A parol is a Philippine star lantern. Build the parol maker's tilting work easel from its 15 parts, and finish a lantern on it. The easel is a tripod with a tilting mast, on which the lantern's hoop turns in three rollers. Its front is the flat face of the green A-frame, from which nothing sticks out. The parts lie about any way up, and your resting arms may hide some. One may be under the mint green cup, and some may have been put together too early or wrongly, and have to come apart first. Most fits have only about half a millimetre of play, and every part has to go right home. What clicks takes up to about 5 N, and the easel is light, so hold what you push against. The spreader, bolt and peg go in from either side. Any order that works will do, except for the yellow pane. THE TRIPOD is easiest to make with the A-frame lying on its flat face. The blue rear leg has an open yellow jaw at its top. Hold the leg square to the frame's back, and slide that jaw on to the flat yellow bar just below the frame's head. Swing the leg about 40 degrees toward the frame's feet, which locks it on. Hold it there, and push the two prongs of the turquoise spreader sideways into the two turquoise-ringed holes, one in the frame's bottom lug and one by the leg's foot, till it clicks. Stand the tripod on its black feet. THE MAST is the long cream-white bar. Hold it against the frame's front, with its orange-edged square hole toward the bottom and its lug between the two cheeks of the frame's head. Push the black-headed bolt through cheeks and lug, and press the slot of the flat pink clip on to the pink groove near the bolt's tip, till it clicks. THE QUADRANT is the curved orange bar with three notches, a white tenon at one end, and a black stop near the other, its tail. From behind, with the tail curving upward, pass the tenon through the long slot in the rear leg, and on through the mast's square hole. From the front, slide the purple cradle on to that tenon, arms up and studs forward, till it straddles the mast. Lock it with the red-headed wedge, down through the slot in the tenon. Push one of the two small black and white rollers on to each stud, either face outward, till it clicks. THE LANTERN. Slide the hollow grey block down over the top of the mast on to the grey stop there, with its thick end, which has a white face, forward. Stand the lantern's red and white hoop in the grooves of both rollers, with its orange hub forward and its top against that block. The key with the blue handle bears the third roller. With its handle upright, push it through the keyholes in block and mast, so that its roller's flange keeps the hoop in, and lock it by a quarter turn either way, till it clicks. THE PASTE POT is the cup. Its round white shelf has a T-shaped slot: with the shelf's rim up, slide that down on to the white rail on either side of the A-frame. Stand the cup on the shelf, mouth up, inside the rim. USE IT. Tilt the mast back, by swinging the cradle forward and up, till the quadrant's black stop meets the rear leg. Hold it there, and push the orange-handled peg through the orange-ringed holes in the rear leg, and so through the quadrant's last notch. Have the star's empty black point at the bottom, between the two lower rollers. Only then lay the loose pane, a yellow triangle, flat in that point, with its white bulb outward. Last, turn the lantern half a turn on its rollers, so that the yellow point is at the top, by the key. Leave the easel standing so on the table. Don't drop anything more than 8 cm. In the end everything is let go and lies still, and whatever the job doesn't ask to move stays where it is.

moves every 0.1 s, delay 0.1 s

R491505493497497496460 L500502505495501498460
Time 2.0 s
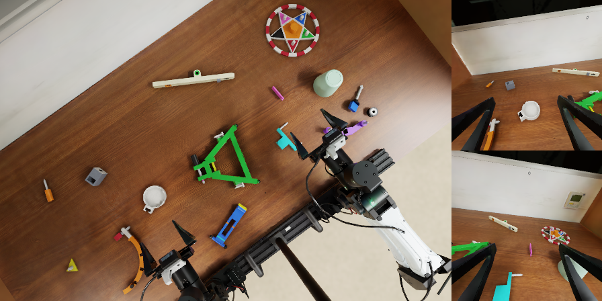C587 R546689282443513581580488558096 L447685212444507583583512555095

R482510486495493492460 L499505510489502495460
R469517476490489485471 L498505520478504491474
R462516471489488481489 L496496527472505491493
R458514469489488479495 L494492534465507490500
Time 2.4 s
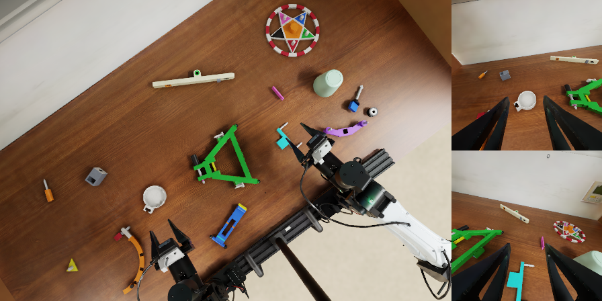C587 R537697274434530569568485571049 L447691215450530581586512549051

R458514472489490479500 L492493536460509490500
R457511473489490481500 L492486539460511492500
R453510471488489482500 L492481542461513493500
R450512468486487483500 L493479543464513493500
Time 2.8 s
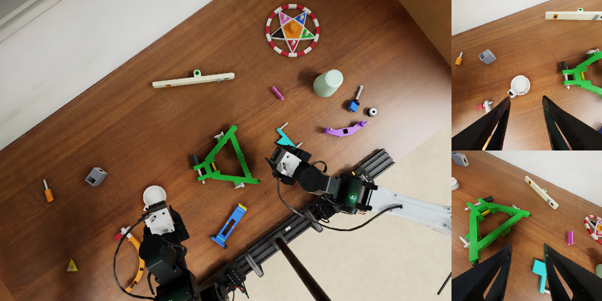C587 R524707261437560549547479586047 L448695225469577555594515532050

R447514465485486482500 L493477544467512494500
R445516461483484482500 L497479544470510494500
R442515458482483483500 L500483544472509494500
R450512462484485487500 L509495547476503494500
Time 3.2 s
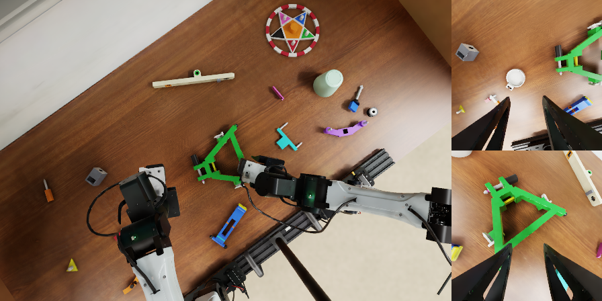C587 R510716251452583529527482595047 L449692236487598516599511513050

R458509467486487490500 L517507550479498495500
R473502478491492496500 L526528546489490496500
R482497487494495500500 L530544542497484497500
R490495492497497502500 L532553531504480497500
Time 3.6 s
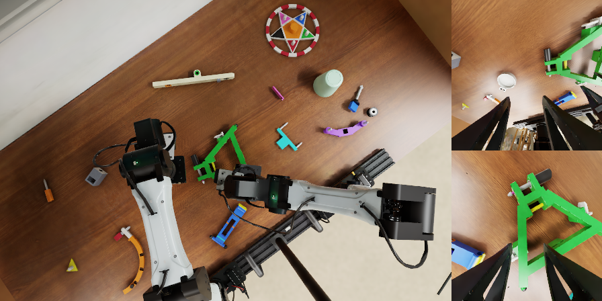C587 R500720243462591513515492599047 L455697250494599491599507510050

R491495495498498502500 L533560526508478497500
R492495496 L531556513506481495500
R492495496 L526546505504484495500
R493496497 L516526502502489496500
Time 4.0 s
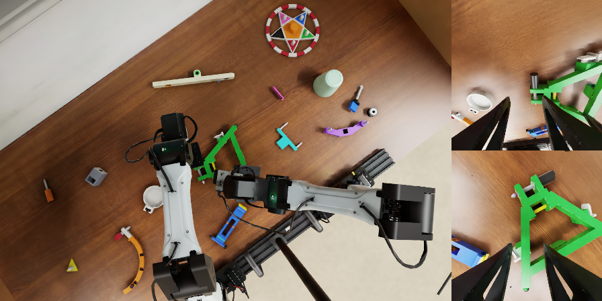C587 R499720242461591511514494599047 L464716259496600500596504528050

R496498498 L510512500500494497500
R498499499 L506504502500497498500
L505503502
L505503502
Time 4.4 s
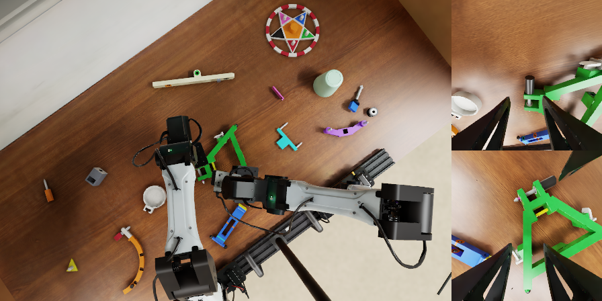C587 R497719241460591510513494599047 L466719258497600501594503535050

L505503503
L504503502
L502503501
L501503501
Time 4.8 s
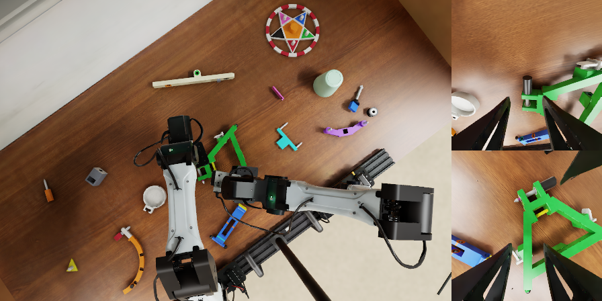C587 R497719241460591510513494599047 L467720259498600501594502535050

L500502500
hold
hold
hold
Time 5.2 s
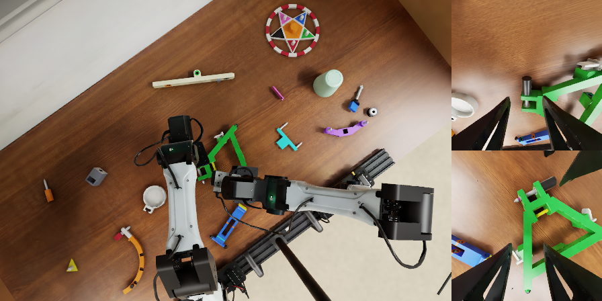C587 R497719241460591510513494599047 L467720259498600501593501535050

R495508503
R490515505500500501500
R489519505
R491519505
R493517505
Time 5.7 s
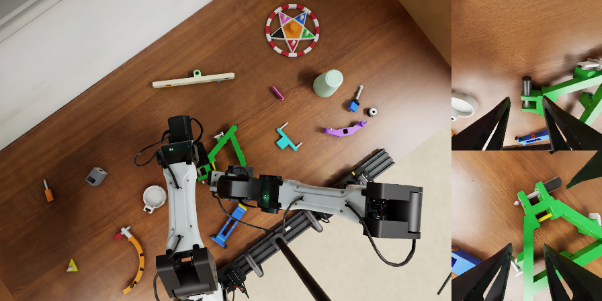C587 R494723241459591510512494599047 L467720259498600501593501535050

R494516505
R496512505
R497508505
R498504505
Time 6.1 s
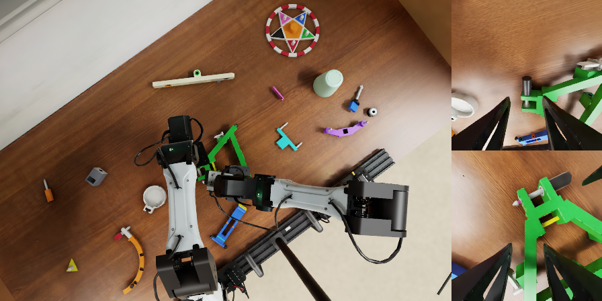C587 R492728241460591510511494599047 L467720259498600501593501535050

R499502505
R499500505
R499500505
R499500505
R499500505
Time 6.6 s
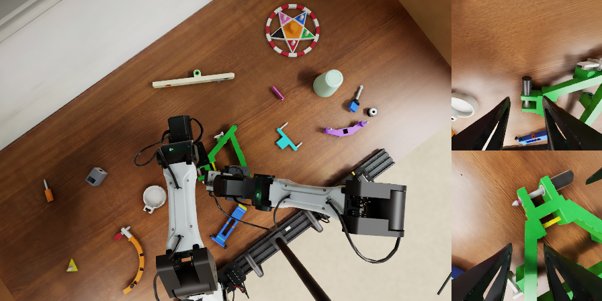C587 R492729241460591510511494599047 L467720259498600501593501535050

R500500505
R501501503
R501501502
hold
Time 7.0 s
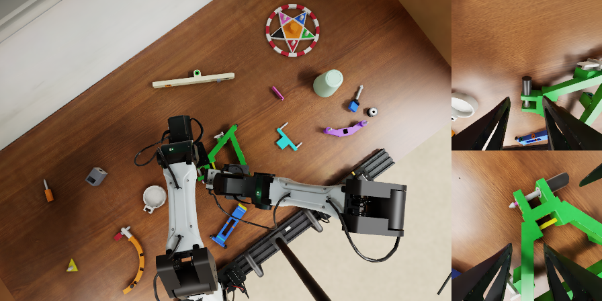C587 R491729242459591510512494599047 L467720259498600501593501535050

R502501500
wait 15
R500500500500500500460
R500500500500500501460
R500500500500500501476
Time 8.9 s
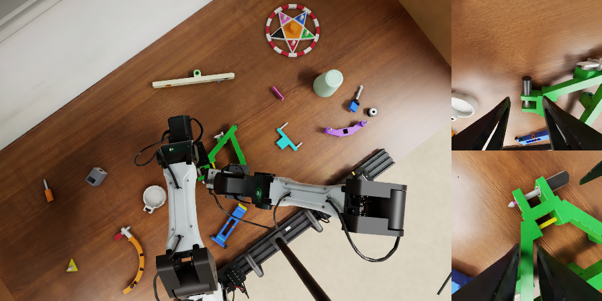C587 R492729243459591510512495599020 L467720259498600501593501535050

R500500500500500500485
R500500500500500500485
R500500500500500500485
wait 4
L499508503501500500500
L498517506502499501500
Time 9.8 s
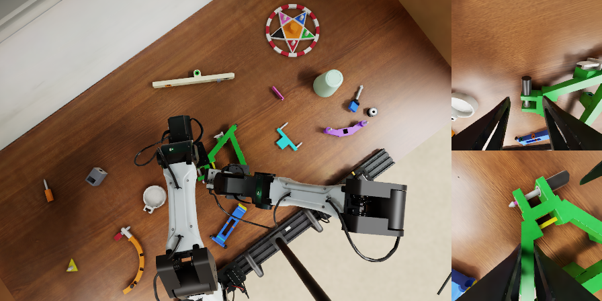C587 R492729243459591510512495599016 L467720259498600501593501535050

L498523503
L499528495497499500500
L501529490495499500500
L501527490495499500500
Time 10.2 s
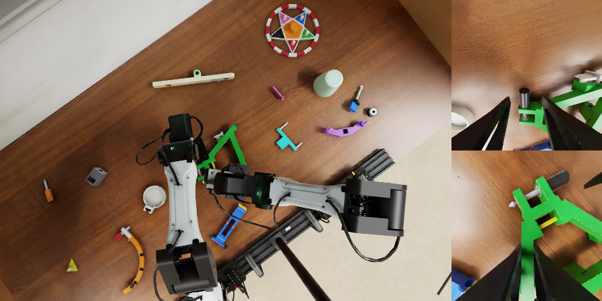C587 R492729243459591510512495599016 L466724263498600506593500536050

L501522489495499499500
L501518489496500500500
L500514490496500500500
L500512490496500500500
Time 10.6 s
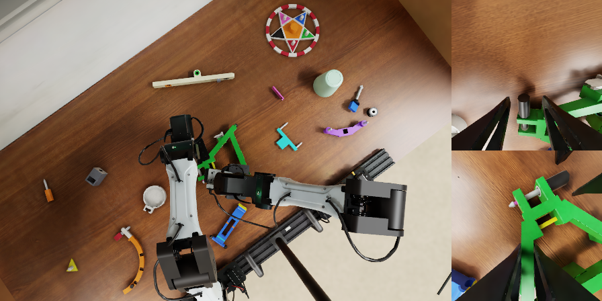C587 R492729243459591510512495599016 L467728263498600506593500536050

L500510490496500500500
L500510490496500500500
L500509490496500500500
L500509490496500500500
L500508492497500500500
L500506494
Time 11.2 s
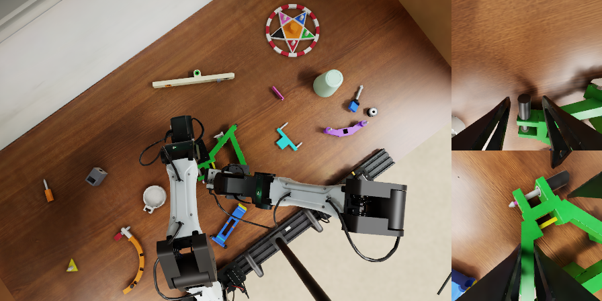C587 R492729243459591510512495599016 L467730262498600504593501536050

L499503497
hold
L499500499500500500460
L500500499500500500460
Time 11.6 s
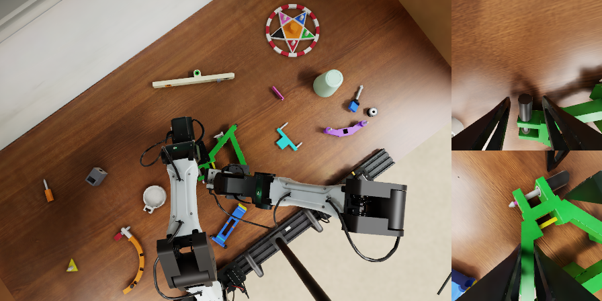C587 R492729243459591510512495599016 L467731260498600502593501536039

L500499501500500500471
L500499501500500500481
L500499501500500500481
L500499501500500500481
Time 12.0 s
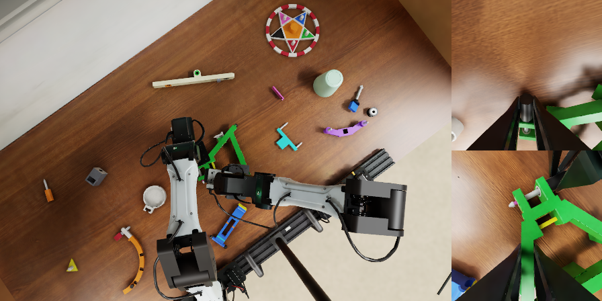C587 R492729243459591510512495599016 L467731260498600502593502536019

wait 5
L500499502
L500499502
L500499502
L500499502
L500499502
hold
R500495500 L500495501
R500491500 L500490501
R499486501 L500486501
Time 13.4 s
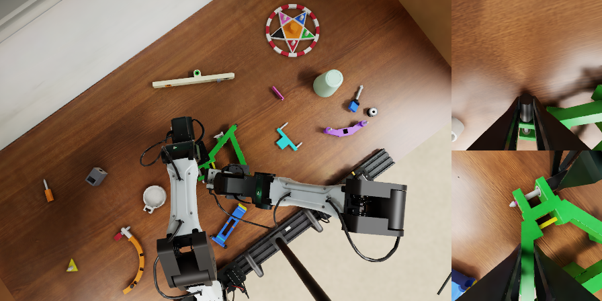C587 R492729242459591510512495599016 L467731260497600502593502536019

R498481501 L500482502
R496484502 L499483504
R495487503 L498485505504500501490
R494488503 L497487505504500501490
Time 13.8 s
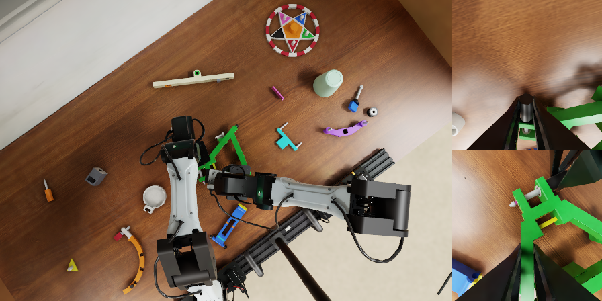C587 R493727242460591508512496599016 L467730260499600499593501536019

R494488503 L498487505504500501490
R494489503502501502490 L498487505504500501490
R494489503502501503490 L498487505504501501490
R495490503502501503490 L498487504504501501490
R495491503502501503490 L498488504503501501490
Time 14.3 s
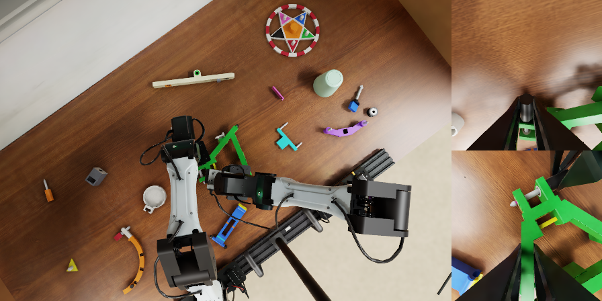C587 R493727242461592508512496599016 L467730260499600500593501537019

R495492503 L498490502
R496495502 L499494502
R497497500 L500497500
R498498500
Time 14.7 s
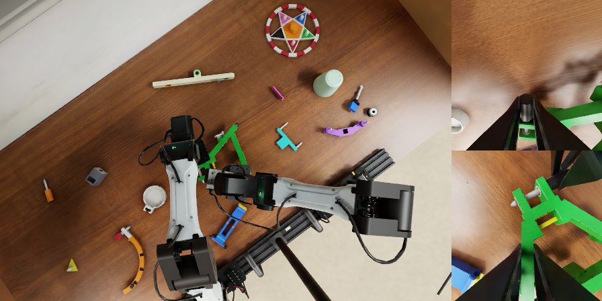C587 R492725242459591510513495599016 L467727261498600503593501536019

R498499501
R498499501
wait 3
R500501496499498499490 L498500503502499500490
R502502492498497499490 L496499507503499501490
R503504490497496498490 L495498509504499501490
R505505487496495497490 L495498512506499502490
R506506485496495497490 L494498514506499501490
R506506484496495497490 L494498514505499501490
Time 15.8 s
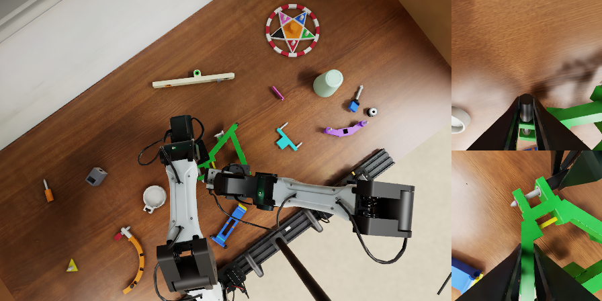C587 R492724243459591511513494599016 L467727262497600504593501536019

R507506481496495497490 L493498515505499501490
R508506479496495497490 L492498516504499501490
R509507477495495497490 L492500516504499501490
R510509476494494497490 L493502515503499501490
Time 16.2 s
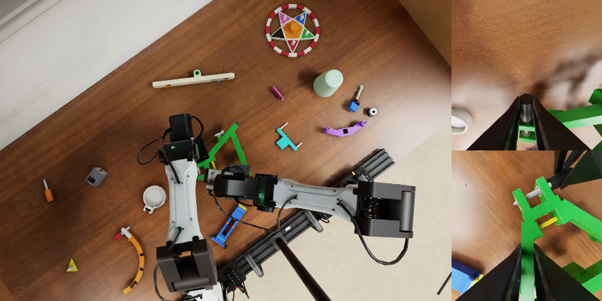C587 R492724243459590513514492599016 L466725264497600506594501535019

R511511474493494496490 L493506514
R512512472492493496490 L493508514
R513514471492493496490 L493510513
R514514470492493495490 L494511513
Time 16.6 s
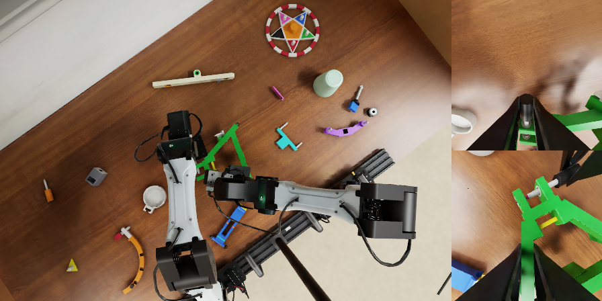C587 R491722242458589515515491598016 L465723266495600508594502535019

R515515473492494495490 L497513510
R516515475493494495490 L499515509
R516515476493493495490 L499515508
R515514479494493495490 L500515506
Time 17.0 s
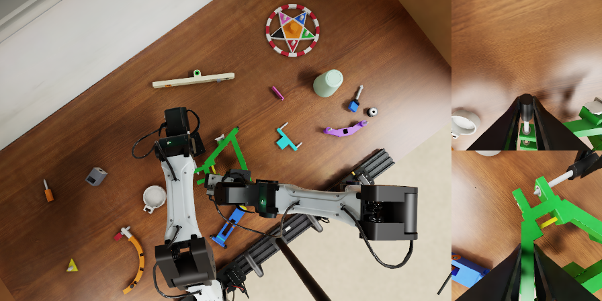C587 R492723240458590513515492599016 L463722268494599509594502535019

R514514479494493495490 L499514506
R514514479494493495490 L499514506
R513513479494493495490 L499513504
R511511479494493496490 L499511501
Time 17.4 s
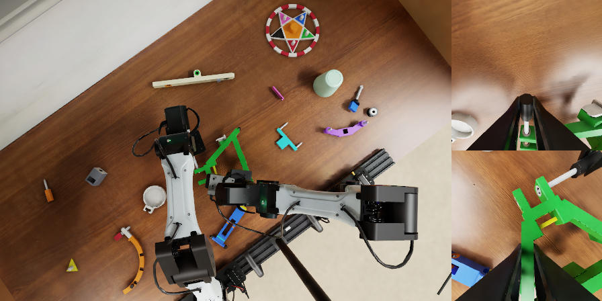C587 R493724238459590512514493599016 L463723270495599510594501535019

R507508489496496497490 L500509495497499499490
R505505499 L500507495
R503503503 L500505496
R502502504 L500503496
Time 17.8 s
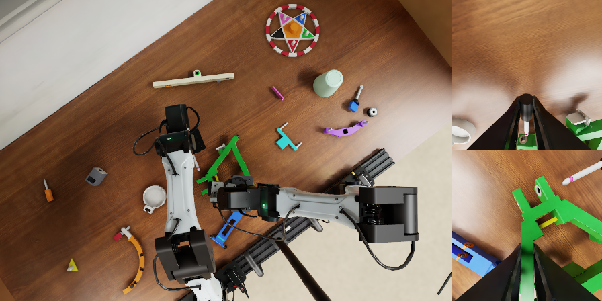C587 R495725233460592504508499600016 L463725271495599509593501536019

R501502504 L500502497
R501501503 L500501497
R500501503 L500501497
R500501503 L501502497
R500501503 L501501498
R500501502 L501501497
R500501502 L500501498
R500501502
hold
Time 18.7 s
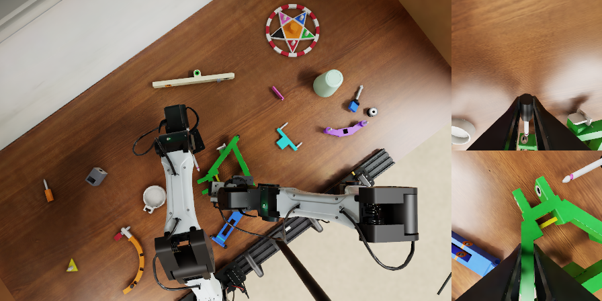C587 R495726233461592505508498600016 L463725271495599509593501536019

hold
hold
L495501498500492500490
L488500496500484499490
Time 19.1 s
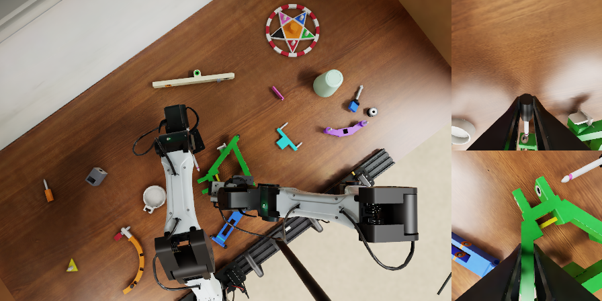C587 R495726233461592505508498600016 L463725271495599509593501536019

L477500493499468499490
L469500490499457498490
L465500490499449499490
L463497493500446500490
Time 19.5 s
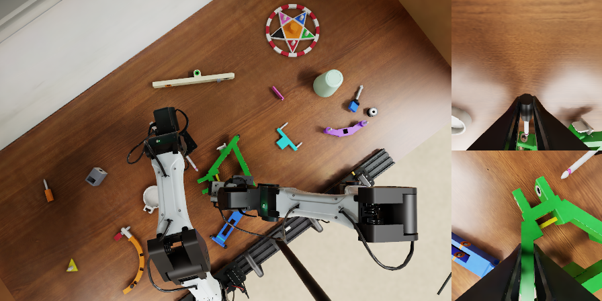C587 R496726233461592505508498600016 L456726267495600505578501563019

L463495496501444501490
L462493499502444502490
L461493498502443503490
L460494497502443504490
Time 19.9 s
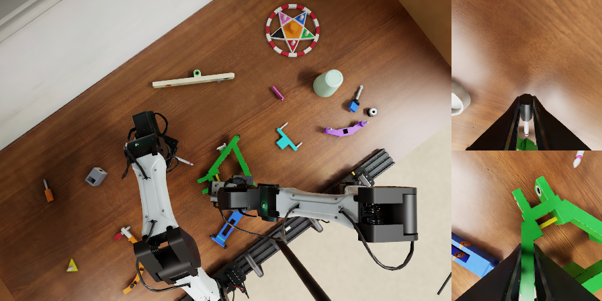C587 R496726233461592505508498600016 L444727262495600499533502594019

L460494496501443504490
L459494495501443505490
L458494495500443506490
L458494494500443506490
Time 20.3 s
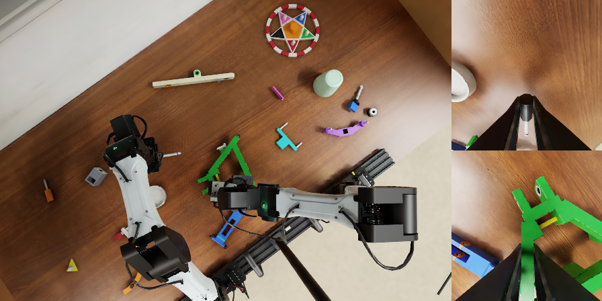C587 R496726233461592505508498600016 L433727259496600495477504597019

L461497495500446507490
L463498496500450507490
L475505499500465506490
L485512501501480506490
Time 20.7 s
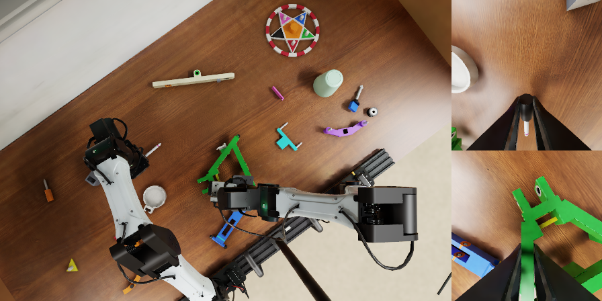C587 R496726233461592505508498600016 L423727256497599490431505572019

L492512503501491505490
L496512500499496504490
L497509499498498503490
L497507499498499503490
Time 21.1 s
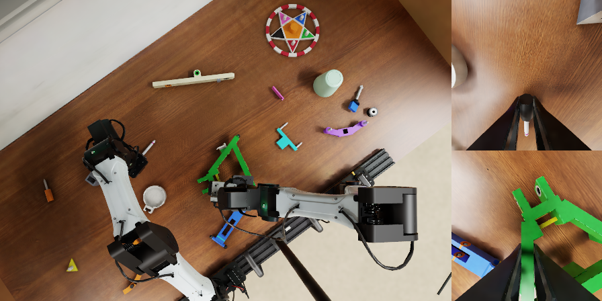C587 R496726233461592505508498600016 L421730256496600491423503564019

L497505499499499503490
L497503500499500503490
L497503500499500503490
L497503500499500503490
L497503500499500503490
L497503499
L497503499
L498503499
R493489504496505506490 L498503499499500502514
R486479507493510512490 L498503499499500502512
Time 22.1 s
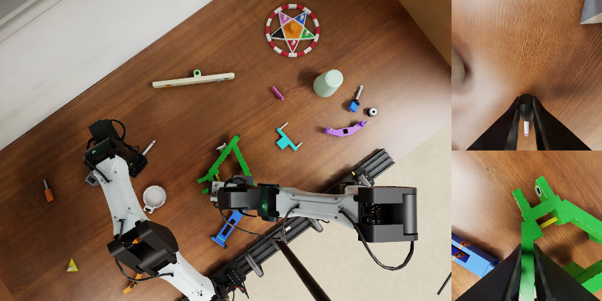C587 R495726234461592505508498600016 L421731256496599491422503563020

R472459510485518523490 L500490500499500502510
R464442509478523532490 L503476501
R461432509472524536490 L504465492501509502500
R464433507468522536490 L503455486505517503500
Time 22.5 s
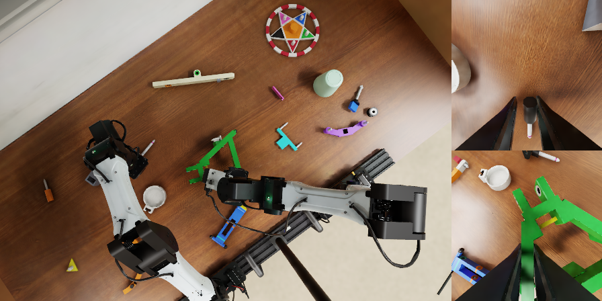C587 R484714239439579506526513596016 L421731254496599487422505563030

R466437506465518534490 L510445467508533504500
R467439504464514533490 L513435457511546505500
R467438503463509533490 L514433446510554507500
R465438503463505533490 L514437443509558508500
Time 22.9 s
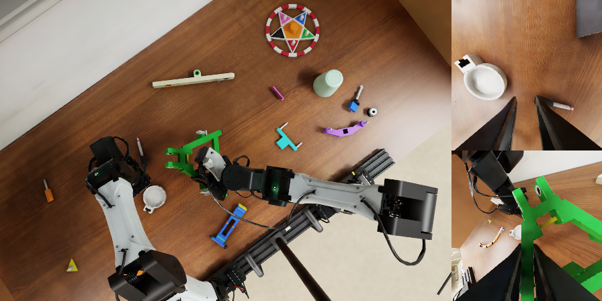C587 R468691245411546504531553579016 L426719242491599494443500582030

R464443504464500530490 L517443443506561510500
R461442504465497530490 L519446444505562511500
R466444502471494527490 L520448445503563513500
R473451500476493522490 L520449445502563515500
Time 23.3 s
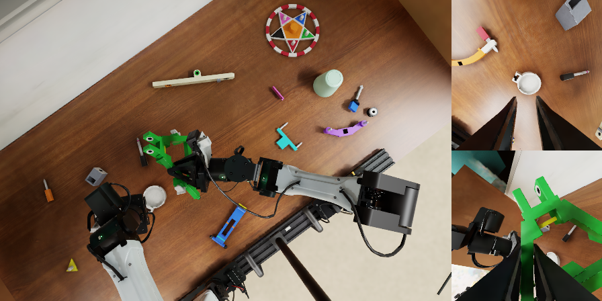C587 R455672250401510501509583555016 L430703221482598506494492600030

R485470497484493512490 L522451444499563517500
R493482495490494506490 L523453445497563518500
R498487493496495504490 L520465478510540509517
R499486494499495504490 L518477510523519498517
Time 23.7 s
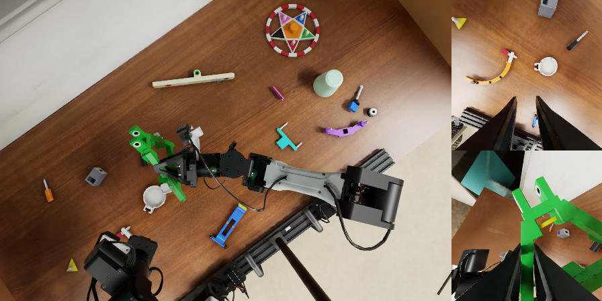C587 R450665251400499498498591541016 L435688202473595518546496589034

R499486494500496504490 L519489536534500483508
R498486494500496504490 L522491547540490473500
R499488495501497504490 L524487553542485465500
R499492496501498503490 L527486554542484458500
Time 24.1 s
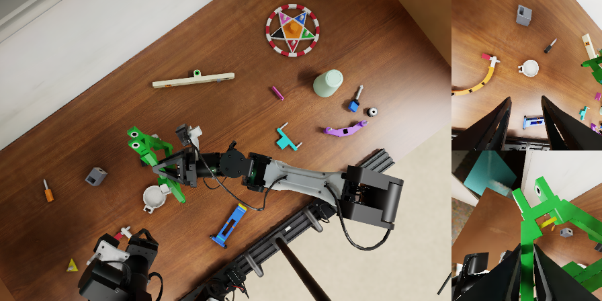C587 R450663251400497496495592540016 L437686209482588544544467584047

R500497498 L529485555539486452500
L531484554536489447500
L531481554532493443500
L533480551529497440500
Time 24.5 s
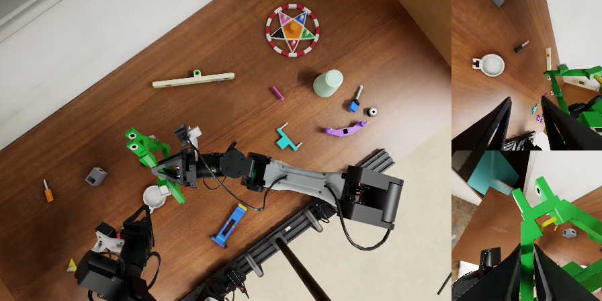C587 R450662250400495494493591540016 L440687226504569573507427568047

L531479542523501446500
L533480532517506451500
L527480518511507466500
L522483507506506478500
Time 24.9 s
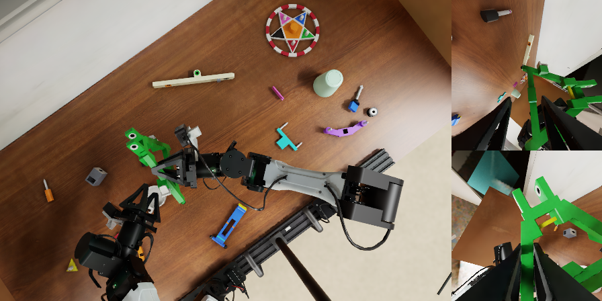C587 R450662250400495494493591540016 L444686240525544586468420551047

L517483502505506488500
L513485502505506494500
L512486502505506497500
L511487502505505498500
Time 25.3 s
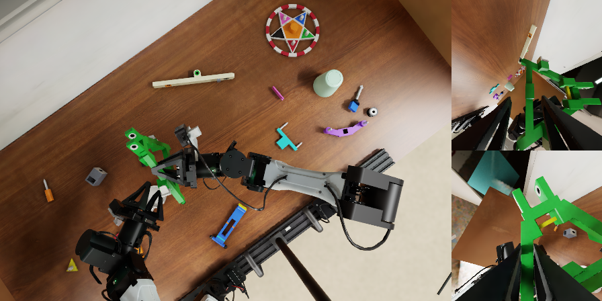C587 R450662250400495494493591540016 L447685241531539586458424550047

L508488501504504499500
L505490500504503500500
L503492500503502501500
L501493500
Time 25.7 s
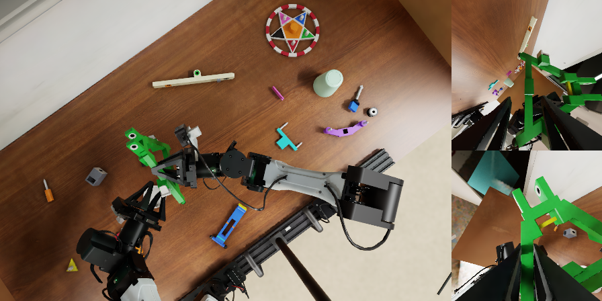C587 R450662250400495494493591540016 L449684241535536586457424549047

L500495500
L499496501
L499497501
L499498501
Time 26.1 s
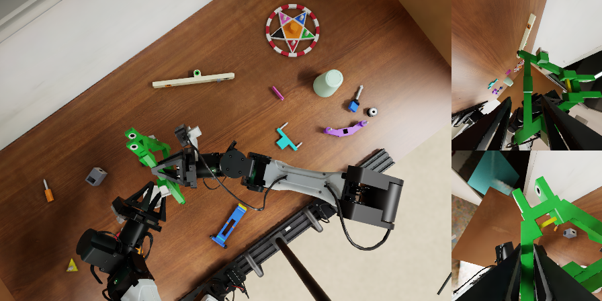C587 R450662250400495494493591540016 L449683241536535586458424549047

L499498501
L498498501
L498499501
hold
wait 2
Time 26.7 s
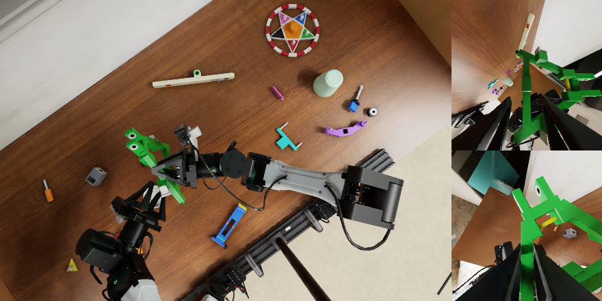C587 R450662250400495494493591540016 L449682241536535587459423548047

L501503505
L503505511499501500500
L504509515
L503513516497500498500
L501515514496499497500
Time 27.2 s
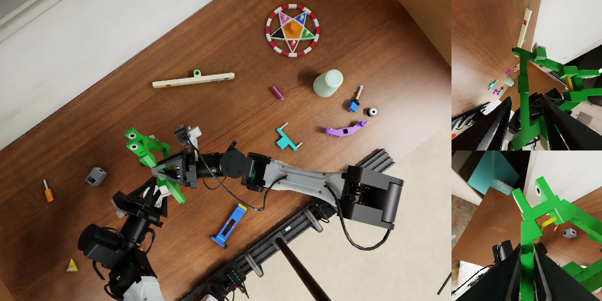C587 R450662250400495494493591540016 L451681245537534586463420547047

L500514511496498496500
L499513509496497497500
L500513508496497496500
L501515508496497496500
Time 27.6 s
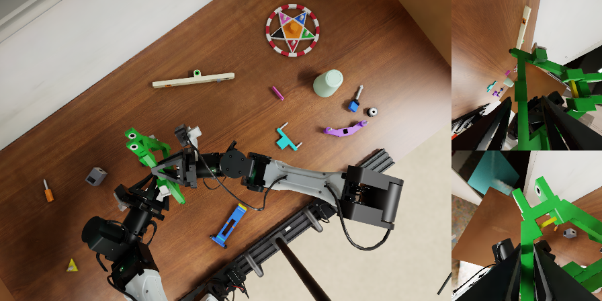C587 R450662250400495494493591540016 L452682249538534586464420547047

L501516507495498496500
L502518506494498495500
L502518506495498495500
L500515504496497496500
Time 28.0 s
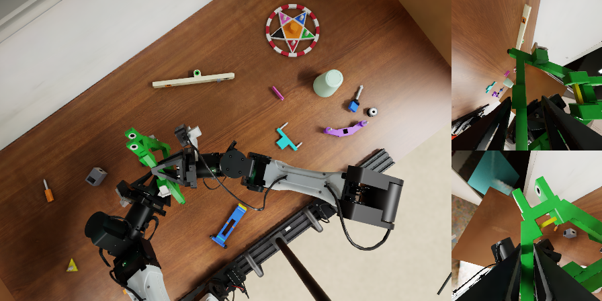C587 R450662250400495494493591540016 L453683251538534586464420548047

L499515501496497496500
L499516499495498496500
L500517498495498496500
L500516499495498496500
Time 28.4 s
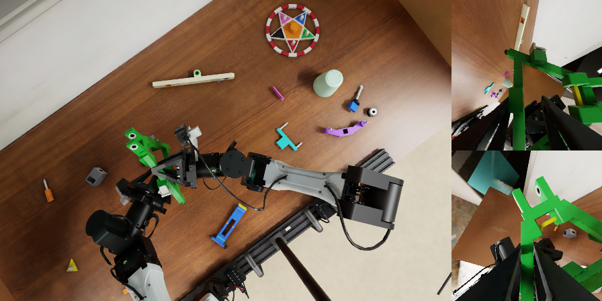C587 R450662250400495494493591540016 L453682252537534587463420547047

L500516498495498496500
L501515498496499496500
L501511498497499497500
L501506499
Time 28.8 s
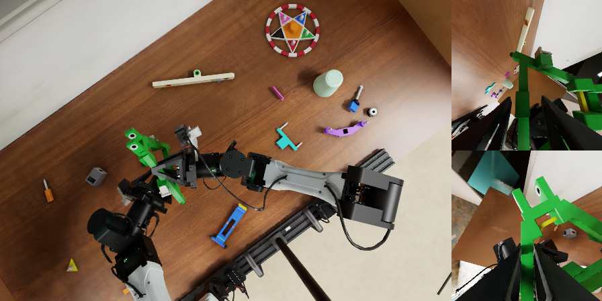C587 R450662250400495494493591540016 L453685252537536586461422549047

hold
hold
L500500500500500500460
L500500500500500501460
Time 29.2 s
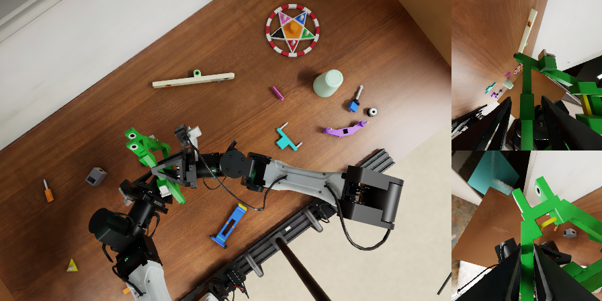C587 R450662250400495494493591540016 L453687252537536586459423550036

L500499500500500501475
L500500500500500500482
L500500500500500500482
L500500500500500500482
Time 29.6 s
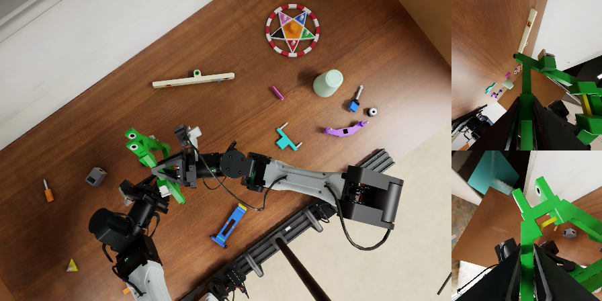C587 R450662250400495494493591540016 L453686252537536586459423550018

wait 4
R500500500500500500514
R500500500500500500512
R500500500500500500510
R500504499 L501498500
R500504499 L501498500
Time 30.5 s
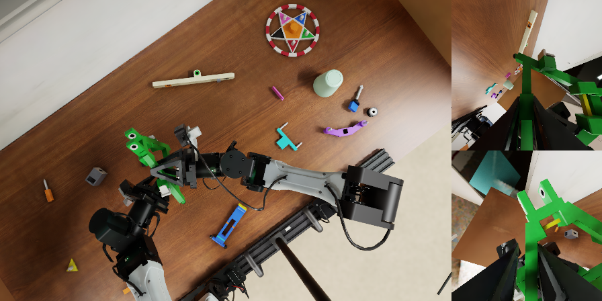C587 R450661250400493494492591541027 L453687252536537586459423550018

R500504500 L501498500
R512505501 L501498500
R523506502 L501498500
R533507502 L501498500
R538506504
R528504502 L501498500
R517506500
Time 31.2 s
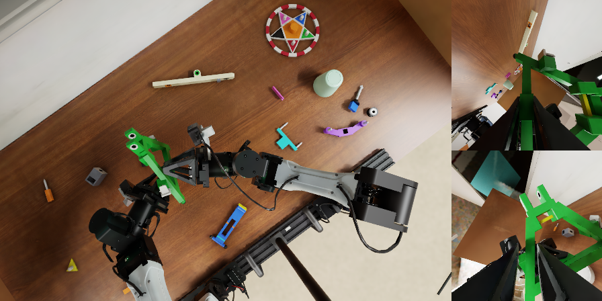C587 R458661251400493496492591541027 L453687252536537586459424550019

R509508498
R508509499
R507508500
R507508500
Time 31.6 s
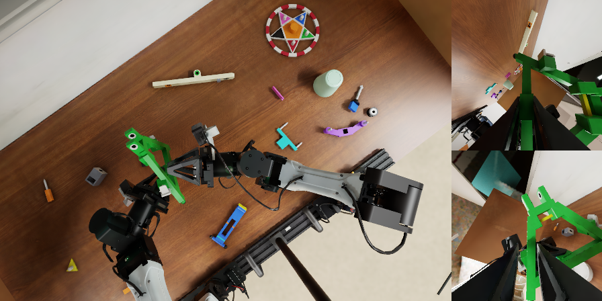C587 R459661251400493495492591541027 L453687252536537586459424550019

R506505500
R504502500
hold
hold
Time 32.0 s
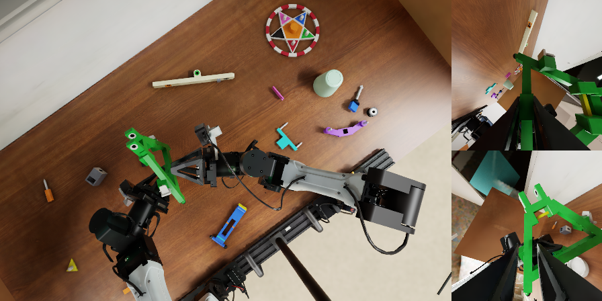C587 R461663251400494495493591541027 L453687252536537586459424550019

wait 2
R509504505503504494500 L502505504502503509490
R518509511507507489500 L504510508503505518490
R532511520514512481500 L506521516505510534490
R541513528520515476500 L504532522506513546490
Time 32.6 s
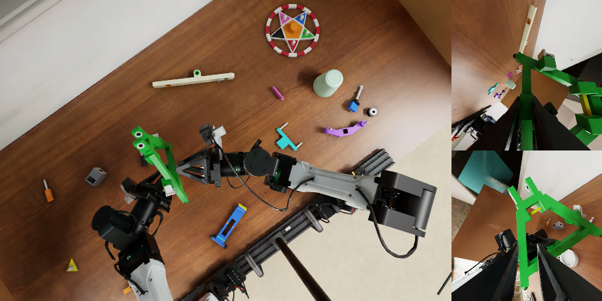C587 R465667251400506496504591541027 L456688253538538585468420550019

R547513533525515473500 L502537525507516555490
R547513536528513471500 L498536527509517560490
R548516538528509467500 L496532529510520562490
R547510540528505465500 L494531529509521562490
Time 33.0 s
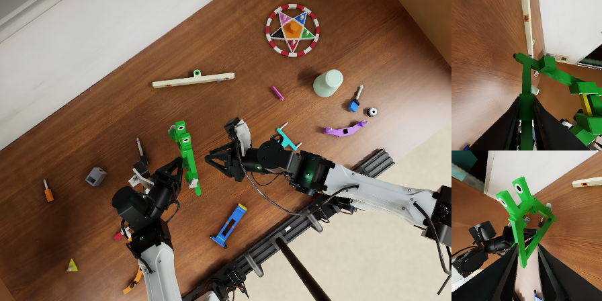C587 R484677259411544511543574552027 L462699259535549580517413546019

R548504543527499464500 L493530530509523562490
R549504544526494461500 L491527531509524562490
R550507544521489459500 L491526531508526561490
R550513544517484457500 L492526531506527561490
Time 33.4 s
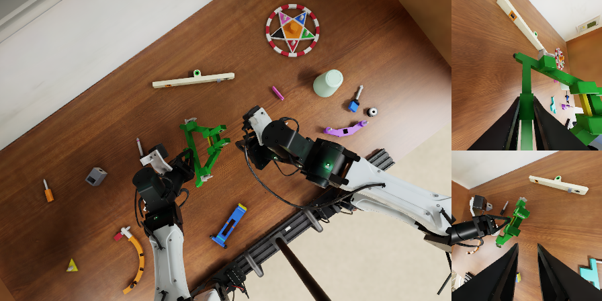C587 R504684269440577521569537562027 L466710266527560575571435527019

R541514538512483463500 L492526531505529560490
R532512532509483470500 L492525531505529560490
R515504522507487482500 L487524524504520545490
R504500516506491491500 L485523516503511530490
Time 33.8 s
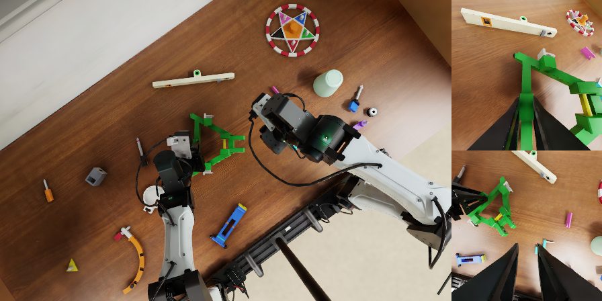C587 R520690278470593519568507573027 L470720274518568571598479495018

R498498510505494495500 L482518511502503518490
R498498508503497496500 L485514508502500511490
R498499507502498497500 L488508506501499507490
R498499507502499497500 L490506504500498505490
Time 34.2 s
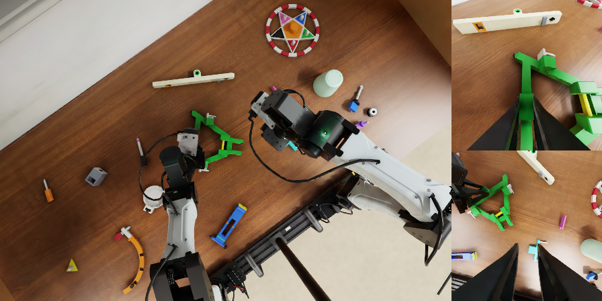C587 R521690280473594520564502577027 L468726276513569571599496486018

R499500505 L490505503500497504490
R499499503 L490505503500497504490
R500500501 L490505503499497504490
L490505502499497504490
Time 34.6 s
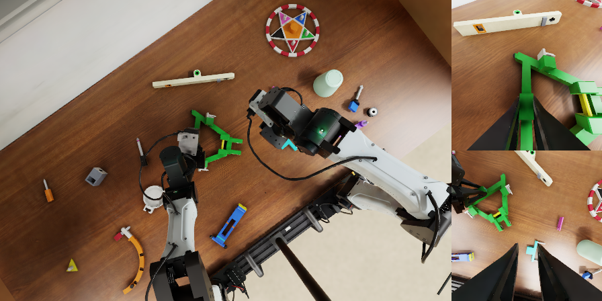C587 R521690281475594522563499577027 L468726277512569572599497486018

L491505502499497504490
L493504502499497503490
L494504500
L497504499
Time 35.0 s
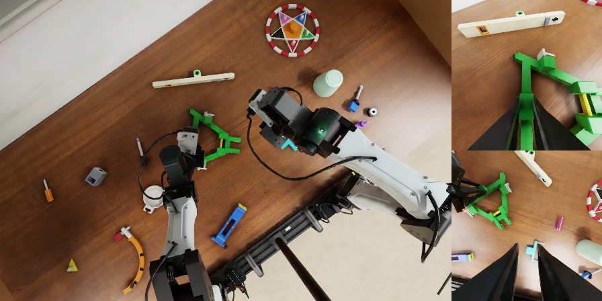C587 R521690281475594522563499577027 L467726278510568572599499487018

L498504498
L499504498
L499503498
L499503498
L499503498
L499503498
L500503498
L500503498
L500503498
L500503498
L500503498
R496505488499493498533 L500503498499500500514
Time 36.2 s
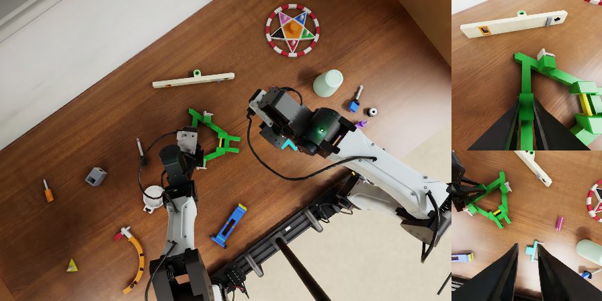C587 R521690281475594522563499577027 L466726278509568572599500488018

R492509477499487495533 L500503498499500500512
R487518457499475489516 L498493489499500500509
R484525444499467485500 L498475483
R484530437500462482500 L493463467501496498500
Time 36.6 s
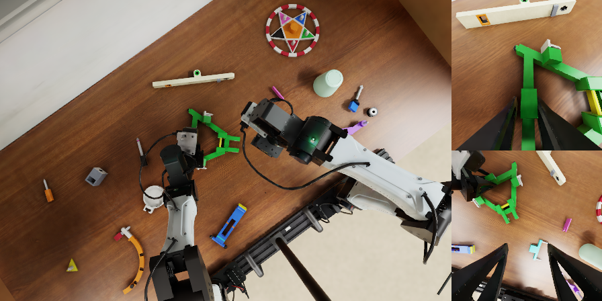C587 R517692272477596517550497587059 L465729275507572569599500490029

R487532437501461481500 L486455457501490498500
R488532439503461481500 L477451449499481498500
R487530440504460482500 L473450444498476498500
R485527441505460484500 L469451441498472498500
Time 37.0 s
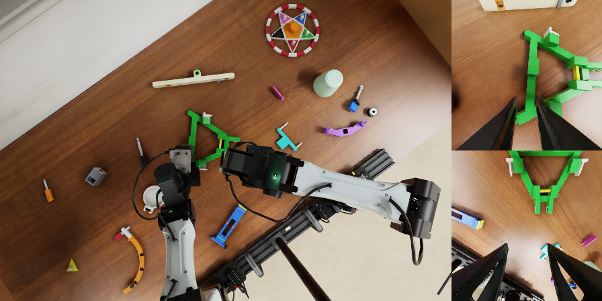C587 R512702250492599508507492599059 L461721258500578563600498502029

R481523442505459485500 L467453439498470498500
R480522443505459486500 L467456438498469497500
R480523443505459486500 L468458438498469497500
R480523443505458486500 L469459438498470497500
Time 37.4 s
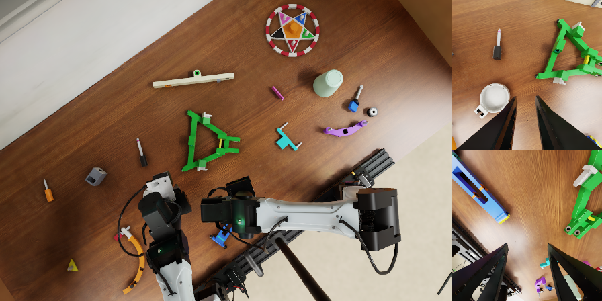C587 R506711229506599511462492592059 L451709235484585550594497534029

R479523442506458486500 L469457440498470498500
R482519452505464488500 L467451444500471499500
R486516462504470491500 L465448447501471501500
R491507481503481495500 L466450445501472501500
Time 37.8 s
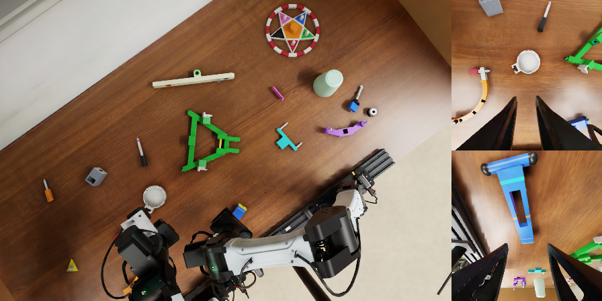C587 R500719211516597520427498569059 L442700211476592531577498564029

R494502493502489499500 L467452443500473501500
R497499500501495500500 L472458453501478501500
R498499501501497500500 L478464465501484503500
L487475483502493503500
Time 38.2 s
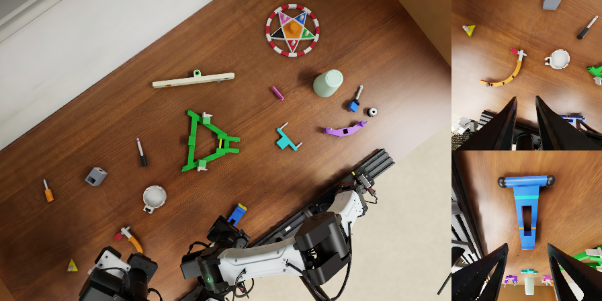C587 R499720207517596523420499560059 L432689191472595516551501586029

L493484495503499504500
L496488501503502504500
L498488502504502504500
L498488502504502504500
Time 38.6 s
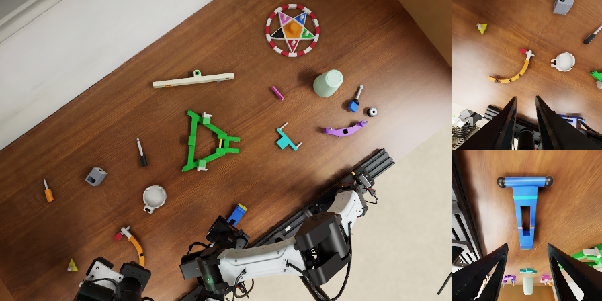C587 R498720208516596524419499559059 L430687187471595514547502588029

L498488503504502504500
L499489504504502503500
L499491503503501503500
L500495502
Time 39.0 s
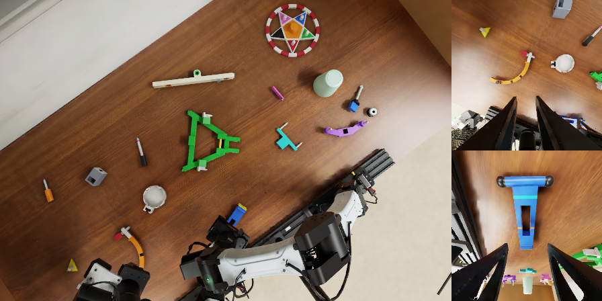C587 R498720208516596524419499559059 L429685187469594515548502588029

L501498502
L500499502
hold
hold
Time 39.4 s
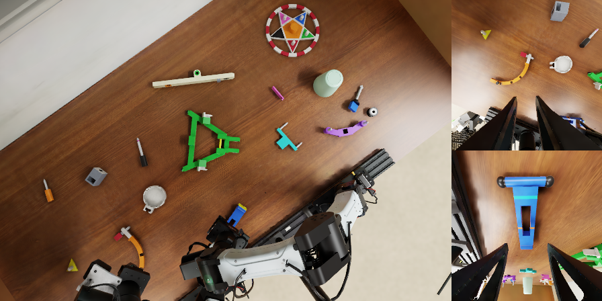C587 R498720208516596524419499559059 L429684187468593516548501588029

hold
hold
R503511504
R506522509501500500500
R509528512
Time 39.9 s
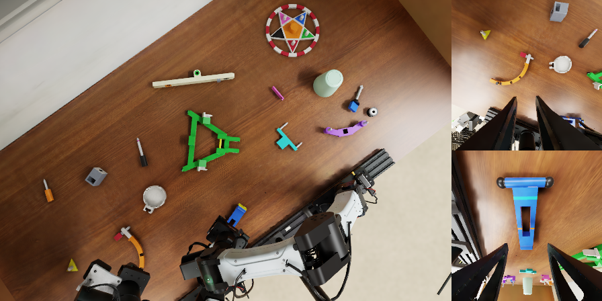C587 R498721208515596524419498559059 L429684188468593516548501588029

R512527513502500497500
R509520511
R508516511
R506510510
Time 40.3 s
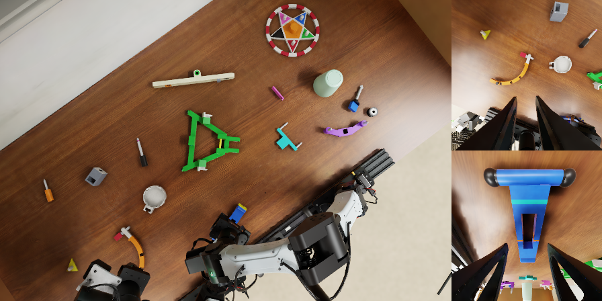C587 R500728209515596525418498557059 L429684188468593516548501588029

R505507509
R505506509
R505506509
R504505509
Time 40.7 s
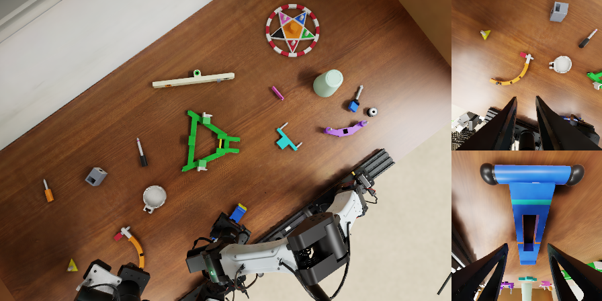C587 R500729209515596525418498557059 L429684188468593516548501588029

R504505508
R503504507
R502502504
hold
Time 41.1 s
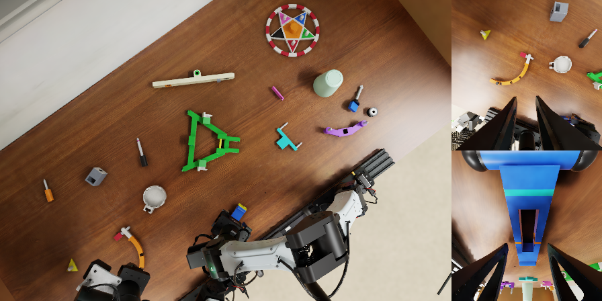C587 R501730211517595525419499558059 L429684188468593516548501588029

hold
hold
hold
R500500500500500500460
R500500500500500500460
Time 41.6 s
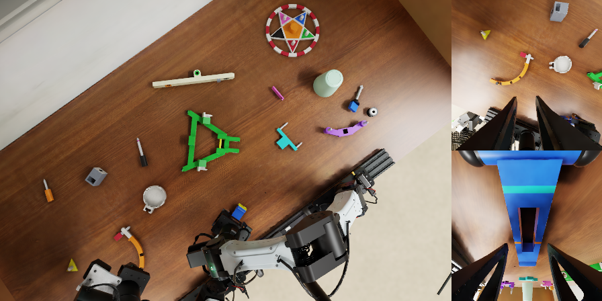C587 R502730211517595525419499558050 L429684188468593516548501588029

R500500500500500500461
R500500500500500500472
R500500499500500500471
R500500499500500500471
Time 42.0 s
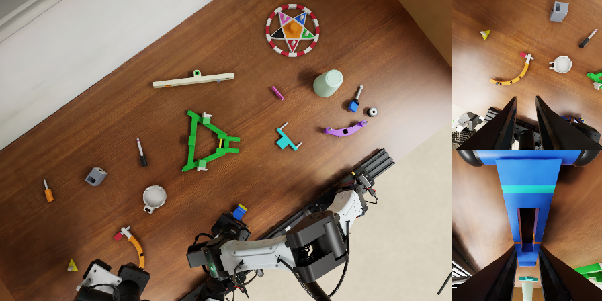C587 R501730211517595525419499558030 L429684188468593516548501588029

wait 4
R500486499 L511504509502506501530
R500472500 L521508517504511502530
R506464520498514507490 L542518530507520502515
R508459539495527515490 L558527538508527501500
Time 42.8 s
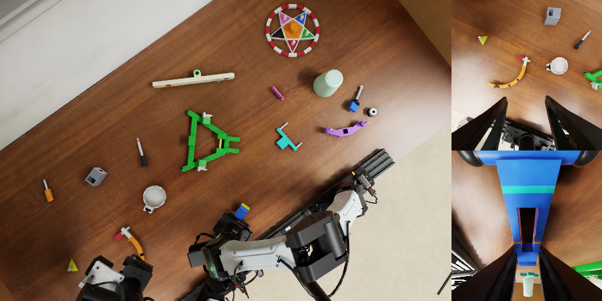C587 R504728212521594526419501559030 L431684192465591522554501584059

R517455558495539519490 L566531542509530501500
R522457564494545520490 L567532542510530500500
R525463561495546520490 L567533540509530500500
R527466560495546519490 L567534538508529499500
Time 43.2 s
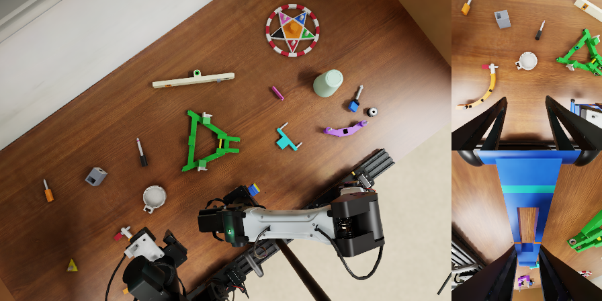C587 R510717232513597518448491585030 L451690208471585545581496559059

R526466559496546519490 L566534536507529499500
R525466560497546520490 L564535534507528500500
R525467560498545521490 L562536533506529500500
R525467561498545520490 L562539531505529501500
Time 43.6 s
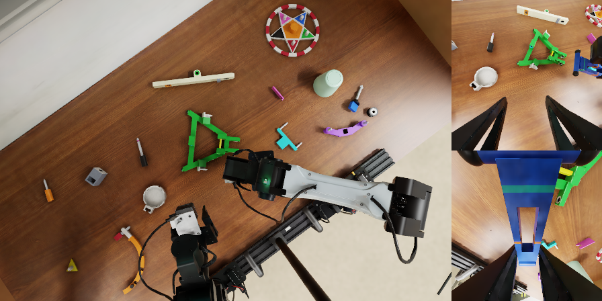C587 R520708255502599514498486599030 L473696226490574567597491524059

R525467560499544520490 L561542529504530501500
R524467561500543520490 L563543527504532502500
R522465562502542522490 L563541527504534502500
R520461564504542523490 L565542526504536503500
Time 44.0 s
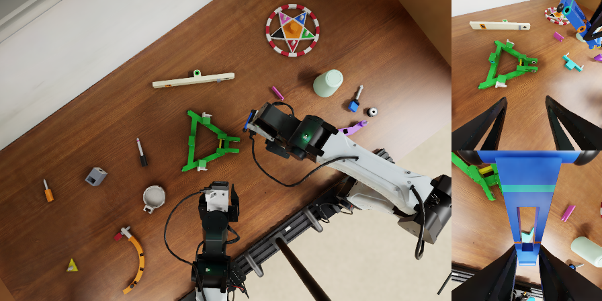C587 R531701277493598516548489587030 L493704243512564576599491493059

R512461554506535521490 L565542524505537503500
R508464544506529518490 L567537525507539502500
R500472524504517513490 L568529530509539501500
R495478512503509510490 L570524533511540500500
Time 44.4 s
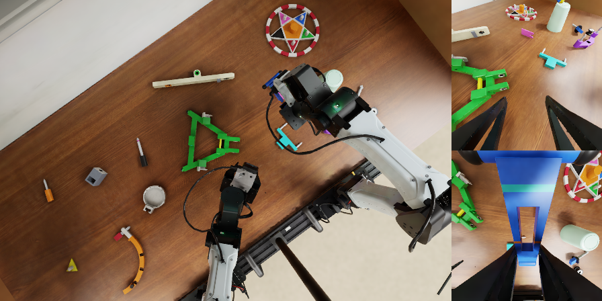C587 R538695294487596525577494563030 L512717255537557573591494459059

R492483504502504508490 L561520525510535500500
R492484503502502507490 L551516516509530499500
R493484504503501507490 L533508504506521499500
R493484504503501506490 L520504496503514500500
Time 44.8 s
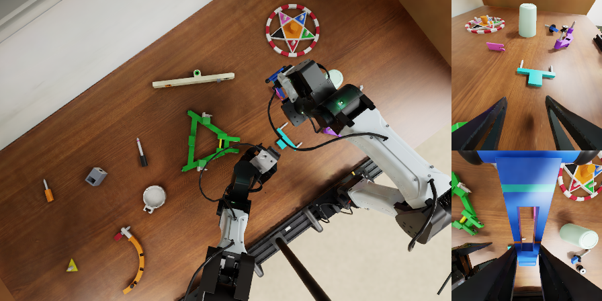C587 R538693295486596525580496560030 L529723267558550564574499433059

R494486503503501505490 L512501492501509500500
R496488502502501504490 L509502493500506500500
R498492501 L508503493500505500500
R499497500 L507504493499504500500
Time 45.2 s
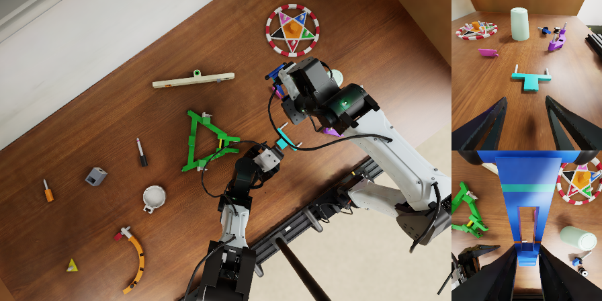C587 R536690296482594527581499559030 L532723267563548561570500428059

L506504493499503500500
L503504495
L501504496
L500503497
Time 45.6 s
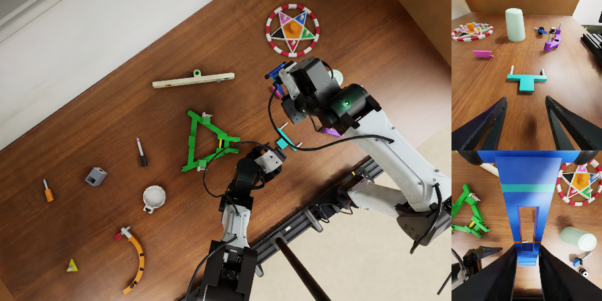C587 R536690296481594528581499558030 L533723266565548559568500426059

L499503498
L499502498
L499502498
L499502498
L499502498
L499502498
L499502498
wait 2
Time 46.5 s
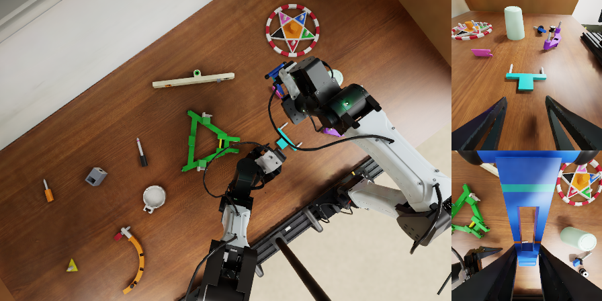C587 R536689296481594528581499558030 L533723265565548559568500426059

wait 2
L506504507501501500500
L511507513501502500500
L516508519502503500500
L518501524504502499500
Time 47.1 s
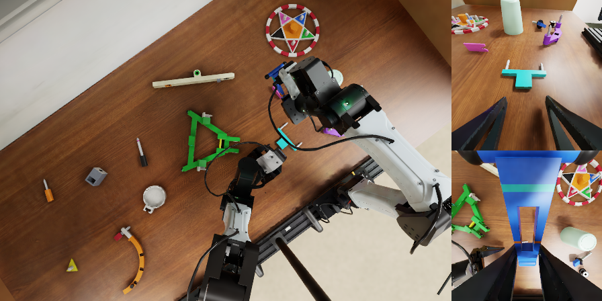C587 R536689296481594528581499558030 L535728265565550557567498425059

L516498523505501499500
L514499520504500499500
L510498517504500499500
L507498515
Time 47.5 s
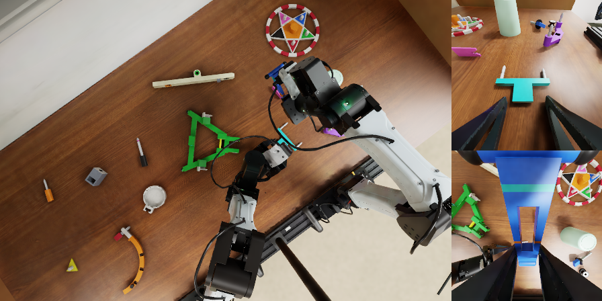C587 R536689296481594528581499558030 L540730270567549556564499423059

L504498512
L503498510
L502498508
L501498508
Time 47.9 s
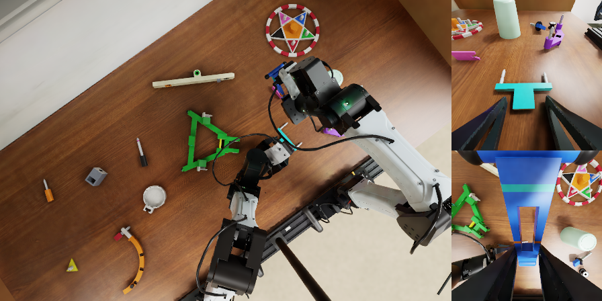C587 R536689296481594528581499558030 L541730271568548556564500423059

L501498508
L500498507
L500498505
L500498503
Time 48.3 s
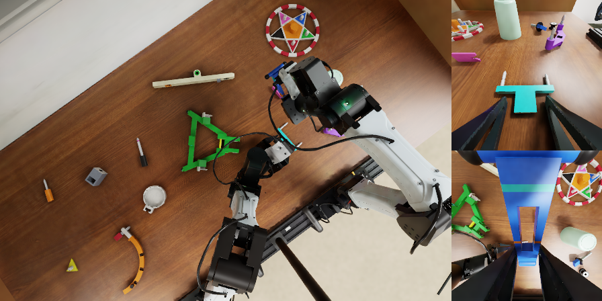C587 R536690296481594528581499558030 L541730272567547557564501423059

L500498502
L500498502
L500498501
L500498501
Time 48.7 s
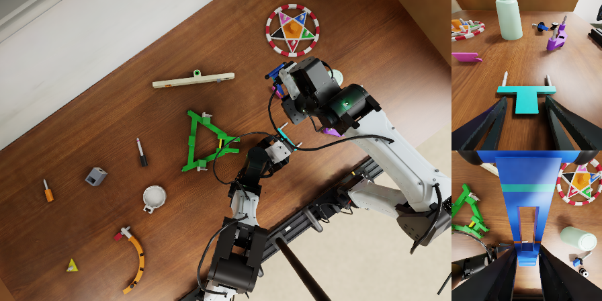C587 R536690296481594528581499558030 L541729273567547558565501424059

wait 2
L500499500500500500460
L500499500500500500460
L500499500500500500461
L500499500500500500471
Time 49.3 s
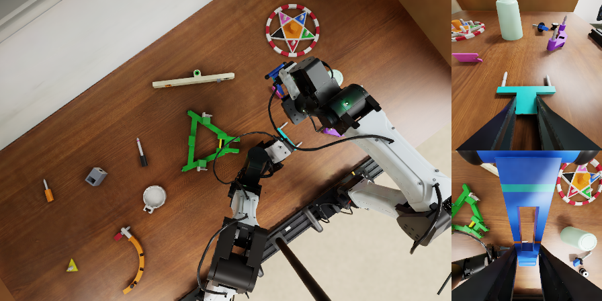C587 R536690296481594528581499558030 L541729273567547558565501424029

L500499500500500500471
L500499500500500500471
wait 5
L500485500
L500471500
R488504494504495506490 L477463492496491502490
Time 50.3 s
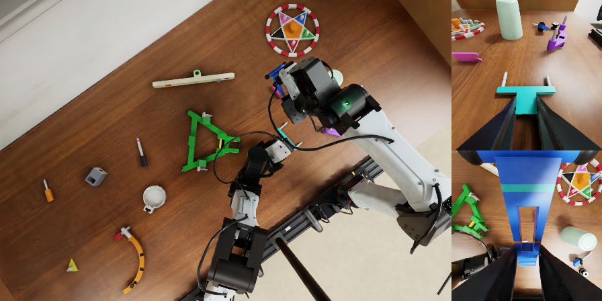C587 R536690296481594528581499558030 L541729272566549557565499424029

R475508487507490512490 L456456487494482503490
R455514474511481521490 L438458478491474504490
R439519463514473527490 L425466476488469504490
R436523456513469528490 L421473474486467505490
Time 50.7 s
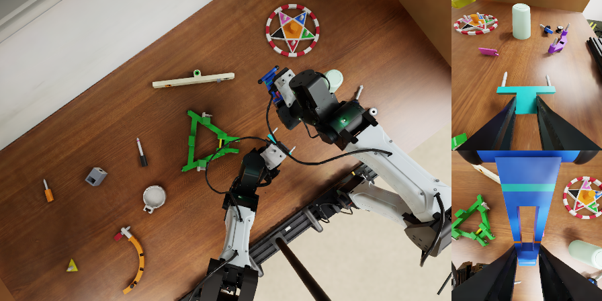C587 R527692295462584539575503566030 L530717266555558560576495435029

R440525454511468525490 L421474473485467505490
R445525456510469522490 L422473472486467504490
R449524457510470521490 L423473473487468504490
R453528459509471517490 L424472474488468505490
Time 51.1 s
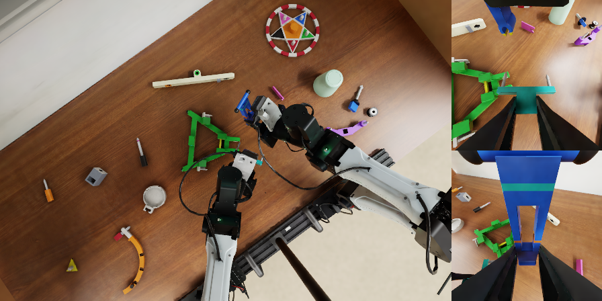C587 R506697285426555538550507586030 L505709255531574559593490465030

R457532459508472515490 L425468477489469505490
R460531461508474513490 L425463480491469505490
R464533463507476511490 L425462480491469506490
R478537471503482504490 L425464477490470506490
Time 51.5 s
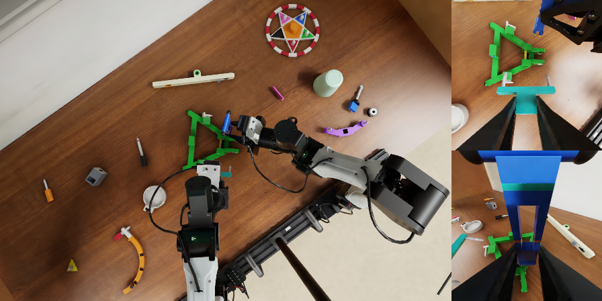C587 R491702277408530524526502597030 L482701244509587549600491498030

R490541479500488499490 L425466476490471506490
R496528486499493498490 L436471480492476506490
R497517488499495498490 L448478485493481505490
R497508490500496499490 L468491491495488503490
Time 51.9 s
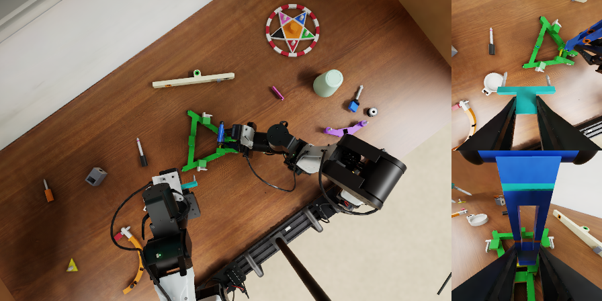C587 R488711274405528516517500599030 L460690236492592537596497528030

R496506490500496499490 L481498496497493502490
R496506491500496499490 L491501498499497501490
R497507491499496499490 L493501499
R497506493499497499490 L493501499
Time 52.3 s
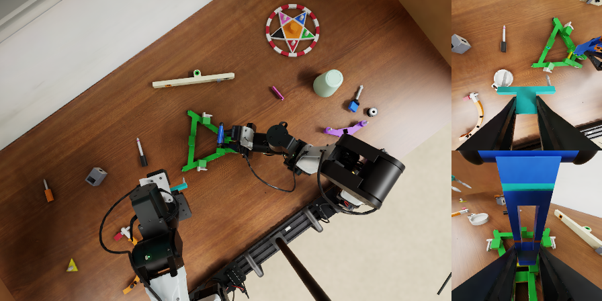C587 R488712273405528515515500599030 L456689235489593534594499533030

R498503496 L493501499
R498500498 L494501499
L496500500
hold
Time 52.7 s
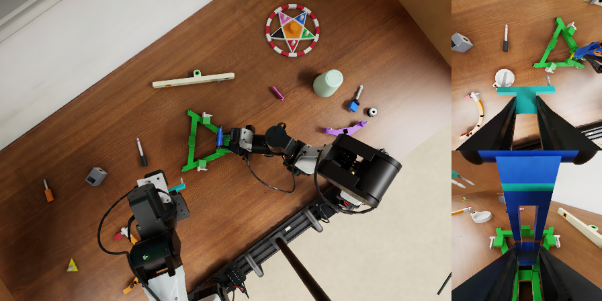C587 R488713271405529512513501599030 L454689235488594533594499535030

hold
hold
R499498501
R499498501
R499498501
R499498501
R499498501
hold
R499498501
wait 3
R500502498501499502490
R500504495501498503490
R502507495
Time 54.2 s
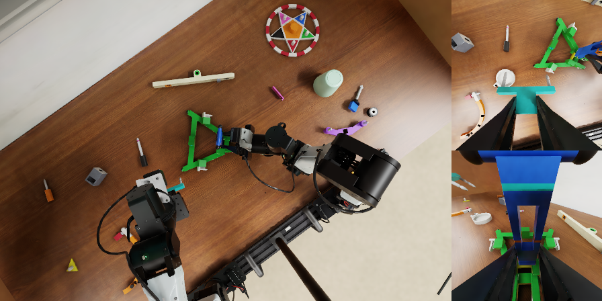C587 R487712271404526513513499599030 L454689235488593533593500535030

R503510495
R503507496
R504506497
R504506497
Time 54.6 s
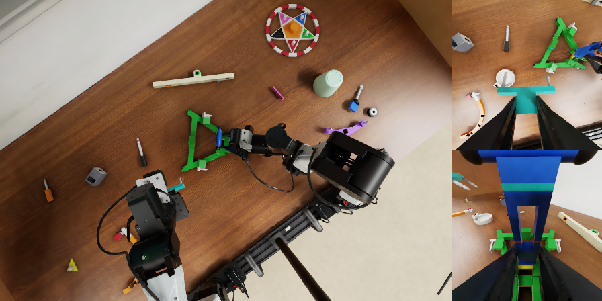C587 R486712271404525511512499599030 L454689235488593533593500535030

R504506497
R504506497
R503506497
R502504498
R501502499
hold
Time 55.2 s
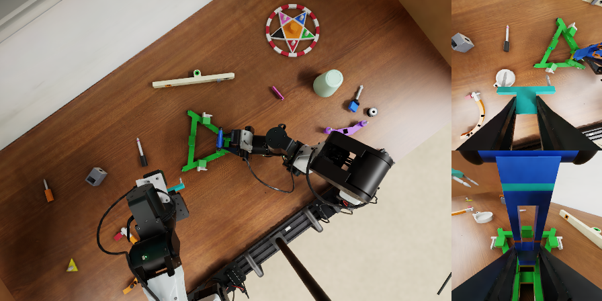C587 R487714270404526511511500599030 L454689235488593533593500535030

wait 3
R500501500
R499502501
R499502501
R499502501
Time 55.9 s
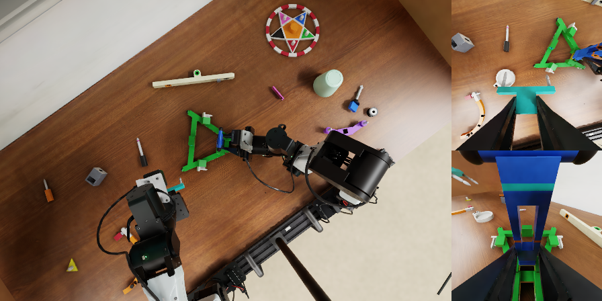C587 R487714270404526511511500599030 L454689235488593533594500535030

hold
R499501501
hold
R499501501
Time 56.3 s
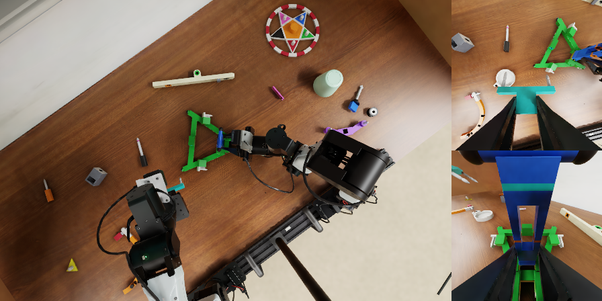C587 R487715270404526511511500599030 L454689235488593533594500535029

hold
R499501501
hold
hold
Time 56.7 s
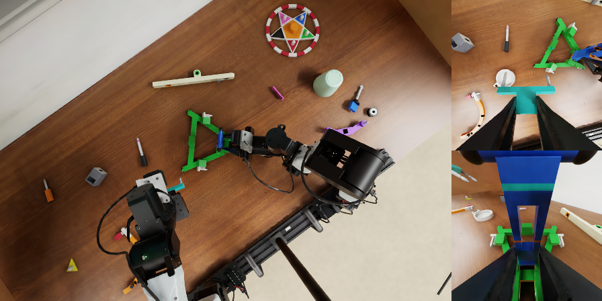C587 R487716270404526511511500599030 L454689235488593533594500535029

R499498501
R499498501
R499498501
R499498501
R499498501
R499498501
R499498501
R499498501
R499498501
R499498501
R499498501
R499498501
R499499501
R499498501
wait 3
R500501500
R500503500
R500504500
R501507500
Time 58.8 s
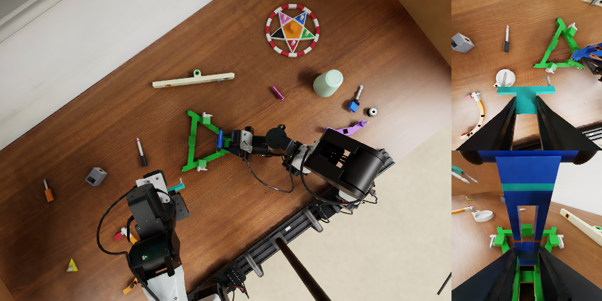C587 R487715270404525511511500599030 L454689235488593533594500535029

R501510499
R501511499
R502511499
R502513499
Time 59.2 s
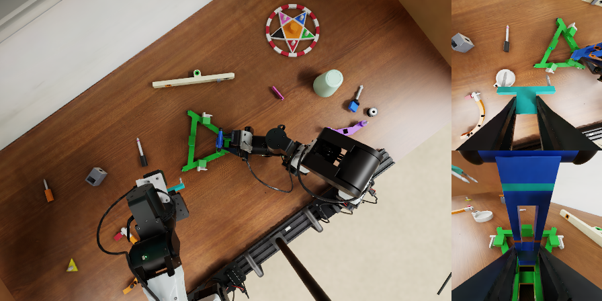C587 R487716270404524511511499599030 L454689235488593533594500535029

R502512499498501497490
R503512500498501497490
R502508500499501497490
R502508500
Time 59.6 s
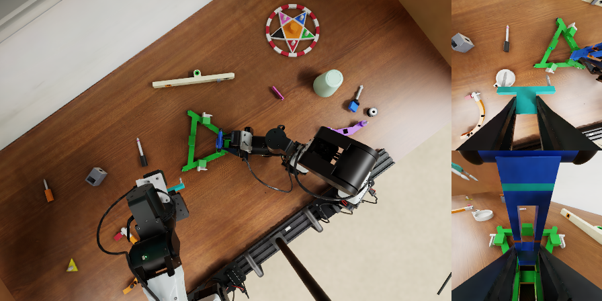C587 R487717270404524510511499599030 L454689235488593533594500535029

R502508500
R502508500
R502508500
R502507500
R502507499
R502504499
R502501500499501499490
R502496501
R502495502
R502492502500501500490
R501488502
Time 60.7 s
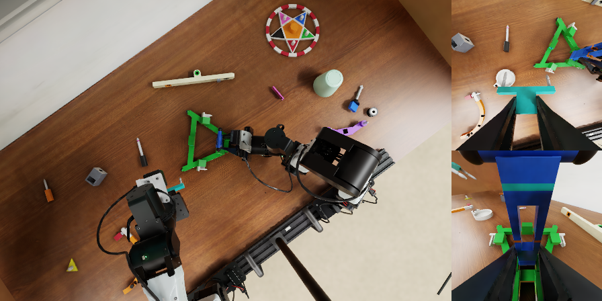C587 R487718270404527510511501599030 L454689235488593533594500535029

R500484502502501503490
R499484502502500503490
R499485501502500503490
R498484501502500503490
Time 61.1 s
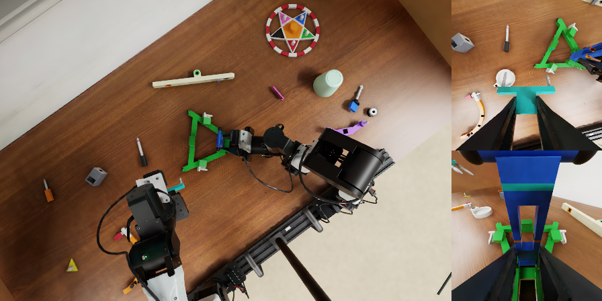C587 R488719270405530510511502599030 L454689235488593533594500535029

R498484502503500504490
R498483502503500505490
R498484502503500505490
R498486502503500504490
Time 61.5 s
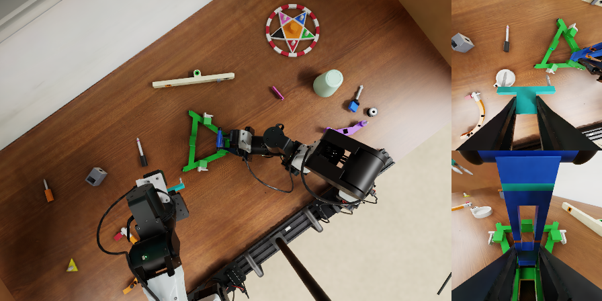C587 R488718270405530510512502599030 L454689235488593533594500535029

R499490501502500503490
R500495500
hold
hold
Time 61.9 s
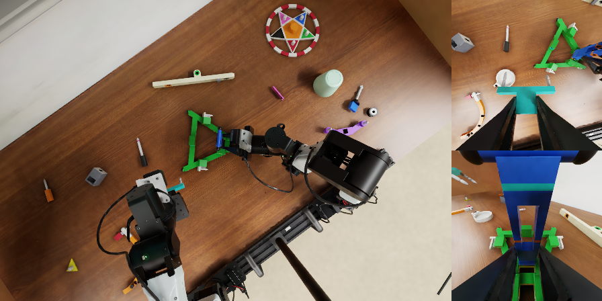C587 R487715270404527511512500599030 L454689235488593533594500535029

hold
R502501500
R504502501
R504503501
R502503501
R502504500
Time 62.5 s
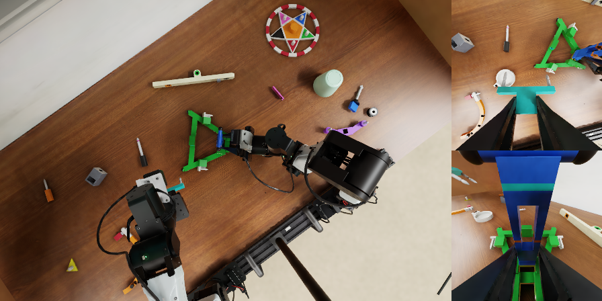C587 R487714270404526511512500599030 L454689235488593533594500535029

R502505500
R502507500
R502509500
R502510500
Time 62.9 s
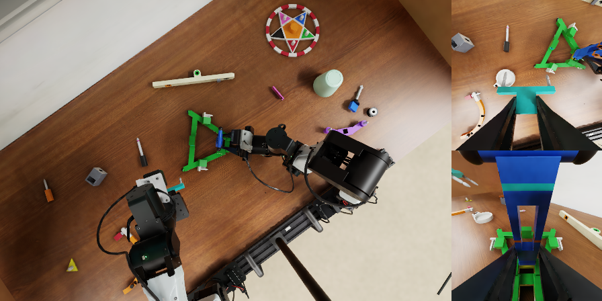C587 R487713270404525511512499599030 L454689235488593533594500535029

R503512500
R503513499498500497490
R503513499498500497490
R503514499498500497490
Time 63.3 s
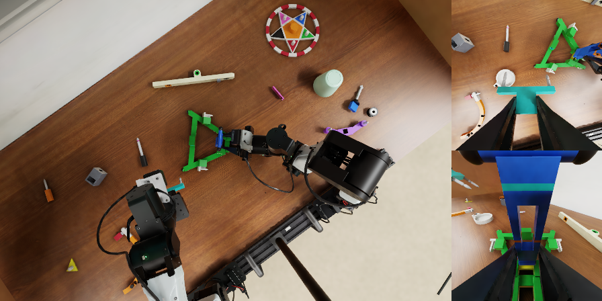C587 R487713270404524512512499599030 L454689235488593533594500535029

R503514500498500497490
R503515499498500496490
R503511499498500497490
R502506500
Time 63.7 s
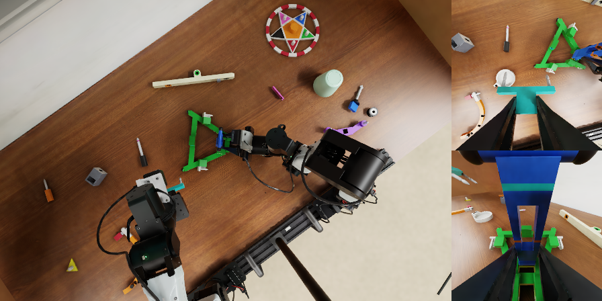C587 R487715270404525511512500599030 L454689235488593533594500535029

R501505500
R501503501
hold
hold
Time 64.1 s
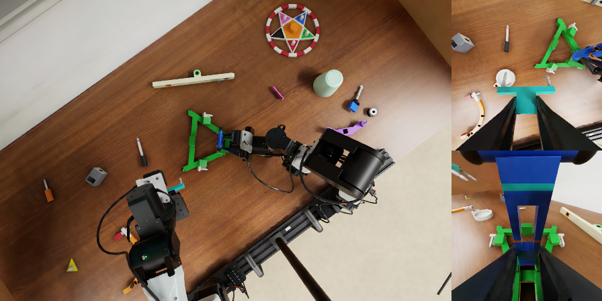C587 R487716270404527511512500599030 L454689235488593533594500535029

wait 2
R500501500
R500503500
R500504500
R499503500
R498502499
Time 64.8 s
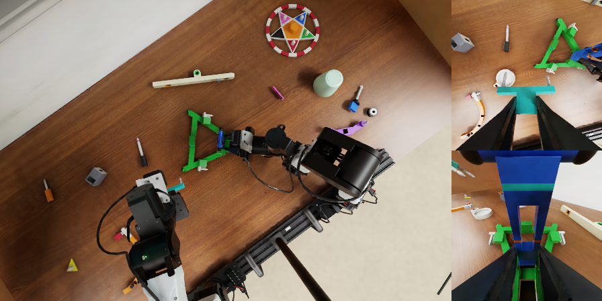C587 R488718270404527511512501599030 L454689235488593533594500535029

R498503497501499501490
R498502498
R498502498
R497500498
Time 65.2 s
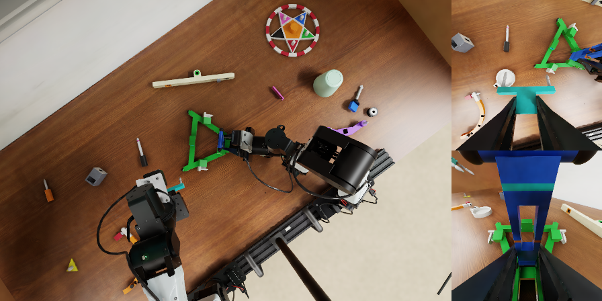C587 R488719270404527511512501599030 L454689235488593533594500535029

R497499498
R497498498
R497497498
R497497498
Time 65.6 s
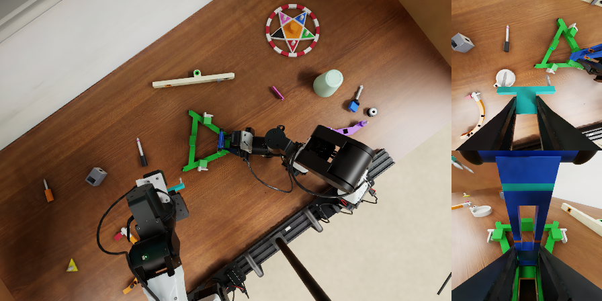C587 R488720270405528511512501599030 L454689235488593533594500535029

R497497498
R498497499
R498498500
R498498500
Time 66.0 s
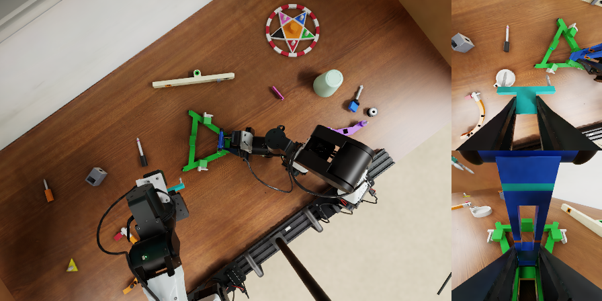C587 R488720270404527511512500599030 L454689235488593533594500535029

R498498500
R498498500
R498499500
R498498500
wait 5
R500502500
R500504500
R501506500499500499490
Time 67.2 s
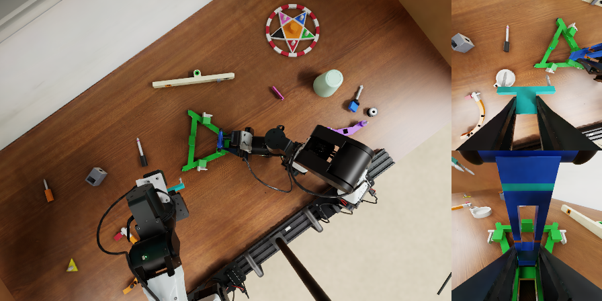C587 R487719270404526511511500599030 L454689235488593533594500535029

R501508500
R503510500498501497490
R504513499497501496490
R506516498496501495490
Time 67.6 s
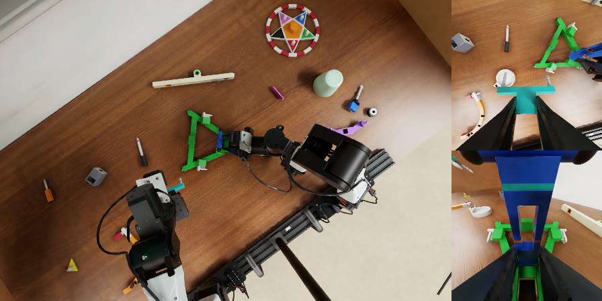C587 R487720270404526511511500599030 L454689235488593533594500535029

R507520498496501493490
R507520498496501493490
R507519498496501494490
R507519498496502494490
R508519498496501493490
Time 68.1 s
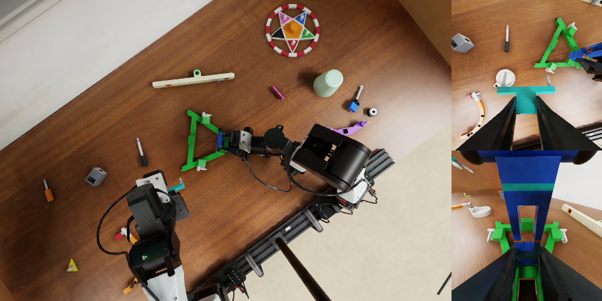C587 R487720270404526511511500599030 L454689235488593533594500535029

R508519498496502493490
R508519498496502494490
R507518498496502494490
R507518497496501494490
R508523496495501492490
R509527496494501491490
R510530496493502490490
R511534495492502488490
R513538495492502486490
R515543494491503485490
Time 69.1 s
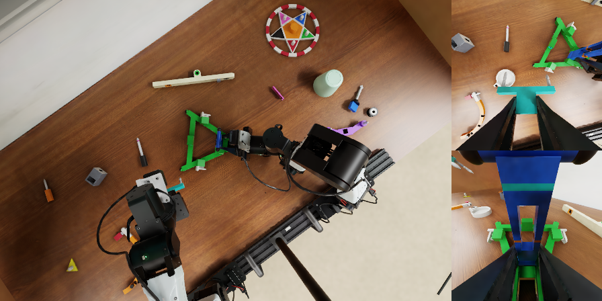C587 R486720270404526510510500599030 L454689235488593533594500535029

R517542494491503485490
R518542494491503485490
R518542493492503486490
R519542493491504486490
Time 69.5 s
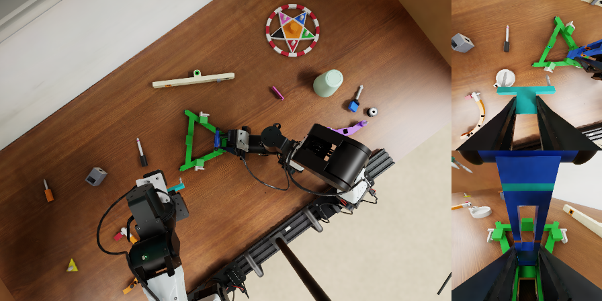C587 R485720271404527509510500600030 L454689235488593533594500535029

R519542493491504485490
R519542493491504485490
R519542493491504485490
R519542493491504485490
R516535496493503488490
R514528498494503490490
R511522499496503493490
R508515500497502495490
R505509501498501497490
R502503502499501499490
R502508500497501493490
R503511499496502486490
R503510498496502482490
R503511498497502481490
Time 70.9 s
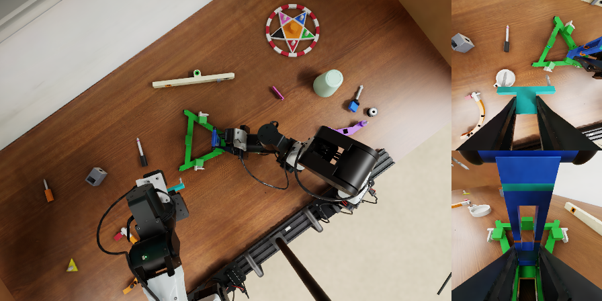C587 R484720271406534508509502600030 L454689235488593533594500535029

R504511498498502480490
R504512498499502480490
R503511498499502479490
R503510499499501479490
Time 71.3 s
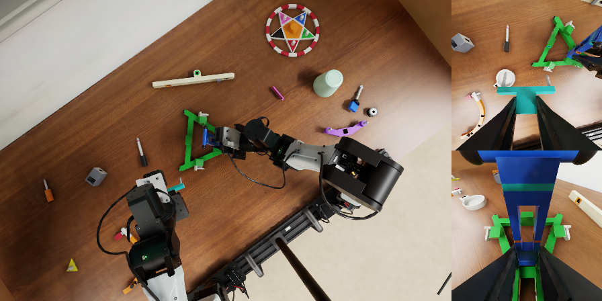C587 R483721271415552507510502599030 L454689235488593533594500535029

R499506500500501479490
R497502501501501480490
R498503501501501482490
R498503501501501484490
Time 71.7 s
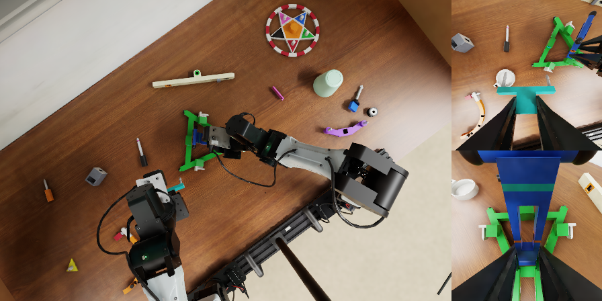C587 R482722271430572506510502600030 L454689235488593533594500535029

R498503503501501489490
R497503504501501492490
R498502504501501495490
R499502504501501498490
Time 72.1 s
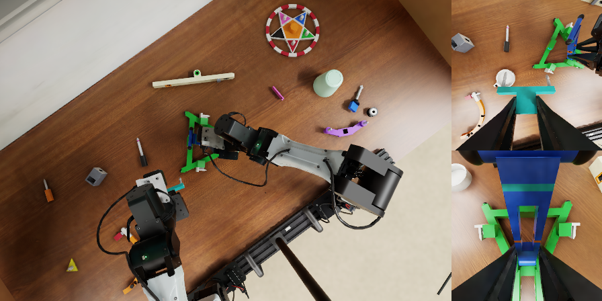C587 R481723270441581505510501600030 L454689235488593533594500535029

R499501504
R500501503
R500501503
R500501503
R500501503
R499501502
R500501502
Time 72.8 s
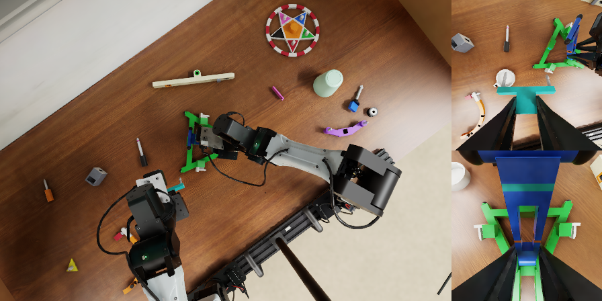C587 R481723270442581505510501600030 L454689235488593533594500535029

R500501502
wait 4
R501500501 L499504502506496498490
R501499500 L497507505513492496490
L498511504522487488490
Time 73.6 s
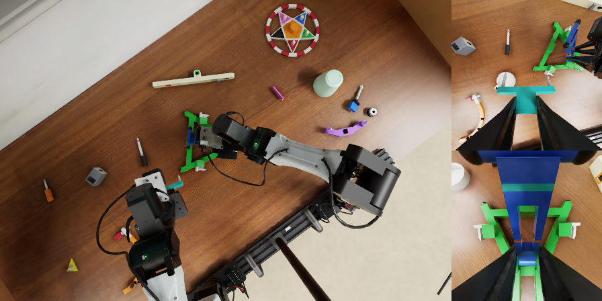C587 R481723271441581505510501600030 L452689237486592538593499537029

L502511503530484480490
L509509505534486472490
L517509505534490465490
L525510508533497460490
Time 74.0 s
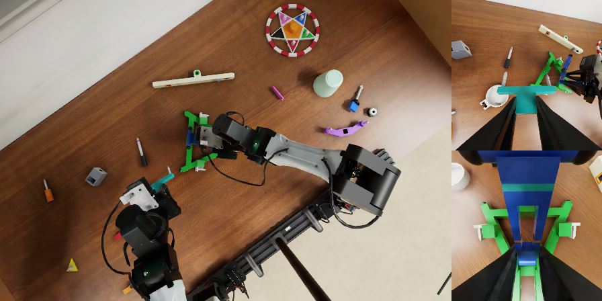C587 R481723271441581505510501600030 L447692240488575565584472547029

L531511510532503457490
L536514511527510457490
L538521509521515457490
L539531508514519459490
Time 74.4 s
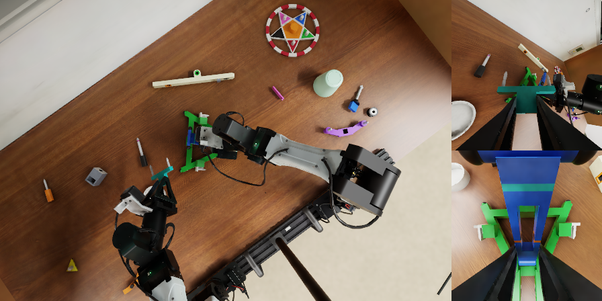C587 R481723271441581505510501600030 L450694246506545589568433529029

L538534507510520462490
L538540508506523465490
L538544508503524467490
L535542506500522471490
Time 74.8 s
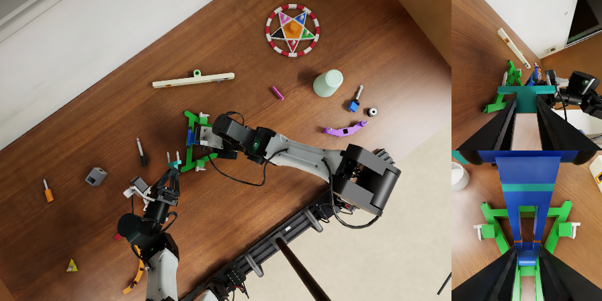C587 R481723271442581505510501599030 L456705253532523592547412506029

L528532506499520477490
L522515504499515484490
L517504501499511490490
L514497498500507494490
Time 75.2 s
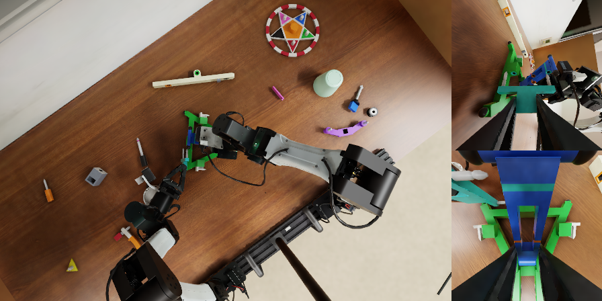C587 R481723271442581505510501599030 L461717255548515587529404501029

L511497499501506497490
L510499499500505498490
L510500499500505498490
L508500499500504498490
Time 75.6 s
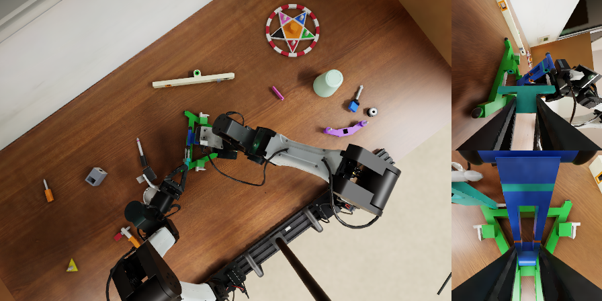C587 R481723271442581505510501599030 L462716255551514585527404500029

L505500499
L502500499
hold
hold
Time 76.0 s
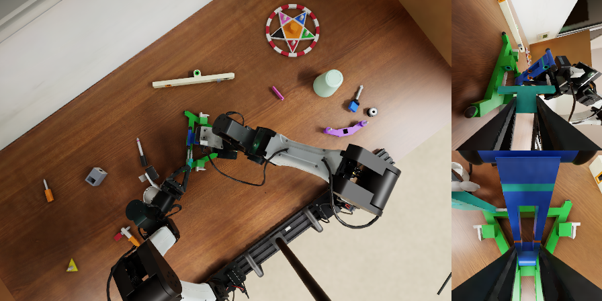C587 R481723271442581505510501599030 L464716254553513584525403499029

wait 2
L500499502
L500499504500500502490
L500498506
L500498506500499503490
L498497505501499504490
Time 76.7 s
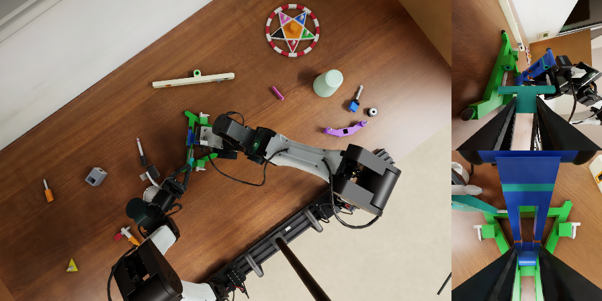C587 R481723271442581505510501599030 L465716255555513583524403500029

L497497505501498504490
L496496505502498504490
L496496505502498504490
L496496505502498504490
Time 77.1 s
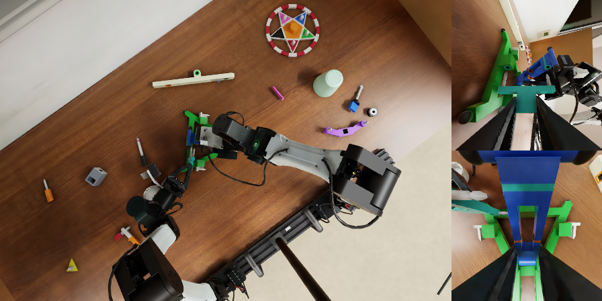C587 R481723271442581505510501599030 L465716256555514582525403500029

L496496506501497504490
L496496506501497503490
L496496506501497503490
L495496505501498503490
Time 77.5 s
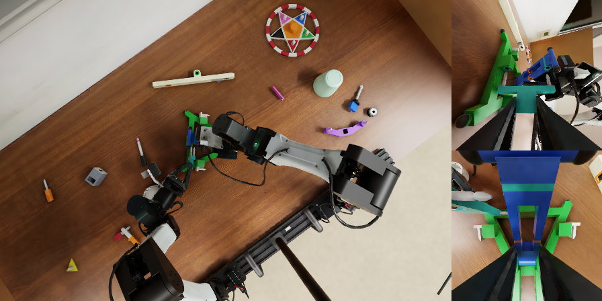C587 R481723271442581505510501599030 L466716256555514582525403500029

L495496504501498503490
L496496503501498503490
L496496503502498503490
L496496503502498503490
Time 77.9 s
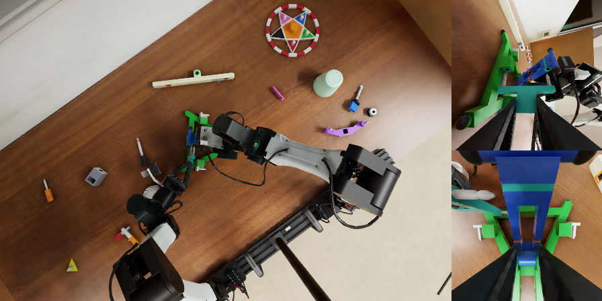C587 R481723271442581506510500599030 L465716257555514582525403500029

L497496502501498502490
L497496502
L498496501
L499498500
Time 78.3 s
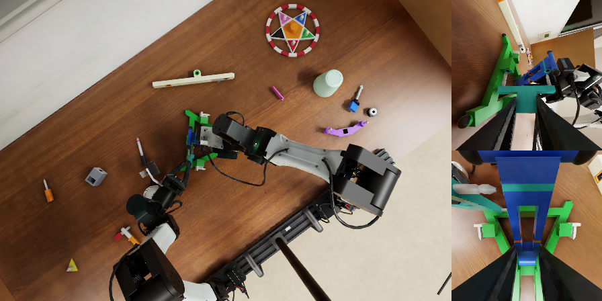C587 R481723271442581506510500599030 L465716258553515583527404500029

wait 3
L499499497
L498499495501500500490
L500500496
L504501498501502499490
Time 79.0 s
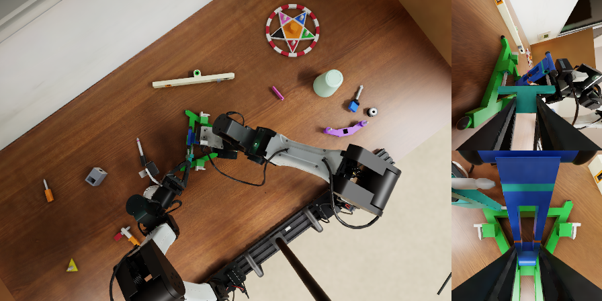C587 R481723271442581506510500599030 L464715258553515584528404499029

L504502498
L504504498499502498490
L503504499498501497490
L502504500499501497490
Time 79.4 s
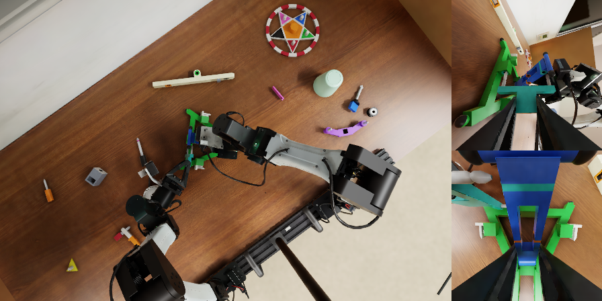C587 R481723271442581506510500599030 L464714258553514584530405497029

L502504499498501497490
L502505499498501497490
L502506499498501497490
L502506499498501497490
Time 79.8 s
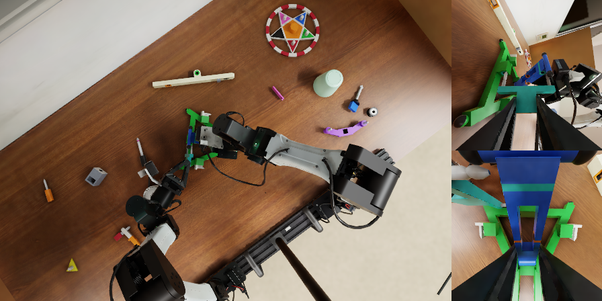C587 R481723271442581506511500599030 L464714258552513584530405496029

L502506499498501497490
L502506499498501497490
L502506499498501498490
L502504499
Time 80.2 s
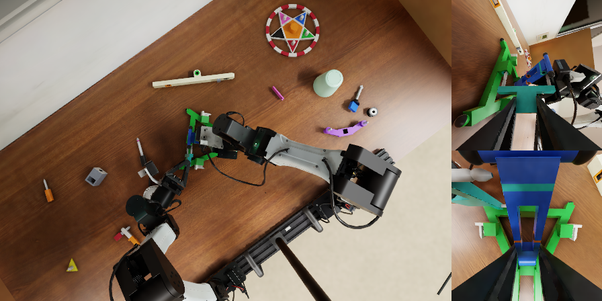C587 R481723271442581506511500599030 L464714258553513584528404497029

L502502499
L502502499
L502502499
L501502499
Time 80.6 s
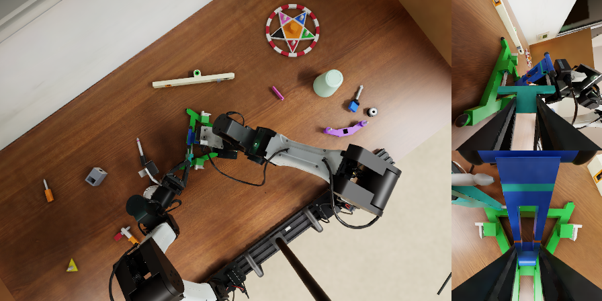C587 R481723271442581506511500599030 L464715258553513584528404498029

hold
hold
hold
hold
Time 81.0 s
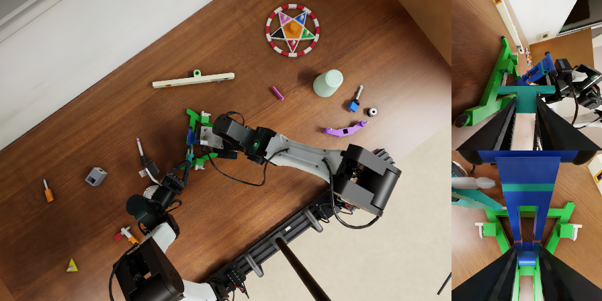C587 R481723271442581506510500599030 L464715258553514583527404498029

hold
L500500501501501501490
L500500502
L499500504501502501490
L499500505501503501490
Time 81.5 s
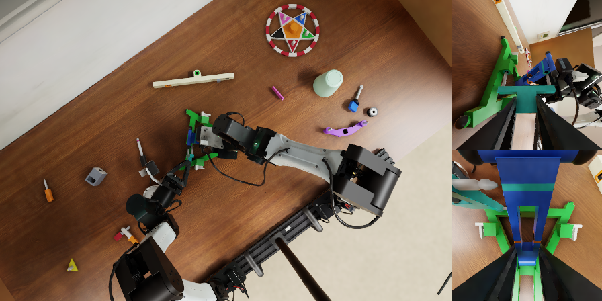C587 R481723271442581506510500599030 L464715258554514583527404498029

L499499503
L500499502
hold
hold
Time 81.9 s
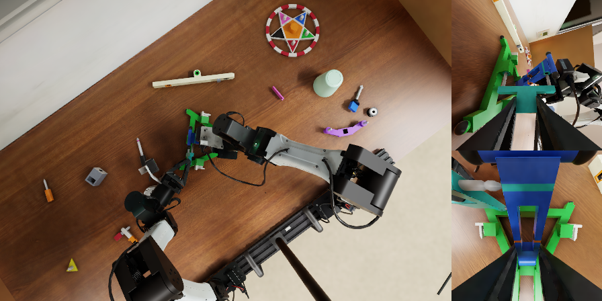C587 R481723271442581506510500599030 L464716259556513582528404497029

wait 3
L500500501500500499490
L500500502
L500500503
L500500504
L500500504
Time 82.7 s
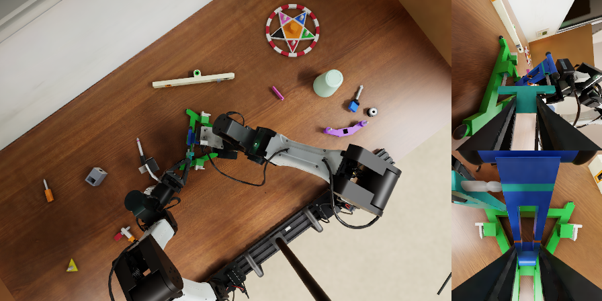C587 R481723271442581506510500599030 L464716260556513582528404496029

L500500504
L500500504
L500500504
L500500505
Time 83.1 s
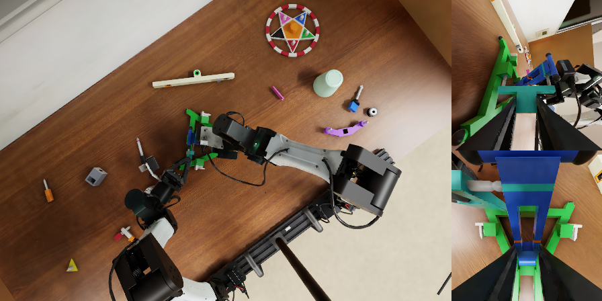C587 R481723271442581506510500599030 L465716261557513581528404496029

L500500504
L500500503
L500500502
L500500502
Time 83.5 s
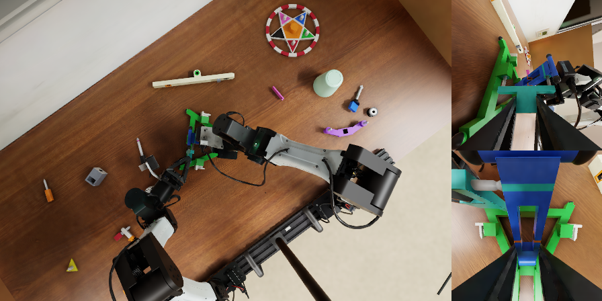C587 R481723271442581506510500599030 L465716261557513581527404496029

hold
hold
hold
hold
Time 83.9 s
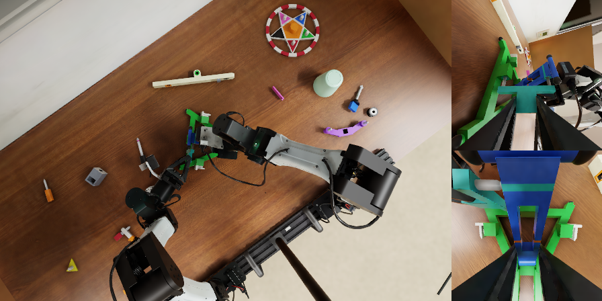C587 R481723271442581506510500599030 L465716262556513582527404496029

hold
R500501496499499499490 L500500503
R499502491498497499490 L500500506
R499502488497496500490 L501500509
R499503484496494500490 L501500510
R498504479495493499490 L501500511500500501490
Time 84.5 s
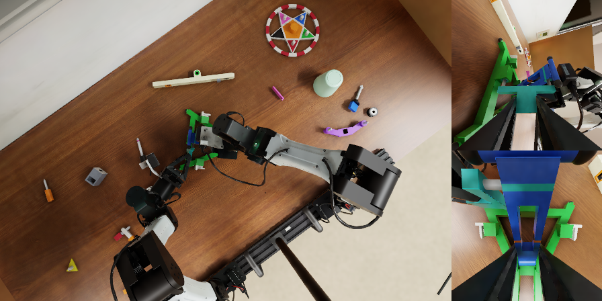C587 R481723271442581506510500599030 L465716263556513582527404497029

R498504475494491499490 L500499511
R498505472493490499490 L498496511502498503490
R497505468492489499490 L497494513504497505490
R496506463491487499490 L495492515505497506490
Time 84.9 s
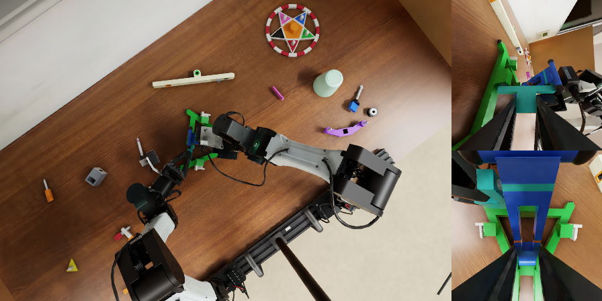C587 R481723271442581506510501599030 L465716265556513582527404497029

R496506460490485500490 L494489517507496507490
R495506460490485500490 L494489516507497507490
R495506460490485500490 L494489515506497507490
R495505460490485500490 L494489514505497507490
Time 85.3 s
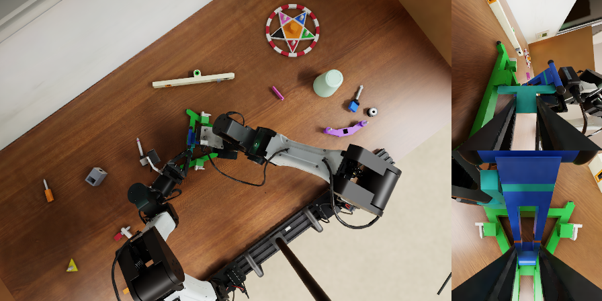C587 R481723271442581506511501599030 L465716266556512582528404495029

R495505460490485500490 L494489514506497507490
R495505460490485500490 L494489514506497507490
R495505460490485500490 L494489514505497507490
R495505460490485500490 L494489514505497507490
R495505460490485500490 L494489514506497507490
R494507451488481500490 L492486518507496509490
R493508441485478500490 L490484521507495510490
R493508442485478500490 L490484521507495510490
R493508442486478500490 L490484520508495510490
R493508442486478501490 L490484519508495510490
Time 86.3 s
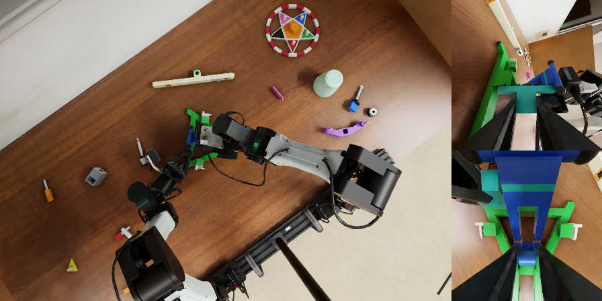C587 R482723271443582506512501599030 L465715266556512582528404495029

R492508442486478501490 L490485519507495510490
R493508442486478501490 L490485519508495510490
R493508442486478501490 L490484519508495510490
R493508442486478501490 L490484519508494510490
R493508442486478501490 L490485519508494510490
R494507451488481501490 L491488514506495507490
R495506460490484501490 L492492509504496505490
R495505467492487501490 L495496505502498502490
R497504474494489501490 L497500500500499500490
R498504482495492500490 L497500500500499500514
R499503489497495500490 L497500501500499501512
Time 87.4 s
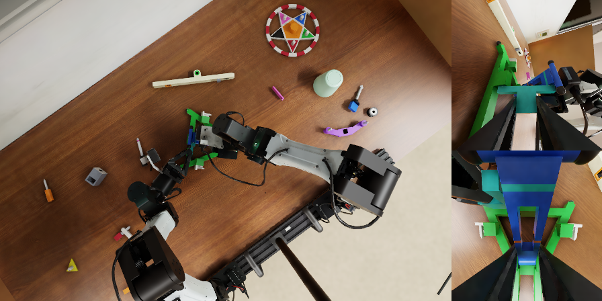C587 R482723271443582506512501599030 L465715266556512582528404495030

R499501496499497501490 L489498491500499501510
R501500506502502500490 L482497480
R501501507502503500514 L487489472501496511519
R500500506502503500512 L490481466503493523519
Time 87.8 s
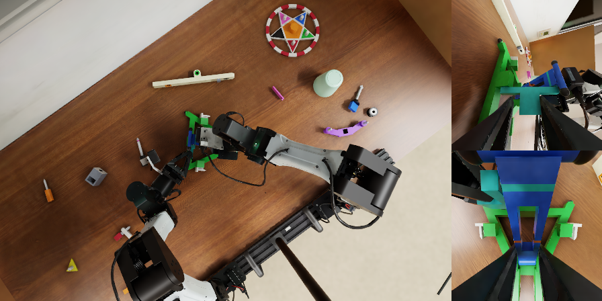C587 R481723270442581504509501600030 L465717264557515581526403499045

R508490504501502500510 L501472472504493541510
R517481503 L505469481505494555500
R533473507500508497500 L504473489504498564500
R543470512500514496500 L503480494499502567500
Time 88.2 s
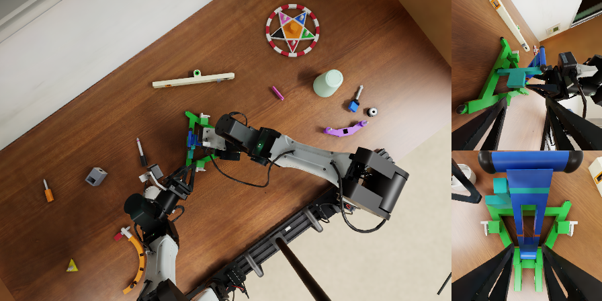C587 R484718269442581504509502600041 L467709254546534582554416505059

R557473518499523494500 L498488499494506566500
R566475523498529492500 L491484507493510566500
R571477526498534491500 L486480515493515565500
R572476527498535491500 L486480516491518563500
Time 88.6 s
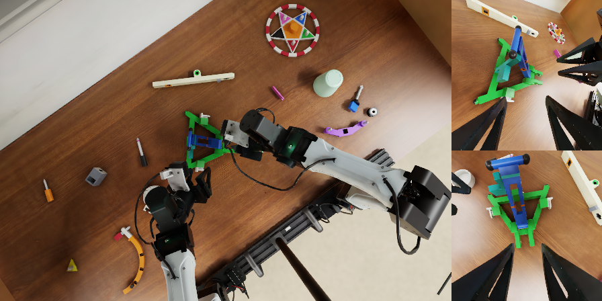C587 R502707271448585511528505596041 L474706253528564571591459501060

R573477527498536491500 L486482517488521560500
R573477527498536491500 L486486518485523557500
R573476527498536491500 L486493519482525554500
R572473527499535491500 L486494519480528552500
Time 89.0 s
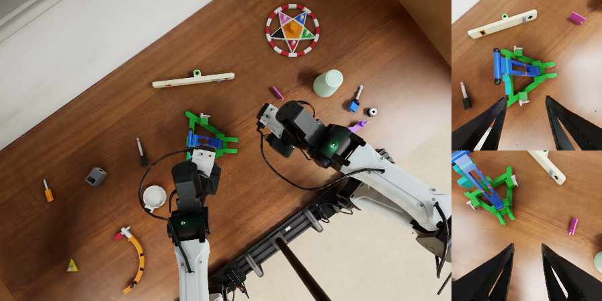C587 R527699276462590522559506580041 L477701258505583555596511476060

R569466530500534493500 L487494521479530549500
R569464530501533493500 L489493522478532547500
R558470526501528494500 L491495522476534544500
R547476521501522494500 L493497522475535542500
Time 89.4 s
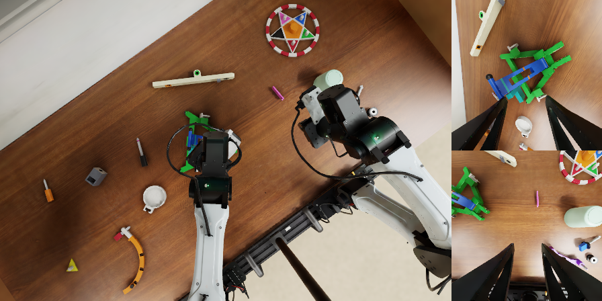C587 R549689282478594527584504554041 L480702265481591536569538439060

R529485515501513495500 L494501521473536540500
R516490511502507496500 L497504520471536538500
R509495508502504496500 L501512517468536534500
R507496507502503496500 L505517514466536532500
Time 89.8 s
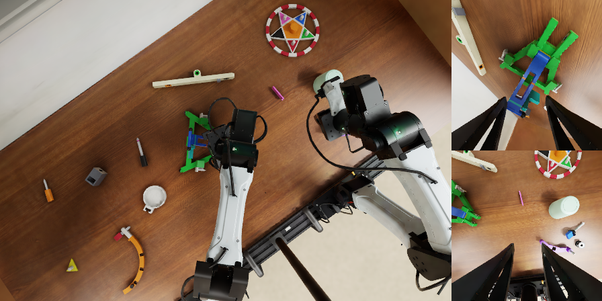C587 R557686285483594529590503543041 L483706272458589520525532409060

R507496507502503496500 L506521506469530524500
R507496507501503496500 L507522501474523517500
R506497505501503497500 L500511500485514510500
R504499504500502498500 L495501501493507506500
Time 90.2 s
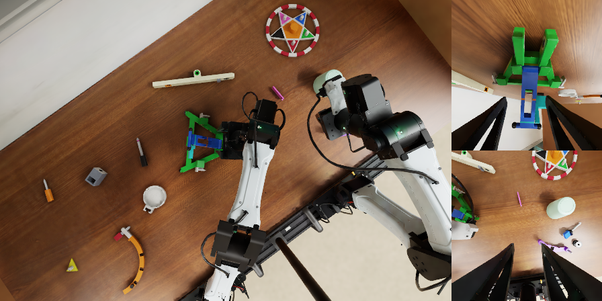C587 R558684286485594531591501542041 L488716273444582507492503400060

R503501502 L492494501497504504500
R501501501 L492494501498502504500
L492495500498501503500
L493495500499501503500
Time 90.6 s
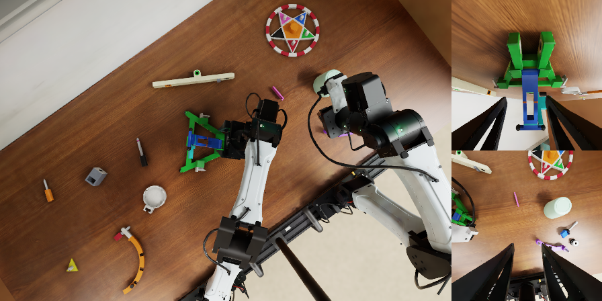C587 R559684287487594531591499541041 L488716273442581507487500401060

L494498499
L495499499
L496499498
L498500498
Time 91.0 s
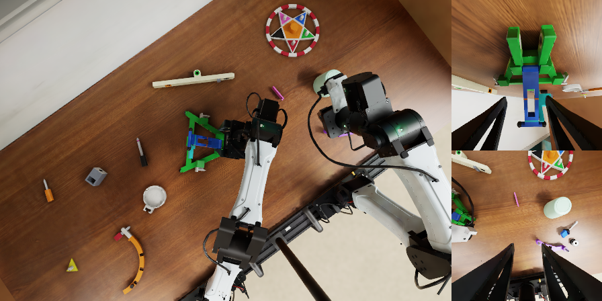C587 R559684287487594531591499540041 L488715273441580508486499401060

L499500498
L500500498
L500500498
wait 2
L493507497500497499500
L486513495501495498500
L482516496502495497500
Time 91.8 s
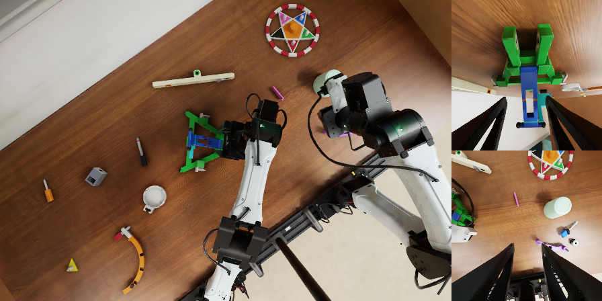C587 R559684287487594531591499540041 L487716272440580506486497401060

L482513499503495497500
L486506501503497497500
L491503504504498497500
L493501504503499497500
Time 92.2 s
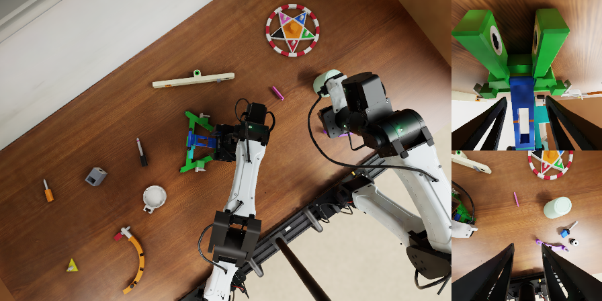C587 R559684287487594531591499540041 L481723270440580503490497401060

L495498504503499497500
L497496504503499497500
L498495504503499497500
L499495504503499497500
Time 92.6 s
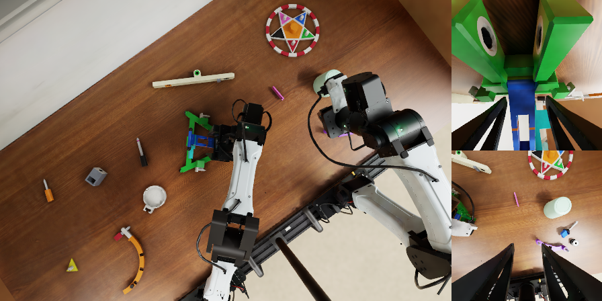C587 R559684287487594531591499540041 L480725271440580503490497401060

L499495504503499497500
L499495504503499497500
L500495503503499498500
L500494502503500498500
L501494501
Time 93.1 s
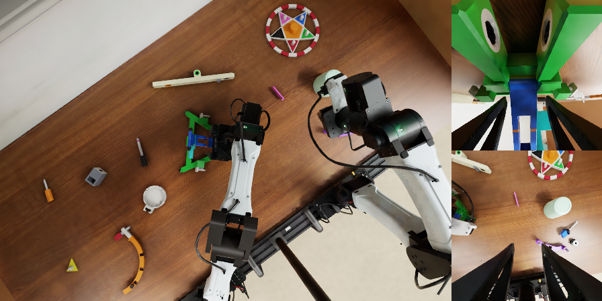C587 R559684287487594531591499540041 L479725271441581504491498400060

L501496500
hold
hold
hold
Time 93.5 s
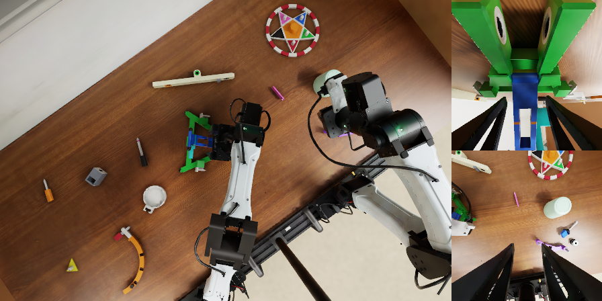C587 R559684287487594531591499540041 L480723271442581505491500400060

hold
L500501500499500500460
L500500500499500500460
L500500501500500500461
L500500501500500500470
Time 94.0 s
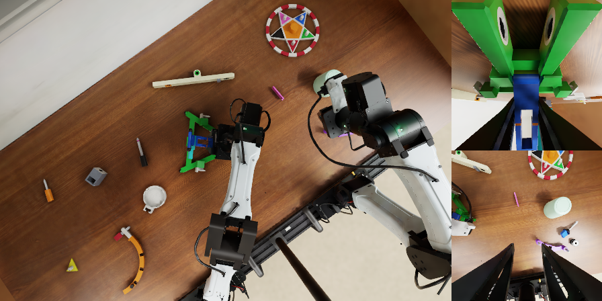C587 R559684287487594531591499540041 L480723272442582506491500400030

L500500501500500500470
L500500500500500500470
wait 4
L500487501
L500473500
L499457508510493490490
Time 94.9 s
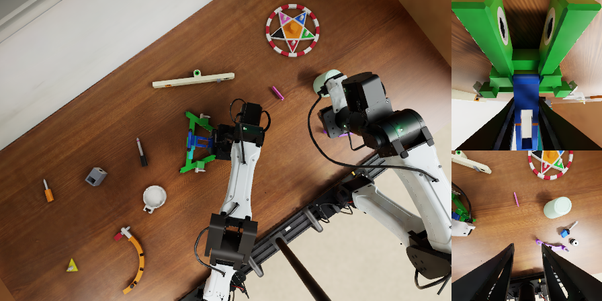C587 R559684287487594531591499540041 L480723271443582504491498400030

L498444518522485480490
L499436521531479470490
L503433521536476464490
L512444515536477459490
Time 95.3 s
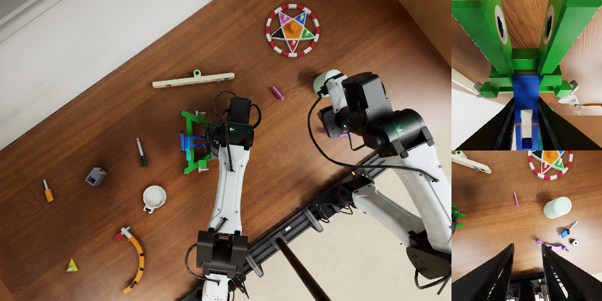C587 R559684287487594531591499540041 L479711274461591511506515401030

L519461504530480456490
L526481494524485452490
L531491491523488449490
L534499484521493445490
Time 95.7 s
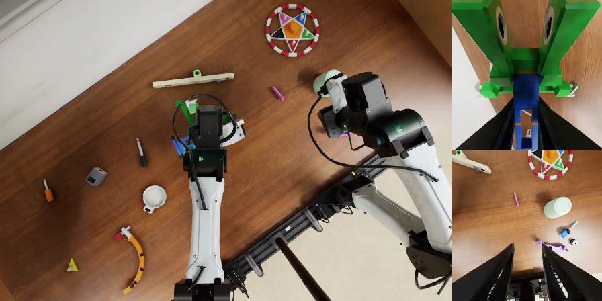C587 R559684287487594531591499540041 L480699278495591541538539416030

L537501479519498442490
L534507475516505440490
L534512471513511438490
L528519468508519436490
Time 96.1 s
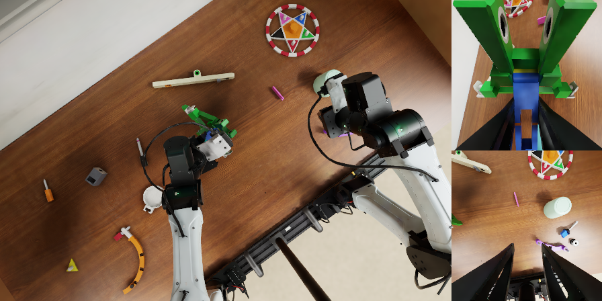C587 R559684287487594531591499540041 L480701275531569565564536432030

L522522464503526435490
L526526469499525450490
L528524475499519467490
L530517481499514480490
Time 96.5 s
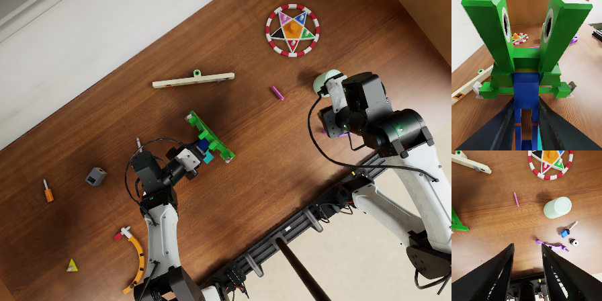C587 R559684287487594531591499540041 L478708270565539565567509427030

L527517485498511486490
L522513489498508490490
L519510490498507492490
L519509490497506493490
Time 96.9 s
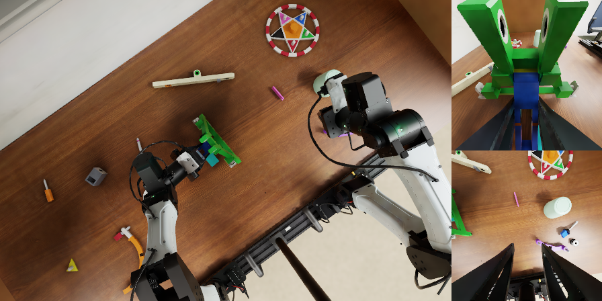C587 R559684287487594531591499540041 L480710268572533561564505423030

L518509490497506493490
L518509490497506494490
L518509490497506494490
L516508492497505495490
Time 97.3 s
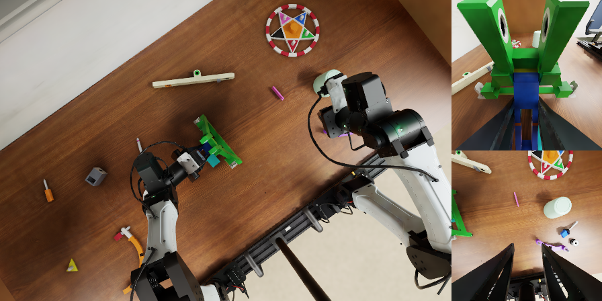C587 R559684287487594531591499540041 L482711267573531560563503422030

L511505495498503496490
L506504497
L503504498
L502504499
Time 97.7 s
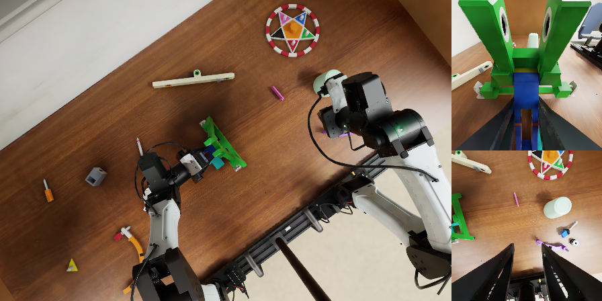C587 R559684287487594531591499540041 L485711266577529557560500420030

L501504499
L500503499
L500503499
R488505505500495500500 L500503499499500501514
R477510510500489500500 L500503499499500501512
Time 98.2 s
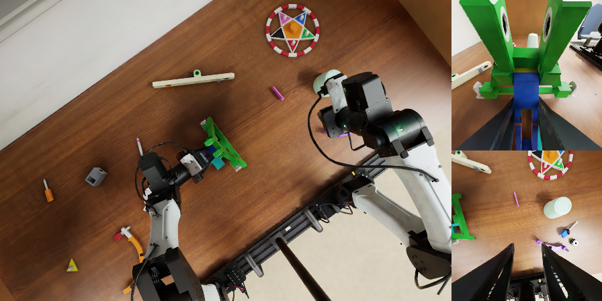C587 R559685287487594531591499541041 L485712266577529557560500420030

R457520520500479501500 L494500495499500501510
R444526524499472502500 L481492493
R436530525499467502500 L474488490503498502500
R433530524499464503500 L469481491506498503500
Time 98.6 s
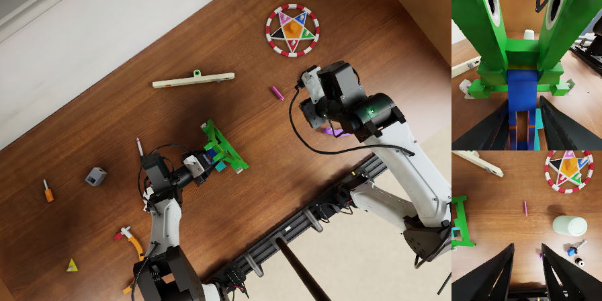C587 R546692295481594528583500556041 L487715262579531553558493419042

R432528524500463504500 L472478499509498504500
R431527524501463505500 L478476507512499505500
R431527523502462506500 L482476511512499505500
R431528523502462507500 L483476512511498505500
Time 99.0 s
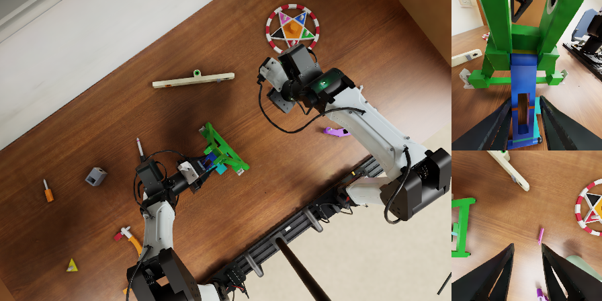C587 R525703306470594519559502581041 L484716258579532552557490419042

R431528523503462507500 L483476512510498504500
R430528523503462508500 L483476511509498504500
R429528522504461509500 L485478510508498503500
R429528522504462510500 L491485507506499503500
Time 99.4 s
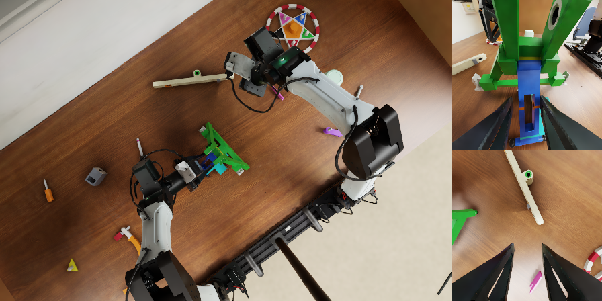C587 R504713317460591509528503596041 L481712259578530554558495419042

R442524515503467509500 L495493504503499501500
R452519509503472508500 L497497502
R471510501501481506500
R483503497501487505500
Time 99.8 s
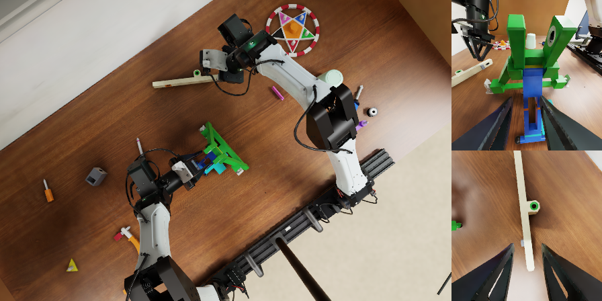C587 R487721325454589499499500600041 L479710261578529556559499419042

R491501493500492504500
R494502493499495503500
R495503493498496502500
R495503494498496502500
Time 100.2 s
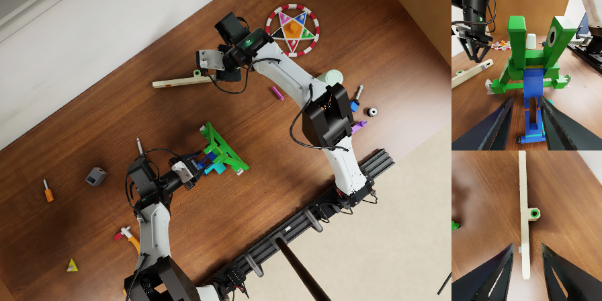C587 R485721325452587497493499600041 L479709261577529556559500419042

R496503495499497502500
R497503496
R498503497
R500504497
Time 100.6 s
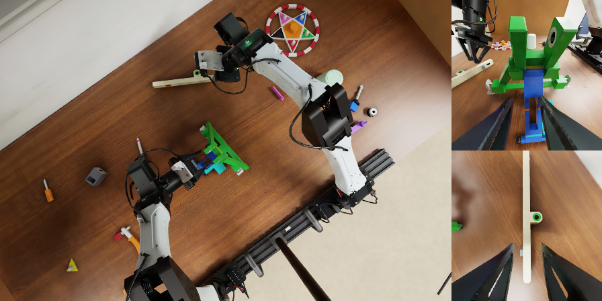C587 R484721324450586496490499600041 L479709261577529556559499419042

R501504498
R502504499
R503504499
R502503499
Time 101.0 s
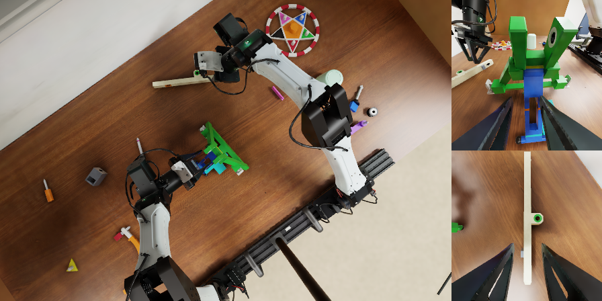C587 R483721324449586495490499599041 L479709261577529556559499419042

R502502500
hold
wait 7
R496509502
R491518502
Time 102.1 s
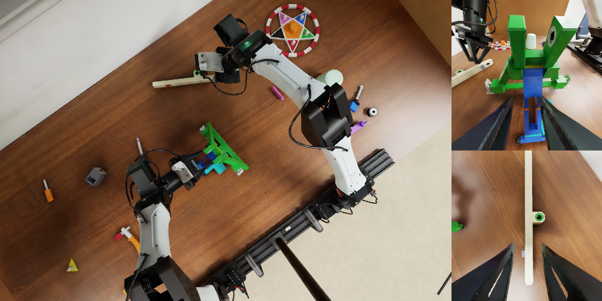C587 R484722324450586495490500599041 L479710261577529556559499419042

R489524501
R487523499
R487512499
R488502501
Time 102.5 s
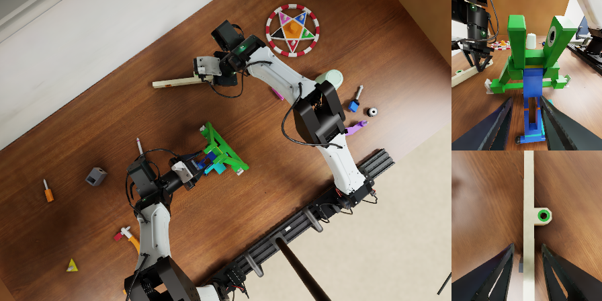C587 R482731323451587493489501599041 L479710261577529556559499419042

R491498502
R493498503
R494498503
R494498502
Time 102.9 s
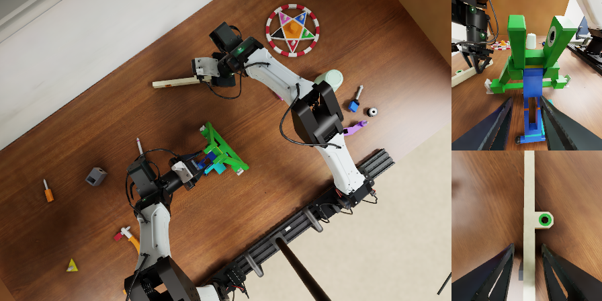C587 R481731323450586494489501599041 L479710261577529556559499419042

R495498502
R495498502
R496498502
R497498502
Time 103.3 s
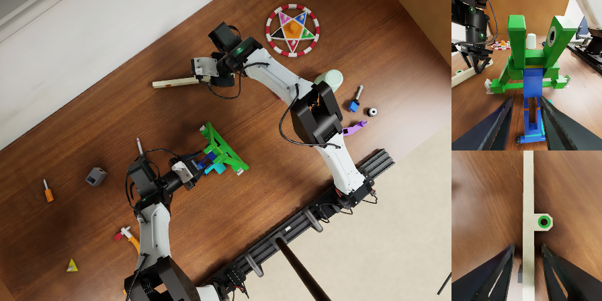C587 R480731323450586494489501599041 L479710261577529556559499419042

R499498502
R500498501
R500498501
R500498501
R500498501
hold
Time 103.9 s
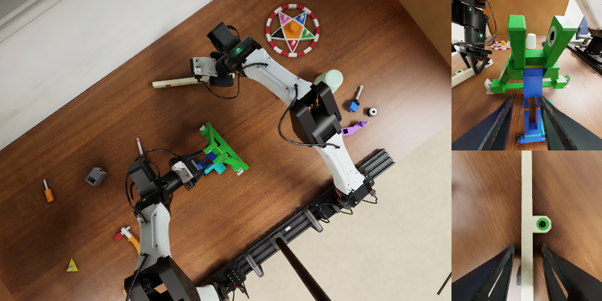C587 R479731324450587495490500599041 L479710261577529556559499419042

hold
hold
R500499500500500501460
R500499500500500501460
R500499500500500500483
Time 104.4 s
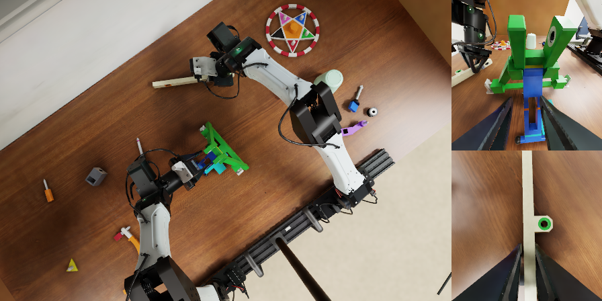C587 R479731324450587495490500599018 L479710261577529556559499419042

R501499499500499500483
R500499499500499500483
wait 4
R500499500499500500516
R500499500500500501516
R499499501500500501513
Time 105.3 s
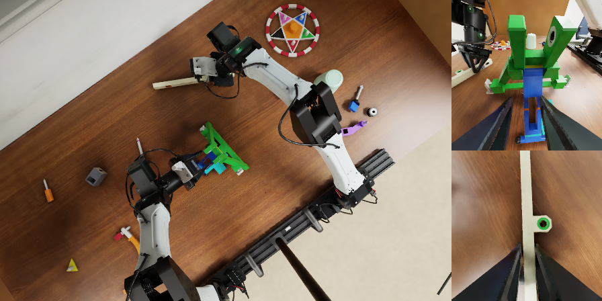C587 R479731324451587495490500600026 L479710261577529556559499419042

hold
hold
hold
R508489502
R516477504
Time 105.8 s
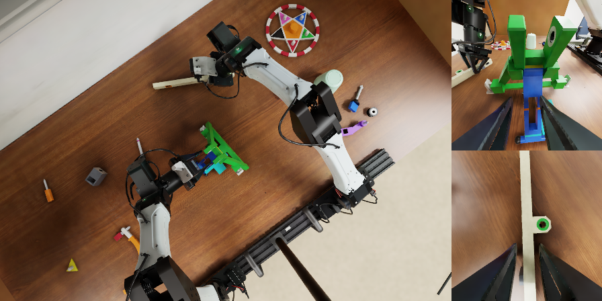C587 R479731324450587495490500599033 L479710261577529556559499419042

R521465504
R524453509502501502500
R517456510504501503500
R509467507504500503500
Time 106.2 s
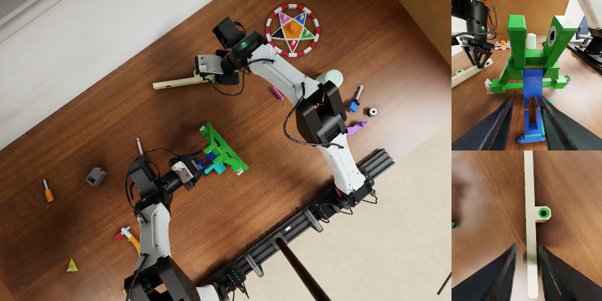C587 R484726324452587492490503599033 L479710261577529556559499419042

R505482501502500502500
R504489500
R504489500
R504488501
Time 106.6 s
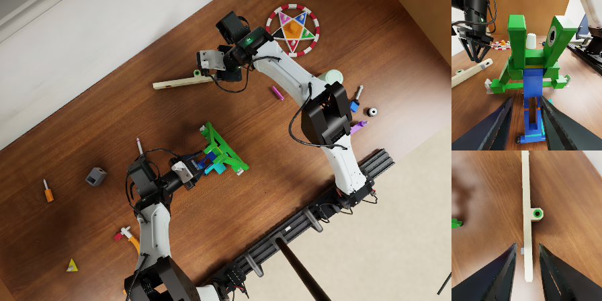C587 R485722325451587494490501599033 L479710261577529556559499419042

R503489501
R503490502
R502494501
hold
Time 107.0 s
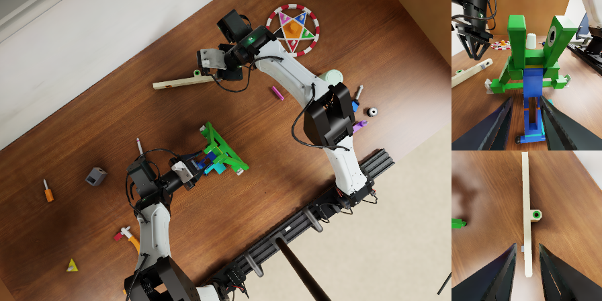C587 R486719325449586495490500599033 L479710261577529556559499419042

R501502499
R501502499
hold
hold
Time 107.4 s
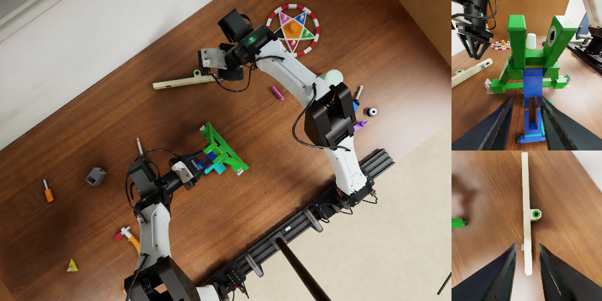C587 R486719325450586495490500599033 L479710261577529556559499419042

hold
R497503499500499500512
R495505498501498500512
R494507498501497499506
R493509498501496499500
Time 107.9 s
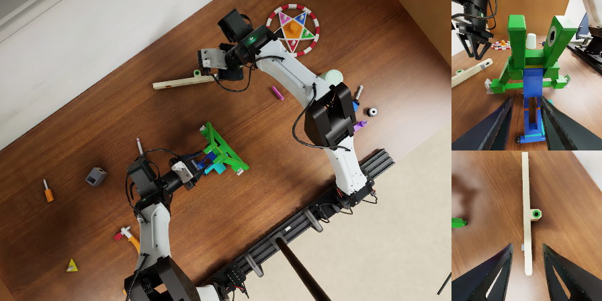C587 R486719325450586495490500599044 L479710261577529556559499419042

R493509499501497499500
R493509501
R494509501
R494509501
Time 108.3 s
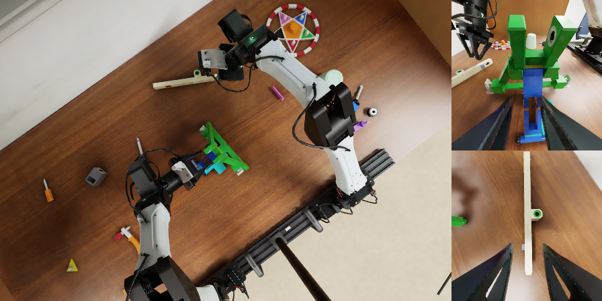C587 R486719325450586494488500599044 L479710261577529556559499419042

R494509501
R494509501
R495510500
R496511498
R497508498
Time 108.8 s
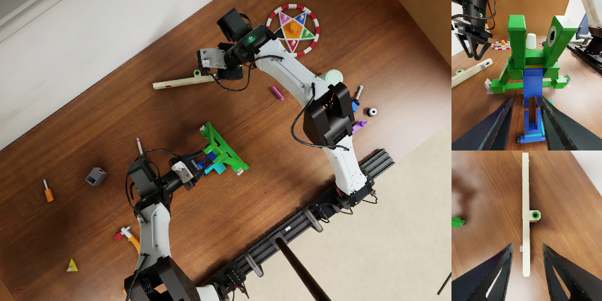C587 R485720325450586494488499599044 L479710261577529556559499419042

R498503499
hold
R500499502
hold
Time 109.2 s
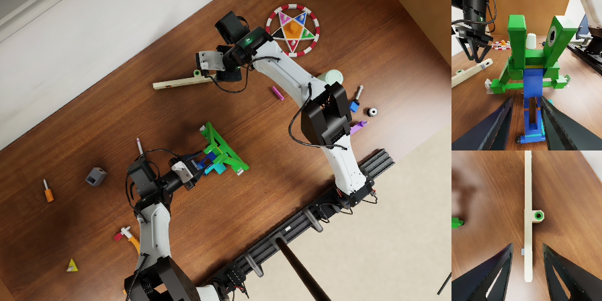C587 R485721324450587494487500599044 L479710261577529556559499419042

hold
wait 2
R496507500
R492515500499500501500
R490521498
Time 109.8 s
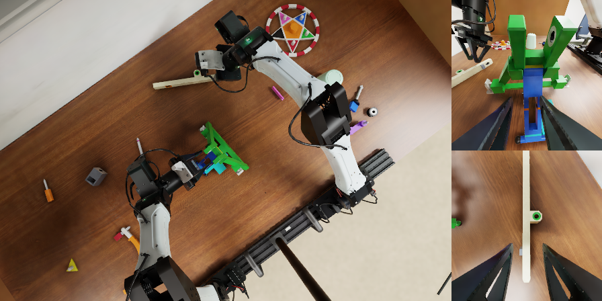C587 R484722325450586495487498599044 L479710261577529556559499419042

R490525495497500499500
R491520495
R491515496
R493510498
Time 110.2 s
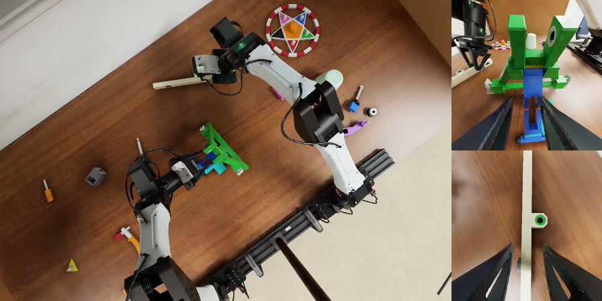C587 R481729325450587494485499599044 L479710261577529556559499419042

R495508498
R498505499
R499504499
R500503499
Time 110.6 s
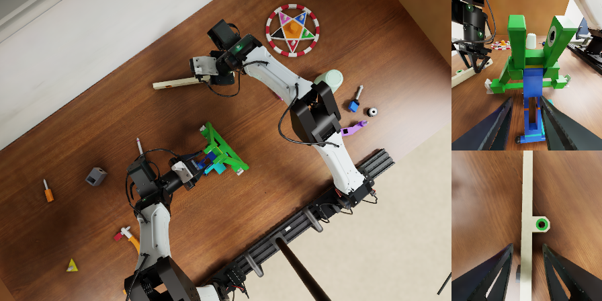C587 R479730324450586494485499599044 L479710261577529556559499419042

R500503499
R500503499
R500503499
R500503499
R500502499
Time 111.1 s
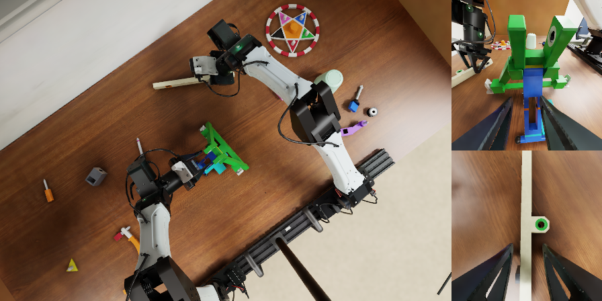C587 R479731324450586494486499599044 L479710261577529556559499419042

hold
hold
hold
R500500499500500500460
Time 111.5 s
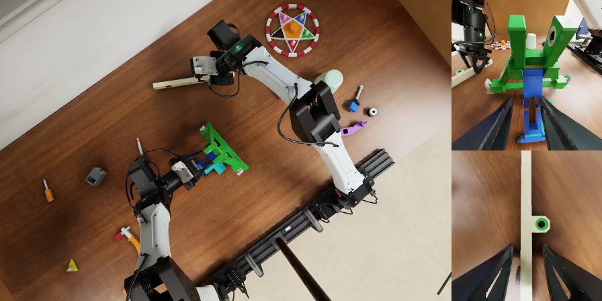C587 R479731324450586493487500599044 L479710261577529556559499419042

R500500499500500500460
R500500499500500500479
R501500499500500500483
R501500499500500500483
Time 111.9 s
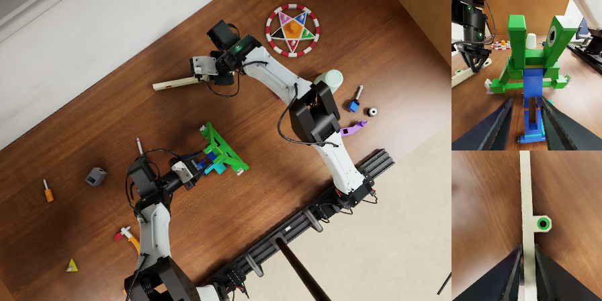C587 R479731325450586494487500599018 L479710261577529556559499419042

R501500499500500500483
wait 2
R501500498
R501500498
R501500498
R501500498
R501500498
R501500498
R501500498499500500516
R501500498499500500516
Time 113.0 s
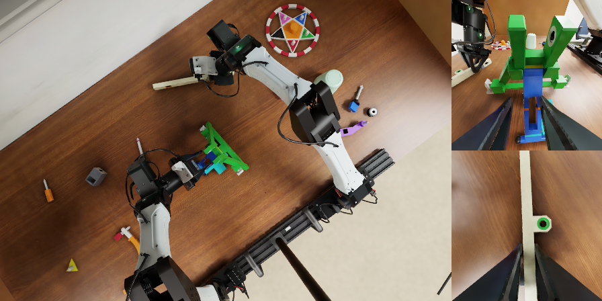C587 R479731325450586494487499599019 L479710261577529556559499419042

R501500498499500500513
hold
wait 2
R509487502
R517475504
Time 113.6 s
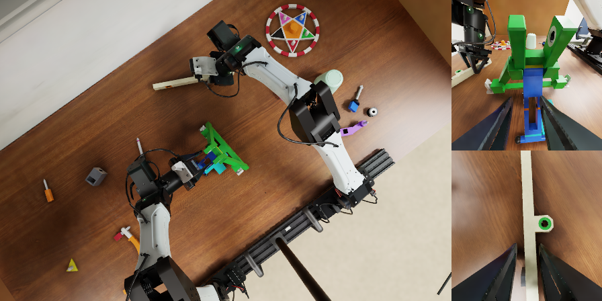C587 R479731324450586493487500599032 L479710261577529556559499419042

R521463506
R522453511503500502500
R514457515505500504500
R507467513505499505500
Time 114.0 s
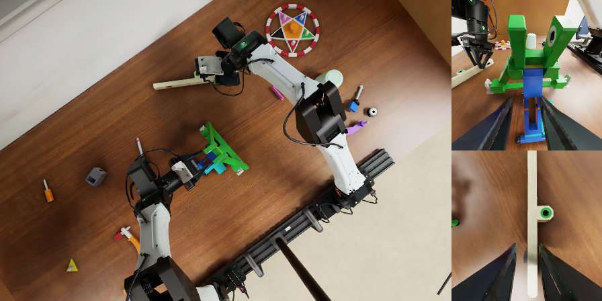C587 R485726322453588490488505599032 L479710261577529556559499419042

R502479509504499504500
R501485506503499503500
R501485506503499503500
R501485506503499503500
R501485506503499503500
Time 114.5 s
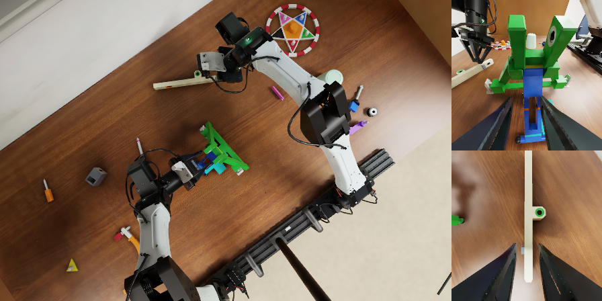C587 R486723324452587492488503599032 L479710261577529556559499419042

R501487506502500503500
R500492504
R499497502
hold
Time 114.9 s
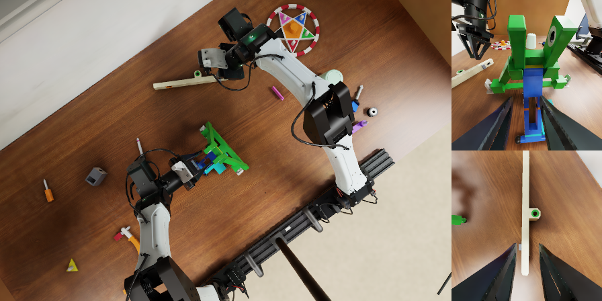C587 R486720325450586493487500599032 L479710261577529556559499419042

hold
R497501498500500500512
R495503496501500500512
R494505495501500500506
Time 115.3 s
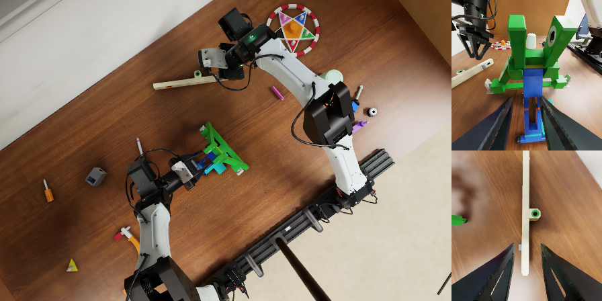C587 R486719325450586493487500599041 L479710261577529556559499419042

R495507493
R497507493
R497505493
R497504493
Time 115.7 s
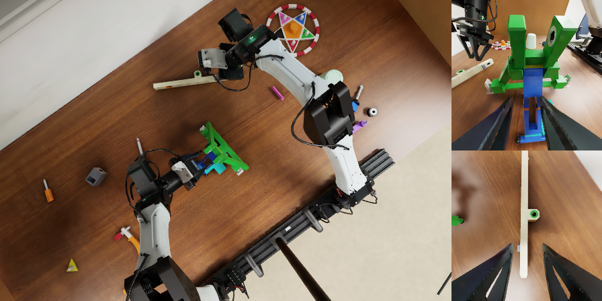C587 R486720326449586494487499599044 L479710261577529556559499419042

R497504493
R497504493
R496503494
R497502495
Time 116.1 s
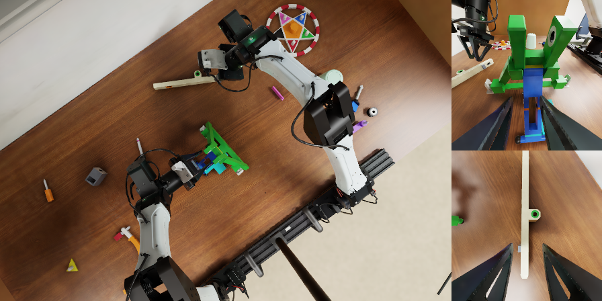C587 R486721325449586494487499599044 L479710261577529556559499419042

R499502497
R501502500
R501501501
hold
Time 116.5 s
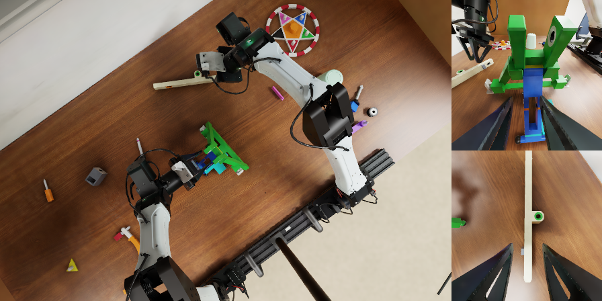C587 R485721324450586494487500599044 L479710261577529556559499419042

hold
hold
hold
hold
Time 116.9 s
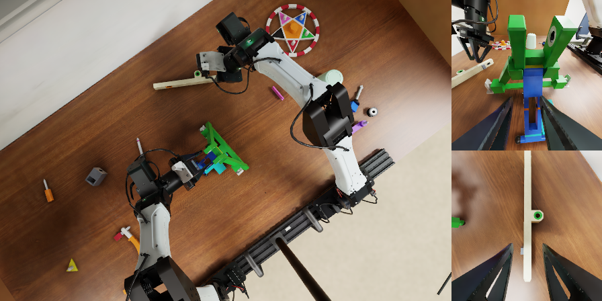C587 R485721324450586494488500599044 L479710261577529556559499419042

R495507500
R491515499
R489521498
R490528496497500499500
R492533495496501498500
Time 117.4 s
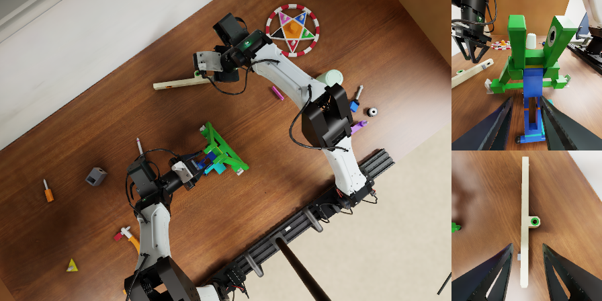C587 R482720325448585497487496599044 L479710261577529556559499419042

R494538496495501497500
R497537495495501496500
R498534496495500496500
R499528498496500497500
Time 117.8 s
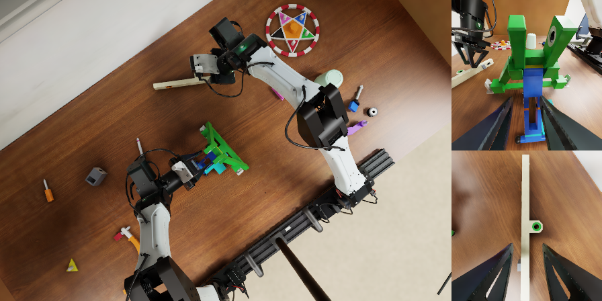C587 R479724324447585497488496599044 L479710261577529556559499419042

R500524499497500497500
R500521499497500498500
R500520499497500498500
R500520499497500498500
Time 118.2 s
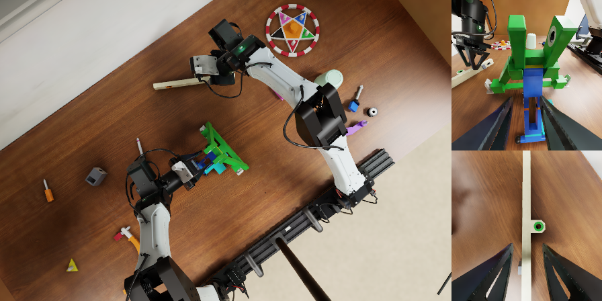C587 R479726324448585496488497599044 L479710261577529556559499419042

R500520499497500498500
R500517499
R499510499
R499502501
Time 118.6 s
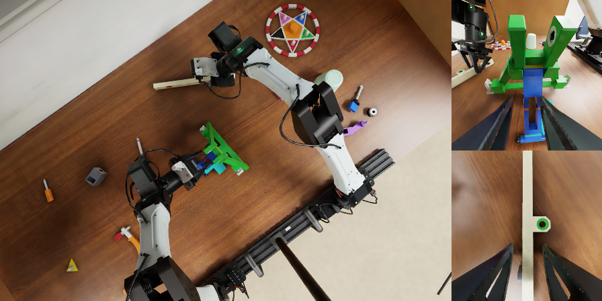C587 R480731323450586494488500599044 L479710261577529556559499419042

R498498501
hold
hold
hold
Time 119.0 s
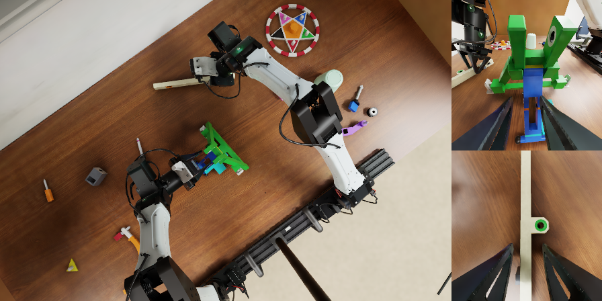C587 R479731324450586494488500599044 L479710261577529556559499419042

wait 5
R500501499
R500501499500500500460
R500501499500500500460
R500501499500500500480
R501501500500500500487
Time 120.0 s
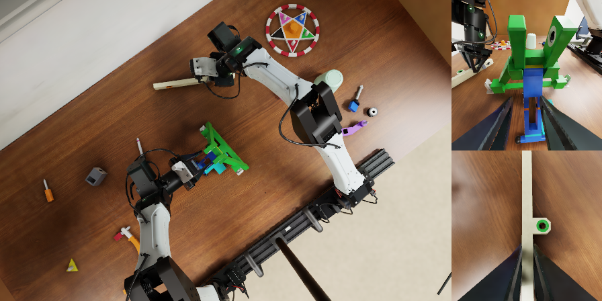C587 R479731323450586494488500599014 L479710261577529556559499419042

R501501500500500500487
R501501500500500500487
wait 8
R501488499 L494494501493500504512
R501475499 L488489503486499507512
R503460490506496505490 L480473508484499516507
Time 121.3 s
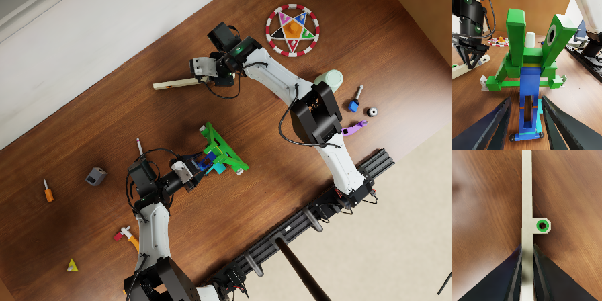C587 R479731323450586493488501599014 L480710259578533553559489420050

R502445483513491513490 L476460512485499523500
R504427471521485520490 L478446508485498528500
R502411462527479527490 L481438504485497530500
R503406453531475530490 L488435499486495529500
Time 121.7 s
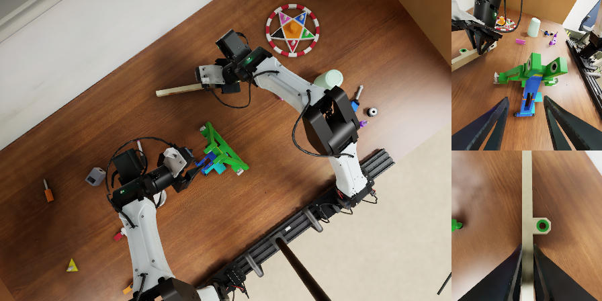C587 R483723317442581499482488598014 L474697260570556543563479425054

R505412448532473530490 L493435497488493527500
R508423443533472528490 L499436493491489525500
R509429441535472528490 L503436492493487524500
R510433439537473528490 L512436488497483522500
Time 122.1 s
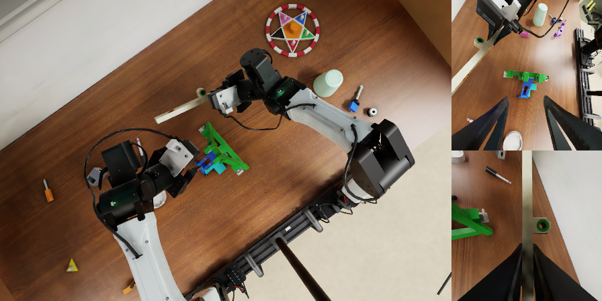C587 R484700302418557507470448580014 L473675258551577538571487431054

R511435439539473528490 L518438486500479520500
R512441439540475528490 L529459483505473516500
R513446439541476528490 L535478483511469512500
R514454439541478527490 L529504484508471506500
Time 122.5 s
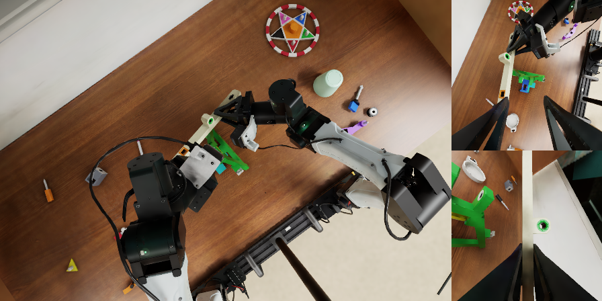C587 R487682284403526502477412541014 L483656254529582550582506443054

R514459439541480527490 L517522487503474501500
R512468450535484522490 L503524496499481500500
R510476460529489517490 L497517498497488501500
R506483478519494511490 L496506500499493502500
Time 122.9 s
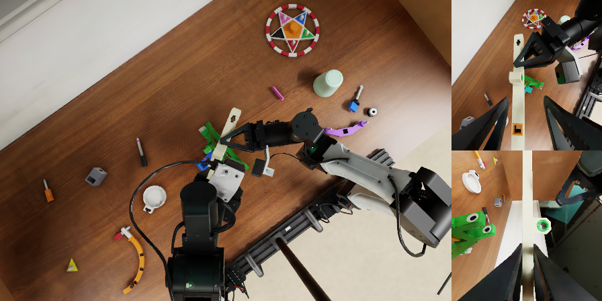C587 R490671267401500486500400500014 L490659250516579559592510461054

R504486489511498507490 L498501501500496502500
R502488498506500504490
R501488499504501503490
R501487500504501503490
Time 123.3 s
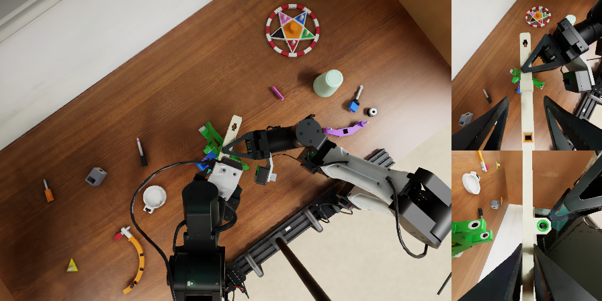C587 R491670263402497481505401490014 L489660250514579560593510465054

R501487500503501503490
R500489501503501503490
R499493501
R499495502
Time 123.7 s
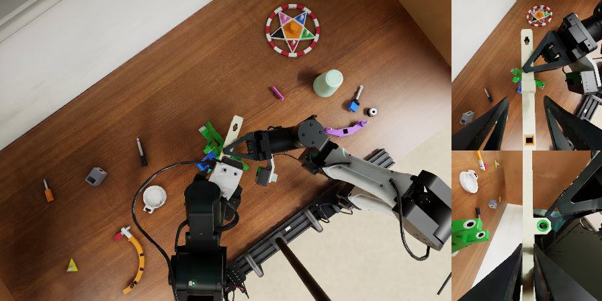C587 R491668262402496481507401488014 L489660250512579560593512466054

R499495502
R499495501
R499495502
R499496502
R499496502
R499497501
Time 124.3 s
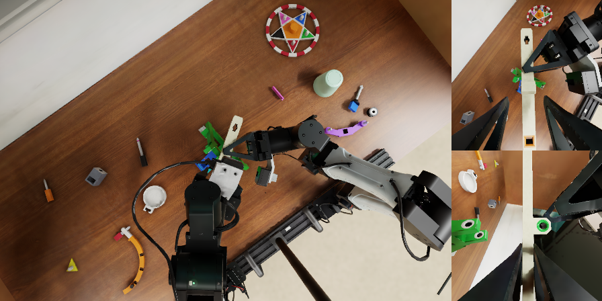C587 R491667262402495481507401487014 L489660251512579560593512466054

R500498501
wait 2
L501505503501499500500
L502510507
L502514508500498499500
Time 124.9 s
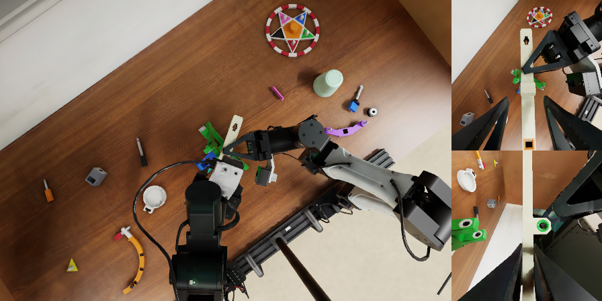C587 R491667262402495481508401486014 L490661251512578561593512466054

L502514508
L501513507
L501513506
L500513507
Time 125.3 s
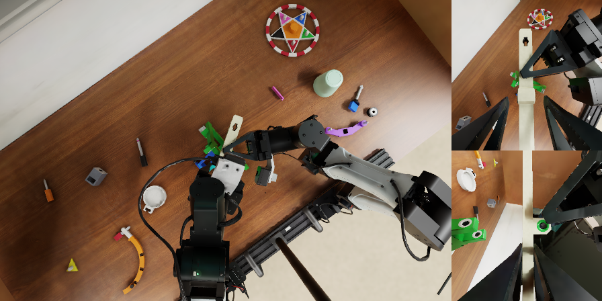C587 R491667262402495481508401486014 L491663253512577562594512467054

L500514507
L500515508
L500516507
L501516507
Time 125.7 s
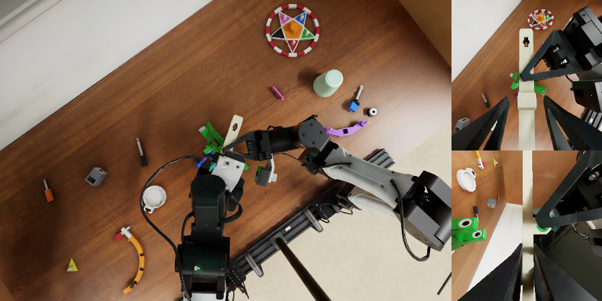C587 R491667262402495481508401486014 L491665255512577563594512467054

L501515507
L500513505
L499511504
L499510503
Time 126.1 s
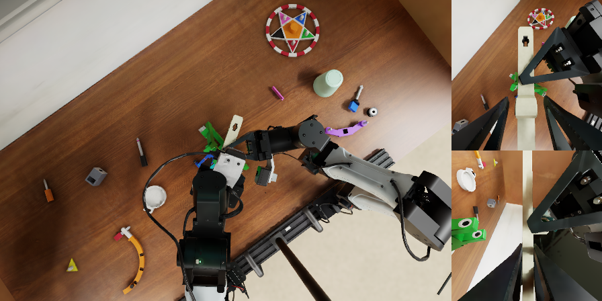C587 R491667262402495481508401486014 L491667256512577563594512467054

L499509503
L499509503
L499509503
L499507502
L499504501
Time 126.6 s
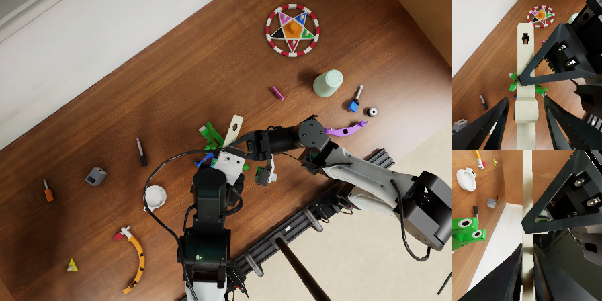C587 R491667262402495481508401486014 L491668257512578561594511467054

hold
L500501500500499500460
L500501500500499500460
L500501500500500500467
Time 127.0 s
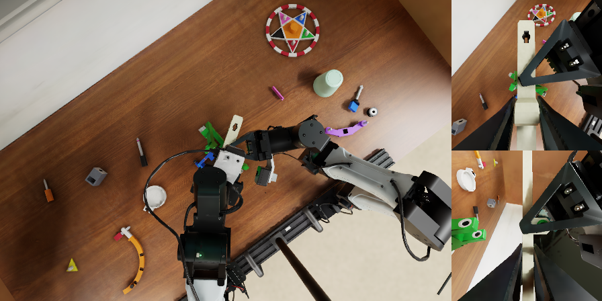C587 R491667262402495481508401486014 L491669257512578561594511467029

L500500500500500500476
L500500500500500500476
L500500500500500500476
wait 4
R500500500499500500514
R500500500499500500512
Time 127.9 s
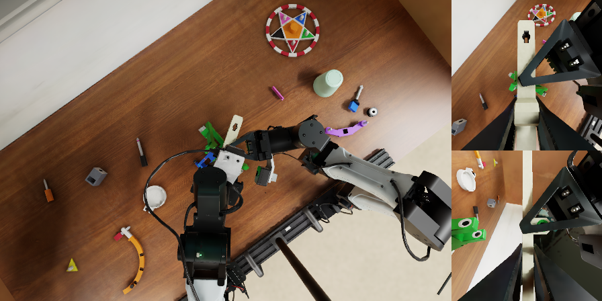C587 R491667262402495481508401486014 L491669257512578561594511467025

R500500500499500500510
R500503500
R500503500
R500503500
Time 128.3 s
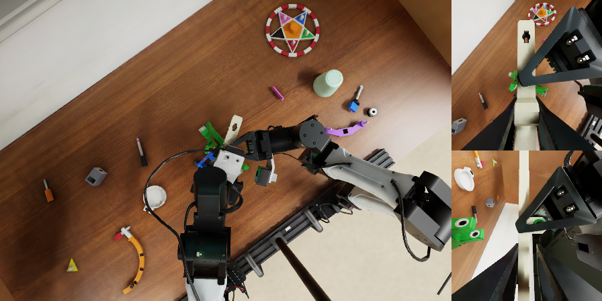C587 R491666262402494481509401486025 L491670257511579561594511468025

R511504503
R523505506
R533506506
R537508504500499499500
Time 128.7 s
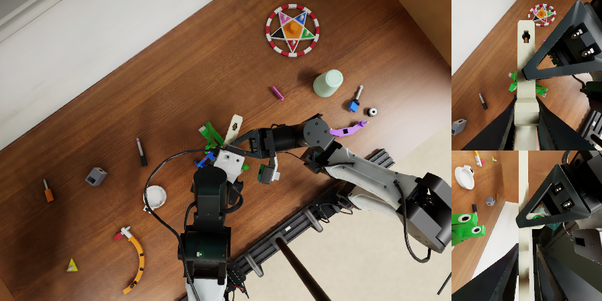C587 R494665264402493484509401486025 L491669257512578561594511467025

R525509498500497498500
R514509494499496498500 L498500499
R506512493498496497500
R505514495497497497500
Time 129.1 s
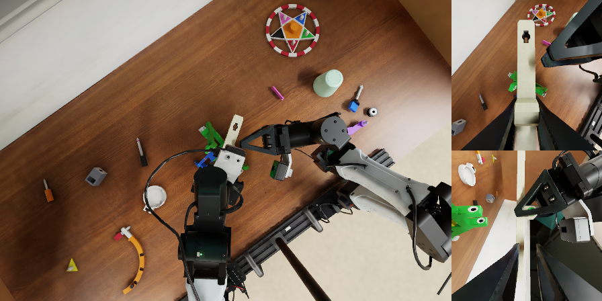C587 R501664266402492484511402484025 L491669257512578561594511467025

R504514496497498497500
R504514496497498497500
R503511497498499497500
R502507499
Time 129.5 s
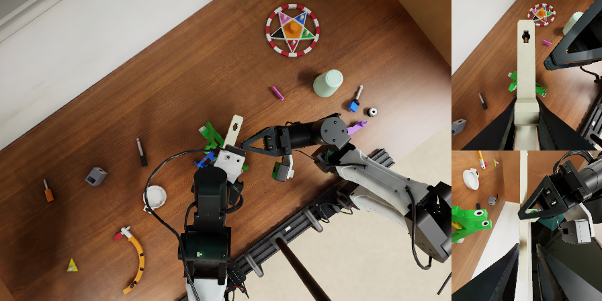C587 R502666265402493482509401486025 L491669257512578561594511467025

R501504500
hold
hold
R499499496492498499529 L498496499503495493490
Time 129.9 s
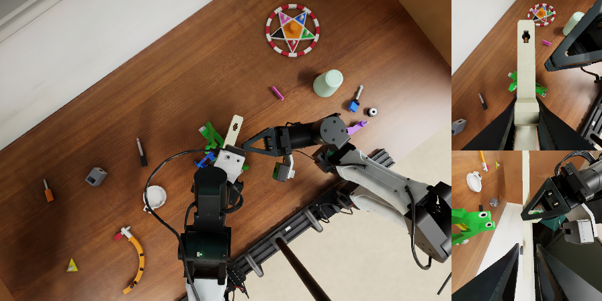C587 R502667265402494482508401487025 L491669257512578561594511467025

R499497493484497497529 L496493498505490487490
R498494488469494494514 L496488496509483474490
R498491483457492492500 L496480493513478464490
R497488480448490490500 L498477490513476455490
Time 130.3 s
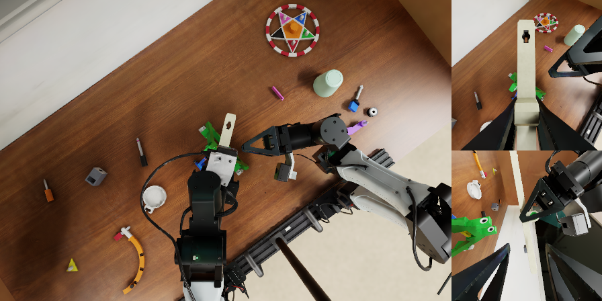C587 R502667264402494481505400504053 L489668257514573567598501479025

R497489479444489488500 L502477488512478450490
R497489479441489486500 L503478488510481447490
R497488479441488485500 L504479487508485444490
R497487479441488484500 L504478486507489443490
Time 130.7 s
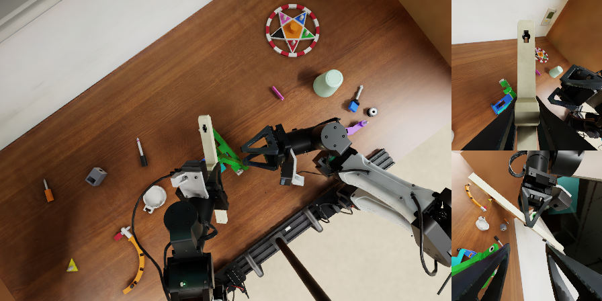C587 R502665258403493476492416553053 L485661255522551583591459501025

R497487480441488483500 L505477485506493441490
R497485480442488482500 L506477484504499440490
R497484480442488482500 L505477482502503439490
R497481480443488482500 L507481483499507448490
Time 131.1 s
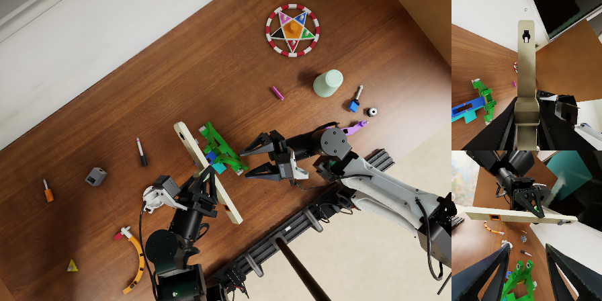C587 R502663251405494470474461589053 L482653254532523592556417502025

R496480480444488481500 L508486483496510456490
R496479481445488480500 L509491487496509471490
R496478481445487480500 L508497490496507482490
R497477481446487479500 L507499492498505491490
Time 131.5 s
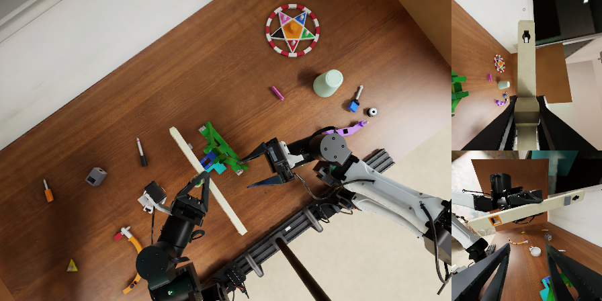C587 R502661245407494464463520591053 L483649251541509591519402501025

R497478480446487478500 L505498494500504496490
R497476480447487477500 L503497495501503499490
R497477480447487477500 L502497495
R497477481448487476500 L502497496
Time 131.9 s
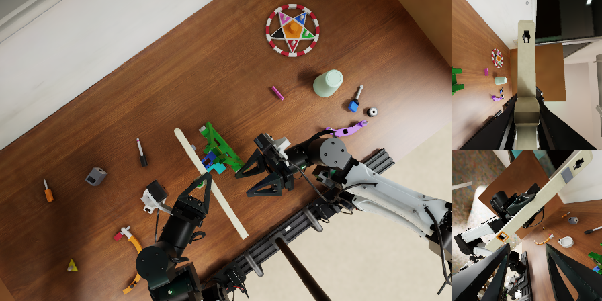C587 R502657240410493457465571561053 L484650250544509589513401503025

R497477480448487475500 L501498497
R498476483456488479500
R498478485464490482500
R498482490477493489500
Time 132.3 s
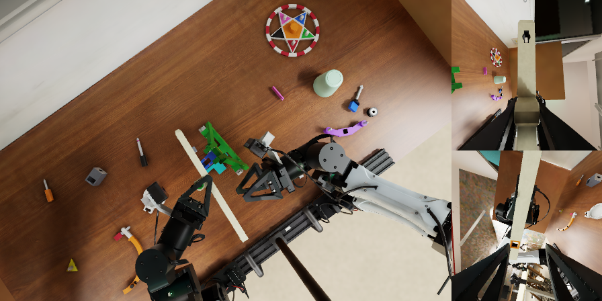C587 R501654235413492451483597516053 L484649249546508589513401502025

R498483493487496495500
R499484495495497500500
R499484495499498502500
R499485495500498503500
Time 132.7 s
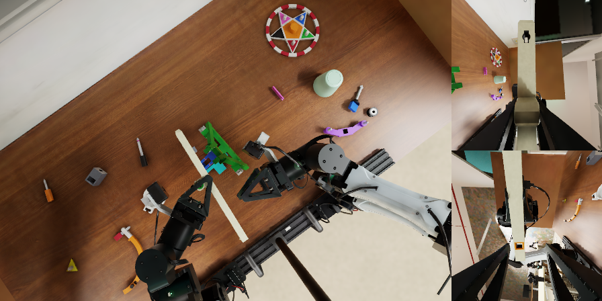C587 R501653234414492450492600499053 L484649249546508589513401502025

R499484496501498504500
R499488497501499503500
R499493498
R500497498
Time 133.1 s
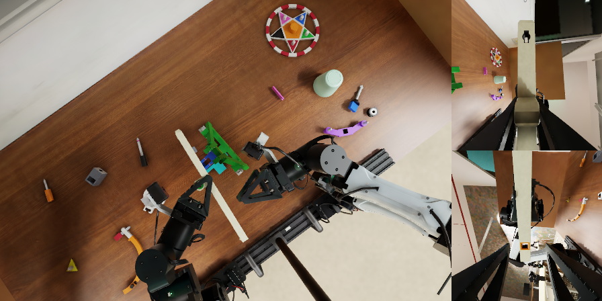C587 R501650233415490449490599499053 L484649249546508589513401502025

hold
hold
hold
hold
R495499497
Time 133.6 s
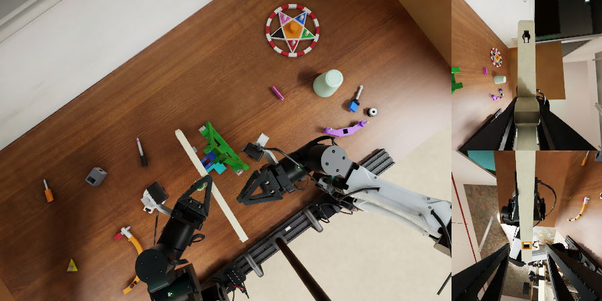C587 R501649233415490448489599499053 L484649249546508589514401501025

R490498494500500501500
R486497494501500502500
R482499497
R484500500500503501500
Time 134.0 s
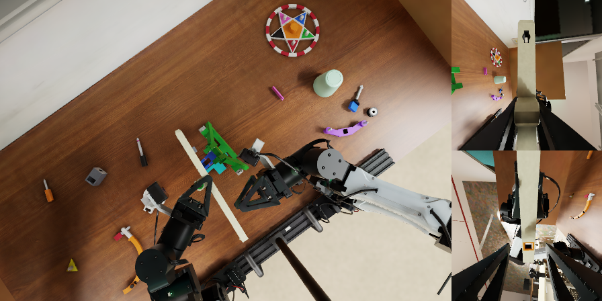C587 R499648229417490445489599499053 L484649249546508589514401501025

R486500501500504502500
R487501502500504501500
R487501502500504500500
R488500502501504500500
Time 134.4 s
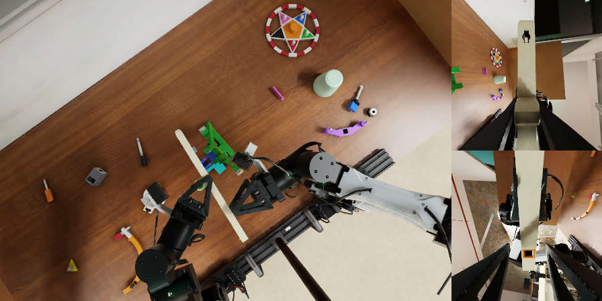C587 R496647227417489445488599498053 L484649249546508589514401501025

R488502501501504500500
R488502501501503500500
R488503502500503500500
R490504504500503500500
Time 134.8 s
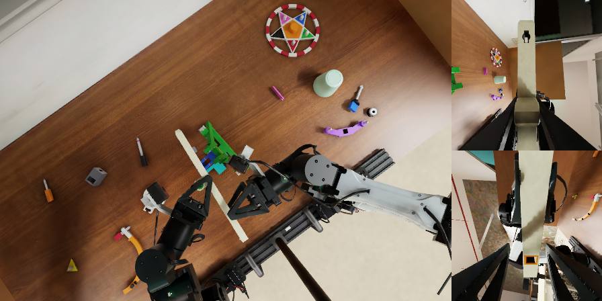C587 R493647226417489445487599499053 L484649249546508589514401501024

R493504505500503500500
R495503505500503500500
R495502504500503500500
R495502504500503500500
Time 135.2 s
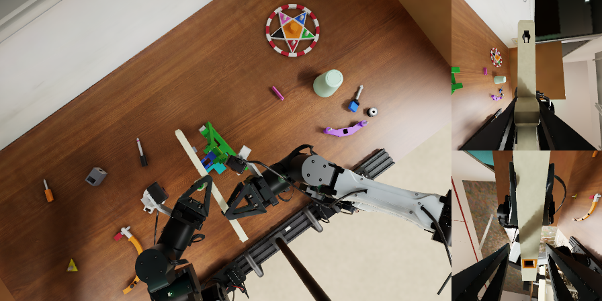C587 R492647226417489445488599499053 L484649249546508589514401501024

R496502504500503500500
R496502504
R497502503
R498501502
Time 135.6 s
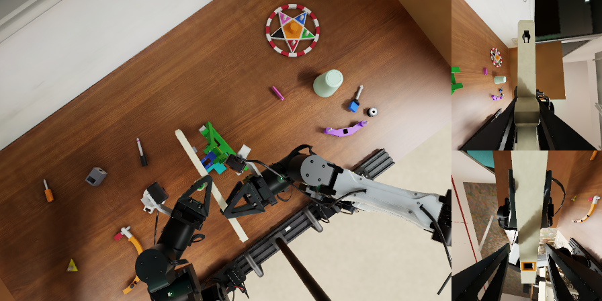C587 R491647227416489447488599499053 L484649249546508589514401501024

hold
hold
R501499500501500501460
R501500500501500501460
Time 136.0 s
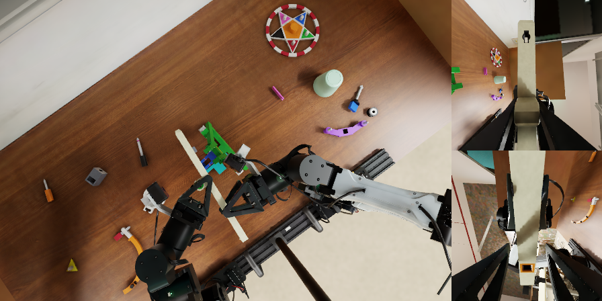C587 R491648227416489447488599499043 L484649249546508589514401501024

R501500500500500500467
R501500500500500500477
R501500500500500500477
R501500500500500500477
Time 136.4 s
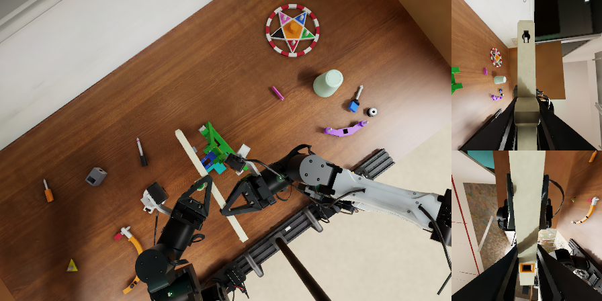C587 R491648227416489447488599499024 L484649249546507589514401501024

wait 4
L501501500500500499514
L500501500500500499512
L500501500499500499510
L501502500
hold
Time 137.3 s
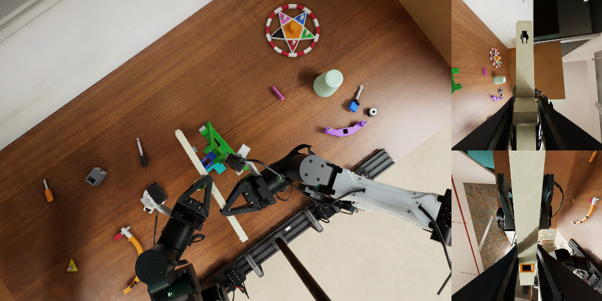C587 R491648227416489447488599499024 L484648249546507589514401501035

hold
L495501490
L490499480
L487497472
L491497469502504501500
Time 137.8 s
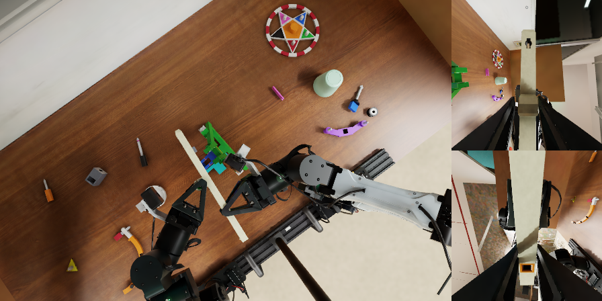C587 R491648227416489447488599499024 L480648246542508590512401503035

L498500478502505502500
L504502488501506502500
L507503495500506501500
L505502497500504501500
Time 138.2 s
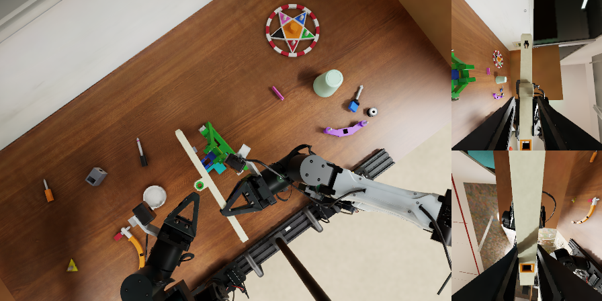C587 R491647227416489447488599499024 L478647240543507590512401502035

L503502498500503501500
L502501498
L502501499
hold
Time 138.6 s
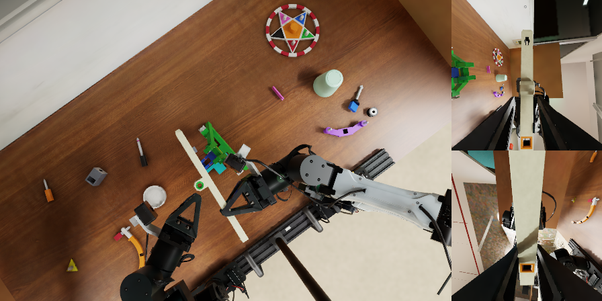C587 R491647227416489447488599499024 L478648239545507589513401502035

hold
hold
hold
hold
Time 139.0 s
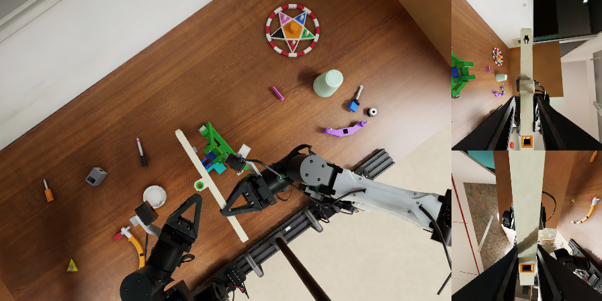C587 R491647227416489447488599499024 L479648239546507589514401501035

hold
L492498503500499506513
L485495504501498512513
L471490508505499525507
L463488510508500535500
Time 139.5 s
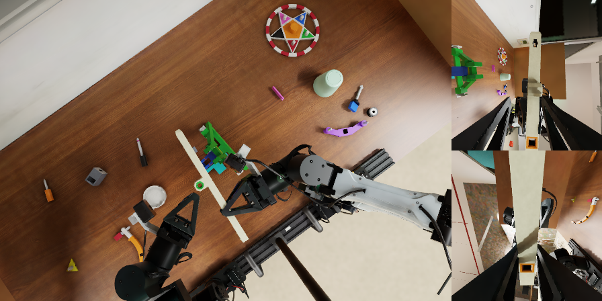C587 R491648227416489447488599499024 L476651240544514589515401508048

L459499511510503542500
L458510511511506546500
L457524512511510548500
L455533513510513548500
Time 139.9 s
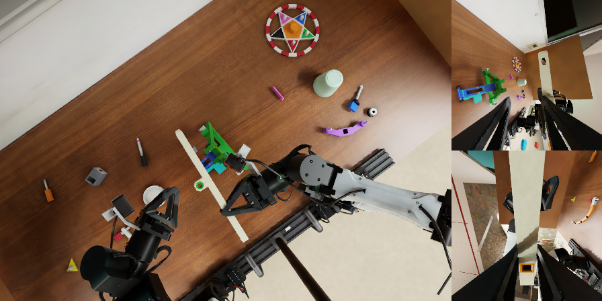C587 R491648227416489447488599499024 L462655243540527588544411508048

L455543513510515547500
L454549513510516546500
L455554512509518544500
L456556511508519541500
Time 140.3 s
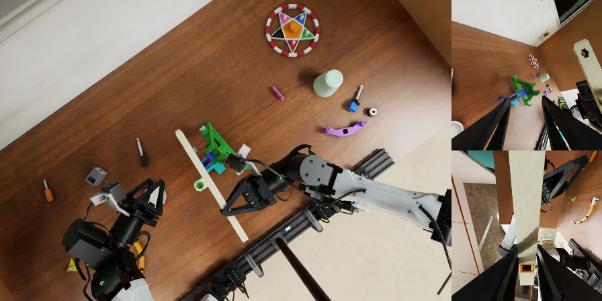C587 R491648227416489447488599499024 L449673247541538583573432495048

L456558511509520539500
L456559511509521537500
L456559511508523534500
L456559511509524532500
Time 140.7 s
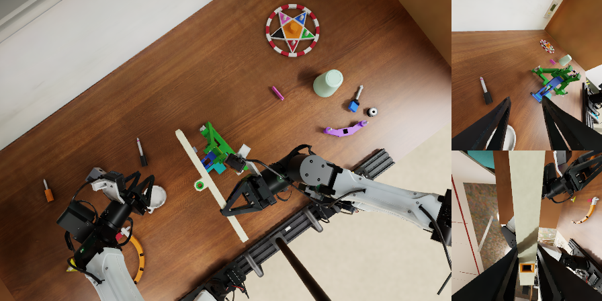C587 R491648227416489447488599499024 L437694250544547576587457477048

L454559512511527532500
L453560512512528531500
L459549511513526527500
L465538509513523523500
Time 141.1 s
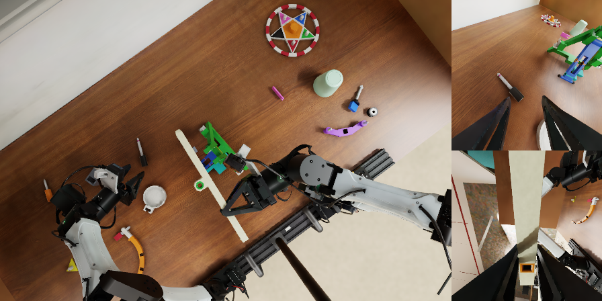C587 R491648227416489447488599499024 L425715253550553568586480452048

L477519506510516517500
L485507505508509513500
L492500503505504508500
L493499503503502504500
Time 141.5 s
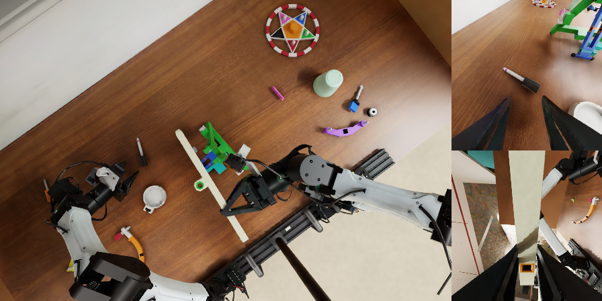C587 R491648227416489447488599499024 L419723254553555564579496438048

L494499502501501503500
L493499503
L496501501
L498502500
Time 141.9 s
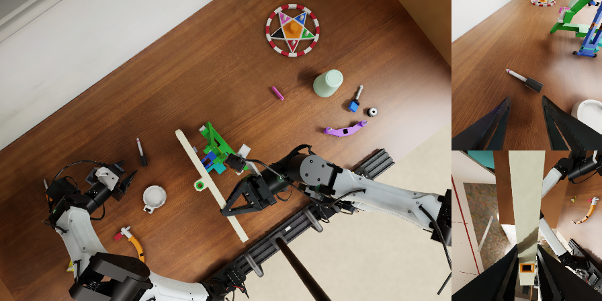C587 R491648227416489447488599499024 L418722255553555565578500437048

L499502499
hold
hold
hold
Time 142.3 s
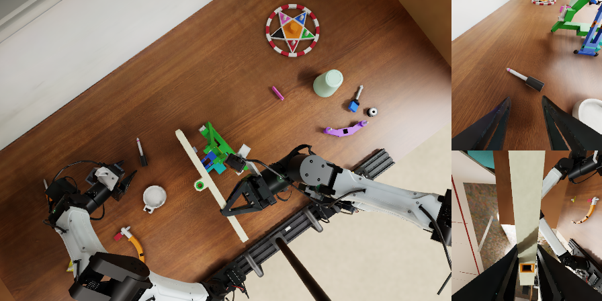C587 R491648227416489447488599499024 L418722255552556565578500437048

hold
L504501500496496502500
L509502500491492504500
L517501496486481505500
L520491496484472507500
L524485497487464505500
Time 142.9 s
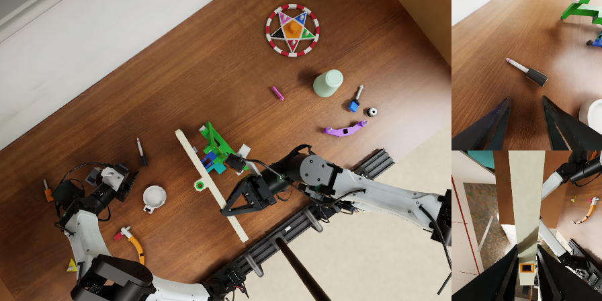C587 R491648227416489447488599499024 L418727254540563566584503446048

L523488496490459501500
L521497491496455496500
L519501489501454493500
L519502488506455489500
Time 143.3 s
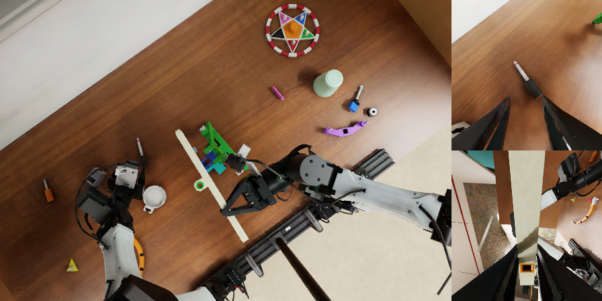C587 R491648227416489447488599499024 L423723255507566575597513479048

L517500489511457488500
L513499490512464488500
L510499490511471488500
L505497492507480491500
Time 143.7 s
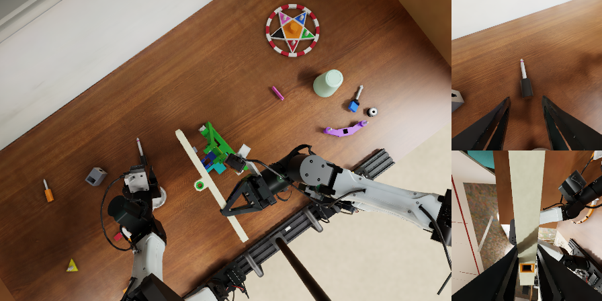C587 R491648227416489447488599499024 L427724253482557580598507517048

L504497494503488494500
L504496496502493497500
L505494498502496500500
L506494499
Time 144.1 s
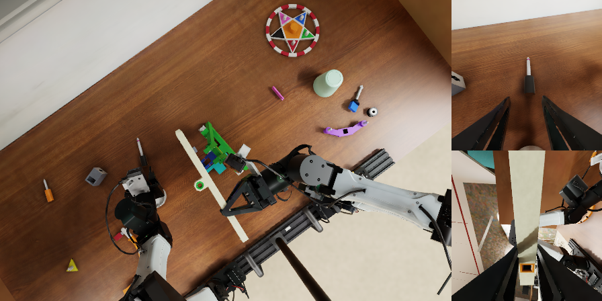C587 R491648227416489447488599499024 L426725251475555579595500530048

L507495499
L505493499
L501493500
L500495501
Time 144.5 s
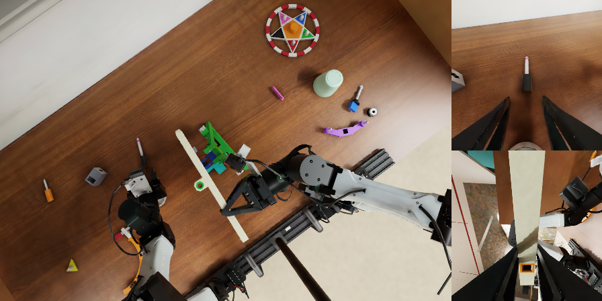C587 R491648227416489447488599499024 L428724251474555579595500531048

hold
hold
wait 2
L497504507
L494508515
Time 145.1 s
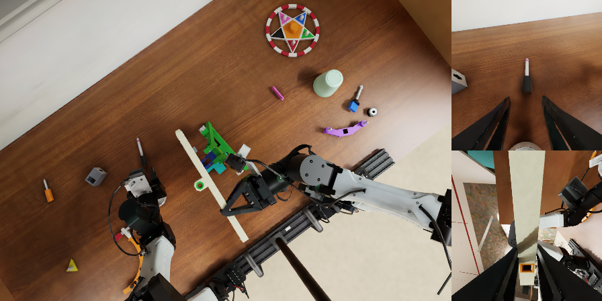C587 R491648227416489447488599499024 L428723251473554580595501532048

L493512520500501499500
L491516521
L491515519
L492514518
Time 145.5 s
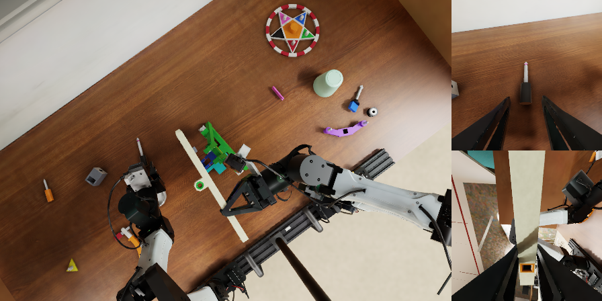C587 R491648227416489447488599499024 L427725256474553580595501531048

L493512514
L494510511
L494508508
L496507506
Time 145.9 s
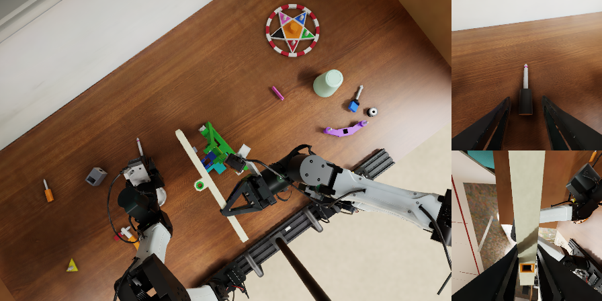C587 R491648227416489447488599499024 L426727259474553580595500530048

L496507505
L497507504
L497507504
L497507504
L497506503
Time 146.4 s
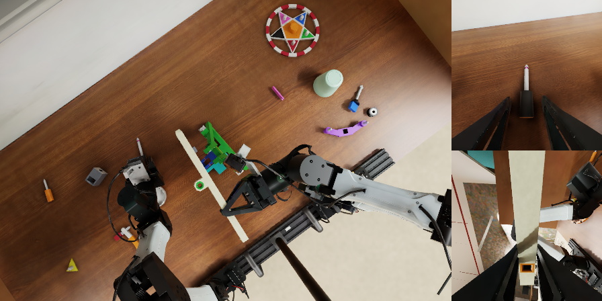C587 R491648227416489447488599499024 L425728260474554580595500531048

L498503502
L499501502
hold
hold
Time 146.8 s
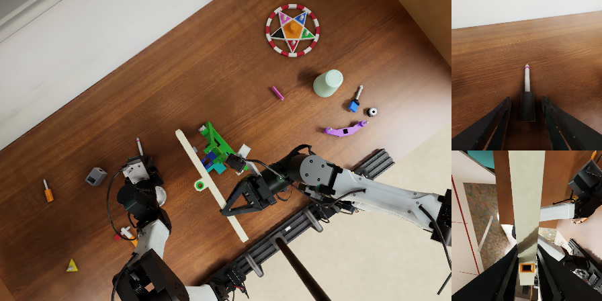C587 R491648227416489447488599499024 L425729260474554580595500531048

hold
hold
L500500500500500500460
L500500500500500500460
L500500500500500500473
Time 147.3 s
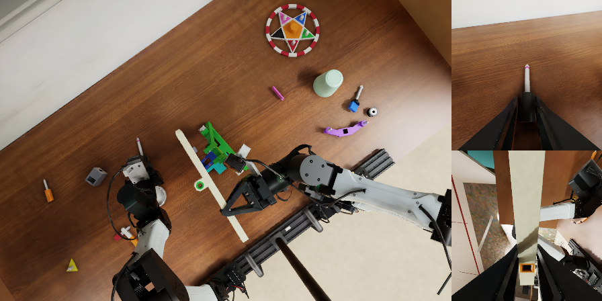C587 R491648227416489447488599499024 L425729261474554580595500531023

L500500500500500500482
L500500500500500500482
L500500500500500500482
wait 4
R501506506507502500490 L500493500
R502512513514504500490 L500485500
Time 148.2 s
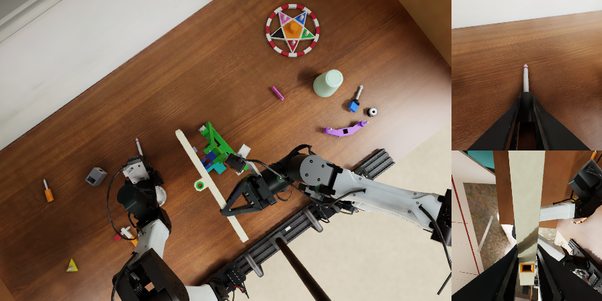C587 R491648227415490447489599499024 L425729261474554580595500531019

R504519522527505502490 L500477500
R506521529538505506490 L500471500
R506518531545501510490 L498472502503500502490
R505511531549497514490 L497477503504500503490
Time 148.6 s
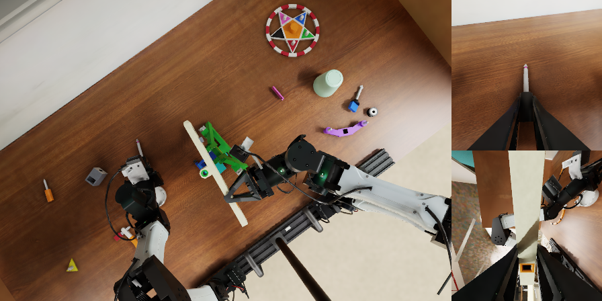C587 R493662234413510452502599517024 L425727260475557579595499531019

R504510530549492515490 L498484502503500502490
R503514530548489515490 L499486501
R502518531545486515490 L499486501
R502519531543484515490 L499486501
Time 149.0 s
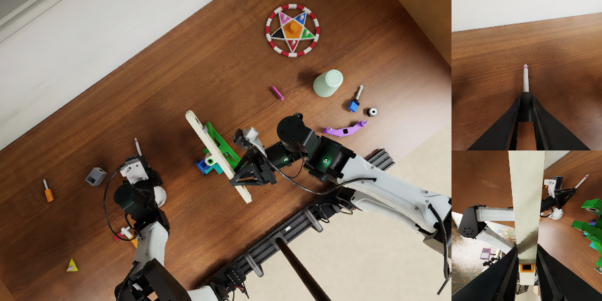C587 R496671244415528455499585553024 L425725260475555579595500531019

R502518532540481517490 L499489500
R501518532538480518490 L500494500
R501519533536479521490
R501519532534478522490 L501501499
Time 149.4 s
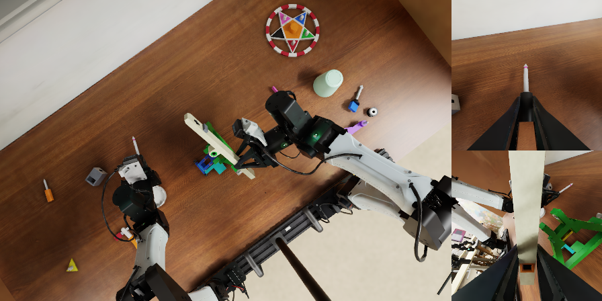C587 R499683254420539454487564576024 L424722261474553580595500531019

R501520533531478524490
R500521534530478526490
R501522536528480529490
R501523537527481531490
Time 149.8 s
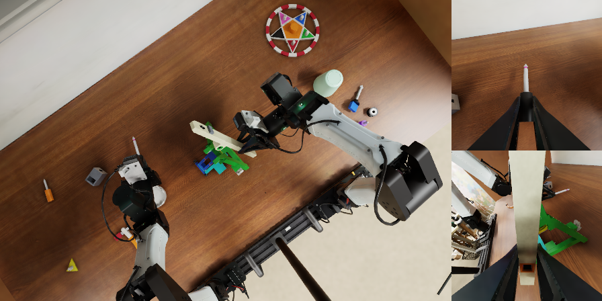C587 R502694264425542449465541584024 L424722261474553580595500531019

R498522533524484532490
R495521529523486532490
R487512512516490525490
R480504498509494518490
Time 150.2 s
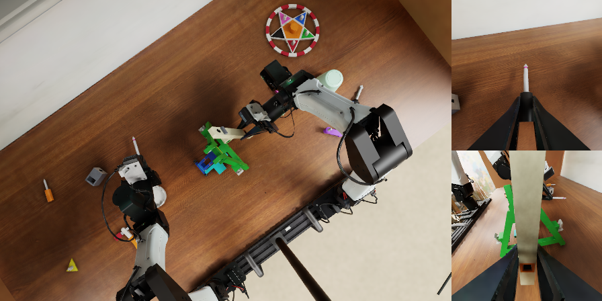C587 R503706274425537446446512583024 L424722261474553580595500531019

R483496493502497511490
R492496486493498504490
R497494491492499502490
R498494495493500502490
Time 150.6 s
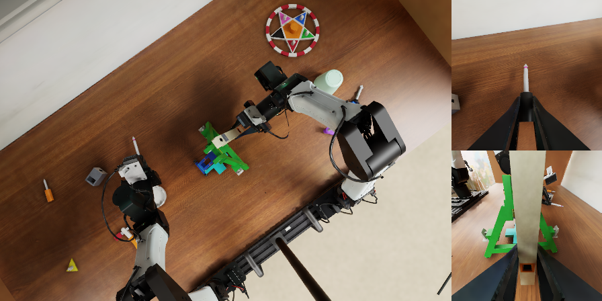C587 R499707274423535446442497581024 L424722261474553580595500531019

R498494495494500503490
R497494495494500503490
R498495495494500502490
R499497496496500501490
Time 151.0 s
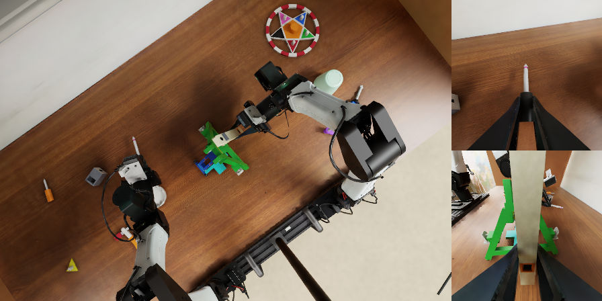C587 R498706274422532446442499582024 L424722261474553580595500531018

R500499498
hold
hold
hold
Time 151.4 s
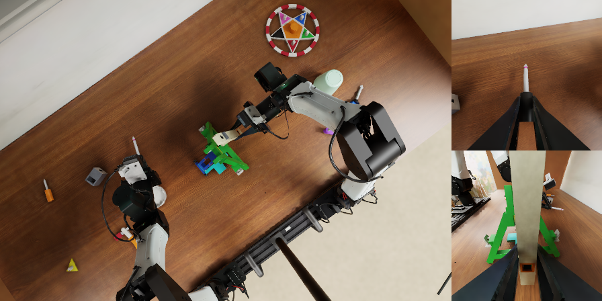C587 R498705273422529445442501582024 L424722261474553580595500531018

hold
R499502498501499500490
R498502497501498500490
R497502495501497500490
R497503495501496500490
R496503496502496500490
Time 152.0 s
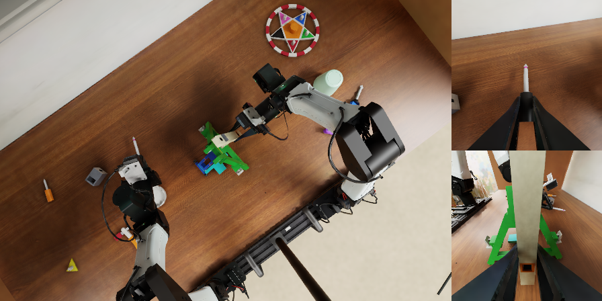C587 R498705271423529443441502581024 L424722261474553580595500531018

R494503499504496501490
R493502500504496501490
R493502500504496501490
R494503502504497501490
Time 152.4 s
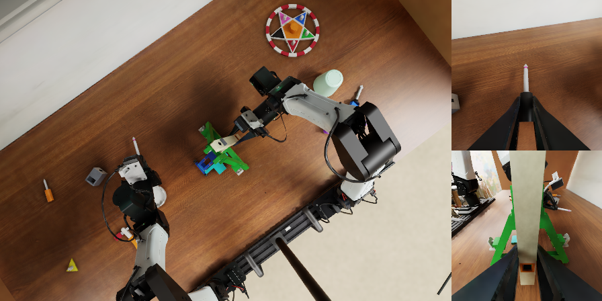C587 R497706269426529440438503578024 L424722261474554580595500531018

R495502504504498501490
R497502505504499501490
R497502505504499501490
R497502505503499500490
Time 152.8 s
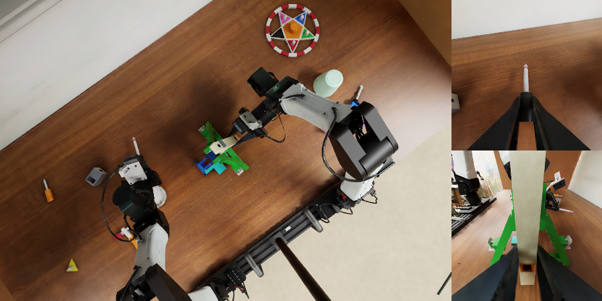C587 R496706268426529439437502577024 L424722261474554580595500531018

R497502505503499500490
R498502504503499500490
R499502502
R500502501
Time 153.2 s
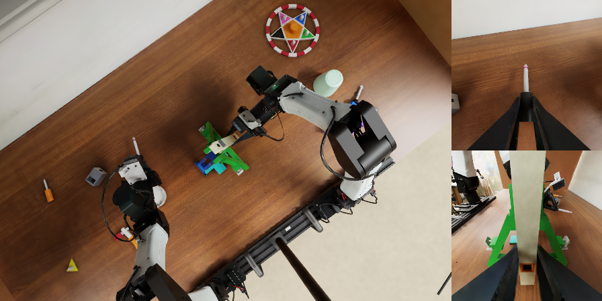C587 R496706269427530439436500577024 L424722261474554580595500531018

hold
hold
hold
hold
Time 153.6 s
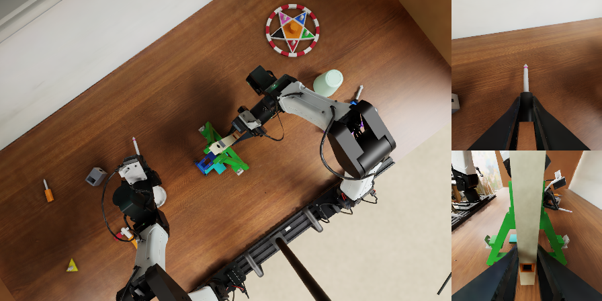C587 R496707269427531439436500577024 L424722261474554580595500531018

hold
R499499498
R498499497499500500490
R497499496
R497500496
R498500496
R499501495497501499490
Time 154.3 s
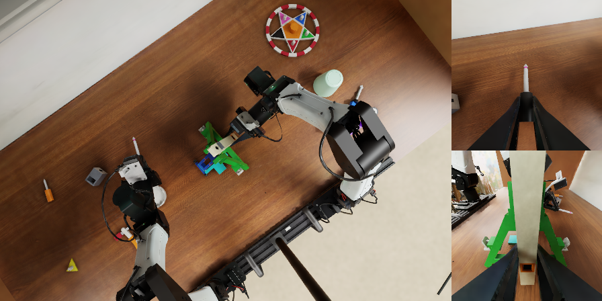C587 R494707269427531439435498576024 L424722261474554580595500531018

R500501494497501499490
R500502492497501498490
R500502491496501498490
R500501491496501498490
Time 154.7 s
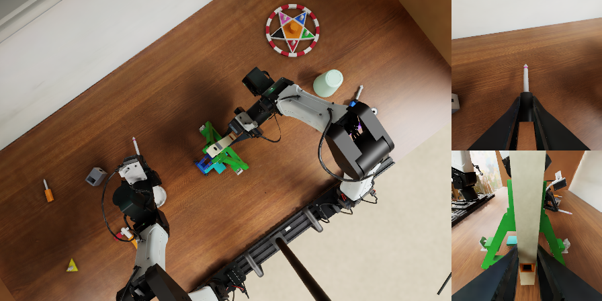C587 R493708269427531439435497576024 L424722261474554580595500531018

R500500492496501498490
R500500492497501498490
R500499492497501498490
R500499493497501498490
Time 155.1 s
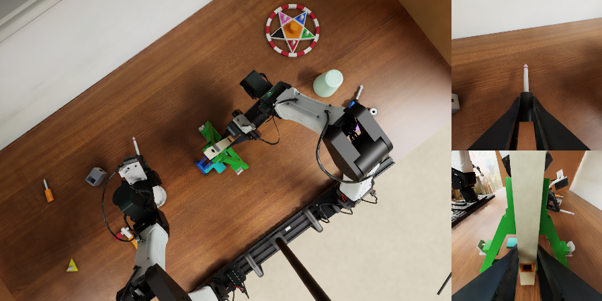C587 R492709267427530438435498576024 L424722261474554580595500531018

R500499493498501498490
R500499493
R502498494
R503497496
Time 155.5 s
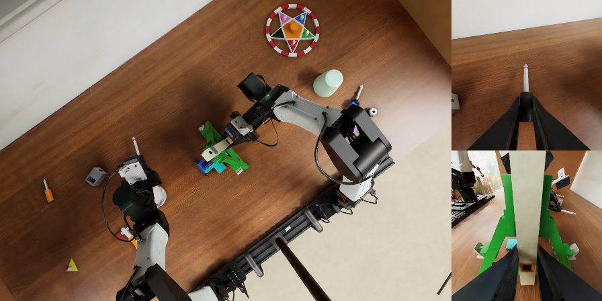C587 R491709266428530438435499576024 L424722261474554580595500531018

R504496497
R503496497
R503496497
R503495497
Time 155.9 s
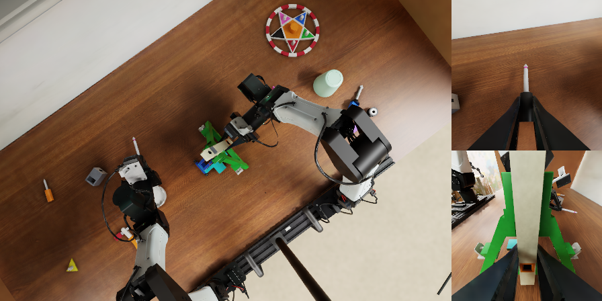C587 R491710265428531438435501576024 L424722261474554580595500531018

R502495498
R501496499
R500496500
R499496500
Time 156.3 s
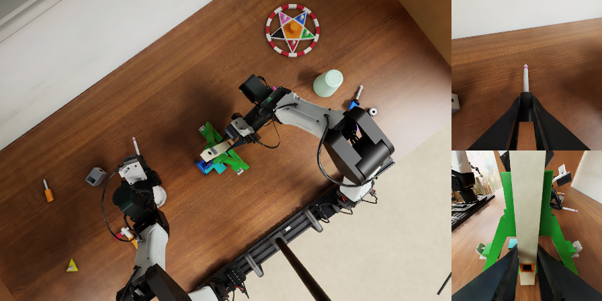C587 R492710265428532439436502577024 L424722261474554580595500531018

R499496500
R500496500
R500496500
R500497500
R500499500
R500501500
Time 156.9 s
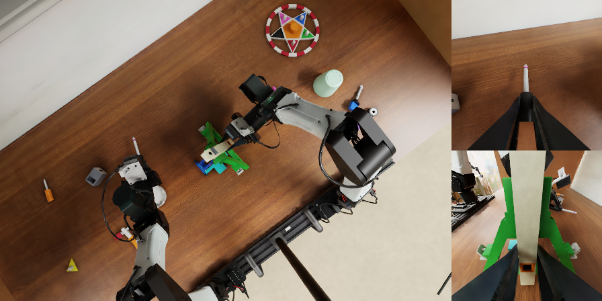C587 R491708265427531439436501577024 L424722261474554580595500531018

hold
hold
hold
L507490501499498500490
L514480503498497500490
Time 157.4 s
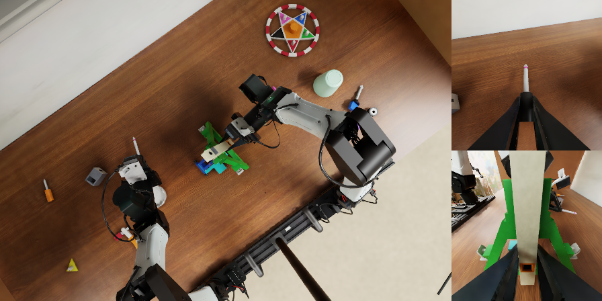C587 R491708265427531439436501577024 L425722261474554580595500531018

L524459505499492501490
L528445506500488502490
L530437502501484501490
L526435499502481501490
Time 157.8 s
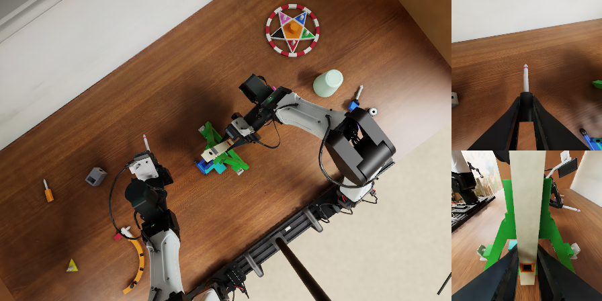C587 R491708265427531439436501577024 L438710261474558577595500532018

L522432496505479501490
L521427496509477501490
L524429489512476499490
L526432484515476498490
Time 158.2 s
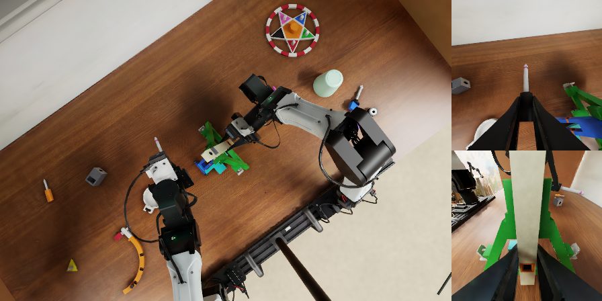C587 R491708265427531439436501577024 L452693258465560572590500544018

L530441477520476494490
L534448472524476491490
L540468469527478485490
L543490466528480480490
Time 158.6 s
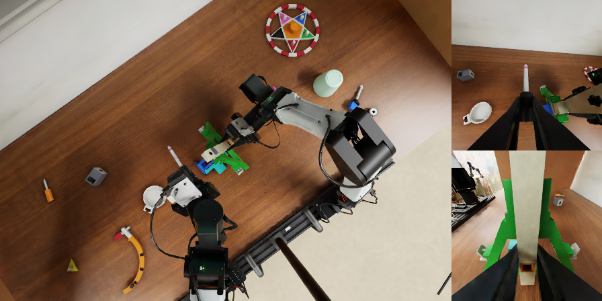C587 R491708265427531439436501577024 L468674251458549577582484555018

L544517471526484476490
L544528478526486474490
L542539486522489473490
L541545492519491473490
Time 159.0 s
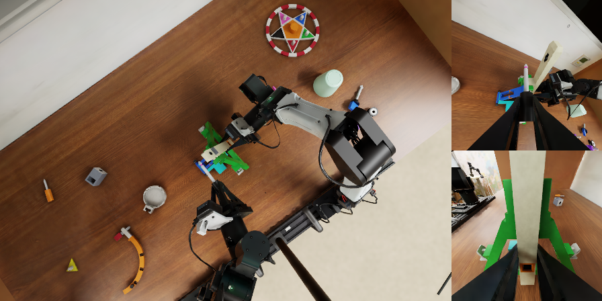C587 R491708265427530438436501577024 L489678242465536586570449550018

L531542497513492478490
L522540499508494484490
L507523500504494491490
L499514499501494497490
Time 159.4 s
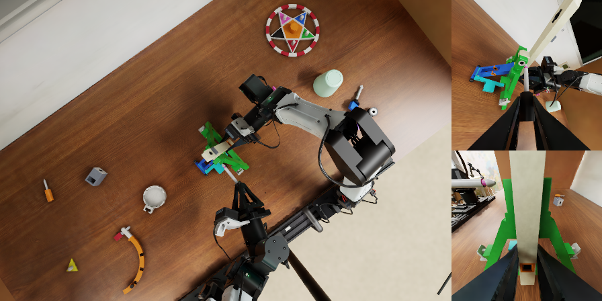C587 R491708265427530438436501577024 L502690241471530591554427541018

L495506499500495500490
L496505500500496501490
L496505500500497502490
L496505500499497502490
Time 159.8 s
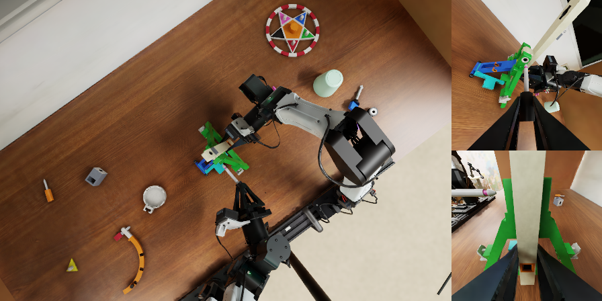C587 R491708265427530438436501577024 L502691241470530591550424541018

L496505499499498502490
L498503500
L498502500
hold
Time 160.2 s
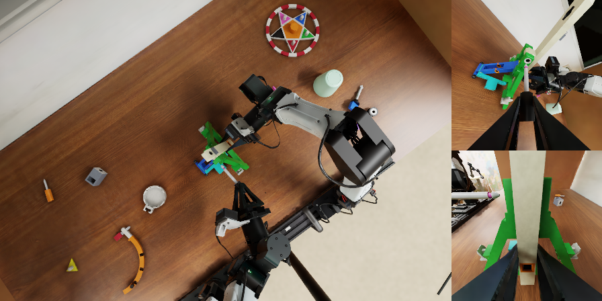C587 R491708265427530438436501577024 L501692240468530590551425543018

hold
hold
R499501499 L498498502
R498502498 L497497503499499500490
R498502499 L498496504
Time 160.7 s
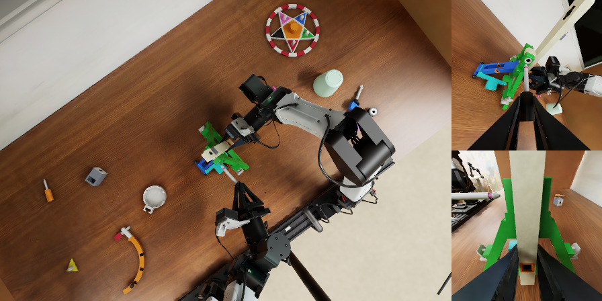C587 R491708265427530439436500577024 L501692240468530590551425543018

R500501497 L499493505
R500501496 L500491506
R500501496 L501490506
R500501496 L501489506
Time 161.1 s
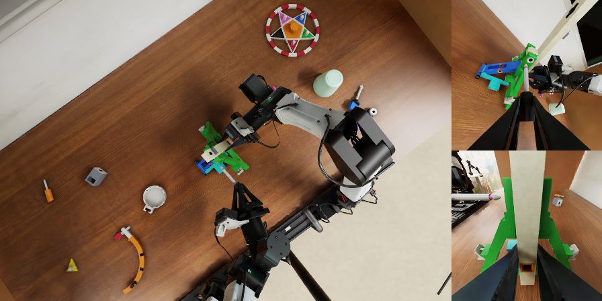C587 R491709265427531439436499577024 L500693240467531589552427545018

R501501496 L501489506
R501501497 L501489507
R501501497 L501489507
R501500498 L502491505
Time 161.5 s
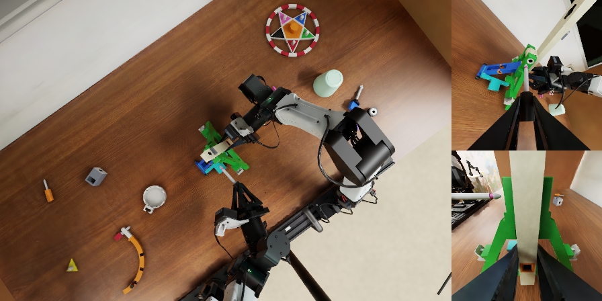C587 R491709265427531439436500577024 L500693241466531589551427545018

R501500498 L503495503
R501500498 L502497501
L501498501
hold
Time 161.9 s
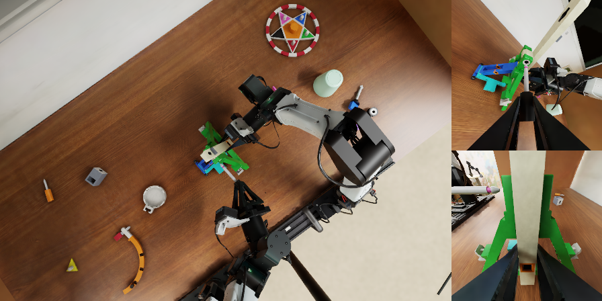C587 R491709265427531439436501577024 L501691242467530589551426544018

hold
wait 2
L498500501499501500490
L497500502
L498499503
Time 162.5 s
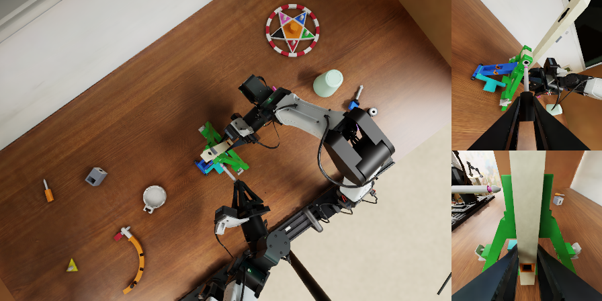C587 R491709265427531439436501577024 L500691242468531589551426544018

L499500503
L500500502
L500501502
L500501502
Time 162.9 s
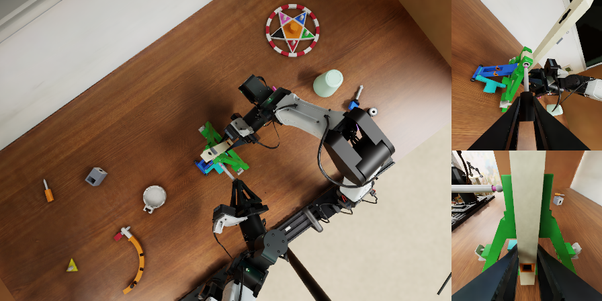C587 R491709265427531439436501577024 L499691242468531589551426544018

L499500502
L500500503
L500500503
L500500502
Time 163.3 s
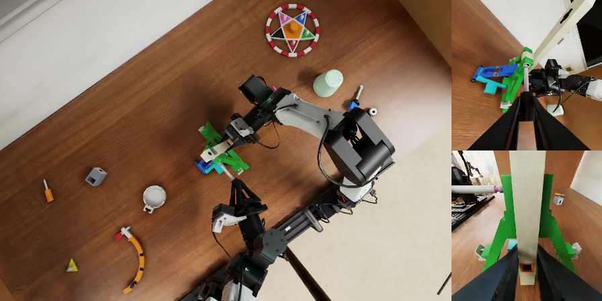C587 R491709265427531439436501577024 L499691243468532589551427545018

hold
hold
hold
hold
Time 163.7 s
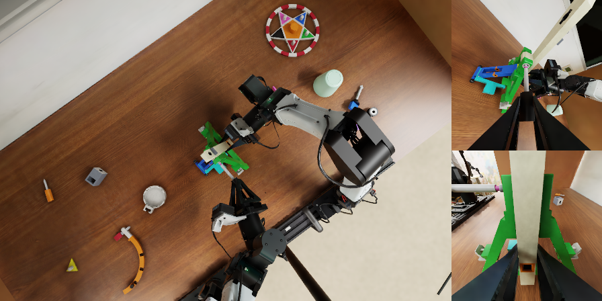C587 R491709265427531439436501577024 L499691243468531590551426544018

hold
L500502500
L500502500
L499502500
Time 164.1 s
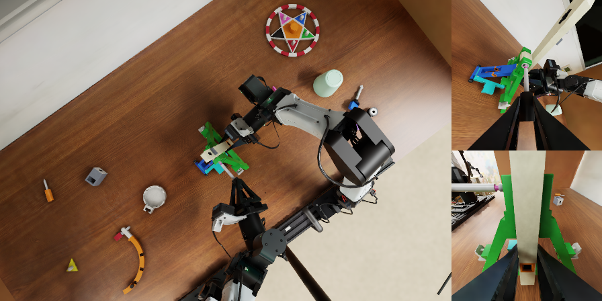C587 R491709265427531439436501577024 L499691243469531590551426544018

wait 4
L499500501
L498500502
L497499504
L497498504
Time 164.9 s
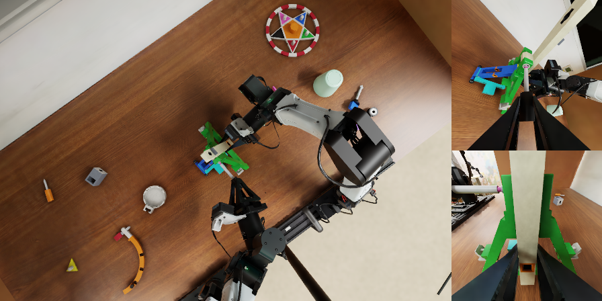C587 R491709265427531439436501577024 L499691244468531589551426544018

L498498503
L499498502
L499498502
L499498502
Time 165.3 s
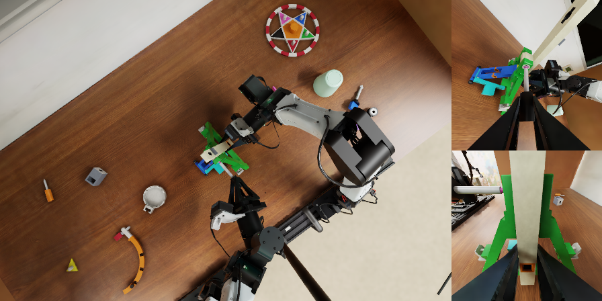C587 R491709265427531439436501577024 L498691244469532590551426544018

L499498501
L500498501
L500498501
L500498501
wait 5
L499499501
L498498503
L497499504
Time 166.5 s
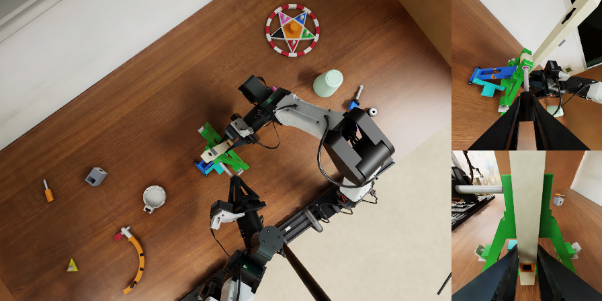C587 R491709264427531439436501577024 L498691245468532589551426544018

L497499504
L497499504500499501490
L496499504
L496499504
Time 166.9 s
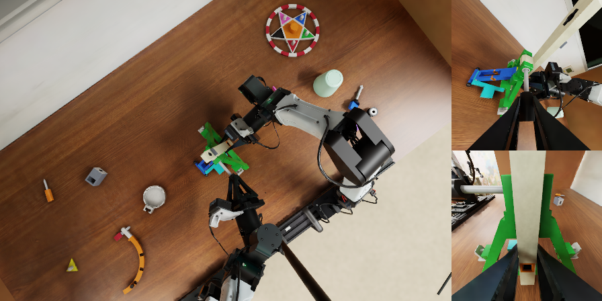C587 R491709264427531439436501577024 L497691246468532589551426545018

L496499504
L497499503
L499499502
hold
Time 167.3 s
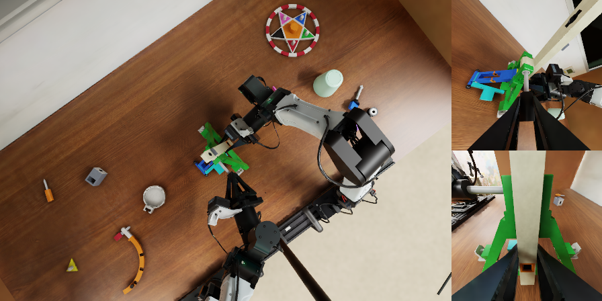C587 R491709264427531439436501577024 L496691247467532589551427545018

hold
L497499503
R500500500 L495499505
L494499507
R500500499 L493499507
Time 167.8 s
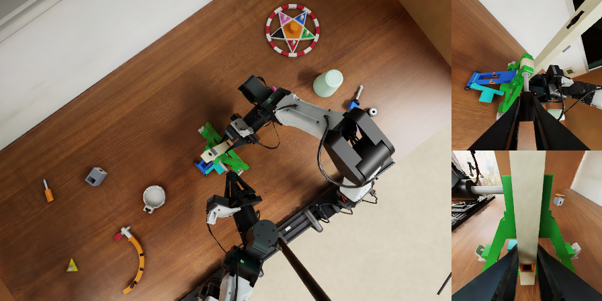C587 R491709264427531439436501577024 L495691248467532589551427545018

R500500498 L493499508
R501500498499499500490 L493499508
R501500498 L493498508
R500499498 L493498507
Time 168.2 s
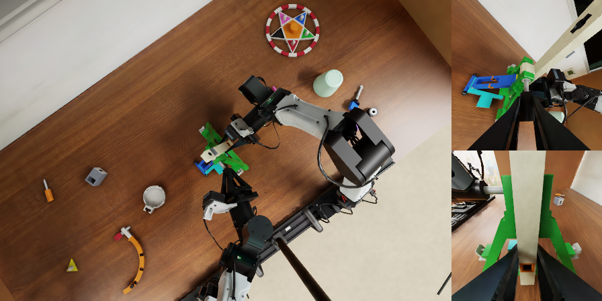C587 R491709264427530438436502577024 L493691251467532589551427545018

L493499508
R499500498 L491499509
R499500498502498502490 L491499509
R499501497 L491499508
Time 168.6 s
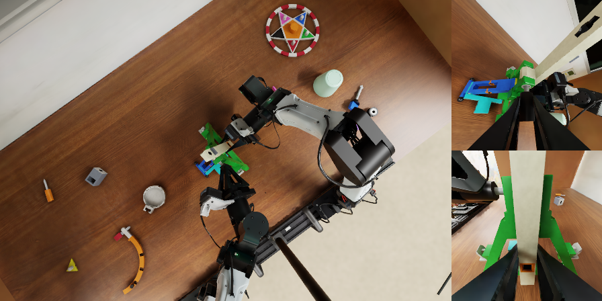C587 R491709264427530438436503577024 L491691253467532589551427545018

R499500497502498502490 L489496507502498500490
R499500497502498502490 L487494505503496500490
R499500497502498502490 L490494503503496500490
R499500497 L491494502503496500490
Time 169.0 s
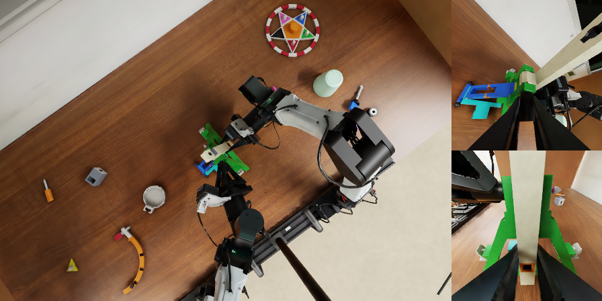C587 R491709264428530438436503576024 L489691255467532589551427545018

R499500497 L492494501503496500490
R499500497 L492494501503496500490
R499500497 L492494501502496500490
R499500497 L492494501502496500490
R499500497 L492494501503496500490
R499500497 L492494501503496500490
R499500501502500501490 L497497501501498500490
R499500506502501501490 L503500500500501500490
R499501505502501501514 L502500500
R499501505502501500512 L502500500
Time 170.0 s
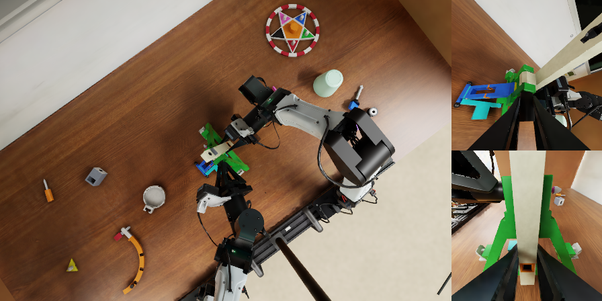C587 R491709264427530438436503577024 L489691255467532589551427545018

R500501504501501500510 L502499500
R500501504 L502499500
R500501504 L502499500
R500501504 L502499500
R509498512 L502500500
R517494519
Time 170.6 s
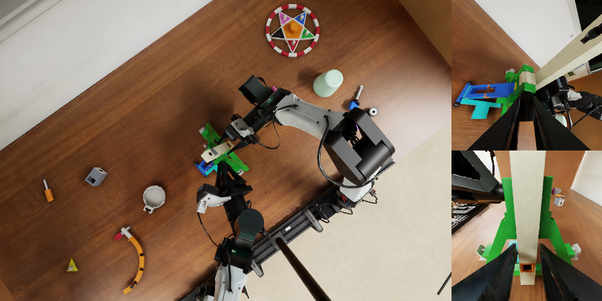C587 R492709263428530438435503576035 L489691255467532589551427545018

R521495532502503493500
R522500538503505486500
R523513542502509472500
R526524543499512459500
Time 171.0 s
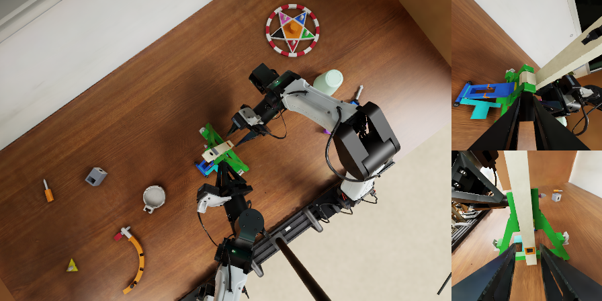C587 R499703271428535439440514579035 L490691255468532589551427545018

R529530545496517450500
R532533546495521446500
R535534547495525444500
R537533547496529443500
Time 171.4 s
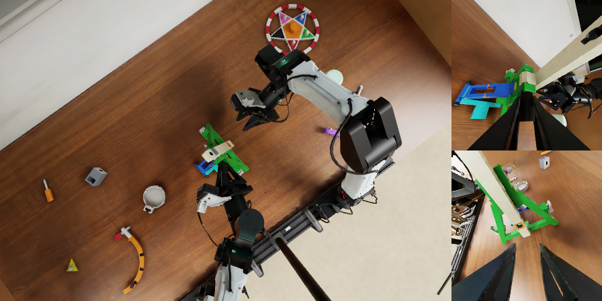C587 R506706283441561447463538585035 L490691255468532589551427545018

R538532548498532444500
R540531548501534444500
R542530549504537446500
R544530550507538447500
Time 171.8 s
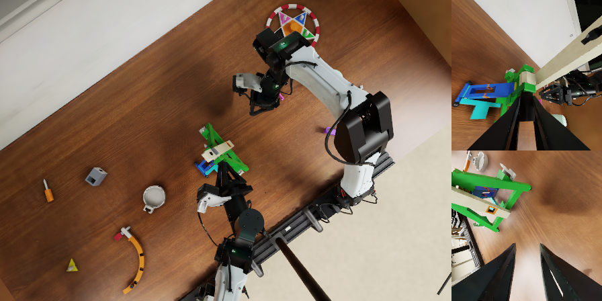C587 R514711295465584459510547588035 L490691255468532589551426544018

R544528550510539448500
R544526550513540449500
R539523544514535456500
R535520538515530463500
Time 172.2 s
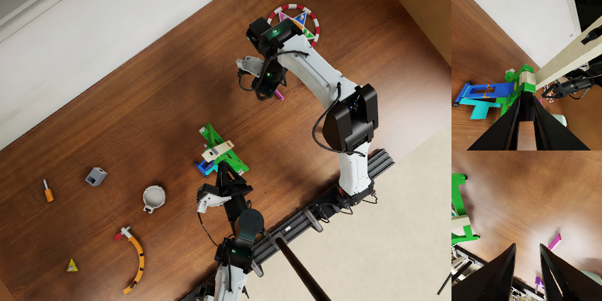C587 R524716307496596472557525578035 L490691255468532589551426544018

R526515526511519475500
R518511517508511483500
R513509511504506489500
R510509508503504492500
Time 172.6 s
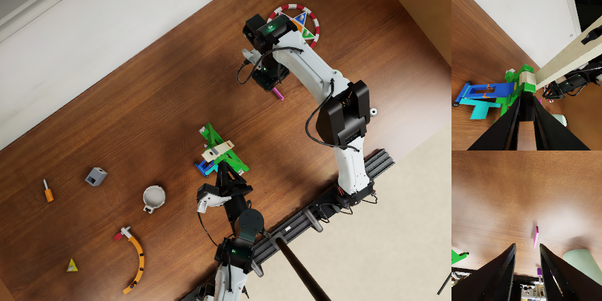C587 R529718313511597479574505567035 L490691255468532589551426544018

R508510507502502493500
R508510506501501493500
R506509505501501495500
R504505503501501497500
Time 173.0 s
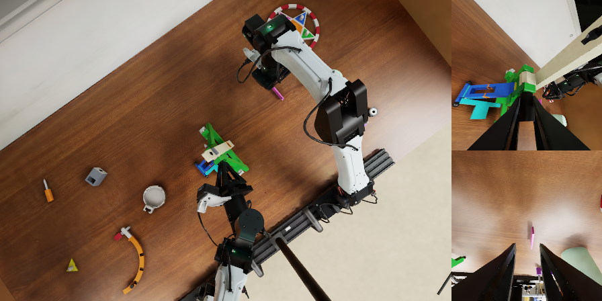C587 R530720314516597480576501565035 L490691255468532589551426544018

R502501502
hold
hold
hold
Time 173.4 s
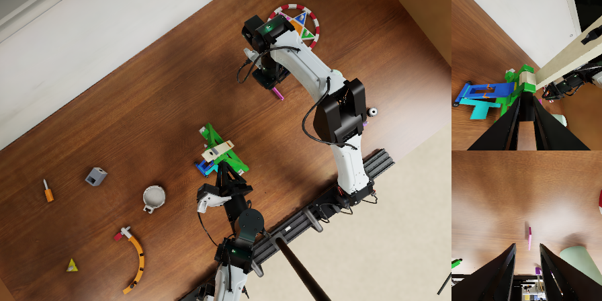C587 R531720315518597481576499565035 L490691255468532589551426544018

hold
R505508500499501500500
R510516500499502500500
R513521496498502500500
R513521493497502499500
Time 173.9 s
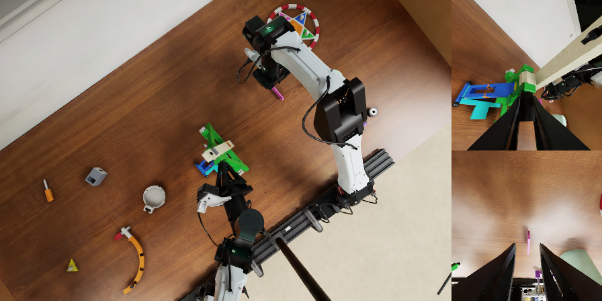C587 R532724315517597482577499564035 L490691255468532589551426544018

R509516493
R505512494
R505509494
R504507495
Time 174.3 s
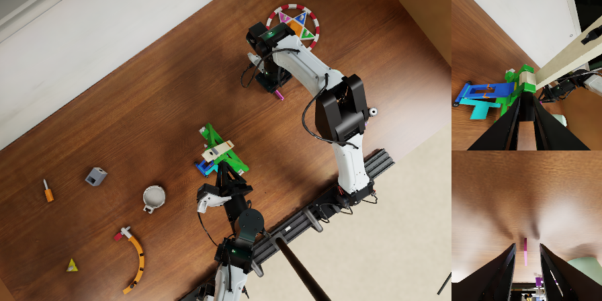C587 R534730314518596480578499563035 L490691255468532589551426544018

R504503496
R503500497
R503499497
R503499498
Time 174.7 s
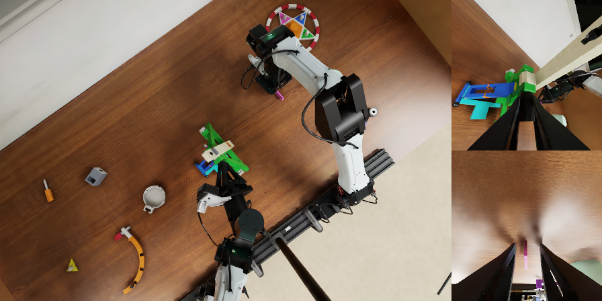C587 R535731314518596480578499563035 L490691255468532589551426544018

R503499498
R503499497
R502499498
R502499498
R501499498
R501499499
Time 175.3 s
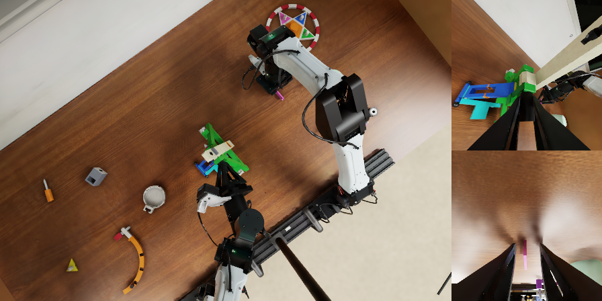C587 R535731313518596480578499563035 L490691255468532589551426544018

hold
hold
hold
R500499500500499500465
R500499500500499500465
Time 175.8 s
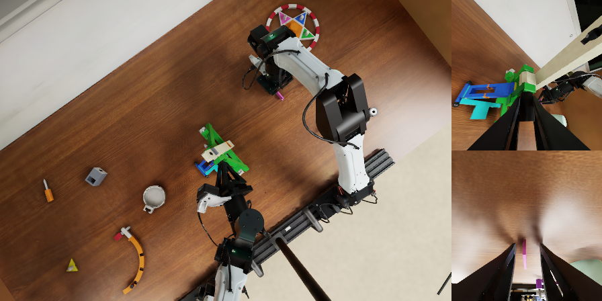C587 R535731313518596479578499563024 L490691255468532589551426544018

R498499500500500501488
R497499501
R497499500
R498499500
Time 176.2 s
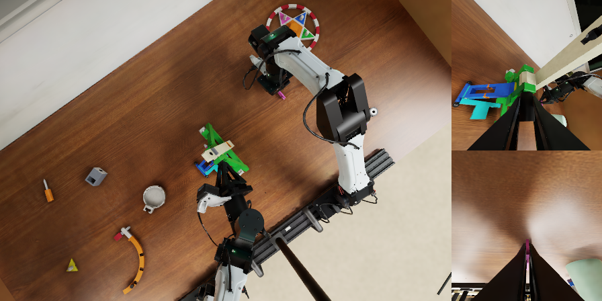C587 R536731313518596479578499563003 L490691255468532589551426544018

R498499500
R498499500
R498499500
R498499500
R498499500
R498499500
R499499501
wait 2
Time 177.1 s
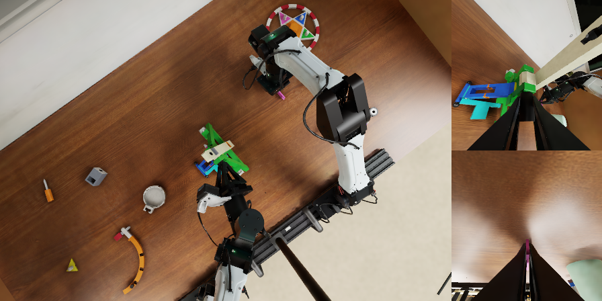C587 R536731313518596479578500562003 L490691255468532589551426545018

R499485501
R499472501
R484457490497493508498
R468447481494487517498
R455442472491481527498
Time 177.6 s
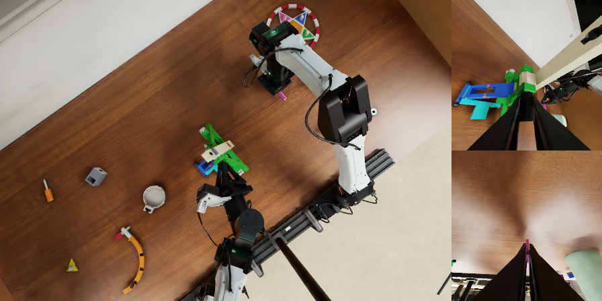C587 R535724310516595474577504564003 L490691255468532589551426545018

R444443465490476535498
R440446460491474540498
R440447457493472543498
R440446454496471546498
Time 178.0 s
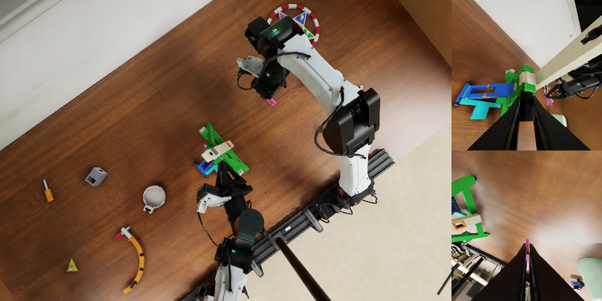C587 R520707301491594467556533576003 L490691255468532589551426545018

R440447451497470548498
R442450449499470549498
R444452448500469549498
R448454446502469549498
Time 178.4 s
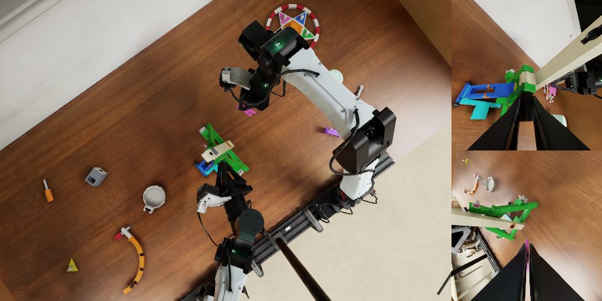C587 R502691289458582461511548587003 L490691255468532589551426545018

R451454446504470550498
R457456446505470549498
R462458446506471548498
R470466450506473544498
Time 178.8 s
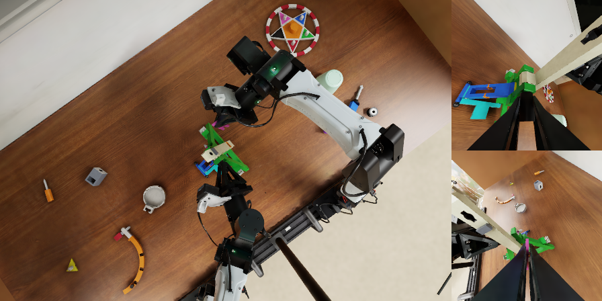C587 R486679276434557452462530588003 L490691255468532589551426545018

R477473453505475539498
R489493468501483525498
R498510482498490513498
R503512491497496504498
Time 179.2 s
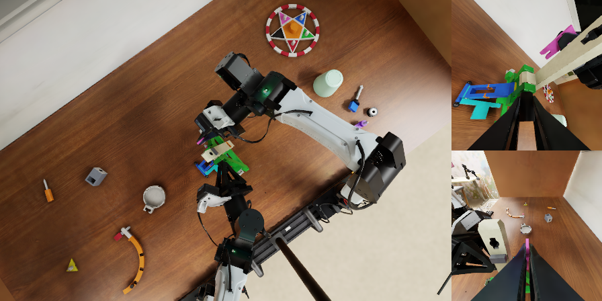C587 R477673265428536441437503578003 L490691255468532589551426545018

R502507494497498502498
R501503495
R501501495
R501500495
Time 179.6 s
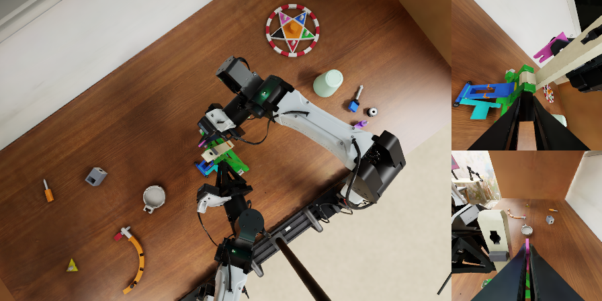C587 R478676264428533439436501576003 L490691255468532589551426545018

R501500496
R501500497
R501500498
hold
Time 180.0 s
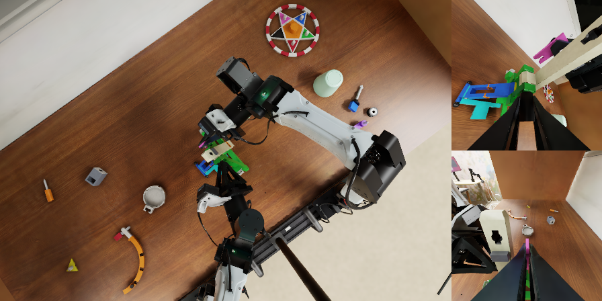C587 R478676264428532438435502576003 L490691255468532589551426545018

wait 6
R500503500 L498499500
R501506501500501501498 L497499500500499500490
R501508501 L498498501
R502508500499502500498 L497498501
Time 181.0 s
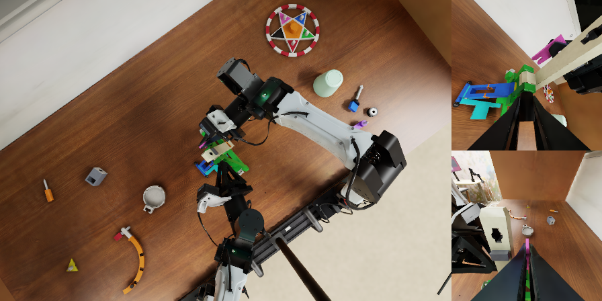C587 R478677264428531438435501576003 L490691255468532589551426545018

R502508501 L497498501501498500490
R502509501 L496497501
R502508501 L496497501
R502507500 L495497501
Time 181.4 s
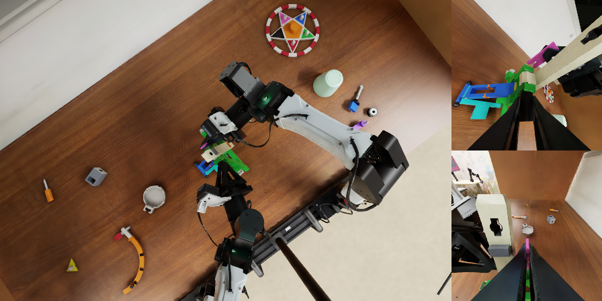C587 R479680263427531439436501577003 L490691255468532589551426545018

R502505498498500499498 L495497501
R501503495 L495496501501497500490
R502502495497499499498 L495496501501497500490
R503502494496499498498 L495496501501497500490
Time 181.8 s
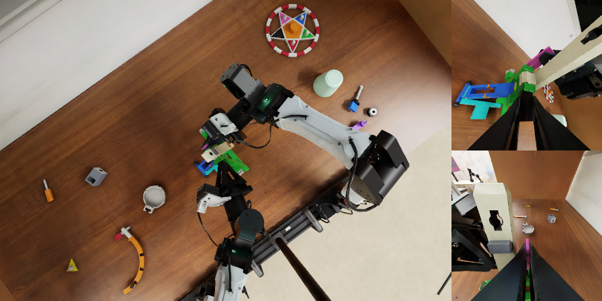C587 R479681263427530439436501577003 L490691255468532589551426545018

R503503494496499498498 L495496501501497500490
R503504494496499498498 L495496501
R503506494496499497498 L495496501
R503508494496499496498 L495496501
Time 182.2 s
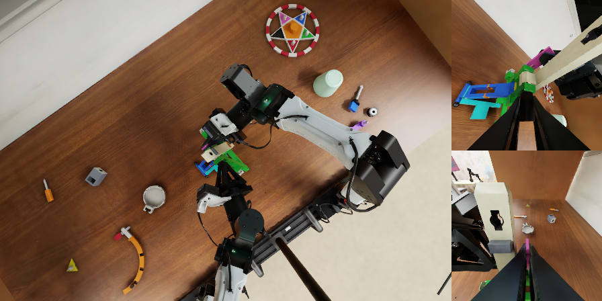C587 R479681263427530439436501577003 L490691255468532589551426545018

R503509495496499497498 L495496501
R503510496497499497498 L495496501
R503512497496500496498 L495496501
R504513498497500496498 L495496501
R504514498497500496498 L495496501
R504514499497500496498 L495496501
R504515499498501496498 L495496501
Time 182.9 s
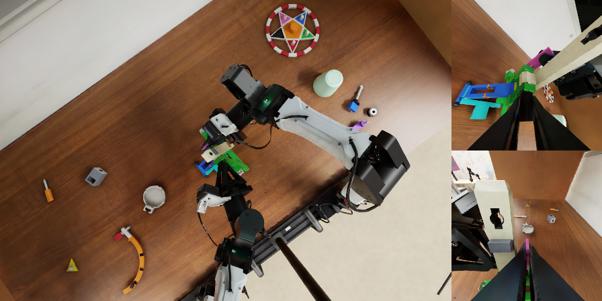C587 R479682263427530439436500577003 L490691255468532589551426545018

R503514499498501497498 L495496501
R504514499499501496498 L495496501
R504514499499501495498 L495496501
R504514499499501496498 L495496501
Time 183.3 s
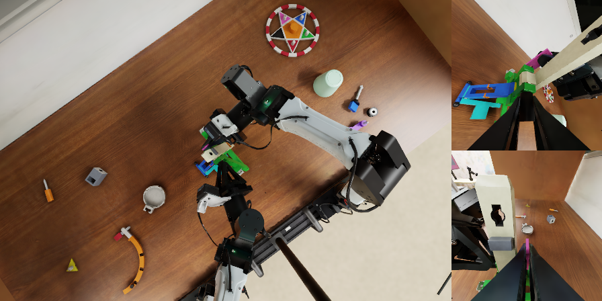C587 R479682263426530439436498577003 L490691255468532589551426545018

R504514500500501497498 L495496501
R504515500500501496498 L495496501
R504515500501501496498 L495496501
R503516500501501496498 L495496501
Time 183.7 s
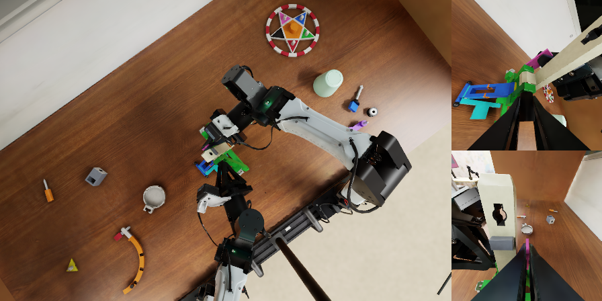C587 R479682263426529440436496577003 L490691255468532589551426545018

R503516501502501497498 L495496501
R503517501501502496498 L495496501
R503517502501502495498 L495496501
R502517502499502493498 L495496501
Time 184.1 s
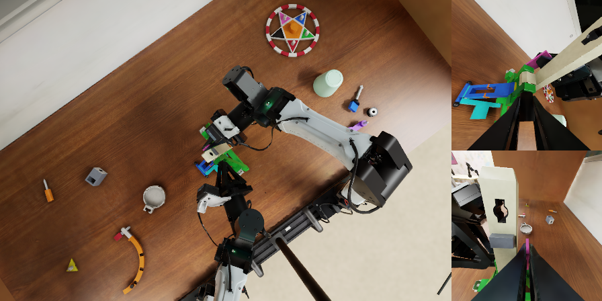C587 R479683263426529440436493576003 L490691255468532589551426545018

R502519503498503491498 L495496501
R502520504497503490498 L495496501
R502522505495503489498 L495496501
R501526506495504488498 L495496501
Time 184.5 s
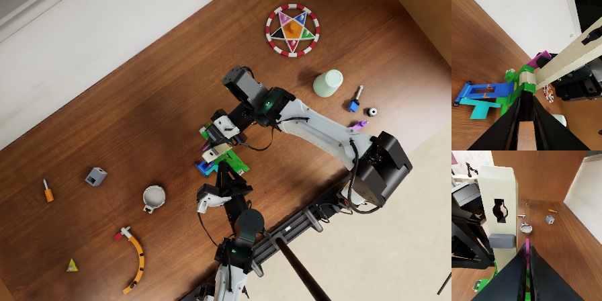C587 R479683263426530440436494577003 L490691255468532589551426544018

R501529506495504487498 L494496501501497500490
R501533506495504486498 L494496501501497501490
R501536506496505485498 L494496501501497500490
R502540507496505484498 L494496501501497500490
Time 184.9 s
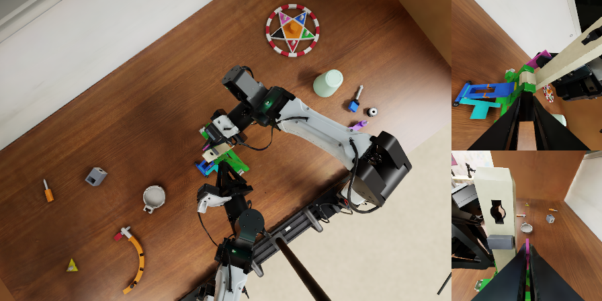C587 R479683263426530440436496577003 L490691255468532589551426544018

R502544508496506483498 L495496501
R502543507496505484498 L495496501
R503543507497505484498 L495496501
R503542507497505484498 L495496501
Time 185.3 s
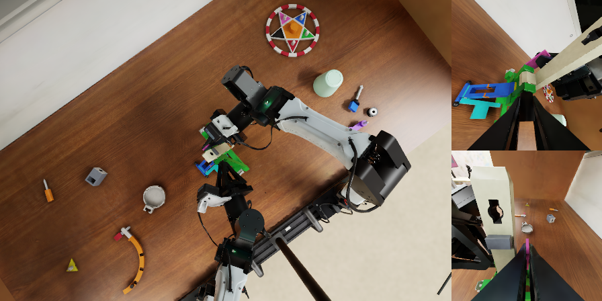C587 R479683263426530440436497577003 L490691255468532589551426544018

R503542507498505484498 L495496501
R503542507498505484498 L495496501
R503542507498505484498 L495496501
R503542507498505484498 L495496501
R503542507498505485498 L495496501
R502535506498504487498 L498498501501499501490
R502528505499504490498 L502500500500501500490
R501521502499502492498
R500515500499501494498
R500509500500501497498
R500502500500500499498
R500498499
R500494499
R499489499
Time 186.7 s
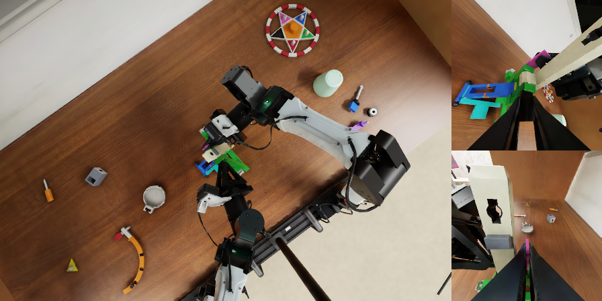C587 R479683263426530440436498577003 L490691255468532589551426544018

R499485499
R499481499
R498477499
R498478498
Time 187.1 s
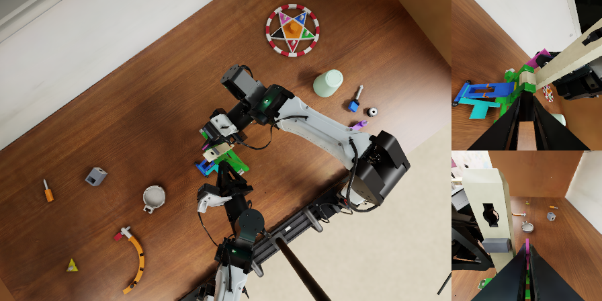C587 R479683263427533440437500578003 L490691255469532589551426544018

R498480498500499504498
R498482498500499504498
R498483497499499503498
R498485497499499503498
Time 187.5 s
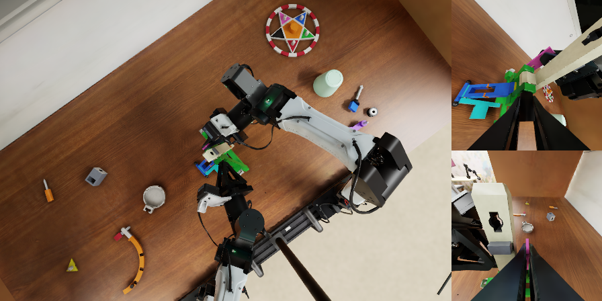C587 R480681263427533441437500578003 L490691255468532589551426544018

R498485497499499503498
R498486497499498503498
R498488497499498503498
R498493499
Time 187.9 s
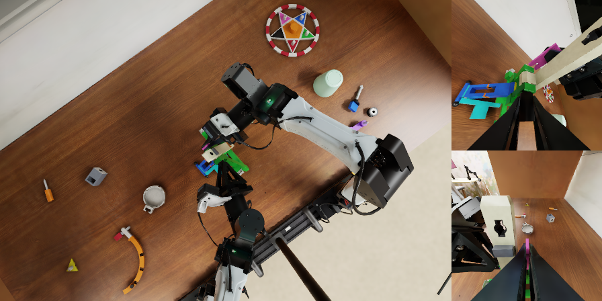C587 R480678262427532440437501577003 L490691255468532589551426545018

R498501502 L502500500
R498504504 L502500500
R498504504 L502500500
R498504503 L502500500
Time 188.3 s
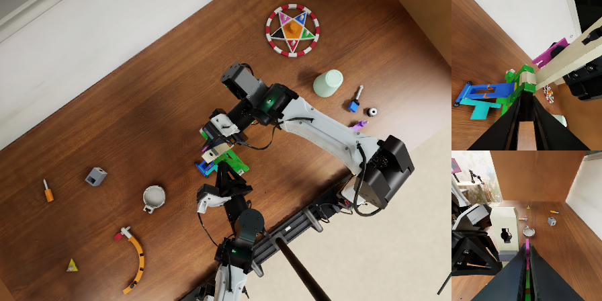C587 R479676261427530438436501577003 L489691255467532589551426545018

R499505503
R499506503
R499506503
R499506502
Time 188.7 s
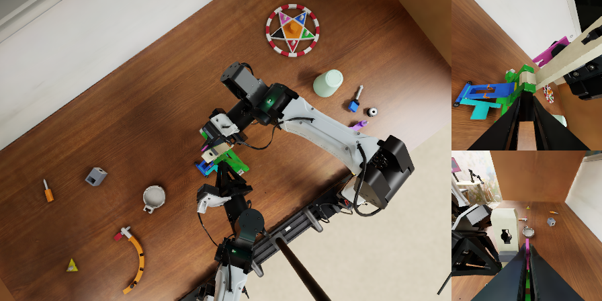C587 R479676262427530439436500577003 L489691255467532589551426545018

R499505502
R500505501
R500504501
R500504501
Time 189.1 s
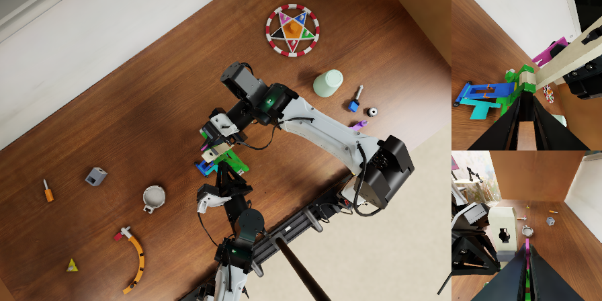C587 R479676262426531440436499577003 L490691255468532589551426545018

R500503501
R500503500
hold
hold
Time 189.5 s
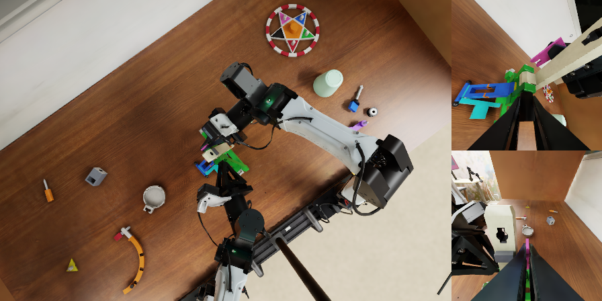C587 R479677262427531439436499577003 L490691255468532589551426544018

hold
R500501503499501498498
R500501506498501497498
R499500506498501497498
R499498504
R500497503
R500497503
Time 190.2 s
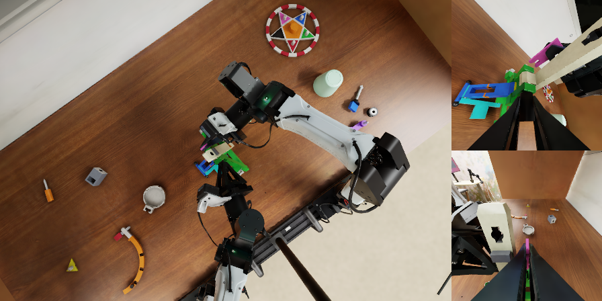C587 R479678263428532439436503577003 L490691255468532589551426544018

R500497503
R500497503
R501498502
R501499502
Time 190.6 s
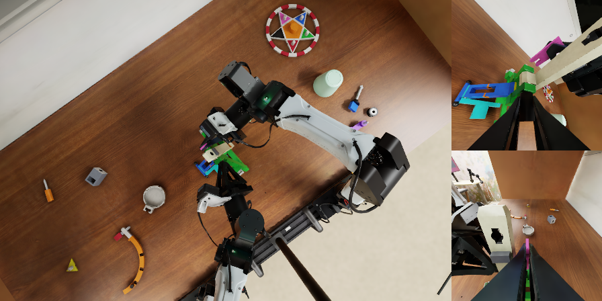C587 R478677263428532439436503577003 L490691255468532589551426544018

R501499502
hold
hold
hold
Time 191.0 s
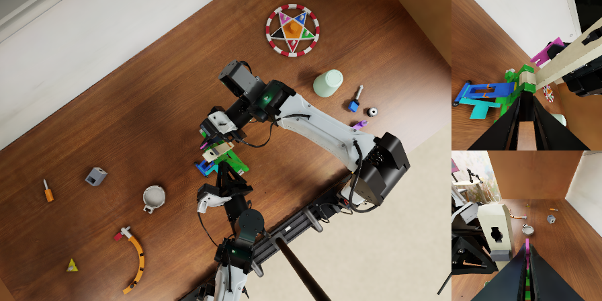C587 R479677263427532439437503577003 L490691255468532589551426544018

hold
R501502500501500502498 L499500500500499500490
R501505499501500503498 L497499501
R502509498 L496499501500498500490
R505514496 L496499501
R505512495497499499498 L496498501
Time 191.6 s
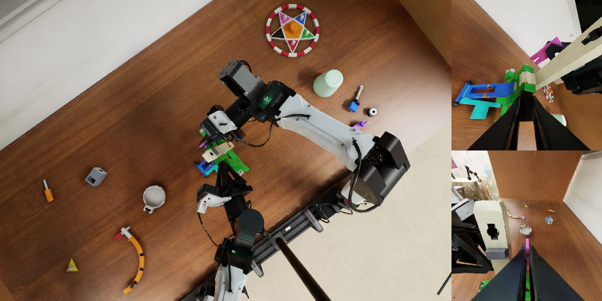C587 R478678264426531440437498577003 L490691255468532589551426544018

R505511494497499499498 L496498501501498500490
R505510492496498498498 L496497501
R505510489496498498498 L495497502501497500490
R505509488495498498498 L495497502501497500490
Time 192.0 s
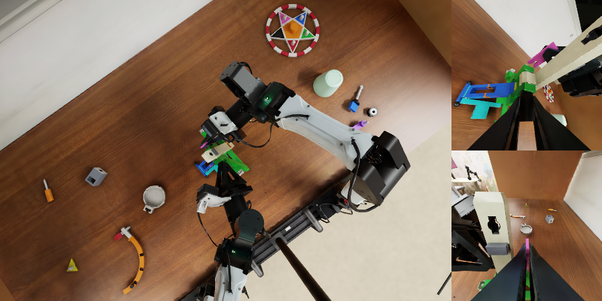C587 R478680264426531440437499577003 L490691254468532589551426545018

R506509488495498498498 L494497502502497500490
R505507488495498498498 L494496502502497500490
R504506489495498498498 L495497502501497501490
R504507489496498499498 L495497502501497501490
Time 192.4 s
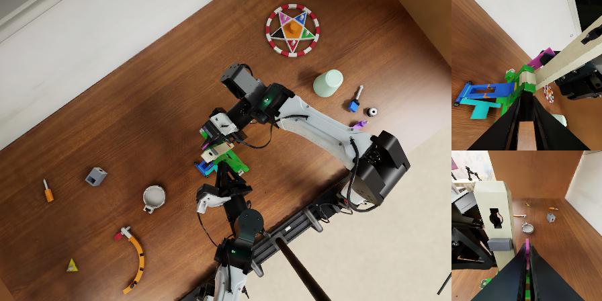C587 R479681263427532440437501577003 L489691255468532589551426545018

R504508490496498498498 L495497502501497501490
R504509490496498498498 L495497502501497501490
R504510490496498497498 L495497502501497501490
R505512492496499497498 L496497502501497501490
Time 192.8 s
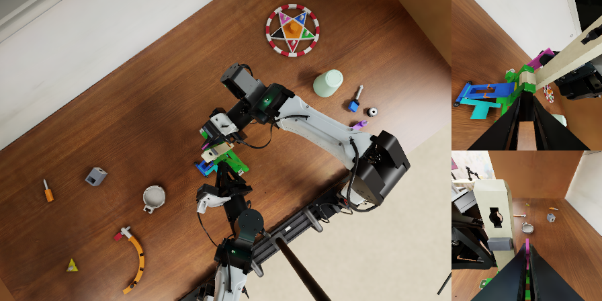C587 R479681263427531440437500577003 L489691255468532589551426545018

R505513494496499497498 L496497501501497500490
R505514493496499497498 L496497501
R505515493496500497498 L496497501
R505515493497500497498 L496497501
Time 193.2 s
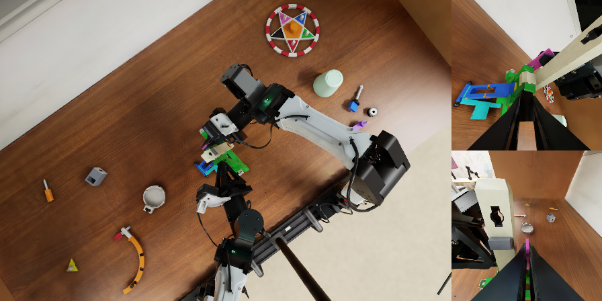C587 R479682263427531440436499577003 L489691255467532589551426545018

R506516494498500496498 L497497502
R506516494498500496498 L498497502
R506516494499500496498 L498497502
R506517494499501496498 L498497501
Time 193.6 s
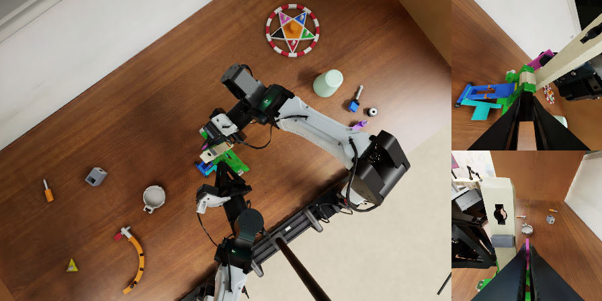C587 R479682263426530439436497577003 L489691255466532589551427545018

R506517495500501496498 L498498501
R507518495500501495498 L499498501
R506516496501501495498 L499498501
R506516496501502495498 L499498501
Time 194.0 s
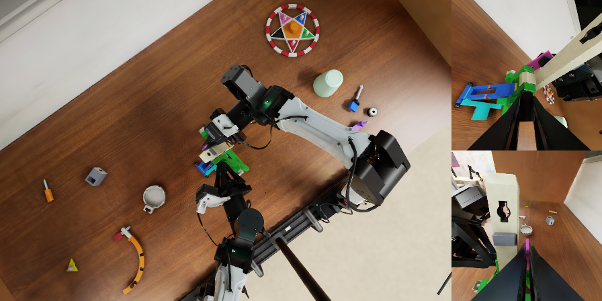C587 R479682263426528439435494576003 L489691255466532589550426545018

R506516496501502495498 L499498501
R506516497501502495498 L499498501
R506516497501502495498 L499498501
R506516497502502495498 L499498501
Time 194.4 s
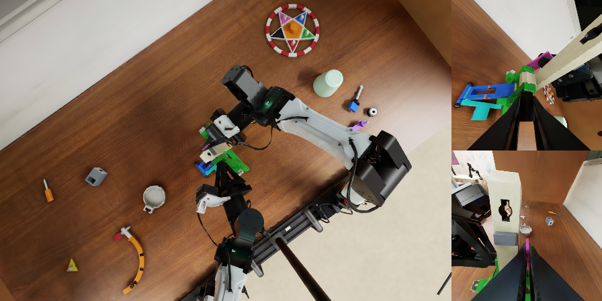C587 R479682263425528440435492576003 L489691255466532589550426545018

R506517497502502495498 L499498501
R505518497501502494498 L499498501
R505520498499503492498 L499498501
R505521499498503490498 L499498501
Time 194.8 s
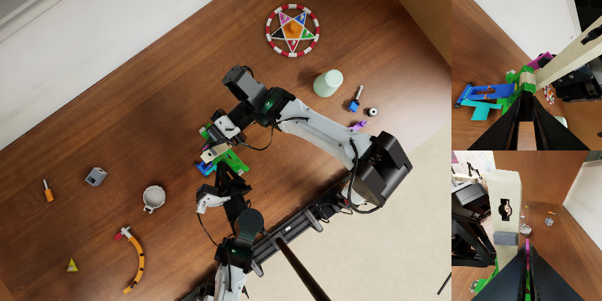C587 R479682263425528440435491576003 L489691255466532589550427545018

R505523500496503488498 L499498501
R504526501495504487498 L499498501
R504528501494504486498 L498498501
R504532502494504485498 L498498500
R504536503495505484498 L498498500
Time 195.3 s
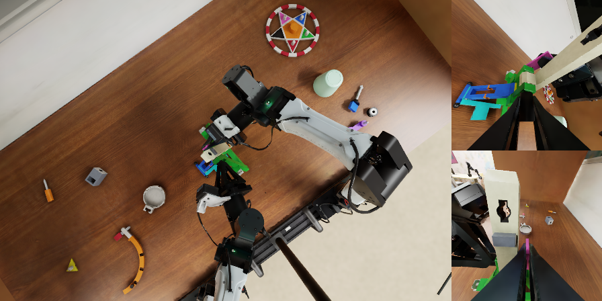C587 R479682263426529440436493576003 L489691255467532589551426545019

R505539503496505484498 L498499500
R506542504496506483498 L497499500
R506545504497506482498 L497499500
R507548505497507481498 L497499500
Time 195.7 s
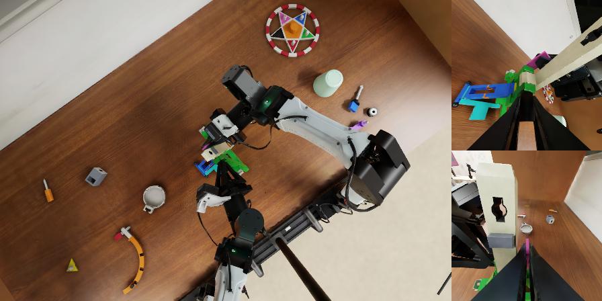C587 R479683263426530440436495576003 L489690255467531589551426545019

R507550506498507480498 L496499499
R507548505498507481498 L496500499
R507548505498507481498 L496500499
R507548505498507481498 L496500499
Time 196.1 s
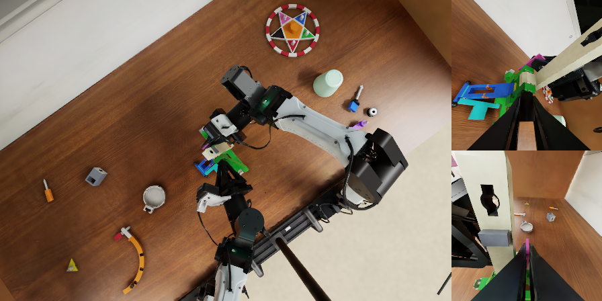C587 R479685263426531440436498577003 L489690255468531589551426544019

R508548505499507481498 L496499499
R508548505499507482498 L496500499
R508548505499506482498 L496500499
R508548505499506482498 L496500499
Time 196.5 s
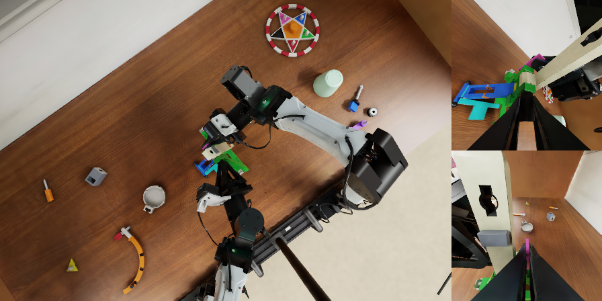C587 R479685263426531440437499577003 L489690255467531589551426544019

R508548505500506482498 L496500499
R508548505500506482498 L496500499
R506540504500505485498 L500501498500500501490
R505532503500504488498 L503503498499501501490
R504524502500503491498 L503503498499501501514
R503517502500502494498 L503503498499501500512
R501509500500501497498 L507499486499501500509
R498501499501499500498 L516503474496505500500
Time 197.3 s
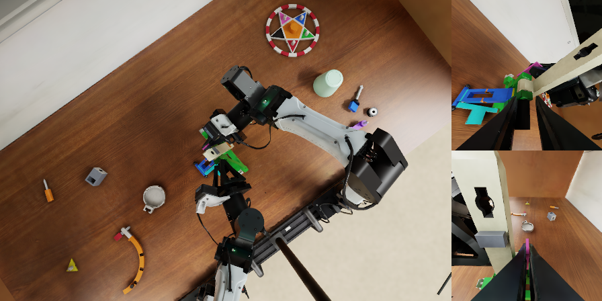C587 R479685263427531440437501577003 L487688255463529588549425545030

R499502498500500499514 L509504459497506498514
R498502499501500500512 L500511449497507497514
R505500506501500500508 L484528440492504497507
R512496511 L476537438488503497500
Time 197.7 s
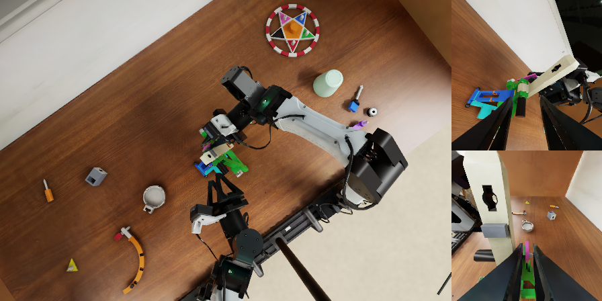C587 R480686263427532440437501578014 L483681244460525588547423544043

R516491517 L470544439485500496500
R514488518503499505500 L470548441483498495500
R506489511503498507500 L474554445480498491500
R500490506503498508500 L475558448478497488500
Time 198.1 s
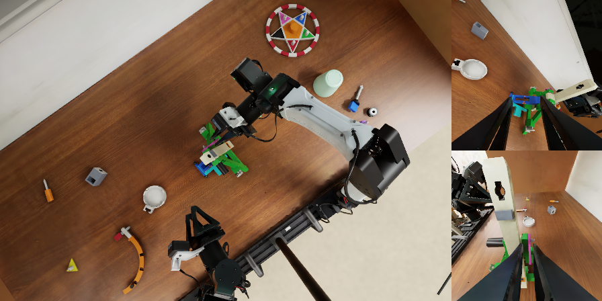C587 R486685268427535441439506579014 L467686222448534578539428557043

R497492501501498506500 L478560452478496483500
R497493500500498505500 L481561455477496479500
R497493500499498504500 L487560460478498475500
R497493500499499504500 L493556466481500472500
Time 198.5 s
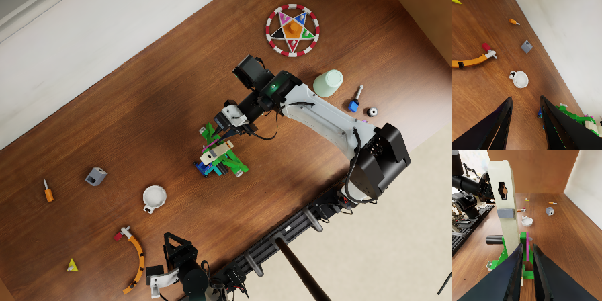C587 R486684269427535441438502578014 L448697201434554553512438578043

R497495500499499503500 L495552470485501466500
R499497499 L494549471489499461500
R499498500 L492544472497495455500
L490539474504490453500
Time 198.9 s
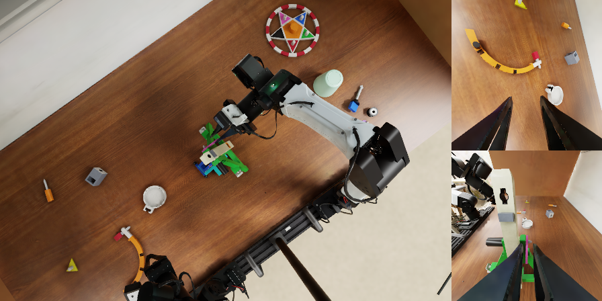C587 R486683269427532440437501578014 L436710181444580522473458586043

L489531479513486454500
L489524482519481457500
L489515486525476461500
L486508489529472465500
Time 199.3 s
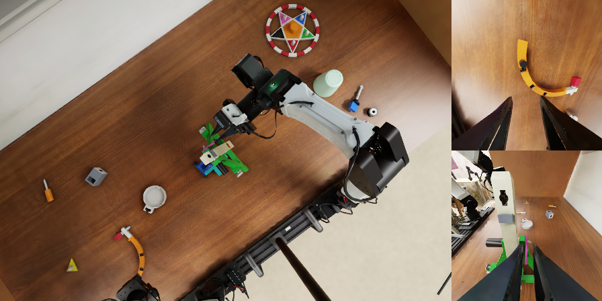C587 R485683269426532440437501578014 L426719165483598511433480571043

L490504498529474472500
L495501506528477479500
L503499518523486487500
L507499524519493492500
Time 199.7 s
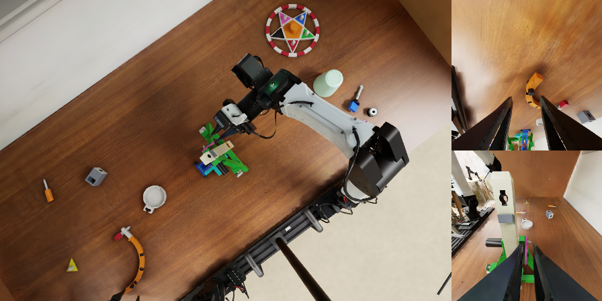C587 R485683269426532440437501578014 L419721154503597524412491547043

L512499528516497494500
L514500527514498494500
L514501526514499493500
L514501526513499493500
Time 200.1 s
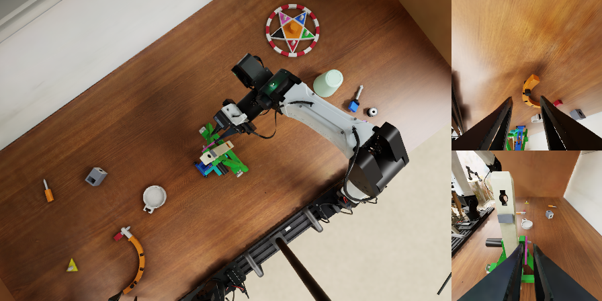C587 R485683269426532440437501578014 L419721155503596528410490543043

L511501523512499495500
L508500519510499498500
L507500515508500498500
L506500511506500498500
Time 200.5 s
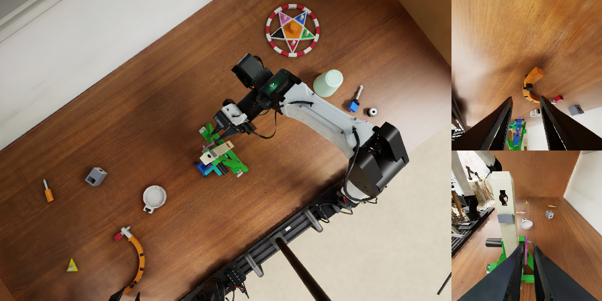C587 R485683269426532440437501578014 L421721158506594535409491541043

L502500507503500499500
L502501504
L502501502
hold
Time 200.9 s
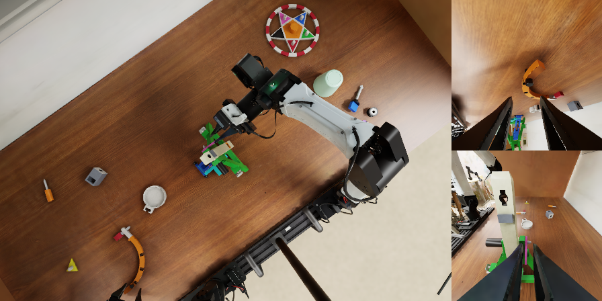C587 R485683269426532440437501578014 L422721161507592539409490540043

hold
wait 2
L501508505499501496500
L503515510499502493500
L503519511498502493500
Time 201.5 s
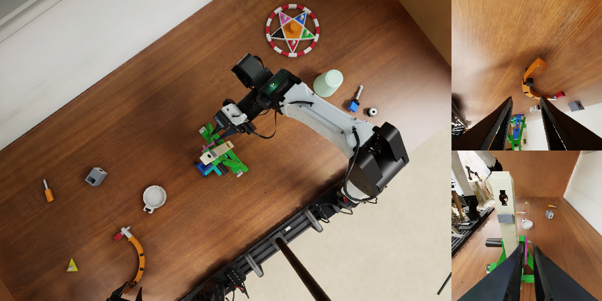C587 R485683269426532440437501578014 L422722162510591539409492541043

L501518507497500496500
L500516504497499498500
L501515502
L500512501
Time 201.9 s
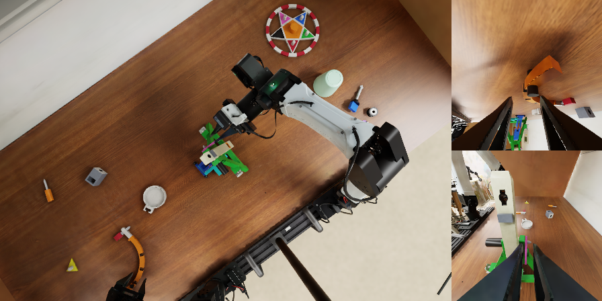C587 R485683269426532440437501578014 L424727166516591539409498542043

L500509500
L499506498
L498504497
L497503497
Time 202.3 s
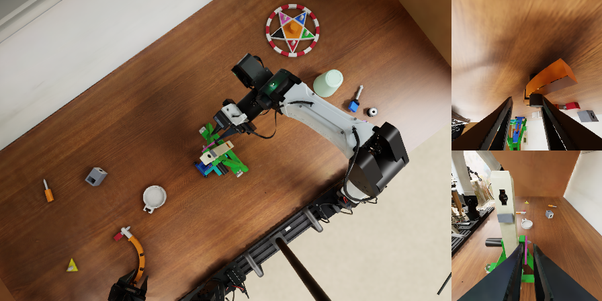C587 R485683269426532440437501578014 L425730167517591539409499541043

L497502497
L497502497
L497502496
L498501497
L499501498
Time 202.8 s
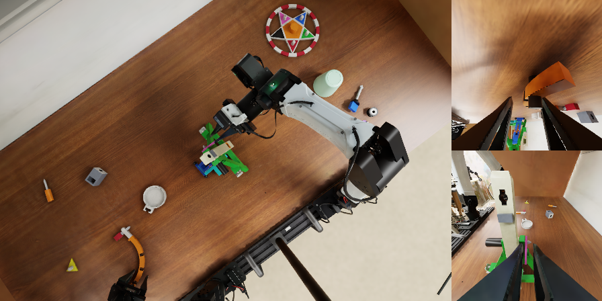C587 R485683269426532440437501578014 L424730167516591538409499541043

L499501498
hold
hold
hold
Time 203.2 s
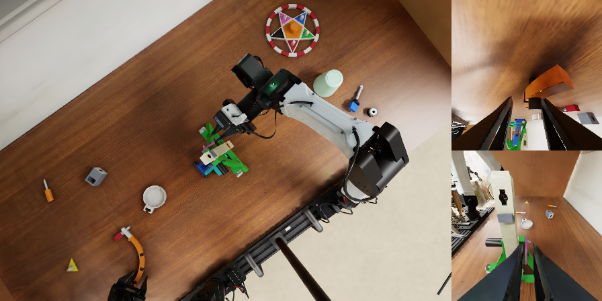C587 R485683269426532440437501578014 L424730166516591537409499542043

L500500500500500501460
L500500500500500501460
L500500500500500500481
L501499500500500500486
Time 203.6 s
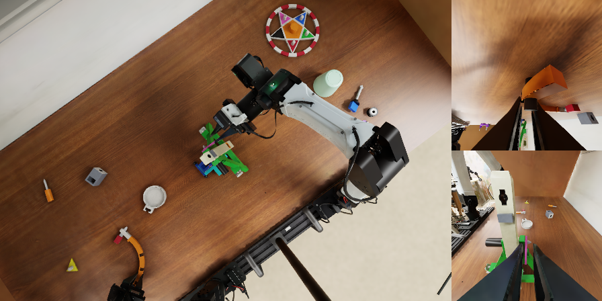C587 R485683269426532440437501578014 L424730167516592537409499541015

L501499500500500500486
L501499500500500500486
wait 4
R504491491499500498530 L500487500
R509482483498499495530 L500475500
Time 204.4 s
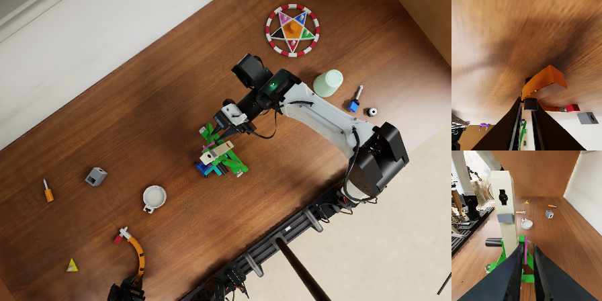C587 R485683269427532440437501578022 L424730167516592537409499542015

R518464469497500491515 L498470507506509508490
R523446459498500489500 L489470513512517518490
R527437450498501488500 L488473522519526526490
R528442447497503486500 L492475528524532529490
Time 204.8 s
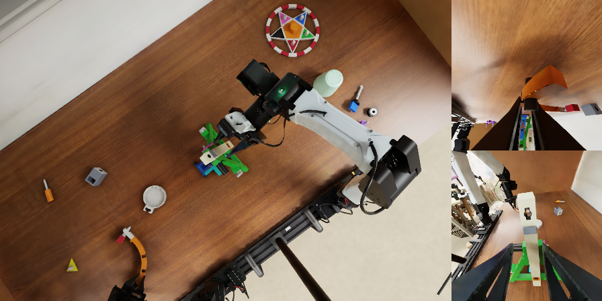C587 R492674259432537437438515577043 L426725168515591539413493549015

R528458442495506482500 L495477533527535533490
R529471438493508479500 L496478535528536535490
R523497433492510476500 L496476535527536539490
R515518434492512474500 L496474536527536541490
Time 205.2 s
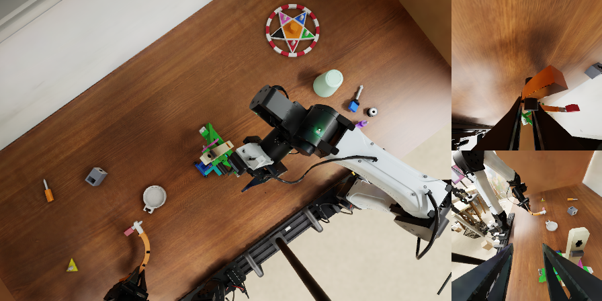C587 R500658239436545437441524577043 L426721176508583556438460568015

R499543444494513473500 L496473536527534543490
R486557456496514474500 L496473536527533544490
R471563472500513478500 L497473536526531546490
R461564481504511481500 L497471536526530547490
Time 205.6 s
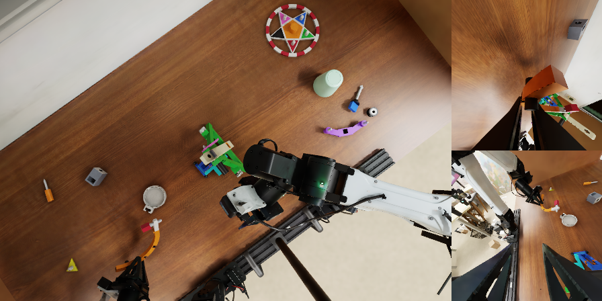C587 R497667219441553439449534579043 L426717185501569572482429568015

R450559490508507484500 L498472531523525541490
R445552495511504488500 L497474526520520535490
R434532501513500495500 L496478518515512525490
R429517503514496500500 L497481512511507516490
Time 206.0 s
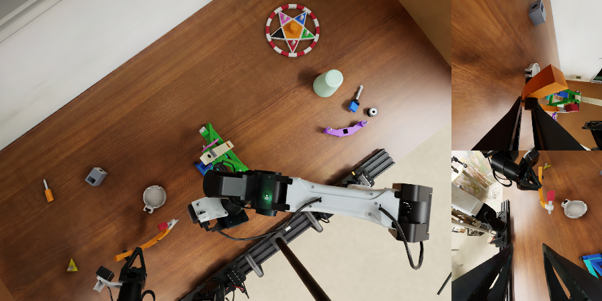C587 R480686215451567445458537583043 L427713193497555583524419554015

R440508504513495501500 L497483508509504510490
R453505503512494502500 L496485506507503507490
R473501501508495503500 L496487506507502506490
R486498499506496504500 L495487505506501505490
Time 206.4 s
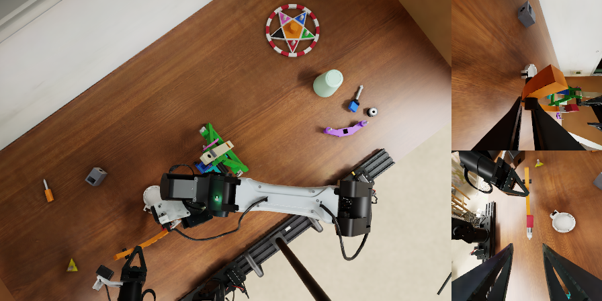C587 R461691217455574450456530585043 L427711194497551586532419550015

R497499497503498502500 L496489505505501504490
R499499497502498501500 L497491503503501503490
R499500496 L497494502502500502490
R499500496 L496497500
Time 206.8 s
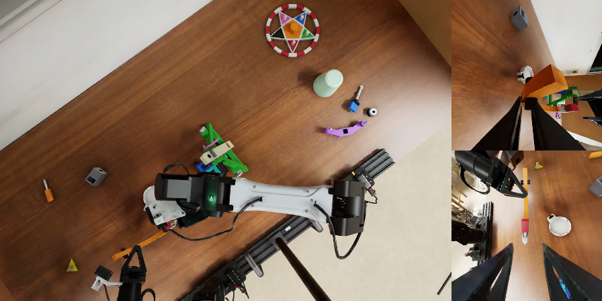C587 R460691217454575451454527584043 L426709195496547588535418546015

R499501497 L497498500
L497499499
L497499499
L498500499
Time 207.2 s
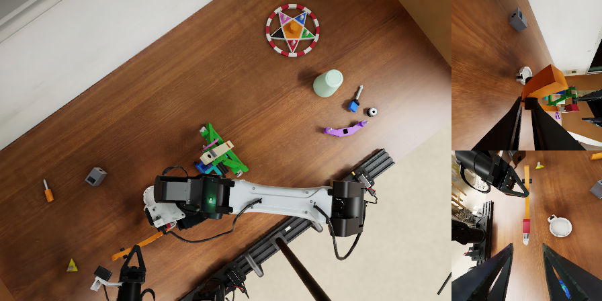C587 R459691216455575452453526584043 L426708196496547588535418545015

hold
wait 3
R491498494502502498500
R482496488504503496500
R482502487503503497500
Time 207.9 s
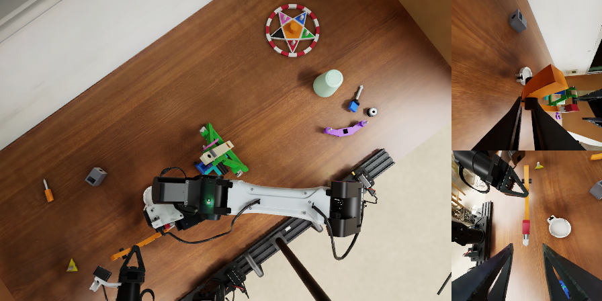C587 R458690215455576453452525584043 L426708196496547588536418545015

R487510490501503498500
R493513497500504498500
R494510499500504498500
R496508498500503498500
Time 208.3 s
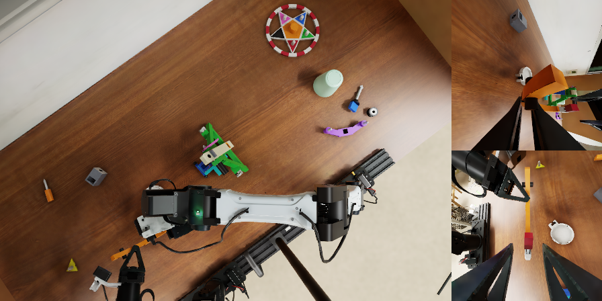C587 R453692212456578455453523585043 L426708196496547588535418545015

R496508497
R495507497
R495507497
R495506497
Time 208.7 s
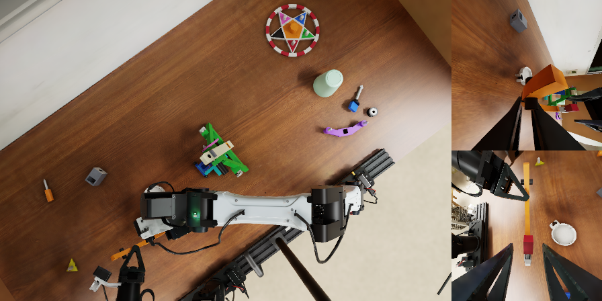C587 R452695210457578455454524586043 L426708196496547588535418545015

R495506497
R496504499
R498502500
hold
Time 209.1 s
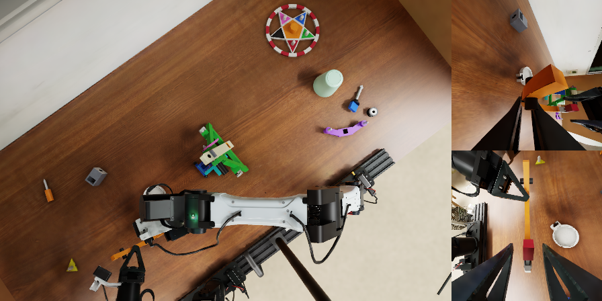C587 R451697209457578455454524586043 L426708196496547588535418545015

hold
R499500501499502500460
R499500501499502500460
R500500501499501499480
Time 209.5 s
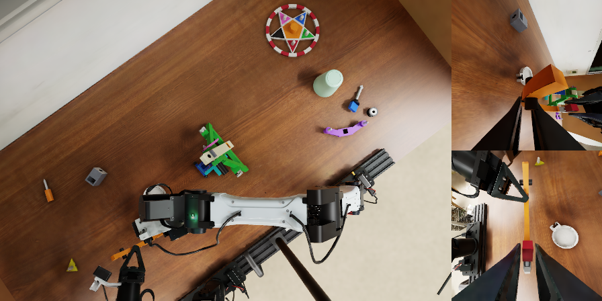C587 R451697209456578455454524586017 L426708196496547588535418545015

R501501501500501500488
R501501501500500500488
R501501501500500500488
R502501501
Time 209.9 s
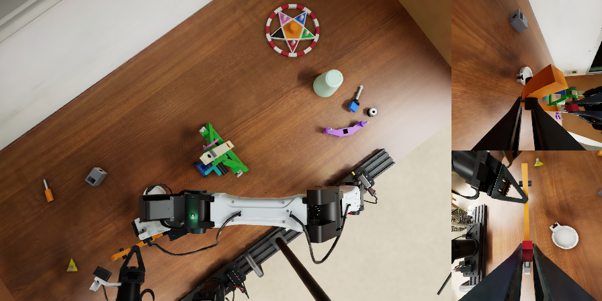C587 R450696209456578455455524586013 L426708196496547588535418545015

R502501501
R502501501
hold
hold
hold
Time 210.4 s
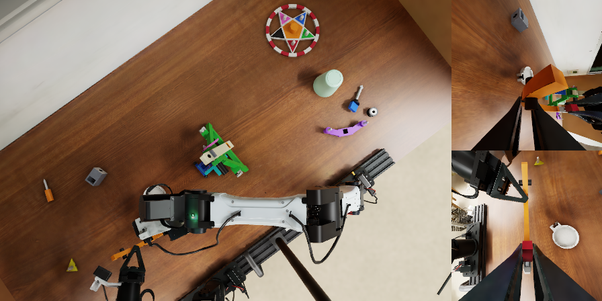C587 R451697209456578455455524586013 L426709195496548588535419546015

L500498501
L500498501
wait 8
R498496499500500502490 L501501500500501500490
R495493499500500503490 L502502500
R492491499499500505490 L502504499498501501490
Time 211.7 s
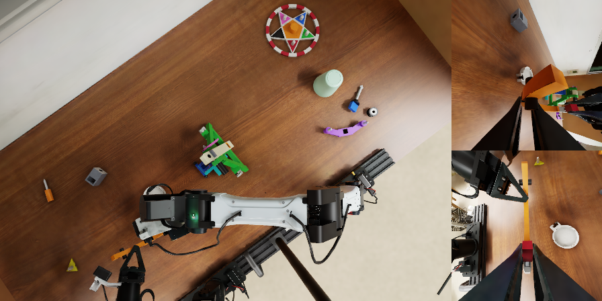C587 R451697209456578455455524586013 L426709195496547588536419545015

R490488499499500506490 L503507499496502501490
R489487499499500506490 L505508499496502500490
R490488499500500505490 L507509499496502500490
R489487499500500505490 L508510499496502500490
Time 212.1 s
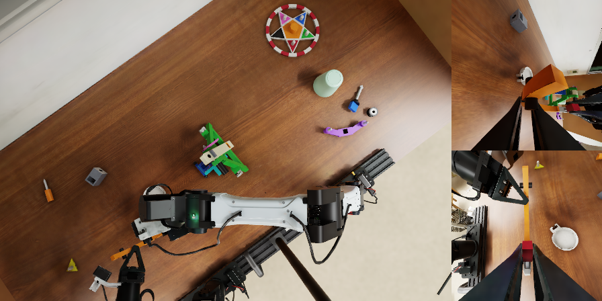C587 R450696209455577455454524586013 L426708196495547588536419545015

R487486499500500505490 L510511500496502500490
R487486499500500505490 L510511500496502500490
R488488499500500504490 L510511499496501500490
R490492499500500503490 L509511498496501500490
R491494499 L509511498495501499490
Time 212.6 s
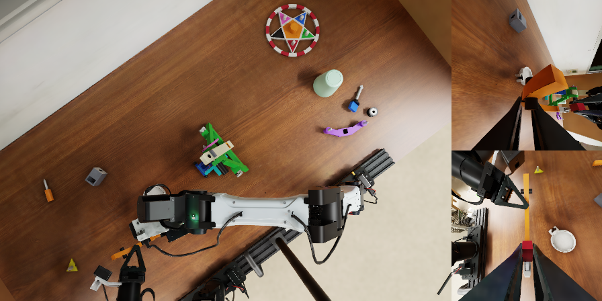C587 R449694209453576455454523586013 L426709196495546589537418545015

R492495499 L508511498495501499490
R492495499 L508511498495501499490
R493498499 L507510498495501499490
R496503499 L504507498496501500490
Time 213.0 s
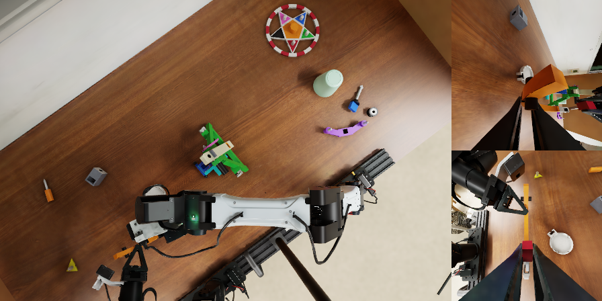C587 R447691209451574455453521586013 L427710196496548588536419546015

R498508499 L502504499
R499508499 L501502500
R500505499
hold
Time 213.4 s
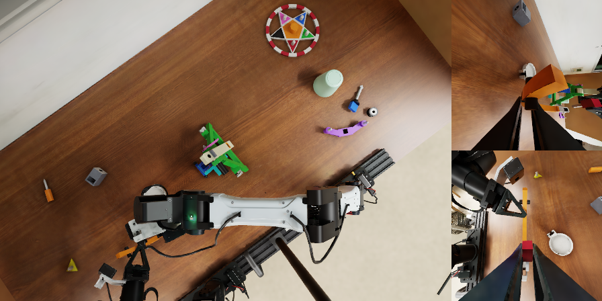C587 R447693209451575455453521586013 L428711195496551586537420548015

hold
hold
R511497508504500500490
R521494517508499501490
R543490528514497500490
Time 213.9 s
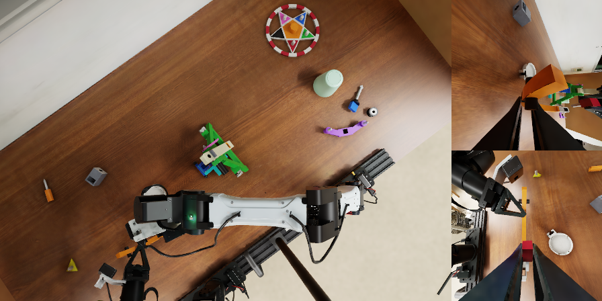C587 R447694210452576456454521586013 L428711195496551586537421548015

R558479537519495502490
R566475545523493503490
R566479549524492503490
R568492549525490500490
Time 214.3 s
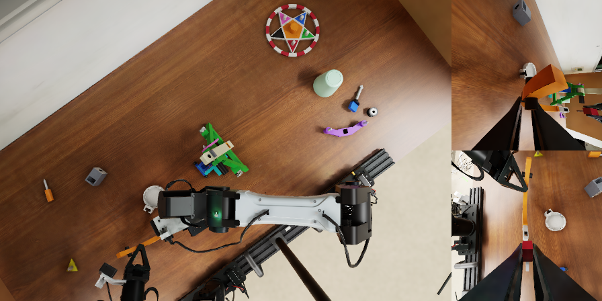C587 R466691218456584467449508586013 L428712195497551586537421548015

R569502548524489497490
R569510547523487495490
R568514547522486494490
R568519545520485493490
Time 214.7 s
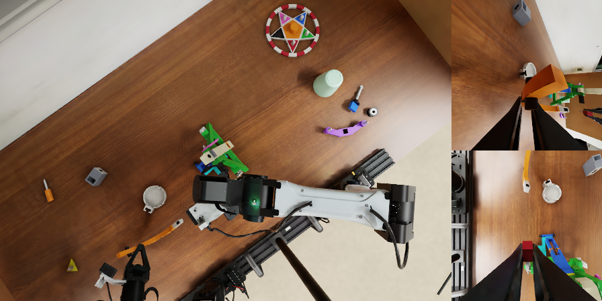C587 R488692231464591482441492580013 L428712195497551586537421548015

R568523543518484492490
R568528541516483490490
R567532539514482489490
R566536537512481488490
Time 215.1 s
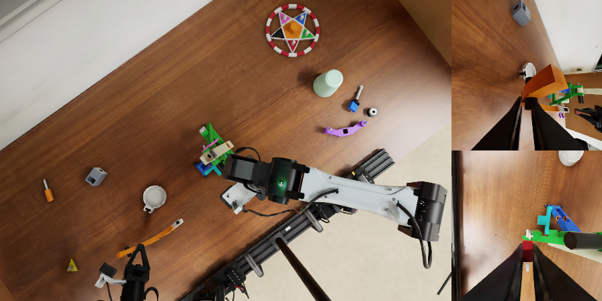C587 R508700245475597493430487570013 L428711196497550586537420548015

R565539535511481488490
R563541533509480488490
R561543532507480488490
R558544530505480488490
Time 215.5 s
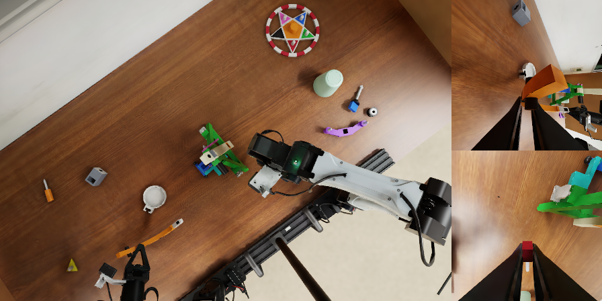C587 R528713256489599498419492558013 L428711196497550586537420548015

R556546527504480488490
R540540515502484490490
R527535503500489492490
R516525498499493495490
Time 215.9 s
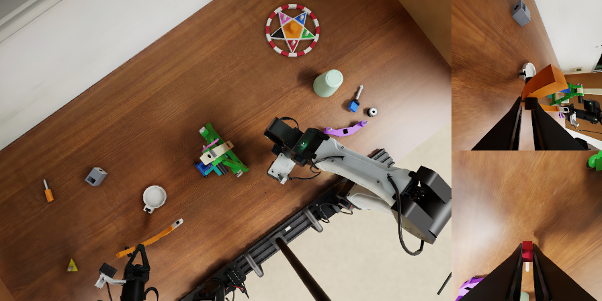C587 R541726265497600502411496545013 L428711196497550586537420548015

R514519497499497496490
R513513497499499497490
R513509497499500497490
R512507496498500497490
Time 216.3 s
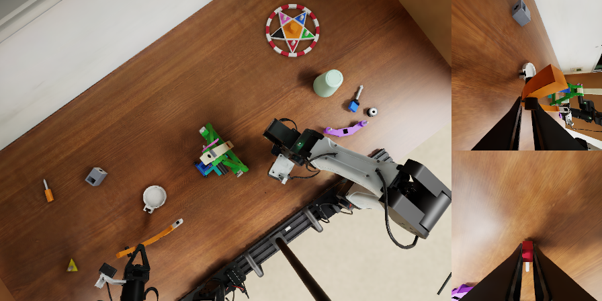C587 R541731265498600502409497541013 L428711196497550586537420548015

R512506496498500497490
R512505497499500497490
R512505497
R512505497
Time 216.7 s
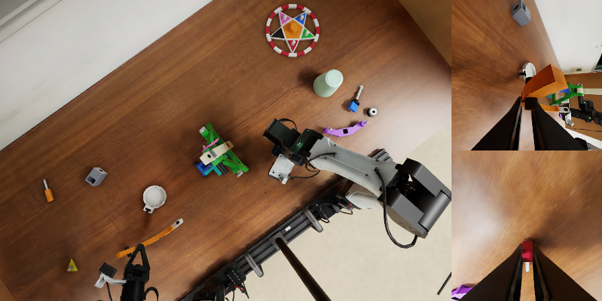C587 R542731265498600501409498540013 L428711196497550586537420548015

R509503498
R507503498
R507503498
R507503498
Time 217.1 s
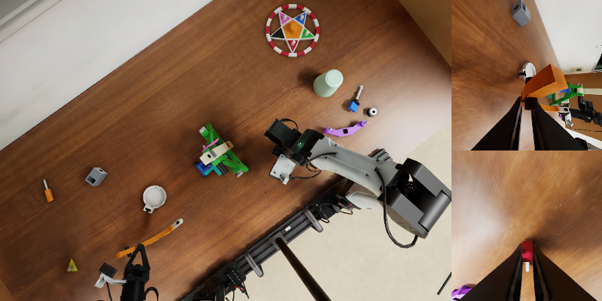C587 R542732264499600501409498540013 L428711196497550586537420548015

R507503498499501498514 L503498508493504503490
R507503498499501498512 L507496517486508507490
R506491497499500498510 L515493535476509519490
R505479496 L521494546469506528490
R490469501495503505530 L528496550479493530490
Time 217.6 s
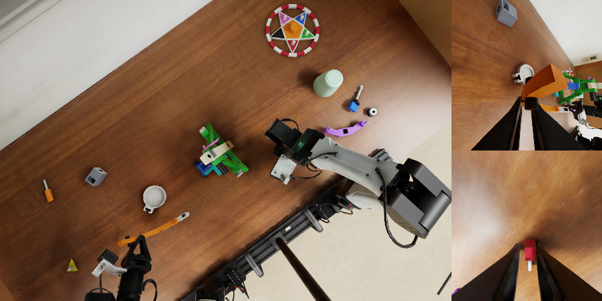C587 R545731263502600499409502541024 L431706206496559580560437549015

R468461511492508514530 L523503544491481528490
R445459515481514523515 L516511530502474517490
R432461511471518529500 L508515520508472509490
R424463507463520532500 L504518509504475502490
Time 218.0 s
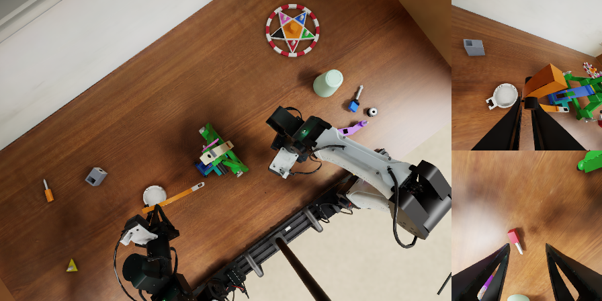C587 R538722267493599489413499549054 L443699227474551582580464548015

R421461502459521534500 L505519504499480497490
R418456501457521536500 L498517497496484497490
R418452502455521536500 L492514493496487499490
R429454500460517532500 L490513491495489500490
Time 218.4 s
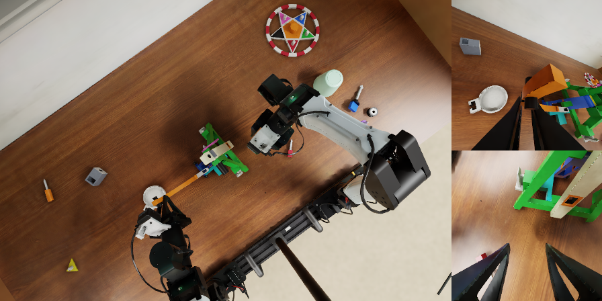C587 R517715271460582460426497567054 L447700232465547581574461554015

R441457498465514527500 L492513492496492500490
R461465497476509519500 L494512493496494500490
R475472498484506512500 L495512493496495500490
R484479498490503508500 L496510494496496500490
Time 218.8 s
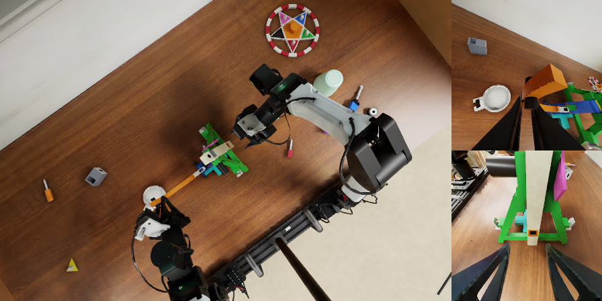C587 R503708270439558446436503577054 L446701231461547579572462559015

R487483500494502506500 L497507496497497500490
R489486501496501506500 L499504498
R489487501497501505500 L500503499
R492490500497500504500 L501502499
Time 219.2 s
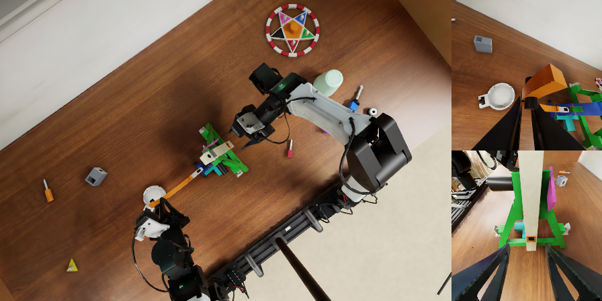C587 R501705270435553445437504578054 L445703230458549576570464562015

R495494500498500502500 L501502499
R498498499
hold
hold
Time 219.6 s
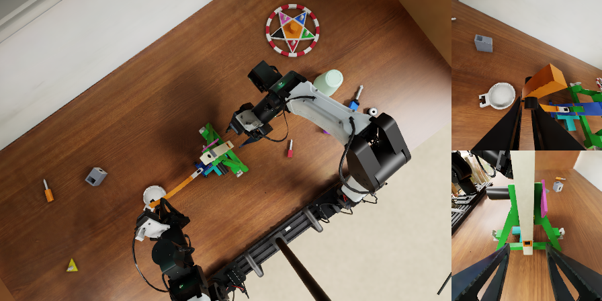C587 R499703271433550445438504578054 L445703229458550576569464562015

hold
R496505495502500500494
R491509492503500500494
R490513485502500497500
R492514482501500495500
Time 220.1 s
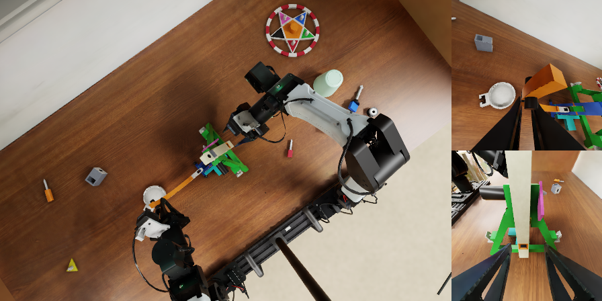C587 R496704270432550446437499578049 L445703229458550576569464562015

R495513485501501495500
R497512488501502495500
R499511490500502495500
R498510490500501496500
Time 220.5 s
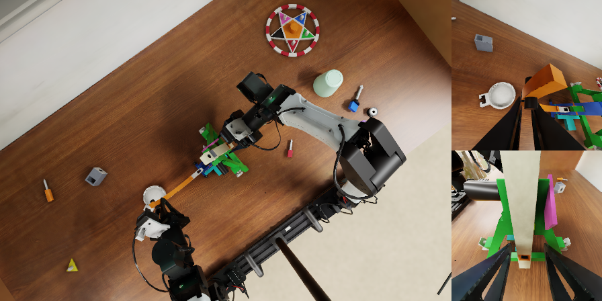C587 R492707266433551446437500578049 L445703229458550576569464562015

R499509492501501496500
R500509492501501496500
R503509494501501496500
R504507496501501497500
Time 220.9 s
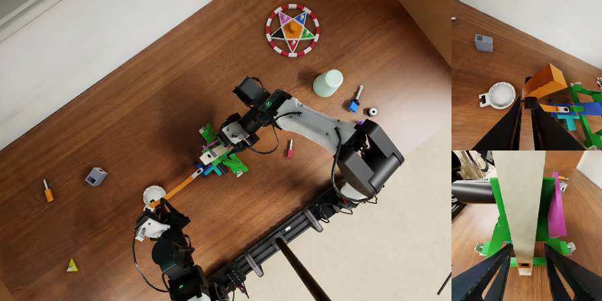C587 R490708264433551446437500578049 L445703229458550576569464562015

R505506498501501497500
R505506498501501497500
R505506498501501497500
R505506498
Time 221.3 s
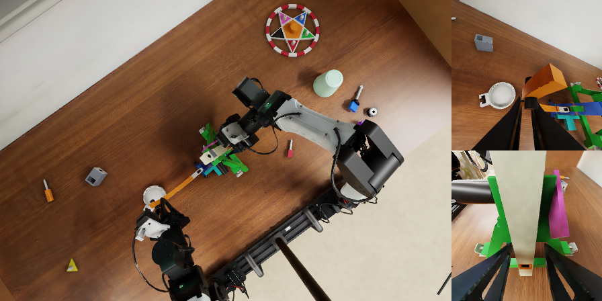C587 R490709264433551446438501578049 L445703229458550576569464562015

R503504499
hold
hold
R500498499
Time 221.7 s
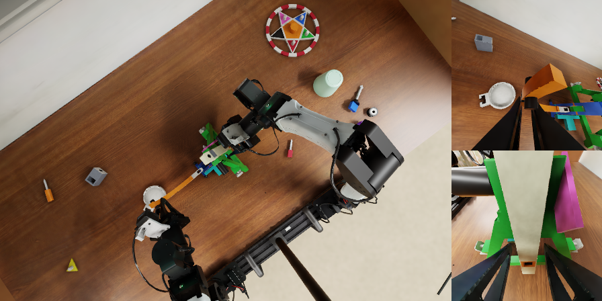C587 R491711264435553447438503579049 L445703229458550576569464562015

R500497499
R500496500
R500496500
R500497500
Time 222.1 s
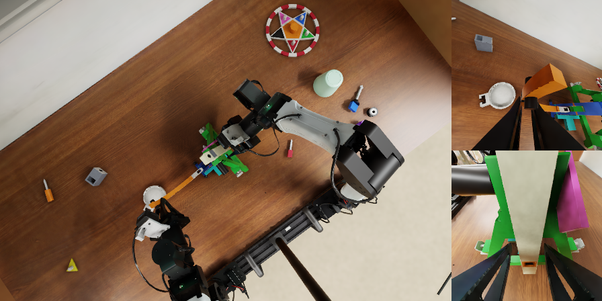C587 R491711263435554447438502579049 L445703229458550576569464562015

hold
hold
hold
R500500500500500501460
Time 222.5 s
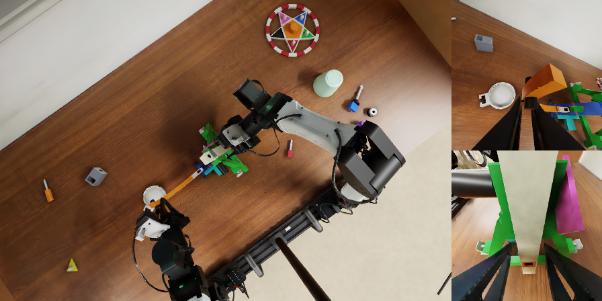C587 R491710263434554447438502579049 L445703229458550576569464562015

R500500500500500501460
R500499500500500500474
R500499500500499500477
R500499500500500500477
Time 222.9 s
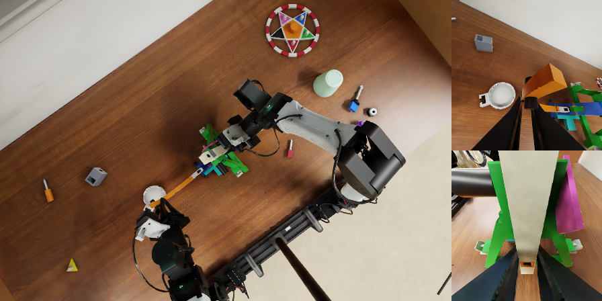C587 R491710263434554447438501579024 L445703229458550576569464562015

R499499501500500501477
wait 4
L490503499503500499490
L480506497506500497490
L476514491508502494490
L479521485509505490490
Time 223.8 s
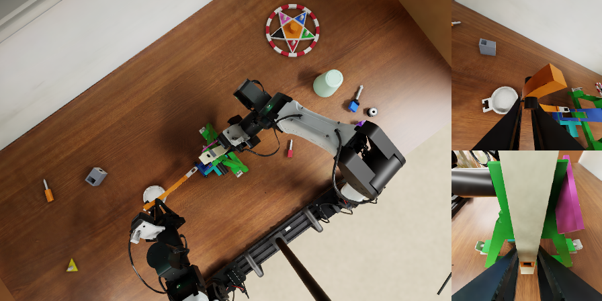C587 R491710263434554447438501579024 L439703228455546577567461563015

L502524493506507491490
L524522505504509493490
L531512513502508496490
L526505515501504496490
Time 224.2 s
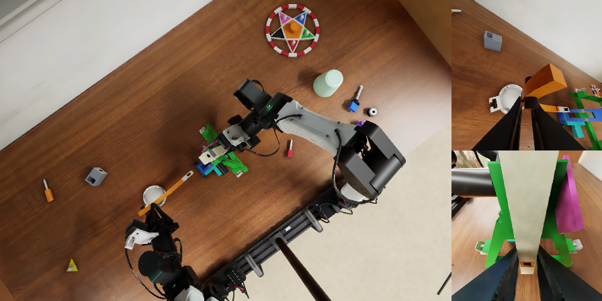C587 R491710263434554447438501579024 L438710226461544581566453558015

L513500510
L502499504501497499490
L497498501501497500490
L498498501
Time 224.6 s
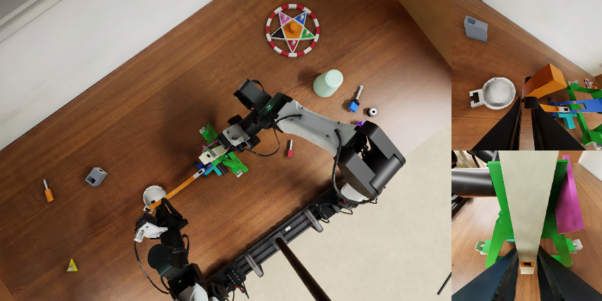C587 R491710263434554447438501579024 L444711229465545582567451555015

L499498502
L499498502
hold
hold
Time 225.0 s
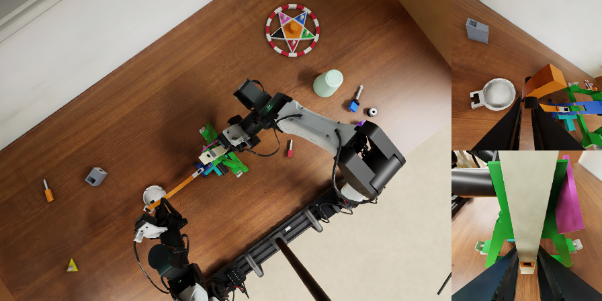C587 R491710263434554447438501579024 L444711229464544582567451556015

hold
hold
hold
hold
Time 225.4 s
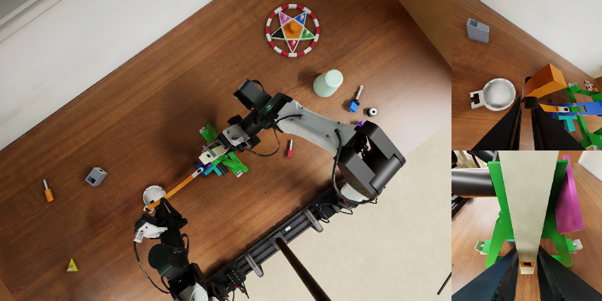C587 R491710263434554447438501579024 L443711229464544582566451556015

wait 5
L500497500
L501495501500500501490
L502493502
L501491503501499503490
L498491502
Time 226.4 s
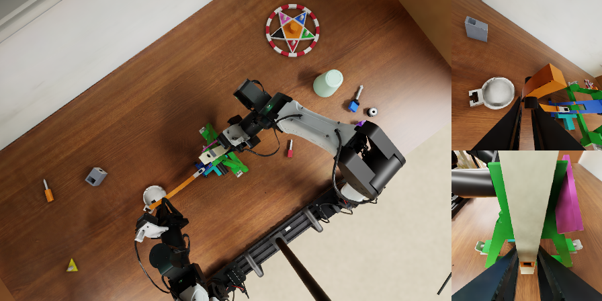C587 R491710263434553447438501579024 L445711229464545582567451556015

L497493501
L497493501
L497494501
L498495501
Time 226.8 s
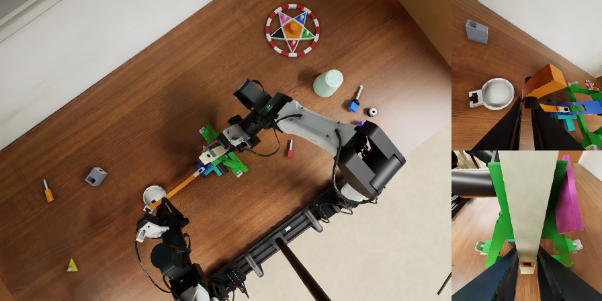C587 R491710263434553447438501579024 L445710229463544582567452556015

L498495501
L498496501
L498496502
L498497502
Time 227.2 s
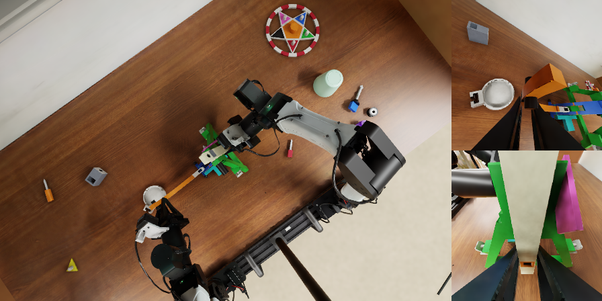C587 R491710263434553447438501579024 L444709229462544582567452556015

L498497502
L499498501
hold
hold
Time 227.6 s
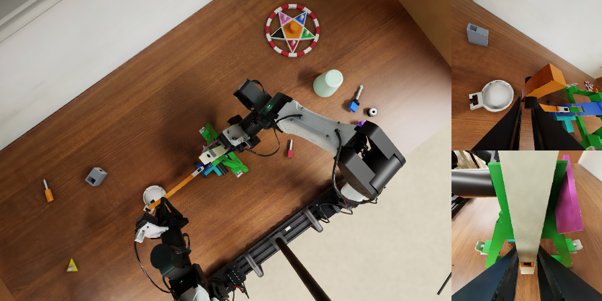C587 R491710263434553447438501579024 L444709229462543582567452556015

hold
L501500502
L502501503499500499490
L504501503
L504501503
L504501503
L504500503
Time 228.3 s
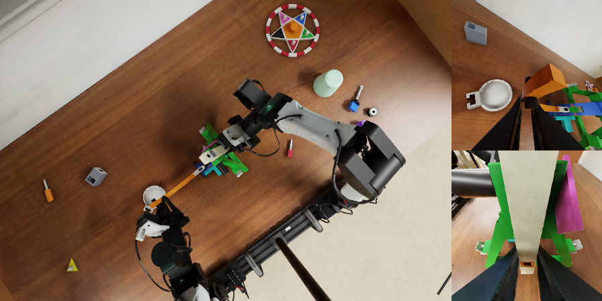C587 R491710263434553447438501579024 L445709230463544582567452557015

L504500503
L504500504
L504499504
L505500504
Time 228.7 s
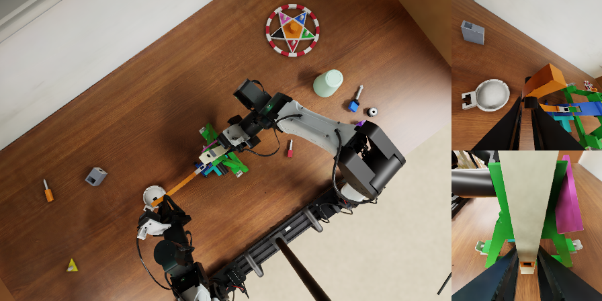C587 R491710263434553447438501579024 L446708231463544582567452556015

L505501503
L504501503
L503501503
L504500503
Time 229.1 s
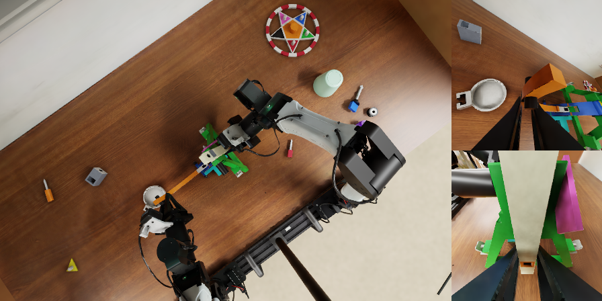C587 R491710263434553447438501579024 L448708233463544582567452556015

L504501503
L504501503
L503501502
L502502501
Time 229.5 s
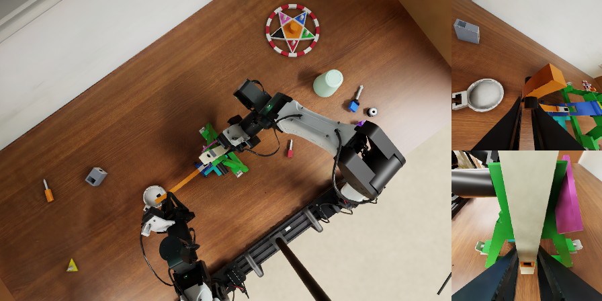C587 R491710263434553447438501579024 L449708234463543582567452556015

L501503500
L501503500
L501503500
L501503500
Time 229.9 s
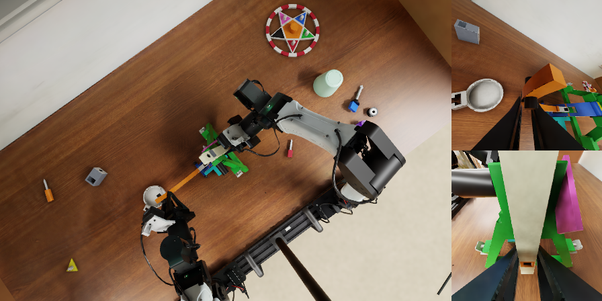C587 R491710263434553447438501579024 L449708234462544582567452557015

L501502500
L501502500
hold
hold
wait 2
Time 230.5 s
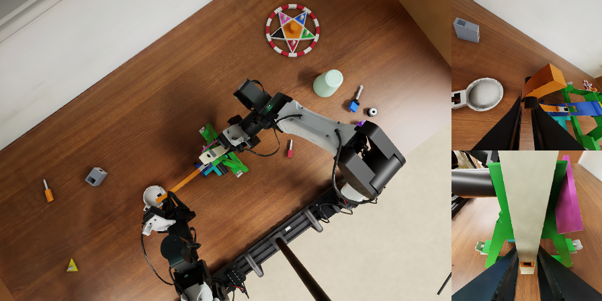C587 R491710263434553447438501579024 L449708234462544581567452557015

hold
L505501504502500498490
L510502508503500497490
L513504511504500495490
L513506510504499494490
L512507509504498494490
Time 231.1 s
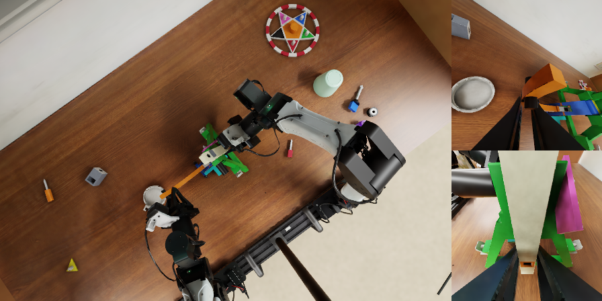C587 R491710263434553447438501579024 L453708237465542584567449554015

L512508508504498494490
L510508505503498494490
L507508502502497495490
L506507501501497496490
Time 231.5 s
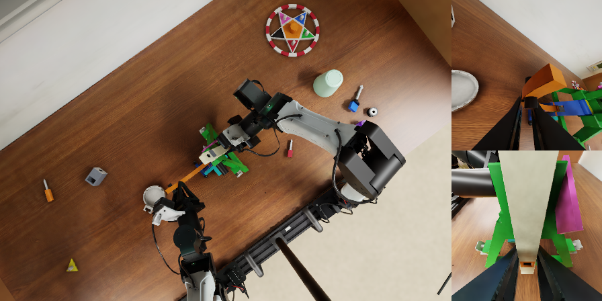C587 R491710263434553447438501579024 L457710241468540586564443551015

L506507501501498496490
L503505499501498498490
L501504498
L499503497
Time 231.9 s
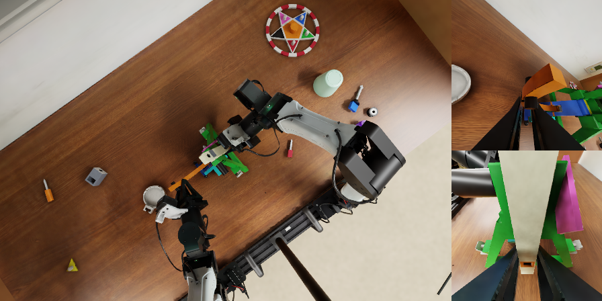C587 R491710263434553447438501579024 L459711243468539586562440550015

L498502496
L498502496
L498502496
L498502496
L498502496
L498502496
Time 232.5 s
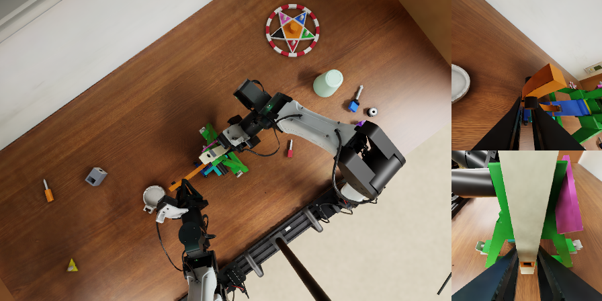C587 R491710263434553447438501579024 L459711243468539586562439550015

L499502497
L500502498
hold
hold
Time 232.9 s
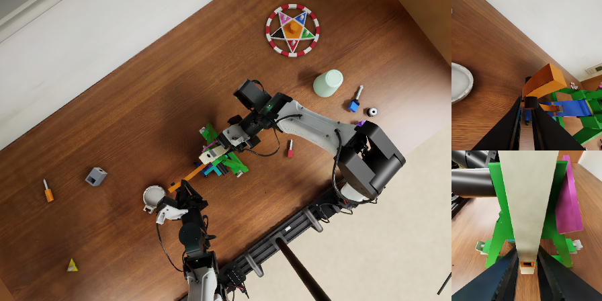C587 R491710263434553447438501579024 L459711242467539586561440551014

L502501500
hold
L503500501
L504500502499501499490
L503500502
L504498503
L503495504
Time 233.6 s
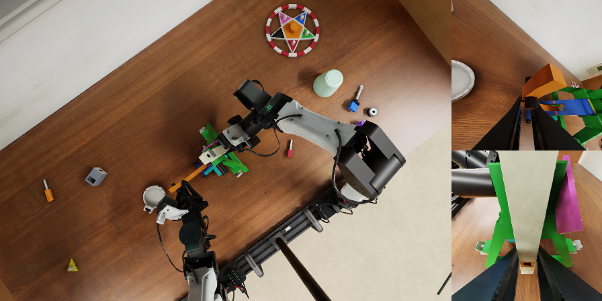C587 R491710263434553447438501579024 L459712241467541585561440552014

L504495505
L504495506
L504494506
L505494506
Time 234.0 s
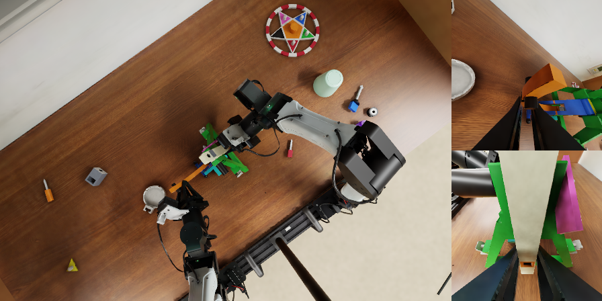C587 R491710263434553447438501579024 L459712241466541585560440553014

L505494507
L505494507
L505494507
L505494507
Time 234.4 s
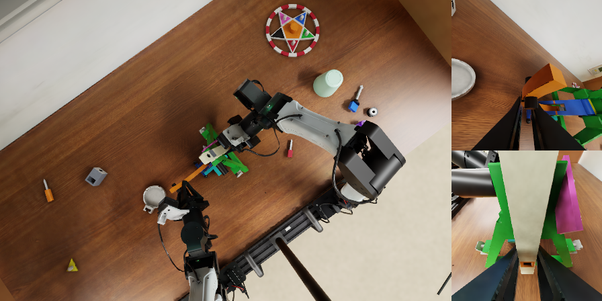C587 R491710263434553447438501579024 L460712241465541584560440553014

L505494507
L504494507
L503494506
L502494505
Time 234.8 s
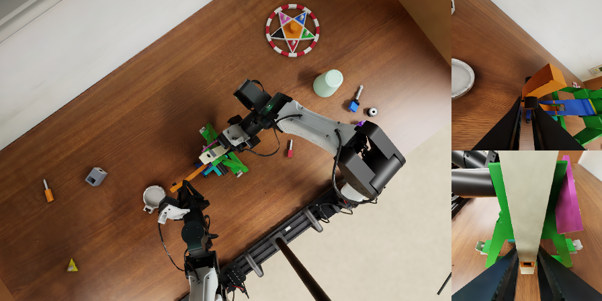C587 R491710263434553447438501579024 L460712242466541584560441554014

L502494504
L501496503
L500498502
hold
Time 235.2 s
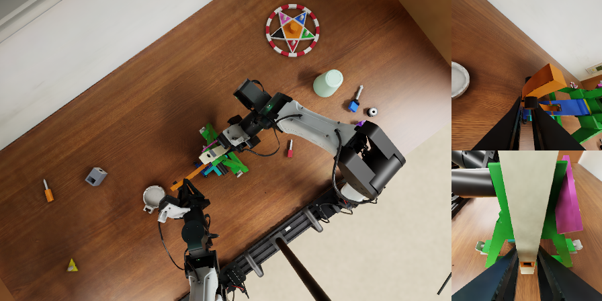C587 R491710263434553447438501579024 L461711243467540585561440552014

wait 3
L497501498
L494502497
L498502497
L500503497500501500490
L501503498
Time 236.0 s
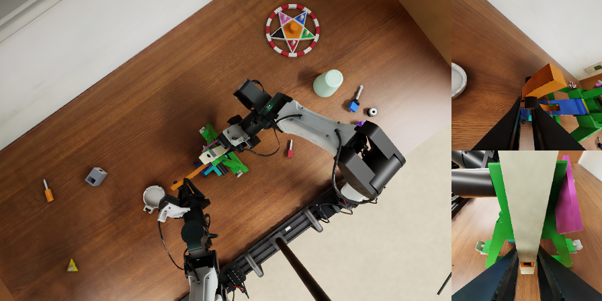C587 R491710263434553447438501579024 L461711243468540586561439551014

L501503498
L502503498
L502503498
L501502498
L501502499
L501502499
L501502499
L501502499
L501502499
L500502499
L500502499
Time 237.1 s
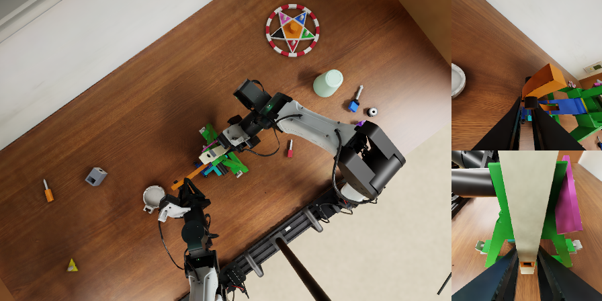C587 R491710263434553447438501579024 L461710243468540586561439551014

L501502499
L501502499
L500502499
L500502499
L500502499
L500502499
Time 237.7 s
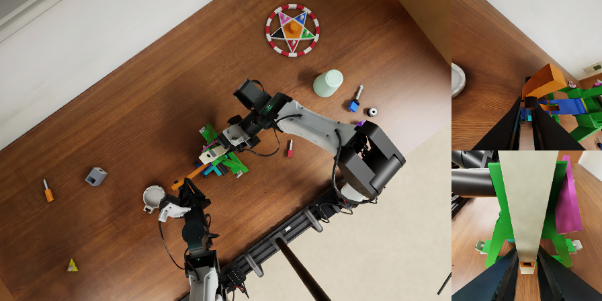C587 R491710263434553447438501579024 L461711243468540586561439551014

hold
L500501498
L500501498
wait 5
L501500500
L502499501
L503499503
L504498504
L503498504
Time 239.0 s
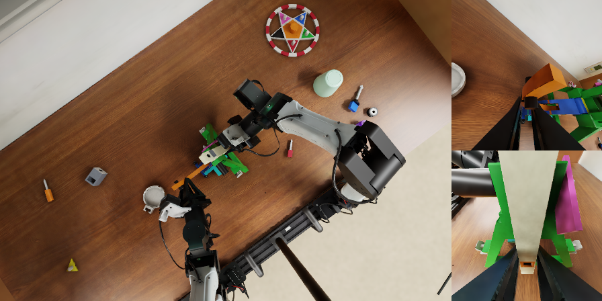C587 R491710263434553447438501579024 L462711243468540586561439551014

L502498504
L502498504
L502498504
L502498504
L502497504
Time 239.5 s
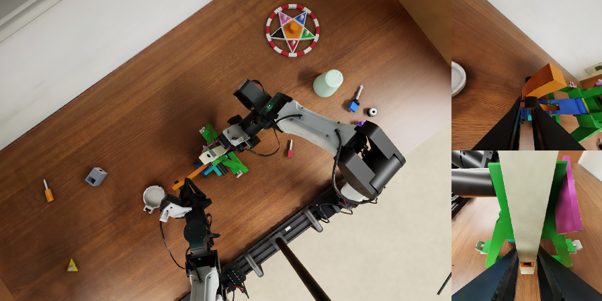C587 R491710263434553447438501579024 L462711243467540585561440552014

L502497504
L502497503
L501497503
L501498502
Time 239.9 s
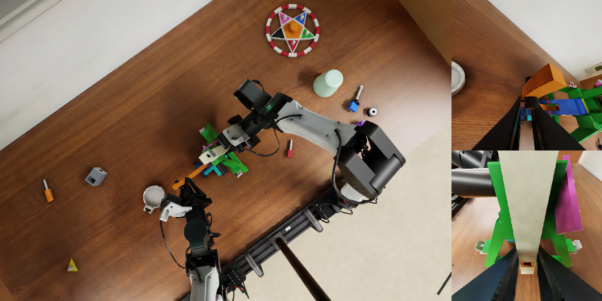C587 R491710264434554447438501579024 L462711244467540585560440552014

L501498502
L501498502
L501498502
L501498502
L501498501
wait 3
L503498503
R500499499 L506497505
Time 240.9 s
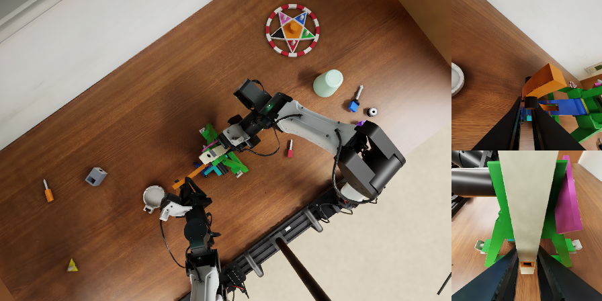C587 R491710264434554447438501579024 L462710244467540586561440552014

R499499498 L507497506
L505499503
R499499499501499501490 L505499503
R498499499 L505500503
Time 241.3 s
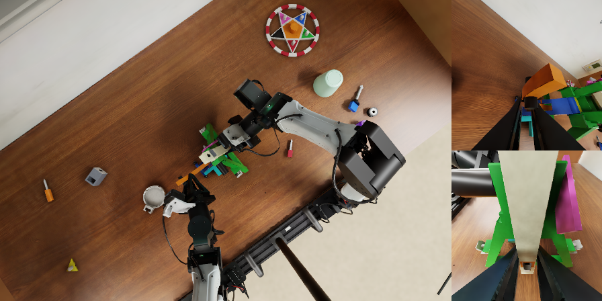C587 R491710263434553447438502579024 L465709247469539587563440550014

R498499498 L505500502
R498498498 L505500502
R498498498 L505499503500499498490
R498498498500499501490 L504498503501499497490
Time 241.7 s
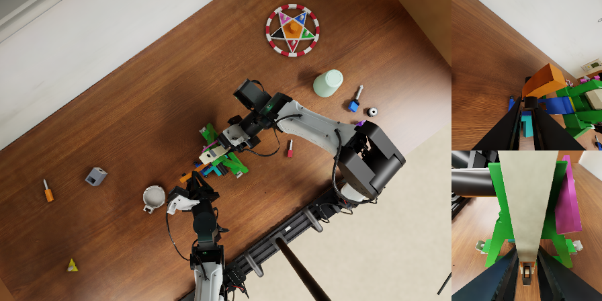C587 R491710263434553447438502578024 L468708249469539587563440550014

R498498498 L505496504503501497490
R498497497 L507493506504502496490
R497497497500498502490 L509490508506503495490
R497497497 L512487511507504495490
R497497497 L512488510507504495490
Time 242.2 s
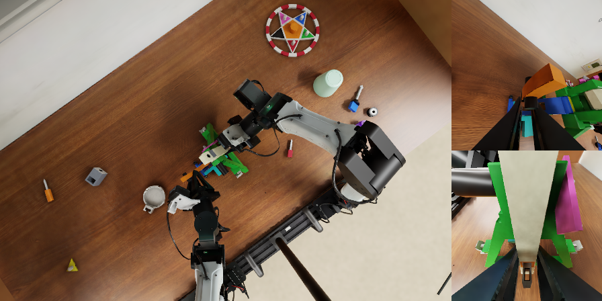C587 R491710263434553447438502578024 L468708249469540586563441550014

R498497497 L511488510507504495490
R498497496 L511488510506505495490
R498497496 L511489510506505495490
R498497496 L512488510506505495490
R498497496 L512489510506505495490
R498497496 L511489510506505495490
R498497496 L511489510506505495490
R500499500500500501490 L505495505503502497490
R502501503500501499490 L498501499500499500490
R502501503500501499514
R501501502500501500512
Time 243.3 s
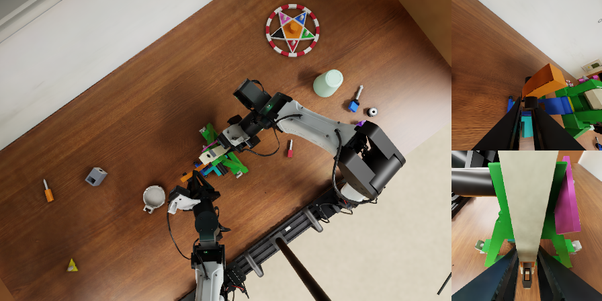C587 R491710263434553447438501578024 L468707249468539586563441550014

R501501502500501500510
R503504504 L495500499
R504506504502501496500 L495500499
R504507504502501496500 L495500499
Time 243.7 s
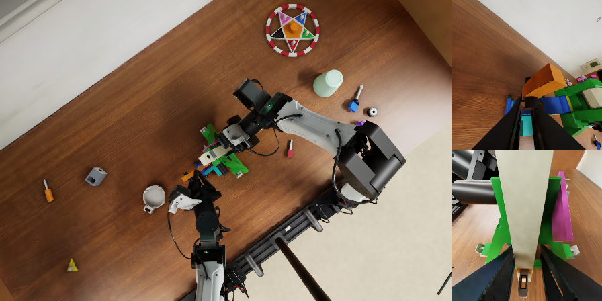C587 R490708263433550446437501578035 L469707249470539587563440549014

R512500511503501496500 L496500499
R519494517503501497500 L496500499
R529492522501508494513 L496500499
R535493524500514490513 L496501499
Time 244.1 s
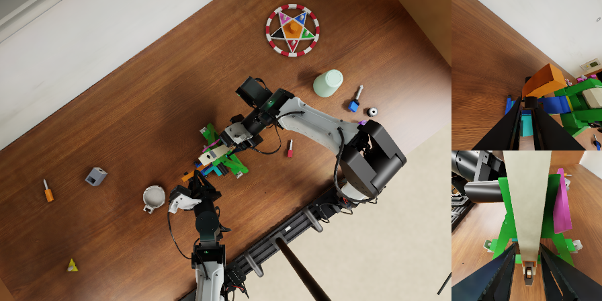C587 R494708264435552445438506579038 L469707249470539587563440549014

R547497518495524482507 L496501499
R556504512489532474500 L498501499
R562511510483539469500 L499501499
R563513510480543467500
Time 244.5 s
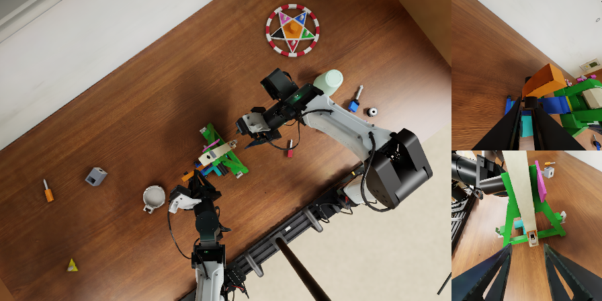C587 R507704270431558458460518590047 L469707250470539587563440549014

R564514509478545468500 L499501499
R564513509478545469500
R564513509477546470500
R564514509478546471500
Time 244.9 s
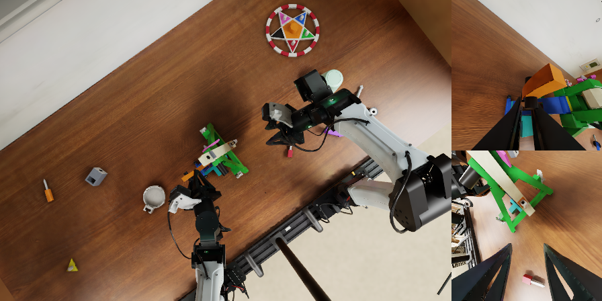C587 R526705273434570473510543590047 L469707250470539587563440549014

R564514508478547472500
R565514507478547473500
R565514506478548475500
R565515505478548475500
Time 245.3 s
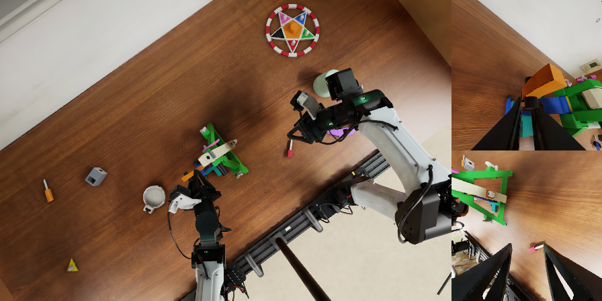C587 R544706277443581485559553560047 L469707250469539587563440549014

R565516503478548476500
R565516502478547477500
R566516502478548478500
R566517502478548478500
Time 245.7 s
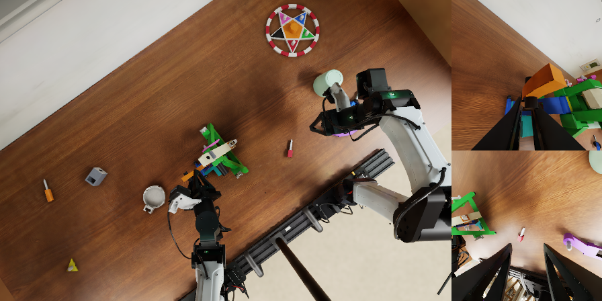C587 R562708280454588492588547510047 L469707250469539587563440549014

R566518503477548478500
R566518504477548478500
R566519503477549479500
R567521502477549479500
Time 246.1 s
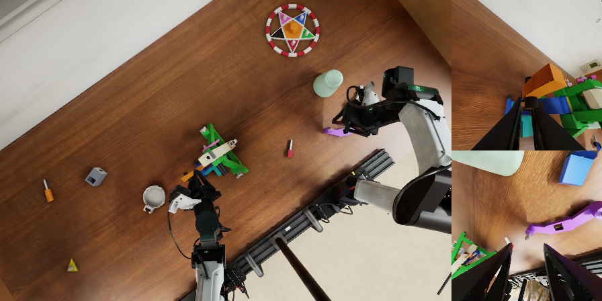C587 R580713283465593492585528456047 L469707250469539587563440549014

R558519500481542481500
R548517498484534483500
R532510497489522487500
R521506496492512491500
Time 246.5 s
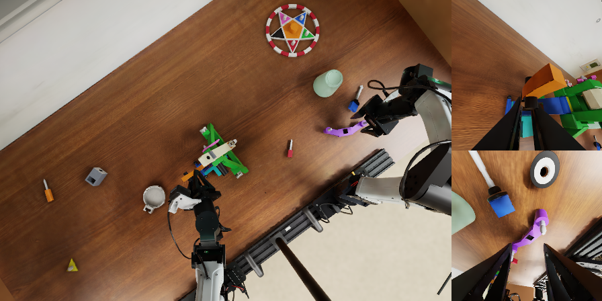C587 R595718284473595487562507422047 L469707249469539587563440549014

R514504496495506493500
R511503496496503494500
R510503495497502495500
R510503495497501495500
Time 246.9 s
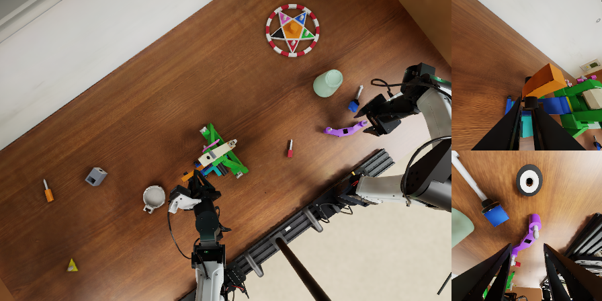C587 R597719285475596486557503418047 L469707249469539587563440549014

R508503496497501496500
R505503497498500498500
R503501498
hold
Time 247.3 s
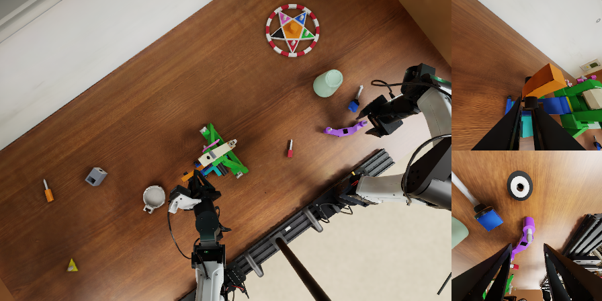C587 R599720284478596484556499417047 L469707249469539587563440549014

hold
hold
hold
R498509500
R497518499
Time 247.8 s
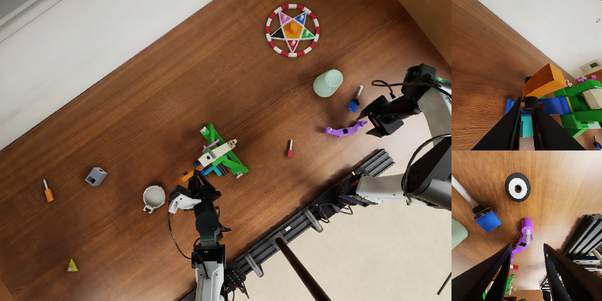C587 R599720284479596484556499417047 L469707249469539587563440549014

R494523494
R490525487497499502500
R490522488497499502500
R490519489497499502500
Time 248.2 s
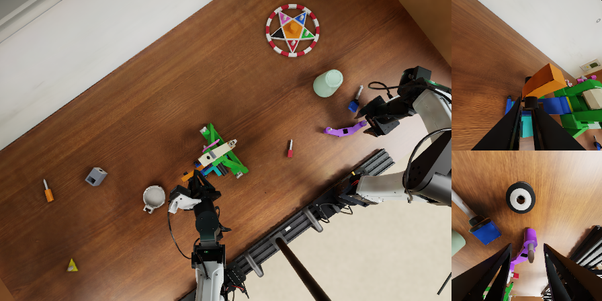C587 R600726285480597487556501417047 L469707249469539587563440549014

R490515489496499502500
R490512490497499502500
R491509491497499502500
R491507491497499502500
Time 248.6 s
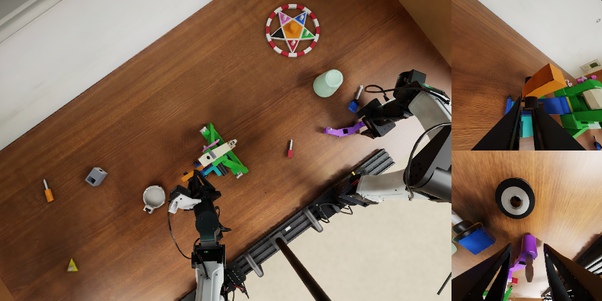C587 R600730284480597487556500417047 L469707249469539587563440549014

R491505492497499502500
R492505492497499501500
R492505492497499501500
R492505492497499501500
R494503494
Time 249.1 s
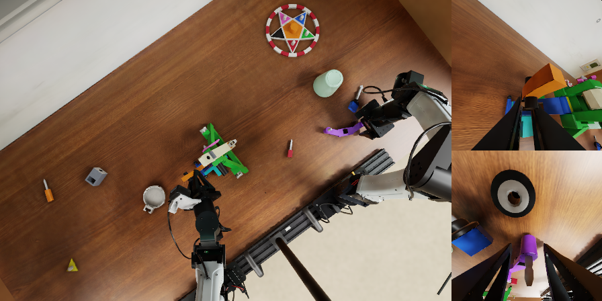C587 R599730283480597486556500417047 L469707249469539587563440549014

R496502497
R498501499
hold
hold
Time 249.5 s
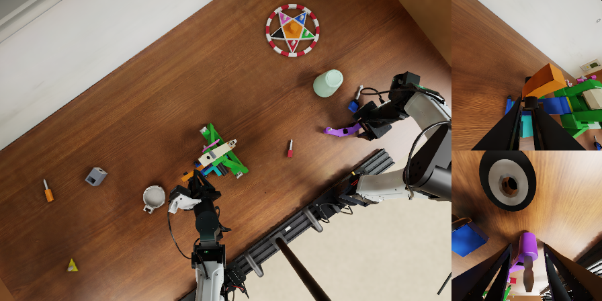C587 R597731282479597484556499417047 L469707249469539587563440549014

hold
hold
R500500500500500501460
R500500500500500501460
R500500500500500500474
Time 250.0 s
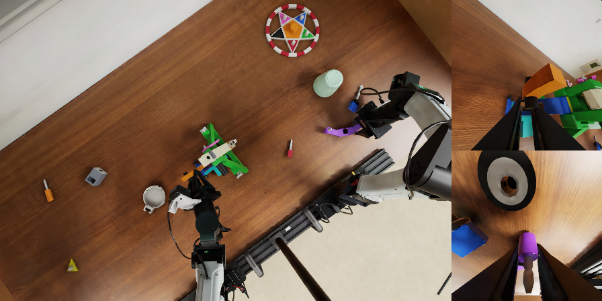C587 R597731282479596484556498417023 L469707249469539587563440549014

R500499500501500500482
R500499500500500500482
R500499500500500500482
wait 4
R500487500
R500473500
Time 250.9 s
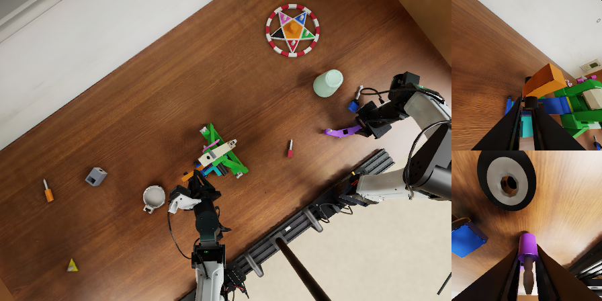C587 R597731282479596483556498417019 L469707249469539587563440549014

R484460504504489506490
R469453513510477511490
R449455514513465518490
R437459512513459524490
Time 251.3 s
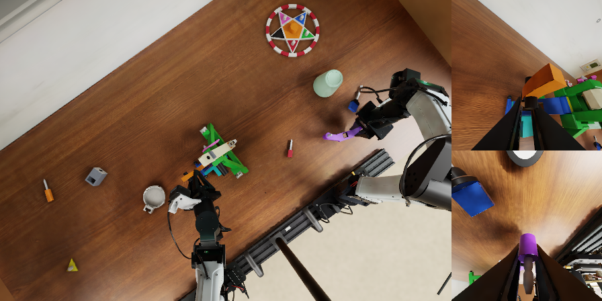C587 R591721279475594477567500426019 L469707249469539587563440549014

R430465511514456529490
R426469511514456532490
R423476509514456534490
R421482508512456536490
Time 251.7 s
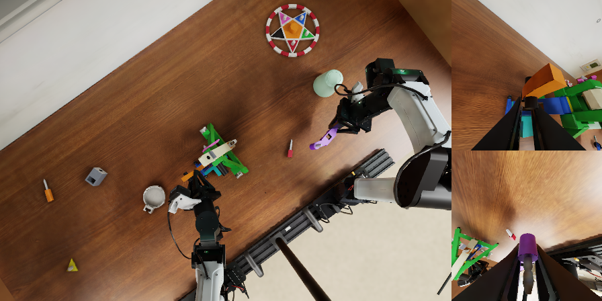C587 R570711280463588471590525464019 L469707249469539587563440549014

R419488504510457537490
R417490504510458539490
R416491503509460541490
R416493504509462542490
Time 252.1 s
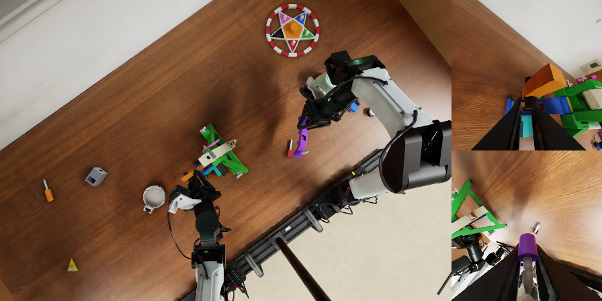C587 R546710279453577456583556509019 L469707249469539587563440549014

R416493503508464543490
R416491502507466544490
R417489502506469545490
R417487502506471545490
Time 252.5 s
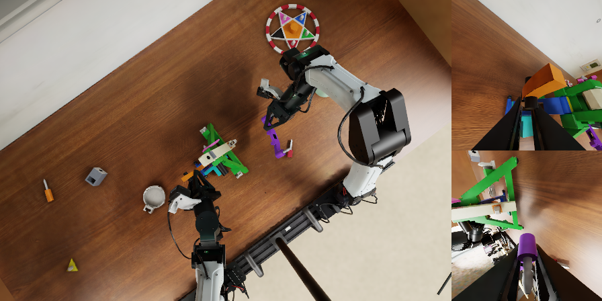C587 R521711279449560438547579539019 L469707249469539587563440549014

R428488499505479539490
R439490496504485533490
R463490498502493522490
R479491502501498515490
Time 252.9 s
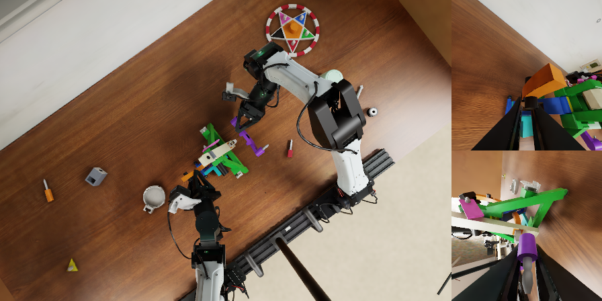C587 R501711278449546427509587549019 L469707249469539587563440549014

R489491503500501509490
R492492504499502507490
R493493504499502505490
R493494504499502505490
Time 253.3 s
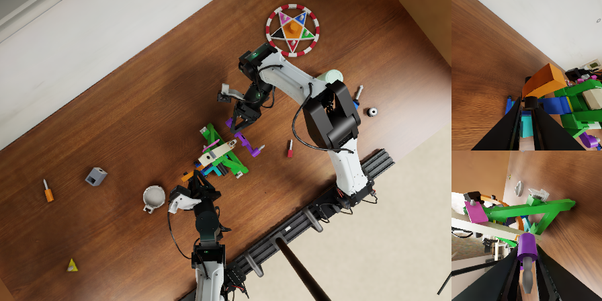C587 R498710277448544427503587550019 L469707249469539587563440549014

R495495503499501504490
R497497502
hold
hold
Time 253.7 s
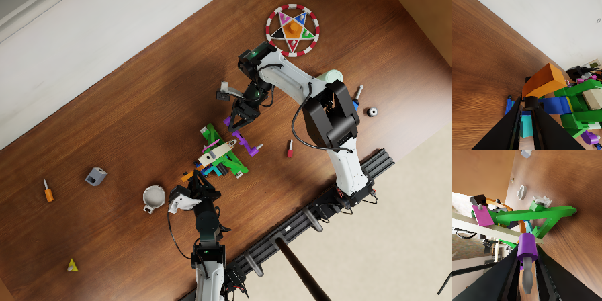C587 R497708278446541427500587549019 L469707249469539587563440549014

hold
hold
R500501498500501499490
R499502497500501498490
R499502495499501497490
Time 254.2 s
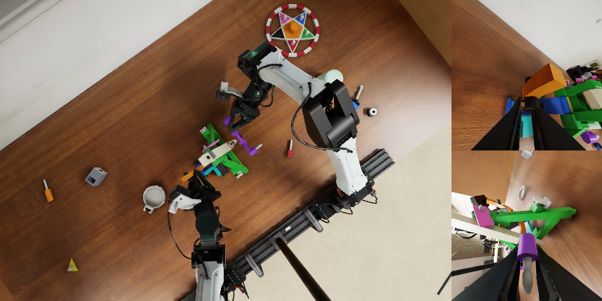C587 R496708278445541427499587550019 L469707249469539587563440549014

R501502492497502495490
R501501492498501496490
R501499492498501496490
R500496494
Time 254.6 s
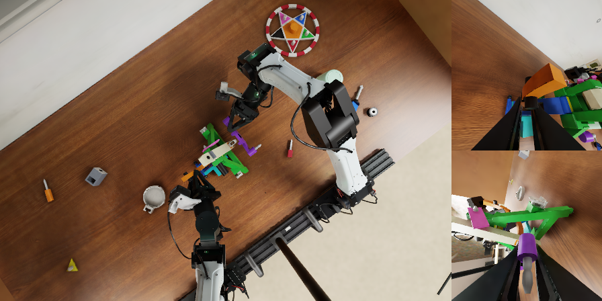C587 R496710278445541428502587548019 L469707249469539587563440549014

R501496495
R501495495
R501495495
R500495496
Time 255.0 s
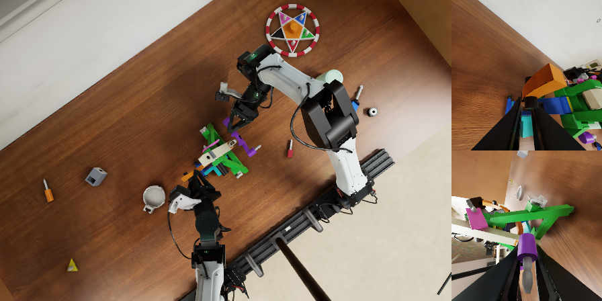C587 R496710277445541427504588547019 L469707249469539587563440549014

R500494498
R500494500
R501496500
hold
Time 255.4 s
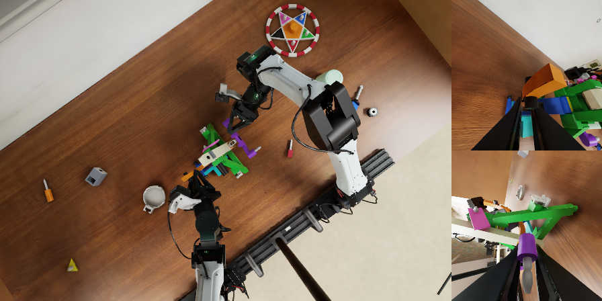C587 R496709277445542427504588547019 L469707249469539587563440549014

hold
hold
hold
R499501499
R497500498501499500490
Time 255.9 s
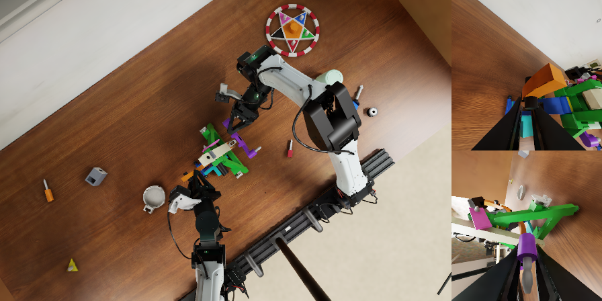C587 R496709276445542427504588548019 L469707249469539587563440549014

R497500497
R497500497
R497500498
R498500499
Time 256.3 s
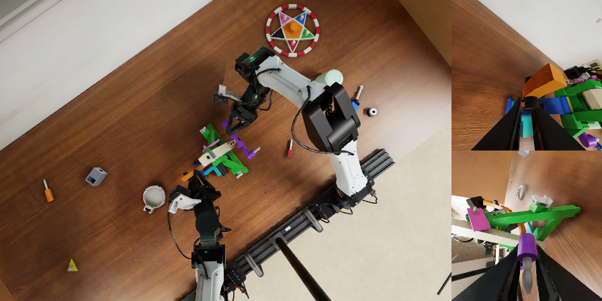C587 R495709276446542427503588548019 L469707249469539587563440549014

R498500499
R498500498
R498500498
R498500498
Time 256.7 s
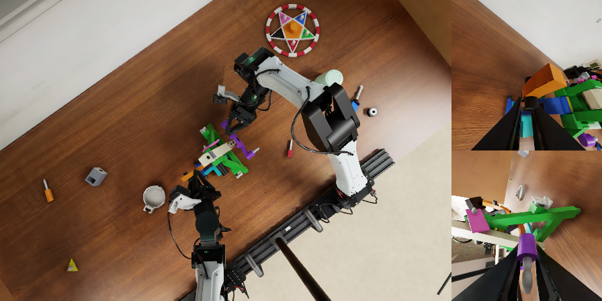C587 R495710276446542427503587549019 L469707249469539587563440549014

R499499498
R499499498
R499499499
R499499499
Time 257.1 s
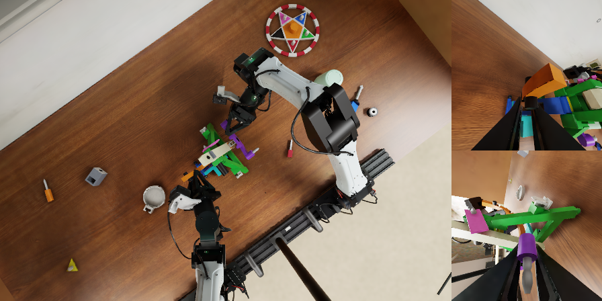C587 R495710275446542428503587549019 L469707249469539587563440549014

R499499499
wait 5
R502498502
R504497504
R503498503
R501499502
hold
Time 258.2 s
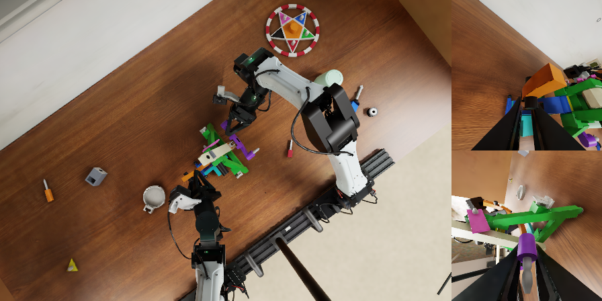C587 R495709275446542427504588548019 L469707249469539587563440549014

R500500501
R500501500
R499501500
hold
hold
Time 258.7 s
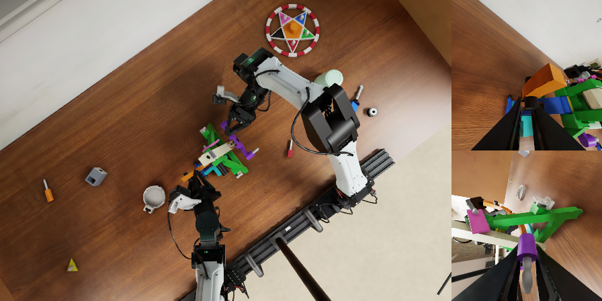C587 R494709275446542427503587549019 L469707249469539587563440549014

hold
hold
R500502499
R499502498
R498502497
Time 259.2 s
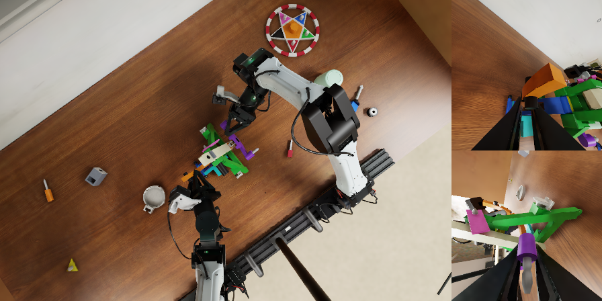C587 R494709275446543428503587549019 L469707249469539587563440550014

R498502496
R497502496
R497503495
R498502495
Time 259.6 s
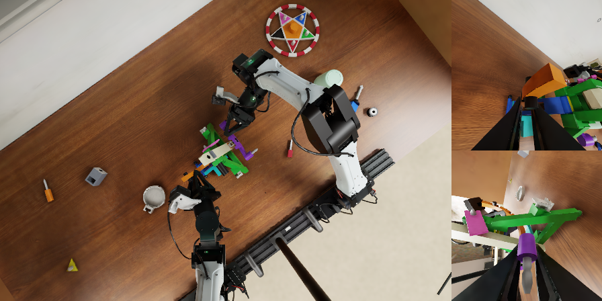C587 R494710275445543428503587550019 L469707249469539587563440550014

R499501497
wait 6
R499501497 L502499501500501500490
R498502496 L504498502501502499490
R497503495 L504497502
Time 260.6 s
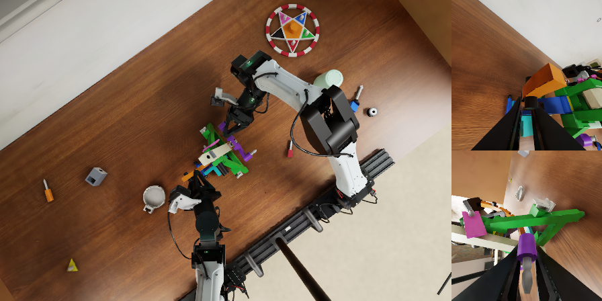C587 R493710274446543428503587549019 L469707249469539587563440549014

R496503495 L504497503
R496503495 L505496503502503499490
R497503495 L506495504502503499490
R497503495 L507495504502504499490
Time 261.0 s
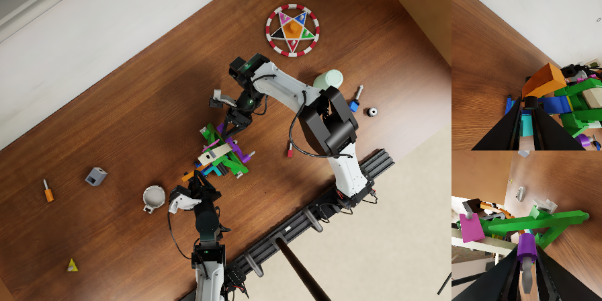C587 R492711273445542428503588548019 L469707249469539587563440549014

R497503495 L507494505502504498490
R494503492500499500490 L508494505503504498490
R492503490499498501490 L509493506503504498490
R495502492 L509493506503504498490
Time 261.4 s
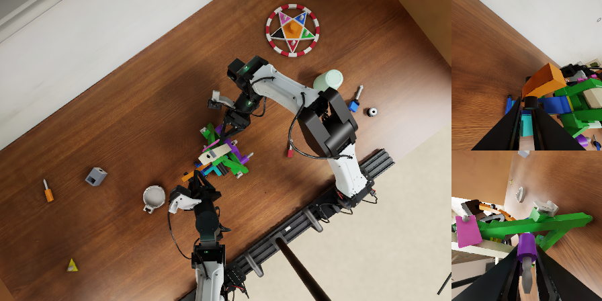C587 R491711272445542428503588548019 L469707249469539587563440549014

R495502493 L509493506503504498490
R495502493 L509493506503504498490
R495502493 L509493506503504498490
R495502493 L509493506503504498490
R495501493 L509493506503504498490
R495502493 L509493506503504498490
R495502493 L509493506503504498490
R498501498500500501490 L502496503501502499490
R501500503500501500490 L496499499500499500490
R501500502500500500514 L496499499
R501500502500500500512 L499498500
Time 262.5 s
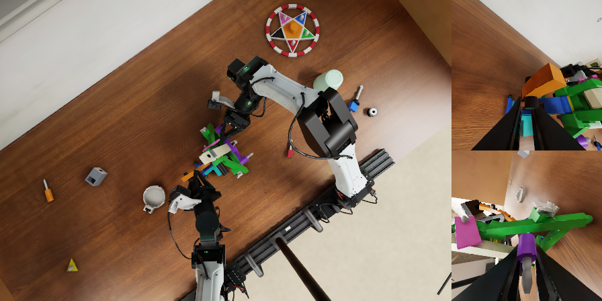C587 R490711272445541428503588548020 L469708249469539587563440549014

R501500502500500500510
R499501505
R499501505
R499501506
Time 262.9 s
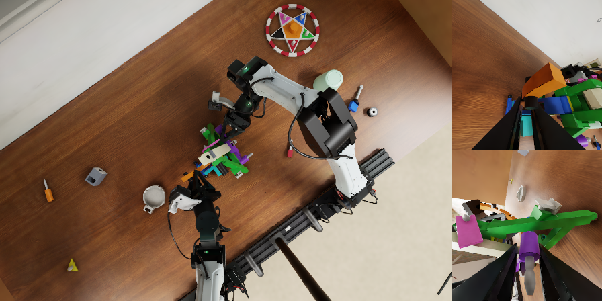C587 R491711271445541427505589546030 L469708249469539587563440550014

R504498512
R509494518
R512493523503500502500
R513494528503501503500
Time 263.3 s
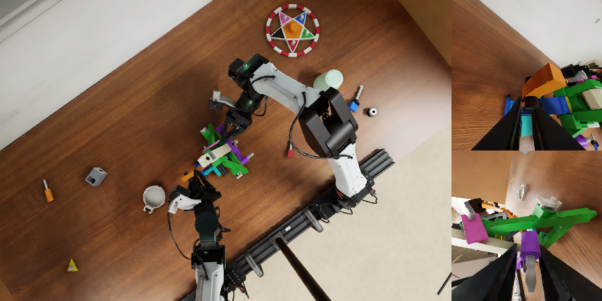C587 R492709272447541426505589546030 L469707249470539587563439548014

R508498523502501503500 L498501500
R504503515502501503500 L498501500
R502509508
R502511505
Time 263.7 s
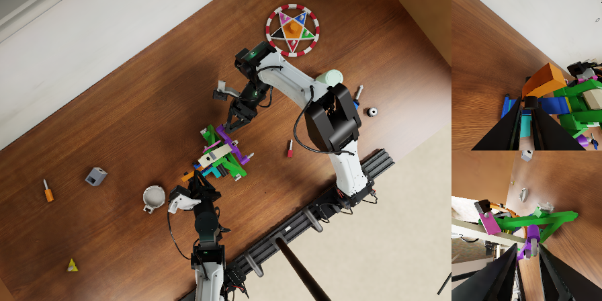C587 R495705277445542428503588548031 L469707249471539587563439548014

R502511505
R502511505
R502510505
R501506505
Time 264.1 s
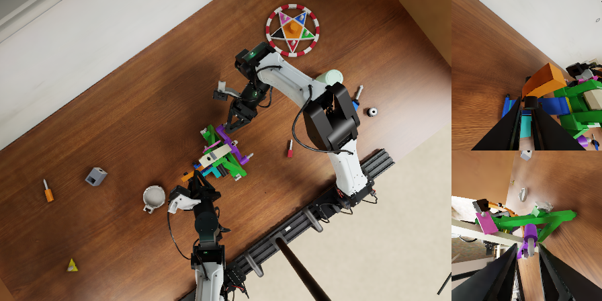C587 R495707277445541427503588547031 L469707249470539587563439549014

R500502504
R500500502
hold
hold
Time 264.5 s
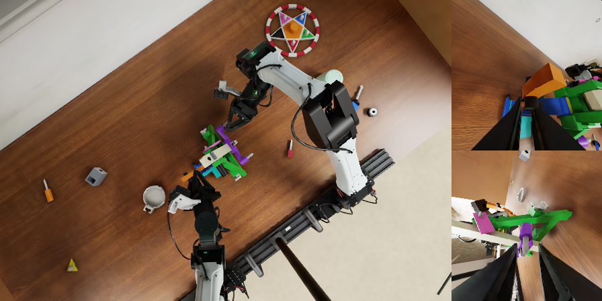C587 R495708278445541428503588547031 L469707249470539587563440549014

hold
R505501495501498492514
R511501490500497484514
R522500483503496468507
R531498479506497456500
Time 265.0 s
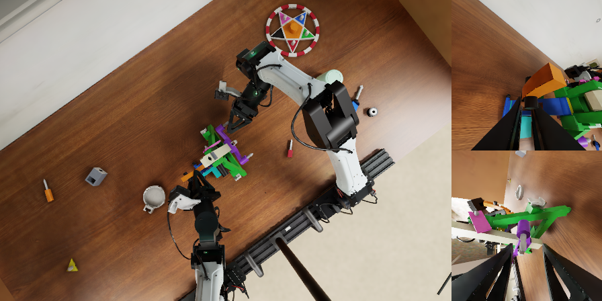C587 R497709278449545427510588547044 L469707249470539587563440549014

R537493477512500450500
R542490477517503447500
R546492481522510447500
R548496486526515448500
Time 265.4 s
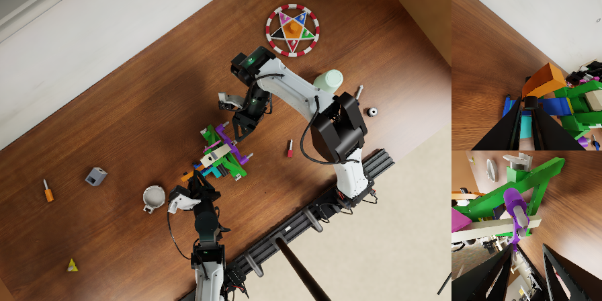C587 R506708272475569432545571555044 L469707249470539587563439549014

R549497490531521452500
R549497493536525457500
R549497495540529464500
R549497497543532470500
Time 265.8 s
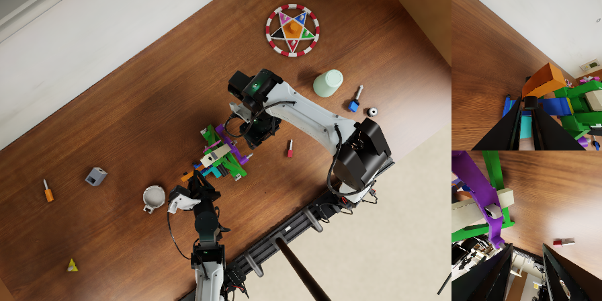C587 R518708267501590457576528559044 L469707249470539587563440549014

R547499498544536478500
R546501499546538484500
R545506497546540492500
R543509496547540498500
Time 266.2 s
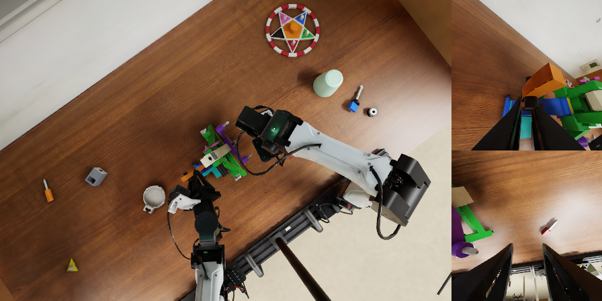C587 R529710263511599494592492537044 L469707249470539587563440549014

R542517492545540505500
R538522490544538511500
R533522491536532511500
R526519494529527511500
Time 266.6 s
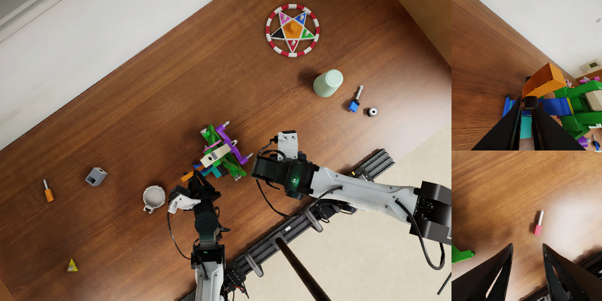C587 R538718256510595530599488504044 L469707249470539587563440549014

R516508502521519509500
R511500507515513506500
R506496509511508504500
R506496507509504503500
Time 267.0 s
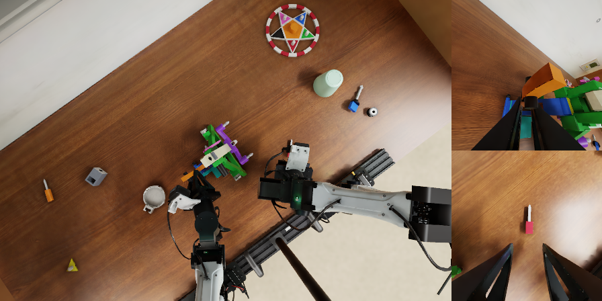C587 R542722255511590543599495485044 L469707249470539587563440549014

R506497506507502501500
R506497505507502501500
R504497505506501501500
R503497503504500501500
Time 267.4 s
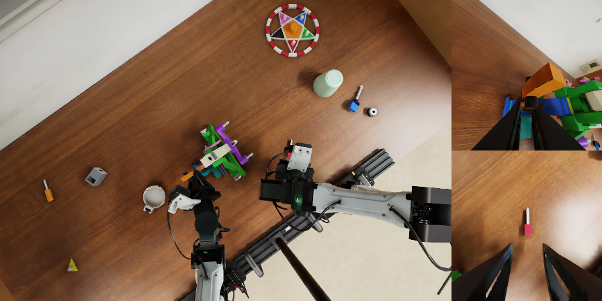C587 R543722256511588547598497482044 L469707249470539587563439549014

R502498502
hold
hold
hold
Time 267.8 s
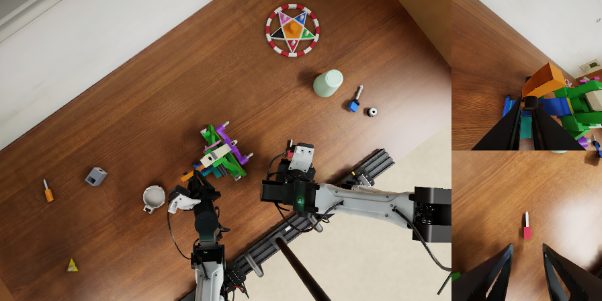C587 R543721257510586550598499482044 L469707249470539587563439549014

hold
R501509504
R501516508
R504520510
R507521511500499495500
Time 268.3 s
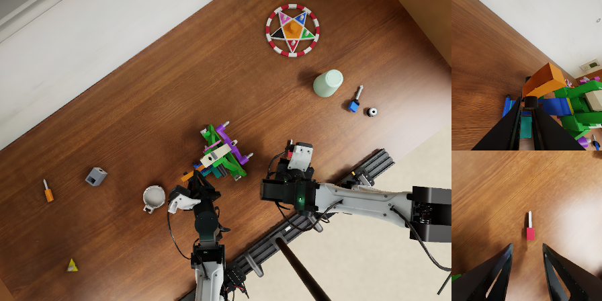C587 R542724258507586550598503482044 L469707249470539587563439549014

R507518511499498495500
R507516510499498495500
R506512508499498496500
R506510506499499495500
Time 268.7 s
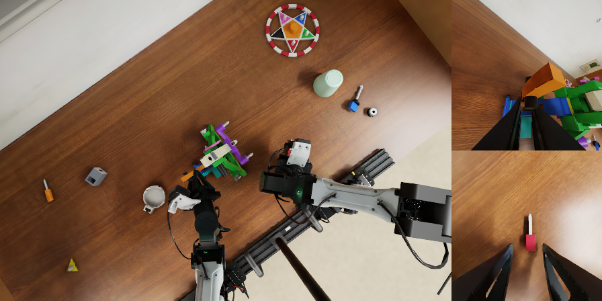C587 R543729261507586550598502483044 L469707249470539587563439549014

R505507504499499496500
R504505503499500497500
R503503502
R503503502
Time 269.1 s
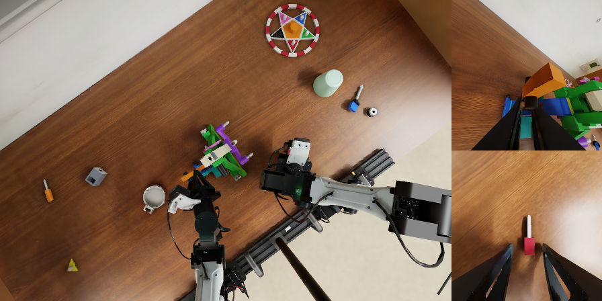C587 R544731261508586550599500484044 L469707249470539587563439549014

R503503502
R503503502
R502502502
hold
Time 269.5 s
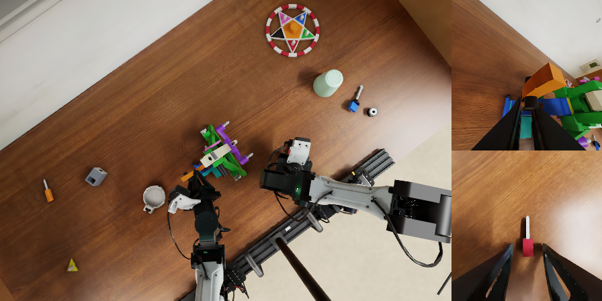C587 R544731262509586550599499483044 L469707249470539587563439549014

hold
hold
hold
R499500499500500500460
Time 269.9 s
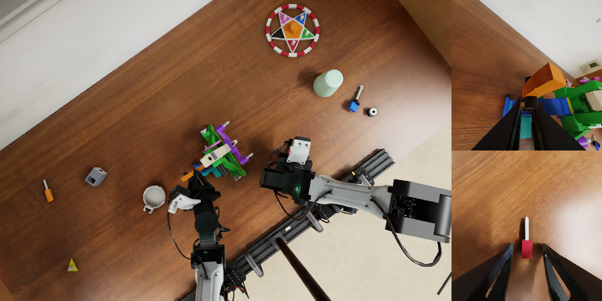C587 R545731262510586550599498483044 L469707249470539587563439549014

R499500499500500500460
R499500499500500500480
R498500499500500501488
R498500499500500501488
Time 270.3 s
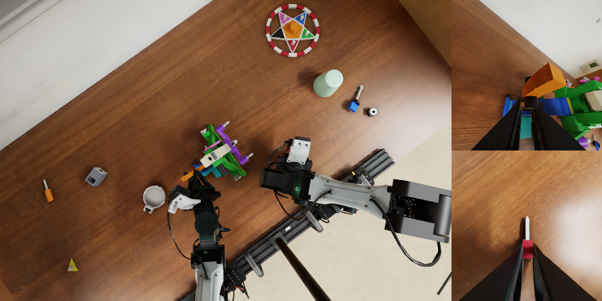C587 R545731262510586550599498483013 L469707249470539587563439549014

R499500499500500500488
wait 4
R499487500
R499475500
R482460501492506508490
R463451503485512516490
R449450503475518522490
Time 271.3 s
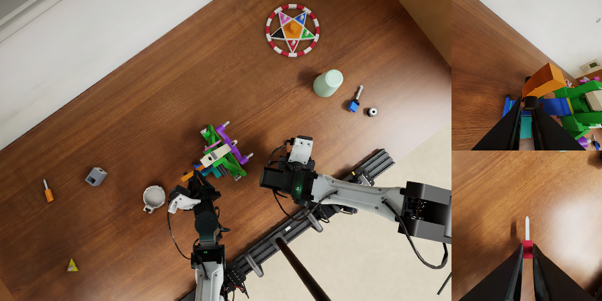C587 R544724262514588545598495481013 L469707249470539587563439549014

R444453500468522525490
R441459496463523526490
R439464492460523526490
R438469490458523527490
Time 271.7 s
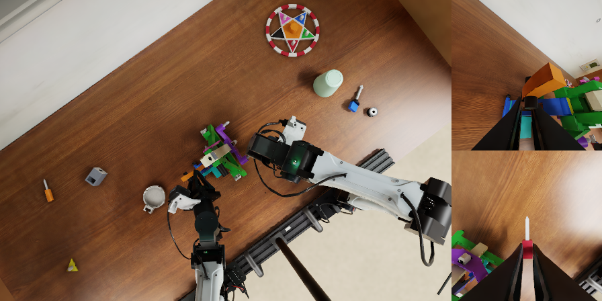C587 R527708266500599517590508457013 L469707249470539587563439549014

R436471489457523528490
R436475489456523529490
R435477488455522529490
R444481489461518526490
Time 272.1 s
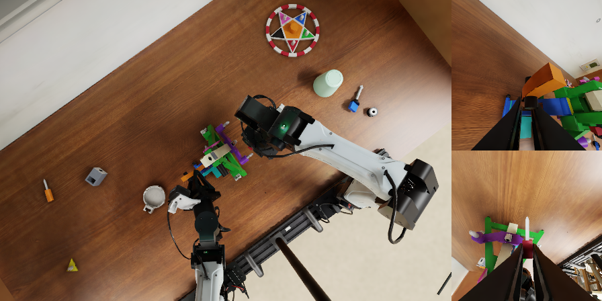C587 R508701267474595482573507432013 L469707249470539587563439549014

R453483489466514522490
R472484490476508515490
R484484492485505510490
R491485496492502507490
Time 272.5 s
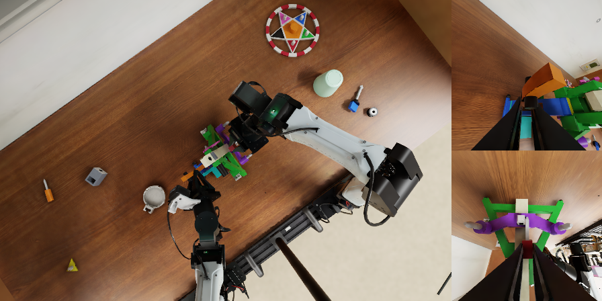C587 R496700265454581462562498421013 L469707249470539587563440549014

R494487499495501505490
R495489500497501504490
R496490501498501504490
R498492500498500503490
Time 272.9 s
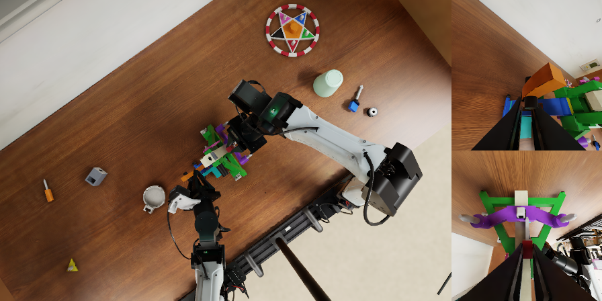C587 R494698264451577460561497421013 L469707249470539587563440549014

R498494500
R499495501
R500498500
hold
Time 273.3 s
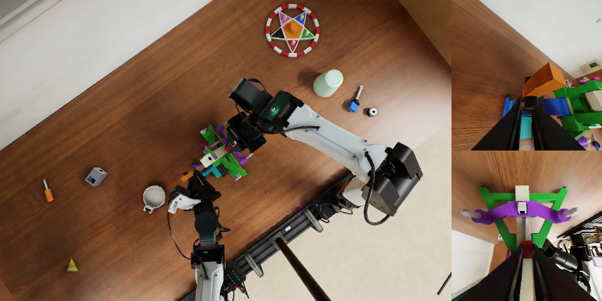C587 R493697265449576459560497420013 L469707249470539587563440549014

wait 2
R500500502500501501490
R499500504500501502490
R500500505500501503490
R500500505500501504490
R500501503
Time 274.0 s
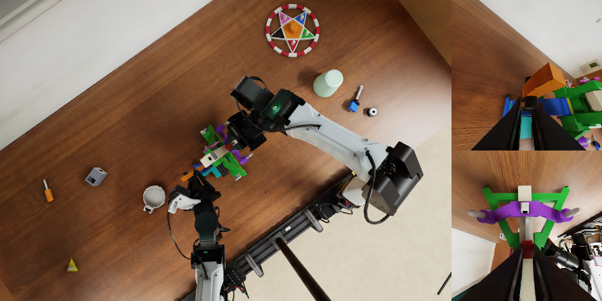C587 R493696266447575459559498420013 L469707249470539587563440549014

R502503499
R502503497
R502504497
R503504497
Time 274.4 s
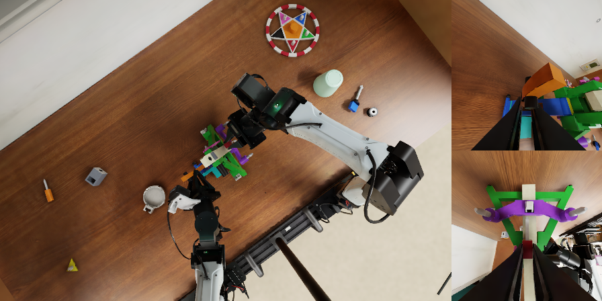C587 R493696267445573460559499419013 L469707249470539587563440549014

R503504497
R503504497
R502502498
hold
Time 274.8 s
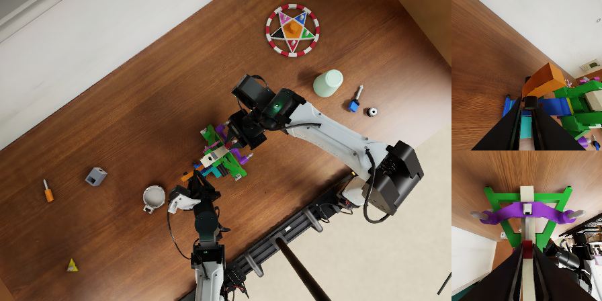C587 R493697267446573459559499419013 L469707249470539587563440549014

hold
hold
R500498500
hold
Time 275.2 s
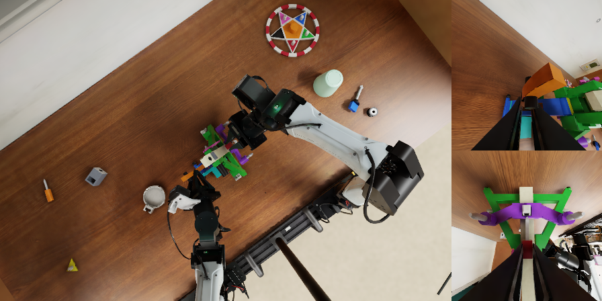C587 R493697266446573459559499419013 L469707249470539587563440549014

hold
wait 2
R499503499
R498505498
R499506499
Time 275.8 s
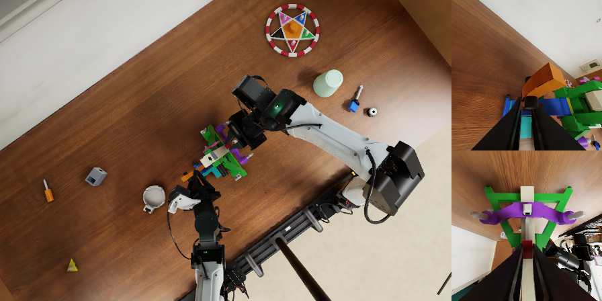C587 R493697267445573460559500419013 L469707249470539587563440549014

R501505500
R501504500
R501504500
R501505500
R501506500
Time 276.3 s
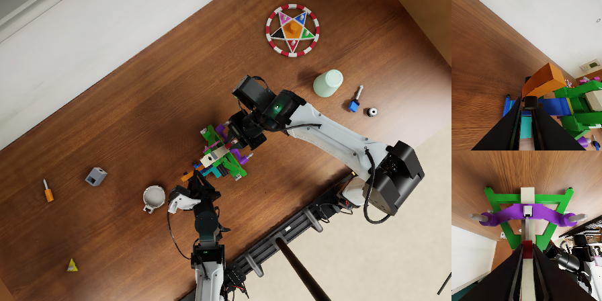C587 R493698267445573460559500419013 L469707249470539587563440549014

R501506501
R501506501
R501505500
R501505500
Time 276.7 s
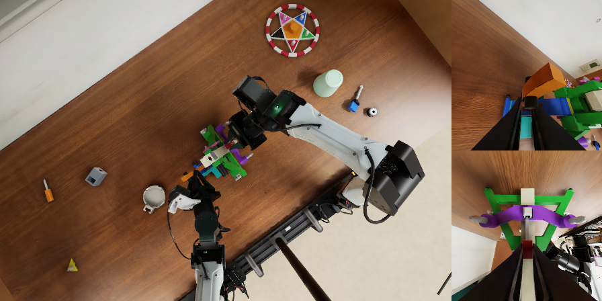C587 R493698267445573460559500419013 L469707249470539587563440549014

R501505500
R501504500
R500504500
R500504500
R500504500
R500504500
R500505500
R501506501
R501507501
R501508501
R501506501
R501506501
R500504500
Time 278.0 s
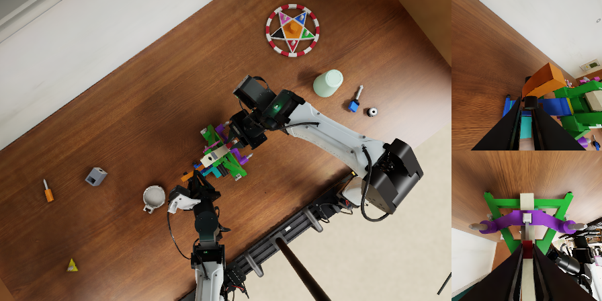C587 R494700267445573459559499419013 L469707249470539587563440549014

R500503500
hold
hold
R500503500499500501490 L500500500500500500514
R501505501498500502490 L500500500500500500512
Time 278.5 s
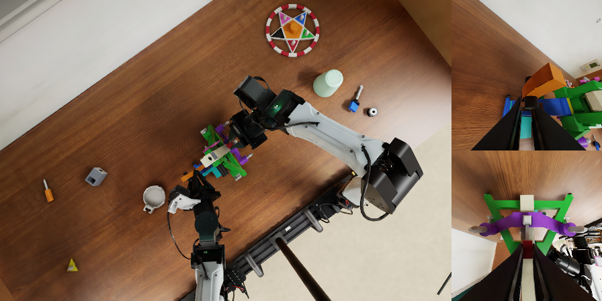C587 R494701267445573459559499419013 L469707249470539587563440549015

R501505501497500503490 L504497492500500501509
R502504503497500504490 L507494484
R502504502498500502490 L508492476
R503504503 L508495471
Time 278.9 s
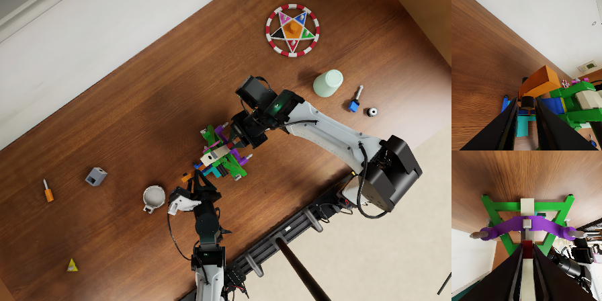C587 R495703267443571457559499419013 L470704248470537588563438548026

R502504502 L505504476497499501500
R503505503 L501509484497499501500
R504506504500501498490 L499515488495499501500
R504507505 L499517488494499501500
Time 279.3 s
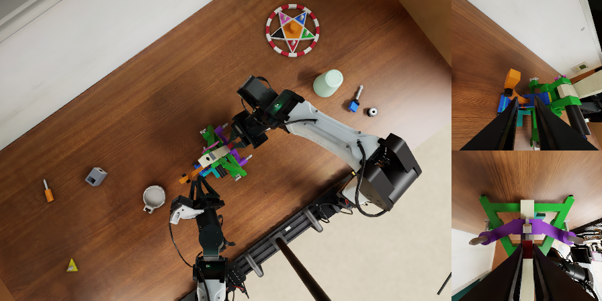C587 R495704267443569456560499420013 L472699245470534589563437545026

R505509505501502497490 L499517488494499501500
R506510506501502497490 L499515489495499501500
R507511506501502496490 L499512491496499501500
R507511507501502496490 L499507495
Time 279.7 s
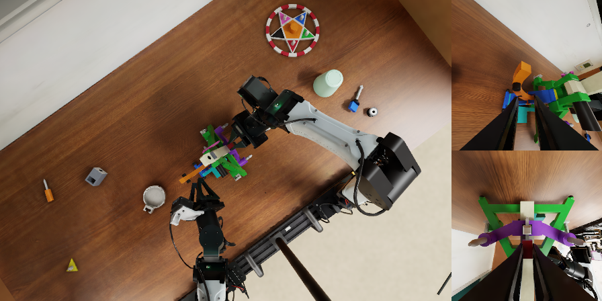C587 R495705267442569456560498420013 L471702243470538588563439548026

R507511506501502496490 L499503497
R508511506501502497490
R508511506500502497490
R508513506500502496490
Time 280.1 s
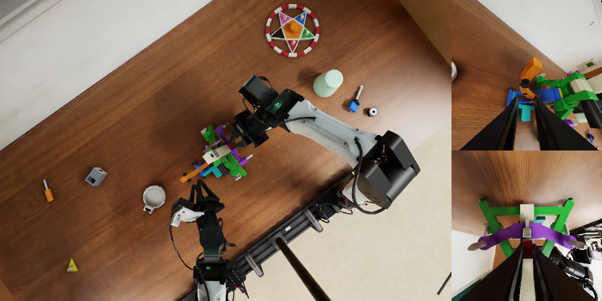C587 R496706267442568455559498419013 L471703242469539587563440549026

R508514506500502496490
R509515506501502495490
R510515505502502493490
R510517504503502491490
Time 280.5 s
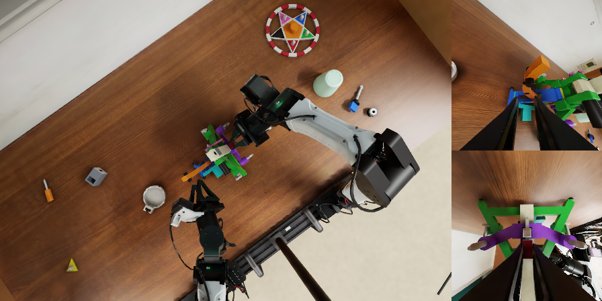C587 R496706268441566454559497420013 L471703242469539587563440549026

R511519504504502489490
R512521505505502488490
R512522506506502487490
R513524506507503485490
R513523506506503485490
R513523507506503486490
R513523508507503486490
R513523507507503486490
R513523507507503486490
R513523507506503486490
R513523507506503486490
R513523507507503486490
R510517506505502489490 L494498494495501506538
R508510506503502493490 L487495487491502513538
R504504504502501496490 L474484482484506524519
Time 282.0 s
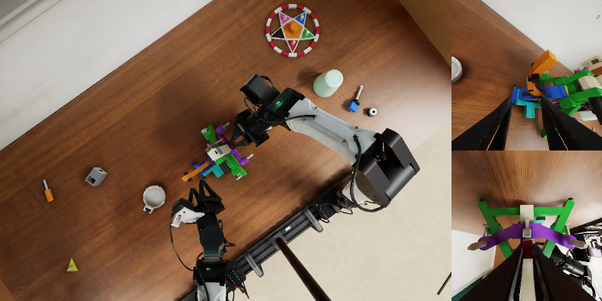C587 R496706268441566454559497419013 L471705239469543585565445552053

R500498501500501500490 L463476480478510532500
R501498501500501499514 L456467488475517536500
R502499502500501498512 L454462497473524536500
R507494506501501498509 L451468503470530533500
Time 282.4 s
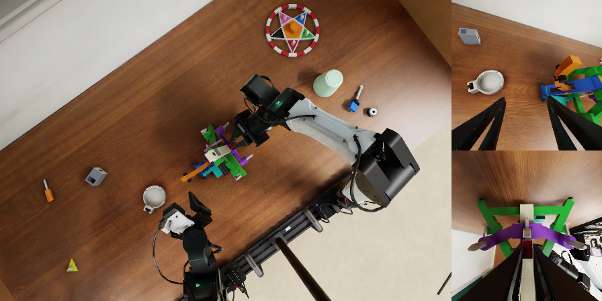C587 R496706267441566453559497420019 L458703230460558571579483559063

R512488510 L449473507467534530500
R513482515 L444479515467539525500
R511475518504500502500 L441484521467543520500
R504476516506499504500 L435488527472546514500
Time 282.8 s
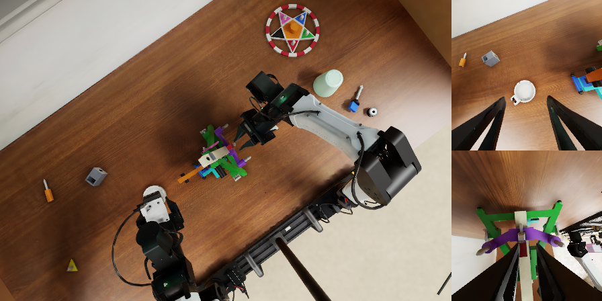C587 R501706268443566451558490419024 L440699229462575555592522533063

R499480512507499505500 L432492531477547509500
R496484507506499504500 L431500532485546503500
R497485506505500504500 L432506532491545498500
R497485506505500503500 L433514528499541494500
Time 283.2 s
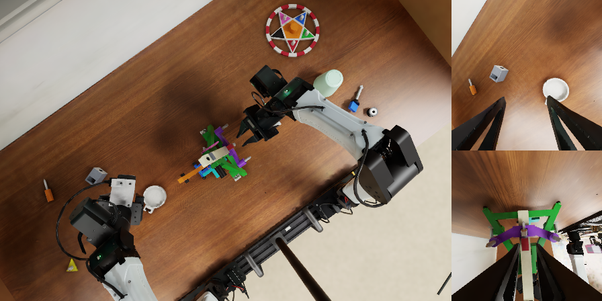C587 R502704271443567452558492419024 L418701236482589541595526485063

R497485505504500503500 L433519525505537492500
R497486505504500503500 L436527516510531490500
R498491504503500502500 L438532509513526488500
R500497502 L451529503514519489500
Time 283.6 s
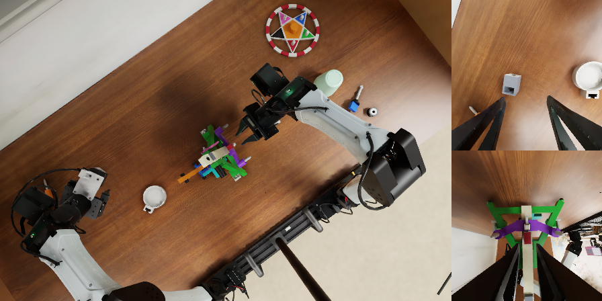C587 R501701272441566454559496419024 L397710240508592539588512454063

L461525501514513492500
L478511504512509496500
L488501508510505499500
L494497508508502500500
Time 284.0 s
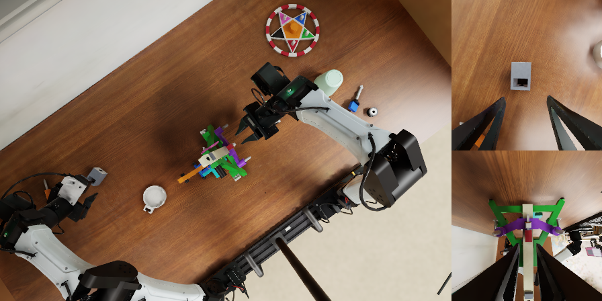C587 R501700272441566454559497419024 L386719238522588543583507444063

L495498506507500499500
L496499505505500499500
L496499504505499498500
L496500503504499499500
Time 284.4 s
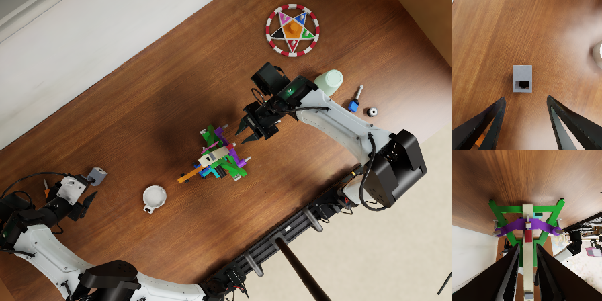C587 R501700272441567455559497419024 L386718239523586546581509442063

L497502501502499499500
L498503499
L498503500
hold
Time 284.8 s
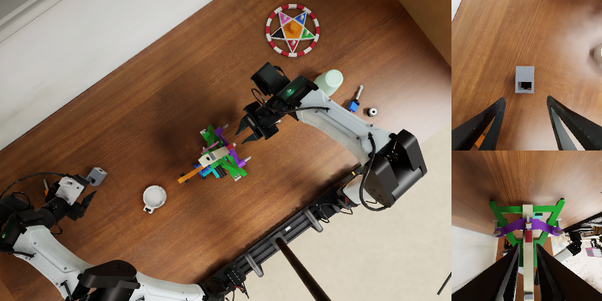C587 R502700272441567455559497419024 L386718240524585548582509443063

hold
hold
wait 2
L504507508500498501500
L509515516500496502500
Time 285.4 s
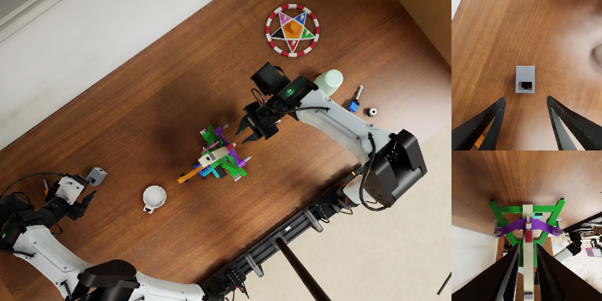C587 R502700272441567455559497419024 L385718240522585549582511443063

L516520515498496499500
L518513514498498498500
L512501513
L510498508
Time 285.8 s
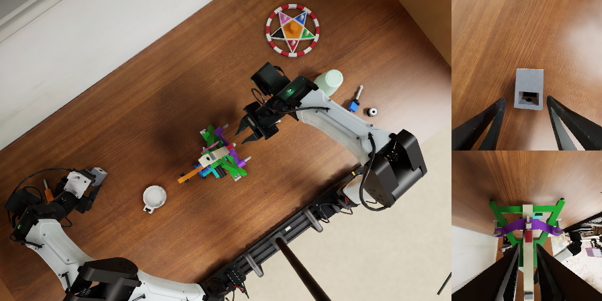C587 R502700272441567455559497419024 L386727244520584550583512446063

L509497504
L508495503
L508494503
L508494503
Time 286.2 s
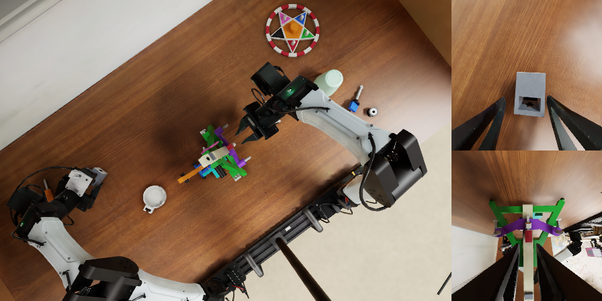C587 R502700272441567455559497419024 L386728245520584550584511447063

L508494503
L508494503
L506492503
L502490502
L499491500
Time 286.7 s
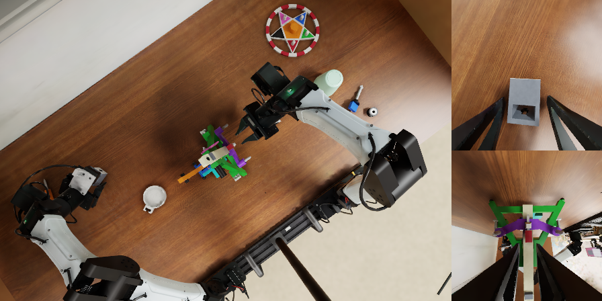C587 R502700272441567455559497419024 L388728246521585549584510446063

L498495499
hold
L500503499
L500503499
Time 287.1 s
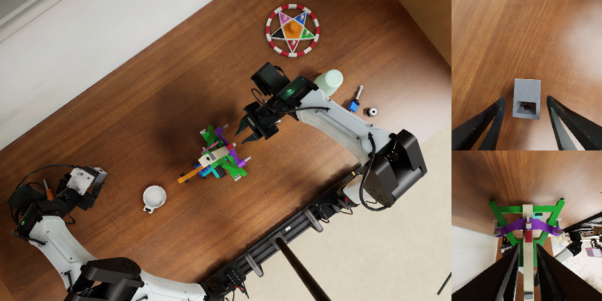C587 R502700272441567455559497419024 L388726246520585549583512446063

L500503499
L500502499
L500502499
L500502499
L500502499
L500502499
L501502500
L501502500
L501502500
L500502500
L501502500
L501502500
L500503500
L500504500
L500504500499500499460
L501504500499500499460
L500504500500499499460
L500504500500499500465
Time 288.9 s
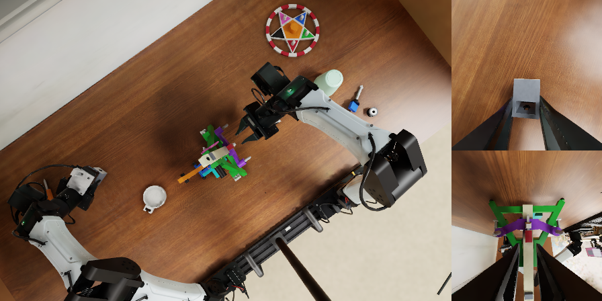C587 R502700272441567455559497419024 L388726246520585549583512446036

L500504500500500499465
L501504499499500499465
L500504500
L500503500
L500503499
L500503500
L500503500
L499503500
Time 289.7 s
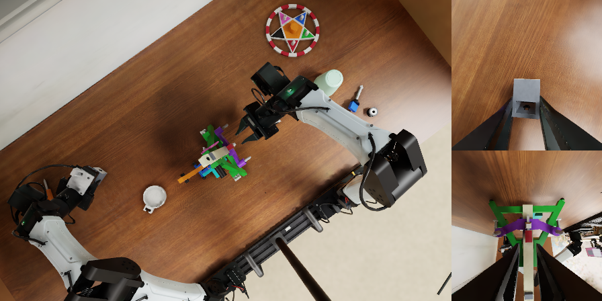C587 R502700272441567455559497419024 L388726246520585549584512447036

L500503500
L500503499
L500489500
L500476499
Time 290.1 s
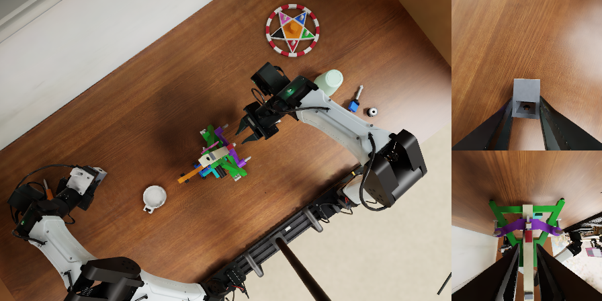C587 R502700272441567455559497419024 L388726246520585549584511447036

L514458492502502504490
L525442487505504508490
L540425484506506511490
L542410489510507514490
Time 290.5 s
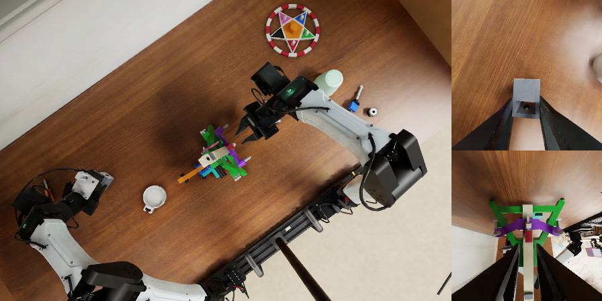C587 R502700272441567455559497419024 L395722241525586545584505446036

L546409496511509514490
L552417501510509511490
L556425507510510507490
L560428510509510504490
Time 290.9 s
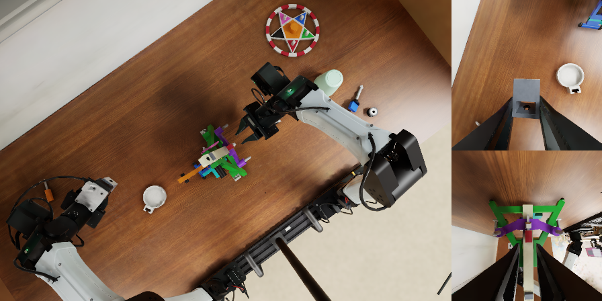C587 R502700272441567455559497419024 L409698239518585550578518441036

L561429516510510502490
L562429520510509501490
L561428526511508499490
L560426529512507498490
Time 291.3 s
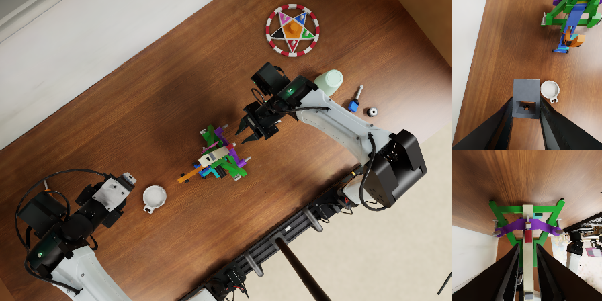C587 R502700272441567455559497419024 L428682243525584549571519432036

L563428530511507495490
L566431529509507493490
L569438527507508491490
L571449526504508488490
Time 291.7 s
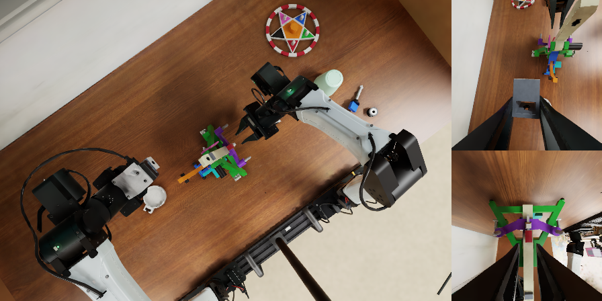C587 R502700272441567455559497419024 L448664253534580549565518426036

L575463519500507484490
L578469512498507482490
L568474501498504484490
L557477495499502486490
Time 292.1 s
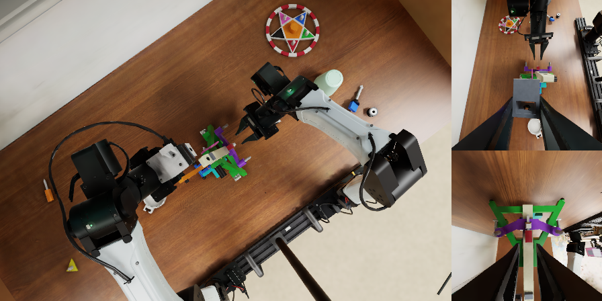C587 R502700272441567455559497419024 L471657260549577542558507419036

L535480492500500490490
L524482490501501493490
L517481489503501495490
L513481490504501496490
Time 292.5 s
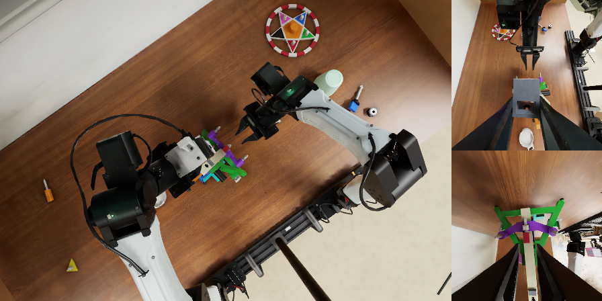C587 R502700272441567455559497419024 L479656261554575539559500419035

L513481489504501496490
L513481489504501496490
L512482491504501497490
L509485493504501498490
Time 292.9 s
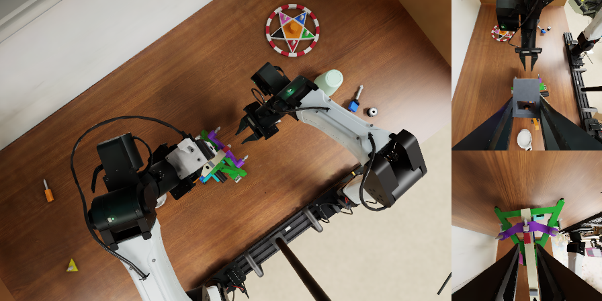C587 R502700272441567455559497419024 L481654260556573539559499419035

L503493497
hold
L497504502
L497504502
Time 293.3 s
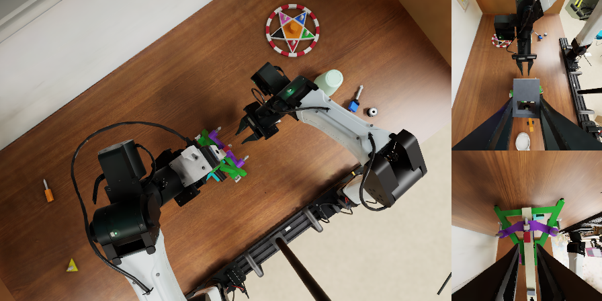C587 R502700272441567455559497419024 L483650258558571541558500418035

L497503502
L497503502
L497503502
L497503502
L497502502
L497502502
L498502502
L498502502
L499501501
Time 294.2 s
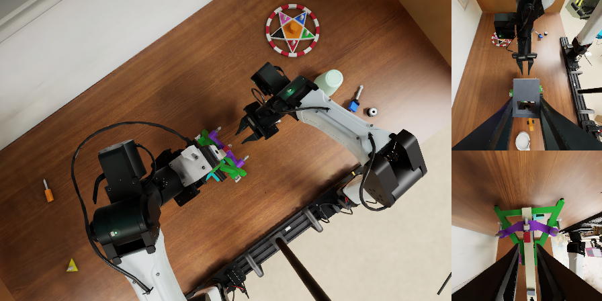C587 R502700272441567455559497419024 L483651258557571541558500419035

L499501501
hold
hold
hold
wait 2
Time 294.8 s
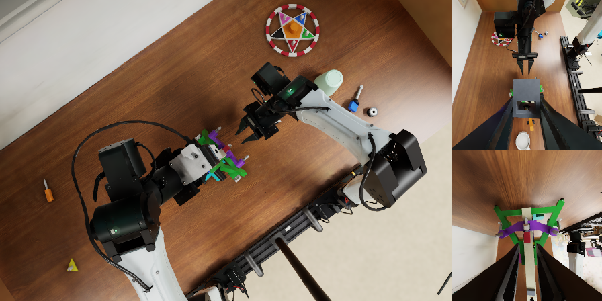C587 R502700272441567455559497419024 L483651258557572540558499419035

hold
L497496497501498500490
L493493494502495499490
L492494491504493499490
L491496485504491499490
L492495481505491498490
L493495480505491498490
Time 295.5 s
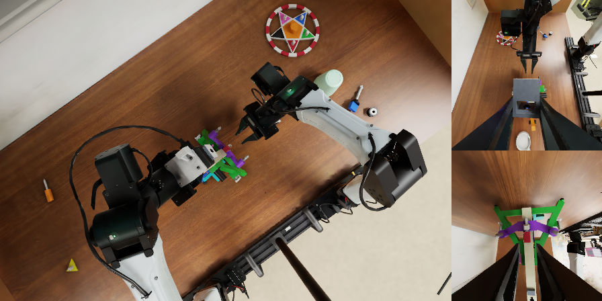C587 R502700272441567455559497419024 L480652258554570546563502422035

L494499481504491498490
L495502483504492497490
L498500486502494497490
L500497489501496497490
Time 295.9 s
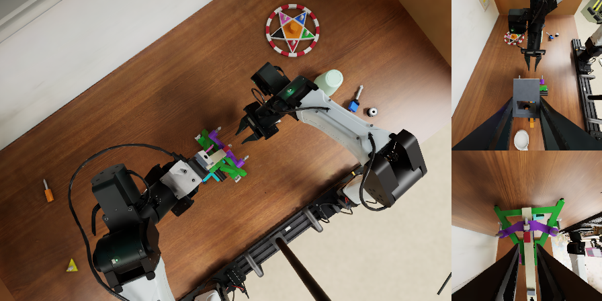C587 R502700272441567455559497419024 L477654254550568554569506428035

L502495493
L501495494
L502494493
L502494493
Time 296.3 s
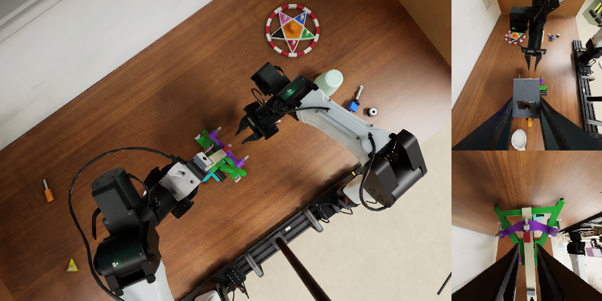C587 R502700272441567455559497419024 L477654253550568555571505430035

L502494495
L501496497
hold
hold
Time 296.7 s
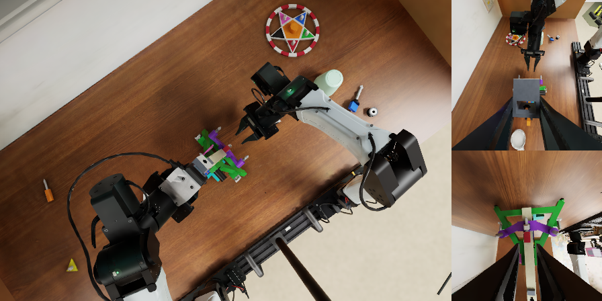C587 R502700272441567455559497419024 L477652252550566556572505430035

hold
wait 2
L502502501
L504504501500501501490
L505505501
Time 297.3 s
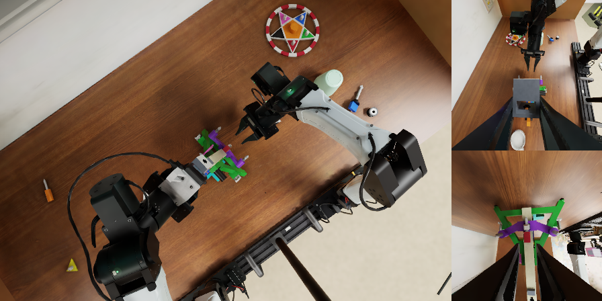C587 R502700272441567455559497419024 L477653252550566556572505430035

L506504501
L505503501
L504503500
L505503500
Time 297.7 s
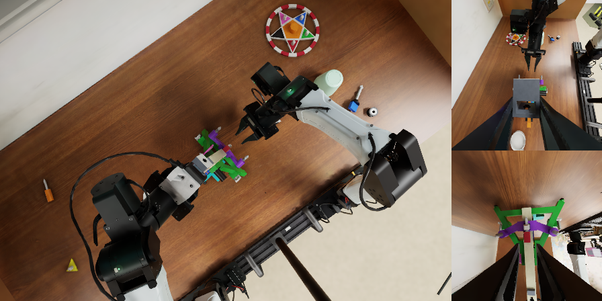C587 R502700272441567455559497419024 L477654252550566557572505431035

L505503500
L505503501
L505504501
L506504501
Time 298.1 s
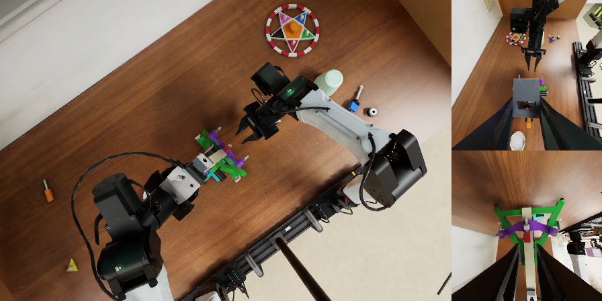C587 R502700272441567455559497419024 L477655253550565557572505431035

L506506501
L506508501
L506510501
L506511502497502501490
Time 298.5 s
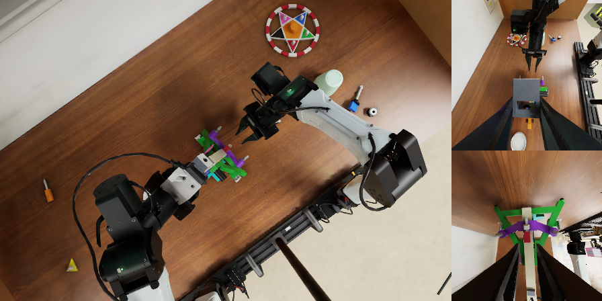C587 R502700272441567455559497419024 L477655253549565558572507431035

L507514502497502501490
L507515503497502501490
L506517502496501501490
L505518502494501501490
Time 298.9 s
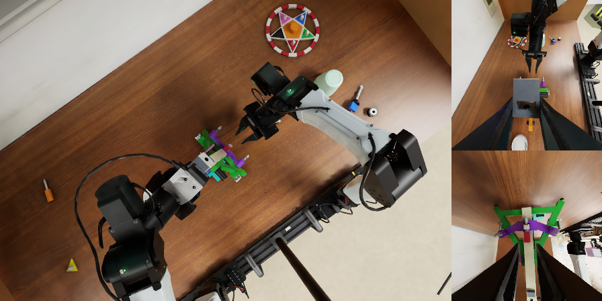C587 R502700272441567455559497419024 L478655253550563560572509431035

L504518501494501501490
L504518501494501501490
L504518501493501501490
L504518501493501501490
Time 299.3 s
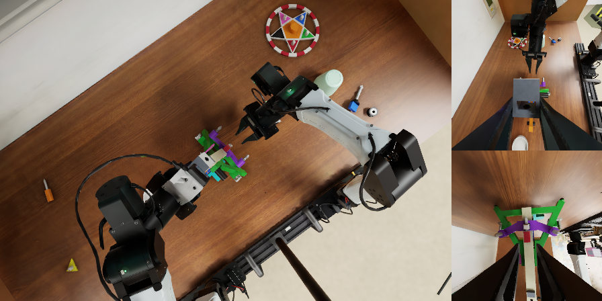C587 R502700272441567455559497419024 L478655253550562560572509431035

L504518501493501501490
L504518501493501501490
L504518501493501501490
L502514500493500501490
L499509499493499501490
L497505499494499501490
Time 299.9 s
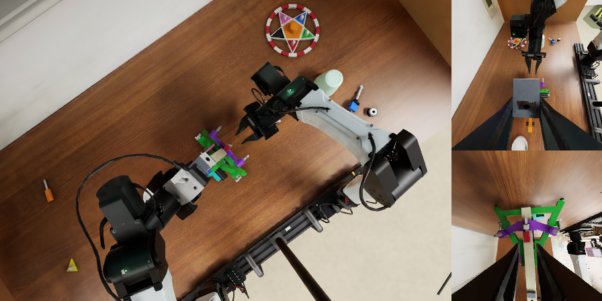C587 R502700272441567455559497419024 L479655253550563560571509431035

L495500499495500502490
L496498500496500502490
L496496501
L497497502
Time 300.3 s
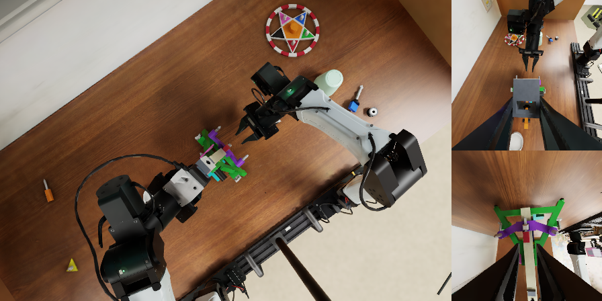C587 R502700272441567455559497419024 L479655251551565556572504430035

L499498503501501503490
L499498504501501503490
L499498503
L499498503
L498498504501501503490
L499498504
L499498503501501503490
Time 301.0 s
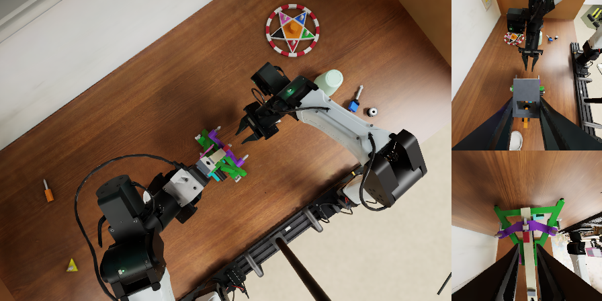C587 R502700272441567455559497419024 L479655251551566556572503431035

L499498503
L499498502
L500498502
L500499501
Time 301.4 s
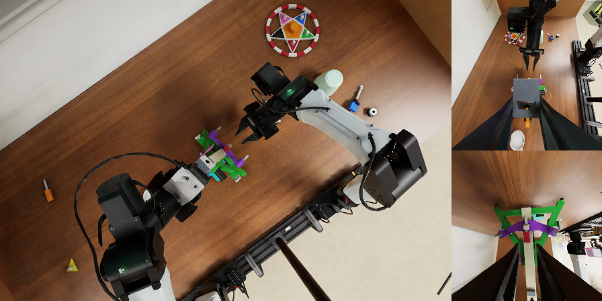C587 R502700272441567455559497419024 L478655252549567556571506430035

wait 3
L500500500
L500502501
L501503501
L502504501
L502505501
L502506501
L502508501
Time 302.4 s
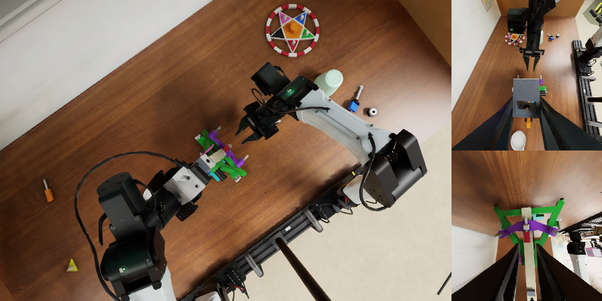C587 R502700272441567455559497419024 L479654252549567556571507430035

L502510501
L502512500
L502512500
L502512499
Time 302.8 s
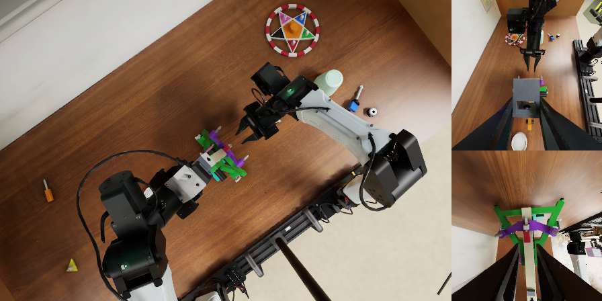C587 R502700272441567455559497419024 L479656253550566556570507429035

L502512499
L501510498
L501507497
L501505497
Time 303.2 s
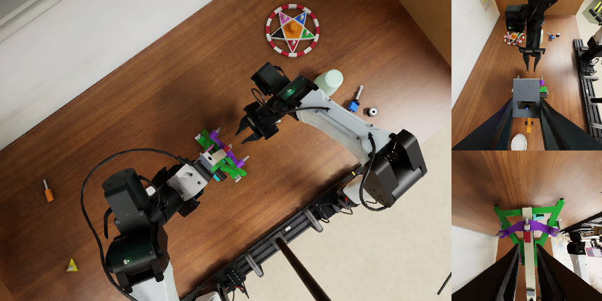C587 R502700272441567455559497419024 L479658254550566556570507429035

L501505497
L501505497
L500505497
L500502497
L500499498
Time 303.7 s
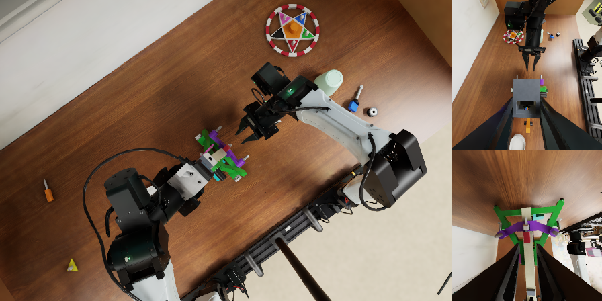C587 R502700272441567455559497419024 L480659253550567555570505429035

L500499498
hold
hold
hold
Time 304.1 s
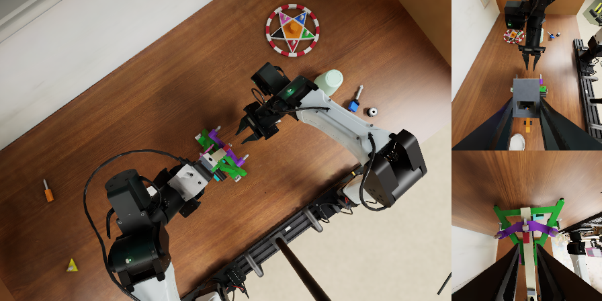C587 R502700272441567455559497419024 L480659253550567555571505430035

hold
L501502500
L501505501
L502508502
L503511503
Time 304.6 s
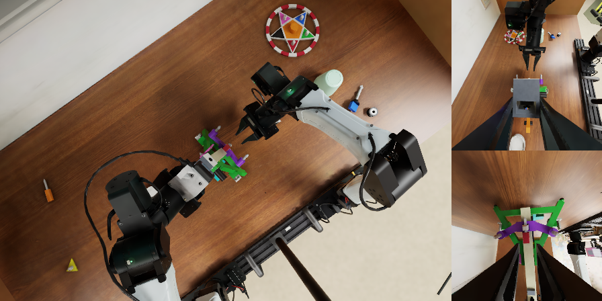C587 R502700272441567455559497419024 L480659253549566556571507430035

L503513503
L503513503
L502513502
L502512502
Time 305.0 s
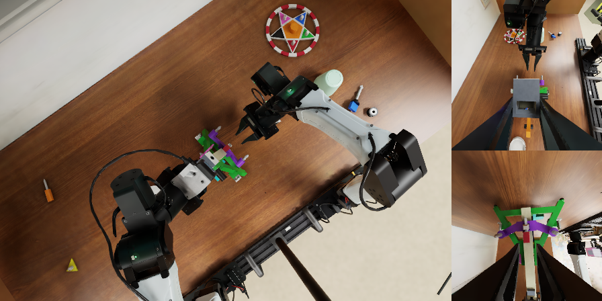C587 R502700272441567455559497419024 L481662254549566557571507430035

L502511501
L502511501
L501509501498500499514
L501507501498500499513
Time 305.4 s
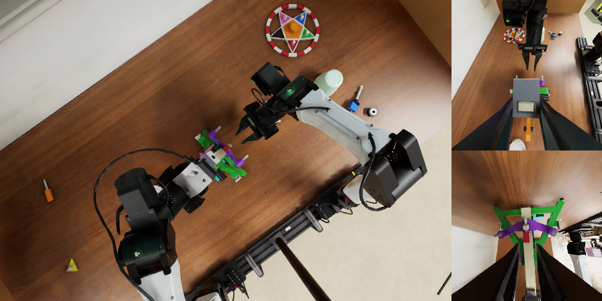C587 R502700272441567455559497419024 L481664255549566557571507430035

L500506500498500499511
L500505501
L500505501
L500504501
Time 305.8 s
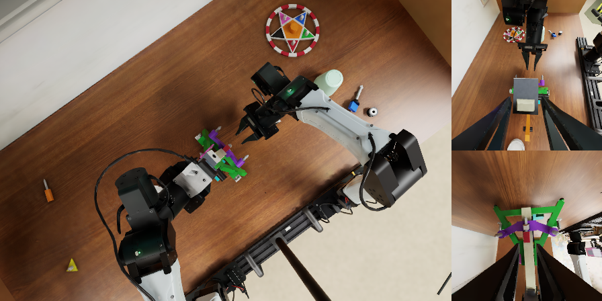C587 R502700272441567455559497419024 L481665254549566556571506430047

L495498496
L490492491
L487485488
L484476490504500501500
L489478496505501501500
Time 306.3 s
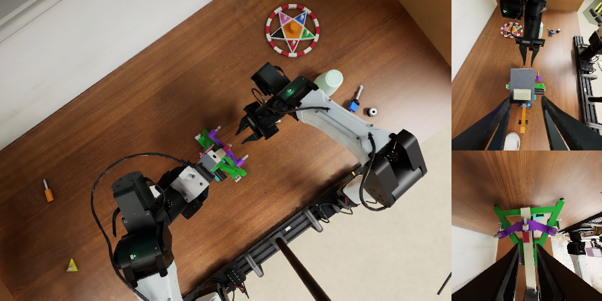C587 R502700272441567455559497419024 L479665250549569553572502431047

L494483499506502501500
L498486501505502500500
L498488501505502500500
L498488501504501500500
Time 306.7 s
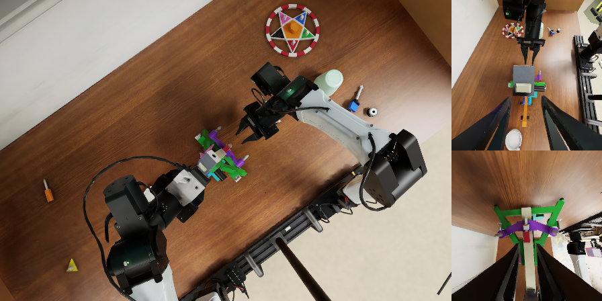C587 R502700272441567455559497419024 L478663250549569554572503430047

L498488501504501500500
L498490501503501500500
L499493500
L500497500
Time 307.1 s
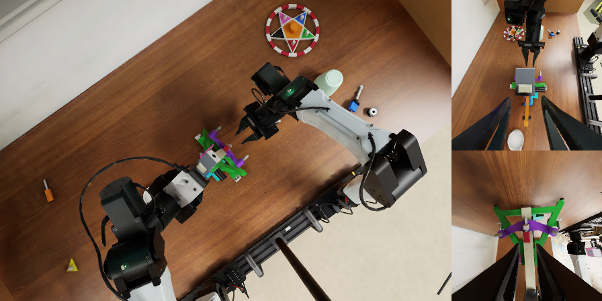C587 R502700272441567455559497419024 L477660250549567555571505430047

hold
hold
hold
L489506498500497499500
L477512495501494499500
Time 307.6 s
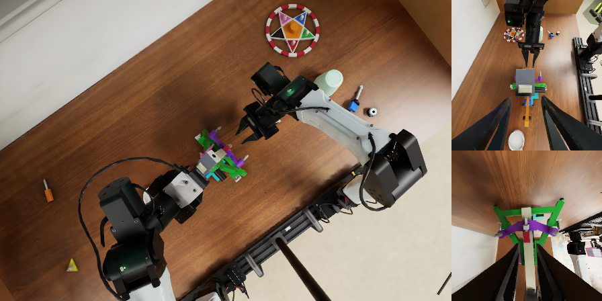C587 R502700272441567455559497419024 L477660250550566556571506430047

L458524491501489498500
L447535487501486498500
L441540484501484497500
L441541483501485496500
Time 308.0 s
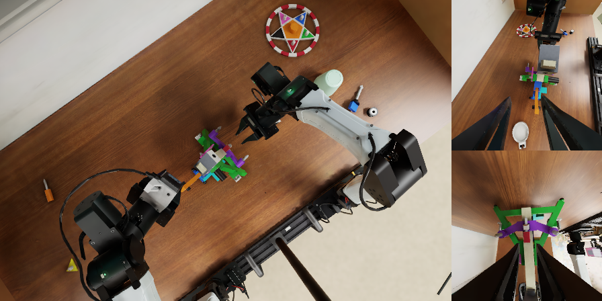C587 R502700272441567455559497419024 L461666248541564565581507442047

L442540483501485496500
L441543485501485495500
L441548485500485494500
L441550484500485493500
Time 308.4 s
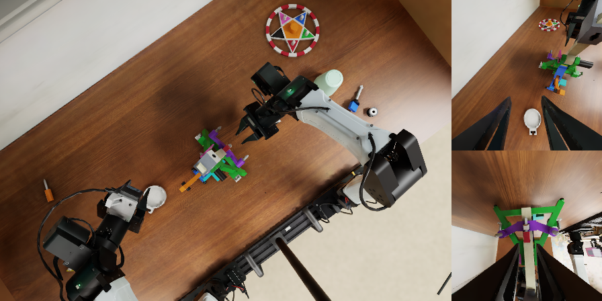C587 R502700272441567455559497419024 L438675243526560575591510460047

L442550484500485493500
L443550484501485492500
L444550484501484491500
L444550483501483491500
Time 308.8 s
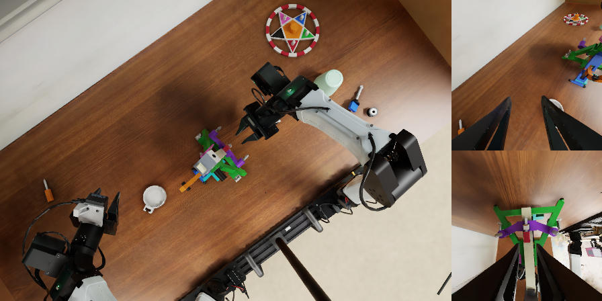C587 R502700272441567455559497419024 L414686238512557581597511478047

L444550483501483490500
L444550483501483489500
L441548485502482490500
L438542486504482493500
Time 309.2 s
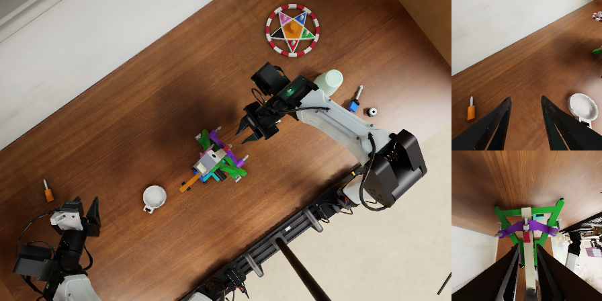C587 R502700272441567455559497419024 L393700233499554584600508496047

L437541486504482493500
L438542485504481492500
L438544485504481491500
L438545485503481491500
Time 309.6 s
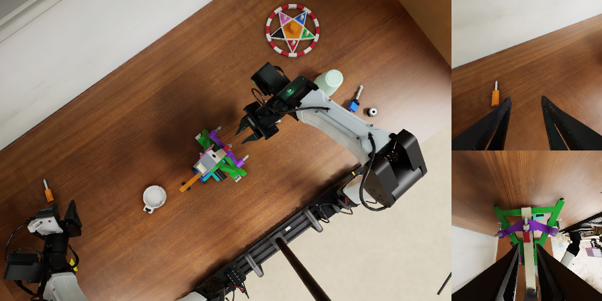C587 R502700272441567455559497419024 L370711228483549586599508515047

L447541486502483492500
L457537488501485492500
L476526493500489494500
L488519496500493495500
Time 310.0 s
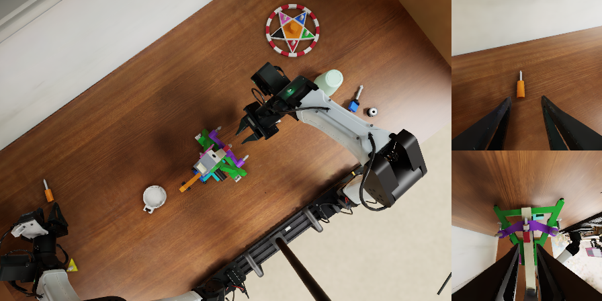C587 R502700272441567455559497419024 L353720224473547584596503529047

L495515497499495496500
L497515498499496496500
L497516498498497497500
L497516498498497497500
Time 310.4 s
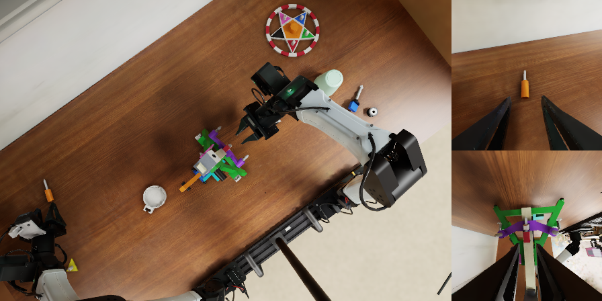C587 R502700272441567455559497419024 L352720224471546584595501532047

L498515498498497497500
L499510498
L500504499
hold
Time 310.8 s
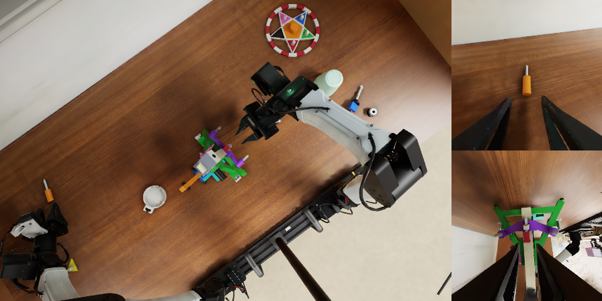C587 R502700272441567455559497419024 L351724224470548582594499534047

hold
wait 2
L500504510501502501500
L498508519502502501500
L497512524502502500500
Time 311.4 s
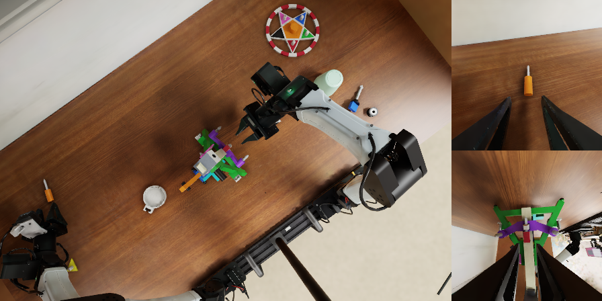C587 R502700272441567455559497419024 L350724224469548582594500535047

L498512525
L498508525
L497504522
L497502517
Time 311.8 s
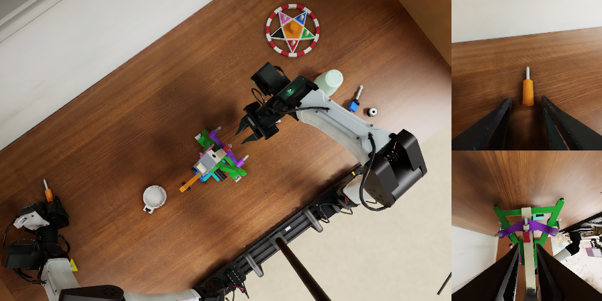C587 R502700272441567455559497419024 L349729229470547583594499534047

L498502513
L499502510
L500502508
L502502508
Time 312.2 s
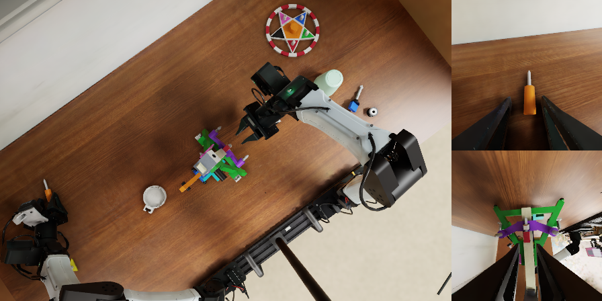C587 R502700272441567455559497419024 L347729231470547583594500535047

L502501508
L502501508
L502501507
L502501504
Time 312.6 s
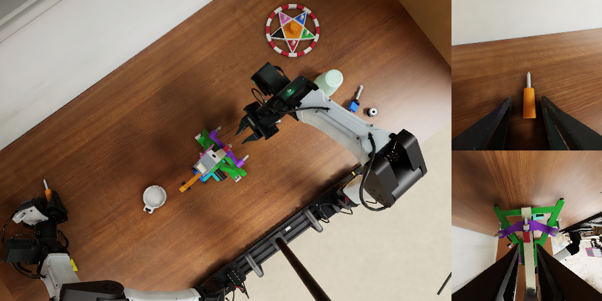C587 R502700272441567455559497419024 L347729232470546583594500534047

L501501501
hold
hold
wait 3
L501501500500500500460
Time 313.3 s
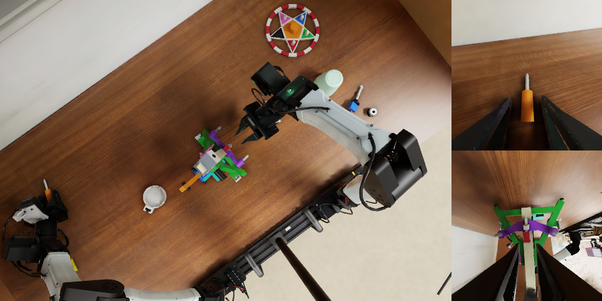C587 R502700272441567455559497419024 L348729233470546583594500534047

L501501499500500500460
L501501499500500500476
L501501499500500500485
L501501499500500500485
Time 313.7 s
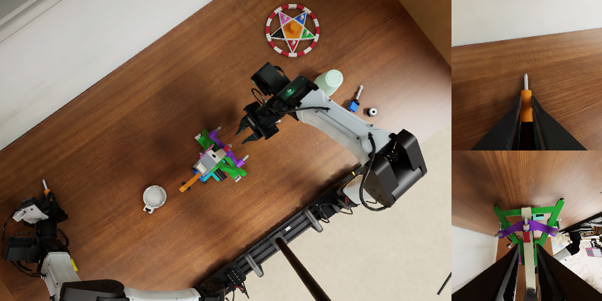C587 R502700272441567455559497419024 L347729233470546583594500534015

L501501499500500500485
hold
L501501499
L501502499
L501501500
L501501499
L501501499
L501502499
L501501499
hold
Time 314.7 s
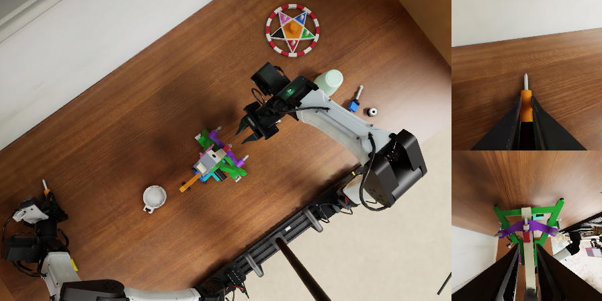C587 R502700272441567455559497419024 L347729233470546583594500534015

hold
L502501500
L502501500
hold
R491501495498496504530 L501494499
R482503490495491507530 L501486499
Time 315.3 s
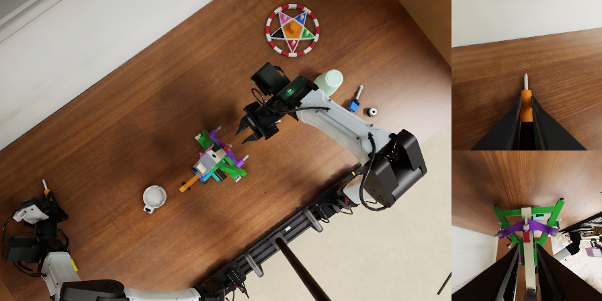C587 R502700272441567455559497419031 L347729233470546584594501534015

R475504486493488511515 L501479500
R468502485493486514500 L500471500
R475496489496489512500 L498472501
R483492494498493510500 L496472501501500504490
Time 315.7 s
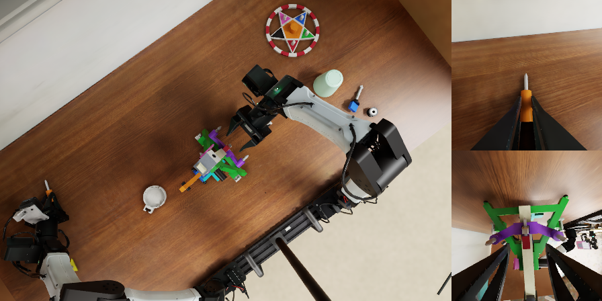C587 R497704269442559445566495425053 L349729233472548583594497534015

R489491498500496507500 L494472502502500505490
R491493499500497505500 L494473502502500505490
R492494499500498504500 L494473502502500505490
R493496499500498503500 L494472502502500505490
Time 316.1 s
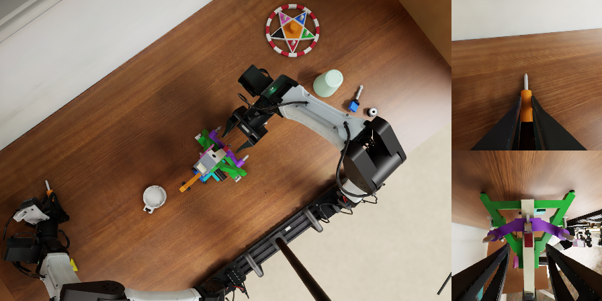C587 R494702268440556442568497427053 L350729233472549583594496534015

R495497498500498502500 L493474502502501505490
R496498499 L494479502501501504490
R498499499 L496488502
L496492502
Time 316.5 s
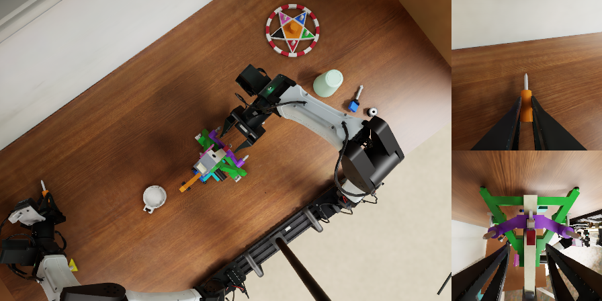C587 R493701268440555441569499428053 L349724233471548583594498534015

L496493502
L497494502
L498496501
hold
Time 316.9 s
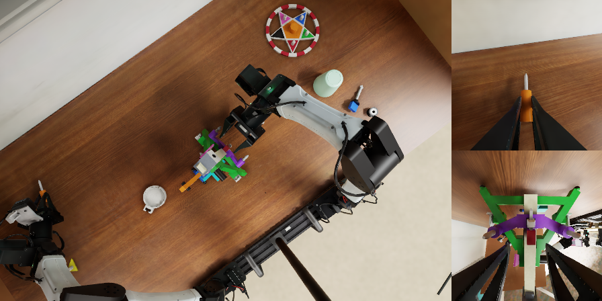C587 R493701268440554441570499428053 L348722233471547583594499534015

hold
hold
hold
R496505494
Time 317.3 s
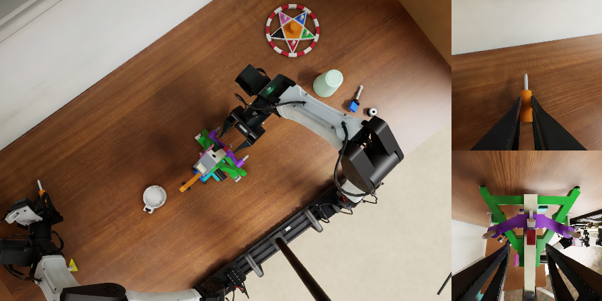C587 R493701268440554441570499428053 L348722233471547584594500533015

R492509487
R491513483
R495516480497502496500
R497514484497503495500
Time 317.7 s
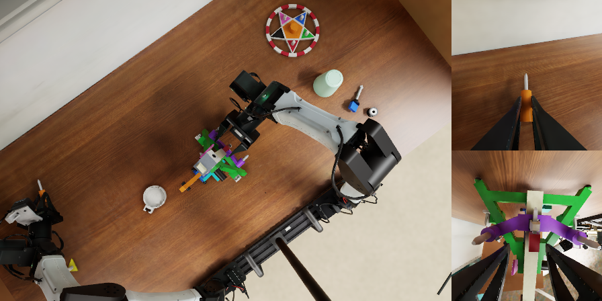C587 R489703265440554441571503430053 L348722233471546584594500533015

R498513486497503495500
R499510491498503495500
R501509494499503496500
R503509496499502496500
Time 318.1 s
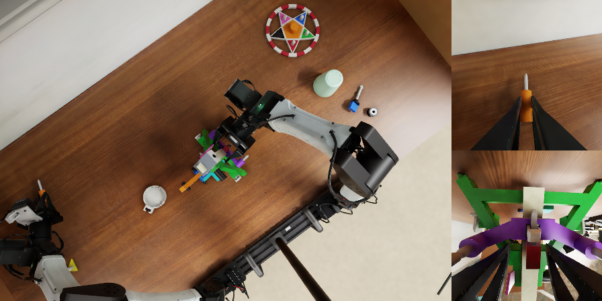C587 R486706261440554441571502429053 L348722233471546584594500533015

R504508495499501496500
R505508495500501496500
R505508495500501496500
R505508495500501496500
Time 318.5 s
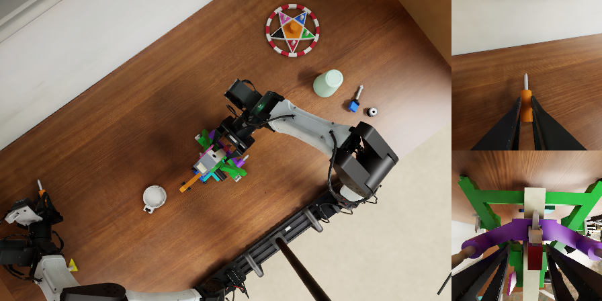C587 R486706262439554441570501428053 L348722233471546584594500533015

R505508495500501497500
R504506495500500497500
R503503495
R502500501
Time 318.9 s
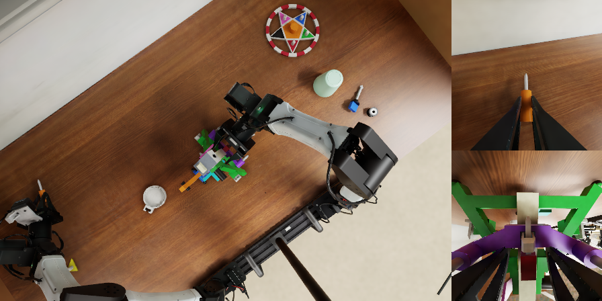C587 R486708260441555441570499429053 L348722233471546584594500533015

R502500503
R502500503
R502500503501501499460
R502500503501501500460
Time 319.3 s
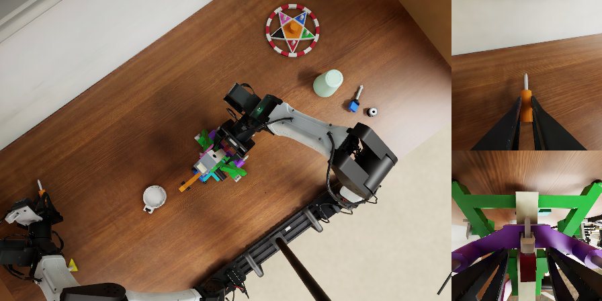C587 R487708259441555441570499429044 L348722233471546584594500533015

R500497503500501501467
R500497501500500502477
R500497500500500502477
R500497500500500501477
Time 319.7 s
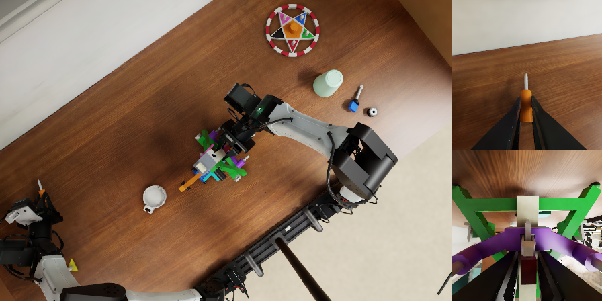C587 R487709260441556442569498428024 L348722233471546584594500533015

R501497500
R500497500
R499497500
R499497500
R500498500
R500497500
R500498500
R499498500
R499498500
R502496502504499496490
R505493505509499491490
R505492509514500488490
R503490513517501487490
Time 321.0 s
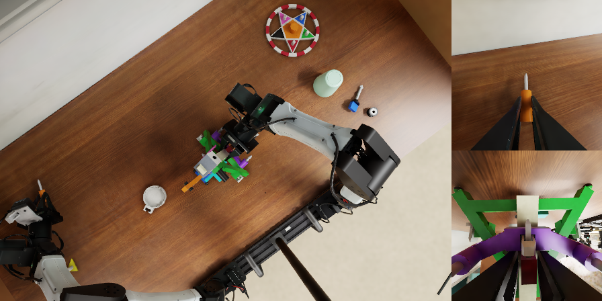C587 R489708260445561443570496428024 L348722233471546584594500533015

R502489512518501485490
R501488512518501485490
R500487512518501485490
R500487511518502484490
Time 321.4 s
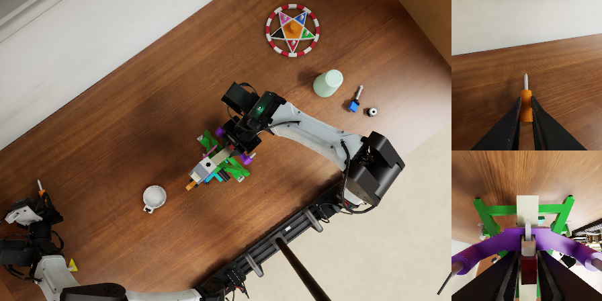C587 R493706262457577453570495429024 L348722233471546584594500533015

R499486511518502484490
R499485510518503484490
R499485510518503485490
R498485509517503485490
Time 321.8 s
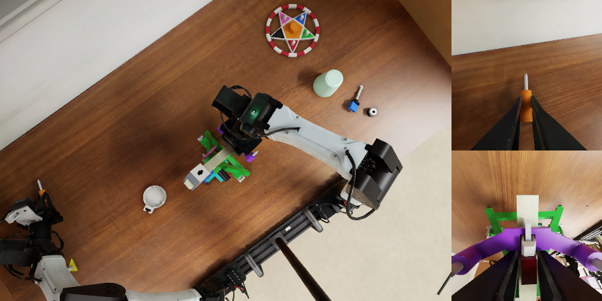C587 R495702265473590467569494428024 L348722233471546584594500533015

R496486509517503486490
R493487509516503487490
R489491509513503490490
R489492509511503493490
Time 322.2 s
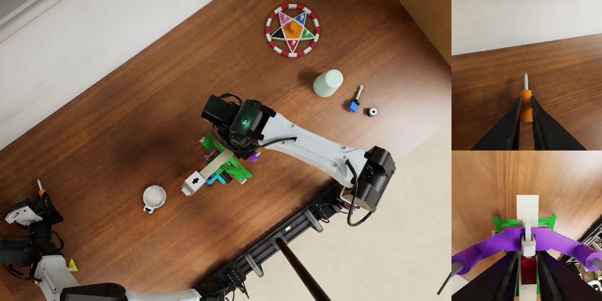C587 R498698265490598481569493428024 L348722233471546584594500533015

R489494508509503495490
R489495507509503496490
R489497507507503498490
R489498507506503499490
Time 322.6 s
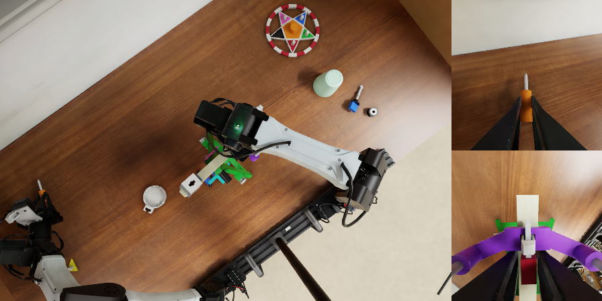C587 R498696266497599487569493428024 L348722233471546584594500533015

R489499506504503500490
R489499506504503500490
R489499506504503500490
R492500505503503500490
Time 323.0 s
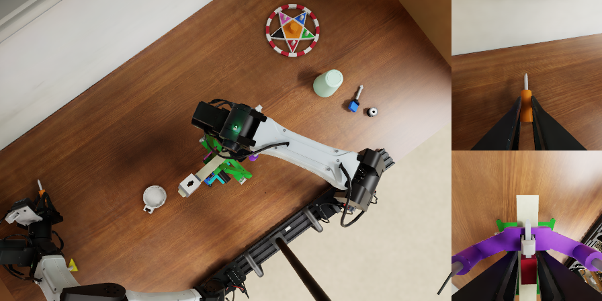C587 R497696266498599488568493427024 L348722233471546584594500533015

R495501504502502500490
R498501504
R499501503
R499501503 L513500500499499497490
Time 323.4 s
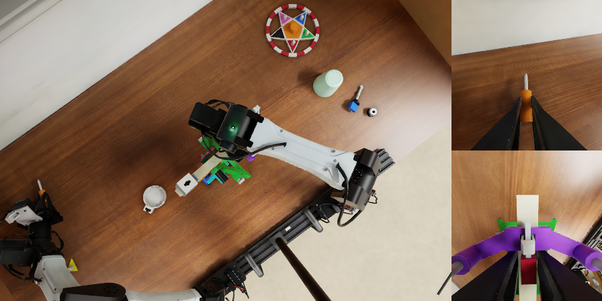C587 R496696266498599489567494426024 L348722233471546584594500533015

R499501503 L526500501497498494490
R499501503 L550500500494496490490
R499501503 L566494502492495488490
R499501503 L574489504492494489490
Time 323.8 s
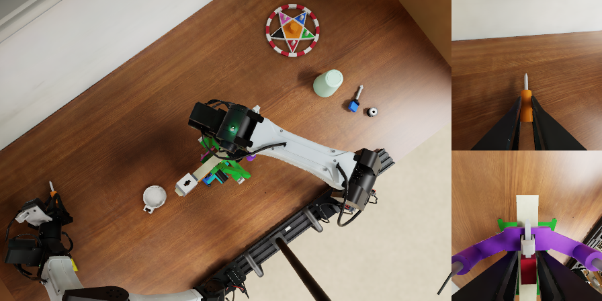C587 R496696266498599489567494426024 L359724232475552581594492534015

R499501502 L574490502492492490490
R499501502 L573495499492490491490
R500501502 L573500497491489492490
R500501502 L574501496492488493490
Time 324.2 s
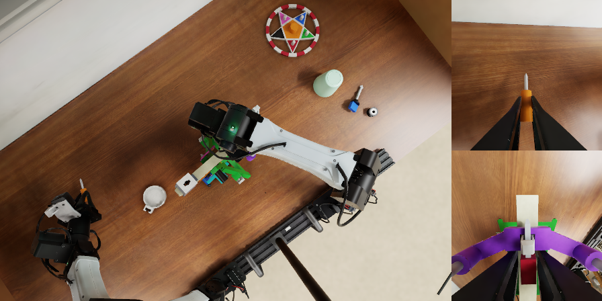C587 R496695266498599489567494426024 L385721234478561576591485538015

L573501496493487494490
L573501494495485495490
L572502493496484496490
L572504492498484496490
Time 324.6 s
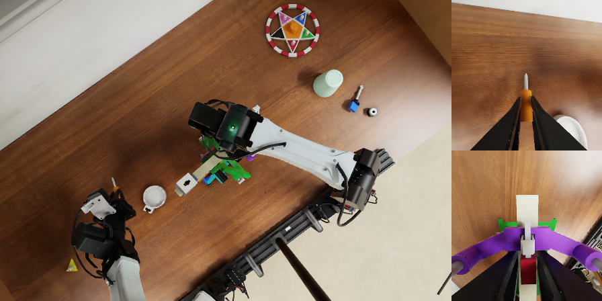C587 R496695266498599489567494426024 L411719235476566571588483545015

L570505491499483496490
L569505490501483496490
L568505490503482497490
L566504489506481498490
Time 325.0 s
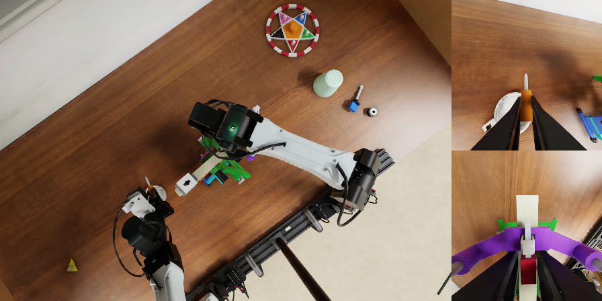C587 R496695266498599489567494426024 L438717236473565571584481550015

L563505487507480498490
L559505486510479497490
L556503486512478497490
L553502485514478497490
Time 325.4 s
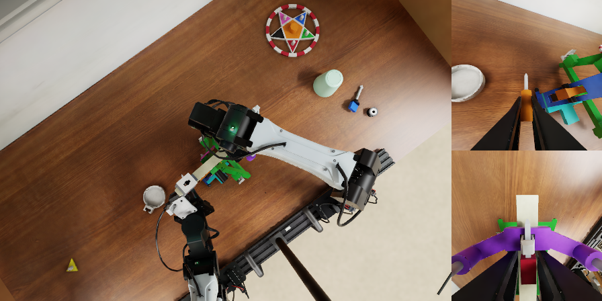C587 R496695266498599489567494426024 L467717237472559576582474551015

L550500485517477496490
L539501487517477496490
L531500491518479496490
L513497504514486496490
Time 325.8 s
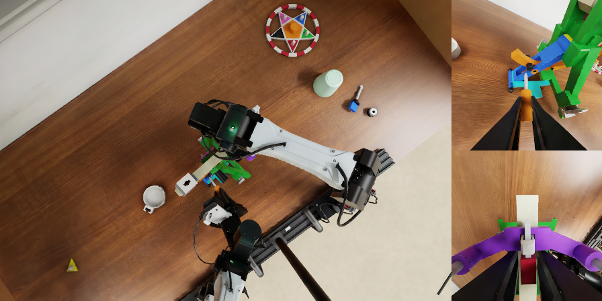C587 R496695266498599489567494426024 L489717235466549580576464554015

L486493513510487498490
L476495508505489501490
L481500502501493503490
L490501498500496504490
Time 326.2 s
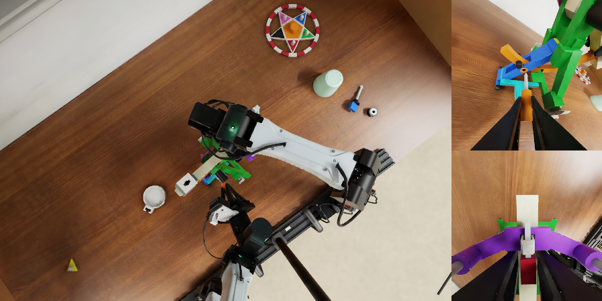C587 R496695266498599489567494426024 L491716238462543582569454556015

L491501498500497504490
L491501498500497504490
L491501498500497504490
L491502497499497503490
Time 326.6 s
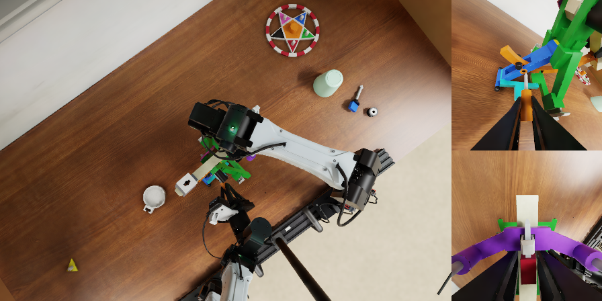C587 R496695266498599490567494426024 L491716239462542582569454556015

L492502496499497503490
L492501497500497502490
L493501497500497502490
L493501497500497502490
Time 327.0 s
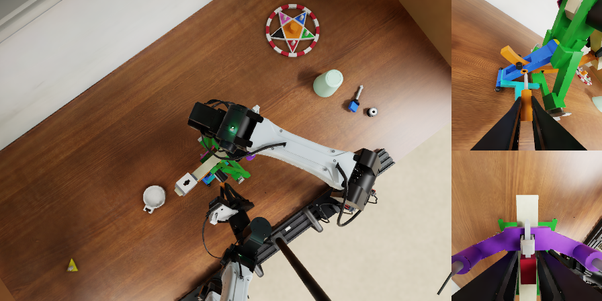C587 R495695267497599490567494426024 L490716239461542582569455556015

L494501497
L499502497
L500502497
L500502497
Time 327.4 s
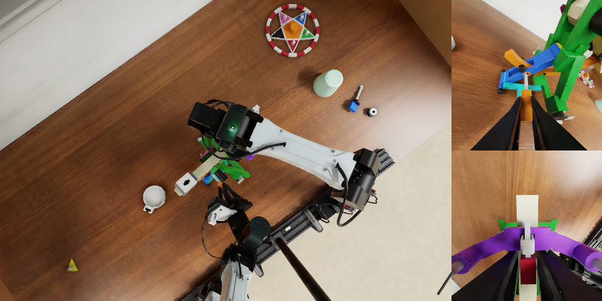C587 R495696267497599490567495426024 L489716239459541581569455557015

L499502497
L499502497
L500502497
L500502498
L499502498
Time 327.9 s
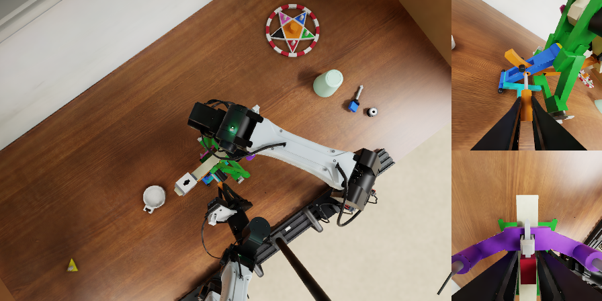C587 R495696267497599490567495426024 L489716238459541582569455557015

L499501498
L499501498
L499501499
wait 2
L502499499498500498490
L505498499497499496490
L507494501498498494490
L515485510503499489490
L520478517506500486490
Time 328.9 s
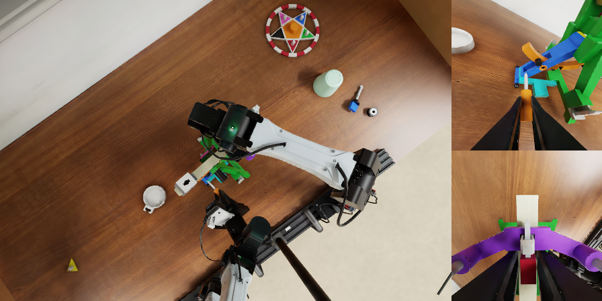C587 R495696267497599490567495426024 L486720233453548574568466565015

L522477519506500485490
L522480519506502487490
L522482519507503488490
L521485518507505489490
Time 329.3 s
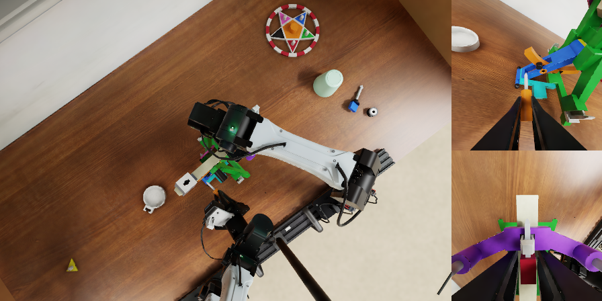C587 R495696267497599490567495426024 L486718233452550572563463568015

L521486517506505490490
L521486517506506491490
L521486517506506491490
L518488514505505492490
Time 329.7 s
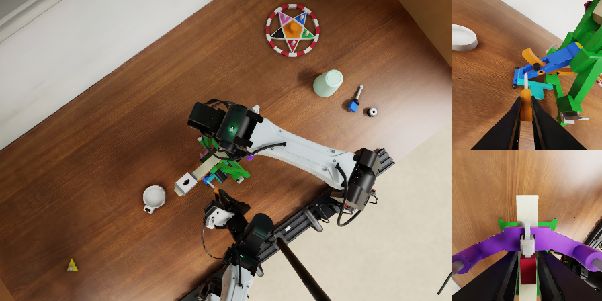C587 R495696267497599490567495426024 L487716234453550573562460567015

L513493509502504495490
L508497505501503497490
L504500502
hold
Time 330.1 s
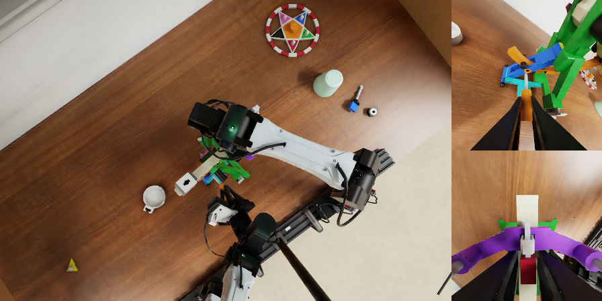C587 R495696267497599490567495426024 L491714237459550576562454564015

hold
hold
hold
L498500501
L496500502500499500490
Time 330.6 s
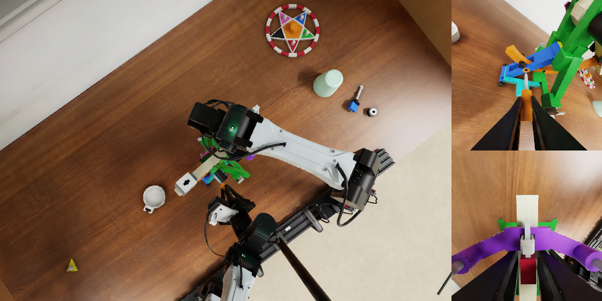C587 R495696267497599490567495426024 L491714237460550577562453563015

L496500502
L496501502
L496501502
L495501502
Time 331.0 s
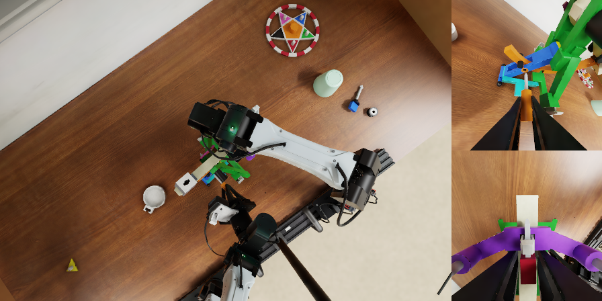C587 R495696267497599490567495426024 L491714238460550577562453562015

L494502502
L493502502
L493502502
L493503502
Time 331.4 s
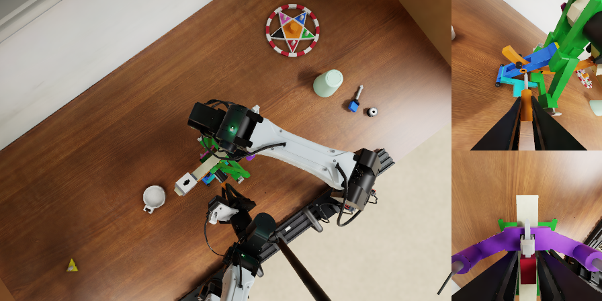C587 R495696267497599490567495426024 L491714238461549578562452562015

L493503502
L494503501
L494504500
L494504500
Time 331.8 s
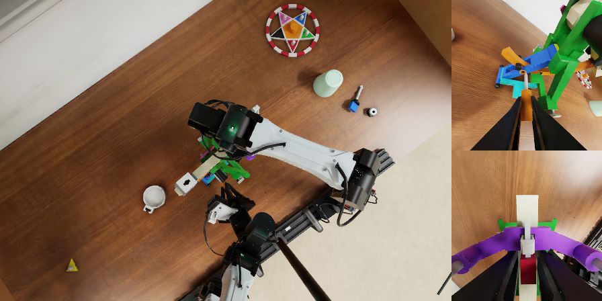C587 R495696267498599490567494426024 L491713239461549578562452562015

L494504500
L496503500
L498502500
hold
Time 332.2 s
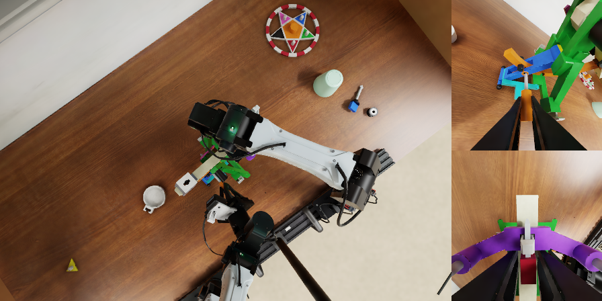C587 R495696267498599490567494426024 L490714239460550577562453563015

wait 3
L499500501
L498500502
L497501503
L497500504
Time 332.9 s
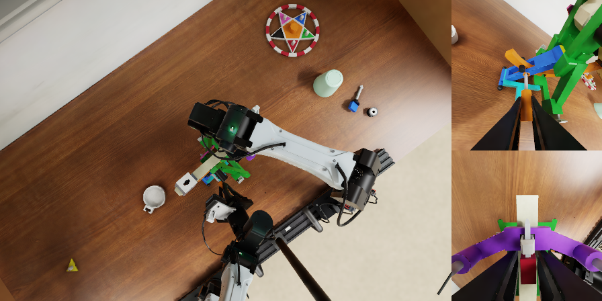C587 R495696267498599490567494426024 L489714239459550576562454563015

L497500504501501500490
L497500504
L496500503
L497500503
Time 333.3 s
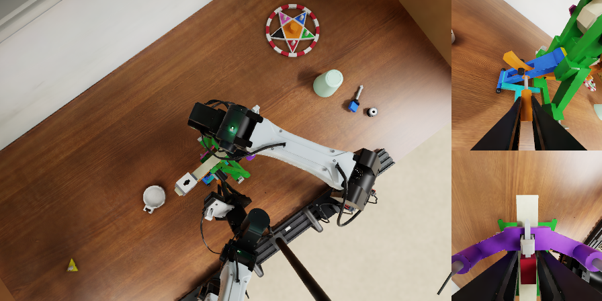C587 R495696267498599490567494426024 L488714241460550577562453563015

L498500501
hold
hold
hold
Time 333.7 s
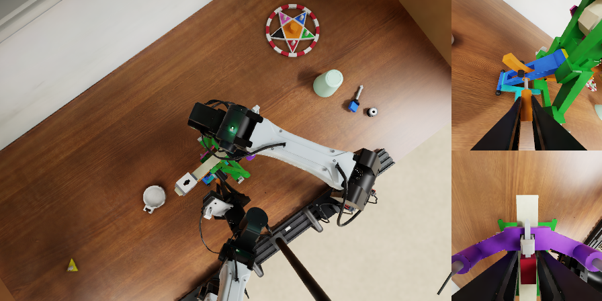C587 R495696267498599490567494426024 L488715241460550577562454563015

R501500498499500499490 L498499502
R503501496 L495500504501501500490
R505501495498499498490 L493500506
R507502494497499497490 L493500506
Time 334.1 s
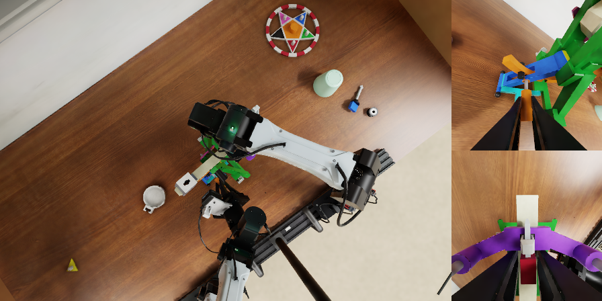C587 R496696267498599490567494426024 L487715242460550577562453563015

R508502493497499496490 L493500506
R508501491496498496490 L493500506
R509502490496498496490 L492496505502499502490
R509502489495497496490 L490493505503497502490
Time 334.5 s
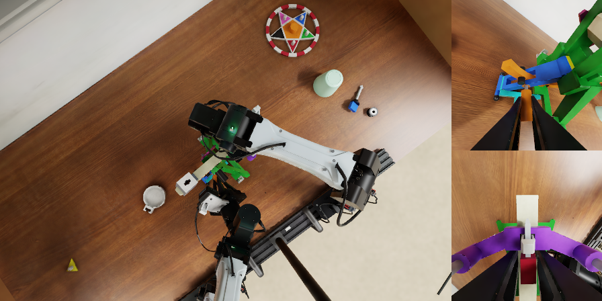C587 R496696267499600490567493426024 L485715244461550577563453562015

R509502489495497496490 L490493504503497502490
R509502489495497496490 L491493504504497501490
R509502489495496496490 L492493503504496501490
R509502489495496496490 L492493503503496501490
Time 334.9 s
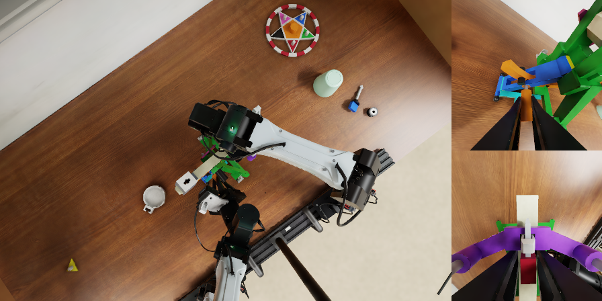C587 R496696267499600491566493425024 L485715244462550578564454561015

R509502489495496496490 L492493503503496500490
R509502489495496496490 L492493503503496500490
R508502489495496497490 L492493503503496500490
R507502489495496497490 L492493503503496501490
R504501494496497498490 L498496499503499502490
R501500498498498500490 L504499495502503504490
R498500502499499502490 L504499495502502504490
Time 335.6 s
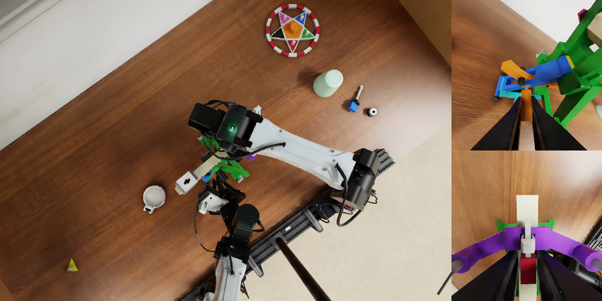C587 R496696267499600491566493425024 L485715245462549578565454560015

R494499505501500503490 L502499496501501503490
R494499504501500503490 L501499496
R495499503500500503490 L501499496
R495499503 L501499496
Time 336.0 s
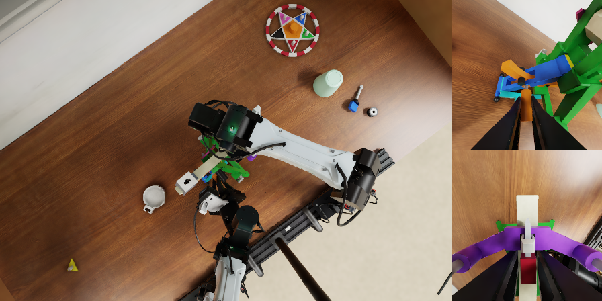C587 R496696267499600491566493425024 L485715244462548579566454559015

R495499503 L501499496
R495499503 L500499497
R495499503500500503490 L499499498
R496499502 L499499498
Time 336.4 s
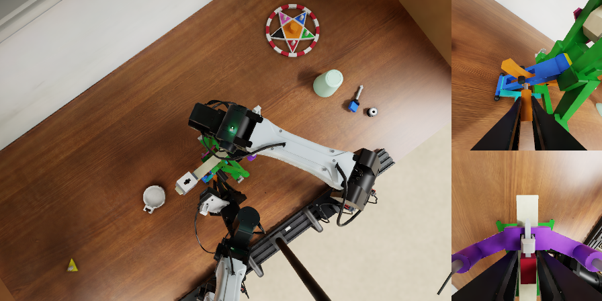C587 R496696267499600491566493425024 L485715244462547579567454559015

R496499502 L499499499
R497499501 L499499499
R497499501 L498499499
R498499501
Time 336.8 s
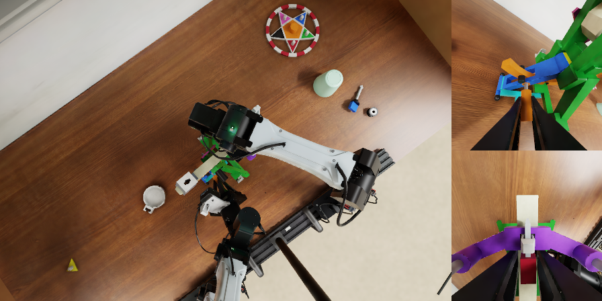C587 R496696267499600491567494426024 L485715244462547580567455559015

hold
hold
hold
hold
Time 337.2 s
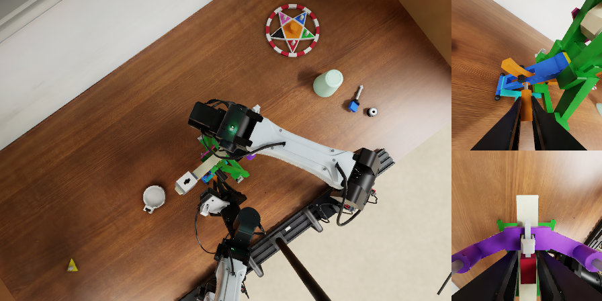C587 R496696267498599490567494426024 L485715243461547580567455559015

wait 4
R500499500 L500499501
R501499499500500500490 L500498501499500499490
R501499497500499499490 L500499502
R502499495 L500499504
R502499495499498499490 L499500504501500500490
R503500495 L498502504502501500490
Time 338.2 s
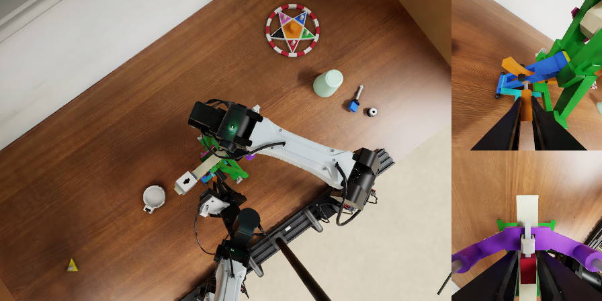C587 R496696267498599490567494426024 L485715243462547579567455559015

R504500494499498498490 L496501503501502500490
R504500493499498498490 L495501503500503500490
R504500493498498498490 L496499504498502499490
R504500492498498498490 L497497504497500498490
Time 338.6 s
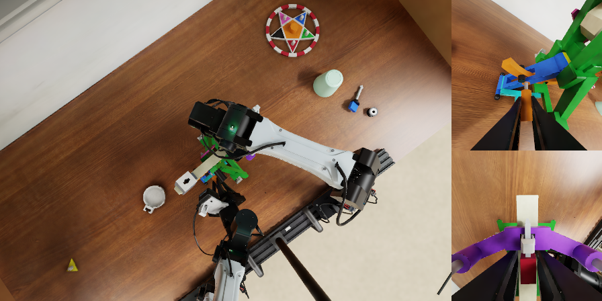C587 R496696267498599490566494425024 L485715243463547581568454557015

R505500492498497497490 L500497506
R506500492498497497490 L502498508500497499490
R506500491498497497490 L500500508503496499490
R506501491498497497490 L497502508504497501490
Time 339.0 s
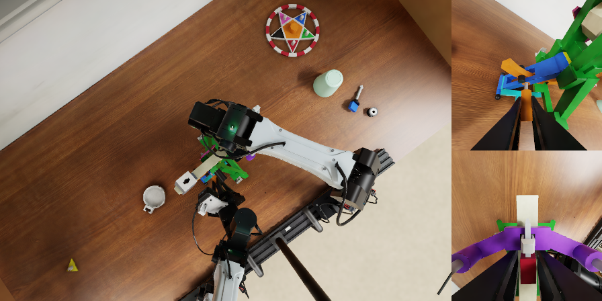C587 R496696267498599490566494425024 L484715243464549580568456558015

R507501490498497496490 L494502506503498501490
R508501490497497496490 L494501503501501501490
R508501490497497496490 L495499503499502500490
R508501489497496496490 L495498504498501498490
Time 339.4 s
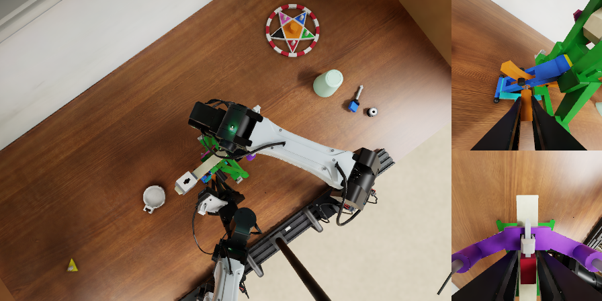C587 R496696267498599489566493425024 L484715244463546581568454557015

R509501488497496495490 L495495506500498499490
R509502488497496495490 L495492508503495500490
R510502488497496495490 L495493508503495500490
R510502489497496495490 L495493508503495500490
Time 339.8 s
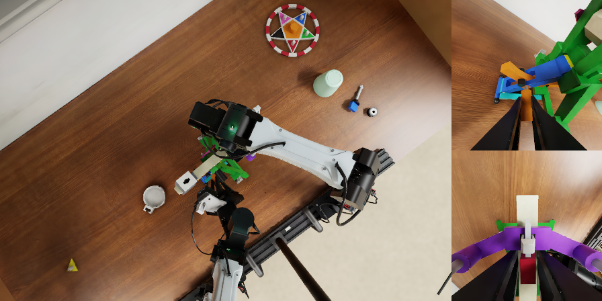C587 R496696267498599489566493425024 L484715244465548581569454557015

R510502489497496495490 L494493508503495501490
R510502489497496495490 L494493508503495501490
R510502489497496495490 L495493508503495501490
R509502490497496495490 L494493508503495501490
R509502490497496496490 L495493508503496500490
R509502490497495496490 L495493507503496500490
R509502490497495496490 L495493507503496500490
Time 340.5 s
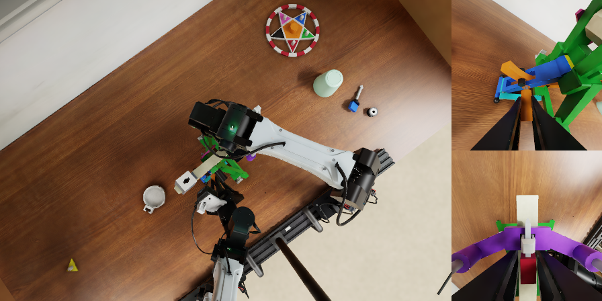C587 R496696267498599489565493424024 L484715245464548580568455557015

R505501495498496498490 L501496500501498500490
R502501500500498499490 L506498493499499501490
R499500503501498501490 L505498493
R496499506503500502490 L501498494
R495499504502500502490 L499498496
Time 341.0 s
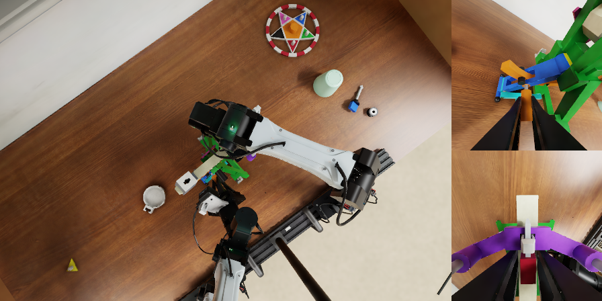C587 R496696267499599489566493425024 L484715244463548579569456558015

R496499503502500502490 L499499497
R496499503502500502490 L499499497
R496499504502500502490 L500499497
R496499504502500502490 L500499497
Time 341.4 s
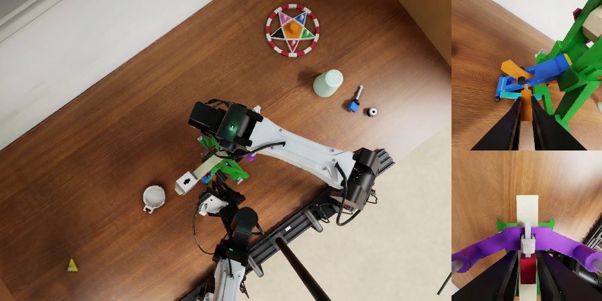C587 R496696266498599489566493425024 L484715243462548579568456559015

R496499504503500502490 L500500498
R498499504
R499499504
R500499503
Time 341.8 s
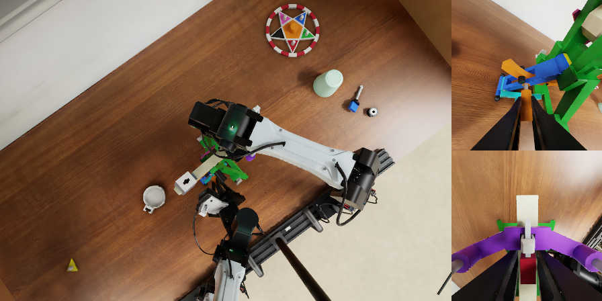C587 R496696266498599489566493425024 L484715243462548579568456559015

R500499503
R500499503
R501499503
R501499503
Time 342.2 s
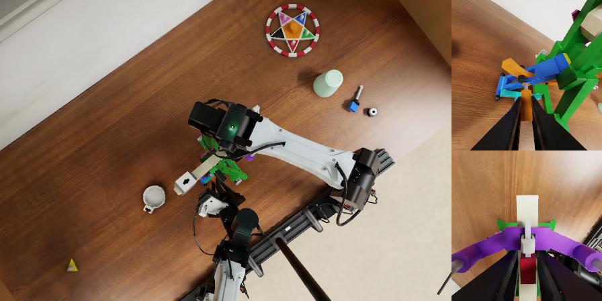C587 R495696266497599489566494425024 L484715243461547579568456559015

R502500502501500499490 L499500500
R503500501 L498498500499500499490
R503500500501499499490 L498498502
R503500498500499498490 L499499504
R504500497 L498500504500500501490
R504500497 L497501504501501501490
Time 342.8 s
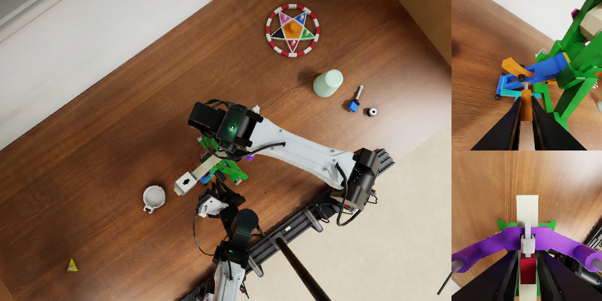C587 R495696266497599489566494426024 L484715242462548579568456559015

R505500497499499498490 L496501503
R506501496499499497490 L494501503499503501490
R505501496498498497490 L494499504497502500490
R505501495498498497490 L495497504496501499490
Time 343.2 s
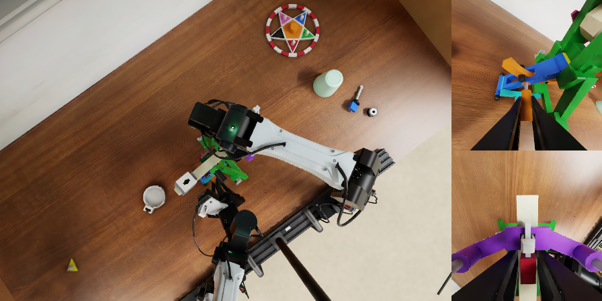C587 R495696266497599490566494426024 L484715243463547580569455557015

R506501495498498497490 L498497506498499499490
R506502494498498497490 L500498509500497500490
R506502494497498497490 L499500509501497501490
R507502494497498496490 L497502509502498502490
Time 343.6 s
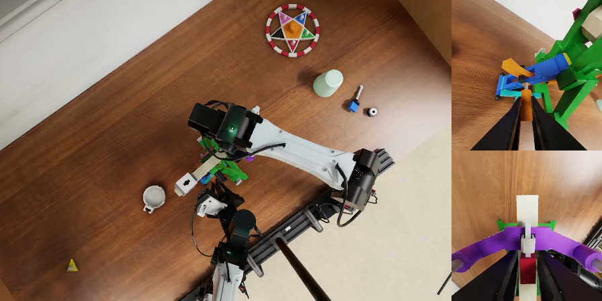C587 R496696266498599490567494426024 L484715242464549579569456558015

R508502493497498496490 L494501507
R508502492497498496490 L493501504500501502490
R508502492496498496490 L493499505499502501490
R509502492496498496490 L493497506498502499490
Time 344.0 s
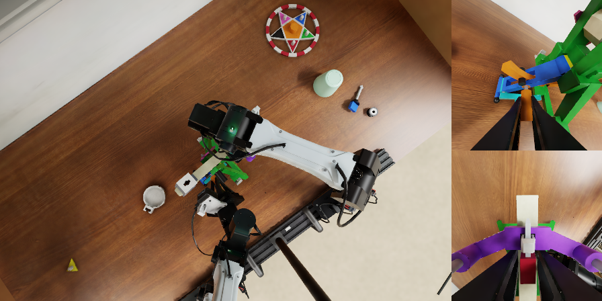C587 R496696266498599490567494426024 L483715243463547580569456558015

R509502491496498496490 L493494507500499500490
R510503490495497495490 L493491509502496500490
R510503490495497495490 L493492509503496501490
R510503491495497495490 L493492509503496501490
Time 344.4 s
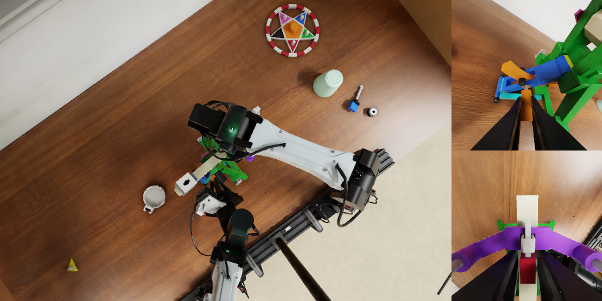C587 R496696266498599490566494425024 L483715243465548580569456557015

R510503491495497495490 L493492509502496501490
R510503491495497495490 L493493509502496501490
R510503491495497495490 L493492509502496501490
R509502491496496496490 L493492509502496501490
R509503491496496496490 L493492509503496501490
R509503491496497496490 L493492509503496501490
R505502496497498498490 L496494505502496501490
R502501500499499499490 L500496501501497502490
R499500504500499501490 L503497497500497502490
R495500506501500503490 L504498494500497502490
R495500506 L501498495500497502490
R495500505 L499498496
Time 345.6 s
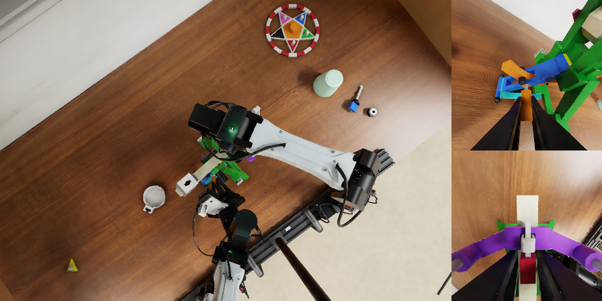C587 R496696266499599490567493426024 L484715242463548580569457558015

R495500505501502502490 L498498498
R495500505501502502490 L497499498
R495500505501502502490 L497499498
R495500505501502502490 L497499498
R496500505 L497499498
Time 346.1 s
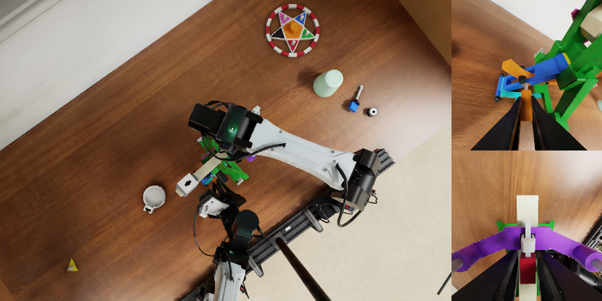C587 R496696266499599490568493427024 L485715242463548580569457558015

R497500504 L497499499
R498500504 L498499499
R499500504
R499500504
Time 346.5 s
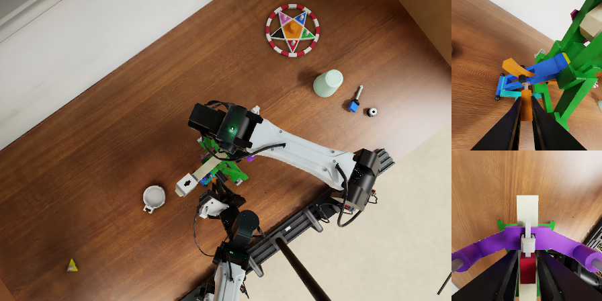C587 R496696266498599490568494427024 L484714242462547579569457559015

R499500504
R499500504
R499500504
R499500503
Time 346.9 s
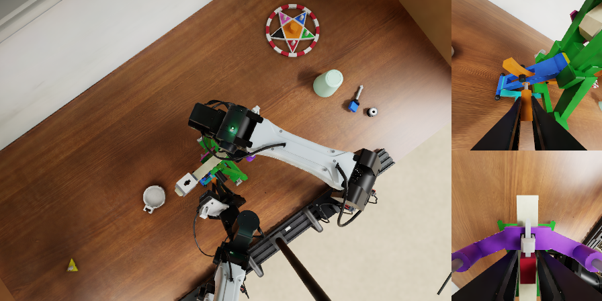C587 R496696266498599489567494426024 L484714242461547579569457559015

R499500503
R500500503
R500500503
R500501502
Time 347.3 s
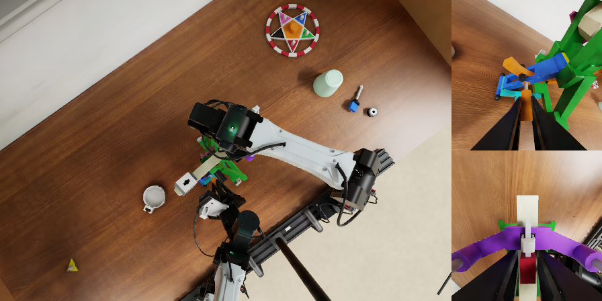C587 R495696266497599489567494426024 L484714242461547579568457559015

R501501502
R501501501 L502501500
R502501501 L503501501498500500490
R502501499500500499490 L502501502
R502501497500499499490 L501501503500499499490
R503501497 L500502503501500500490
R504502496499499498490 L498504503
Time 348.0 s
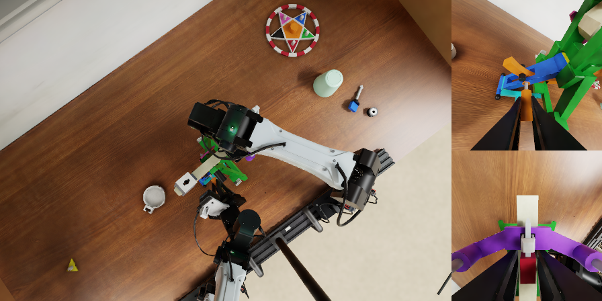C587 R495696266497599489567494426024 L484714242460547578568458560015

R504502496 L497503502500502500490
R505502495499498497490 L497503501499504500490
R505502494499498497490 L497501501498503499490
R504502494499498498490 L498500502497502498490
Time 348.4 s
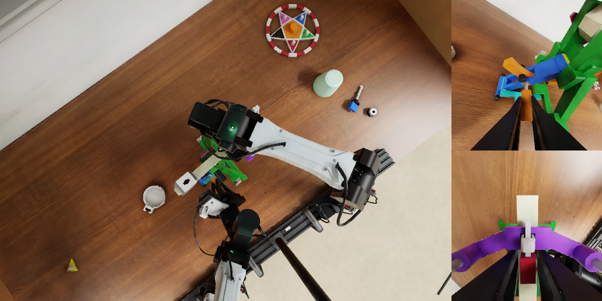C587 R495696266497599490567494426024 L484714242460547579568458560015

R505502493498498497490 L500500503
R506502493498498497490 L502501506500499499490
R506502492498498497490 L500503506502499500490
R507502491498497497490 L498505506503499501490
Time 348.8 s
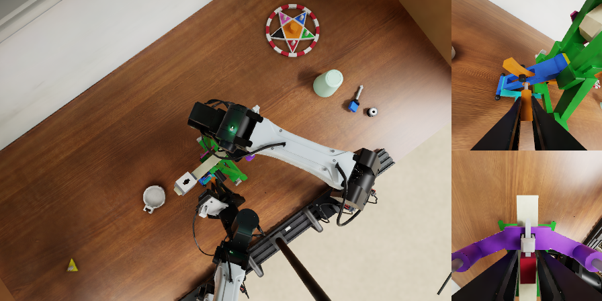C587 R495696266497599490567494426024 L484714242460548578568458560015

R507503491497497496490 L497504504501502501490
R507503489497497496490 L495503500499504501490
R507503487496497496490 L494501500498503500490
R508502487496497496490 L494498501497502498490
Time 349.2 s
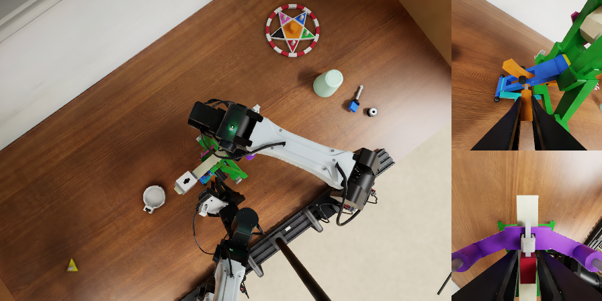C587 R496696267498599490566494426024 L484714243461546579569457559015

R508503486496496496490 L497498503
R509502486496496496490 L499499506499498499490
R509502486496496496490 L495497507502497501490
R510502485495496495490 L491494506505496501490
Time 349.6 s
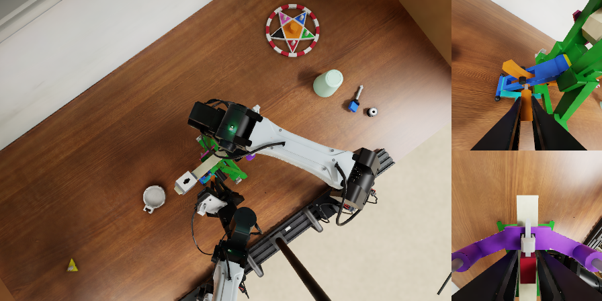C587 R496696267498599490566494426024 L483714243462549578569458559015

R510503485495496495490 L491495505504496502490
R509503485495496496490 L492495504503497502490
R509503485495496496490 L492496504503497502490
R509503485495496496490 L491495504503497502490
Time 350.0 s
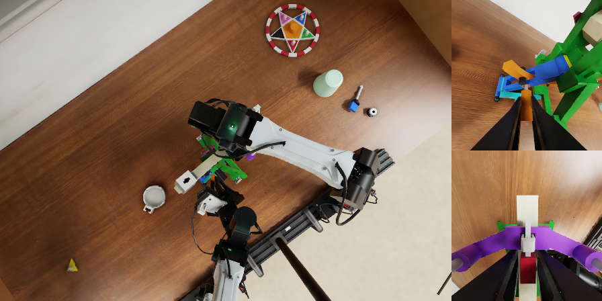C587 R496696267498599490566494425024 L483714244462548579568457559015

R509503484495495496490 L492496503502497502490
R508503484495495496490 L492496503502497502490
R508503485495495496490 L492496503502497502490
R507503487496496497490 L492496502502497501490
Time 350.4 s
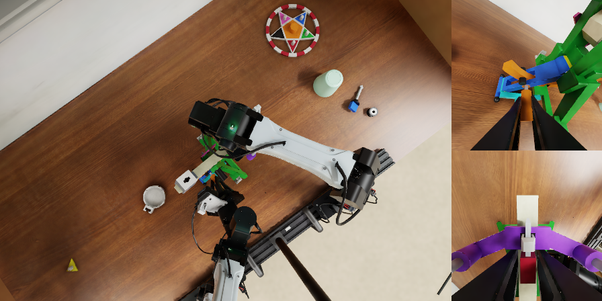C587 R496696267499599490565493425024 L483714244462548579569457559015

R507503487495495497490 L492496502502497501490
R507503487495495497490 L492495502502497501490
R504502491497496499490 L497498501501499501490
R501502496498498500490 L503500500500501500490
R498501499500498502490 L502500500
R494500502501499503490
R494500501501498503490
R495500500501499503490 L502500500
R495500500501499503490 L502500500
R495500500 L502500500
R496500500 L502500500
R496500500 L502500500
R497500499 L502500500
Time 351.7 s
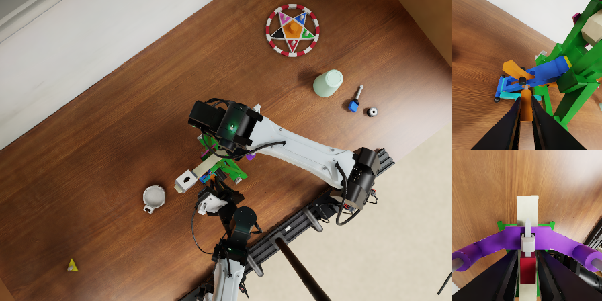C587 R496696267498600490566494425024 L483714244462547579569458559015

R498500499 L502500500
R498500499 L502500500
L502500500
L502500500
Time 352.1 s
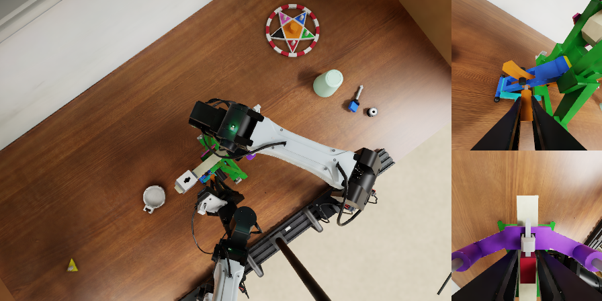C587 R496696267498600490566494425024 L483714244461547579569458559015

L500501500
R499501500499500501490 L498502500500499500490
L498503500
R500502500498500502490 L498504500
L498504500499499500514
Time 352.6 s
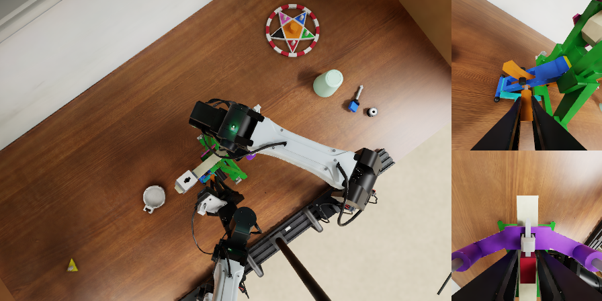C587 R496696267497600490566495425024 L483714244461547579569457559015

L499504500499500500510
L499504500499500500507
R498499501 L503510499496502499500
R498499501499503501490 L505512498495504498500
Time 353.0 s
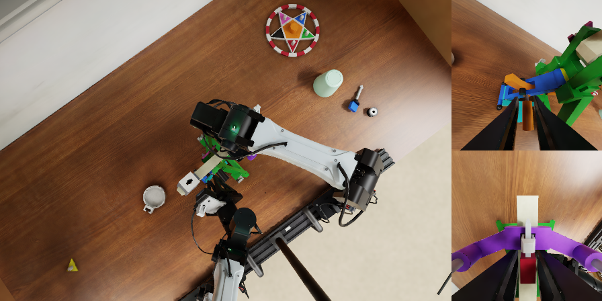C587 R496697267497599490568494427024 L481712244457543580567456560025

R498499501499503501490 L506512499495504498500
R498499501499503501490 L511511495495504498500
R498499501499503501490 L515508490497504498500
R498499501 L517502488499503498500
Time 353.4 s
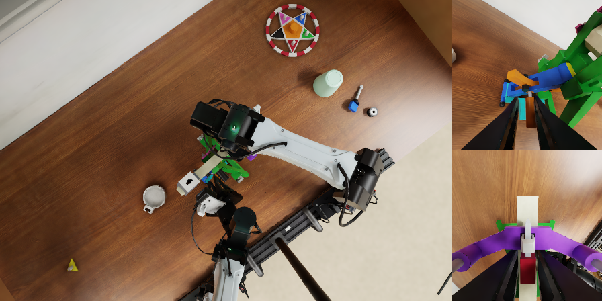C587 R496697267497599490568494427024 L482714243458546578568458560025

R498499501 L517501485
R498499501 L514498483
R499499501 L512498482
R499499501 L506498487502498499482
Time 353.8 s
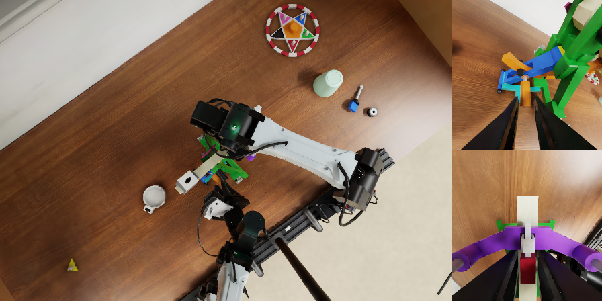C587 R496697267496599489566494425024 L488715240462548579570459559025

R499499501 L501498491503497499482
L498500494502498499493
L499500495
L500500495
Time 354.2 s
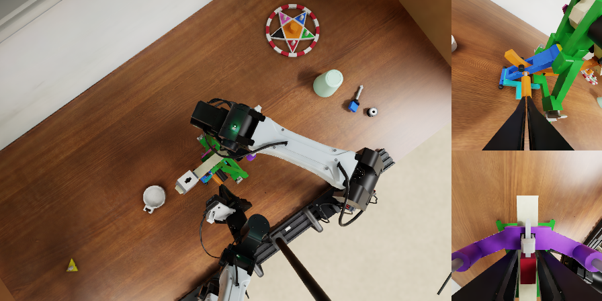C587 R496697267496599489566494425024 L489714238461547579569458559004

L500500495
L501499497
hold
hold
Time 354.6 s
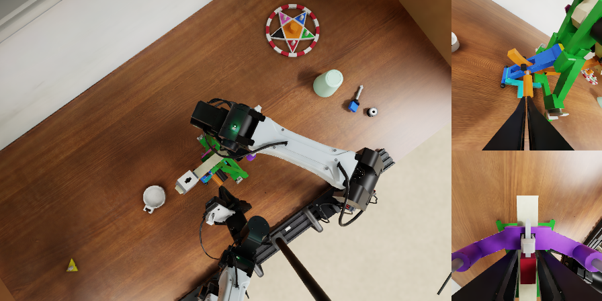C587 R496697267496599489566494425024 L488715237461547579568458559004

hold
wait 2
L502501499
L503503499
L503504500
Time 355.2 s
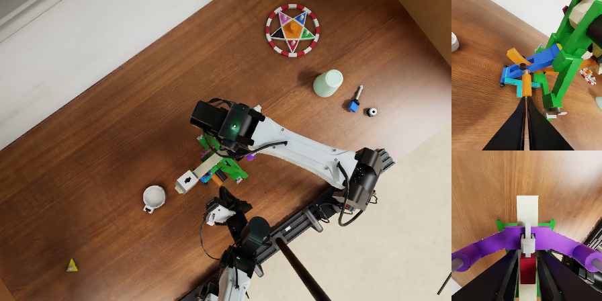C587 R496697267496599489566494425024 L489714237461547580568457559004

L501507501
L498508501
L496508501497499501500
L495506502497499501500
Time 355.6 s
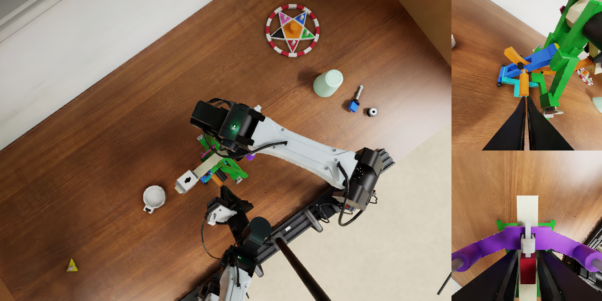C587 R496697267496599489566494425024 L490714238461545580568455558004

L496506502
L496506503
L495505504
L495505505
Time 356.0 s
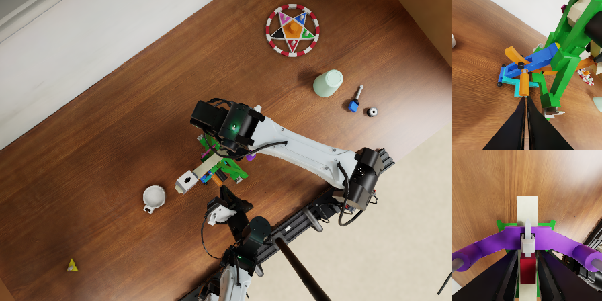C587 R496697267496599489566494425024 L489715238461546580568455558004

L496505505
L497505506497501501500
L497505506497501501500
L497505507
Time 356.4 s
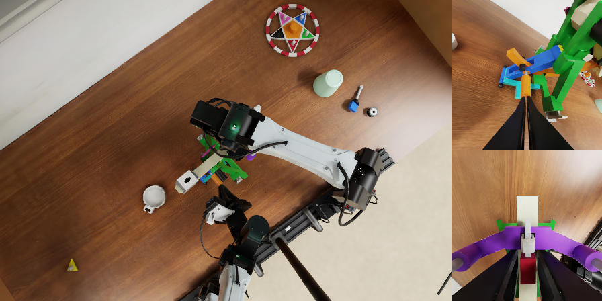C587 R496696267496599489566494425024 L488715238460545580567456559004

L497504507
L498504506
L499503506
L499503506
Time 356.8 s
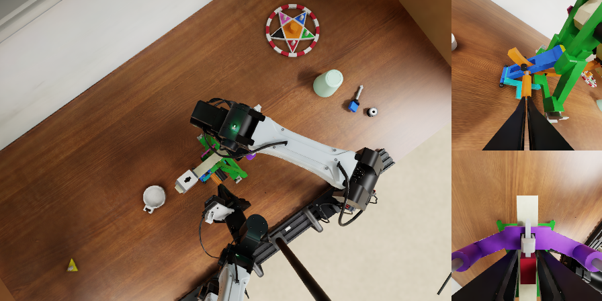C587 R496696267496599490566495425024 L488715239460546579567456559004

L499503506
L499503506
R500500498 L500501505
R500500497 L500500504
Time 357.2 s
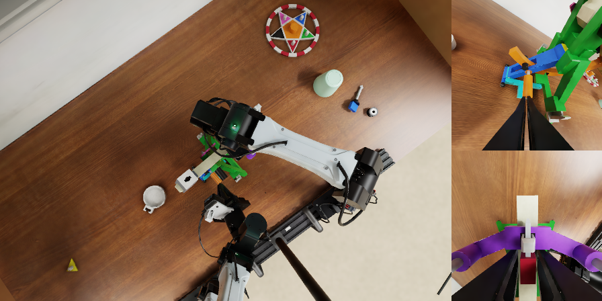C587 R496697268496599491566495425024 L487716239460547579568457560004

R499499496 L500500503
R499500496 L500499502
R499499496
R499499496
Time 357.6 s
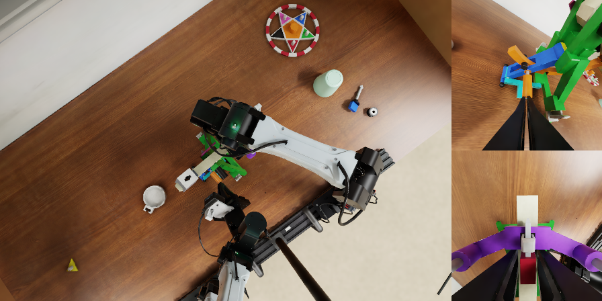C587 R496697268496600491566495425024 L488716240461547579568457559004

R499500496
R499500497
R499500497
R499500497
R499500497
R499500497
R499500497
R499499497
R499499497
R499499497
R499500498
R499500498
R500499498
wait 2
L499498500
L499498500
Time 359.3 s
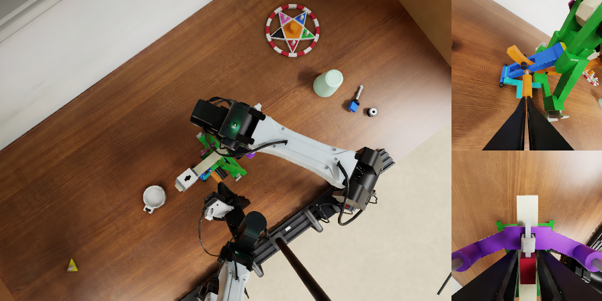C587 R496697268496600491566496425024 L488716240461547579568458559004

L499497500
L500497500
L500496500
L501497501
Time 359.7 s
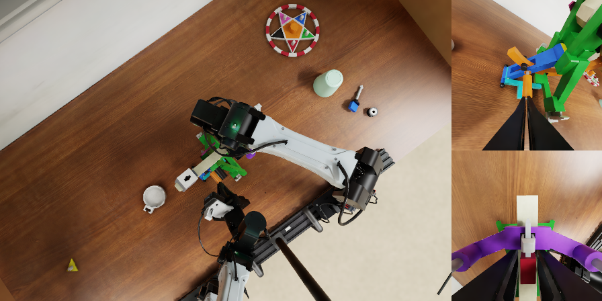C587 R496697268496599490565495425024 L487716240461548579568458560004

L501497501
L501498500
L500499499
hold
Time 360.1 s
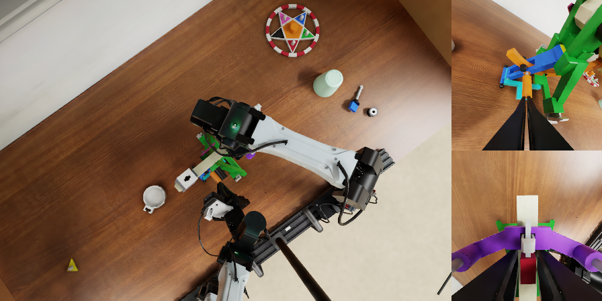C587 R496697268496599490565495425024 L487715240460547579568457560004

L499500498
L501501499
L502501499500502500500
L503502499
L504502499
L504502499
L505502500
L505502500
L506502500
L504502500
L503503500500501500500
L502503500
L502503499
L502504498
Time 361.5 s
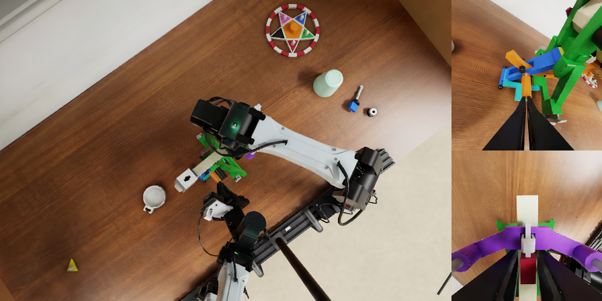C587 R496697268496599490565495425024 L487714241460547579568457560004

L502504498
L502504498
L502504498
L502504498
L501505498
L501505497
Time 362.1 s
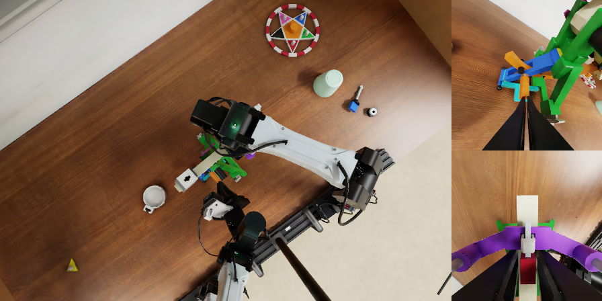C587 R496697268496599490566495425024 L487714241461546580567456559004

L501505497
L501505497
L500504497
L500503497
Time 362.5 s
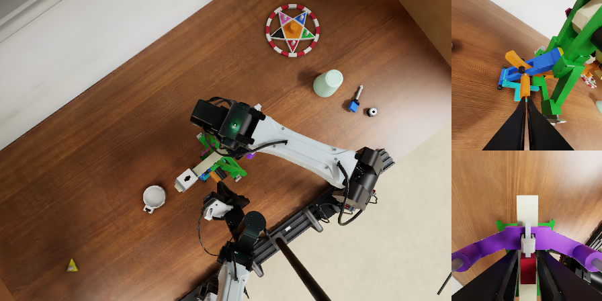C587 R496697268496599490566495425024 L487715241460546579567456559004

L500502498
hold
hold
hold
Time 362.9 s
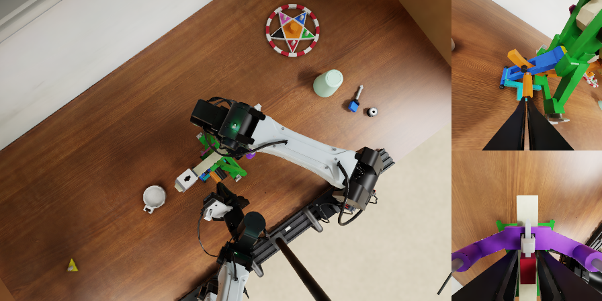C587 R496697268496599490566495425024 L487715240460547579568457560004

hold
L500500501
L499500502
L499501503
L499501504
L498501504
L497501504
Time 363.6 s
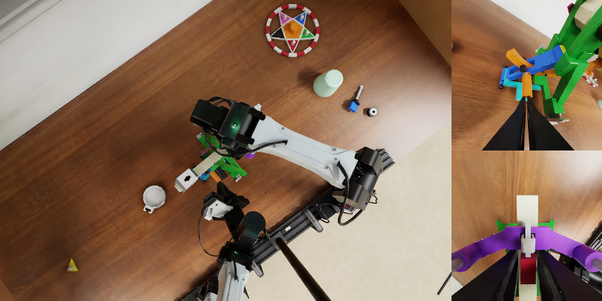C587 R496697268496599490566495425024 L487715241461546579568457559004

L496501505
L495501505
L495501505
L495501505
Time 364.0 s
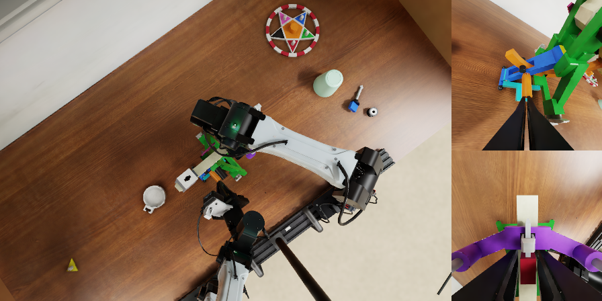C587 R496697268496599490566495425024 L487715241461546580569457559004

L495501505
L495501504
L496501504
L496501503
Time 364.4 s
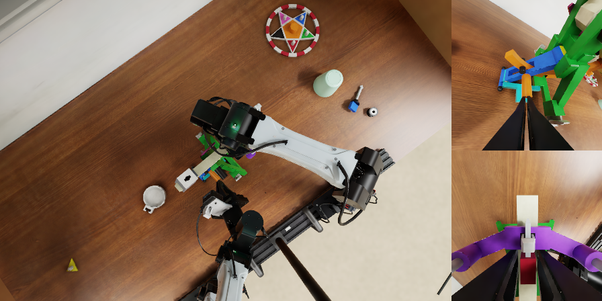C587 R496697268496599490566495425024 L486716242461546580569457558004

L496501503
L496501503
L496501503
L496501503
R499501499 L501501500
R500502499 L505501496
R500502499 L508499491500499499536
R500503499 L509497487500499499536
R500503500499500500514 L510487482502498499518
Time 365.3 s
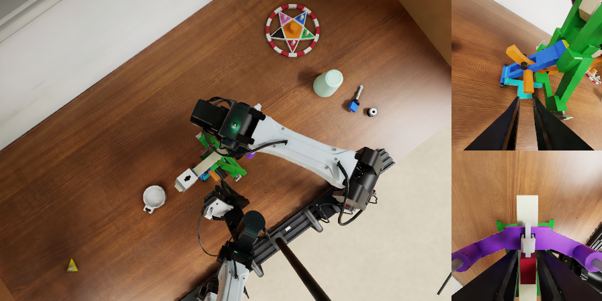C587 R496697268496599490566495425024 L488717240462548579570460559030

R500503500499500500512 L510480479504497498500
R501494500499500500510 L506481486506496497500
R503488504 L501486495507495497500
R502481508503499498500 L497493498504496498500
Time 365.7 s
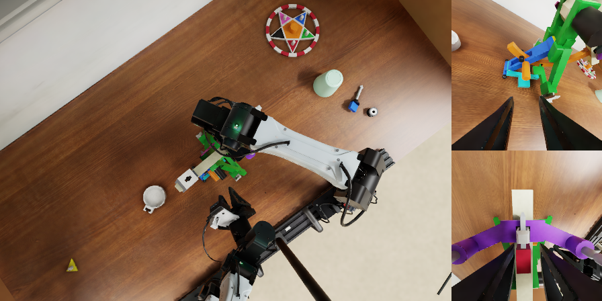C587 R496695266494599486566494425035 L491713234463548579571459558039

R500478511504499498500 L497496498502497499500
R499488511504500498500 L498496499502498499500
R498500512504500498500 L498496499502498499500
R500509511504500496500 L499497500
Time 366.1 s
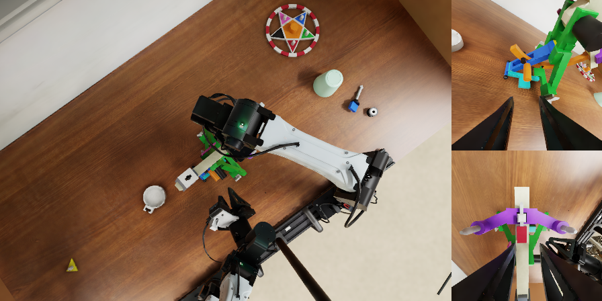C587 R496686266492599486566495425035 L491713234462547579569458559039

R501509511504500496500 L499498499
R501509511504501496500
R501509511504501496500
R500509510503501496500
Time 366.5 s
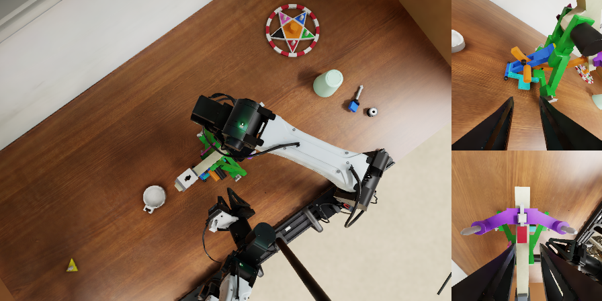C587 R496686266492599486567495426035 L491712234461547579568457559039

R501509509503501496500
R502508507502500497500
R502505504
R501503502
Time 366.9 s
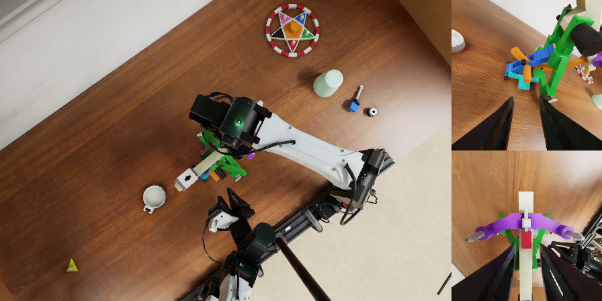C587 R496688268495599489566495425035 L491712234461547579568457559039

R501503500
R501503500
R501502499
R501503499 L497493498499498499540
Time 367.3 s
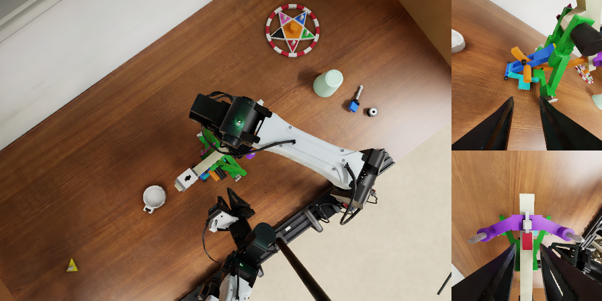C587 R496688268495599489566495425035 L490712234461547579568457559039

R500502499 L494485496498496498540
R501502499 L491466495500492493534
R501502499 L489450497502489488516
L480444493503482482508
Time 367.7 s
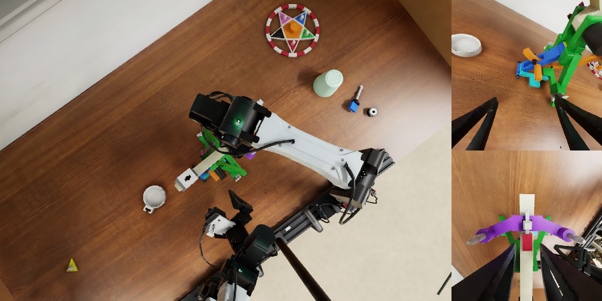C587 R496688268496599489566495425035 L487710228457553573568466565090

L469448487501477478500
L457466484497470473500
L450480484495466469500
L447502491492463467500
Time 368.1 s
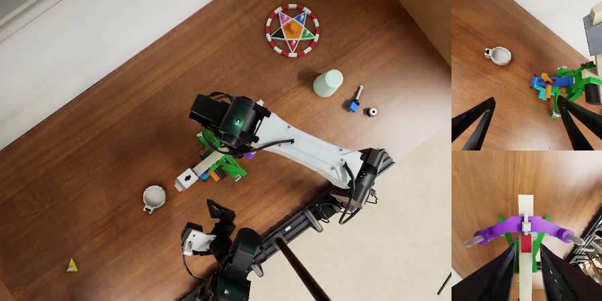C587 R496689268496599489566494425035 L472697219447566553540464584094

L449517499490464467500
L452531511488465468500
L454539518487465469500
L457540529488465473500
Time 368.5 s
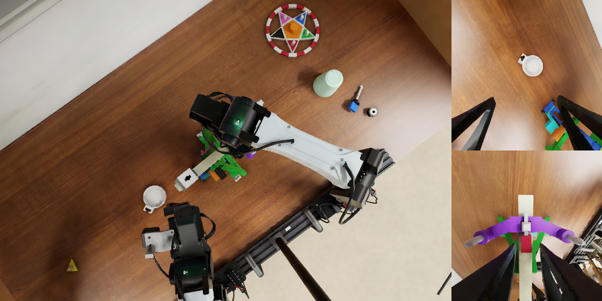C587 R496689268496599489566494425035 L451704215453587516488476596094

L457539536490465478500
L465533536493471485500
L471527531495476490500
L483513521499484494500
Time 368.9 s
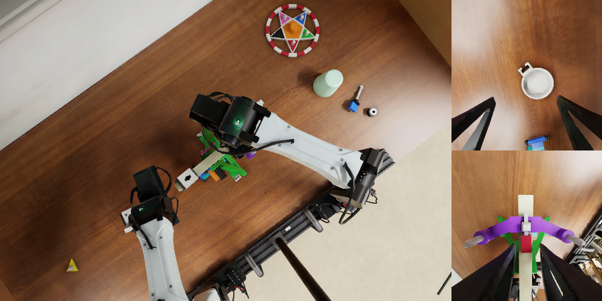C587 R496689268496599489566494425035 L439717224471595485454500589094

L489505515503490497500
L495501508503494498500
L495501506503495498500
L495501506503496498500
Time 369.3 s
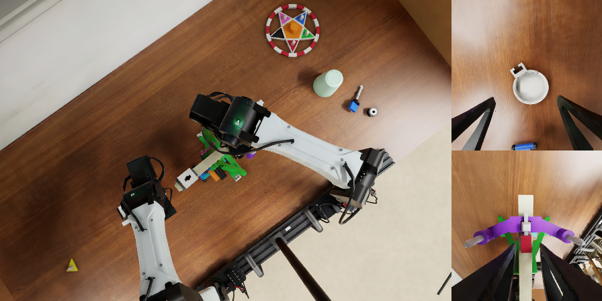C587 R496689268496599489566494425035 L437719227474595482447502585094

L495501506502497498500
L496501504502498499500
L499502502
hold
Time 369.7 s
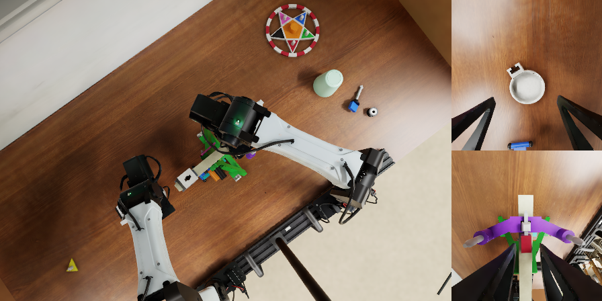C587 R496689268496599489566494425035 L436719228476596483445501584094

hold
hold
hold
L499507500499499500500
L499513499
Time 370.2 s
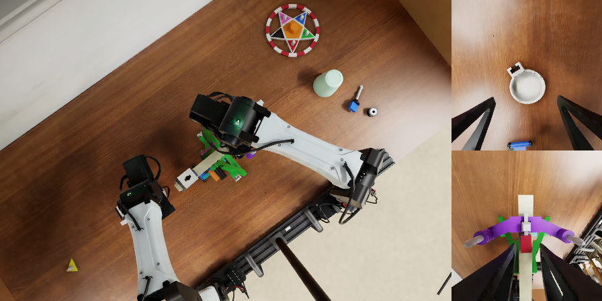C587 R496689268496599489566494425035 L436720228477596483445501583094

L498517500
L499518498499499501500
L500518494
L500517491
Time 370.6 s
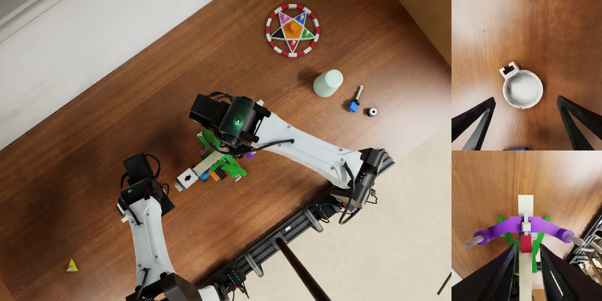C587 R496689268496599489566494425035 L435724229476596484444500583094

L500515491
L499514491
L500513492
L500512492
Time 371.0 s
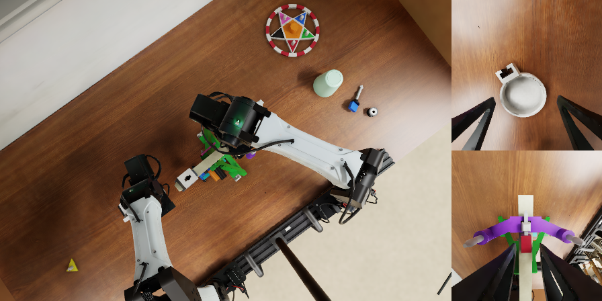C587 R496689268496599489566494425035 L434728229477596484443500582094

L501509492
L501506492
L501505493
L501504494
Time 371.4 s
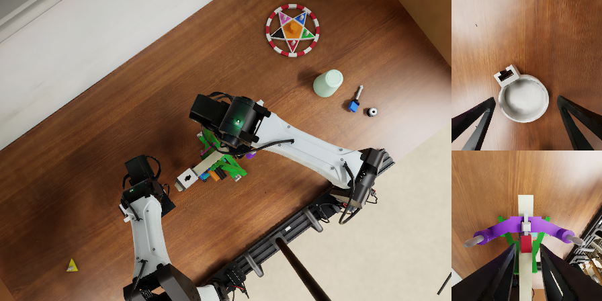C587 R496689268496599489566494425035 L434729228477596483442500582094

L501504494
L501504494
L501503495
L500502496
L499501498
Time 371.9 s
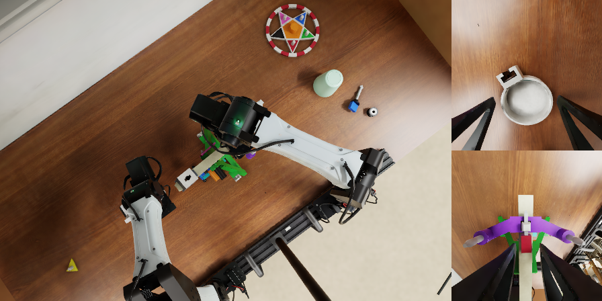C587 R496689268496599489566494425035 L435730227477596482443502582094

hold
hold
hold
hold
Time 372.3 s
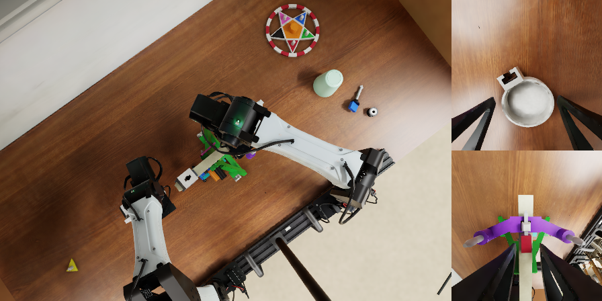C587 R496689268496599489566494425035 L434730227476595482443502582094

hold
L500500500501499500460
L500500500501500500460
L501500500500500500460
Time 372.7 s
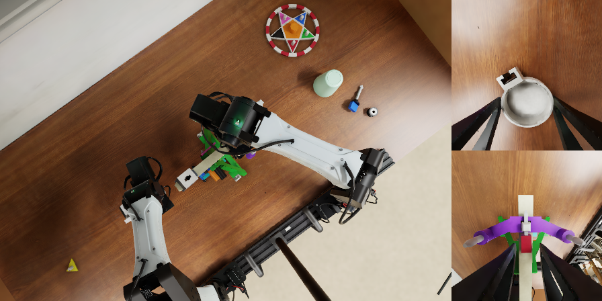C587 R496689268496599489566494425035 L434730227476595482443501582073

L501499499500499500460
L501499499500499500460
L501499499500500500460
hold
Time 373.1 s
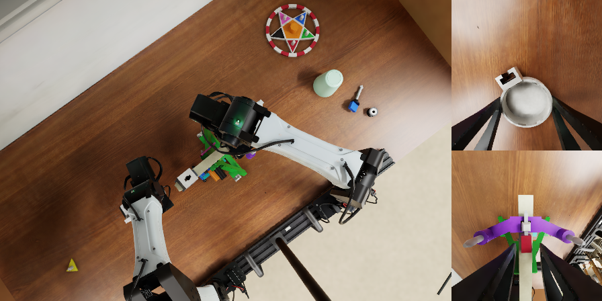C587 R496689268496599489566494425035 L434730227476595482443501582071

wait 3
R504489506503494504500 L501486500
R508479511506488508500 L501474499
R519463520513476514500 L511456494501514499490
R528454525519466518500 L517441496504528500490
R540459524524458516500 L528435492504542500490
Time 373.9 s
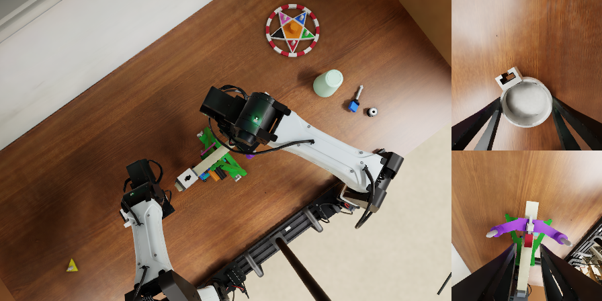C587 R500681272485599495575508434035 L436724222477595479447506585071

R547468522529454512500 L538441487501551498490
R554486515532452504500 L545451486498556498490
R558498511534451498500 L547456488498558498490
R563513506533451490500 L552464492498559498490
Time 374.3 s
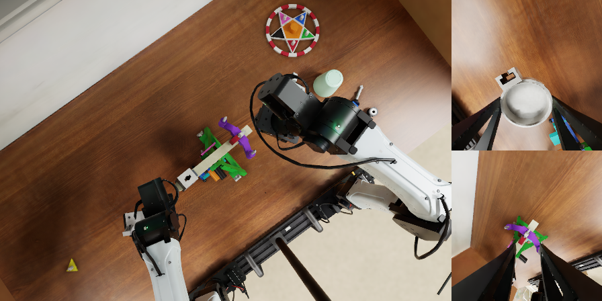C587 R516670278465593515589538474035 L447705216471595492491506599071

R565521504533452485500 L555469494498559498490
R562531503529452477500 L561477498498559498490
R558537503525452471500 L564483501498558498490
R540532506516458470500 L569493506498556499490
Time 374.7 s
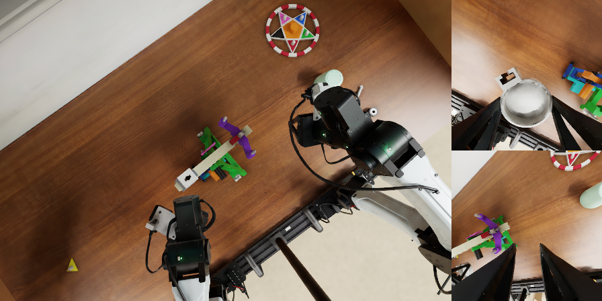C587 R538676278466590528593528524035 L465696214471596507550508586071

R525525508509464472500 L573501510499554499490
R512515507504476480500 L572510516500548499490
R507510505502486487500 L570515524501542498490
R504505504501493493500 L565520532501534497490
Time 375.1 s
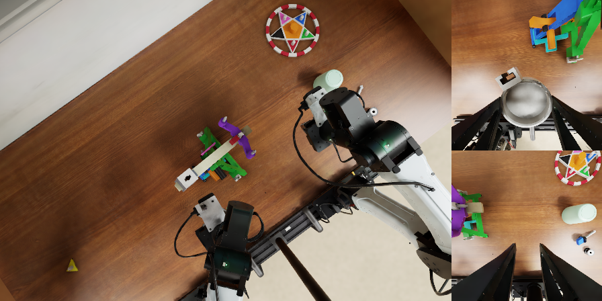C587 R547683279477593528584504555035 L488698218479595521588509546071

R503504503500497495500 L562522537501529497490
R502504502499498496500 L543510541502519494490
R502504502499499496500 L528495546504511492490
R501503502 L518494537506506492490
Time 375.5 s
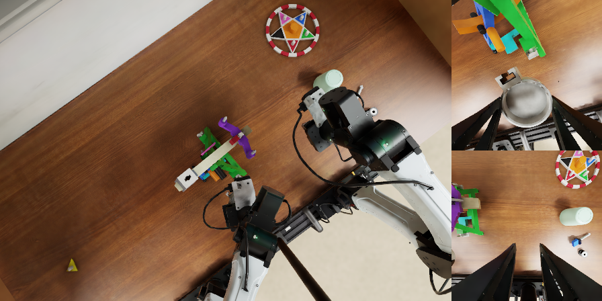C587 R547684279479594528581500558035 L504707229486596524597508521071

R500501502 L513504525505504493490
L509506511502504496490
R499499501 L506505504499503497490
R499498501 L505501503499502498490
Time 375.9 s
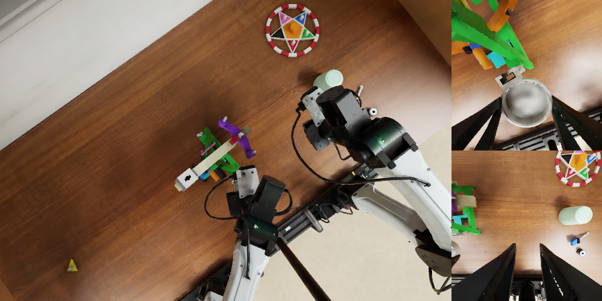C587 R548685280482594527581499559035 L507708235491595529598503519071

R498498500 L505499504500502497490
R498498500 L505499504500502497490
R498498501 L505499504500502497490
R499498501 L505498504
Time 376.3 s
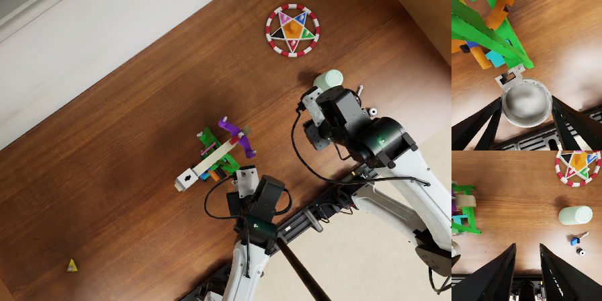C587 R548685280482594527581499558035 L507708235492596528598503518071

R499498500 L504498504
L503496505
L502496505
L501496504
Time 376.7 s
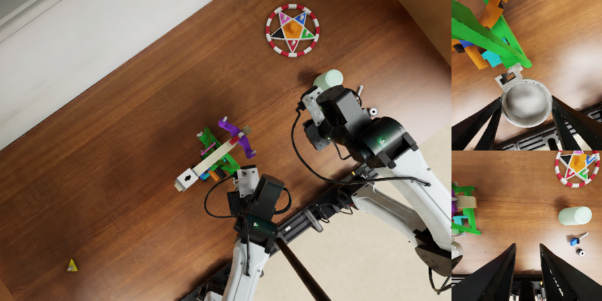C587 R548685280481594528581499558035 L508709235494596527599501517071

L501496504
L501497503
L500497502
hold
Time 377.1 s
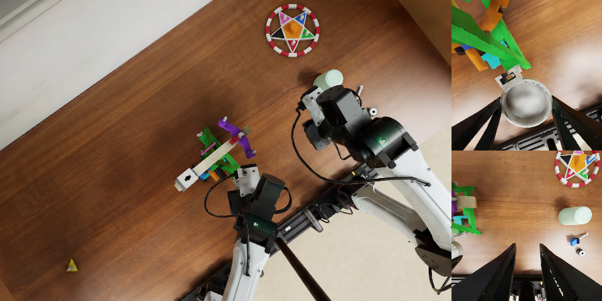C587 R548685280481594528581499558035 L508708236495596528599501517071

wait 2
L500502501
L500504502500499499490
L500506502
L500507500
L500507498
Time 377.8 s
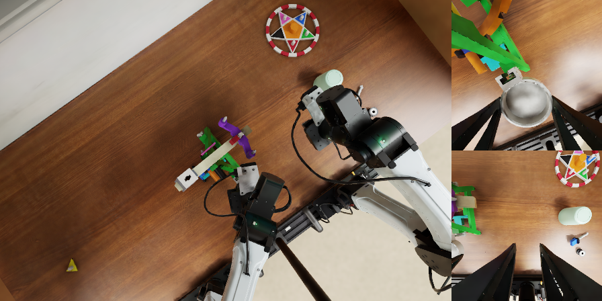C587 R548685280482594528581499558035 L508708238495595530598499517071

L500507497
L499507496
L499508496
L499509495
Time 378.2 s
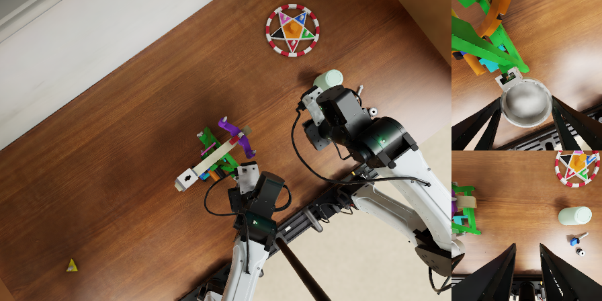C587 R548685280482594528581499558035 L509708238496595530598499517071

L499510494497499500490
L498509494497499501490
L498509493497499501490
L498508494497499501490
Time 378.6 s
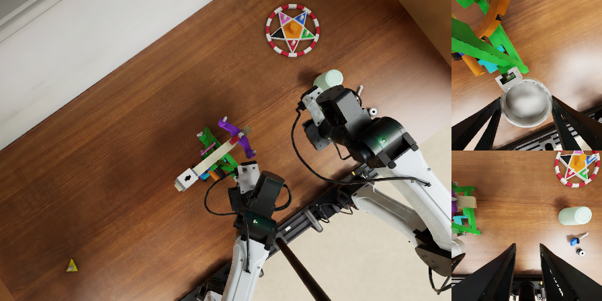C587 R548685280481594528581499558035 L509709239496595530598499517071

L498508494497499500490
L498508494
L498506494
L499504496
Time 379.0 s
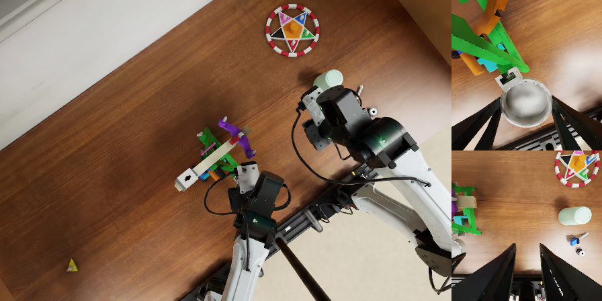C587 R548684280481594528581499558035 L509710238496596529598499517071

L500502498
L500502498
hold
hold
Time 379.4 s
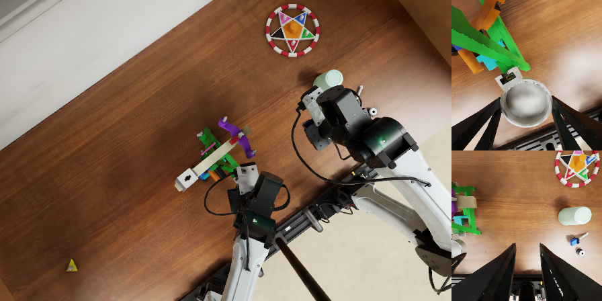C587 R548684280481594528581499558035 L508711237495596528598499518071

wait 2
L500501500
L500503501
L500505500
L500506500
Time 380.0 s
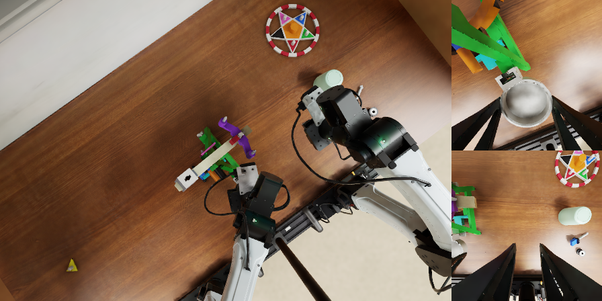C587 R548684280481594528581499558035 L509711237496596528598499518071

L500504500
hold
hold
hold
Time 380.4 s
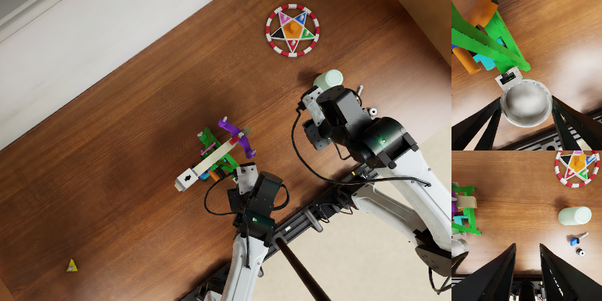C587 R548684280481594528581499558035 L508712237495596528598499518071

hold
L500502500
L500503500
L500505500
L500505500
L500505500
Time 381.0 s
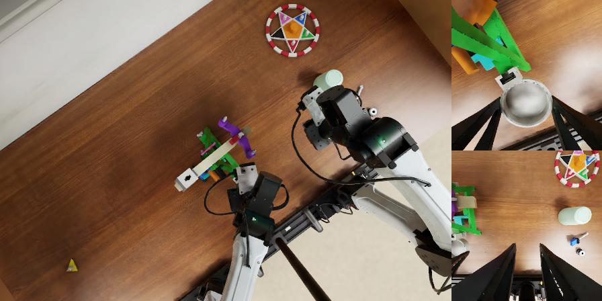C587 R548684280481594528581499558035 L508714237496596528598499518071

L500505500
L500505500
L500506500
L500507498
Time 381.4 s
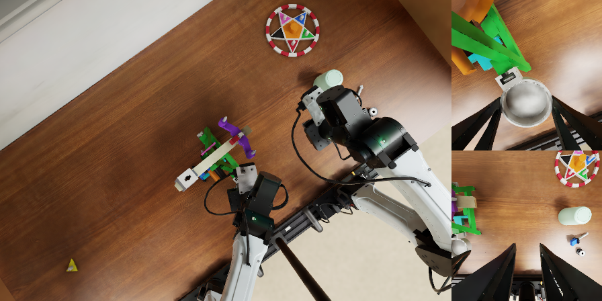C587 R548684280481594528581499558035 L508715237496596528598499518071

L500508497498500501490
L500510493496500501490
L500511490494500501490
L500510491495500501490
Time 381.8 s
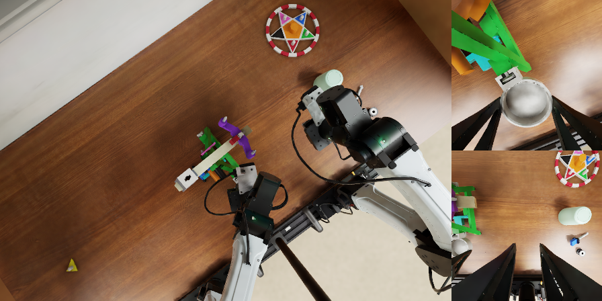C587 R548684280481594528581499558035 L508716237496596528598499518071

L500510491495500501490
L499509491495500501490
L499509491495500501490
L499509492495500501490
L499508491495500501490
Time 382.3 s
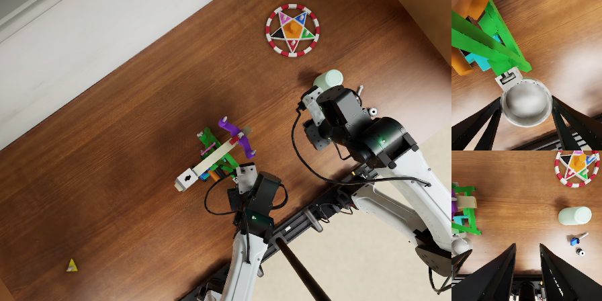C587 R548684280481594528581499558035 L508716237495596528598499518071

L499507493496500501490
L500506493497500500490
L500506493497500500490
R505505507496507501540 L500503497498500500490
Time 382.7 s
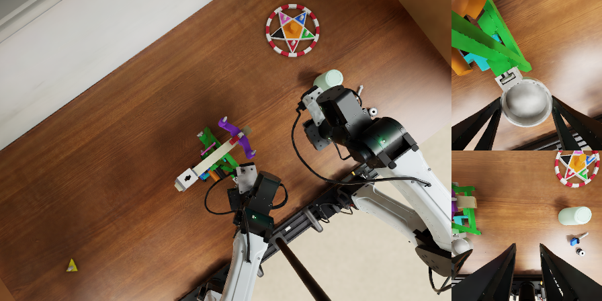C587 R548684280481594528581499558035 L508717237495596528598500518071

R510510514493514502540 L500500500500500500490
R519520526487527502540 L500500500500500500514
R523527533482536503521 L500500500500500500512
R525530537480542505510 L501492497500500500510
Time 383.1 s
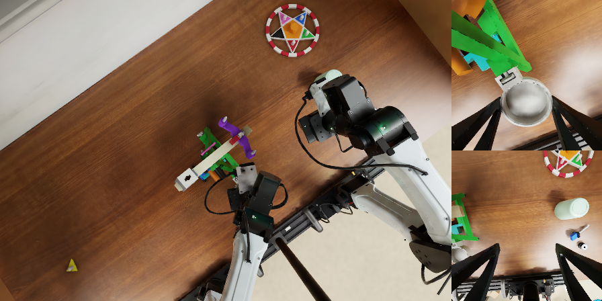C587 R553688285486596523591503542089 L508717236495596526598500518077

R525530538480544506500 L503478498
R524529538480545506500 L505468500504501499500
R524529538480546506500 L506458506507501498500
R524529536480547506500 L506461511509501498500
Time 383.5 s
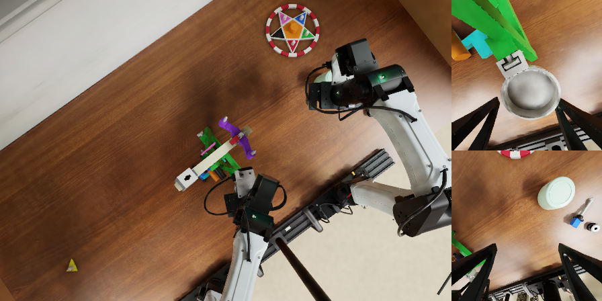C587 R562697299491599508599509495094 L507718231493598518598503519082

R525530535480548505500 L507467516511501497500
R525530534480548505500 L507474516510501498500
R525531535480549505500 L506476514509501498500
R520527528482542504500 L506476514509501498500
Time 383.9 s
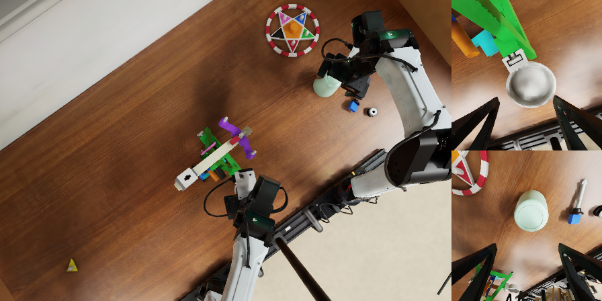C587 R571705312487599493584507447094 L507715231494598519598503519082

R515523522485535503500 L506476514509501498500
R506514512490522503500 L505480512508501499500
R502509505494513502500 L502488507505501500500
R500506500496507502500 L500496503
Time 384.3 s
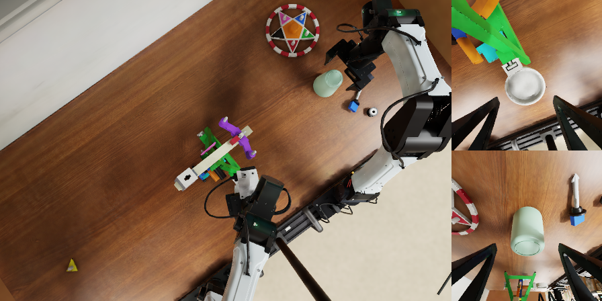C587 R576711320482597485563500422094 L509709234496597525598499519082

R500507499497504501500 L499499502
R501507498497502501500
R501507498497501501500
R501507498
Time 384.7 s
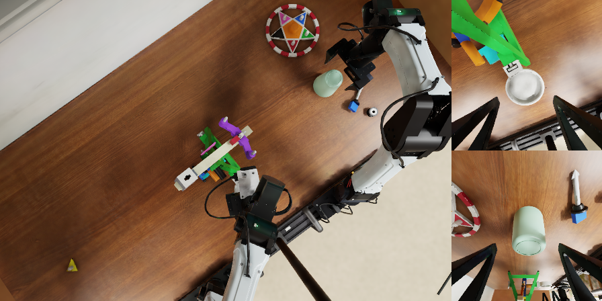C587 R576711320481597485560499420094 L509709234495596526598500519082

R501505499
R501502499
hold
hold
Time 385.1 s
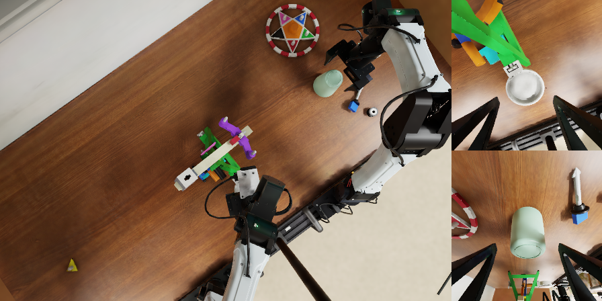C587 R576712320480597483559498419094 L509709234495596526598500519082

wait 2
R497508499
R495515498499499499500
R494522495
R493527491496500498500
R493525490496500499500
R492521491497499499500
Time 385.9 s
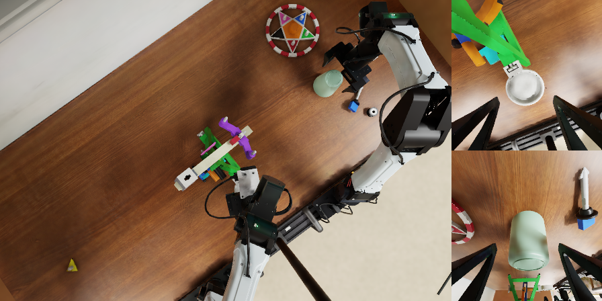C587 R576717320480597483559498419094 L509709234495596526598500519082

R493518492
R493517492
R493516492
R493514492
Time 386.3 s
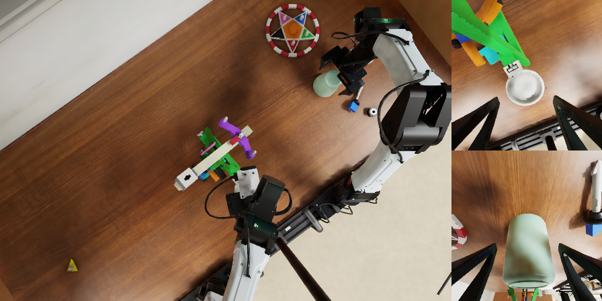C587 R575722319480597483559498419094 L509709234495596526598500519082

R493511492
R494508493
R495506494
R495505495
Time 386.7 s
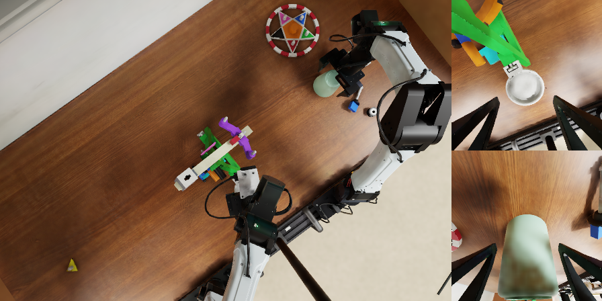C587 R575724319480596482559497419094 L509709234495596526598500519082

R495505495
R495505495
R496505495
R498503497
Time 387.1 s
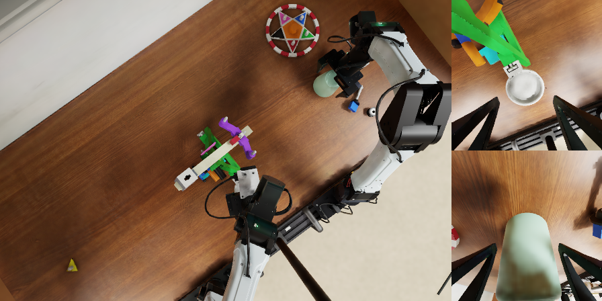C587 R574724318480596482559497419094 L509709234495596526598500519082

R500502498
R500501500
hold
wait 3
R500500500500500500460
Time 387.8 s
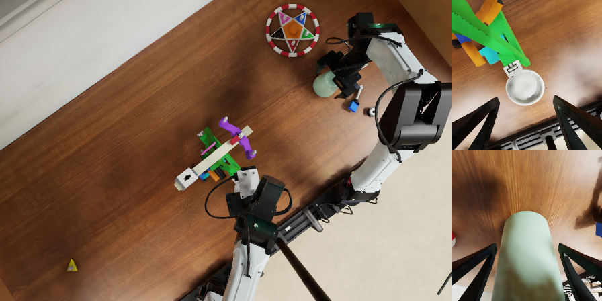C587 R573725317481596481559496420094 L509709234495596526598500518082

R500500500500500500460
R500500500500500500460
R500499500500500500460
R500499500500500500460
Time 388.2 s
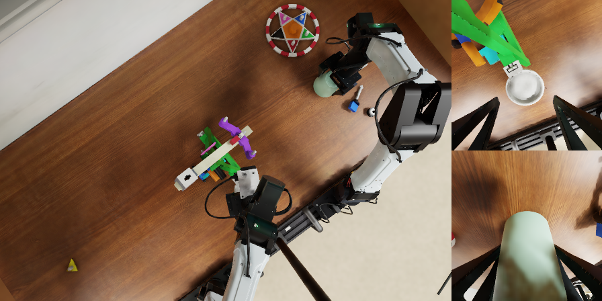C587 R573725317481596481559496420069 L509709234495596526598500518082

R500499500500500500460
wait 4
R500486501 L489494493499497500500
R500473501 L479489487498493499500
R498461501503498501490 L462476476498489499500
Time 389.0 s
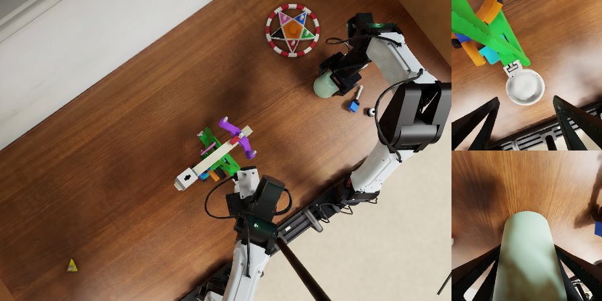C587 R573724316481596479559494420069 L508708233495597525598500519082

R496453505508495502490 L449466469499486498500
R485453492518482508490 L442462467501487497500
R474455481526469513490 L441464468501489498500
R466460466529459517490 L440468472503494499500
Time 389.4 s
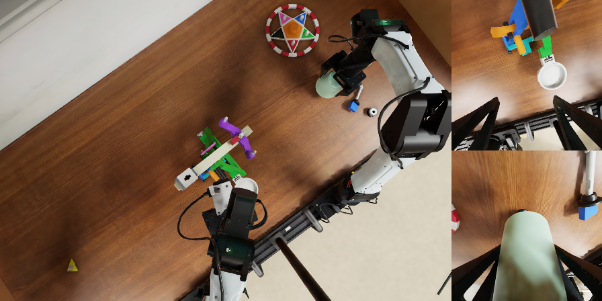C587 R571715313480596482565500424069 L491697225491597524594500534082

R463465460528455519490 L439468476505497500500
R463469460528453519490 L438471483509503503512
R462469460529452519490 L437475486510509506512
R461469460530451519490 L475481498513526503506
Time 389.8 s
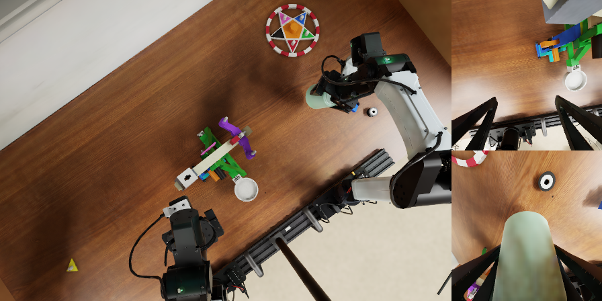C587 R561706300468595499588529462069 L468687218487595528590500544091

R461469459531451519490 L513483512517542498500
R461470459532451519490 L541484520521553495500
R460470459532452519490 L548486521522555494500
R461470459533452520490 L552489519524555495500
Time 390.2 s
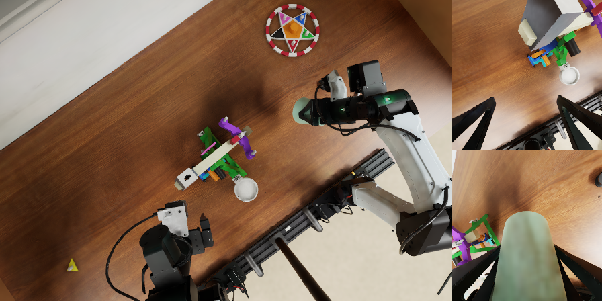C587 R550698286452587507587547516069 L468680222500588548600495508094

R461470458533453520490 L554491517525555496500
R462469456534454521490 L555491515528553497500
R462469455534454521490 L554489513530552498500
R464469455534456522490 L555489511532551499500
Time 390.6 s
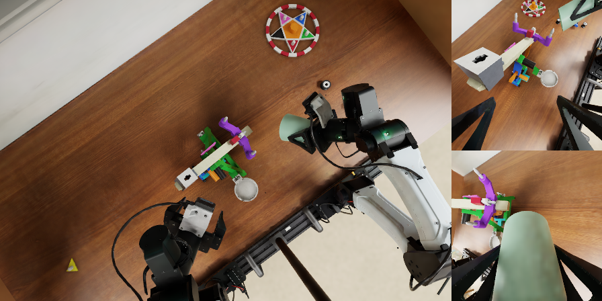C587 R539691273434575507559545567069 L481675231529572563590500457094

R465470454534457522490 L555488510533550500500
R466471452533458522490 L555490509534549500500
R467472451533459523490 L553492508535547499500
R469473452532460523490 L545494503530539498500
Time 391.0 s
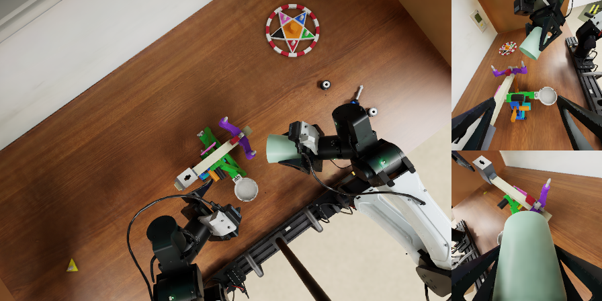C587 R527683260418558499514522597069 L495669238558549565560528425094

R472474451532461523490 L538497498524532498500
R478478458527468521490 L525500493513521497500
R484482465522474518490 L516503490505513496500
R493489478513484511490 L510505490501508496500
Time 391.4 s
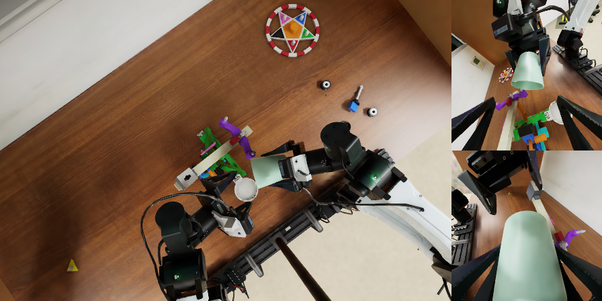C587 R517676248411541483476488596069 L505666241575535556537548421094

R498494487507490506490 L508506491499506496500
R501496492504494504490 L506507492498504496500
R501496494503496504490 L506507492498504497500
R501496494502496503490 L504506494498503497500
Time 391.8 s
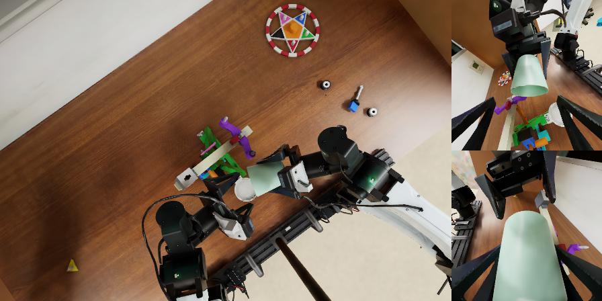C587 R515675245410538478469479593069 L506666240578533554535549420094

R501496494501496503490 L503503496
R501496495501497502490 L502503498
R501497496
R501498498
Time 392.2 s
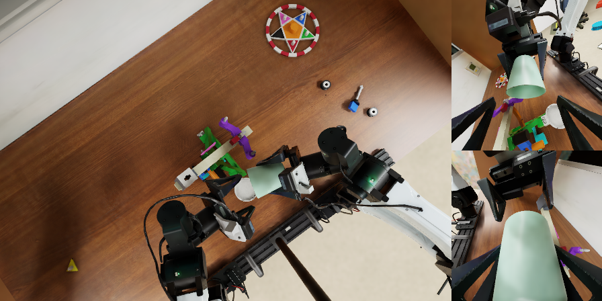C587 R515674244410537476466477591069 L507667239579532552534548419094

hold
hold
hold
hold
hold
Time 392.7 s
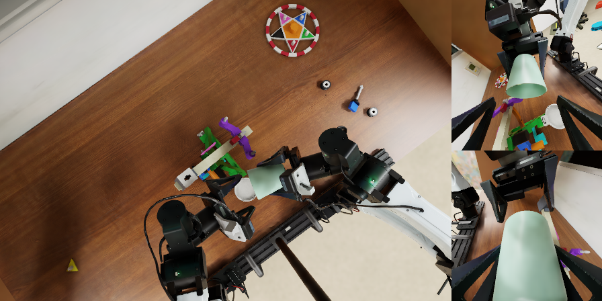C587 R516674243410536475466477591069 L507667238580532551534547419094

hold
L504502504500498501495
L508505508500497501495
L510508511498495502500
L508509512496493502500
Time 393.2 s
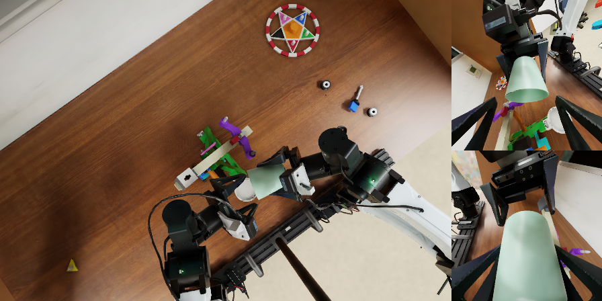C587 R516674243410536475466477591069 L510668240580531551532550420090

L505509511495493502500
L502508510496494501500
L501507509497495501500
L502506509498496501500
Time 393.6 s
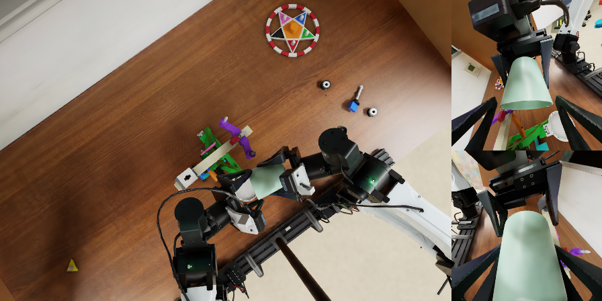C587 R516674243410536475466477591069 L513670242578533553534549420090

L503506508498496501500
L503506508498496501500
L502505508498496501500
L501505508498496501500
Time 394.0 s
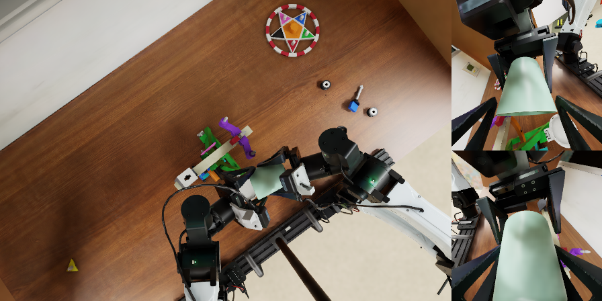C587 R516674243410536475466477591069 L515671244578533553534548419090

L499504506499497501500
L498503504499497501500
L497502503499497501500
L497501503499497501500
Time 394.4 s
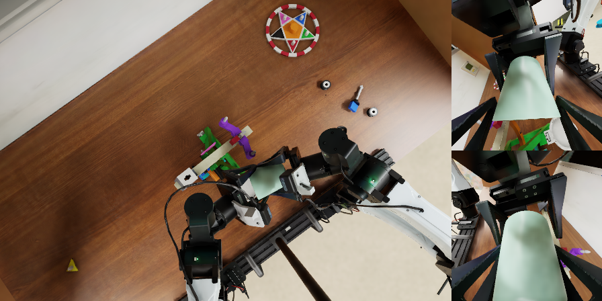C587 R516674243410536475466477591069 L516672245578534553535548419090

L497501503
L497500503
L497500503
L498500502
hold
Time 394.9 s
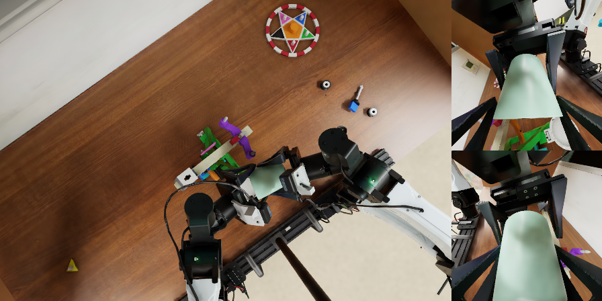C587 R516674243410536475466477591069 L516672245577534554536547419090

hold
hold
hold
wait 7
L500499500501500500460
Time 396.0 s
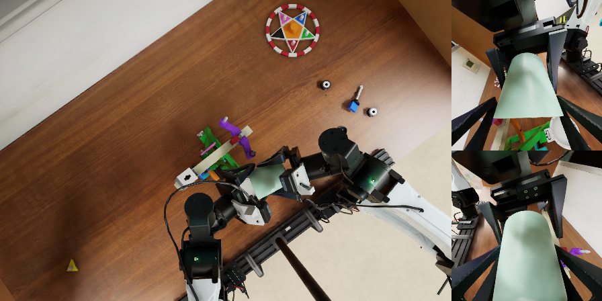C587 R516674243410537476466477591069 L515673245576535555536547420090

L500498500501500500460
L500498501501500500460
L500498501501500500460
L500498501501500500460
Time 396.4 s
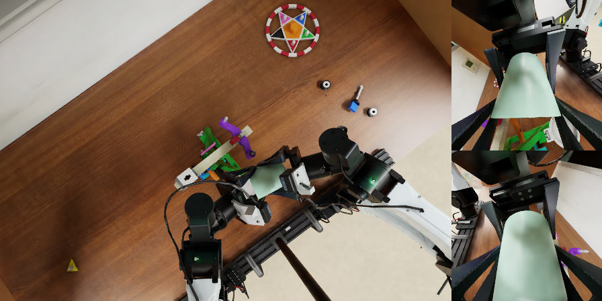C587 R516674244410537476466476591069 L515673245576535555536547419075

hold
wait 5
R500500499500500500514
R500500499500500500512
R500500499499500500510
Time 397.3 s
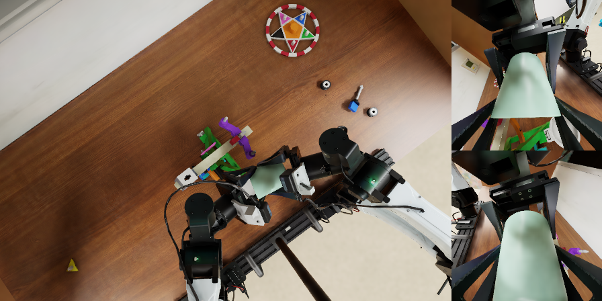C587 R516674244410537476466476591075 L515672246576534555536548420075

hold
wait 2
R510496503
R520493507
R526485510503499503500
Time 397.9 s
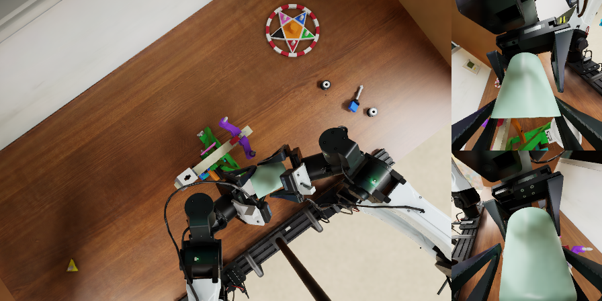C587 R518675243411539475466481592080 L516672246576534555536548420075

R526478510506498506500
R516480506508496507500
R505484504509495508500
R500489502508496506500
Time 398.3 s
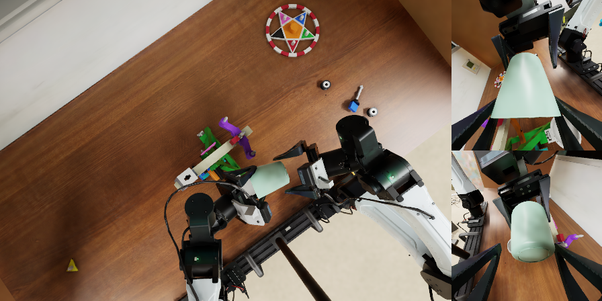C587 R526671246411538476468482593080 L516672246576534555536548420075

R500494502504498504500
R500495503503500502500
R500496504
R500497503
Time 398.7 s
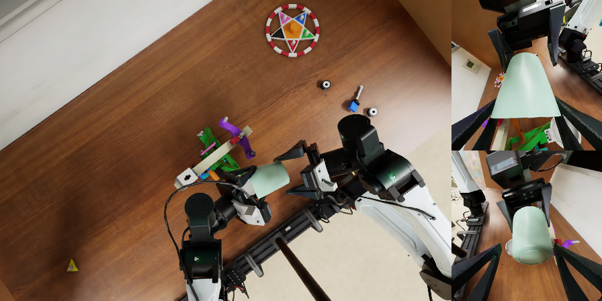C587 R526670245410536475466477591080 L516672246576534555536548420075

R500498502
hold
hold
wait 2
R508506505495506496480 L499504499497499506490
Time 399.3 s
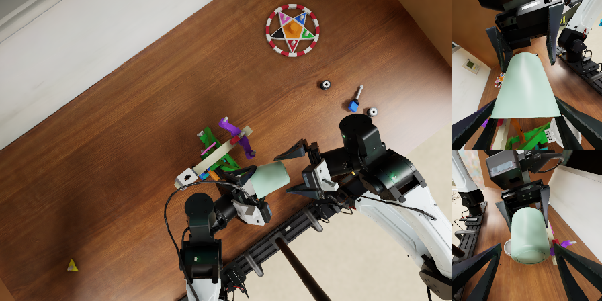C587 R526669246410536476466476591080 L516672246576534555536548420075

R517511510491513492480 L498508497494497512490
R530519519485524486490 L496512497492497527490
R540524525481532483500 L493515497491499539490
R546527531480537481500 L489516501494503548490
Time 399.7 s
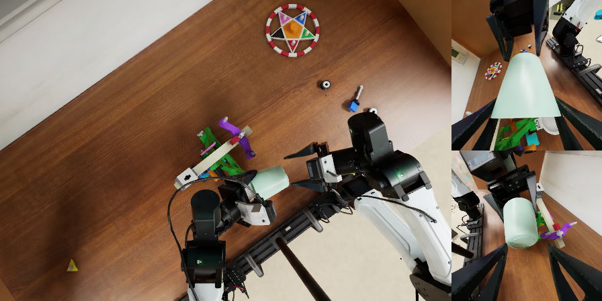C587 R533674249411542486482495598061 L516676242569553549531539413075

R548530533480538480500 L484519504496506553490
R549531533479538480500 L481521503496510555490
R551534532477539479500 L479521503496513555490
R553536530475540480500 L478518504497517554490
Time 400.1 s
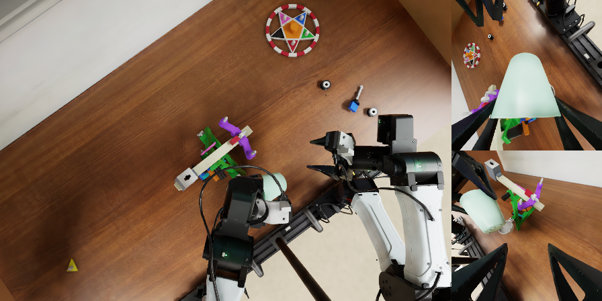C587 R548681260419558512528521594061 L515682239537587533502535406075

R555536528472542481500 L478517503497519553490
R556537525470545483500 L479514502497522553490
R557537526470547483500 L479512502497524552490
R558536524470549485500 L481511504498523547490
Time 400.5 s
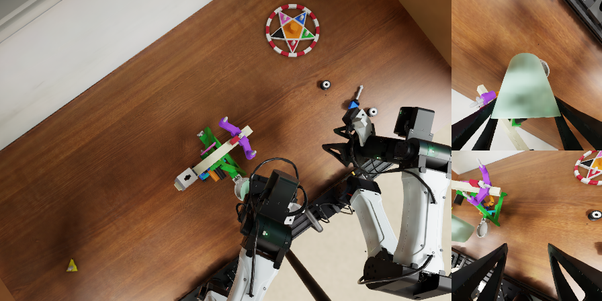C587 R564691271439575526569534564061 L512688237495597522466519408075

R559537523469551486500 L482511505499522542490
R560536522470553486500 L485515504500515529490
R560535522470554486500 L488520503501509518490
R561534521471555486500 L489519499499505511490
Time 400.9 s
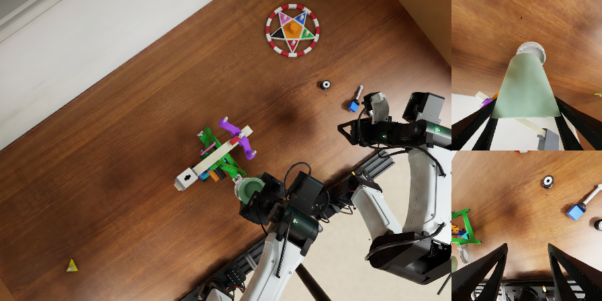C587 R581702281462589526592536513061 L510692237466591525445502416075

R563533522473556485500 L492515497498504508490
R564533521474557484500 L494510497498503506490
R564532521475557483500 L495509497498503505490
R556526516479550484500 L496509496498503505490
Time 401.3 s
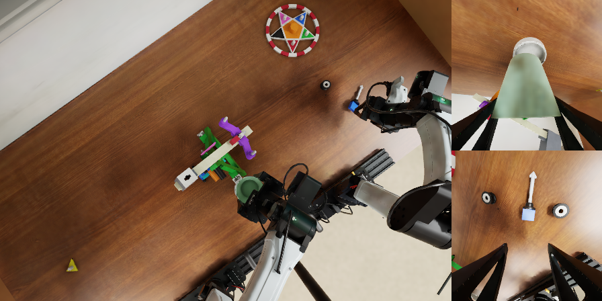C587 R598713291483598513587521456061 L508694238463589526444501417075

R547521511483542485500 L496509496497503505490
R532511504490528488500 L497507497498502504490
R520505500494516490500 L498504499
R512501497497509493500 L499502499
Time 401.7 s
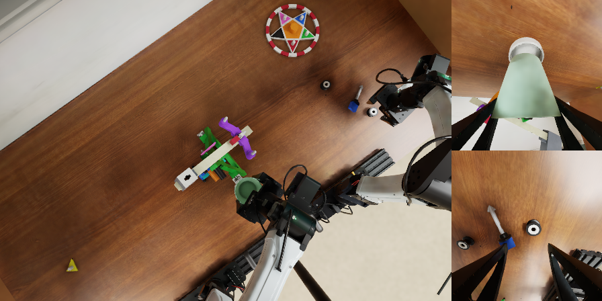C587 R609719296494600501566505425061 L507696237460588525442497418075

R510501497497505494500
R508502497497503495500
R507502497498502495500
R505501497498501496500
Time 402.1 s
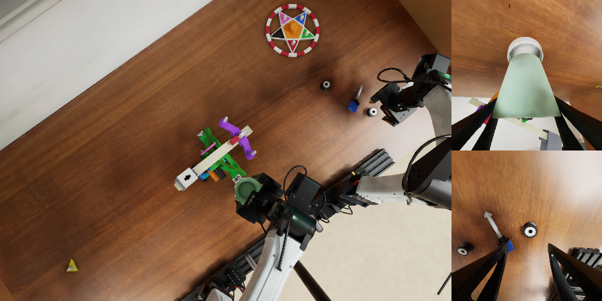C587 R611719296497600500562502422061 L507696237459588525442497419075

R503501498
R501501498
hold
hold
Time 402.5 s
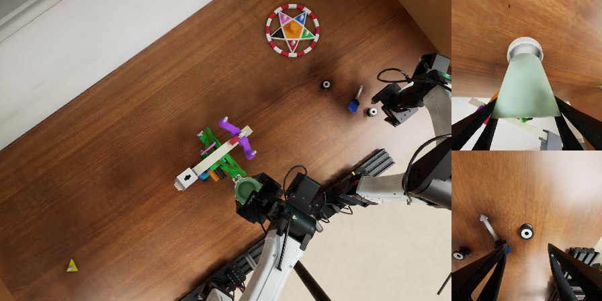C587 R613719295500600498561498421061 L507696237459588525442496419075

hold
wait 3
L500504500
L500507499
L500509499501500500490
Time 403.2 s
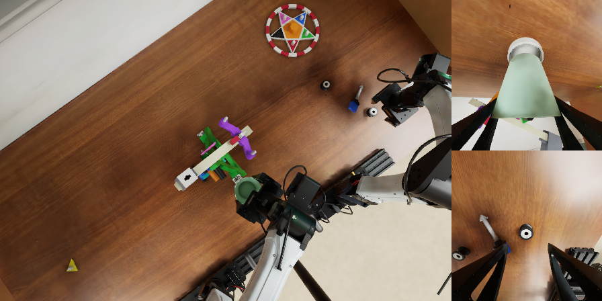C587 R613719295501600498561498421061 L507697237460588525442497419075

L501509499
L500508499
L500508499
L499507500
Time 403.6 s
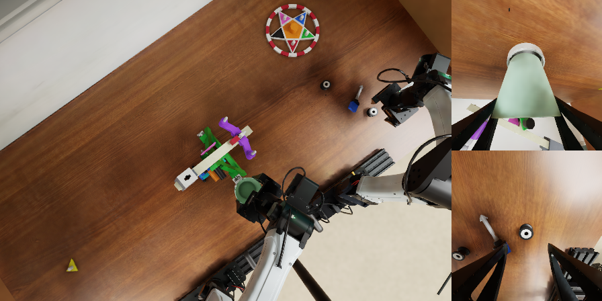C587 R613720295501600498561498421061 L508701237460588526442497419075

L499505500
L500504500
L499504500
L499504500
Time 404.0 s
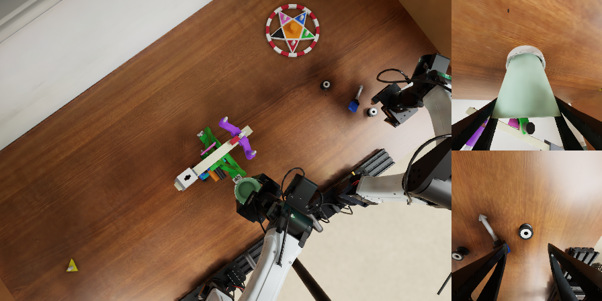C587 R613720295500600498561498421061 L508702236460588526441497419075

L499504500
L499504499
L499504499
L499504499
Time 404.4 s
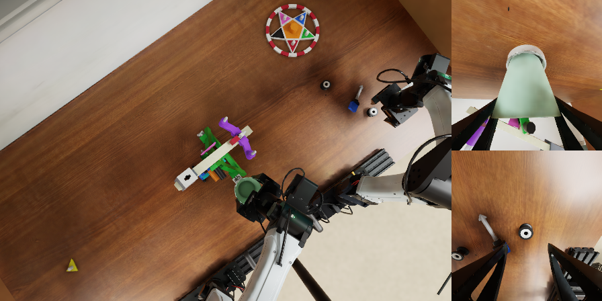C587 R613720295500600498561498421061 L508702237459587527441498419075

L500504499
L499504499
L499503499
R501500500500493500500 L500502499
R501500501500485500500 L500501499500499499490
R500500501500479500500 L500500500
R500500501500475500500 L500499500500500500490
R500500501500481500500 L500499500500500500516
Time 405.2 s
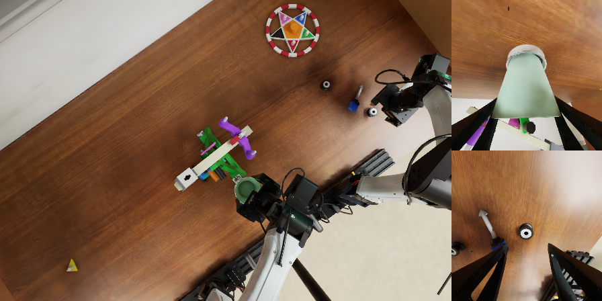C587 R613720295501600498571498429061 L508702237459587527441498419075

R500500500500488500500 L500499500500500500516
R500500500500493500500 L500499500500499500514
R500500500500496500500
hold
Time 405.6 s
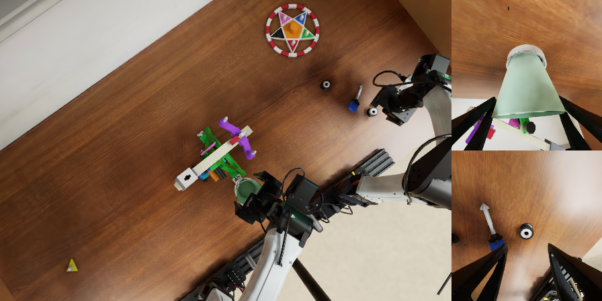C587 R613720295501600498579498438061 L508702237459587527441497419090

hold
L505489497
L510479494
L516470494
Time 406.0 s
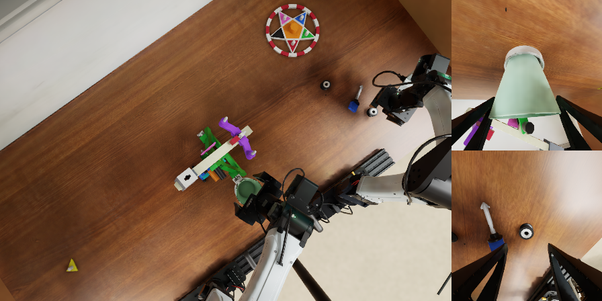C587 R613720295501600498580498440061 L508702235458587525441495419090

L518466497504500497500
L513476500504499497500
L508485502504499497500
L503490503503499497500
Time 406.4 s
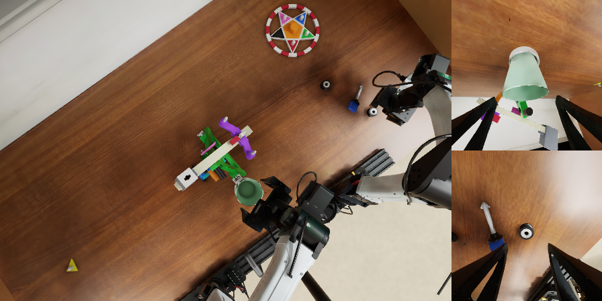C587 R613720295501600498580498440061 L512695233458587526441495420090

L502492502502499498500
L502492502
L502492502
L502493502
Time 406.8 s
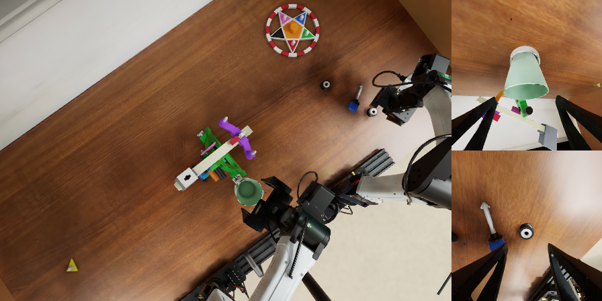C587 R613720295501600498580498440061 L512694234458587527441496419090

L501495501
L501496500
L501497500
L501498500
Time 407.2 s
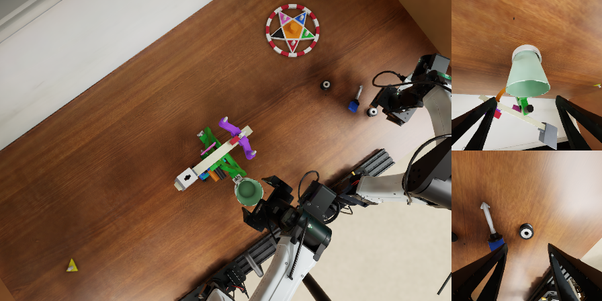C587 R613720295501600498580498440061 L512693234459587527441497419090

hold
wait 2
R500509502
R500518503
R499524501
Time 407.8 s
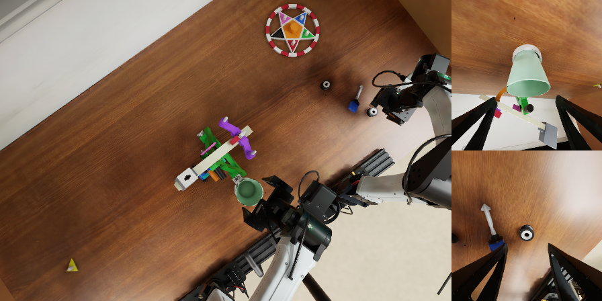C587 R613721296501600500580499440061 L513693234459587527442498419090

R497525498
R497521498
R497519499
R497515499
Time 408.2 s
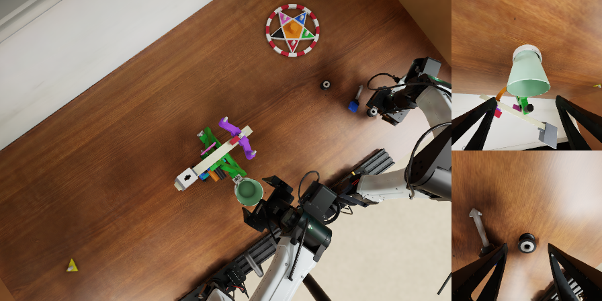C587 R613728296501600500580499440061 L513692234459587527442498419090

R497512498
R497507499
R498505499
R498503499
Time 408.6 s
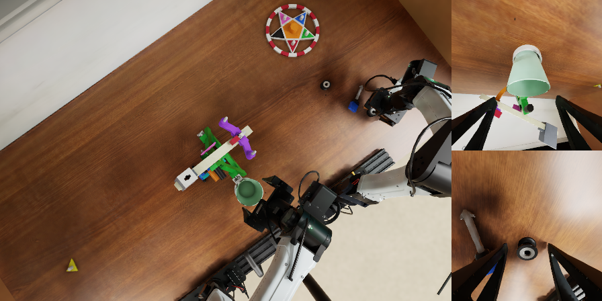C587 R613731296501600499580499440061 L513693234459587527441498419090

R498503499
R498503499
R498503499
R498503500
R498502500
hold
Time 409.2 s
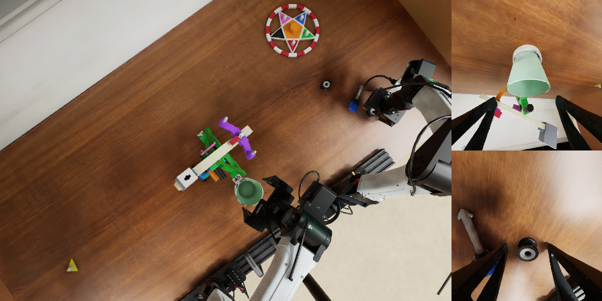C587 R613731296501600498580498440061 L513692234459587527441498419090

hold
hold
hold
R500500500501499500460
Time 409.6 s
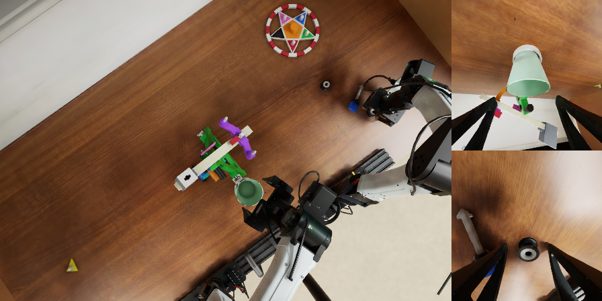C587 R613731296501600498580498440061 L513692234459587527441498419090

R500500500501499500460
R500499500500499500460
R500499500500500500472
R500499500500500500472
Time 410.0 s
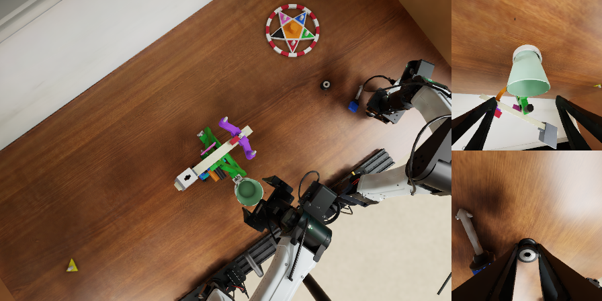C587 R613732296501600498580498440029 L513692234459587527441498419090

R500499500500500500472
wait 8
R501485501
R500472501
R483461500504490501490
R466456501510481502490
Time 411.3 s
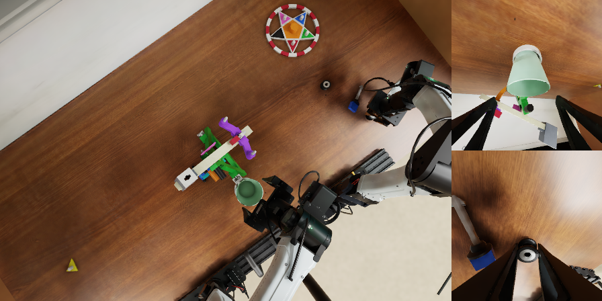C587 R611728292499600494580497440029 L513692234459587527441498419090

R448457494510473504490
R438463484507469506490
R435467480505468508490
R435468480505468509490
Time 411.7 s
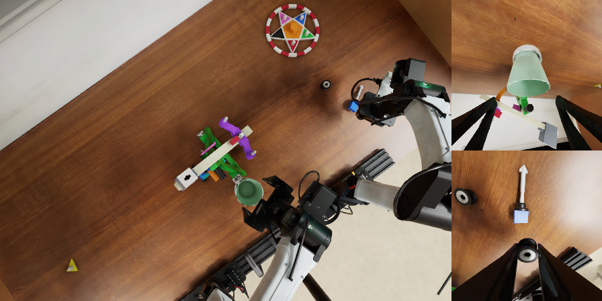C587 R594714289496600501594504465029 L513692234459587527441498419090

R435468480505468509490
R434468479504468509490
R434466481504468510490
R434462485505469511490
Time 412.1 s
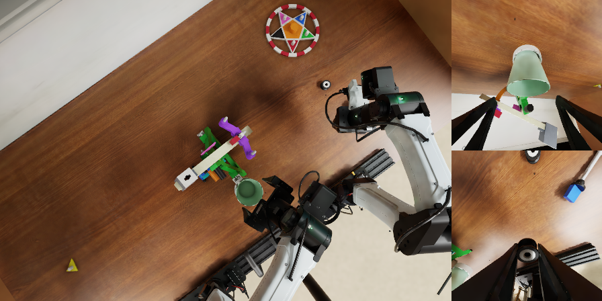C587 R572704280487599498599513502029 L513692234459587527441498419090

R433459486505470511490
R432459484504470511490
R432460483502470512490
R433462482500471511490
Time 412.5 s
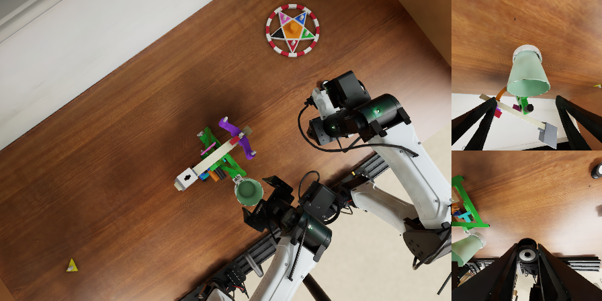C587 R550692273479598495590521539029 L513692234459587527441498419090

R433464480499470510490
R432463480499470511490
R436468481498472510490
R441474482497474509490
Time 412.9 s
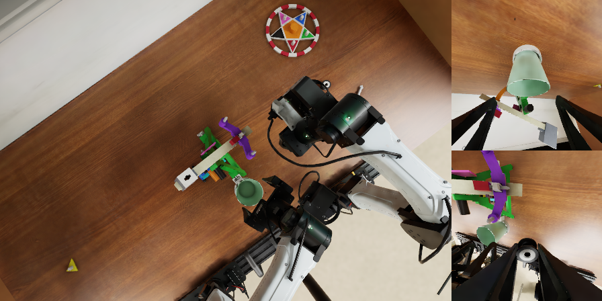C587 R529680266474595485569529566029 L513692234459587527441498419090

R459493486498483507490
R474509490499491505490
R488510495500496503490
R497508496
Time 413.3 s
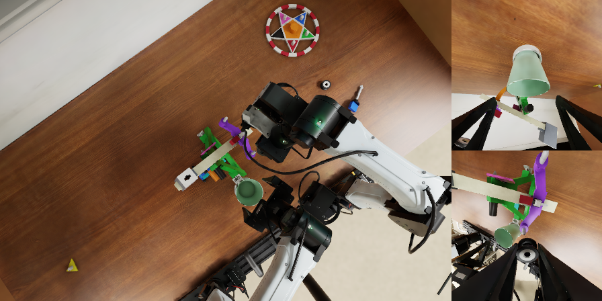C587 R516678262471594480555534577029 L513692234459587527441498419090

R498503499
R498503500
R498503500
R498503499
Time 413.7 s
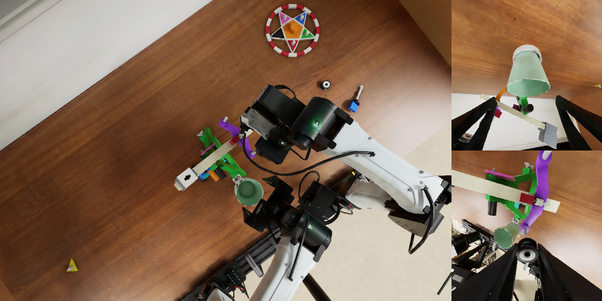C587 R516679261471594479554534577029 L513692234459587527441498419090

R499502499
hold
hold
hold
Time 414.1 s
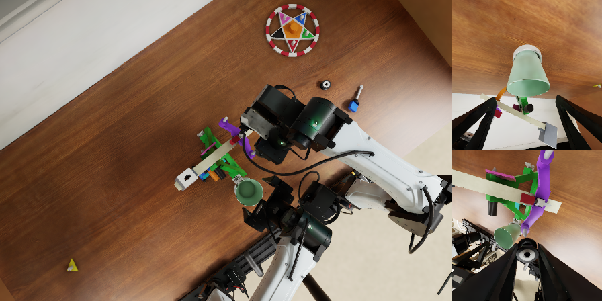C587 R516680261471593479554534577029 L513692234459587527441498419090

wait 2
R498502501
R496502502499500499490
R494503502
R492502502498500499490
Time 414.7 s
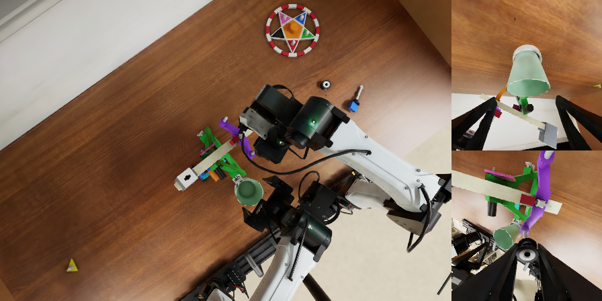C587 R515681261472593478554535577029 L513692234459587527441498419090

R493498501
R494494501
R495491501501501503490
R496491502502501503490
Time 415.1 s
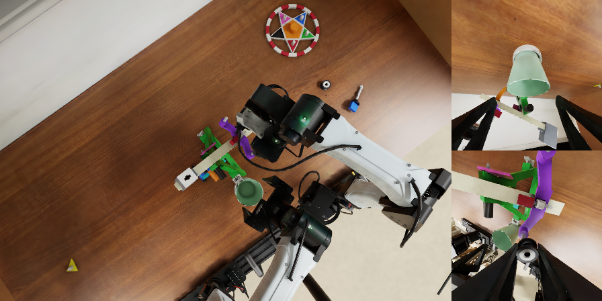C587 R514683261474593475554535576029 L513692234459587527441498419090

R496491502
R496492502
R496492501
R498493501
R499495501
R500496501
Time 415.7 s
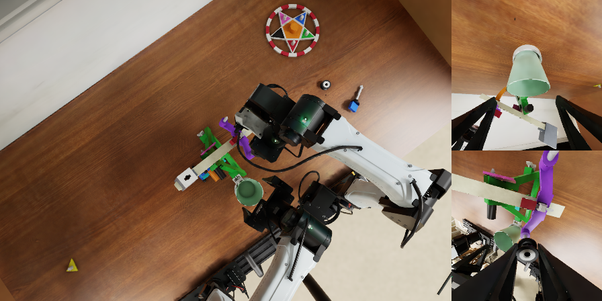C587 R513682262472593476554536577029 L513692234459587527441498419090

R501497500
R501498500
R501498500
hold
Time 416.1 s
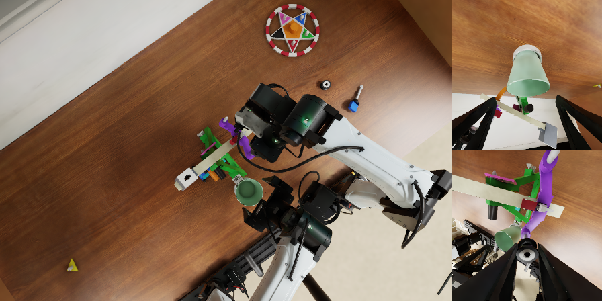C587 R513681262471593477554536576029 L513692234459587527441498419090

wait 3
R499503500499500499490
R498505499
R498505499
R499506499
R500507498
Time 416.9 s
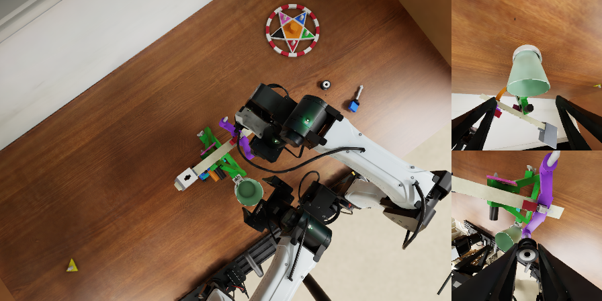C587 R513681262471593477554536577029 L513692234459587527441498419090

R500507498
R501508497
R501509497498499498490
R501509497498499498490
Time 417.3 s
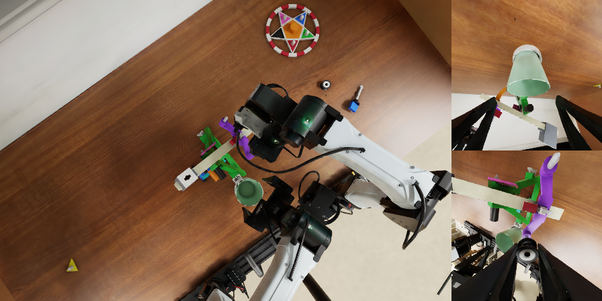C587 R512681262470593478553536577029 L513692234459587527441498419090

R502510496497499498490
R502510496497500498490
R502510496497500497490
R503510496497499497490
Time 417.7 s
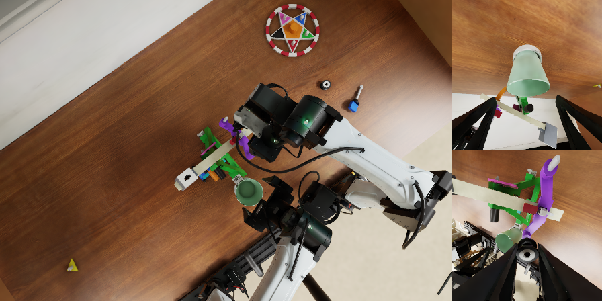C587 R512681262469593478553536577029 L513692234459587527441498419090

R503509496497499497490
R502509496497499497490
R501507497
R501506498
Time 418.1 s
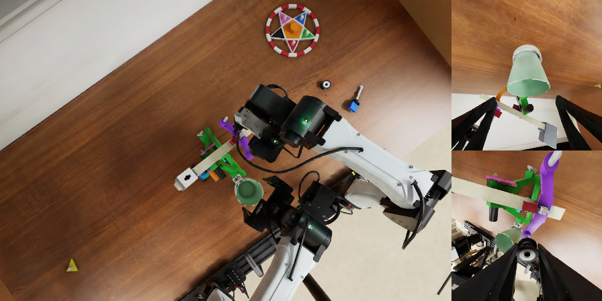C587 R512682262470593477553536576029 L513692234459587527441498419090

R501505499
R501503499
hold
hold
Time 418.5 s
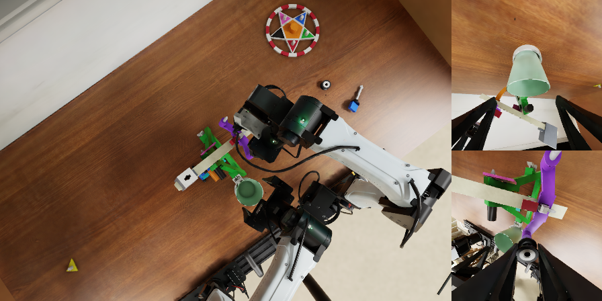C587 R512683261472593475554537576029 L513692234459587527441498419090

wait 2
R500501500
R500502499
R499502499501500501490
R499502499
hold
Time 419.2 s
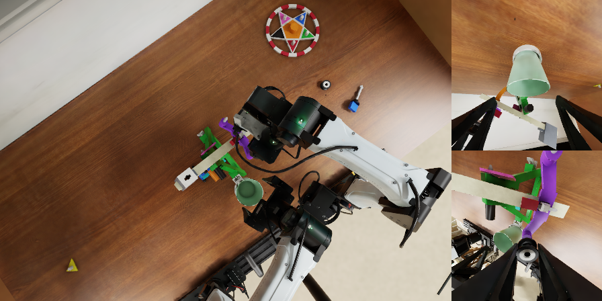C587 R513684260473593475554537576029 L513692234459587527441498419090

R499498501
R498496502
R499496502
R499496502
R499496502
R499496502
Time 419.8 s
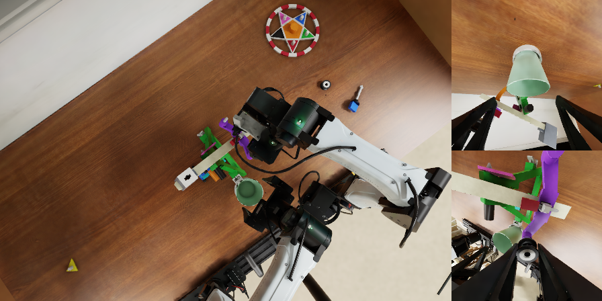C587 R512685260473593474553537576029 L513692234459587527441498419090

R500496502
R500496501
R500496501
R500497501
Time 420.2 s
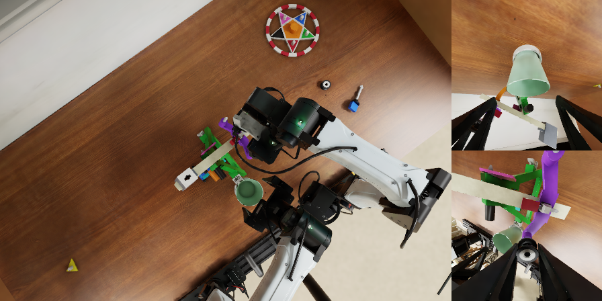C587 R512684260472593475553537576029 L513692234459587527441498419090

hold
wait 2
R499502501
R499504500
R499506500
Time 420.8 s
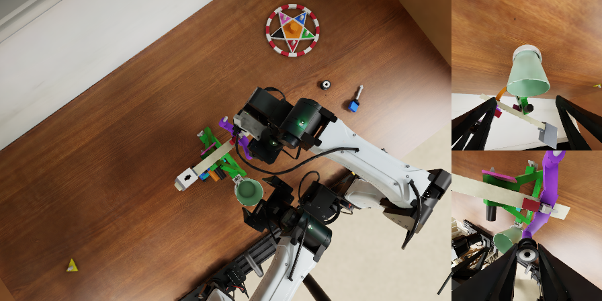C587 R512684260471593476553537576029 L513692234459587527441498419090

R500507499
R499507498
R499507498
R498508498
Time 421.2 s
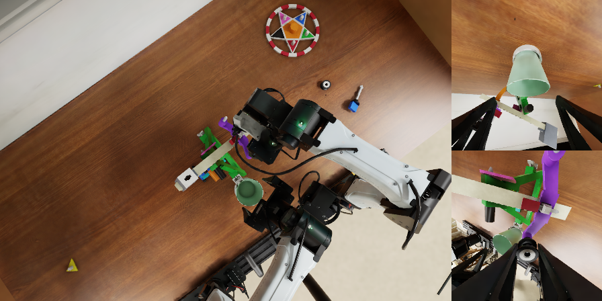C587 R512685260470592476553537576029 L513692234459587527441498419090

R498510498
R499513497499499497490
R500514496498499496490
R501517495497499495490
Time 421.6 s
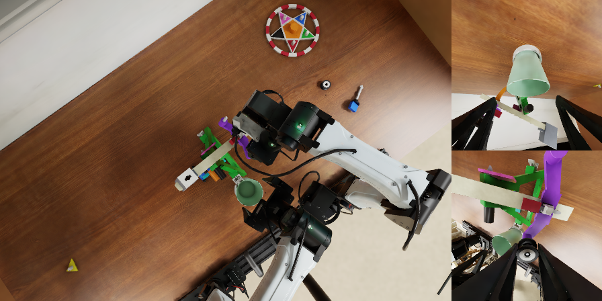C587 R511686260470592476553537576029 L513692234459587527441498419090

R502519494496499494490
R502518495497499494490
R501515496497499495490
R501514497497499495490
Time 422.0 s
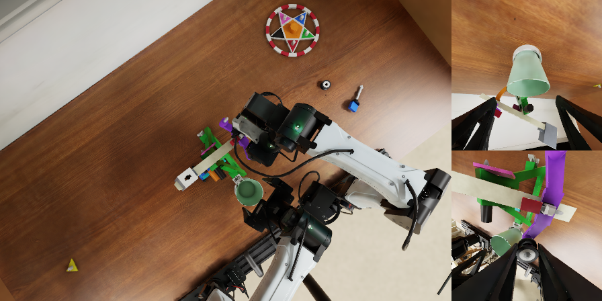C587 R512688259471593475553537576029 L513692234459587527441498419090

R501514497497499495490
R501514497497499495490
R501514497497499495490
R501514497497499496490
R501514497497499496490
R501507499499500498490
R501500502500501500490
R501501502500501500514
R501501502500501500512
R501501502500501500510
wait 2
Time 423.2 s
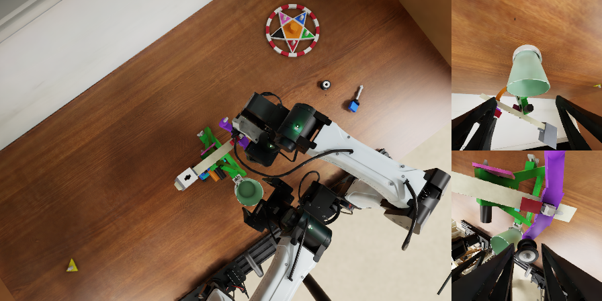C587 R511688259471593475553537576040 L513692234459587527441498419090

hold
R504489504
R508477507
R516477520501504498520
R519482533502507498520
R531500545502515491510
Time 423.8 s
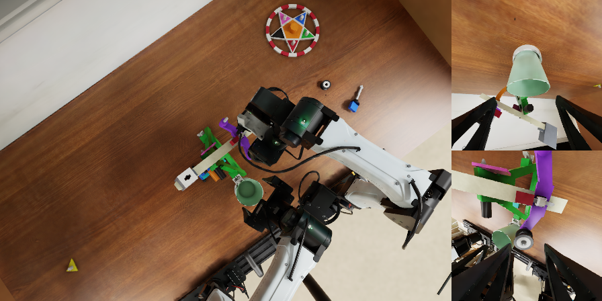C587 R516684261474593475558536573054 L513692234459587527441498419090

R539514552502521486500
R545525554502530481500
R550529552502537479500
R553533546502544477500
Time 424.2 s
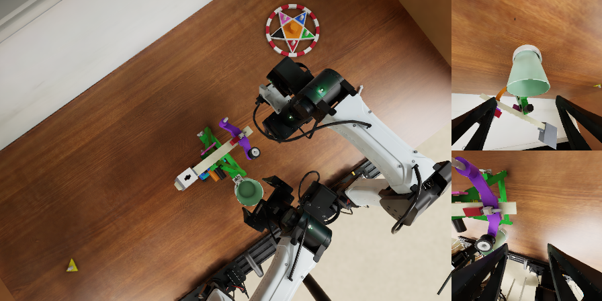C587 R528688277480596482578527556059 L513692234459587527441498419090

R553536543503548477500
R551536539504551478500
R551535536505553479500
R550533534506554481500
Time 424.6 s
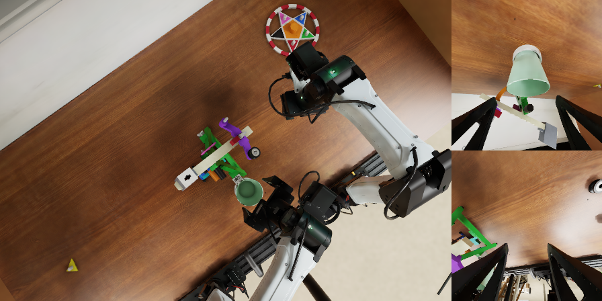C587 R542698291493599492599508513059 L513692234459587527441498419090

R550533533507555482500
R549532533509556484500
R549532533510556485500
R549531534512556487500
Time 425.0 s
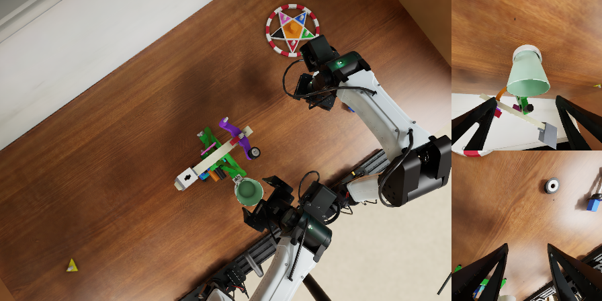C587 R555709303505600502591496459059 L513692234459587527441498419090

R549531535513557487500
R543526529511549489500
R537521523509541491500
R525512513506526493500
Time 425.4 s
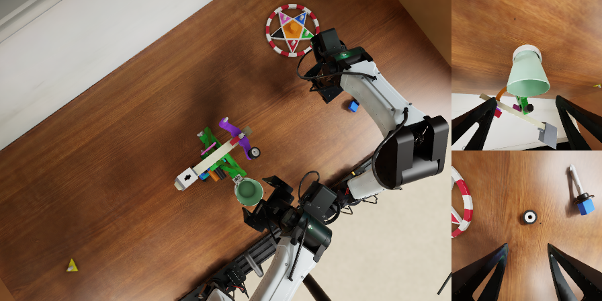C587 R567718315517598509558497418059 L513692234459587527441498419090

R517506506503515494500
R511503502501508496500
R509503502500504496500
R508503502500503496500
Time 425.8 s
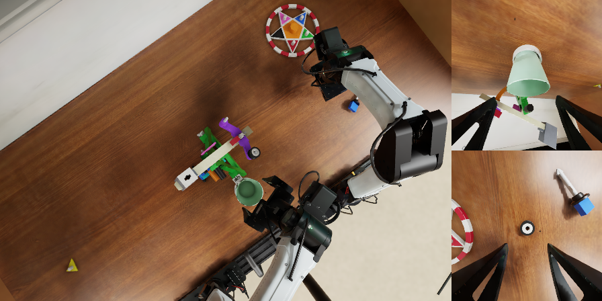C587 R571719317521597509544499410059 L513692234459587527441498419090

R508503502500502496500
R506502502500501497500
R504501502
R502500501
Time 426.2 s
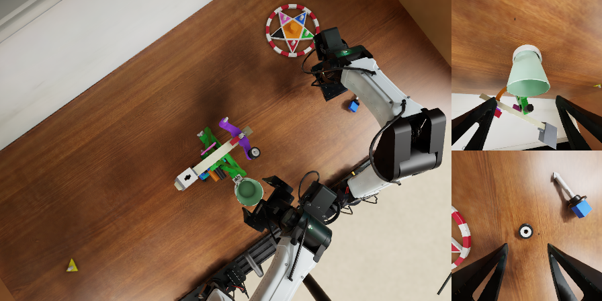C587 R572720317524597509542498409059 L513692234459587527441498419090

hold
hold
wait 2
R502508503
R504517505
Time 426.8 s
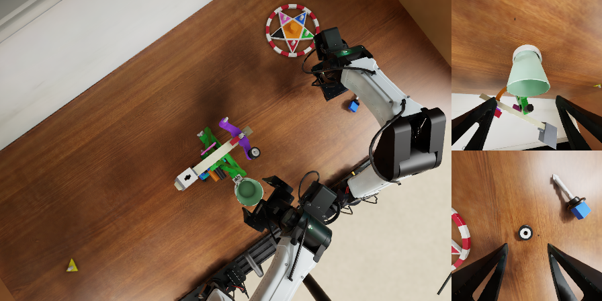C587 R573720318524597510542498409059 L513692234459587527441498419090

R506523502
R506525497
R505522495497499500500
R504519495
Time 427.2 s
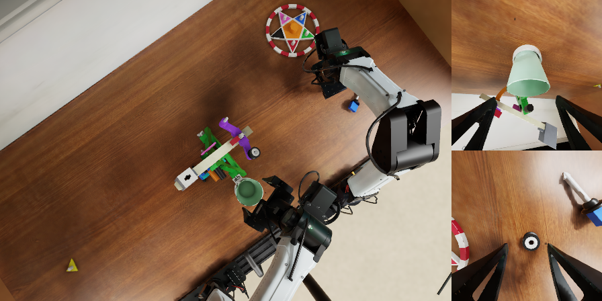C587 R574726320524596511541501409059 L513692234459587527441498419090

R503515494497498500500
R502512494497498500500
R501508494497498500500
R501506494
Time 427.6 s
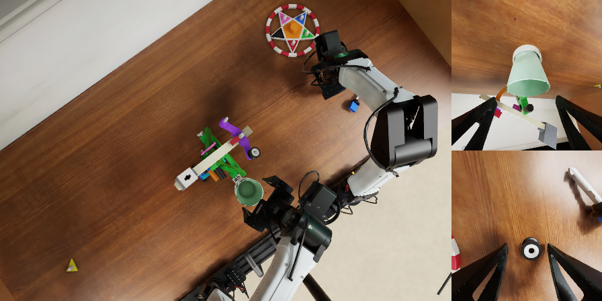C587 R575730321524596511540500409059 L513692234459587527441498419090

R500505494
R500504495
R500505494
R500504495
R500504495
R499502497
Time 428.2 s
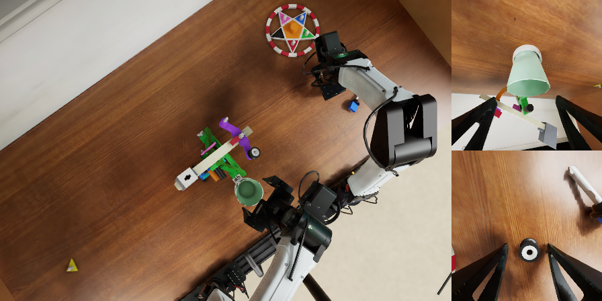C587 R576731320524596510541499409059 L513692234459587527441498419090

R499501498
hold
hold
hold
R499500499500500501460
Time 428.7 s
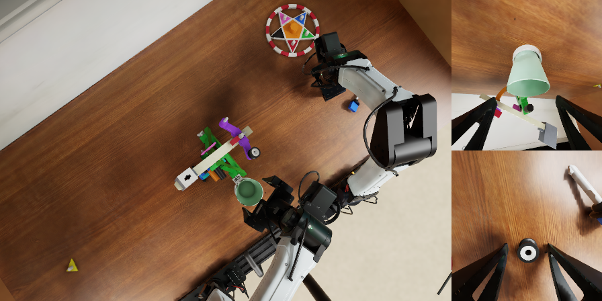C587 R576731319524597509542498409059 L513692234459587527441498419090

R499500499500500501460
R500500500500500500461
R500500500501500500472
R500499501501500500472
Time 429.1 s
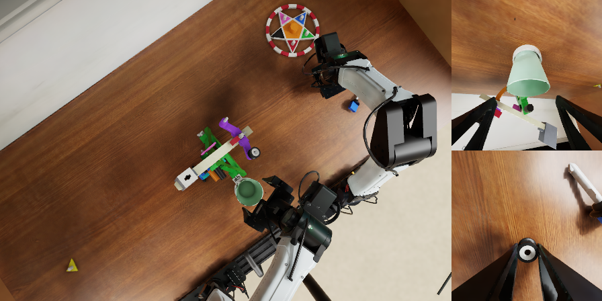C587 R575731319524597509542498409029 L513692234459587527441498419090

R500500500500500500472
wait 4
R500486500
R500473500
R485464498499485503490
R468456502500471508490
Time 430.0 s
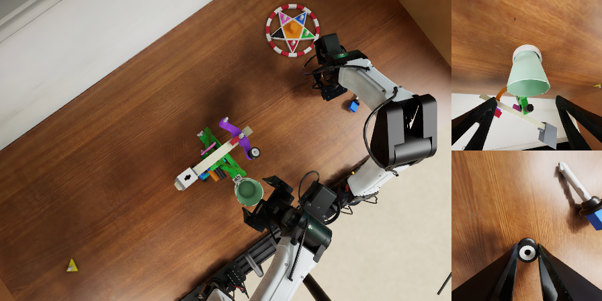C587 R576730316525597503543492410029 L513692234459587527441498419090

R455452501500457512490
R446454497499448513490
R444457493498444514490
R444458492499442514490
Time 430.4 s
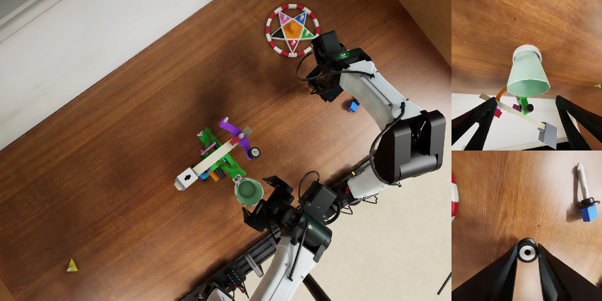C587 R566720311514599504574493433029 L513692234459587527441498419090

R443458492501441516490
R443457491502440516490
R443456489503440517490
R443455488505440518490
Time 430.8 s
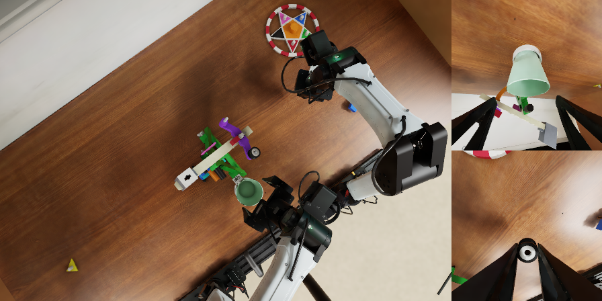C587 R551711306498600501599502484029 L513692234459587527441498419090

R442455487507441520490
R442454485508441521490
R442454483509441522490
R443454482510441523490
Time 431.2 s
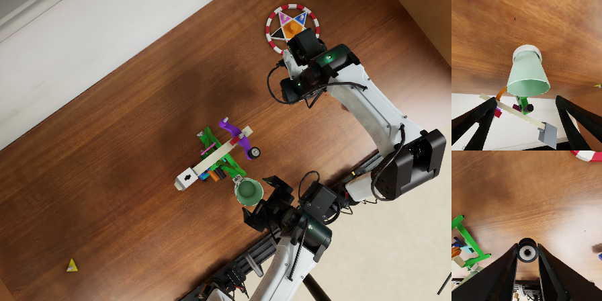C587 R537702301483598495590517539029 L513692234459587527441498419090

R443454481511442524490
R443456480511442525490
R443459479511442525490
R443463478511443526490
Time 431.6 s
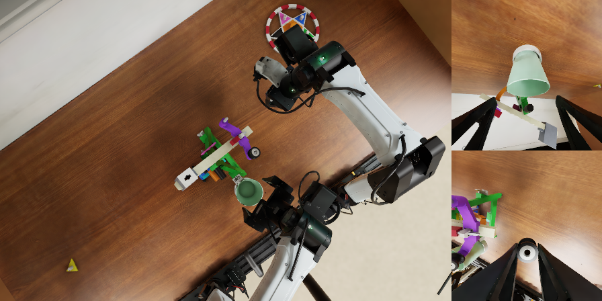C587 R522691295467594489550527582029 L513692234459587527441498419090

R443464477512444527490
R444462476513444529490
R447465476513449529490
R451470476512454528490
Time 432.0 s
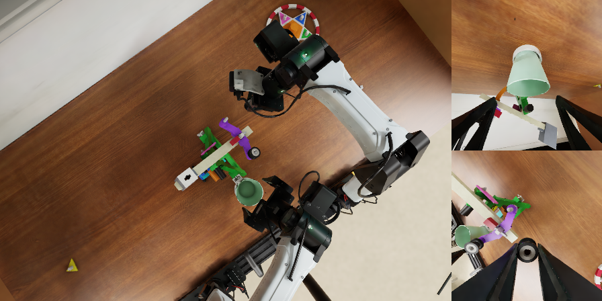C587 R508682291456587477494523597029 L513692234459587527441498419090

R463487479508468521490
R472501482504480514490
R483503487501490508490
R490502487498494504490
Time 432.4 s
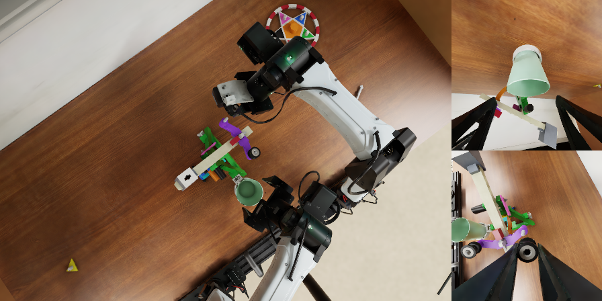C587 R498680287449581470462510592029 L513692234459587527441498419090

R492498490498496504490
R492497491498497503490
R493497491498497503490
R493497491498498503490
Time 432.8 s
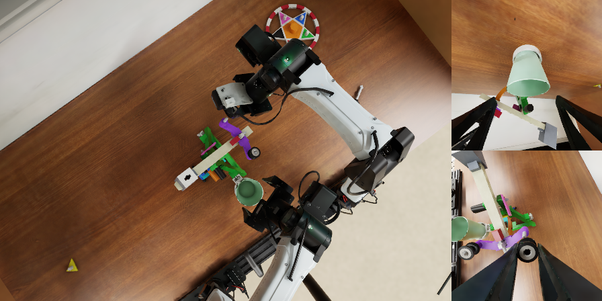C587 R498681286449580469460510591029 L513692234459587527441498419090

R494497493499498502490
R497498495
R498498498
hold
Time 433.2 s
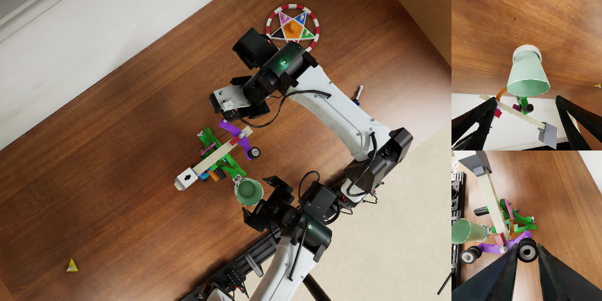C587 R496681284448579467458510590029 L513692234459587527441498419090

hold
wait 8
R499501500502500500490
R498503499504501500490
R498504499504501499490
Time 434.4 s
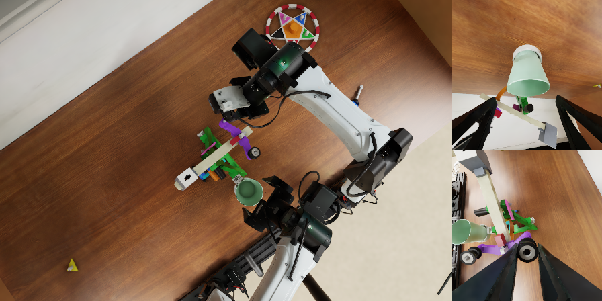C587 R495681284448579468458509590029 L513692234459587527441498419090

R503504497502501498490
R504500499
R505501499
R505501499
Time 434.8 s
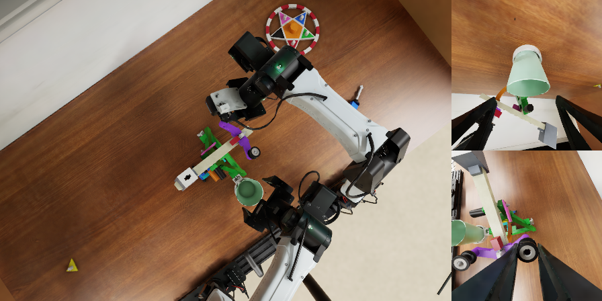C587 R494682284448579469457508590029 L513692234459587527441498419090

R505501498
R505502498
R505502498
R505502498
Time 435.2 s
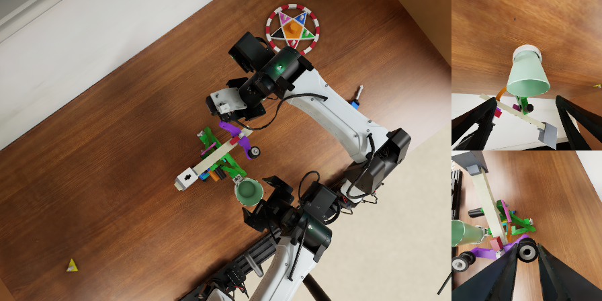C587 R494682284447579469457507590029 L513692234459587527441498419090

R505502498
R505502498
R504502498
R503500500
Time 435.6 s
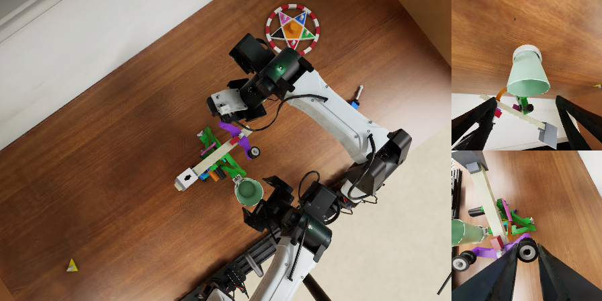C587 R494683284448580469458508590029 L513692234459587527441498419090

R501496501
R501496501
R500497501
R500498500
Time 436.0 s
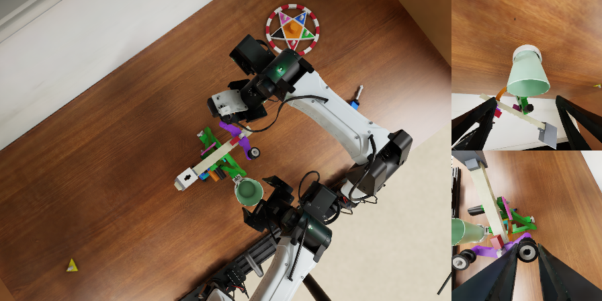C587 R495683283449580470458507591029 L513692234459587527441498419090

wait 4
R500501500
R499502500
R499503499
R499504499499501500490
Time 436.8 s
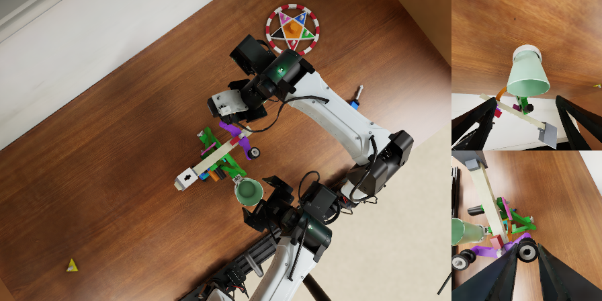C587 R495683284448580470458507591029 L513692234459587527441498419090

R499503498
R499501498
hold
hold
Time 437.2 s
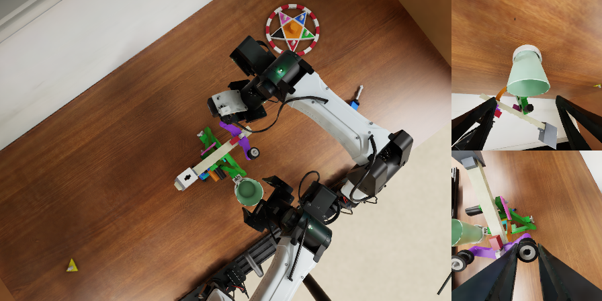C587 R495684284448580470459507591029 L513692234459587527441498419090

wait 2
R499502498
R499503498
R498505498
R498505498
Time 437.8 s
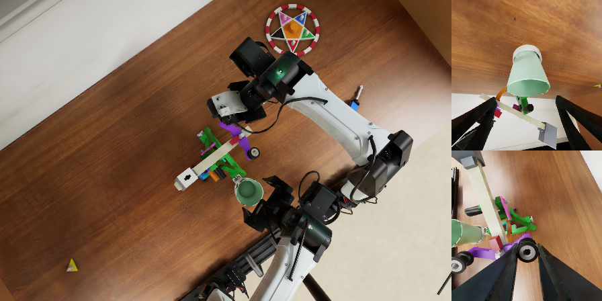C587 R494685283448580470459507591029 L513692234459587527441498419090

R498505499
R498506498
R498508497
R499509496
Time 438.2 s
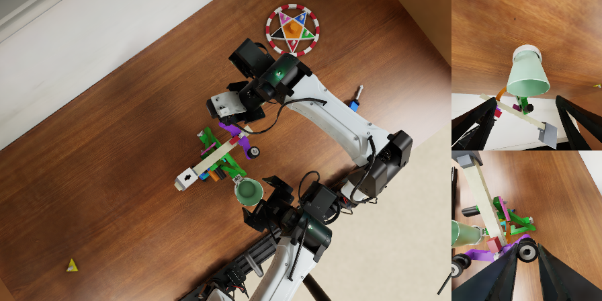C587 R494686283447580471459506591029 L513692234459587527441498419090

R500513495498499497490
R501516494497499495490
R502519494496498494490
R503522493496499493490
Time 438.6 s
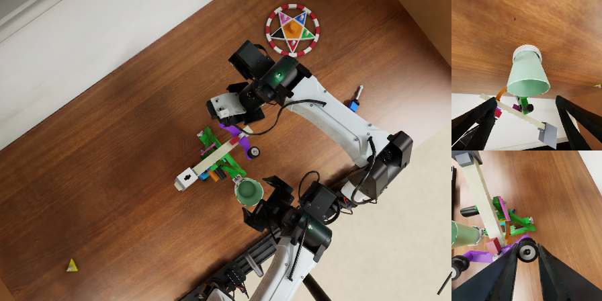C587 R493686283447580472459506591029 L513692234459587527441498419090

R503525493495498492490
R504528492495498491490
R503527493495498492490
R503527493495498492490
R503527493495498492490
R503527493495498492490
R503527493495498492490
R503527493495498492490
R503526493495498492490
R503526493495499492490
R504529492495498491490
R505532491494498489490
R506535489493498488490
R507537488493498487490
R507537488493498487490
R507537488493498487490
R507537488493498487490
R507537488493498487490
R507536488493498487490
R507536488493498487490
R507537488493498487490
R507537488493498487490
R508539487492497487490
R508542486492497486490
R509545485492497485490
R510547484491497484490
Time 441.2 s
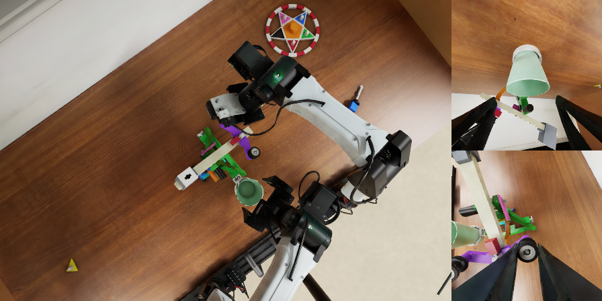C587 R494687283448580471460507591029 L513692234459587527441498419090

R509547484491497484490
R509546484491497484490
R509546484491497484490
R509546484492497484490
R510546484492497484490
R509545484492497485490
R509545484492497485490
R509544484492497485490
R509546484492497485490
R510547484491496484490
R510547483491496484490
R510546484492497484490
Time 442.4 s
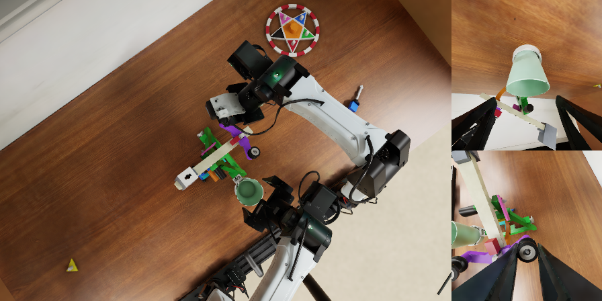C587 R494687283448580471460507591029 L513692234459587527441498419090

R510546484492497484490
R510546484492497484490
R510546483492496485490
R510546483492496485490
R510546483491496485490
R510546483491497485490
R509539487493498487490
R508531491494498490490
R506524494496499492490
R505516496497499495490
R504511498498500497490
R502504501499501499490
R502504500499500499514
R503504500499500498512
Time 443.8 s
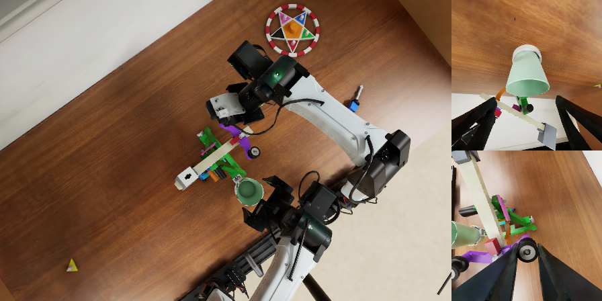C587 R494687283448580471460507591029 L513692234459587527441498419090

R503504500499500498510
R501502502
R500502503
R500502503
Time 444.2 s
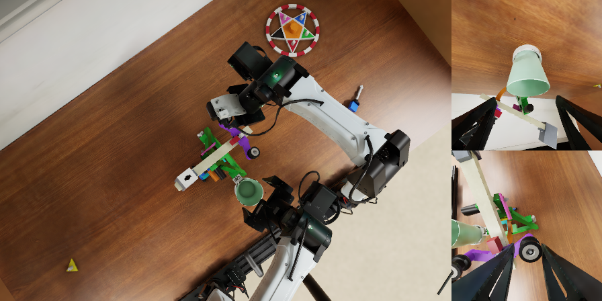C587 R494688282449581470460509591040 L513692234459587527441498419090

R505495505
R509488508
R510480512
R510475516502500503500
R506481515503500504500
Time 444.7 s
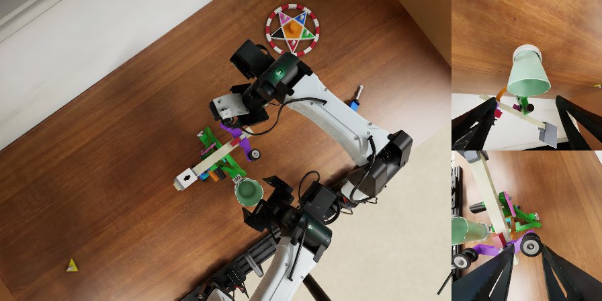C587 R497685282452582468460512591040 L513692234459587527441498419090

R501488512503500504500
R499493508502500503500
R499493507501500503500
R499493507501500503500
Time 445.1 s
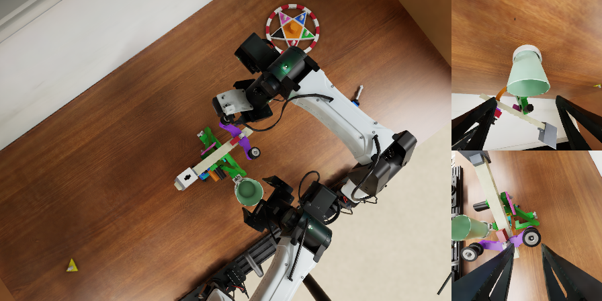C587 R499683283452582469460511591040 L513692234459587527441498419090

R498493508502501503500
R498495507
R499497503
R499498502
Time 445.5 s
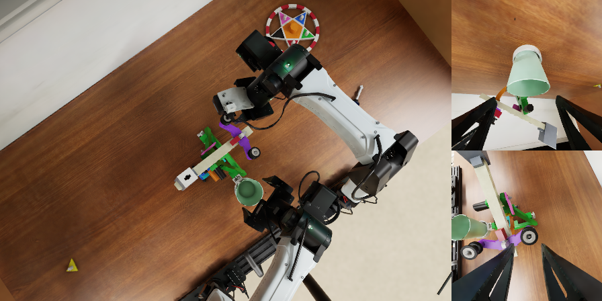C587 R499682284450582470460509591040 L513692234459587527441498419090

hold
hold
hold
hold
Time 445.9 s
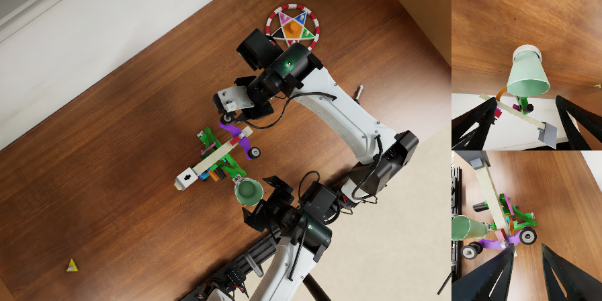C587 R499681285450581470460509591040 L513692234459587527441498419090

R498501498500499499473
R496501497501499498473
R495502496501499497486
R495502496501499497500
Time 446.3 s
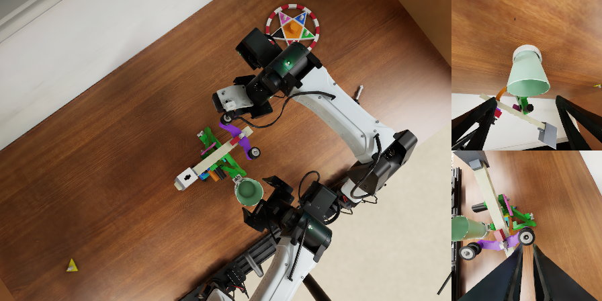C587 R498681285449581471460508591014 L513692234459587527441498419090

R495503495501499496500
R495504495502499495500
R495505495502499495500
R496505495502499495500
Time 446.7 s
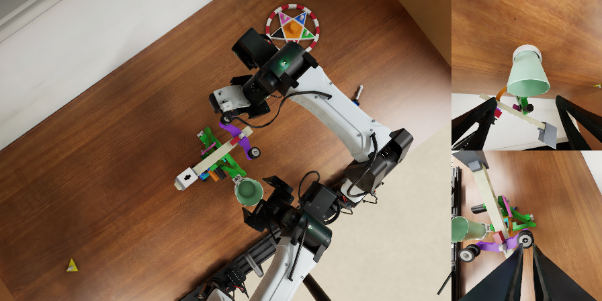C587 R496681285451582470459508591013 L513692234459587527441498419090

R497507495501500495500
R497507496501500496500
R497507496501500496500
R497506495501500497500
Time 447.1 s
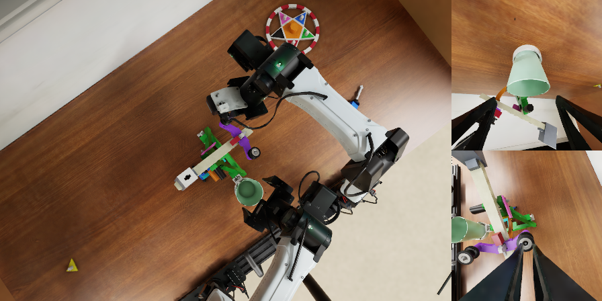C587 R496682285453583470459509591013 L513692234459587527441498419090

R499505497501501497500
R500505499501501497500
R501506499501501497500
R501507498
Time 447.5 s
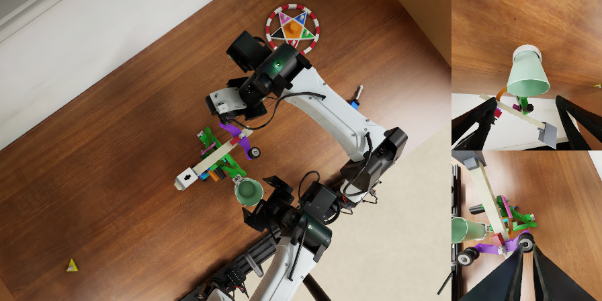C587 R495682284453583470459510591013 L513692234459587527441498419090

R501507496
R501507494501500497500
R501508493501500497500
R500506493501500497500
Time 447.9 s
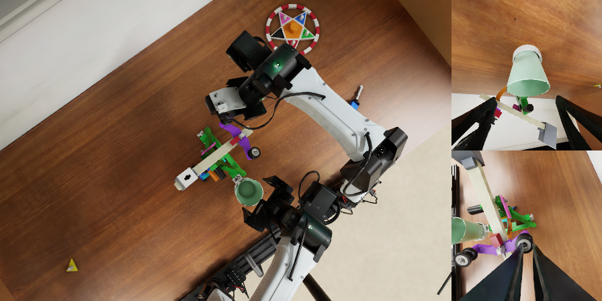C587 R495683285452583470459509591013 L513692234459587527441498419090

R501506494501500497500
R501506496501500497500
R502507496501500497500
R502507496501500497500
R502507494500500497500
R502508492500499496500
R502508492500499496500
R501507492500499496500
R501507492500499496500
R501507492500499497500
R501507493500499497500
R501507492500499496500
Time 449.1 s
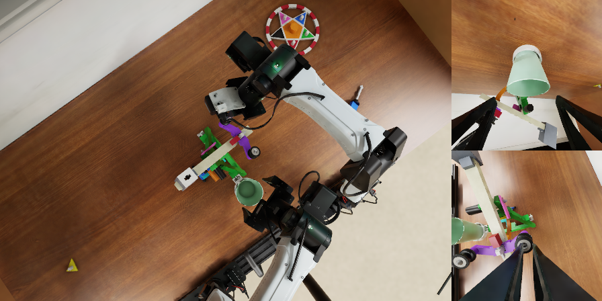C587 R495683285452583471459509591013 L513692234459587527441498419090

R501507493500500497500
R501505496
R502502498
R502502498
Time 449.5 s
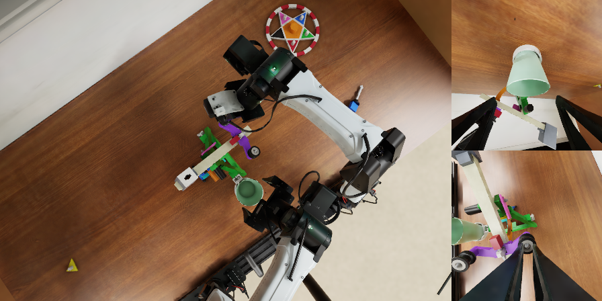C587 R494684284454584471459509591013 L513692234459587527441498419090

R502502498
R505494501
R509487504
R510479507
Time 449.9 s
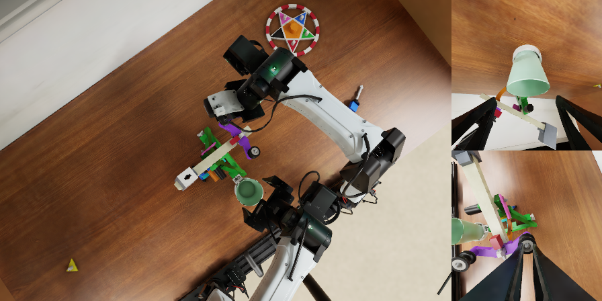C587 R495684283455584470459511591013 L513692234459587527441498419090

R507474512503500502500
R503480513503500503500
R501489514503501503500
R500496511502500502500
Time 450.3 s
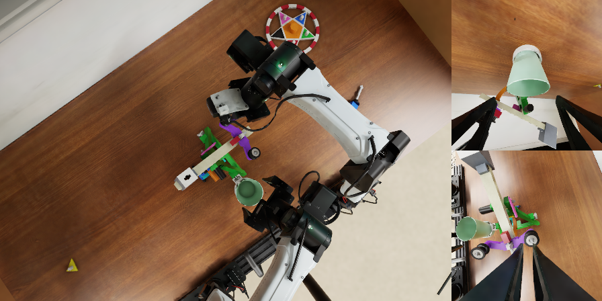C587 R497678283456584469459512591013 L513692234459587527441498419090

R501497510
R501496510502501502500
R501495510502501502500
R501495508
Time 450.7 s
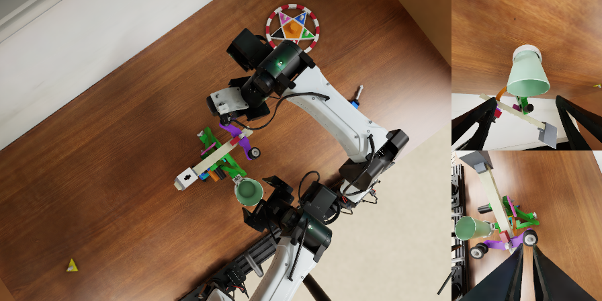C587 R497678284456584470459511591013 L513692234459587527441498419090

R500497505
hold
hold
hold
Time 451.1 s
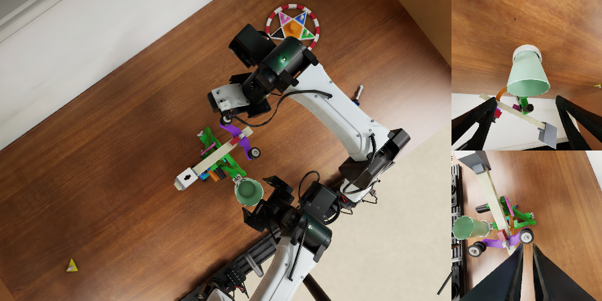C587 R497678285455584471459510591013 L513692234459587527441498419090

hold
hold
R505504508499508497540
R510508516498515494540
R521517529495530488525
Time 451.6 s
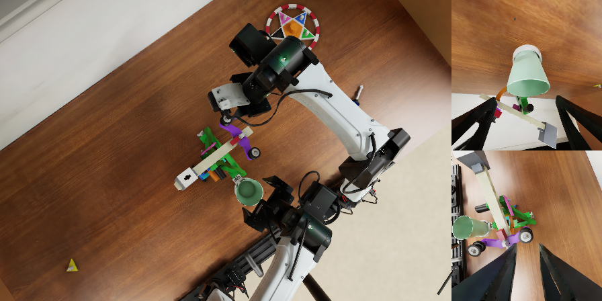C587 R498678287455585472462510592042 L513692234459587527441498419090

R528524539493541484506
R535529543490550482500
R536528544490553482500
R536528543490555484500
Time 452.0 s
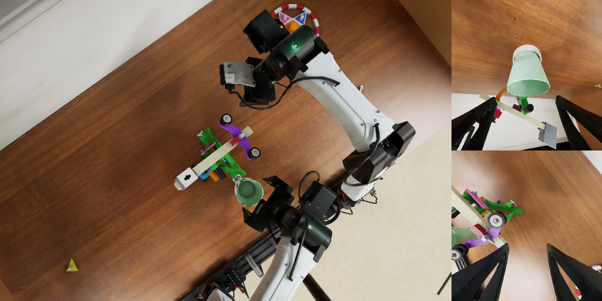C587 R505684300457589484501517598057 L513692234459587527441498419090

R535529544491556485500
R536532543491558486500
R537534543491559487500
R537534543491559489500
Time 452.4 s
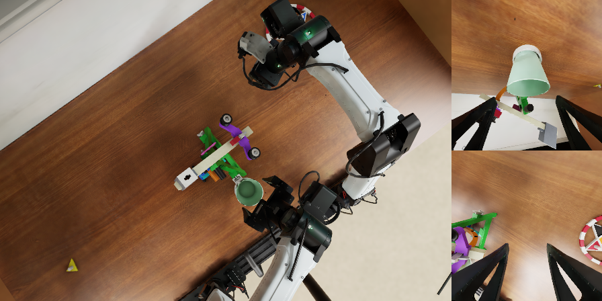C587 R515691315464593501554520582057 L513692234459587527441498419090

R538534543493559491500
R538533543494560493500
R538532542495560494500
R537532541496560495500
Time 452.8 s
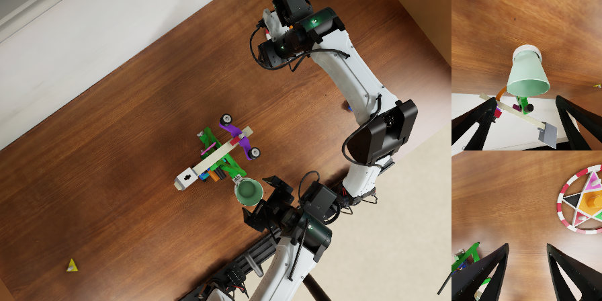C587 R525700331475596513590519538057 L513692234459587527441498419090

R537530543499560496500
R536524547502561498500
R536520549505561499500
R536519549507561500500
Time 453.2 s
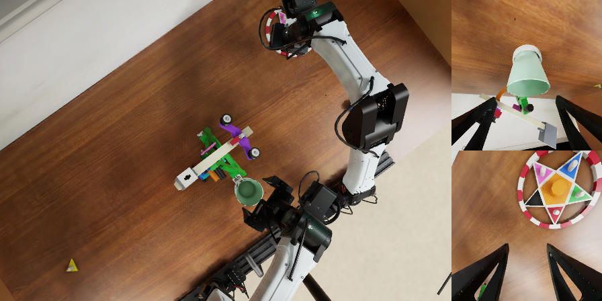C587 R535710345488597521597516482057 L513692234459587527441498419090

R536521548508561501500
R531517540507552501500
R527513533507544501500
R518504520506530500500
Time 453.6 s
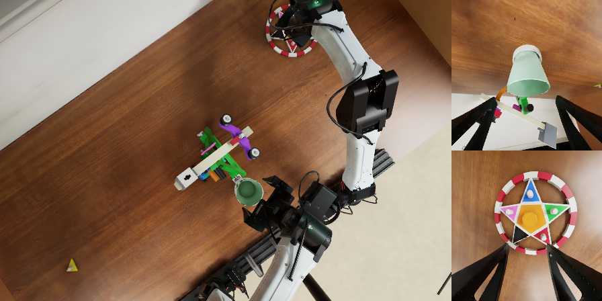C587 R544718359501596528574518436057 L513692234459587527442498419090

R511500511505518499500
R506497506504510499500
R504497505503506498500
R504497504503505498500
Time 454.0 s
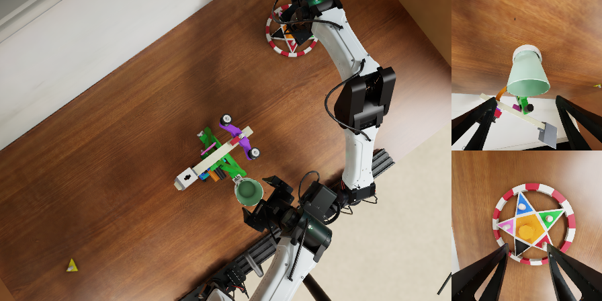C587 R547719362505595530562521424057 L513692234459587527442498419090

R504498504503504498500
R503499502502503498500
R502500500
hold
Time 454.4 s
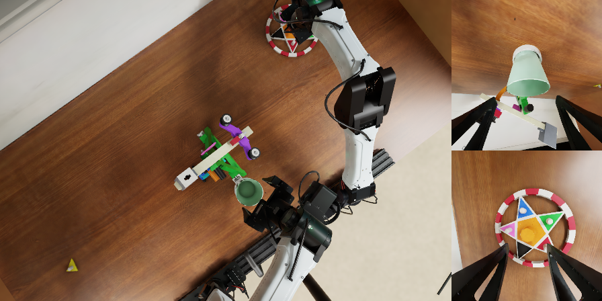C587 R548718364507594532559522422057 L513692234459587527442498419090

hold
hold
R498501499
R498501499
R499501499
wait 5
R500509502500499500500
R500517505501498501500
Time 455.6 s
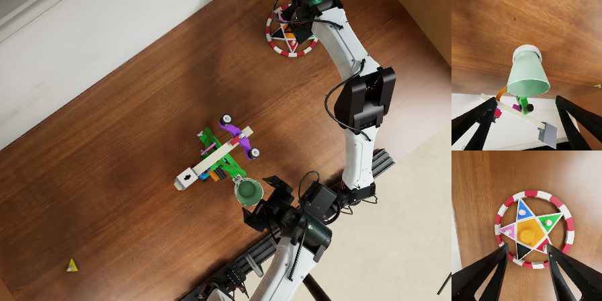C587 R548718364508594533559522422057 L513692234459587527442498419090

R500523505
R502528502497498500500
R503526502497498500500
R503523503497498500500
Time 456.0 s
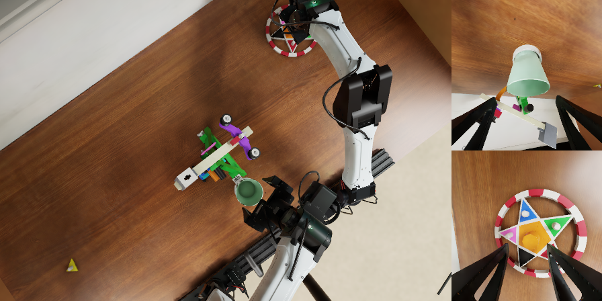C587 R547723366508593535559524423057 L513692234459587527442498419090

R504516502
R504512503
R503506504
R503504504
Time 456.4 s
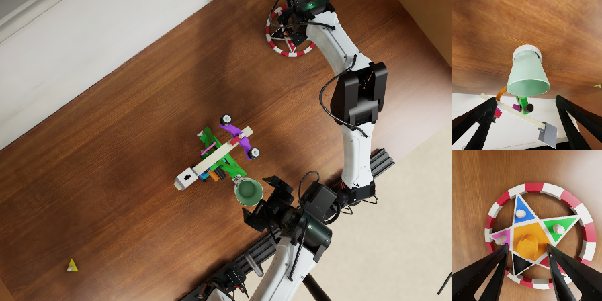C587 R548728366508594533560521423057 L513692234459587527442498419090

R503504504
R503504503
R503504503
R503504503
R503504503
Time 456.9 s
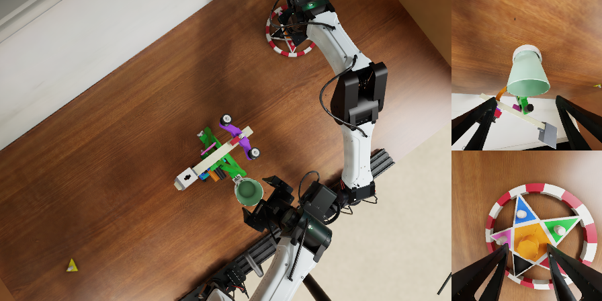C587 R548728366508594533561522424057 L513692234459587527442498419090

R502504502
R502504501
R501504500
R501504499
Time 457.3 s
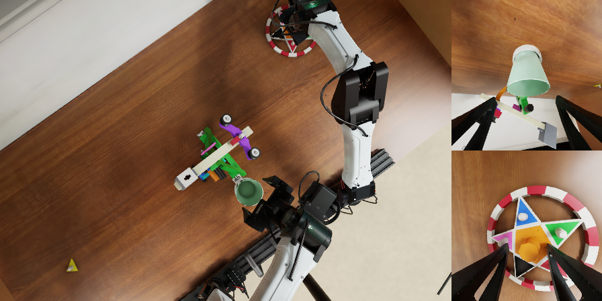C587 R548728367506594534561523424057 L513692234459587527442498419090

R500504498
R501504498
R501503498499501500460
R500504498499501500460
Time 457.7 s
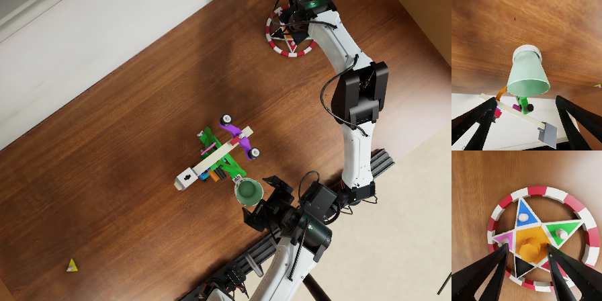C587 R548728367507594533560523424047 L513692234459587527442498419090

R499501499500500500463
R499501498500500500469
R499501498500500500469
R499501498500500500469
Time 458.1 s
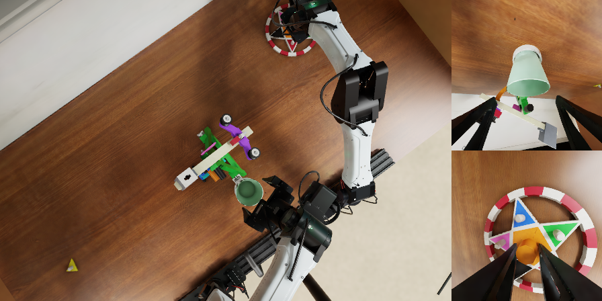C587 R549729367507594533560523424032 L513692234459587527442498419090

R499501498
R499501498
R499501498
R499501498
R499501498
R499501498
R499501498
R499501498
R499493498
R499486498
R499478498
R498471501
R497472504503500501490
R496474507505500501490
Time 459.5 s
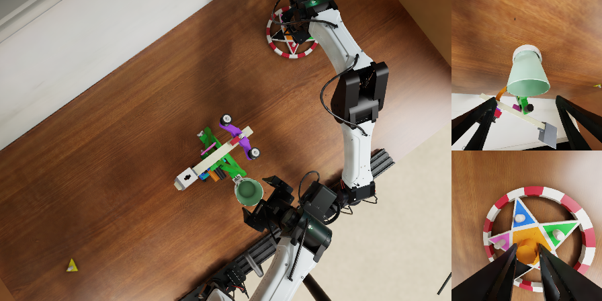C587 R549727365508595529561519423031 L513692234459587527442498419090

R497478505504500501490
R497479505504500501490
R496479506504500501490
R497480505504500501490
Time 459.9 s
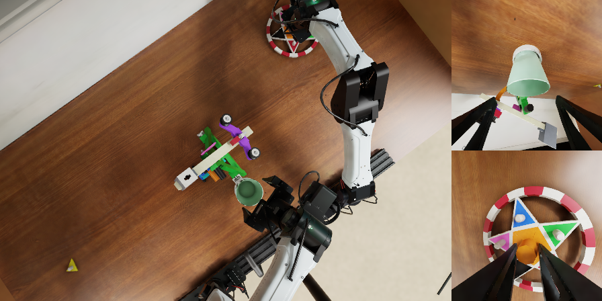C587 R549726366508595530561519423031 L513692234459587527442498419090

R497483504504500501490
R498487502503500501490
R498487502503500501490
R498487502
R498488502
R498488502
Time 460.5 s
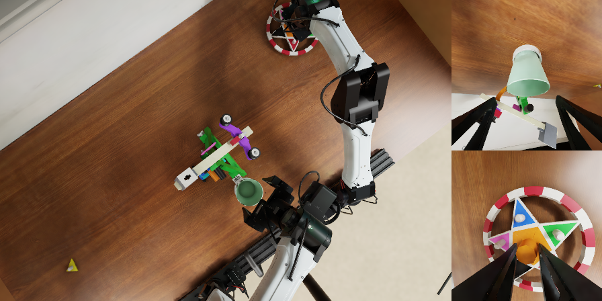C587 R549725366507595531561520423031 L513692234459587527442498419090

R498490501
R499495500
hold
R500505497
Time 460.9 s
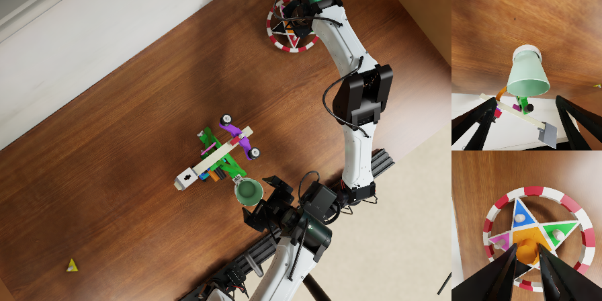C587 R549721368506594534560523424031 L513692234459587527442498419090

R500505497
R500504498
R500502499
R500502499
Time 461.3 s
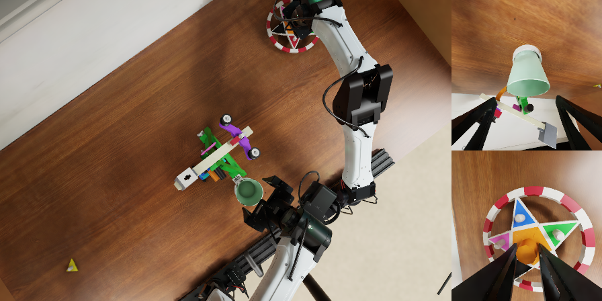C587 R549721367507594533560523424031 L513692234459587527442498419090

R500502499
R500502499
R500502499
R501502499
R501502499
R492494490497494500490 L494491499505500496479
R484485480494488500490 L488483498510499492479
R473470464491476501490 L478466495518499485490
R460455454490465503490 L471454493524500480500
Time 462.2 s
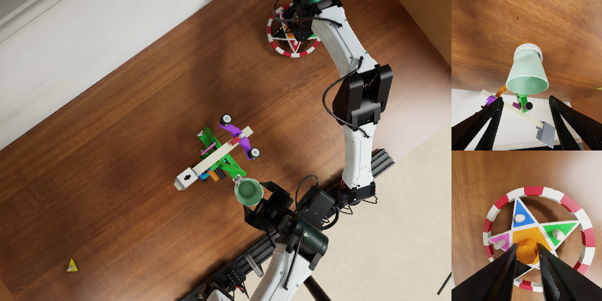C587 R548721362507596527564516425031 L512690234464587534442508419070

R453446448491458505490 L467449491526501478500
R452447446492455507490 L468450489525502478500
R453452445493453509490 L471455489524503479500
R455457443493453510490 L473458489523504479500
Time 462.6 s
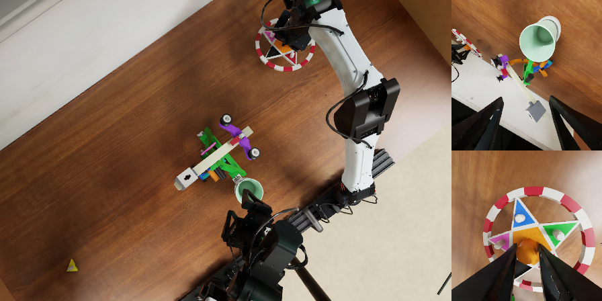C587 R536706344496599514588510453031 L500670232484577562453550427070

R455459441494452512490 L481467491518505483500
R454461438495452513490 L489475493514507486500
R455462436496451515490 L500491497506507492500
R455462434497451516490 L505501499501507496500
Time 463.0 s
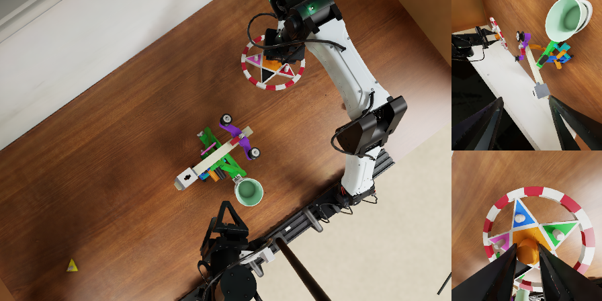C587 R524692324484599502599516496031 L491656230497561579466574442070

R456464433498451518490 L506505501499505498500
R456464431499451520490 L503505502499503499500
R458466429501450522490 L502504502
R459467428502450524490 L501504502
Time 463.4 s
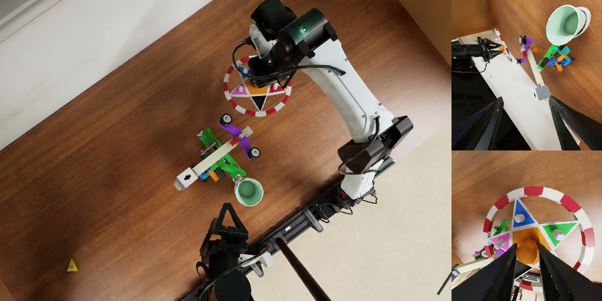C587 R512681303471595489586530541031 L492656229501560580466575444070

R460468426503450526490 L501503501
R460468425504449528490 L501502501
R460470424505449531490
R461472424506449533490
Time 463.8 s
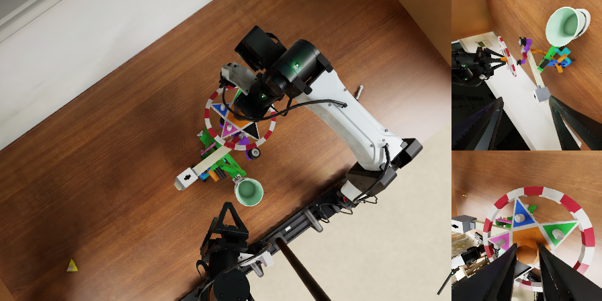C587 R500671281459588476547542578031 L493656230503560580465575444070

R469482436505457529490
R475490448503466524490
R483503466500479515490
R487511477498488509490
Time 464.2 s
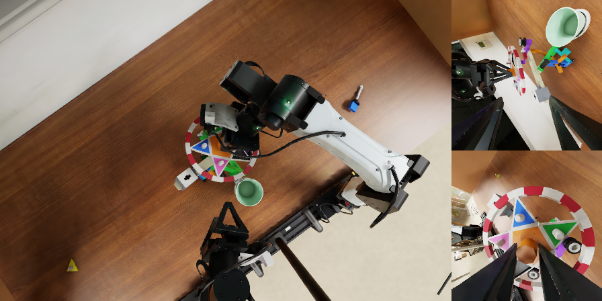C587 R491668263450579465500541591031 L493656230503560580465575444070

R493508485497493505490
R496502489496495503490
R496495491497496504490
R496495492497497504490
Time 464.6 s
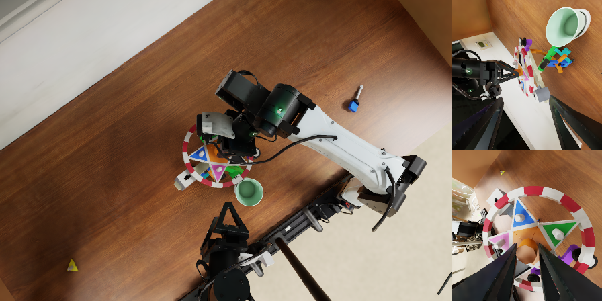C587 R490671261450578462494541591031 L493656230503560580465575444070

R496495492497497504490
R496495492497497504490
R497495493497497503490
R498496495498498502490
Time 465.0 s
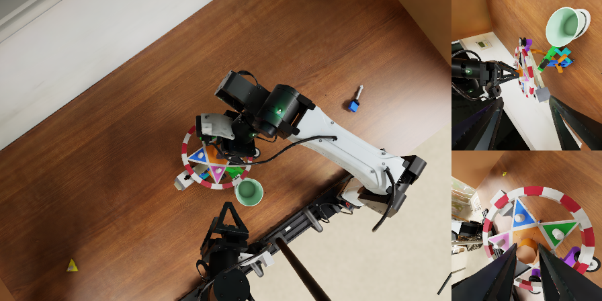C587 R489671260449576461492542591031 L493656230503560580465575444070

R499498497
hold
hold
hold
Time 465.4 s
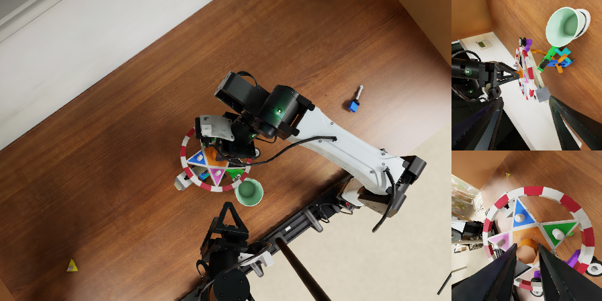C587 R489670259448575459490543590031 L493656230503560580465575444070

hold
R498503501
R497506501501500501490
R496509500
R497512498
R498510498
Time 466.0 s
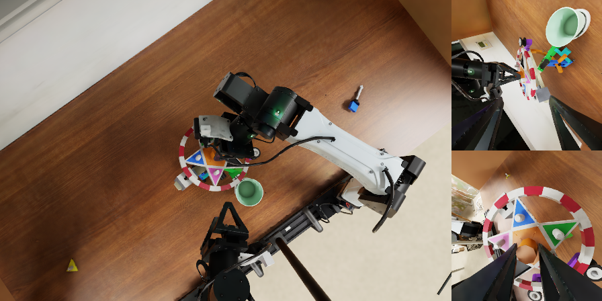C587 R487672259447574459489542590031 L493656230503560580465575444070

R500508499
R501506500
R501504500
R500502501
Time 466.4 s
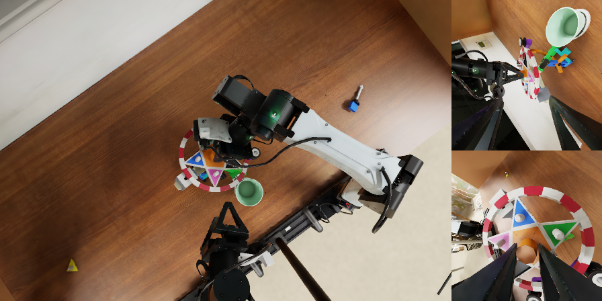C587 R487674258447574459488542590031 L493656230503560580465575444070

hold
hold
hold
hold
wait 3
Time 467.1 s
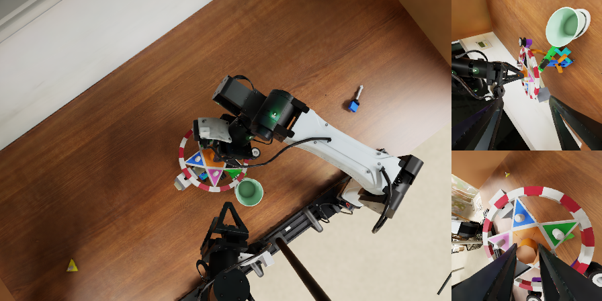C587 R487674258447574459489542590031 L493656230503560580465575444070

hold
R502502503
R504503505500501500490
R504504506
R505503506
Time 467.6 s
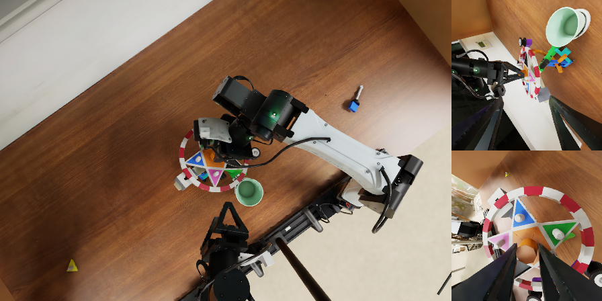C587 R487675258447574459489543590031 L493656230503560580465575444070

R505503507
R506503508
R506503509
R506503508
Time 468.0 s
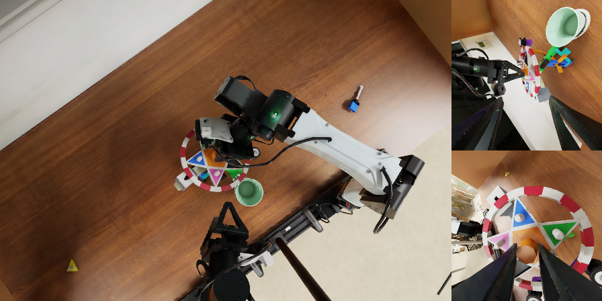C587 R488675258447574459490543590031 L493656230503560580465575444070

R505503507
R505503507
R504503507
R504503507
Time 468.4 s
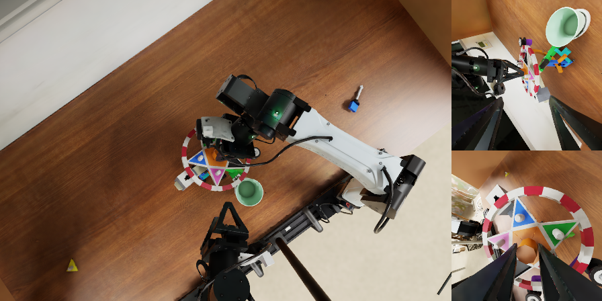C587 R488675259447574458489543590031 L493656230503560580465575444070

R504503507
R504503507
R503503506
R503503505
R502503504
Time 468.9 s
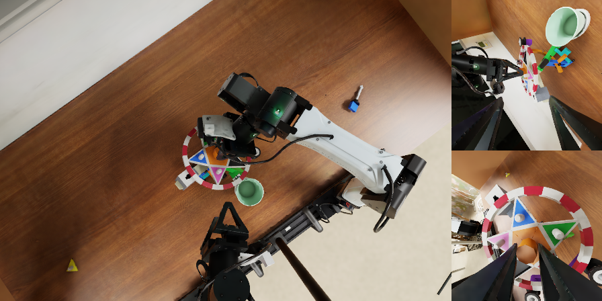C587 R489675259446573458489543589031 L493656230503560580465575444070

R502502503
R501503503
R501503502
R501502502
R499502500
R496501497
R494500496501500498490
R493499495
R494500498
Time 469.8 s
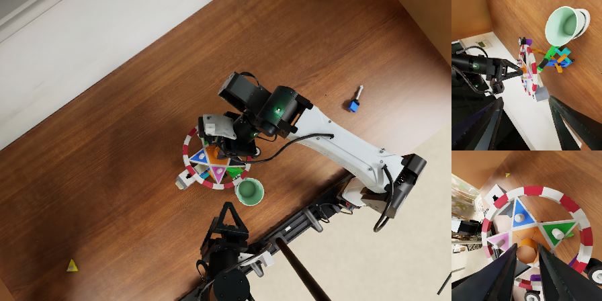C587 R489675260446573458489543590031 L493656230503560580465575444070

R496501501502501499490
R498502502
R499502502
R500503503
R502504504
R502504504
R501504504
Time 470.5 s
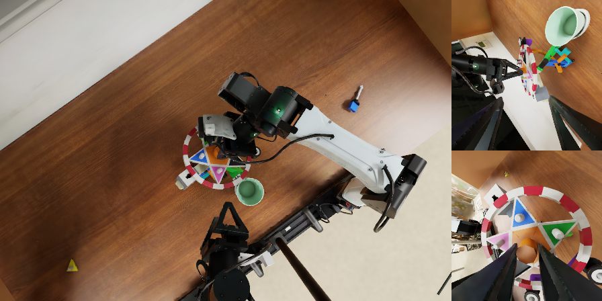C587 R489675260446574459489542590030 L493656230503560580465575444070

R501504503
R500504502
R500504502
R500504502
R500504502
R500504502
R498503500
R496502498502500498490
R495501497502500498490
R493500496503500498490
R495501500503501498490
R498501503503501498490
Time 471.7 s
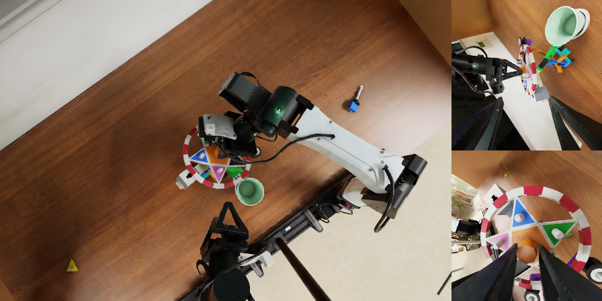C587 R489675260447574459489542590030 L493656230503560580465575444070

R499502504
R501503505
R502503506
R503504507
R503504506
R502504505
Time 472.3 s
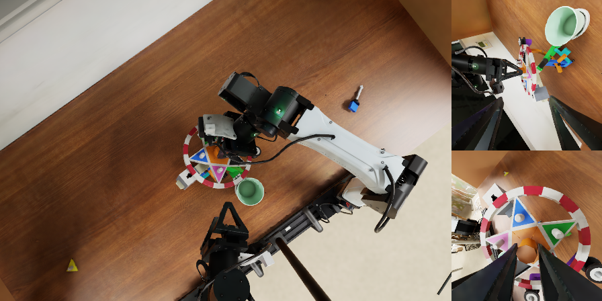C587 R489675260447574460489541590030 L493656230503560580465575444070

R502505504
R502505504
R502505504
R502505504
R501505504
R501505504
R499503501
R497502499
R496501498503500498490
R494500497503501498490
R495501499503501498490
R497501502503502498490
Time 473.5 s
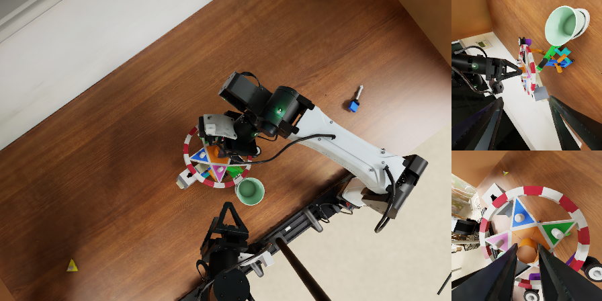C587 R490675260447575460489540591030 L493656230503560580465575444070

R499502503502501499490
R501503504
R502504505
R504504506
R503504506
R502505505
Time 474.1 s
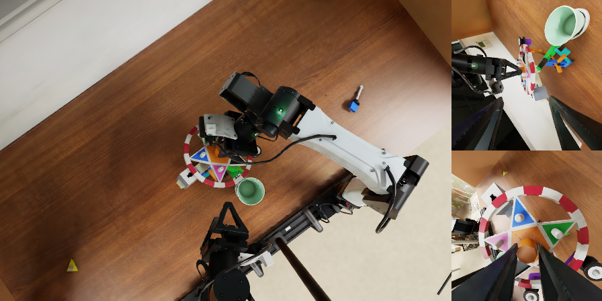C587 R490675261446575461489539591029 L493656230503560580465575444070

R501505503
R501505503
R501505503
R501505503
R501505503
R501505503
R499502500502500499490
R498500498502499499490
R497498497504496500490
R496496496505493502490
R497495497509483505490
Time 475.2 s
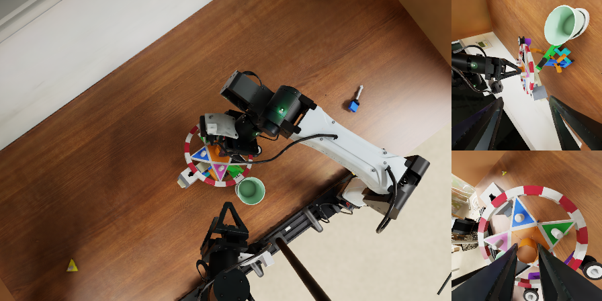C587 R490675261447575462488538592029 L493656230503560580465575444070

R496495498511474509490
R493494498512467513490
R491494497513464515490
R491494497513462517490
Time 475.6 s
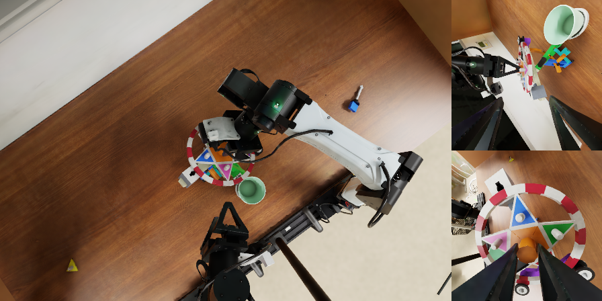C587 R492675262453578459467528590028 L493656230503560580465575444070

R491494497512461518490
R491495497511463517490
R491496498510465517490
R491495497507475514490
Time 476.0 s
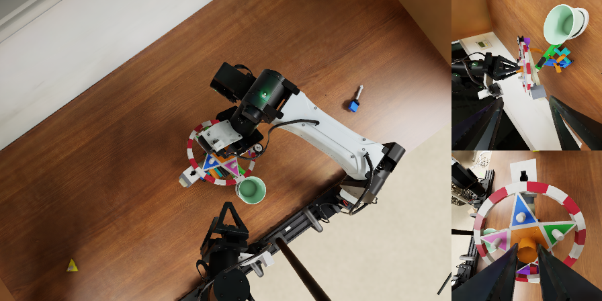C587 R493675262461579453435513575028 L493656230503560580465575444070

R490495498504484511490
R489496497502490509490
R488496497500493508490
R487496497499494508490
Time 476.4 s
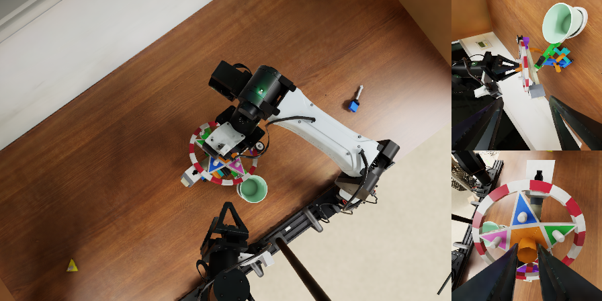C587 R494675262465580452426507567028 L493656230503560580465575444070

R487496497499495508490
R488496496499496507490
R490495496498498506490
R492495496498499504490
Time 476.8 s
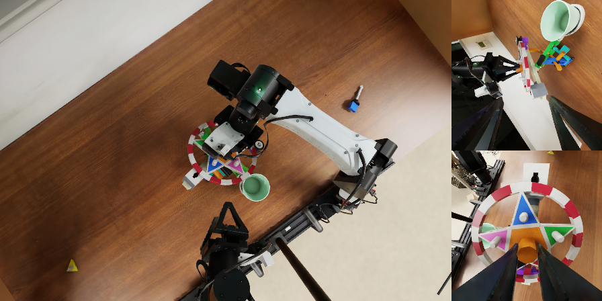C587 R493676263464579451423505564027 L493656230503560580465575444070

R494495497499500503490
R496496499
R497496499
R502498497498502498490
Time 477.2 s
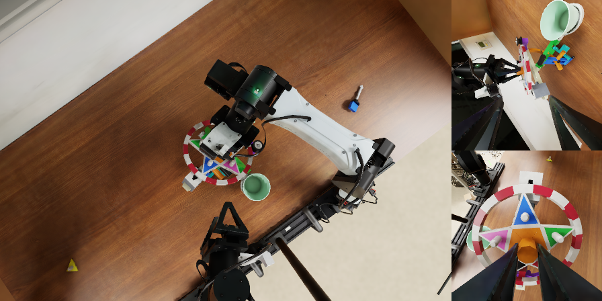C587 R490675263461577450422500562027 L493656230503560580465575444070

R504498496498502497490
R504499497498502497490
R503499499499502498490
R503499499
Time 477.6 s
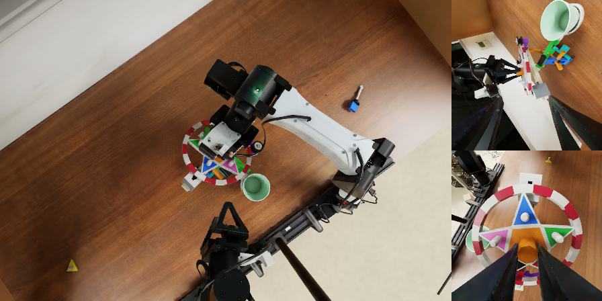C587 R490675263460577450422500562027 L493656230503560580465575444070

R503499499
R502499499
R502499499
R502499499
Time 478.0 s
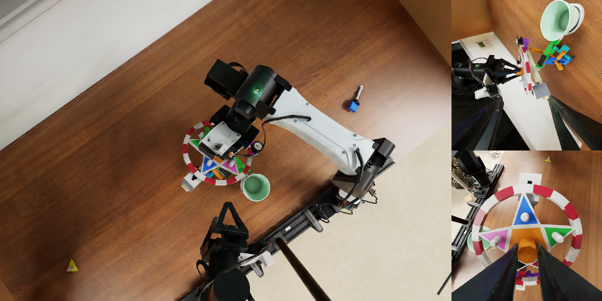C587 R490675263461577450423501563027 L493656230503560580465575444070

R502499499
R502499499
R502499499
R502499500
R501498496
R499497493501499501490
R500497493506496503490
R501497493510493506490
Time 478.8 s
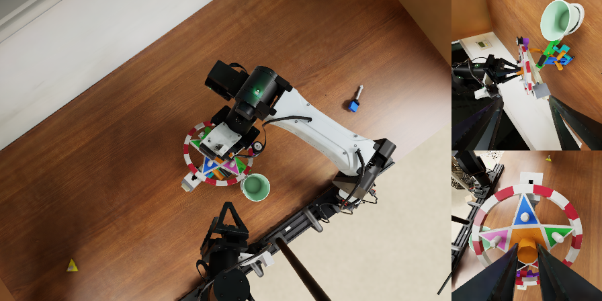C587 R490675262461578450423502563027 L493656230503560580465575444070

R501497495511489508490
R501498497510486508490
R500500500508483508490
R501501501508481508490
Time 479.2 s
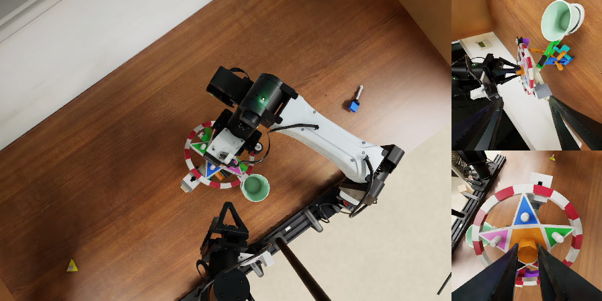C587 R491674261461580455418492557027 L493656230503560580465575444070

R498500502506485507490
R496501503504490506490
R494502504503494504490
R495503503501496502490
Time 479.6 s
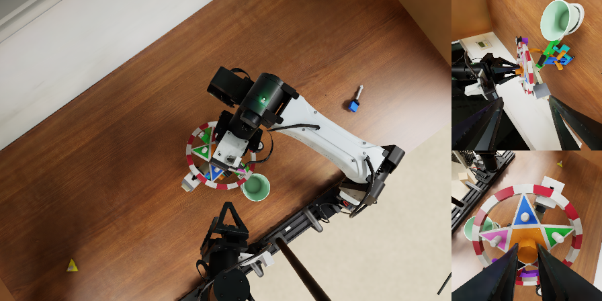C587 R492674261462580454412485546027 L493656230503560580465575444070

R495503503501498502490
R494503503
R495503502
R496503502
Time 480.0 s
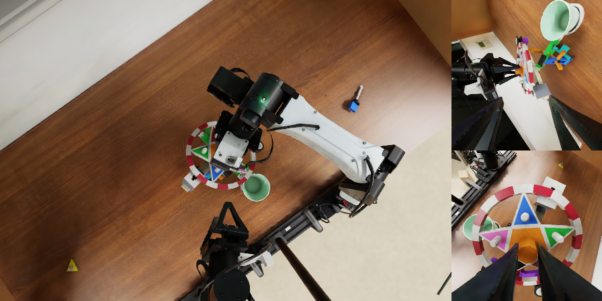C587 R492674261462580454412484544027 L493656230503560580465575444070

R497502501
hold
hold
hold
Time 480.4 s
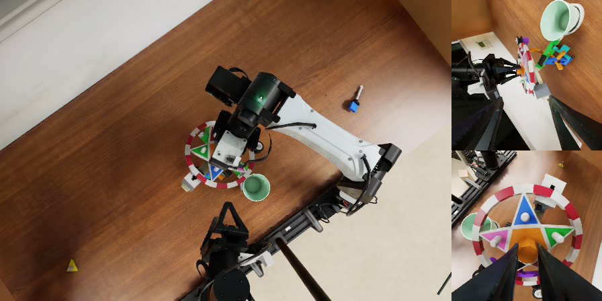C587 R491675261463580454411484543027 L493656230503560580465575444070

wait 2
R501501501
R503502502
R504502502
R505503502
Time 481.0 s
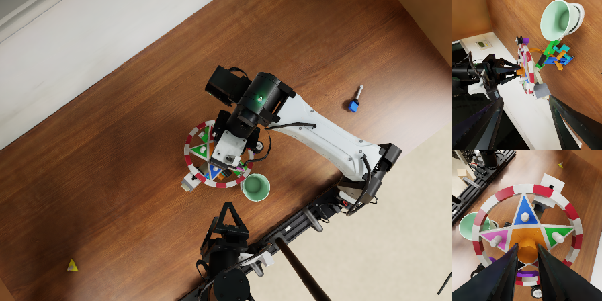C587 R491675262462580454411483543027 L493656230503560580465575444070

R506503503
R507504504
R506504503
R506504501
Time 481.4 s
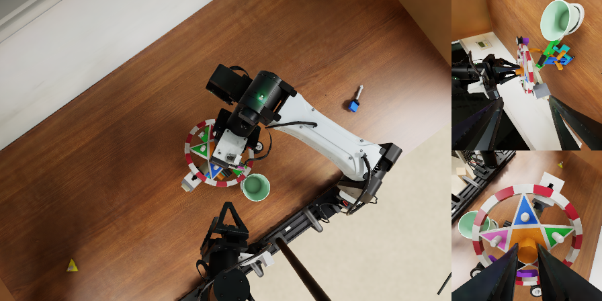C587 R491675262462580454411482543027 L493656230503560580465575444070

R505504500
R505504500
R506504500
R505504500
R504502500
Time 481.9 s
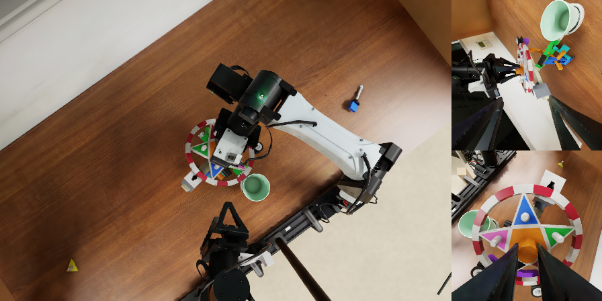C587 R492675263462580454411483543027 L493656230503560580465575444070

R503500499
R502499498
R502499498
R502499498
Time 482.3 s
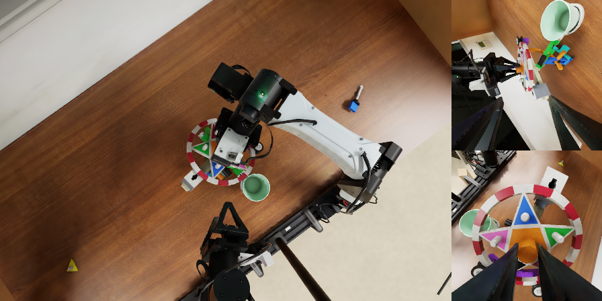C587 R492676263462580454411483543027 L493656230503560580465575444070

R501499498
R501499499
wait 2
R500499500500500499514
R500499500500500499512
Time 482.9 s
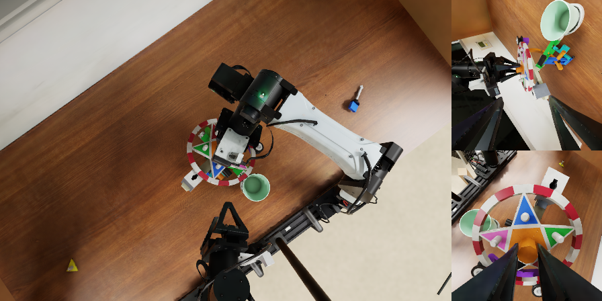C587 R492676263462580454411483543027 L493656230503560580465575444070

R499499500500500500510
R498499501
hold
hold
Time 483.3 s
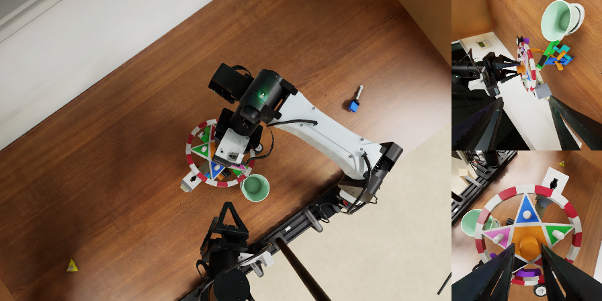C587 R493676263463580453411483543038 L493656230503560580465575444070

R501493505
R504486510
R506482514
R506484517
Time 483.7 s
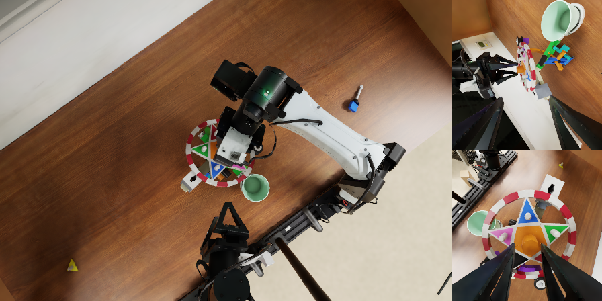C587 R494671263462580454412484544038 L493656230503560580465575444070

R502493512
R500499507
R499502503
R498503503
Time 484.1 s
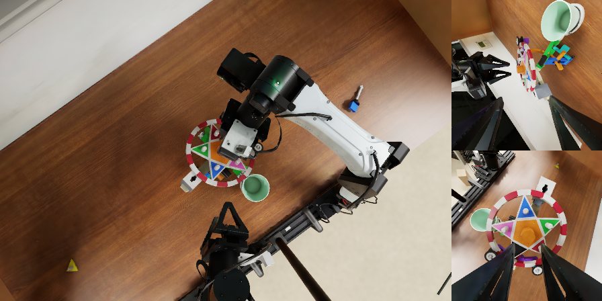C587 R496668266460580455412481545038 L493656230503560580465575444070

R499503503
R499502502
hold
hold
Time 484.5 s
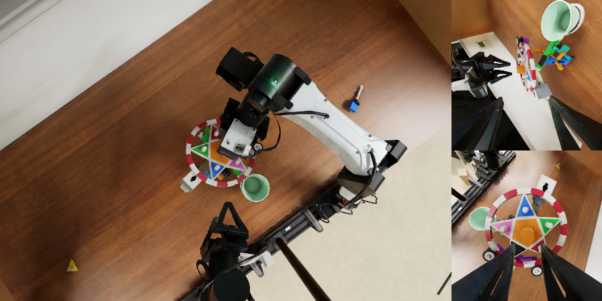C587 R495669267461580455412481544038 L493656230503560580465575444070

hold
hold
hold
R509506503499508497520
R519511505498517493520
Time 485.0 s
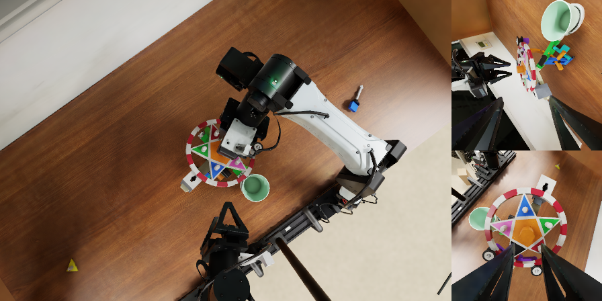C587 R495669267461580455412481544043 L493656230503560580465575444070

R538518509496531487510
R551517512496542482500
R559518515495549479500
R561523517494552478500
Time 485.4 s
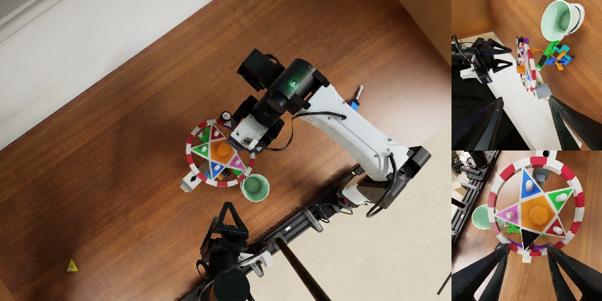C587 R506676270458582462427494568057 L493656230503560580465575444070

R561528517493554477500
R561530517493555478500
R560529517493556479500
R561528518493556480500
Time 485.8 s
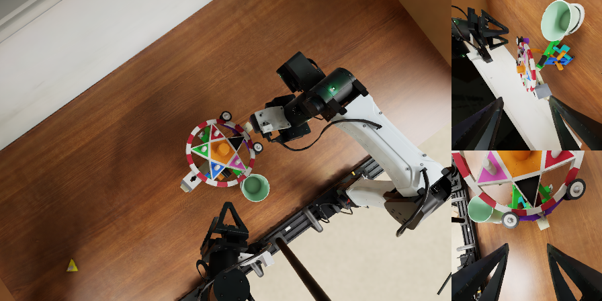C587 R525684275459589478472512595057 L493656230503560580465575444070

R561529518493557482500
R561529517494557483500
R561529516494557484500
R560528515494556484500
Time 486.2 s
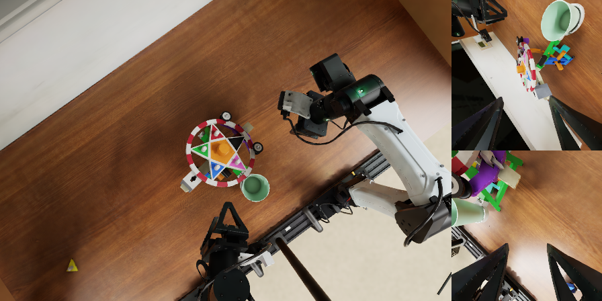C587 R543693281466594491531520593057 L493656230503560580465575444070

R560529515495556485500
R561529515495556485500
R562528514496557486500
R562528513496557486500
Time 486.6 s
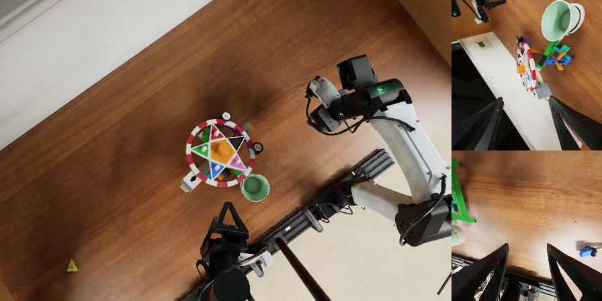C587 R560702287476597501579519559057 L493656230503560580465575444070

R561529512496557487500
R561530511496557487500
R562532510495558488500
R562532508495558488500
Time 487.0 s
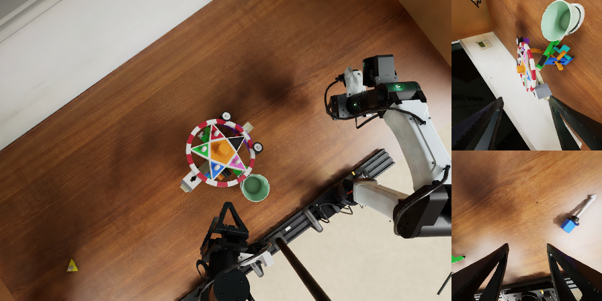C587 R577710294487599508599512505057 L493656230503560580465575444070

R553527505496550489500
R543522501497541490500
R527514497498526492500
R516509494498516493500
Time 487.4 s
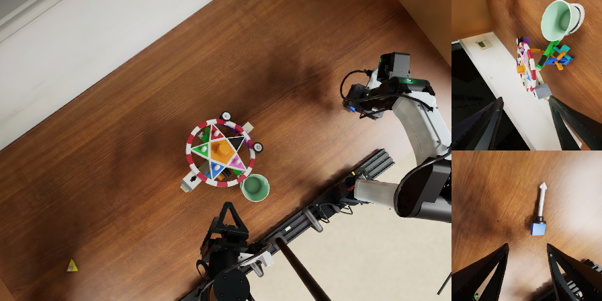C587 R592718298498600508591505458057 L493656230503560580465575444070

R509506493498508494500
R508505494499505495500
R507505494499503495500
R507505494499503495500
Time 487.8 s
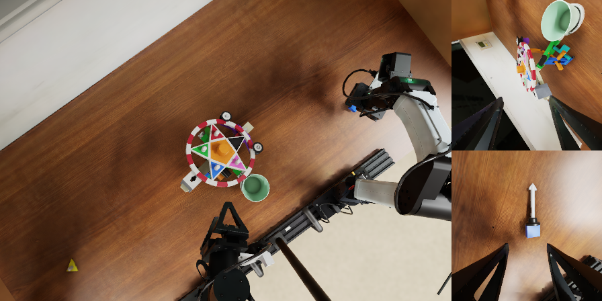C587 R593719298500600508587503451057 L493656230503560580465575444070

R506503495499502496500
R504501498500501497500
hold
hold
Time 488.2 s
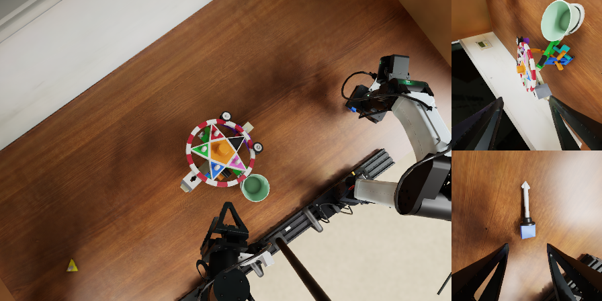C587 R595720297504600506586500449057 L493656230503560580465575444070

hold
R499498501
R499498501
R499498501
R499498501
R499498501
R499499501
hold
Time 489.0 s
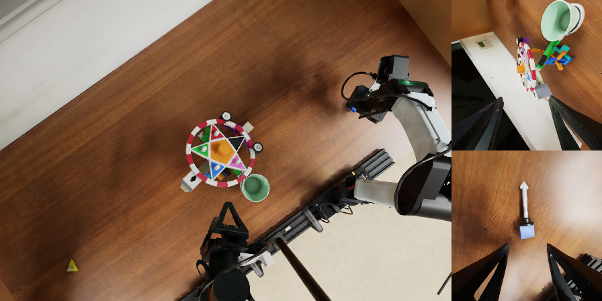C587 R595720297505600506586499449057 L493656230503560580465575444070

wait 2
R501512501498497501500
R503525503497495502500
R502532500495495502500
R501535494494496502500
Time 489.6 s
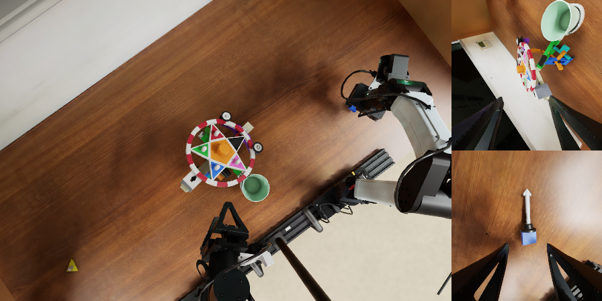C587 R596723299505599509587500451057 L493656230503560580465575444070

R500526494495498502500
R500519494496499502500
R500514495496500502500
R500510495497500502500
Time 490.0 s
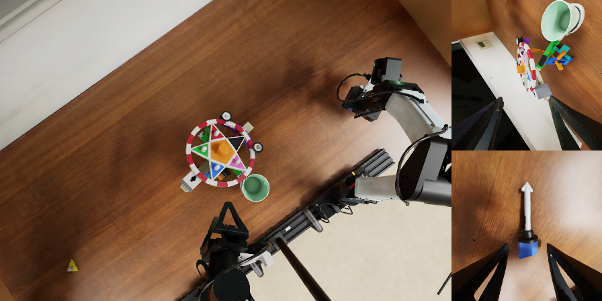C587 R596729299505600507588499453057 L493656230503560580465575444070

R500509495497500502500
R500508495497500502500
R500507496497500502500
R500507496497500502500
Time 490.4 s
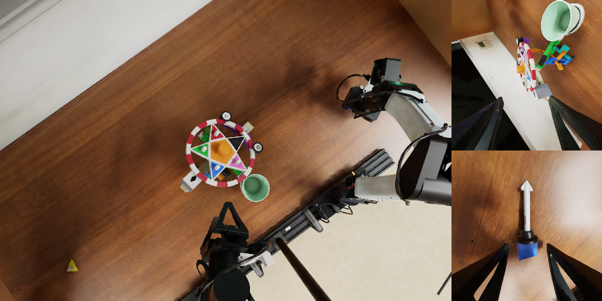C587 R596730299505600506588499453057 L493656230503560580465575444070

R500506496
R499504498
R499502499
hold
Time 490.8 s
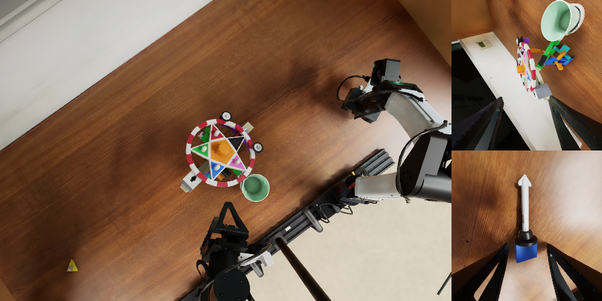C587 R596731298503600504588499453057 L493656230503560580465575444070

hold
hold
R500500500500500499460
R500500500500500499460
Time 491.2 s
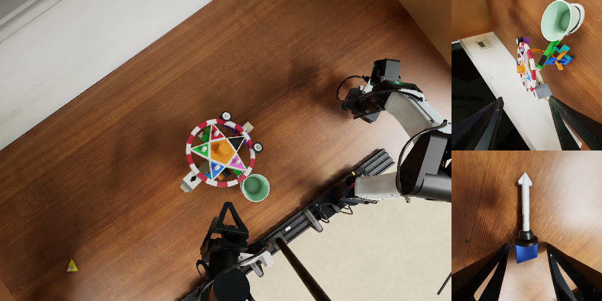C587 R596731298503600504588499453048 L493656230503560580465575444070

R500500500500500499463
R500500500500500500472
R500500500500500500472
R500500500500500500472
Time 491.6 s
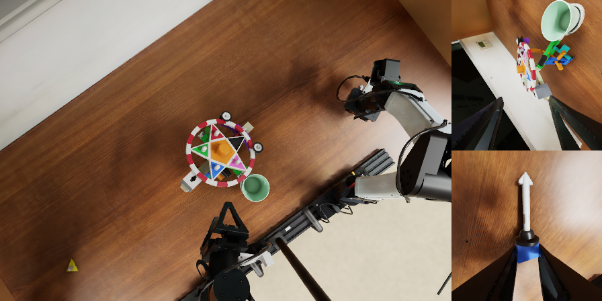C587 R596731298503600504588499453029 L493656230503560580465575444070

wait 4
R500486500
R500472500
R476472507501504500490
R453476521506509499490
R432484526506515499490
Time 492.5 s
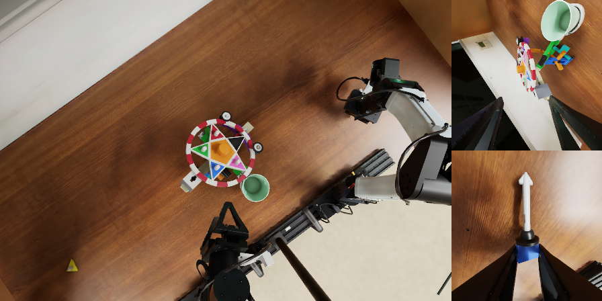C587 R592728296502600499588498453029 L493656230503560580465575444070

R427489523505521499490
R427493522503525498490
R428496519502527498490
R428495520504528497490
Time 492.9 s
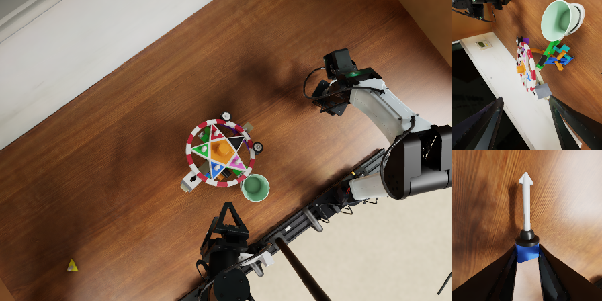C587 R566726302503600501583498445029 L493656230503560580465575444070

R428495521505528497490
R427495521506528497490
R427495521506527498490
R452504516505521498490
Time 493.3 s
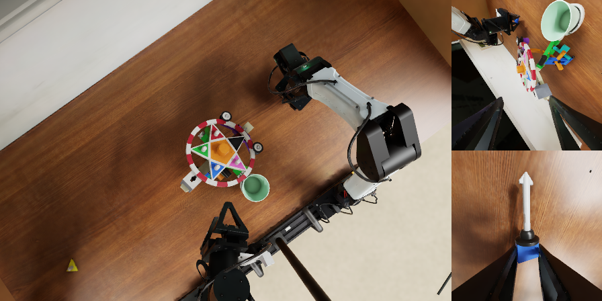C587 R541727307505600500570497429029 L493656230503560580465575444070

R477512512505516499490
R497514508504510498490
R501511507503506498490
R504507503502504497490
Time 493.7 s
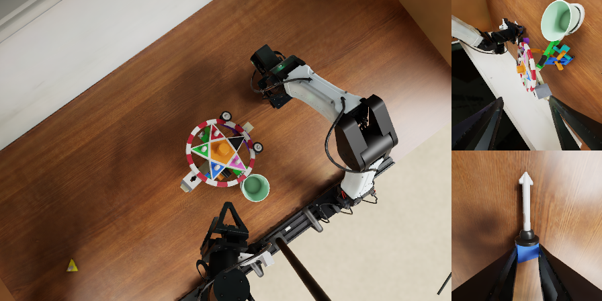C587 R531731310505600502561499420029 L493656230503560580465575444070

R505506501501503497490
R505505501501502497490
R506505499500502496490
R506505499500501496490
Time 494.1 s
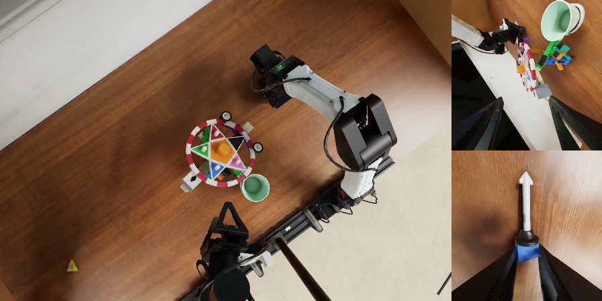C587 R530731310505600503559500419029 L493656230503560580465575444070

R506505499500501496490
R506505499500501496490
R506505499500501497490
R505504499500501497490
R504504499
R503504498
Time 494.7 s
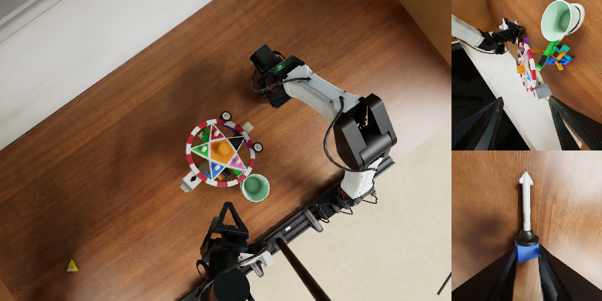C587 R531731311506600504558500419029 L493656230503560580465575444070

R503504498
R503504498
R503504498499500499514
R503504498499500499512
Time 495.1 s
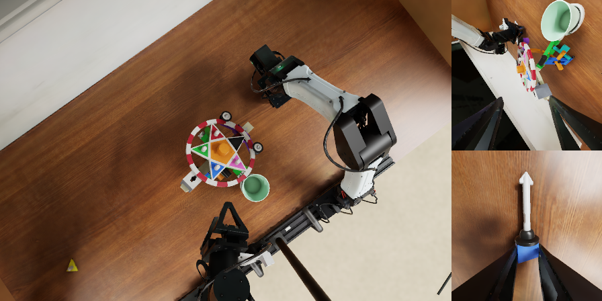C587 R531731311506600504558500419029 L493656230503560580465575444070

R502504498499500499510
R502502498
R502502498
R502502498
R501489497
R500476496
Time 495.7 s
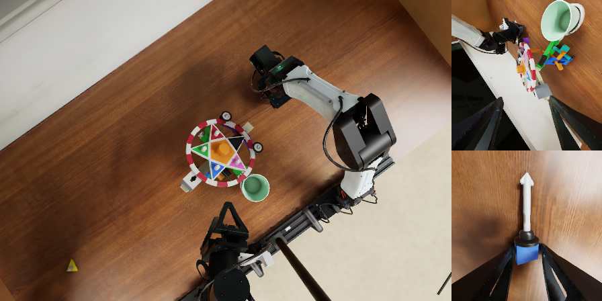C587 R531732311507600504558499419039 L493656230503560580465575444070

R497472499500489498519
R491468506503477499519
R486470511504461498509
R485473510502449495500
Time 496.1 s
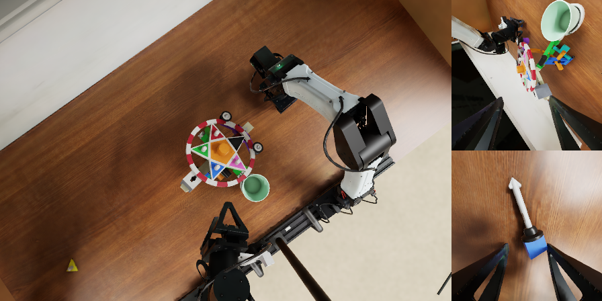C587 R534730307514599499566490425058 L493656230503560580465575444070

R486476510501442493500
R487479510499439492500
R489482508497438490500
R489484508495438489500
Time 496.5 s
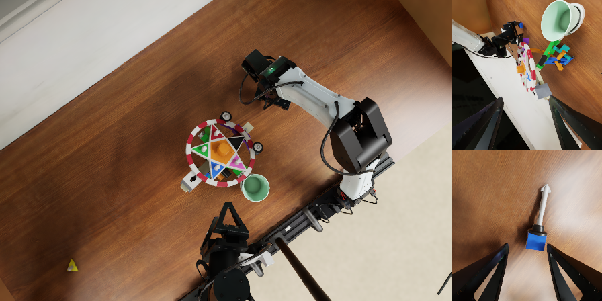C587 R533727307522597505593480469058 L493656230503560580465575444070

R489485508493438488500
R489486508492438488500
R488485508491438487500
R488485507490438486500
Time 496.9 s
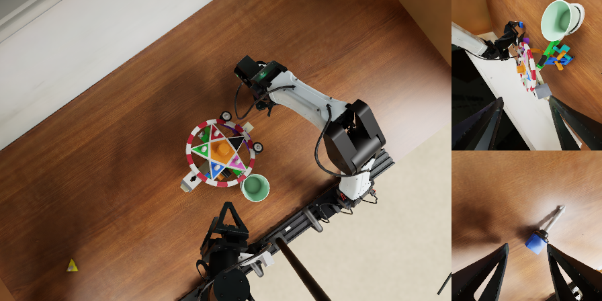C587 R533726306531594511590467528058 L493656230503560580465575444070

R488485507489439485500
R488485507487440485500
R488485507486440484500
R488485507485441483500
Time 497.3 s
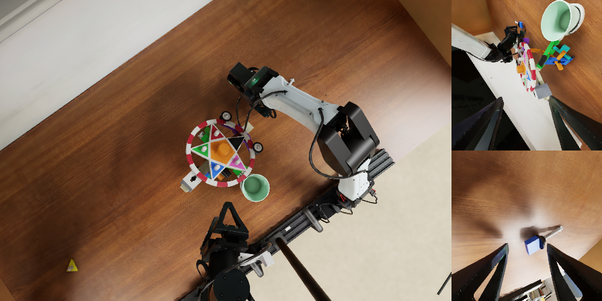C587 R534726306539590518553462576058 L493656230503560580465575444070

R487486506484441482500
R487486506484442481500
R487486506483443480500
R488486505482443479500
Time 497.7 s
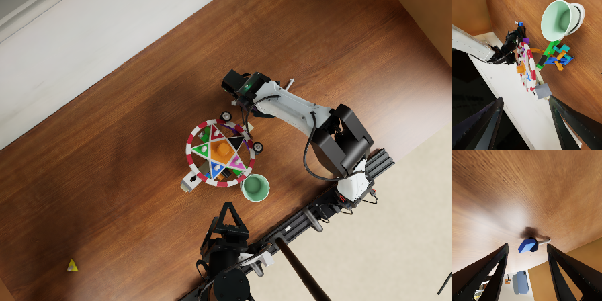C587 R534725306544586526496473596058 L493656230503560580465575444070

R489487505483451481500
R489487505486459484500
R490488504491473491500
R490488504495484496500
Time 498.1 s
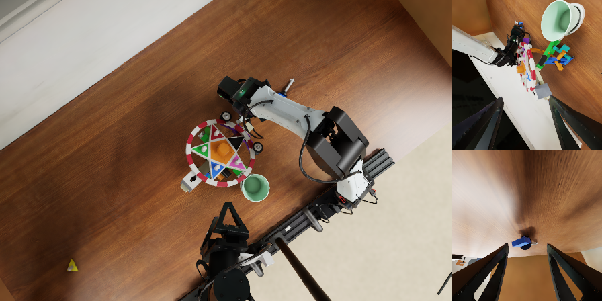C587 R533724307548581532451495587058 L493656230503560580465575444070

R490489504497491500500
R490490503499494502500
R489490503500496503500
R489490503500497504500
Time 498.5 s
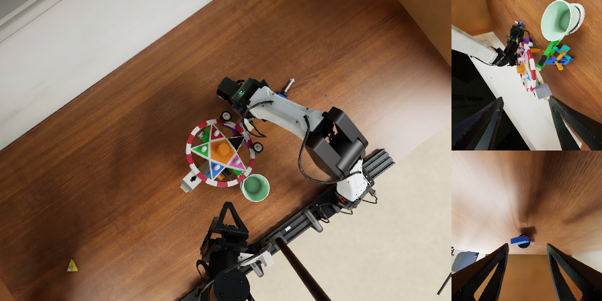C587 R534723307549581533443500582058 L493656230503560580465575444070

R490490503500498504500
R493492501500499503500
R495494500
R497496499
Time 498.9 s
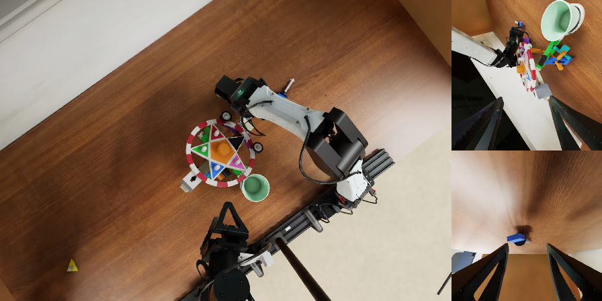C587 R532722308547581535441500581058 L493656230503560580465575444070

R497497499
R498497499
R499496500
R499496500
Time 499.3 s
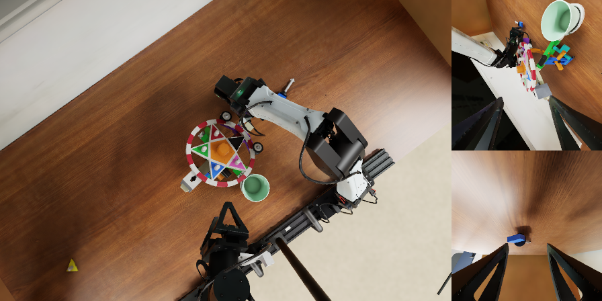C587 R531722308547582534441500581058 L493656230503560580465575444070

R500497501
R500498501
hold
hold
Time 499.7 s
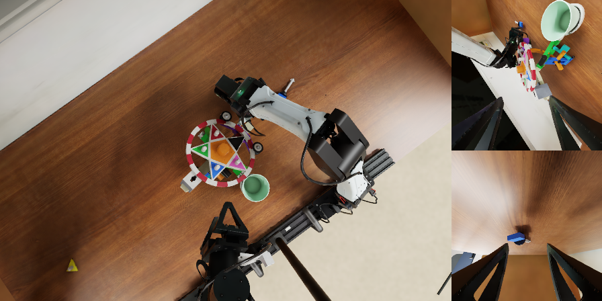C587 R531721308546582534441499581058 L493656230503560580465575444070

hold
R506503497499493498500
R511506494497486496500
R517506490495480492500
R520506489493476489500
R522506491493475488486
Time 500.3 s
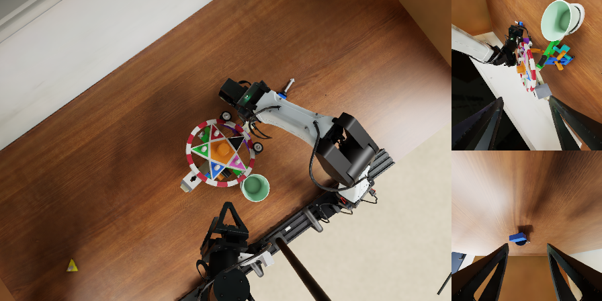C587 R533721307541583538433499574058 L493656230503560580465575444070

R523506492493475487486
R522511498495482489493
R521517503496489490500
R519519505498494492500
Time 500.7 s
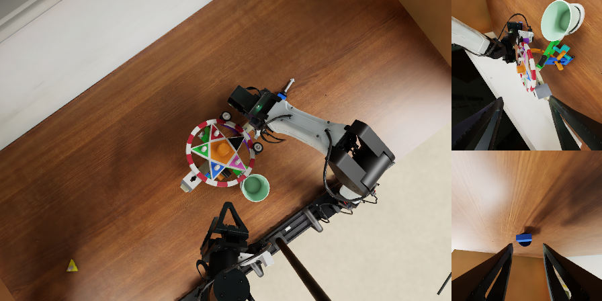C587 R535723305536583543418505558045 L493656230503560580465575444070

R521518506498497492500
R521519504498499492500
R520521504498500493500
R520522503498500493500
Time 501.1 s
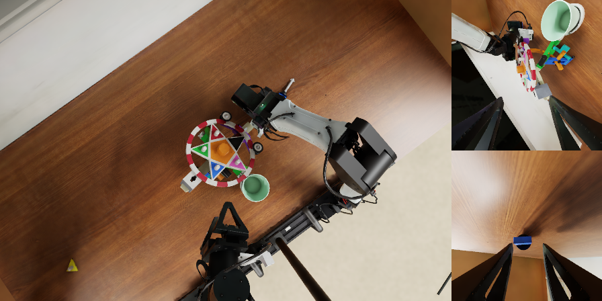C587 R537725308535582545416505555045 L493656230503560580465575444070

R520523501497500492500
R520521498496500492500
R518519497496500492500
R517517496497500492500
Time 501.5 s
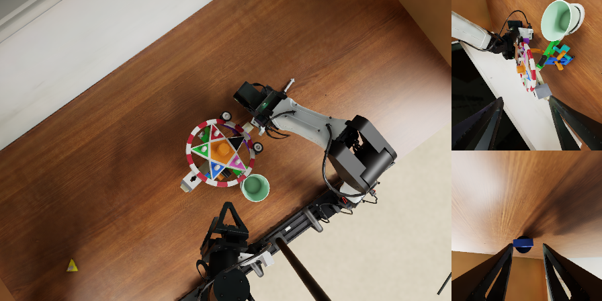C587 R538726309534582545416505554045 L493656230503560580465575444070

R516517497497500493500
R516517497497501493500
R516517497497501493500
R513514497497501494500
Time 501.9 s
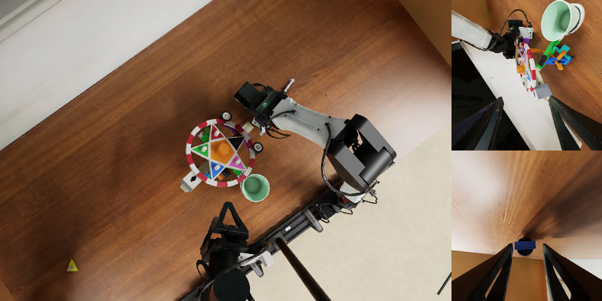C587 R539728309536582544416507554045 L493656230503560580465575444070

R508507498499500496500
R503502500
R502502499
R501502499
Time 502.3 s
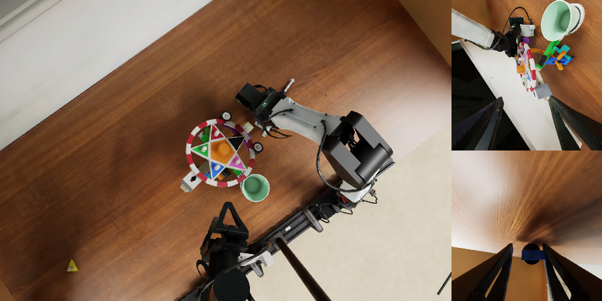C587 R542730308539581544417511554045 L493656230503560580465575444070

R501502499
R501502499
R501502499499500500460
R500502499499500500460
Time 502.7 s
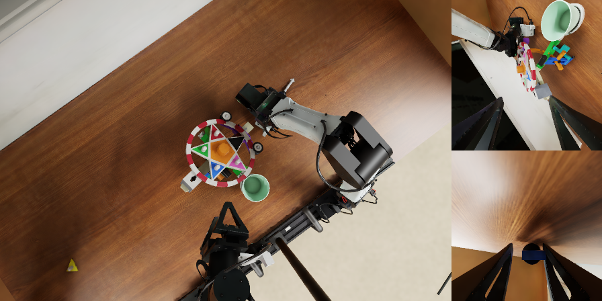C587 R542730308540581544417512554037 L493656230503560580465575444070

R500501499499500500472
R500501499499500500472
R499501499499500500472
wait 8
R499488499 L494504501494500495494
R499475499 L489508502487499490494
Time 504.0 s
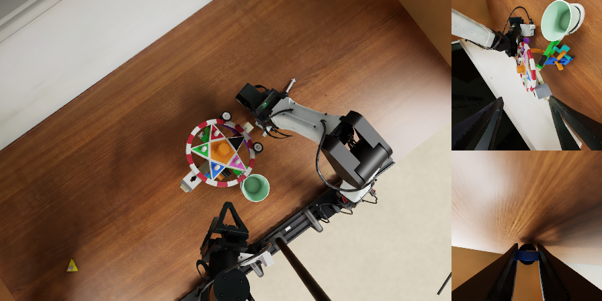C587 R542730308540581544417512554029 L492657230502561579466575443069

R510466488501498512490 L483509504479499478500
R516458481505495526490 L484507508475499468500
R519446467506493537490 L487504510477498458500
R514444459504491542490 L492501511482497453500
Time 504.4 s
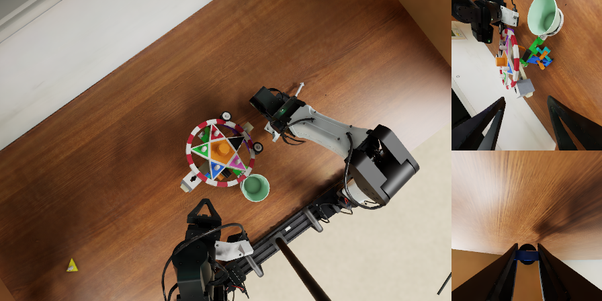C587 R550723302531584545416502554029 L481663230508580559488560421065

R495443455501492545490 L494500511488494450500
R479440456499494546490 L494496512493491449500
R462438457495497545490 L493498513497488448500
R455438459492501545490 L492500514500485448500
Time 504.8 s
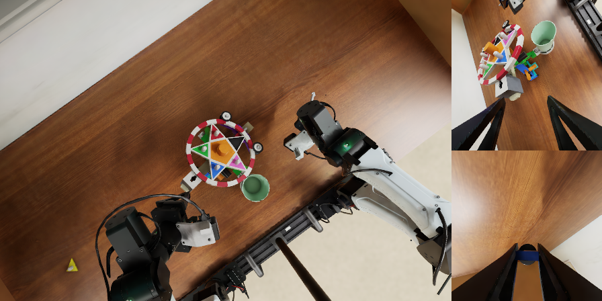C587 R553704289493586550420465549029 L473668232540580544525537410065

R446434464489506544490 L490503514504481448500
R440426467489510544490 L490509511504478447500
R438426468485514542490 L493511510504481454500
R441429469481518540490 L495509509505483461500
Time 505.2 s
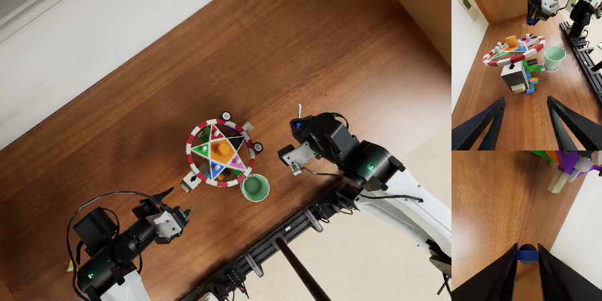C587 R539688279463582544440443556029 L466673235561556555557516420065

R441431470477521538490 L500500507505489473500
R442435471473524536490 L503495503503494481500
R441437471469527535490 L504493502502497488500
R442438472466530534490 L502496502502498491500
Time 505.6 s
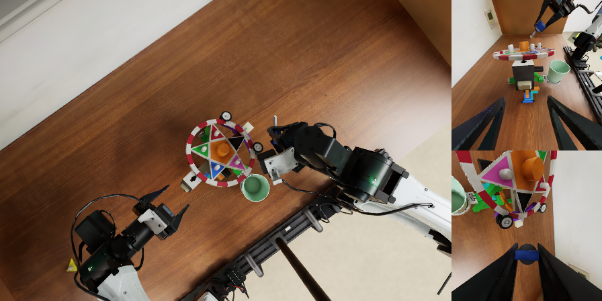C587 R519671271445574537470440575029 L464675237565541564568505427065

R443440474462534532490 L502498501501499493500
R445443476459537531490 L502498501501499494500
R450449478458539530490 L501499501501499495500
R455455478457540528490 L501500500500500496500
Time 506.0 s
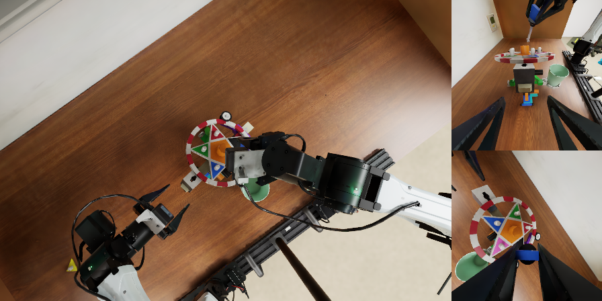C587 R498657263436570531509467594029 L465674237566537565569502428065

R462462479457542526490
R466466480457543525490
R473476481460541523490
R477483482464539521490
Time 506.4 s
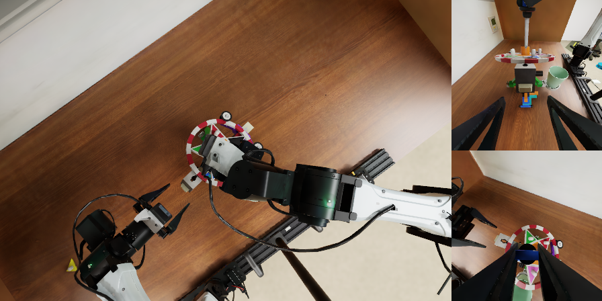C587 R484651257434569530548508587029 L465674237567535565570500428065

R485492486475528516490
R490498489485518513490
R495494493492510510490
R500495491495505506490
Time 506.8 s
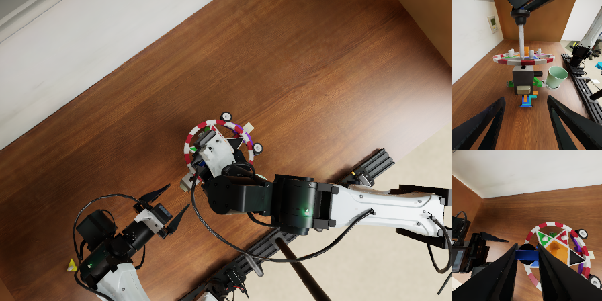C587 R477653254435568533567531567029 L465674237568535565569500428065

R501490490496502505490
R500489490497500505490
R500489489497499505490
R500489489497499505490
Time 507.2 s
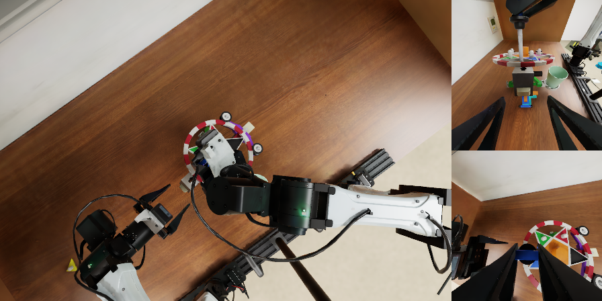C587 R477654254436568535570533564029 L465674237568535565569500428065

R501489490497499504490
R501490493498499503490
R502491495499499503490
R501493497
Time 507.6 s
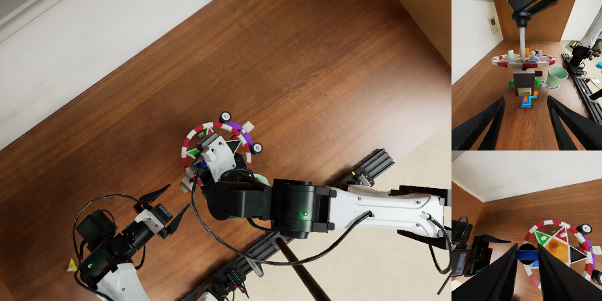C587 R477653253434567534569535563029 L465674237568535565569500428065

R501494498
R500497500
hold
hold
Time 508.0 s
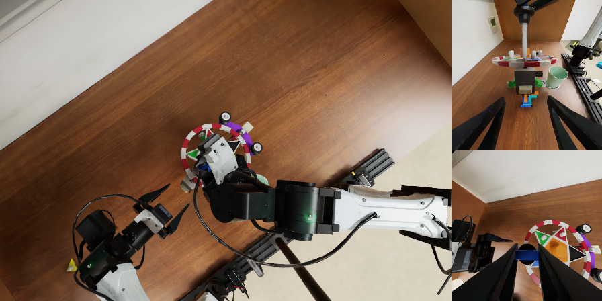C587 R478651252433566533568537563028 L465674237567535565569501428065

L508502508500499501500
L516504516
L523508515497498498500
L528510510493499494500
L522510505492498493500
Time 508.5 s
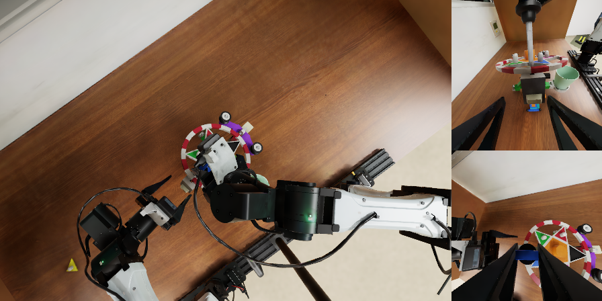C587 R477651252433566533568537563028 L467674243565535568569510429065

L517509503493498494500
L513506499494499496500
L511503497496500497500
L509503496497500498500
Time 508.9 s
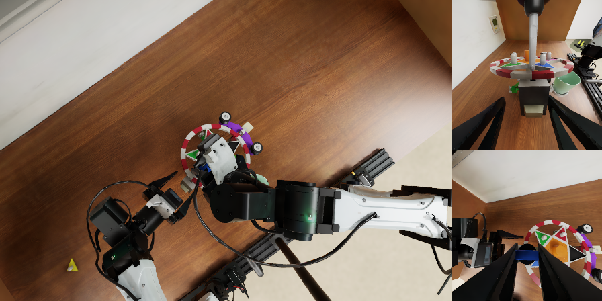C587 R477651252433566533568537563028 L469676245565535567571503430065

L509502496
L509502496
L509502496
L507502497
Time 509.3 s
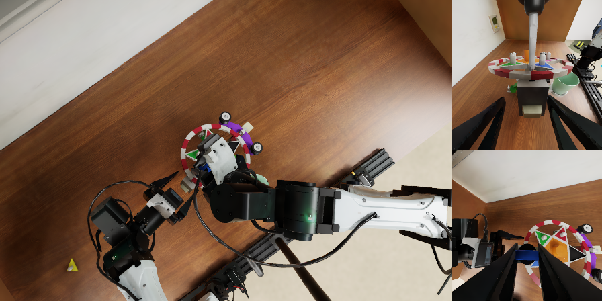C587 R477651252433566533568537563028 L470676245565535567571501430065

L504502499
L502501500
hold
hold
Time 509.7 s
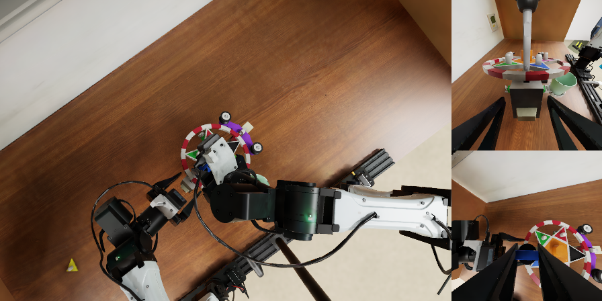C587 R477651252433566533568537563028 L472677244566536566571500429065

hold
L500501500501500500460
L500501500500500500460
L500500500500500500460
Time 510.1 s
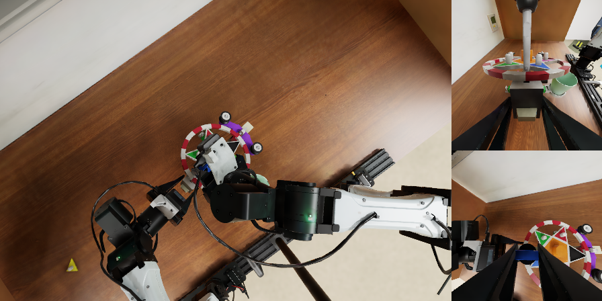C587 R477651252433566533568537564028 L472677244566536566571501430039

L500499500500500500467
L500499500500500500467
L500499500500500500467
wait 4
R503494503 L500499500500500500514
R506489507 L500500500500500500512
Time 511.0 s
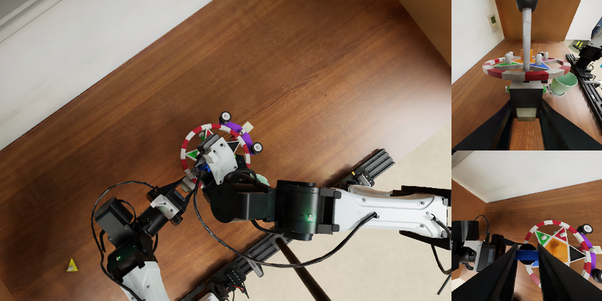C587 R477651252433566533568537564028 L472677244566536566571501430034

R509477510 L491495492500500500510
R511467513 L482490483
R524475504 L484479479497501509500
R535491493 L489474479492503516500
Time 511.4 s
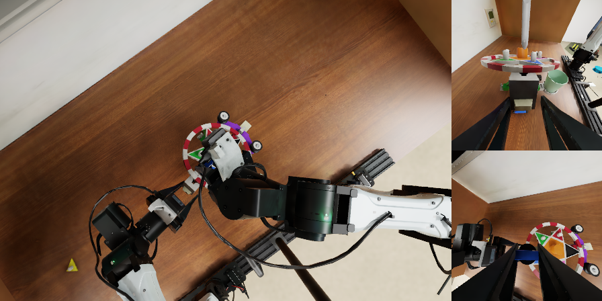C587 R481643253432566532567539564028 L471675239567538564571493430045

R548506486 L502467484483501527500
R554511483 L508461489477497537500
R555514483501502497490 L512461506475486540500
R555516485501504497490 L507467521475474540500
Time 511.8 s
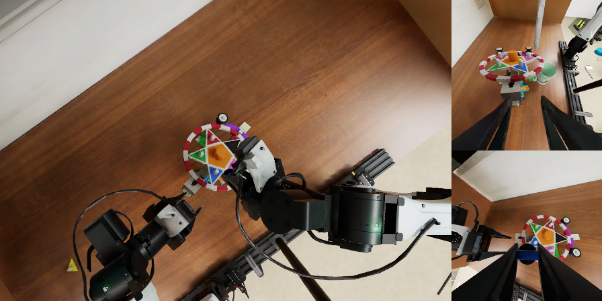C587 R496641248430565530564540566028 L476662234557564553569499427045

R545516490501504497490 L501483542479463533500
R535514494501505497490 L495493558484456529500
R519512500502505497490 L497517562486456522500
R509512503502505496490 L501531560489460518500
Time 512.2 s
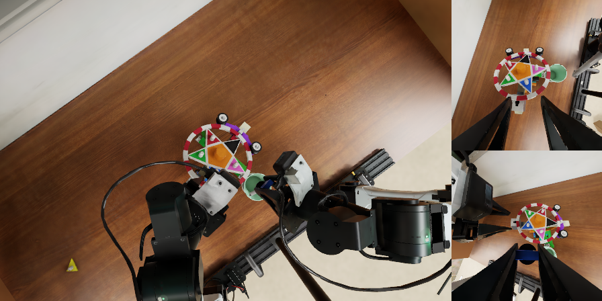C587 R510642242429564528563541566028 L486653247521585548579514441045

R503512505502505496490 L502536538490470512500
R502512505502504496490 L502532522492480507500
R502512504502504496490 L497517511497487504500
R502512504502503496490 L495509508500492503500
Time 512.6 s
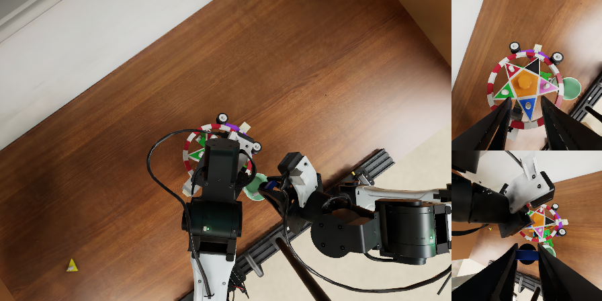C587 R511643242430565530565540565028 L491664257501592539590516459045

R501508503502503497490 L494507508500495503500
R501505503501502498490 L495508506499496503500
R500503502 L496508506499497502500
R499503501 L496508506499498502500
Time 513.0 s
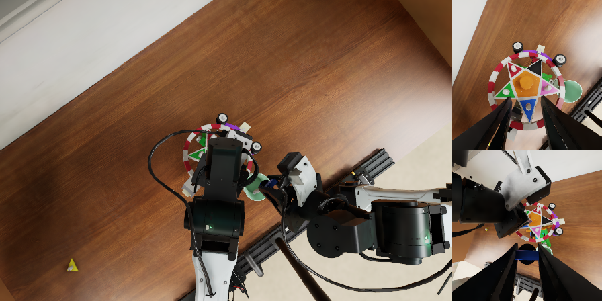C587 R512645243432566532567538564028 L490664258498592539591517463045

R499503500 L497508505
L497508503
L498505502
L499502501
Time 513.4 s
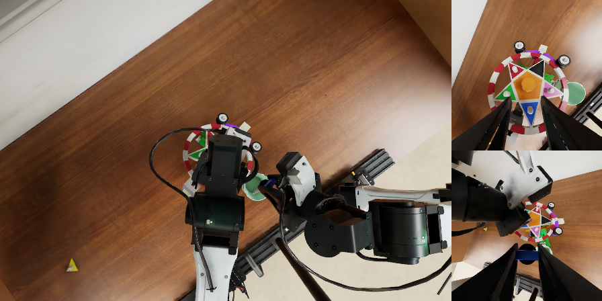C587 R512646243433566533567537564028 L489665259497592539591518464045

hold
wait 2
L501505503502493502500
L503511505504485505500
L504516504504482506500
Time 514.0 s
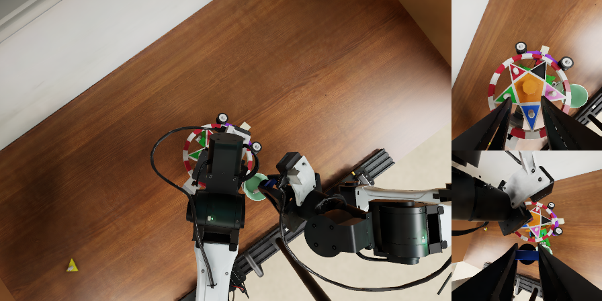C587 R512646243433566533567537564028 L489667260494592540592520467045

L502514504504481506500
L494512504503485504500
L490513506502490503500
L491514504500494502500
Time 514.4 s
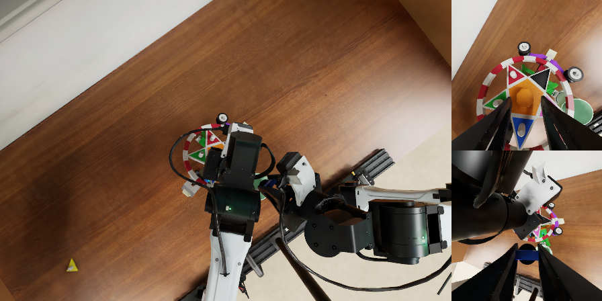C587 R512646243433566533567537564028 L491672262484590541595526482045

L493512503500497501500
L496507501
L496503499
L496500499
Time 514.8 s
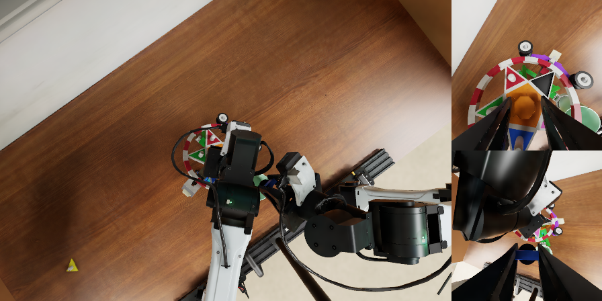C587 R512646243433566533567537564028 L490676263482589541595526484045

L496499499
L496499499
L496499499
L496499499
L497499500
L498498500
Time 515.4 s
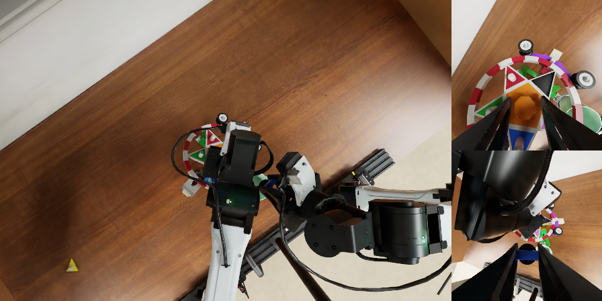C587 R512646243433566533567537564028 L490676263482589541595527484045

L499498500
hold
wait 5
L500499500500500500460
L500498500500500500460
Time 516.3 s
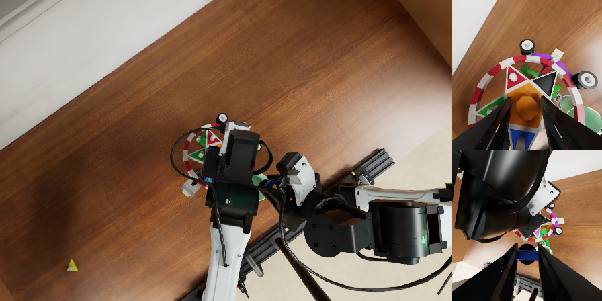C587 R512646243433566533567537564028 L489676263481589541595527485036

L500498500500500500475
L500498500500500500475
L500498500500500500475
hold
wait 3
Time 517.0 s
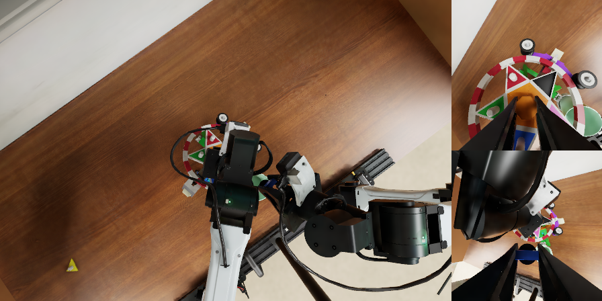C587 R512646243432566532567538564028 L489676263481589541595527485026

hold
hold
hold
hold
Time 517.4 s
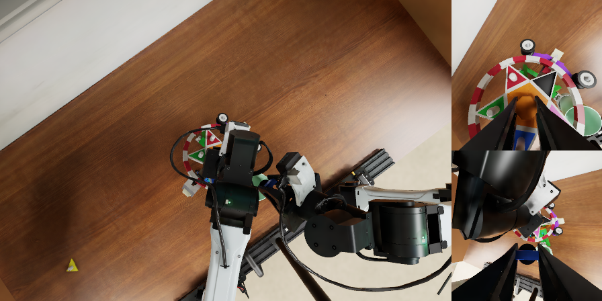C587 R512646243432566532567538564028 L489676263481589541595527485026

hold
L501500501502498501490
L502499501503495502490
L501499501505492503490
L501498501506491503490
L503500500505492503490
L505502499504493503490
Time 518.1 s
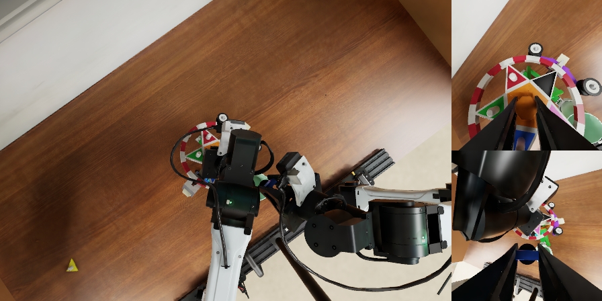C587 R512646243432566532567538564028 L488674264476587543595529494026

L505504499503495502490
L506506500502497501490
L506506501
L508507502
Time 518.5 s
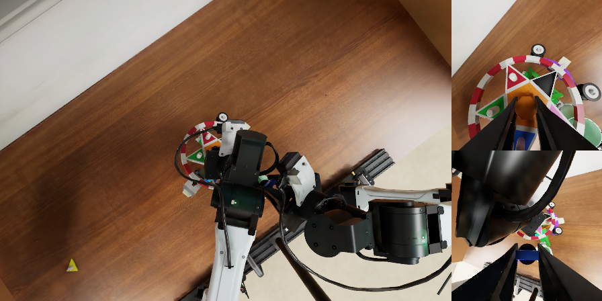C587 R512646243432566532567538564028 L488674265472585544595531500026

L508507502
L507507502
L506507502
L506507502
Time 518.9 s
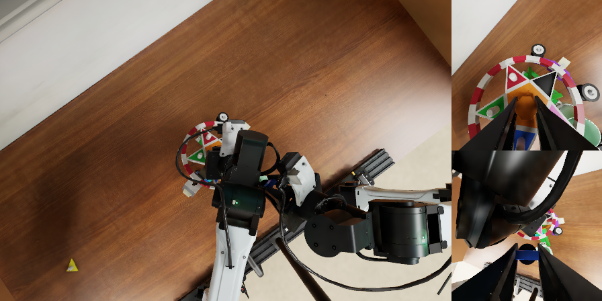C587 R512646243432566532567538564028 L488674264472585544595531501026

L506507502
L506507502
L505506501
L504505500
L503504500
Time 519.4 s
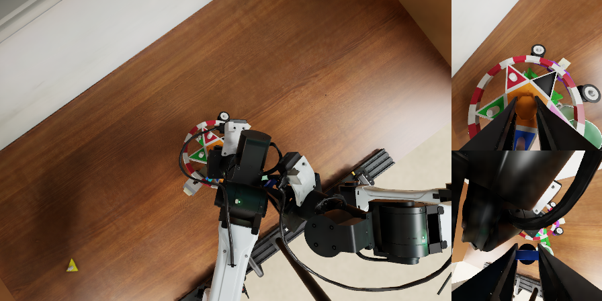C587 R512646243432566532567538564028 L489675265471584545595532501026

L503504499
L502503499
L501502499
hold
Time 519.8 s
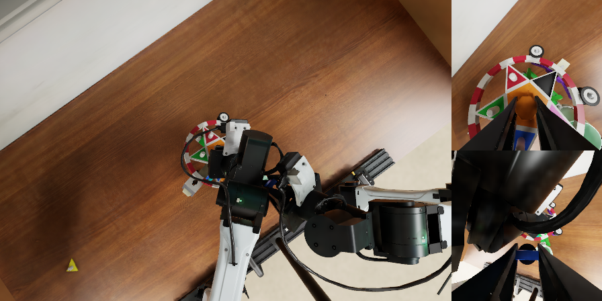C587 R512646243432566532567538564028 L490675265471584545595532501026

hold
hold
hold
hold
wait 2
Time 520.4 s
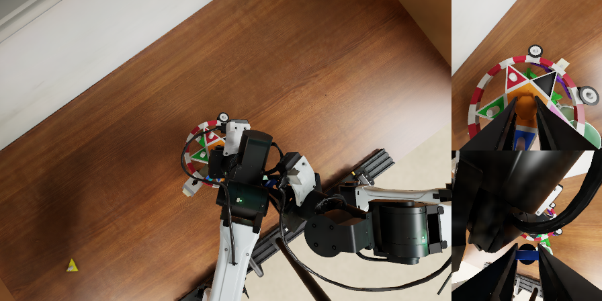C587 R512646243432566532567538564028 L490676265472585545595531501026

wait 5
L500499500500500500514
L500499500500500500512
L500499500500500500510
hold
hold
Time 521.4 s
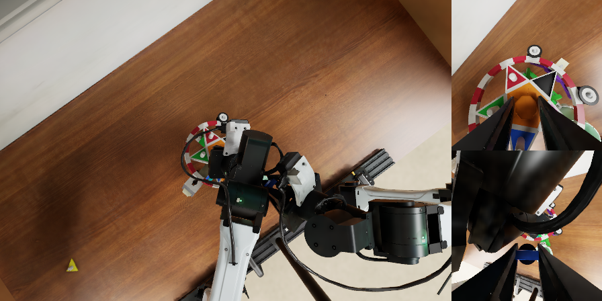C587 R512646243432566532567538564028 L490676265472585545595531501037

hold
L503489495
L506479490501499500500
L504469498499505494527
L501463508499510487527
L499467515497521477513
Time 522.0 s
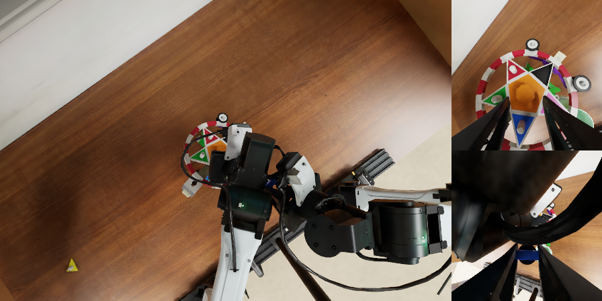C587 R512646243432566532567538564028 L491671262475587541596529497057

L495477516494530470500
R490498504 L499482505498538465500
R479496509 L508480495505543461500
R460492514501499501490 L513476475516544460500
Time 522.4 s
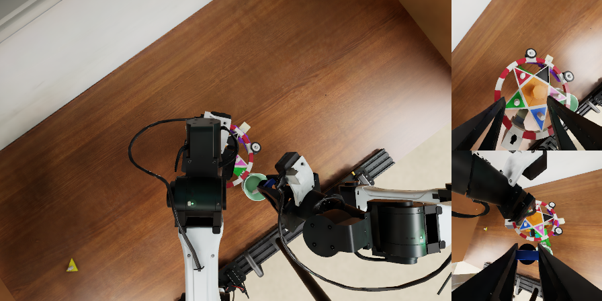C587 R510646243433567532568537563028 L484664264508593536597501477064

R447486518501498502490 L515471463526543460500
R441482519502497503490 L511472445536537465500
R440483519502496503490 L507470438546532469500
R448487515501496503490 L496482440549522478500
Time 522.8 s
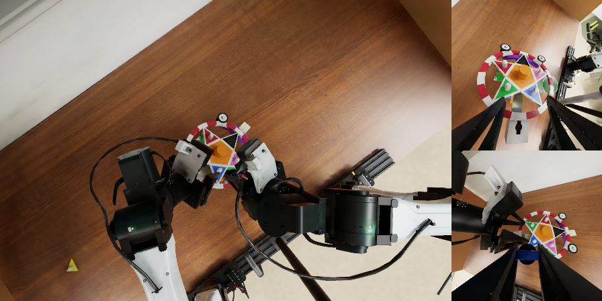C587 R492645249433567532568538563028 L482663251553575540579472446064

R456490515502497503490 L488494448550516484500
R472499507502498502490 L476509472544509493500
R483505498502498502490 L462520491538503501500
R493503497 L465521505528501504500
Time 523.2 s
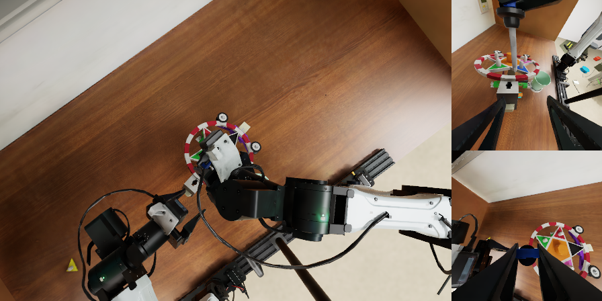C587 R478645252431566531566538565027 L474666234568545558570484431064

R498504498 L471520511518500504500
R500502498 L485509509511501502500
R500500498 L494501504507501500500
L498497502505500499500
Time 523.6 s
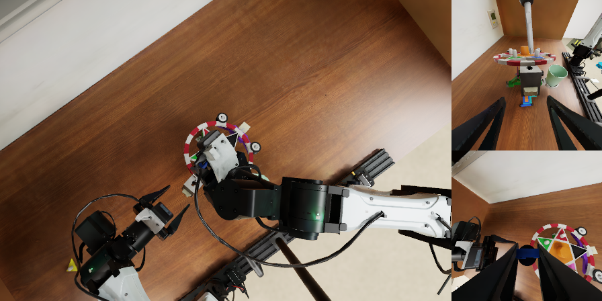C587 R477647252431565531566539565027 L465673237566539565571498429064

R500499498 L498496502505500498500
L498497501504500498500
L499497501504499498500
L499498501503499498500
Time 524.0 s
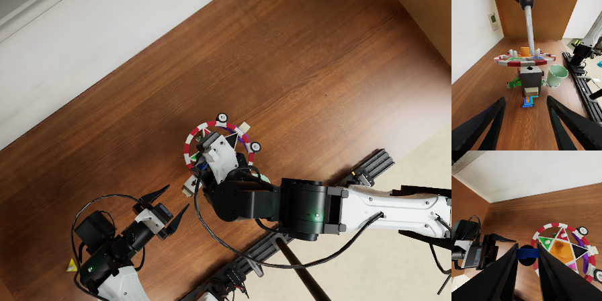C587 R477647252431565531565539565027 L465673237566537565570500429064

L500498500
L500498500
hold
hold
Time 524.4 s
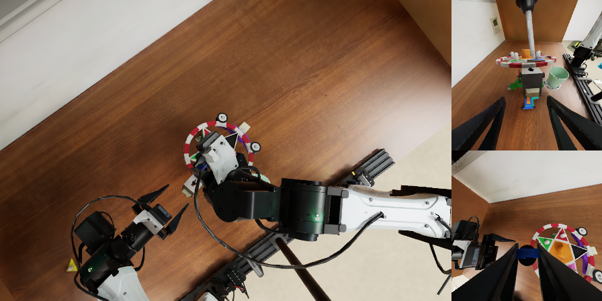C587 R477647252431565531565538566027 L465672237566535566571501429064

hold
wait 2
L507501498499496501500
L514503497499492502500
L521503500497493500500
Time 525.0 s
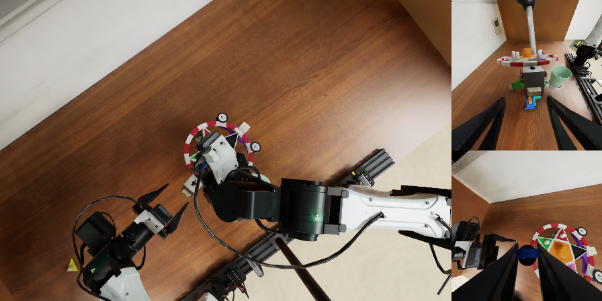C587 R477647252431565532565538566027 L464674238563534569572505431064

L522504507493495497500
L519510511491497495500
L515513511491497495500
L511510508493498497500
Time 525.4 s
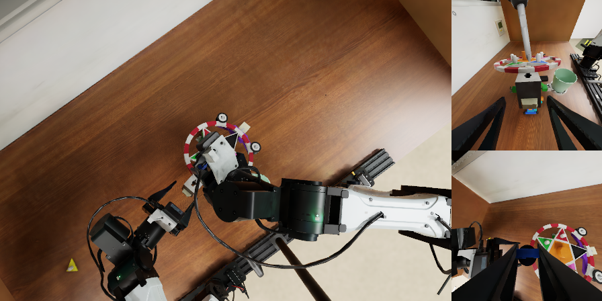C587 R477647252431565532565538566027 L470675240560534572575506434064

L509506506494498498500
L506504503496499500500
L505502501497499501500
L503501501
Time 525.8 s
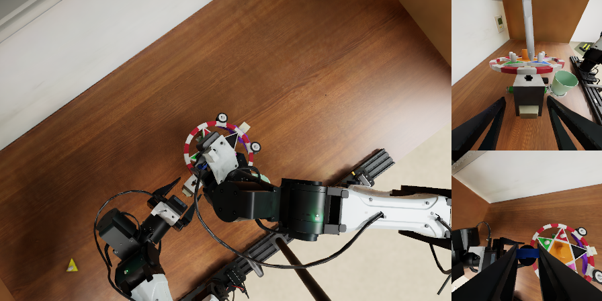C587 R477647252431565532565538566027 L471676242560535572576501435064

L503501501
L503501501
L503501501499500503500
L502500500
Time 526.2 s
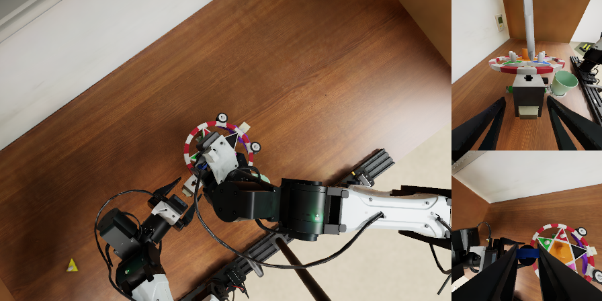C587 R477647252431565532565538566027 L472677242560536572576500436064

hold
hold
hold
L501500500500501500460
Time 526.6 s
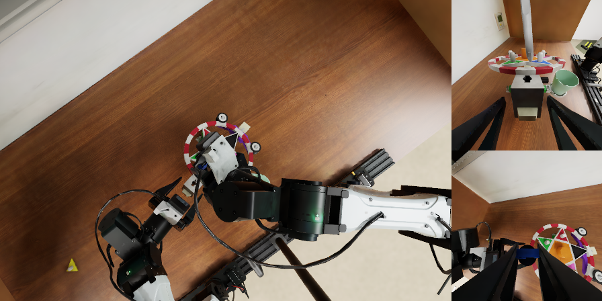C587 R477647252431565532565538566027 L472677242559537572577502436064

L501500500500501500460
L501500500500501500460
L500500500500500500466
L500500500500500500466
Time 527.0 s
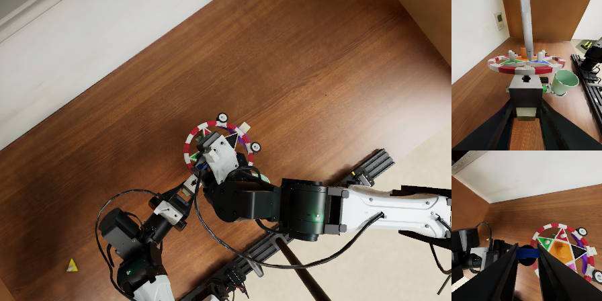C587 R477646252431565532565538566027 L472677242559537571577502436034

L500500500500500500466
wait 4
R500502499501501503490
R501503498503503505490
R503506498504503505490
R503507500505504504490
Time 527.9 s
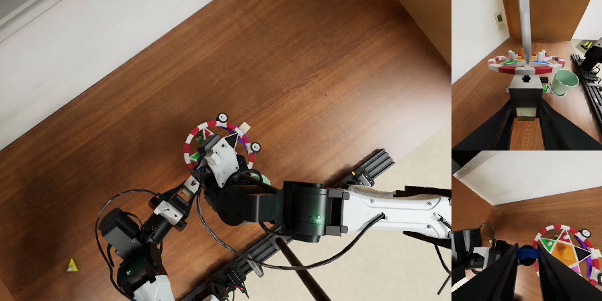C587 R477646251427561533563540566027 L472677242559537571577502436034

R503507501504504503490
R503508501504504503490
R502508501503504502490
R501508502501503500490
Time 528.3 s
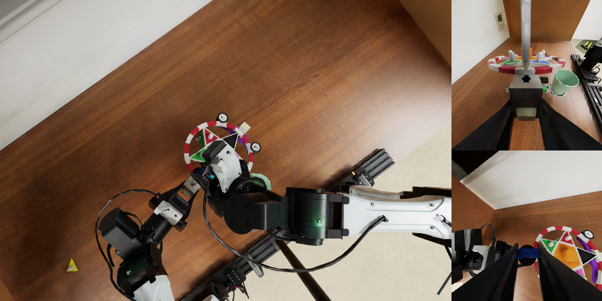C587 R477648250425555537562541567027 L472677242559537571577502436034

R500508502
R499509501
R499508501
R500506501
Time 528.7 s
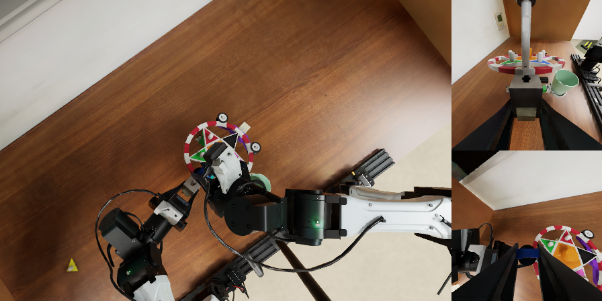C587 R477649250425554538563540567027 L472677242559537571577502436034

R500503501
R500503501
R500503501
R500503502
R500503501
R499503501
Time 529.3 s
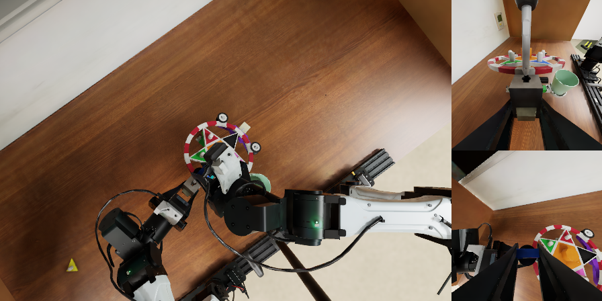C587 R477650250425554538563540566027 L472677242559537571577502436034

R499503501
R499503500
R499503500
R499502500
R499502500
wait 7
R499502501
R499503503500501500490
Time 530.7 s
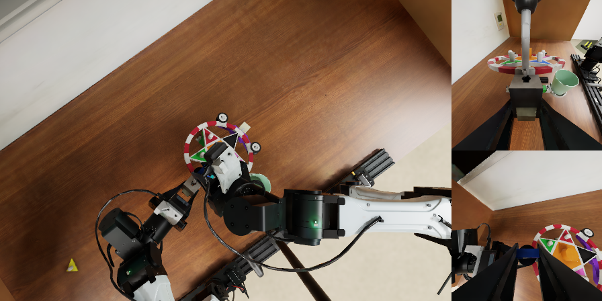C587 R477650250426555539564540566027 L472677242559537571577502436034

R499503502500501499490
R499504502499500498490
R499504500
R499504498
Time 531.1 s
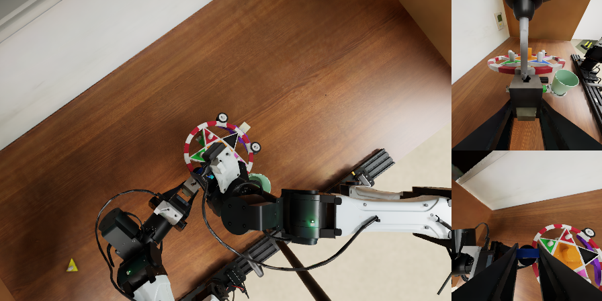C587 R476651250426555539564540566027 L472677242559537571577502436034

R498505498
R498507497
R498509497
R497510498
R497512497
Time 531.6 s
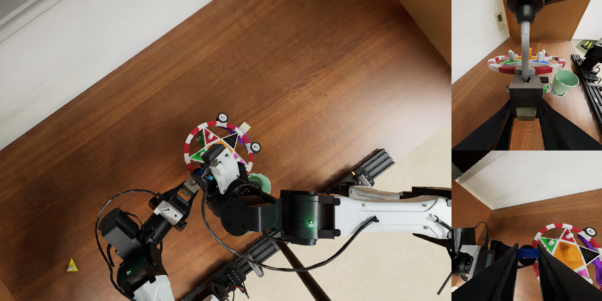C587 R476652249426555539564540566027 L472677242559537572577502436034

R497515497
R496517496
R494519495
R494522495498499497490
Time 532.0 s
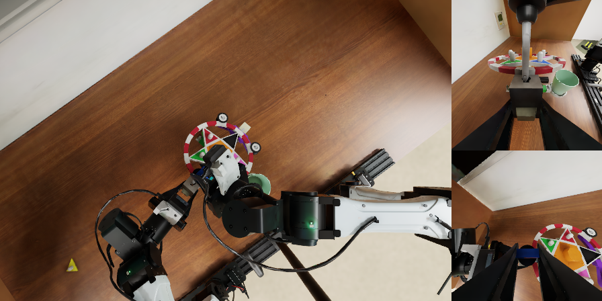C587 R476652249425553540564540566027 L472677242559537572577501436034

R493525494498498497490
R493527492497498496490
R492530491497498495490
R493529492497498494490
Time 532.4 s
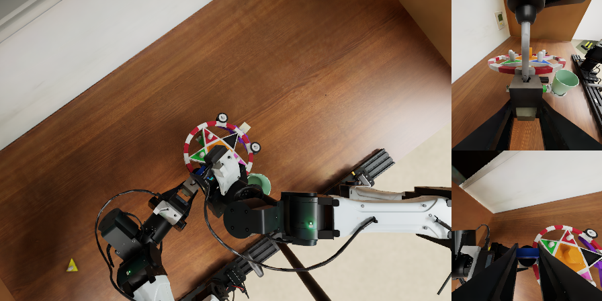C587 R476652250425551542564541565028 L472677242559537572577501436034

R493529492497497494490
R493529491496497494490
R494529491496497493490
R494529491496496493490
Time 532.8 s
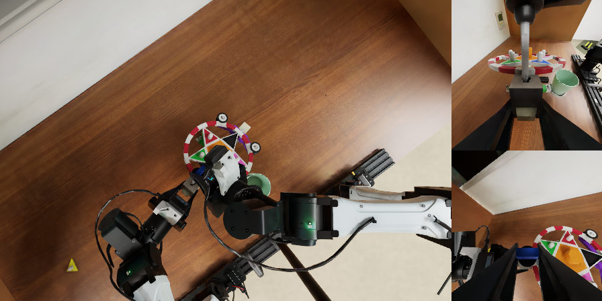C587 R476652250425550543564541565028 L472677242559538572577501436034

R494529491496496493490
R494529491496496493490
R494529491496496493490
R495524492497497494490
R496520494498498496490
R497515497498499497490
R498511500499500498490
R499507501499500499490
R500502502500501500490
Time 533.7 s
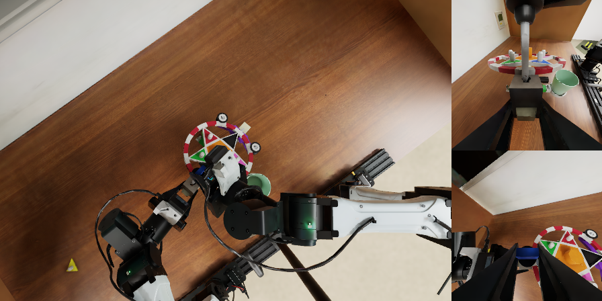C587 R476652250424549543564541565028 L472677242559538572577501436034

R500501502500500500490
R500500502501498499490
R500498502502497499490
R500497500502495499490
R500497500502496499490
R500497500501496500490
R501497501
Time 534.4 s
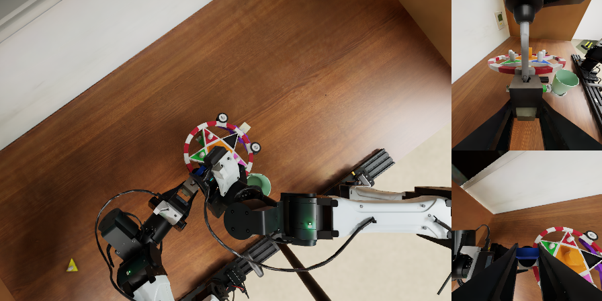C587 R475652250424549543563540567027 L472677242559538572577501436034

R501498501
R501498501
R501498501
R501498501
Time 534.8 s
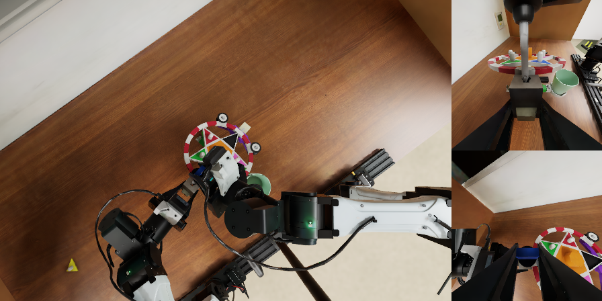C587 R475652250423549541562539568027 L472677242559537572577502436034

R501498501
R501498500
R501498500
R501498500
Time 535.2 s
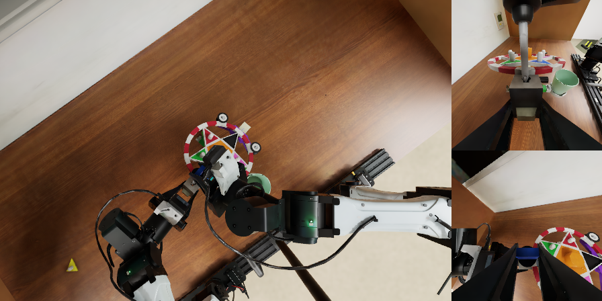C587 R476652250423549540561540569028 L472677242559537571576502436034

R501498501
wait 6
R501498501
R502498500501501501490
R503499500
R502501498501500501490
R502502497
R501504496
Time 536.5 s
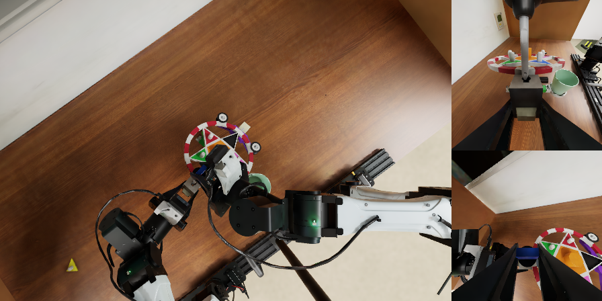C587 R476651250422548540560541568028 L472677242559537571576502436034

R500505496
R499506497
R499506497
R498507496
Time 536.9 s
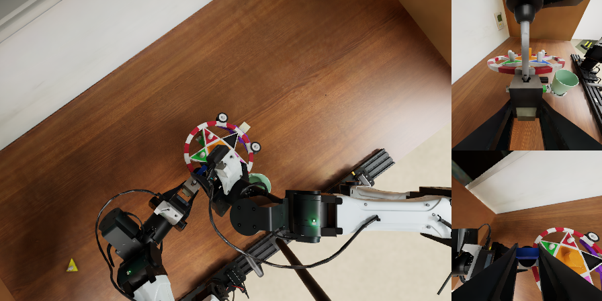C587 R476652250422547540560541568028 L472677242559537571577502436034

R498509496
R498509496
R499509496
R498509497
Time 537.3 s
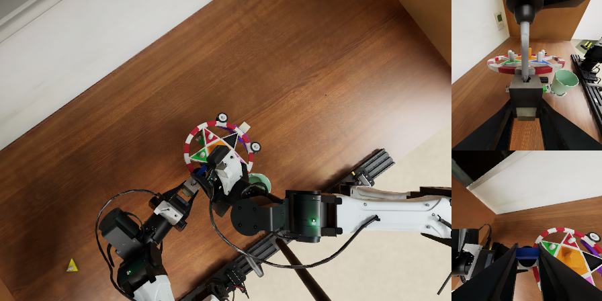C587 R476652250421546540560542569028 L472677242559537571577501436034

R498509497
R498508496
R498509496
R498508497
R498506499
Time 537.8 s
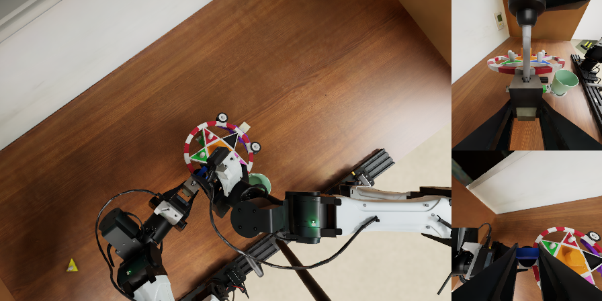C587 R476653249421546541560541569028 L472677242559537571577501436034

R498505499
R499503500
hold
hold
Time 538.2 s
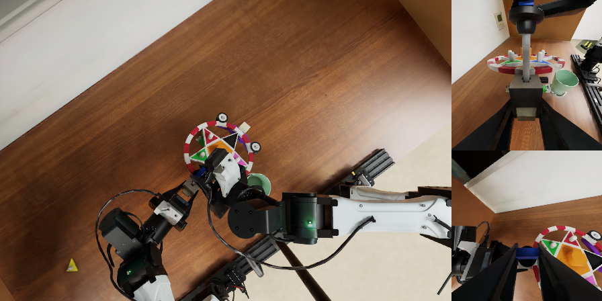C587 R476654249422547541560540569028 L472677242559537571577501436034

hold
R500502500
R499503500
R498505500
R498507499
R498507499
R498508499
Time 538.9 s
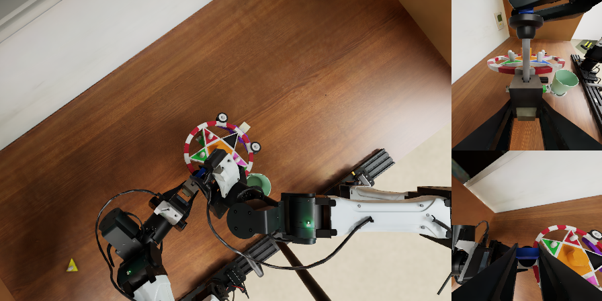C587 R475655248422547541560540569028 L472677242559537571577501436034

R497509499
R497509499
R497509499
R498508499
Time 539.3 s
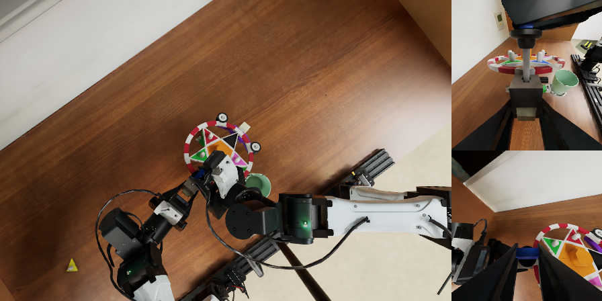C587 R475657248422547541560540569028 L472677242559537571577501436034

R498508499
R498508499
R498507500
R499505500
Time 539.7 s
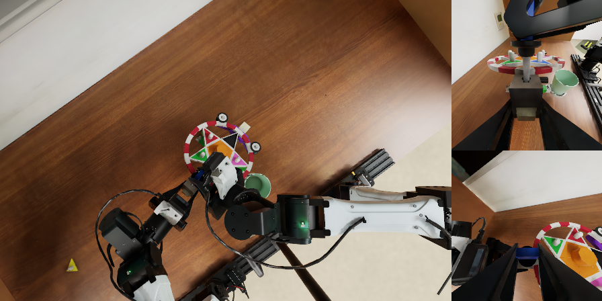C587 R474658247422547541560540569028 L472677242559537571577501436034

R499503501
R499503501
R499503501
R499503501
R499502501
hold
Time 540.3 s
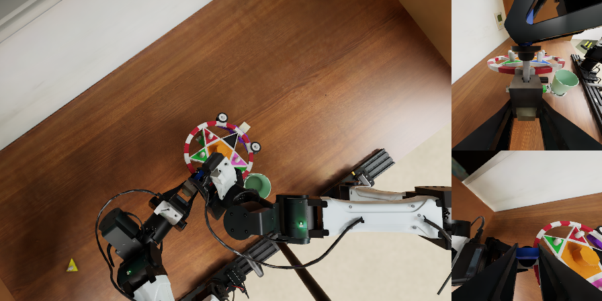C587 R474659247422547541560540569028 L472677242559537571577501436034

hold
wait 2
R500502500
R499504499
R498506499
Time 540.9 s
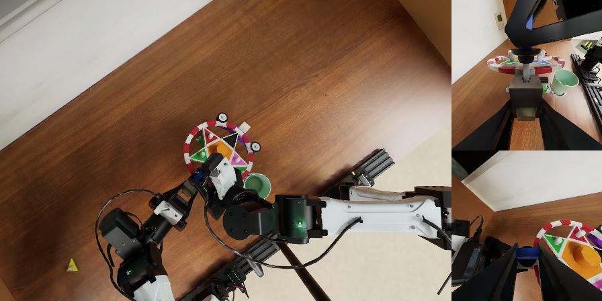C587 R474660247422548541560540569028 L472677242559537571577502436034

R498507499
R498507499
R499505499
R499504499
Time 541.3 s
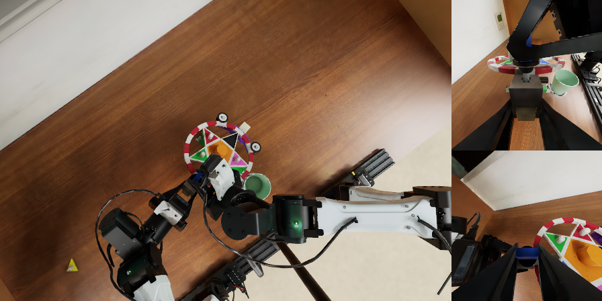C587 R473663246422548540560540569028 L472677242559537571577502436034

R499504500
R499504500
R499504500
R499504500
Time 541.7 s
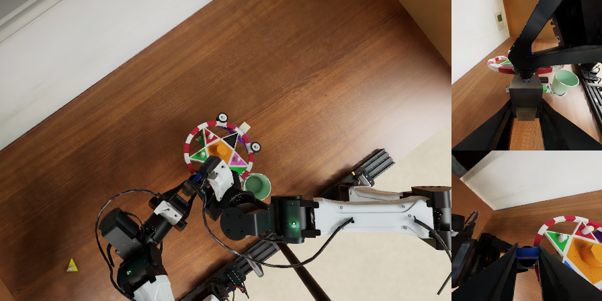C587 R472664246422548540560540569028 L472677242559537571577502436034

R499504500
R500503501
R500503501
R500503500
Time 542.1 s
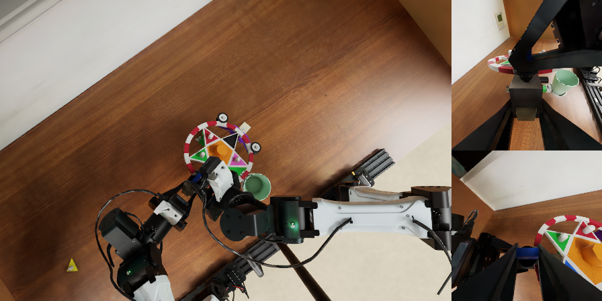C587 R472665245422547541560540569028 L472677242559537571577502436034

R500503500
R500503500
R500503500
R500503500
R500503501
R500502501
R499500500500501501490
R499500500500501501514
R499501500500501501510
R499501500500501500508
R501498500
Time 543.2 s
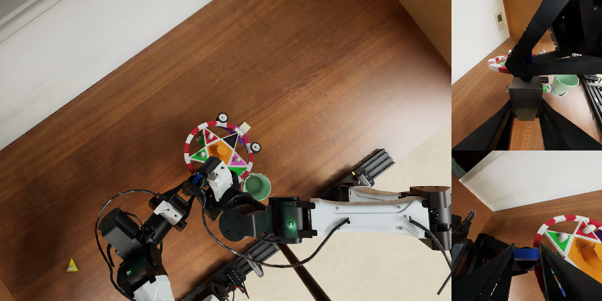C587 R472666246423547543561539568038 L472677242559537571577502436034

R501494499
R501493498
R501494499496497497500
R502494500492494492500
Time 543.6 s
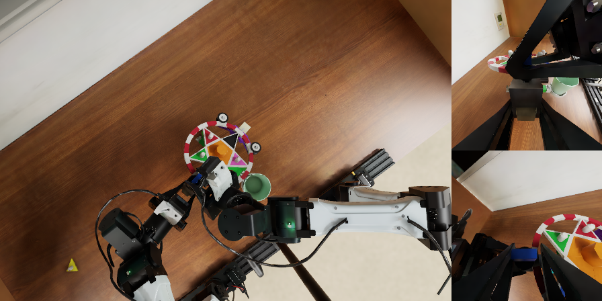C587 R472666246423548543562539568037 L472677242559537571576502436034

R500493498490492490500
R497492500488492490500
R496493501488492490500
R497493500487492490500
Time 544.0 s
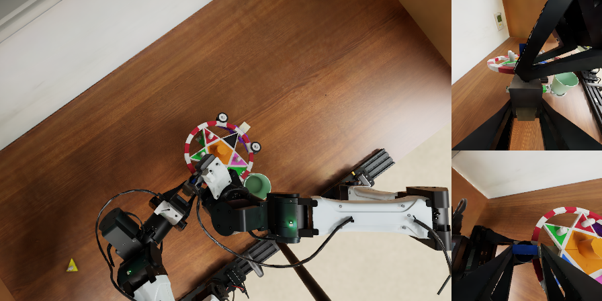C587 R474667244429563532563536569037 L472677242560537571576502435034

R496492501491494495500
R496492501495497499500
R496492501497498501500
R496492502
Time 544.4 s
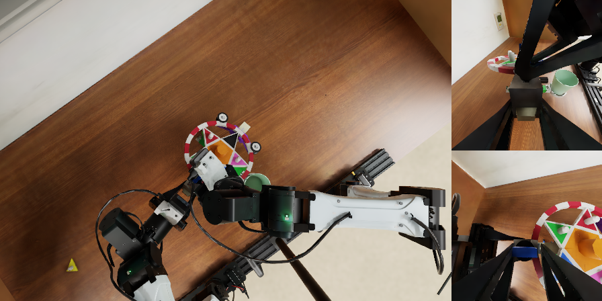C587 R474667244433571523563537569037 L472677242560537571576502435034

R496492502
R497492501
R497493500
R498496499
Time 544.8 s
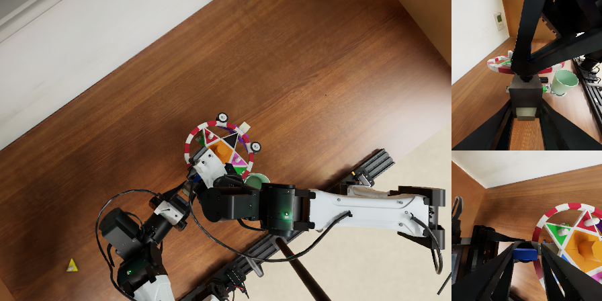C587 R474666245433571522562538568037 L472677242560537571576502435034

R499498500
hold
hold
hold
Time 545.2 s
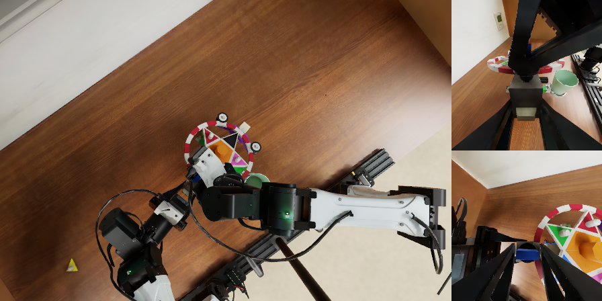C587 R473665245432570521561539569037 L472677242560537571576502435034

hold
R501499499
R502499499501499501500
R502498499
R502499499
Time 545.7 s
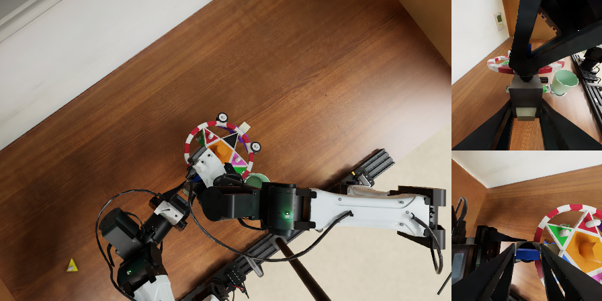C587 R473665244432570521561539569037 L472677242560537571576502435034

R502499499
R502499499
R502499499
R503500499
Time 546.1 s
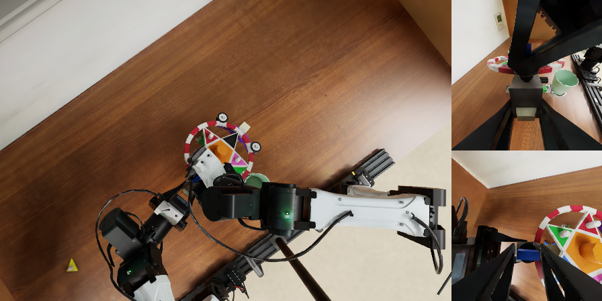C587 R473665245432570521561539570037 L472677242560537571576502435034

R503501499
R503500499
R502498499
R502498499
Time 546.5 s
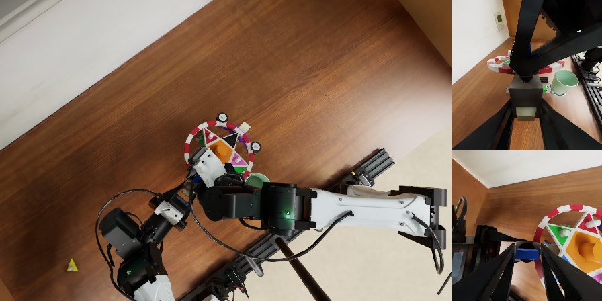C587 R473665244432570521561539570037 L472677242560537571576502435034

hold
hold
hold
R500501499500500500463
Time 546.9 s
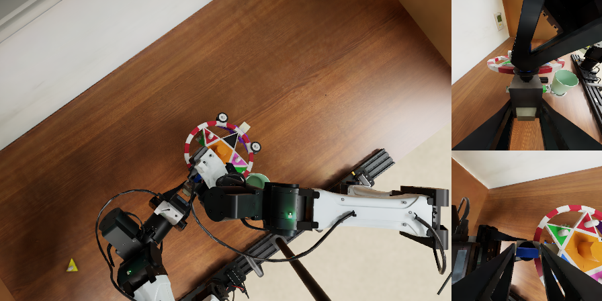C587 R474664244431570521560539570037 L472677242560537571576502435034

R500501500500500500463
R500501500500500500473
R500501500500500500473
R500501500500500500473
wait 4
R500504499502492501490
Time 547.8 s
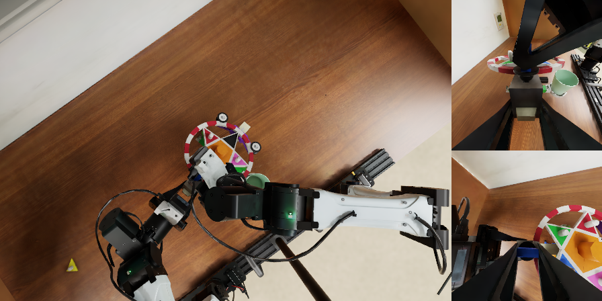C587 R474664244431569521560539570028 L472677242559537571576502435034

R501506497504484502490
R501507497505478503490
R501508496506475503490
R501507496507473503490
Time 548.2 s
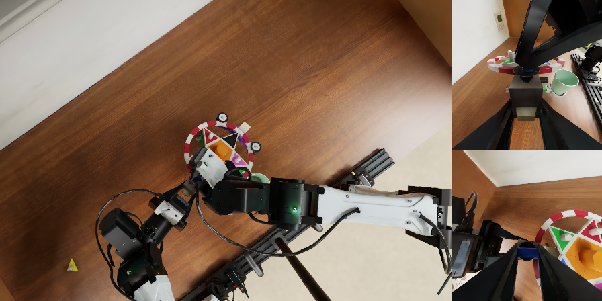C587 R474664244425564514548539579028 L472677242559537571576502435034

R501507495507473504490
R501507495508472504490
R502507495508472504490
R502506495508471505490
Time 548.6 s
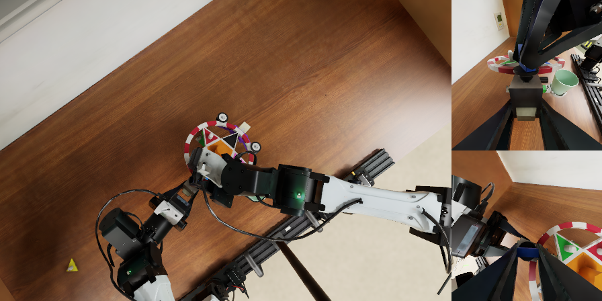C587 R474664244419558498524536590028 L472677242559537571576502436034

R502506495509471506490
R501503496509472507490
R500501497509473508490
R499501497509472508490
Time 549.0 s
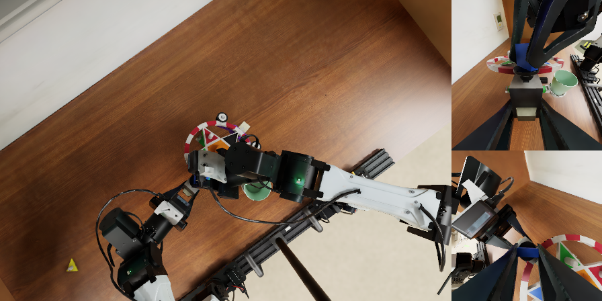C587 R474664243417552482497528596027 L473677242560537571576501435034

R499501497509472508490
R499501497509472508490
R499501497508472508490
R500501497508471508490
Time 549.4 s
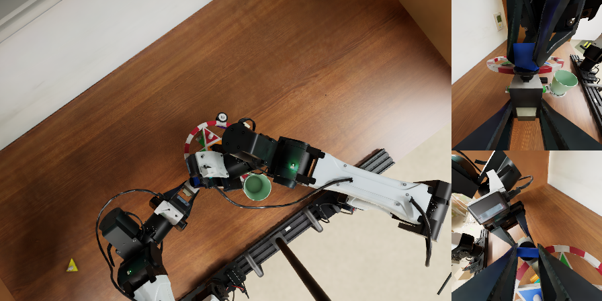C587 R475664243420548464470519593027 L473677242560537571576501435034

R500500497508471509490
R499499498508471510490
R499499498508472511490
R499499498508472512490
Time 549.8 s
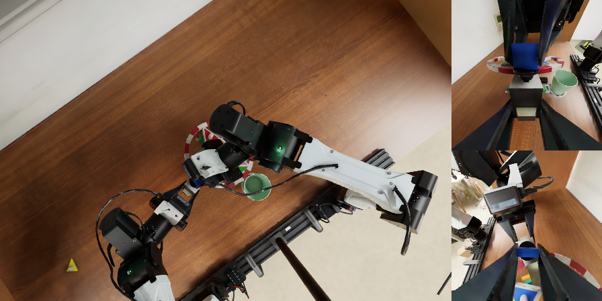C587 R475664243429547448445510583027 L473677242560537571576501435034

R499499498507472513490
R499499498505479511490
R498499499502487509490
R498498499500493506490
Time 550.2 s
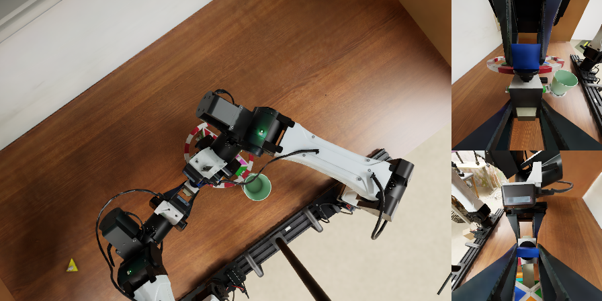C587 R475664243439547436427499568027 L473677242560537571576502435034

R498498499498496503490
R497498500497497502490
R497498500497497502490
R497498500497498501490
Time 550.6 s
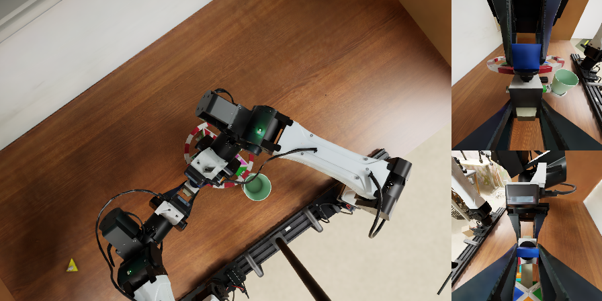C587 R476664243440546435425496566027 L473677242560537571576503435034

R498498499
R499498499
R499498499
R499498499
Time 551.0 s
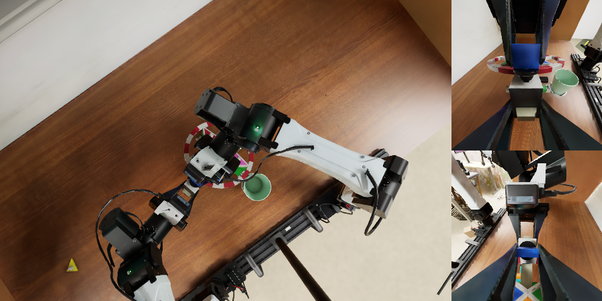C587 R475664243441545433424497565027 L472677242559537571576502435034

R499498499
R499498499
R500498498
R500498499
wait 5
R500499500500500501514 L500499500500501499514
R500499500500500501512 L500499500500501499512
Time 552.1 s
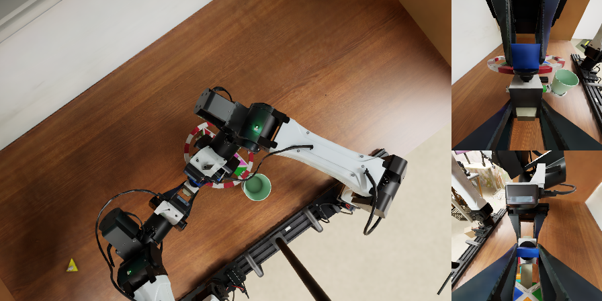C587 R475664243441545433424498565028 L472677242559537571576502435034

R500499499500500501510 L501499501500501499510
R501503501 L501497502
R501505502502502498500 L500496501
R501505502502502498500 L500496501
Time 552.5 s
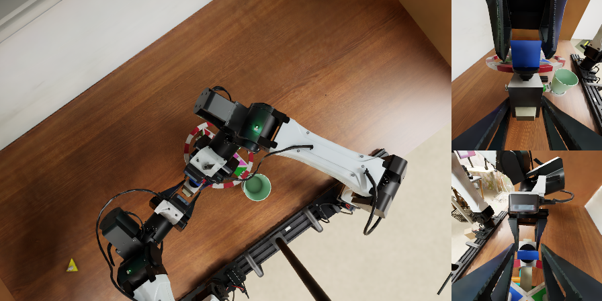C587 R475663242441542431423497564038 L472678242559538571577500436045

R509499511502502498500 L492491492
R517494519502501497500 L484485483502500500500
R527494532504504498507 L468490475502494503495
R531497544508507502507 L459498472501490506495
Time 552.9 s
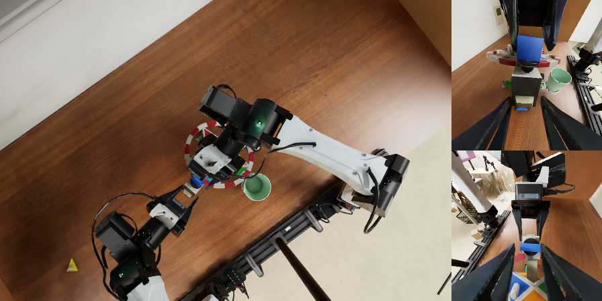C587 R479662244442544431425504566040 L470677237560540570578494437044

R542510549510511499500 L450512467497483507500
R551516550511513497500 L443521464492479508500
R557520550512514495500 L441529459488475506500
R558523550512514494500 L442535456485472504500
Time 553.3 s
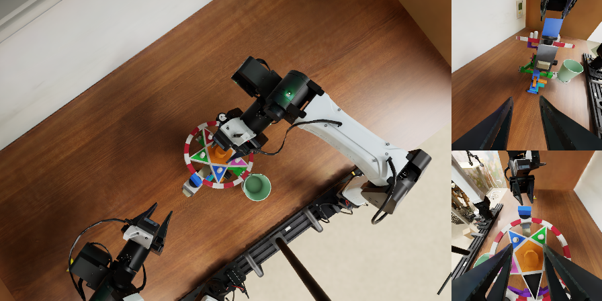C587 R493665261435550443435502576044 L452679227541545579590496456041

R558526550512514492500 L444540454484470501500
R559527550512513491500 L444541454483468499500
R559526550512513491500 L444541453484466496500
R560526549512513490500 L445542452485464494500
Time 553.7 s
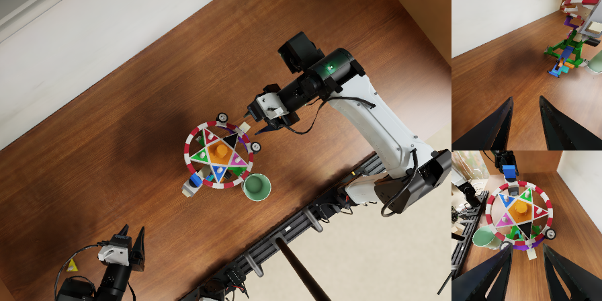C587 R511672279430559461451500587044 L430688214511557581599498488041

R551522539510510491500 L446542451487462492500
R542519529508508492500 L447542450488461491500
R526513514506503494500 L448542450490459490500
R515509505503500496500 L449542449491458490500
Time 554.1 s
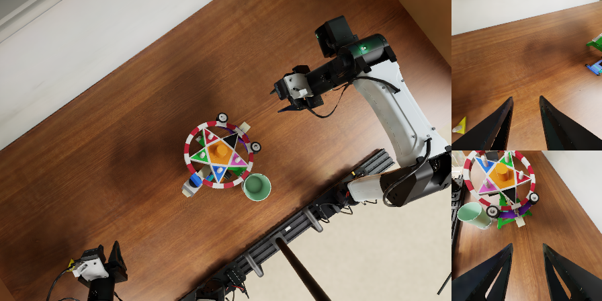C587 R526678292430567476464496593044 L408698199481566573597500526041

R507505499502499497500 L450542448493456490500
R505504499 L450543447494455490500
R505504499 L450543447496454491500
R505503498 L450543445497453492500
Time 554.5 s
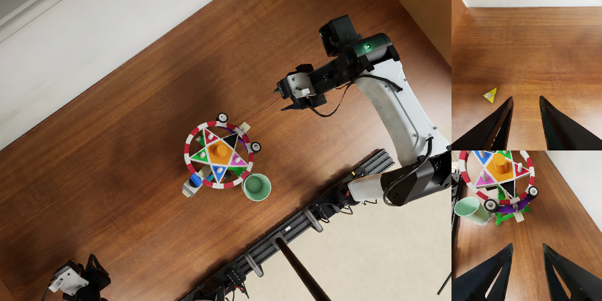C587 R528679293431569477464495593044 L388709185455570555578502562041

R504502499 L459536452498458493500
R503501500 L466527458499463495500
R502500500 L476512470499475498500
L485502479499484499500
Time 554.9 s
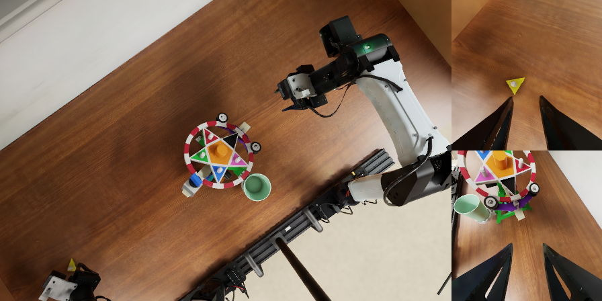C587 R529680293432570477464495593044 L375721174442574535551499586041

L492498486499490500500
L494498489499493501500
L496499491499495501500
L496499492499496501500
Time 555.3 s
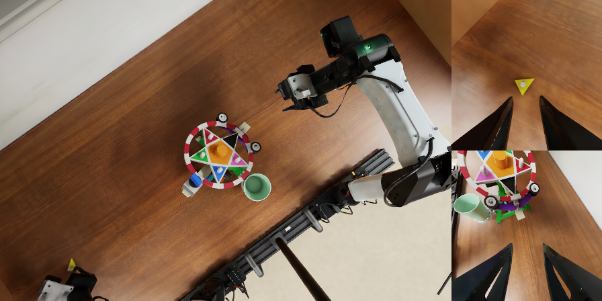C587 R529680293432570477464495593044 L373721171440575530544499590041

L497499493499497501500
L498499495
L498500497
L499500499
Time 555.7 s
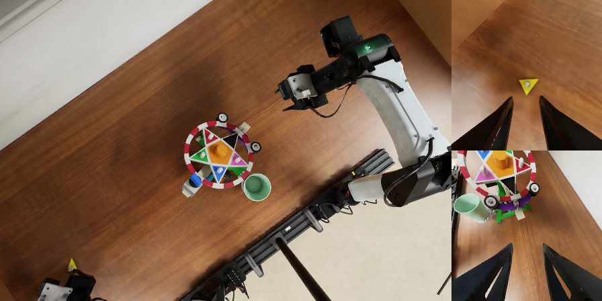C587 R529680293432570477464495593044 L372721169439574527541500591041

hold
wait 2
L498501502499507499500
L495502503498513498500
L494503505498519498500
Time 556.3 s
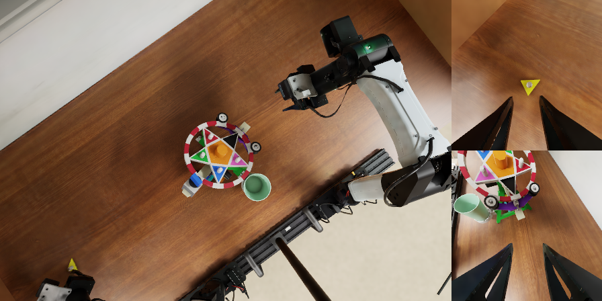C587 R529680293432570477464495593044 L372721169440575527542501591041

L494502508498523499500
L494504513498523500500
L494505516499521501500
L495509516500515501500
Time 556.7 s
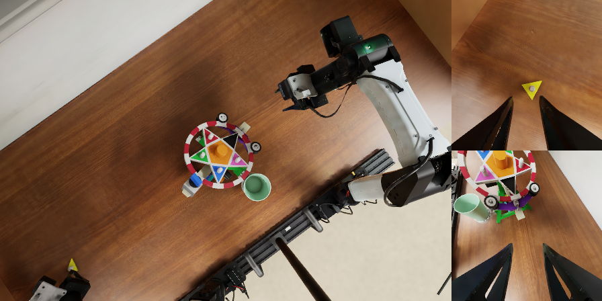C587 R529680293432570477464495593044 L368723169447578534556502583041

L496511516501510500500
L498510515502507500500
L497506514502506501500
L498501513502505501500
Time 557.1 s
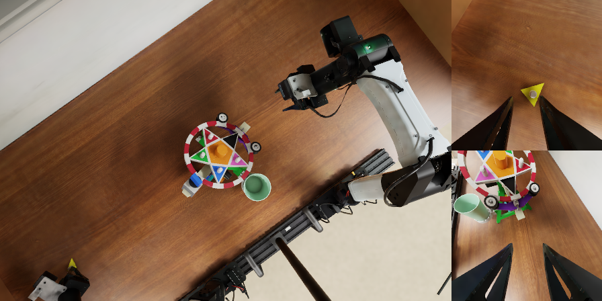C587 R529680293432570477464495593044 L367727170450578537561502579041

L500499512502505501500
L500498512502505501500
L501498512502505501500
L501498512502505501500
L501498512502505501500
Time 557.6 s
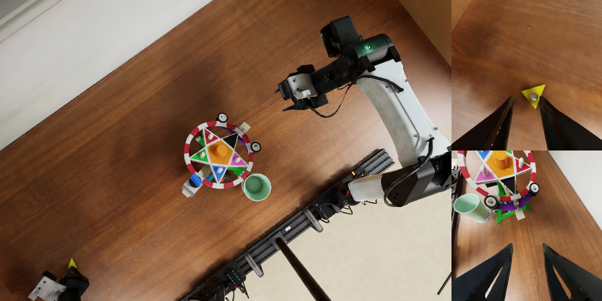C587 R529680293432570477464495593044 L366727170450578537561502579041

L501498511501504501500
L501499508
L500499504
hold
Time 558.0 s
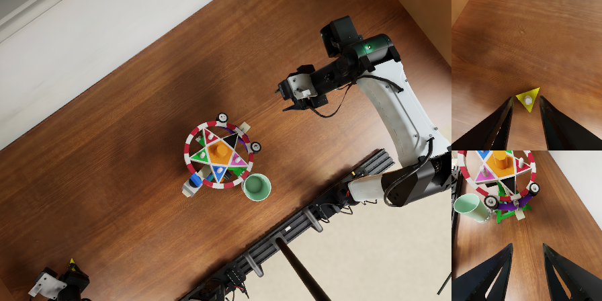C587 R529680293432570477464495593044 L366727173450577540564502577041

hold
hold
L500500499500500499460
L500500499500500500460
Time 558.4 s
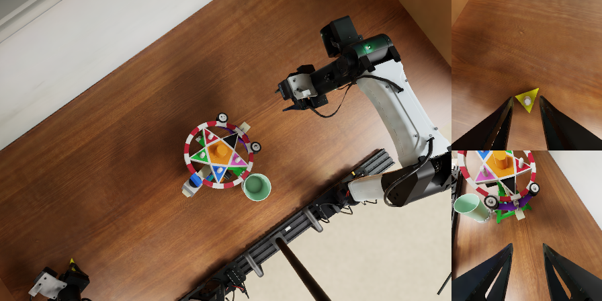C587 R529680293432570477464495593044 L366727173450577540564502577028

L501500499500500499484
L502502499500500499491
L502502499500500499491
L502502499500500499491
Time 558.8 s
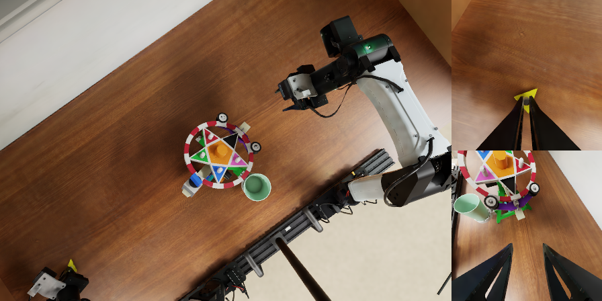C587 R529680293432570477464495593045 L366726173450577540565502576010

L502502499
L502502499
L501501500
hold
L501488500
L501474500
L515457504498501502491
L526439508496503507491
L537427513495505512491
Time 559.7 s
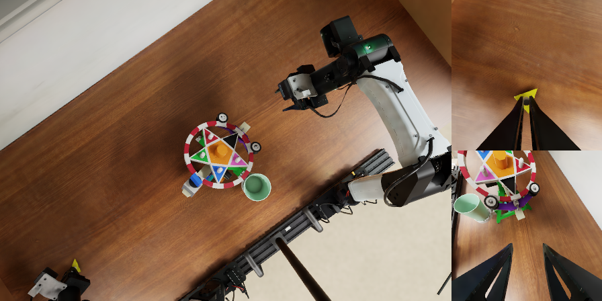C587 R529680293432570477464495593045 L370722174455580541565498576010

L546432517494506511491
L552442518493506508491
L552447518493505507491
L551448519493505508491
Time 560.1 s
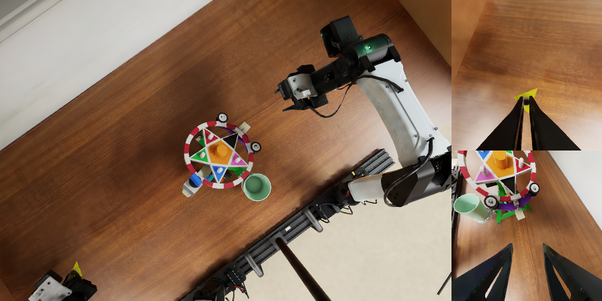C587 R529680293432570477464495593045 L385699180452577542571506570010

L550448519494504508491
L550450521494504508491
L549451522495503507491
L546449524496502507491
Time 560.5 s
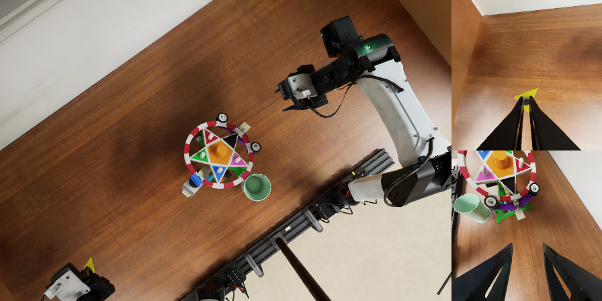C587 R529680293432570477464495593045 L404683189452577543578514562010

L542444524498501509491
L541443527499501510491
L542445527500500509491
L541449529500499507491
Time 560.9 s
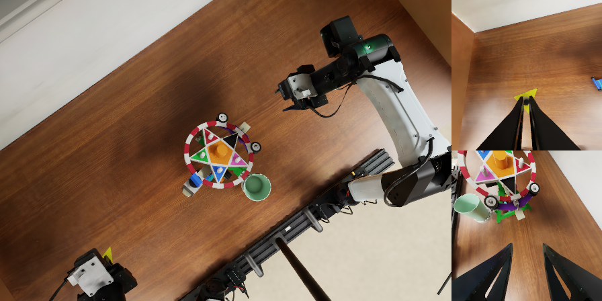C587 R529680293432570477464495593045 L422667201454576546584519551010

L540451530501497507491
L539454532502496506491
L536458534502495505491
L535464537501495504491
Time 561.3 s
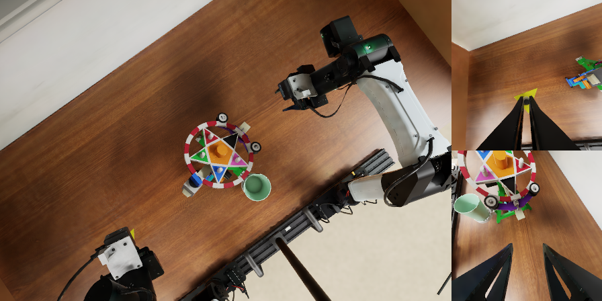C587 R529680293432570477464495593045 L441653216458575551589523539010

L534467540502495504491
L535472543503496504491
L535476545503497503491
L536484547502498502491
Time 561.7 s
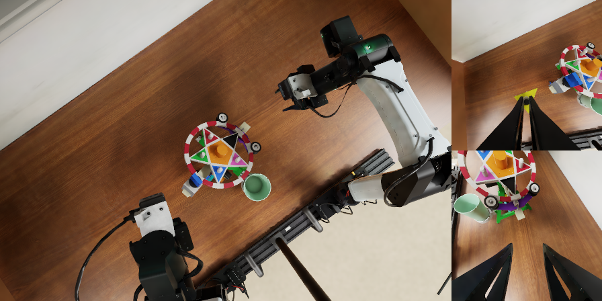C587 R529680293432570477464495593045 L458645233463577552592524530010

L537490550502500501491
L539499550501501501491
L540506549500503501491
L540516547498503501491
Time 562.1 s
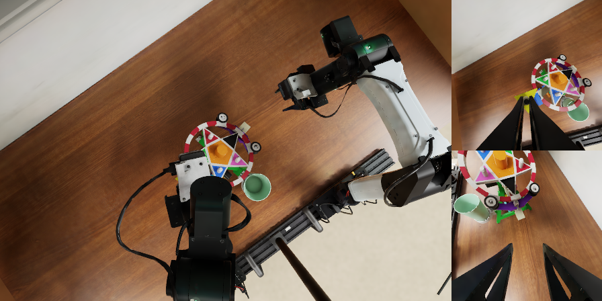C587 R529680293432570477464495593045 L474645251468579553595524521010

L539522545497504501491
L538531541496504501491
L538536539495505501491
L536538534495504501491
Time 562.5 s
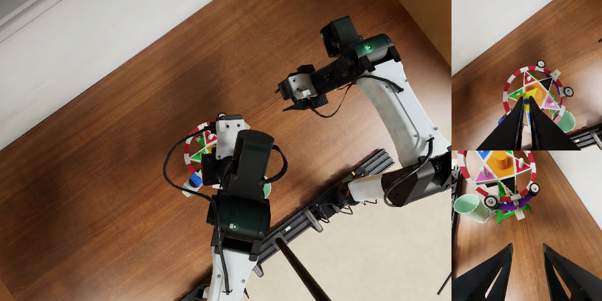C587 R529680293432570477464495593045 L490657266473583548596525510010

L534540532495504501491
L518532517494500500491
L503523505494496499491
L495507499497495499491
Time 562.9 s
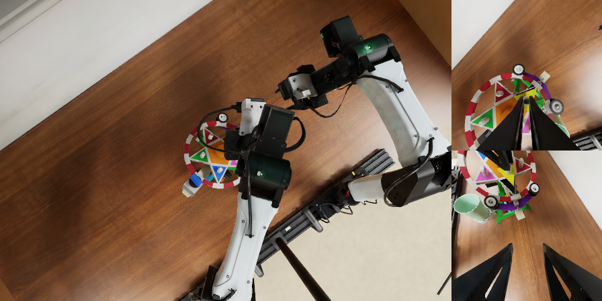C587 R529680293432570477464495593045 L500672274475588539596527501010

L495497500501496500491
L496494502503497500491
L495495502503497501491
L495495502503497501491
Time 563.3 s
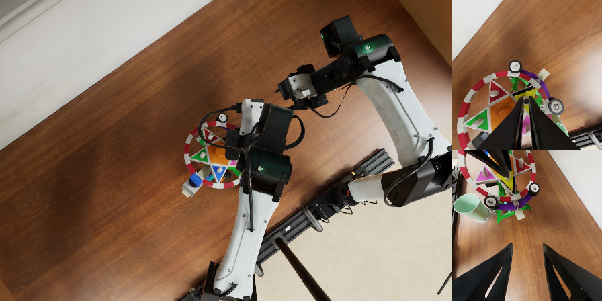C587 R529680293432570477464495593045 L500674273476590537597526501010

L495495502503497501491
L495495502502497501491
L495495502502497501491
L495495502502498501491
L496498501
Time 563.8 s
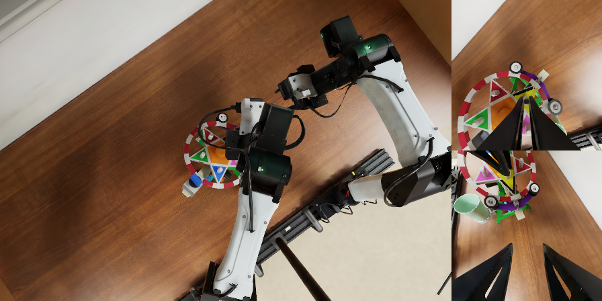C587 R529680293432570477464495593045 L500673274476589538597525503010

L497499500
L498499500
hold
hold
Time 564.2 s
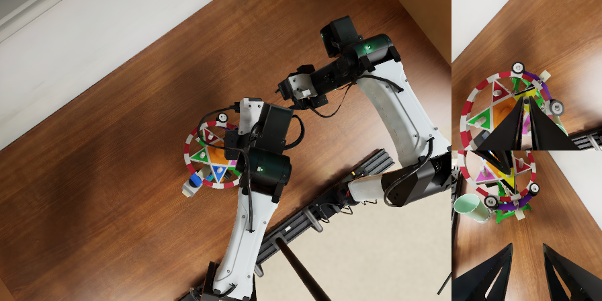C587 R529680293432570477464495593045 L499673274474589538597526504010

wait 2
L499504498501500500491
L499509497502499500491
L498512494
L496507491
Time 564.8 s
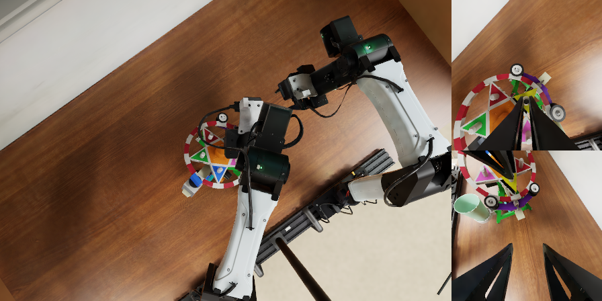C587 R529680293432570477464495593045 L499676275474589538596526505010

L496501492
L496499492
L497498493
L498498494
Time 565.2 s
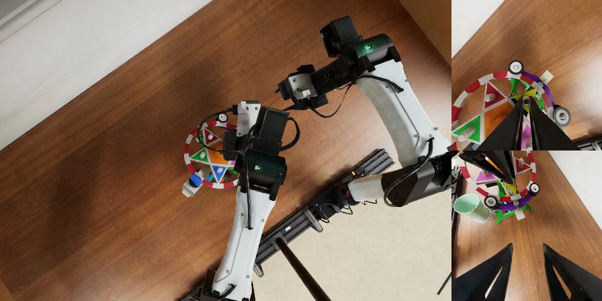C587 R529680293432570477464495593045 L498678274474589538596526506010

L499497494
L499497495
L499497495
L499497495
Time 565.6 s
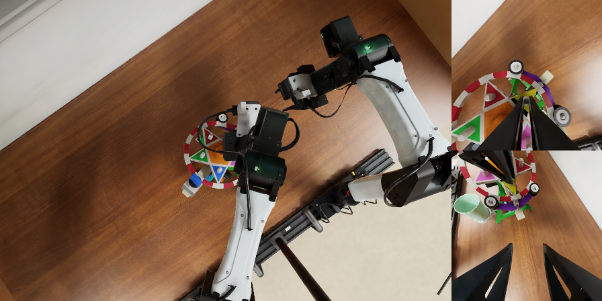C587 R529680293432570477464495593045 L498678274474588539596526506010

L499498495
L500498497
hold
hold
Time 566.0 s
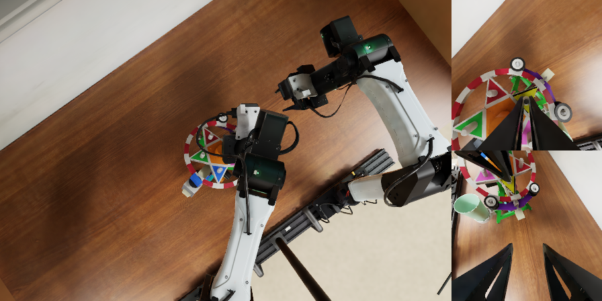C587 R529680293432570477464495593045 L498678272474588539596526506010

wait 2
L500500500
L499501500
L499501500
L498502499
L498503499
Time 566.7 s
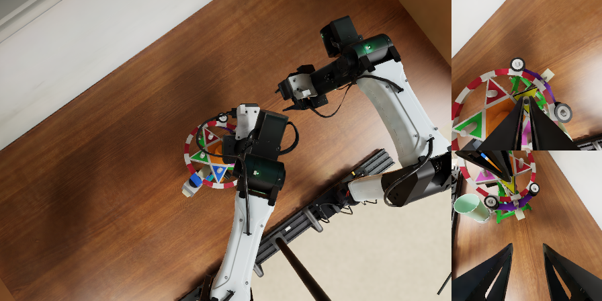C587 R529680293432570477464495593045 L498678272474588539596526506010

L498504498
L498505498
L499506498
L499506498
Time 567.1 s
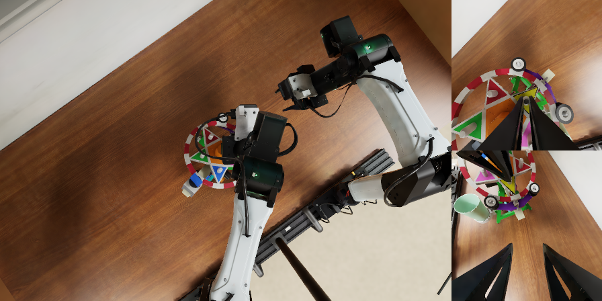C587 R529680293432570477464495593045 L497678272474588541596525507010

L499506498
L499506498
L499506498
L499506498
L499506499
L499506499
L499505499
L500505499
L500505499
L500505499
L500505499
L500504499
L500504499
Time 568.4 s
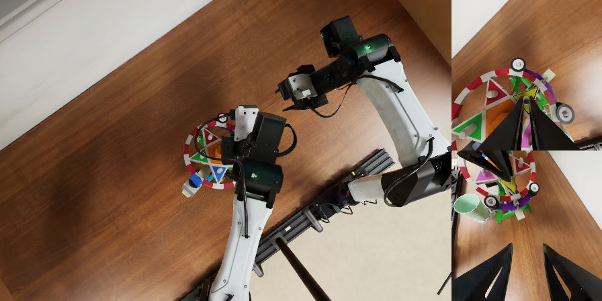C587 R529680293432570477464495593045 L497678272474588541596526506010

L500504500
L500504500
L501502501
L501502501
L501502501
L501502501
L501502501
hold
L501500500
L501498500
L501498501500500500514
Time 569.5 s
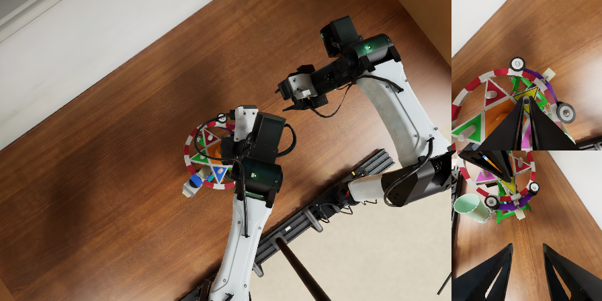C587 R529680293432570477464495593045 L497679272474588540596526506010

L501498501501500500507
L501497501
L501491502503500499500
L501490502504500499500
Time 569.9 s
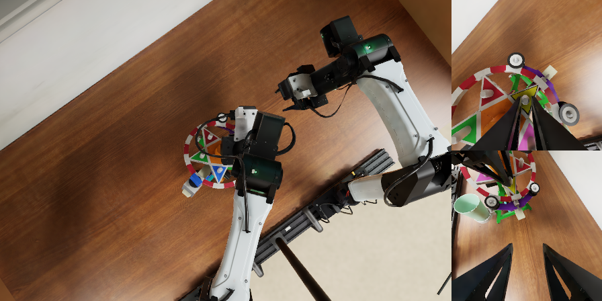C587 R529680293432570477464495593045 L497681271473589537596527505017

L501490502504500499500
L501490502503500499500
L504486503503500499500
L506481505503501499500
L508477505503501499500
L510480505
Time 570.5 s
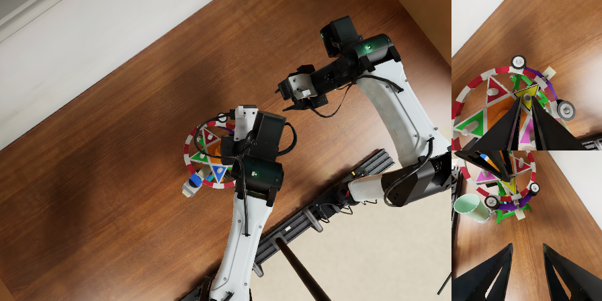C587 R529680293432570477464495593045 L497677272474588539596526506017

L511482503
L512481502
L512486503
L511493503
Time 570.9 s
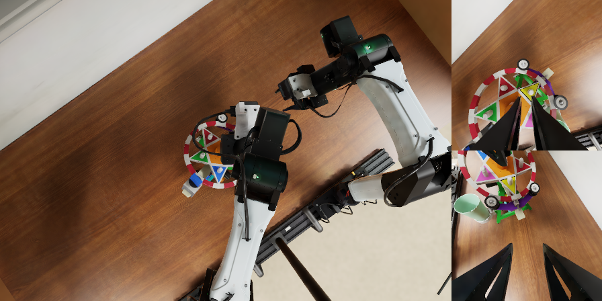C587 R529680293432570477464495593045 L497670272474588539596526506017

L508500502
L507503501
L507502501
L507502501
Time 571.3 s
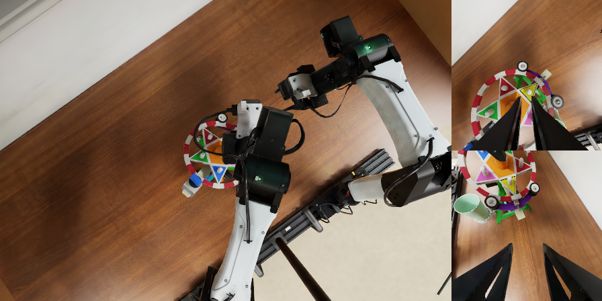C587 R529680293432570477464495593045 L498668272474588540597525506017

L506501501
L504501501
hold
hold
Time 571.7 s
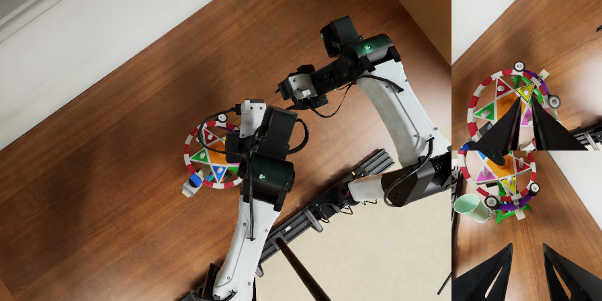C587 R529680293432570477464495593045 L500669273475588540597525506017

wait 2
R491496492502497499500 L500490492505496495500
R481493484505493498500 L500481484510493489500
R465486470509488496500 L501465466519486478500
R455479461513485495500 L501447450528482468500
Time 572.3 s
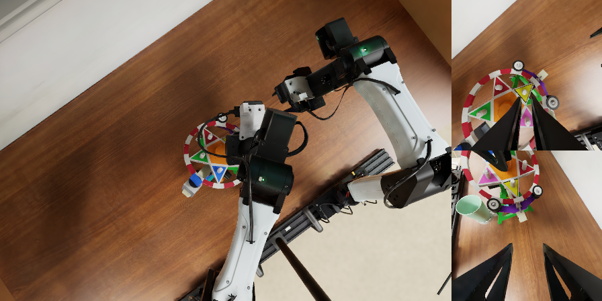C587 R525679290434571475459494591045 L500669271477588543597520511017

R450475459516484494500 L497444435531478462500
R450473463517486493500 L494453429530476459500
R450475464518487492500 L488476427524475458500
R451477466518487492500 L482492428520474456500
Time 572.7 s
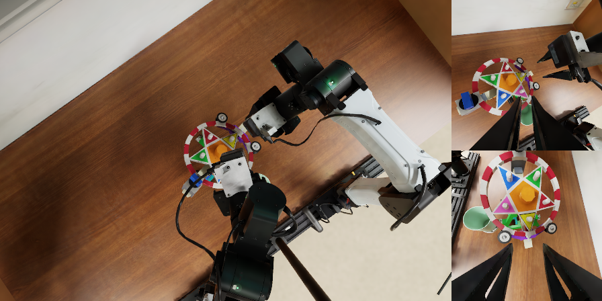C587 R508672274443577472439483578045 L499650251495572570593477530016

R459485474514491492500 L475509433514472454500
R467494483512494492500 L472517437510472452500
R481501495508498493500 L471530450504472451500
R490502501506500495500 L474539460500474450500
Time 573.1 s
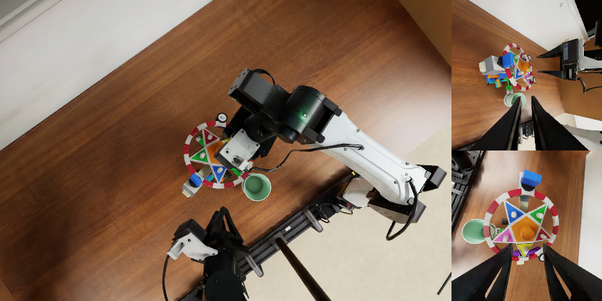C587 R495665264451583475428477565045 L488651228499558581559435547016

R496503505504502497500 L477547476495475450500
R496502503503502498500 L482553486491478450500
R496502502 L490547497491484457500
R496501501 L496539503492488465500
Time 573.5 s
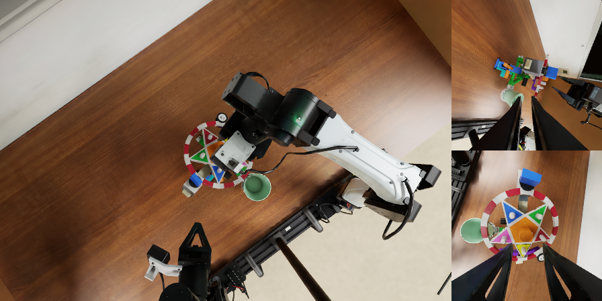C587 R495665264453585477427477565045 L475666219499563577505423563016

R496501501 L503525504495495477500
R497501501 L504513502499498486500
R498500502 L505504500501500493500
R498500501 L504504499502501496500
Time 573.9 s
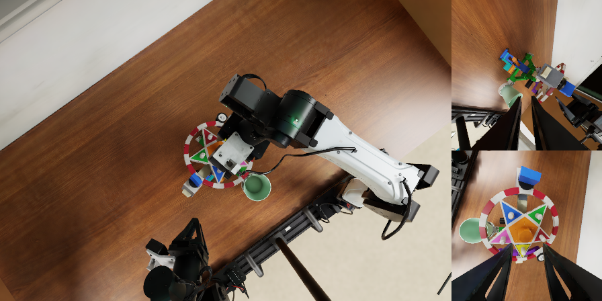C587 R494666264454586479428477565045 L474673220507568573482429568016

L502504499501501497500
L502505499
L502504499
L501502499
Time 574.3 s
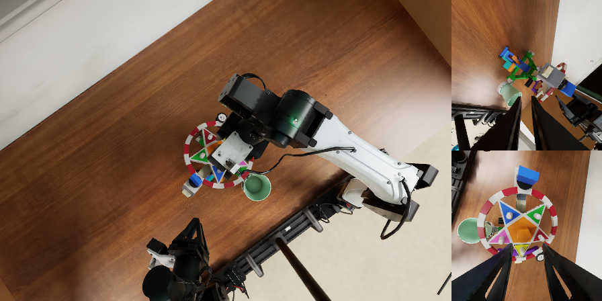C587 R494666265453586479428477565045 L475674220509568573480429568016

hold
hold
hold
hold
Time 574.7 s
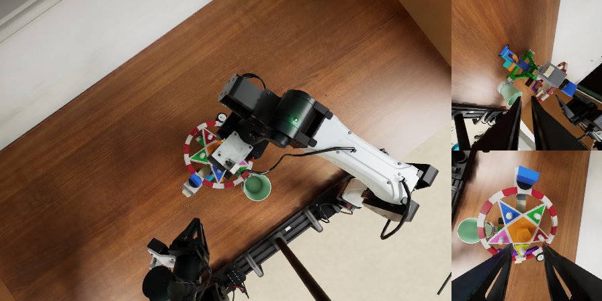C587 R494666265453586479428477565045 L475674220510567573480429568016

R498508498498500495500
R496516496496501490500
R494521495495501487500
R495521496495501487500
R496517497496501489500
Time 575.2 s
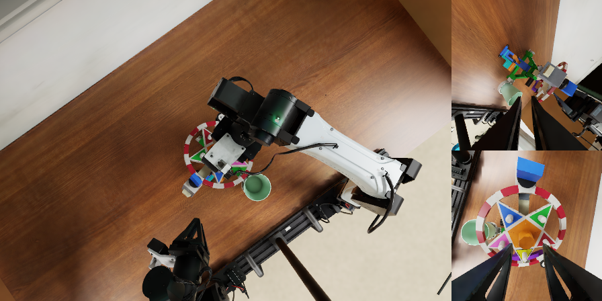C587 R492671263462589475425487565045 L475675220510567573480429568016

R497515497497501491500
R498511498498501493500
R499509498499501495500
R500504500500501497500
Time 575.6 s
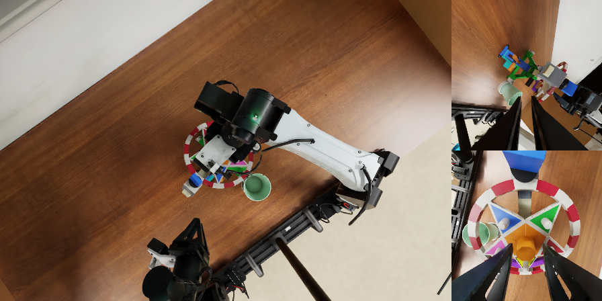C587 R490676262470591471425496566045 L475675220510567573480429568016

R502502500
R502501500
R502501500
R502501500
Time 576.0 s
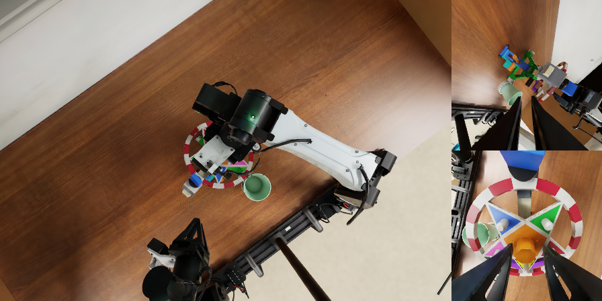C587 R490676262471591472425497566045 L475675220510567573480429568016

R502501500
hold
hold
hold
hold
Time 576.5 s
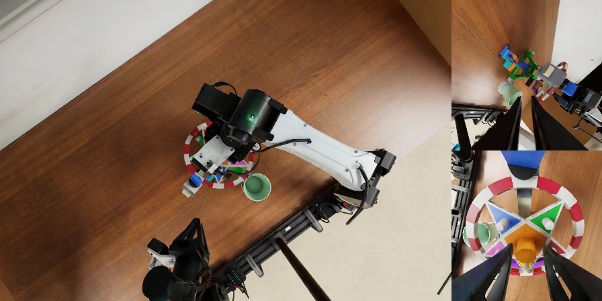C587 R490676262472592472425498566045 L475675220510567573480429568016

R500500499500500500487
R501499499500499500487
R501500499500499500462
R501499499500499500468
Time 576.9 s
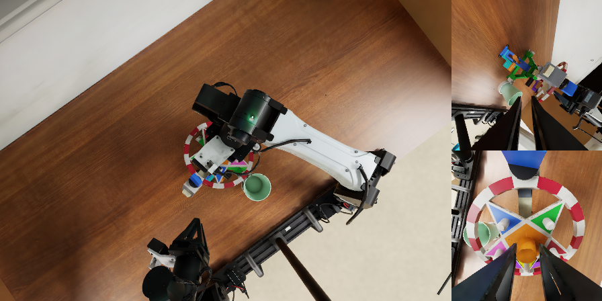C587 R491676261472592472425498566029 L475675220510567573480429568016

R500500499500499500475
R500499500500499500475
R500499500500499501475
hold
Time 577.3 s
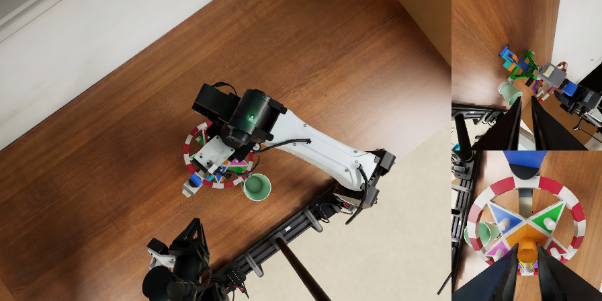C587 R491676261473592471425498566026 L475675220510567573480429568016

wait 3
R501500499498506498490
R501500499496513496490
R501500499492525492490
R501500499489535489490
R501500499487541487490
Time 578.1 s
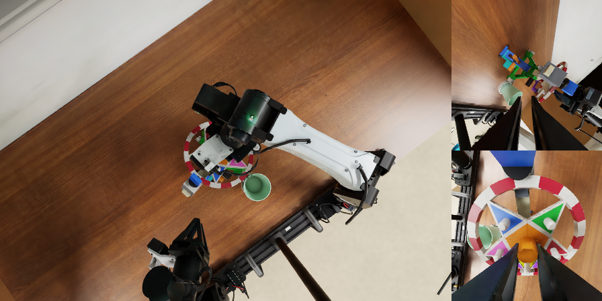C587 R491676261473592472433503575026 L475675220510567573480429568016

R501500499486545485490
R501500499485547485490
R500500500486548485490
R500500499486548484490
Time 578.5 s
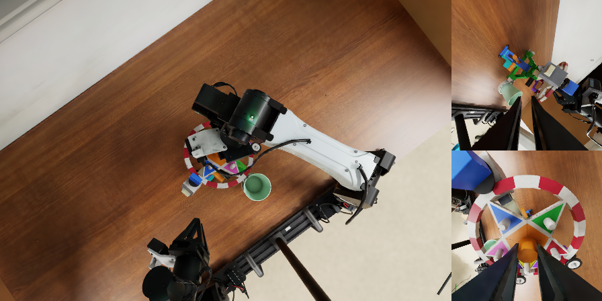C587 R491676261473592472469519593026 L475675220510567573480429568016

R501500499485549484490
R499500500486549485490
R499500500486548485490
R500500499485548484490
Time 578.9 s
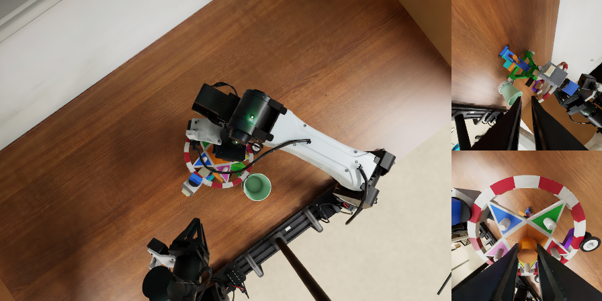C587 R491676260474592472515533593026 L475675220510567573480429568016

R500500499486548484490
R499500500486548485490
R498500501486548485490
R498500501486548485490
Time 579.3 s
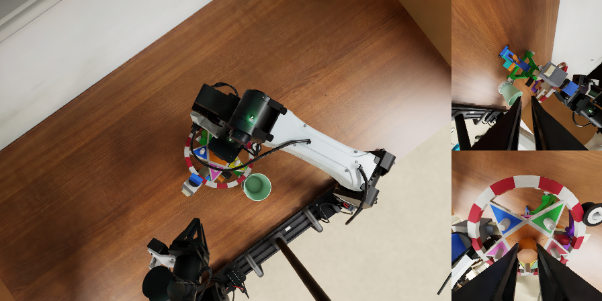C587 R490676260474592471558538572026 L475675220510567573480429568016

R498500501486548485490
R498500501486548485490
R498500501486547485490
R498500501486547485490
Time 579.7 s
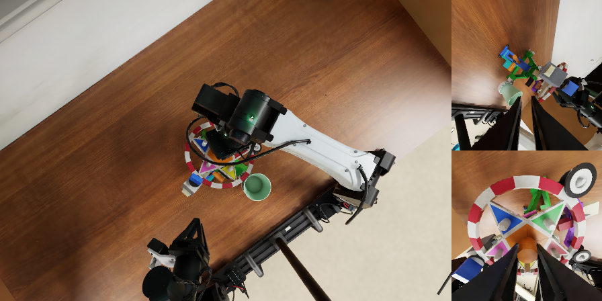C587 R490675260475592471587535534026 L475675220510567573480429568016

R498500502486547485490
R498500501486548485490
R498500502486548485490
R498500502486548485490
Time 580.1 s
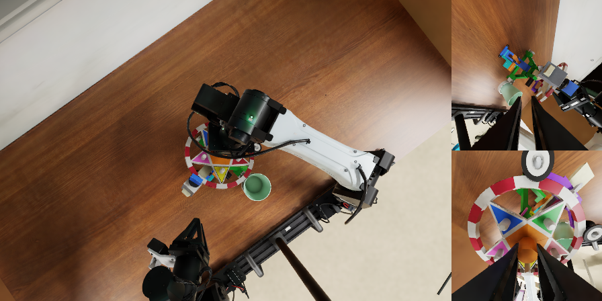C587 R489675260475592470597523489026 L475675220510567573480429568016

R498500502486548485490
R498500502488542487490
R498500502490536489490
R498500503493524493490
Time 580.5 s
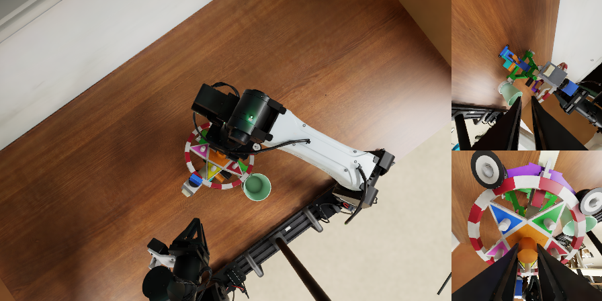C587 R489675260475592469586506449026 L475675220510567573480429568016

R498500503496515496490
R498500503498508498490
R498500502499505499490
R498500503499504499490
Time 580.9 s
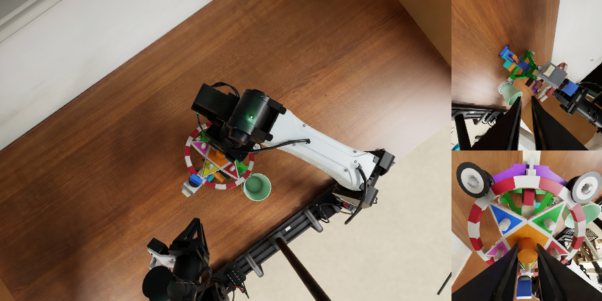C587 R489675260475592469578500437026 L475675220510567573480429568016

R498500503500503499490
R498500503
hold
hold
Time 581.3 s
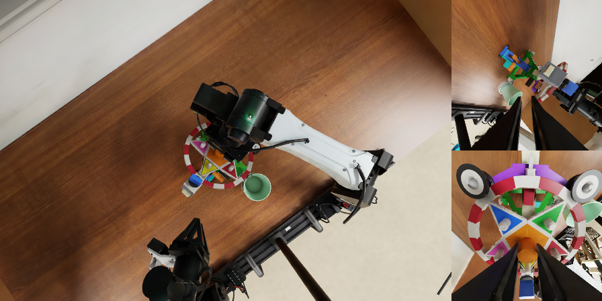C587 R488675261475592469576499435026 L475675220510567573480429568016

hold
hold
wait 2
R501500500500500500515
R501500500500500500515
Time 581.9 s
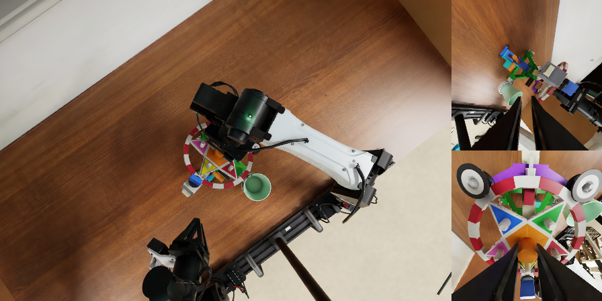C587 R488675261475592469576499435026 L475675220510567573480429568016

R501500500500500500513
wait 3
R503493503502500504500
R505485507503501508500
R509475509505501514500
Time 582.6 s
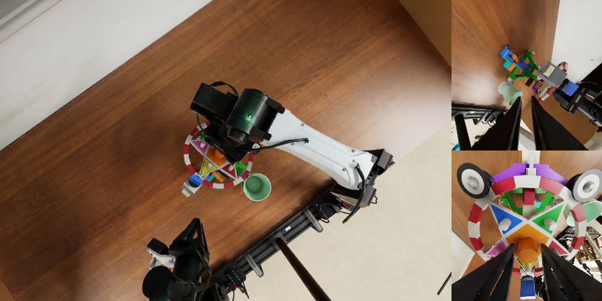C587 R488675261474592470576500435039 L475675220510567573480429568016

R512464511507500519500
R525463506508499521500
R535469500508498522500
R547479495507498520500
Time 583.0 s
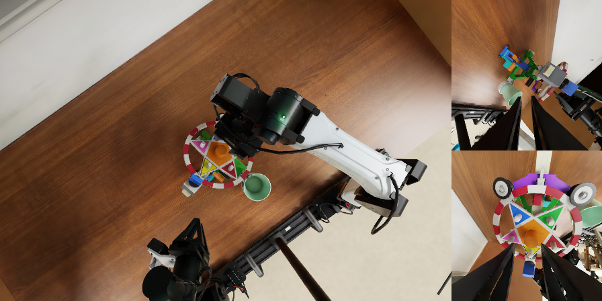C587 R492667265457588479572520434039 L475675220510567573480429568016

R552483492507497520500
R544488491505496516500
R534491491504495514500
R517496493502495509500
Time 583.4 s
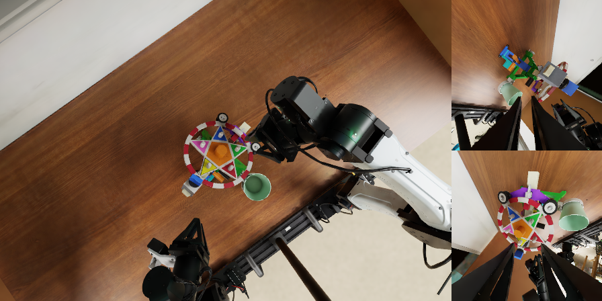C587 R508661265441579487566538435039 L475675220510567573480429568016

R508499494501495505500
R502499495500496504500
R501500496500497503500
R501500497500498503500
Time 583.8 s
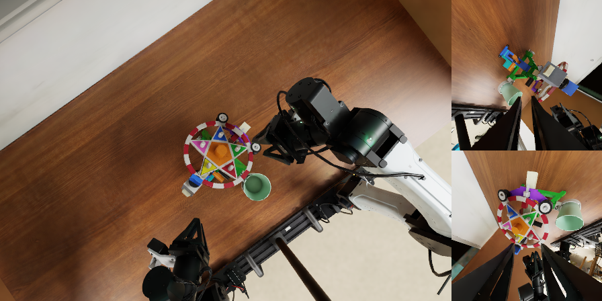C587 R511661264438577486566542437039 L475675220510567573480429568016

R502499498500498503500
R502498498
R501498498
hold
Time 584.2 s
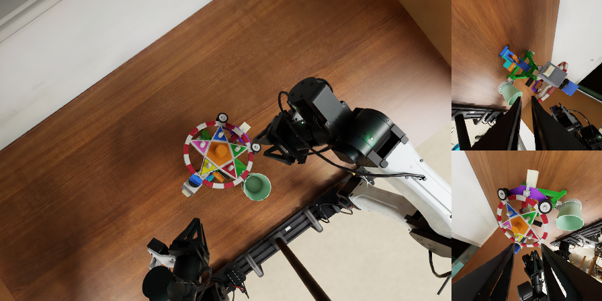C587 R511661263436576485566543438039 L475675220510567573480429568016

hold
hold
hold
hold
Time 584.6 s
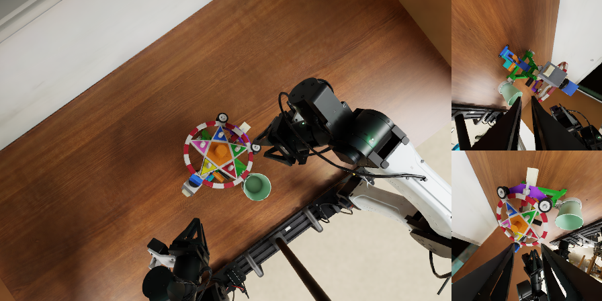C587 R511660263436575485566543439039 L475675220510567573480429568016

hold
hold
hold
hold
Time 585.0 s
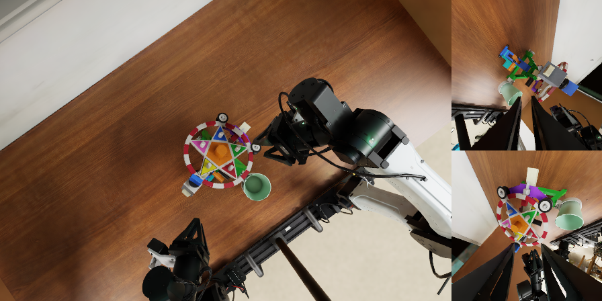C587 R511660263436575485566543439039 L475675220510567573480429568016

hold
hold
hold
hold
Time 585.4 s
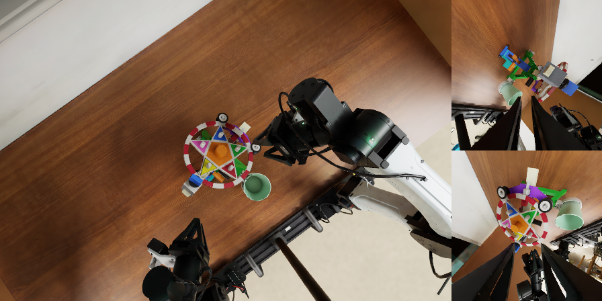C587 R511660263436575485566543439039 L475675220510567573480429568016

hold
hold
hold
hold
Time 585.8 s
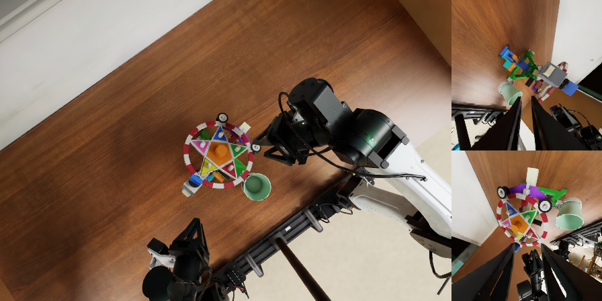C587 R511660263436575485566543439039 L475675220510567573480429568016

done
